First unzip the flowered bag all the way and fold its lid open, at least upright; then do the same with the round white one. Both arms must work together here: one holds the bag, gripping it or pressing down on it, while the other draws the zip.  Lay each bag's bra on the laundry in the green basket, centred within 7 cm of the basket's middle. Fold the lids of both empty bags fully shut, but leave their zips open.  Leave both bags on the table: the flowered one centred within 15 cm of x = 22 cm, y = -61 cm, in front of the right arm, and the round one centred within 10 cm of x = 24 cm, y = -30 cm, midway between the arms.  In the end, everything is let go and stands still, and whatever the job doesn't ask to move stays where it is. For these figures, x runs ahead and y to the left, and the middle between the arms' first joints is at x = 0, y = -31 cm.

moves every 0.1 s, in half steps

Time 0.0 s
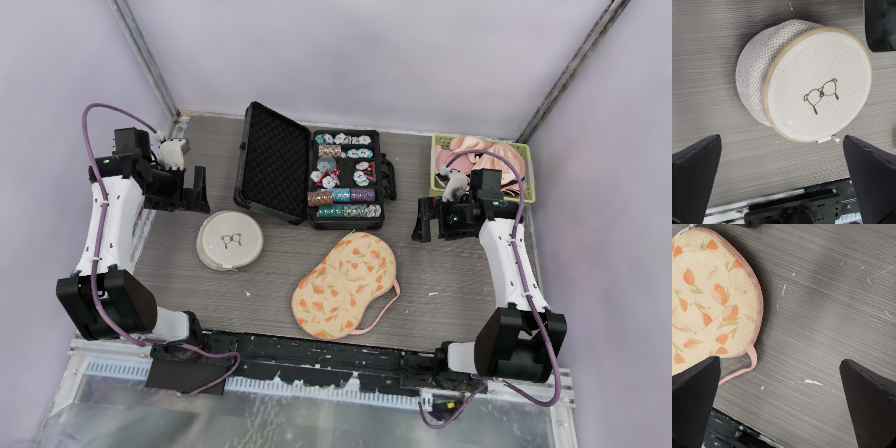C563 R559709348466584543594526524089 L416701361525588540597479485090

R485502512498496498460
R472502523493492495460
R436508545489486487460
R404506566484480484473
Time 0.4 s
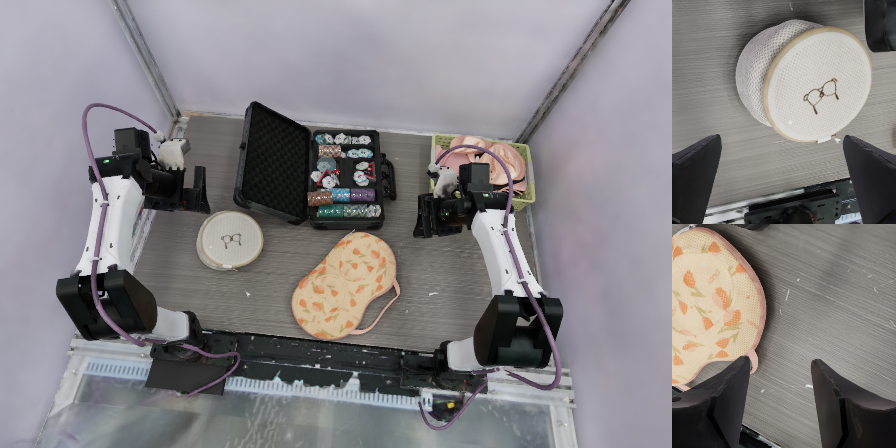C563 R553711352466586537593524529040 L416701361525588540597479485090

R376512567484478478478
R368522560483480476490
R360534541485482471500
R354540529487482469500
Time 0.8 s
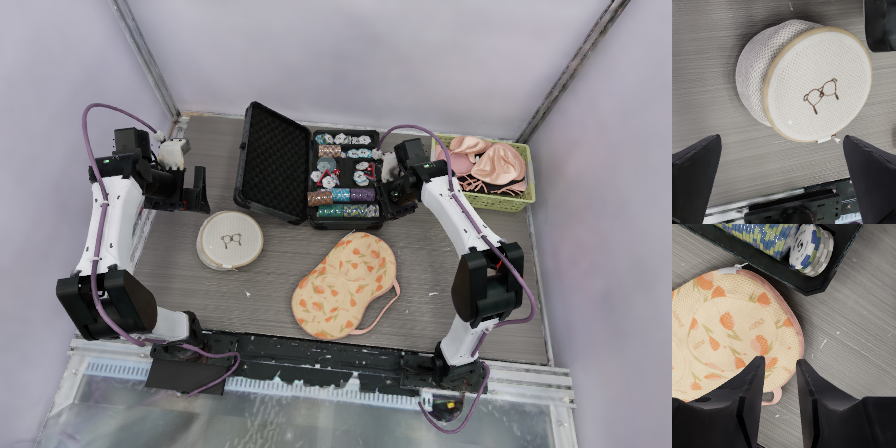C563 R530716362471592526589516543024 L416701361525588540597479485090

R346548512490482467500 L518502496500510502491
R341554499492482465500 L535504490499520506491
R364566484497486468500 L568508477499542512493
R387574480499490472500 L593512464500560516500
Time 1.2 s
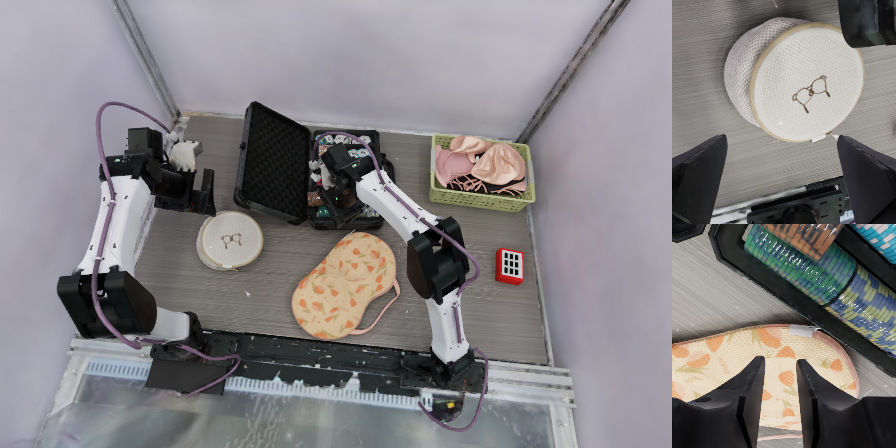C563 R503727362481596518583505556024 L423702360527589536595482474081

R444584484500500480500 L601512449500572520500
R480586498503506488500 L598506441504576522500
R501572510506508495500 L588502436507578523500
R507562511506508497500 L581502431508578523500
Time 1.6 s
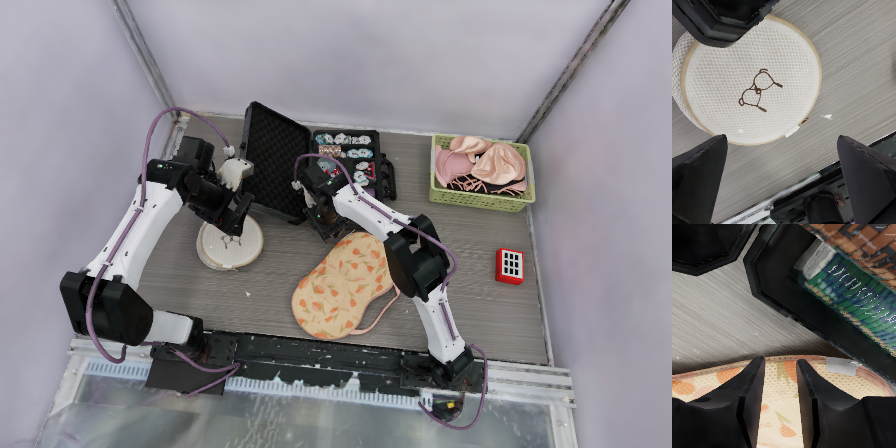C563 R498740358488598516581500558024 L441705351531592524578490439081

R507540509506506499500 L573504428508578523500
R511522507506506499500 L566506423510578521500
R522510496504506500500 L558506421510578521500
R531500487504506500500 L552504422512580521500
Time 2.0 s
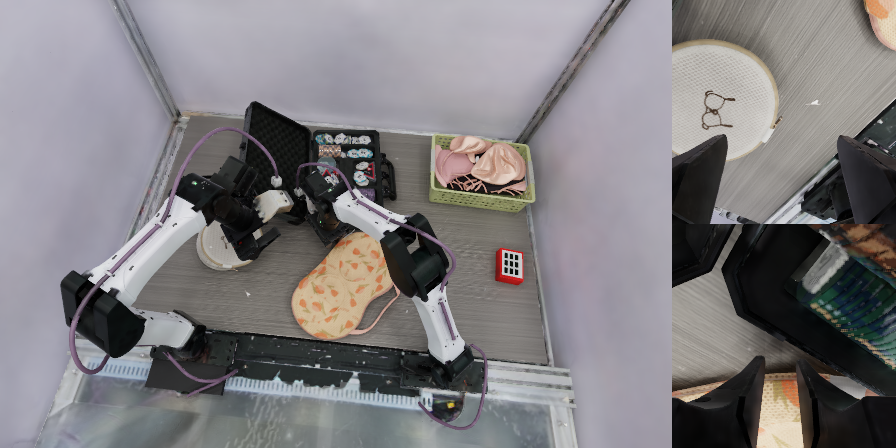C563 R499746357488598517582500558024 L454706339530595514547498412081

R539490484506506501500 L552508438510578521500
R544478479504506502500 L553516454510578521500
R540478482504506500500 L561526471508574521500
R529478491504504502500 L571538484507574523500
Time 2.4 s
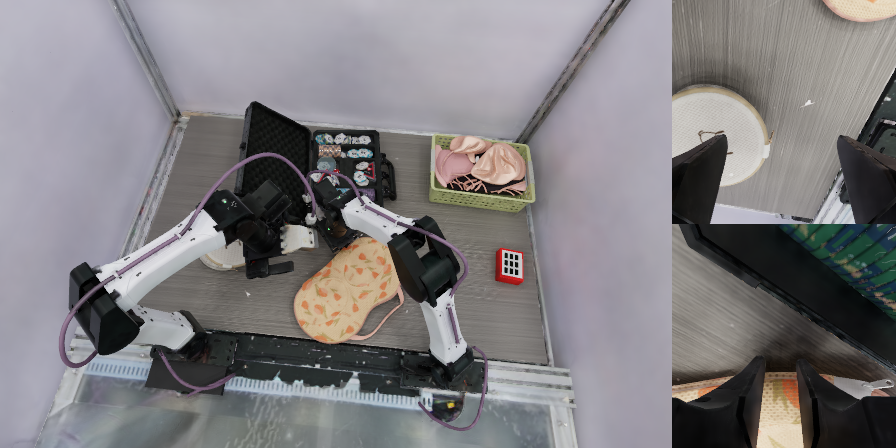C563 R504747353489598516582500557024 L464710330524597505508504400081

R514466501506502503500 L581542487507576523500
R507454507506502503500 L592536492508576519500
R513432513511508505506 L601530487511578513500
R522412516513512509506 L605532483511578509500
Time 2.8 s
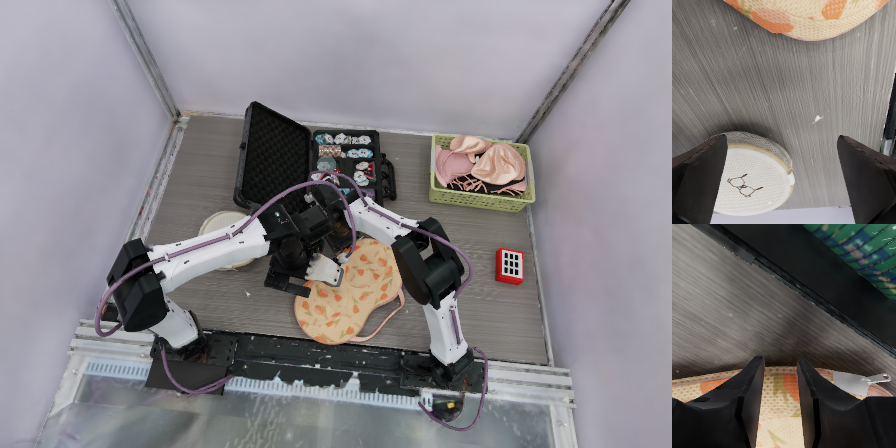C563 R505744352488598518583500556027 L476719324511599497469501405081

R560404520530530521500 L602538471511578509500
R597406520544548532500 L601542463509578509500
R606428515544552532500 L598546455509578509500
R580438534544548532500 L597548449509578509500
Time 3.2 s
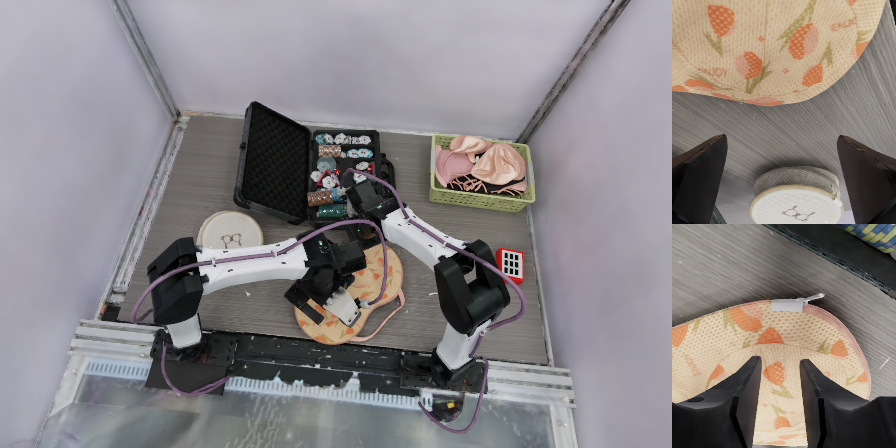C563 R521733351483593534592502540030 L489728316501600496435497424081

R529456545537530524500 L580540455509566507500
R504478536524518516500 L565528465506552503500
R493484525513510509500 L541510488506532499500
R494484521511506505500 L528496503504518496500
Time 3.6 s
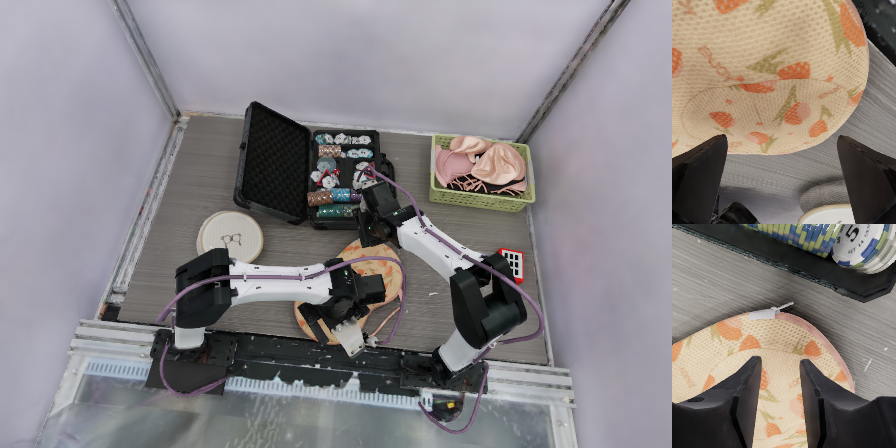C563 R523731354480588544595505532030 L496734309495600498418495443081

R497486514508506503500 L521490510504508496500
R497488514506504503500 L517490508502506496500
R499488510506504503500 L517490508502504496500
R501490508 L515492506
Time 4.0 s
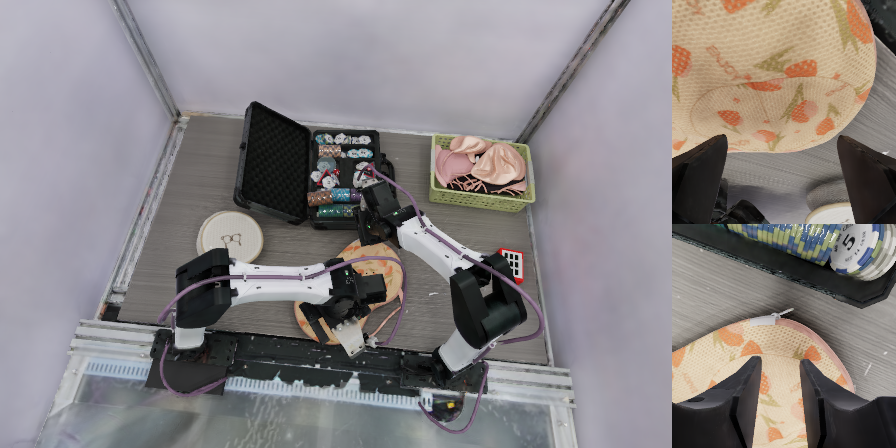C563 R522730356480587546595506531030 L498733309497600499417496445081

R500492504 L511492507
R500494502 L504496504
R502496500
hold
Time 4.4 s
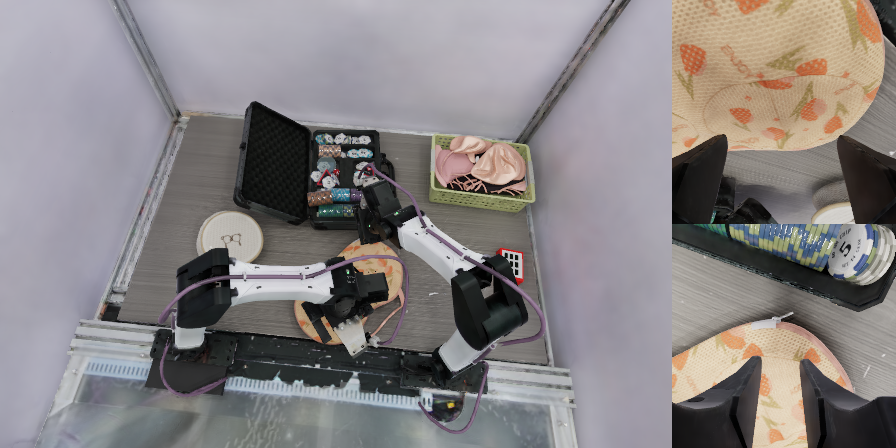C563 R522729356479586548595506531030 L499733310498600499416498446081

hold
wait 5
R495510507489498495494
R490518515479498490494
R481534526468496483495
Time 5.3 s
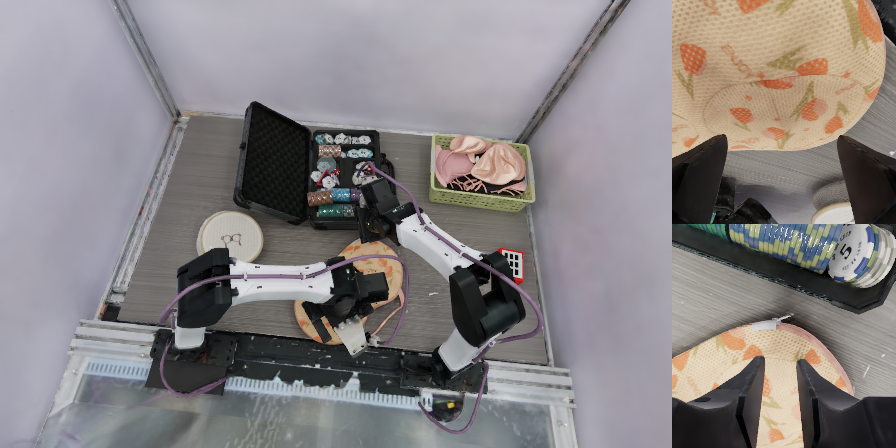C563 R521729358481587545595505530025 L499733310498600499416498445081

R479550528462494480500
R485554512462494480500
R495552492468494485500
R500542484477494488500
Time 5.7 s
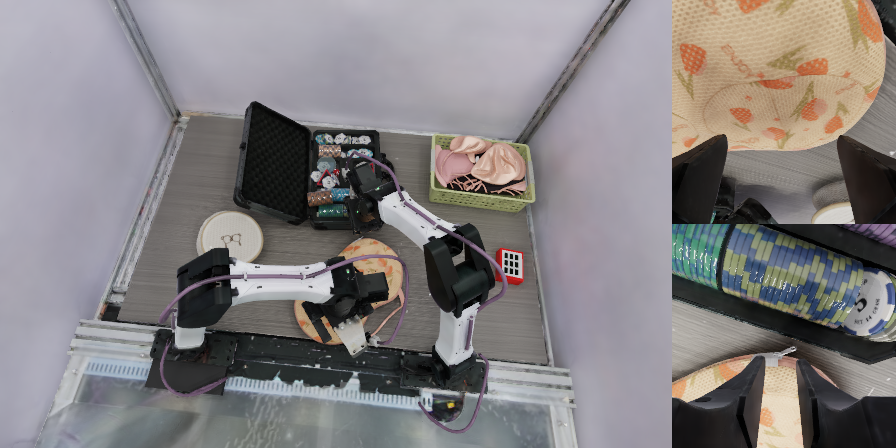C563 R519736363487594533595503530024 L499733310498600499416498445081

R501534486485494494500
R497530490489494495500
R495528492492494497500
R495532492492494497500
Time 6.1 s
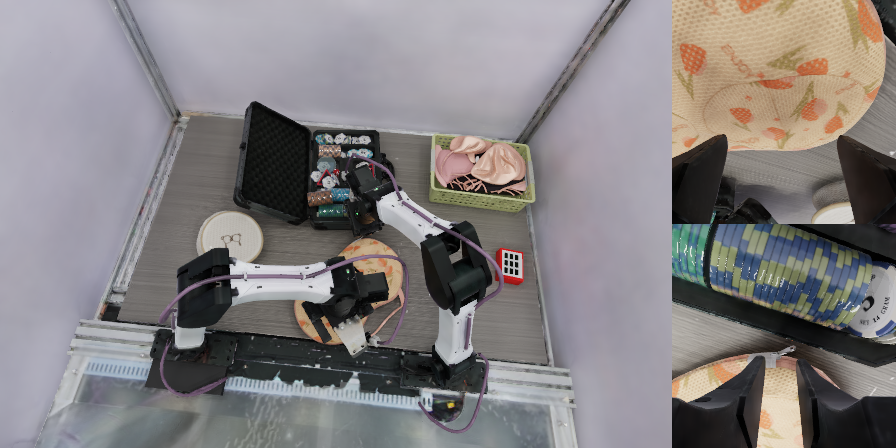C563 R519738362488595530595502530024 L499733310498600499416498445081

R495536490492494497500
R495536492494494497500
R495536490494494497500
R497536488494494497500
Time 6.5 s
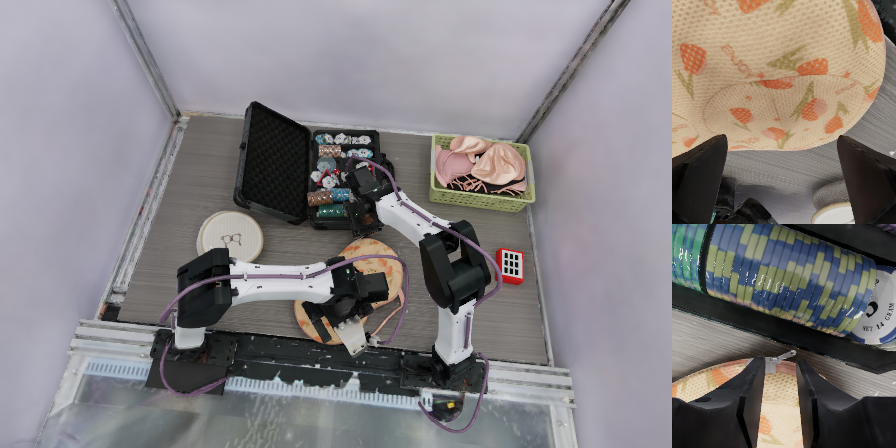C563 R519740362488595530595502530024 L499733310498600499416498445081

R497532488494496497500
R499530490492496497500
R499528490492496497500
R499526492492496497500
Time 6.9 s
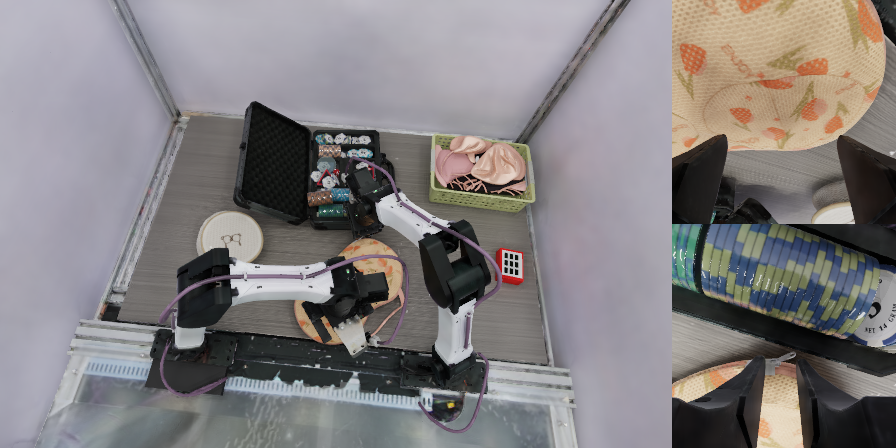C563 R519741362488595530595502530024 L499733310498600499416498445081

R497526490494496497500
R497522492494496499500
R498510496
R496502498
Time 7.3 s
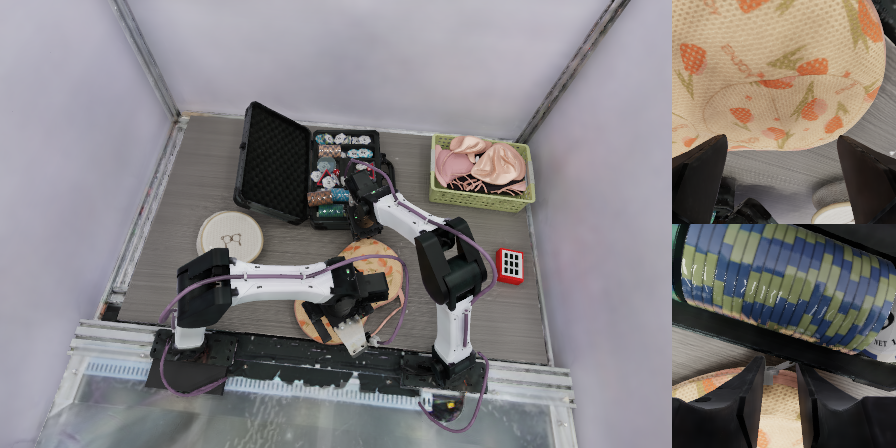C563 R520744361490596528595502530024 L499733310498600499416498445081

hold
hold
R500500498500498500476 L500510498
R500500498500498500476 L500520496500498500500
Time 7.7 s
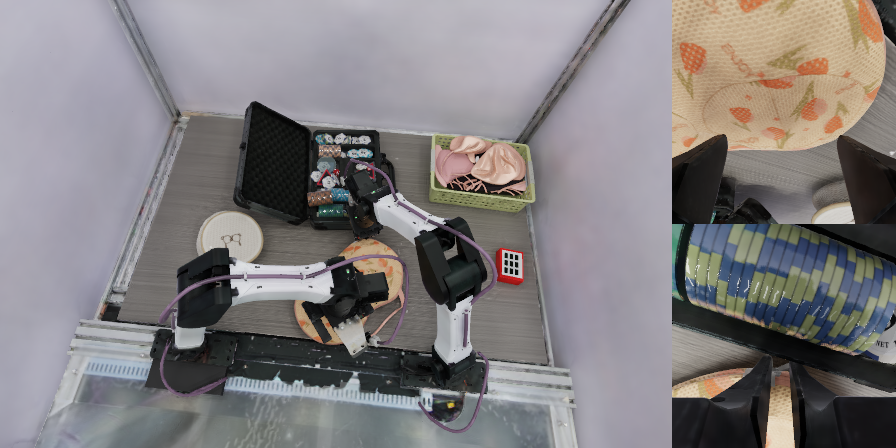C563 R519744361489596527595502531012 L499733310498600499416498445081

R500500498500500500486 L499532492
R502500500500500500490 L497542490500496502500
R502500500500500500490 L493548489500494502500
R502500500500500500490 L491546487500496504500
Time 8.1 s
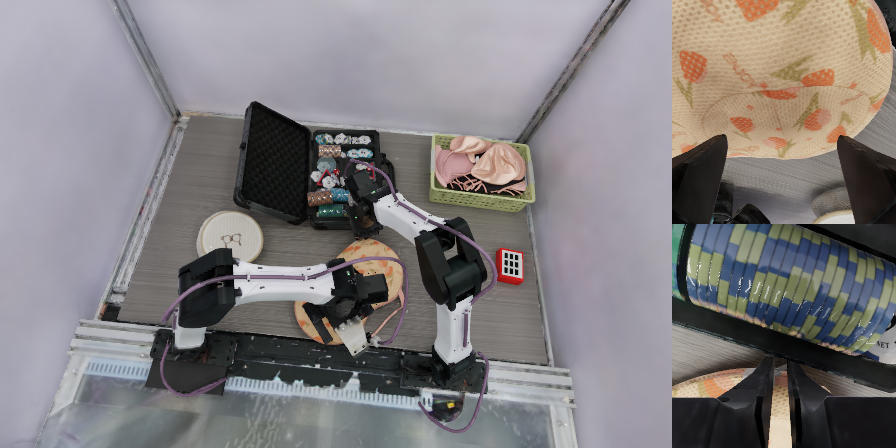C563 R519744361489596527595502531011 L499736310499600499417498444081

L493540487
L495536488
L493538491
L491536491
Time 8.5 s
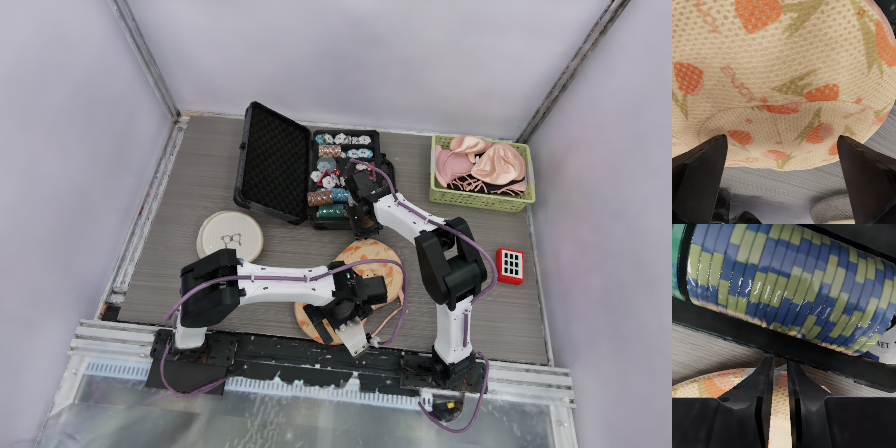C563 R519744361489596527595502532011 L500738310499600500418499443081

L489534491
L487536489
L485536488497500506500
L484534486497500506500
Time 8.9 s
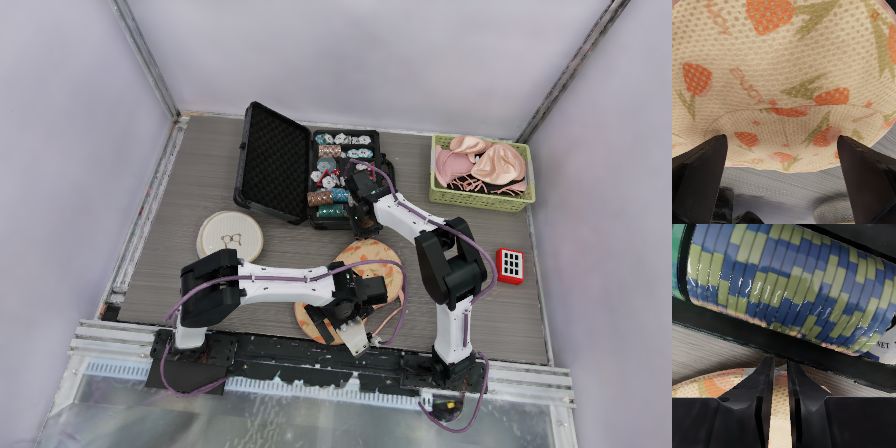C563 R519744361489596527595502532011 L501739311501600501418501443081

L482534484497500508500
L482532482495500509500
L482532484495500509500
L480532484495500509500
L482532484497500508500
L480530486495500509500
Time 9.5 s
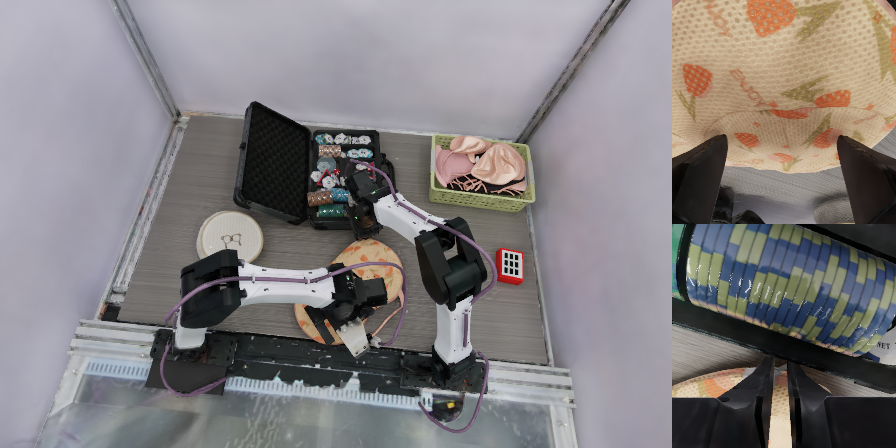C563 R519744361489596527595502532011 L501739311501600503418503443081

L482530484493500509500
L482528484491500509500
L482528482491500509500
L482528482491500509500
L482528482491500509500
L482528482491500509500
L482528482491500509500
L482528482491500509500
R523490504513520511490 L484528486491500509500
R545480507529540523490 L487528487491500509500
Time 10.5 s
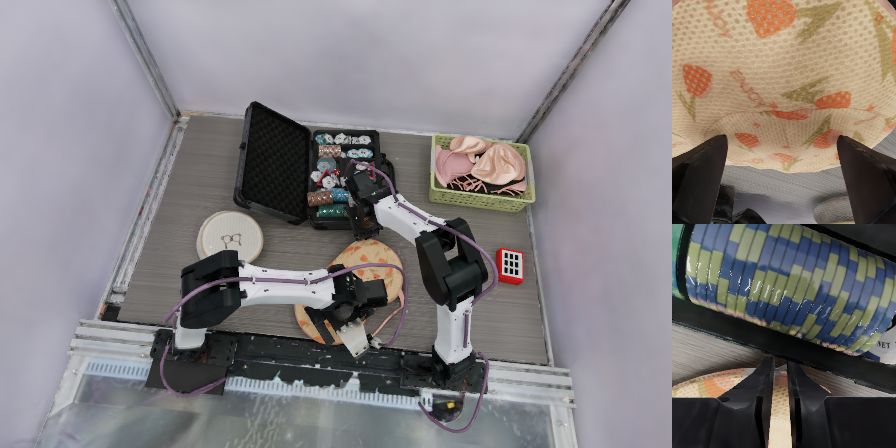C563 R520744361487594531595503530011 L501739311501600504418503443081

R563480505525554526490 L487528487491500509500
R575480508512562523490 L487528487491500509500
R569484505502564522490 L483528490491498509500
R564492495496564523490 L481528490491498511500
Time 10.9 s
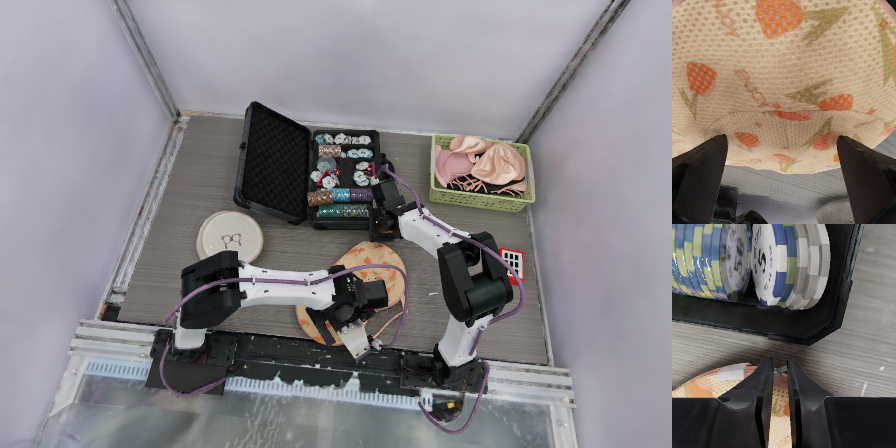C563 R530743360486591540599513505011 L502739310502600503417504444081

R563490483494564521490 L481528490491498511500
R564488477490564519490 L481528492491498511500
R559490468486564518490 L479528492491498511500
R556490462482566516490 L479528492491498511500
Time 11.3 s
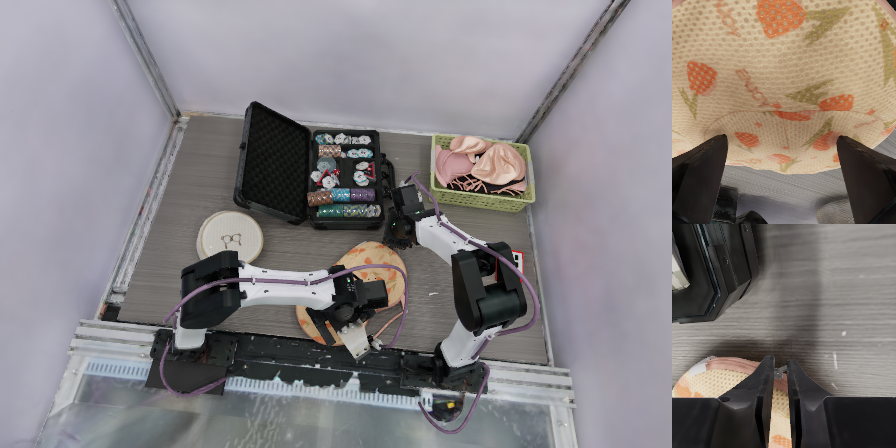C563 R539742357490592539595520477010 L502739310502600503417504444081

R553490454480568516490 L479528490491498511500
R551492448477568514491 L479528492491498511500
R546494439475568515491 L479528492491498511500
R541494431473568515491 L479528490491498511500
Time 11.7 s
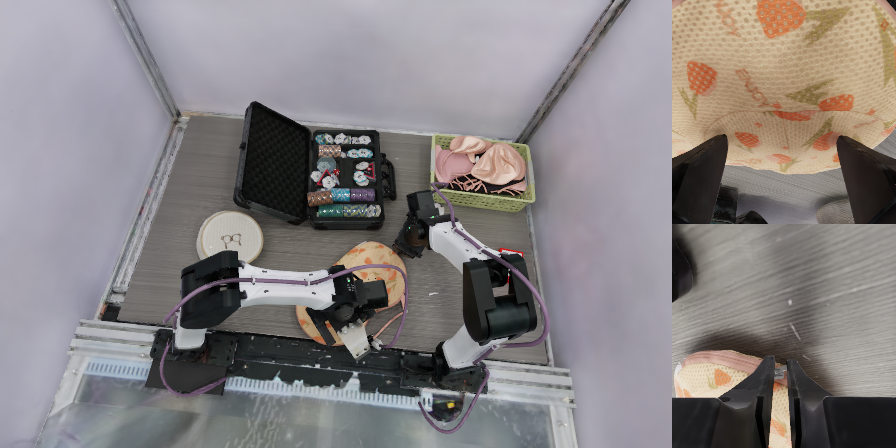C563 R546742351494594533583524449010 L502739310502600503417504444081

R534494426473554509491 L479528490491498511500
R527494417470540505491 L479528492491498511500
R517498432474526503491 L479528492491498511500
R510502447478516500491 L479528492491498511500
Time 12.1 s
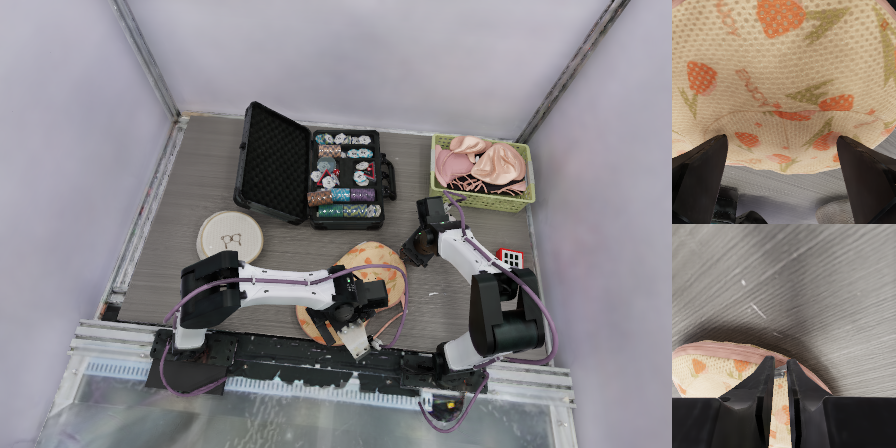C563 R550740345496596529572522434010 L502739310502600503417504444081

R506504457480510500491 L479528490491498511500
R504504461482508500491 L479528492491498511500
R502504466484506502491 L479528492491498511500
R503504468486506501491 L479528492491498511500
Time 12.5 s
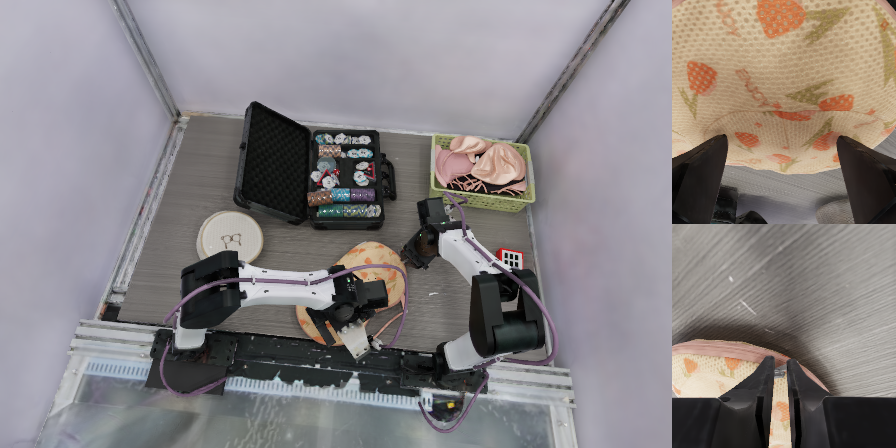C563 R551741344497597526570520432010 L502739310502600503417504444081

R501502472488504501491 L479528492491498511500
R499502476490504501491 L479528492491498511500
R498500480492502501491 L479528492491498511500
R499500486 L479528492491498511500
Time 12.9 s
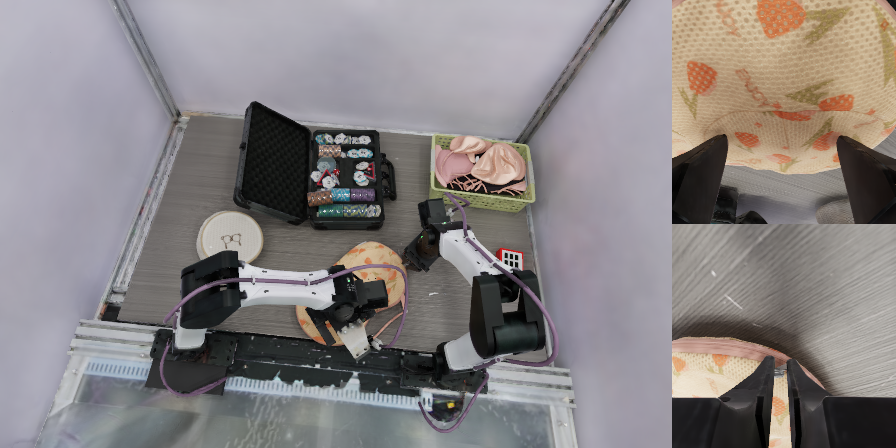C563 R551741341498597522568518429010 L502739310502600503417504444081

R499500492 L479528492491498511500
L479528492491498511500
L479528492491498511500
R497500506 L481528492491498511500
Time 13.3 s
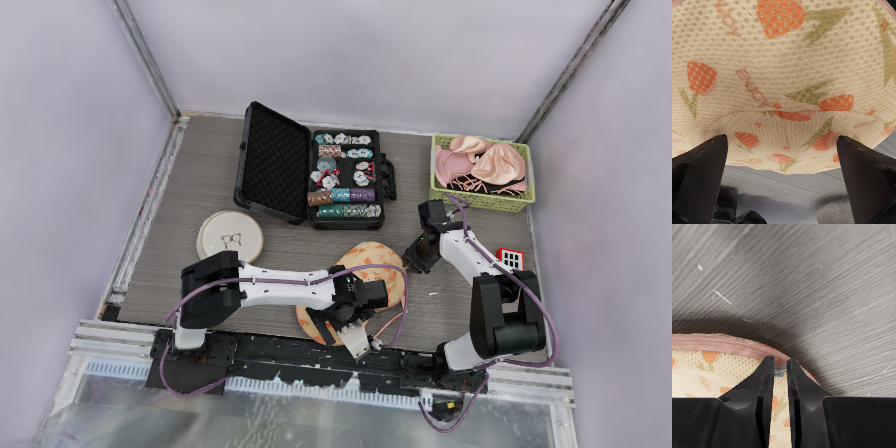C563 R551741340498598520568516429010 L502739310502600503417504444081

R497500506 L481528492491498511500
R497498508 L479528492491498511500
R497498508 L479528492491498511500
R497498508 L479528492491498511500
R497498508 L481528492491498511500
R497498508 L481528492491498511500
R504498483496500500491 L483530492491498511500
R511496457490500497491 L485532494491498511500
R509496437484500498491 L485532494491498511500
R506496421477498496491 L485530494491498511500
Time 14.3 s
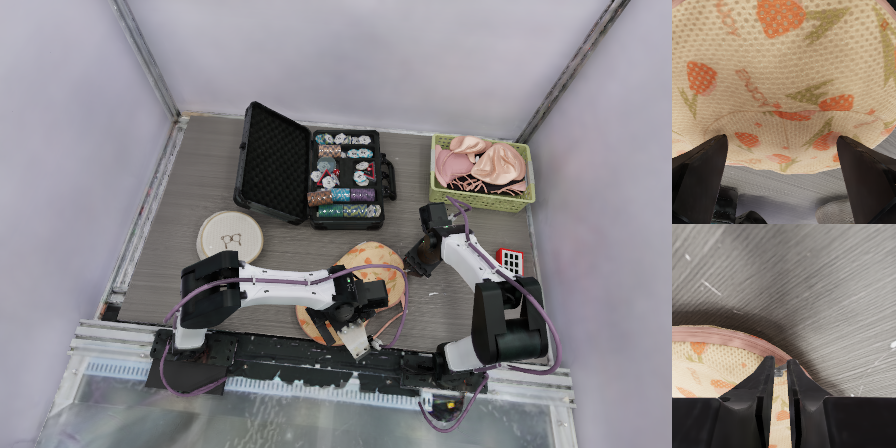C563 R552740336498598519568515429010 L502739310502600503417503444081

R501500413472498497491 L485530494491498511500
R498504408469498495491 L485530494491498511500
R492504402473500495491 L485530494491498511500
R485504397479500496491 L485530494491498509500
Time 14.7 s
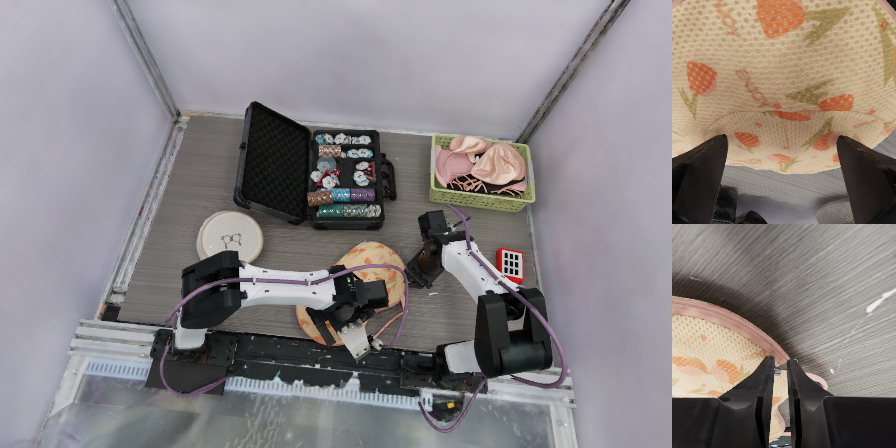C563 R551740326498599511569510428010 L502739310502600503417503444081

R472502402484500498491 L485530494491498509500
R462500411486500497491 L485530494491498509500
R450502431488502497491 L485530494491498509500
R448502447490504499490 L485530494491498509500
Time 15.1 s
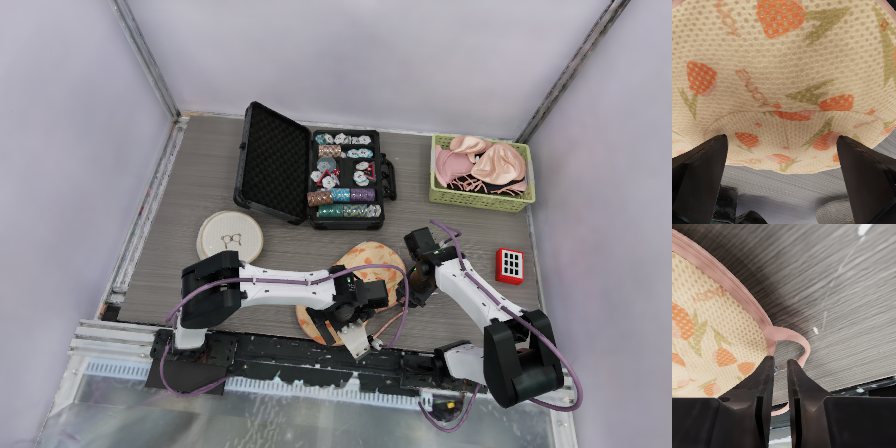C563 R544740314498600507571506430010 L502739310502600503417503444081

R460502468492508499490 L485530494491498509500
R468502479496510500490 L485530494491498509500
R470500487498510500490 L485530494491498509500
R469500489498506500490 L485530494491498509500
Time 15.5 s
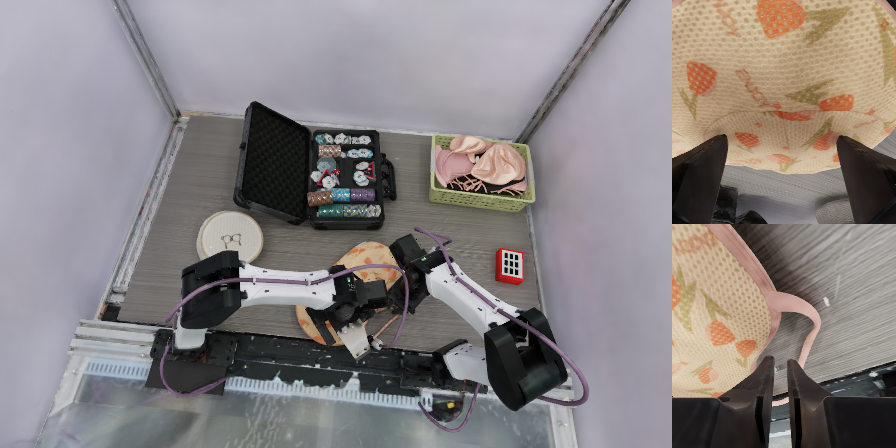C563 R539740310497600504570505429010 L502739310502600503417503444081

R471500491 L485530494491498509500
R477500496 L485530494491498509500
R486506501 L485530494491498509500
R492512505 L485530494491498509500
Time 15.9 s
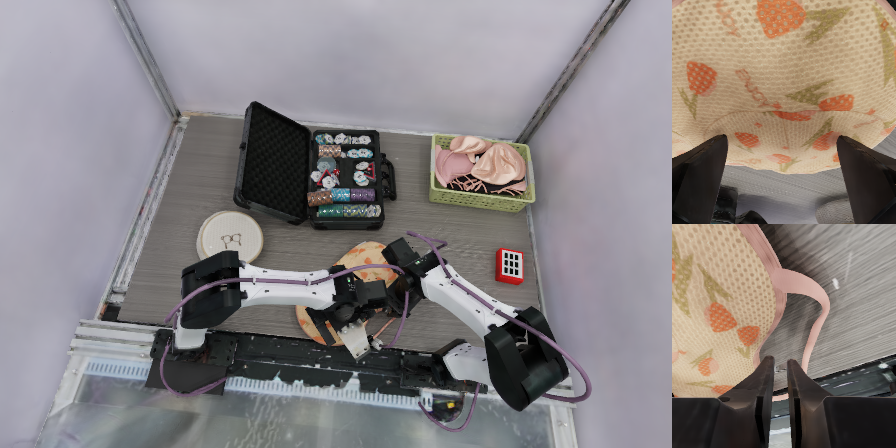C563 R536740309497600504570505428010 L502739310502600503417503444081

R495518507 L485530494491498509500
R495524507 L485530494491498509500
R495520507 L485530494491498509500
R495514507 L485530494491498509500
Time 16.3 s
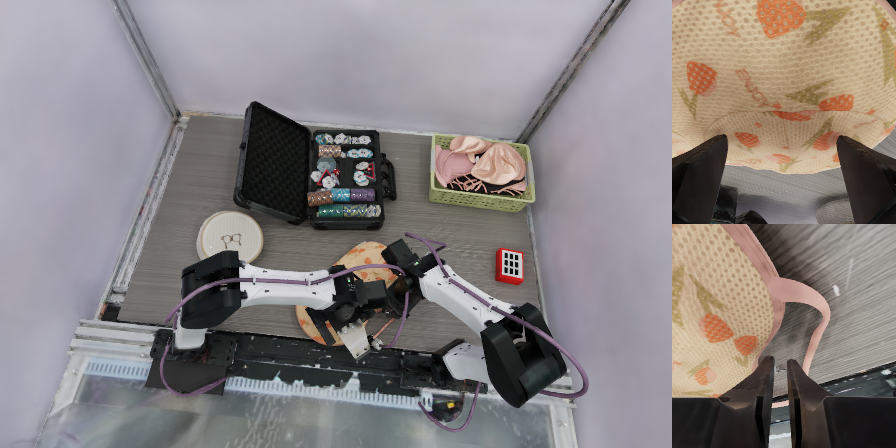C563 R536742309497600503569504428010 L502739310502600503417503444081

R495508507 L485530494491498509500
R495506507 L485530494491498509500
R495504507 L485530494491498509500
R497502506 L485530494491498509500
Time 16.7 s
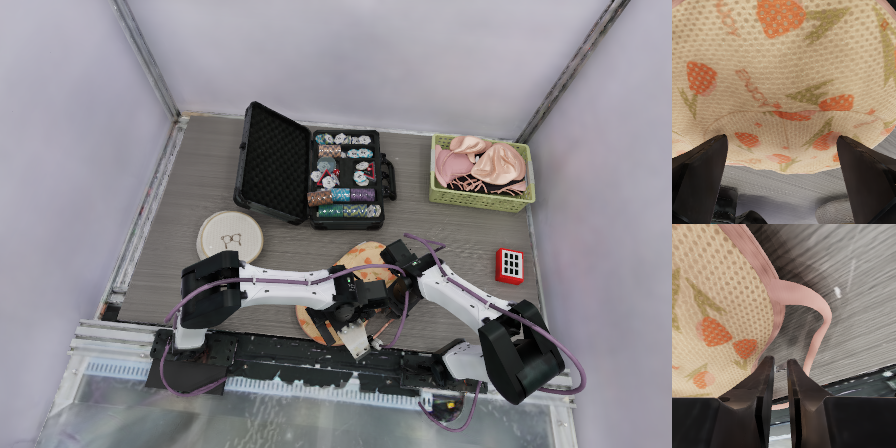C563 R536743309498600503569503428010 L502739310502600503417503444081

R497500506 L485530494491498509500
R499500506 L485530494491498509500
R499500506 L485530494491498509500
R499500506 L485530494491498509500
R499500506 L485530494491498509500
R501498506 L485530494491498509500
R501498506 L485530494491498509500
R501498506 L487530493491498509500
R501498506 L485530494491498509500
R499498506 L485530494491498509500
R500498504 L485530494491498509500
R498498504502500500516 L485530494491498509500
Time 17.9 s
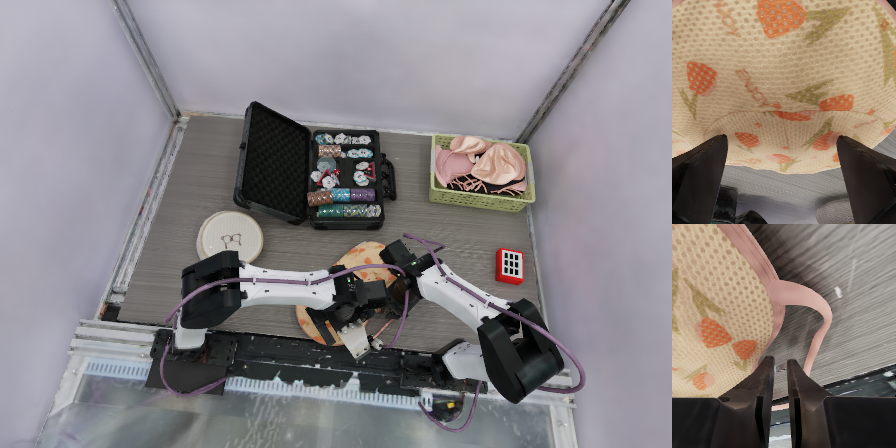C563 R536744309498600502569503428011 L502739310502600503417503444081

R498498504502500500516 L485530494491498509500
R498498504502500502515 L487530493491498509500
L487530493491498509500
L485530494491498509500
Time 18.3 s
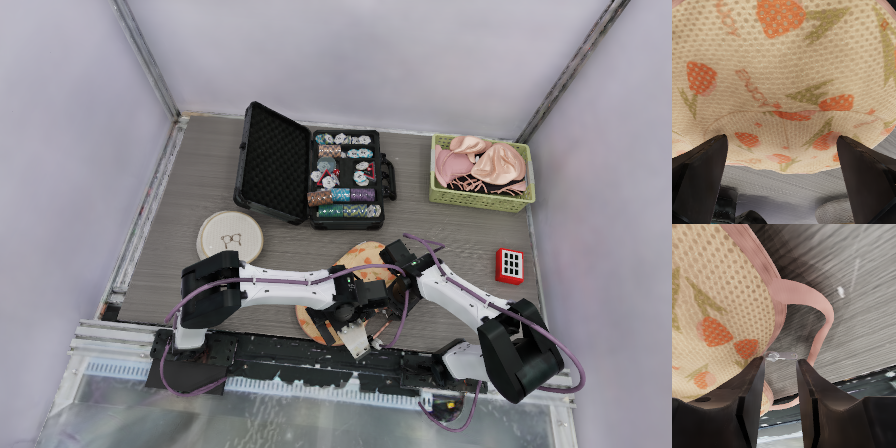C563 R535743309497600503569504428025 L501739310502600503417503444081

L487530493491498509500
L487530493491498509500
R504486502500500500509 L487530493491498509500
R506472501500500500509 L487530493491498509500
R512450517500500500512 L487518493491498509460
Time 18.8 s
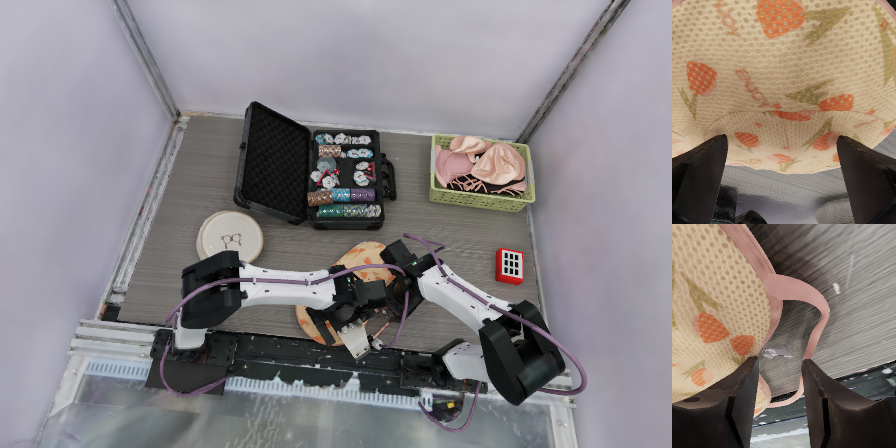C563 R535742309497600503569505428034 L502739310502600503417503444077

R515428531502498500507 L487504493491498509460
R525430564495494494505 L491480489493500507460
R535442581487490491500 L494460485492502503484
R515466585481484488510 L524444461497514488491
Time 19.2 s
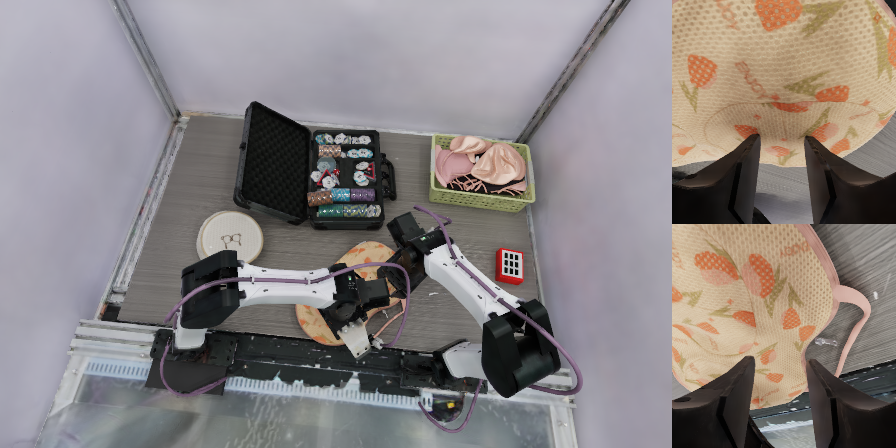C563 R535730325495599509567510427041 L501737310500600502417501444032

R494484573478482486510 L554432438503524472500
R445502536479478488507 L593428426509534455493
R409510510481480488500 L620422421512538442494
R408516488483484488500 L642438471510528447495
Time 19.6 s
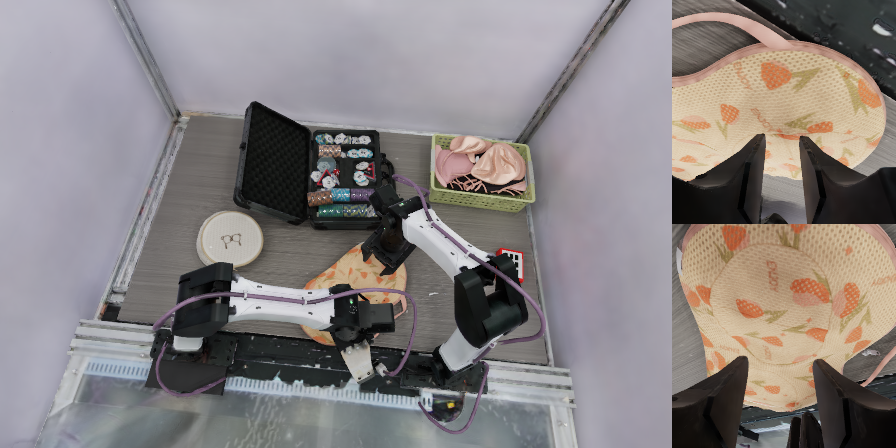C563 R525730335496600504575505434049 L510734298511599502411511457025

R426516482485492488500 L651458518510520457500
R472510485487502489500 L648482553507510469500
R501504486489506489500 L633512562506506479500
R515502486491506489500 L588522549505506487500
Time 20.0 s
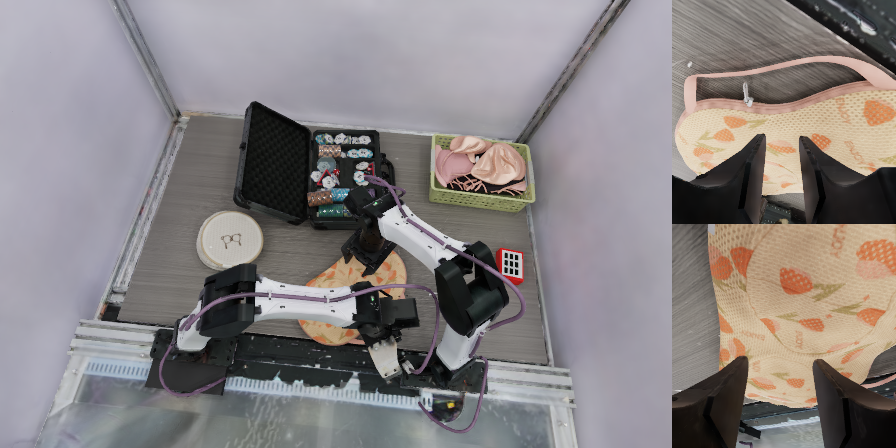C563 R516732335497600502577504436049 L528736303522598503411521460025

R519502486491504489500 L559512530505506487500
R517502486491502489500 L542488514504506485500
R517502486491502489500 L539470508504506483500
R517504488493502491500 L533470509503506486500
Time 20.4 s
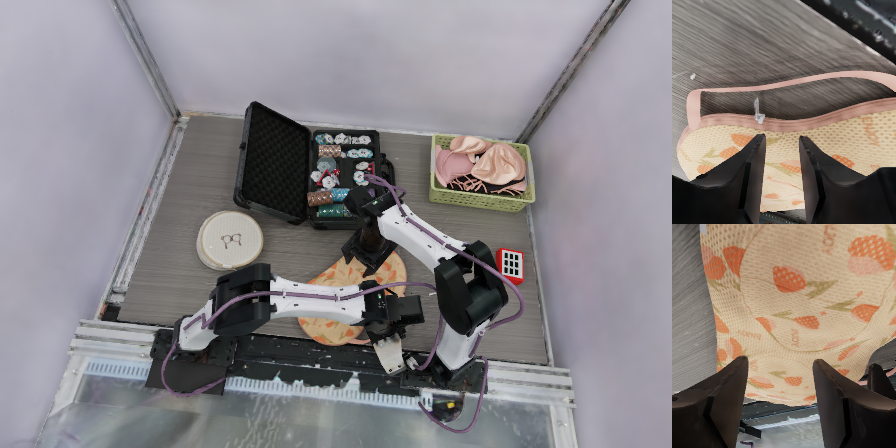C563 R517731334499600500576501435049 L531740304522597503410522461025

R513504491495502492500 L529470507503504488500
R509504493 L529470507503504488500
R506502495 L529470507503504488500
L527472507503504488500
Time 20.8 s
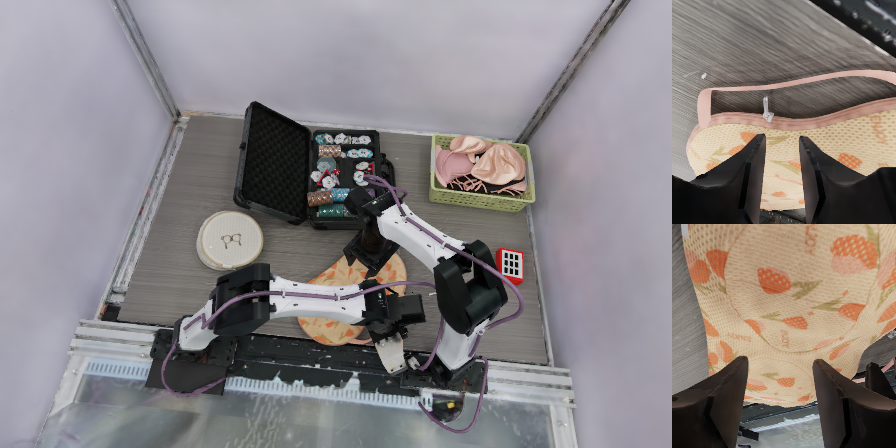C563 R518732333502600498576498435049 L533738305524597504410524462025

L519480506503502492500
L509486505
L502490504
L500492504
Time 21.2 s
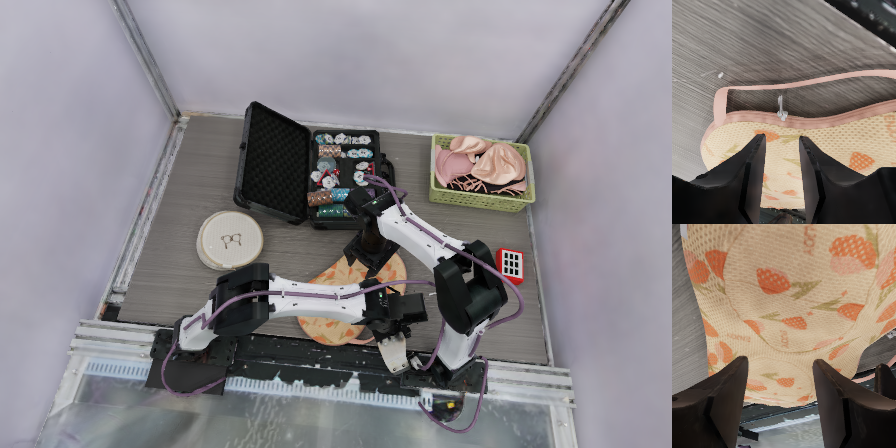C563 R518732333502600498576497435049 L534737305527596504411526464025

L500494502
L500494502
L500494502
L500494502
L500494500
L500494500
L500494500
L500494500
L500494500
L500494500
L500496500
L500496500
L500496500
L500496500
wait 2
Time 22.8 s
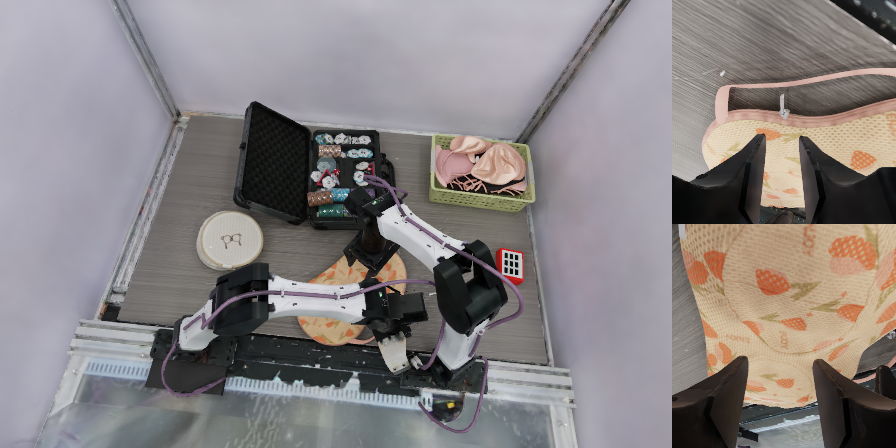C563 R518732333502600498576497435049 L534737305527596504411527464025

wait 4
L498512502
L501524506
L505538508
L505548508
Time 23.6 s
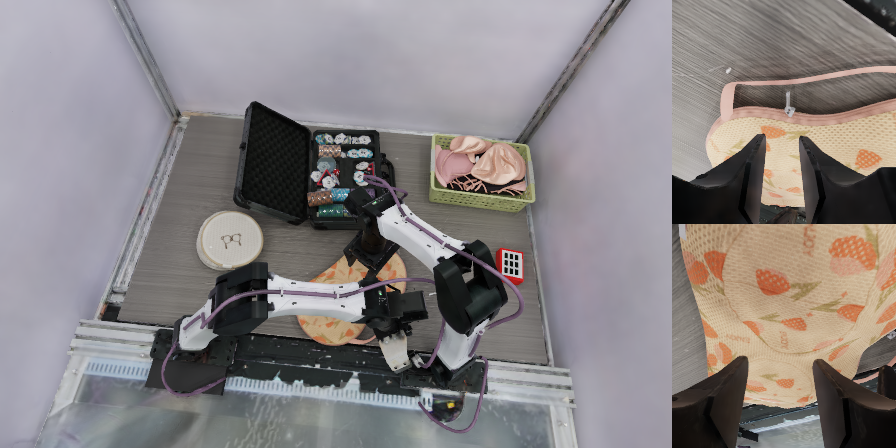C563 R518732333502600498576498435049 L536736306529596504412529463025

L505558506
L498566502
L494572503499500508500
L488580503497500512500
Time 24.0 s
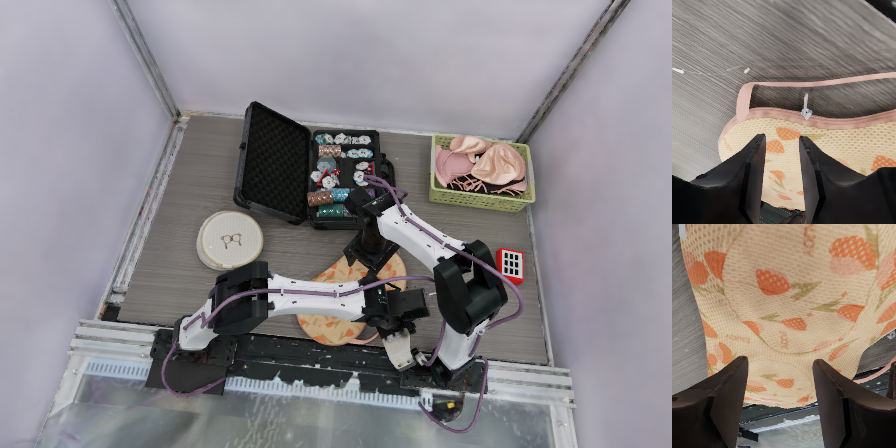C563 R518732333502600498576498435049 L538736307533594505413533463025

L485586506497500514500
L482586504497502514500
L482582502497502514500
L482578500497504514500
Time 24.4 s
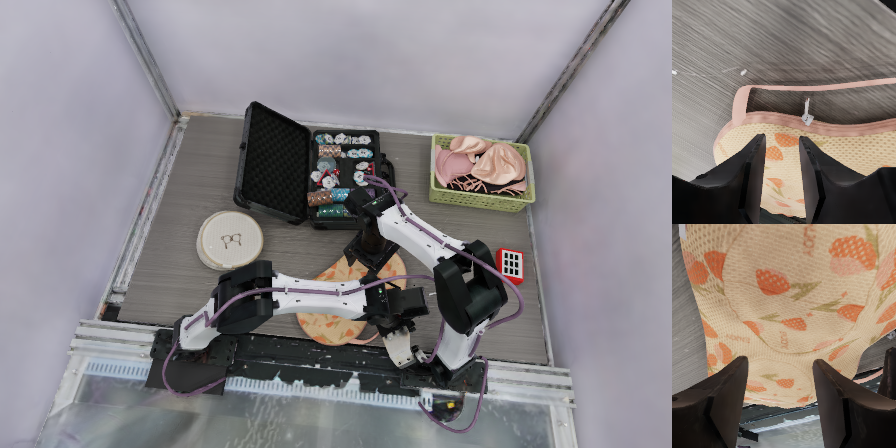C563 R518732333502600498576498435049 L538738308533594505414533462025

L484574498497504514500
L481572496497504514500
L481570496497504514500
L481568494497504514500
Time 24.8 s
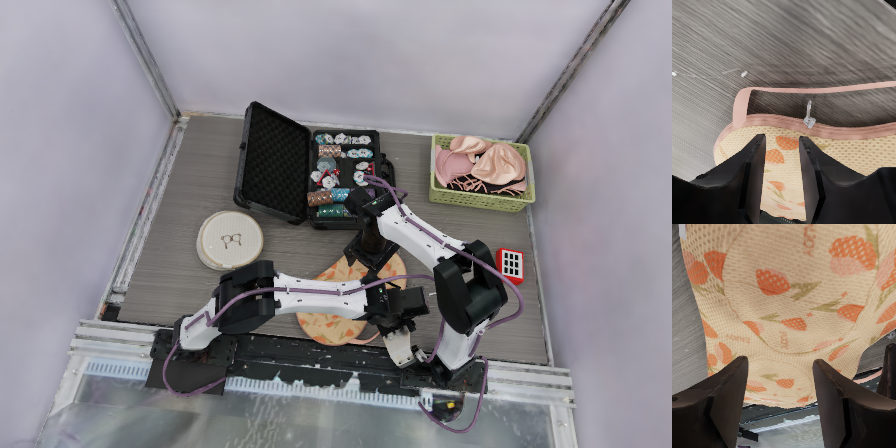C563 R518732333502600498576498435049 L539739309533594506414533462025

L481568494497502514500
L479568494497502514500
L479562494497502512500
L485540496499502508500
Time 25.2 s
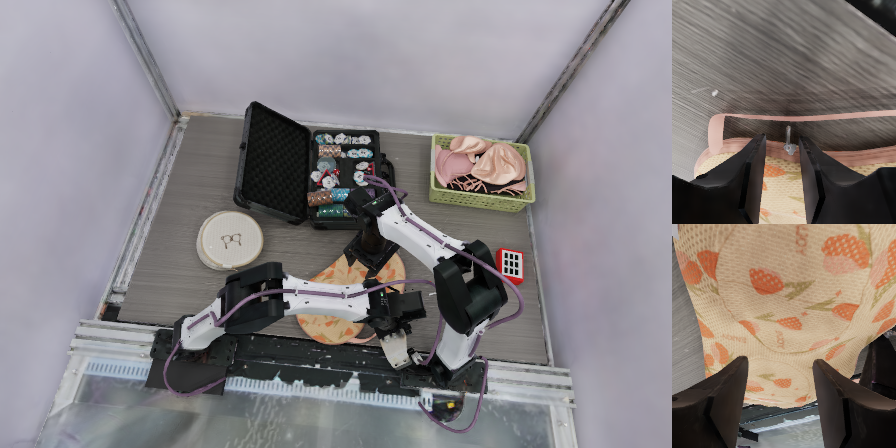C563 R518732333502600498576498435049 L537746308529596505412529462025

L496512498
L496512496
L496512496
L496512496
L496512496
L496514496
L496512496
L496512496
L494514497
L494512499
R500510500 L496510498498502502476
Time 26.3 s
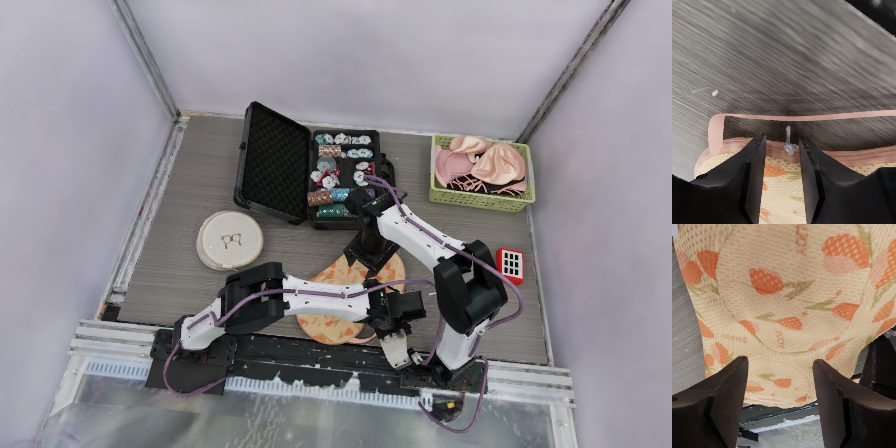C563 R518732333502600498576498435049 L537746308529596505412529463020

R500520502 L498508498498502502476
R500530502 L498506498498500502486
R498532504 L498504498498500502491
R497532506 L498504498498500502491
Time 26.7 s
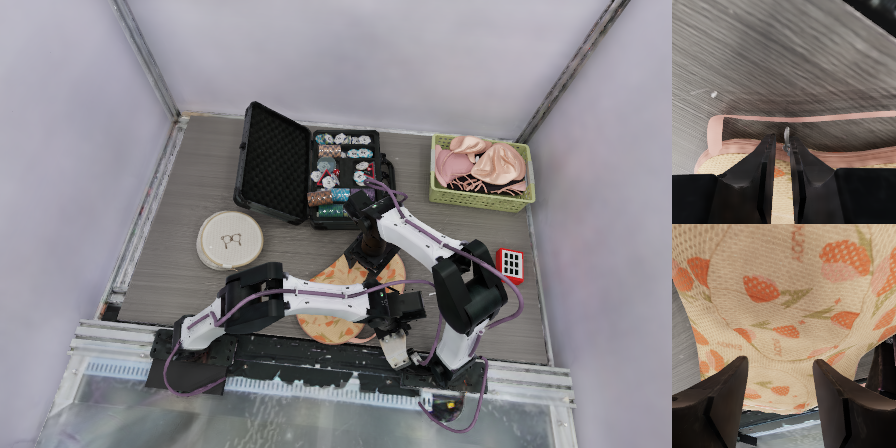C563 R519735333502600498576498435049 L537746308529596505412529463011

R497530506 L498504498498500502491
R497530506 L498504498
R498532504 L498504498
R498532502 L498504498
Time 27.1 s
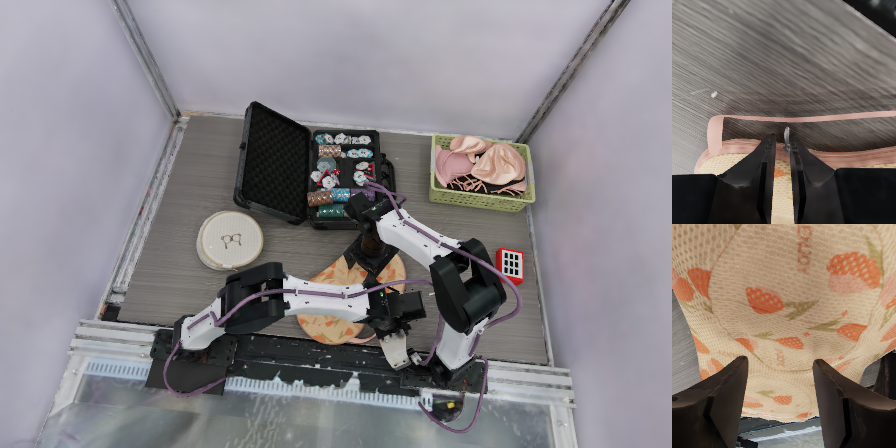C563 R518737333501600499576499435049 L537746308529596505412529463011

R500530502 L498504498
R500528502 L498504498
R500524502 L498504498
R500522502 L498504498
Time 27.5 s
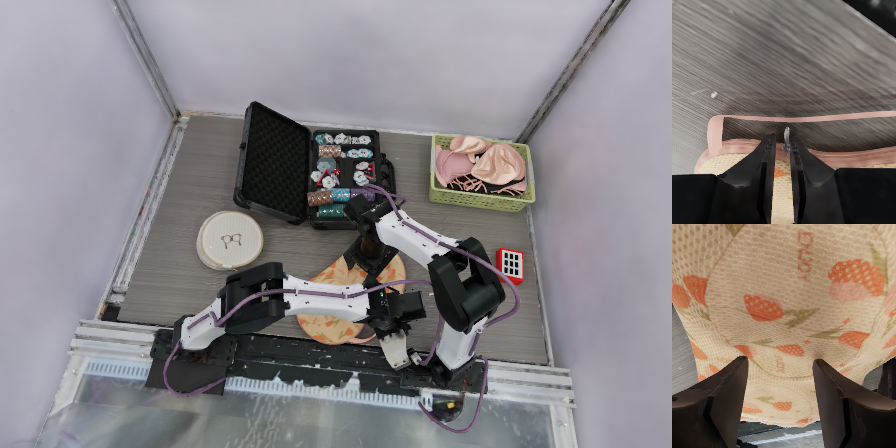C563 R518738333501600499576499435049 L537746308529596505412529463011

R500520500 L498504498
R500520500 L496504498
R502520500 L496504498
R502520500 L496504498
R500520500 L496504498
R502518500 L496502498
R500518500 L496502498
R500518500 L496502498
R502518500 L496502498
R502518500 L496502498
R502518500 L496502498
R500518500 L496502498
R500518500 L498502498
R502518500
R502524500
R502532500
R502532500 L481488494500502500491
R502532500 L461474488502504500491
R502532500 L445476478504506496491
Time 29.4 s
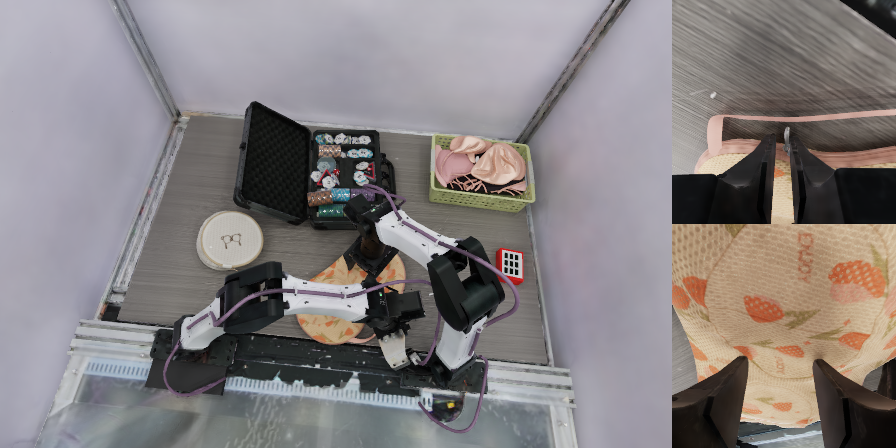C563 R518739333501600499576499435049 L536746308530595504411529464011

R502532500 L432476469506506495491
R504532500 L437474458507506493491
R512532501497498492500 L443474456509504493491
R518532500499498488500 L450472449511504493491
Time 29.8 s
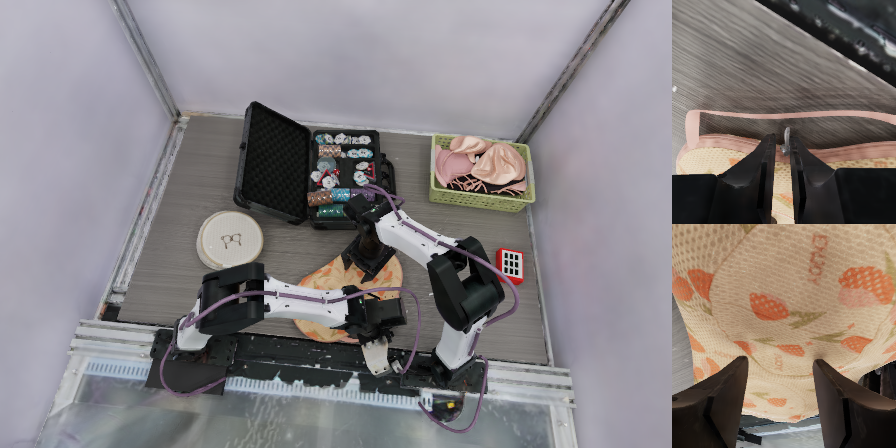C563 R516739333496600498575502434049 L527746304532595504411531467011

R520532500499498488500 L453472441511504491491
R520532502499498488500 L455472434511504489491
R520532502499498488500 L456472428511506487491
R523532504501498486500 L452470427511506487491
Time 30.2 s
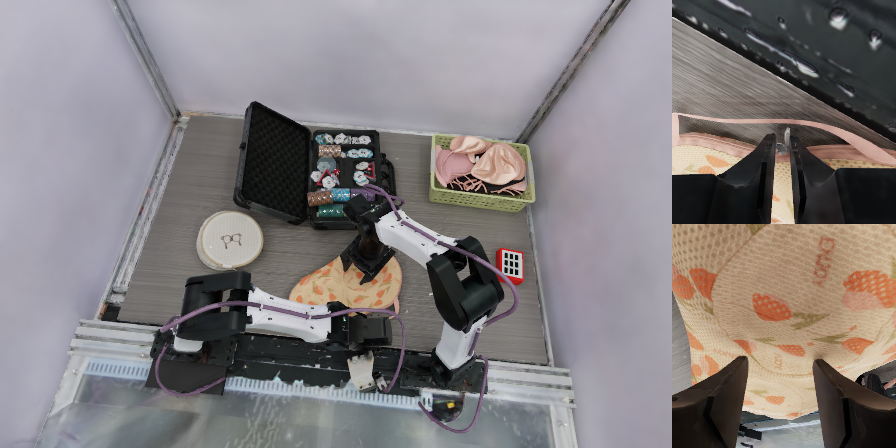C563 R515739332495600496575502434049 L520746297534594507410535472011

R525532507503498486500 L450470429508506485491
R525532509504498483500 L443468440508504483491
R527532509504498483500 L440466448506504481491
R527532511504498483500 L442466462508504481491
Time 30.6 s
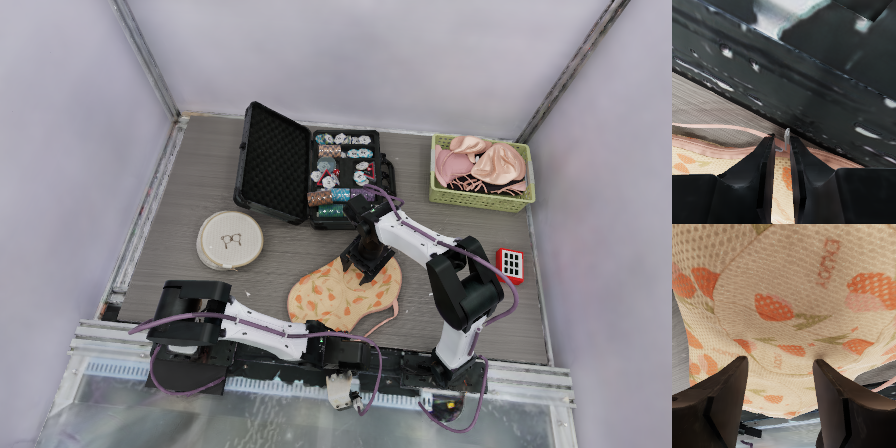C563 R515739332494600496575502434049 L509747288534594508409535478011

R527532509504498483500 L447464475510502477491
R527532509504498483500 L450464487511500475491
R527532511504498483500 L451464495511500473491
R527532509504498483500 L454462503511500475491
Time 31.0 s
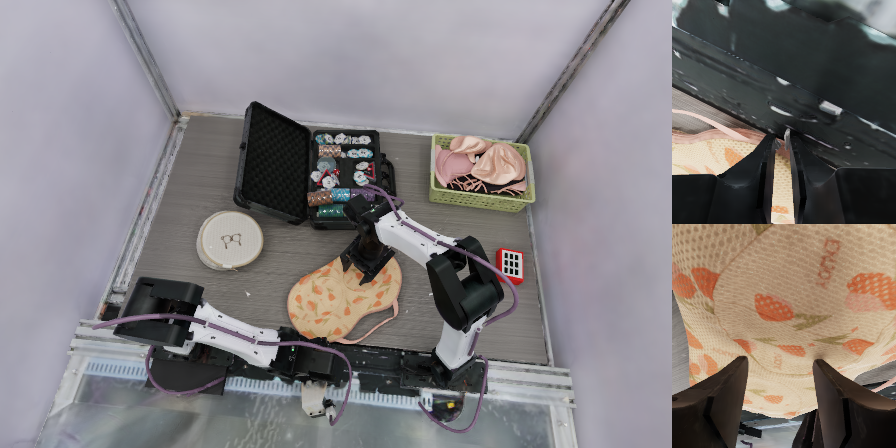C563 R515739332494600496575502434049 L496747286536593509409537482011

R527532509504498483500 L457462509511502475491
R527532509504498483500 L459462516512502477491
R527532509504498483500 L460462522512502479491
R527532511504498483500 L469462525510504479491
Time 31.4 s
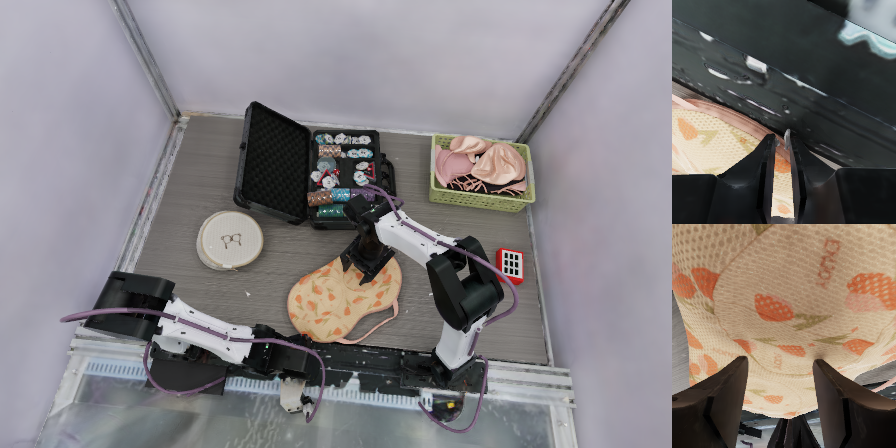C563 R515739332494600496575502434049 L486746289538592512410540484011

R527532509504498483500 L477464529510506481491
R527532511504498483500 L481468528510506483491
R527532509504498483500 L492472519508504485491
R527532509504498483500 L496474519509504487491
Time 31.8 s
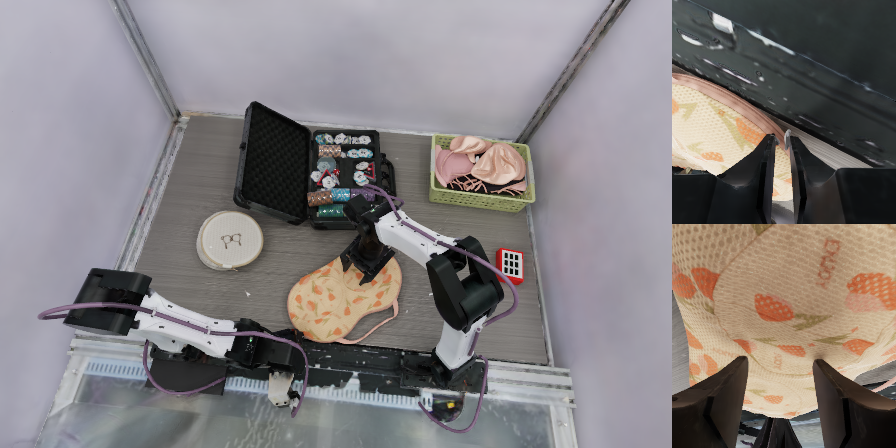C563 R515739332494600496575502434049 L481745291540591512410542487011

R527532511504498483500 L496476521507502487491
R527532509504498483500 L494476523507502487491
R527532509504498483500 L492476523507502487491
R527532509504498483500 L496476521509502489491
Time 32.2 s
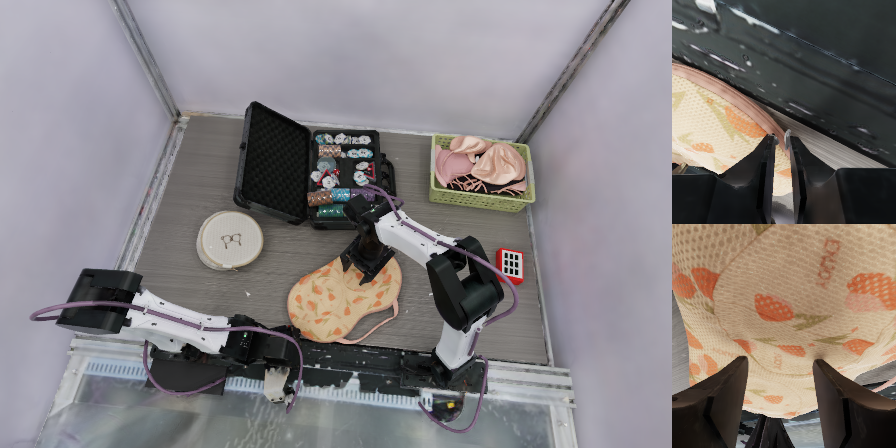C563 R515739332494600496575502434049 L479745294541591512410542488011

R527532509504498483500 L496478521509502489491
R527532511504498483500 L496478521509502489491
R527532509504498483500 L498478518509500489491
R527532509504498483500 L502478516509500489491
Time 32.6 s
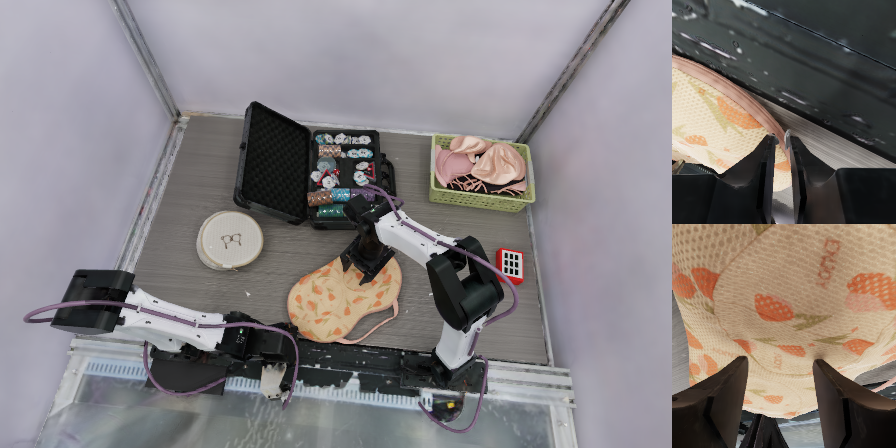C563 R515739332494600496575502434049 L478744295541590512410542489011

R527532511504498483500 L505480512509500489491
R527532509504498483500 L505480512507500489491
R527532509504498483500 L505480512507500489491
R527532509504498483500 L505480512507500489491
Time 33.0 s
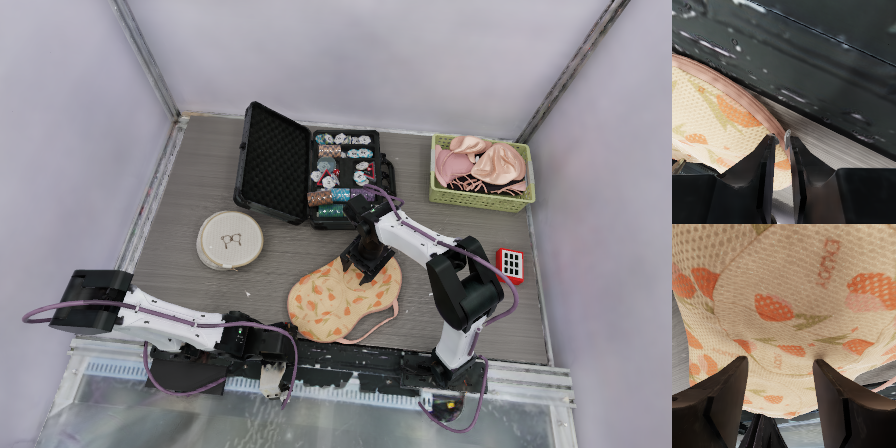C563 R515739332494600496575502434049 L478744295542590512410543490011

R527532509504498483500 L507482509507498489491
R527532511504498483500 L507486507505498491491
R527532509504498483500 L509490505505498493491
R527532509504498483500 L509490505503498494491
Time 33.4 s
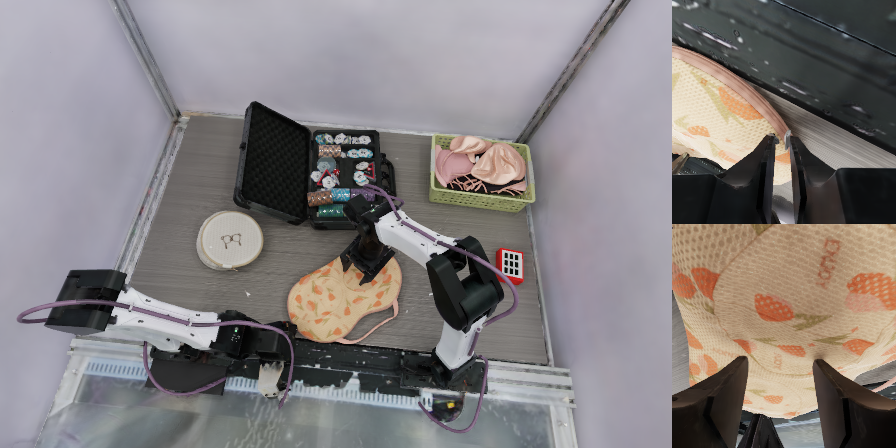C563 R515739332494600496575502434049 L477743296543589513411544491011

R527532509504498483500 L509492505503498494491
R527532509504498483500 L509492505504498496491
R527532509504498483500 L508494503
R527532509504498483500 L508494503
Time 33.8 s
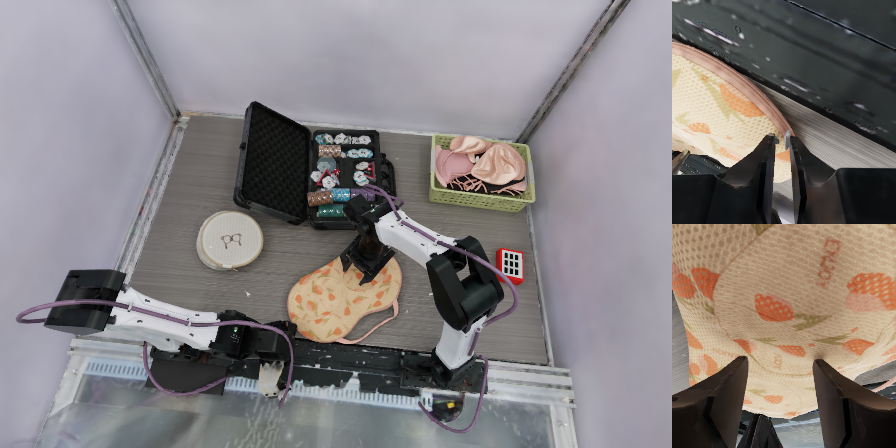C563 R515739332494600496575502434049 L477743296544589514411545491011

R527532511504498483500 L508494503
R527532509504498483500 L508494501
R527532509504498483500 L508494501
R527532509504498483500 L508496501
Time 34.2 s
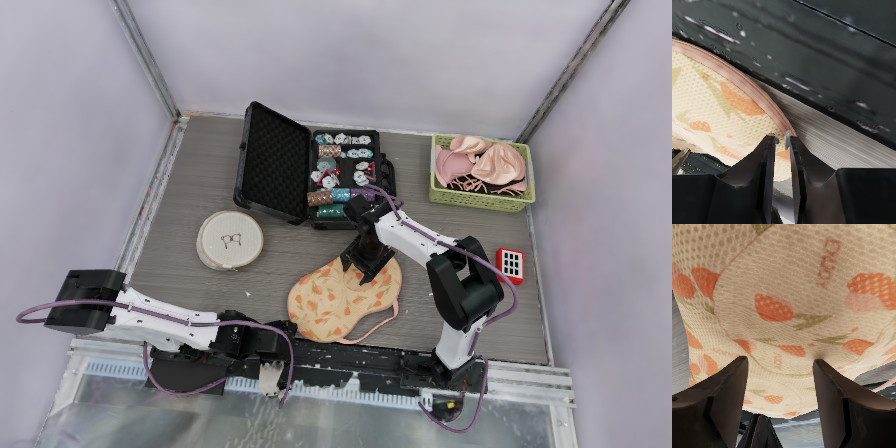C563 R515739332494600496575502434049 L478742296544589515411545491011

R527532509504498483500 L508496501
R527532511504498483500 L508496499
R527532509504498483500 L508496499
R527532509504498483500 L506496499
R527532511504498483500 L506496499
R527532511504498483500 L506496499
R527532511504498483500 L506496497
R527532509504498483500 L506496497
R527532511504498483500 L506496497
R527532511504498483500 L506496497
R500500500500500500500 L500500500500500500491
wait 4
R502518500
R502534500
R502534500 L481498514498500498491
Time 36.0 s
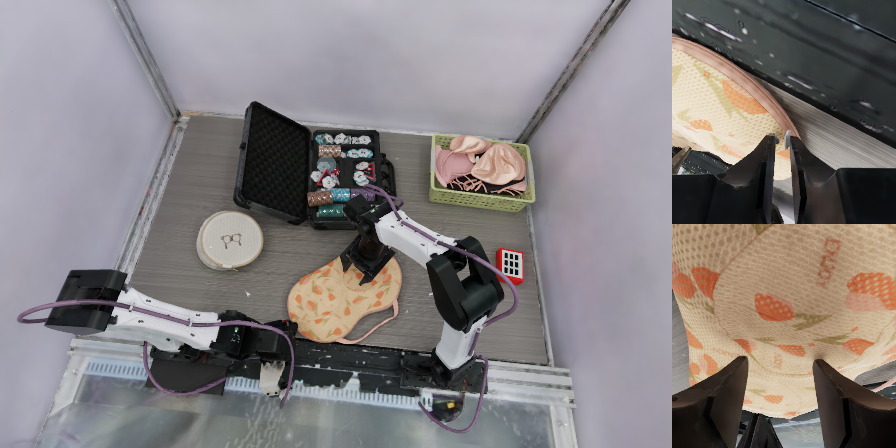C563 R515739332494600496575502434049 L478742297544588515412546491011

R502532500 L461496528
R502532500 L451498545
R502532500 L442506558500504502491
R508534499 L454510559502508504491
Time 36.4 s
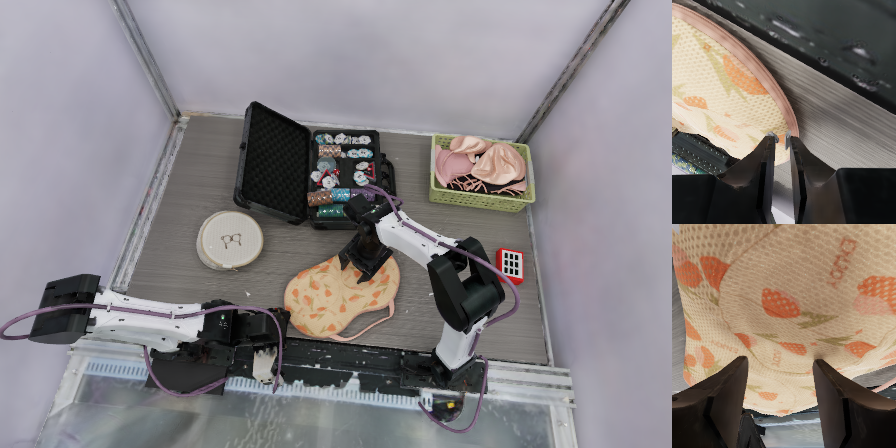C563 R513738333490600498575506435049 L472741305546587517413548487011

R513534493495500492500 L463510554503512506491
R517534488493500491500 L476510557503514506491
R519534486493500489500 L484510562503514506491
R519534486493500489500 L501510564498510502491
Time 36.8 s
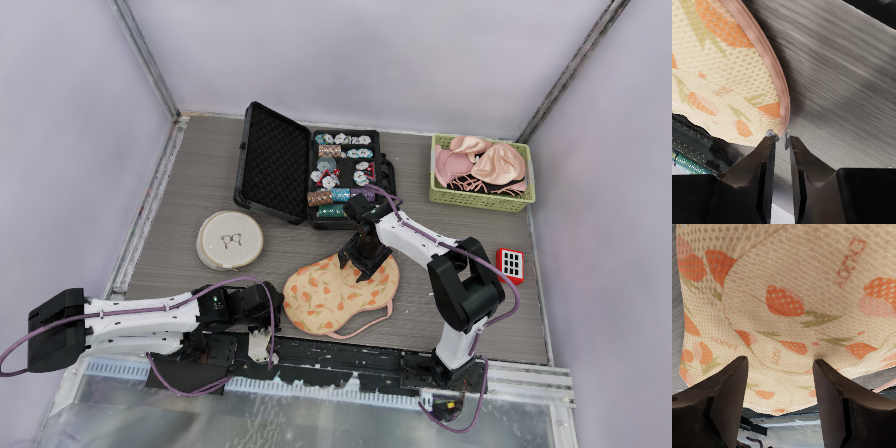C563 R513738334490599499575507435049 L468741316544588519413547485011

R519534486493500489500 L517510563496506500491
R519534486493500489500 L534506555494504499491
R519534486493500489500 L549500549494504497491
R519534486493500489500 L559496542495504492491
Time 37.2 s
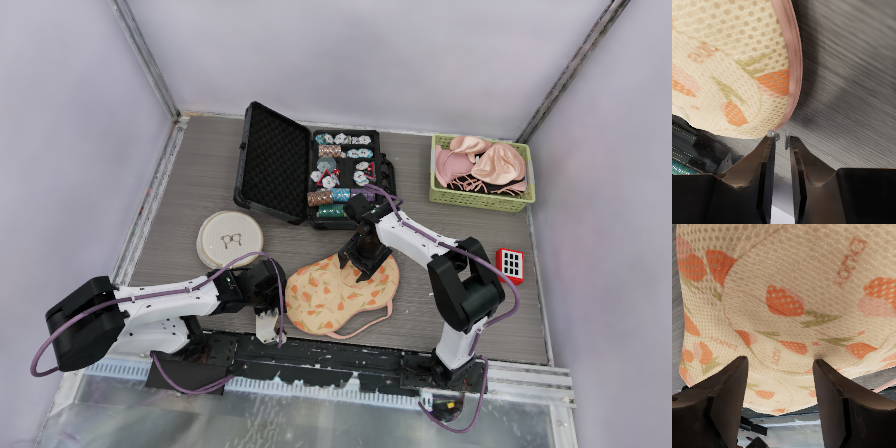C563 R513738334490599499575507435049 L470743327539590520412542480011

R519534486493500489500 L562492536495506488491
R519534486493500489500 L559488528495506486491
R519534486493500489500 L550488515495510486491
R519534486493500489500 L549488507495510486491
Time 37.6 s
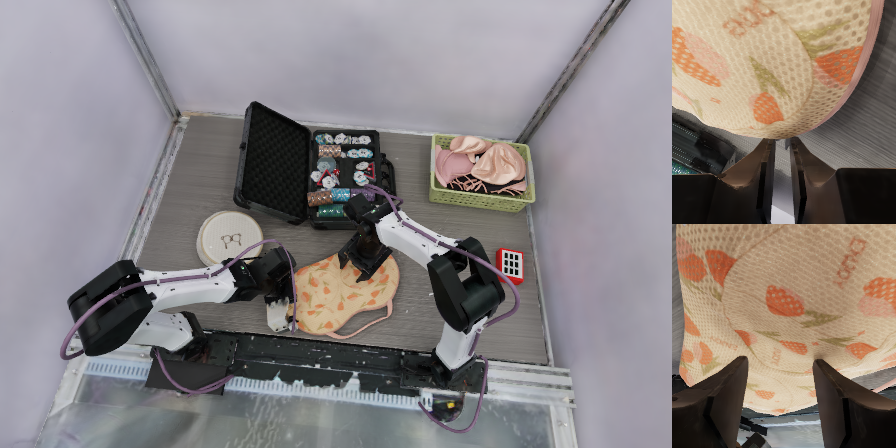C563 R513738334490599499575507435049 L474743333537590521412542478011

R519534486493500489500 L548490499497512486491
R519534486493500489500 L550490499495512486491
R519534486493500489500 L550490499495512486491
R519534486493500489500 L548490499495512486491
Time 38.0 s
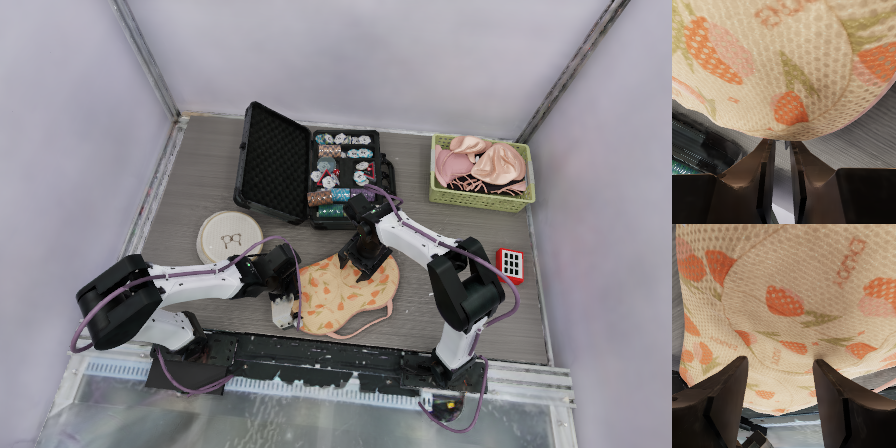C563 R513738334490599499575507435049 L477743335537590522412542478011

R519534486493500489500 L546492497495512486491
R519534486493500489500 L546492495495512486491
R519534486493500489500 L541492492495512486491
R519534486493500489500 L537492488495512486491
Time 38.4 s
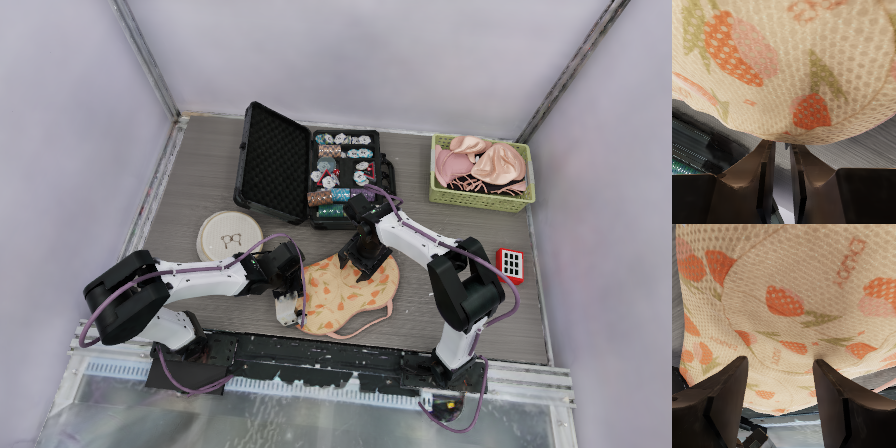C563 R513738334490599499575507435049 L478743336537590522412542478011

R519534486493500489500 L535490486495512486491
R519534486493500489500 L535490486495512486491
R519534486493500489500 L535492486495512486491
R519534486493500489500 L535490486495512486491
R519534486493500489500 L535490486495512486491
R519534486493500489500 L533490486495512486491
R519534486493500489500 L533490486495510486491
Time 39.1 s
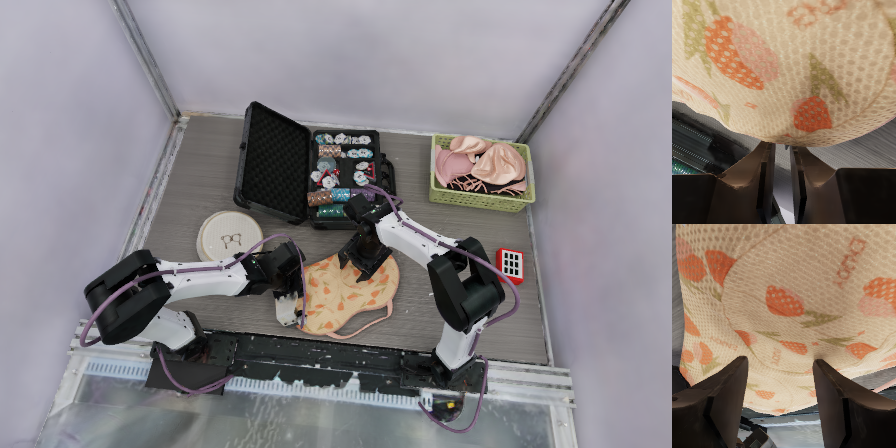C563 R513738334490599499575507435049 L479744336537590521412542479011

R519534486493500489500 L531490489495508486491
R519534486493500489500 L529490489495508486491
R519534486493500489500 L527490491495506488491
R519534486493500489500 L523492492495506488491
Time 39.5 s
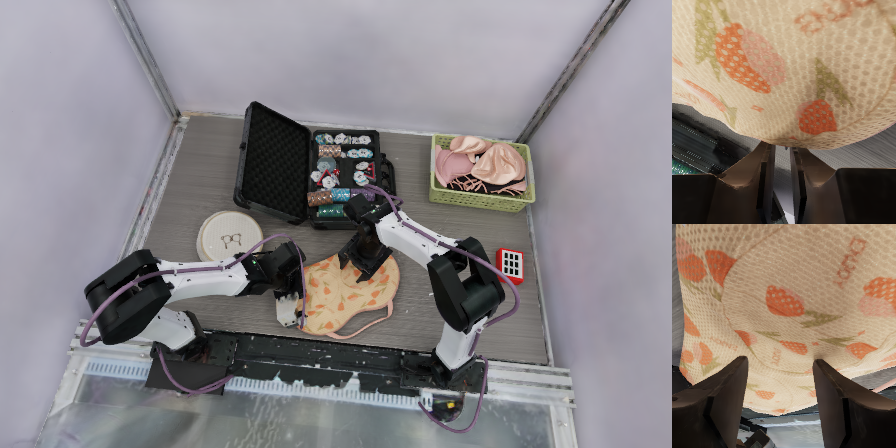C563 R513738333490599499575507435049 L480743335539590520412543480011

R519534488493500489500 L519492494495504490491
R517534488493500491500 L517494494497504492491
R515534490495500490500 L512494497499502494491
R511532493495500492500 L510494499
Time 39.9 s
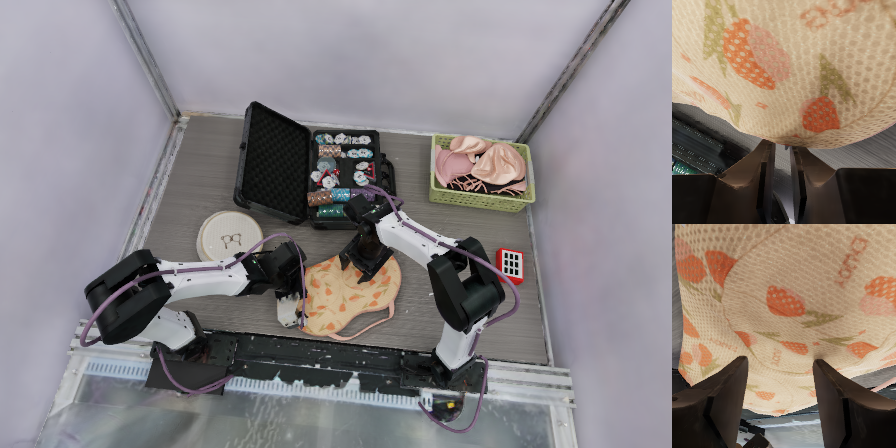C563 R514738333491600498575505434049 L482743335541589518413544480011

R511532493495500492500 L508494499
R509532493495500494500 L506496501
R510532495495500494500 L506496501
R510532495495500494500 L506496501
R508532495497500494500 L506496501
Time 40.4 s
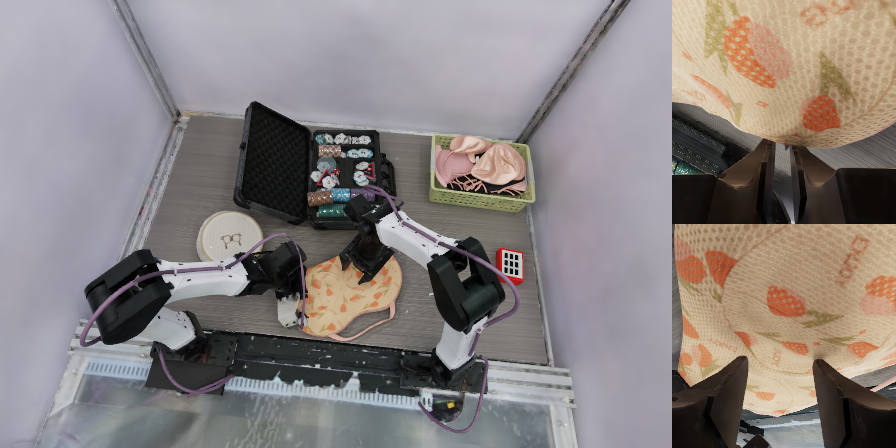C563 R514738332492600497575504434049 L482743334542589517413545481011

R508532495497500494500 L504496502
R508532495497500494500 L502496504
R508532497497500494500 L502496504
R506532495 L502496504
R506532497 L502496504
R506532497 L502496504
R506532497 L502496504
R506532497 L502496504
R506514497497500494460 L500498502
R506498497497500494460 L500500500
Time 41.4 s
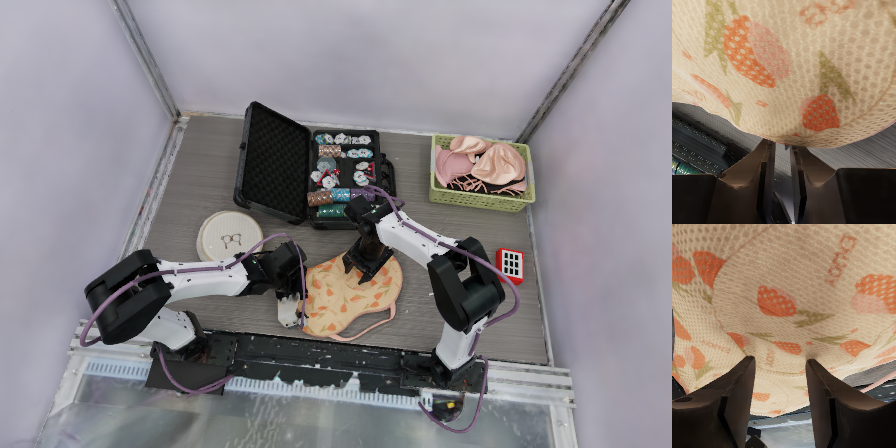C563 R516739330495600494575500434025 L483743334543589517413546481011

R519478488500504496462
R525458489508508501488 L496502502
R568456455506516497500 L461518512501488514490
R603456427507524493500 L437530517503482524490
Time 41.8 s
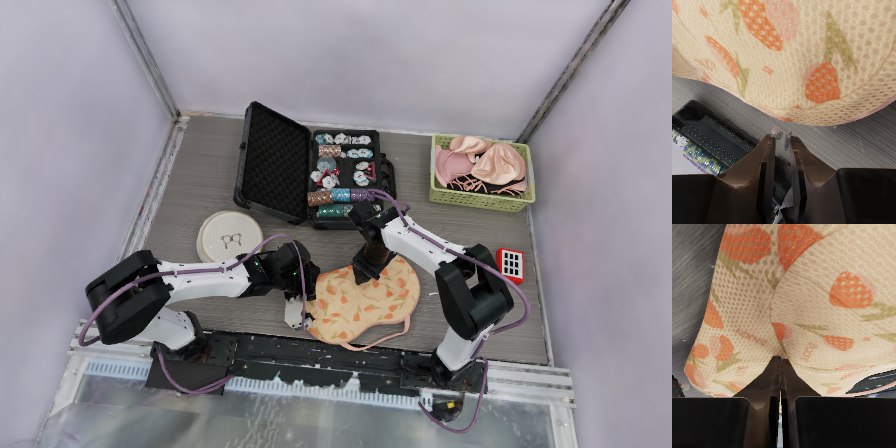C563 R520736326495600495574501433000 L492739332555582513419557487011

R627468410505530489500 L433534515503482528491
R637480407503534486500 L433534513503484528491
R611504426501528486500 L435534513503484528491
R585524445499522486500 L441532508501486526491
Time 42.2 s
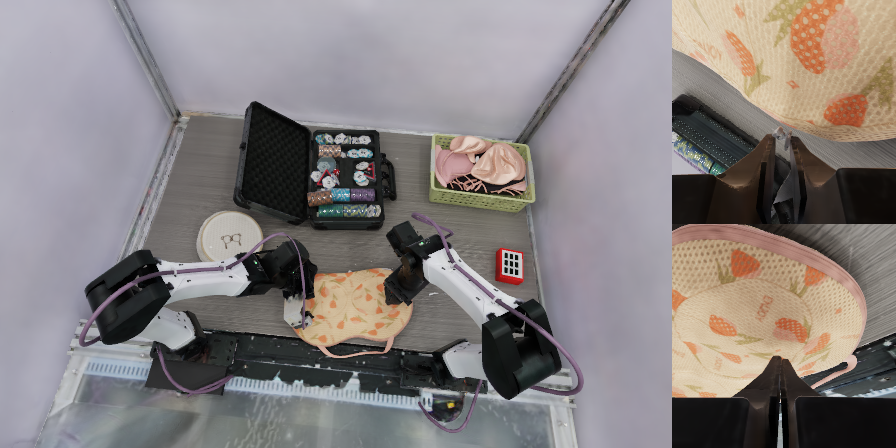C563 R538735312497600498564500423000 L489739334552584515417554485011

R549548471499512490500 L450528503500490522491
R527562491499506492500 L458526498500492520491
R511554509506504495500 L464522498500494516491
R506544521508504497500 L474516499499494512491
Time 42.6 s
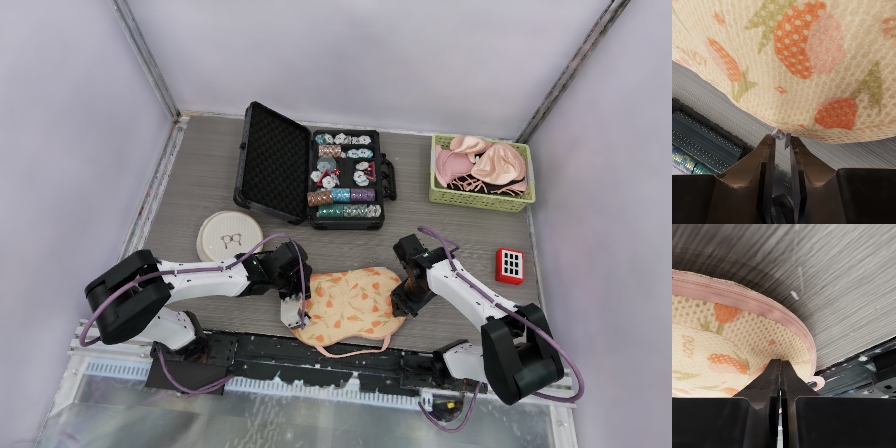C563 R542741307500600494562496421000 L485742334547587516415549483011

R522540520508506495500 L498510502501496510490
R538538520508508495500 L525504507503498506491
R554534518510512495500 L552502513
R572532517511512491500 L576496518504504502491
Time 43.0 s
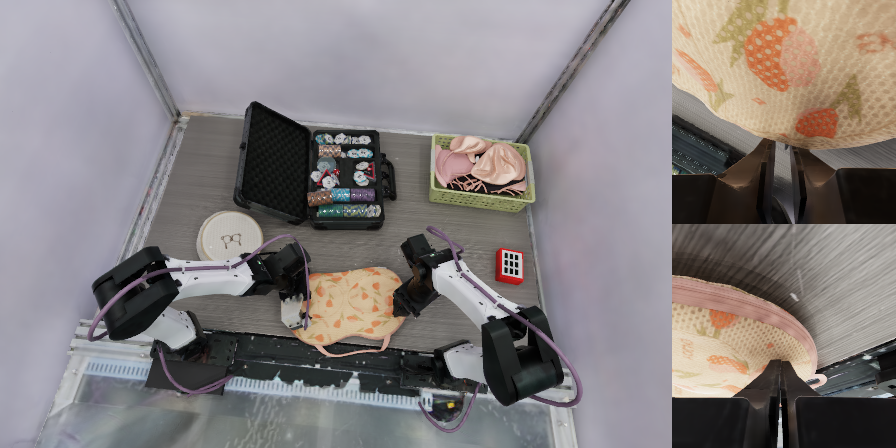C563 R542741307491599493558500418000 L485745335541590517412544480011

R591532508510514481500 L601488520506508495491
R609534501509516473500 L616482516505512491491
R619536487506518465500 L626482513505514489491
R624534477502518464500 L632484508503516490491
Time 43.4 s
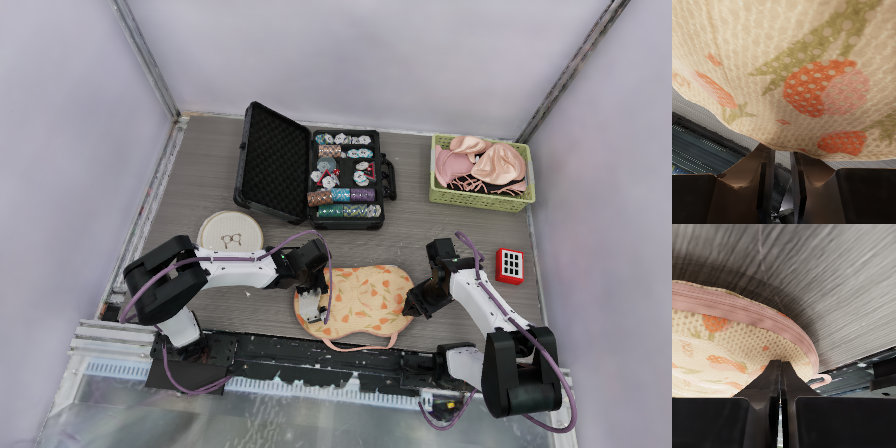C563 R549741308484599499547506412000 L495745340537591521410541482011

R623534467498518462500 L637486504503516488491
R620534457492518463500 L638488497501518488491
R614534452490518465500 L638490493499518488491
R609532444486518465500 L638492491497518486491
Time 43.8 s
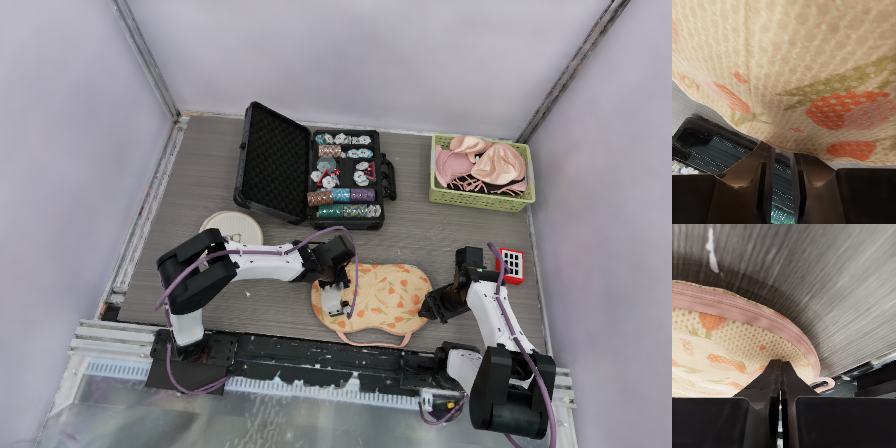C563 R560741307485599505534510406000 L509744344537590523410540486011

R600532441484518467500 L631494486495518486491
R592532438483516468500 L627494483495518486491
R584532437481514468500 L618496477493516487491
R576532436479512470500 L614496476493516487491
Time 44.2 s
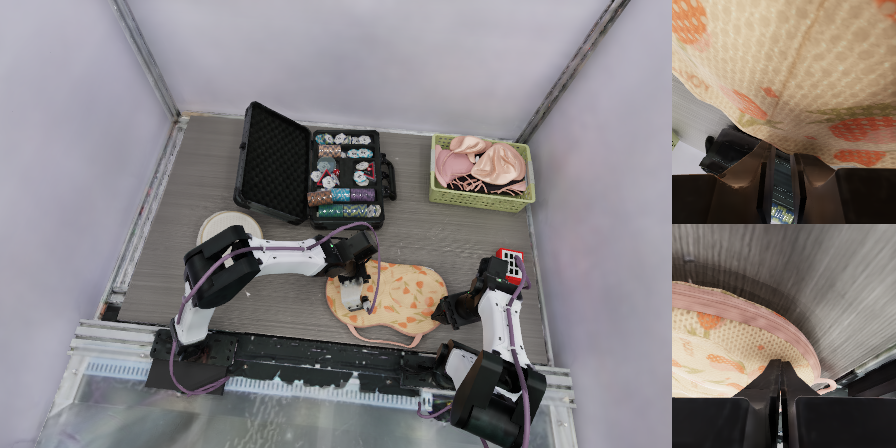C563 R567741305487599509522512403000 L521744347537590524409541488011

R564532441477506470500 L591498468491516487491
R552532444475500472500 L573498464491516487491
R545530449475496472500 L558498460491514487491
R543530449475496472500 L556498460491516487491
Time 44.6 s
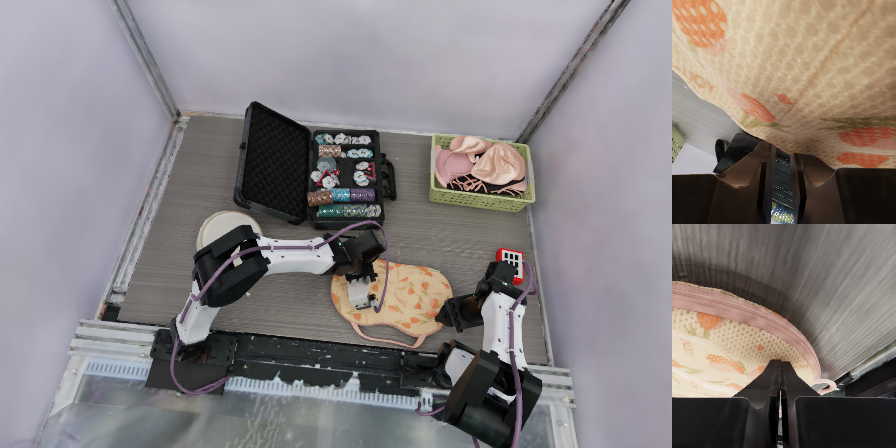C563 R569741304488599509518512402000 L524744348537590525409541488011

R543532449475496472500 L556498460491516487491
R543532449475496472500 L556498460491516487491
R543532449475496472500 L554498462491516487491
R543530449475496472500 L550498461491516487491
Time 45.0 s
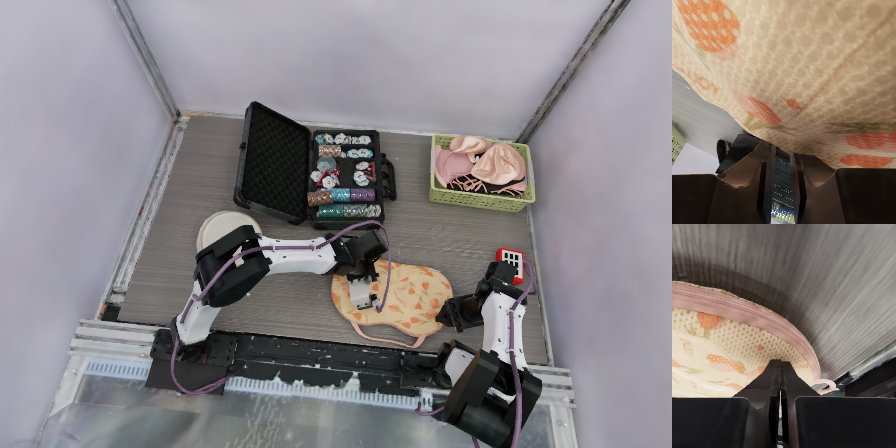C563 R569741304488599509518512402000 L525744348537590525409540488011

R543532449475496472500 L548498461491516487491
R543532449475496472500 L546498461491516487491
R543532449475496472500 L544500463489514487491
R541530451475496472500 L544500463489514487491
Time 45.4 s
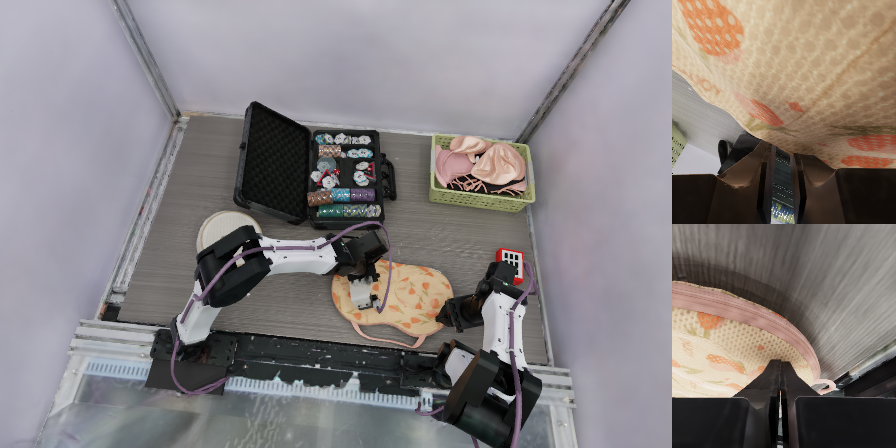C563 R569741304488599509518511402000 L526744348536590525409540488011

R541532451475496472500 L542500463489514487491
R541530451475496472500 L542500463489514487491
R541530451475496472500 L542500463489514487491
R541530451475496472500 L540500464489514487491
R541530451477496472500 L538500464489514487491
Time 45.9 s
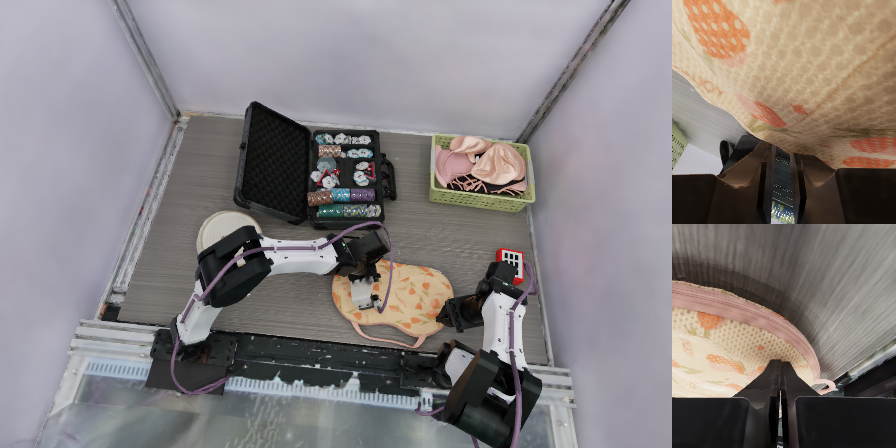C563 R570741304488599509518511402000 L526744348537590525409540488011

R541530451477496474500 L538500464489514487491
R541532451477496474500 L538500464489514487491
R539532452475496474500 L538500464489514487491
R539532454475496474500 L537500466489514487491
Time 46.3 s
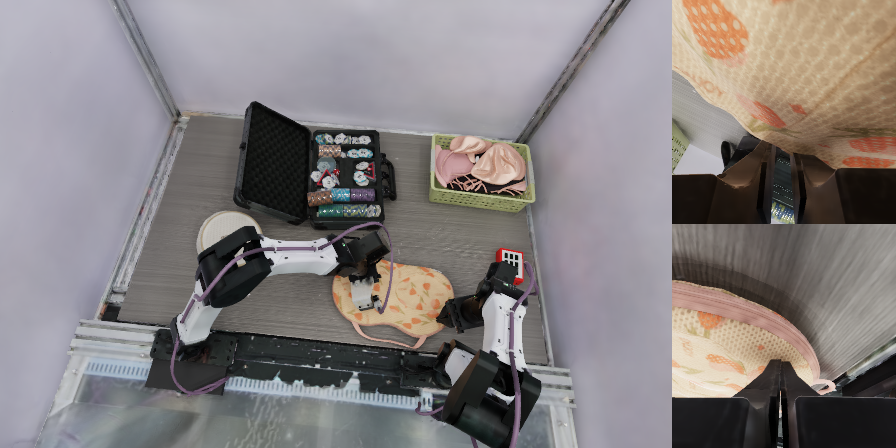C563 R570741304489599509518511402000 L526744348537590525409540488011

R537532454477496474500 L537500468489514487491
R537532454477496474500 L537500468489514487491
R537532454477496474500 L537500468489514487491
R537532454477496474500 L537500468489514487491
R537532454477496474500 L535500468489512487491
R537532454477496474500 L535500468489512487491
R537532454477496474500 L535500468489512487491
R537532454477496474500 L535500468489514487491
R537532454477496474500 L535500468489514487491
R500500500500500500500 L500500500500500500491
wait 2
R504502498
R504502498
R502508498
R502514498
R511514509 L502502500
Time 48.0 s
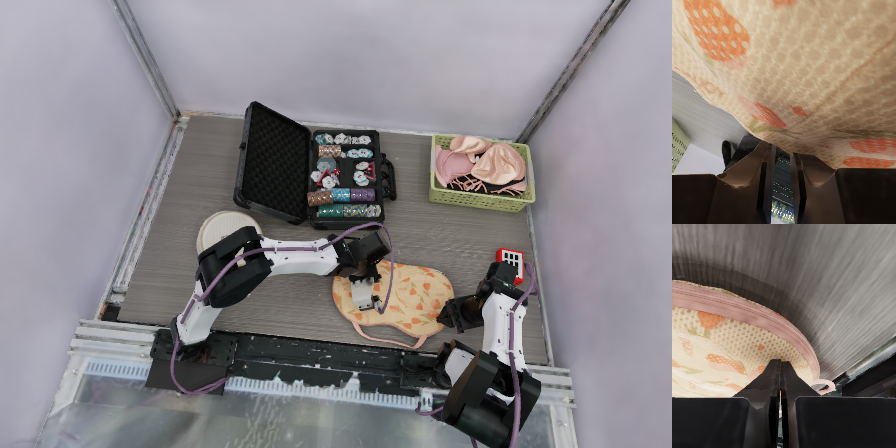C563 R570741304489599509518511402000 L526744348537590525409540488011

R520514520 L502502502
R532514535 L503500506
R539514546 L503500506
R544512552507500493500 L503500508
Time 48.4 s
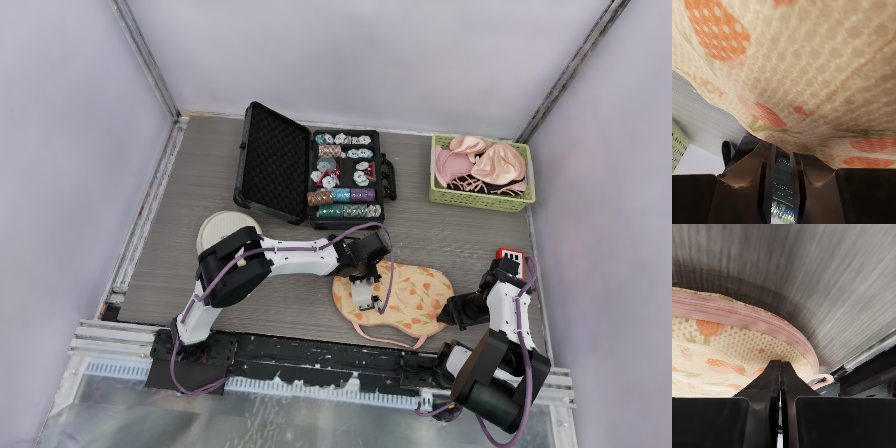C563 R570741304483599501519504402000 L526744348536590525409540488011

R548512559515502488500 L505500508
R553512567518502484500 L505500510
R558514570522502480500 L505500510
R560514576524502479500 L505502510
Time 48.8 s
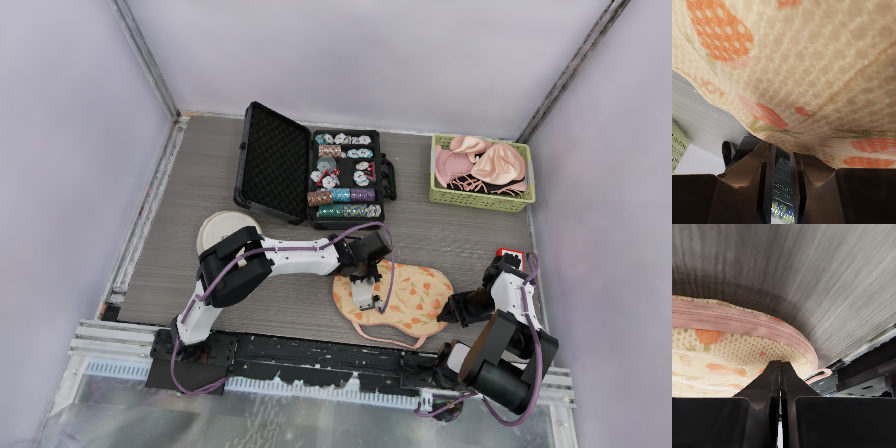C563 R570741304478598495520500402000 L527744348536590525409540488011

R563514578526504477500 L503500510
R565514584530504475500 L505500510
R570514589531504475500 L505500510
R572514593533504472500 L505500512
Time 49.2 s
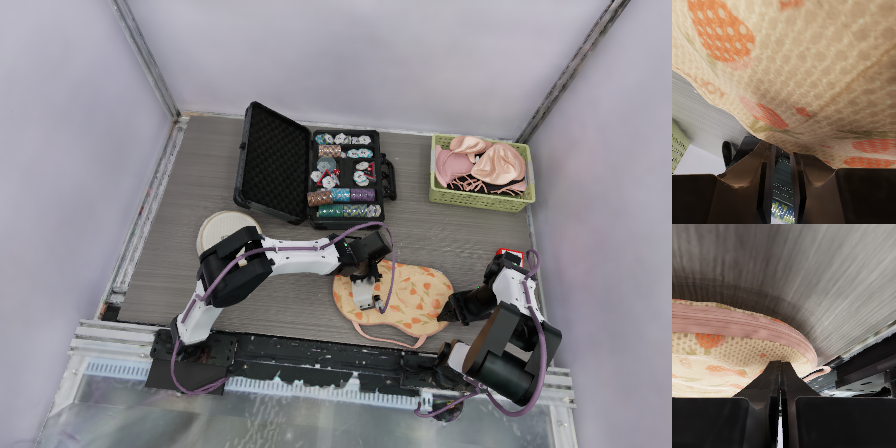C563 R570741304476597492520497402000 L527744348536590525409540488011

R572514593533504472500 L503500510
R572514593535504470500 L503502508
R572514591537504470500 L501502506
R572514591537504470500 L501500506
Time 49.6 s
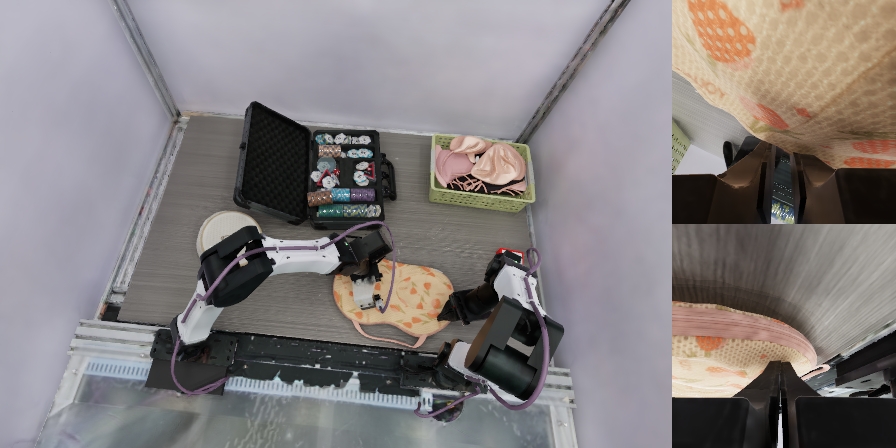C563 R570741304475596491520496402000 L527744348536590525409540489011

R572514591537504470500 L501500506
R572514591537504468500 L501500506
R570514591537504468500 L502500504
R570514591537504468500
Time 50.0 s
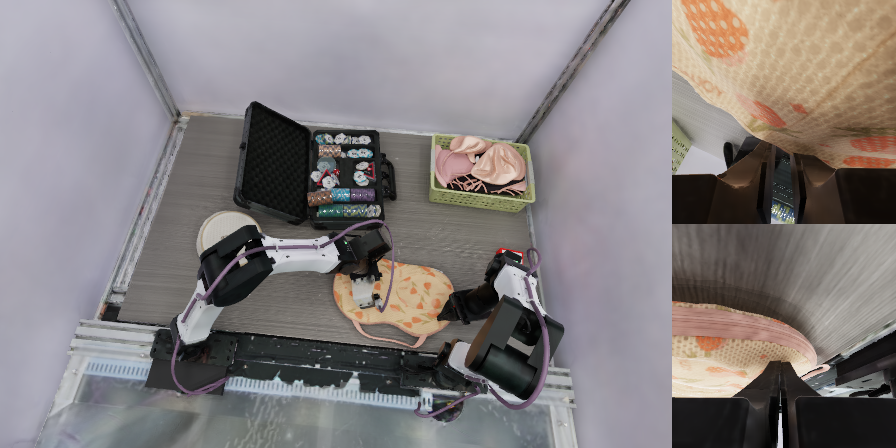C563 R570741304475596491520496402000 L527744349536590525409540489011

R570514591537504468500
R572514591537506468500
R572514591537506468500
R570514591537504468500
R570514591537504468500
R570514591537504468500
R500500500500500500500 L500500500
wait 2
R504502504
R505490506 L500506500500500500517
R505480508 L500512500500500500517
R508452517502500498530 L494502501500500502515
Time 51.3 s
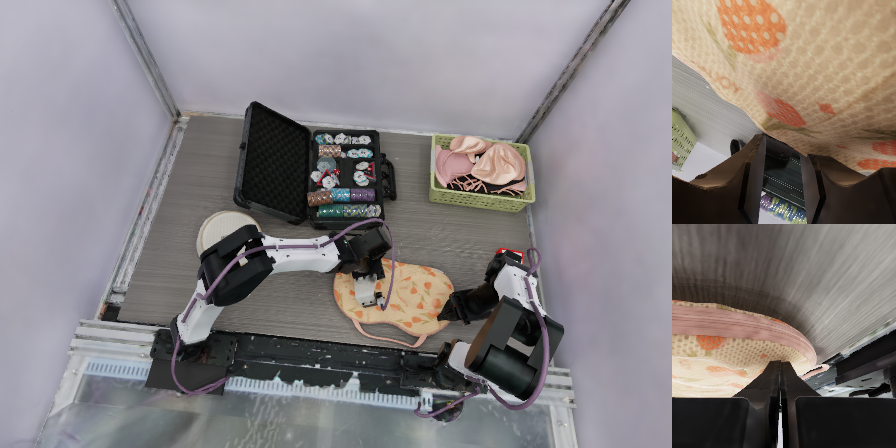C563 R570741304475596490521496402002 L530743350541588525411544490026

R509426527502500498530 L478498498499500508500
R505396546506504497540 L455466489499498508500
R495382549508508497522 L432432487501496510500
R455378511516520498516 L399400462504494496500
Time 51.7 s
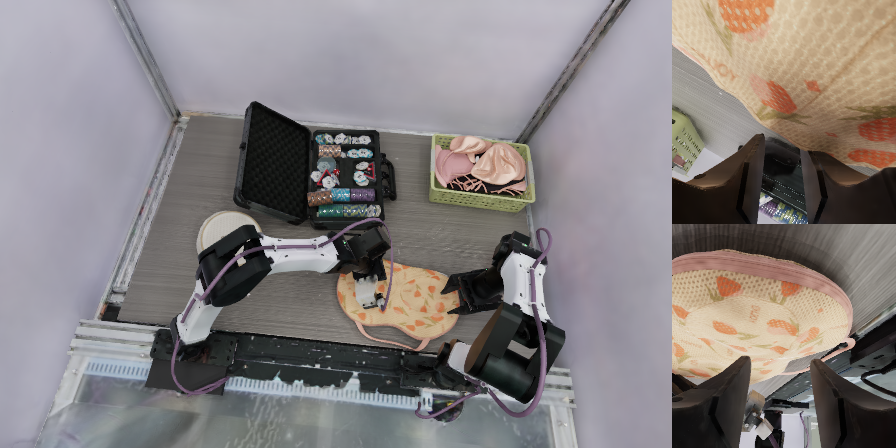C563 R573729313479598497520501402047 L530740347544587520412547490026

R423380474524530499500 L373370443506490483500
R393382439532540501500 L357374423507486469540
R381388422535546504500 L365390418508484459540
R397418424521544510500 L383438402507484451540
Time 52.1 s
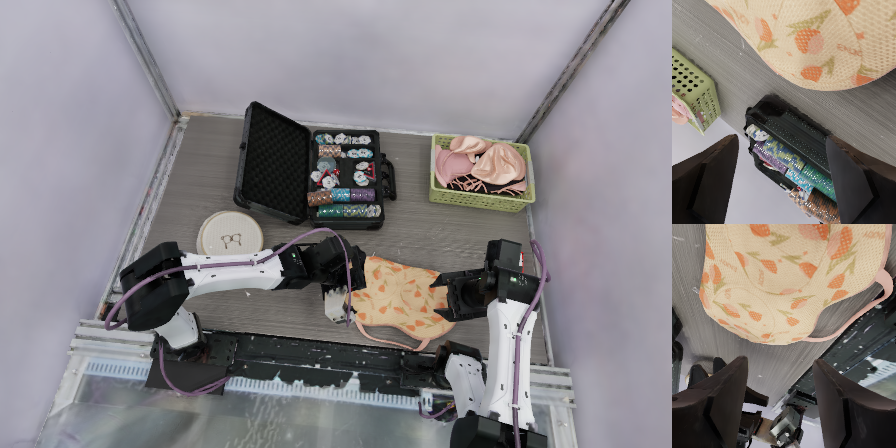C563 R558710307484595526512528405049 L513722332561577520423563490067

R423444436509542511500 L398476390508482447525
R466474463495540509500 L425512397504478443520
R495482488494536503500 L445526417502474441509
R515484504498532500500 L475544476503468451500
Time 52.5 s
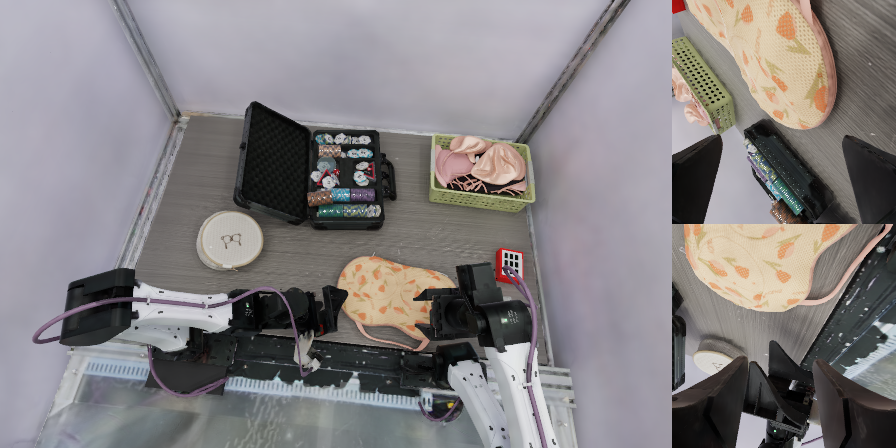C563 R549707300482594527501528404049 L503728308578562513439579490089

R515484506502522498500 L500556522506466463500
R511482505504514498500 L511546551507466473500
R511482505504510498500 L505532552510470479500
R508484503504506500500 L495504547510472481500
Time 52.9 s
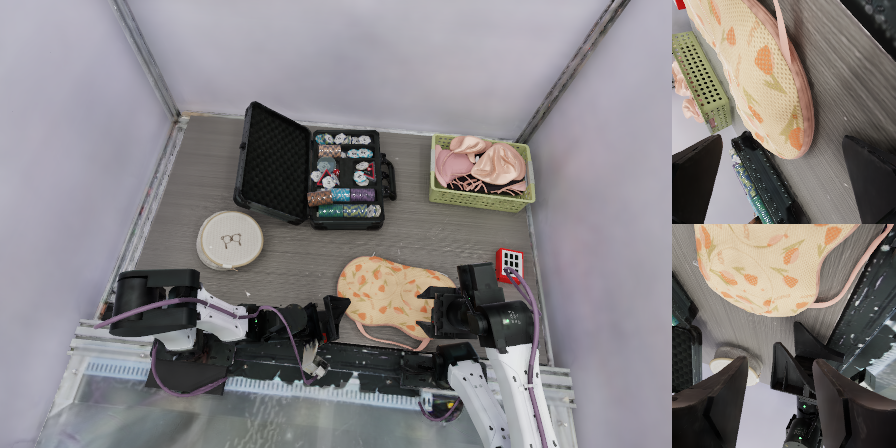C563 R550705301484594529494528404049 L507737308584551516451586486089

R504492500 L479512545509474493500
L468514542508476503500
L462516540509476507500
L458516539507476509500
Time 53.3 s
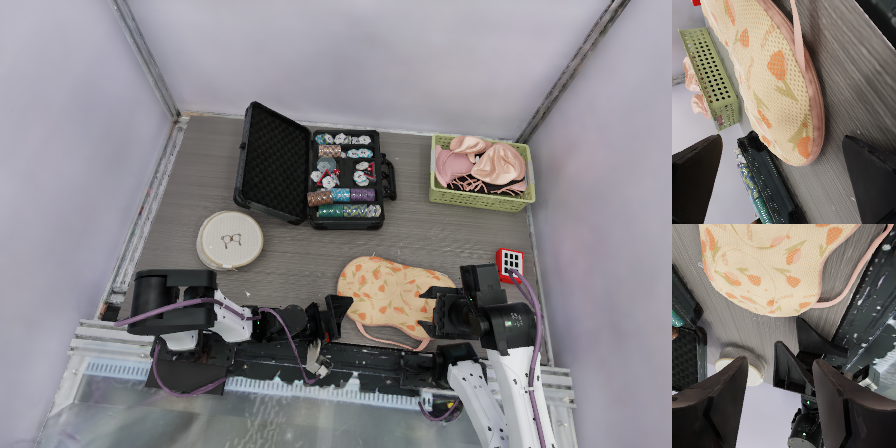C563 R551705301485594529492529404049 L509737308587546517455588486089

L458516539507476511500
L458518539507476511500
L458518539507478511500
L460516536507478511500
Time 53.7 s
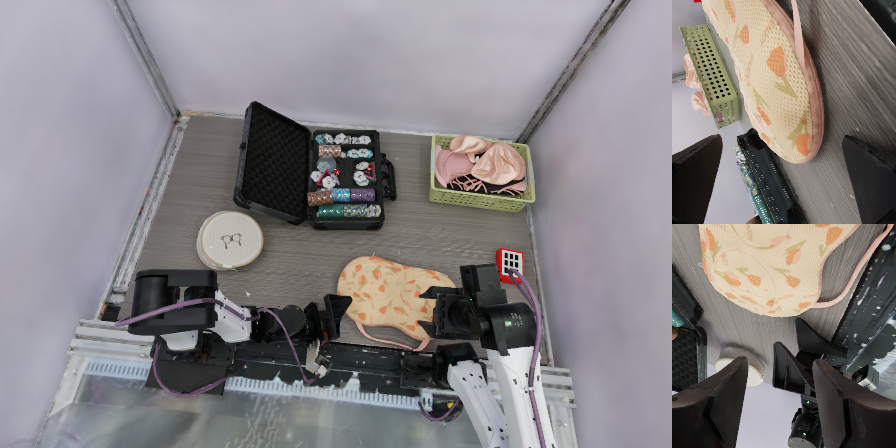C563 R551705301485594529492529404049 L508737309587546518456589485089

L463516534507480511500
L469516529507482511500
L476516523505486512500
L484516516503490510500
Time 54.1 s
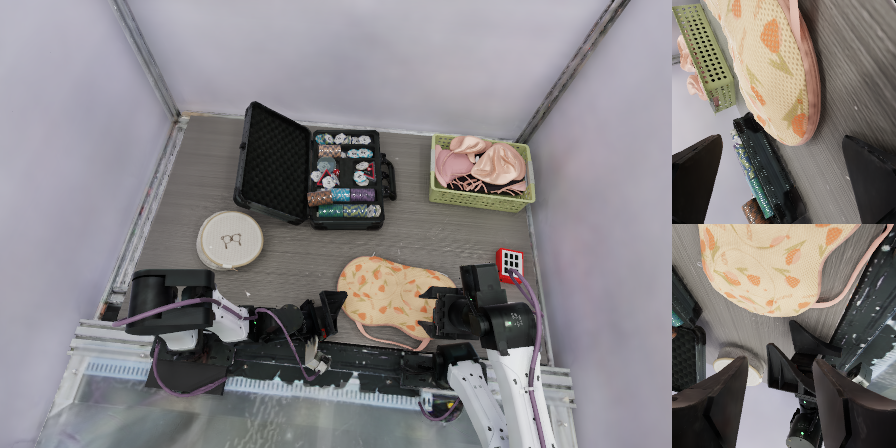C563 R551705301485594529493529404049 L505737312585546525456589485089

L487514509501494510500
L490514503501498508500
L492514501501500508500
L496514498499502506500
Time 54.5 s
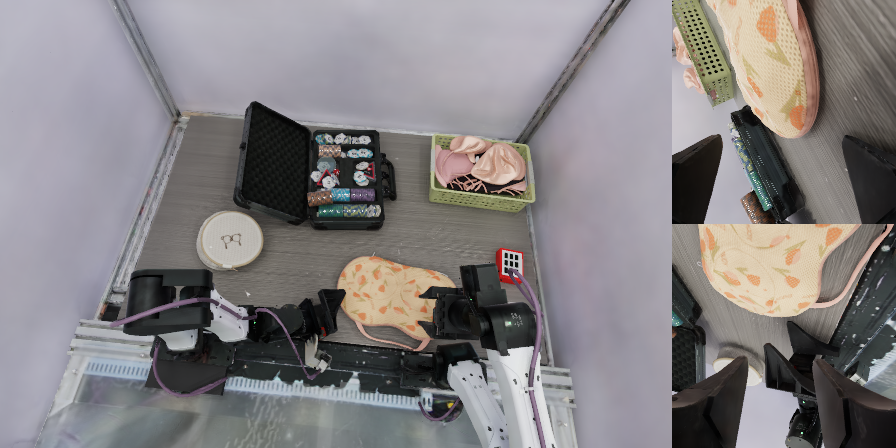C563 R551705301485594529493529404049 L505737313584547527455588484089

L496514498499502506500
L496512498499502506500
L498512498
L498510498
L498510498
L498510498
L498510498
L498510496
L498510496
L498510496
L498510496
L498510496
L524502499500506504500
L551494503500510504500
L559492506498510504500
L557494502498510502500
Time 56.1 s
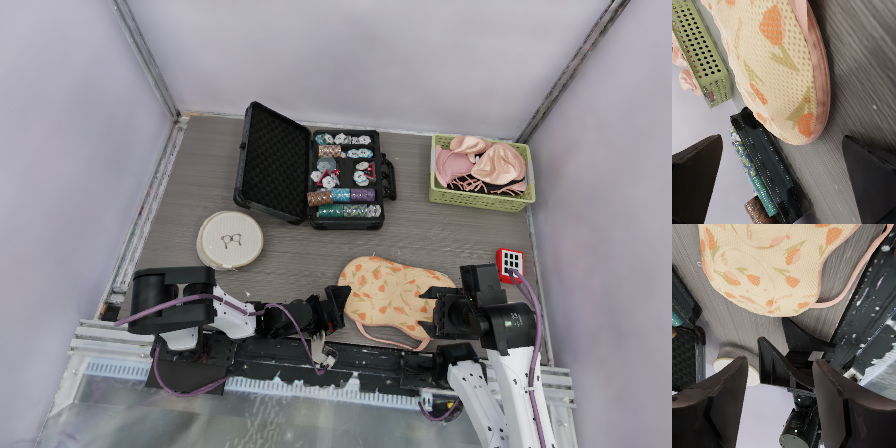C563 R551705301485594529493529404049 L508738316582550528452586485089

L500500500500500500500
L500500500500500500500
L494502499
L496502496
L496500496
L498494484497506494500
L499490470495512490500
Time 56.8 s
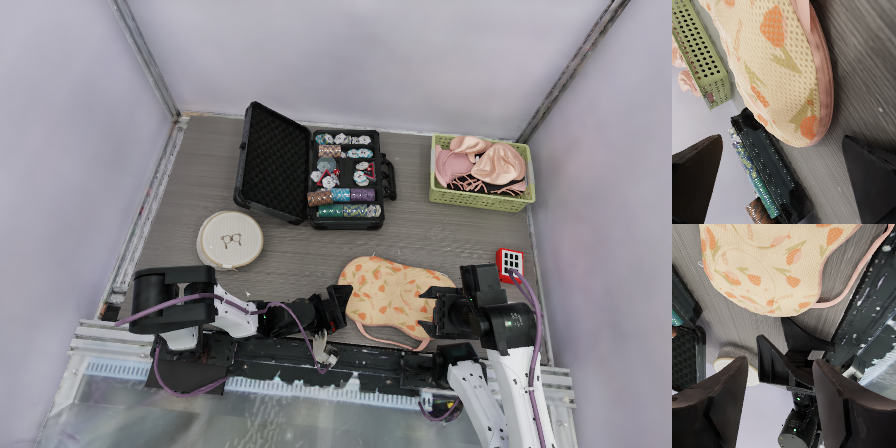C563 R551705301485594530493529405049 L508738316581551529451586485089

L511490475495512490500
L528492481495510492500
L547492487495510492500
L559494490495510492500
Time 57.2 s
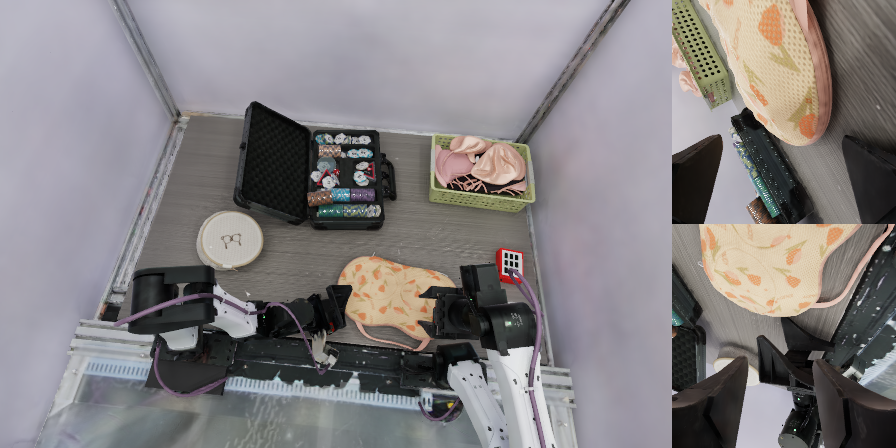C563 R551705301485594530493529405049 L509738316581551529451586486088

L561492491495510492500
L557492492493510491500
L547490489493510491500
L543490487493510491500
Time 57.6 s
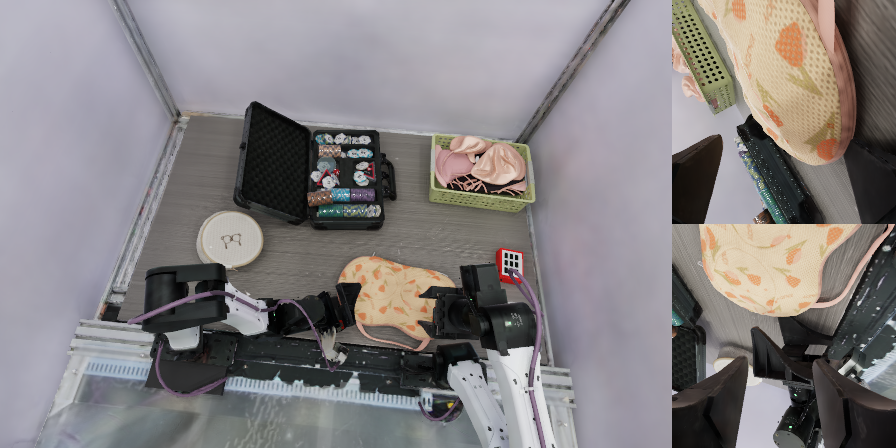C563 R551705301485594530493529405049 L514738318581551529450586486088

L539488486493508491500
L539486484493510491500
L541484484493510491500
L541482486493510491500
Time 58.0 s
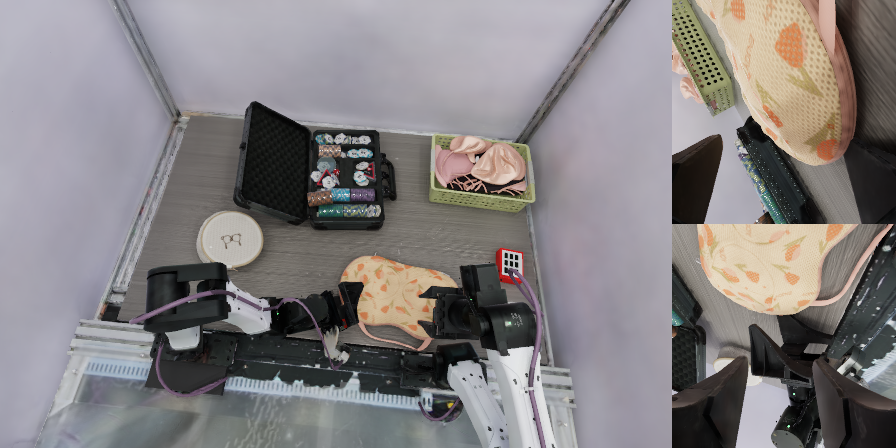C563 R551705301485594530493529405049 L515738318580552529449585486089

L543480485495510488500
L545478485495510488500
L545476485495510486500
L547474487495510486500
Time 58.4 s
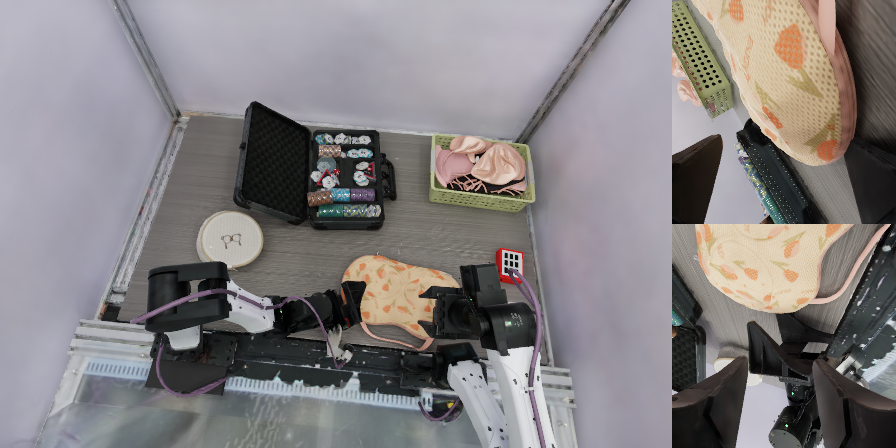C563 R551705301485594530493529405049 L517738318579554528448584485089

L547470487494510485500
L549468487496510484500
L549464487496510482500
L551458487496510482500
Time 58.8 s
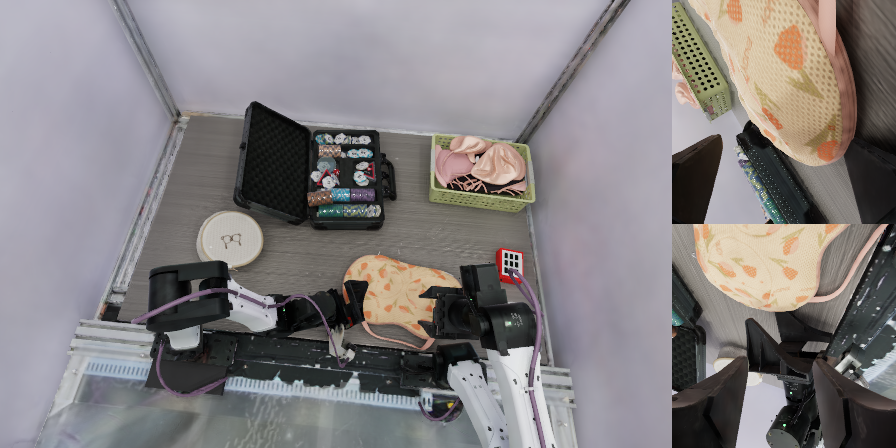C563 R551705301485594530493529405049 L518738319578555528447583485089

L556450494496508480500
L560440500496508480500
L560428500498508478500
L560414500499508476500
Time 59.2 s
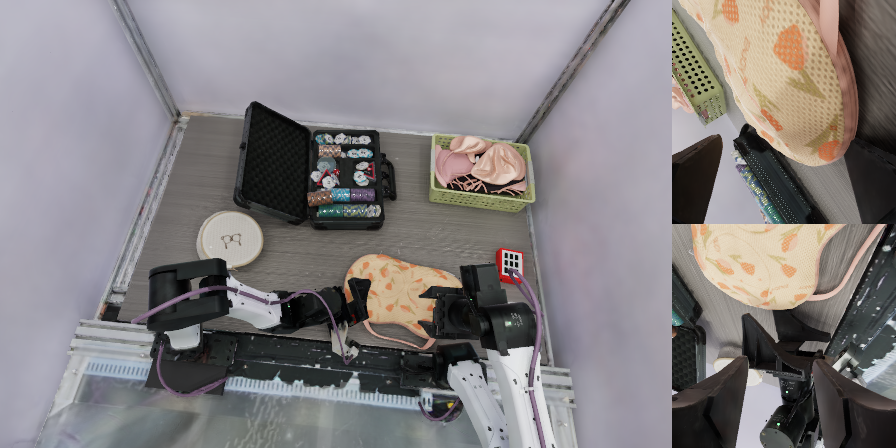C563 R551705301485594530493529405049 L519738320576559527443580483089

L558402500499508472500
L559390502497508468500
L559390502498508464500
L560390498500508462500
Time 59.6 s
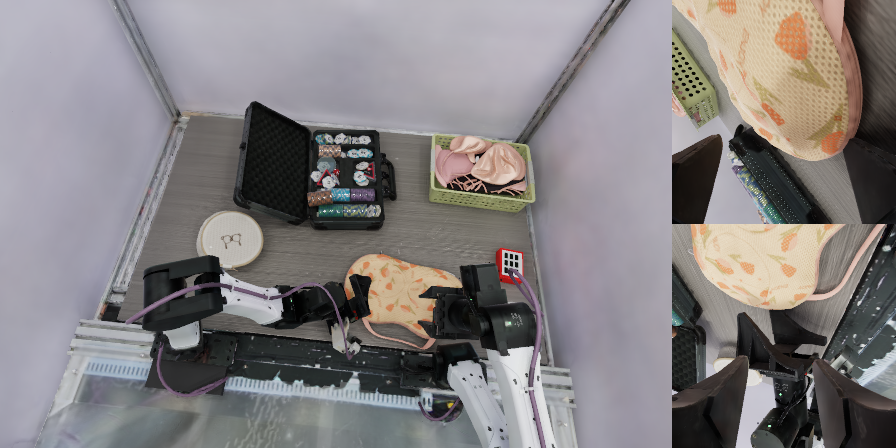C563 R551705301485594530493529405049 L519738321573564525439577481089

L564396493502508460500
L563398491504508459500
L566394493504506457500
L566392495503506455500
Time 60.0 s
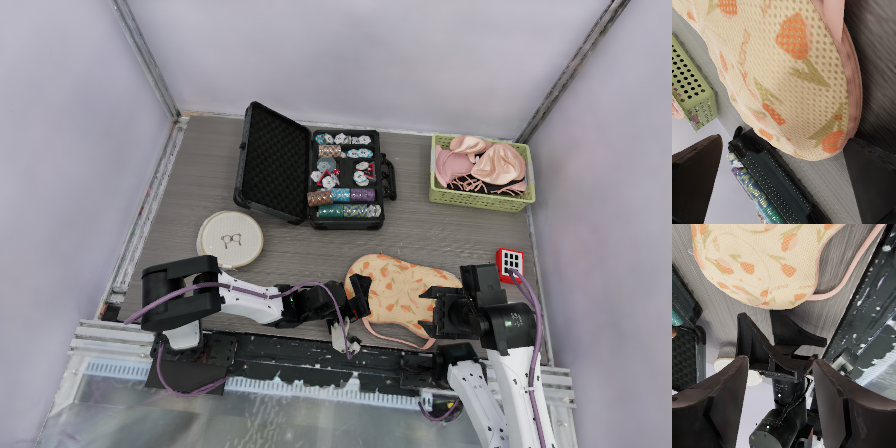C563 R551705301485594530493529405049 L519736321573563524440577481089

L562398495504506457500
L552416495504506463500
L542436496505504469500
L532452499505502475500
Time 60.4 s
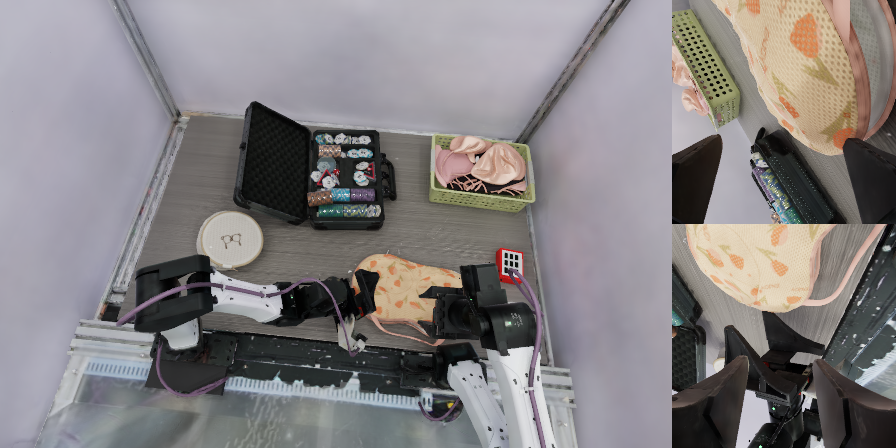C563 R551705301485594530493529405049 L524729321580556523447583481089

L524464501504500481500
L518470502504500485500
L512478503503500488500
L508486503503500492500
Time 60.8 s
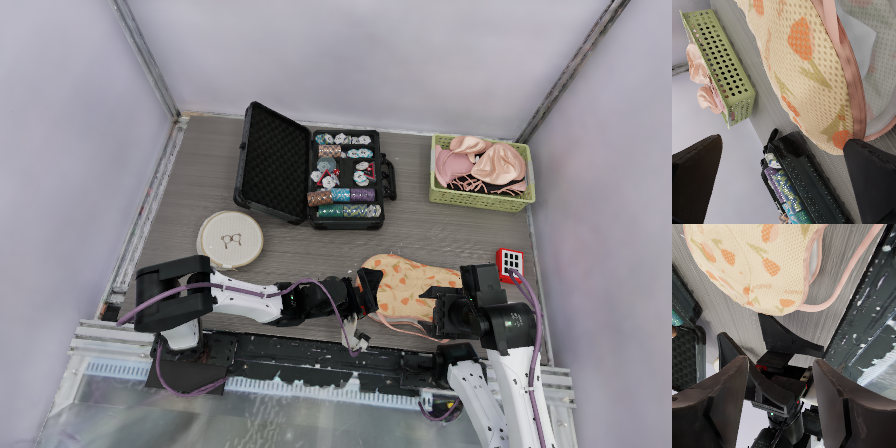C563 R551705301485594530493529405049 L527725321583550523453586483089

L504494502
hold
L496508500
L496510498
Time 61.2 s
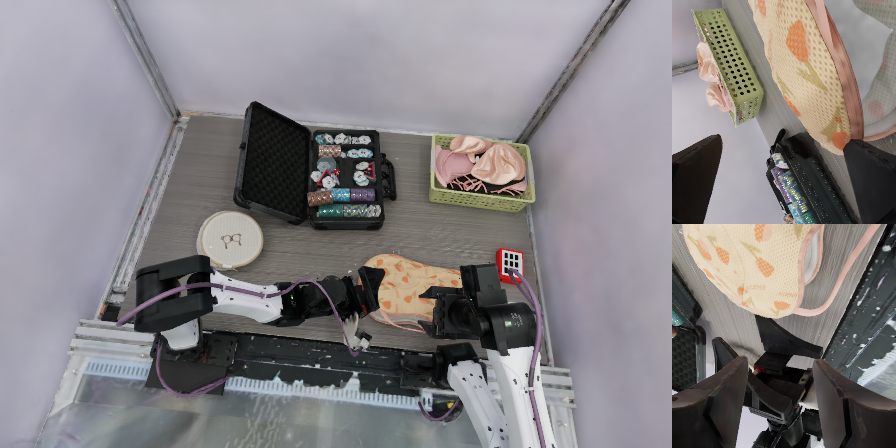C563 R551705301485594530493529405049 L527724321585548524455588483089

L496510498
L496510500
L494510501
L494510501
L494510501
L494510501
L494502501490500501491
L492494503480498498491
L493484511465496496487
L494470523455494493493
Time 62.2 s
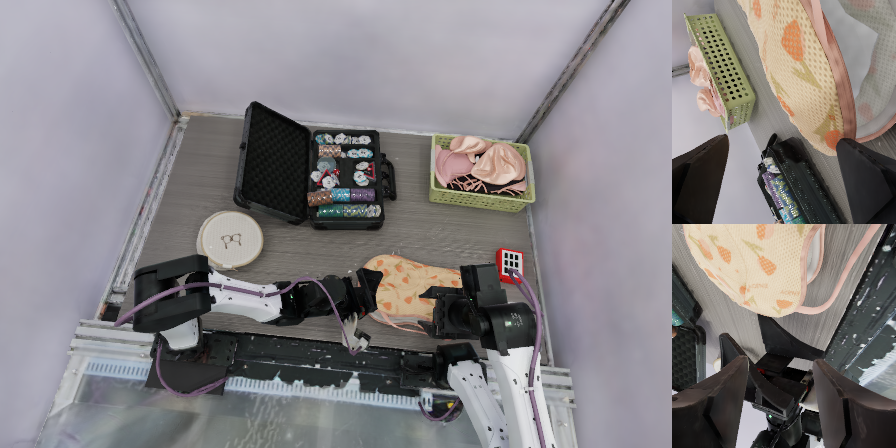C563 R551705301485594530493529405049 L527725321584550520455586477077

L498456536449492489490
L502454538446492488494
L501460532445494490491
L501468526443496492494
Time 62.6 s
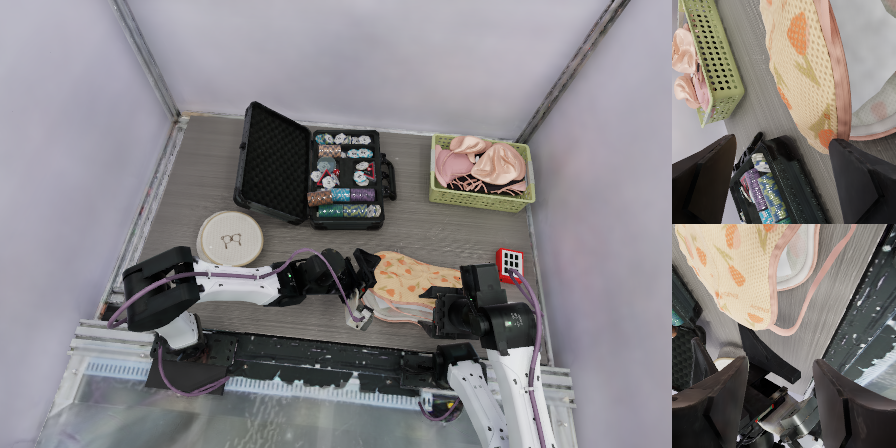C563 R551705301485594530493529405049 L527719328586549514461581456067

L501472526441496494491
L503472528441496494494
L505476528439496496491
L509484525439498498494
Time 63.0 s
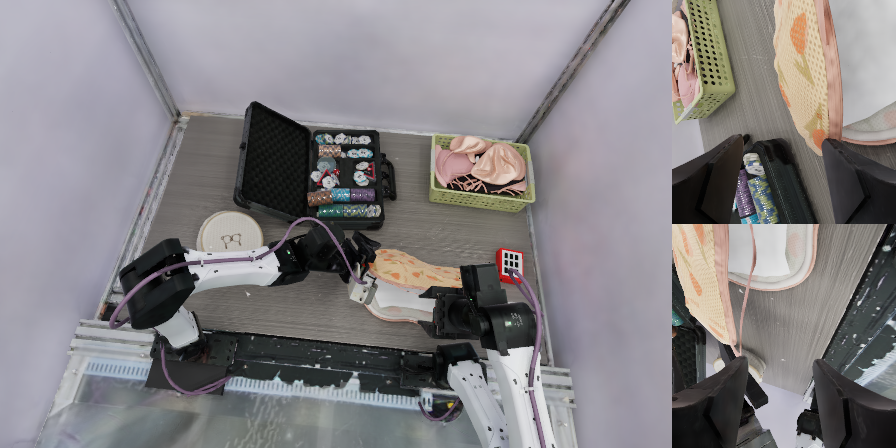C563 R551705301485594530493529405049 L528712334589546507468571437057

L512498523438498503491
L512512523434500507495
L512518523435498511493
L511518525435498511500
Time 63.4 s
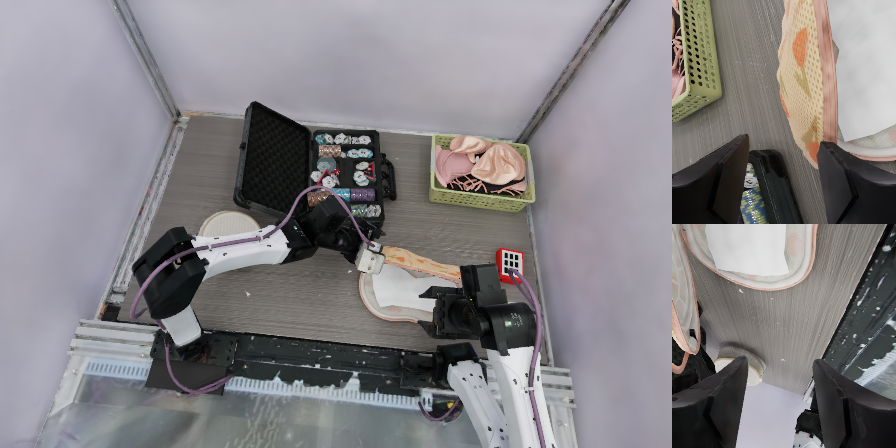C563 R551705301485594530493529405049 L532709341589545498470554421048

R513510505494504497494 L510518523435496513493
R525522511489508495494 L508522521433498513495
R544540519479514492500 L508524519435498515493
R555556524471514489500 L504526516439498514500
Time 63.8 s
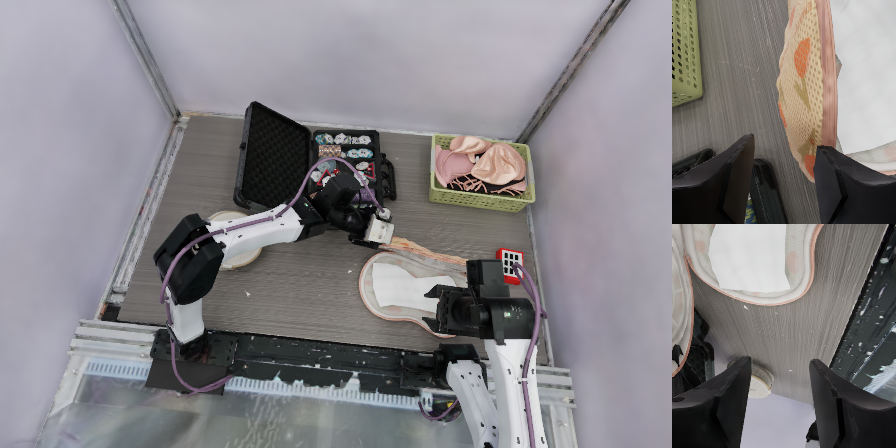C563 R555708303489596525486523404044 L536709347588545489472534410040

R551556523471510489500 L499526508447498514500
R551554523473508489500 L497526506449498515500
R553550523479508488500 L499524506451498515500
R554548520480510486500 L499522510453498515500
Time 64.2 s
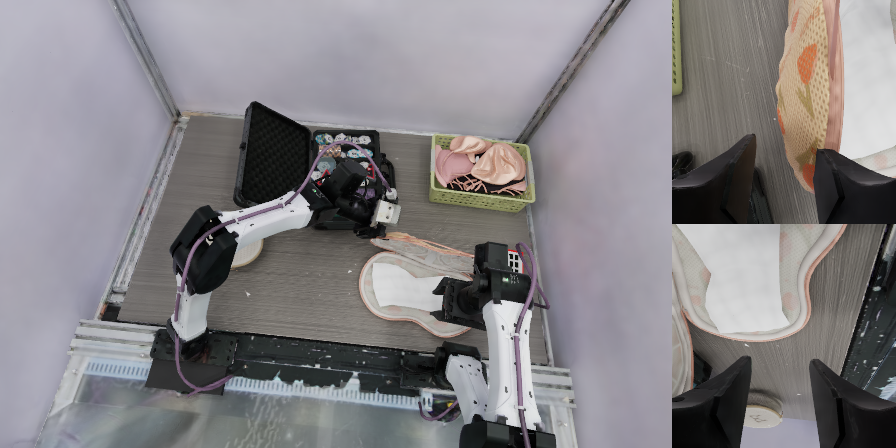C563 R562716307493599510479508403044 L539710350587546483473517405039

R546540515483506488500 L493524507459498512500
R539532512485504488500 L488526505457498515488
R535526508487504489500 L488526505457498515488
R533524505489504489500 L491522509457498515492
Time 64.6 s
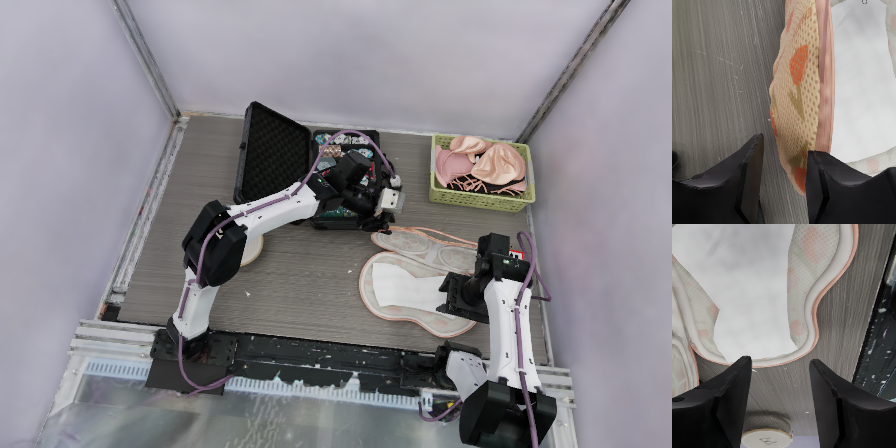C563 R567721310496600502476501403044 L540710353586546479474504404028

R526518501491504491500 L486524505461498514500
R520512496493502493500 L484524502465500514495
R513508493495502494500 L486524501467500512495
R509506491495500494500 L488522503469500511500
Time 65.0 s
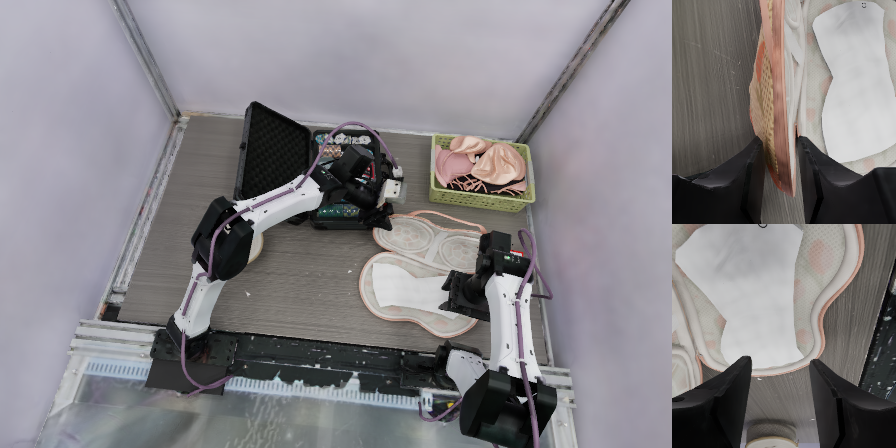C563 R569722311498600501474501403044 L541711356585547476475495403023

R507506489496500496500 L488524505469500511500
R507506489494500497500 L486522501473500511500
R505506489 L485520496475500509494
R505504491 L483518490479502508494
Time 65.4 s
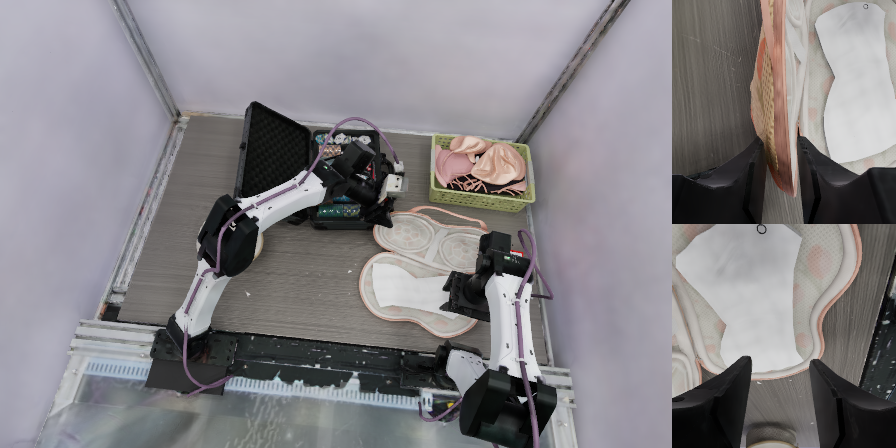C563 R570723311499600500474500403044 L541712358584547474476490403020

R503502492 L485516488481502506495
R501502494 L485516490481502506500
R497500494 L485516492483502506500
R497500494 L487516493485500506500
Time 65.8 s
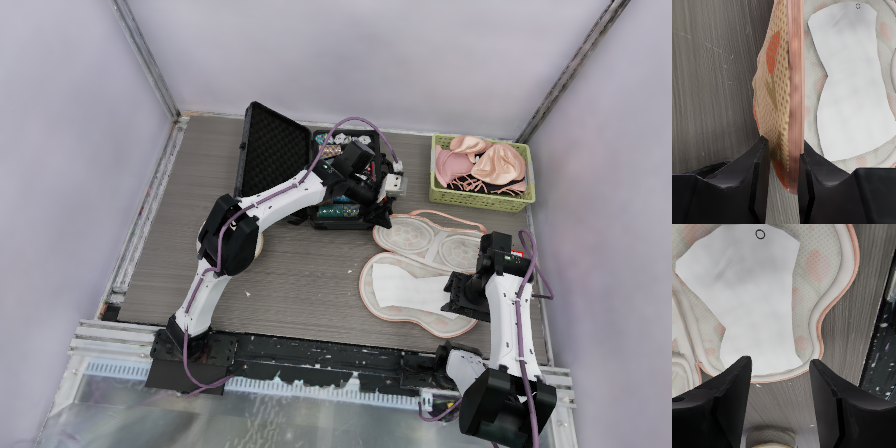C563 R570723311500600500474500403044 L540713357584547472476485404017

R498500496 L491512495490500503500
R498500496 L495504494494500503500
R498500496 L500500496
hold
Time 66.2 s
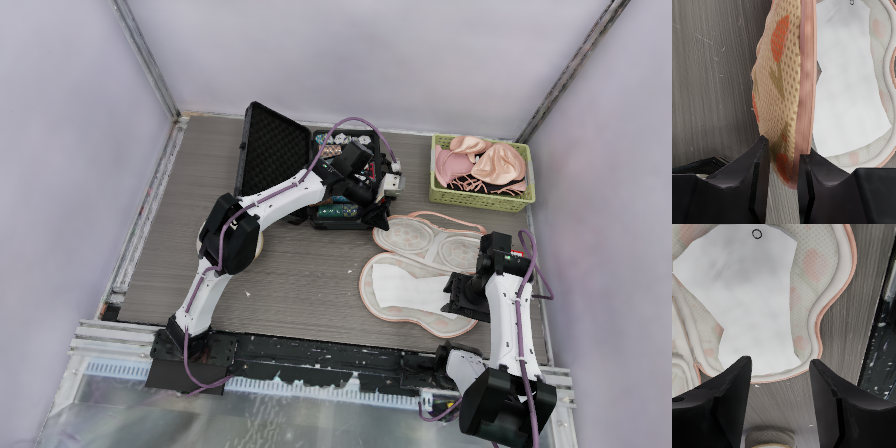C563 R570723310500600499474499403044 L539714356583547470476481405017

hold
hold
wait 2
R498514502502498500508 L502498504
R496530504502498500508 L503498506
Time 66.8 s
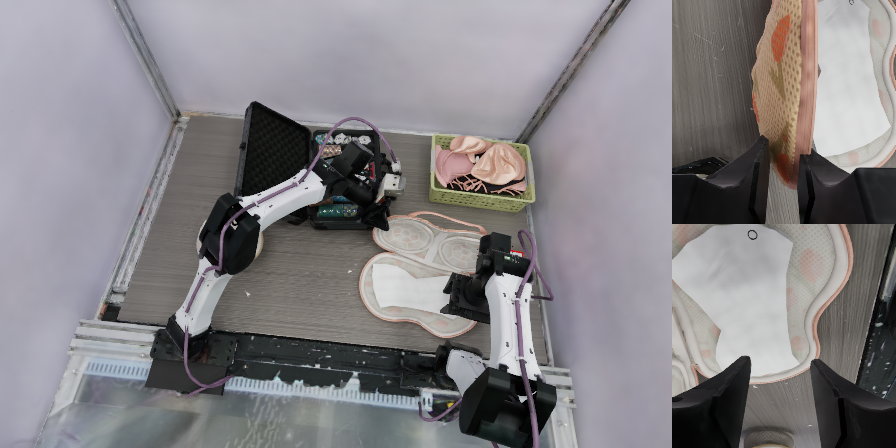C563 R570724309499600497474497403048 L539714356583547470476481405017

R493556511502498500506 L503500508
R494570523506496499500 L503500508
R495564531510496497500 L501502508
R498558536512498497500 L499502506
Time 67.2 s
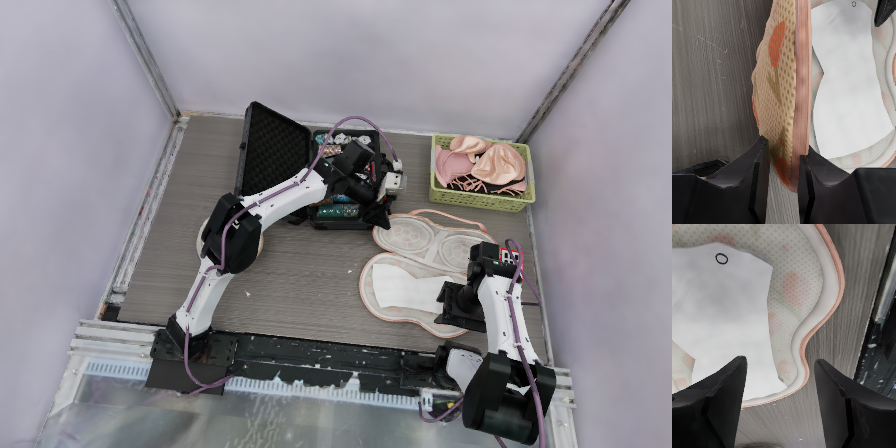C563 R568735307498600492477492403051 L540714357583547470476481405017

R500548542516500496500 L498500504
R502544540514502497500 L496500504
R502534536514502497500 L496500504
R502528534514502497500 L496500502
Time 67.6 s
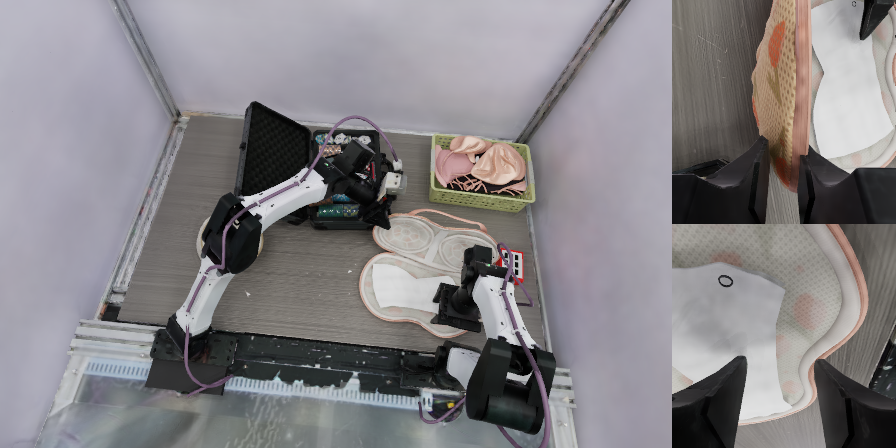C563 R568742308499600494477494403051 L540714357583547470476481405017

R503522530514502497500 L498500502
R503522526510502497500
R503520524510502497500
R503514524508502497500
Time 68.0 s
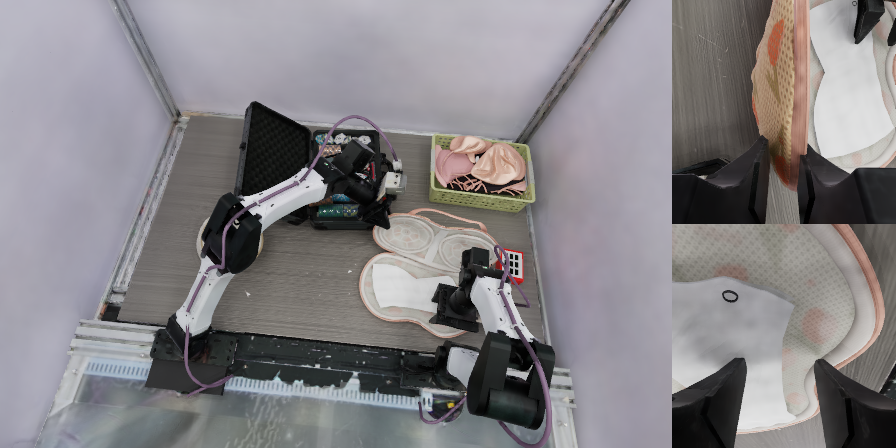C563 R568745309499600495478495403051 L539714357583547470477481405017

R502514522508502497500
R502520520508502499500
R502520520508502499500
R502518520508502497500
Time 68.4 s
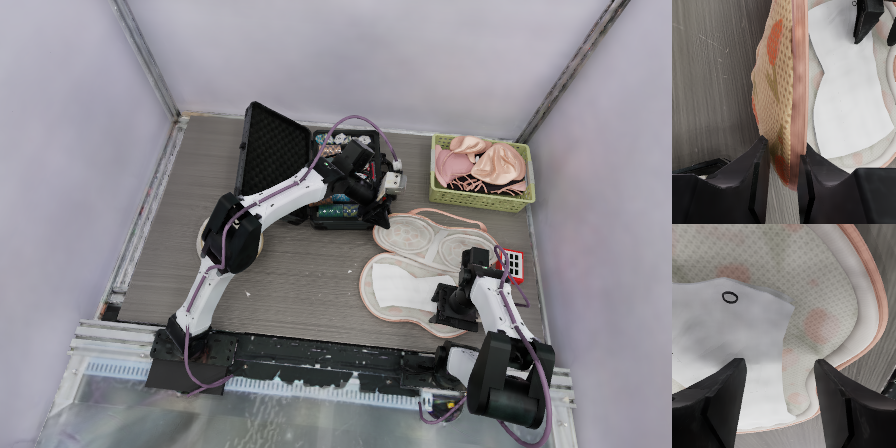C563 R568745310499600496478496403051 L539714357583547470476481405017

R502516518508502497500
R504516518508502497500
R504516518508502497500
R502516518508502497500
R504516518508502497500
R502516516508502497500
R502518516506502497500
R504518516506502497500
R504518516506502497500
R504516518508502497500
R504516518508502497500
R504516518508502497500
R504516518508502497460
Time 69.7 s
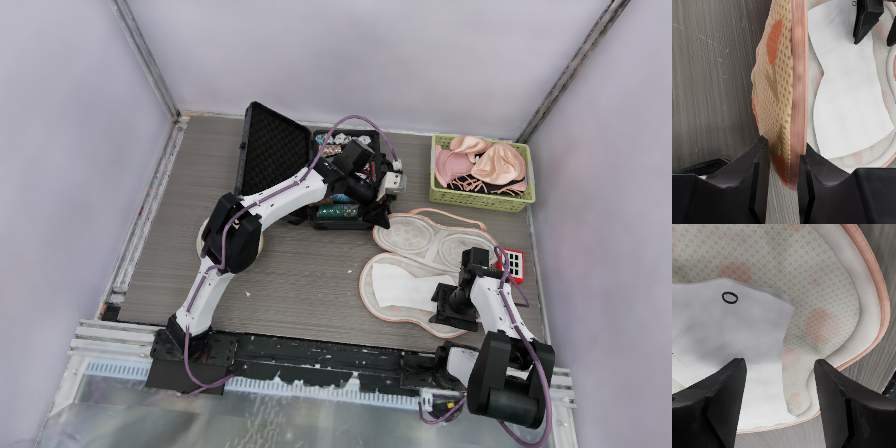C563 R568745310499600497478497403046 L539714357583547470476481405017

R504518518508502497460
R501518512504502498460
R503518506502502496483
R503516506502502496485
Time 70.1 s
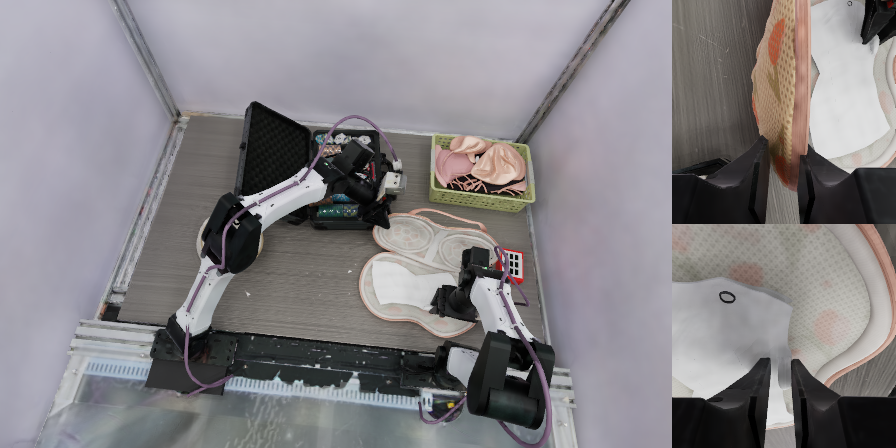C563 R568745311499600499478499403016 L539714357583547470476481405017

R503516506502502496485
R503516506502502496485
R503516506
R503516506
R503516506
R503516506
R503516506
R503516506
R503516506
R503516506
R502508504
R502500504
R504480502
R504460500
R502432498504502496490
R500408504510502497490
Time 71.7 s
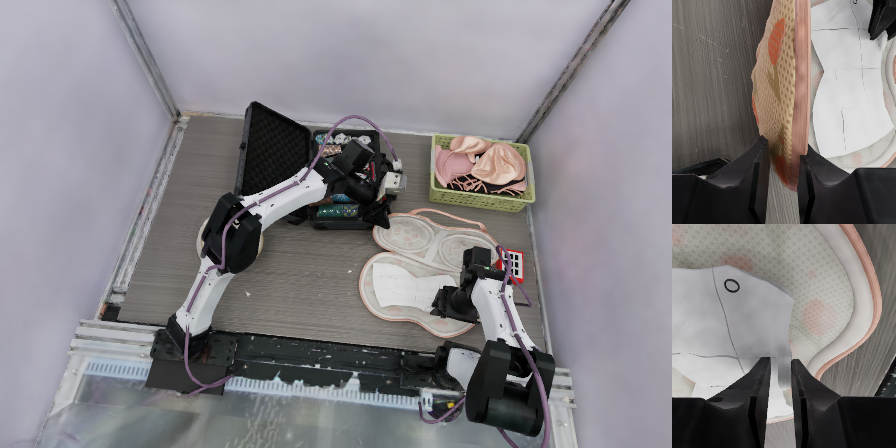C563 R568740310499600499478499403016 L539714357583547470476481405017

R497388506516502496490
R492382501516502496490
R487378495516502498490
R485376494516504498490
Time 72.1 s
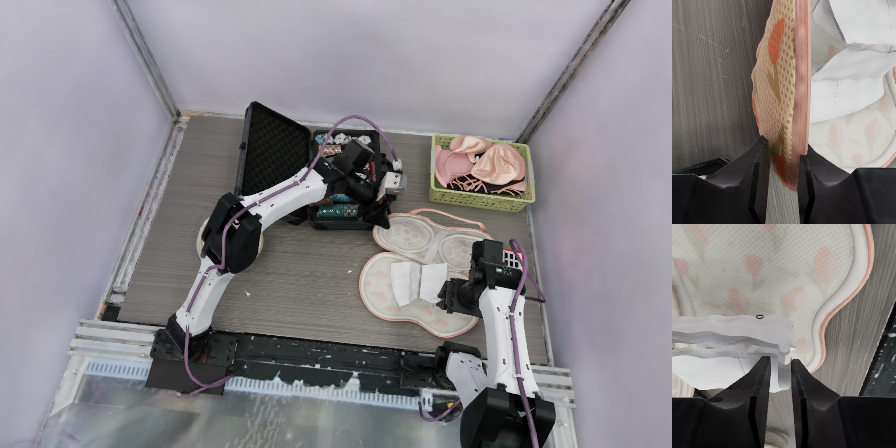C563 R568723311502600509478509403016 L539714357583547470476481405017

R485378492516504498490
R485378492516504498490
R485378494516504498490
R487378495518504498490
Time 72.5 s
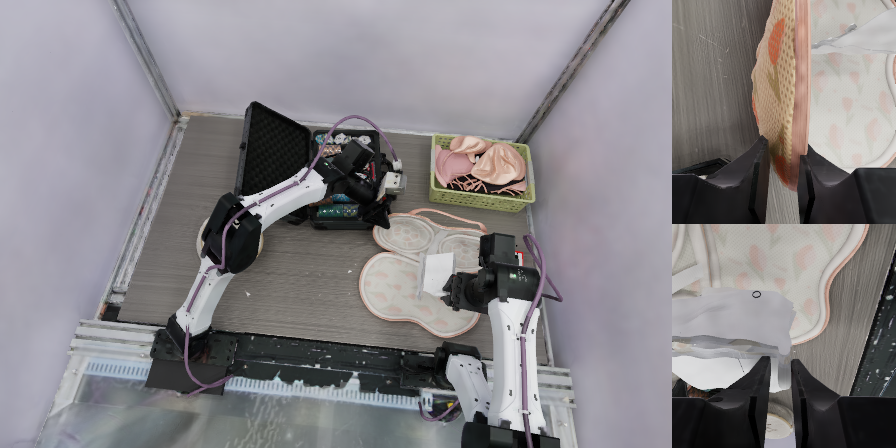C563 R566705310503598517479517404016 L539714357583547470476481405017

R492382503525504493490
R497388508531506489490
R502392518541506484490
R507394527546508481490
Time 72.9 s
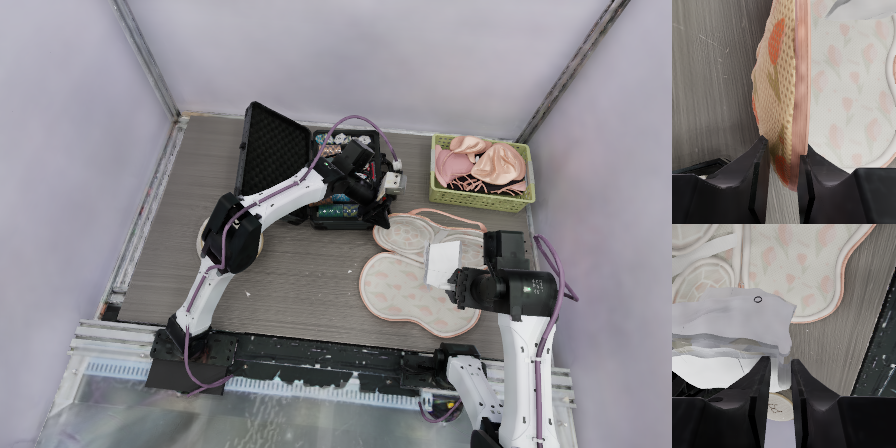C563 R564690309508595530482531407015 L539714357583547470476481405017

R512394535550510481490
R516390541554512480490
R516404541548512483490
R516416537543512485490
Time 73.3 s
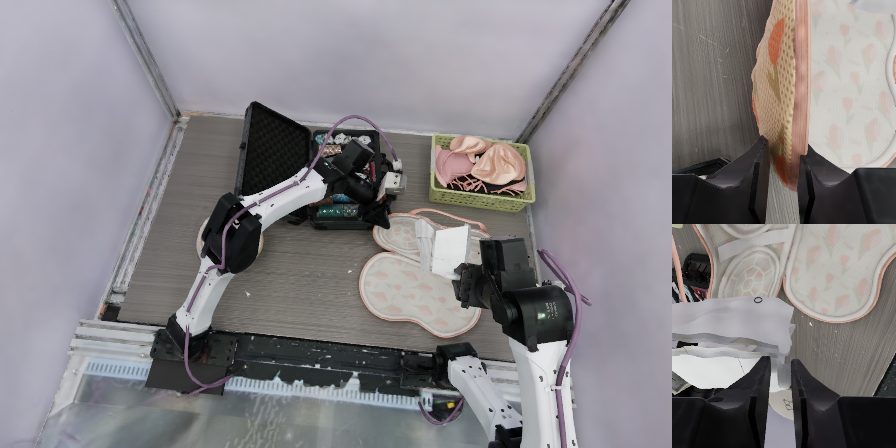C563 R565678311516587547487549414015 L539714357583547470476481405017

R515438531533512492490
R513450529528512497490
R509460525522510500490
R505462524522508502490
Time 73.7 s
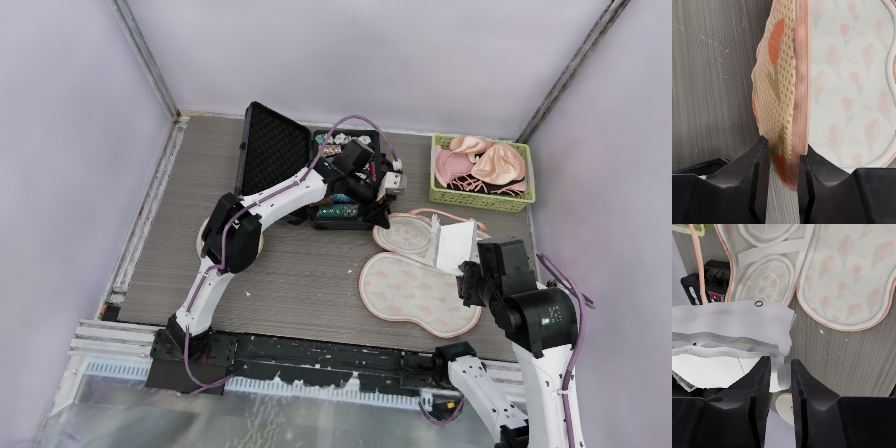C563 R566676312520584550487553416015 L539714357583547470476481405017

R503462524520508502490
R500462522521506504490
R498466520519504504490
R500476518514502503490
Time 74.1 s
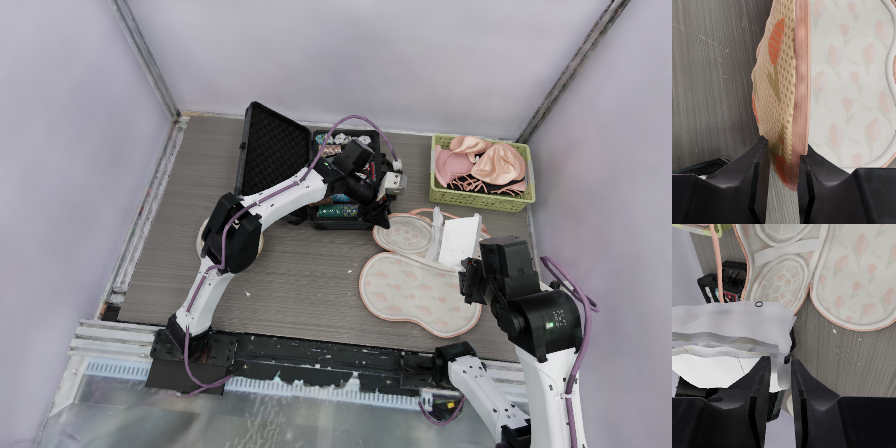C563 R566672313521581555484558420015 L539714357583547470476481405017

R499486512508502501490
R499492508
R498496504
hold
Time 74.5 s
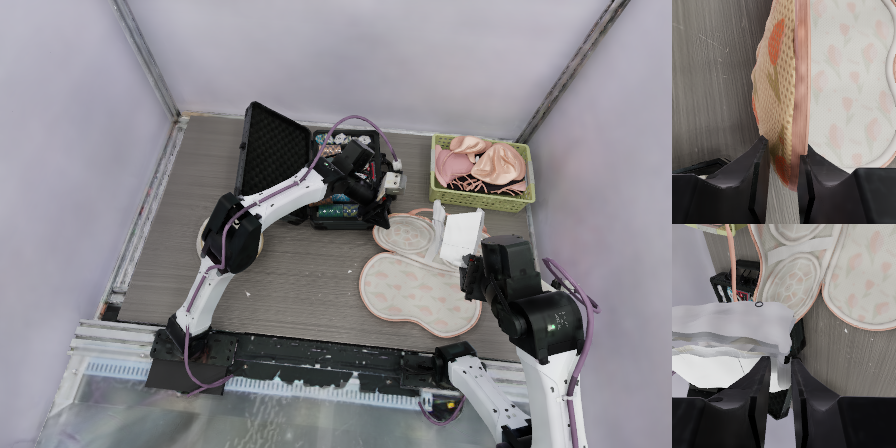C563 R567671315521579557483561423015 L539714357583547470476481405017

hold
hold
hold
hold
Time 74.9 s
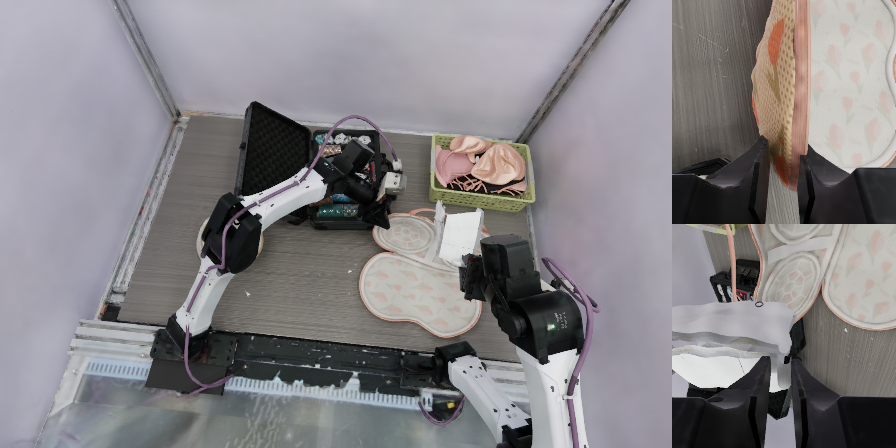C563 R566671315521579557483561422015 L539714357583547470476481405017

hold
hold
hold
hold
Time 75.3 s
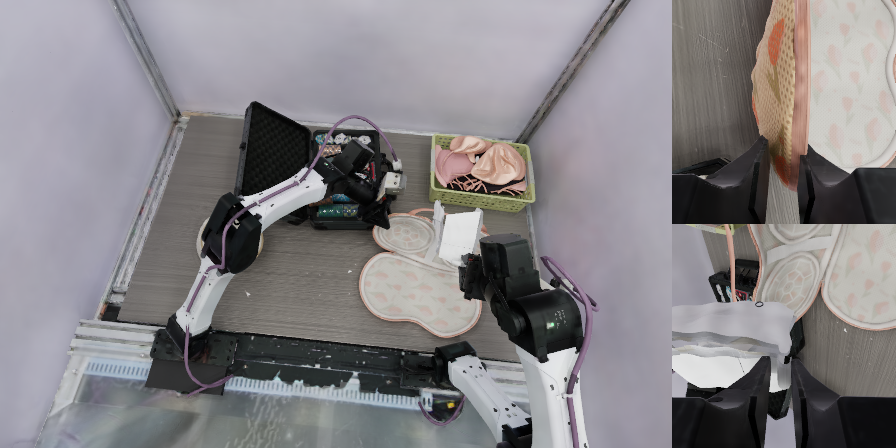C563 R566671315521579557483561422015 L539714357583547470476481405017

hold
R504482500506498497490
R504460504514498495490
R509432509521498492490
R511418511527500489490
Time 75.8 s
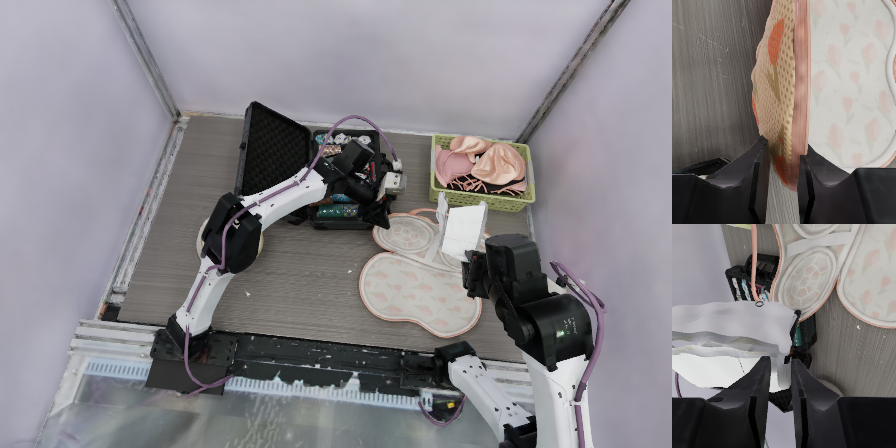C563 R566663316521574564485567428015 L539714357583547470476481405017

R516414514527502485490
R513444509517502488490
R518444514517504488490
R520442518517506488490
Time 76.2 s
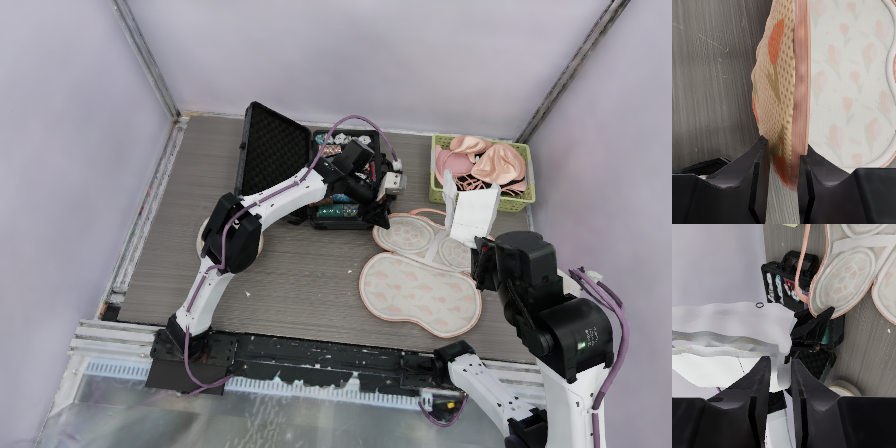C563 R567652318524564573488576436015 L539714357583547470476481405017

R521428524523504486490
R523438548517500488490
R529456569509500489490
R527468584503498492490
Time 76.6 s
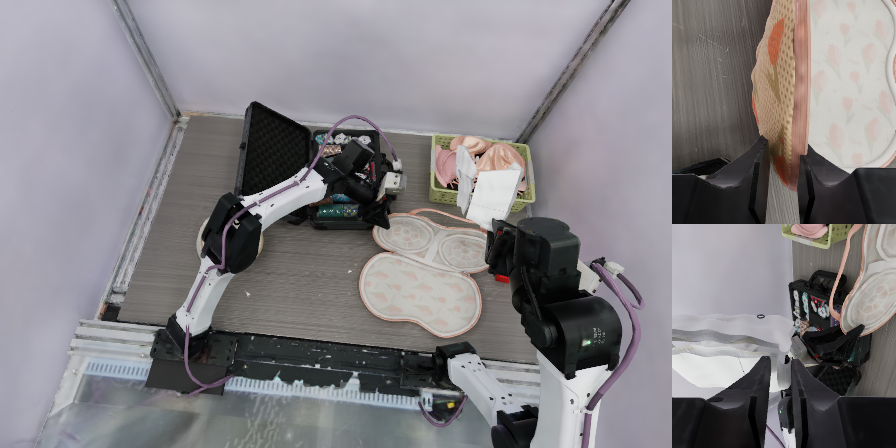C563 R573644323533558574486581443015 L539714357583547470476481405017

R510476595498484496490
R499480601498478500490
R506482598498482502490
R504482574502484500490
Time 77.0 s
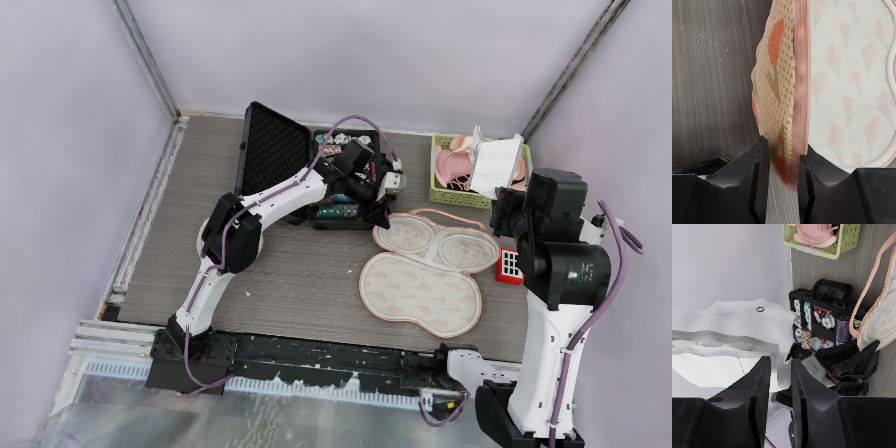C563 R576644339531563571488577437015 L539714357583547470476481405017

R504480572502484500490
R510476571502486500490
R519472582502490502490
R516484571500490502490
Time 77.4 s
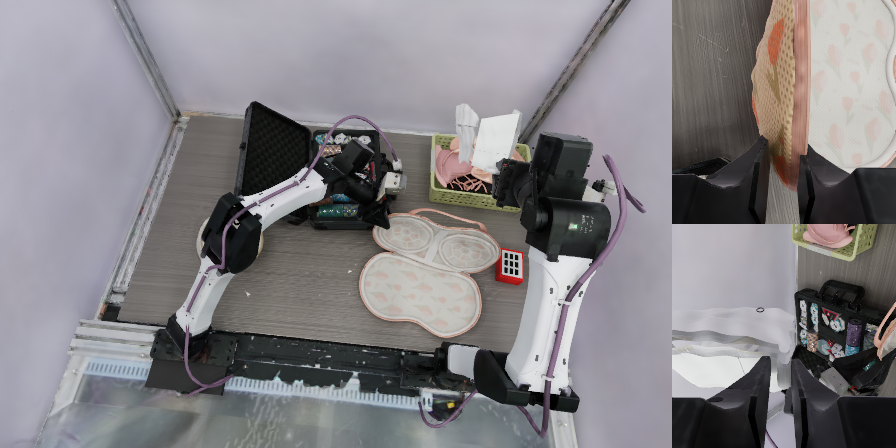C563 R579642351529565570489575435015 L539714357583547470476481405017

R516496571496490502490 L498498496508504497500
R517496567496490502490 L495494490515508494500
R522490576496492500490 L493490487523512492500
R518498556494492501490 L497476490525512489500
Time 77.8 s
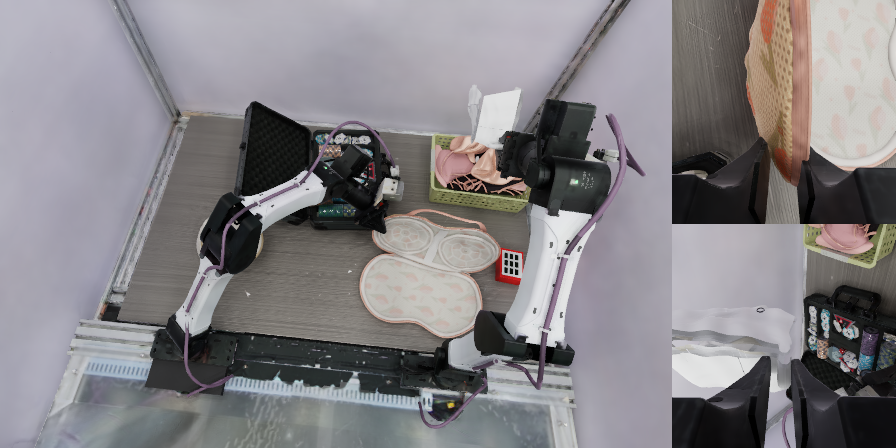C563 R582641365528566570490574434015 L537718356581549469474482405017

R517522550492492501490 L503462490531512485506
R519538544490492503490 L504460485532510483506
R524540552492492503490 L502466480534508482505
R519532548494492503490 L508468485529506485500
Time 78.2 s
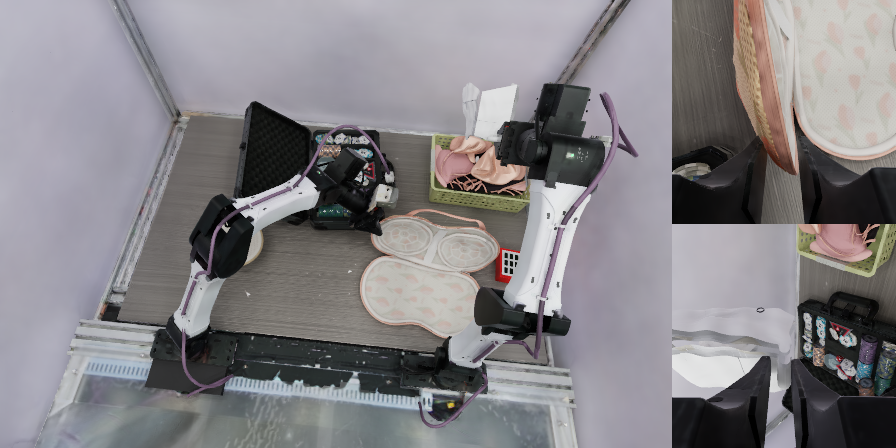C563 R585647372527571565489569429015 L535717354582549472471493404022

R520534556498492502490 L512468485531506485500
R522530558502492500490 L515468486533506484500
R527530564504492500490 L508474481535506486500
R526530558502494500490 L510472485531506487500
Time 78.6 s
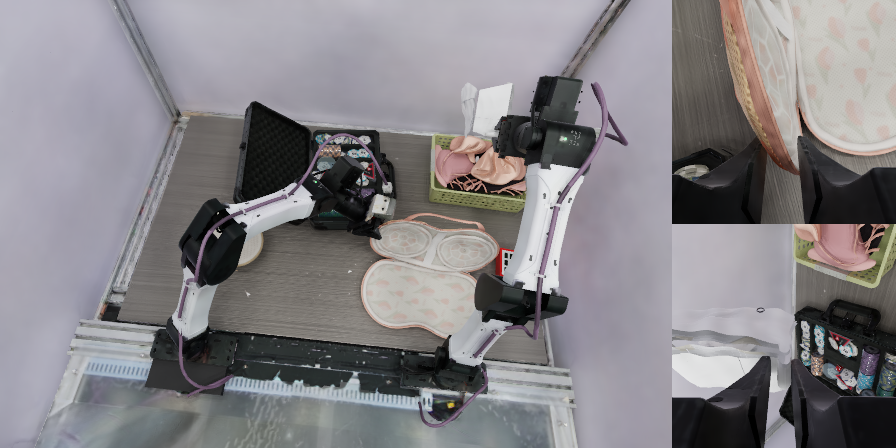C563 R588653381526573563490567427015 L534716351583550475469504405023

R527544564500492500490 L513470487531506487508
R527544564500492502490 L513472487533506486508
R531540569502492502490 L508476483535506486505
R528532557502494502490 L510474485531506487500
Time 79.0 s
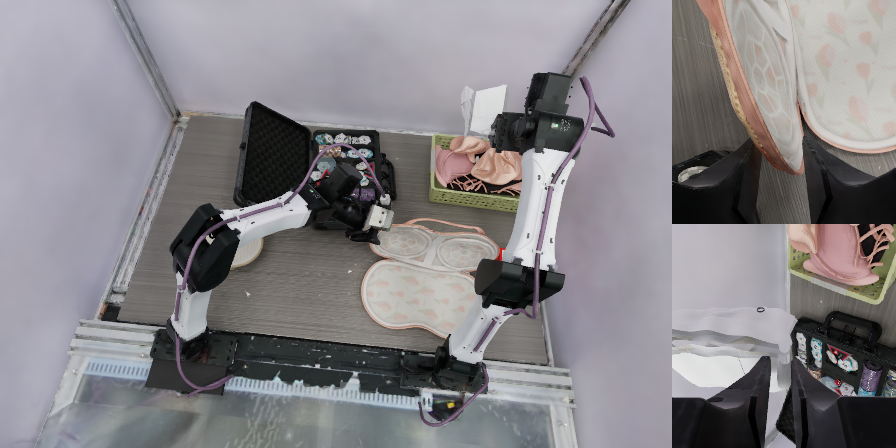C563 R592663390525576560489564423015 L533716348584550479468515407030

R526536556500494502490 L510474485533506486500
R521538550500492502490 L513474487535506486500
R523536548500492502490 L508478485535506488500
R520528538500494502490 L511476489529506489500
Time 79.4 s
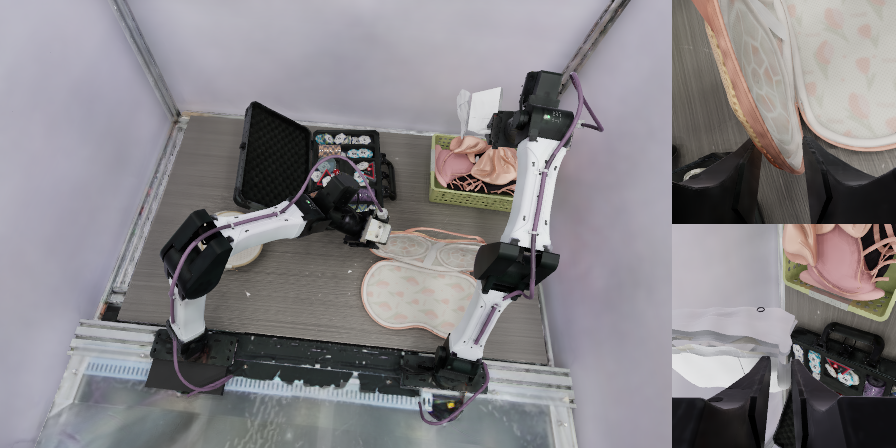C563 R594672398523579557490560421015 L533716345585550482466526410030

R514528521496494504490 L513474493527504489508
R509524505494494505490 L512476495525504489508
R506522495494494505490 L511478493523504490506
R505524491492494505490 L511478493521504490500
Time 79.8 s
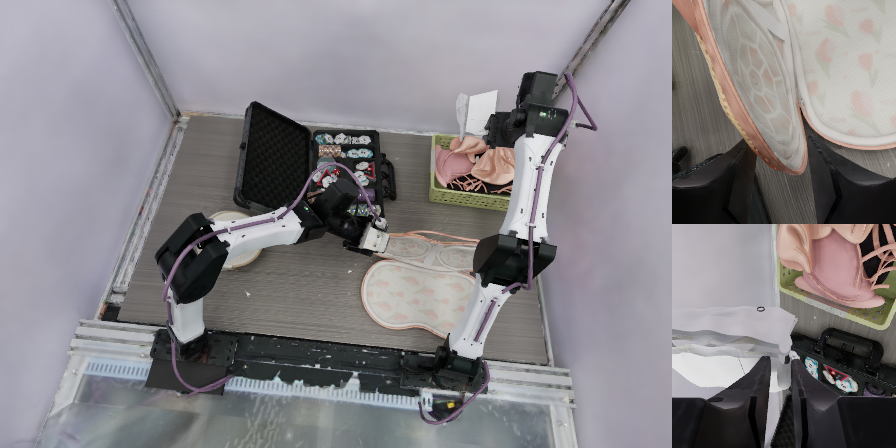C563 R595676400523580555489558419015 L533716343585550485465534413037

R505528491491496507490 L512478495519504490500
R505534489489496507490 L512478495519504492500
R503538490487496507490 L512478495517502492500
R503536488489496507490 L512476495515502492500
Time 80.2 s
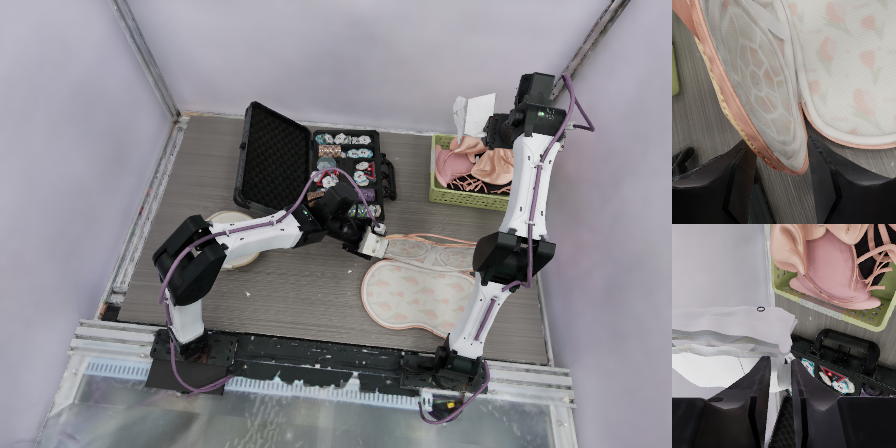C563 R595679401522582553489556418015 L532716342585550487464538415037

R503534486489496507490 L512478495515502492500
R503532486489496507490 L512478495515504492500
R503522488491496507490 L510478497513504493500
R505520487493496507490 L512478497511502493500
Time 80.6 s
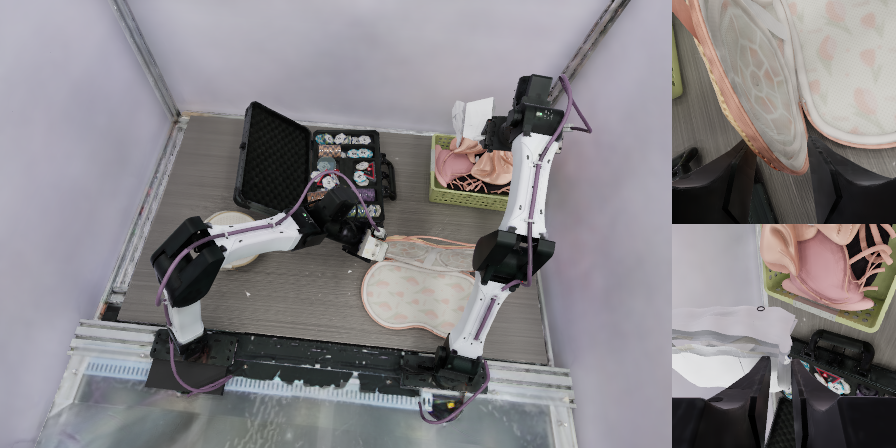C563 R595682400521584550489553416015 L532716342585551488464541416037

R505518487493496507490 L512478499509502493500
R505508487497496506490 L512478499509502493500
R505508487496496504490 L512478497507502493500
R505508487496496504490 L510480497507502493500
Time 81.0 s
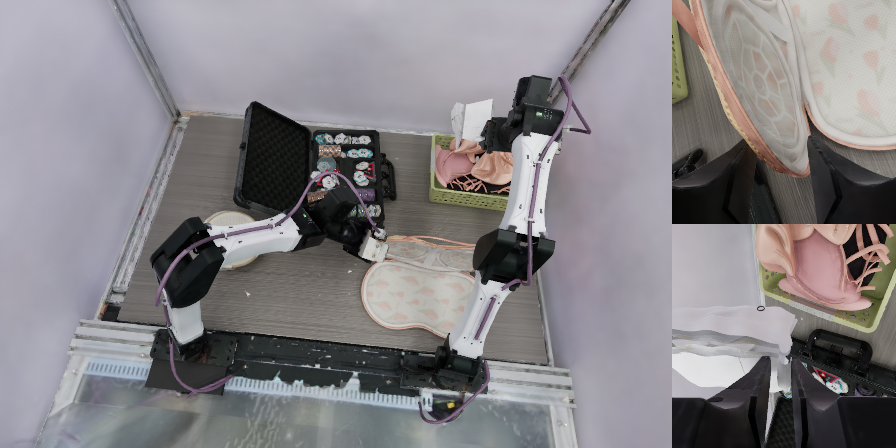C563 R595683400520584550488552416015 L533715342586550489464543417037

R503508488496496504490 L506484499505502493500
R501502490 L502492502
R497496494
R496492496 L498504500
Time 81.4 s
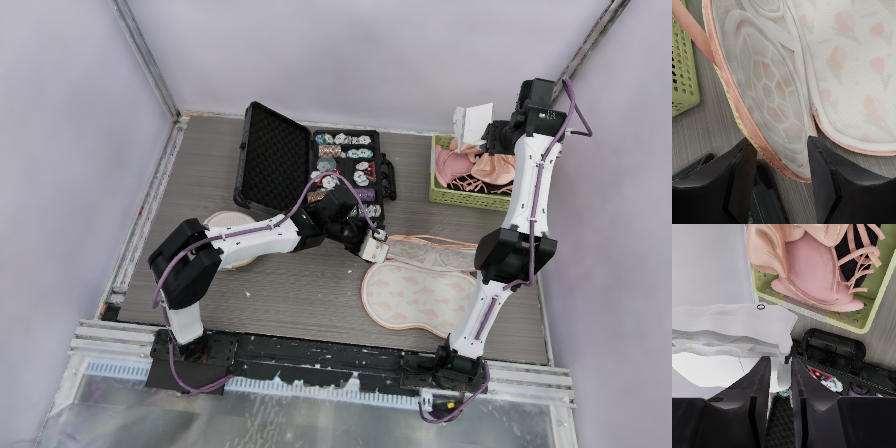C563 R595684399518586548489551414015 L534713342587548489465546418037

R496492496 L498506500
R498492496 L498504500
R498492498 L500504500
R498492498
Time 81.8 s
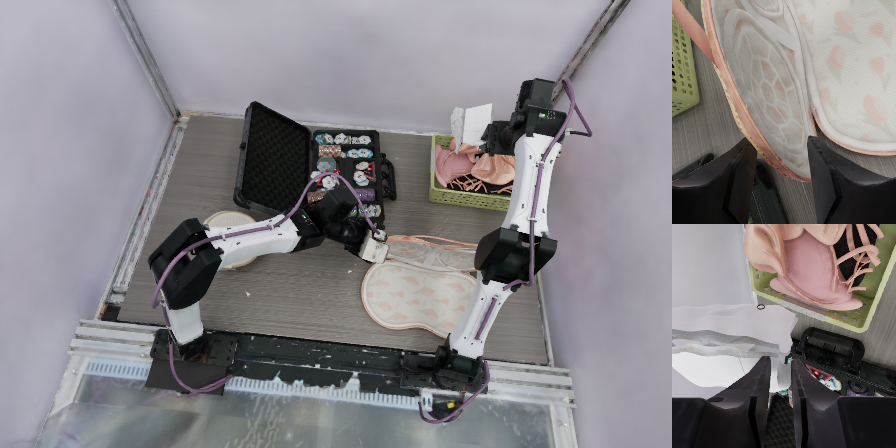C563 R595685399517586548489550414015 L534713342587548489465546418037

R498490498 L500504498
R500490498
R500490498 L500504498
R500490498 L500504498
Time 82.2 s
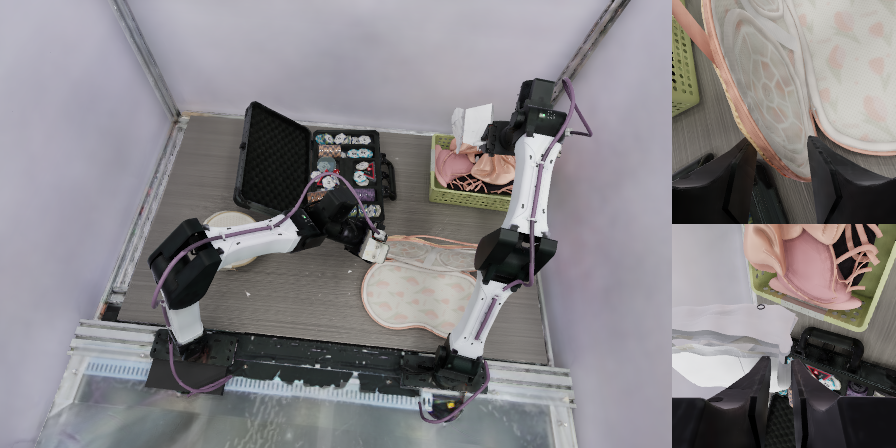C563 R595684399517586548489550414015 L534713342587548489465546418037

R500492500 L500504498
R500494500
hold
hold
R502530504492502503490 L499506488508502501505
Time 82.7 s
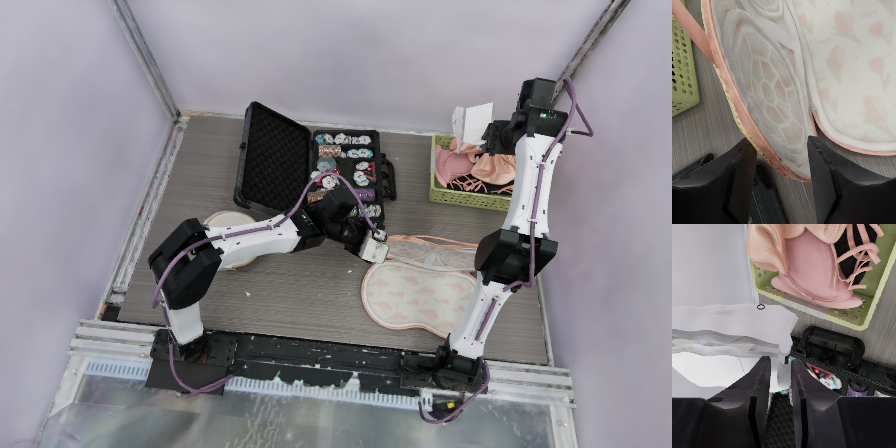C563 R595683399517586549489551415015 L534713342587548489465546418038

R504560504486502503490 L496508480518502500505
R504572504485502506490 L494508481522502500500
R514594517485502506490 L497496476534502496500
R525600531490502503490 L500484482543502491500
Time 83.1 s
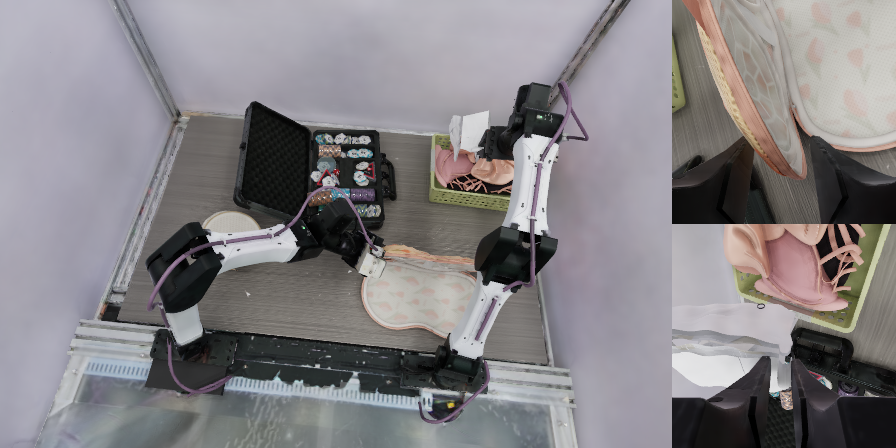C563 R595689398516588544488546412015 L532718336585551489461550423042

R546590539 L498484484549502491507
R562588538 L500486484553502490507
R580576530 L501488490553500492509
R585564521 L503490492555500492505
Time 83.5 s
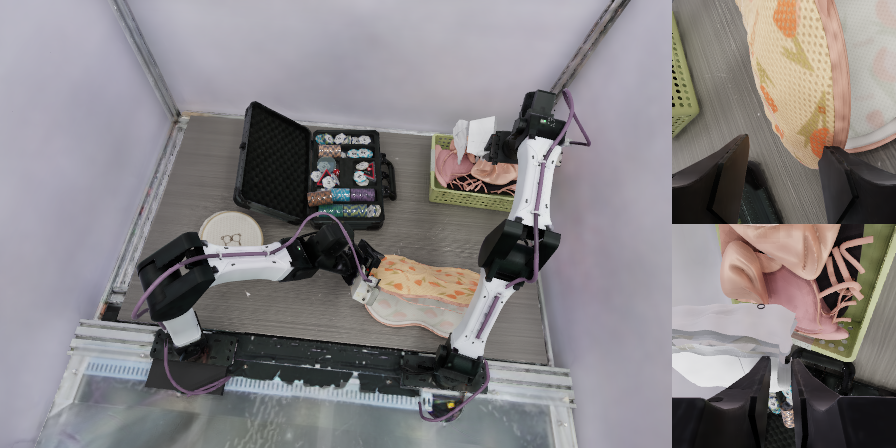C563 R603697400517589542486545412015 L531722329585552495457564437051

R583560519 L503488494555500492507
R579556524 L506486495557498492500
R571558529500494502490 L506486495557498492506
R566564531500494502490 L506486497555498492500
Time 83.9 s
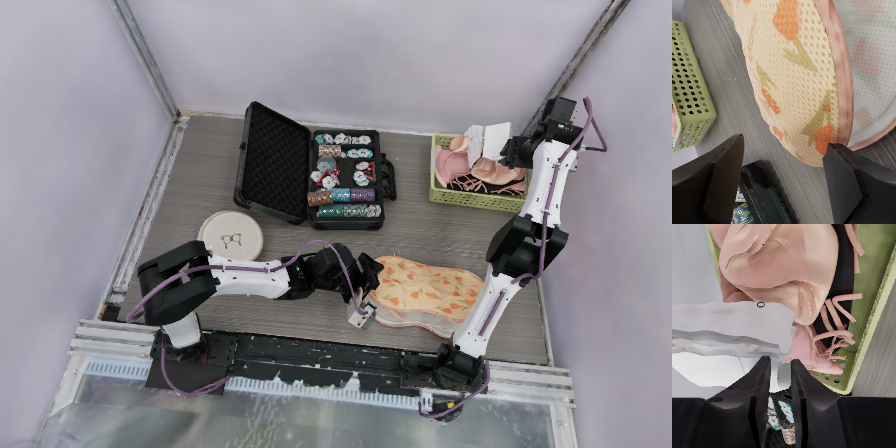C563 R615702401518589542485544412015 L530726324584554503453576454058

R558570534500494502490 L506488499555498492506
R551576529498494502490 L508490501556498494500
R543572530 L510496501556498496506
R540570532 L510504499554500498500
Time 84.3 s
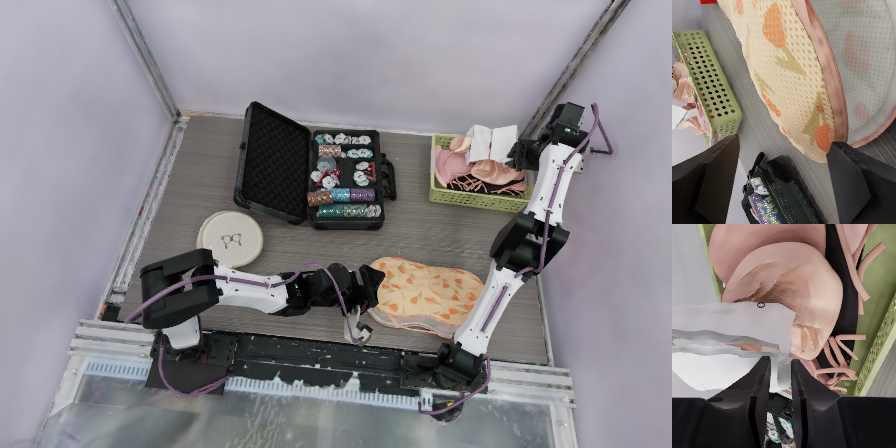C563 R623708404517589542486544411015 L530727321585552511452584475064

R529564527 L506516503540496498509
R525558524 L499528508526494499507
R516548516 L499526514516492496505
R511542513 L501522514512492495500
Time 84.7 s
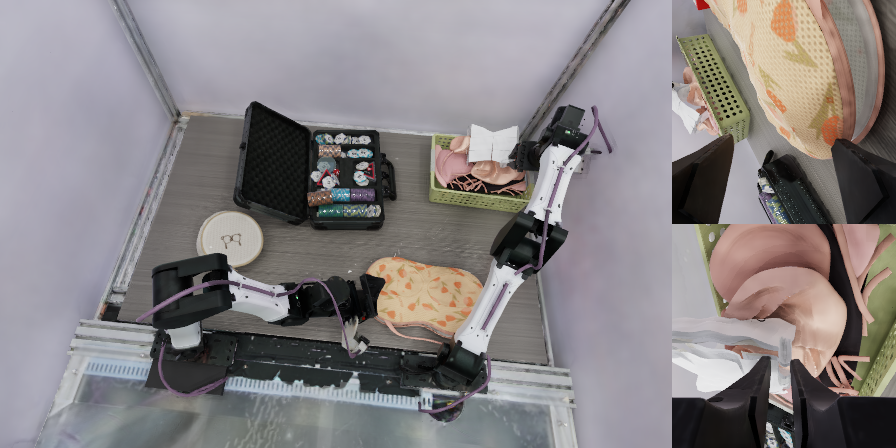C563 R625711406517589542487545411015 L529732319584552516450585485072

R509540511 L489516509510494495500
R509540511 L476512503508494495500
R509540511 L460508498508494495500
R509540511 L456498499507494493500
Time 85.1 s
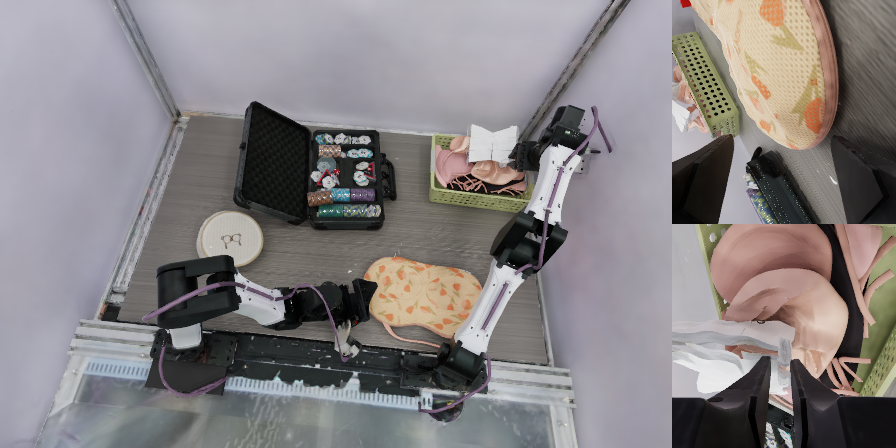C563 R626712406517589543488545412015 L523738318583554516448584485072

R507538509 L466484500507494491500
R502530504 L476462505507496487500
R498526498 L486454505507496487500
R500514496 L486458505507496489500
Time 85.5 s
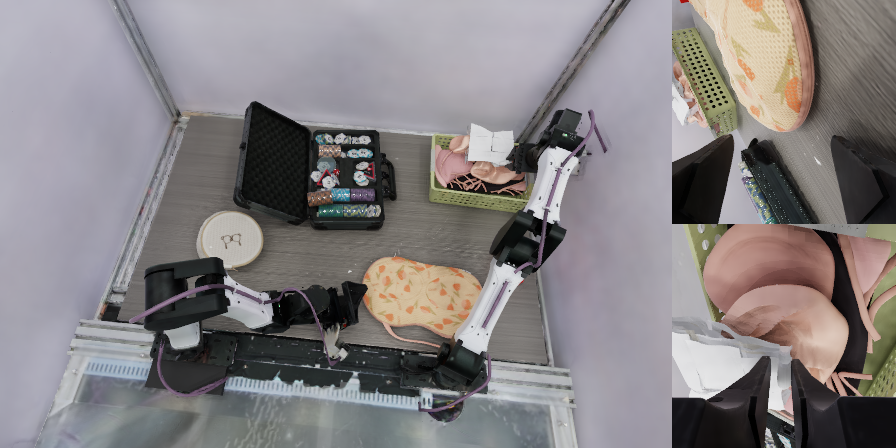C563 R626716408515589543488545412015 L518736317584552517450585486072

R501500494 L486466505505494493500
R499500494 L487474507506494495500
R499500494 L485478506504494498500
R499500494 L482484504504496500500
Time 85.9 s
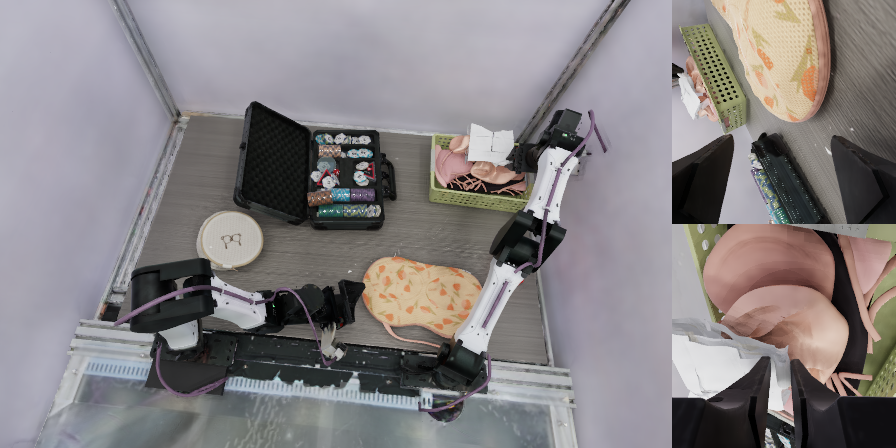C563 R626716408515589543488545412015 L517732316586549517453587487072

R499500494 L480490504
R499500494 L486494505502496502500
R499500494 L488500505502494504500
R499500494 L493500507502494504500
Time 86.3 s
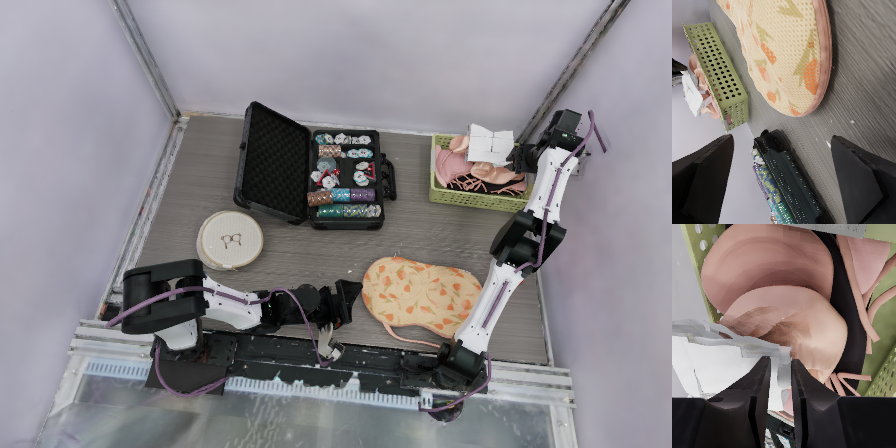C563 R626717408515589543488544411015 L515731316586549517453587487072

R500498496 L493500509502494504500
R500496496 L495498507502494502500
R502494498 L495498507502494502500
R500494498 L497498506
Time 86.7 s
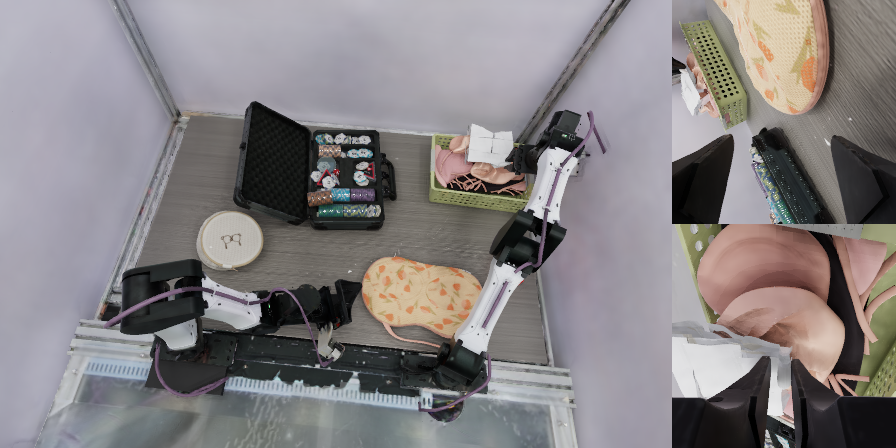C563 R626717408515589542488544411015 L515731316585549518452587487072

R502492498 L499498506
R502492498 L498498504
R502492498
R502494498 L502496502
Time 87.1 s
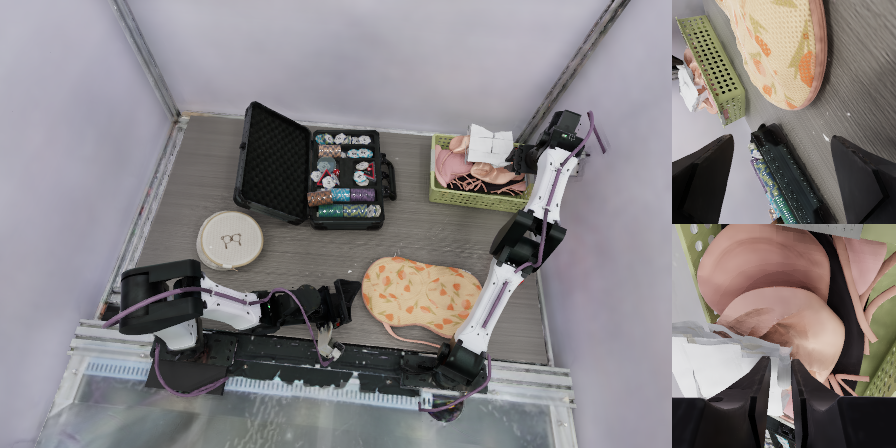C563 R626717408515589542488544411015 L514731317584550520452587487072

R502494498 L504498500
R500494498
R502494498
R500494498
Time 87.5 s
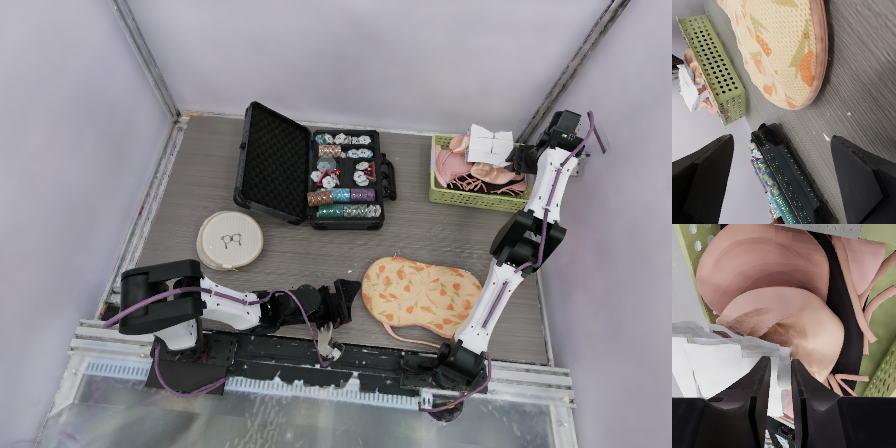C563 R626717407515590542487544411015 L514731317584550520452587487072

R502494500
R500494500
R500492502
R500494504
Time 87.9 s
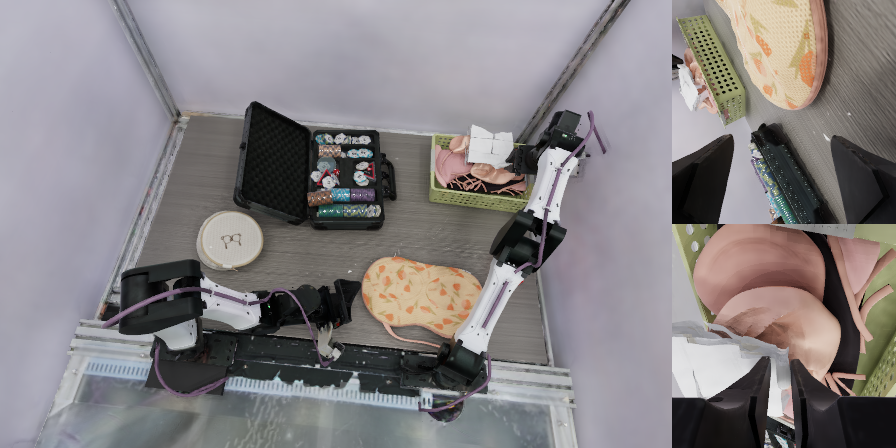C563 R626717407515590541487543411015 L514731317584550520452587487072

R500494504
R500494504
R504494502502500500514 L499482510496496500489
R506492501502500500508 L496466519494492501489
R506490501502500500517 L478428535486480505491
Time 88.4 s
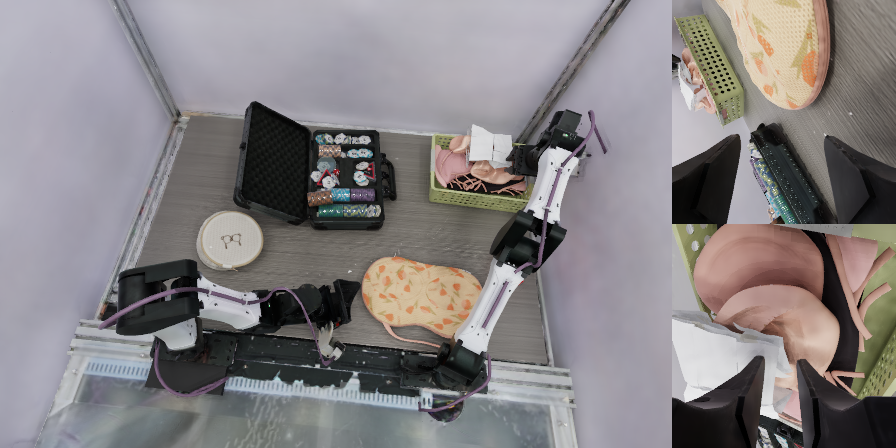C563 R626716406515590541487543411025 L515729317584551520452586485062

R506492503504500500508 L459394549481472506500
R507488505502500500511 L422382563477462512500
R505482506502500500505 L388400566474458521500
R502458502508500497507 L354464584476460539500
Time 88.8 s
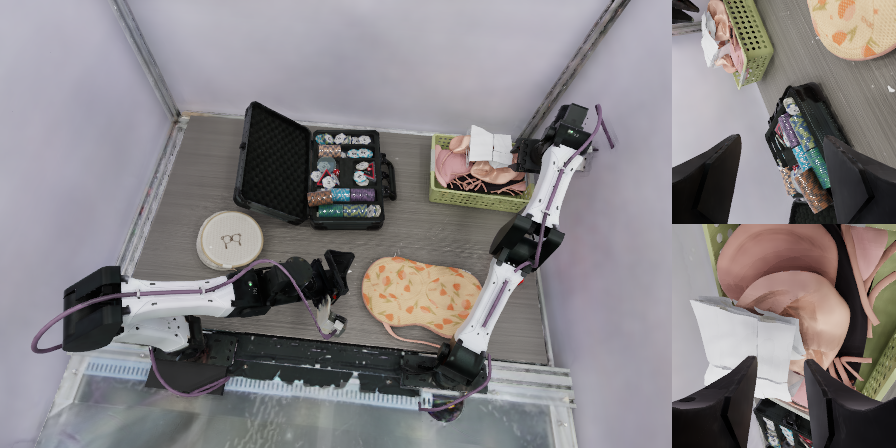C563 R626709407517588545488547412036 L508704327583547530461588472061

R499462494508500497500 L336514600477462549500
R478478484500492498500 L322552607476466555500
R462462486501486494500 L323558595475476553500
R430432487505470487500 L326542569474484543500
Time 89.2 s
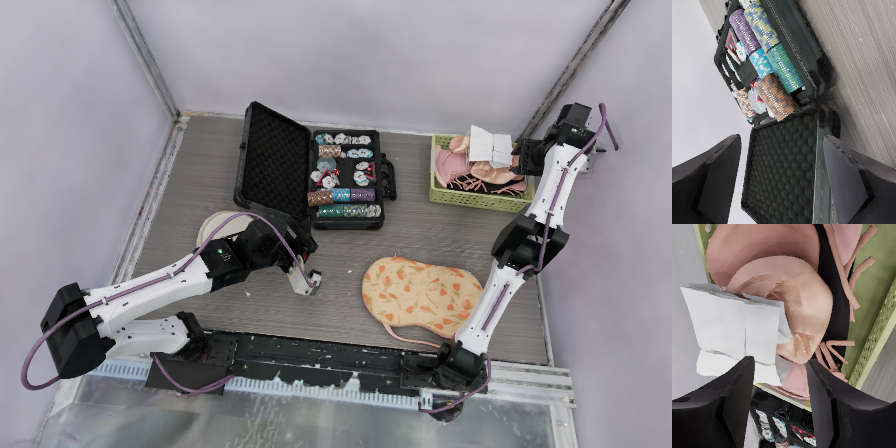C563 R624706402517590541490543410040 L482706347562565543454575452061

R397428479500458484500 L331524552475488533500
R367436462494448483500 L336514525474492525500
R348444450488440481500 L340510507472492519500
R354454429486440481500 L349508482469492511500
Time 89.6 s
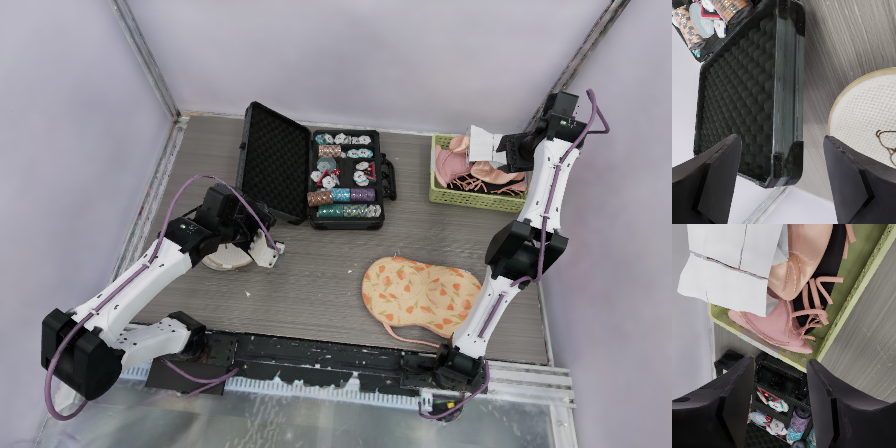C563 R606694394515589543514541410040 L454706357547576545456565437061

R369462419486440479500 L356504465468492505500
R381476404482442480500 L370500445470492497500
R389480401484440480500 L382494432471492491500
R380496408484428478500 L401494424472490485494
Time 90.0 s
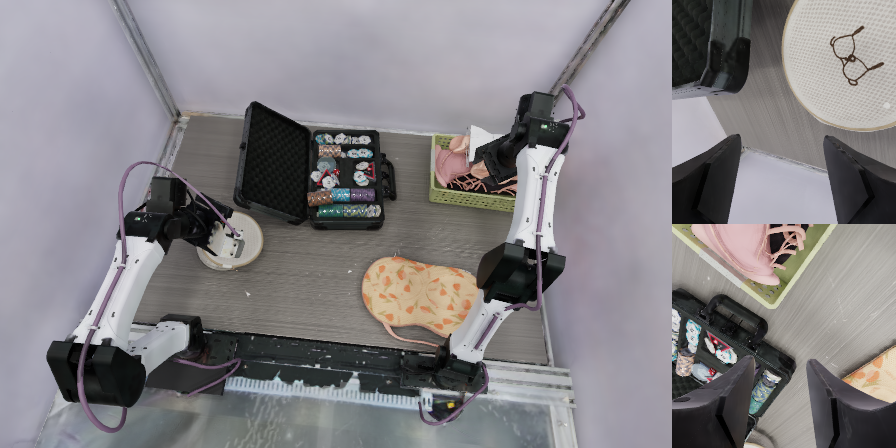C563 R588686379513591540543532415040 L429704355539581544467557425060

R369510417483416476500 L417492420474490481494
R352526435485396471500 L430516451474488483495
R339538447487382469500 L440540482474486485500
R342544448488372467500 L440574518473486491500
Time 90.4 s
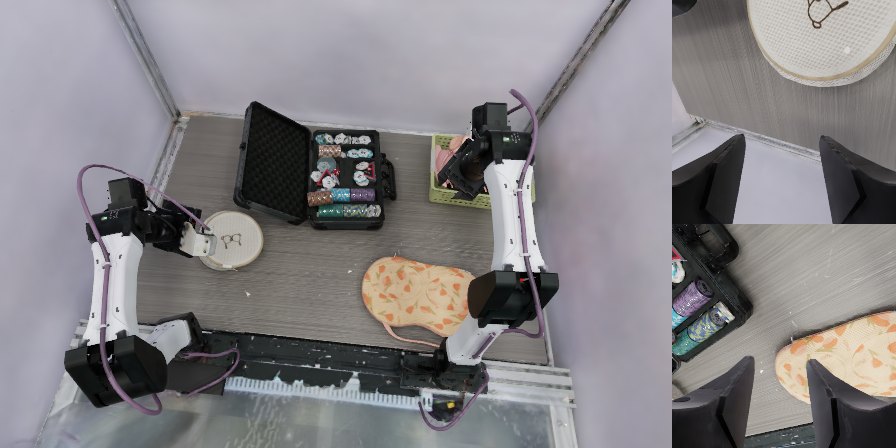C563 R565687366506592538582518445040 L414706351537583541482550416055

R348544448494368466500 L432598541473482495500
R359540444501366468500 L440586543482486498500
R367534442505366469500 L447574536488486501500
R375532439509366471500 L467548516492492503500
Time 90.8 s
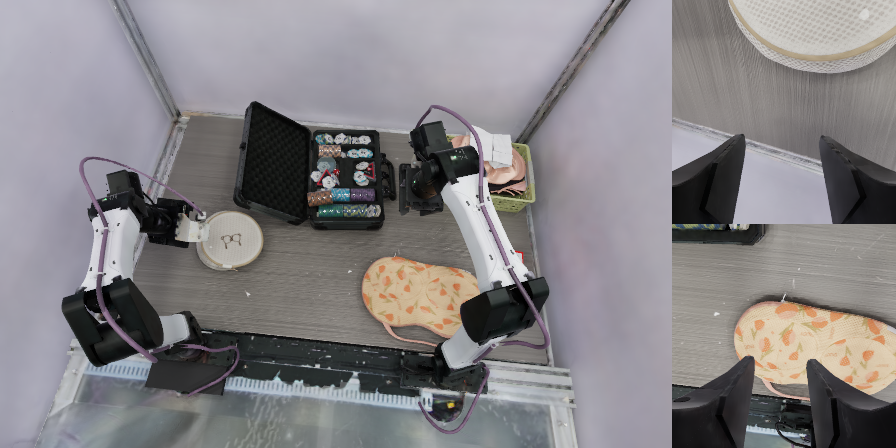C563 R543692353496594535600502508040 L405717359534586537489543410055

R381532438511366473500 L484532500494496501500
R404532450510388479500 L495526486492496497500
R424528464510408483500 L500524480491498495500
R453522489507444491500 L500526478489498495500
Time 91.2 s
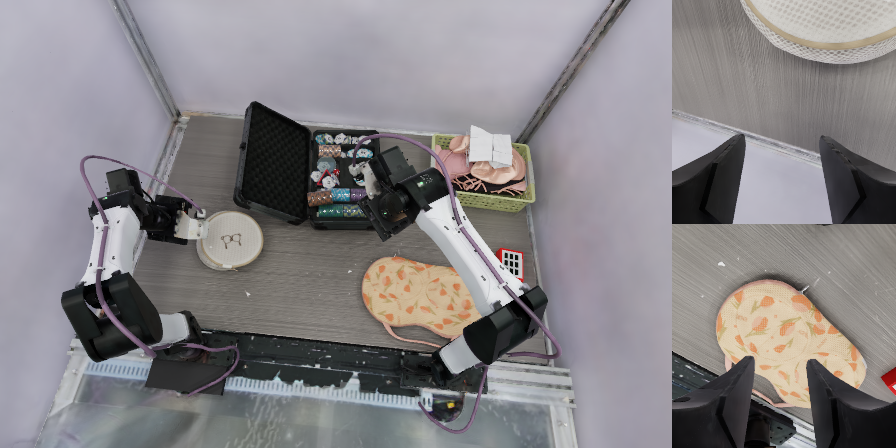C563 R531694342488593534581489558040 L403718361532586539489544411055

R468520503504468498500 L501526476489498495500
R477516510502484502500 L502524478489498495500
R479516510502490504500 L504516483491500495500
R479516508500492504500 L505510489494500497500
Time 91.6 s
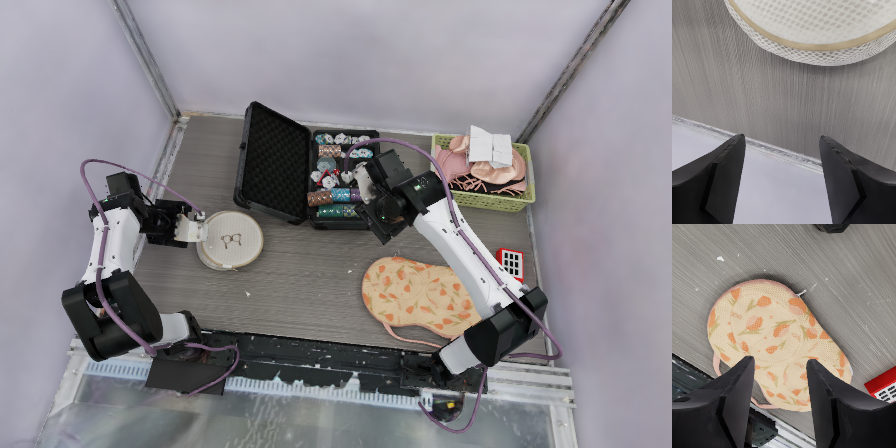C563 R530695342487593534575487565040 L403720359533587537491542410055

R479518508500494504500 L505506491
R479514506498496504500 L505502493
R482512504 L506502495
R486510501 L504500498
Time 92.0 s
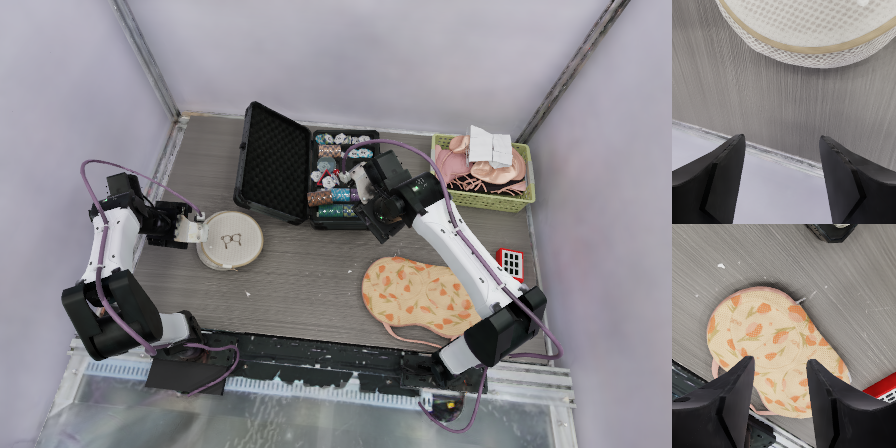C563 R529695343485592535574487565040 L403721358533588535491540409055

R490510499
R494510499
R498508498
R500504498
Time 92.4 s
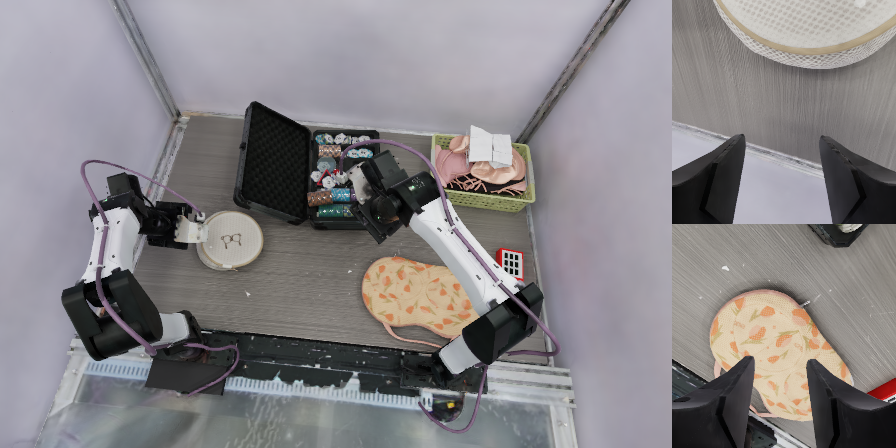C563 R527696343485593534574488566040 L403721357533588535491540409055

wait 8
L502512502
L502526502
L502556502
L500578504
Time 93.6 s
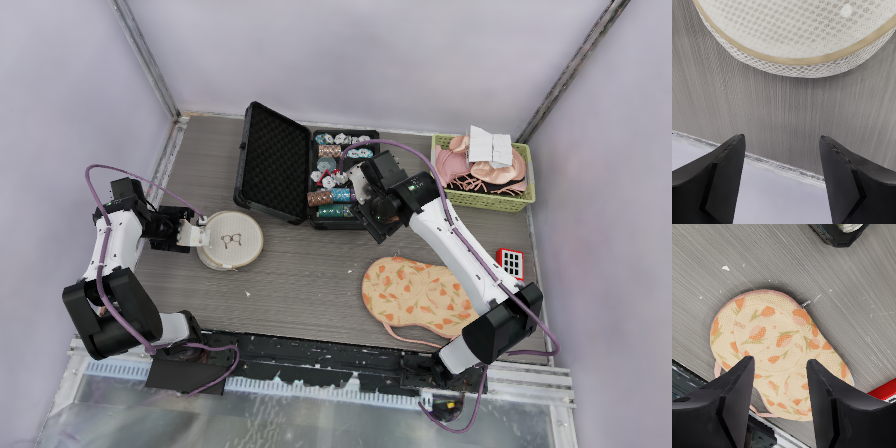C563 R527697343485593534574488566040 L404726356535588533491538408055

L501590510
L498590518508502503500
L509566529515508506500
L520544536519514510500
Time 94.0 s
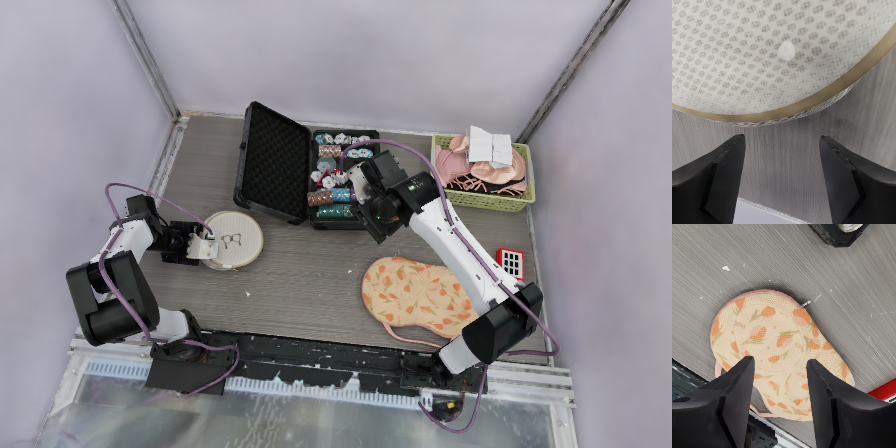C563 R527697343485593534574488566040 L406741354536588530490535407055

L540516534522522514500
L551502527522524514500
L563496509517524512500
L568490493513522511500
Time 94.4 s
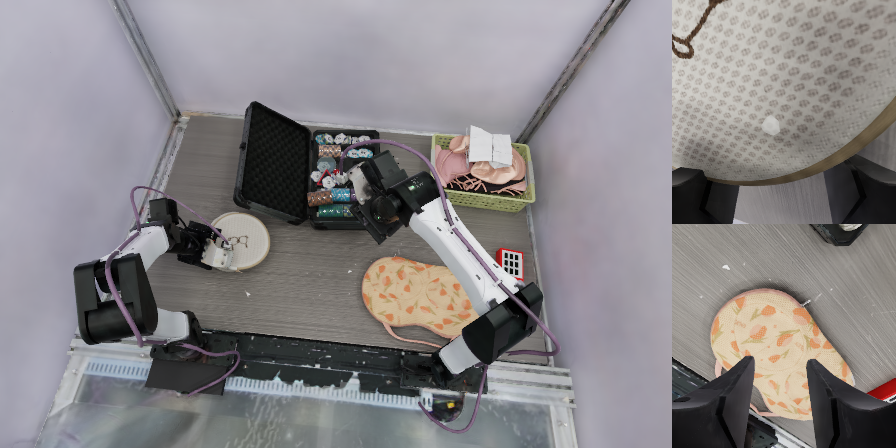C563 R527697343485593534574488566040 L417744355538587530475541412055

L572488478511520507500
L573490472507518505500
L575494468505516506500
L577496468502516504500
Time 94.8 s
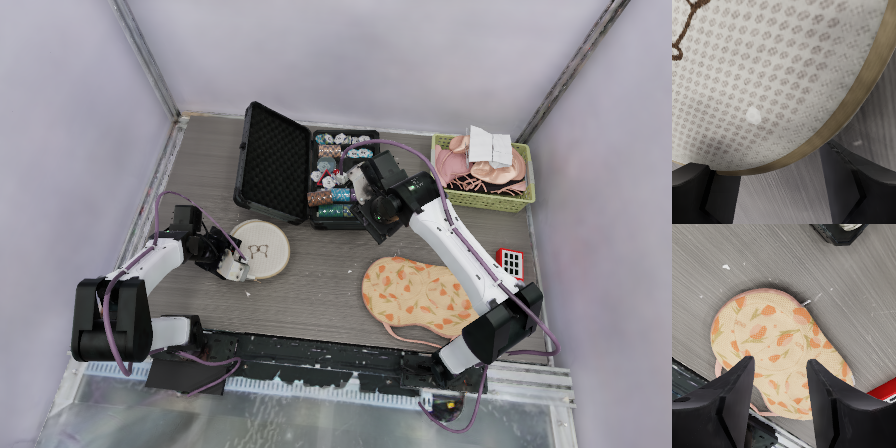C563 R527697343485593534574488566040 L431743349542587525461543419055

R494504497502490498490 L575496468502514504500
R485508492503482494490 L573496468502512504500
R468516483509464487492 L556494478504508504500
R453520477512448481500 L541494488504502504500
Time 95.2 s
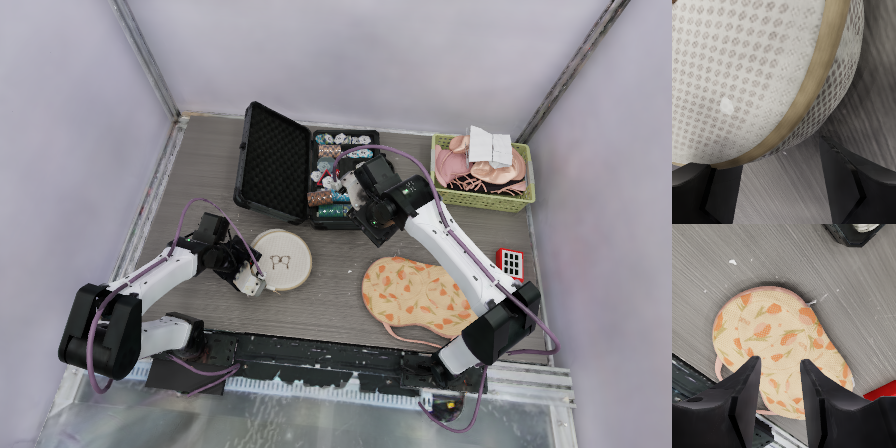C563 R525699339485594531568487573030 L444743343545587518450541424055

R447520477518436478500 L511488505506494503476
R446516482524432477500 L490480519506490503476
R448516485526432477500 L477446533508492503483
R448512485528432479500 L474414541508492503500
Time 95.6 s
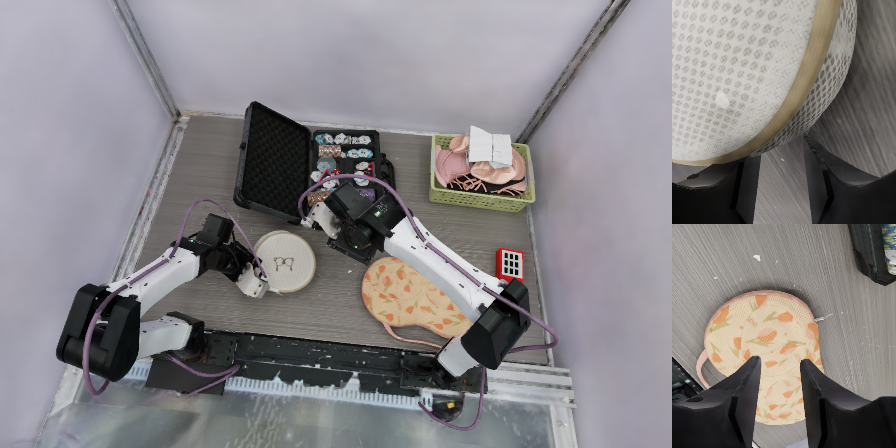C563 R516704332486594530538477590030 L445741342544588517451540423031

R448506483528430481500 L474372541508488501470
R448506483530430481500 L477354527504486498470
R450502479530430483500 L473390493483458492481
R449500477530430483500 L466434467464430484500
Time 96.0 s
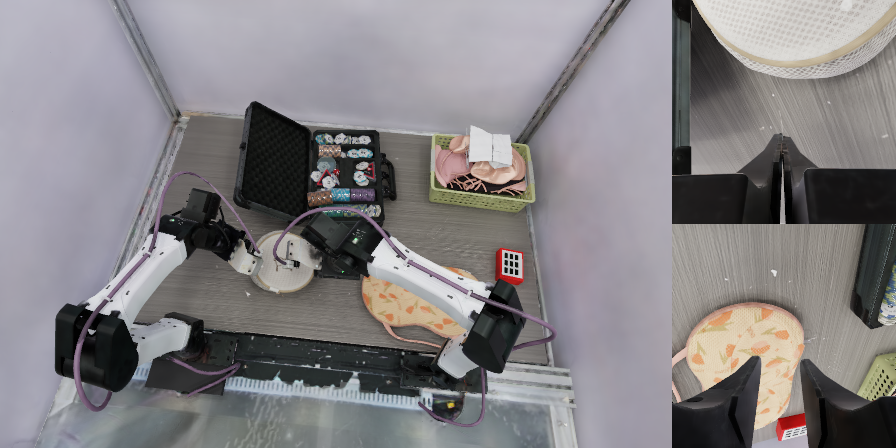C563 R509709326486594532502468595030 L442722348544586524460543419000

R449496475531430485500 L468480449445398474500
R449496473533430484500 L472498445438376466500
R448496469533430484500 L485494453438360462500
R450496467533430484500 L494492458439352460500
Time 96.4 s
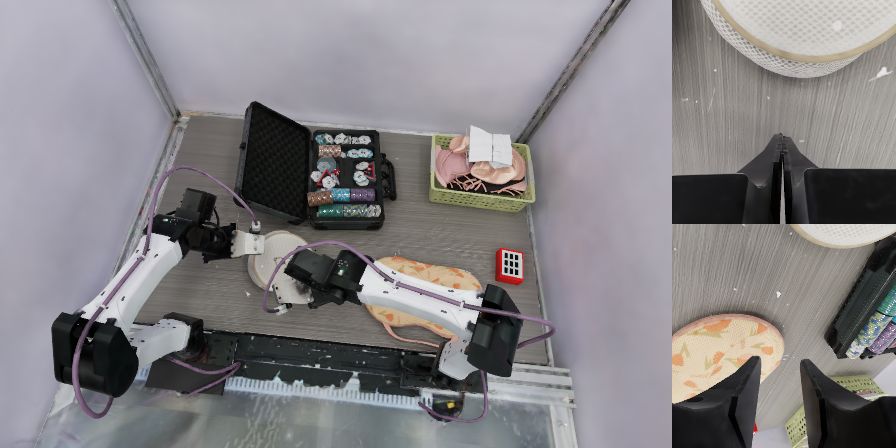C563 R502712318484592535466461586030 L439723340543588521512517402000

R450494465533432486500 L504492461437348460500
R452494463531432487500 L508492463437346458500
R452494463531434487494 L515490468437346458500
R450494463531434489494 L517490474437344458500
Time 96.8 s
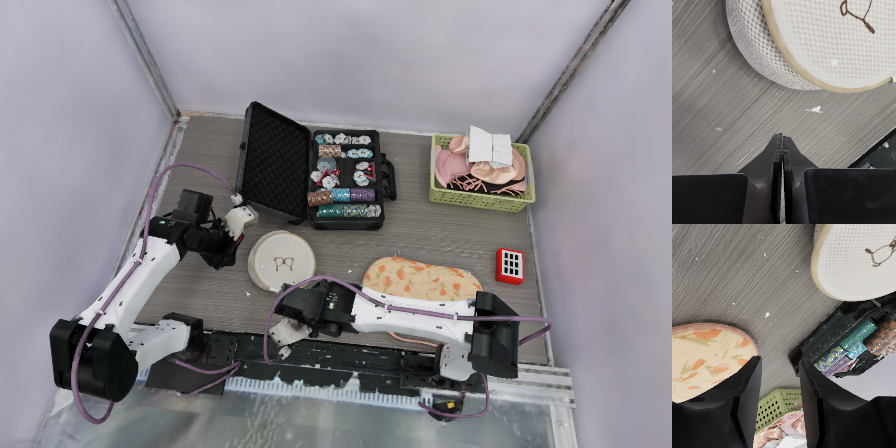C563 R496715309480590538436459565027 L441722334543587524572483433000

R443498476529438489495 L522488484437344458500
R436502487527442489500 L523486492437344458500
R428506500525446489500 L523482506437344458500
R422520506525446485500 L520480514439346458500
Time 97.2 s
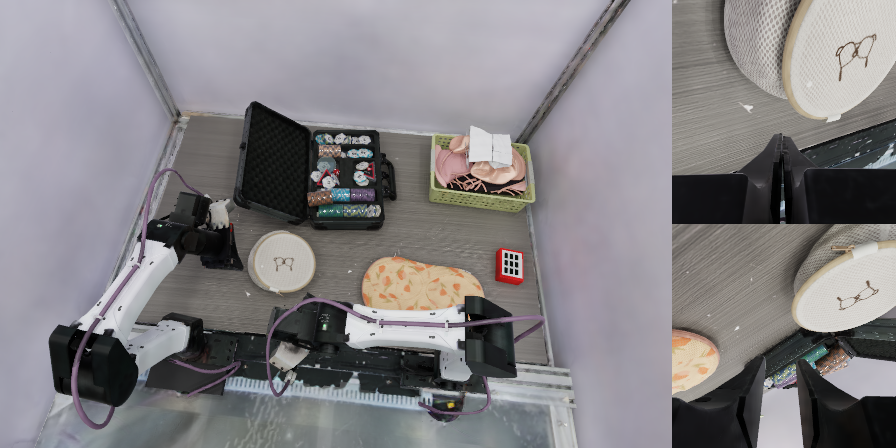C563 R489718305476589539418459541024 L446720331542587526589455503000

R418524505523446486500 L514484521450368465500
R414520503523446488500 L508488521461390474500
R422508502519454494500 L500490520478426484500
R428498502518462498500 L494494521489452493500
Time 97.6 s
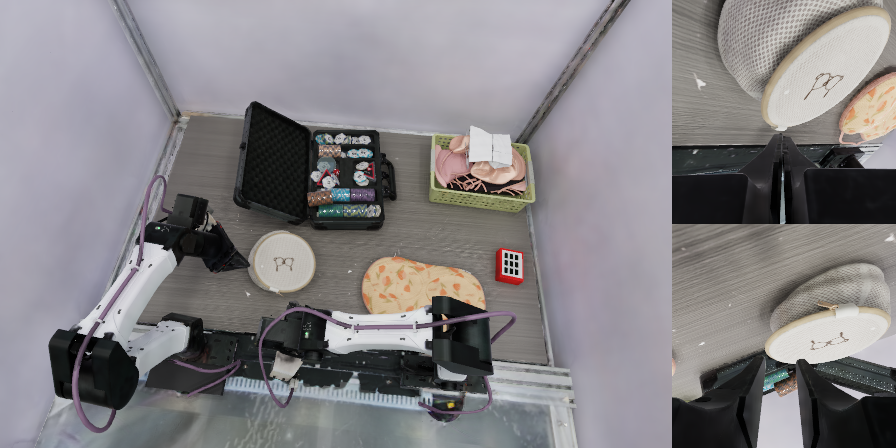C563 R482725305476589539408467519024 L449718332541587527570451551000

R444484506515476504500 L490498517498472500500
R456476507511484507500 L488500515502482504500
R467474508509490507500 L486500516505486506500
R471474509509494507500 L485500514505490506500
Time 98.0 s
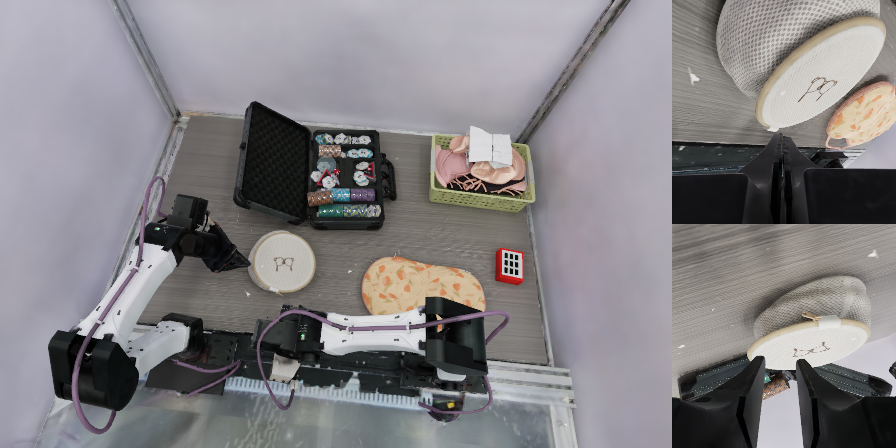C563 R479725305474588539406467512024 L449718333540587528566451557000

R473476507507494507500 L487500513507492505500
R475478509507496507500 L491500511506496503500
R479482506507496505500 L497500508
R486488505504498504500 L499498508
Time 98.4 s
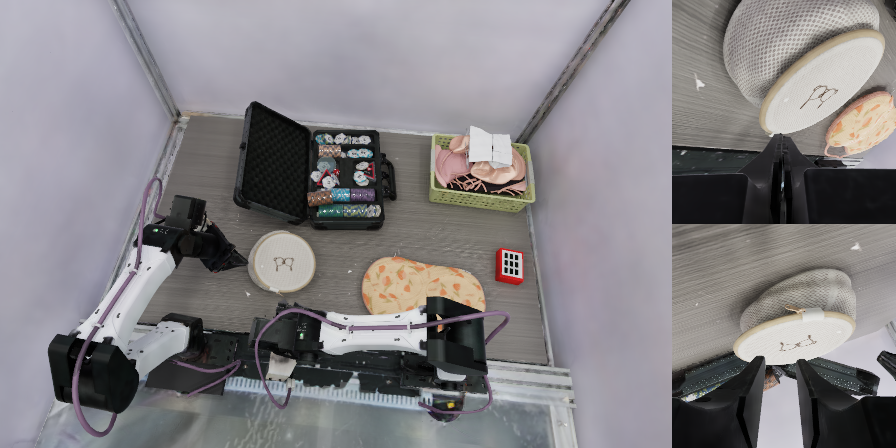C563 R476723306471587541407464509024 L447718334538588530565452558000

R494496503 L501498506
hold
hold
hold
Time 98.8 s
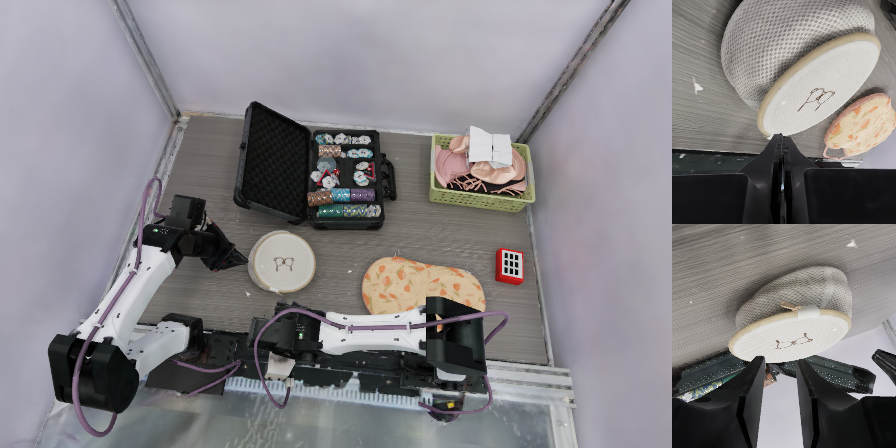C563 R475722306470586541407464508024 L447718334538587531565451558000

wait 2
R493510507500502500500
R485520514500504500500
R471538529500508498500
R466546540500510498500
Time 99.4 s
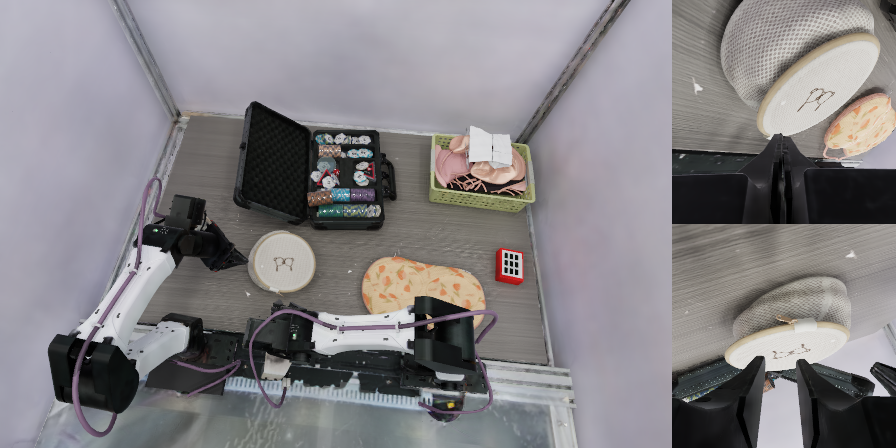C563 R472726306472587541406466509024 L447718334538587531565451558000

R470538539500510500500
R480534540500510502500
R486528536500508504500
R485524530500506504500
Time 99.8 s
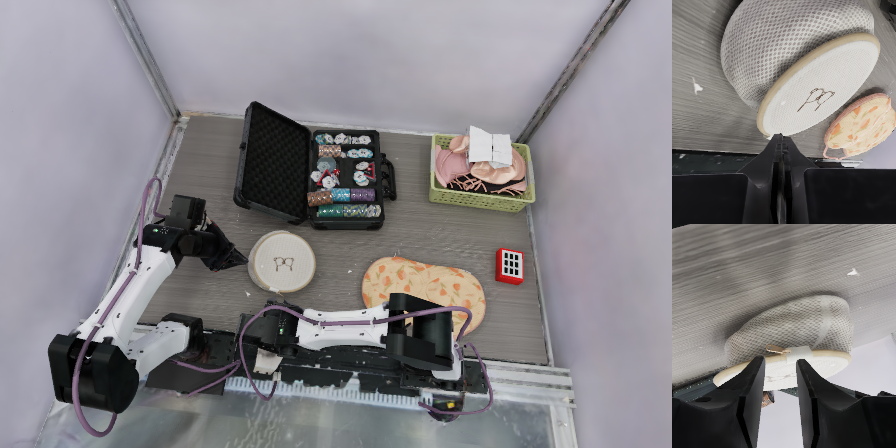C563 R468733310474587542406467512024 L447718334538587531565451558000

R489524527
R493520527
R495516527
R499508524
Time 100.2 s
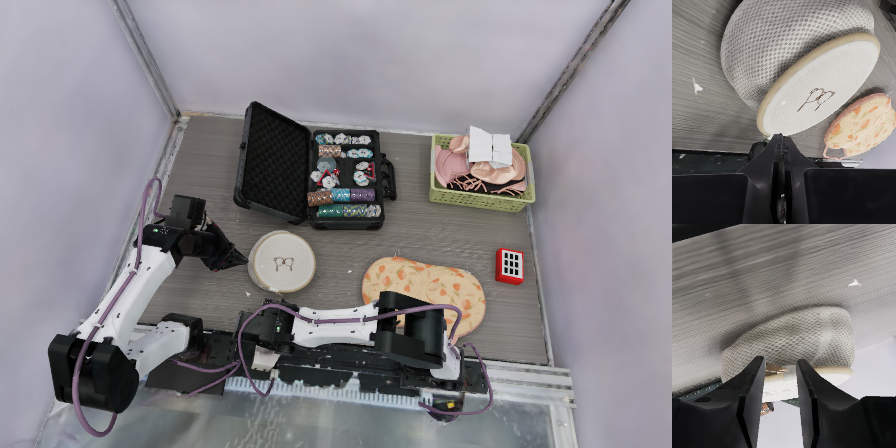C563 R467736312474587542407466512024 L447718334538587531565451558000

R501508524
R503508524
R503510526
R505510526
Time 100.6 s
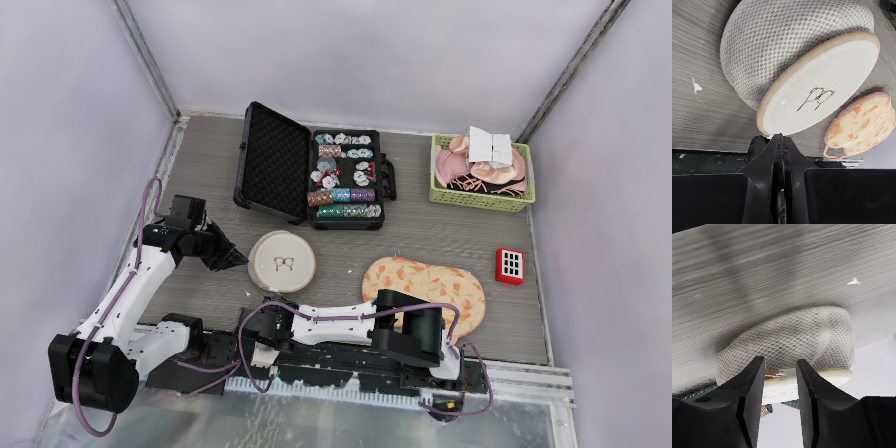C563 R466737314473586543407465512024 L448718334538587531565451558000

R507508523
R506506517
R505506514
R505506512
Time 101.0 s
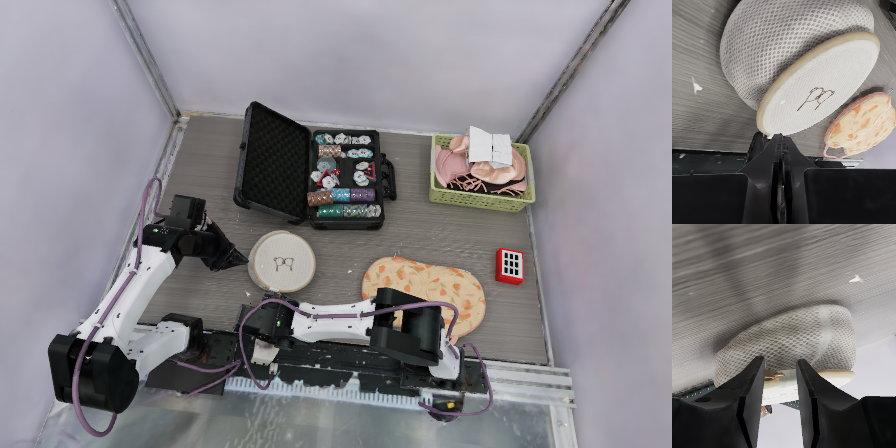C563 R466737315473586543407465512024 L448718334538587531565451558000

R507506511
R507506511
R507506511
R507506509
R504506504
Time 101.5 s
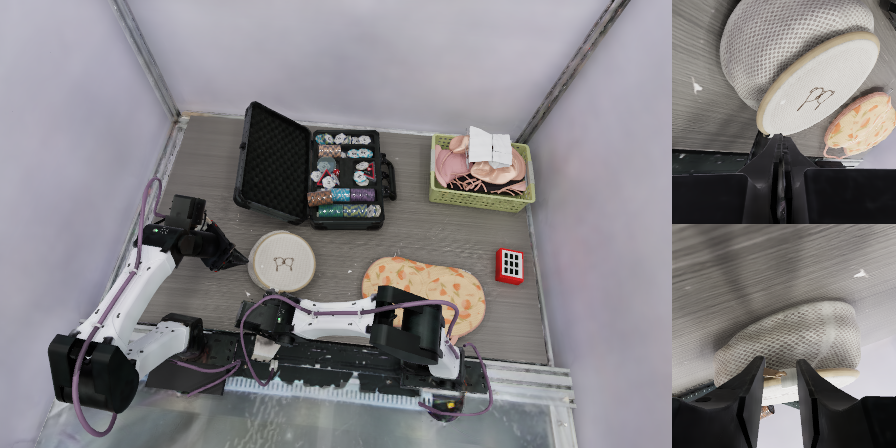C563 R467738317474586543407465513024 L448718334538587531565451558000

R502506498
R502504496
R502504498
R504502498
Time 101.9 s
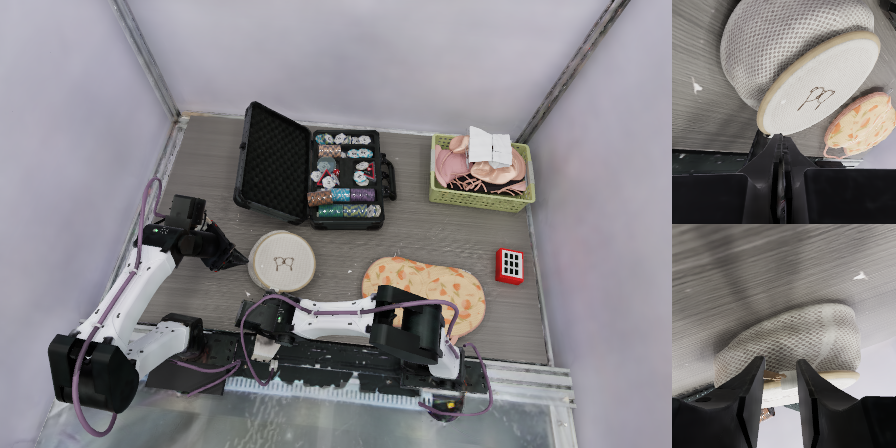C563 R467738317474587542407465513024 L448718334538587531565451558000

R504502498
hold
hold
hold
R504502500
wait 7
R500494498502500500493 L519510506498496500500
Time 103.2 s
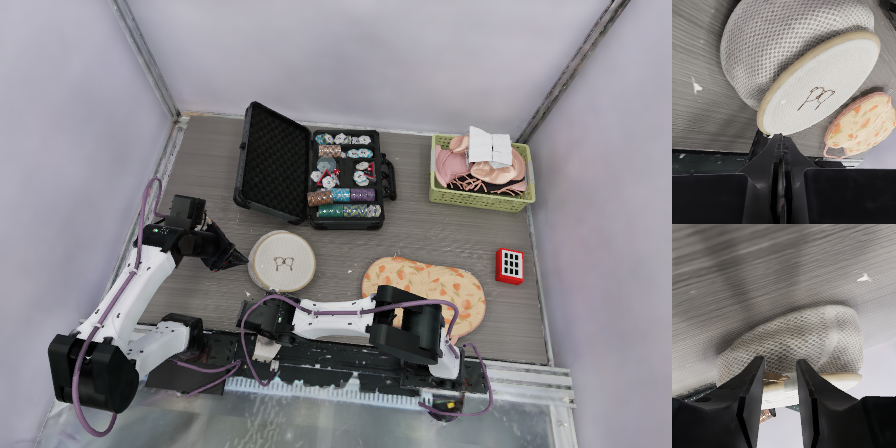C563 R467738317474587542407466513023 L448718334538587531565451558000

R502490496500500500493 L537520512498494500500
R502490496500500500495 L559534524498488502500
R502492498 L568540533498484502500
R502492500 L561536544502478502500
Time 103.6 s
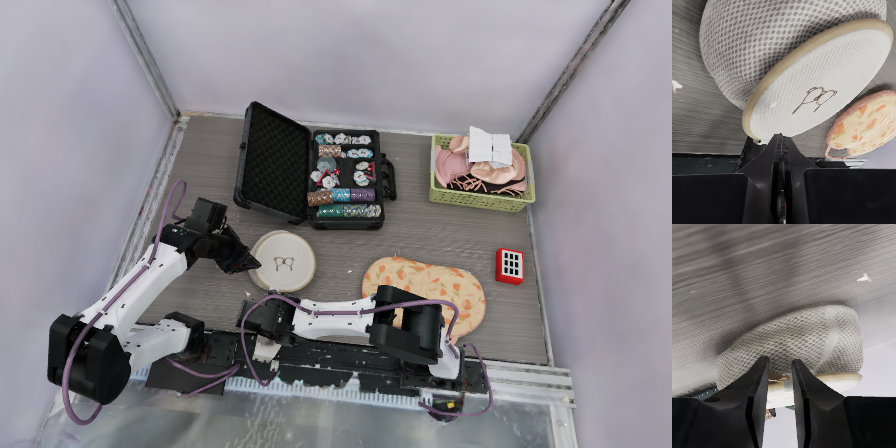C563 R467738317474587542407466513018 L456723333538589527567454558000

R502492498 L551526549506476501500
R502492498 L535516545508478501500
R502492498502500500482 L530514539506480501500
R502492500502500500482 L524516534506482501500
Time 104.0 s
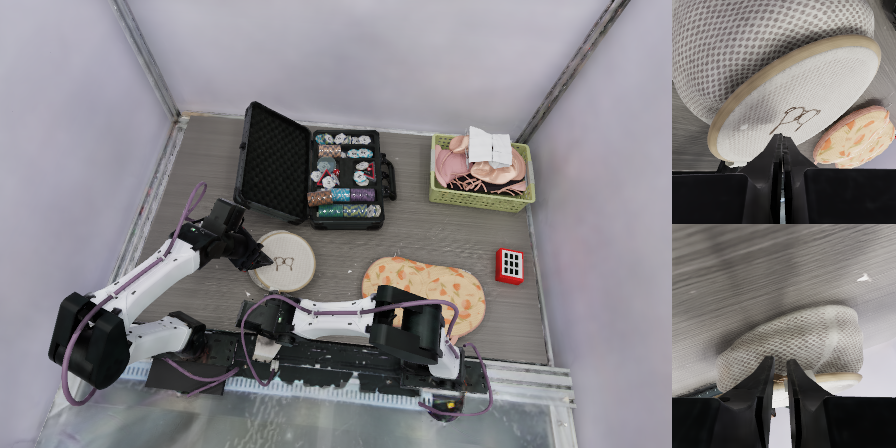C563 R467738317474587542407466513010 L462726337535589530563454562000

R504492500502500500491 L523518528504486502500
R504492502500500500491 L521518524504488502500
R504492500500500500491 L519514524504488502500
R504492500 L512516521504490502500
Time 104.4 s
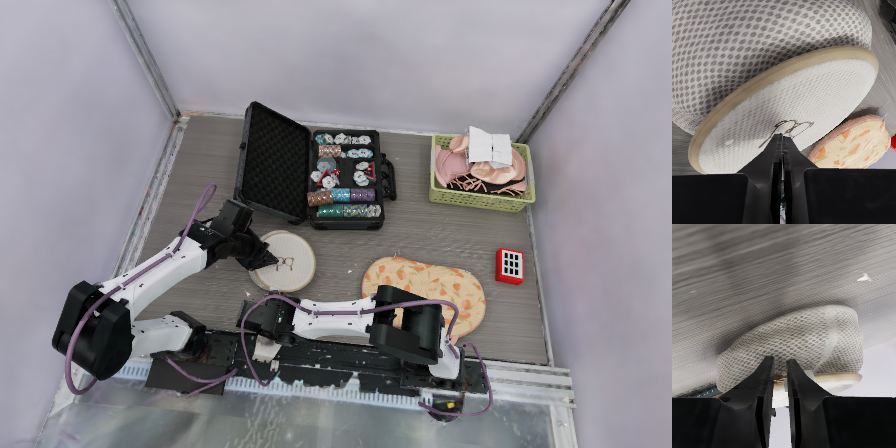C563 R467738317474587542407466513010 L464728339534589531562454564000

R502492500 L508520517504492502500
R502494502 L504516516504492502500
R502496502 L501518512504494502500
L499520510502494504500
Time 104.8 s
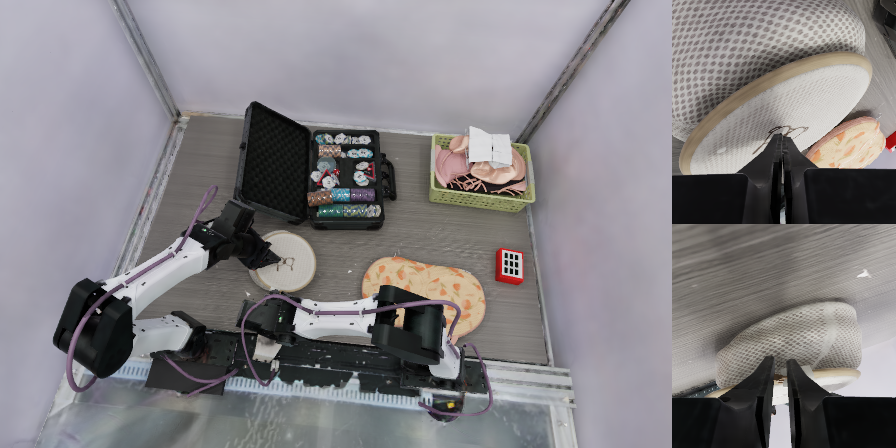C563 R467737317474587542407466513010 L466729340536588533560452564000

L499520508500494504500
L497520506501494506500
L494520505499494506500
L494520505499494506500
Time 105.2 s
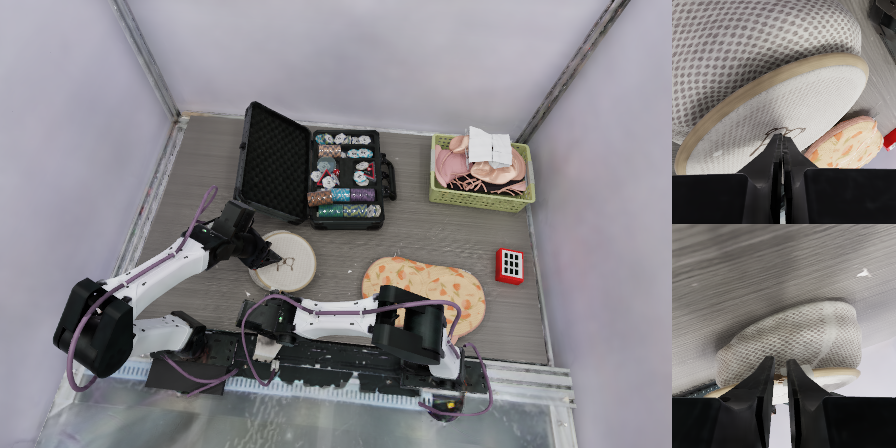C563 R467737317474587542407466513010 L466729340536587533560451563000

L494520505499494508500
L492520503499494508500
L490520501499494508500
L486520499499496510500
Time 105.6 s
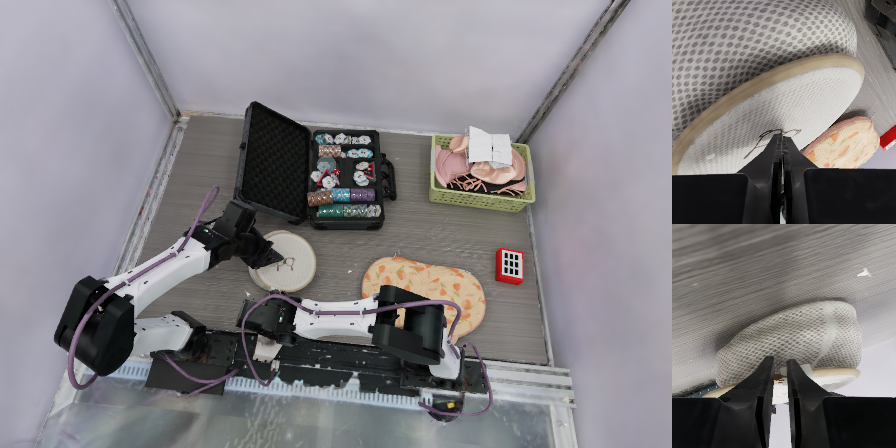C563 R468737317474587542407466513010 L467729341537586534559450564000

L486518499499496510500
L486518499499496510500
L484518500499496510500
L484518500499496510500
L486518499497496510500
L483522490497496510500
L482526482499496510500
R522494500494502505491 L480526482497496510500
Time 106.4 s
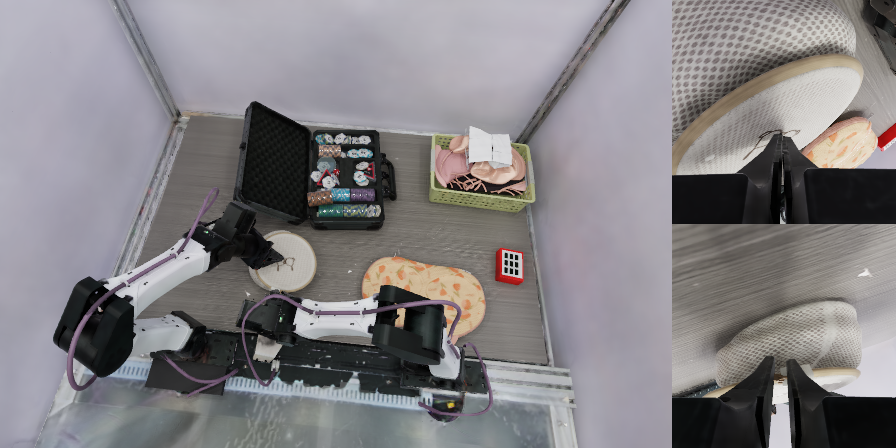C563 R468737317474587542407466513010 L467729341538586535558448563000

R546490501487502507491 L480526482493496513500
R563490505479504512491 L480528482490498515500
R564490513473504515491 L476528482490498515500
R559498522471504515491 L472528481490498517500
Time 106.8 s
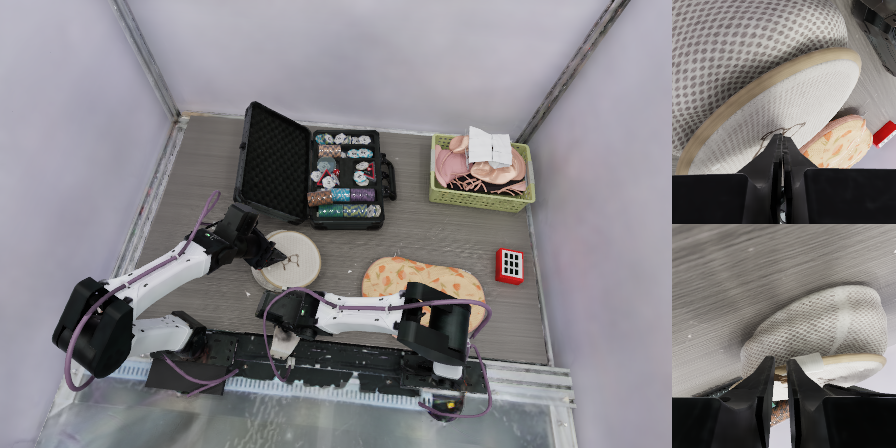C563 R478736318471589536409463518010 L469729341539584537557446562000

R551504525471504515491 L470528479488498517500
R544502532472502517491 L469528477488498517500
R538500534472502517491 L471528477488498517500
R532500541472502519491 L471528477488498517500
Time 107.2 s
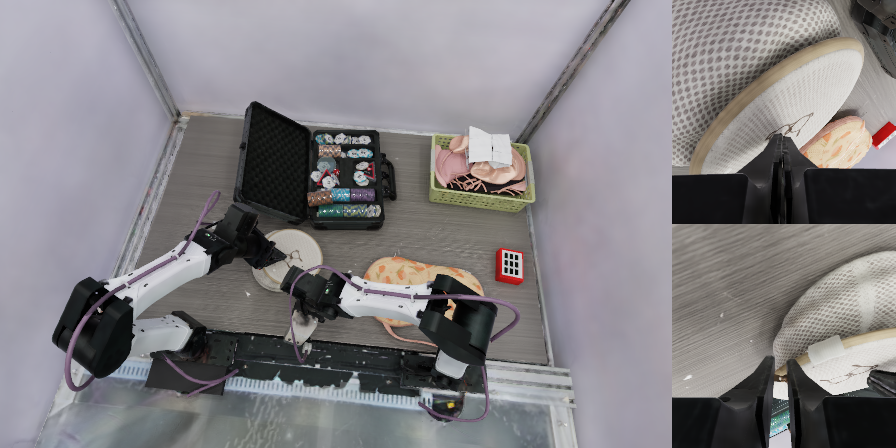C563 R488736323467591525412461526010 L469729342539584538556446562000

R527498545472500519491 L471528475488498517500
R513498531479498514491 L471528475488500517500
R501496514487498509491 L471528475486500516500
R490496499493496507491 L473528473486500516500
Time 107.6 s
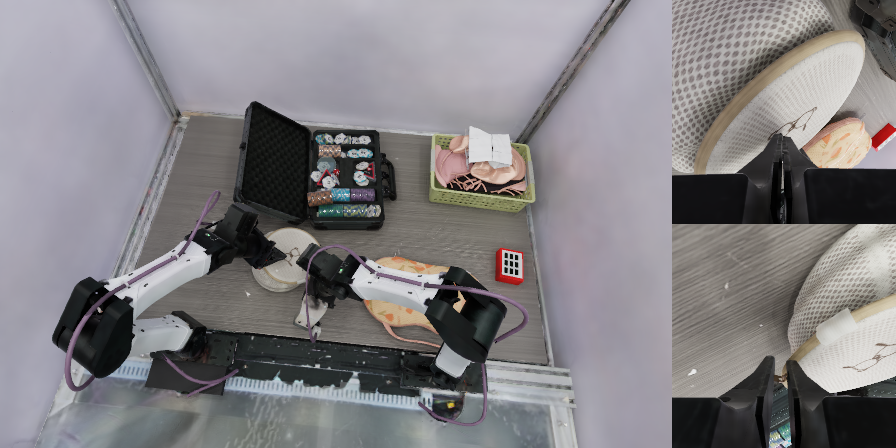C563 R492736329464591519414459531010 L469729342539584538556446562000

R487496493495496507491 L473528473486500516500
R487496493495496507491 L473528473486500516500
R487496493494496505491 L473528473486500516500
R487496493494498505491 L473528473486500516500
R489496495494498505491 L473528473486500516500
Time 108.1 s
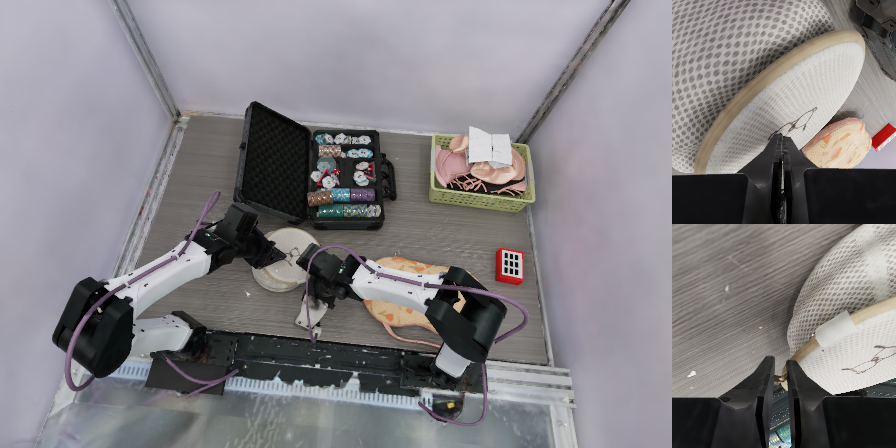C563 R492737329463591518414459530010 L469729342538584538556446562000

R490496497496498504491 L473528473486500516500
R492494499 L473528473486500516500
R494494503 L473528473486500516500
R494494503 L473528473486500516500
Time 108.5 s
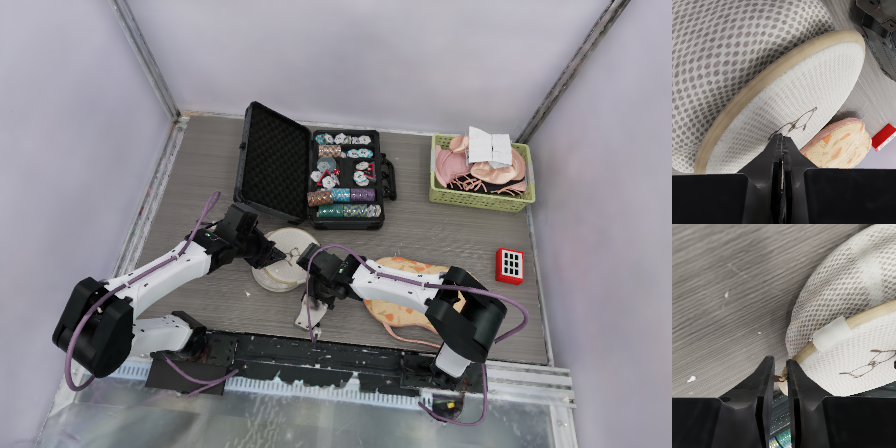C563 R491737328462591516414459530010 L469729342538584538556446562000

R496494504 L473528473486500516500
R496496504 L473528473486500516500
R496496504 L473528473486500516500
R496496504 L473528473486500516500
R496498504 L473528473486500516500
R497498506 L473528473486500516500
R497498506 L473528473486500516500
R497498506 L473528473486500516500
R496498504 L473528473486500516500
R496498504 L473528473486500516500
R498498504 L473528473486500516500
R500500500500500500491 L500500500500500500500
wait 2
L498502498
L498494498
L498484498
L495480494
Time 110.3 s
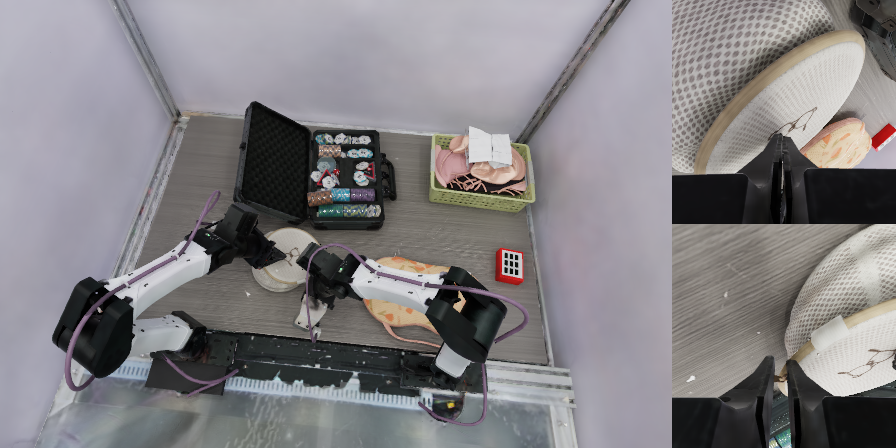C563 R491736328462591515414459530010 L469729342538584538556446562000

L493476495
R495500486508498497491 L487468487
R491500471515496494491 L482460484
R480502460523494490491 L474460483500500500500
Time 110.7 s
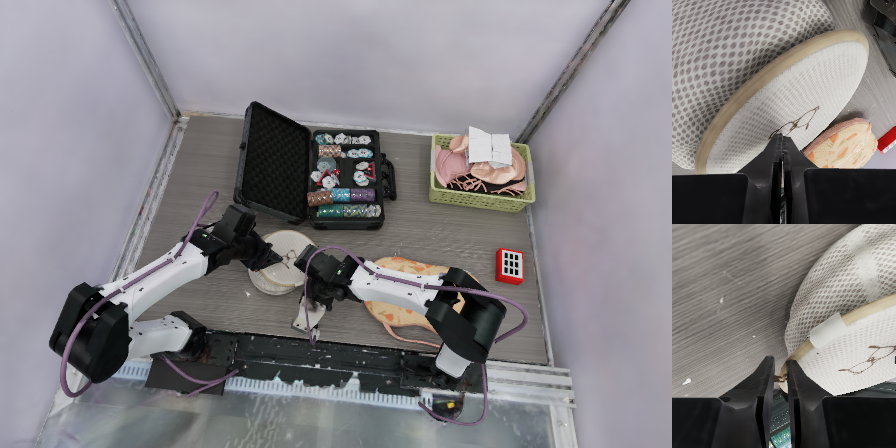C563 R489736325461591516413458527010 L466728339535586536558450564000

R471504451529494489491 L472462485500502500500
R459508454531496489491 L471464491502502500500
R454512463533500488491 L473466493502504498500
R472516485527506489491 L486466499506504495500
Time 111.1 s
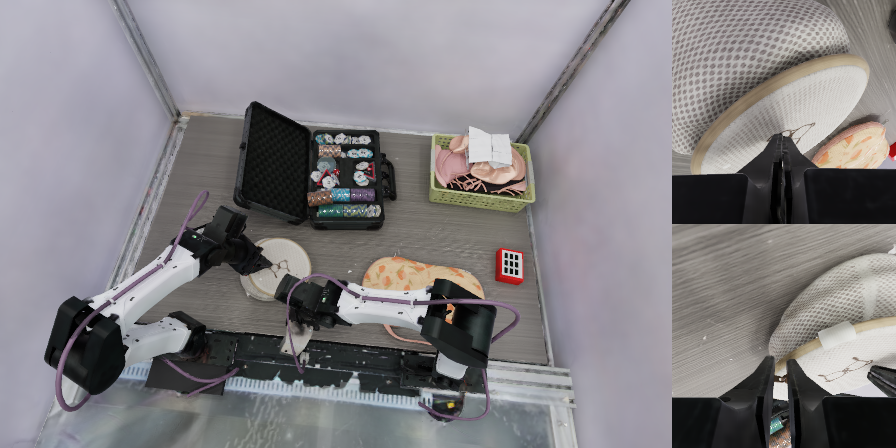C563 R479735316461589523411458516010 L459728336530589533559455567000

R472514497527508487491 L490466501505506493500
R476512505525508487491 L494466501505506493500
R470512503527506487491 L492466501505506493500
R484512502523504488491 L502466500505508491500
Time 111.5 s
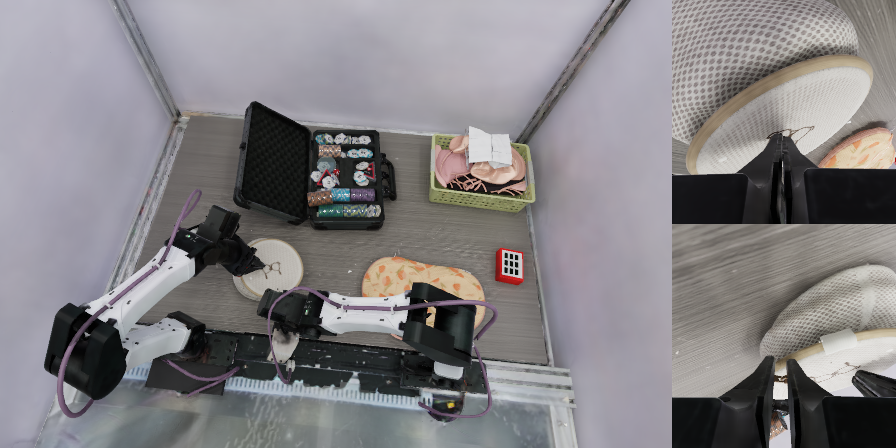C563 R472735314463588530410458512010 L455729335527591532560458568000

R490514505521504488491 L508464501507508489500
R495514509519504488491 L513464505507508487500
R491514511519504488491 L513464505507506487500
R493514509519504488491 L515464506509506487500
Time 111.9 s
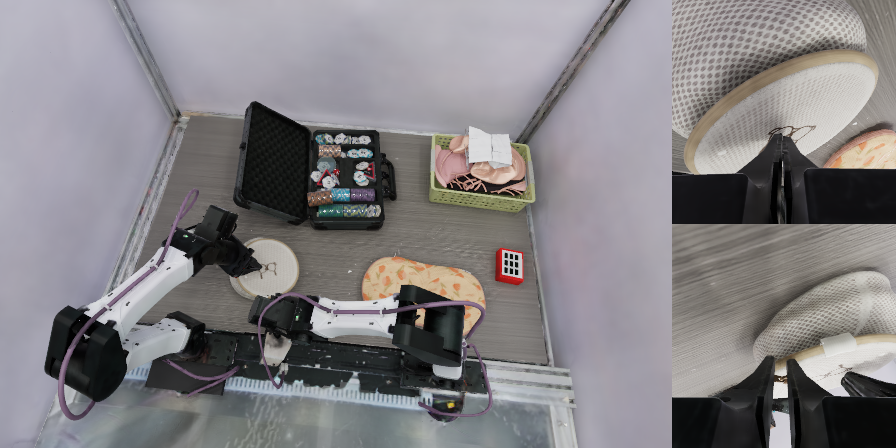C563 R469736313464587533409459510010 L454729334526592531561460568000

R497514508517504488491 L517464506509506487500
R499514506517504488491 L519462508508506485500
R499514508517504488491 L519462510510506485500
R501514508515504488491 L519462512510506485500
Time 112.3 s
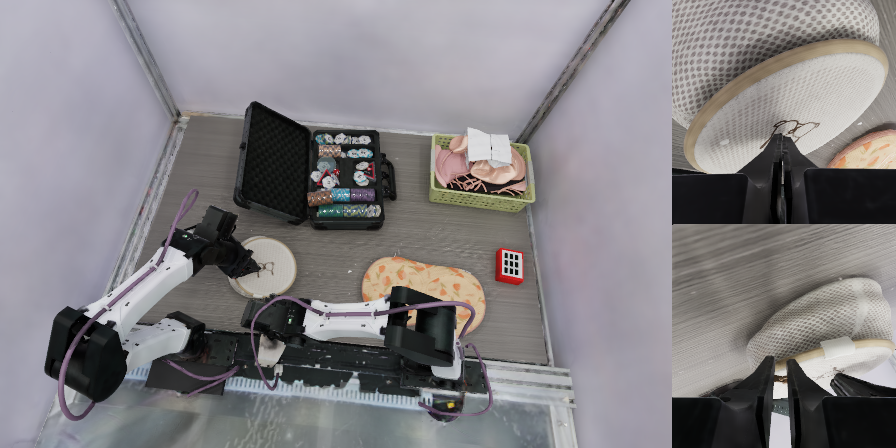C563 R465736313464586536409459508010 L453729333525592530562461569000

R507512507515504488491 L521460512510506485500
R513512507513504489491 L522462516510504485500
R517512504511504489515 L522464516510504485500
R517512504509502489515 L518472516509502489500
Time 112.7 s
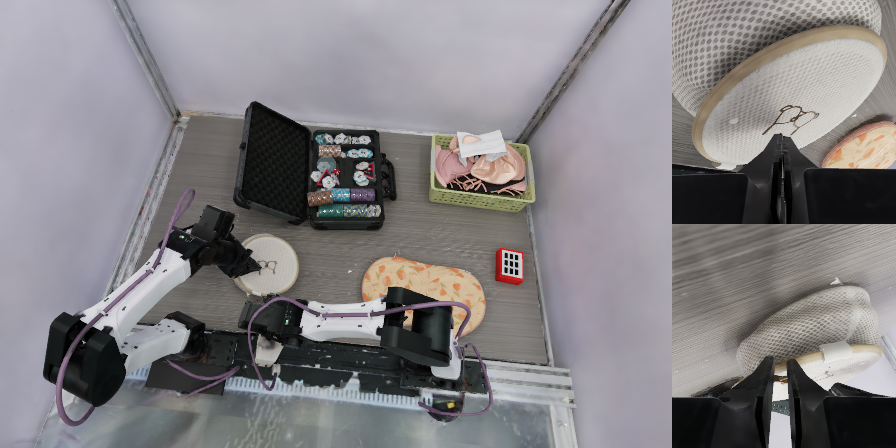C563 R465736314465585538409459507016 L454726333529591531561458567000

R517512504509502489513 L514480515507502491500
R518516502507502489500 L509488511506500495500
R518518500507502489500 L505494510
R516518498503502490500 L503496508
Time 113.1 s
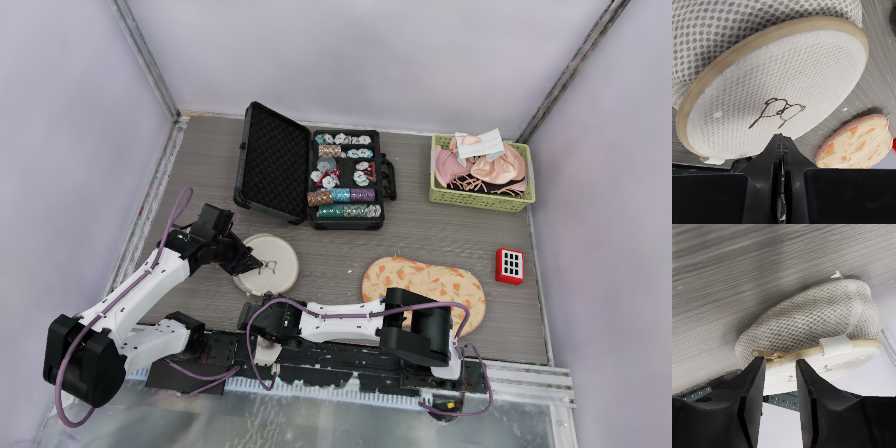C563 R465735314466584541409460507024 L455725334531589533560455566000

R514516499501500492500 L501498506
R514514499499500494500 L500500504
R510508499
R510508499
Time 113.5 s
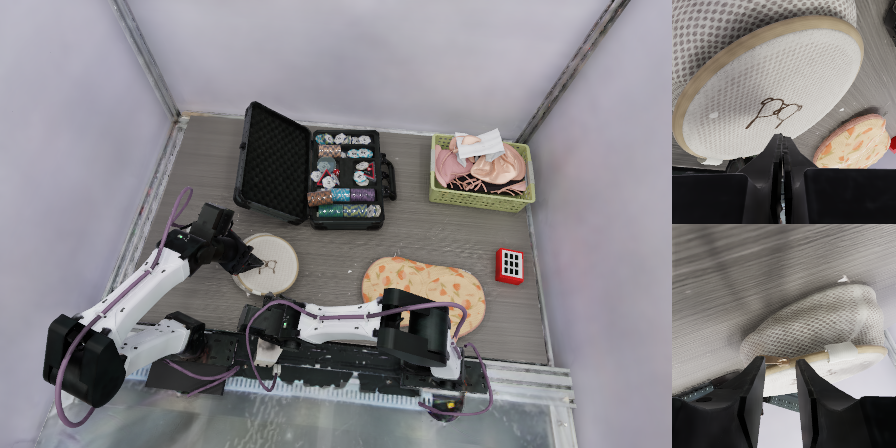C563 R465736314468585542408462506024 L455724335532589534560454565000

R510508499
R508508499
R506504499
hold
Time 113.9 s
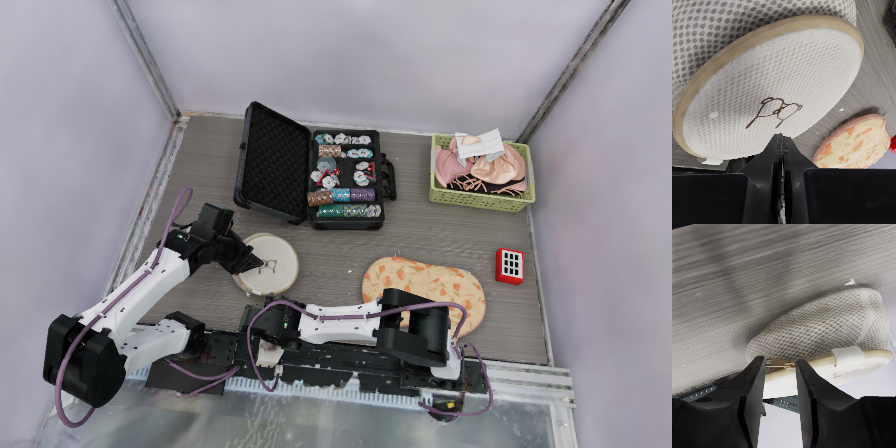C563 R467737314469585542407463507024 L455724335532589534560454565000

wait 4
R494500503 L499510508
R490500503 L497518514
R488500503 L498520516
R488500503 L496524515
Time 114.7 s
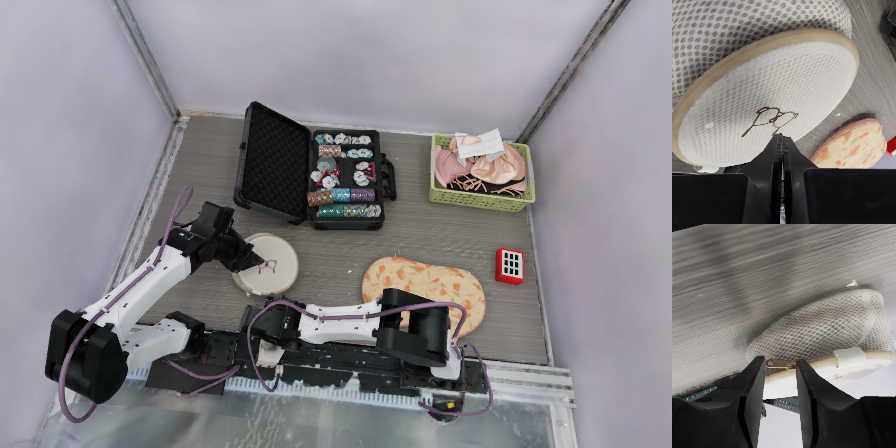C563 R467738314469586542407463507024 L455725337531588535559453566000

R488500503 L497526510
R488498501 L497528508
R486496501 L496530502
R488496501 L494534497496504502500
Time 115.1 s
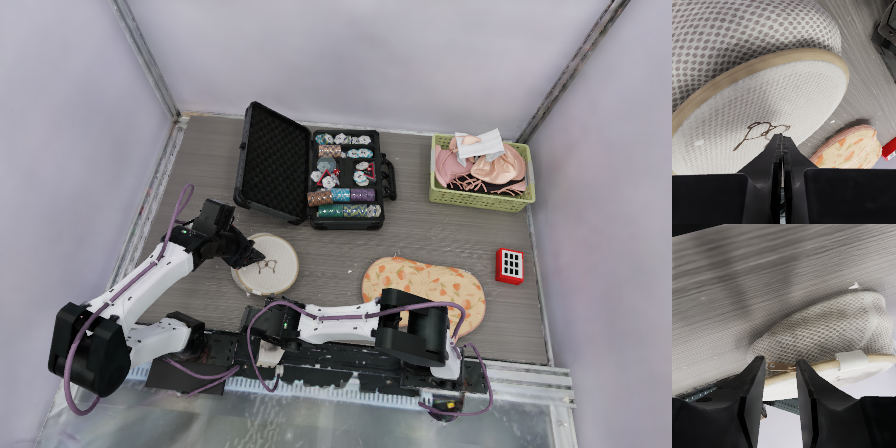C563 R467738314470586542407464507024 L456726340532588536558452565000

R488496501 L493538491496504502500
R488492501 L493538487494506503500
R488492501 L494538485492506503500
R492494501 L495530486494504503500
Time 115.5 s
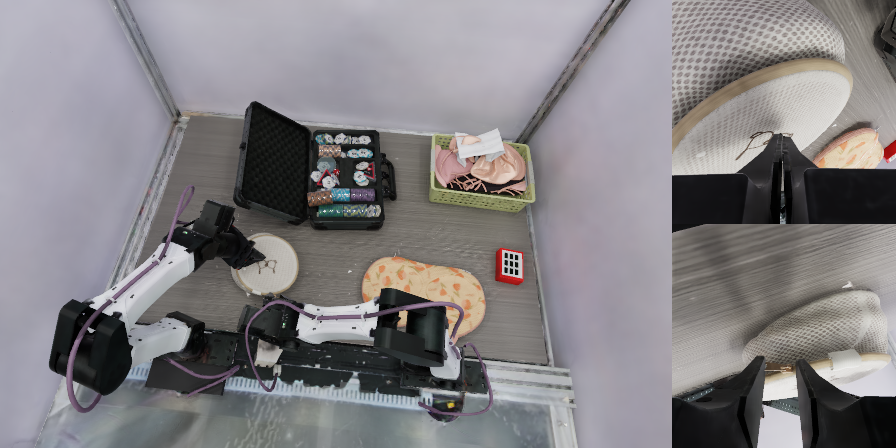C563 R465738314469585542407463507024 L456728341532588537559452565000

L494528485494504503500
L494526485494504503500
L494524485494504503500
L494524485492504503500
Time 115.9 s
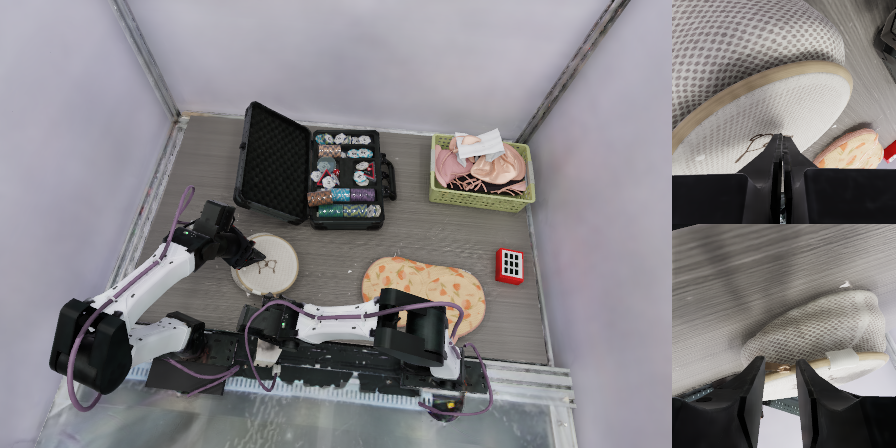C563 R465737314469585542407463507024 L456728341532587537559451565000

L494526483492504503500
L494522485492504503500
L495520486494502503500
L492518485492502503500
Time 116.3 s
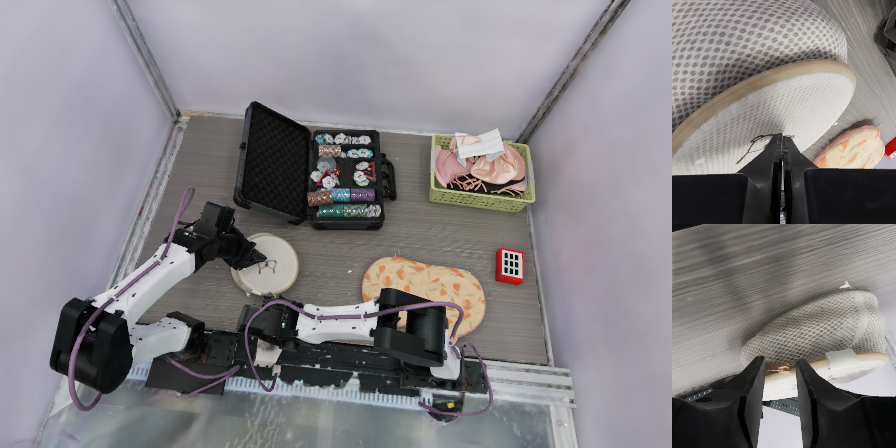C563 R465738314468585542407463506024 L456729340534587536559450564000

L493518487492500505500
L491518487492500505500
L491516487493500507500
L491516487493500507500
L491516487493500507500
L491516487493500507500
L491516487493500507500
L491514487493500507500
L491514487493500507500
L491514487493500507500
R500502500 L491516487493500507500
R500504500 L491514487493500507500
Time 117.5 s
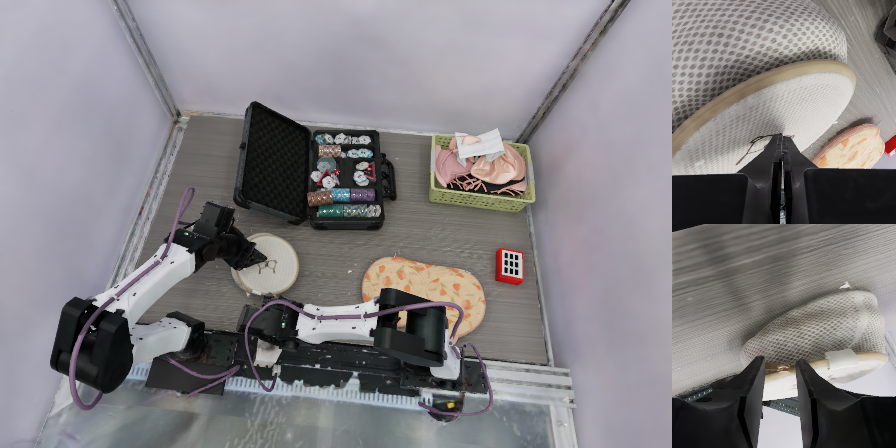C563 R465738314469585541407463506024 L456729340535587536559450564000

R500504500500500500476 L491514487493500507500
R500502502500500500476 L491514487493500507500
R500500502500500500487 L491514487493500507500
R500500500500500500491 L491516487493498507500
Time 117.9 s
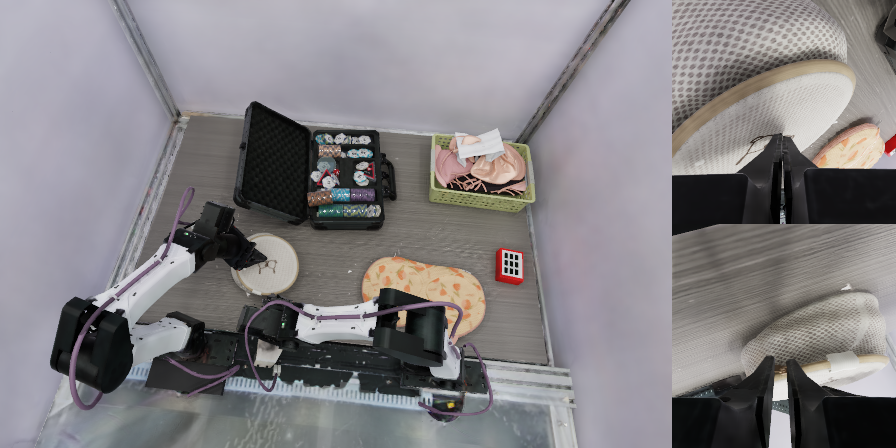C563 R465738314469586541407463506010 L457729340535587536559450563000

R498500500500500500491 L491516487493498507500
R500500500500500500491 L491514487493498507500
L489516487493498507500
L489516487493498507500
L491516487493498507500
L491516487493498507500
L489516487493498507500
L489516487493498507500
L489516487493498507500
L491516487493498507500
L489516487493498507500
L489516487493498507500
L489516487493498507500
L489516487493498507500
L489516487493498507500
L486520485493498507500
L484524482493498507500
L484524482493498507500
L484524482493498507500
R517490504492502505491 L484524482491500511500
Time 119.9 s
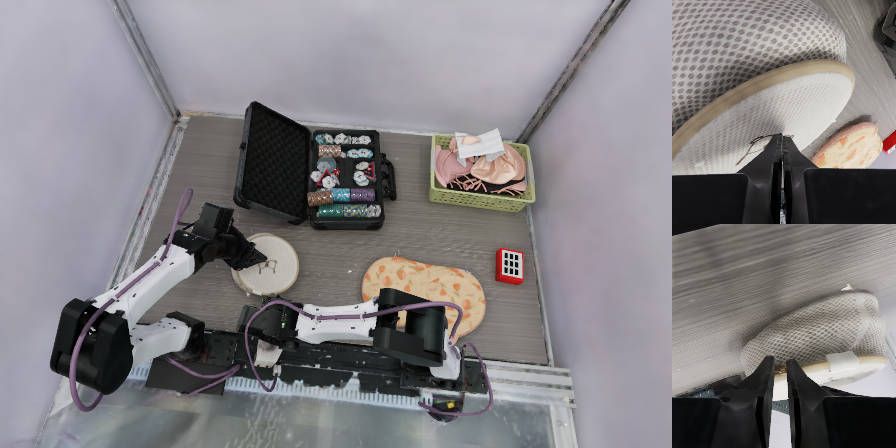C563 R465738314469586541407463506010 L457729340536586537558449563000

R535482508485504508491 L484524482489500513500
R550482519479506510491 L484524482489498513500
R561482526473506513491 L482524482489498513500
R558484532473506515491 L480524482490498515500
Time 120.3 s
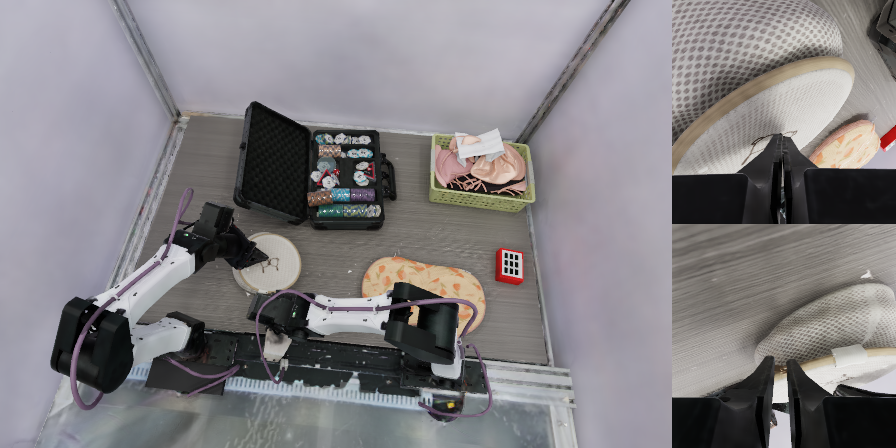C563 R471737317468588534408462512010 L457729341537585537558447562000

R552486537473506515491 L478524480488498515500
R544486540473504515491 L478524480488498515500
R539486542474504517491 L478524478488498515500
R533482545474504519491 L477524476488498515500
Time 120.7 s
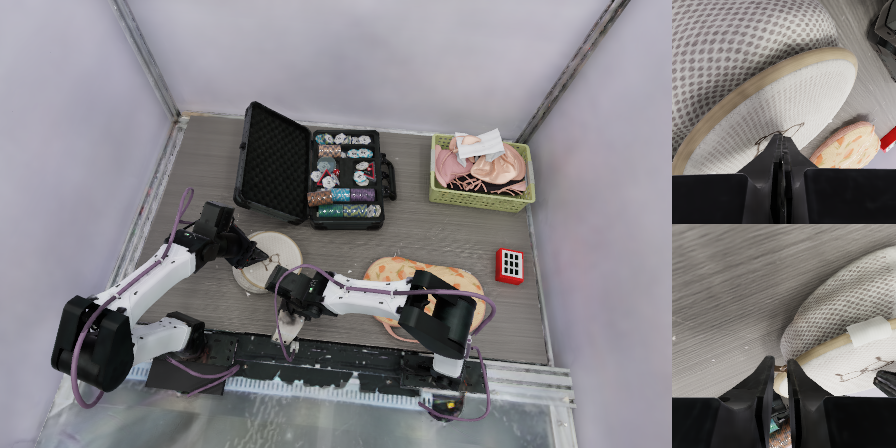C563 R478737324465590524411460521010 L457729342537585537558447562000

R527480545474504519491 L477524476487498513500
R515480529482500516491 L477522476487498513500
R505480512487498513490 L479522476487498513500
R496478496493496511490 L479522474487498513500
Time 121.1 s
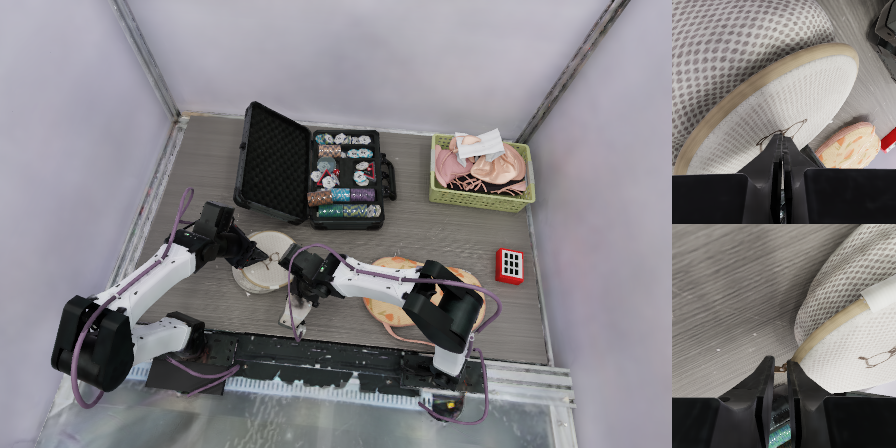C563 R482738330462591518413458526010 L457729342537585537558447562000

R493478493495496509491 L479522476487498513500
R493478493495498509491 L479522476487498513500
R493478493495498509491 L479522476487498513500
R493478493497498508491 L479522476487498513500
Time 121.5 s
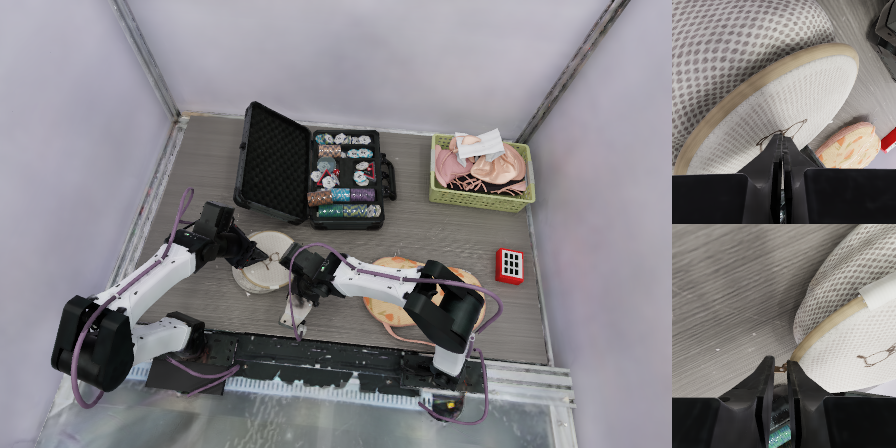C563 R481737330461590517413458526010 L457729342537585537558447562000

R493482493497498506491 L479522476487498513500
R495488494 L479522476487498513500
R496494496 L479522476487498513500
L479522476487498513500
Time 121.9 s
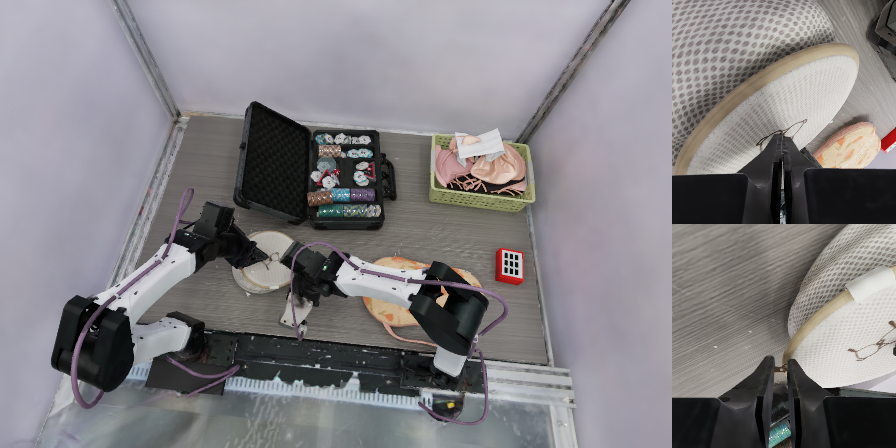C563 R481735329459590516414456526010 L457729342537585537558447562000

L479522476487498513500
L479522476487498513500
L484514480489498511500
L488506485493498509500
L486496485485494514500
L485486488478488516500
L474484481457478531500
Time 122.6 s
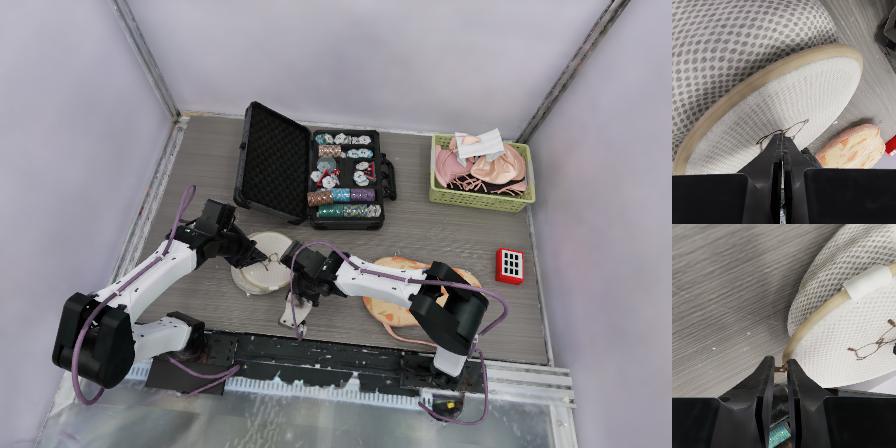C563 R480735329458590515414456526010 L456729341533589532560454566000

L467482475444470542500
R505502506 L465490476446468544500
R505502508 L467496475452470543500
R505502508 L474508481469476531500
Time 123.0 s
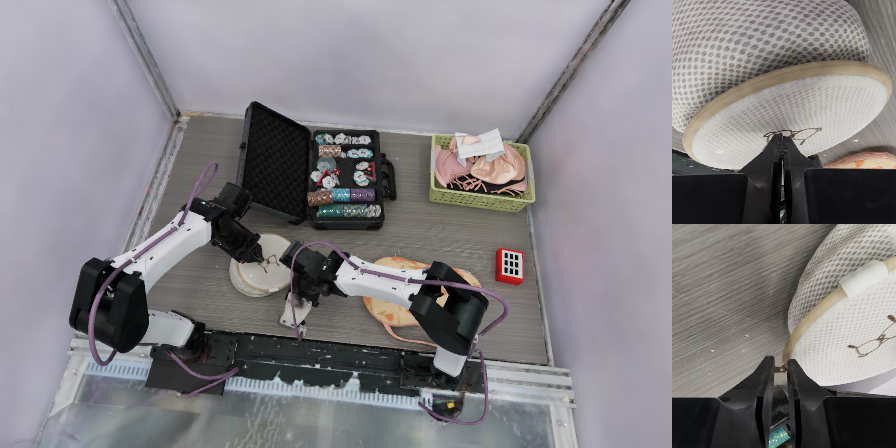C563 R480735328458590514414456526010 L454729339514599511559483579000

R505502506 L476520484478482524500
R505502506 L478522486488488519500
R505502506 L478526486490490517500
R512504517498502500491 L478526486492492517500
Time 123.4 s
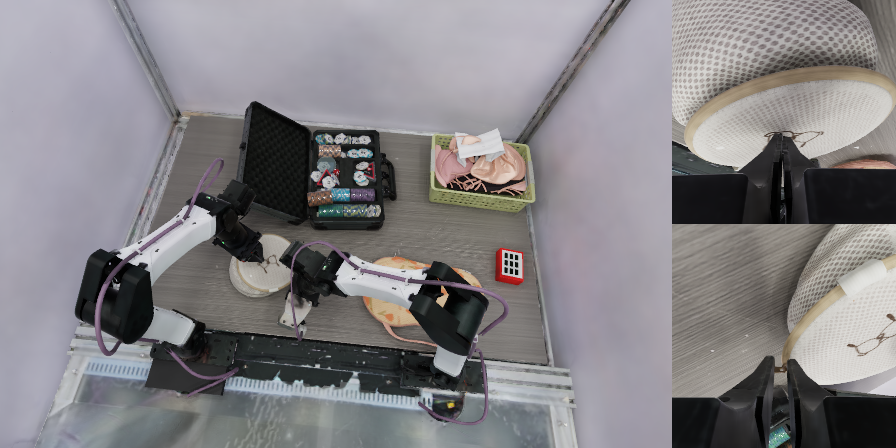C563 R480735328458590514414455526010 L454729338511599507557488581000

R521504528492502503491 L478526486492492517500
R520504540488502505491 L478524486492492517500
R519504548485502508491 L478524486492492517500
R511504549481500508490 L476524486492492517500
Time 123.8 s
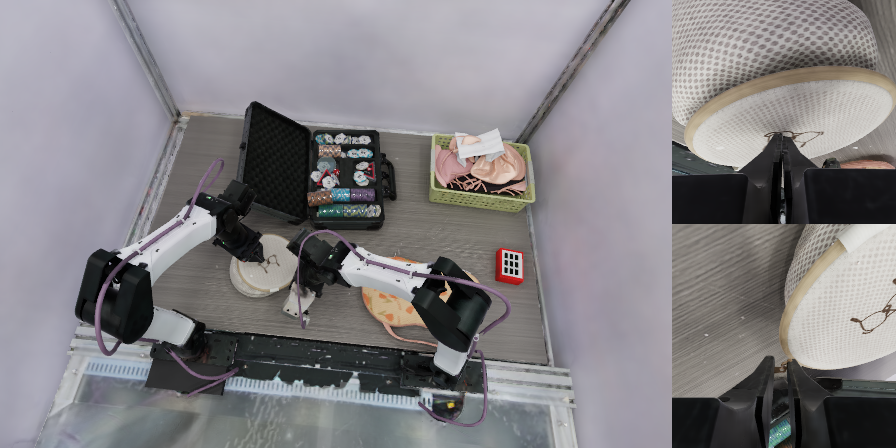C563 R482733335455588513417453529010 L454729338511599507556488582000

R507510546479498506490 L476524486492494517500
R503516544476496505490 L476526486492494517500
R498514540475496507490 L476526486492494517500
R496514539475496507490 L476524486492494517500
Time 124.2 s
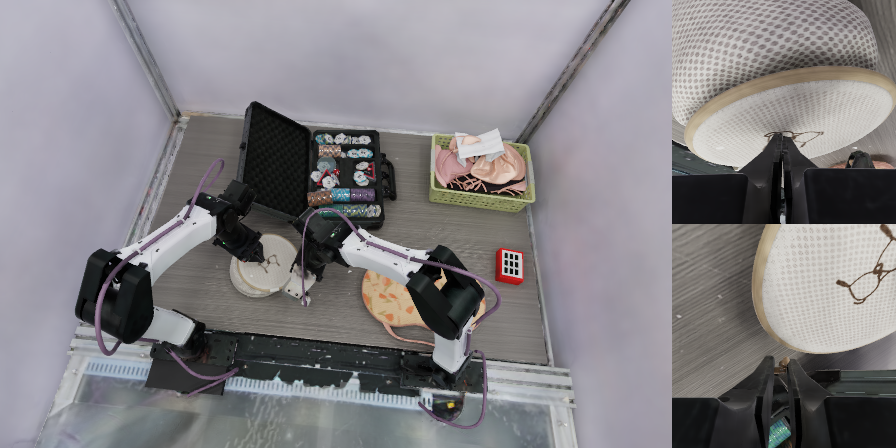C563 R481732342451587506419452534011 L454729338511599507556488582000

R492514539475496507490 L476524486492494517500
R490512539475496507490 L476524486492494517500
R486512540475498507490 L476524486492494517500
R484512536475498507490 L476524486492494517500
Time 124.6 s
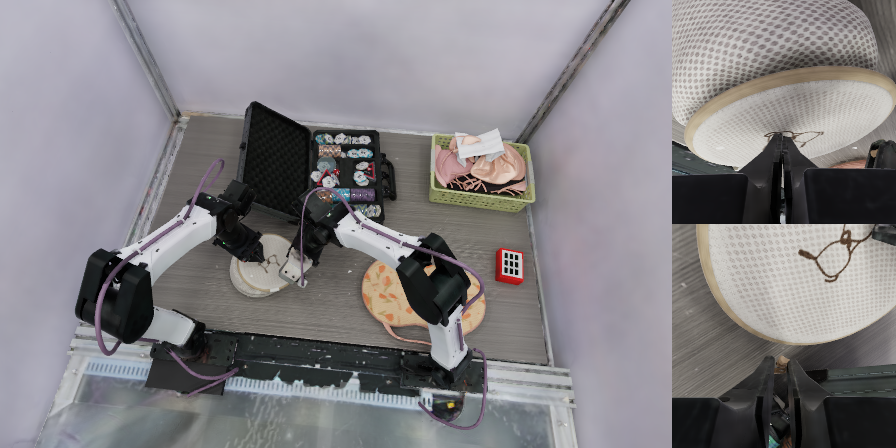C563 R478731349447585498421451538010 L454729338511599507556488582000

R481512534475498507490 L476526486492494517500
R492514523480498504490 L476524486492494517500
R501516512486498501490 L476524486492494517500
R510518503490498499491 L476524486492494517500
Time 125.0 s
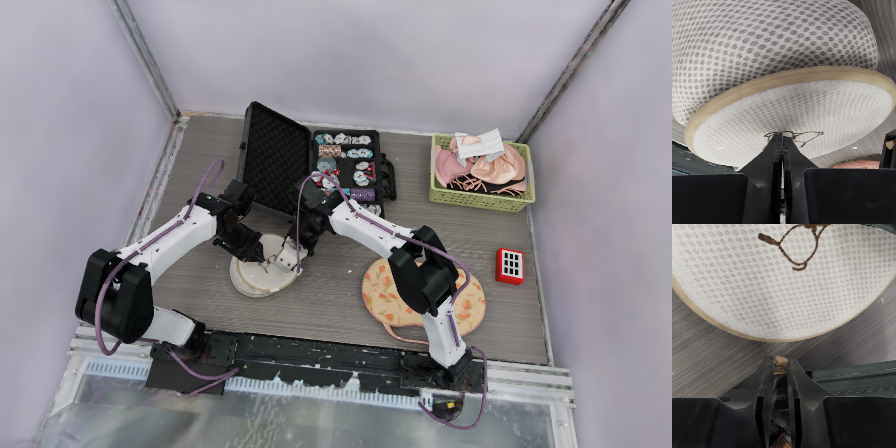C563 R475731352445583494422452540010 L454729338511599507556488582000

R510518503490498499491 L476524486492494517500
R510518503490498499491 L474524487492494517500
R510520503492500499491 L474526487492494517500
R510520501492500499491 L476524486492494517500
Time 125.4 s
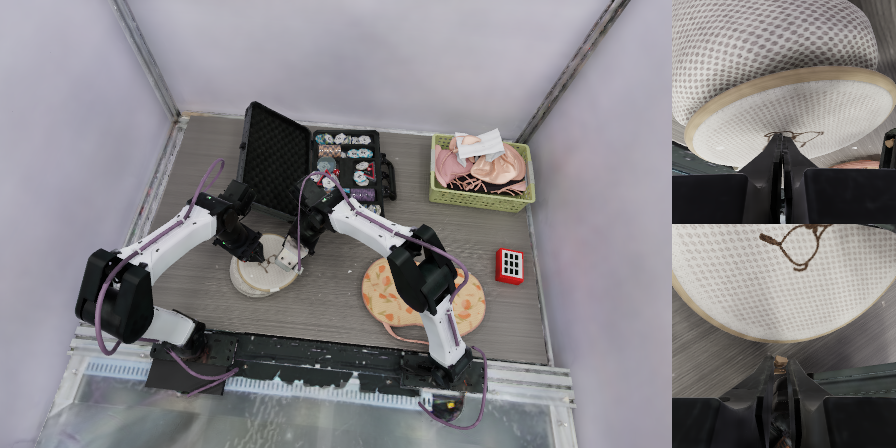C563 R475731352444583491422452541010 L454729338511599507556488582000

R510516501 L476524486492494517500
R510512501 L476524486492494517500
R508508501 L474524487492494517500
R508506503 L474524487492494517500
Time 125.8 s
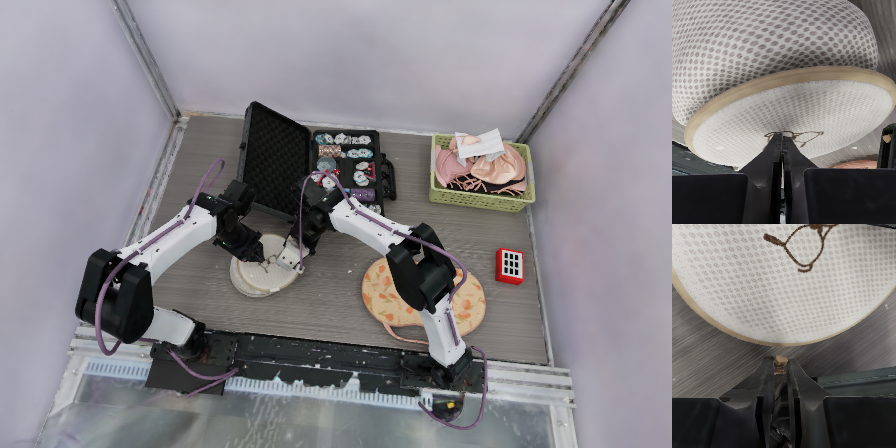C563 R475732352444582489422452541010 L454729338511599507556488582000

R506504503 L476524486492494517500
R506504503 L476524486492494517500
R506504503 L476524486492494517500
R506504503 L474524487492494517500
R506502503 L474524487492494517500
R504502502 L474524487492494517500
R504502502 L476524486492494517500
R504502502 L476524486492496517500
R504502502 L476524486492494517500
L474524487492494517500
L474524487492494517500
L474524487492494517500
L485526490494496515500
L493526493495498513500
R487498507496502500491 L491526493497498512500
R471494513490502503491 L489526491499498510500
R454492517487502507491 L487526491499496508500
R441490514485502512491 L487526489501496508500
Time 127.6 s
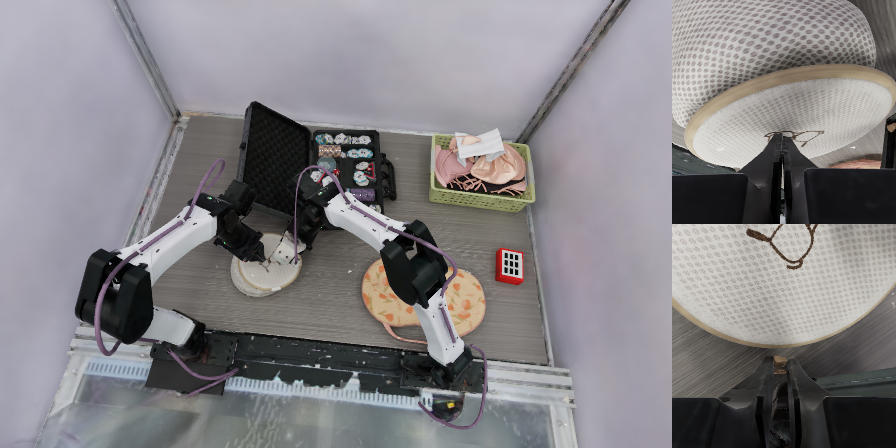C563 R473733355446583487422456545010 L455729339511599509556486582000

R435484509484502516491 L485526488501496506500
R430478503482500518491 L484526486499496506500
R423474496480498520491 L482526484498496504500
R417472491480498524491 L482526482498498504500
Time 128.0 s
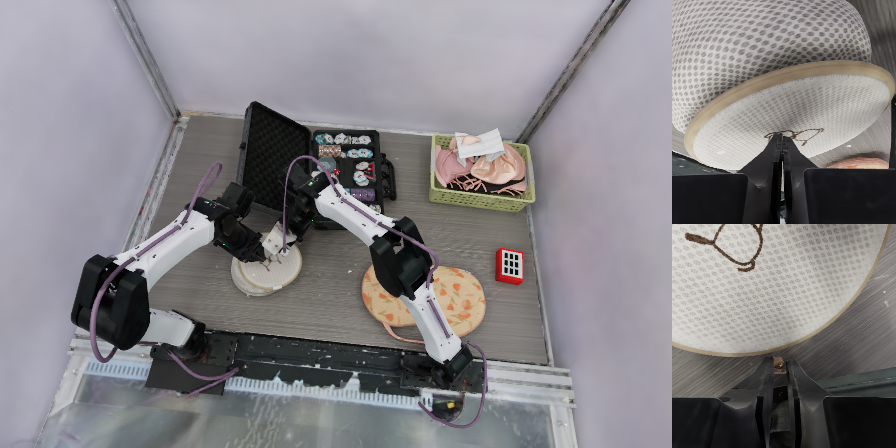C563 R468733359445582483424460551010 L455729339514598513555481581000

R412470481479496526491 L482526480498498502500
R407468474479496526491 L482528478498498502500
R398466469485492528491 L482528478498498500500
R388468464493490529491 L482528478498498500500
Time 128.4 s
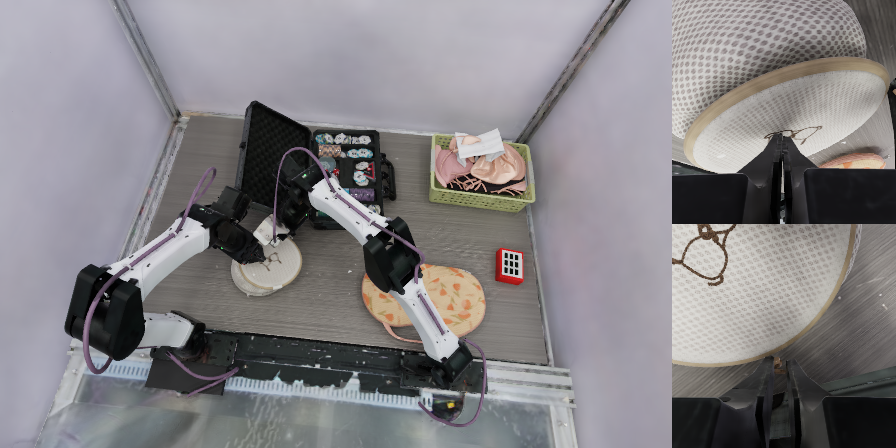C563 R465732359445580478427466560010 L455729340517597519554475580000

R396470469499488530491 L482528478494498503500
R404472470501486530491 L482528478491498507500
R412474471503484530491 L482528478489498509500
R414476471503482530491 L482528478489498509500
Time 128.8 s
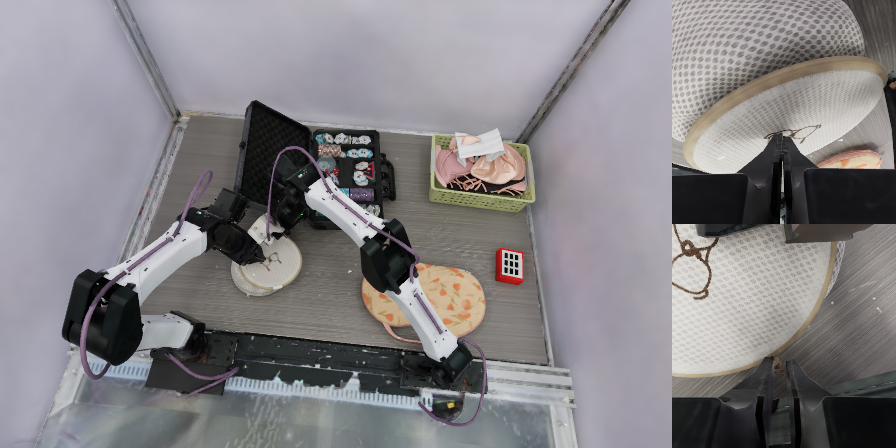C563 R463732359444580478428467562010 L455729340519596520554472580000

R416476471505482530491 L482528478489498509500
R416476471505482530491 L482528478489498509500
R421476472505482530491 L482528478489498509500
R431476475503484528491 L482528478489498509500
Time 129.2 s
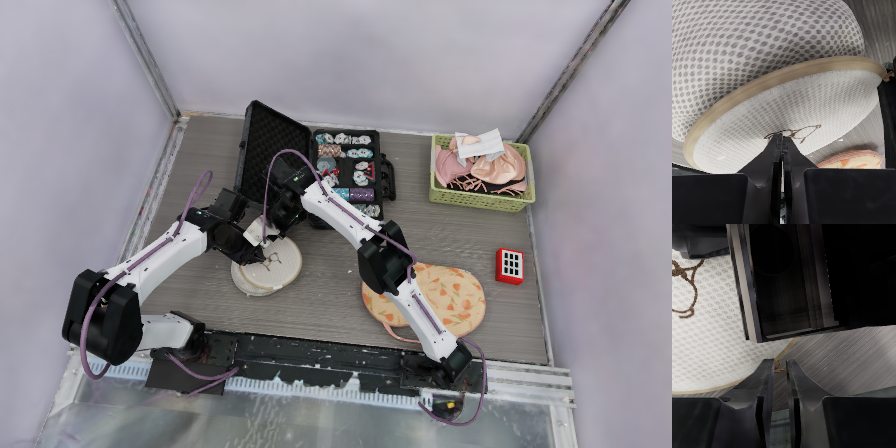C563 R459732358442579479428464559010 L455729339519596520554473580000

R448476479499486524491 L482528478489498509500
R458478480498488522491 L482526478489498509500
R466482481496490519491 L482526478489498509500
R476484484497492514491 L482528480489498509500
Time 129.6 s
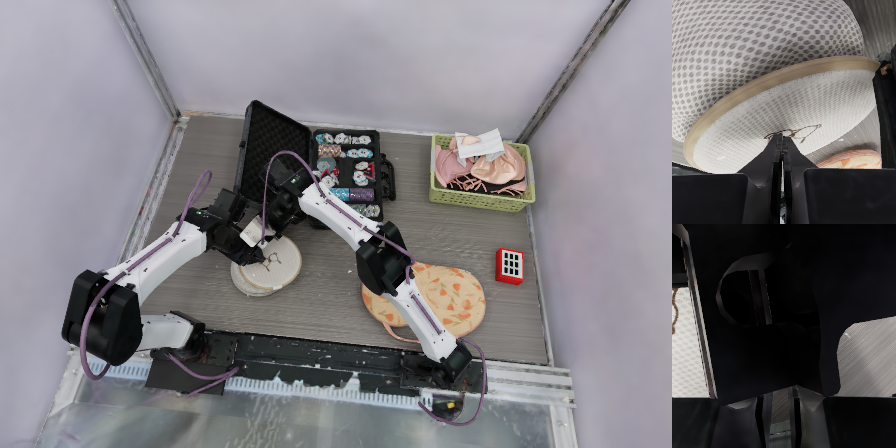C563 R454730357437574477429458556010 L455729339519596520554473580000

R484488486497496508491 L482528480489498509500
R495494488 L484528480489498509500
R501498490 L484528480489500509500
R503500492 L484528480489500509500
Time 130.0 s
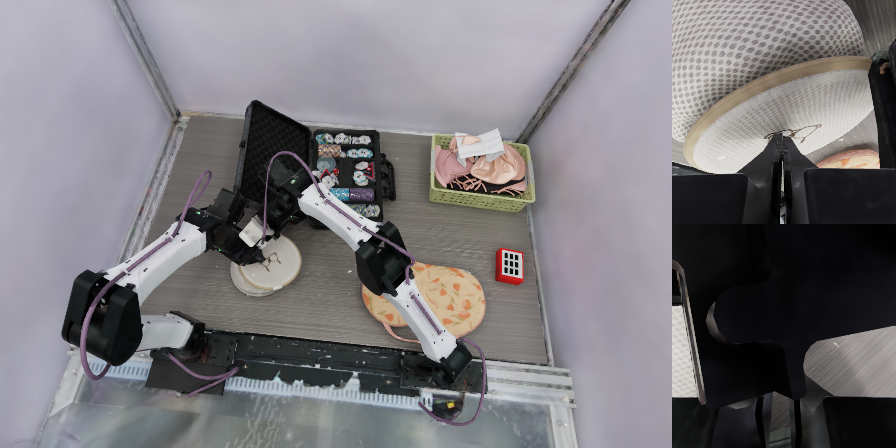C563 R452729357435571475430455555010 L455729339520596520553473580000

R505500493 L484528480489500511500
R507498493 L484526480489500511500
R507498493 L484526480489500511500
R508498495 L484526480489500511500
R508498495 L484526480489500511500
R508498495 L484526480489500511500
R510498495 L484526480491500511500
R508498495 L484526480491500511500
R510498495 L489510487495500507500
R510498495 L491492493498500502500
R508500495 L484488482500506500500
R510500495 L477486470502510498500
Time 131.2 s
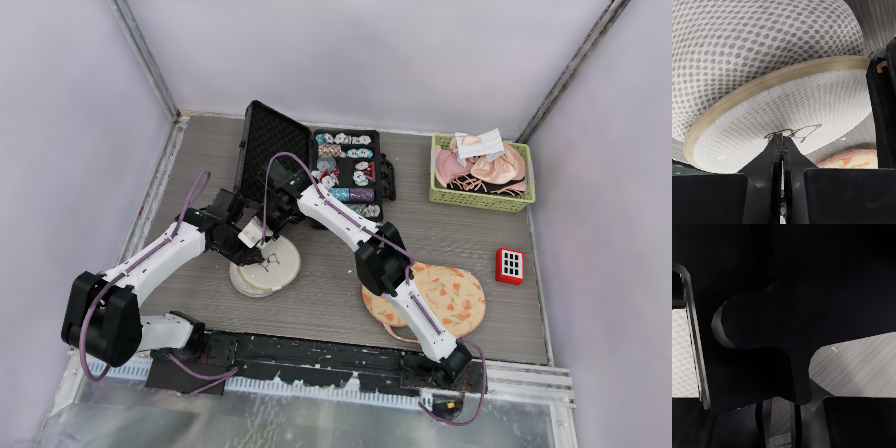C563 R450729355434571474430454554010 L454729338519596519554473580000

R512500499 L464480449505522493500
R519500508499504494491 L455472438511530487500
R542504534517526492491 L460470442510532485500
R558510552535544490490 L474468448510530485500
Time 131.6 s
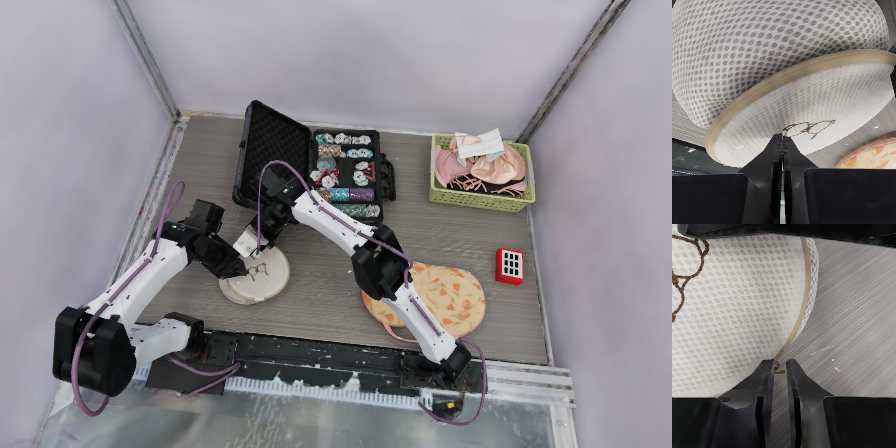C563 R450731350436573475428455553010 L444729329521596518562473574000

R581504562536560482491 L503470472508526485500
R583496582534568480491 L523468490510520485500
R586500591514570484491 L536468502510514485500
R603508582495568488491 L545468507510510485500
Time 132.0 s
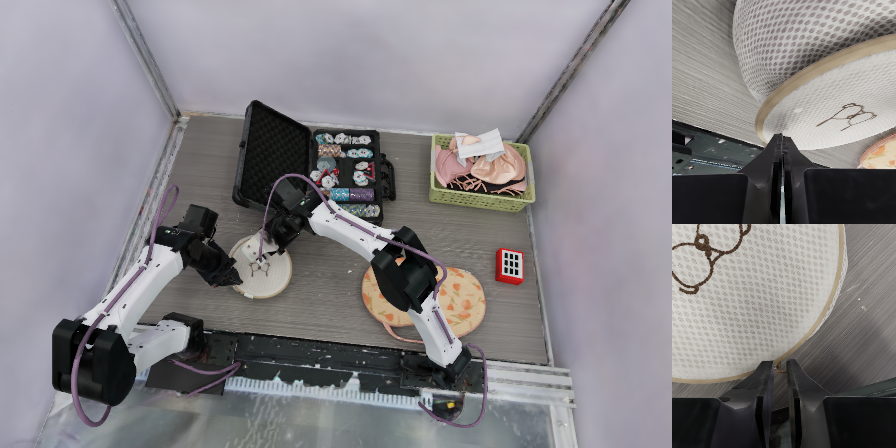C563 R461730352439579496439457566010 L443729324522597513568475569000

R620510570481570492491 L551466509511508487500
R637506564471572495491 L554466512511504487500
R642502549466576498491 L552464515511500489500
R636500528462576500491 L552464519509498489500
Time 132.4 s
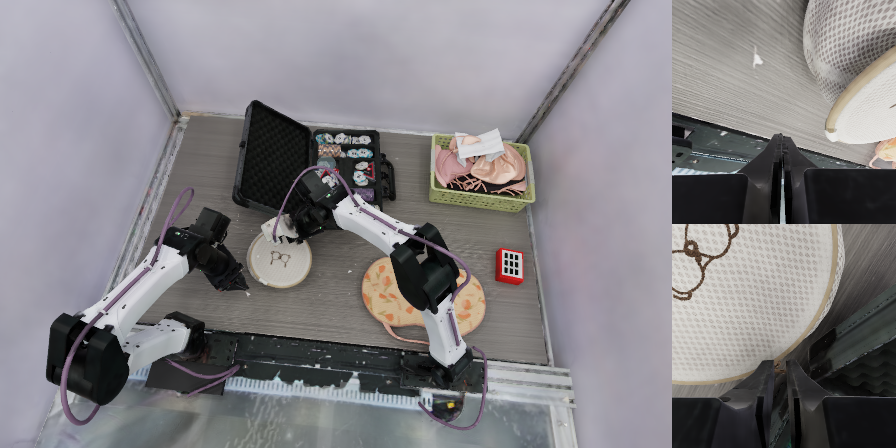C563 R480730357442581504462469587010 L447729320522597510574477563000

R627502503456576503491 L553462523511496489500
R617504486452574503491 L555458524511496487500
R607506469444576506491 L557454528513496487500
R602506457440576506491 L559452528513496487500
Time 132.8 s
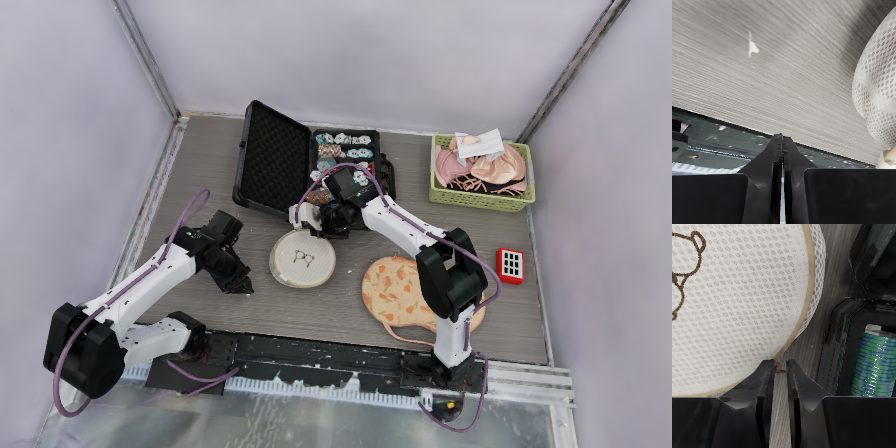C563 R497729353443582506495490599010 L451730318519598507577481561000

R594510438434578505491 L559454528513496487500
R587508424430578503491 L559456526513494487500
R558508444444558502491 L551456527512492485500
R535510466462538500491 L543456530512492483500
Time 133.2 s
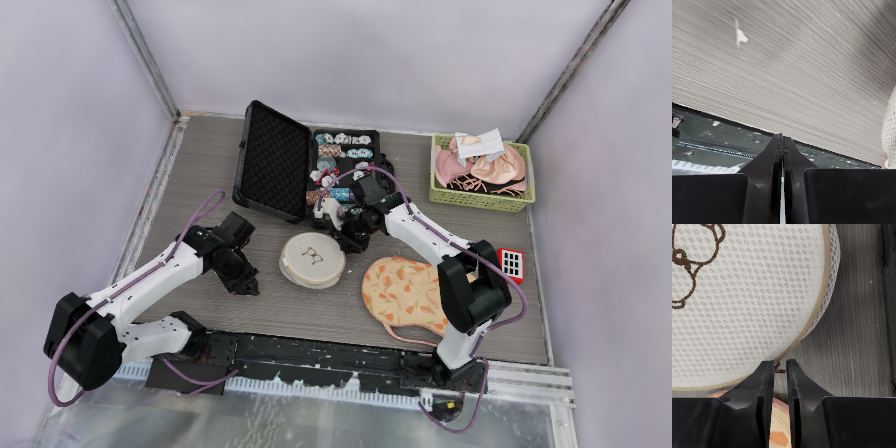C563 R507728343442582503526514596010 L454729317517598507579483559000

R519514488476522499491 L538456532512490481500
R515518494484514498491 L538456532512492481500
R516518496486510497491 L537456530512492481500
R518518498488508497491 L538456532512492481500
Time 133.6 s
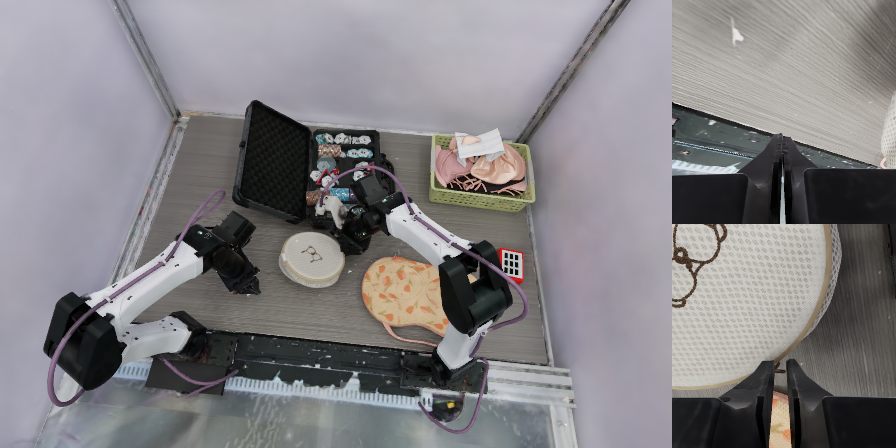C563 R507727342442582502531519593010 L455728319518598508577481560000

R516518498490506497491 L535462526512494483500
R514518499492504497491 L526474517508496485500
R508516499494502497491 L517484510505498489500
R502514498 L513488507505500491500
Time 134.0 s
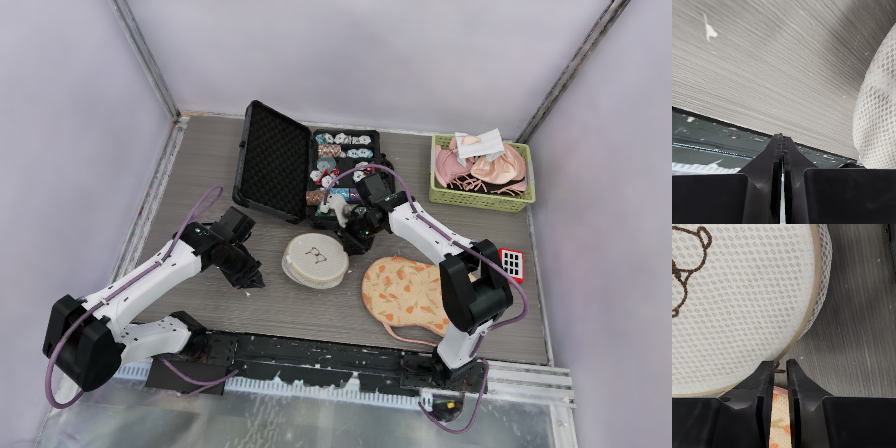C563 R509728343442582502534522592010 L458725321522597512574476562000

R500512498 L509492505504502496500
R498508498 L504496504
R498506500
hold
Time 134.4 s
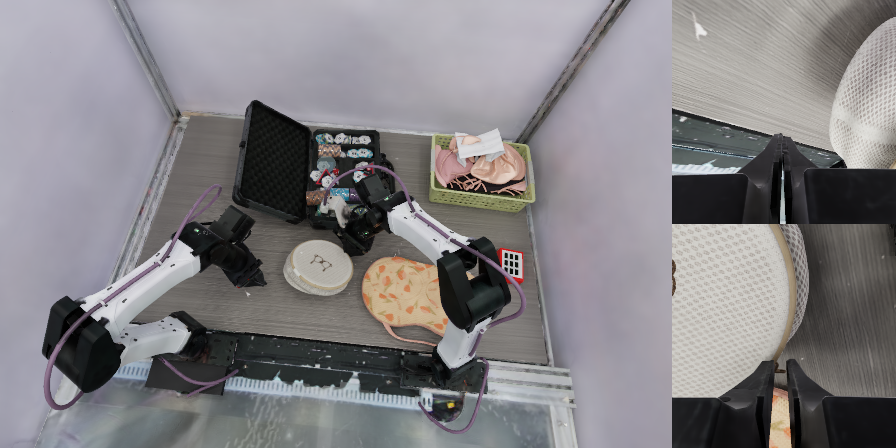C563 R509730342443582500534523591010 L459724322524596513574473562000

hold
R500496502
R500496504
R500496504
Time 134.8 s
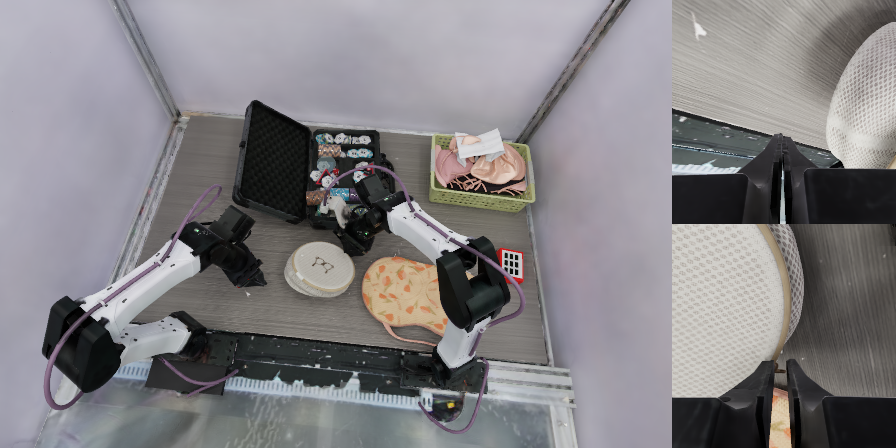C563 R509730342443582500534523591010 L459724322524596513574473562000

R500496504
R500496502
R500496502
R500496502
R497494494
R497492488
R494490479
R491488469
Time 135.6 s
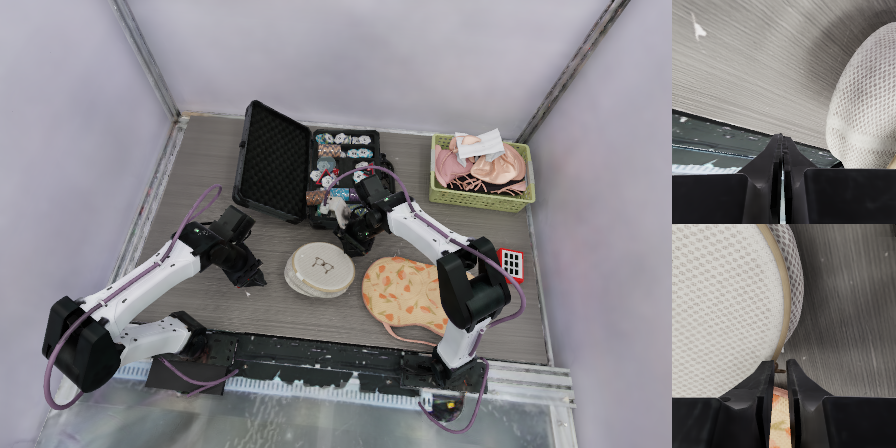C563 R509730341443582500534524591010 L459724322524596513574473561000

R491488471
R489488475
R490490479
R490490479
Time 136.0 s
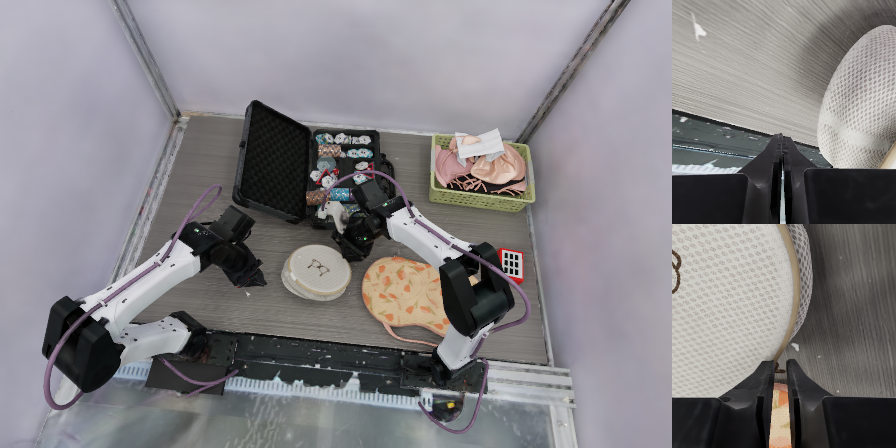C563 R508729338444583499534524591010 L459724322524596513574473561000

R490490481
R490492483
R490492483
R490494485
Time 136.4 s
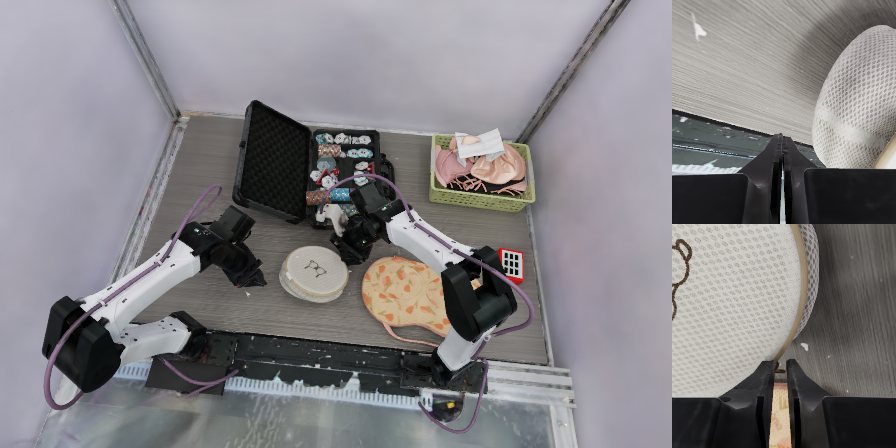C563 R507729336444583499534524591010 L459724322524596513574473561000

R491494487
R493496493
R495496494
R496496496
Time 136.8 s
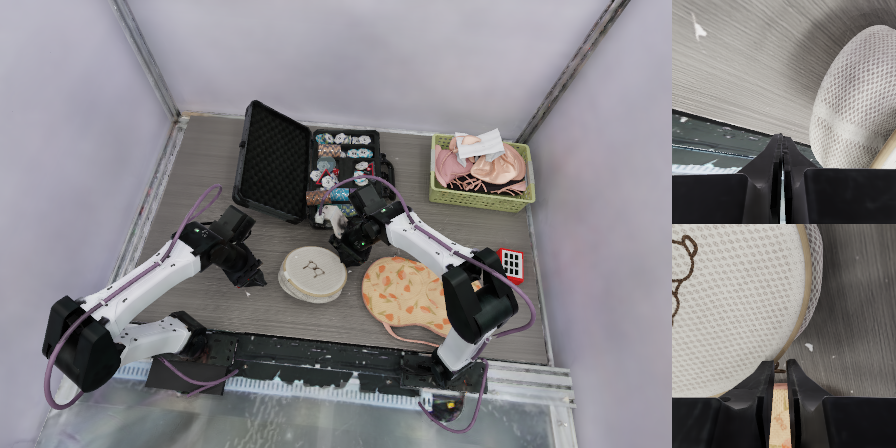C563 R507728335444583499534524591010 L459724322524596513574473561000

R496496496
R496496496
R496496498
R498498500
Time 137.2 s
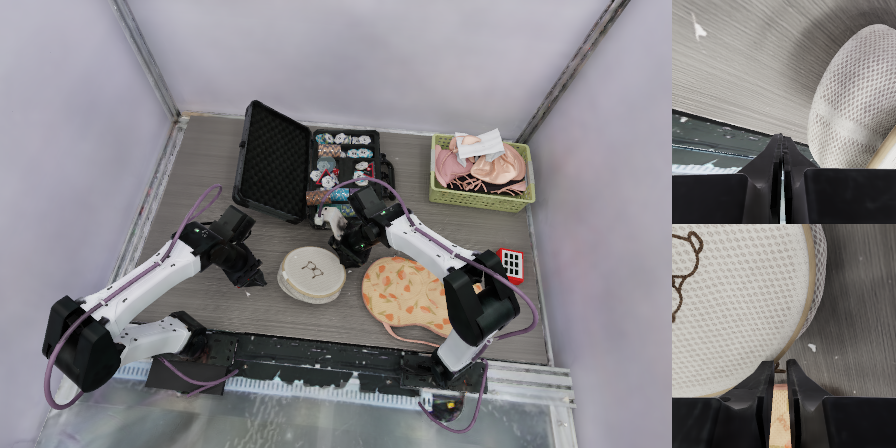C563 R506728334444583500534523591010 L459724322524596513574473561000

R498498502
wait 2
R498498504
R498498504
hold
R498498502
hold
R498500500510500497491
R498500496515500492491
R497502492527500489491
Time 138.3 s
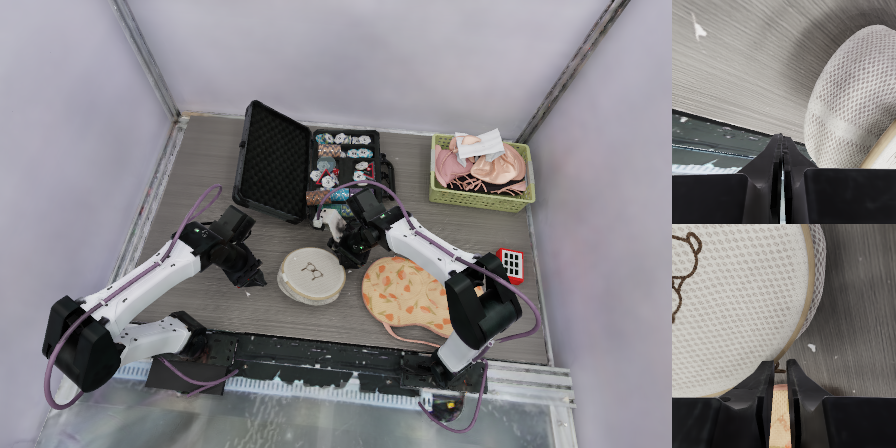C563 R506728333445583503534519592010 L459724322524596513574473561000

R495502492533500484491
R497504494538502482491
R498506498542504481491
R498510500544506481491
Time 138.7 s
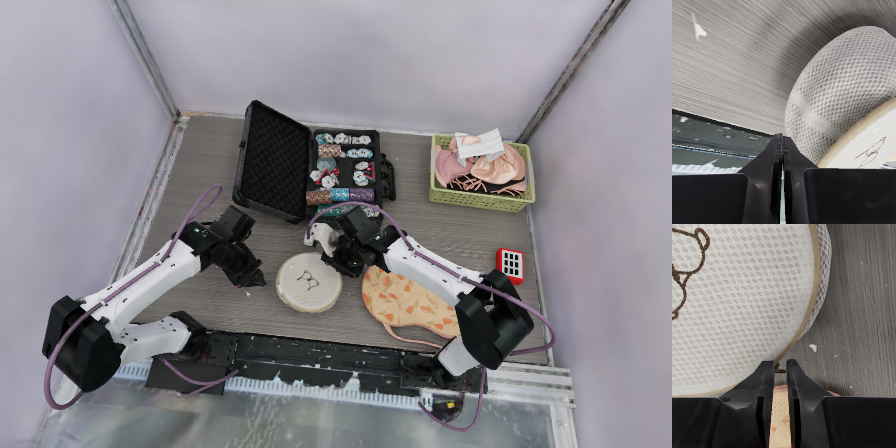C563 R504728329451585517532499595010 L459724322524596513574473561000

R500510502544508481491
R501508508533510484491
R503510512531510487491
R503510512529510487491
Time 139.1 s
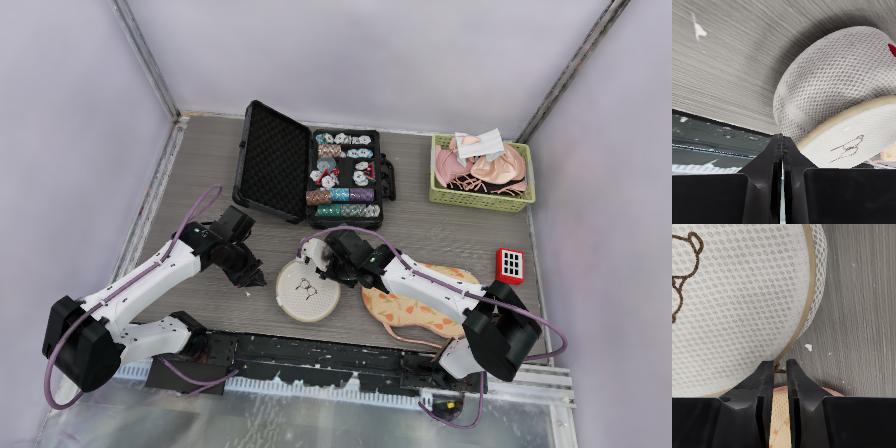C563 R503730328456584531531481593010 L459724322524596513574473561000

R503510508527508487491
R502508502527508487491
R502510502527508487491
R506510503523508490491
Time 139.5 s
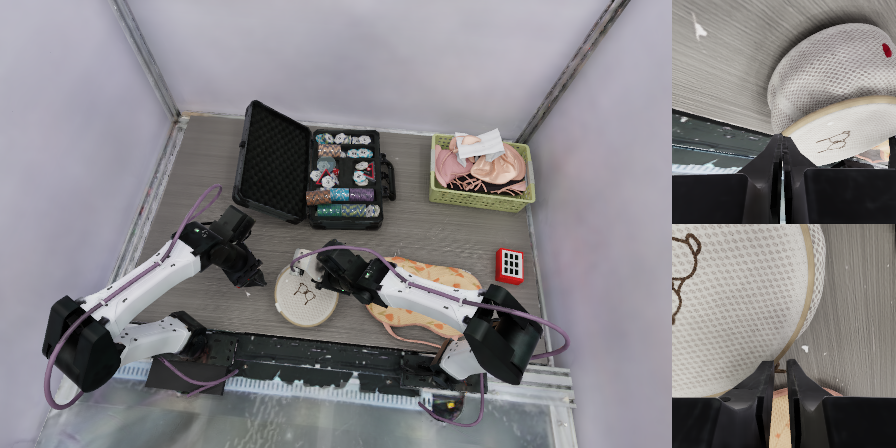C563 R502731326460582541529469590010 L459724322524596513574473561000

R507506509515508492491
R511504513510508495491
R511504513506508497491
R509504511504508498491
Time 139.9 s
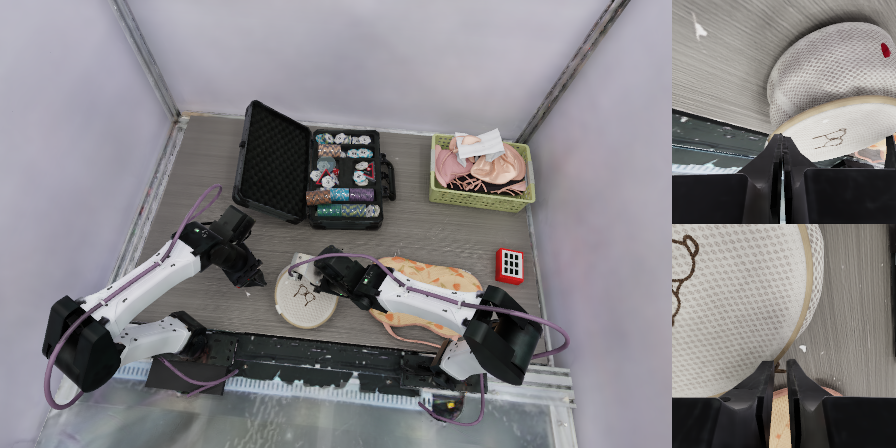C563 R502731326462581545530465589010 L459724322524596513574473561000

R509504511504506498491
R509504509504506496491
R507504507
R507504505
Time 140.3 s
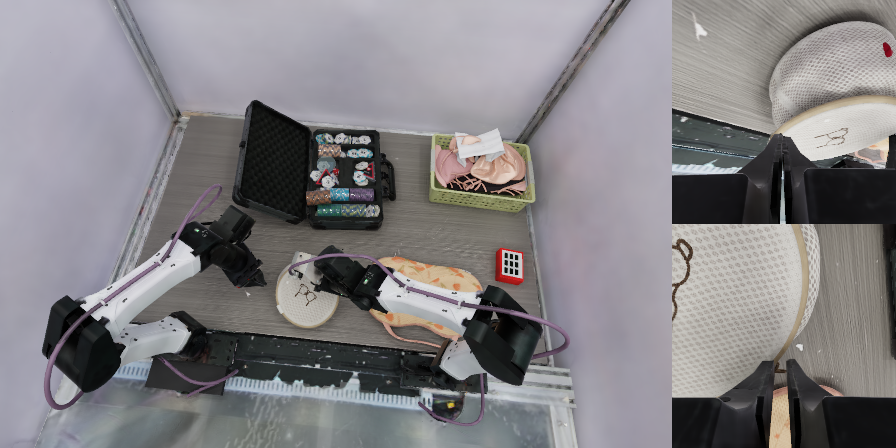C563 R502731327463580547532464588010 L459724322524596513574473561000

R504504504
R504504502
R504504502
R502504502
R502504502
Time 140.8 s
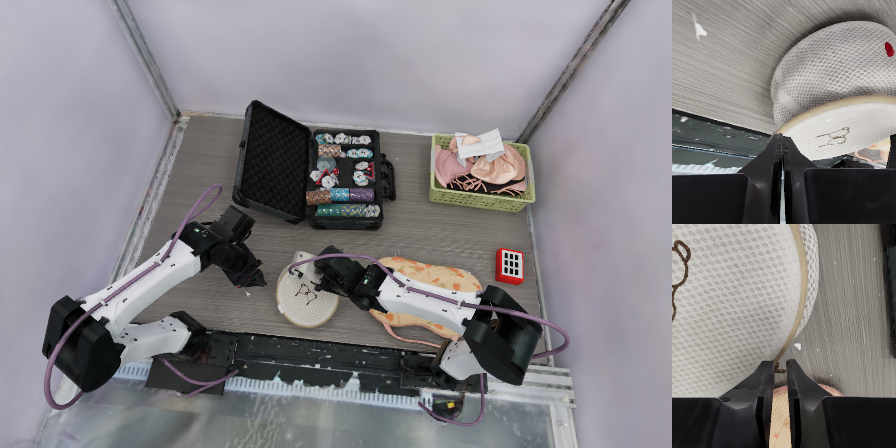C563 R503731327464580548532463587010 L459724322524596513574473561000

R502504500
hold
hold
hold
L519502486498500500500
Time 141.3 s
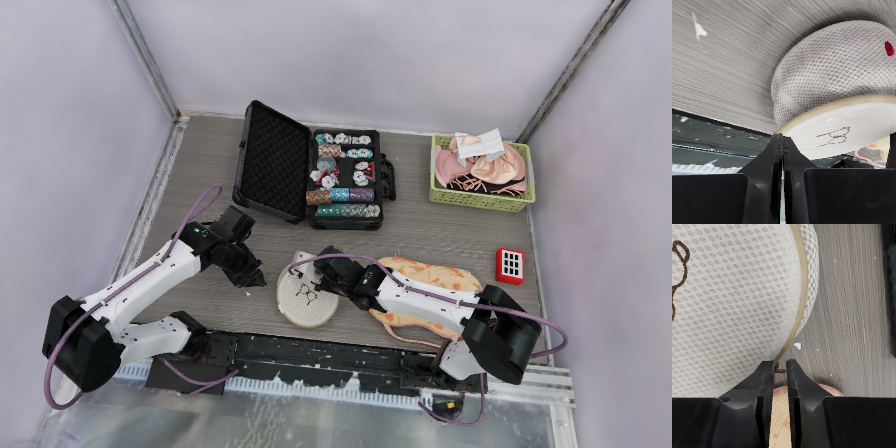C563 R503731327464580548532463587010 L459724322524596513575473561000

L537504474494500503500
L559510464490500505500
L567514467491494509500
L566514475493490509500
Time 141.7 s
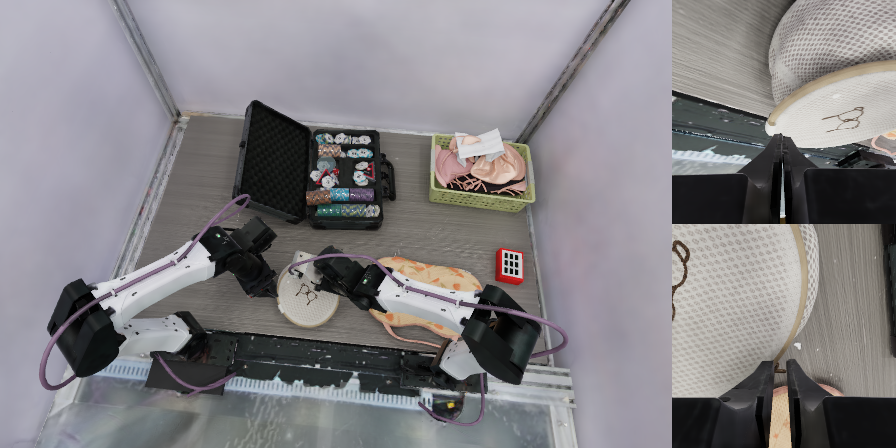C563 R503731327464580548532463587010 L467726314521598505580480557000

L553510486497486506500
L533504505500484502500
L516500514504484500500
L508498517506488499500
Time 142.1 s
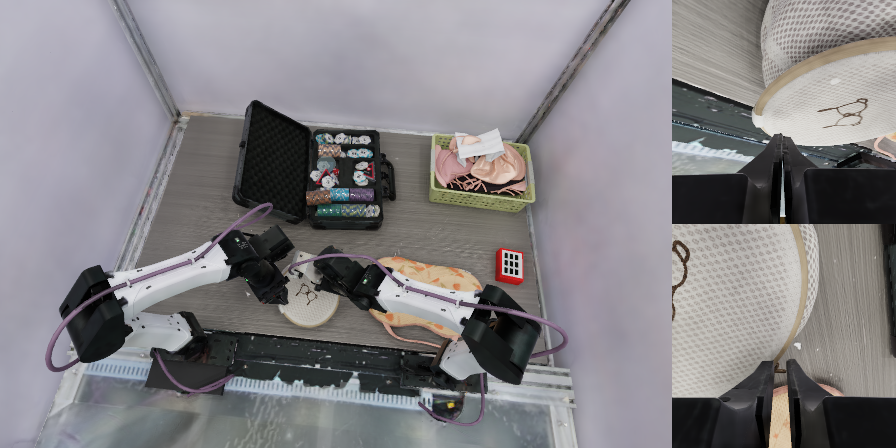C563 R503731327464580548532463587010 L472727311518598503579484560000

L506498515506492499500
L506498515506494497500
L504498516506494497500
L503500512504494498500
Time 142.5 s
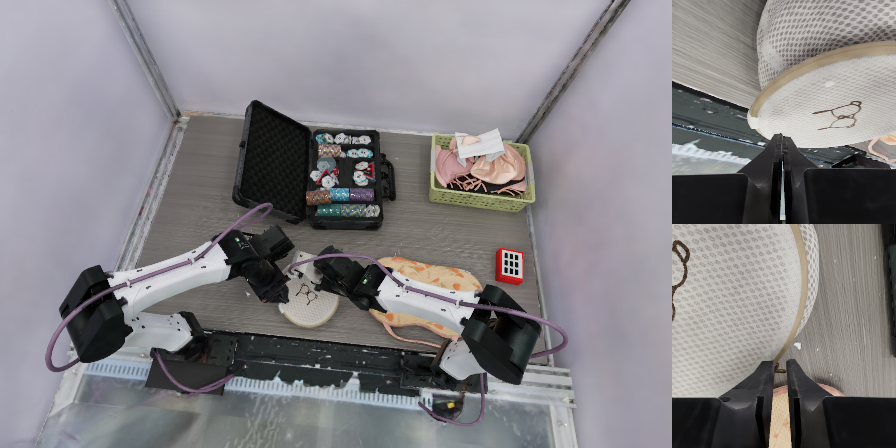C563 R503731327464580548532463587010 L472727312518598505577483561000

L503500508
L501500506
hold
hold
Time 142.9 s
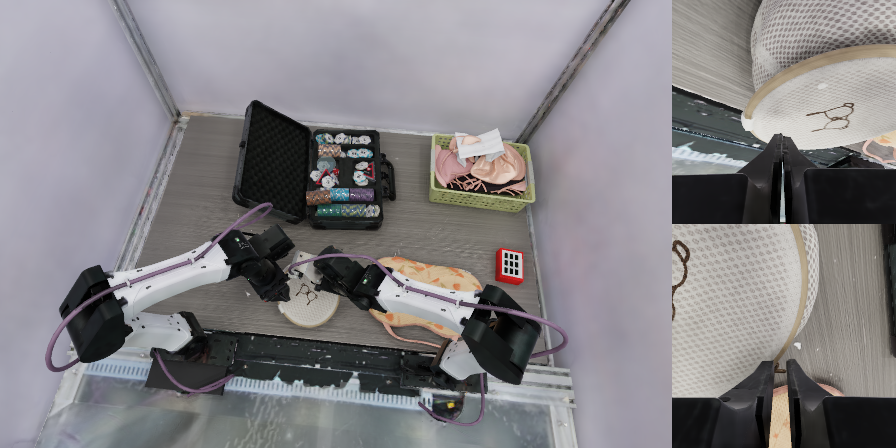C563 R503731327464580548532463587010 L473727313519598506576482562000

hold
hold
hold
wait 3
L504506496498494500500
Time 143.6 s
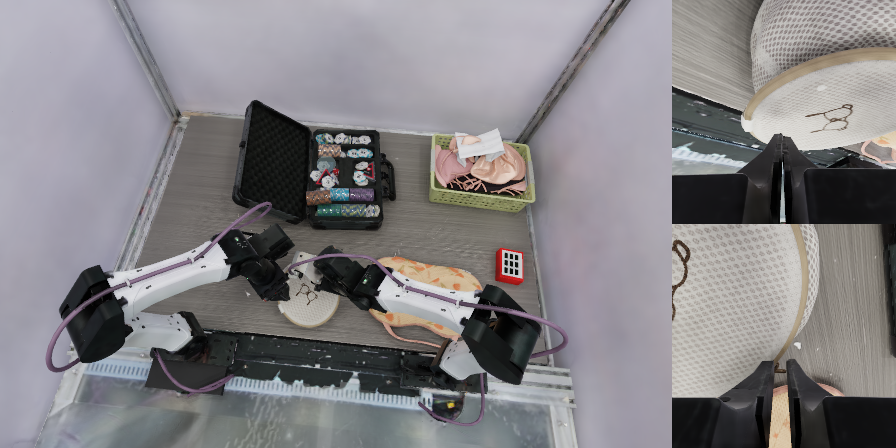C563 R503731327464580548532463587010 L473727313519598506576482562000

L509512493498488498500
L513520493498484498500
L513530489496484498500
L507532487496490500500
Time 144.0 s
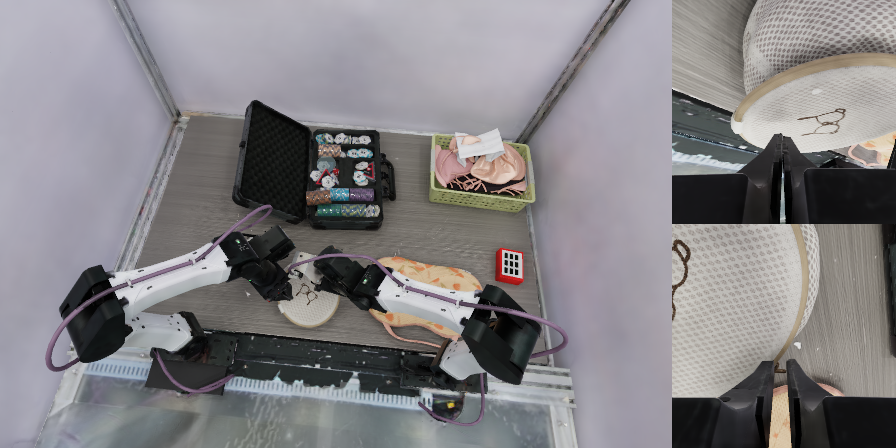C563 R503731327464580548532463587010 L475728314520598507571480568000

L501528490496494502500
L497528490
L493530489
L489534487
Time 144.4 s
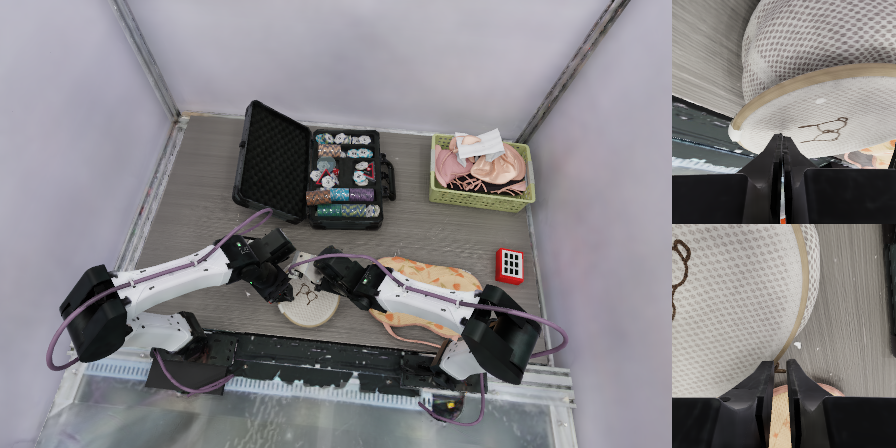C563 R503731327464580548532463587010 L475730314521598508569480570000

L487534487
L489532487
L486534485
L486532485
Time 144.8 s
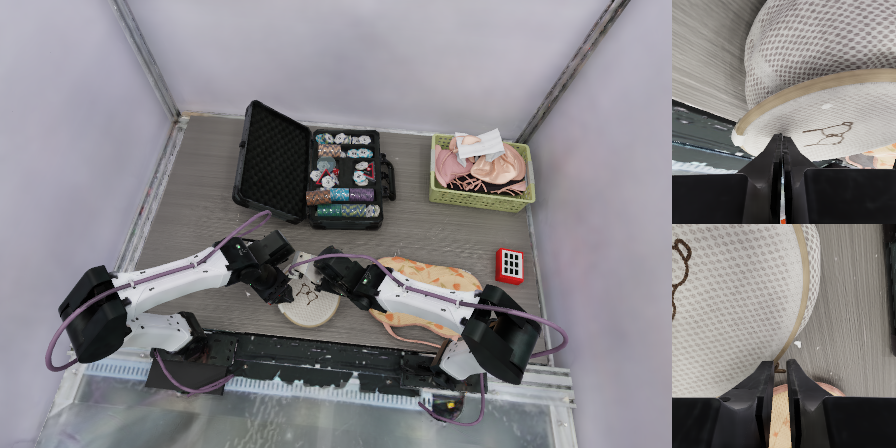C563 R503732327465581547532463587010 L475731314522597508569479569000

L486532485497502506500
L486532485495502507500
L486532485495502507500
L486532485495502507500
L486532485495502509500
L486532485495502509500
L484532486495502509500
L484532486495502509500
L484532486495502509500
L484532486495502509500
R496498500 L484532486495502509500
L484532486495502509500
R496496502487506507491 L486532485495502509500
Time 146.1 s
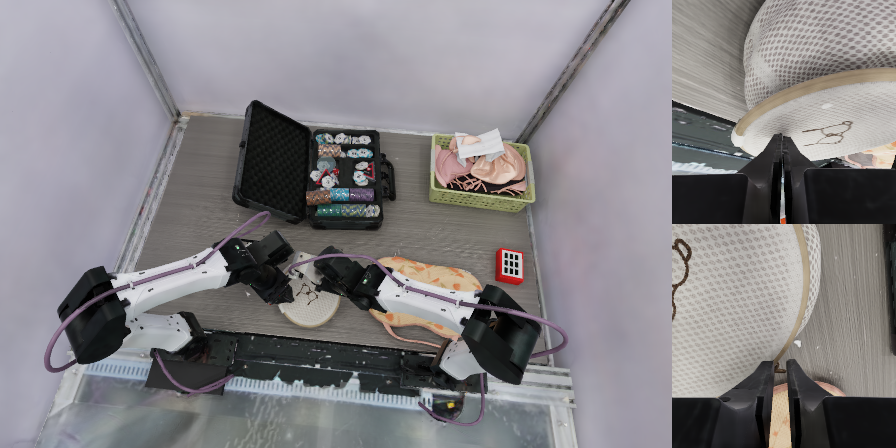C563 R503732327465581547532463587010 L475731314523597509569478569000

R496494502473512515491 L487530487495502509500
R493490507462520520491 L487530487495502509500
R487486507452526525491 L487530487495502509500
R480486504449528528491 L482532484495502511500
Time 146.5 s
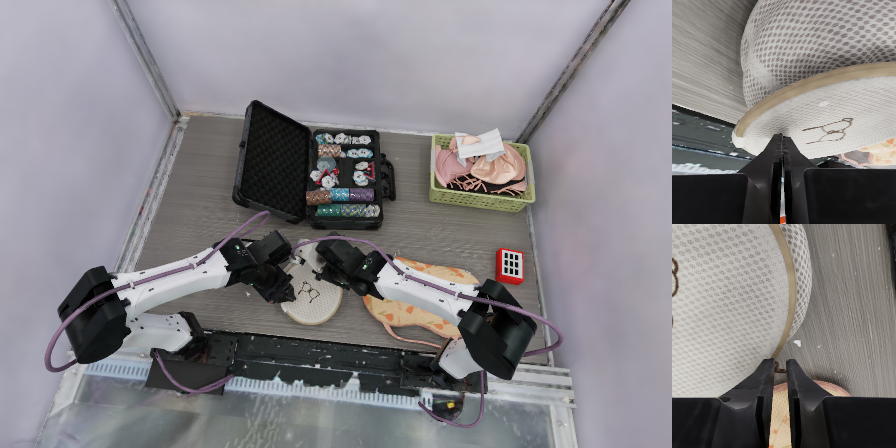C563 R503730330465585540540475588010 L476731314525596510568476569000

R476486501445526530491 L478532482493502513500
R472488497443526532491 L476534480493502513500
R466488500443526532491 L476532480493502513500
R460488500443528534490 L476532480493502513500
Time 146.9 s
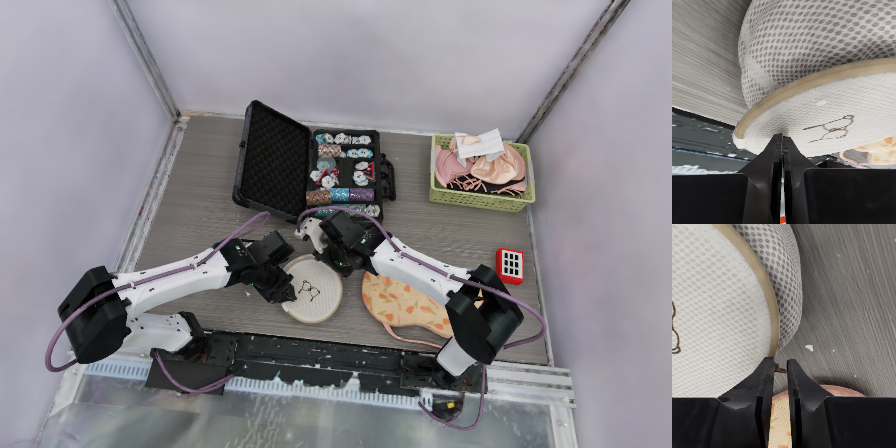C563 R501730333462589525553499585011 L476731314525596510568475569000

R456486503443528534490 L476530480493502513500
R450482503445528536490 L474530481491502513500
R444478504446526538490 L474530483491502513500
R438476503446526538490 L474530481493502513500
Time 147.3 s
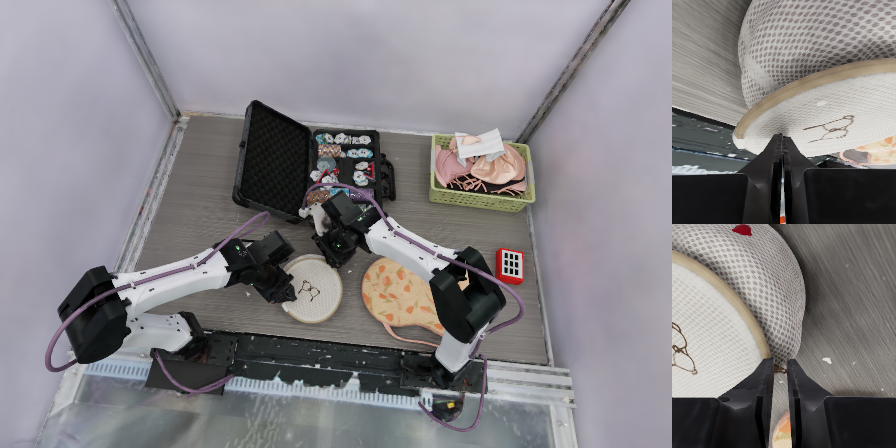C563 R498730336456589512564521574010 L476731314525596510568475569000

R436476501444526540490 L476530480491502513500
R431474497444526540490 L476530480491502513500
R421474498444530542491 L476530480492502515500
R427474498458524537491 L476530480493502513500
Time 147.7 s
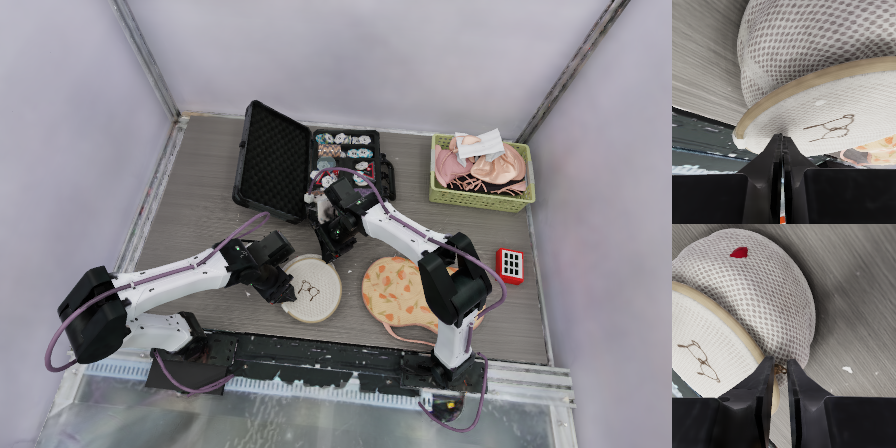C563 R495730339451587500570540559011 L476731314525596510568475569000

R435474493469516533490 L476528480493502513500
R444474486477510531490 L476528484493502513500
R448474485481506528490 L476530484493502513500
R448474483483504528490 L478528484493502513500
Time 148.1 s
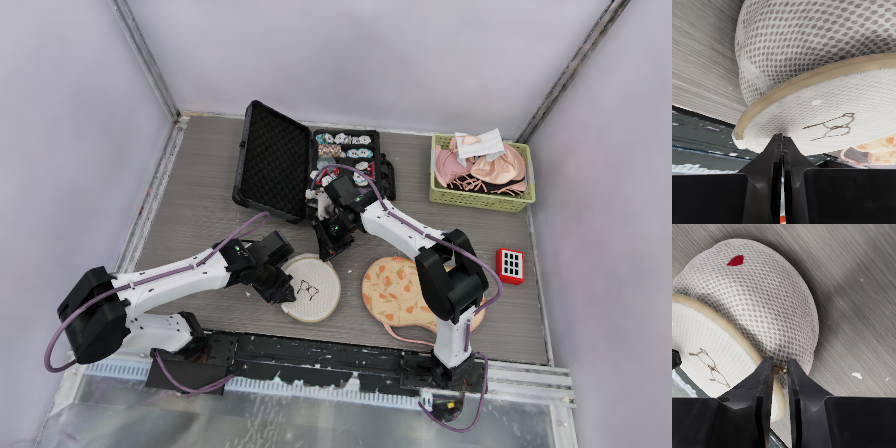C563 R493730339449586499572544554011 L476731314525596509568476569000

R450474483483502528490 L478528484493502513500
R452474483483502528490 L478528484493502513500
R454474483485500526490 L478528484493502513500
R456474483485500526490 L478528484495502513500
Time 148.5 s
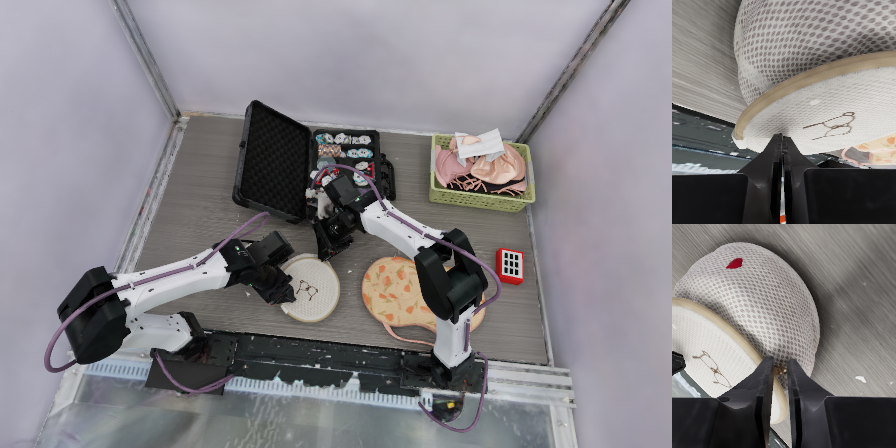C563 R492730340448585499572545553011 L476731314525596509568476569000

R458474482485498526490 L478528486495502513500
R458474482485498526490 L478528486495502513500
R458474480486498524490 L479528488495502513500
R460474480486498524490 L479528488495502513500
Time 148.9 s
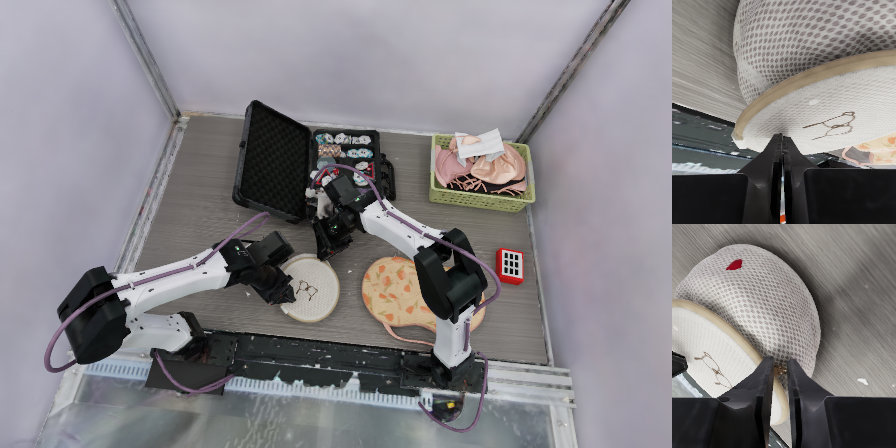C563 R492730340447585499572546552011 L476731314525597509568476569000

R462474480486498524490 L479528488495502513500
R464476480486498522490 L481528488495502513500
R464476480486496522490 L481528488495502513500
R468478479488496519490 L481528488495502513500
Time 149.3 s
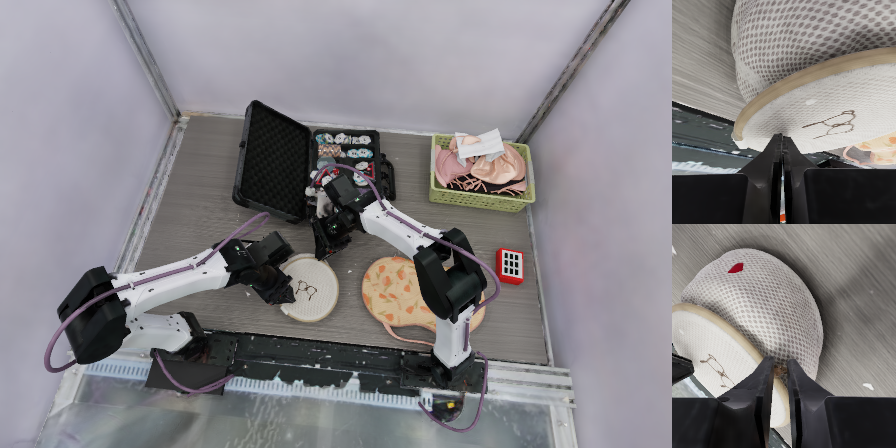C563 R490729340445583499572548550011 L476731313525597508568477570000

R472478479490494517490 L481528490497502512500
R478480478490494515490 L481528492497502512500
R482480478491492513490 L481528492497502512500
R486482477491492511490 L481528494497500512500
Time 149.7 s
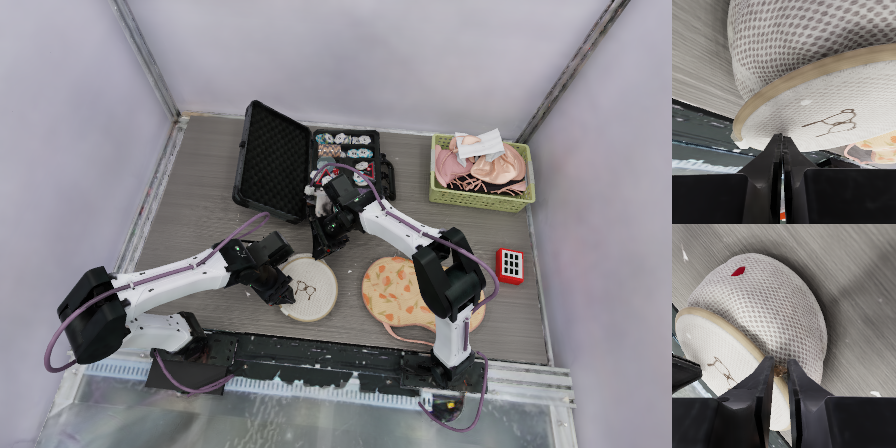C563 R489729340442581498570551549011 L476731313525597507568478570000

R488482477493492509490 L481528494499502512500
R490484479493494507490 L481528494499500512500
R494488479493494507490 L481528496501500514500
R496490480494496505490 L480528498501500514500
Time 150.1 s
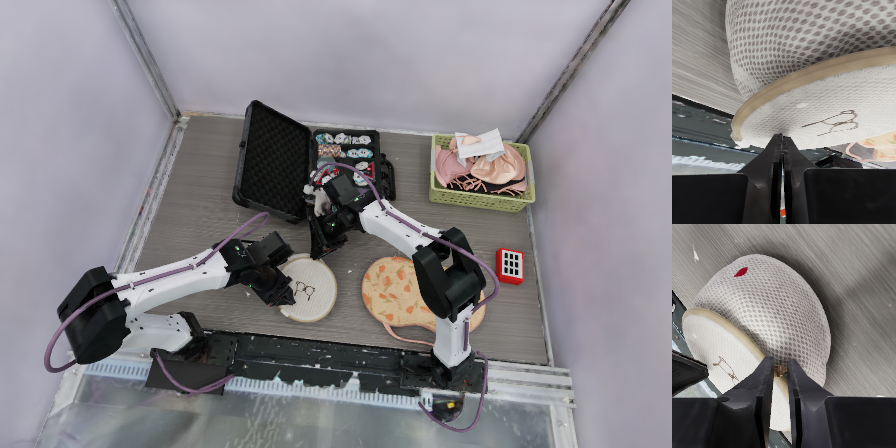C563 R487728340439579497568554550011 L476731312525597505568479570000

R498492482494496503490 L480530502503500514500
R500496484494496501490 L480530504503500514500
R503496486 L480530504503500514500
R503498488 L481530506505500514500
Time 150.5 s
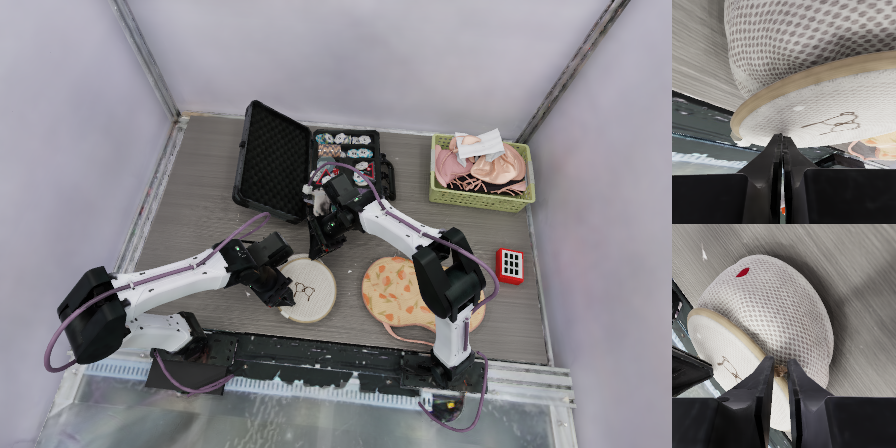C563 R486727339438578496566556550011 L476731311525597504569479570000

R505500489 L481530506505498514500
R507500489 L481530506505498514500
R507500491 L481530508505498514500
R507502491 L481528508505500514500
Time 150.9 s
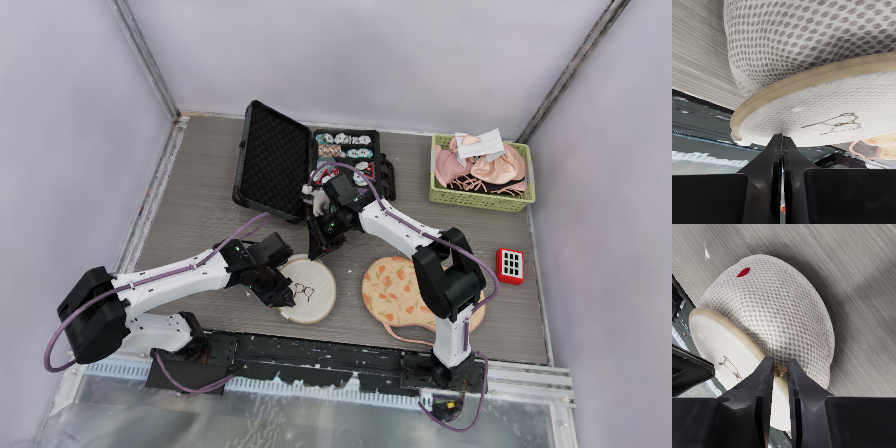C563 R486727339437578495566556550011 L476731311525597504569480569000

R507502491 L481530508505498514500
R507502493 L481530510507498513500
R508502495 L481530510507498513500
R506502495 L481528512507498513500
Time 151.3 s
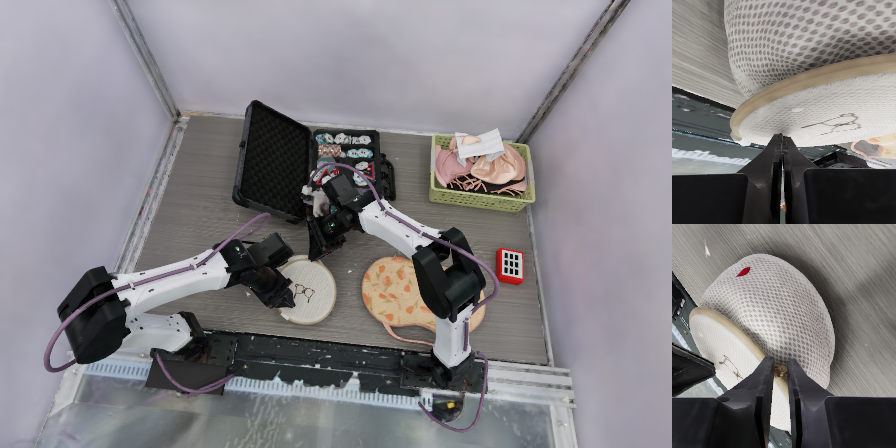C563 R486727338438578494566556550011 L476731310525597503569480569000

R506502497 L481528514507498513500
R506502497 L481530514509498513500
R504500500 L479528514509498513500
L480528516510498515500
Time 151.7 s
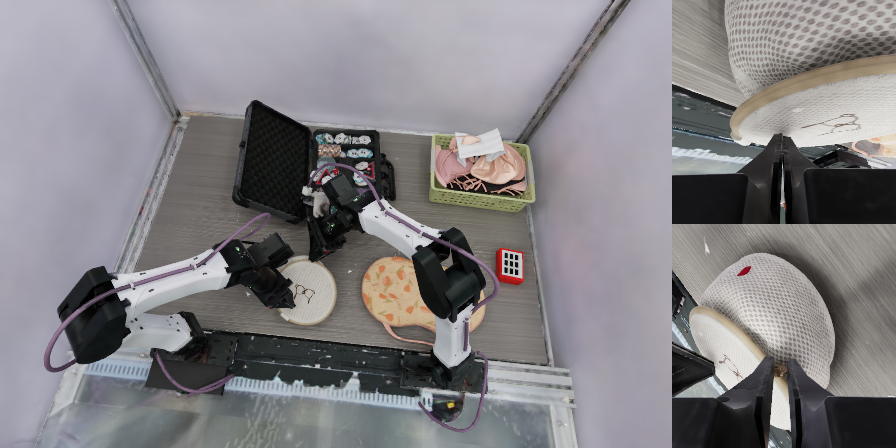C563 R487727338438578493566556549011 L476731310526597502569480569000

L480528516510498515500
L480528516510498515500
R488500505 L482528516510498515500
R475500509 L486528516510498515500
R463500510 L486528518510498515500
R453504513 L486528520512496515500
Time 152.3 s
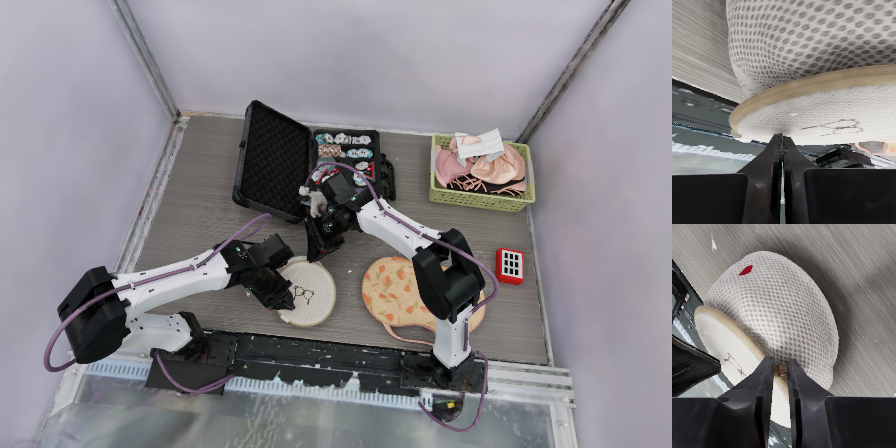C563 R485724337438578492565556551011 L476731308525597500570482569000

R448514518 L487528526513496513500
R448522520502508498490 L487526530515496512500
R448528518502510498490 L487528534518494514500
R447530516502510498490 L486528536518494514500
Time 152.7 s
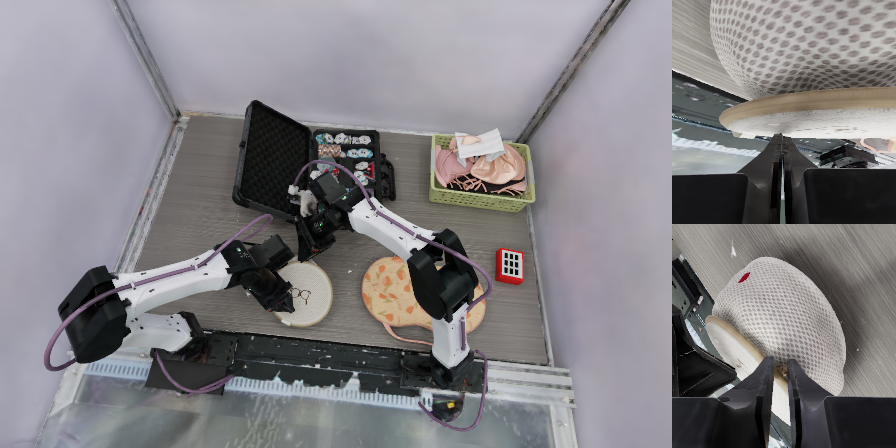C563 R479722336437577491563557553011 L476731307525597497571484569000

R458534519502512496490 L486528538520494514500
R466536520502512496490 L486528538520494514500
R472538521501512494490 L488528539521494512500
R476540521501512494490 L488528541521494512500
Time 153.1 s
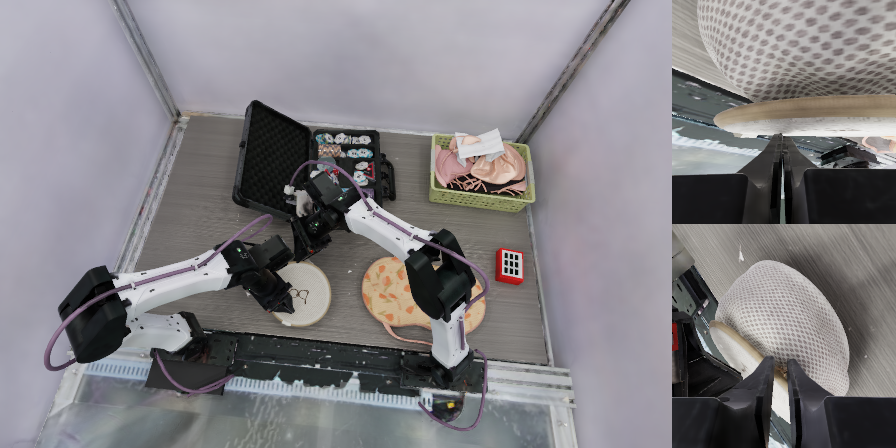C563 R477721335437577490562558553011 L475731307525597497571484569000

R478540522501512494490 L488528541521494512500
R480540522501512494490 L488528541521494512500
R480540522501512494490 L488528541521494512500
R480540522501512494490 L488528541521494512500
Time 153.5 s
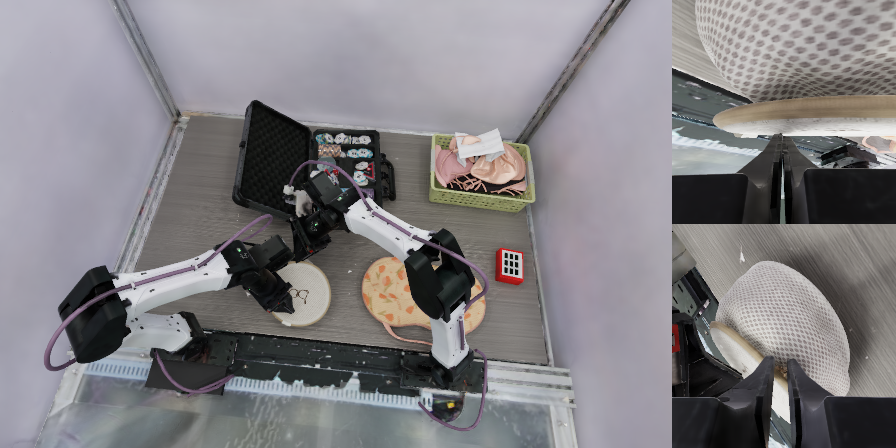C563 R477721335437577490562558553011 L475731306525597497571484569000

R480540522501512494490 L488528541521494512500
R480540522501512494490 L488528541521494512500
R480540522501512494490 L488528541521494512500
R480540522501512494490 L488528541521494512500
R480540522501512494490 L488528541521494512500
R500500500500500500490 L500500500500500500500
hold
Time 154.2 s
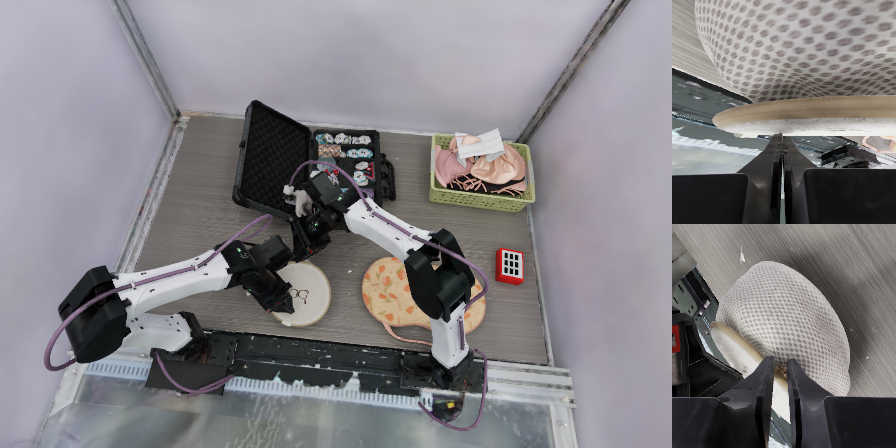C563 R477721335437577490562558553011 L476731306525597495571485569000

hold
R501504506 L499504508
R501504514 L499504514508498503500
R502506516504504498490 L500504516508498503500
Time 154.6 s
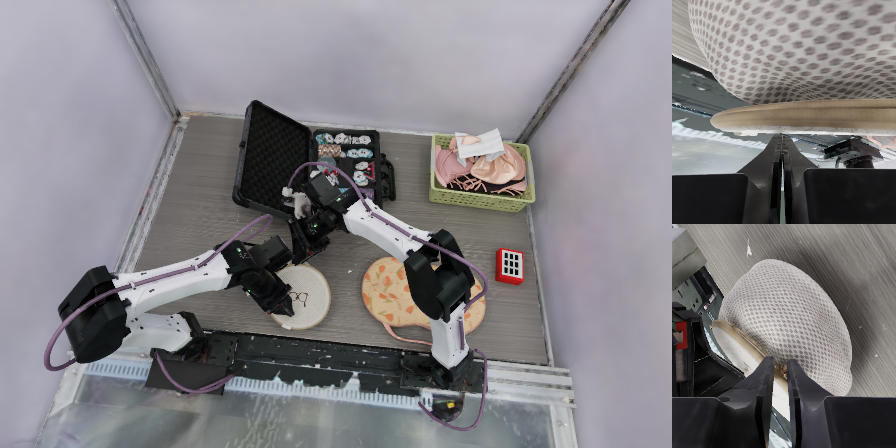C563 R477721333437576488561559553011 L476731305526596493571486569000

R501506514504504498490 L500504516508498503500
R501506514504504498490 L496496515508498503500
R501506514504504498490 L493486511508498503500
R502508518506504497490 L487474509508498501500
R500510520506506497490 L479460508508498501500
R501518526506508497490 L477454508508498501500
R501526532508508495490 L478450504
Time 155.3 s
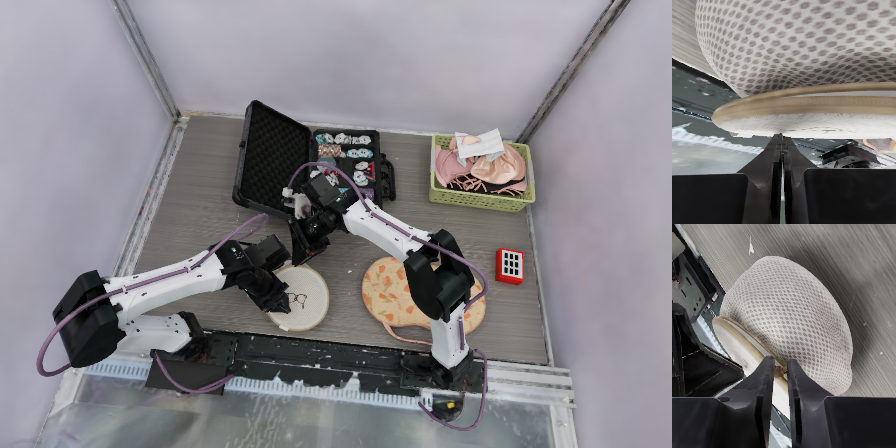C563 R476721332437576486562561550011 L473729307523597499570484569000

R500534542512510495490 L487456495
R500540554515512494490 L497462486493504495500
R500542560517512494490 L504464479491506491500
R501546564519512494490 L508464479489506489500
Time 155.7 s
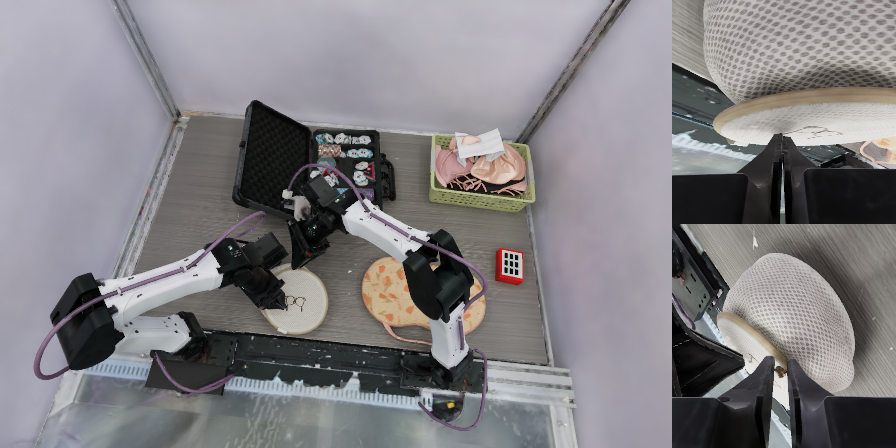C563 R476721331437576484563562548011 L471728308519598502570485570000

R501548570521512494490 L510464479489506489500
R502550574523512493490 L512464479489506487500
R502546574524512495490 L514466480491506487500
R500546576526512495490 L512476481491506489500
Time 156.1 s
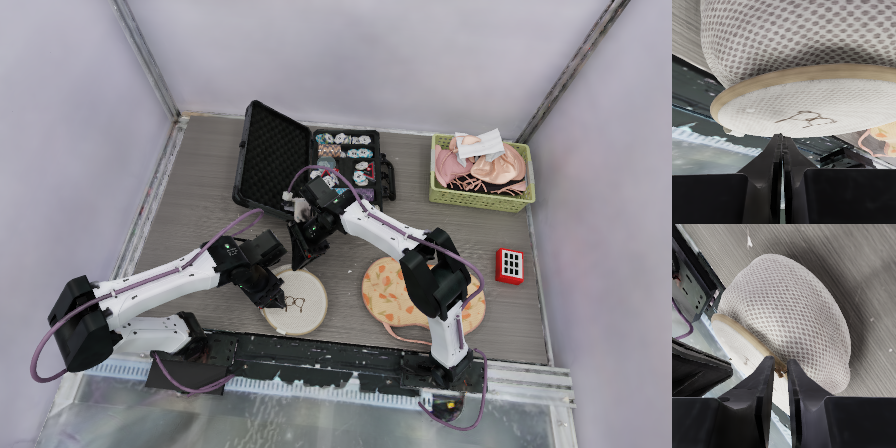C563 R476723331438577483564562546011 L471725308521598502570484569000

R500544580528514495490 L508486481491504491500
R502542578528514495490 L506494485491504495500
R502540578528512495490 L505498491494502497500
R504540576528512495490 L504500498
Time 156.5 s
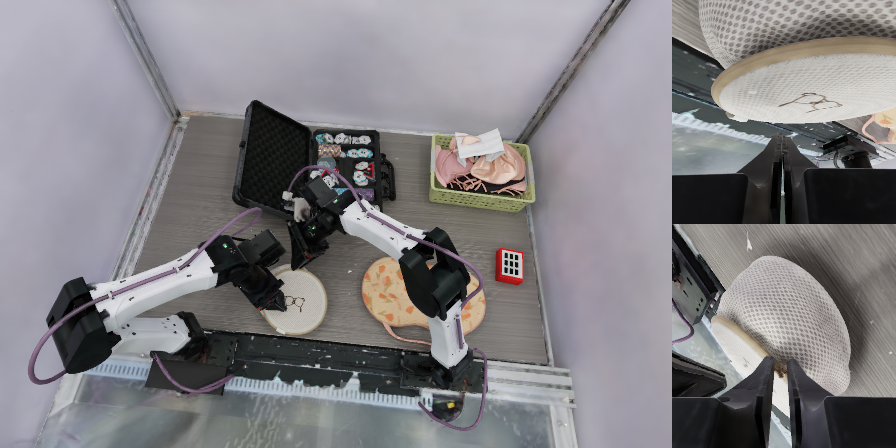C563 R476723331438576483564562546011 L472724306524597497571484569000

R504540576528512495490
R504540576528512495490
R504540576528512495490 L502502504
R503538570528510495490 L502502504
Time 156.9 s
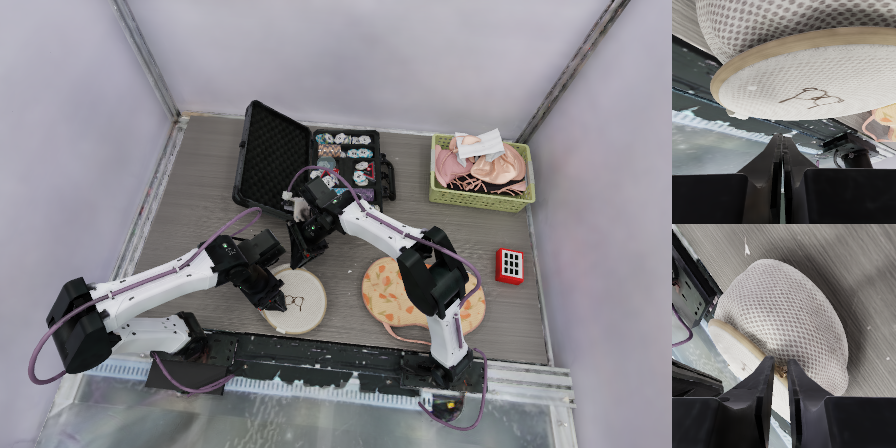C563 R475725333437576484564562546011 L472723306524597497571485569000

R505530564526510495490 L502502504
R506522556526508495490 L500504502
R505512544522506496490
R501506530516502498490
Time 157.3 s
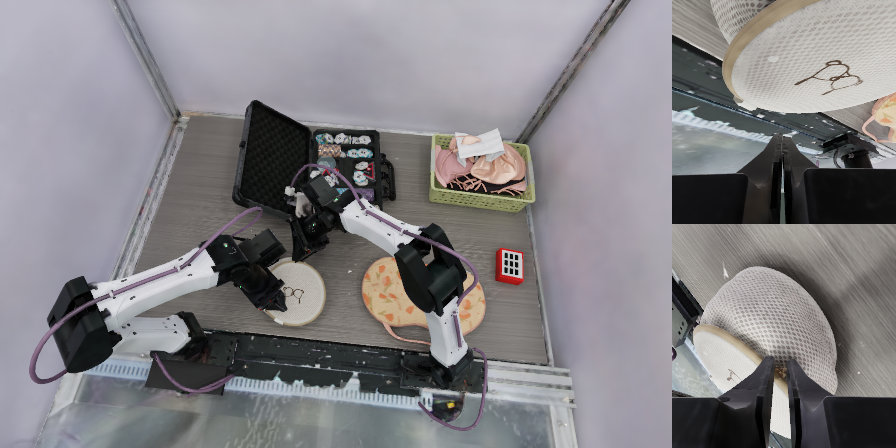C563 R476728339439578492567557547010 L472724306524597496571485569000

R500504516510500499490
R501502508506500499491
hold
hold
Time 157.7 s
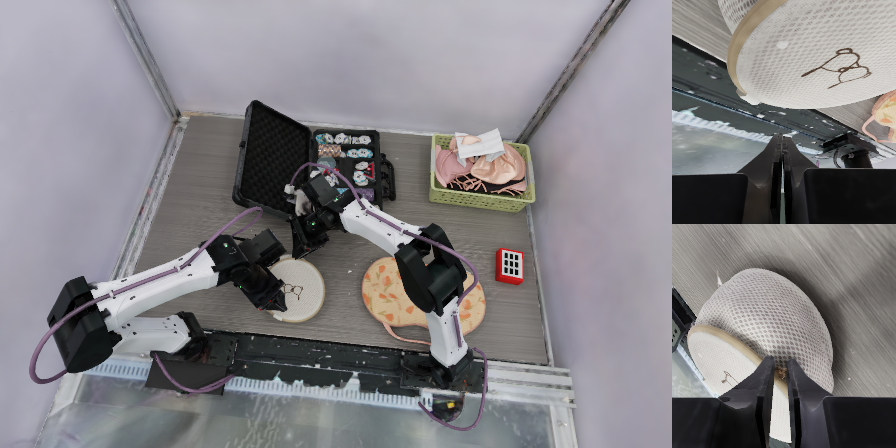C563 R476728340439579495567555549010 L472724306524597496571485569000

R502500496
R502500496
R502500496
R502498496
R502500496
R502500496
R502500496
R502498496
R514498517 L494496501506520501500
R526496537500500498491 L488492501514542503500
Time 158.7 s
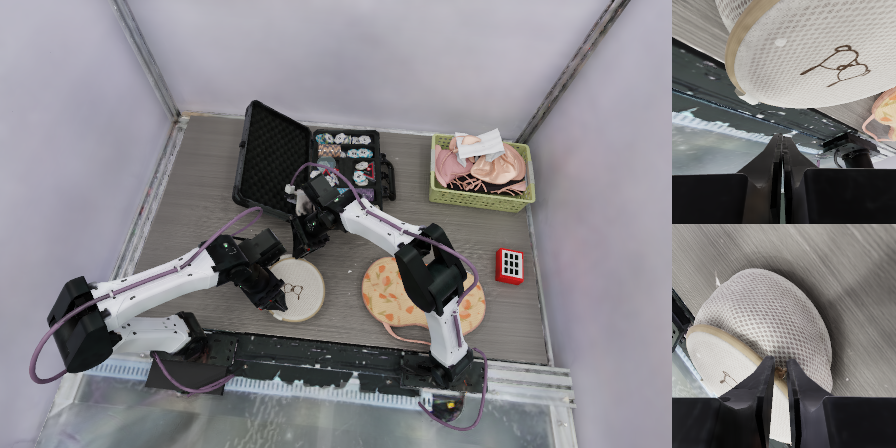C563 R477729341439579496567555550010 L472724306525597497573484566000

R540496552 L475480507527588507500
R545494560502498496491 L461468516539626512500
R537492544 L456464521540632514500
R529494525 L450470519536624516500
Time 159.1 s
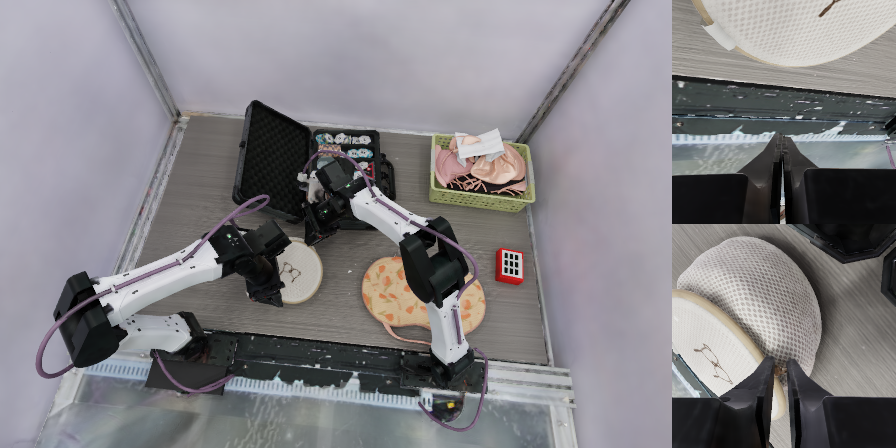C563 R484729351440580499569552550010 L470719308523597501595478520000

R523494510496496498491 L448478518528612519500
R521494508496496498491 L448480518526604519500
R523494508494498499491 L452478523522600518500
R525494507 L457476527522598516500
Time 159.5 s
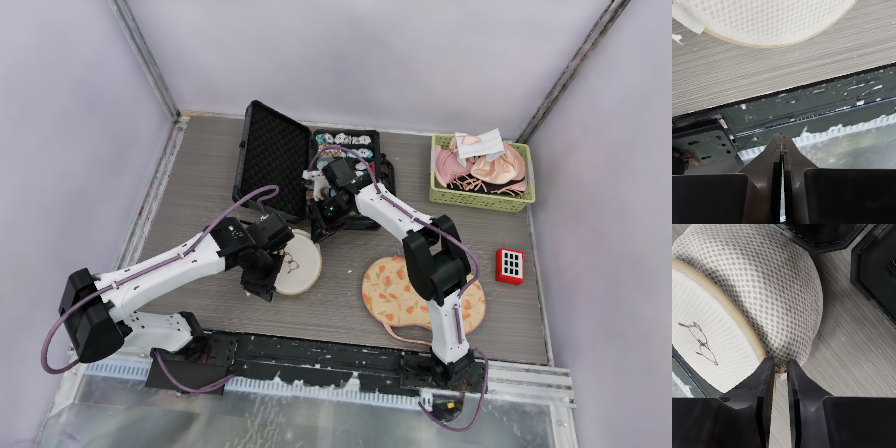C563 R488729352442581499569551551010 L465717311518598503594484471000

R525492507496498498491 L461474530520598516500
R525492507 L461474532520598516500
R526492503496498496491 L473480533520598516500
R530492501496500496491 L484486536520598514500
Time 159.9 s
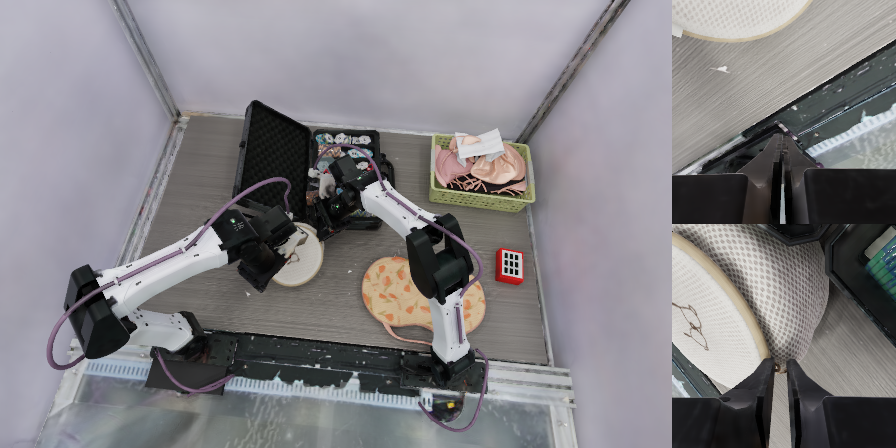C563 R491729354442581499569550552010 L462714316514599505573493432000

R532492499495500494491 L496492537517600512500
R536492496495500494491 L504494536517600512500
R539492492495502492491 L516498535517600508500
R543490487495502492491 L528500533517602506500
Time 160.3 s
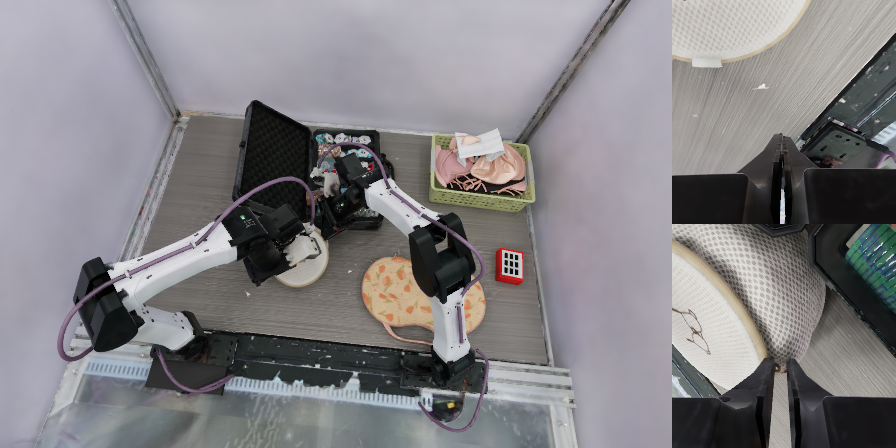C563 R494729355442581499569550552010 L461715320511599505537500407000

R544490483495502492491 L538502534517602504500
R546490479495502490491 L546502539518602502500
R546490475495502490491 L554502538520600500500
R543490473495500490491 L560502538520600500500
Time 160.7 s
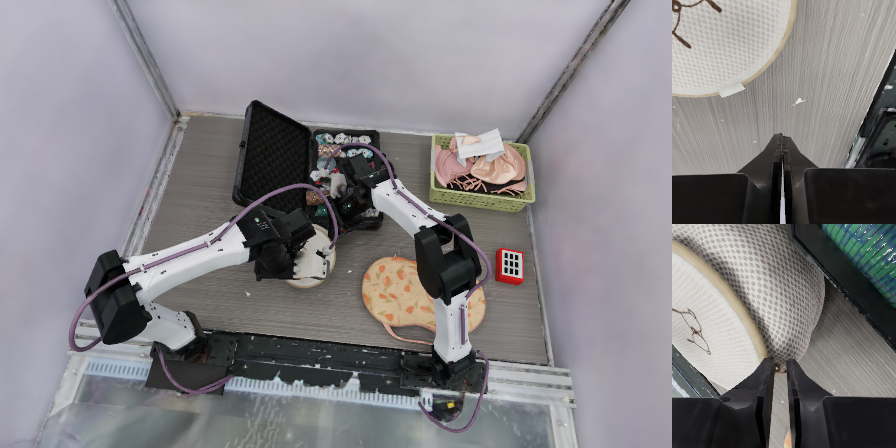C563 R499730354444583499570549552010 L466717324510599505491506401000

R543490469495500490491 L564502535520600500500
R543490469495502490491 L568502535520600500500
R550488457495502488491 L588506535524624501500
R559488446495502486491 L610508535528648503500
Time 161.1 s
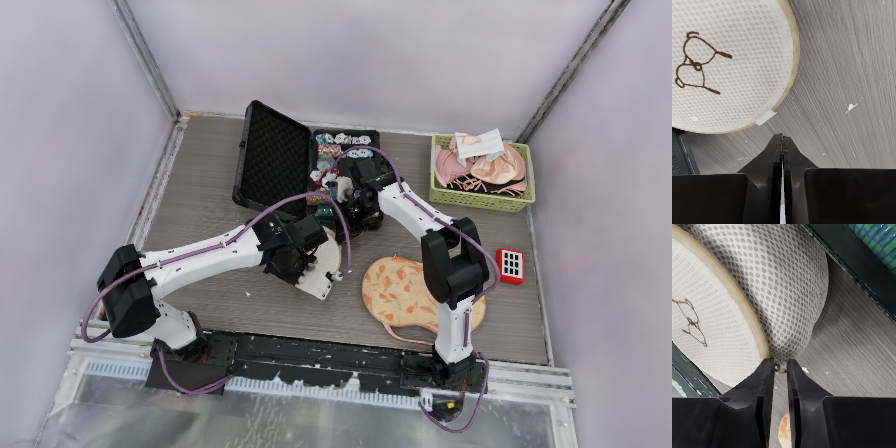C563 R504730351446584499572546552010 L474720328511599506444511418000

R547488453495502488491 L609508527526642501500
R531488467495502492491 L599504520524624501500
R514488480496502496491 L566494515518582498500
R506488485 L545486509512550497500
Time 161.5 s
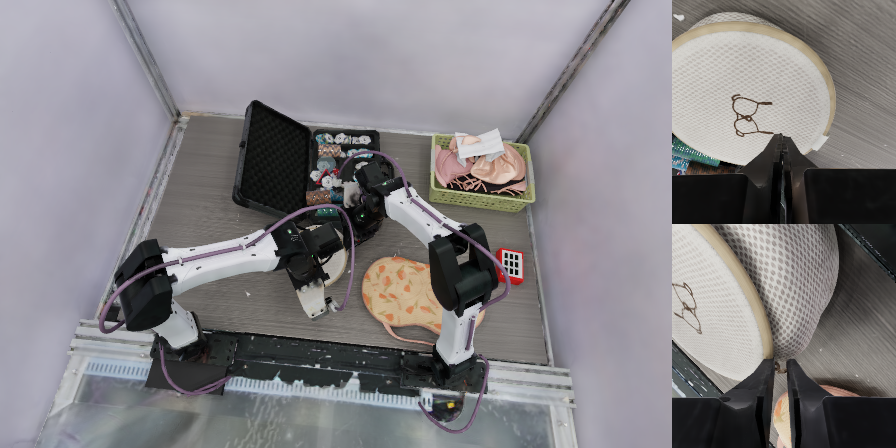C563 R509730348450586500574543552010 L485723331513599508410515459000

R506486485 L529486505508528495500
R504486485 L520486502504516496500
R504486485 L516490500502510498500
R503488488 L514490499502508498500
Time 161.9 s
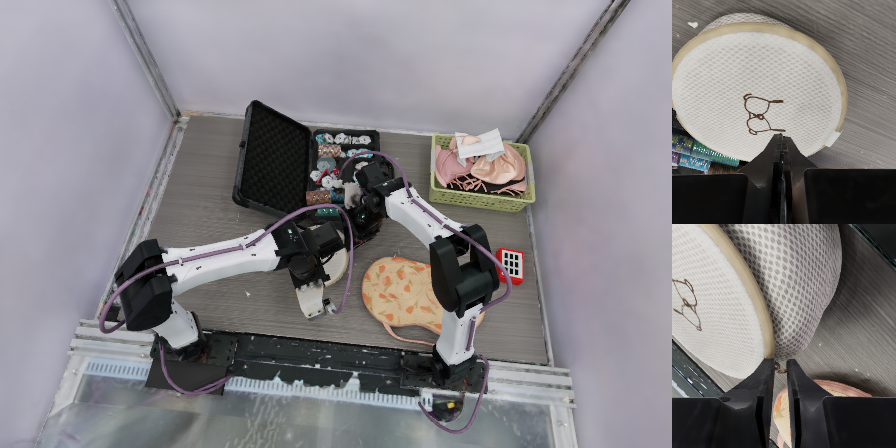C563 R510729347451587499575542551010 L487722332514599509407517466000

R499488492 L512492499
R497492494 L506496495
R496496496
R494496499
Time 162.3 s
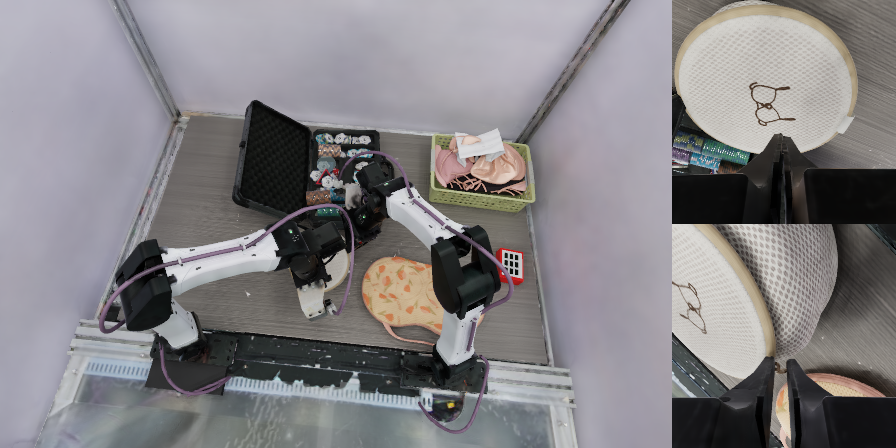C563 R510729346452587499575542551010 L488721332515598509407518468000

R494496501
R494496501
R494496501
R494496501
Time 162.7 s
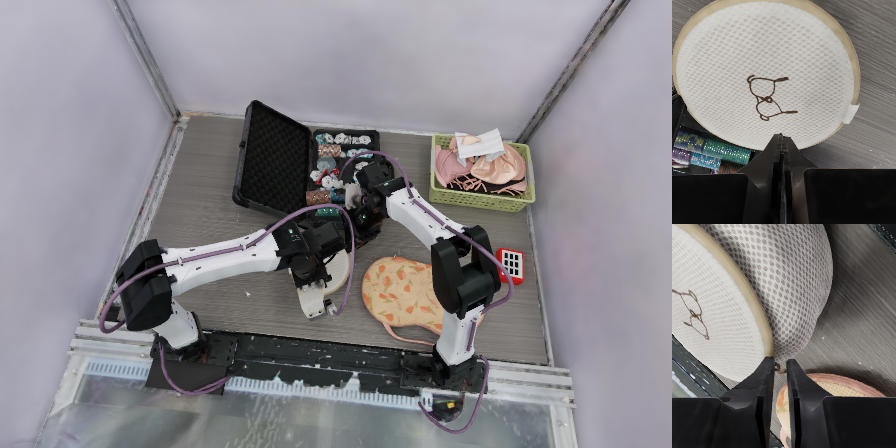C563 R510729346451587498575543551010 L488721332515598509407518468000

R496496500
R496498502
R496498502
R496498502
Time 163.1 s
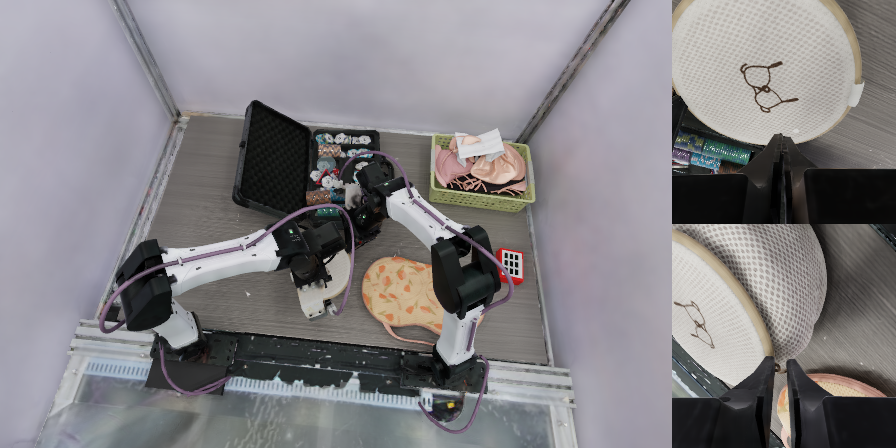C563 R510728345451587498575543551010 L488721331515598509407517468000

hold
hold
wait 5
L511512509
L522522518500498500500
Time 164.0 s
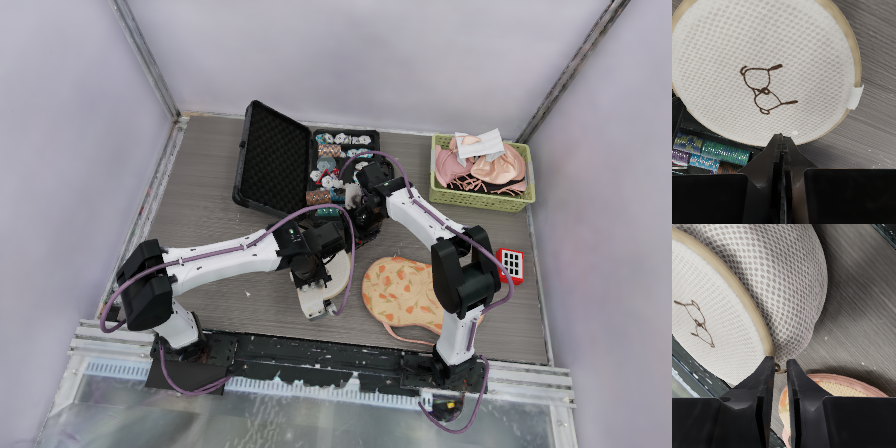C563 R510728345451587498575544550010 L488722332514599508407516468000

L533538527
L542548536502496496500
L535540528503496494500
L525530524503496492500
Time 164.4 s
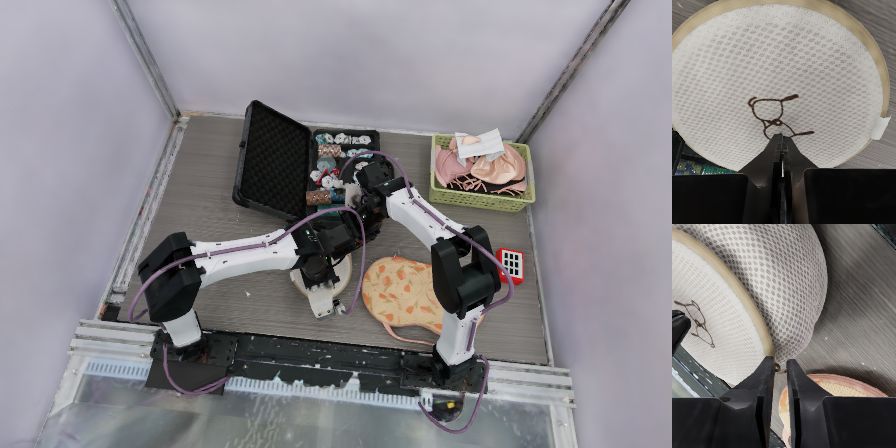C563 R510728345450587498575544550010 L492729333511599507406513468000

L516514518505498489500
L510514517503498492500
R506498485500500496491 L503514514501498494500
R513498468499500494491 L495516509
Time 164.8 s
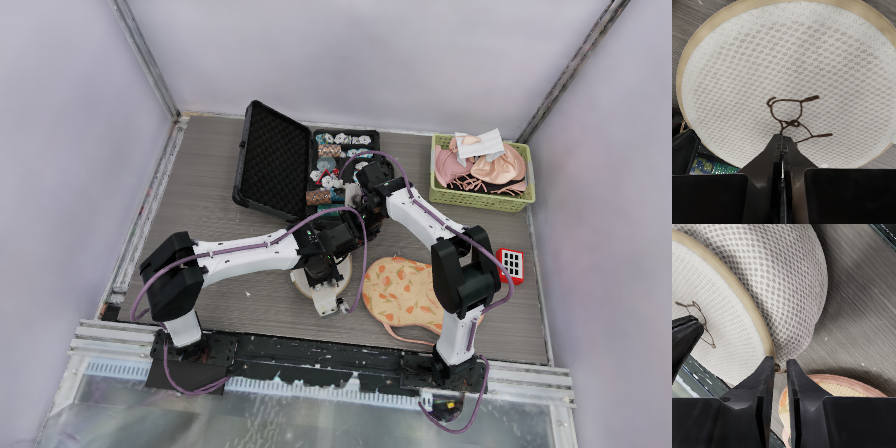C563 R510728345450587498575544550010 L495729335515598509407517468000

R513498454497500490491 L491516507
R518502444495500486491 L491516507
R514508440492500485491 L488518505
R511514432490498481491 L486518505
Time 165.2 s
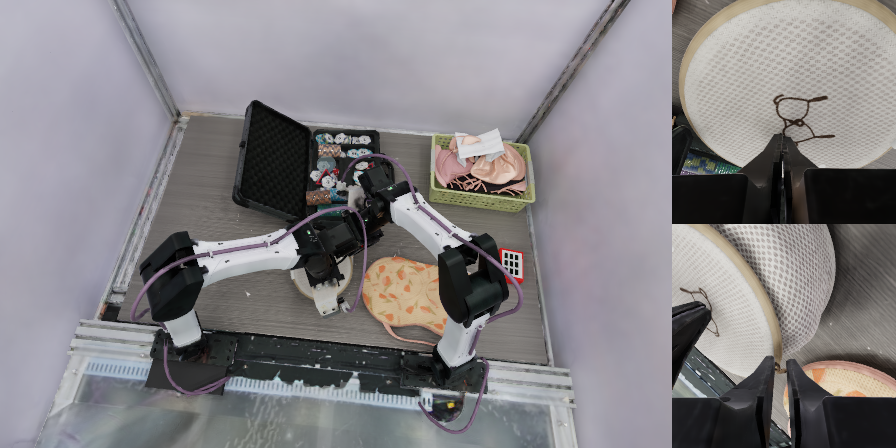C563 R511726342452588500577542549010 L496729335517598509407519468000

R506516427488498481491 L485518506
R502512425486498481491 L484516504
R500514424484498482491 L486516503
R496514422482500482491 L488514503
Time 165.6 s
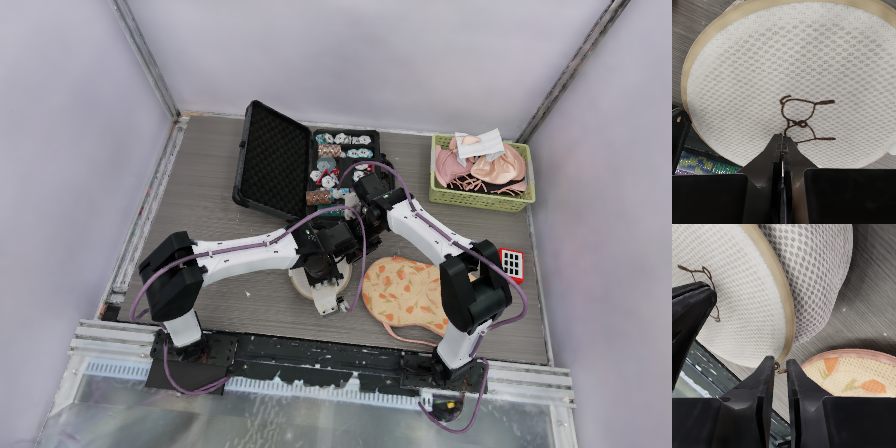C563 R510727337456590500578538549010 L495729335516598509407518468000

R491514418478500484491 L490516501
R487512417476500484491 L492514501
R491510431478502486491 L494514501
R498510444481502490491 L498514500
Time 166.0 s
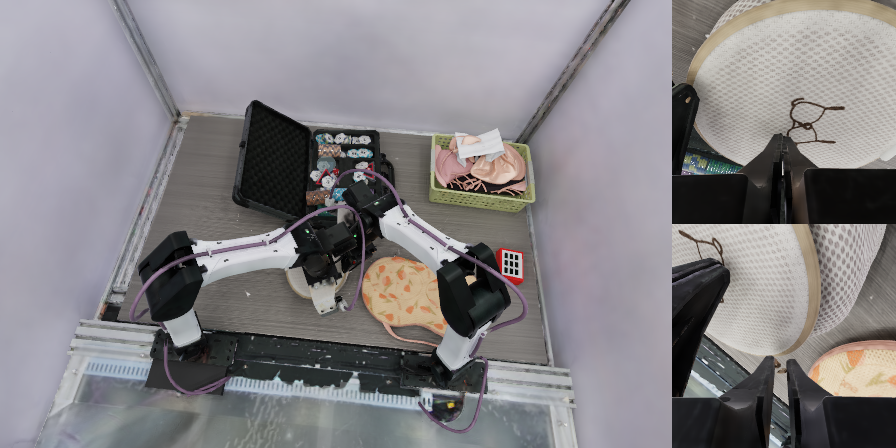C563 R508727331460592496579537549010 L494729336515598510407517467000

R503510455483504492491 L500514498
R508510461485502492491 L502514496
R508510461485502492491 L502514498
R508510461487502491491 L502516496
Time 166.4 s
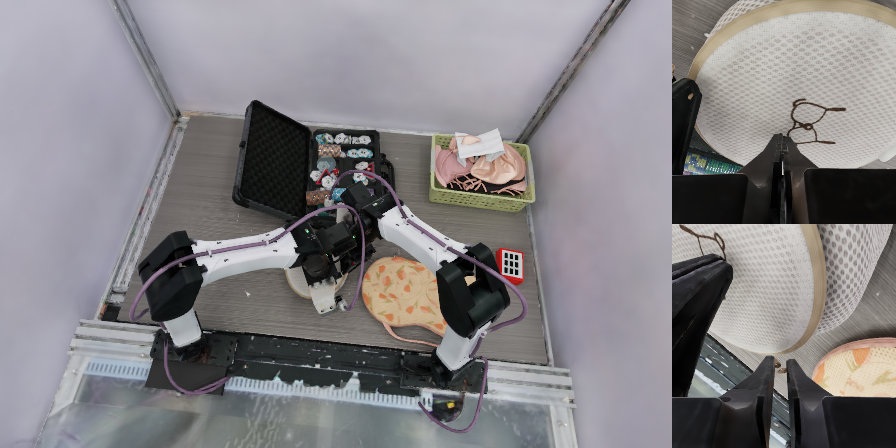C563 R507727330460592495580537547010 L494729336514598510407517467000

R508510465487500493491 L502514496
R509508471489500493491 L502514496
R510504481491500495491 L502514496
R511504487494500497491 L502514496
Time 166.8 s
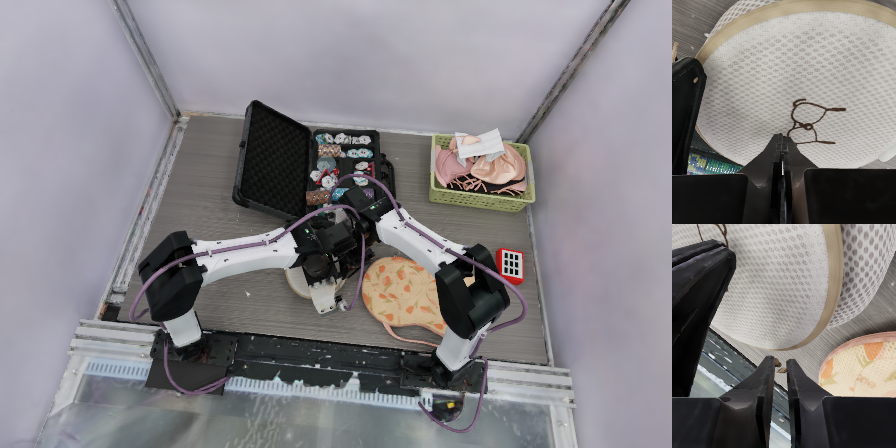C563 R507728327462592492581537546010 L494729336515598510407517467000

R509504489496500496491 L502514496
R509502491 L502514496
R507500493 L500514496
R506500495 L499514494
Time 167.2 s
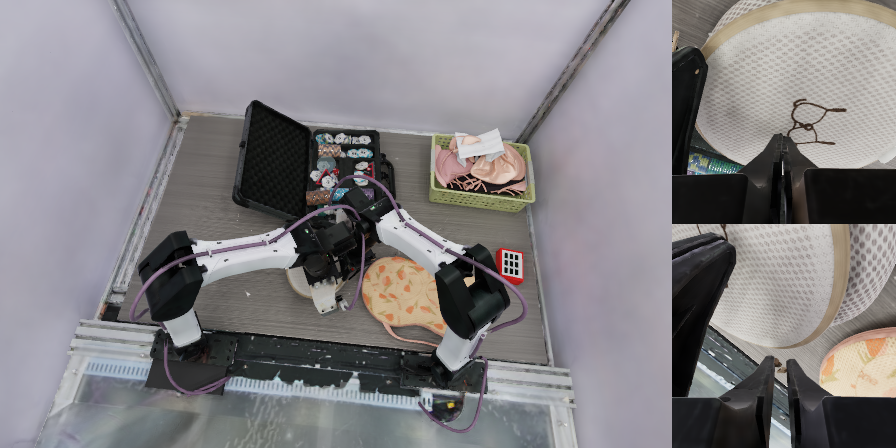C563 R508728326462592491581537545010 L494729336516598510407518467000

R504500498 L497514494
L495514494
L495514492
L495514492
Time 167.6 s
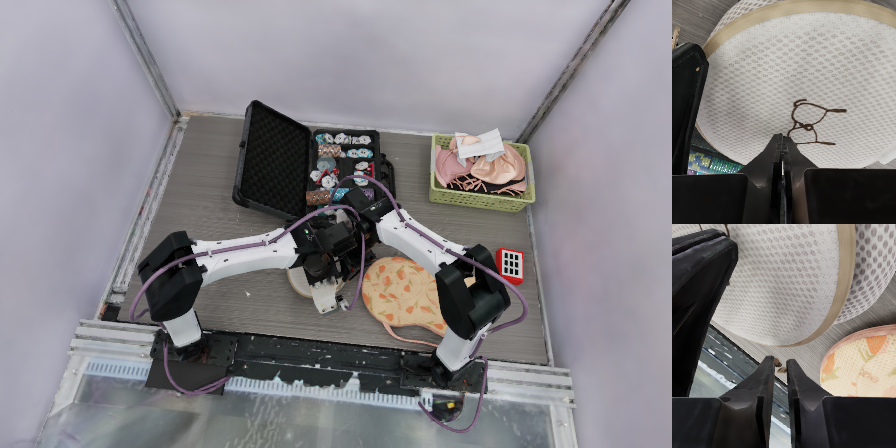C563 R508728326463592491581537545010 L495729336516598510408519467000

L493514493
L489522493
L483530492496500502500
R506500515500498504491 L483528492
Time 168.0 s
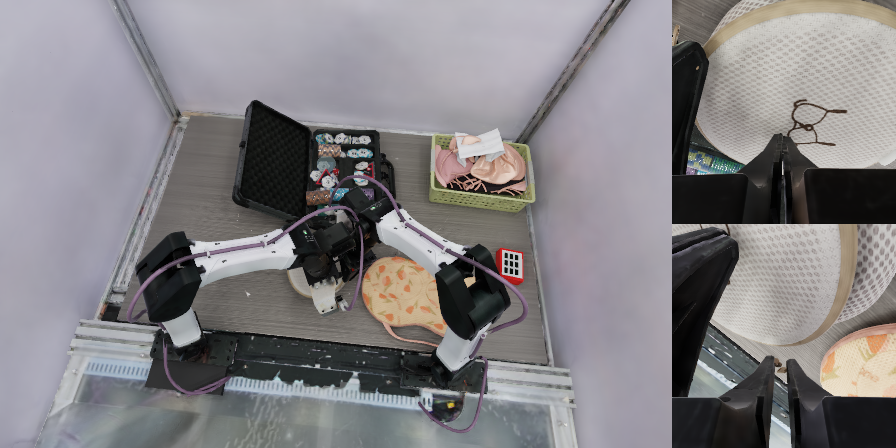C563 R508728325463592490581537545010 L495729336518598511408521467000

R509498529501498510491 L483528492495500507500
R511498545503498514491 L483528492493500509500
R508496559504496518491 L481528490493500509500
R500498574506496521491 L477530490493500513500
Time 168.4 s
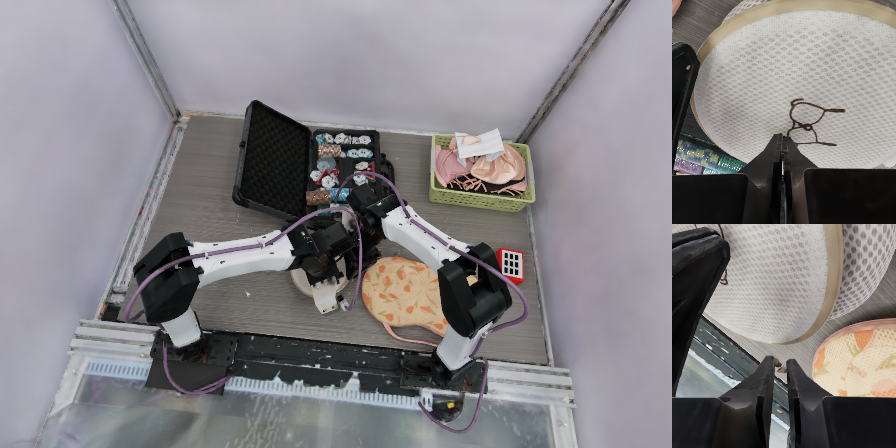C563 R511728328461591489580540544010 L497729337522597513409525468000

R489500586508494523491 L473530489492498515500
R476496593511494527491 L470530487492498515500
R466492600515494529491 L468528485492498515500
R455486603519494532491 L468528487492500515500
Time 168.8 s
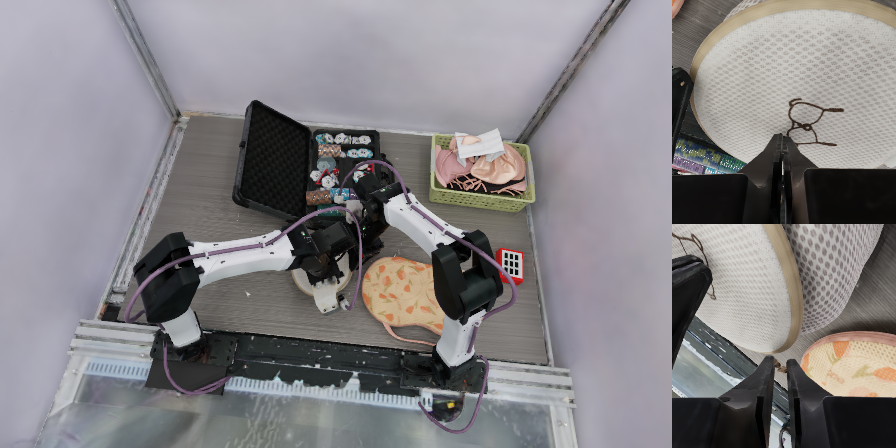C563 R513728334458590484579544542010 L497729337523597513409526468000

R445484606520494534491 L470528485492500515500
R431484606522494538491 L470528485492500515500
R421484607525494542491 L472528483492500515500
R408484602525494544491 L472528481490500515500
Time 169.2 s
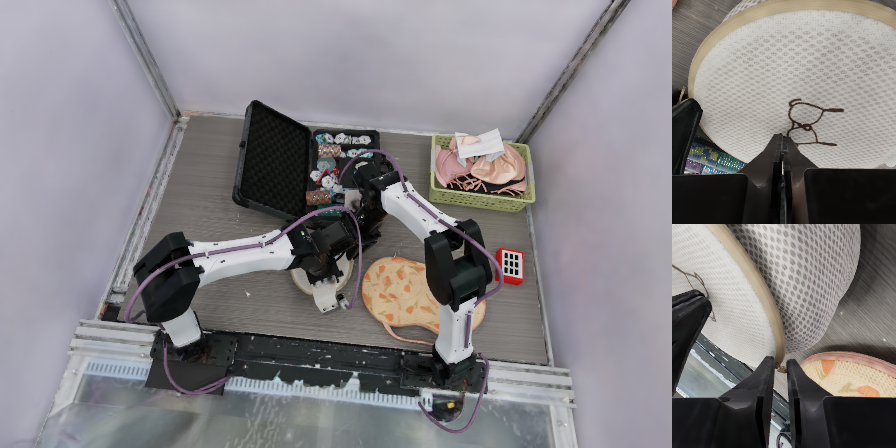C563 R510729341455588484578547541010 L496729338522597514409525467000

R400480601527494547491 L474528481490500515500
R407480588527494543491 L476528478489500513500
R419482575526494539491 L482526478489502511500
R427484566526494537491 L486526477487502509500
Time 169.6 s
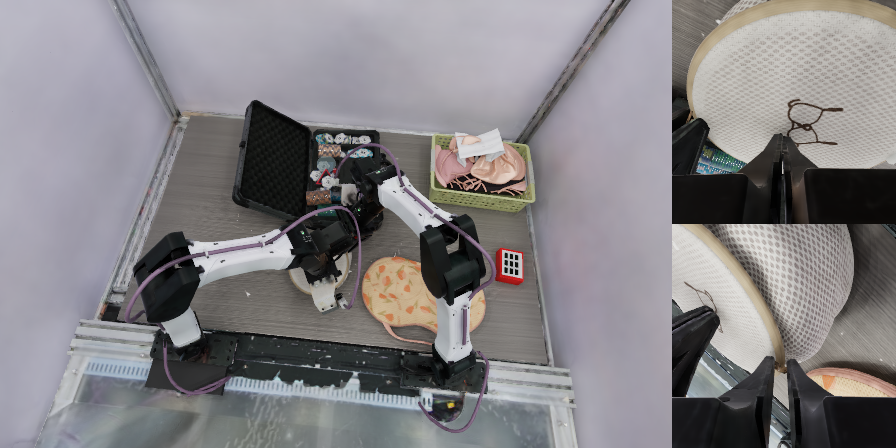C563 R508728345452586485576550541010 L495729339520597515409524467000

R428484564526494537491 L485526475487502509500
R428484564526494537491 L485526475487502509500
R428484564526494535491 L485526475487502509500
R432486559524494536490 L487526475487502507500
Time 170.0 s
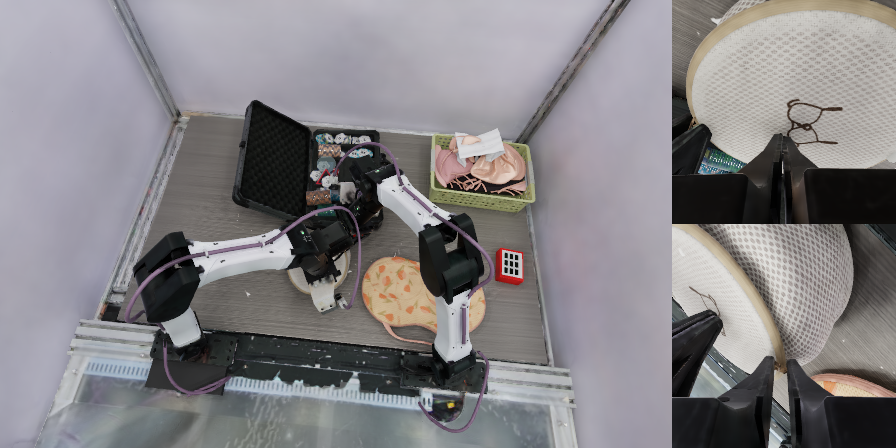C563 R506728347449585485574552542011 L494730339518597515408522467000

R439486555523494532490 L489526475487502507500
R451488545523494526490 L493526475486504505500
R458490539520496522490 L497526474486504503500
R463492534520496518490 L499526474486504503500
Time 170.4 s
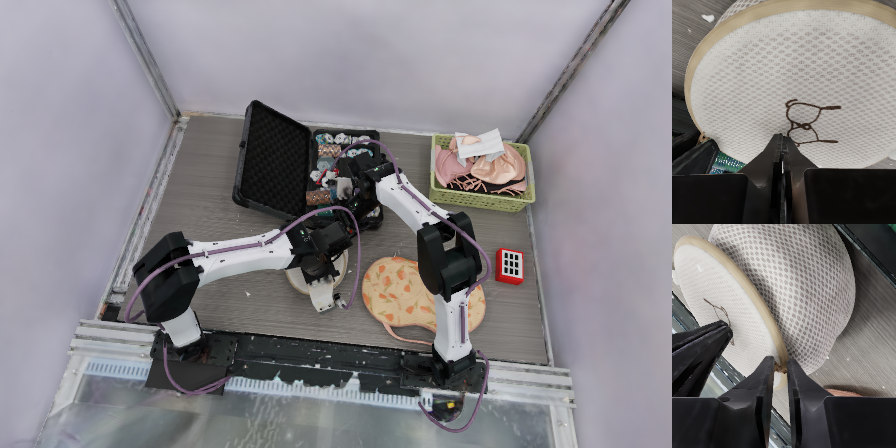C563 R502727349444582487571555544010 L492730339516597515408521466000

R467494532518496516490 L499526474486504503500
R473496527517496512490 L501526474486504503500
R476496525515496510490 L501526474486504501500
R478498522515498508490 L503526474486504501500
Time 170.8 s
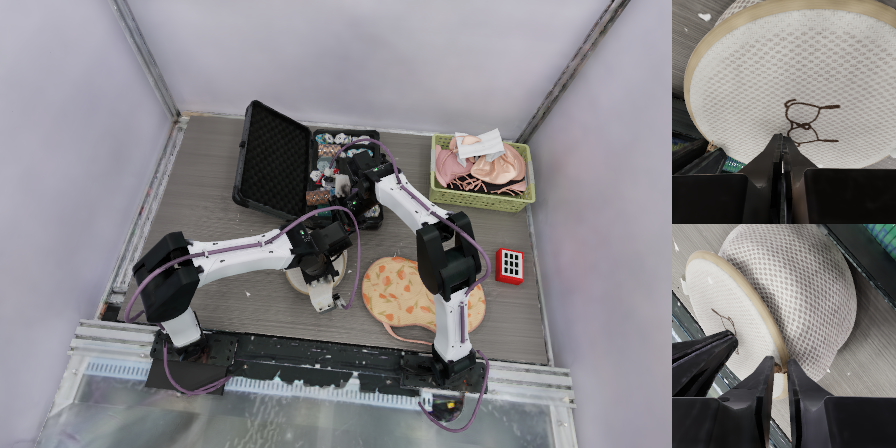C563 R500726352440579490567557546011 L492730339516598516408520466000

R488498515511498505490 L503526474486504501500
R497500506506498499490 L503526474486504501500
R506502499 L503526474486504501500
R512502495 L503526474486504501500
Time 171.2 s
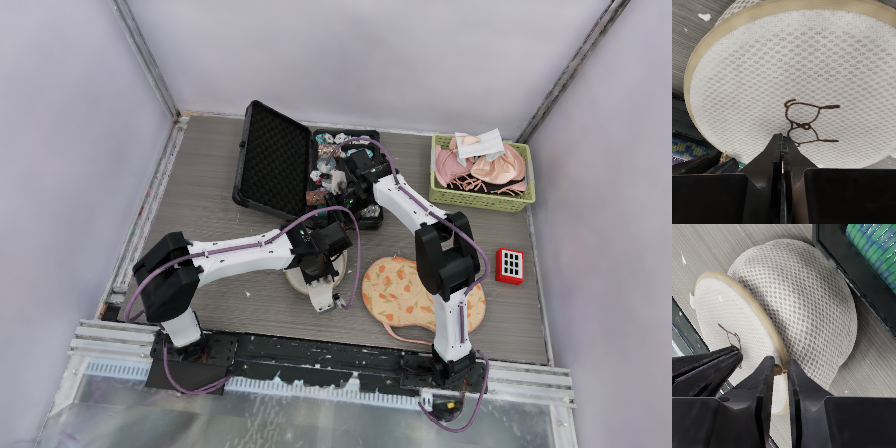C563 R497726354437577493565557550011 L492730339516598516408520466000

R514502495497502494490 L503526474486504501500
R514502495497502494490 L503526474486504501500
R514502495497502494490 L503526474486504501500
R514502495497502494490 L503526474486504501500
R513502493497502494490 L503526474486504501500
R514502495497502494490 L503526474486504501500
R512502495497502494490 L503526474486504501500
R490502505 L500526478488502499500
R469500515500502496490 L494526483488500497500
R454500521 L494526483489500495500
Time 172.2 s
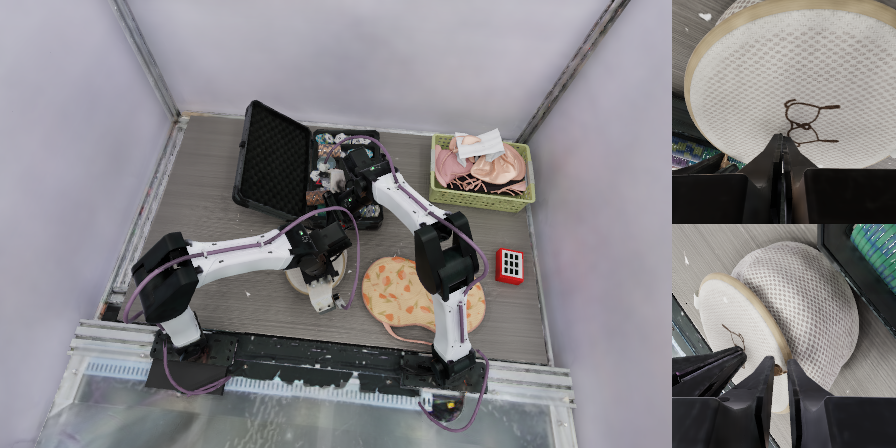C563 R496725355437578493565557551011 L492730339517597516408521466000

R444510522502504498490 L494526483489500495500
R441516516 L496526480489502495500
R441514512502506500490 L496526480489502495500
R436512507504506500490 L496526480491502495500
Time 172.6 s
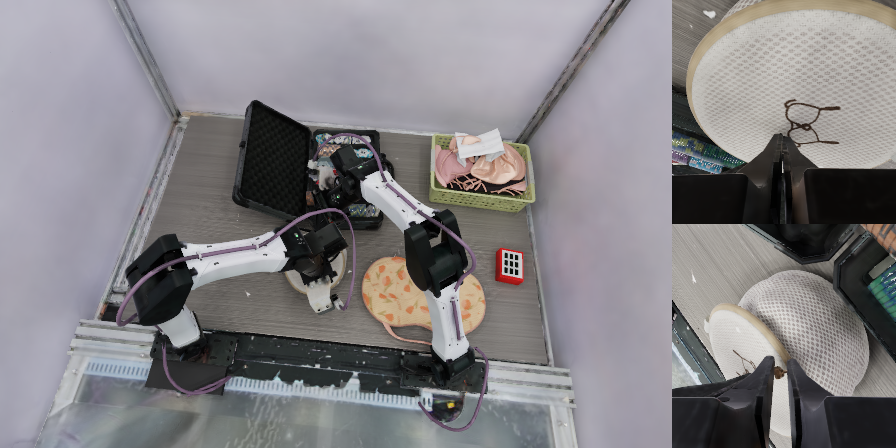C563 R489725357437578494565556551011 L492730339520596518409525466000

R432514501504506502490 L496526480491502495500
R431514495504506502490 L496526480491502495500
R432514489504504502490 L496526482492502497500
R429514479500506504490 L496526482492502497500
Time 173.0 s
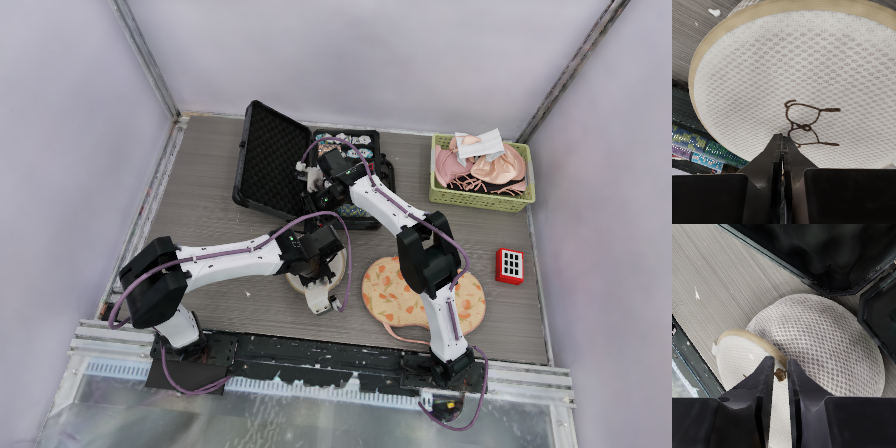C563 R482726356438578497565553554011 L492730339524595519410529467000

R429514471498508504490 L494528483492502497500
R430518461496508504490 L496526482491502495500
R433520453495510507490 L496528482492502497500
R447514457490508505490 L496528482490502499500
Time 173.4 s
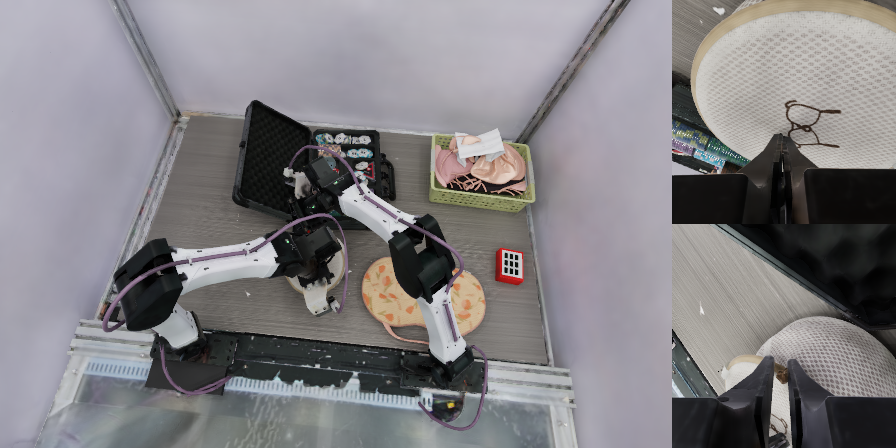C563 R474729354437578501564551557011 L492730339527594521411533467000

R464504466488510505490 L494528483490502501500
R479496474488508503490 L494526483490502501500
R488498479488508503490 L494528483488502501500
R492498483490508501490 L494528483488502503500
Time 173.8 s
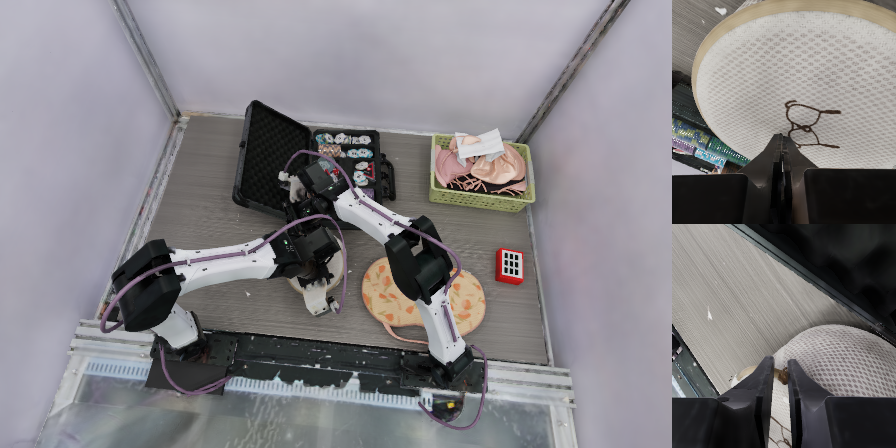C563 R471730352436577501564553556011 L492730339528594521412534468000

R492498483490508501490 L494528483488502503500
R492498483490506501490 L494528483488502503500
R494496483492504501490 L494528483488502503500
R496498484494502501490 L494528483488502503500
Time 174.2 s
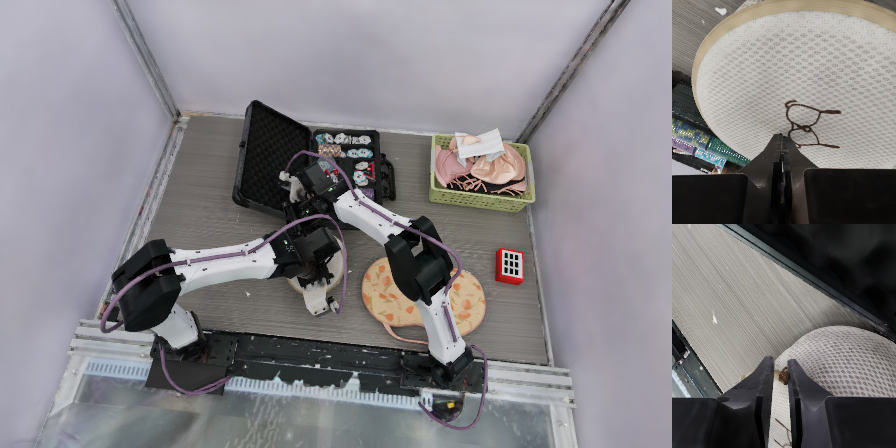C563 R470729351436577501566554552011 L492730339528594521412534468000

R499498486 L494528483488502503500
R499498490 L494528483488502503500
R501500492 L494528483488502503500
R504500496 L494528483488502503500
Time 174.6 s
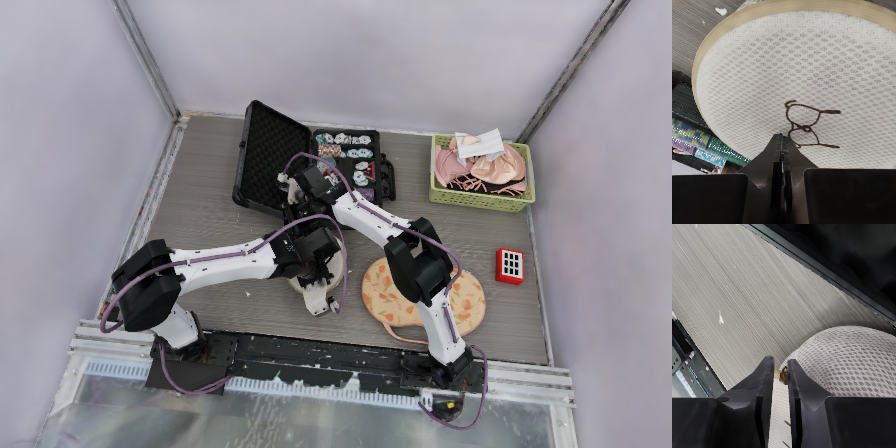C563 R469729350435576500565555552011 L492730338528594521412534468000

R508500499 L494528483488502503500
R508500503 L494528483488502503500
R509500505 L494528483488502503500
R509500505 L494528483488502503500
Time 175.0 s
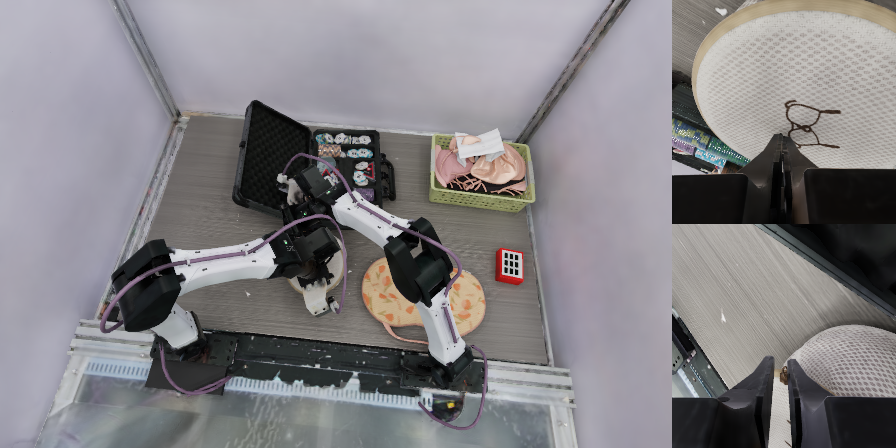C563 R469729349435576499565556552011 L492730338528594521412534468000

R509500505 L494528483488502503500
R509502505 L494528485488502503500
R507500505 L494528483488502503500
R507502505 L493516487488502503500
R507500505 L491502493488500503500
R507502505 L491504493488500503500
R507502505 L491504491490500505500
R507500513 L491504493492500505500
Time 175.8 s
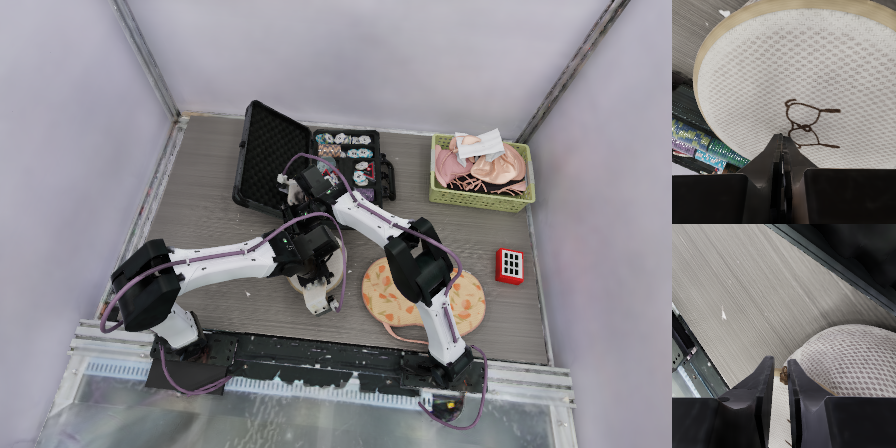C563 R469729349435576499564556552011 L492729338530594519412535467000

R510498521 L491504493492500505500
R517500530500502496490 L491504493494500505500
R522500540499502494490 L489504495495498507500
R529504547499502490490 L489504495495498507500
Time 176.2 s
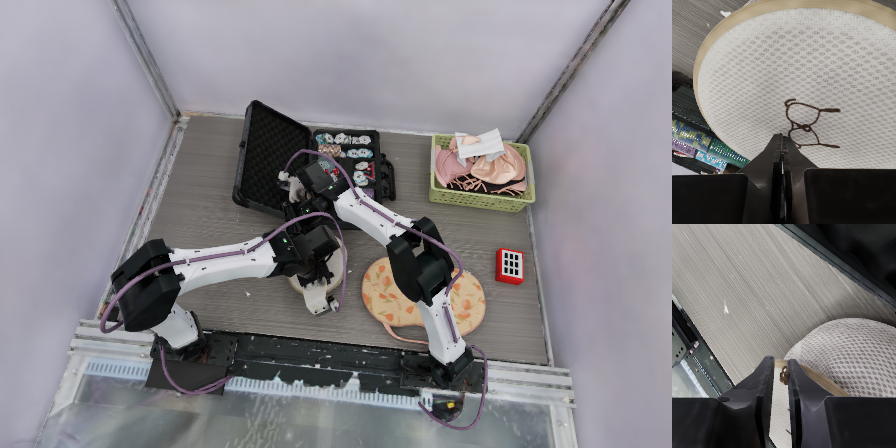C563 R471726350435576497564557552011 L492729338530594519412535467000

R534514555499504488490 L489504495495498507500
R538526556499504486490 L489504493495500507500
R542530556499506486490 L489504495495500507500
R546528553501506486490 L489504495495498507500
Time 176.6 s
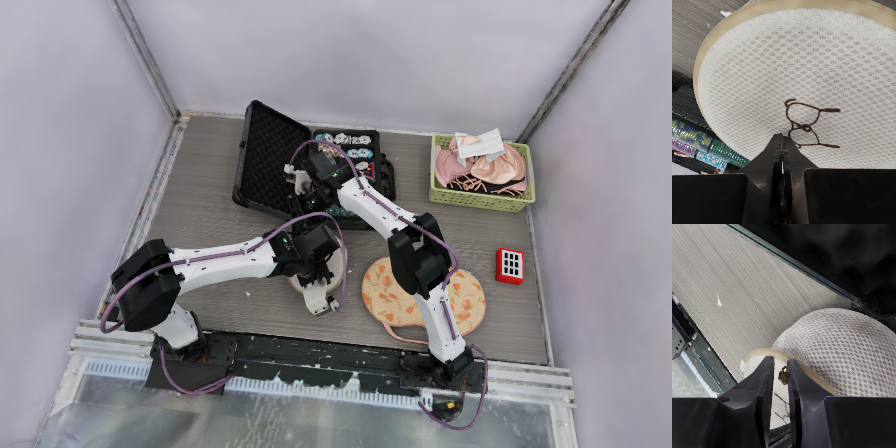C563 R476725354438578494566556549011 L492729338530594519412535467000

R548528551501504486490 L489504493495498507500
R549528547498504484490 L489504495495498507500
R551530545498504484490 L489504493495498507500
R540532540501504486490 L489504495494498505500
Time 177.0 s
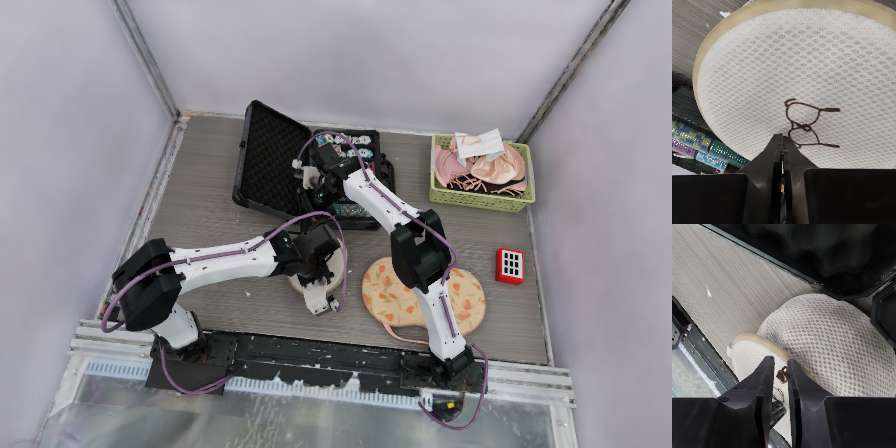C563 R481725356441580490568556547011 L492729338529594518412534467000

R530530535503504490490 L489504495494498505500
R517530532507504491490 L491504495
R509528531507504491490 L491506495
R507528531507504493490 L492506497
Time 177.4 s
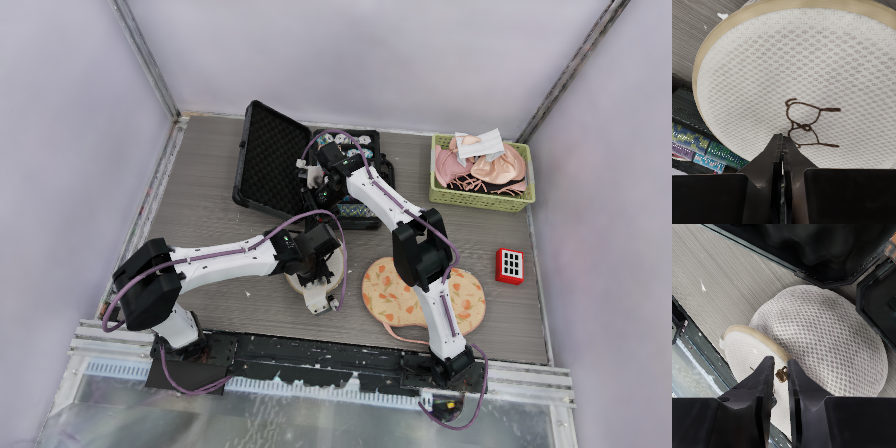C563 R483725357442581489569556546011 L492729338528594517412533467000

R507528531507504493490 L492506497
R507528531509504493490 L494504497
R507520529509504493490 L494504497
R505512528510504495490 L494504499
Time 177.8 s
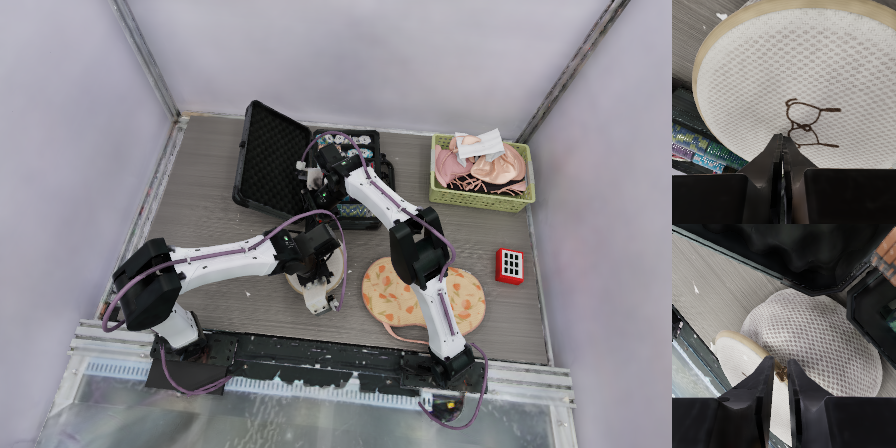C563 R484728357443581488570555545011 L492729338528594517412533467000

R505504524510504497490 L494504499
R504504520510504497490 L494504497
R504502518508502499490 L494504497
R502502516508502499490 L494504499
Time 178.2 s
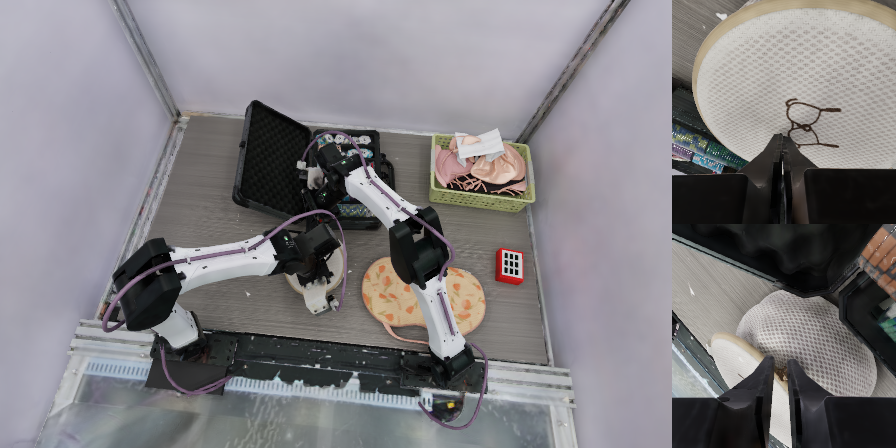C563 R484729358444582489571554545011 L492729338528594517412532466000

R500500516508502499490 L494504497
R499500514506502501490 L494504497
R497500514506502501490 L496504496
R497498512506500501490 L496504496
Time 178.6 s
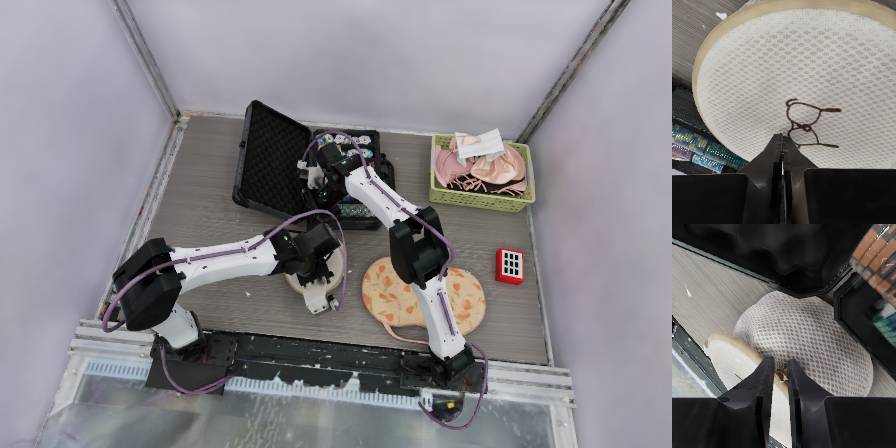C563 R484729358445583490572553545011 L492729338528594517412532466000

R497498510 L496504496
R497498510 L496504496
R497498508 L496504496
R497498508 L496504496
R497498506 L496504496
R497498506 L496504496
R497498506 L496504496
R497498506 L496504496
R497498506 L498504496
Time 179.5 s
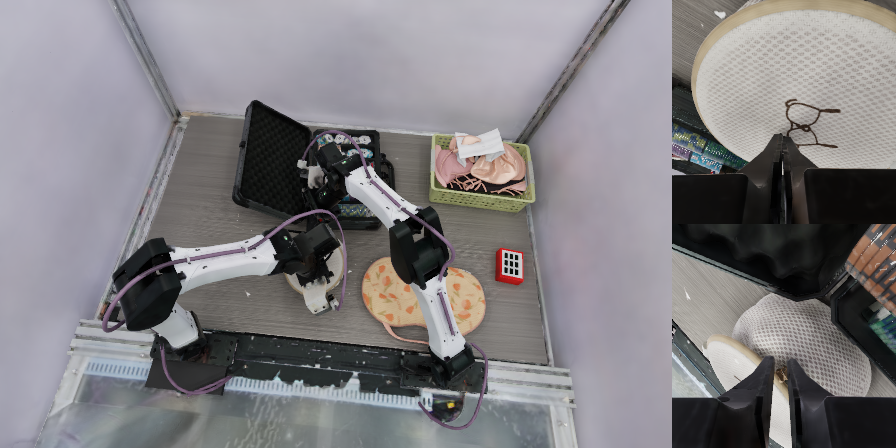C563 R484729359445583491572553545011 L491729338528594517412532466000

R498498504 L498504496
R498498502 L498504496
L500504496
L502502496
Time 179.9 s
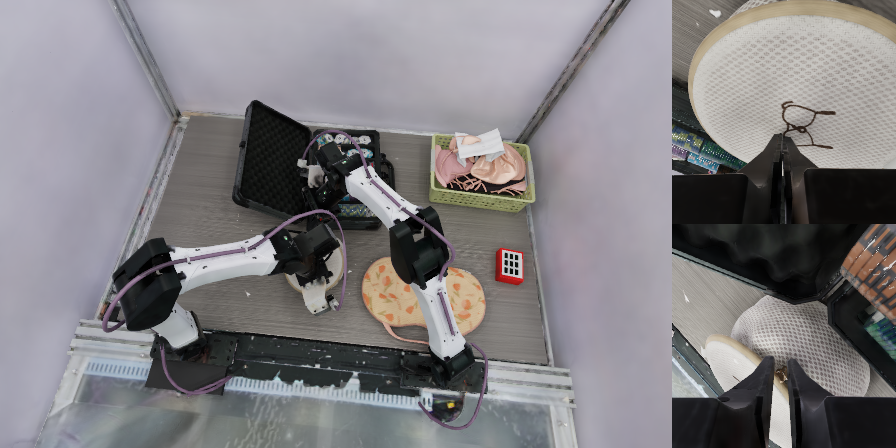C563 R484729360445583492572552546011 L491729338527595517412531465000

L502502498
L502502498
L502502498
L502502498
L502492496
L500484496
L500476496
L497470494
R517498492498500498490 L501470494
R539496484496500496490 L512470497502504496500
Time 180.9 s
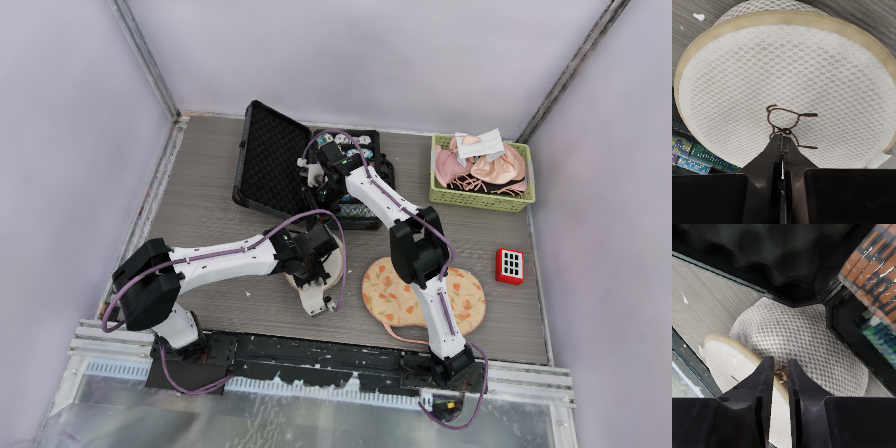C563 R484729361444583493571552547011 L488730336523596514410526464000

R556496478491502493490 L528468501504506496500
R569494471489502491490 L543464504503508494500
R573494464487502489490 L555464506505508493500
R572494454485500488490 L568460511507510489500
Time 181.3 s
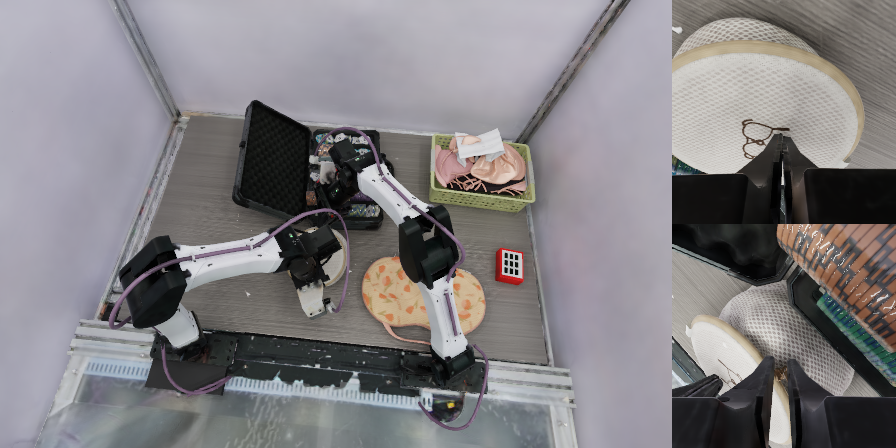C563 R493729363445583496573550547011 L487731334515598509409518464000

R569496444481498488490 L574456512509510487500
R568496439478498486490 L576454514510510485500
R569494432476500486490 L578454514510510483500
R573496428474500487490 L580452516510510483500
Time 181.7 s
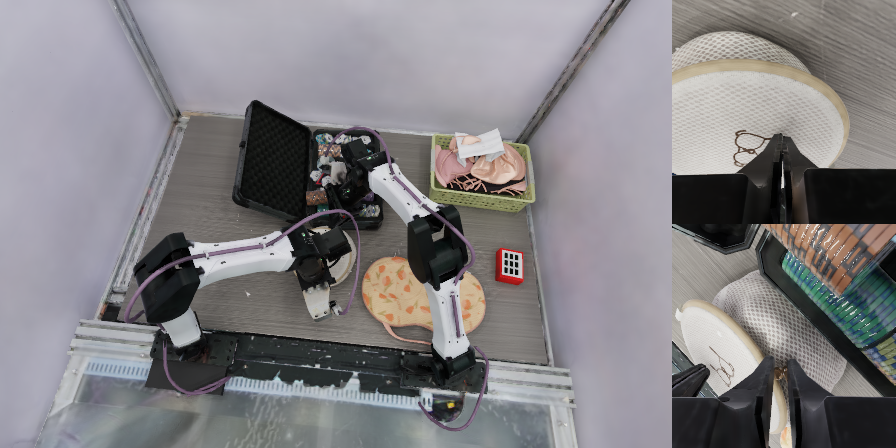C563 R500729362447584496573549548011 L489732332510599506407511466000

R572496424470500487490 L578452518512510481500
R570494418468500487490 L577450522514508478500
R550494420471500489490 L569450523516508476500
R534494422471500489490 L565448527515506474500
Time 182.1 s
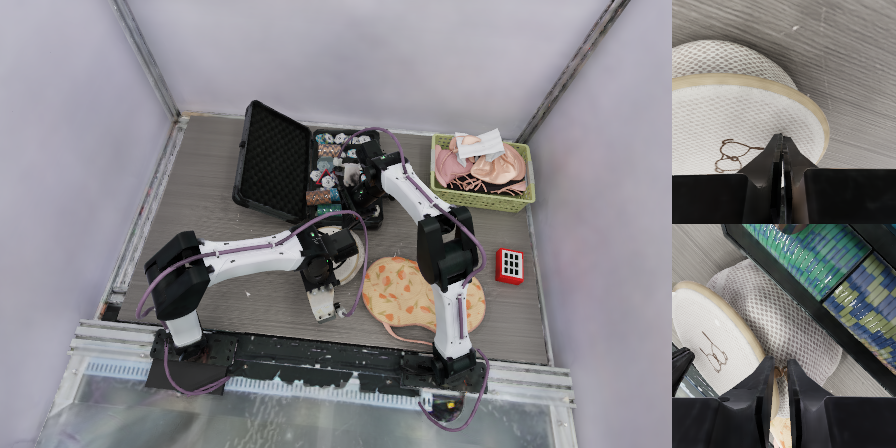C563 R508729361449586496575547547011 L491732331507600503406507467000

R518494428473500491490 L565446529517506472500
R511494430473500493490 L568446531519506472500
R511494430473500493490 L570446533519506470500
R509494431473500493490 L566450531519506472500
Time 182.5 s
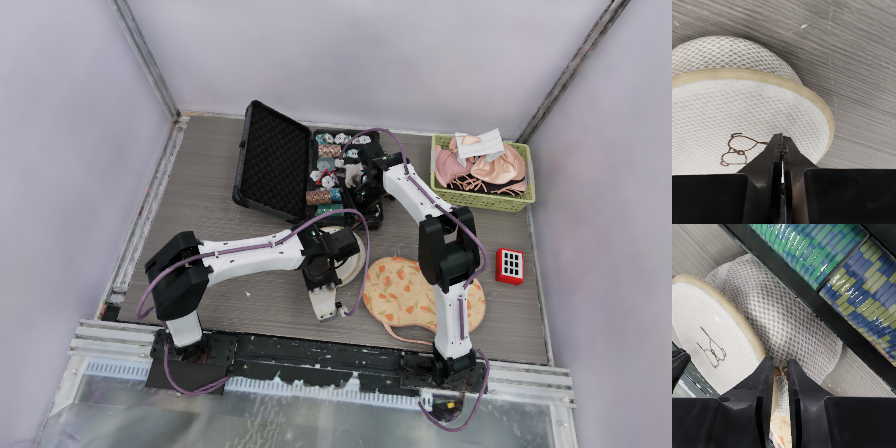C563 R510729360450586495575547546011 L493730331509599503406510468000

R507494437473500493490 L551460529516504476500
R506494445475500495490 L537470522514504482500
R505494455479500496490 L526476517511502487500
R500494466484500498490 L515482512509502491500
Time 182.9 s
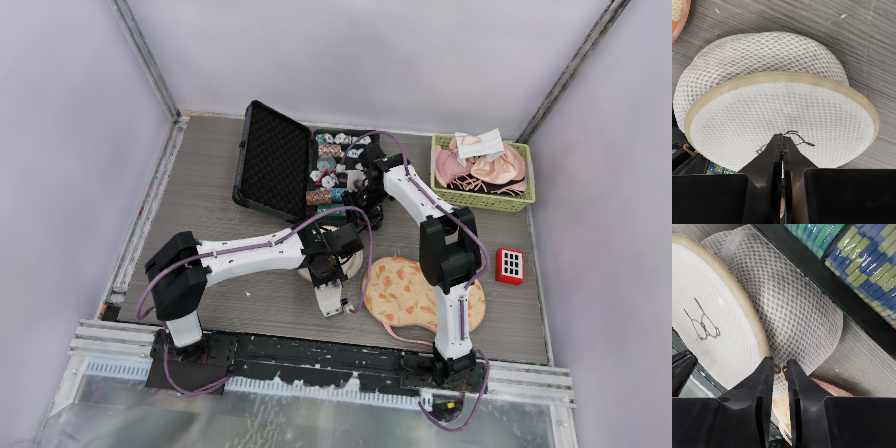C563 R511729356452587490577547543011 L498728334516598508406518470000

R497494474488500499490 L509484507505500493500
R494494485492500501490 L504488504
R493494493 L500494500
R494496499
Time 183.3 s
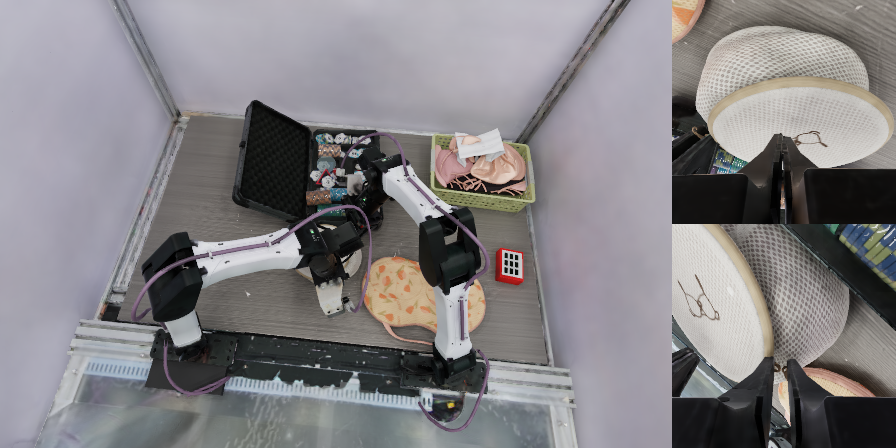C563 R512728353453587485577548541011 L499726335519598510407521470000

R494496503
R494496505
R496496504
R496498504
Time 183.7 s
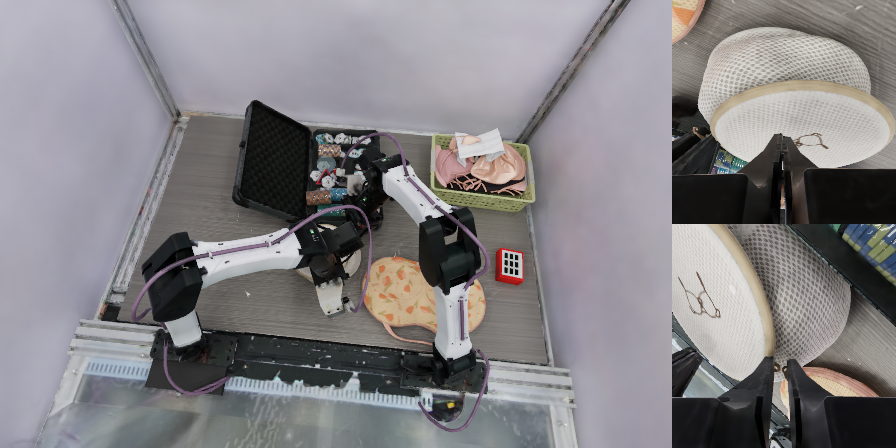C563 R511728352453587485577549541011 L499726335519598510407521470000

R496498504
R496498504
R497498506
R499498506
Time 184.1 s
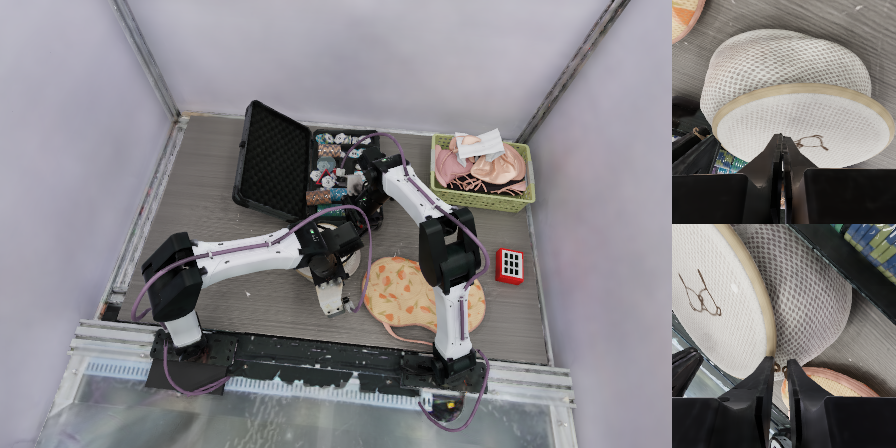C563 R511728352453587485577549540011 L499726335519598510407521470000

R499498506
R499498506
R499498506
R499498506 L492504515500496500500
R499498506 L485504532500490500500
R498498504 L482510562500484500500
R498498504 L479518587500476500500
R498498504 L484528580498480502500
L494546557498488504500
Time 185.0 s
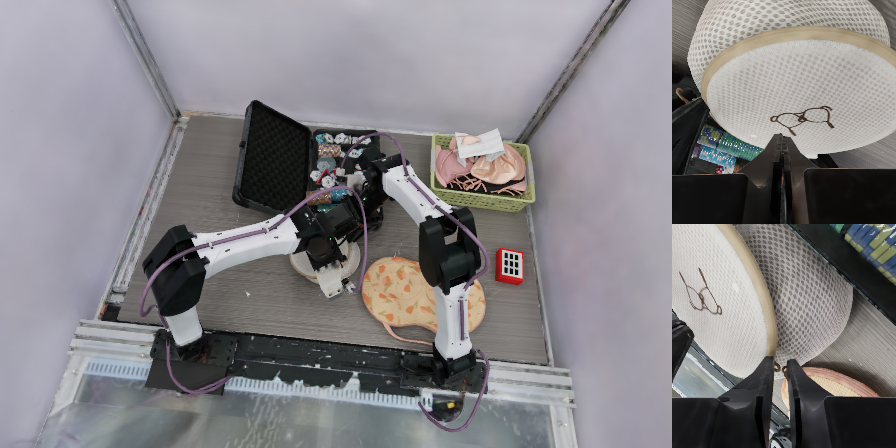C563 R511728352452587485577549541011 L496725345519597513411522461000

L499548526496496504500
L503540514
R501500492 L500530500
R502500484 L497530488
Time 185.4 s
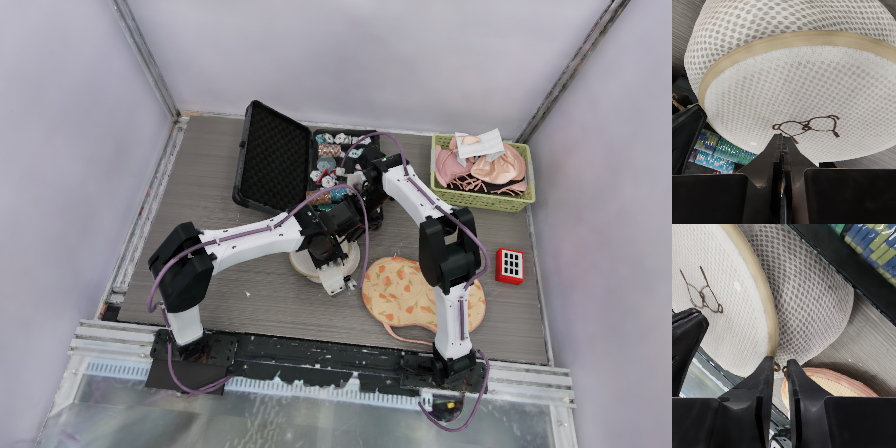C563 R511728353452587485577549541011 L497727347519597513411523460000

R501502474 L493532475
R502504462 L490532465
R501508454 L490526459
R499510452 L489518457
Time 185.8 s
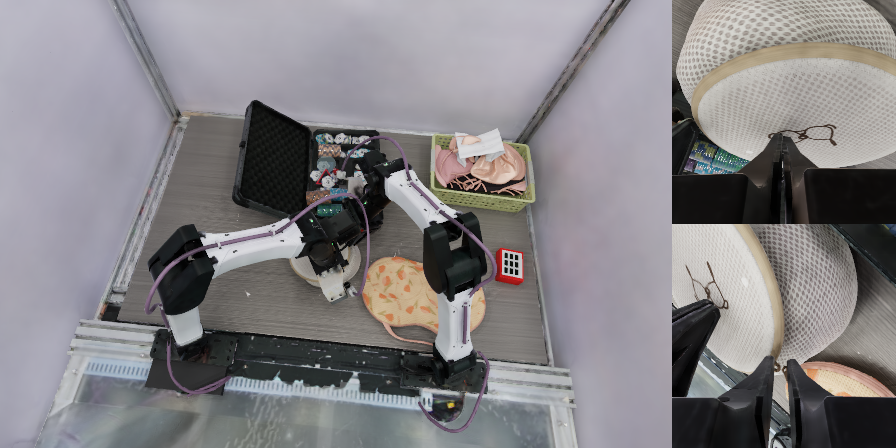C563 R511727348452587486577549541011 L497729342518598512410522461000

R499510454 L487516457
R499510456 L488516459
R500512462 L488516467498494502500
R501512468 L487516473498494502500
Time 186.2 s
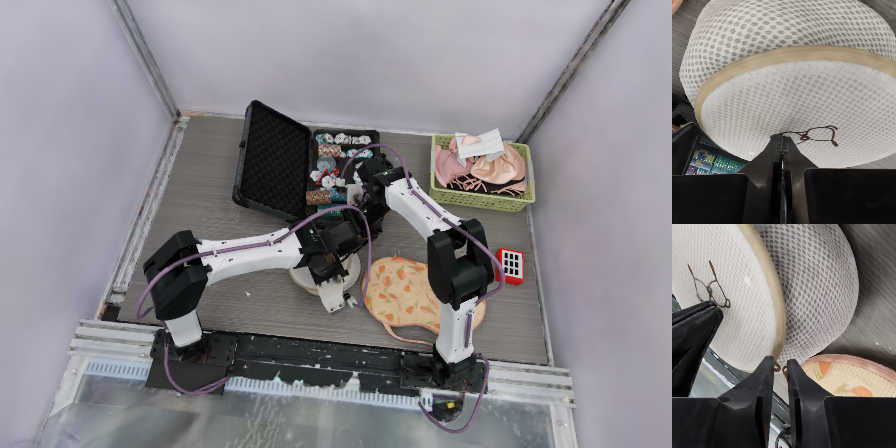C563 R511726343452587486576549542011 L498729337518598512410521462000

R502514478 L486518483498494502500
R502514484 L485518490
R503514488 L485518496
R503514488 L487518495
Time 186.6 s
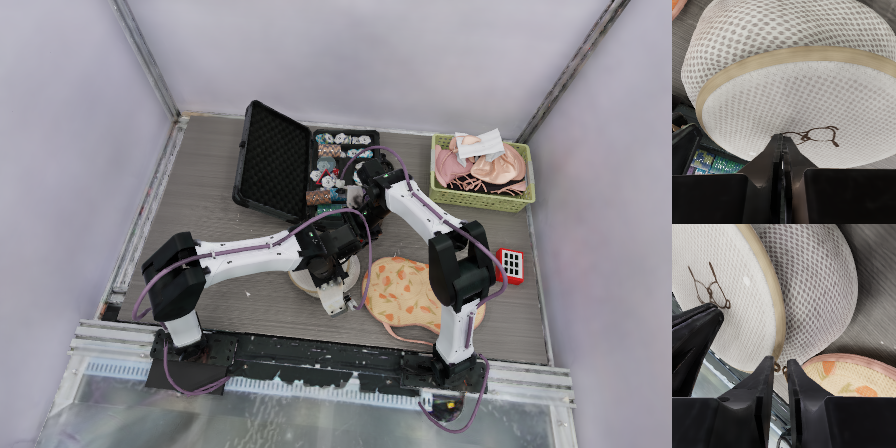C563 R511726342452586487576549542011 L497729336518598512411522461000

R503514488 L487518495
R503514488 L487518495
R503512488 L487516495
R503508490 L487516495
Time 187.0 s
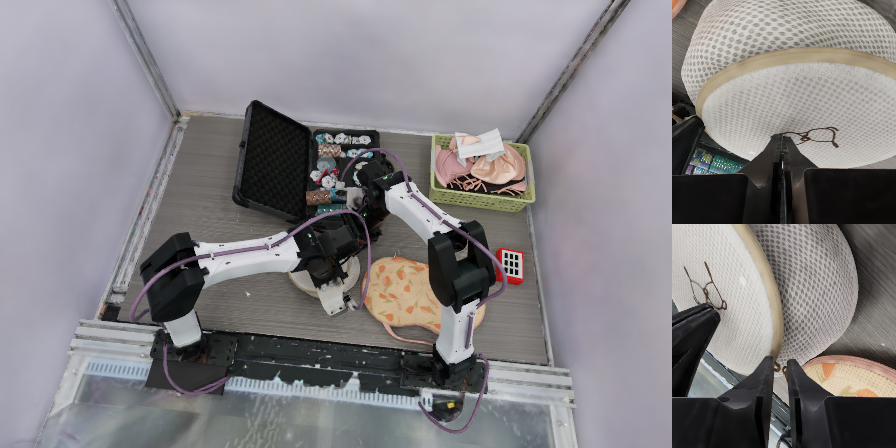C563 R511727342452587486577549541011 L497729336520597513411523460000

R503504492 L487516495499498506500
R503502494 L487514495497498506500
R504502496 L487514495497500506500
R502500496 L489514495497500506500
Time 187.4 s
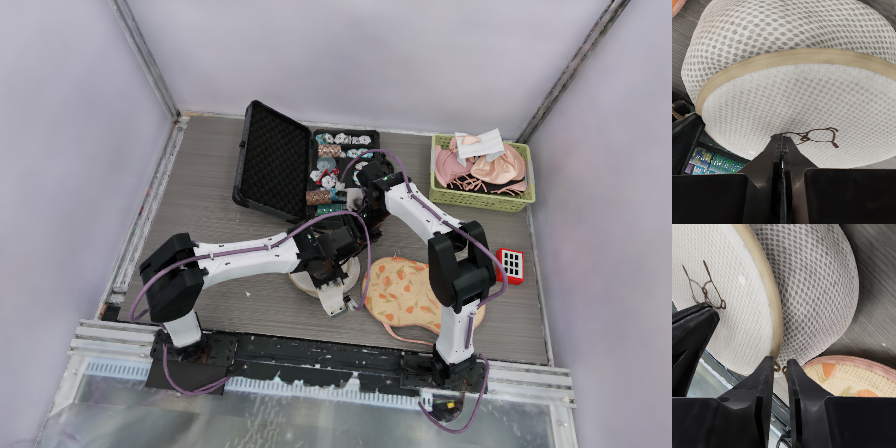C563 R511728341452587486577549541011 L497729336520597514412524460000

L489514493497500506500
L491512493497500506500
L491512495496500504500
L492512497
L492512497
L493512495
L493512495
L493512493496500504500
L493512495496500504500
L493512495496500504500
L493512495496500504500
L493512495496500504500
L487520491496512504500
L481530492496524504500
R494496515502500504490 L483528490496524504500
R487490530507500509490 L485528488493520509500
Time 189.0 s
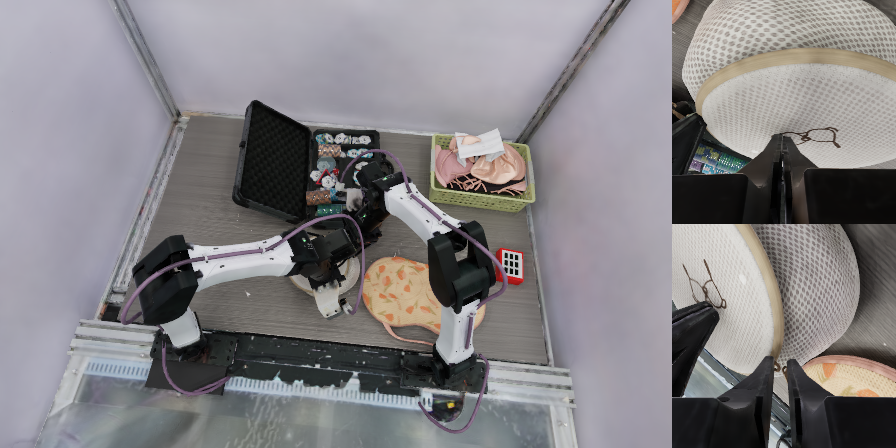C563 R511728341452587486577549541011 L497729336523596516410527466000

R479490546511500513490 L484528486491514511500
R470492561516498518490 L484528484489510511500
R461496572518498522490 L486528485489510509500
R452504581521498526490 L486528485489508509500
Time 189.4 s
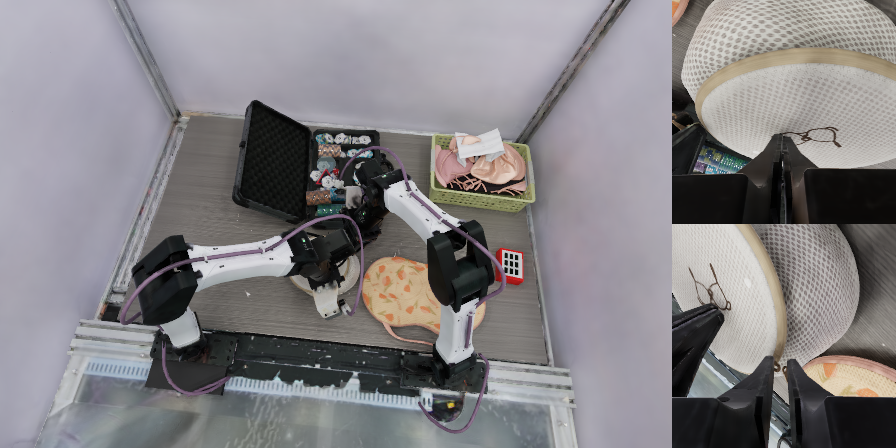C563 R510727343452587486577549541011 L497729336523596516409527468000

R441506587525498531490 L486528485489508509500
R431504592530498535490 L486528485489508509500
R421500591532496539490 L488528485489508509500
R413496592535496543490 L488528485489508509500
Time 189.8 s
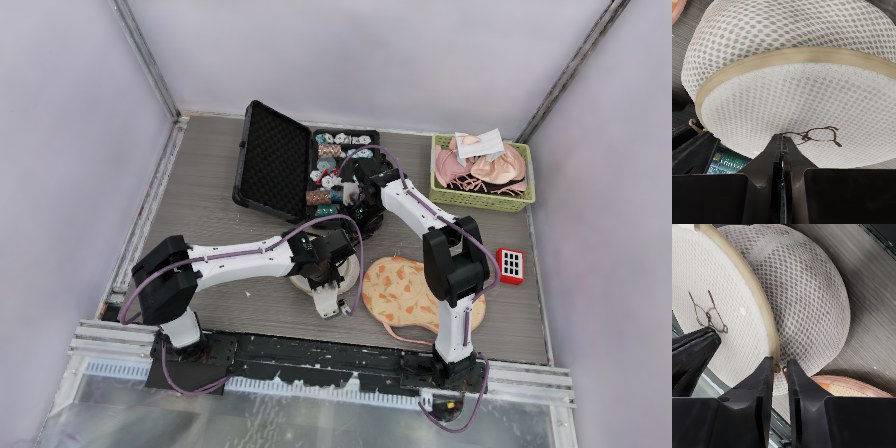C563 R507729347449585490575550543011 L497729336522596516409526468000

R403498587530496539490 L490528485489508507500
R394500582528494535490 L492528485488508505500
R387504574525494531490 L495528486488506505500
R382506563521494528490 L496528484488506503500
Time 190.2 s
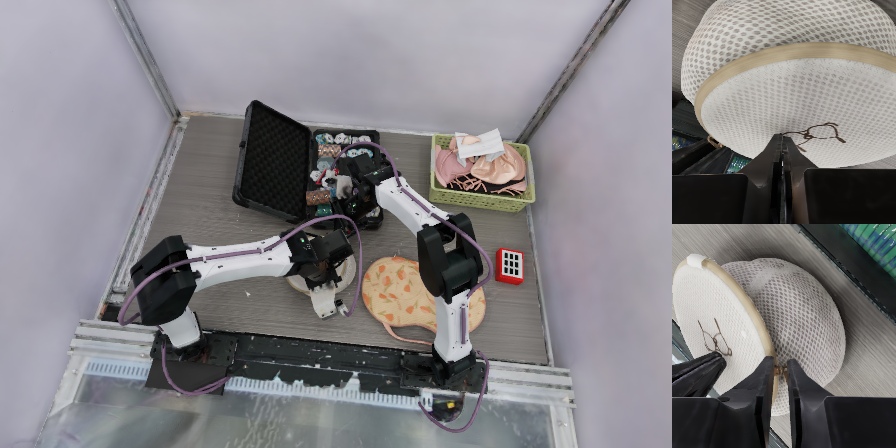C563 R501729353445583495573551545011 L494729336519597517408524468000

R384510548519494526490 L504528485488508501500
R383510536515494525490 L508528485488508497500
R392510522512494523490 L511528487490508497500
R394512509508494519490 L513528489489508495500
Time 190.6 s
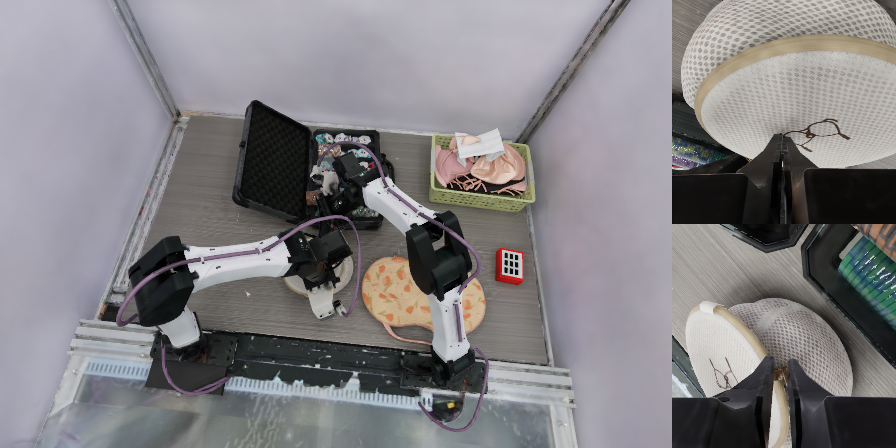C563 R491730356442581499571551548011 L493729335519597517408523468000

R397514497506494517490 L515528492489508495500
R398514487504494518490 L517528492491508495500
R420512488502494516490 L517528494491508495500
R440510488499494512490 L517528494491506495500
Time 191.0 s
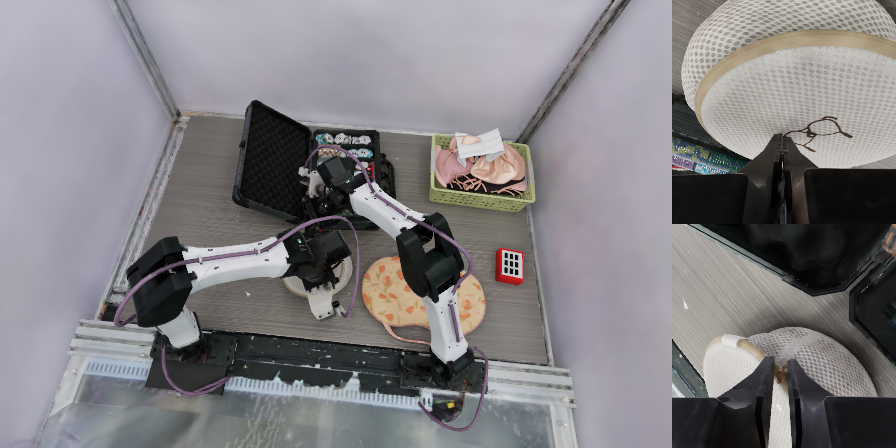C563 R482731355439580502569552550011 L493729335519597516408524468000

R457512492497494512490 L518528496492506497500
R469514495497494510490 L518528496492506497500
R472514497497494510490 L518528496492508497500
R474514497497494508490 L518528496492508497500
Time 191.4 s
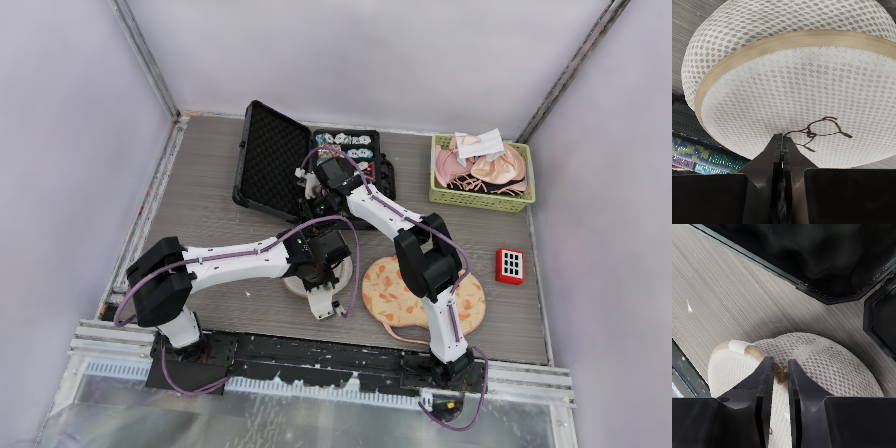C563 R480731355439579502569552551011 L493729335519597516408524468000

R476512497497494508490 L518528496492506497500
R482502500497496508490 L518528496492506497500
R492500503 L518528496492506497500
R498500504 L518528496492506497500
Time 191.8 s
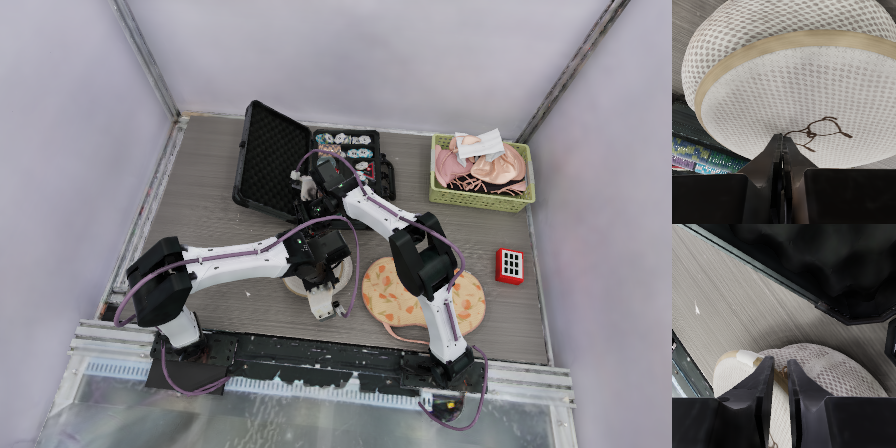C563 R477732354436577499565556552011 L493729335520597516408524468000

R503500506 L518528496492506497500
R503500506 L518528496492508497500
R505500506 L518528496492508497500
R505500506 L518528496492506497500
R505500506 L518528496492506497500
R505500506 L518528496492506497500
R505500506 L518528496492506497500
R505500506 L518528496492508497500
R505500506 L518528496492508497500
R498498500 L505526493491506495500
R493498495 L497526490493506495500
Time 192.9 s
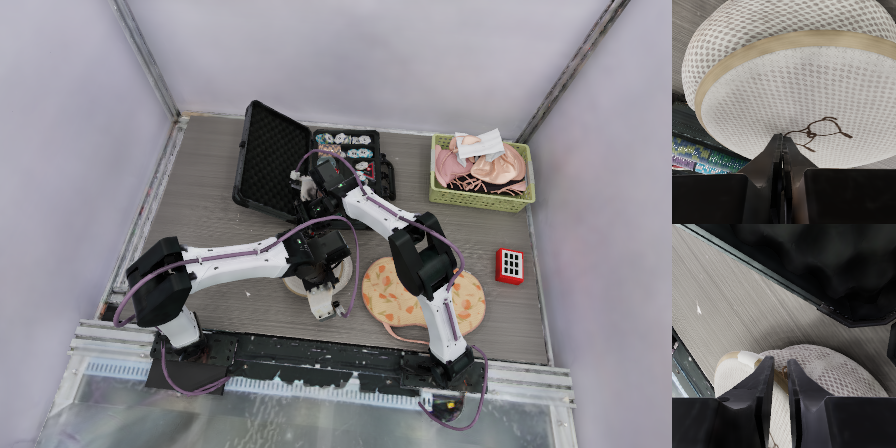C563 R477732354435576498565556551011 L493729335521596517409525468000

R491496491 L491526489493504493500
R491498491 L489526489492504497500
R487498487 L491524491490504499500
R484498482 L491524489490506501500
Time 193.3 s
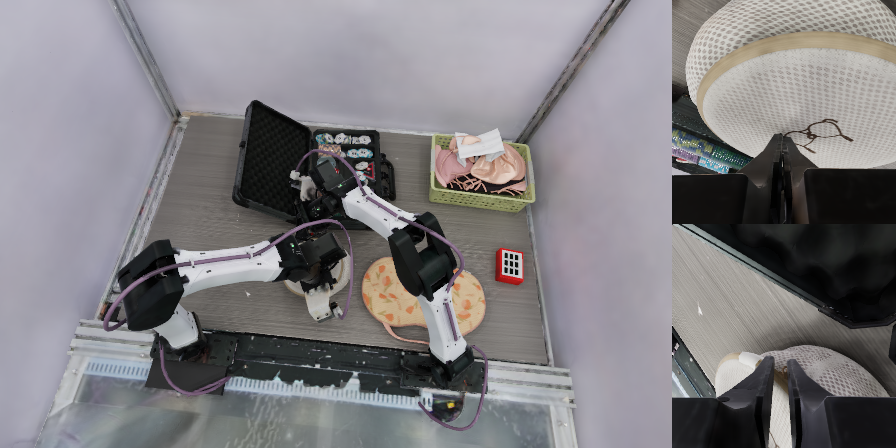C563 R476732354435576498565556551011 L493729335525595519410530468000

R482498480 L491526489490506501500
R481498476 L491526489490506501500
R479498472 L493526489490504501500
R481498472 L493526489490506501500
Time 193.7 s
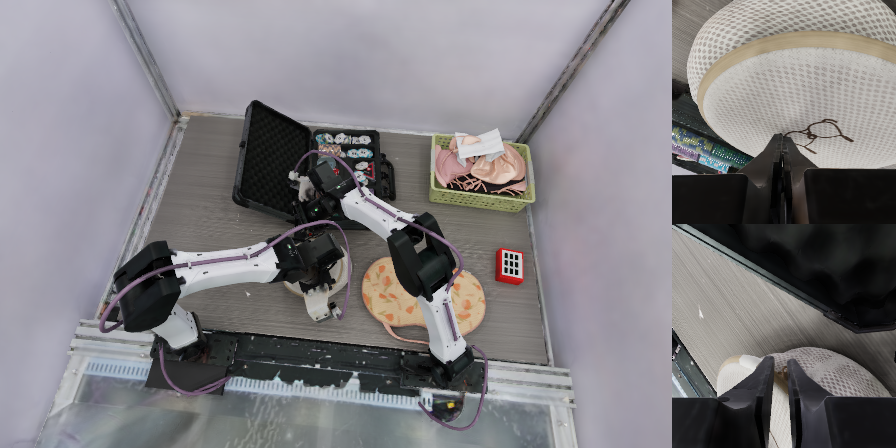C563 R475732354436576499566556551011 L493729335527594520411532469000

R483496474 L493526489490506503500
R485498473 L493526489488506503500
R487496473 L493526489488506505500
R487496473 L493526489488506505500
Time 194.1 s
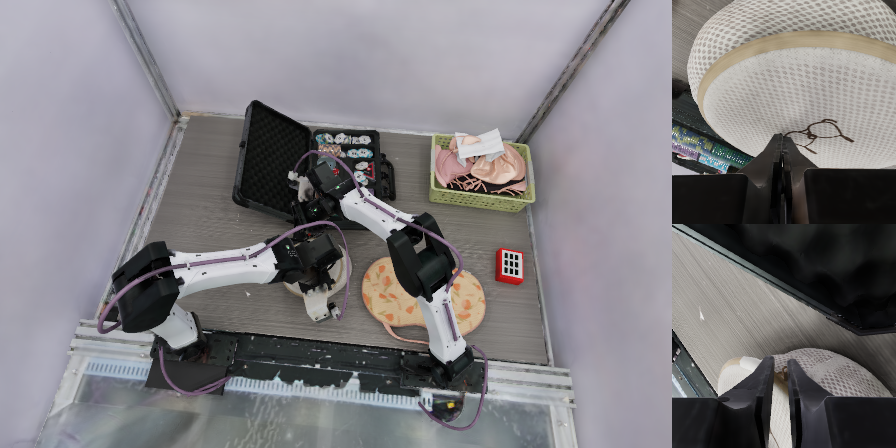C563 R475733354436577500566556550011 L493729335528594520411533469000

R487496473 L493526489488506505500
R489496475 L493526489488506505500
R492496479 L493526489488506505500
R499498486 L493526489488506505500
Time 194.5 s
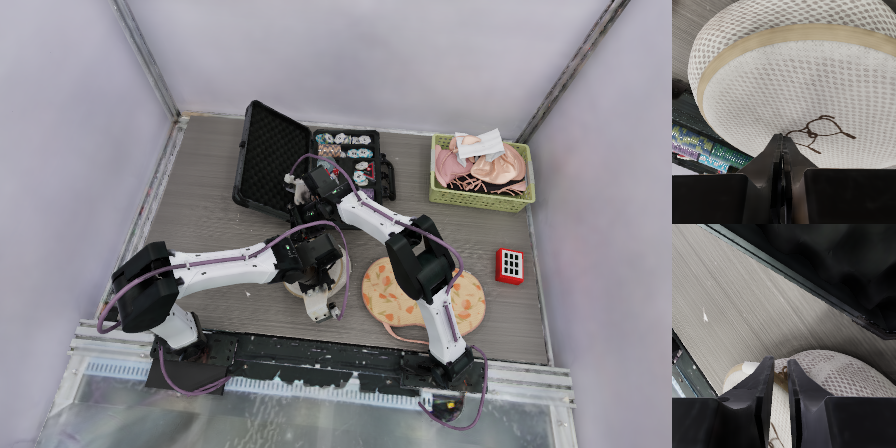C563 R473732352435576501566555552011 L493729335528594520411533469000

R505498489 L493526489488506505500
R505498491 L493526489488506505500
R505498491 L493526489488506505500
R505498493 L493526491488506505500
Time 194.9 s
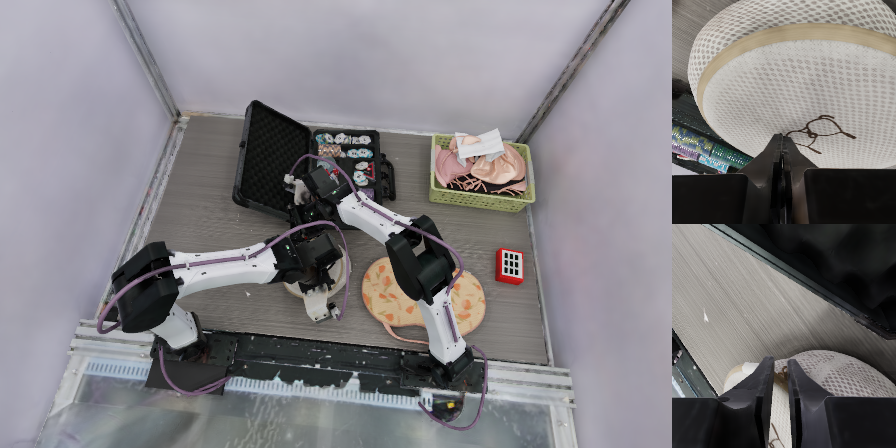C563 R473732351435576501566555552011 L493729335528594520411533469000

R503498494 L493526491488506505500
R503498494 L493526491488506505500
R503498494 L493526491488506505500
R503498494 L493526491488506505500
R503498494 L493526491488506505500
R504498496 L493526491488506505500
R504500496 L493526491490506505500
R504502496 L493526491490506505500
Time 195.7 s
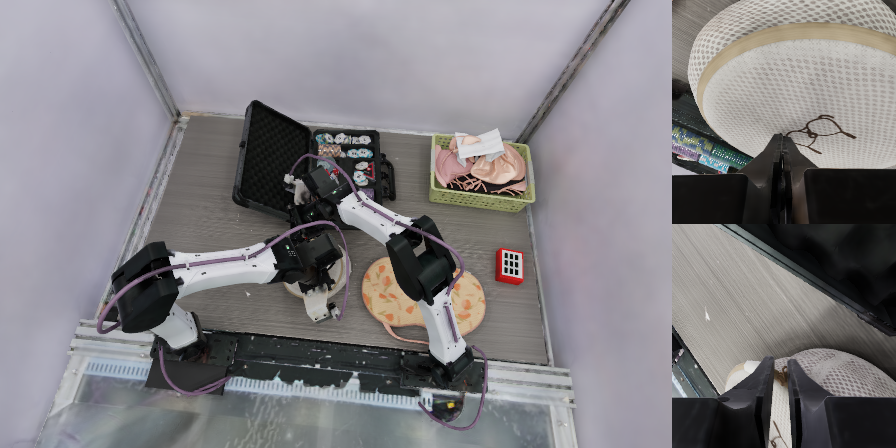C563 R473732351435576501566555552011 L493729335528594519411533469000

R504502496 L493526491490506505500
R502502496 L493526491490506505500
R502502498 L493526491490506505500
R502502498 L493526491491504507500
L493526491491504507500
L493526491491506507500
L493526491491506507500
R500502500500500500514 L493526491491506507500
R500502502500500500514 L493526491491506507500
R502488504500500500523 L493526491491504507500
R509482511502502498512 L491526493491504507500
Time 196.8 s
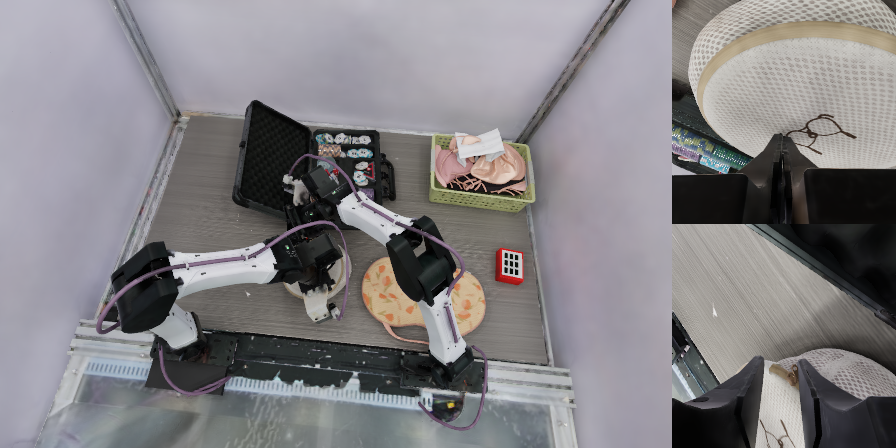C563 R472731349434575498563557552030 L493729334529594519411534469000

R530456519498506498540 L493508495491504507500
R553432529496512498540 L494490499491504509500
R598412536491522507540 L481472490500498500540
R636406546485532512522 L466456479507490493540
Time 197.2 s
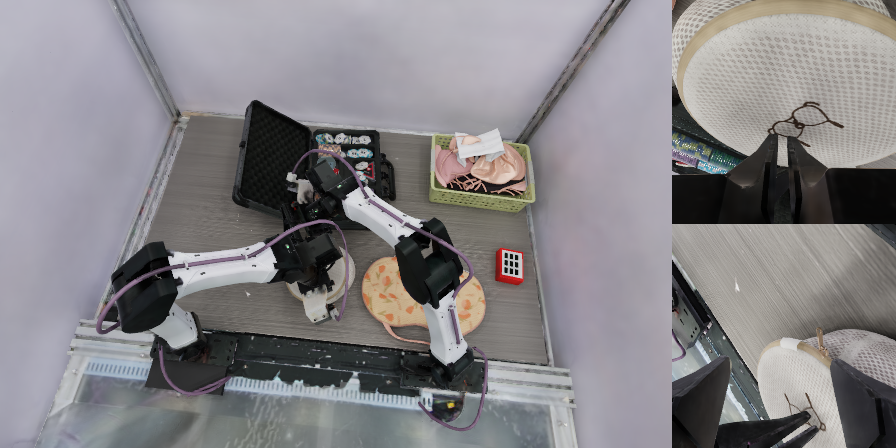C563 R478722345433574490563563545080 L492729333528595516411532468023

R654406550486544520513 L447436457527472471540
R653414542486548524505 L431422439544456455539
R625440499483552530500 L436424428563438431534
R599458467481554534500 L445430437575422412520
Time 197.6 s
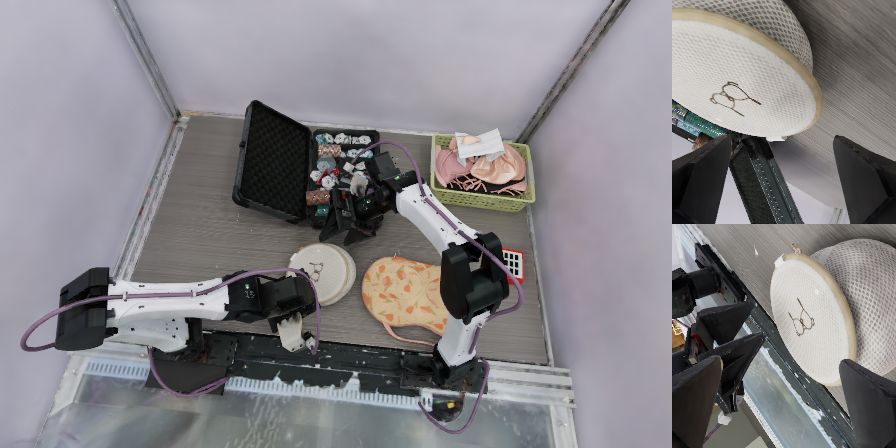C563 R502710341424565493564576515088 L477726318535586536419547465076

R571490444482554536500 L459452458569418394500
R549504453488554535500 L471460473561422377500
R512526499503542528500 L498464498542436387500
R488542541514534521500 L521466508526450405500
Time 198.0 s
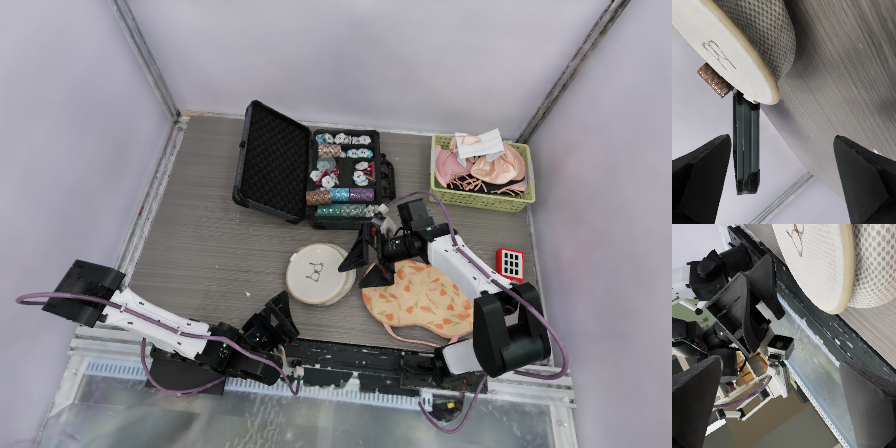C563 R510712322416554496554583485088 L469730310549556567448580471076

R472540579526524513500 L535460512512464426500
R471538586531518507500 L535456506506476445500
R477522583533514505500 L530454503504486457500
R486512576532512503500 L526458501503490468500
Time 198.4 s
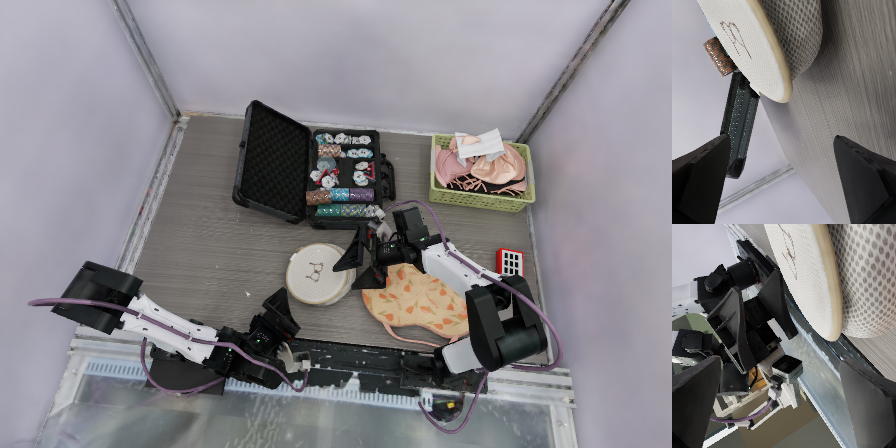C563 R506717324414550499550585482088 L471729312551546573465588469076

R495508571530514501500 L524462501503492474500
R499510566528514499500 L520464502503492476500
R501512564528512499500 L518468502502494480500
R501512562526512497500 L516474500501496486500
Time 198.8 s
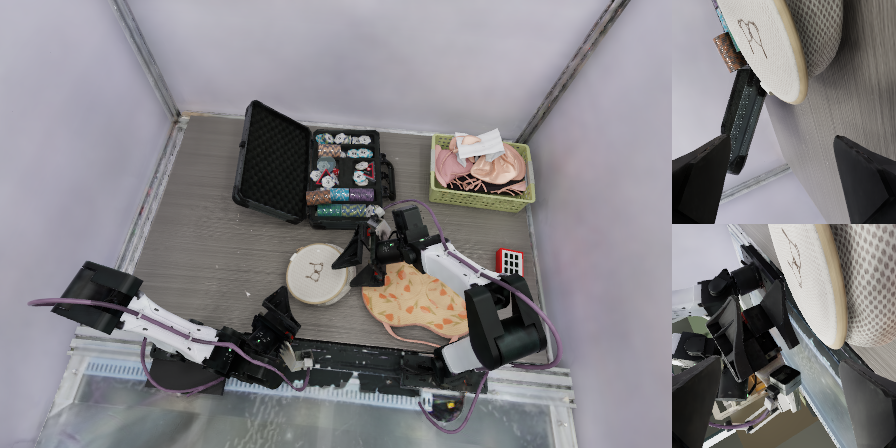C563 R506717325413549501549586483088 L472727312552541575473591469076

R502510558526512497500 L514480499501498490500
R501504552526510497500 L512484497499500494500
R501496544524508499500 L510490497
R500494536520506502500 L506496497
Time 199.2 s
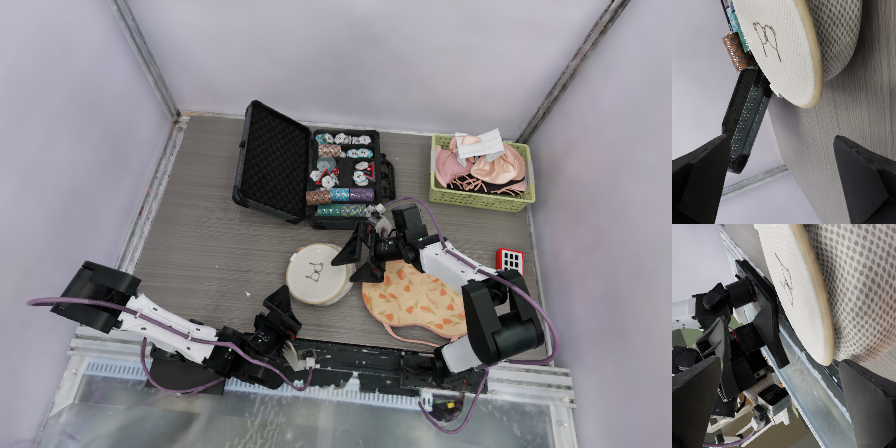C563 R506719329414551506550585487088 L474724312553538575477592469076

R499492526514504503500
R498492516510500503500
R499494508
R498496504
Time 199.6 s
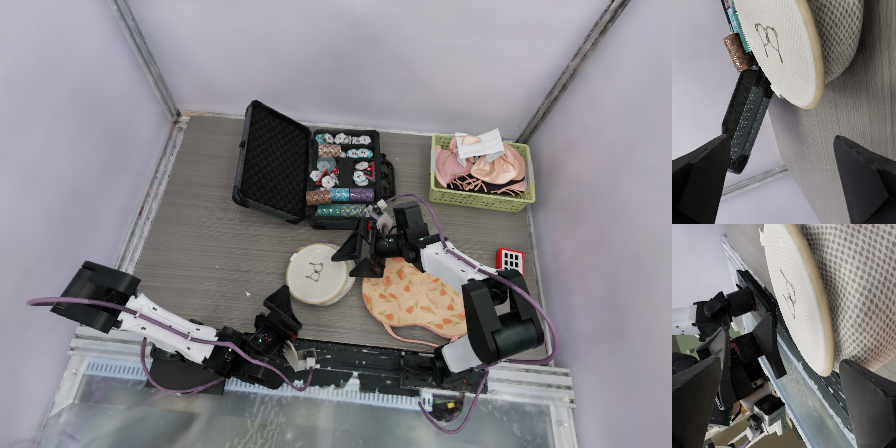C563 R506719332414550510550586490088 L474724312553538575477592469076

R498496502
R498494500
R498492500
R498494500
R498494500
R498494498
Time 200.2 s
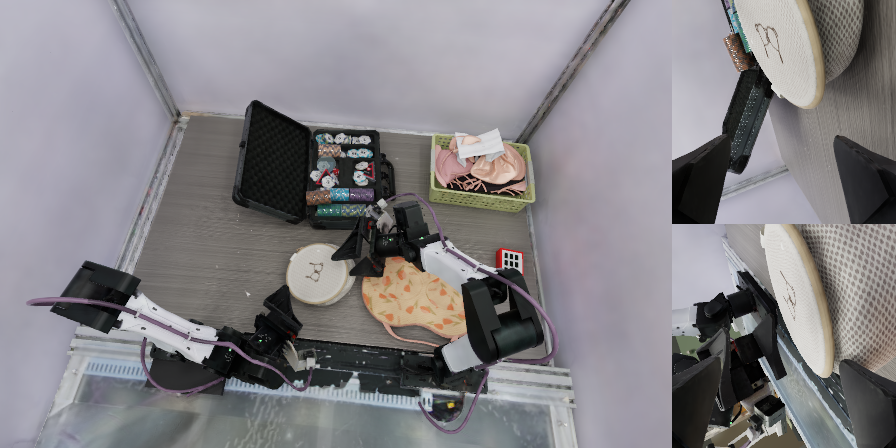C563 R506718332414550510549586490088 L474724312553538575477592469076

R500496498
R500498496
R500498496
R500498496
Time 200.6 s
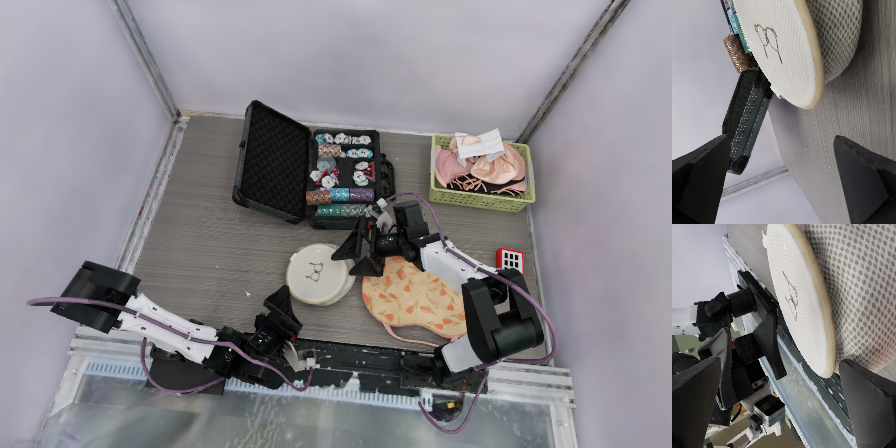C563 R506718332414550510549587491088 L474724312554539575477592469076

hold
R497504488
R494506481
R490508481
R486508485
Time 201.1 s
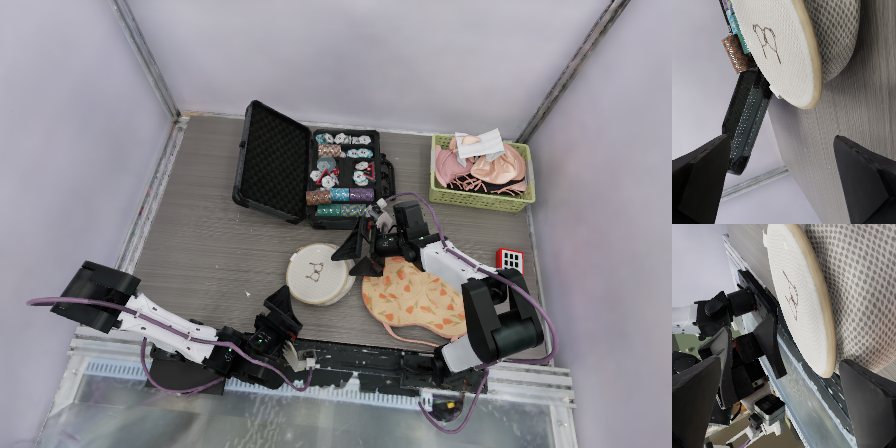C563 R506718332414550510549587492088 L474724312553539575476592469076

R483508488
R483506488
R485508492
R485508494498504498500
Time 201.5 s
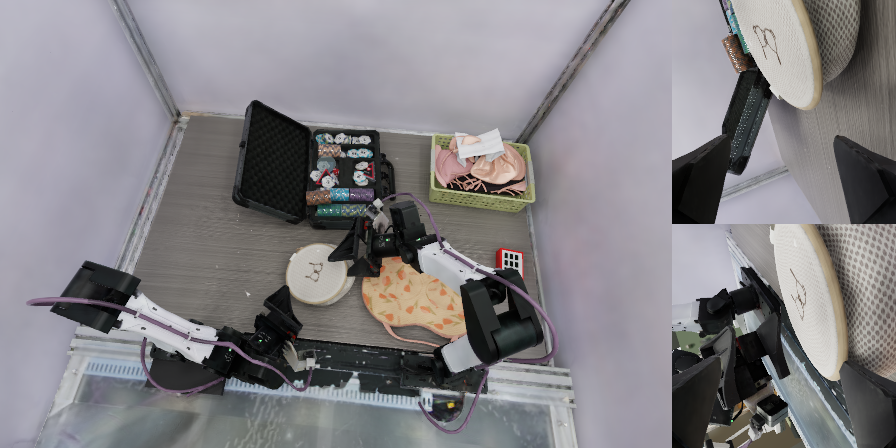C563 R503717331413548509548587492088 L474724312553539575476592469076

R485508494498506496500
R483508496498506496500
R485508496498506496500
R486506497
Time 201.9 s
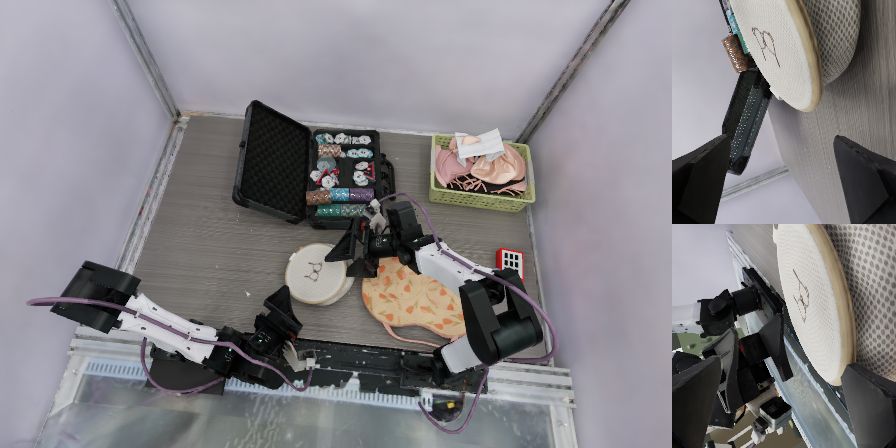C563 R502717331413549509548587492088 L474724312553539575476592469076

R484506500
R484504500
R482502500 L500498500500504500500
R482502502 L502498502500508500500
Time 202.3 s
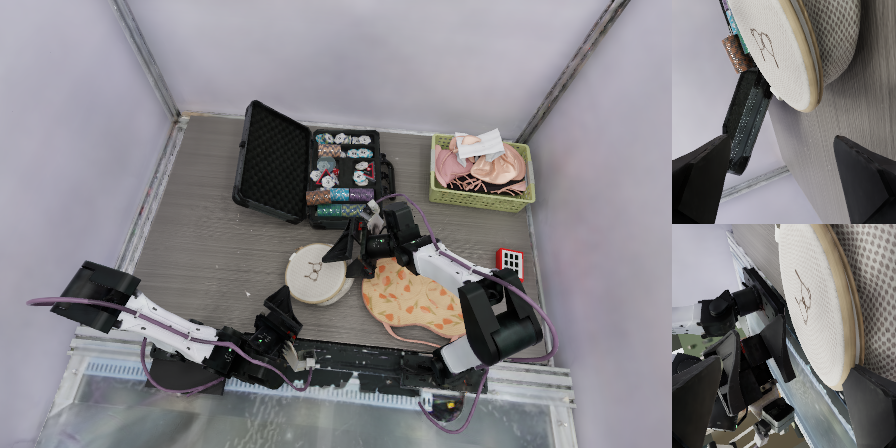C563 R500717330413549508548587491088 L474724312554539575475592470076

R480498504 L502498502500510498500
R481494506 L500498502500512496500
R479488506 L496506504500508498500
R477482508 L493510507
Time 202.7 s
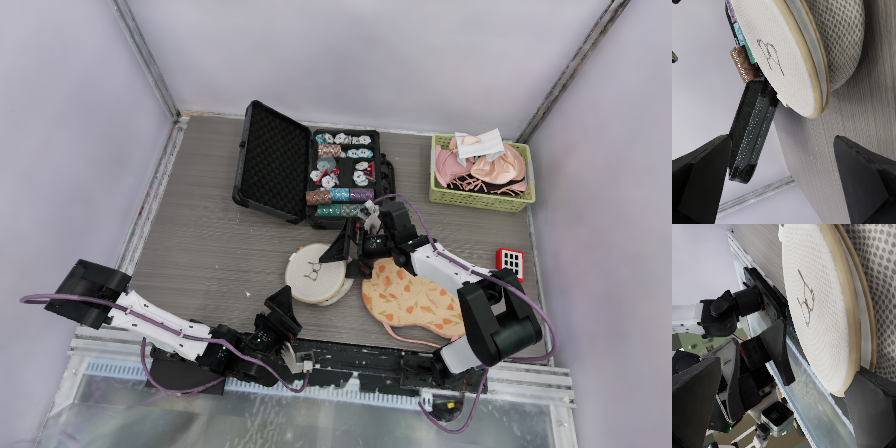C563 R498716330413549508549587491088 L475723311558539572474592471076

R473476509 L495510507
R473470511 L493512507
R479476508 L491512507
R485476506 L492510505
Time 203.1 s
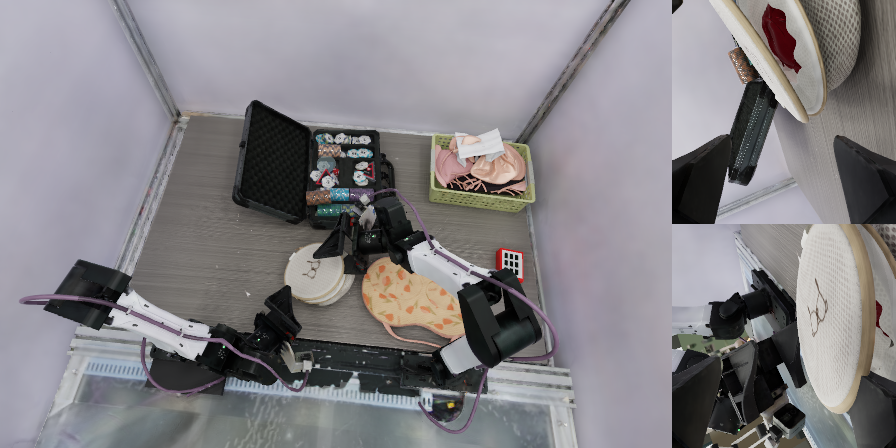C563 R495713331413548509548587492088 L475724312558539571473592471076

R488480503498506496500 L496504502
R488476501498504496500
R490480501
R490480499
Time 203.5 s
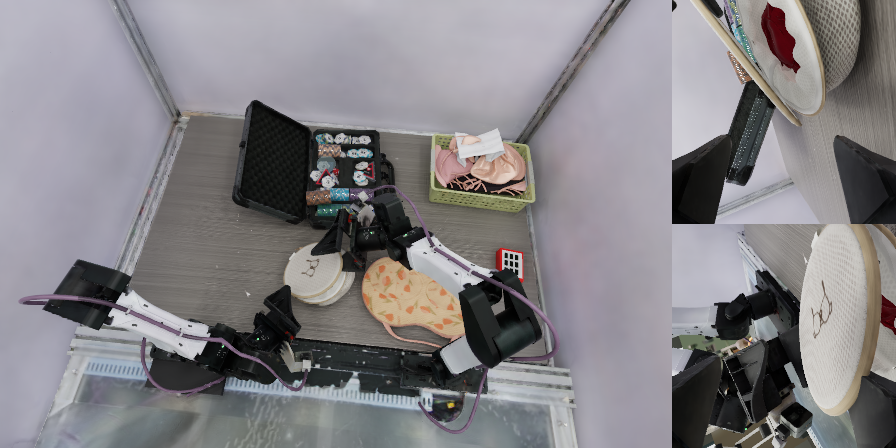C563 R494710332413549508548587492088 L474724312559539571475592471076

R490482499
R488478499
R488476501
R490480501500506498500
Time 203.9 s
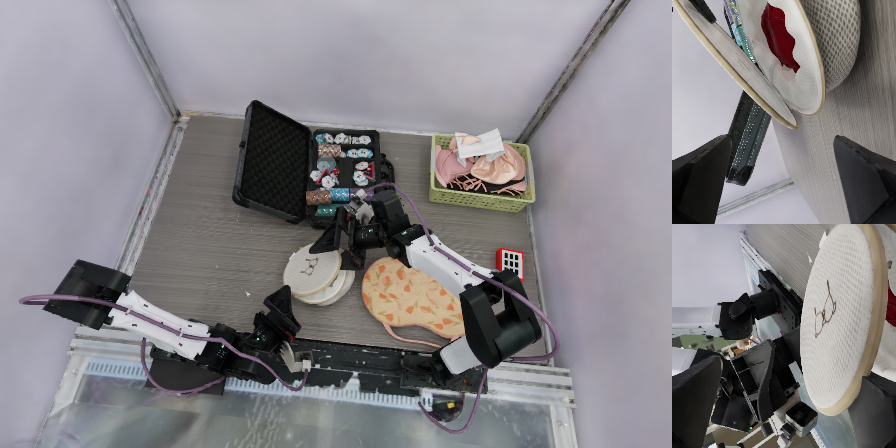C563 R493708332413549508548587492088 L474724312559539571475592471076

R494486499500506498500
R494490499502506498500
R494490497
R494490497
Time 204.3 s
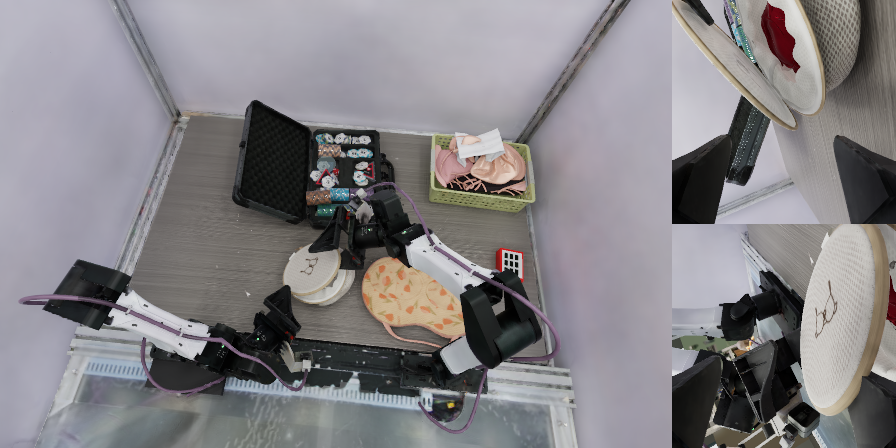C563 R493708332413549509549587491088 L474724312559539571475592471076

R496490498
R498492498
hold
hold
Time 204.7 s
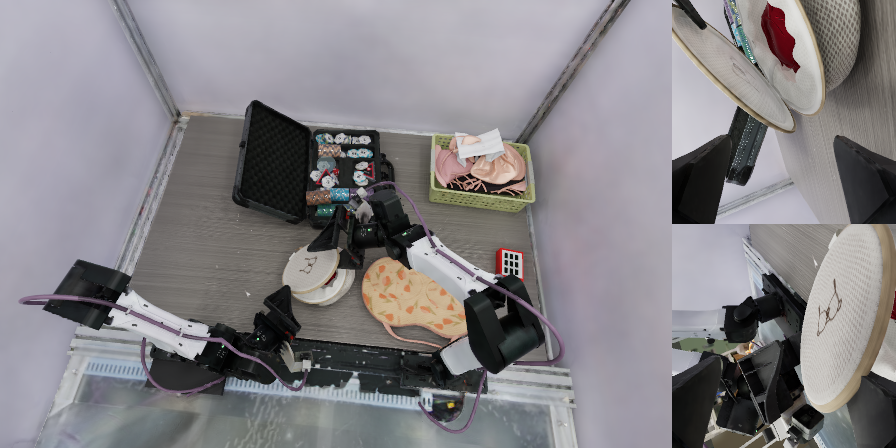C563 R492706332414549511549587491088 L474724312559539571475592471076

R500506500
R500504498
R500504498
R500504498
R500504498
R500504498
R500504498
R500504498
R500504498 L526492513500498502500
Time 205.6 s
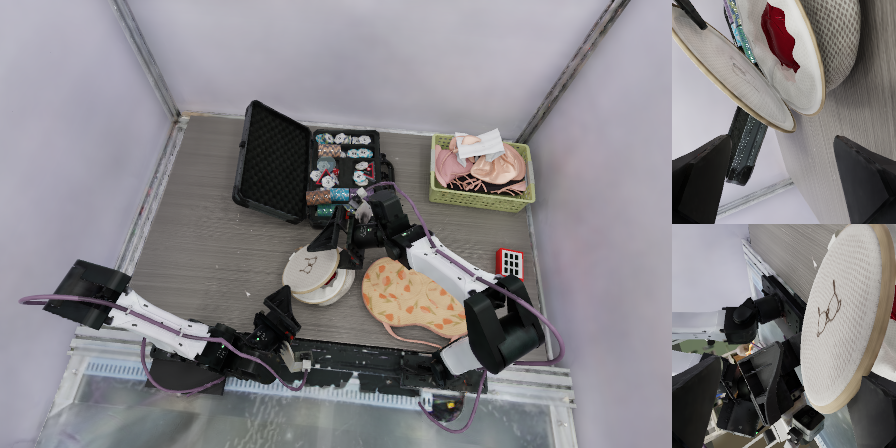C563 R492706332414550511549587491088 L474724312558539571474592471076

L553486525500496502500
L568480533
L581466526499504494500
L581454522499508486500
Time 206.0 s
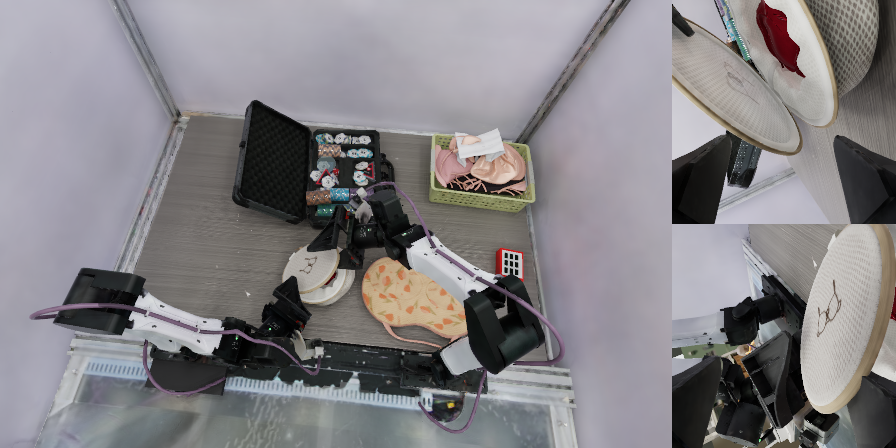C563 R492706332414550511549587491088 L478725318552542575471591469076

L577452520499510486500
L552472515494510481491
L529490507491510471491
R512504499 L514482503479506450483
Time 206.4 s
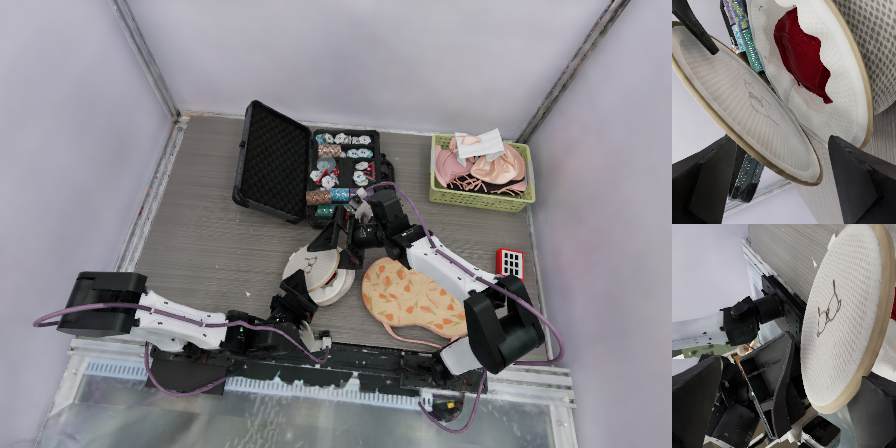C563 R492706332414550511549587491088 L482724322554541573477591466066

R522504498 L503466506469504433489
R542502496 L505436514456496410482
R560498494 L506424519449492395489
R572492494502500498460 L500434522441490396484
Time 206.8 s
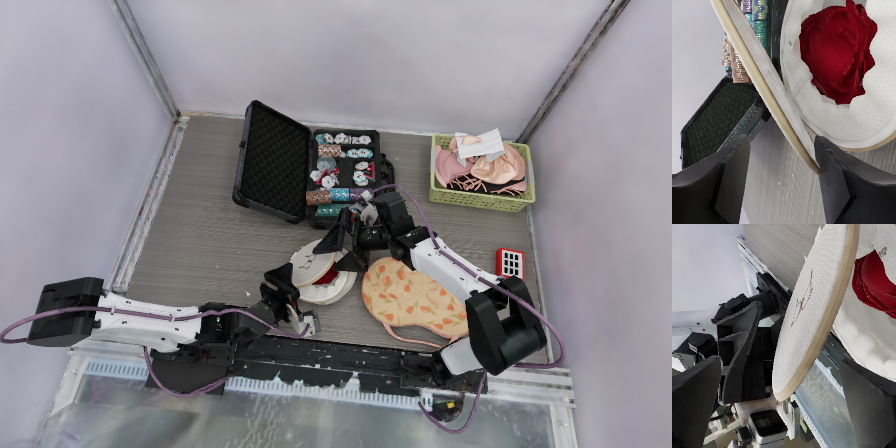C563 R497708332415551511550586489083 L478717326564531571515585450046

R569490491504500496460 L495444525437492398491
R547494489504500481463 L493452527433490402488
R529502491505504467489 L489466527430492409493
R518504498509510451493 L489482525425496415491
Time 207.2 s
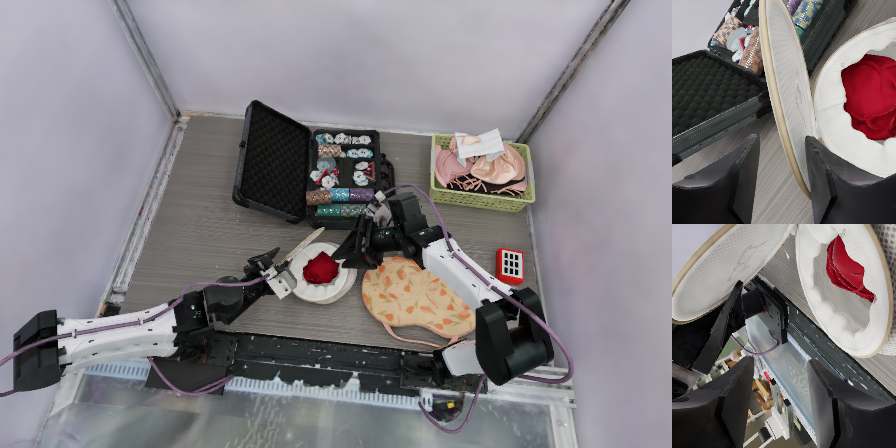C563 R503709331419558513557582488040 L472709335565519574559550436033

R513496513516514440500 L488488523423498418495
R517486512523516433500 L492490521426510425493
R532484513527518429500 L498486516432522431495
R551480511528520425500 L507482509443532438491
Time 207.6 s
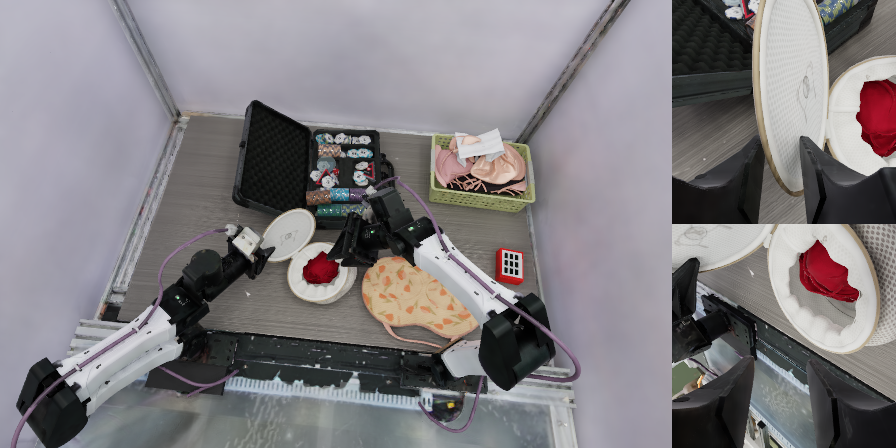C563 R502707331439576522577563492040 L462712344563523574576502435024

R563474509530520422500 L518472502455538440493
R562474514530520424500 L533462492471540451486
R556476514528520427500 L535448490486536459490
R527500523525520429500 L537446488499530474483
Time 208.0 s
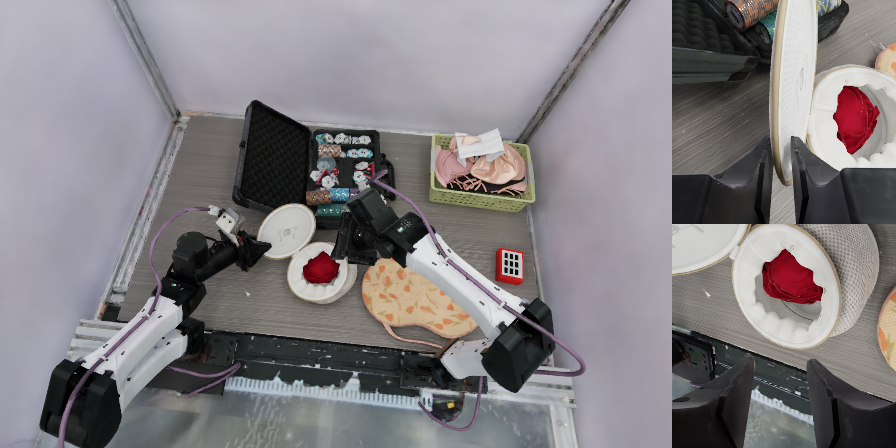C563 R504703331466587536592538496040 L462714345574523563567470432010

R499526532519522432500 L525456491506522485488
R476548535517524436500 L518460498511514491494
R467552534522524439500 L513466505512508495500
R475530529525522453500 L513466505512508495500
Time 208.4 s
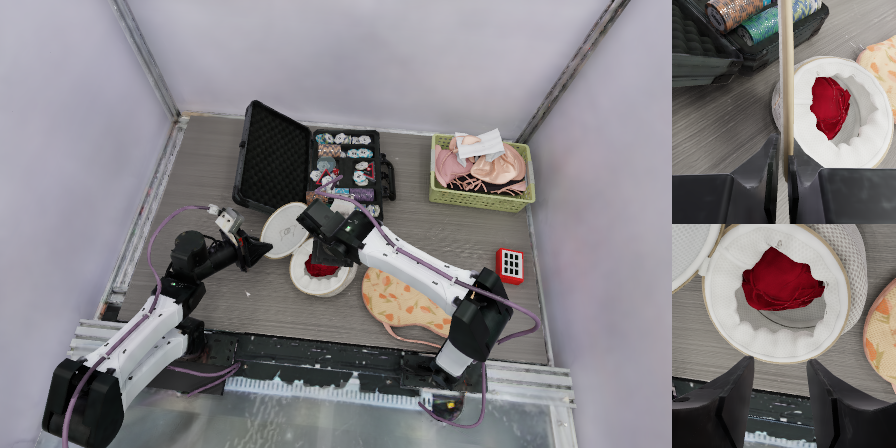C563 R496713332493591541599510495040 L464713343577522560564467430005

R485510528528520465500 L513466505512508497500
R505494528524518477500 L513466505512508497497
R517484528518516484500 L510466503512506497497
R521482524513512489500 L508472503512504497497
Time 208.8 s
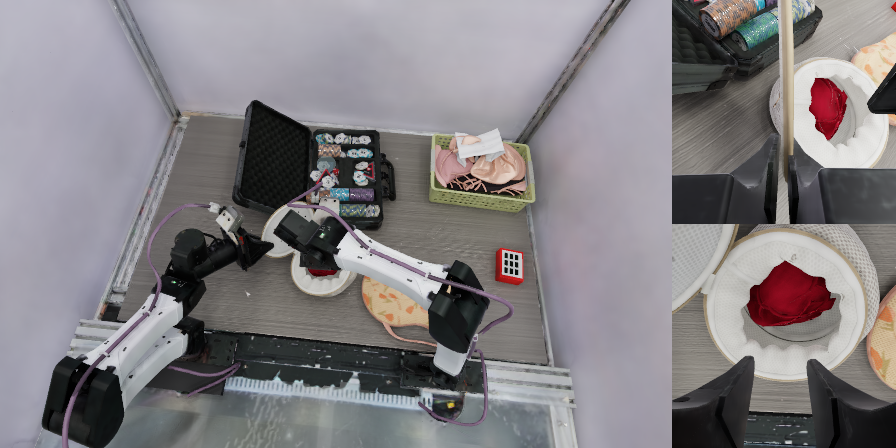C563 R493715334503588548600501491040 L465711343579520558562467428005

R518484520509510491500 L504478504510502497497
R518486516507508493500 L502482504508500497497
R516488516507508493500 L500486504506500499497
R514490515505506493500 L500490504
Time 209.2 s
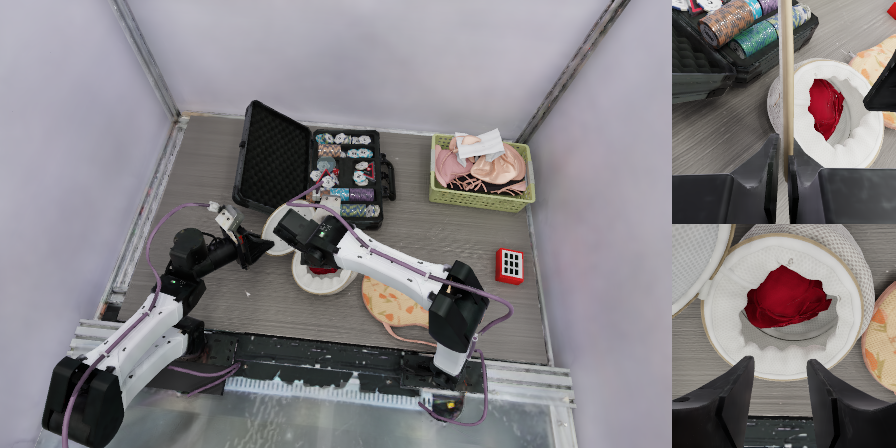C563 R494713335506586550599500489040 L465710344579518558561468427005

R511494511504506496500 L500494502
R509498505 L498498502
R506502501
hold
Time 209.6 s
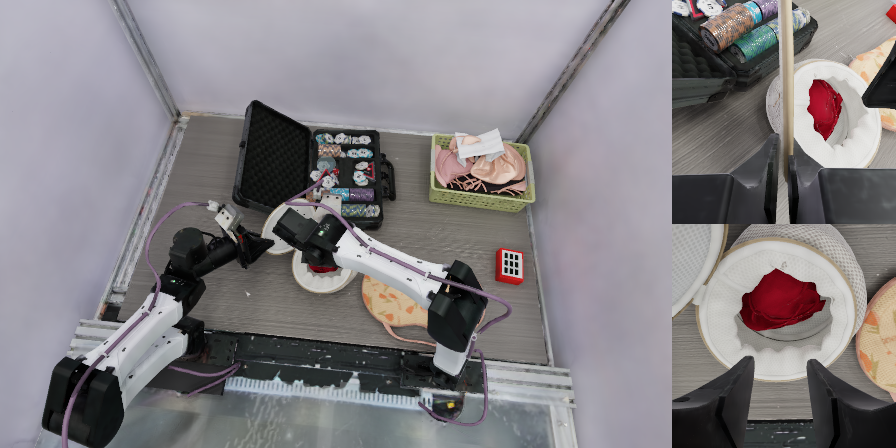C563 R495713335508586551599498488040 L465709344579517558561469427005

hold
hold
R501506506 L498506500
R501512510 L498510502
R502526520 L494520505
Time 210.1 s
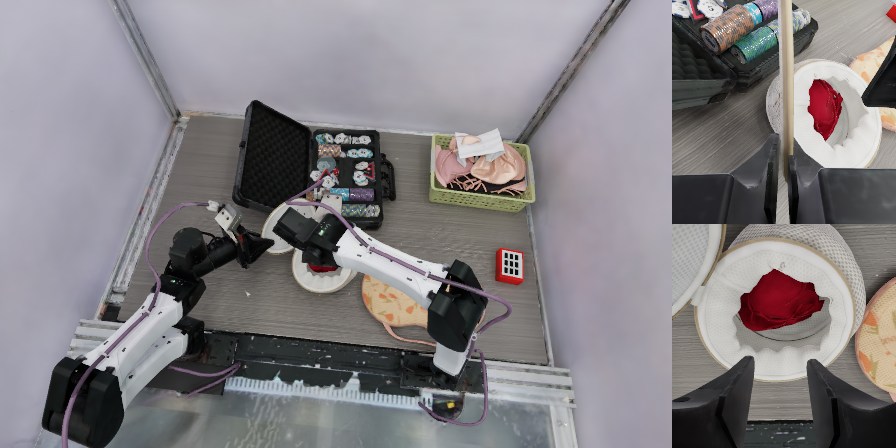C563 R495713336509586551599498487040 L465708344579517558560470426005

R501536528500502500500 L493528507
R499536524 L492534505
R500538520 L492536501
R502534516 L493538495
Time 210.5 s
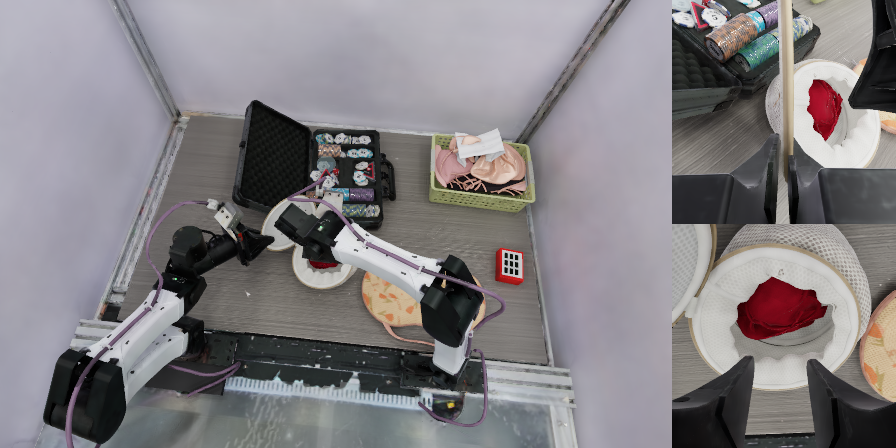C563 R495717340510586551599498484040 L465708346580515559560472425005

R502532518 L491540493492500501497
R502530516500498500500 L491542493492498501497
R501530514 L491542493490498503497
R501530510 L493540493490498503497
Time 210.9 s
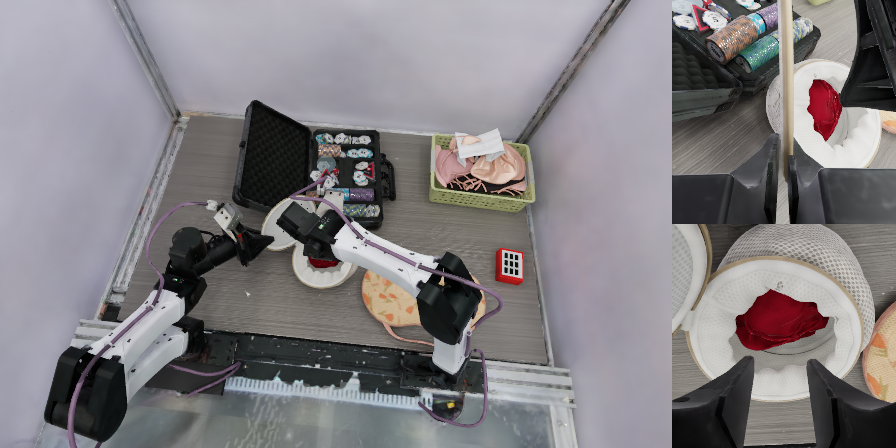C563 R496719342510585551599498483040 L465708346580513559560472425005

R501528512 L493540493488498503497
R501528510 L493540493490498503497
R501524508 L493538493488498503497
R502520502 L493536493490498503497
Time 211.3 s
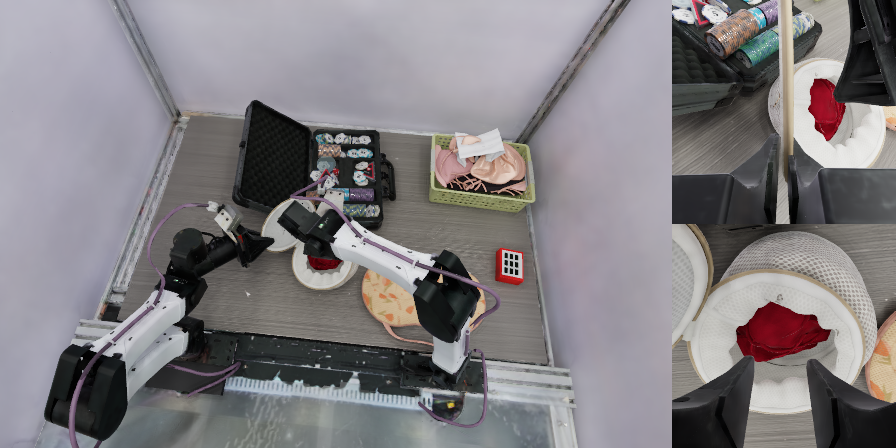C563 R496721343510585551598499483040 L465711346580515559560471425005

R502516500 L493526495492500501497
R502516500 L496516496494500501497
R502514500 L498508498
R502514498 L504498496
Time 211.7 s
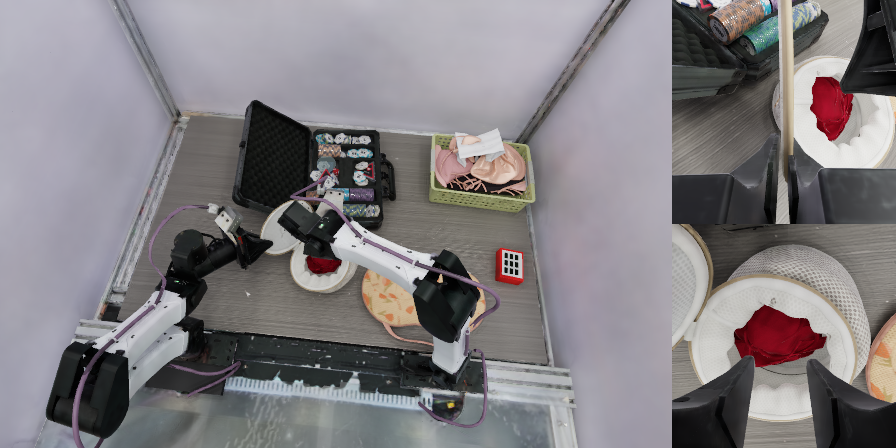C563 R496721344510585552599498483040 L464713346579517559561470427005

R502512498 L504498496
R500508498 L504498496
R498504498 L504498496
R496502498 L504498498
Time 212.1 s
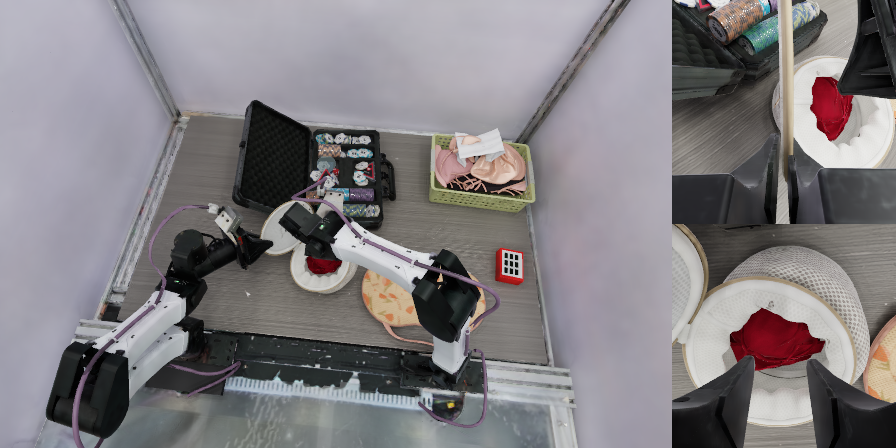C563 R496723344510585551599498485040 L464713346579517559561470427005

L502498498
hold
hold
hold
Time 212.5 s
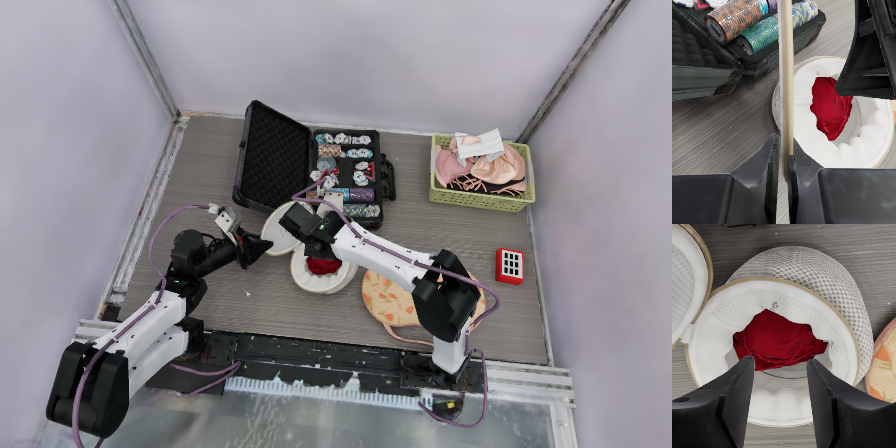C563 R496723343509585551599498485040 L464713345579517558560470426005

hold
R498514498
R496528498
R496546498
R492552499
R490550499
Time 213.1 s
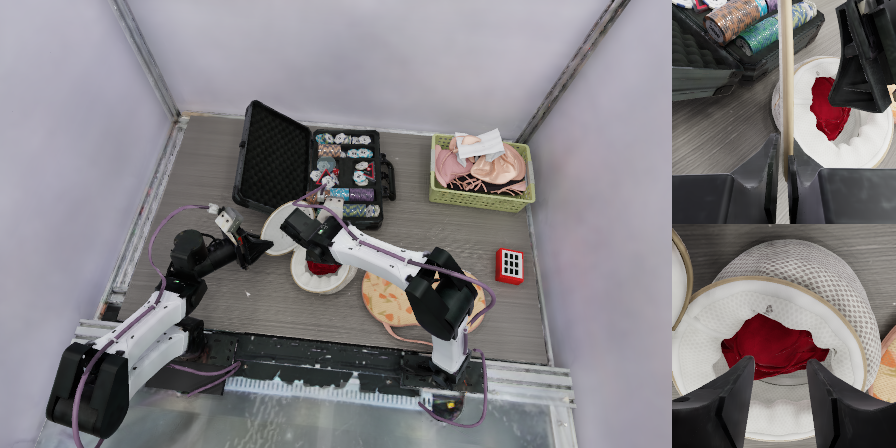C563 R497730343511586550599496485040 L464713345580517558560470426005

R486530501
R486522503
R486518505
R490520503
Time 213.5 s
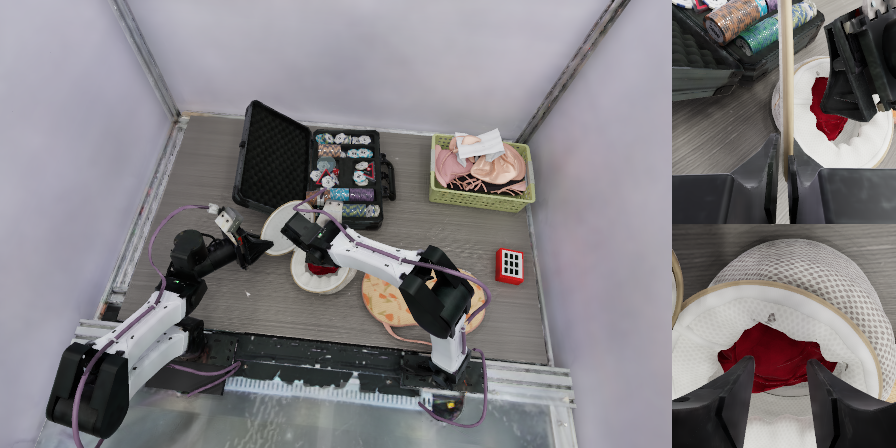C563 R496734343510586550599497485040 L464713345580517558560470426005

R492522501
R492518499
R492516499
R492516499
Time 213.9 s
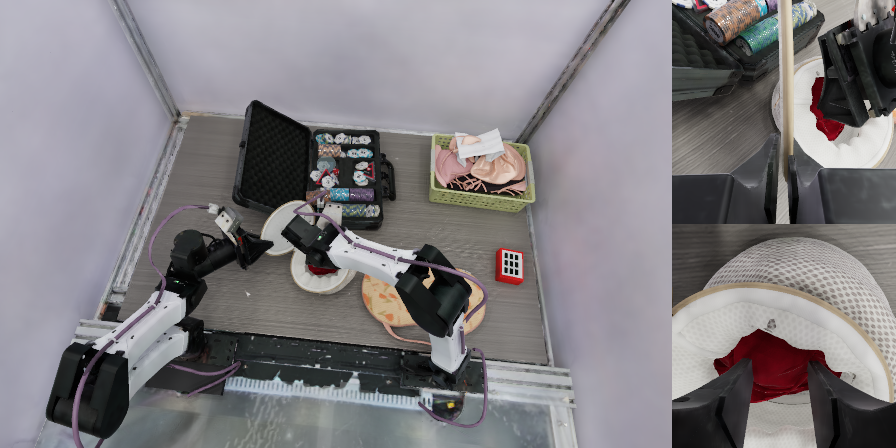C563 R496736343510586550599497485040 L464713345580517558560470426005

R494516501
R494510501
R494508499
R496506496
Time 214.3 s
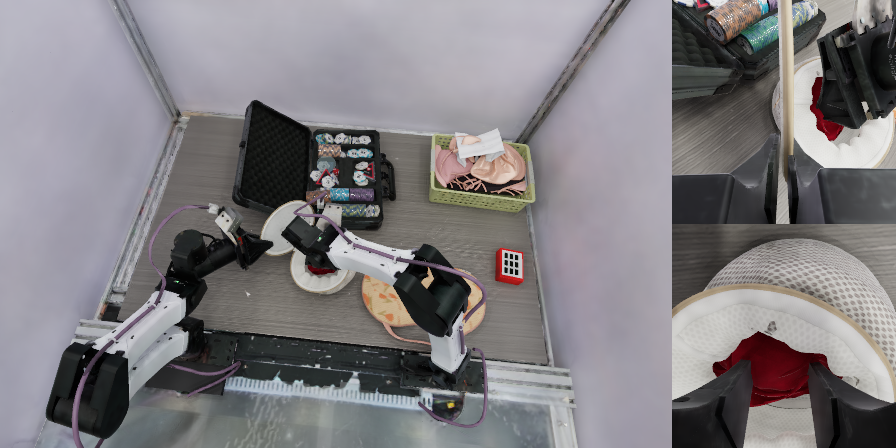C563 R496737343510586551599498485040 L464713345579517558561469427005

R496506496
R498506496
R498506496
R498506498
R500504498
R500504498
R500504498
R500504498
R500504498
hold
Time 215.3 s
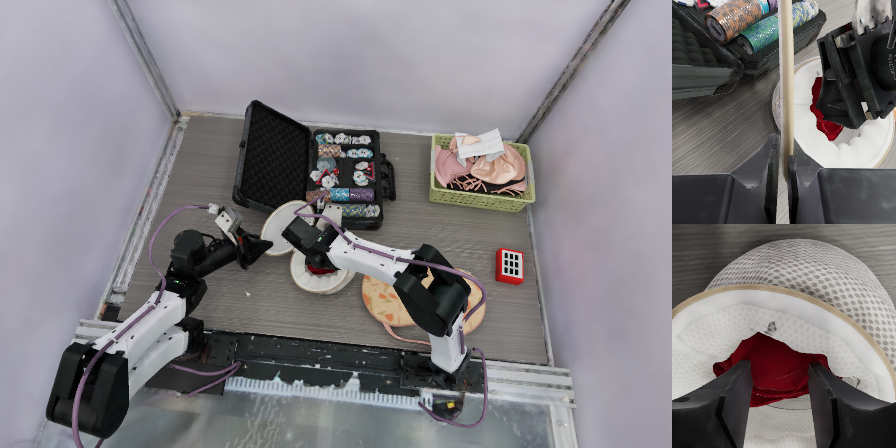C563 R495738344509586551599498485040 L464714345579517558561469427005

hold
hold
hold
hold
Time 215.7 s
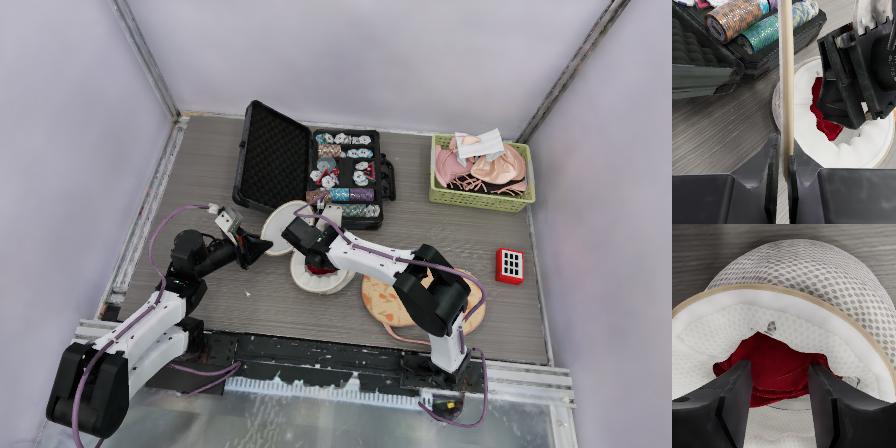C563 R495738344510585551599498484040 L464714345579517559561469427005

hold
R500504500498500500460
R500502500498498500460
R502504498498498498467
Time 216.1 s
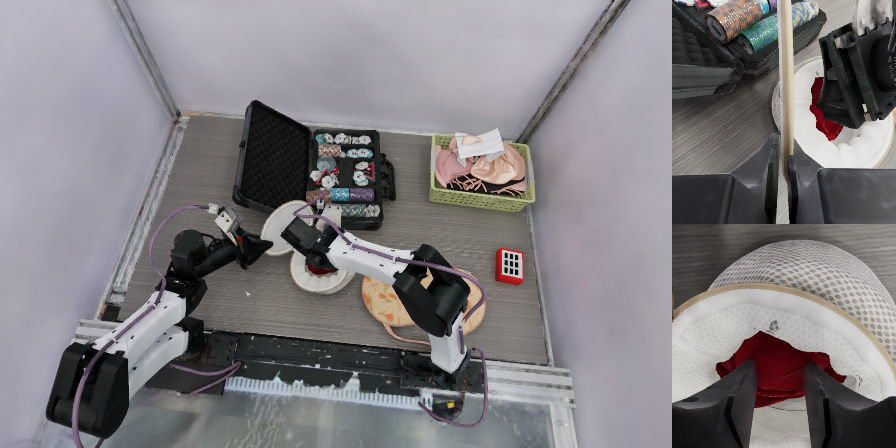C563 R495738344509585552599499484034 L464714345579517559561469427005

R502502498498498498467
R504502498498498498467
R504502498
R502502498
R502502498
R502502498
hold
R502502498
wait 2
R502502498
R502502498
R502502498
R502502498
R502502498
R499498494
R497492488
R490482479
R483472470
R476456464
R474440463
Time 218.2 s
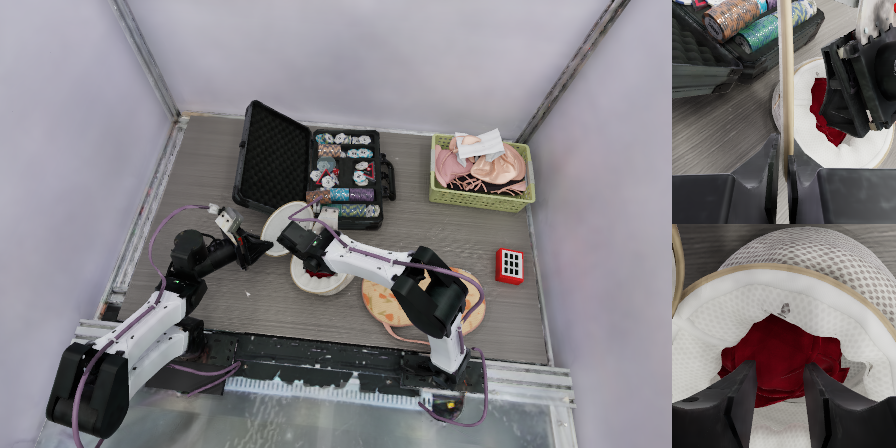C563 R494737340511586550599496486033 L464714345580517558560469426005

R479414476
R481390488505504508490 L498498504
R484362502507506509490 L497500506
R493342511509506509490 L497500506
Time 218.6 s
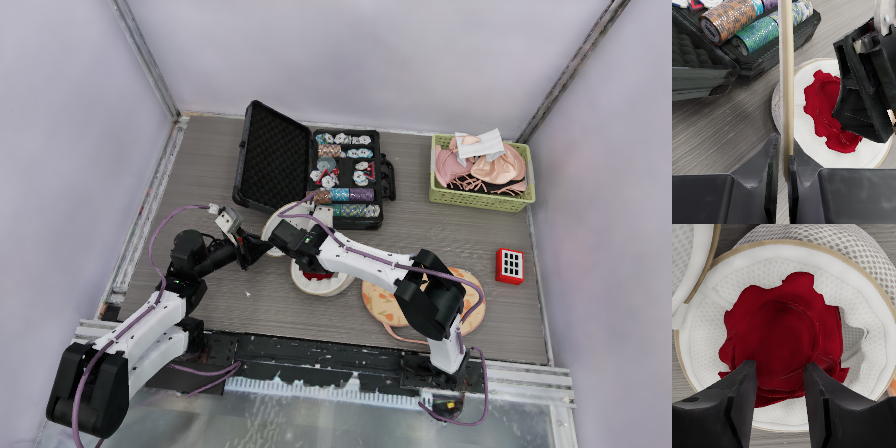C563 R492729337512587548599493487033 L464713345580516557559469425005

R499346512509506509490 L495502507
R507362507509504509490 L496502504
R513396505509504507490 L498504502
R514420503509504507490 L498504500
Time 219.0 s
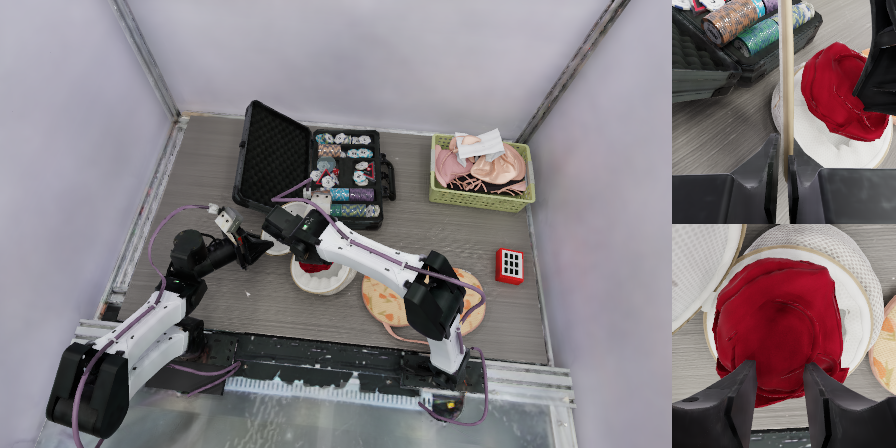C563 R491718338513587547599493487033 L464713345580516558560470426005

R509430505509504509490 L498504500
R503432508511504513490
R497430510514504515490
R495430513514504515490
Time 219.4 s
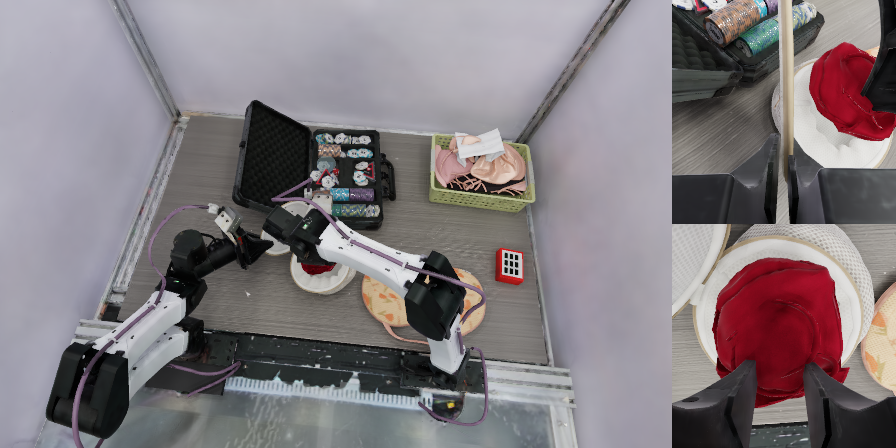C563 R492717337514588546599491487033 L464713345580516558560470426005

R495434513514504515490
R499448510511504513490
R503472506509504507490
R505494506
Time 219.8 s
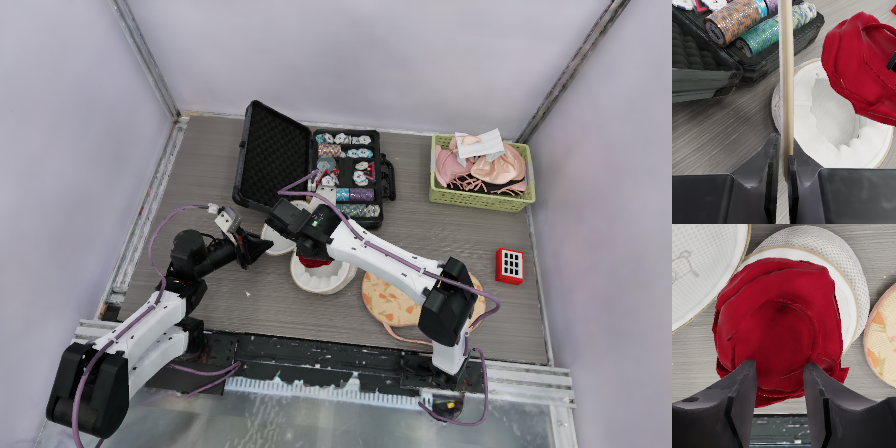C563 R491708337507586550599499486033 L464713345580516558560470426005

R505510506
R503514506
R502514504
R502514502
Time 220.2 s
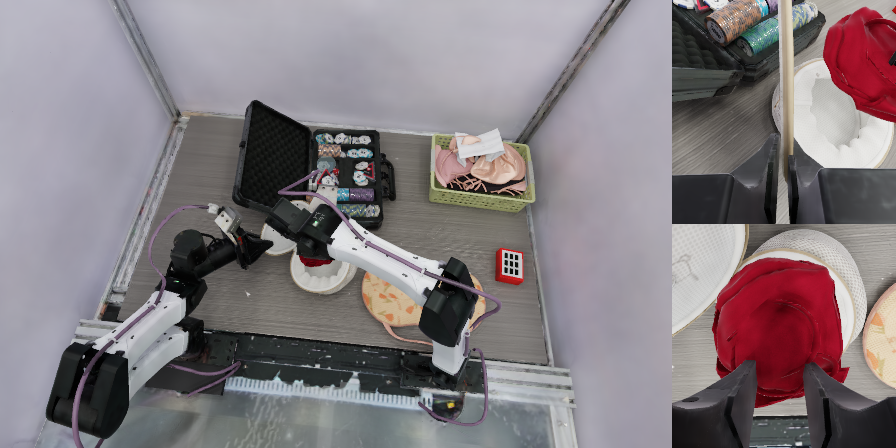C563 R492708338508585551599499485033 L464713345579517559561470426005

R500514502
R500514502
R500514500
R500512500
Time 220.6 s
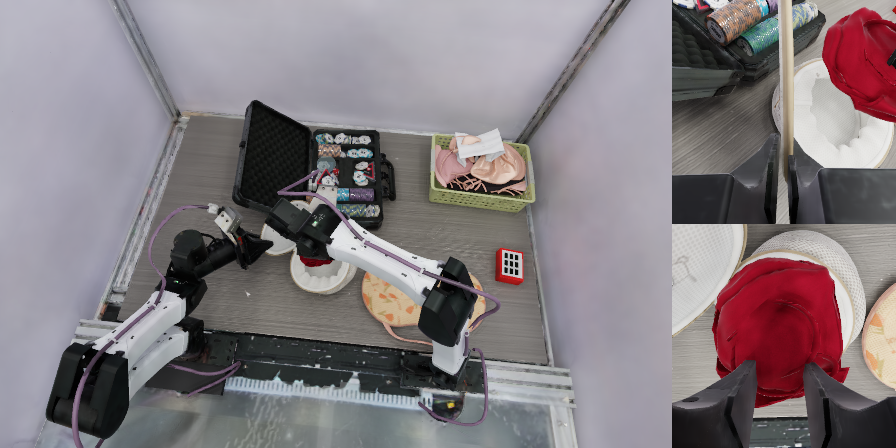C563 R492708338509585551599499485033 L464713345579517559561470427005

R500510500
R498504500
hold
hold
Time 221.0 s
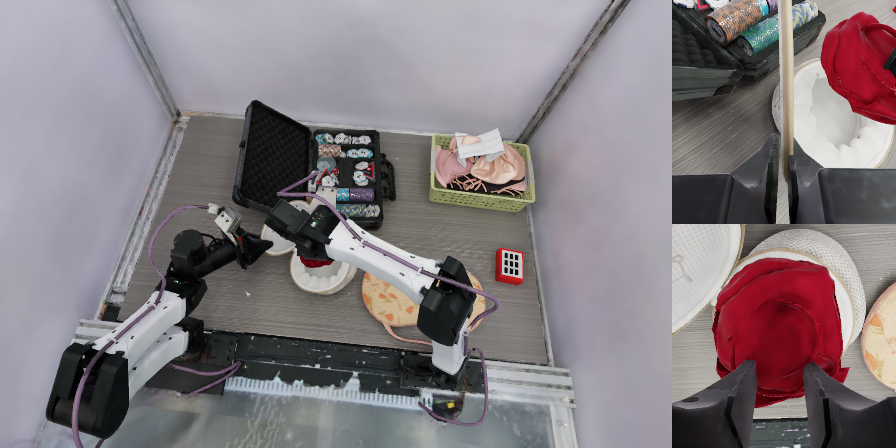C563 R492709338510586551599498485033 L464713345579517559561469427005

hold
R519490508
R540482516500502500490
R584462529502504500490
R619436538504502502490
R639410544508500503490 L507498489509496509497
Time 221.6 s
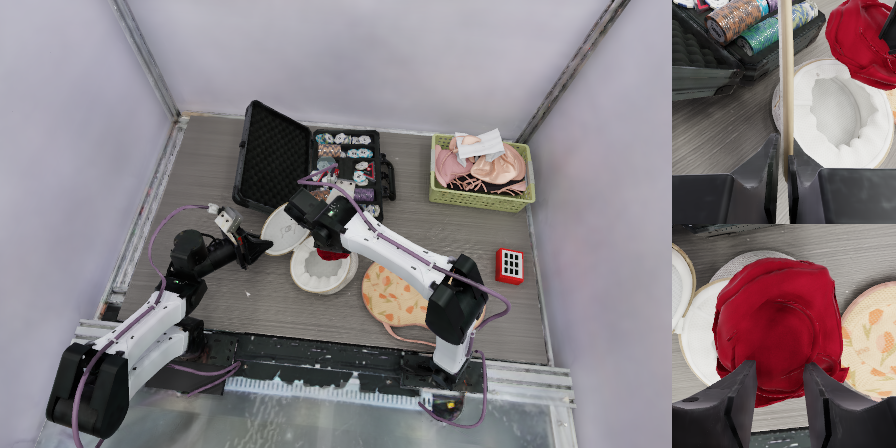C563 R505708344516585550597495478033 L464713345579517559561470427005

R644398545509498505490 L512496481518492516497
R637406542506494503490 L523494469533490531497
R635422536502492502490 L521504470541484542497
R633438536500490500490 L518524476546480553514
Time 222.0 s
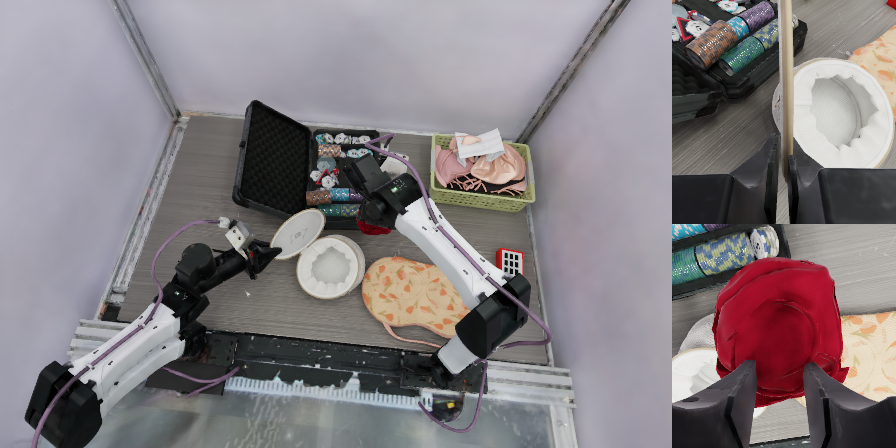C563 R530695354518583553596498471033 L472708337580513558559490420005

R631444540500488500490 L511536487551476561509
R628456553502486502490 L506540497562480570523
R622464568506484503490 L506536501570486575514
R616466584511484505490 L510536503577492584525
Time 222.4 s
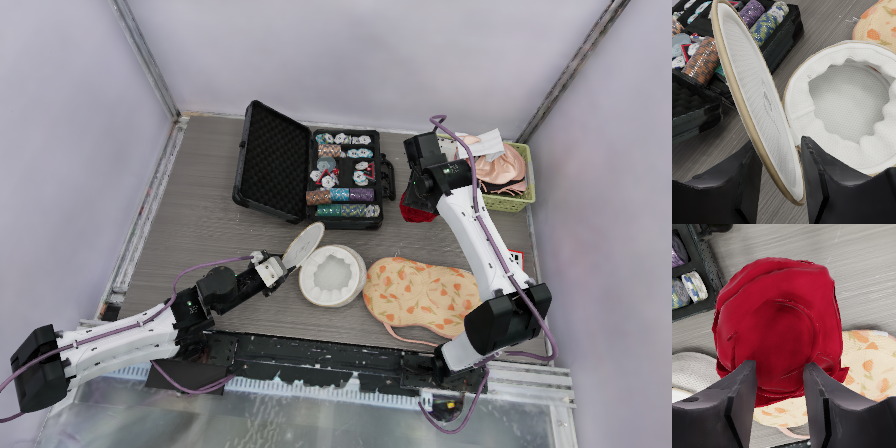C563 R555693361523584549594494466033 L478712330578520560554530421030

R611466597515484504490 L518528498584500588515
R608474607515482504490 L522520498583504586522
R608480609515482504490 L524508499579506582513
R610480609515482504490 L525494505574502571521
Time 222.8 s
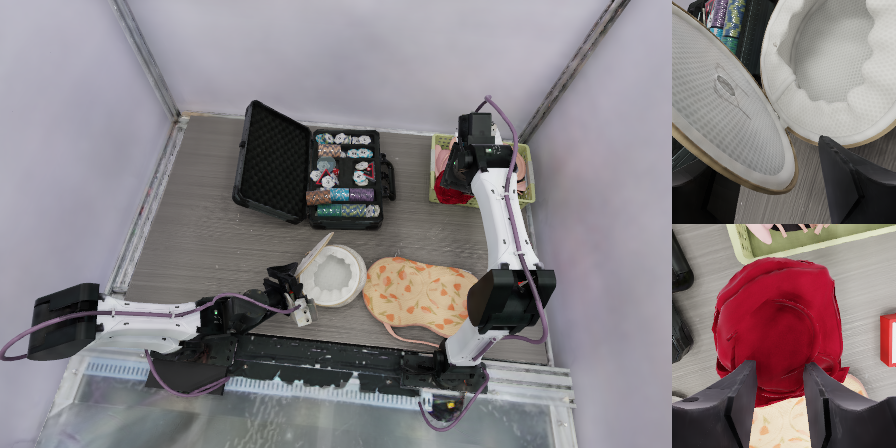C563 R578694374524584549593495463033 L483722326571535561519574436056

R612474611517484504490 L527492507567502565513
R595478615518484502490 L531492507564500572519
R579486616516484502490 L537488506563500580511
R544502616514482503490 L523488504547498559508
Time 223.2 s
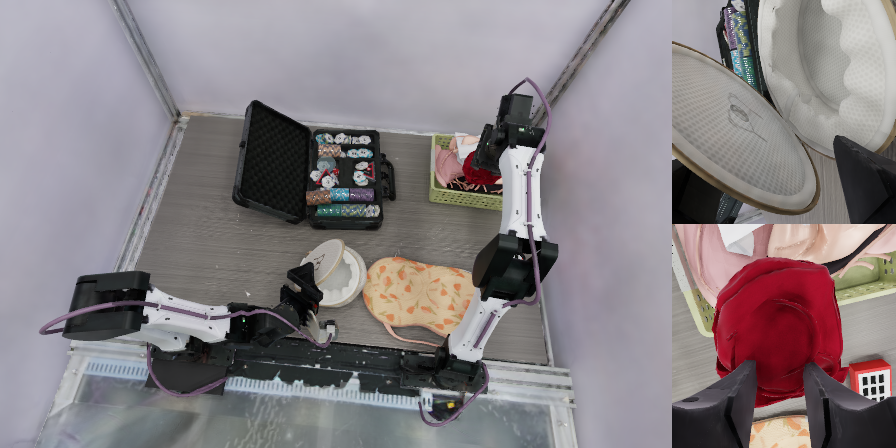C563 R597696391525582551592496462033 L491722324563539567487590460076

R522512616512482503490 L496502500532494539500
R503522584508482503490 L461518494519492524500
R494524557506486503490 L450526487512492517500
R489520527506488503490 L439532476507494513500
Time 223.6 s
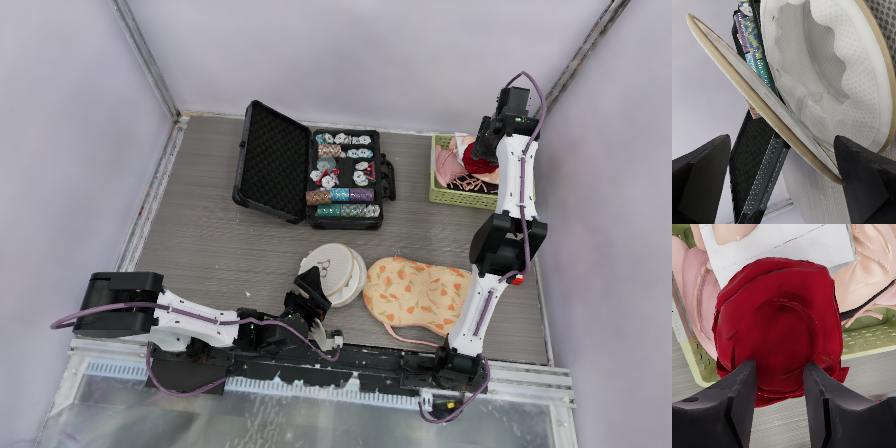C563 R600704402523583551593496464033 L491722322560539570477592468076

R488512521512488503490 L429532471505492512500
R488510521512488503490 L440518482505490506500
R488498517514488503490 L455512497504488504500
R488474515516490500490 L463512510504488504500
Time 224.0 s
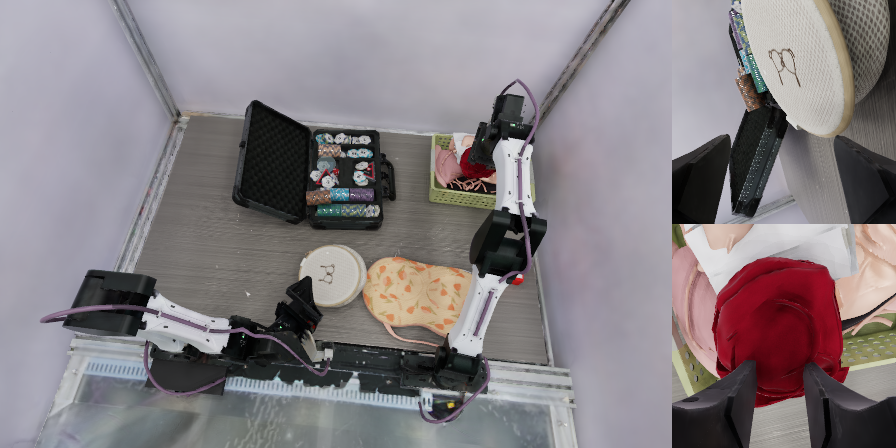C563 R600710403523583551593496464033 L487723317560539570476592469076

R487476513514490503490 L465514514505488506500
R488474515512490503490 L469516511503490506500
R486474516510490503490 L471514511503490506500
R485474514510490503490 L477512508503492506500
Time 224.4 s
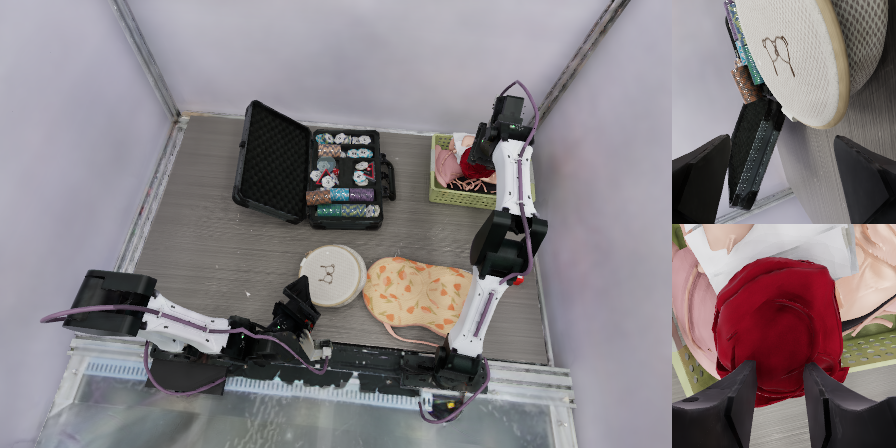C563 R601710403523583552593496464033 L484725318558539572475592469076

R485474514510490503490 L485506506502494504500
R487474513510490503490 L492502503
R487476511510492503490 L496500502
R490478505506494501490
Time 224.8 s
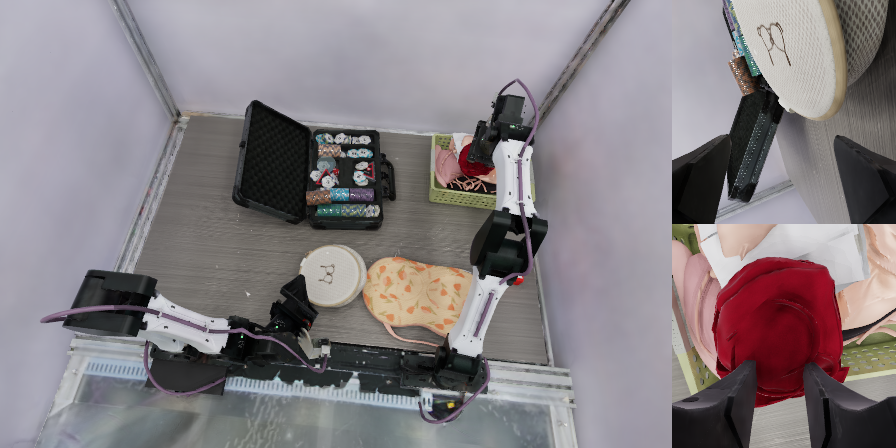C563 R599709405520581555595498468033 L482725319555539573475592470076

R494482501
R498484498
R500486498
R502488498
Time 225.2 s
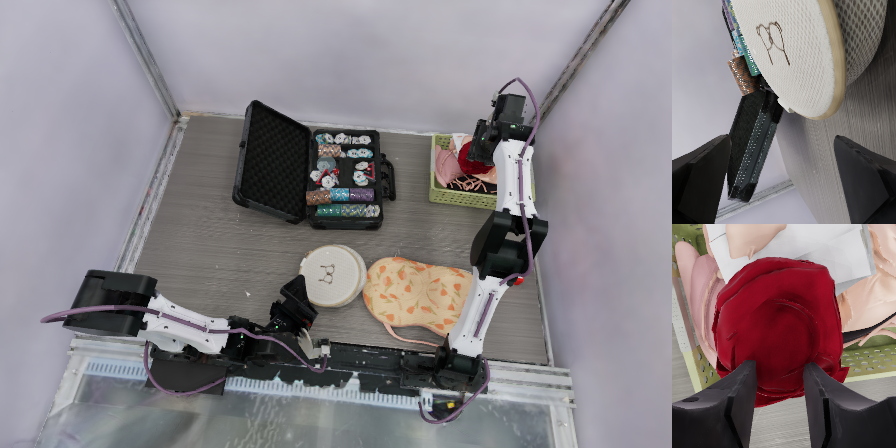C563 R599708405519581556595499469033 L482725319555539573475592470076

R502492498
R502494498
R502494498
R500496498
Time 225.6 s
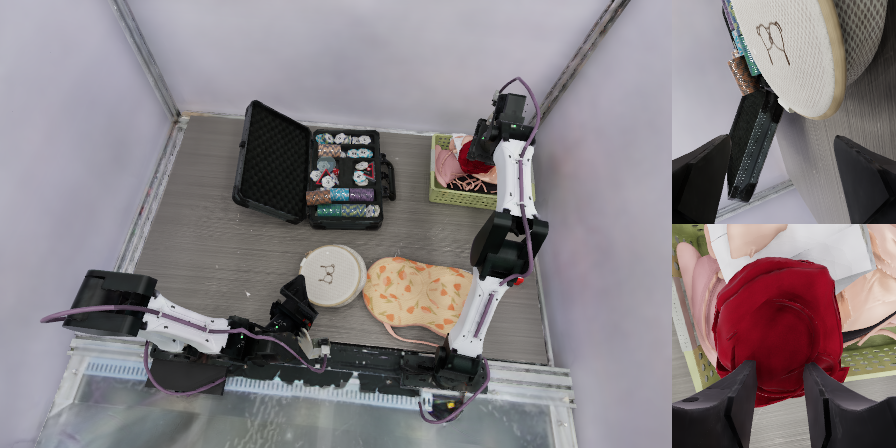C563 R599707405519580556595499469033 L482725319555539573475592470076

hold
hold
R502496500
R502496500
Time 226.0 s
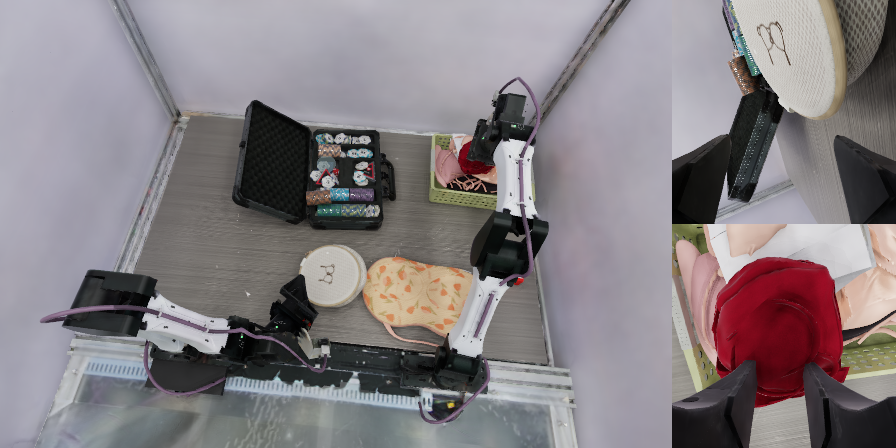C563 R599707404519581556595499469033 L482725319555539573475592470076

R502496502
hold
hold
hold
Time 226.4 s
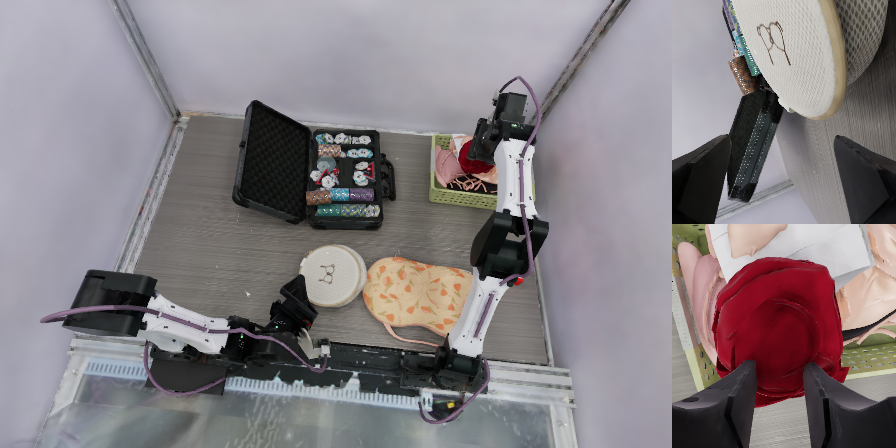C563 R599707405519580556595499469033 L482725319555539573475592470076

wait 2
R502506500
R500510500
R500516500
R500522500
R500528500
R500530500
R500530502
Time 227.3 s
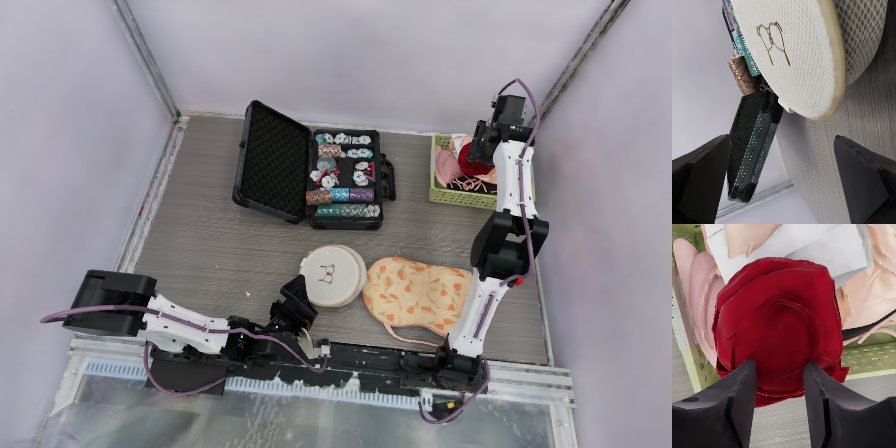C563 R599708404519581556595499469033 L482725319555539573475592470076

R500524504
R500520502
R500518502
R500520500
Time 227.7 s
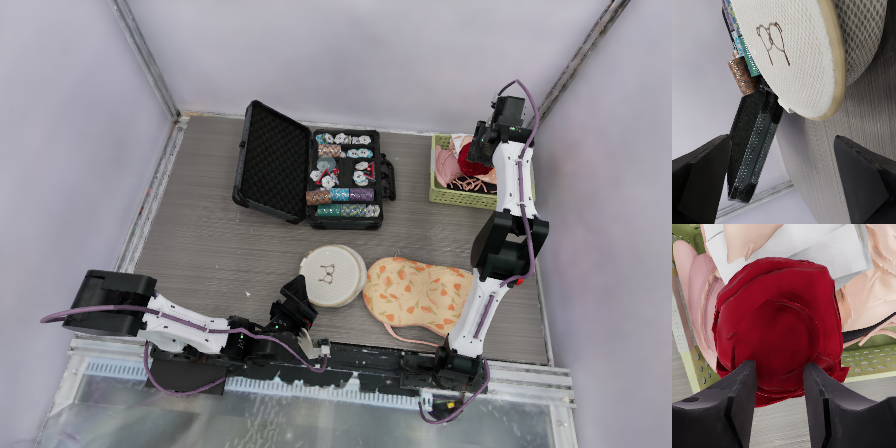C563 R599709404520580556595499469033 L482725319555539573475592470076

R500520500
R500520500
R500518500
R500514500
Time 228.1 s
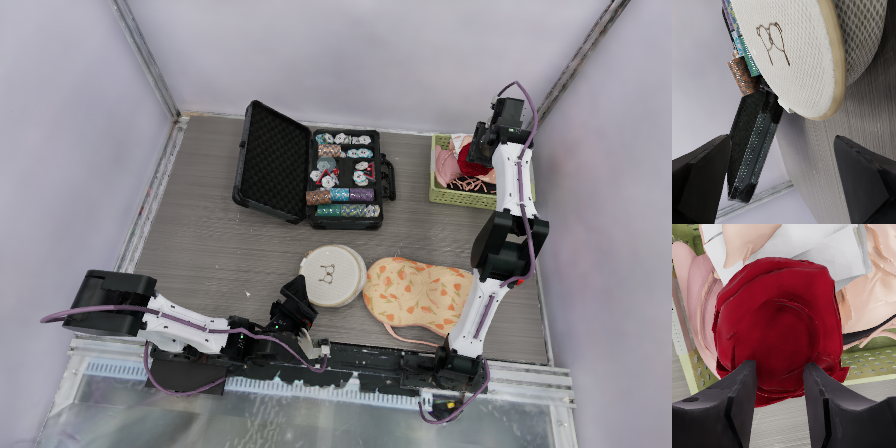C563 R599710405520580557595499469033 L482725319555539573475592470076

R498512498
R498510498
R498510498
R500508498
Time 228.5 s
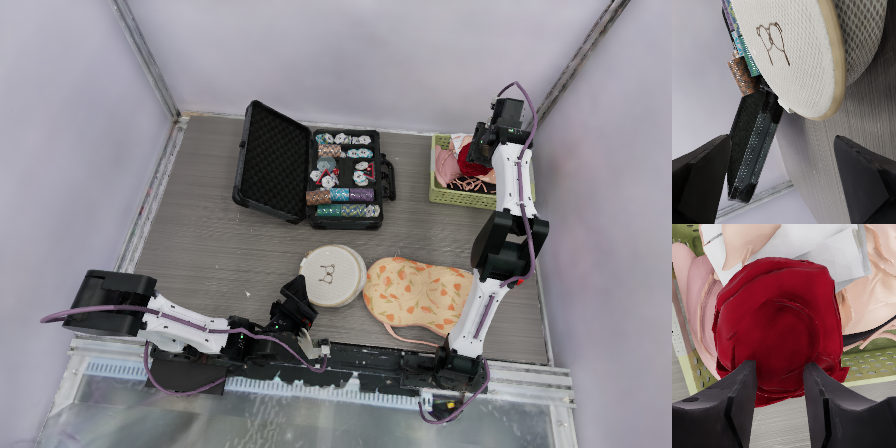C563 R599710405520580557595499469033 L482725319555539573475592470076

R500508498
R500508498
R498508498
R498508498
R498508498
R500508498
R500508498
R500508498
R498508498
R498504498498500500514 L492498499
R498498500498500500508 L484496498
R500496500498500500517 L465486496
R500492502500500500508 L449484493
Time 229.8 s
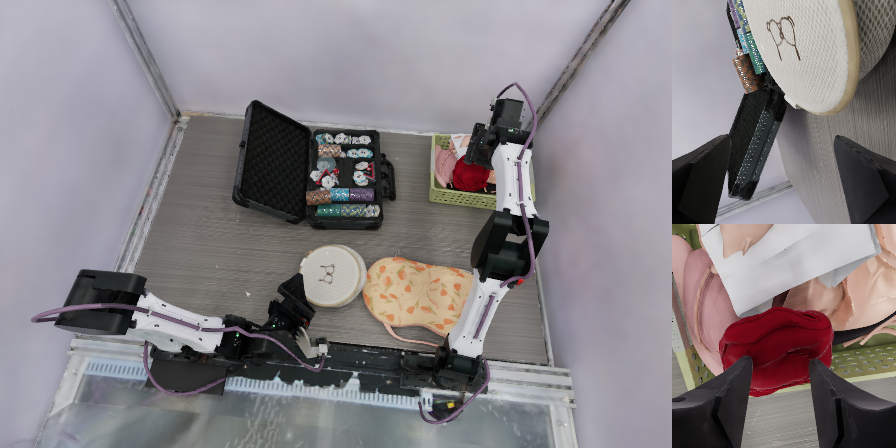C563 R599711404520581555595499469046 L481722319557538573478593469076

R503476508502500500511 L445474496501500506500
R503462510504500500505 L449468497501498508500
R501436506510500497507 L452464503503496512500
R498420498514500497505 L458458504503496514500
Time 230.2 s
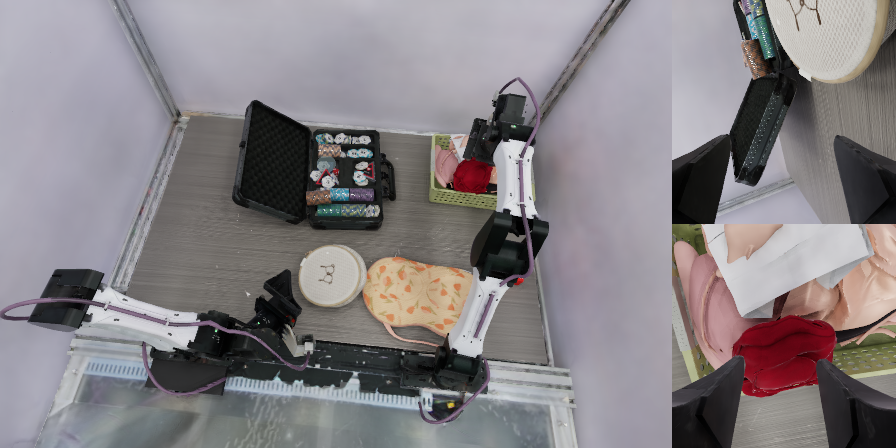C563 R599707404520581556595499469056 L475716319558538572479593469076

R489428475508500499515 L470456503503498512500
R484422459506500499512 L478458502503496508500
R468406423498500502508 L484478502503496510500
R450400391490500505500 L490490499503498510500
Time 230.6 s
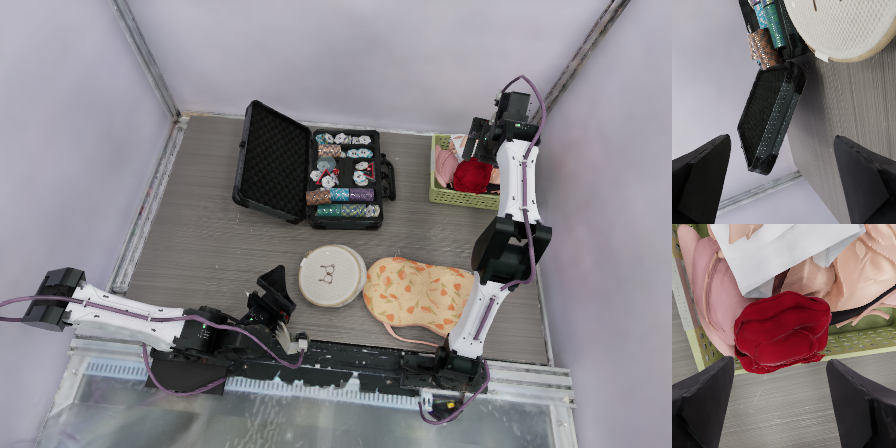C563 R598701398519582554595498469069 L472711319557539572476592469076

R435408362481500508500 L494492499503498506500
R426420349473502511500 L498490498
R433444340469506515500 L500488498
R444466335465510516500 L502488498
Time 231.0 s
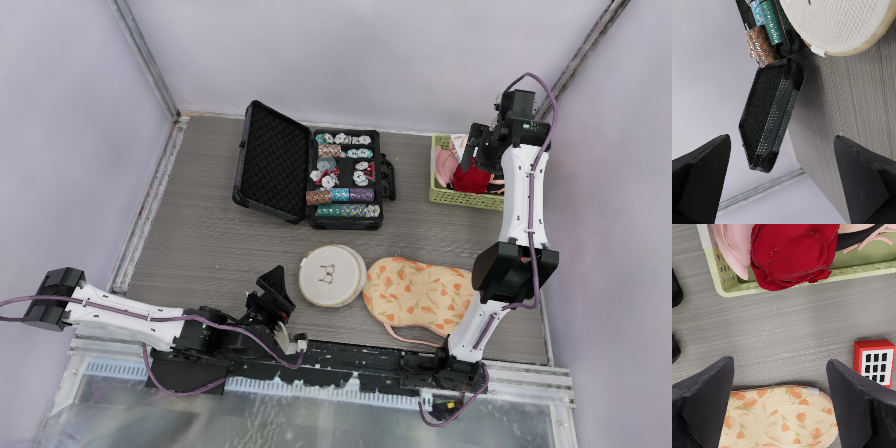C563 R589689379515588545595499469069 L471712319556540572474592470076

R463492325466520518500 L502488498
R475508322468526519500 L502490500
R487518322470532519500
R496518329474534519500
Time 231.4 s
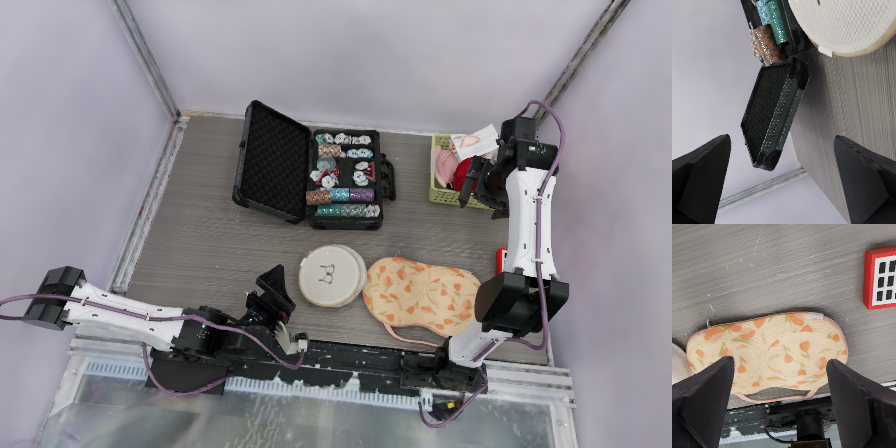C563 R585691353511595528592500460069 L472710319556539573475592470076

R503518335476536519500
R499522337476536519500
R494518366480530516500
R491514394483524514500
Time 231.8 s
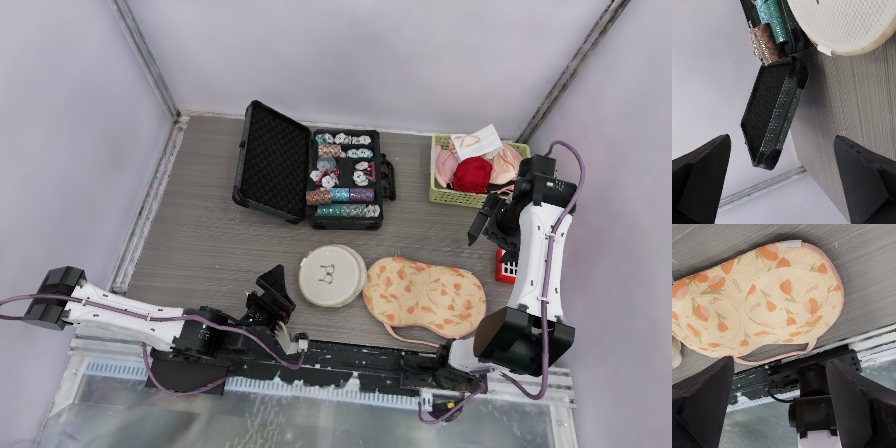C563 R586695330508599515584501446069 L471710319556539573475592470076

R491506439489514509500
R492504467493510507500
R492500483494506505500
R493500487496506504500
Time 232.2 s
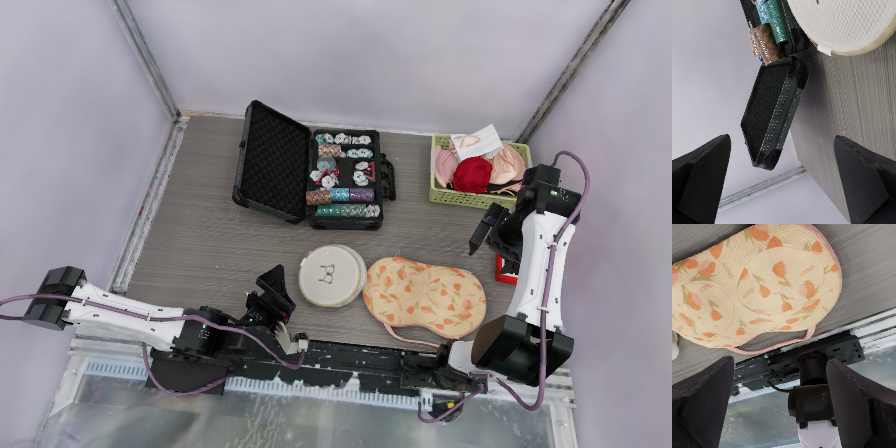C563 R586695326507599512582501443069 L471710319556539573475592470076

R495500488498506504500
R495500488498504504500
R497500490
R497498490
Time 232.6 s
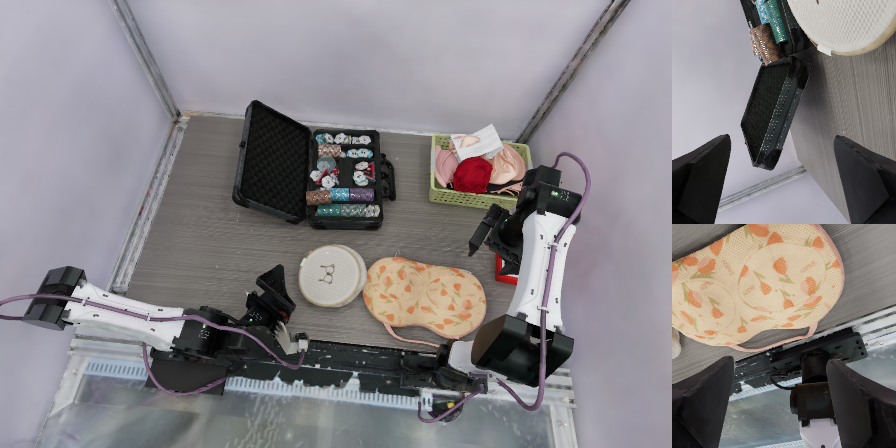C563 R585696325505599511582502442069 L471710319556539573475592470076

R497498494
R498498496
hold
hold
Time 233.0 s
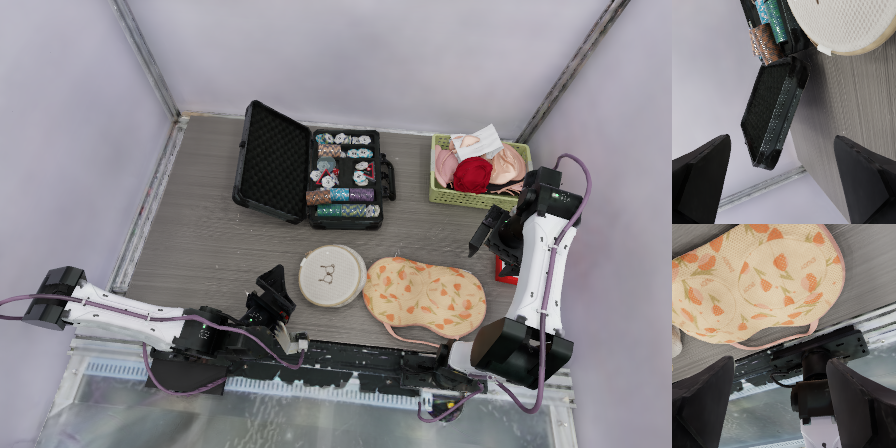C563 R585695324505599511581502442069 L471710319556539573475592470076

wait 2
R506498521504498496500
R511494543507496493500
R518488571513494491500
R522480596519492488500
R526476614525490485500
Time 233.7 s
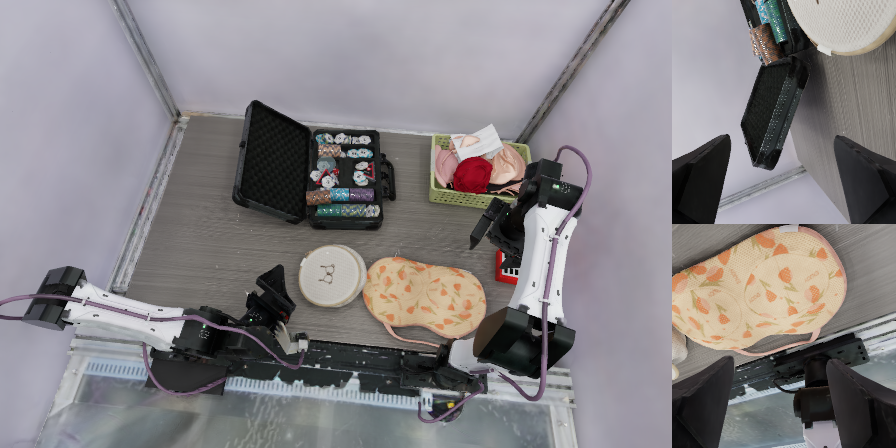C563 R587694330506599514582503443069 L471710319556539573475592470076

R520480594523490486500
R522478596524492483500
R525478600524490483500
R528472616528488481500
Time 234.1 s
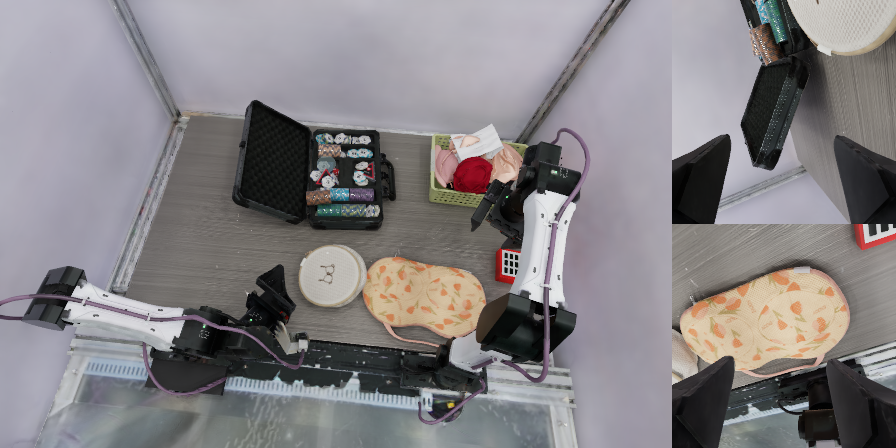C563 R589692341509597522584504445069 L471710319556539573475592470076

R525478602524490483500
R525478602524488481500
R525474606526488481500
R527468620530486479500
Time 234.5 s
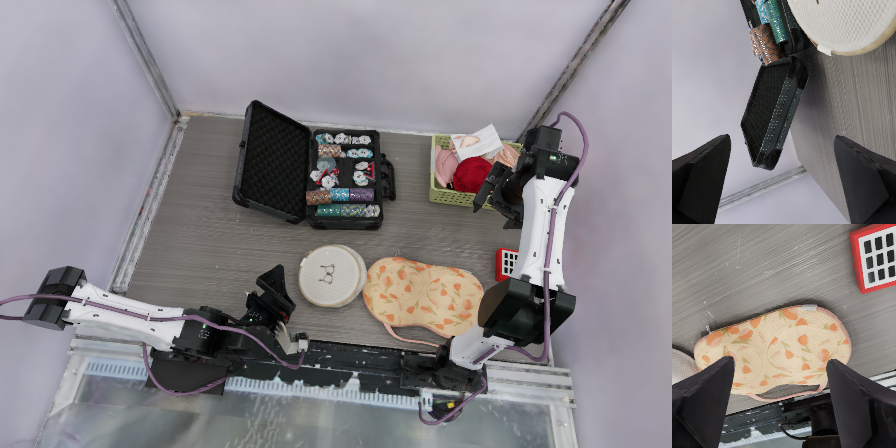C563 R592690353513595530585505448069 L471710319556539573475592470076

R523474604526486481500
R523474604524486479500
R523472606526486479500
R527466620530484479500
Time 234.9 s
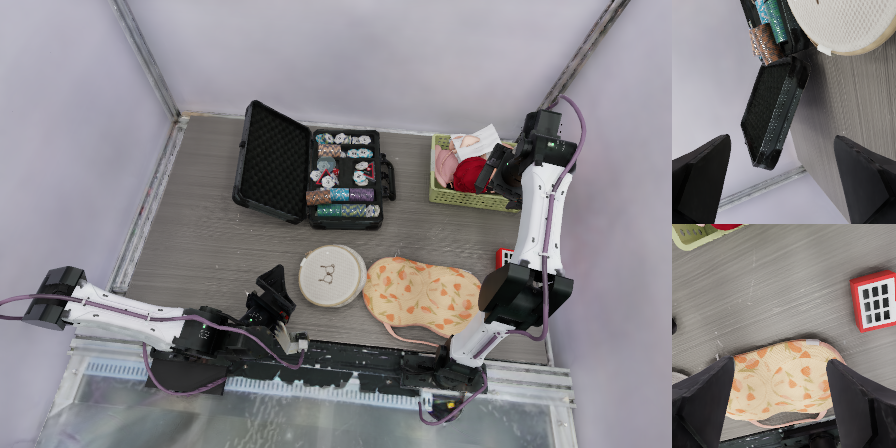C563 R594689365516591538587505451069 L471710319556539573475592470076

R523472602526486481500
R521472604526486479500
R522468608526486479500
R523464622530484477500
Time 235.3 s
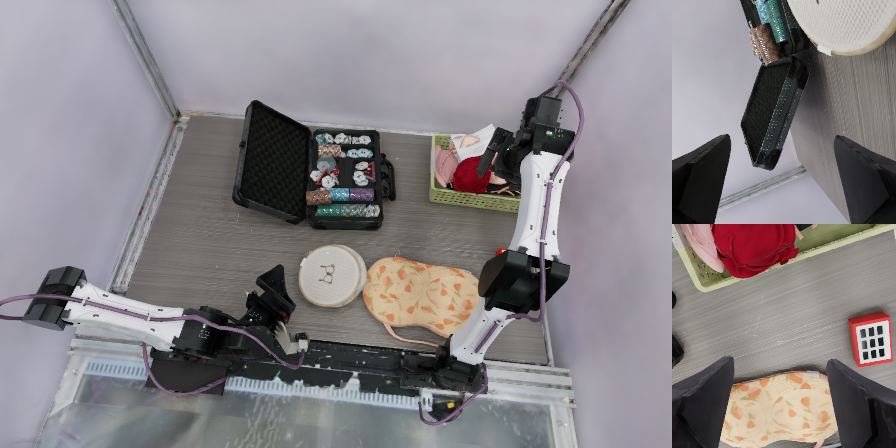C563 R597686376519587546589505455069 L471710319556539573475592470076

R519468607528486479500
R519472601526486479500
R516468595526488481500
R517462601528488481500
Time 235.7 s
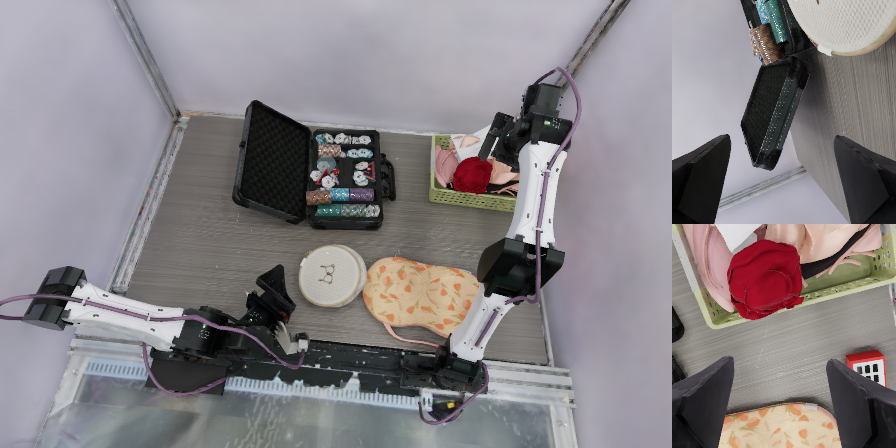C563 R600685387521582553591504459069 L472710319556539573475592470076

R514468593524488481500
R508472580520488482500
R505476564518490484500
R504476554517492486500
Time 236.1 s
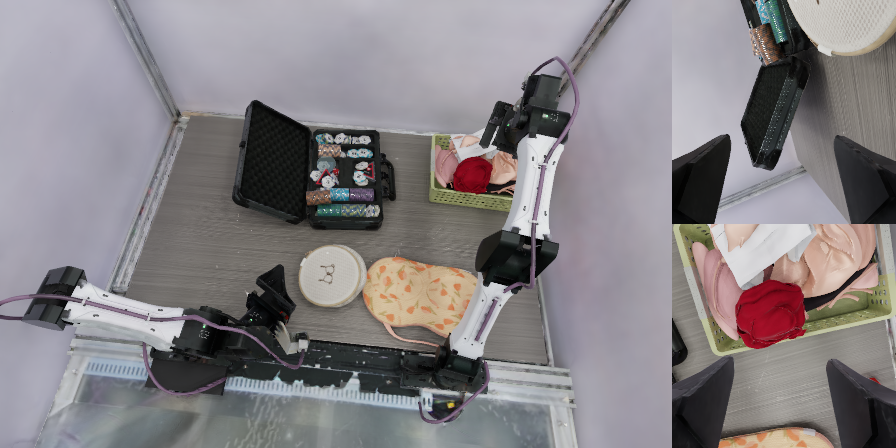C563 R602684395522579558592503461069 L472710319556539573475592470076

R503476552517492486500
R504474556517492486500
R503480552515492486500
R501480550515492486500
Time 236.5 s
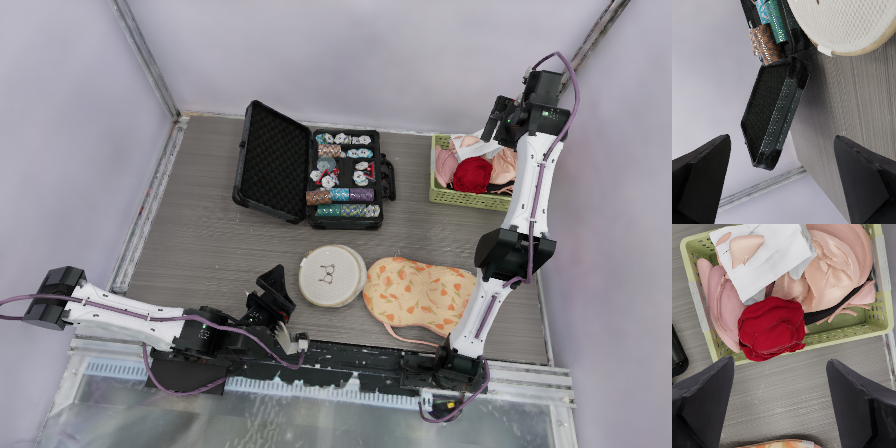C563 R603682398523576561593502463069 L472710319556539573475592470076

R499482544513492489500
R498480542513494489500
R498482538513494489500
R495488529509494491500
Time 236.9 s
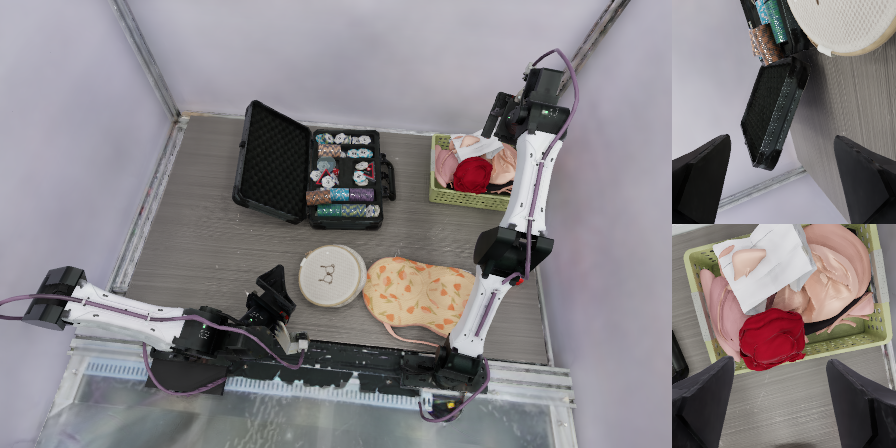C563 R604682401523574563593502463069 L472710319556539573475592470076

R495488525507494491500
R495488527507494491500
R495488527507494491500
R494492521505496491500
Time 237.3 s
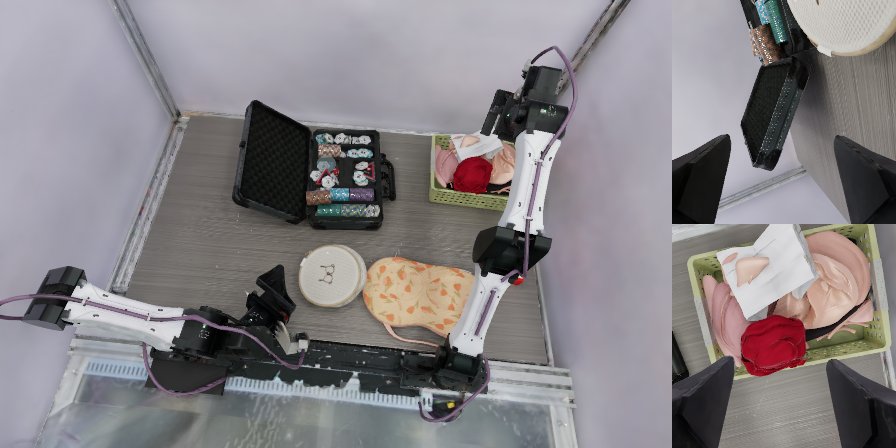C563 R603681403523573564594501465069 L472710319556539573475592470076

R497496512503498494500
R503494508
R507494505
R506496503
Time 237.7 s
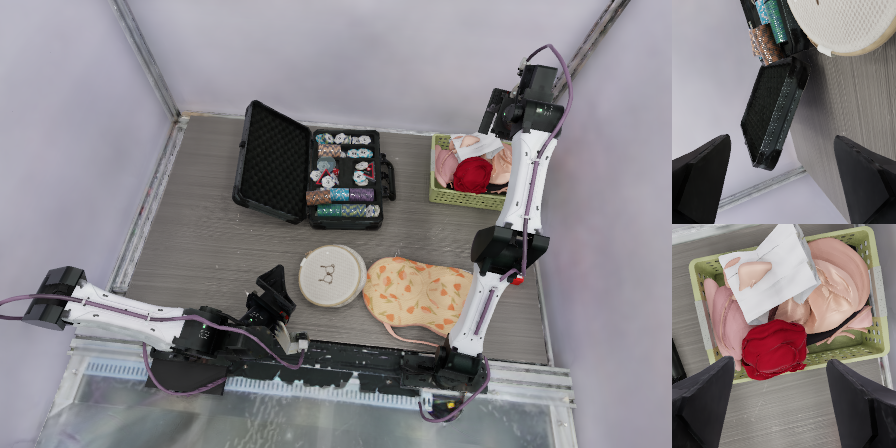C563 R603680404525571566594499466069 L472710319556539573475592470076

R504498502
hold
hold
hold
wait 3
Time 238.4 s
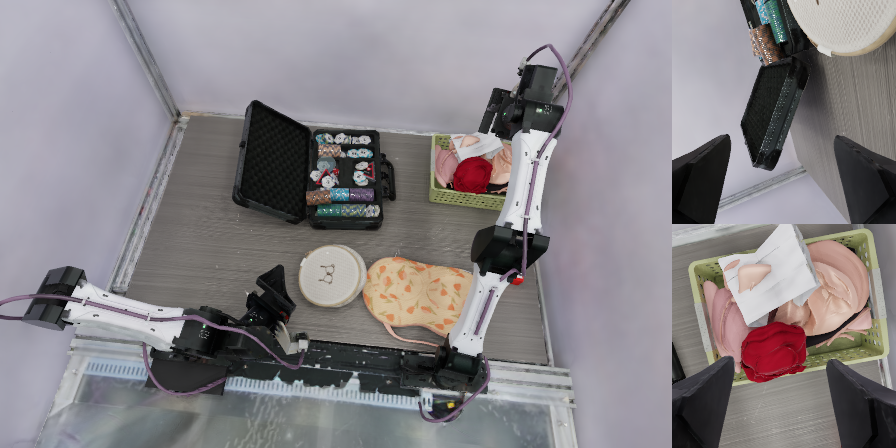C563 R603681404525571566594499466069 L472710319556539573475592470076

R495512488504500500466
R492526481508500499466
R484540467518498496476
R485512475539498490500
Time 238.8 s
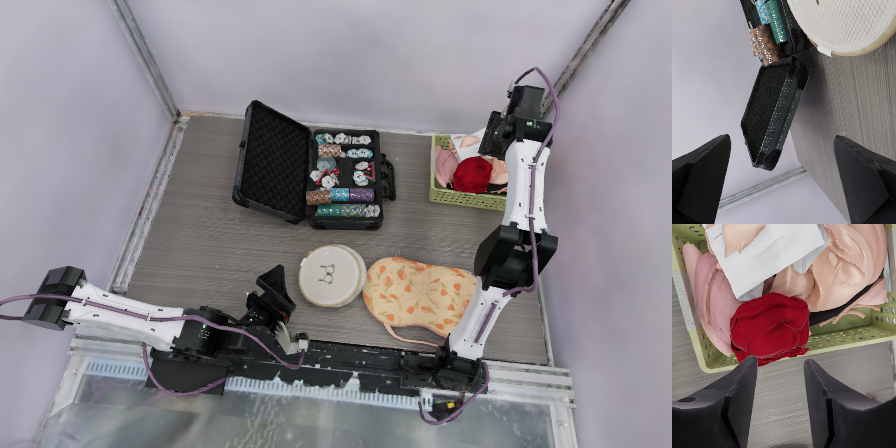C563 R601695397523577560594498466036 L472710319556539573475592470076

R489490491549498487500
R490488503553498486500
R489498509553498486500
R484514502543498487500
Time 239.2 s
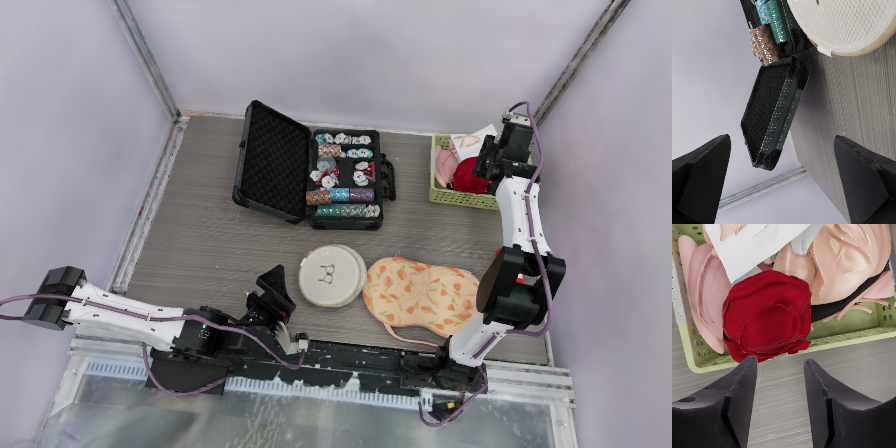C563 R599702390526566571594499466036 L472710319556539573475592470076

R482514500539496488500
R485498508539496488500
R486490505537496490500
R489486507533498490500
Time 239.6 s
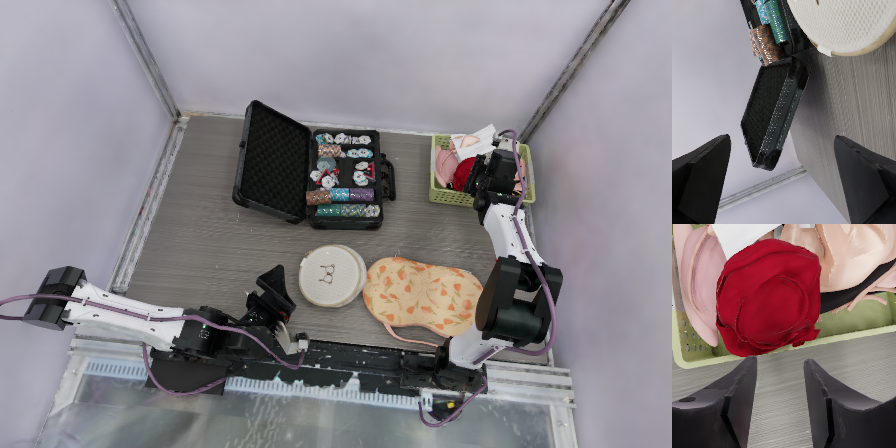C563 R597710386528557577594500466036 L472710319556539573475592470076

R489482507529498491500
R491478511523498492500
R491478509519498494500
R493480507517498494500
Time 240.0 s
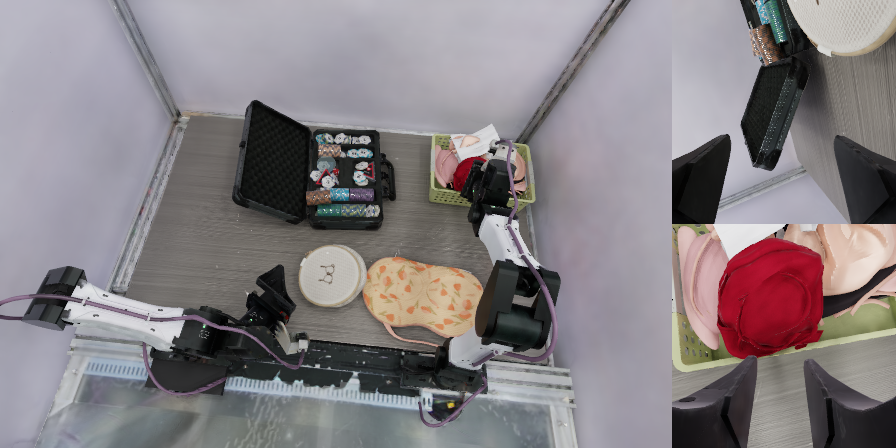C563 R596711386529550582594500466036 L472710319556539573475592470076

R490486501515498494500
R488490499514498495500
R488492501514496495500
R490488503514496497500
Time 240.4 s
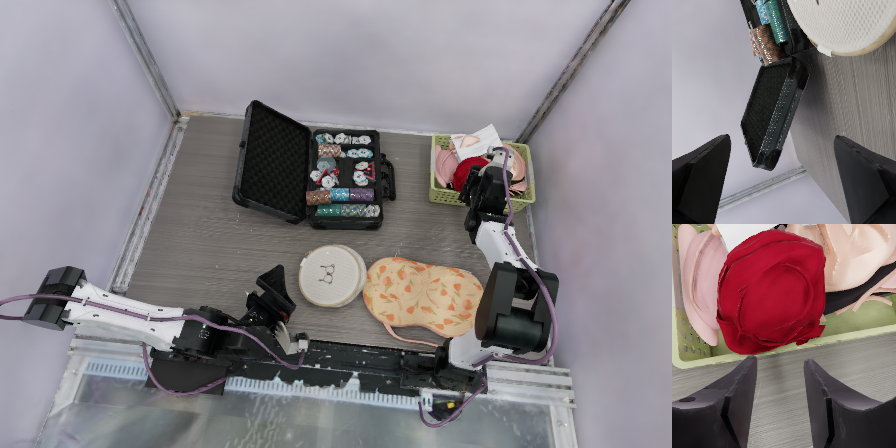C563 R595713385530547583594500466036 L472710319556539573475592470076

R492484505512498497500
R493478507510498497500
R493476507510498497500
R493478507508498497500
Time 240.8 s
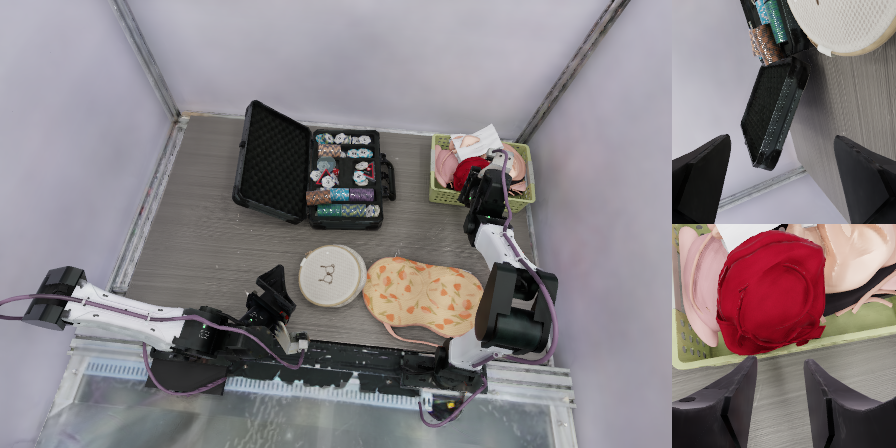C563 R595713385530545584594500466036 L472710319556539573475592470076

R492482505506498497500
R492486505
R496492502
R500496500
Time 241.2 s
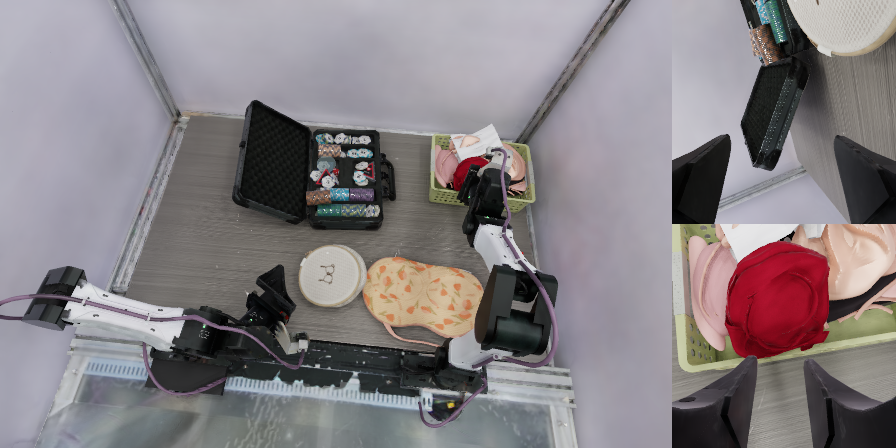C563 R594711386529543585594500467036 L472710319556539573475592470076

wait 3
R505506510503500512500
R508510517504500522500
R514520535510500539500
R519532550514502555500
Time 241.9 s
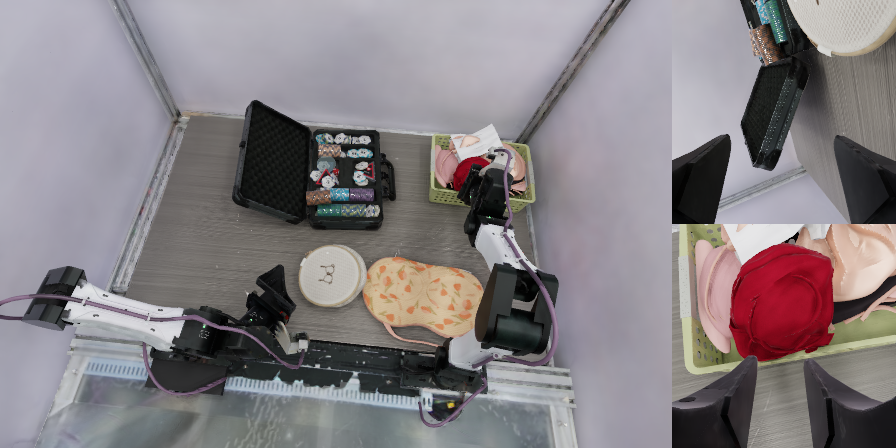C563 R595712387526543586594508467036 L472710319556539573475592470076

R522536554511502551500
R511532551510500541500
R501520544511498527500
R500514542510498517500
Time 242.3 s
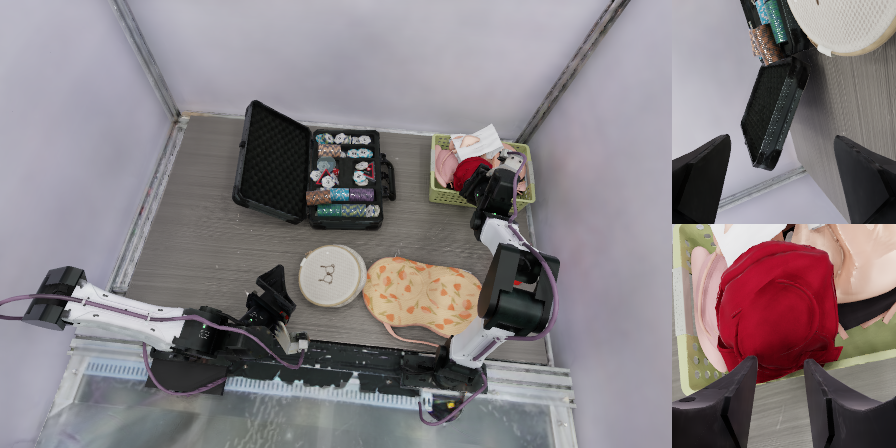C563 R597719392520545587591524466036 L472710319556539573475592470076

R506512536509500511500
R507510531507500507500
R507504525507500507500
R506500521505500508500
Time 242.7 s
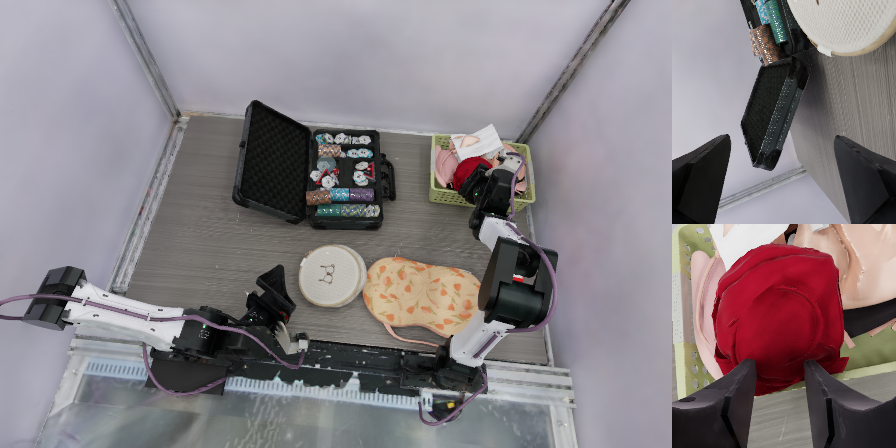C563 R597720394520544588591525467036 L472710319556539573475592470076

R506498517505500508500
R506498517503500508500
R506500515503500506500
R506500515503500506500
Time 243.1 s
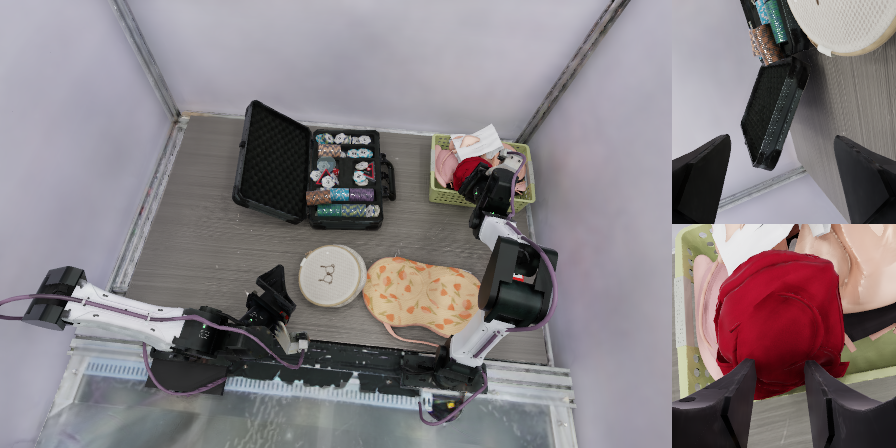C563 R597720395519543588591526467036 L472710319556539573475592470076

R505502514503500506500
R505502508
R504500504
R504498502
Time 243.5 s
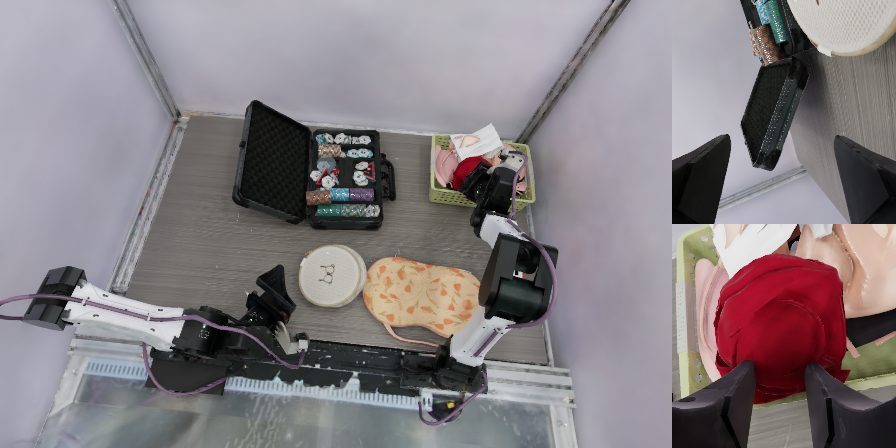C563 R597720396518543588590529467036 L472710319556539573475592470076

hold
hold
R502498500500500498464
R502498500500500498464
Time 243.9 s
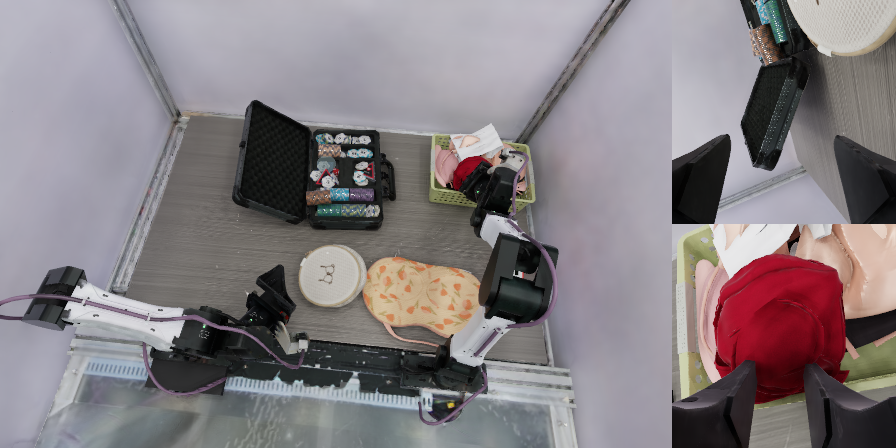C563 R597720396518543588590529467034 L472710319556539573475592470076

R502498500500500498467
R502498500500500500467
R500500500500500500467
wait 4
R500494496
R499488494
R497474486
R496460480
R496444482490500501490
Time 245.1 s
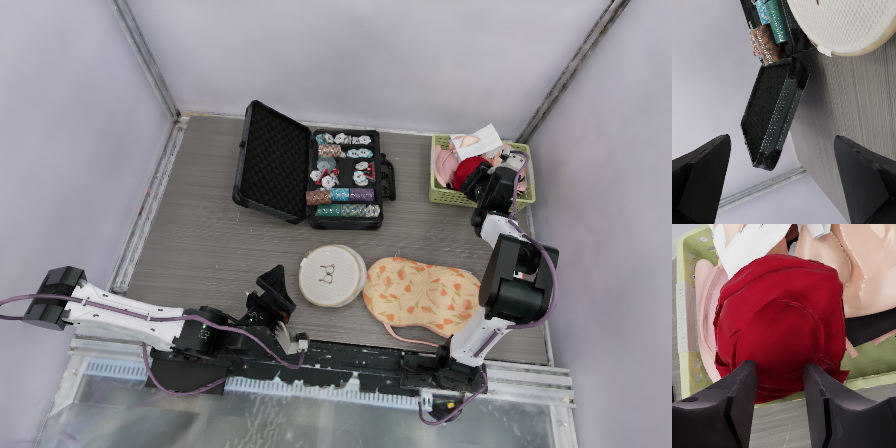C563 R597720395518544588590529467034 L472710319556539573475592470076

R499428486482500502490
R502416502470500505490
R502422504458500506490
R500444500449500509490
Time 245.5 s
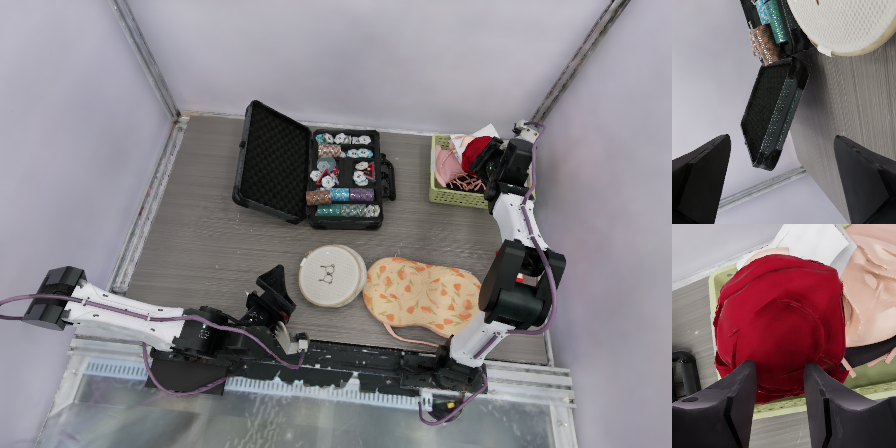C563 R599700401518547586590529466034 L472710319556539573475592470076

R499484494439500512490
R497536494433500513490
R498560498433500513490
R498560500441498510490
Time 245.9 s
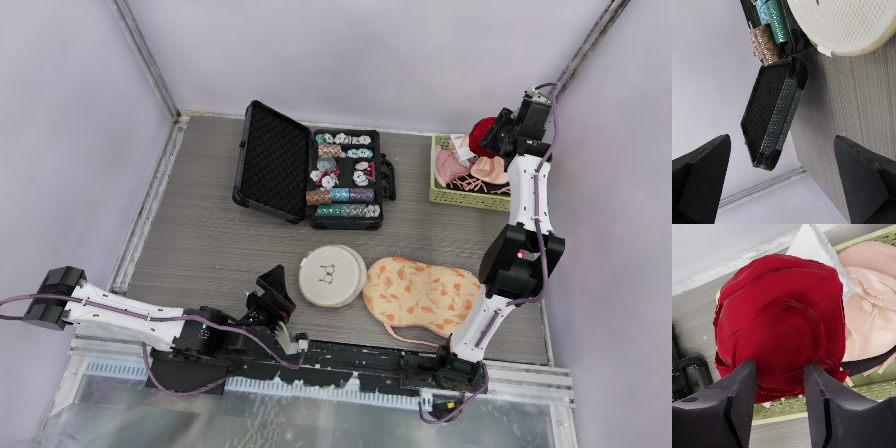C563 R602694410516563576588526460034 L472710319556539573475592470076

R498546500450498507490
R495534490460498504490
R494532485466498504490
R492536481468498503490
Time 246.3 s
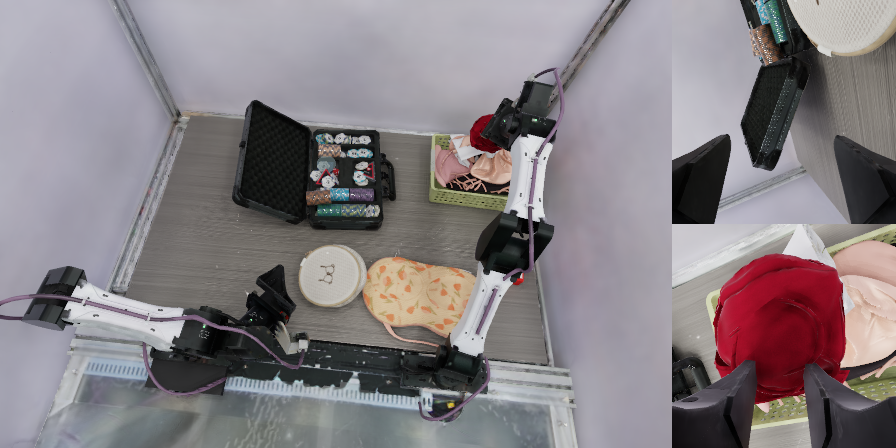C563 R605696415514571569587524458034 L472710319556539573475592470076

R492538481472498503490
R489544475476498503490
R487548469478498500490
R487540471482498500490
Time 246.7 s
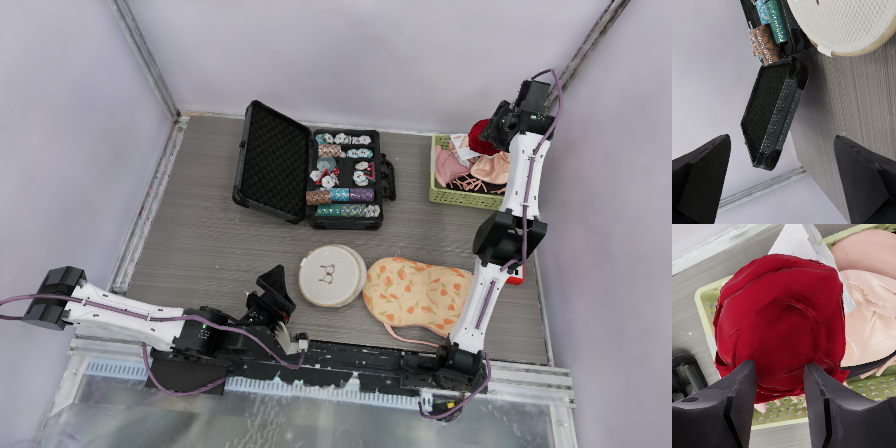C563 R605701415514576564587522455034 L472710319556539573475592470076

R488524477488498499490
R486512481492496499490
R484516482492496501490
R484514482492496501490
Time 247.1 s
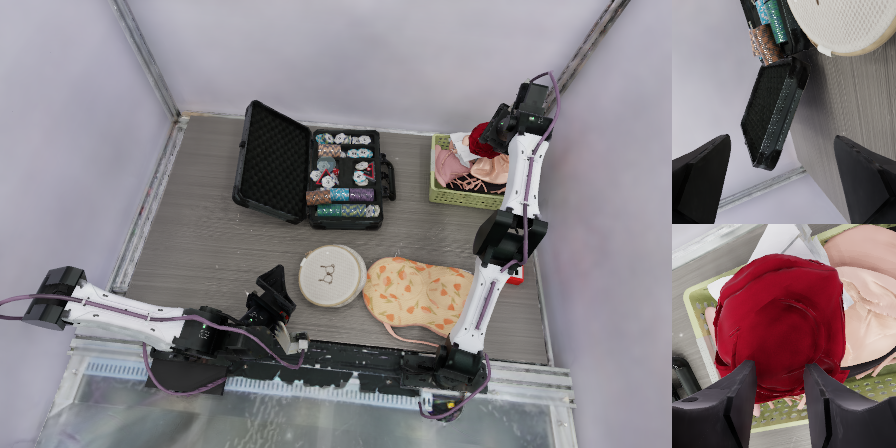C563 R606703415515576563587520455034 L472710319556539573475592470076

R482514480492496501490
R482514480490496501490
R482512480490496503490
R482512480490496503490
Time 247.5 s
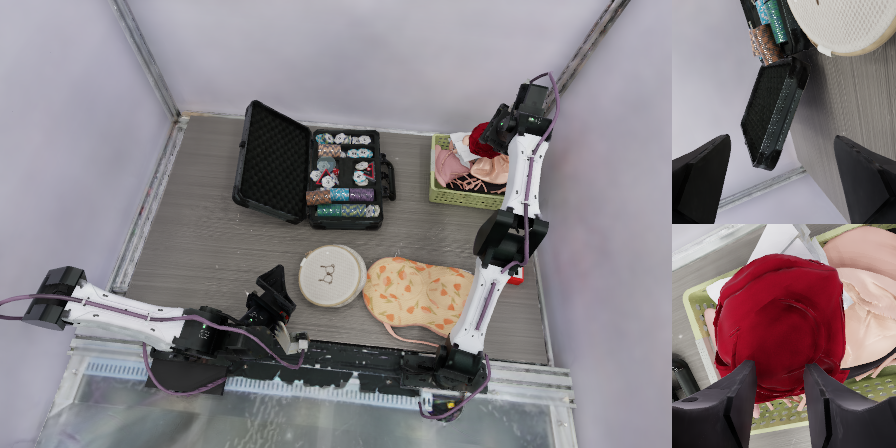C563 R606703415515576564587520455034 L472710319556539573475592470076

R482512480490496503490
R482512480490496503490
R482510482490496503490
R484510486492498503490
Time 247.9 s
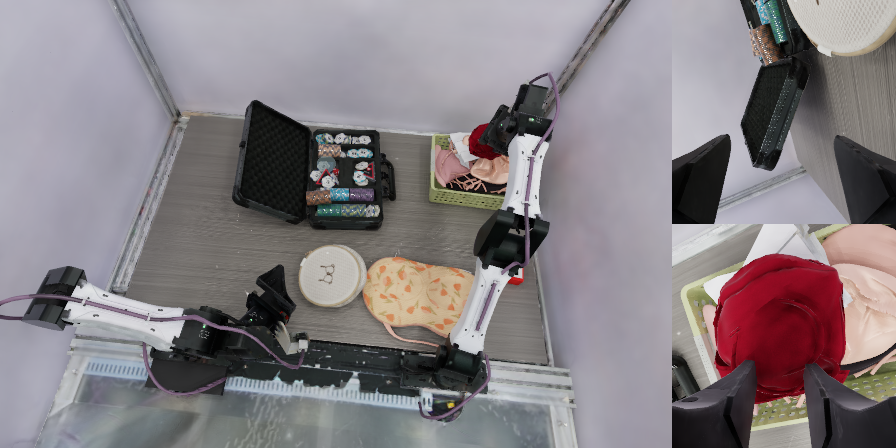C563 R606703414515576563587520455034 L472710319556539573475592470076

R485510488492498503490
R485510488492498503490
R489510491494498503490
R491508493
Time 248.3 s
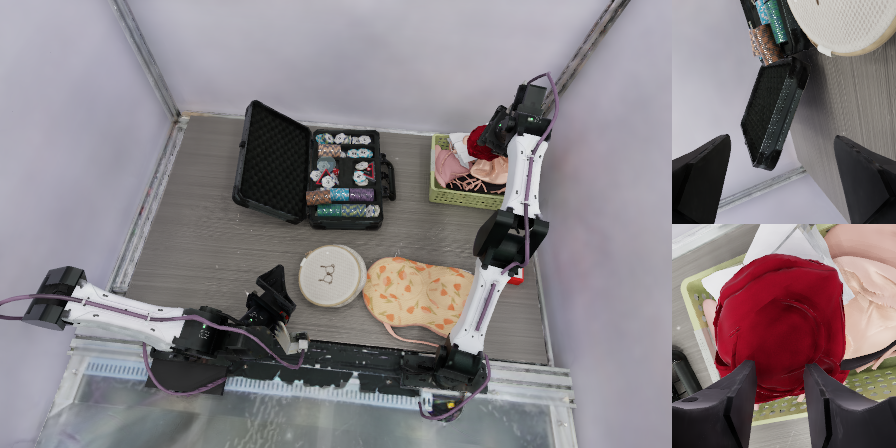C563 R605703413515577562587519455034 L472710319556539573475592470076

R495508494
R496508496
R498508498
R498508498
R498508498
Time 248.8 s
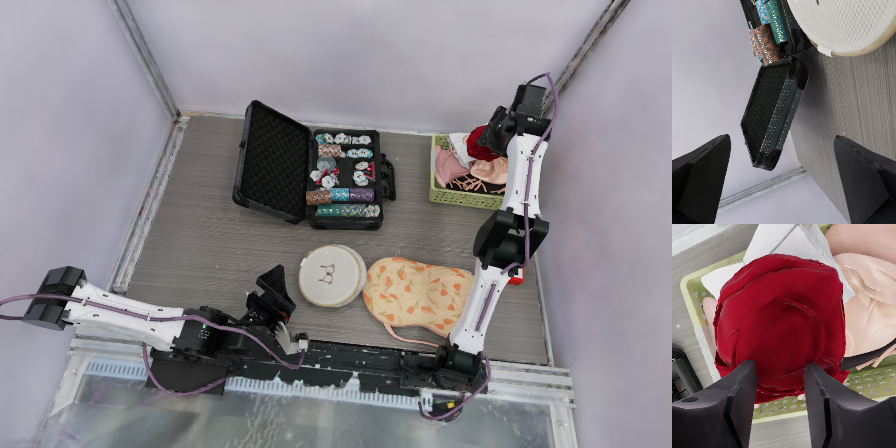C563 R604703413514578561587519455034 L472710319556539573475592470076

R498508498
R498506500
R498506500
R500506502
R500506502
R500506502
R500504502
R500504502
R500504502
R500504502
R500504504
R500506502
R500510500
R502516498
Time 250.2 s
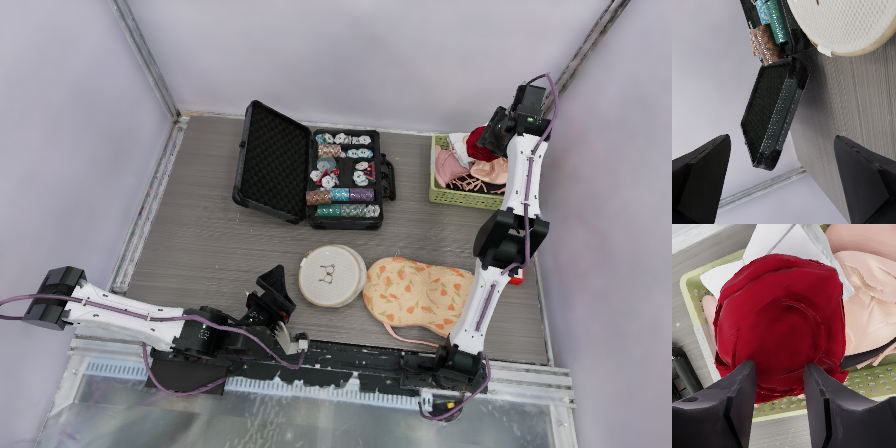C563 R604704413514578561587519455034 L472710319556539573475592470076

R504522496
R504518496
R503514494
R503512494
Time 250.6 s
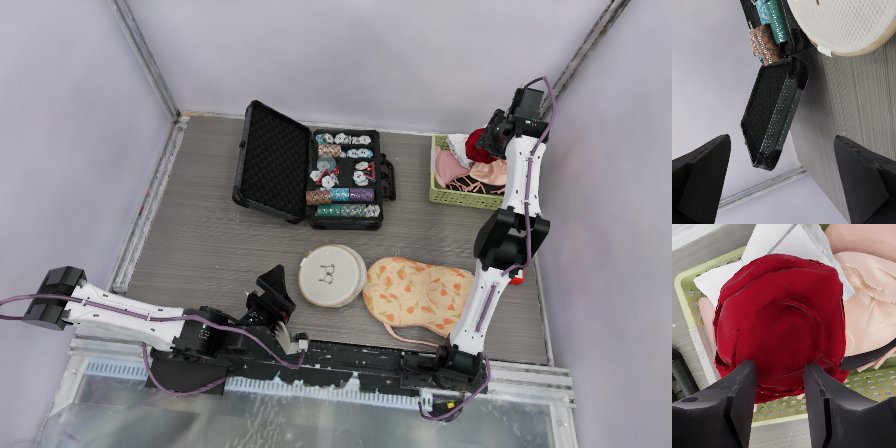C563 R604706413514578561588519456034 L472710319556539573475592470076

R503510494
R503506494
R503506494
R503506494
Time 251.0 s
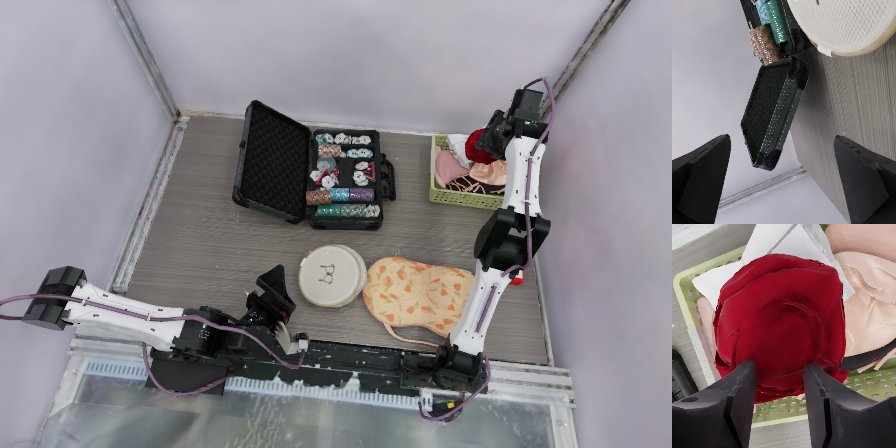C563 R604706413514578561588519456034 L472710319556539573475592470076

R503506494
R503504494
R503504494
R504502496
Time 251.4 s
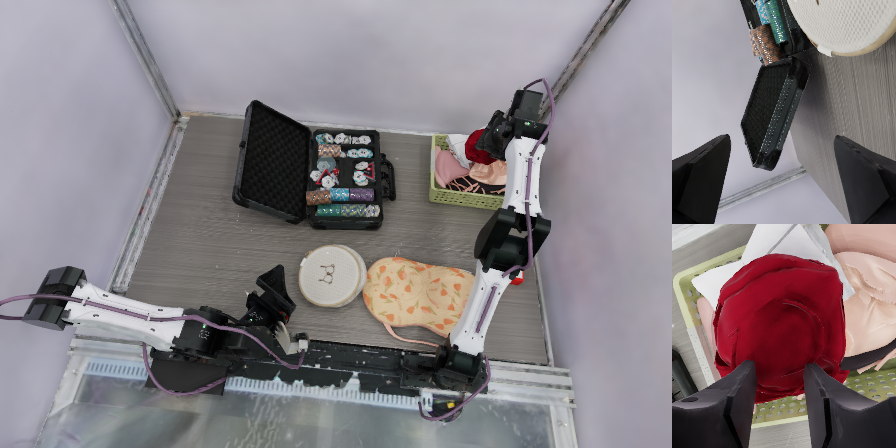C563 R604707412514577562588519456034 L472710319556539573475592470076

R504502496
R504502496
R504502496
R502502498
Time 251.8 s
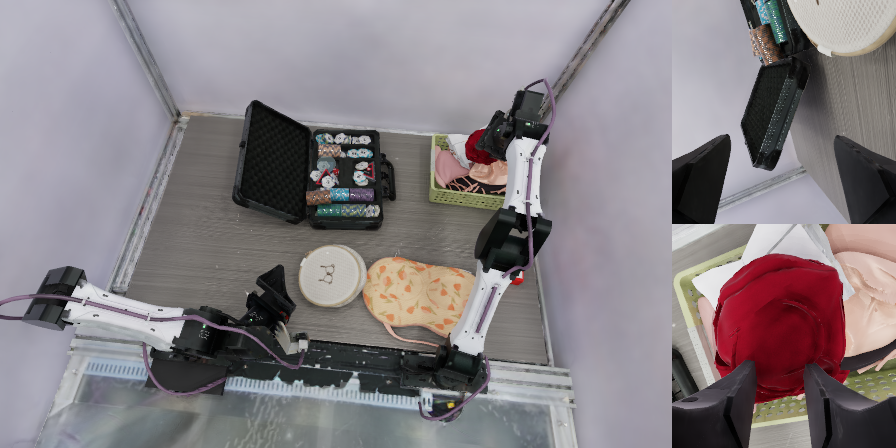C563 R604707412513577562588520456034 L472710319556539573475592470076

R502502498
R502502498
R502502498
R502502498
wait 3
R502494498
R502490498
R502490498498500498514
R504490504502502498507
R510476521512502495506
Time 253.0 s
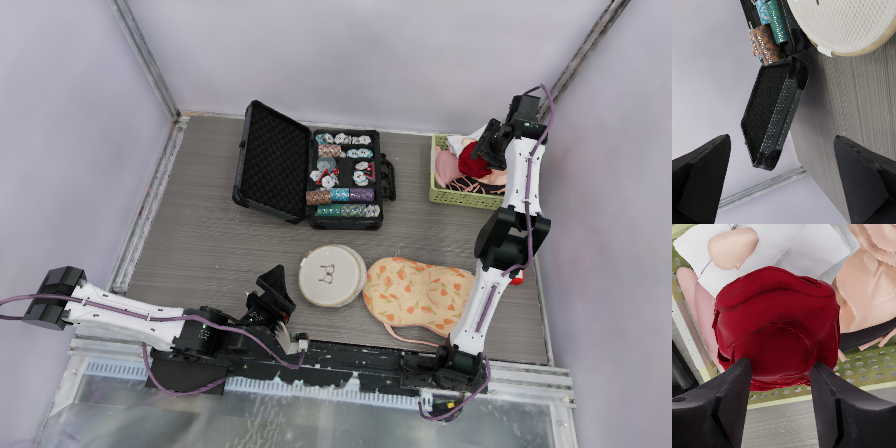C563 R602712407509585552587518454042 L472710319556539573475592470076

R516452537521502490500
R519444542527502489500
R519442546527502489500
R519444546527502489500
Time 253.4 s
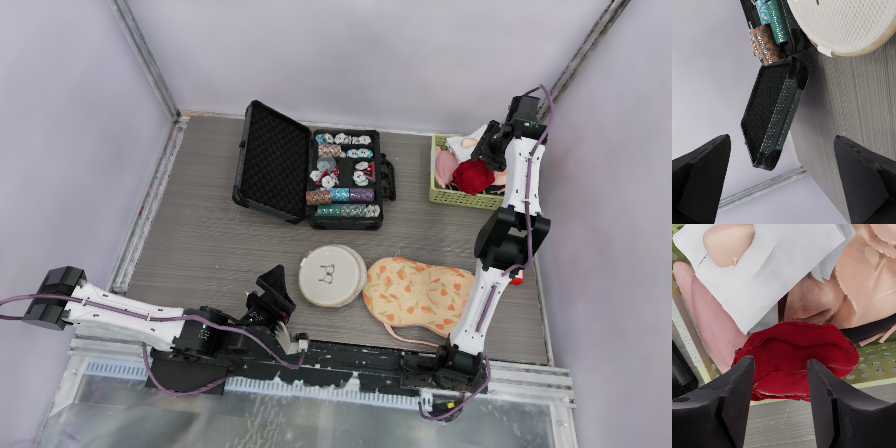C563 R602711407509585552587519455040 L472710319556539573475592470076

R519446544527502489506
R516462535521502492506
R510474523514502495509
R508476515510502495505
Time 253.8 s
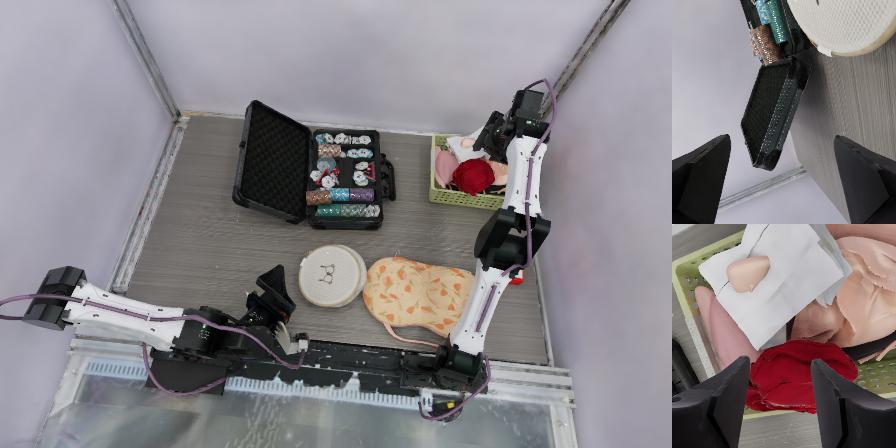C563 R603707411512580559588520456048 L472710319556539573475592470076

R505470508506502495507
R504464504
R502464498502500496505
R497480488495498494500
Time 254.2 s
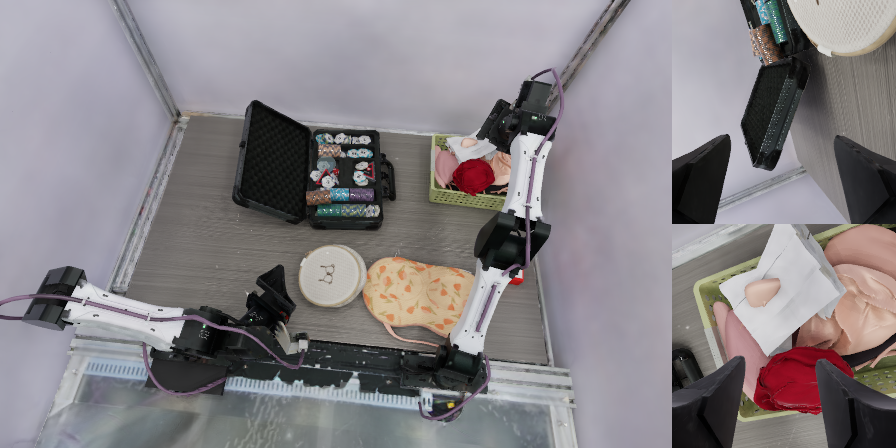C563 R605697413514575565588521457054 L472710319556539573475592470076

R493480475489494489500
R492468465486492483500
R489438453489486473500
R486424441488484467500
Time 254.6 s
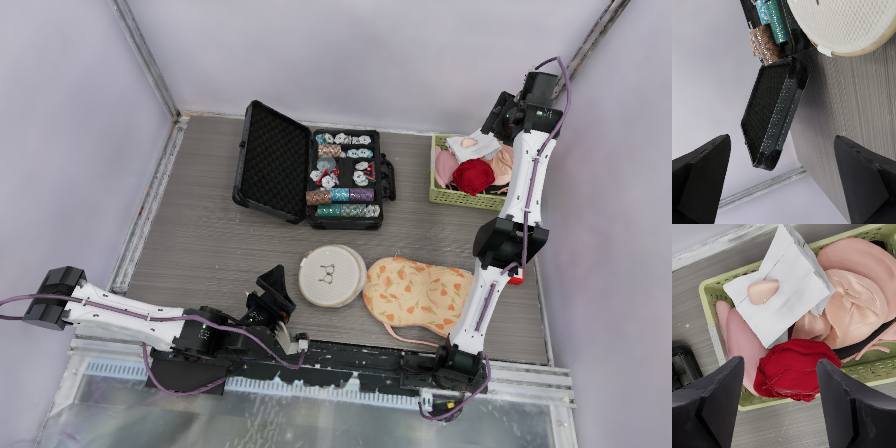C563 R605690410519573565590514459055 L472710319556539573475592470076

R486438439487484469500
R490430441491486473500
R495440454496490480500
R496454464497494486500
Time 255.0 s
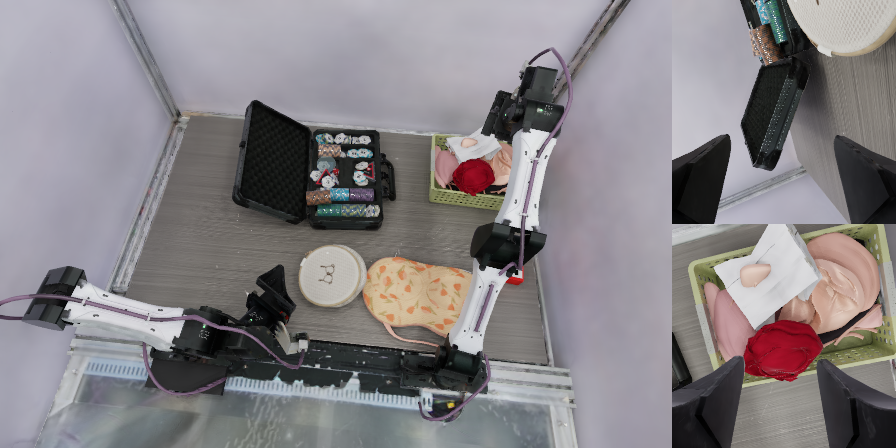C563 R603684405523574564593503464055 L472710319556539573475592470076

R495470474497496492500
R494480479497496494500
R494492483496496496500
R494498485494498497500
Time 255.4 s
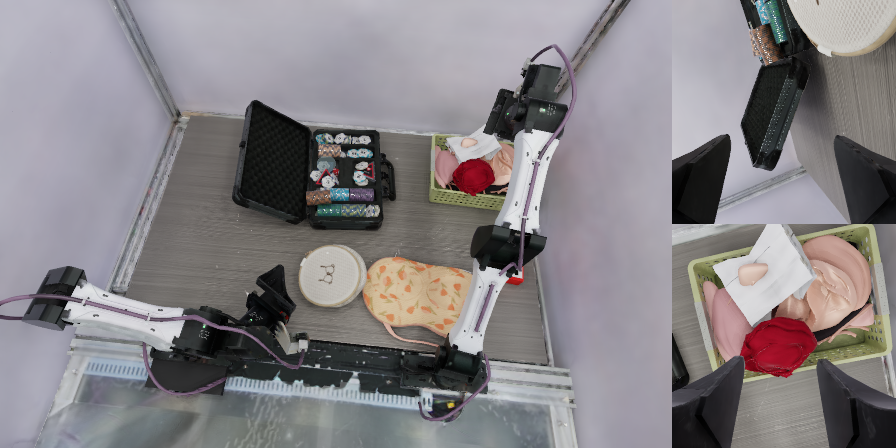C563 R604681404523573564593501465055 L472710319556539573475592470076

R495494486
R495490488
R495488494
R500490498
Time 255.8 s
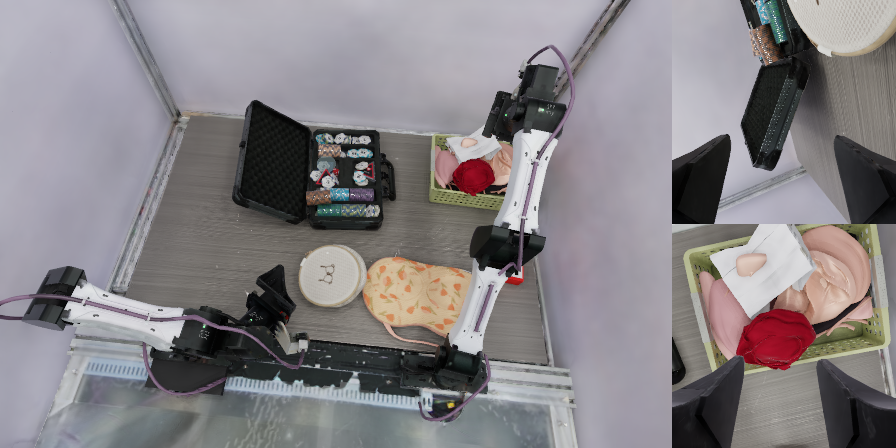C563 R603682402524574562594499465055 L472710319556539573475592470076

R500490500
R500494500
hold
hold
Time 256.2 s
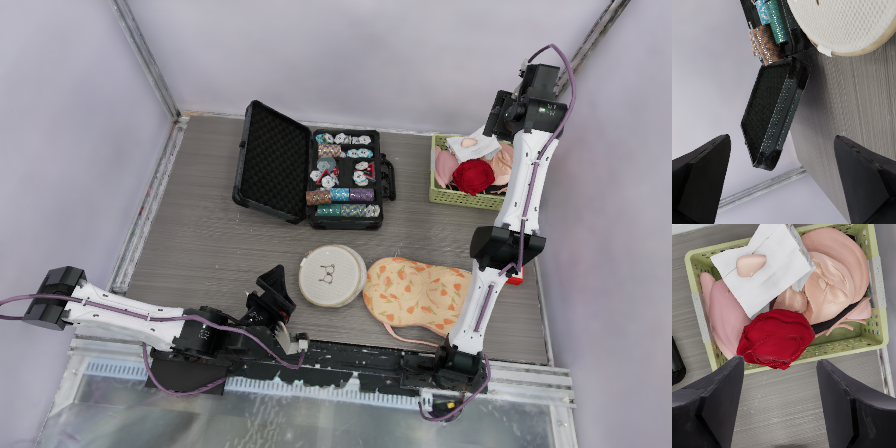C563 R603680402524574563594499465055 L472710319556539573475592470076

hold
hold
R500506504
R501508506
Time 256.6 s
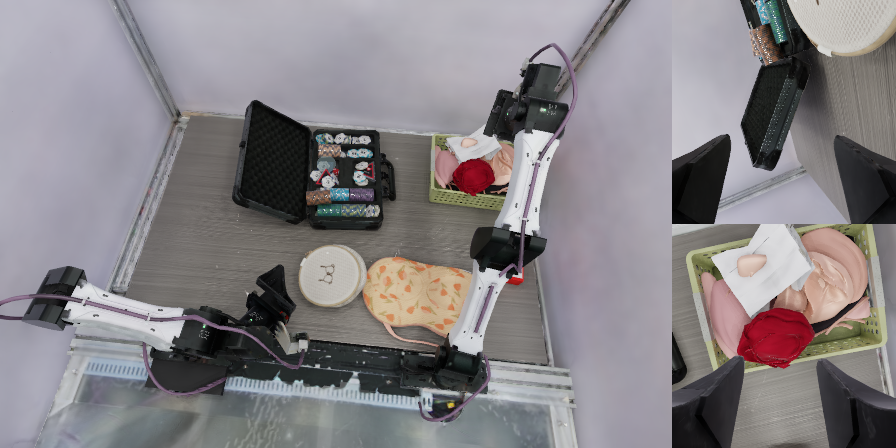C563 R603680402524574563594499465055 L472710319556539573475592470076

R501506506
R503506506
R503506506
R501506506
R500510504
R500518504
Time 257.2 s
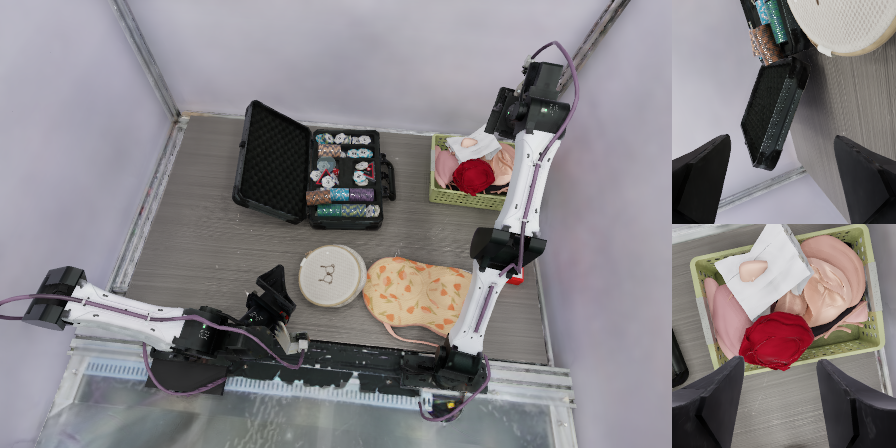C563 R603678402525572565594499465055 L472710319556539573475592470076

R500522502
R500518502
R500508500
R500504498
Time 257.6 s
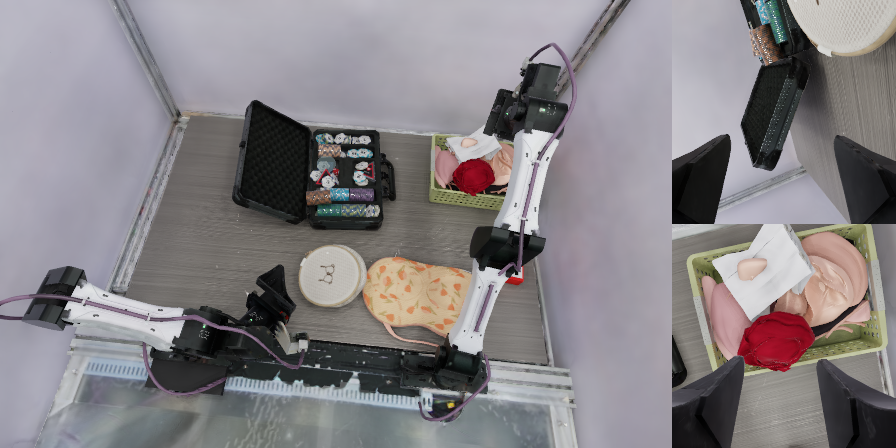C563 R603680403524573564594499465055 L472710319556539573475592470076

R500504498
hold
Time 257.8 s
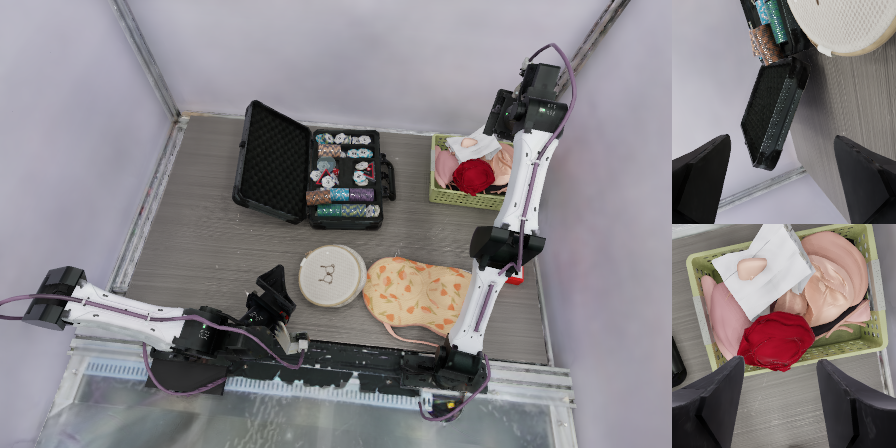C563 R603680403524573564594499465055 L472710319556539573475592470076

done
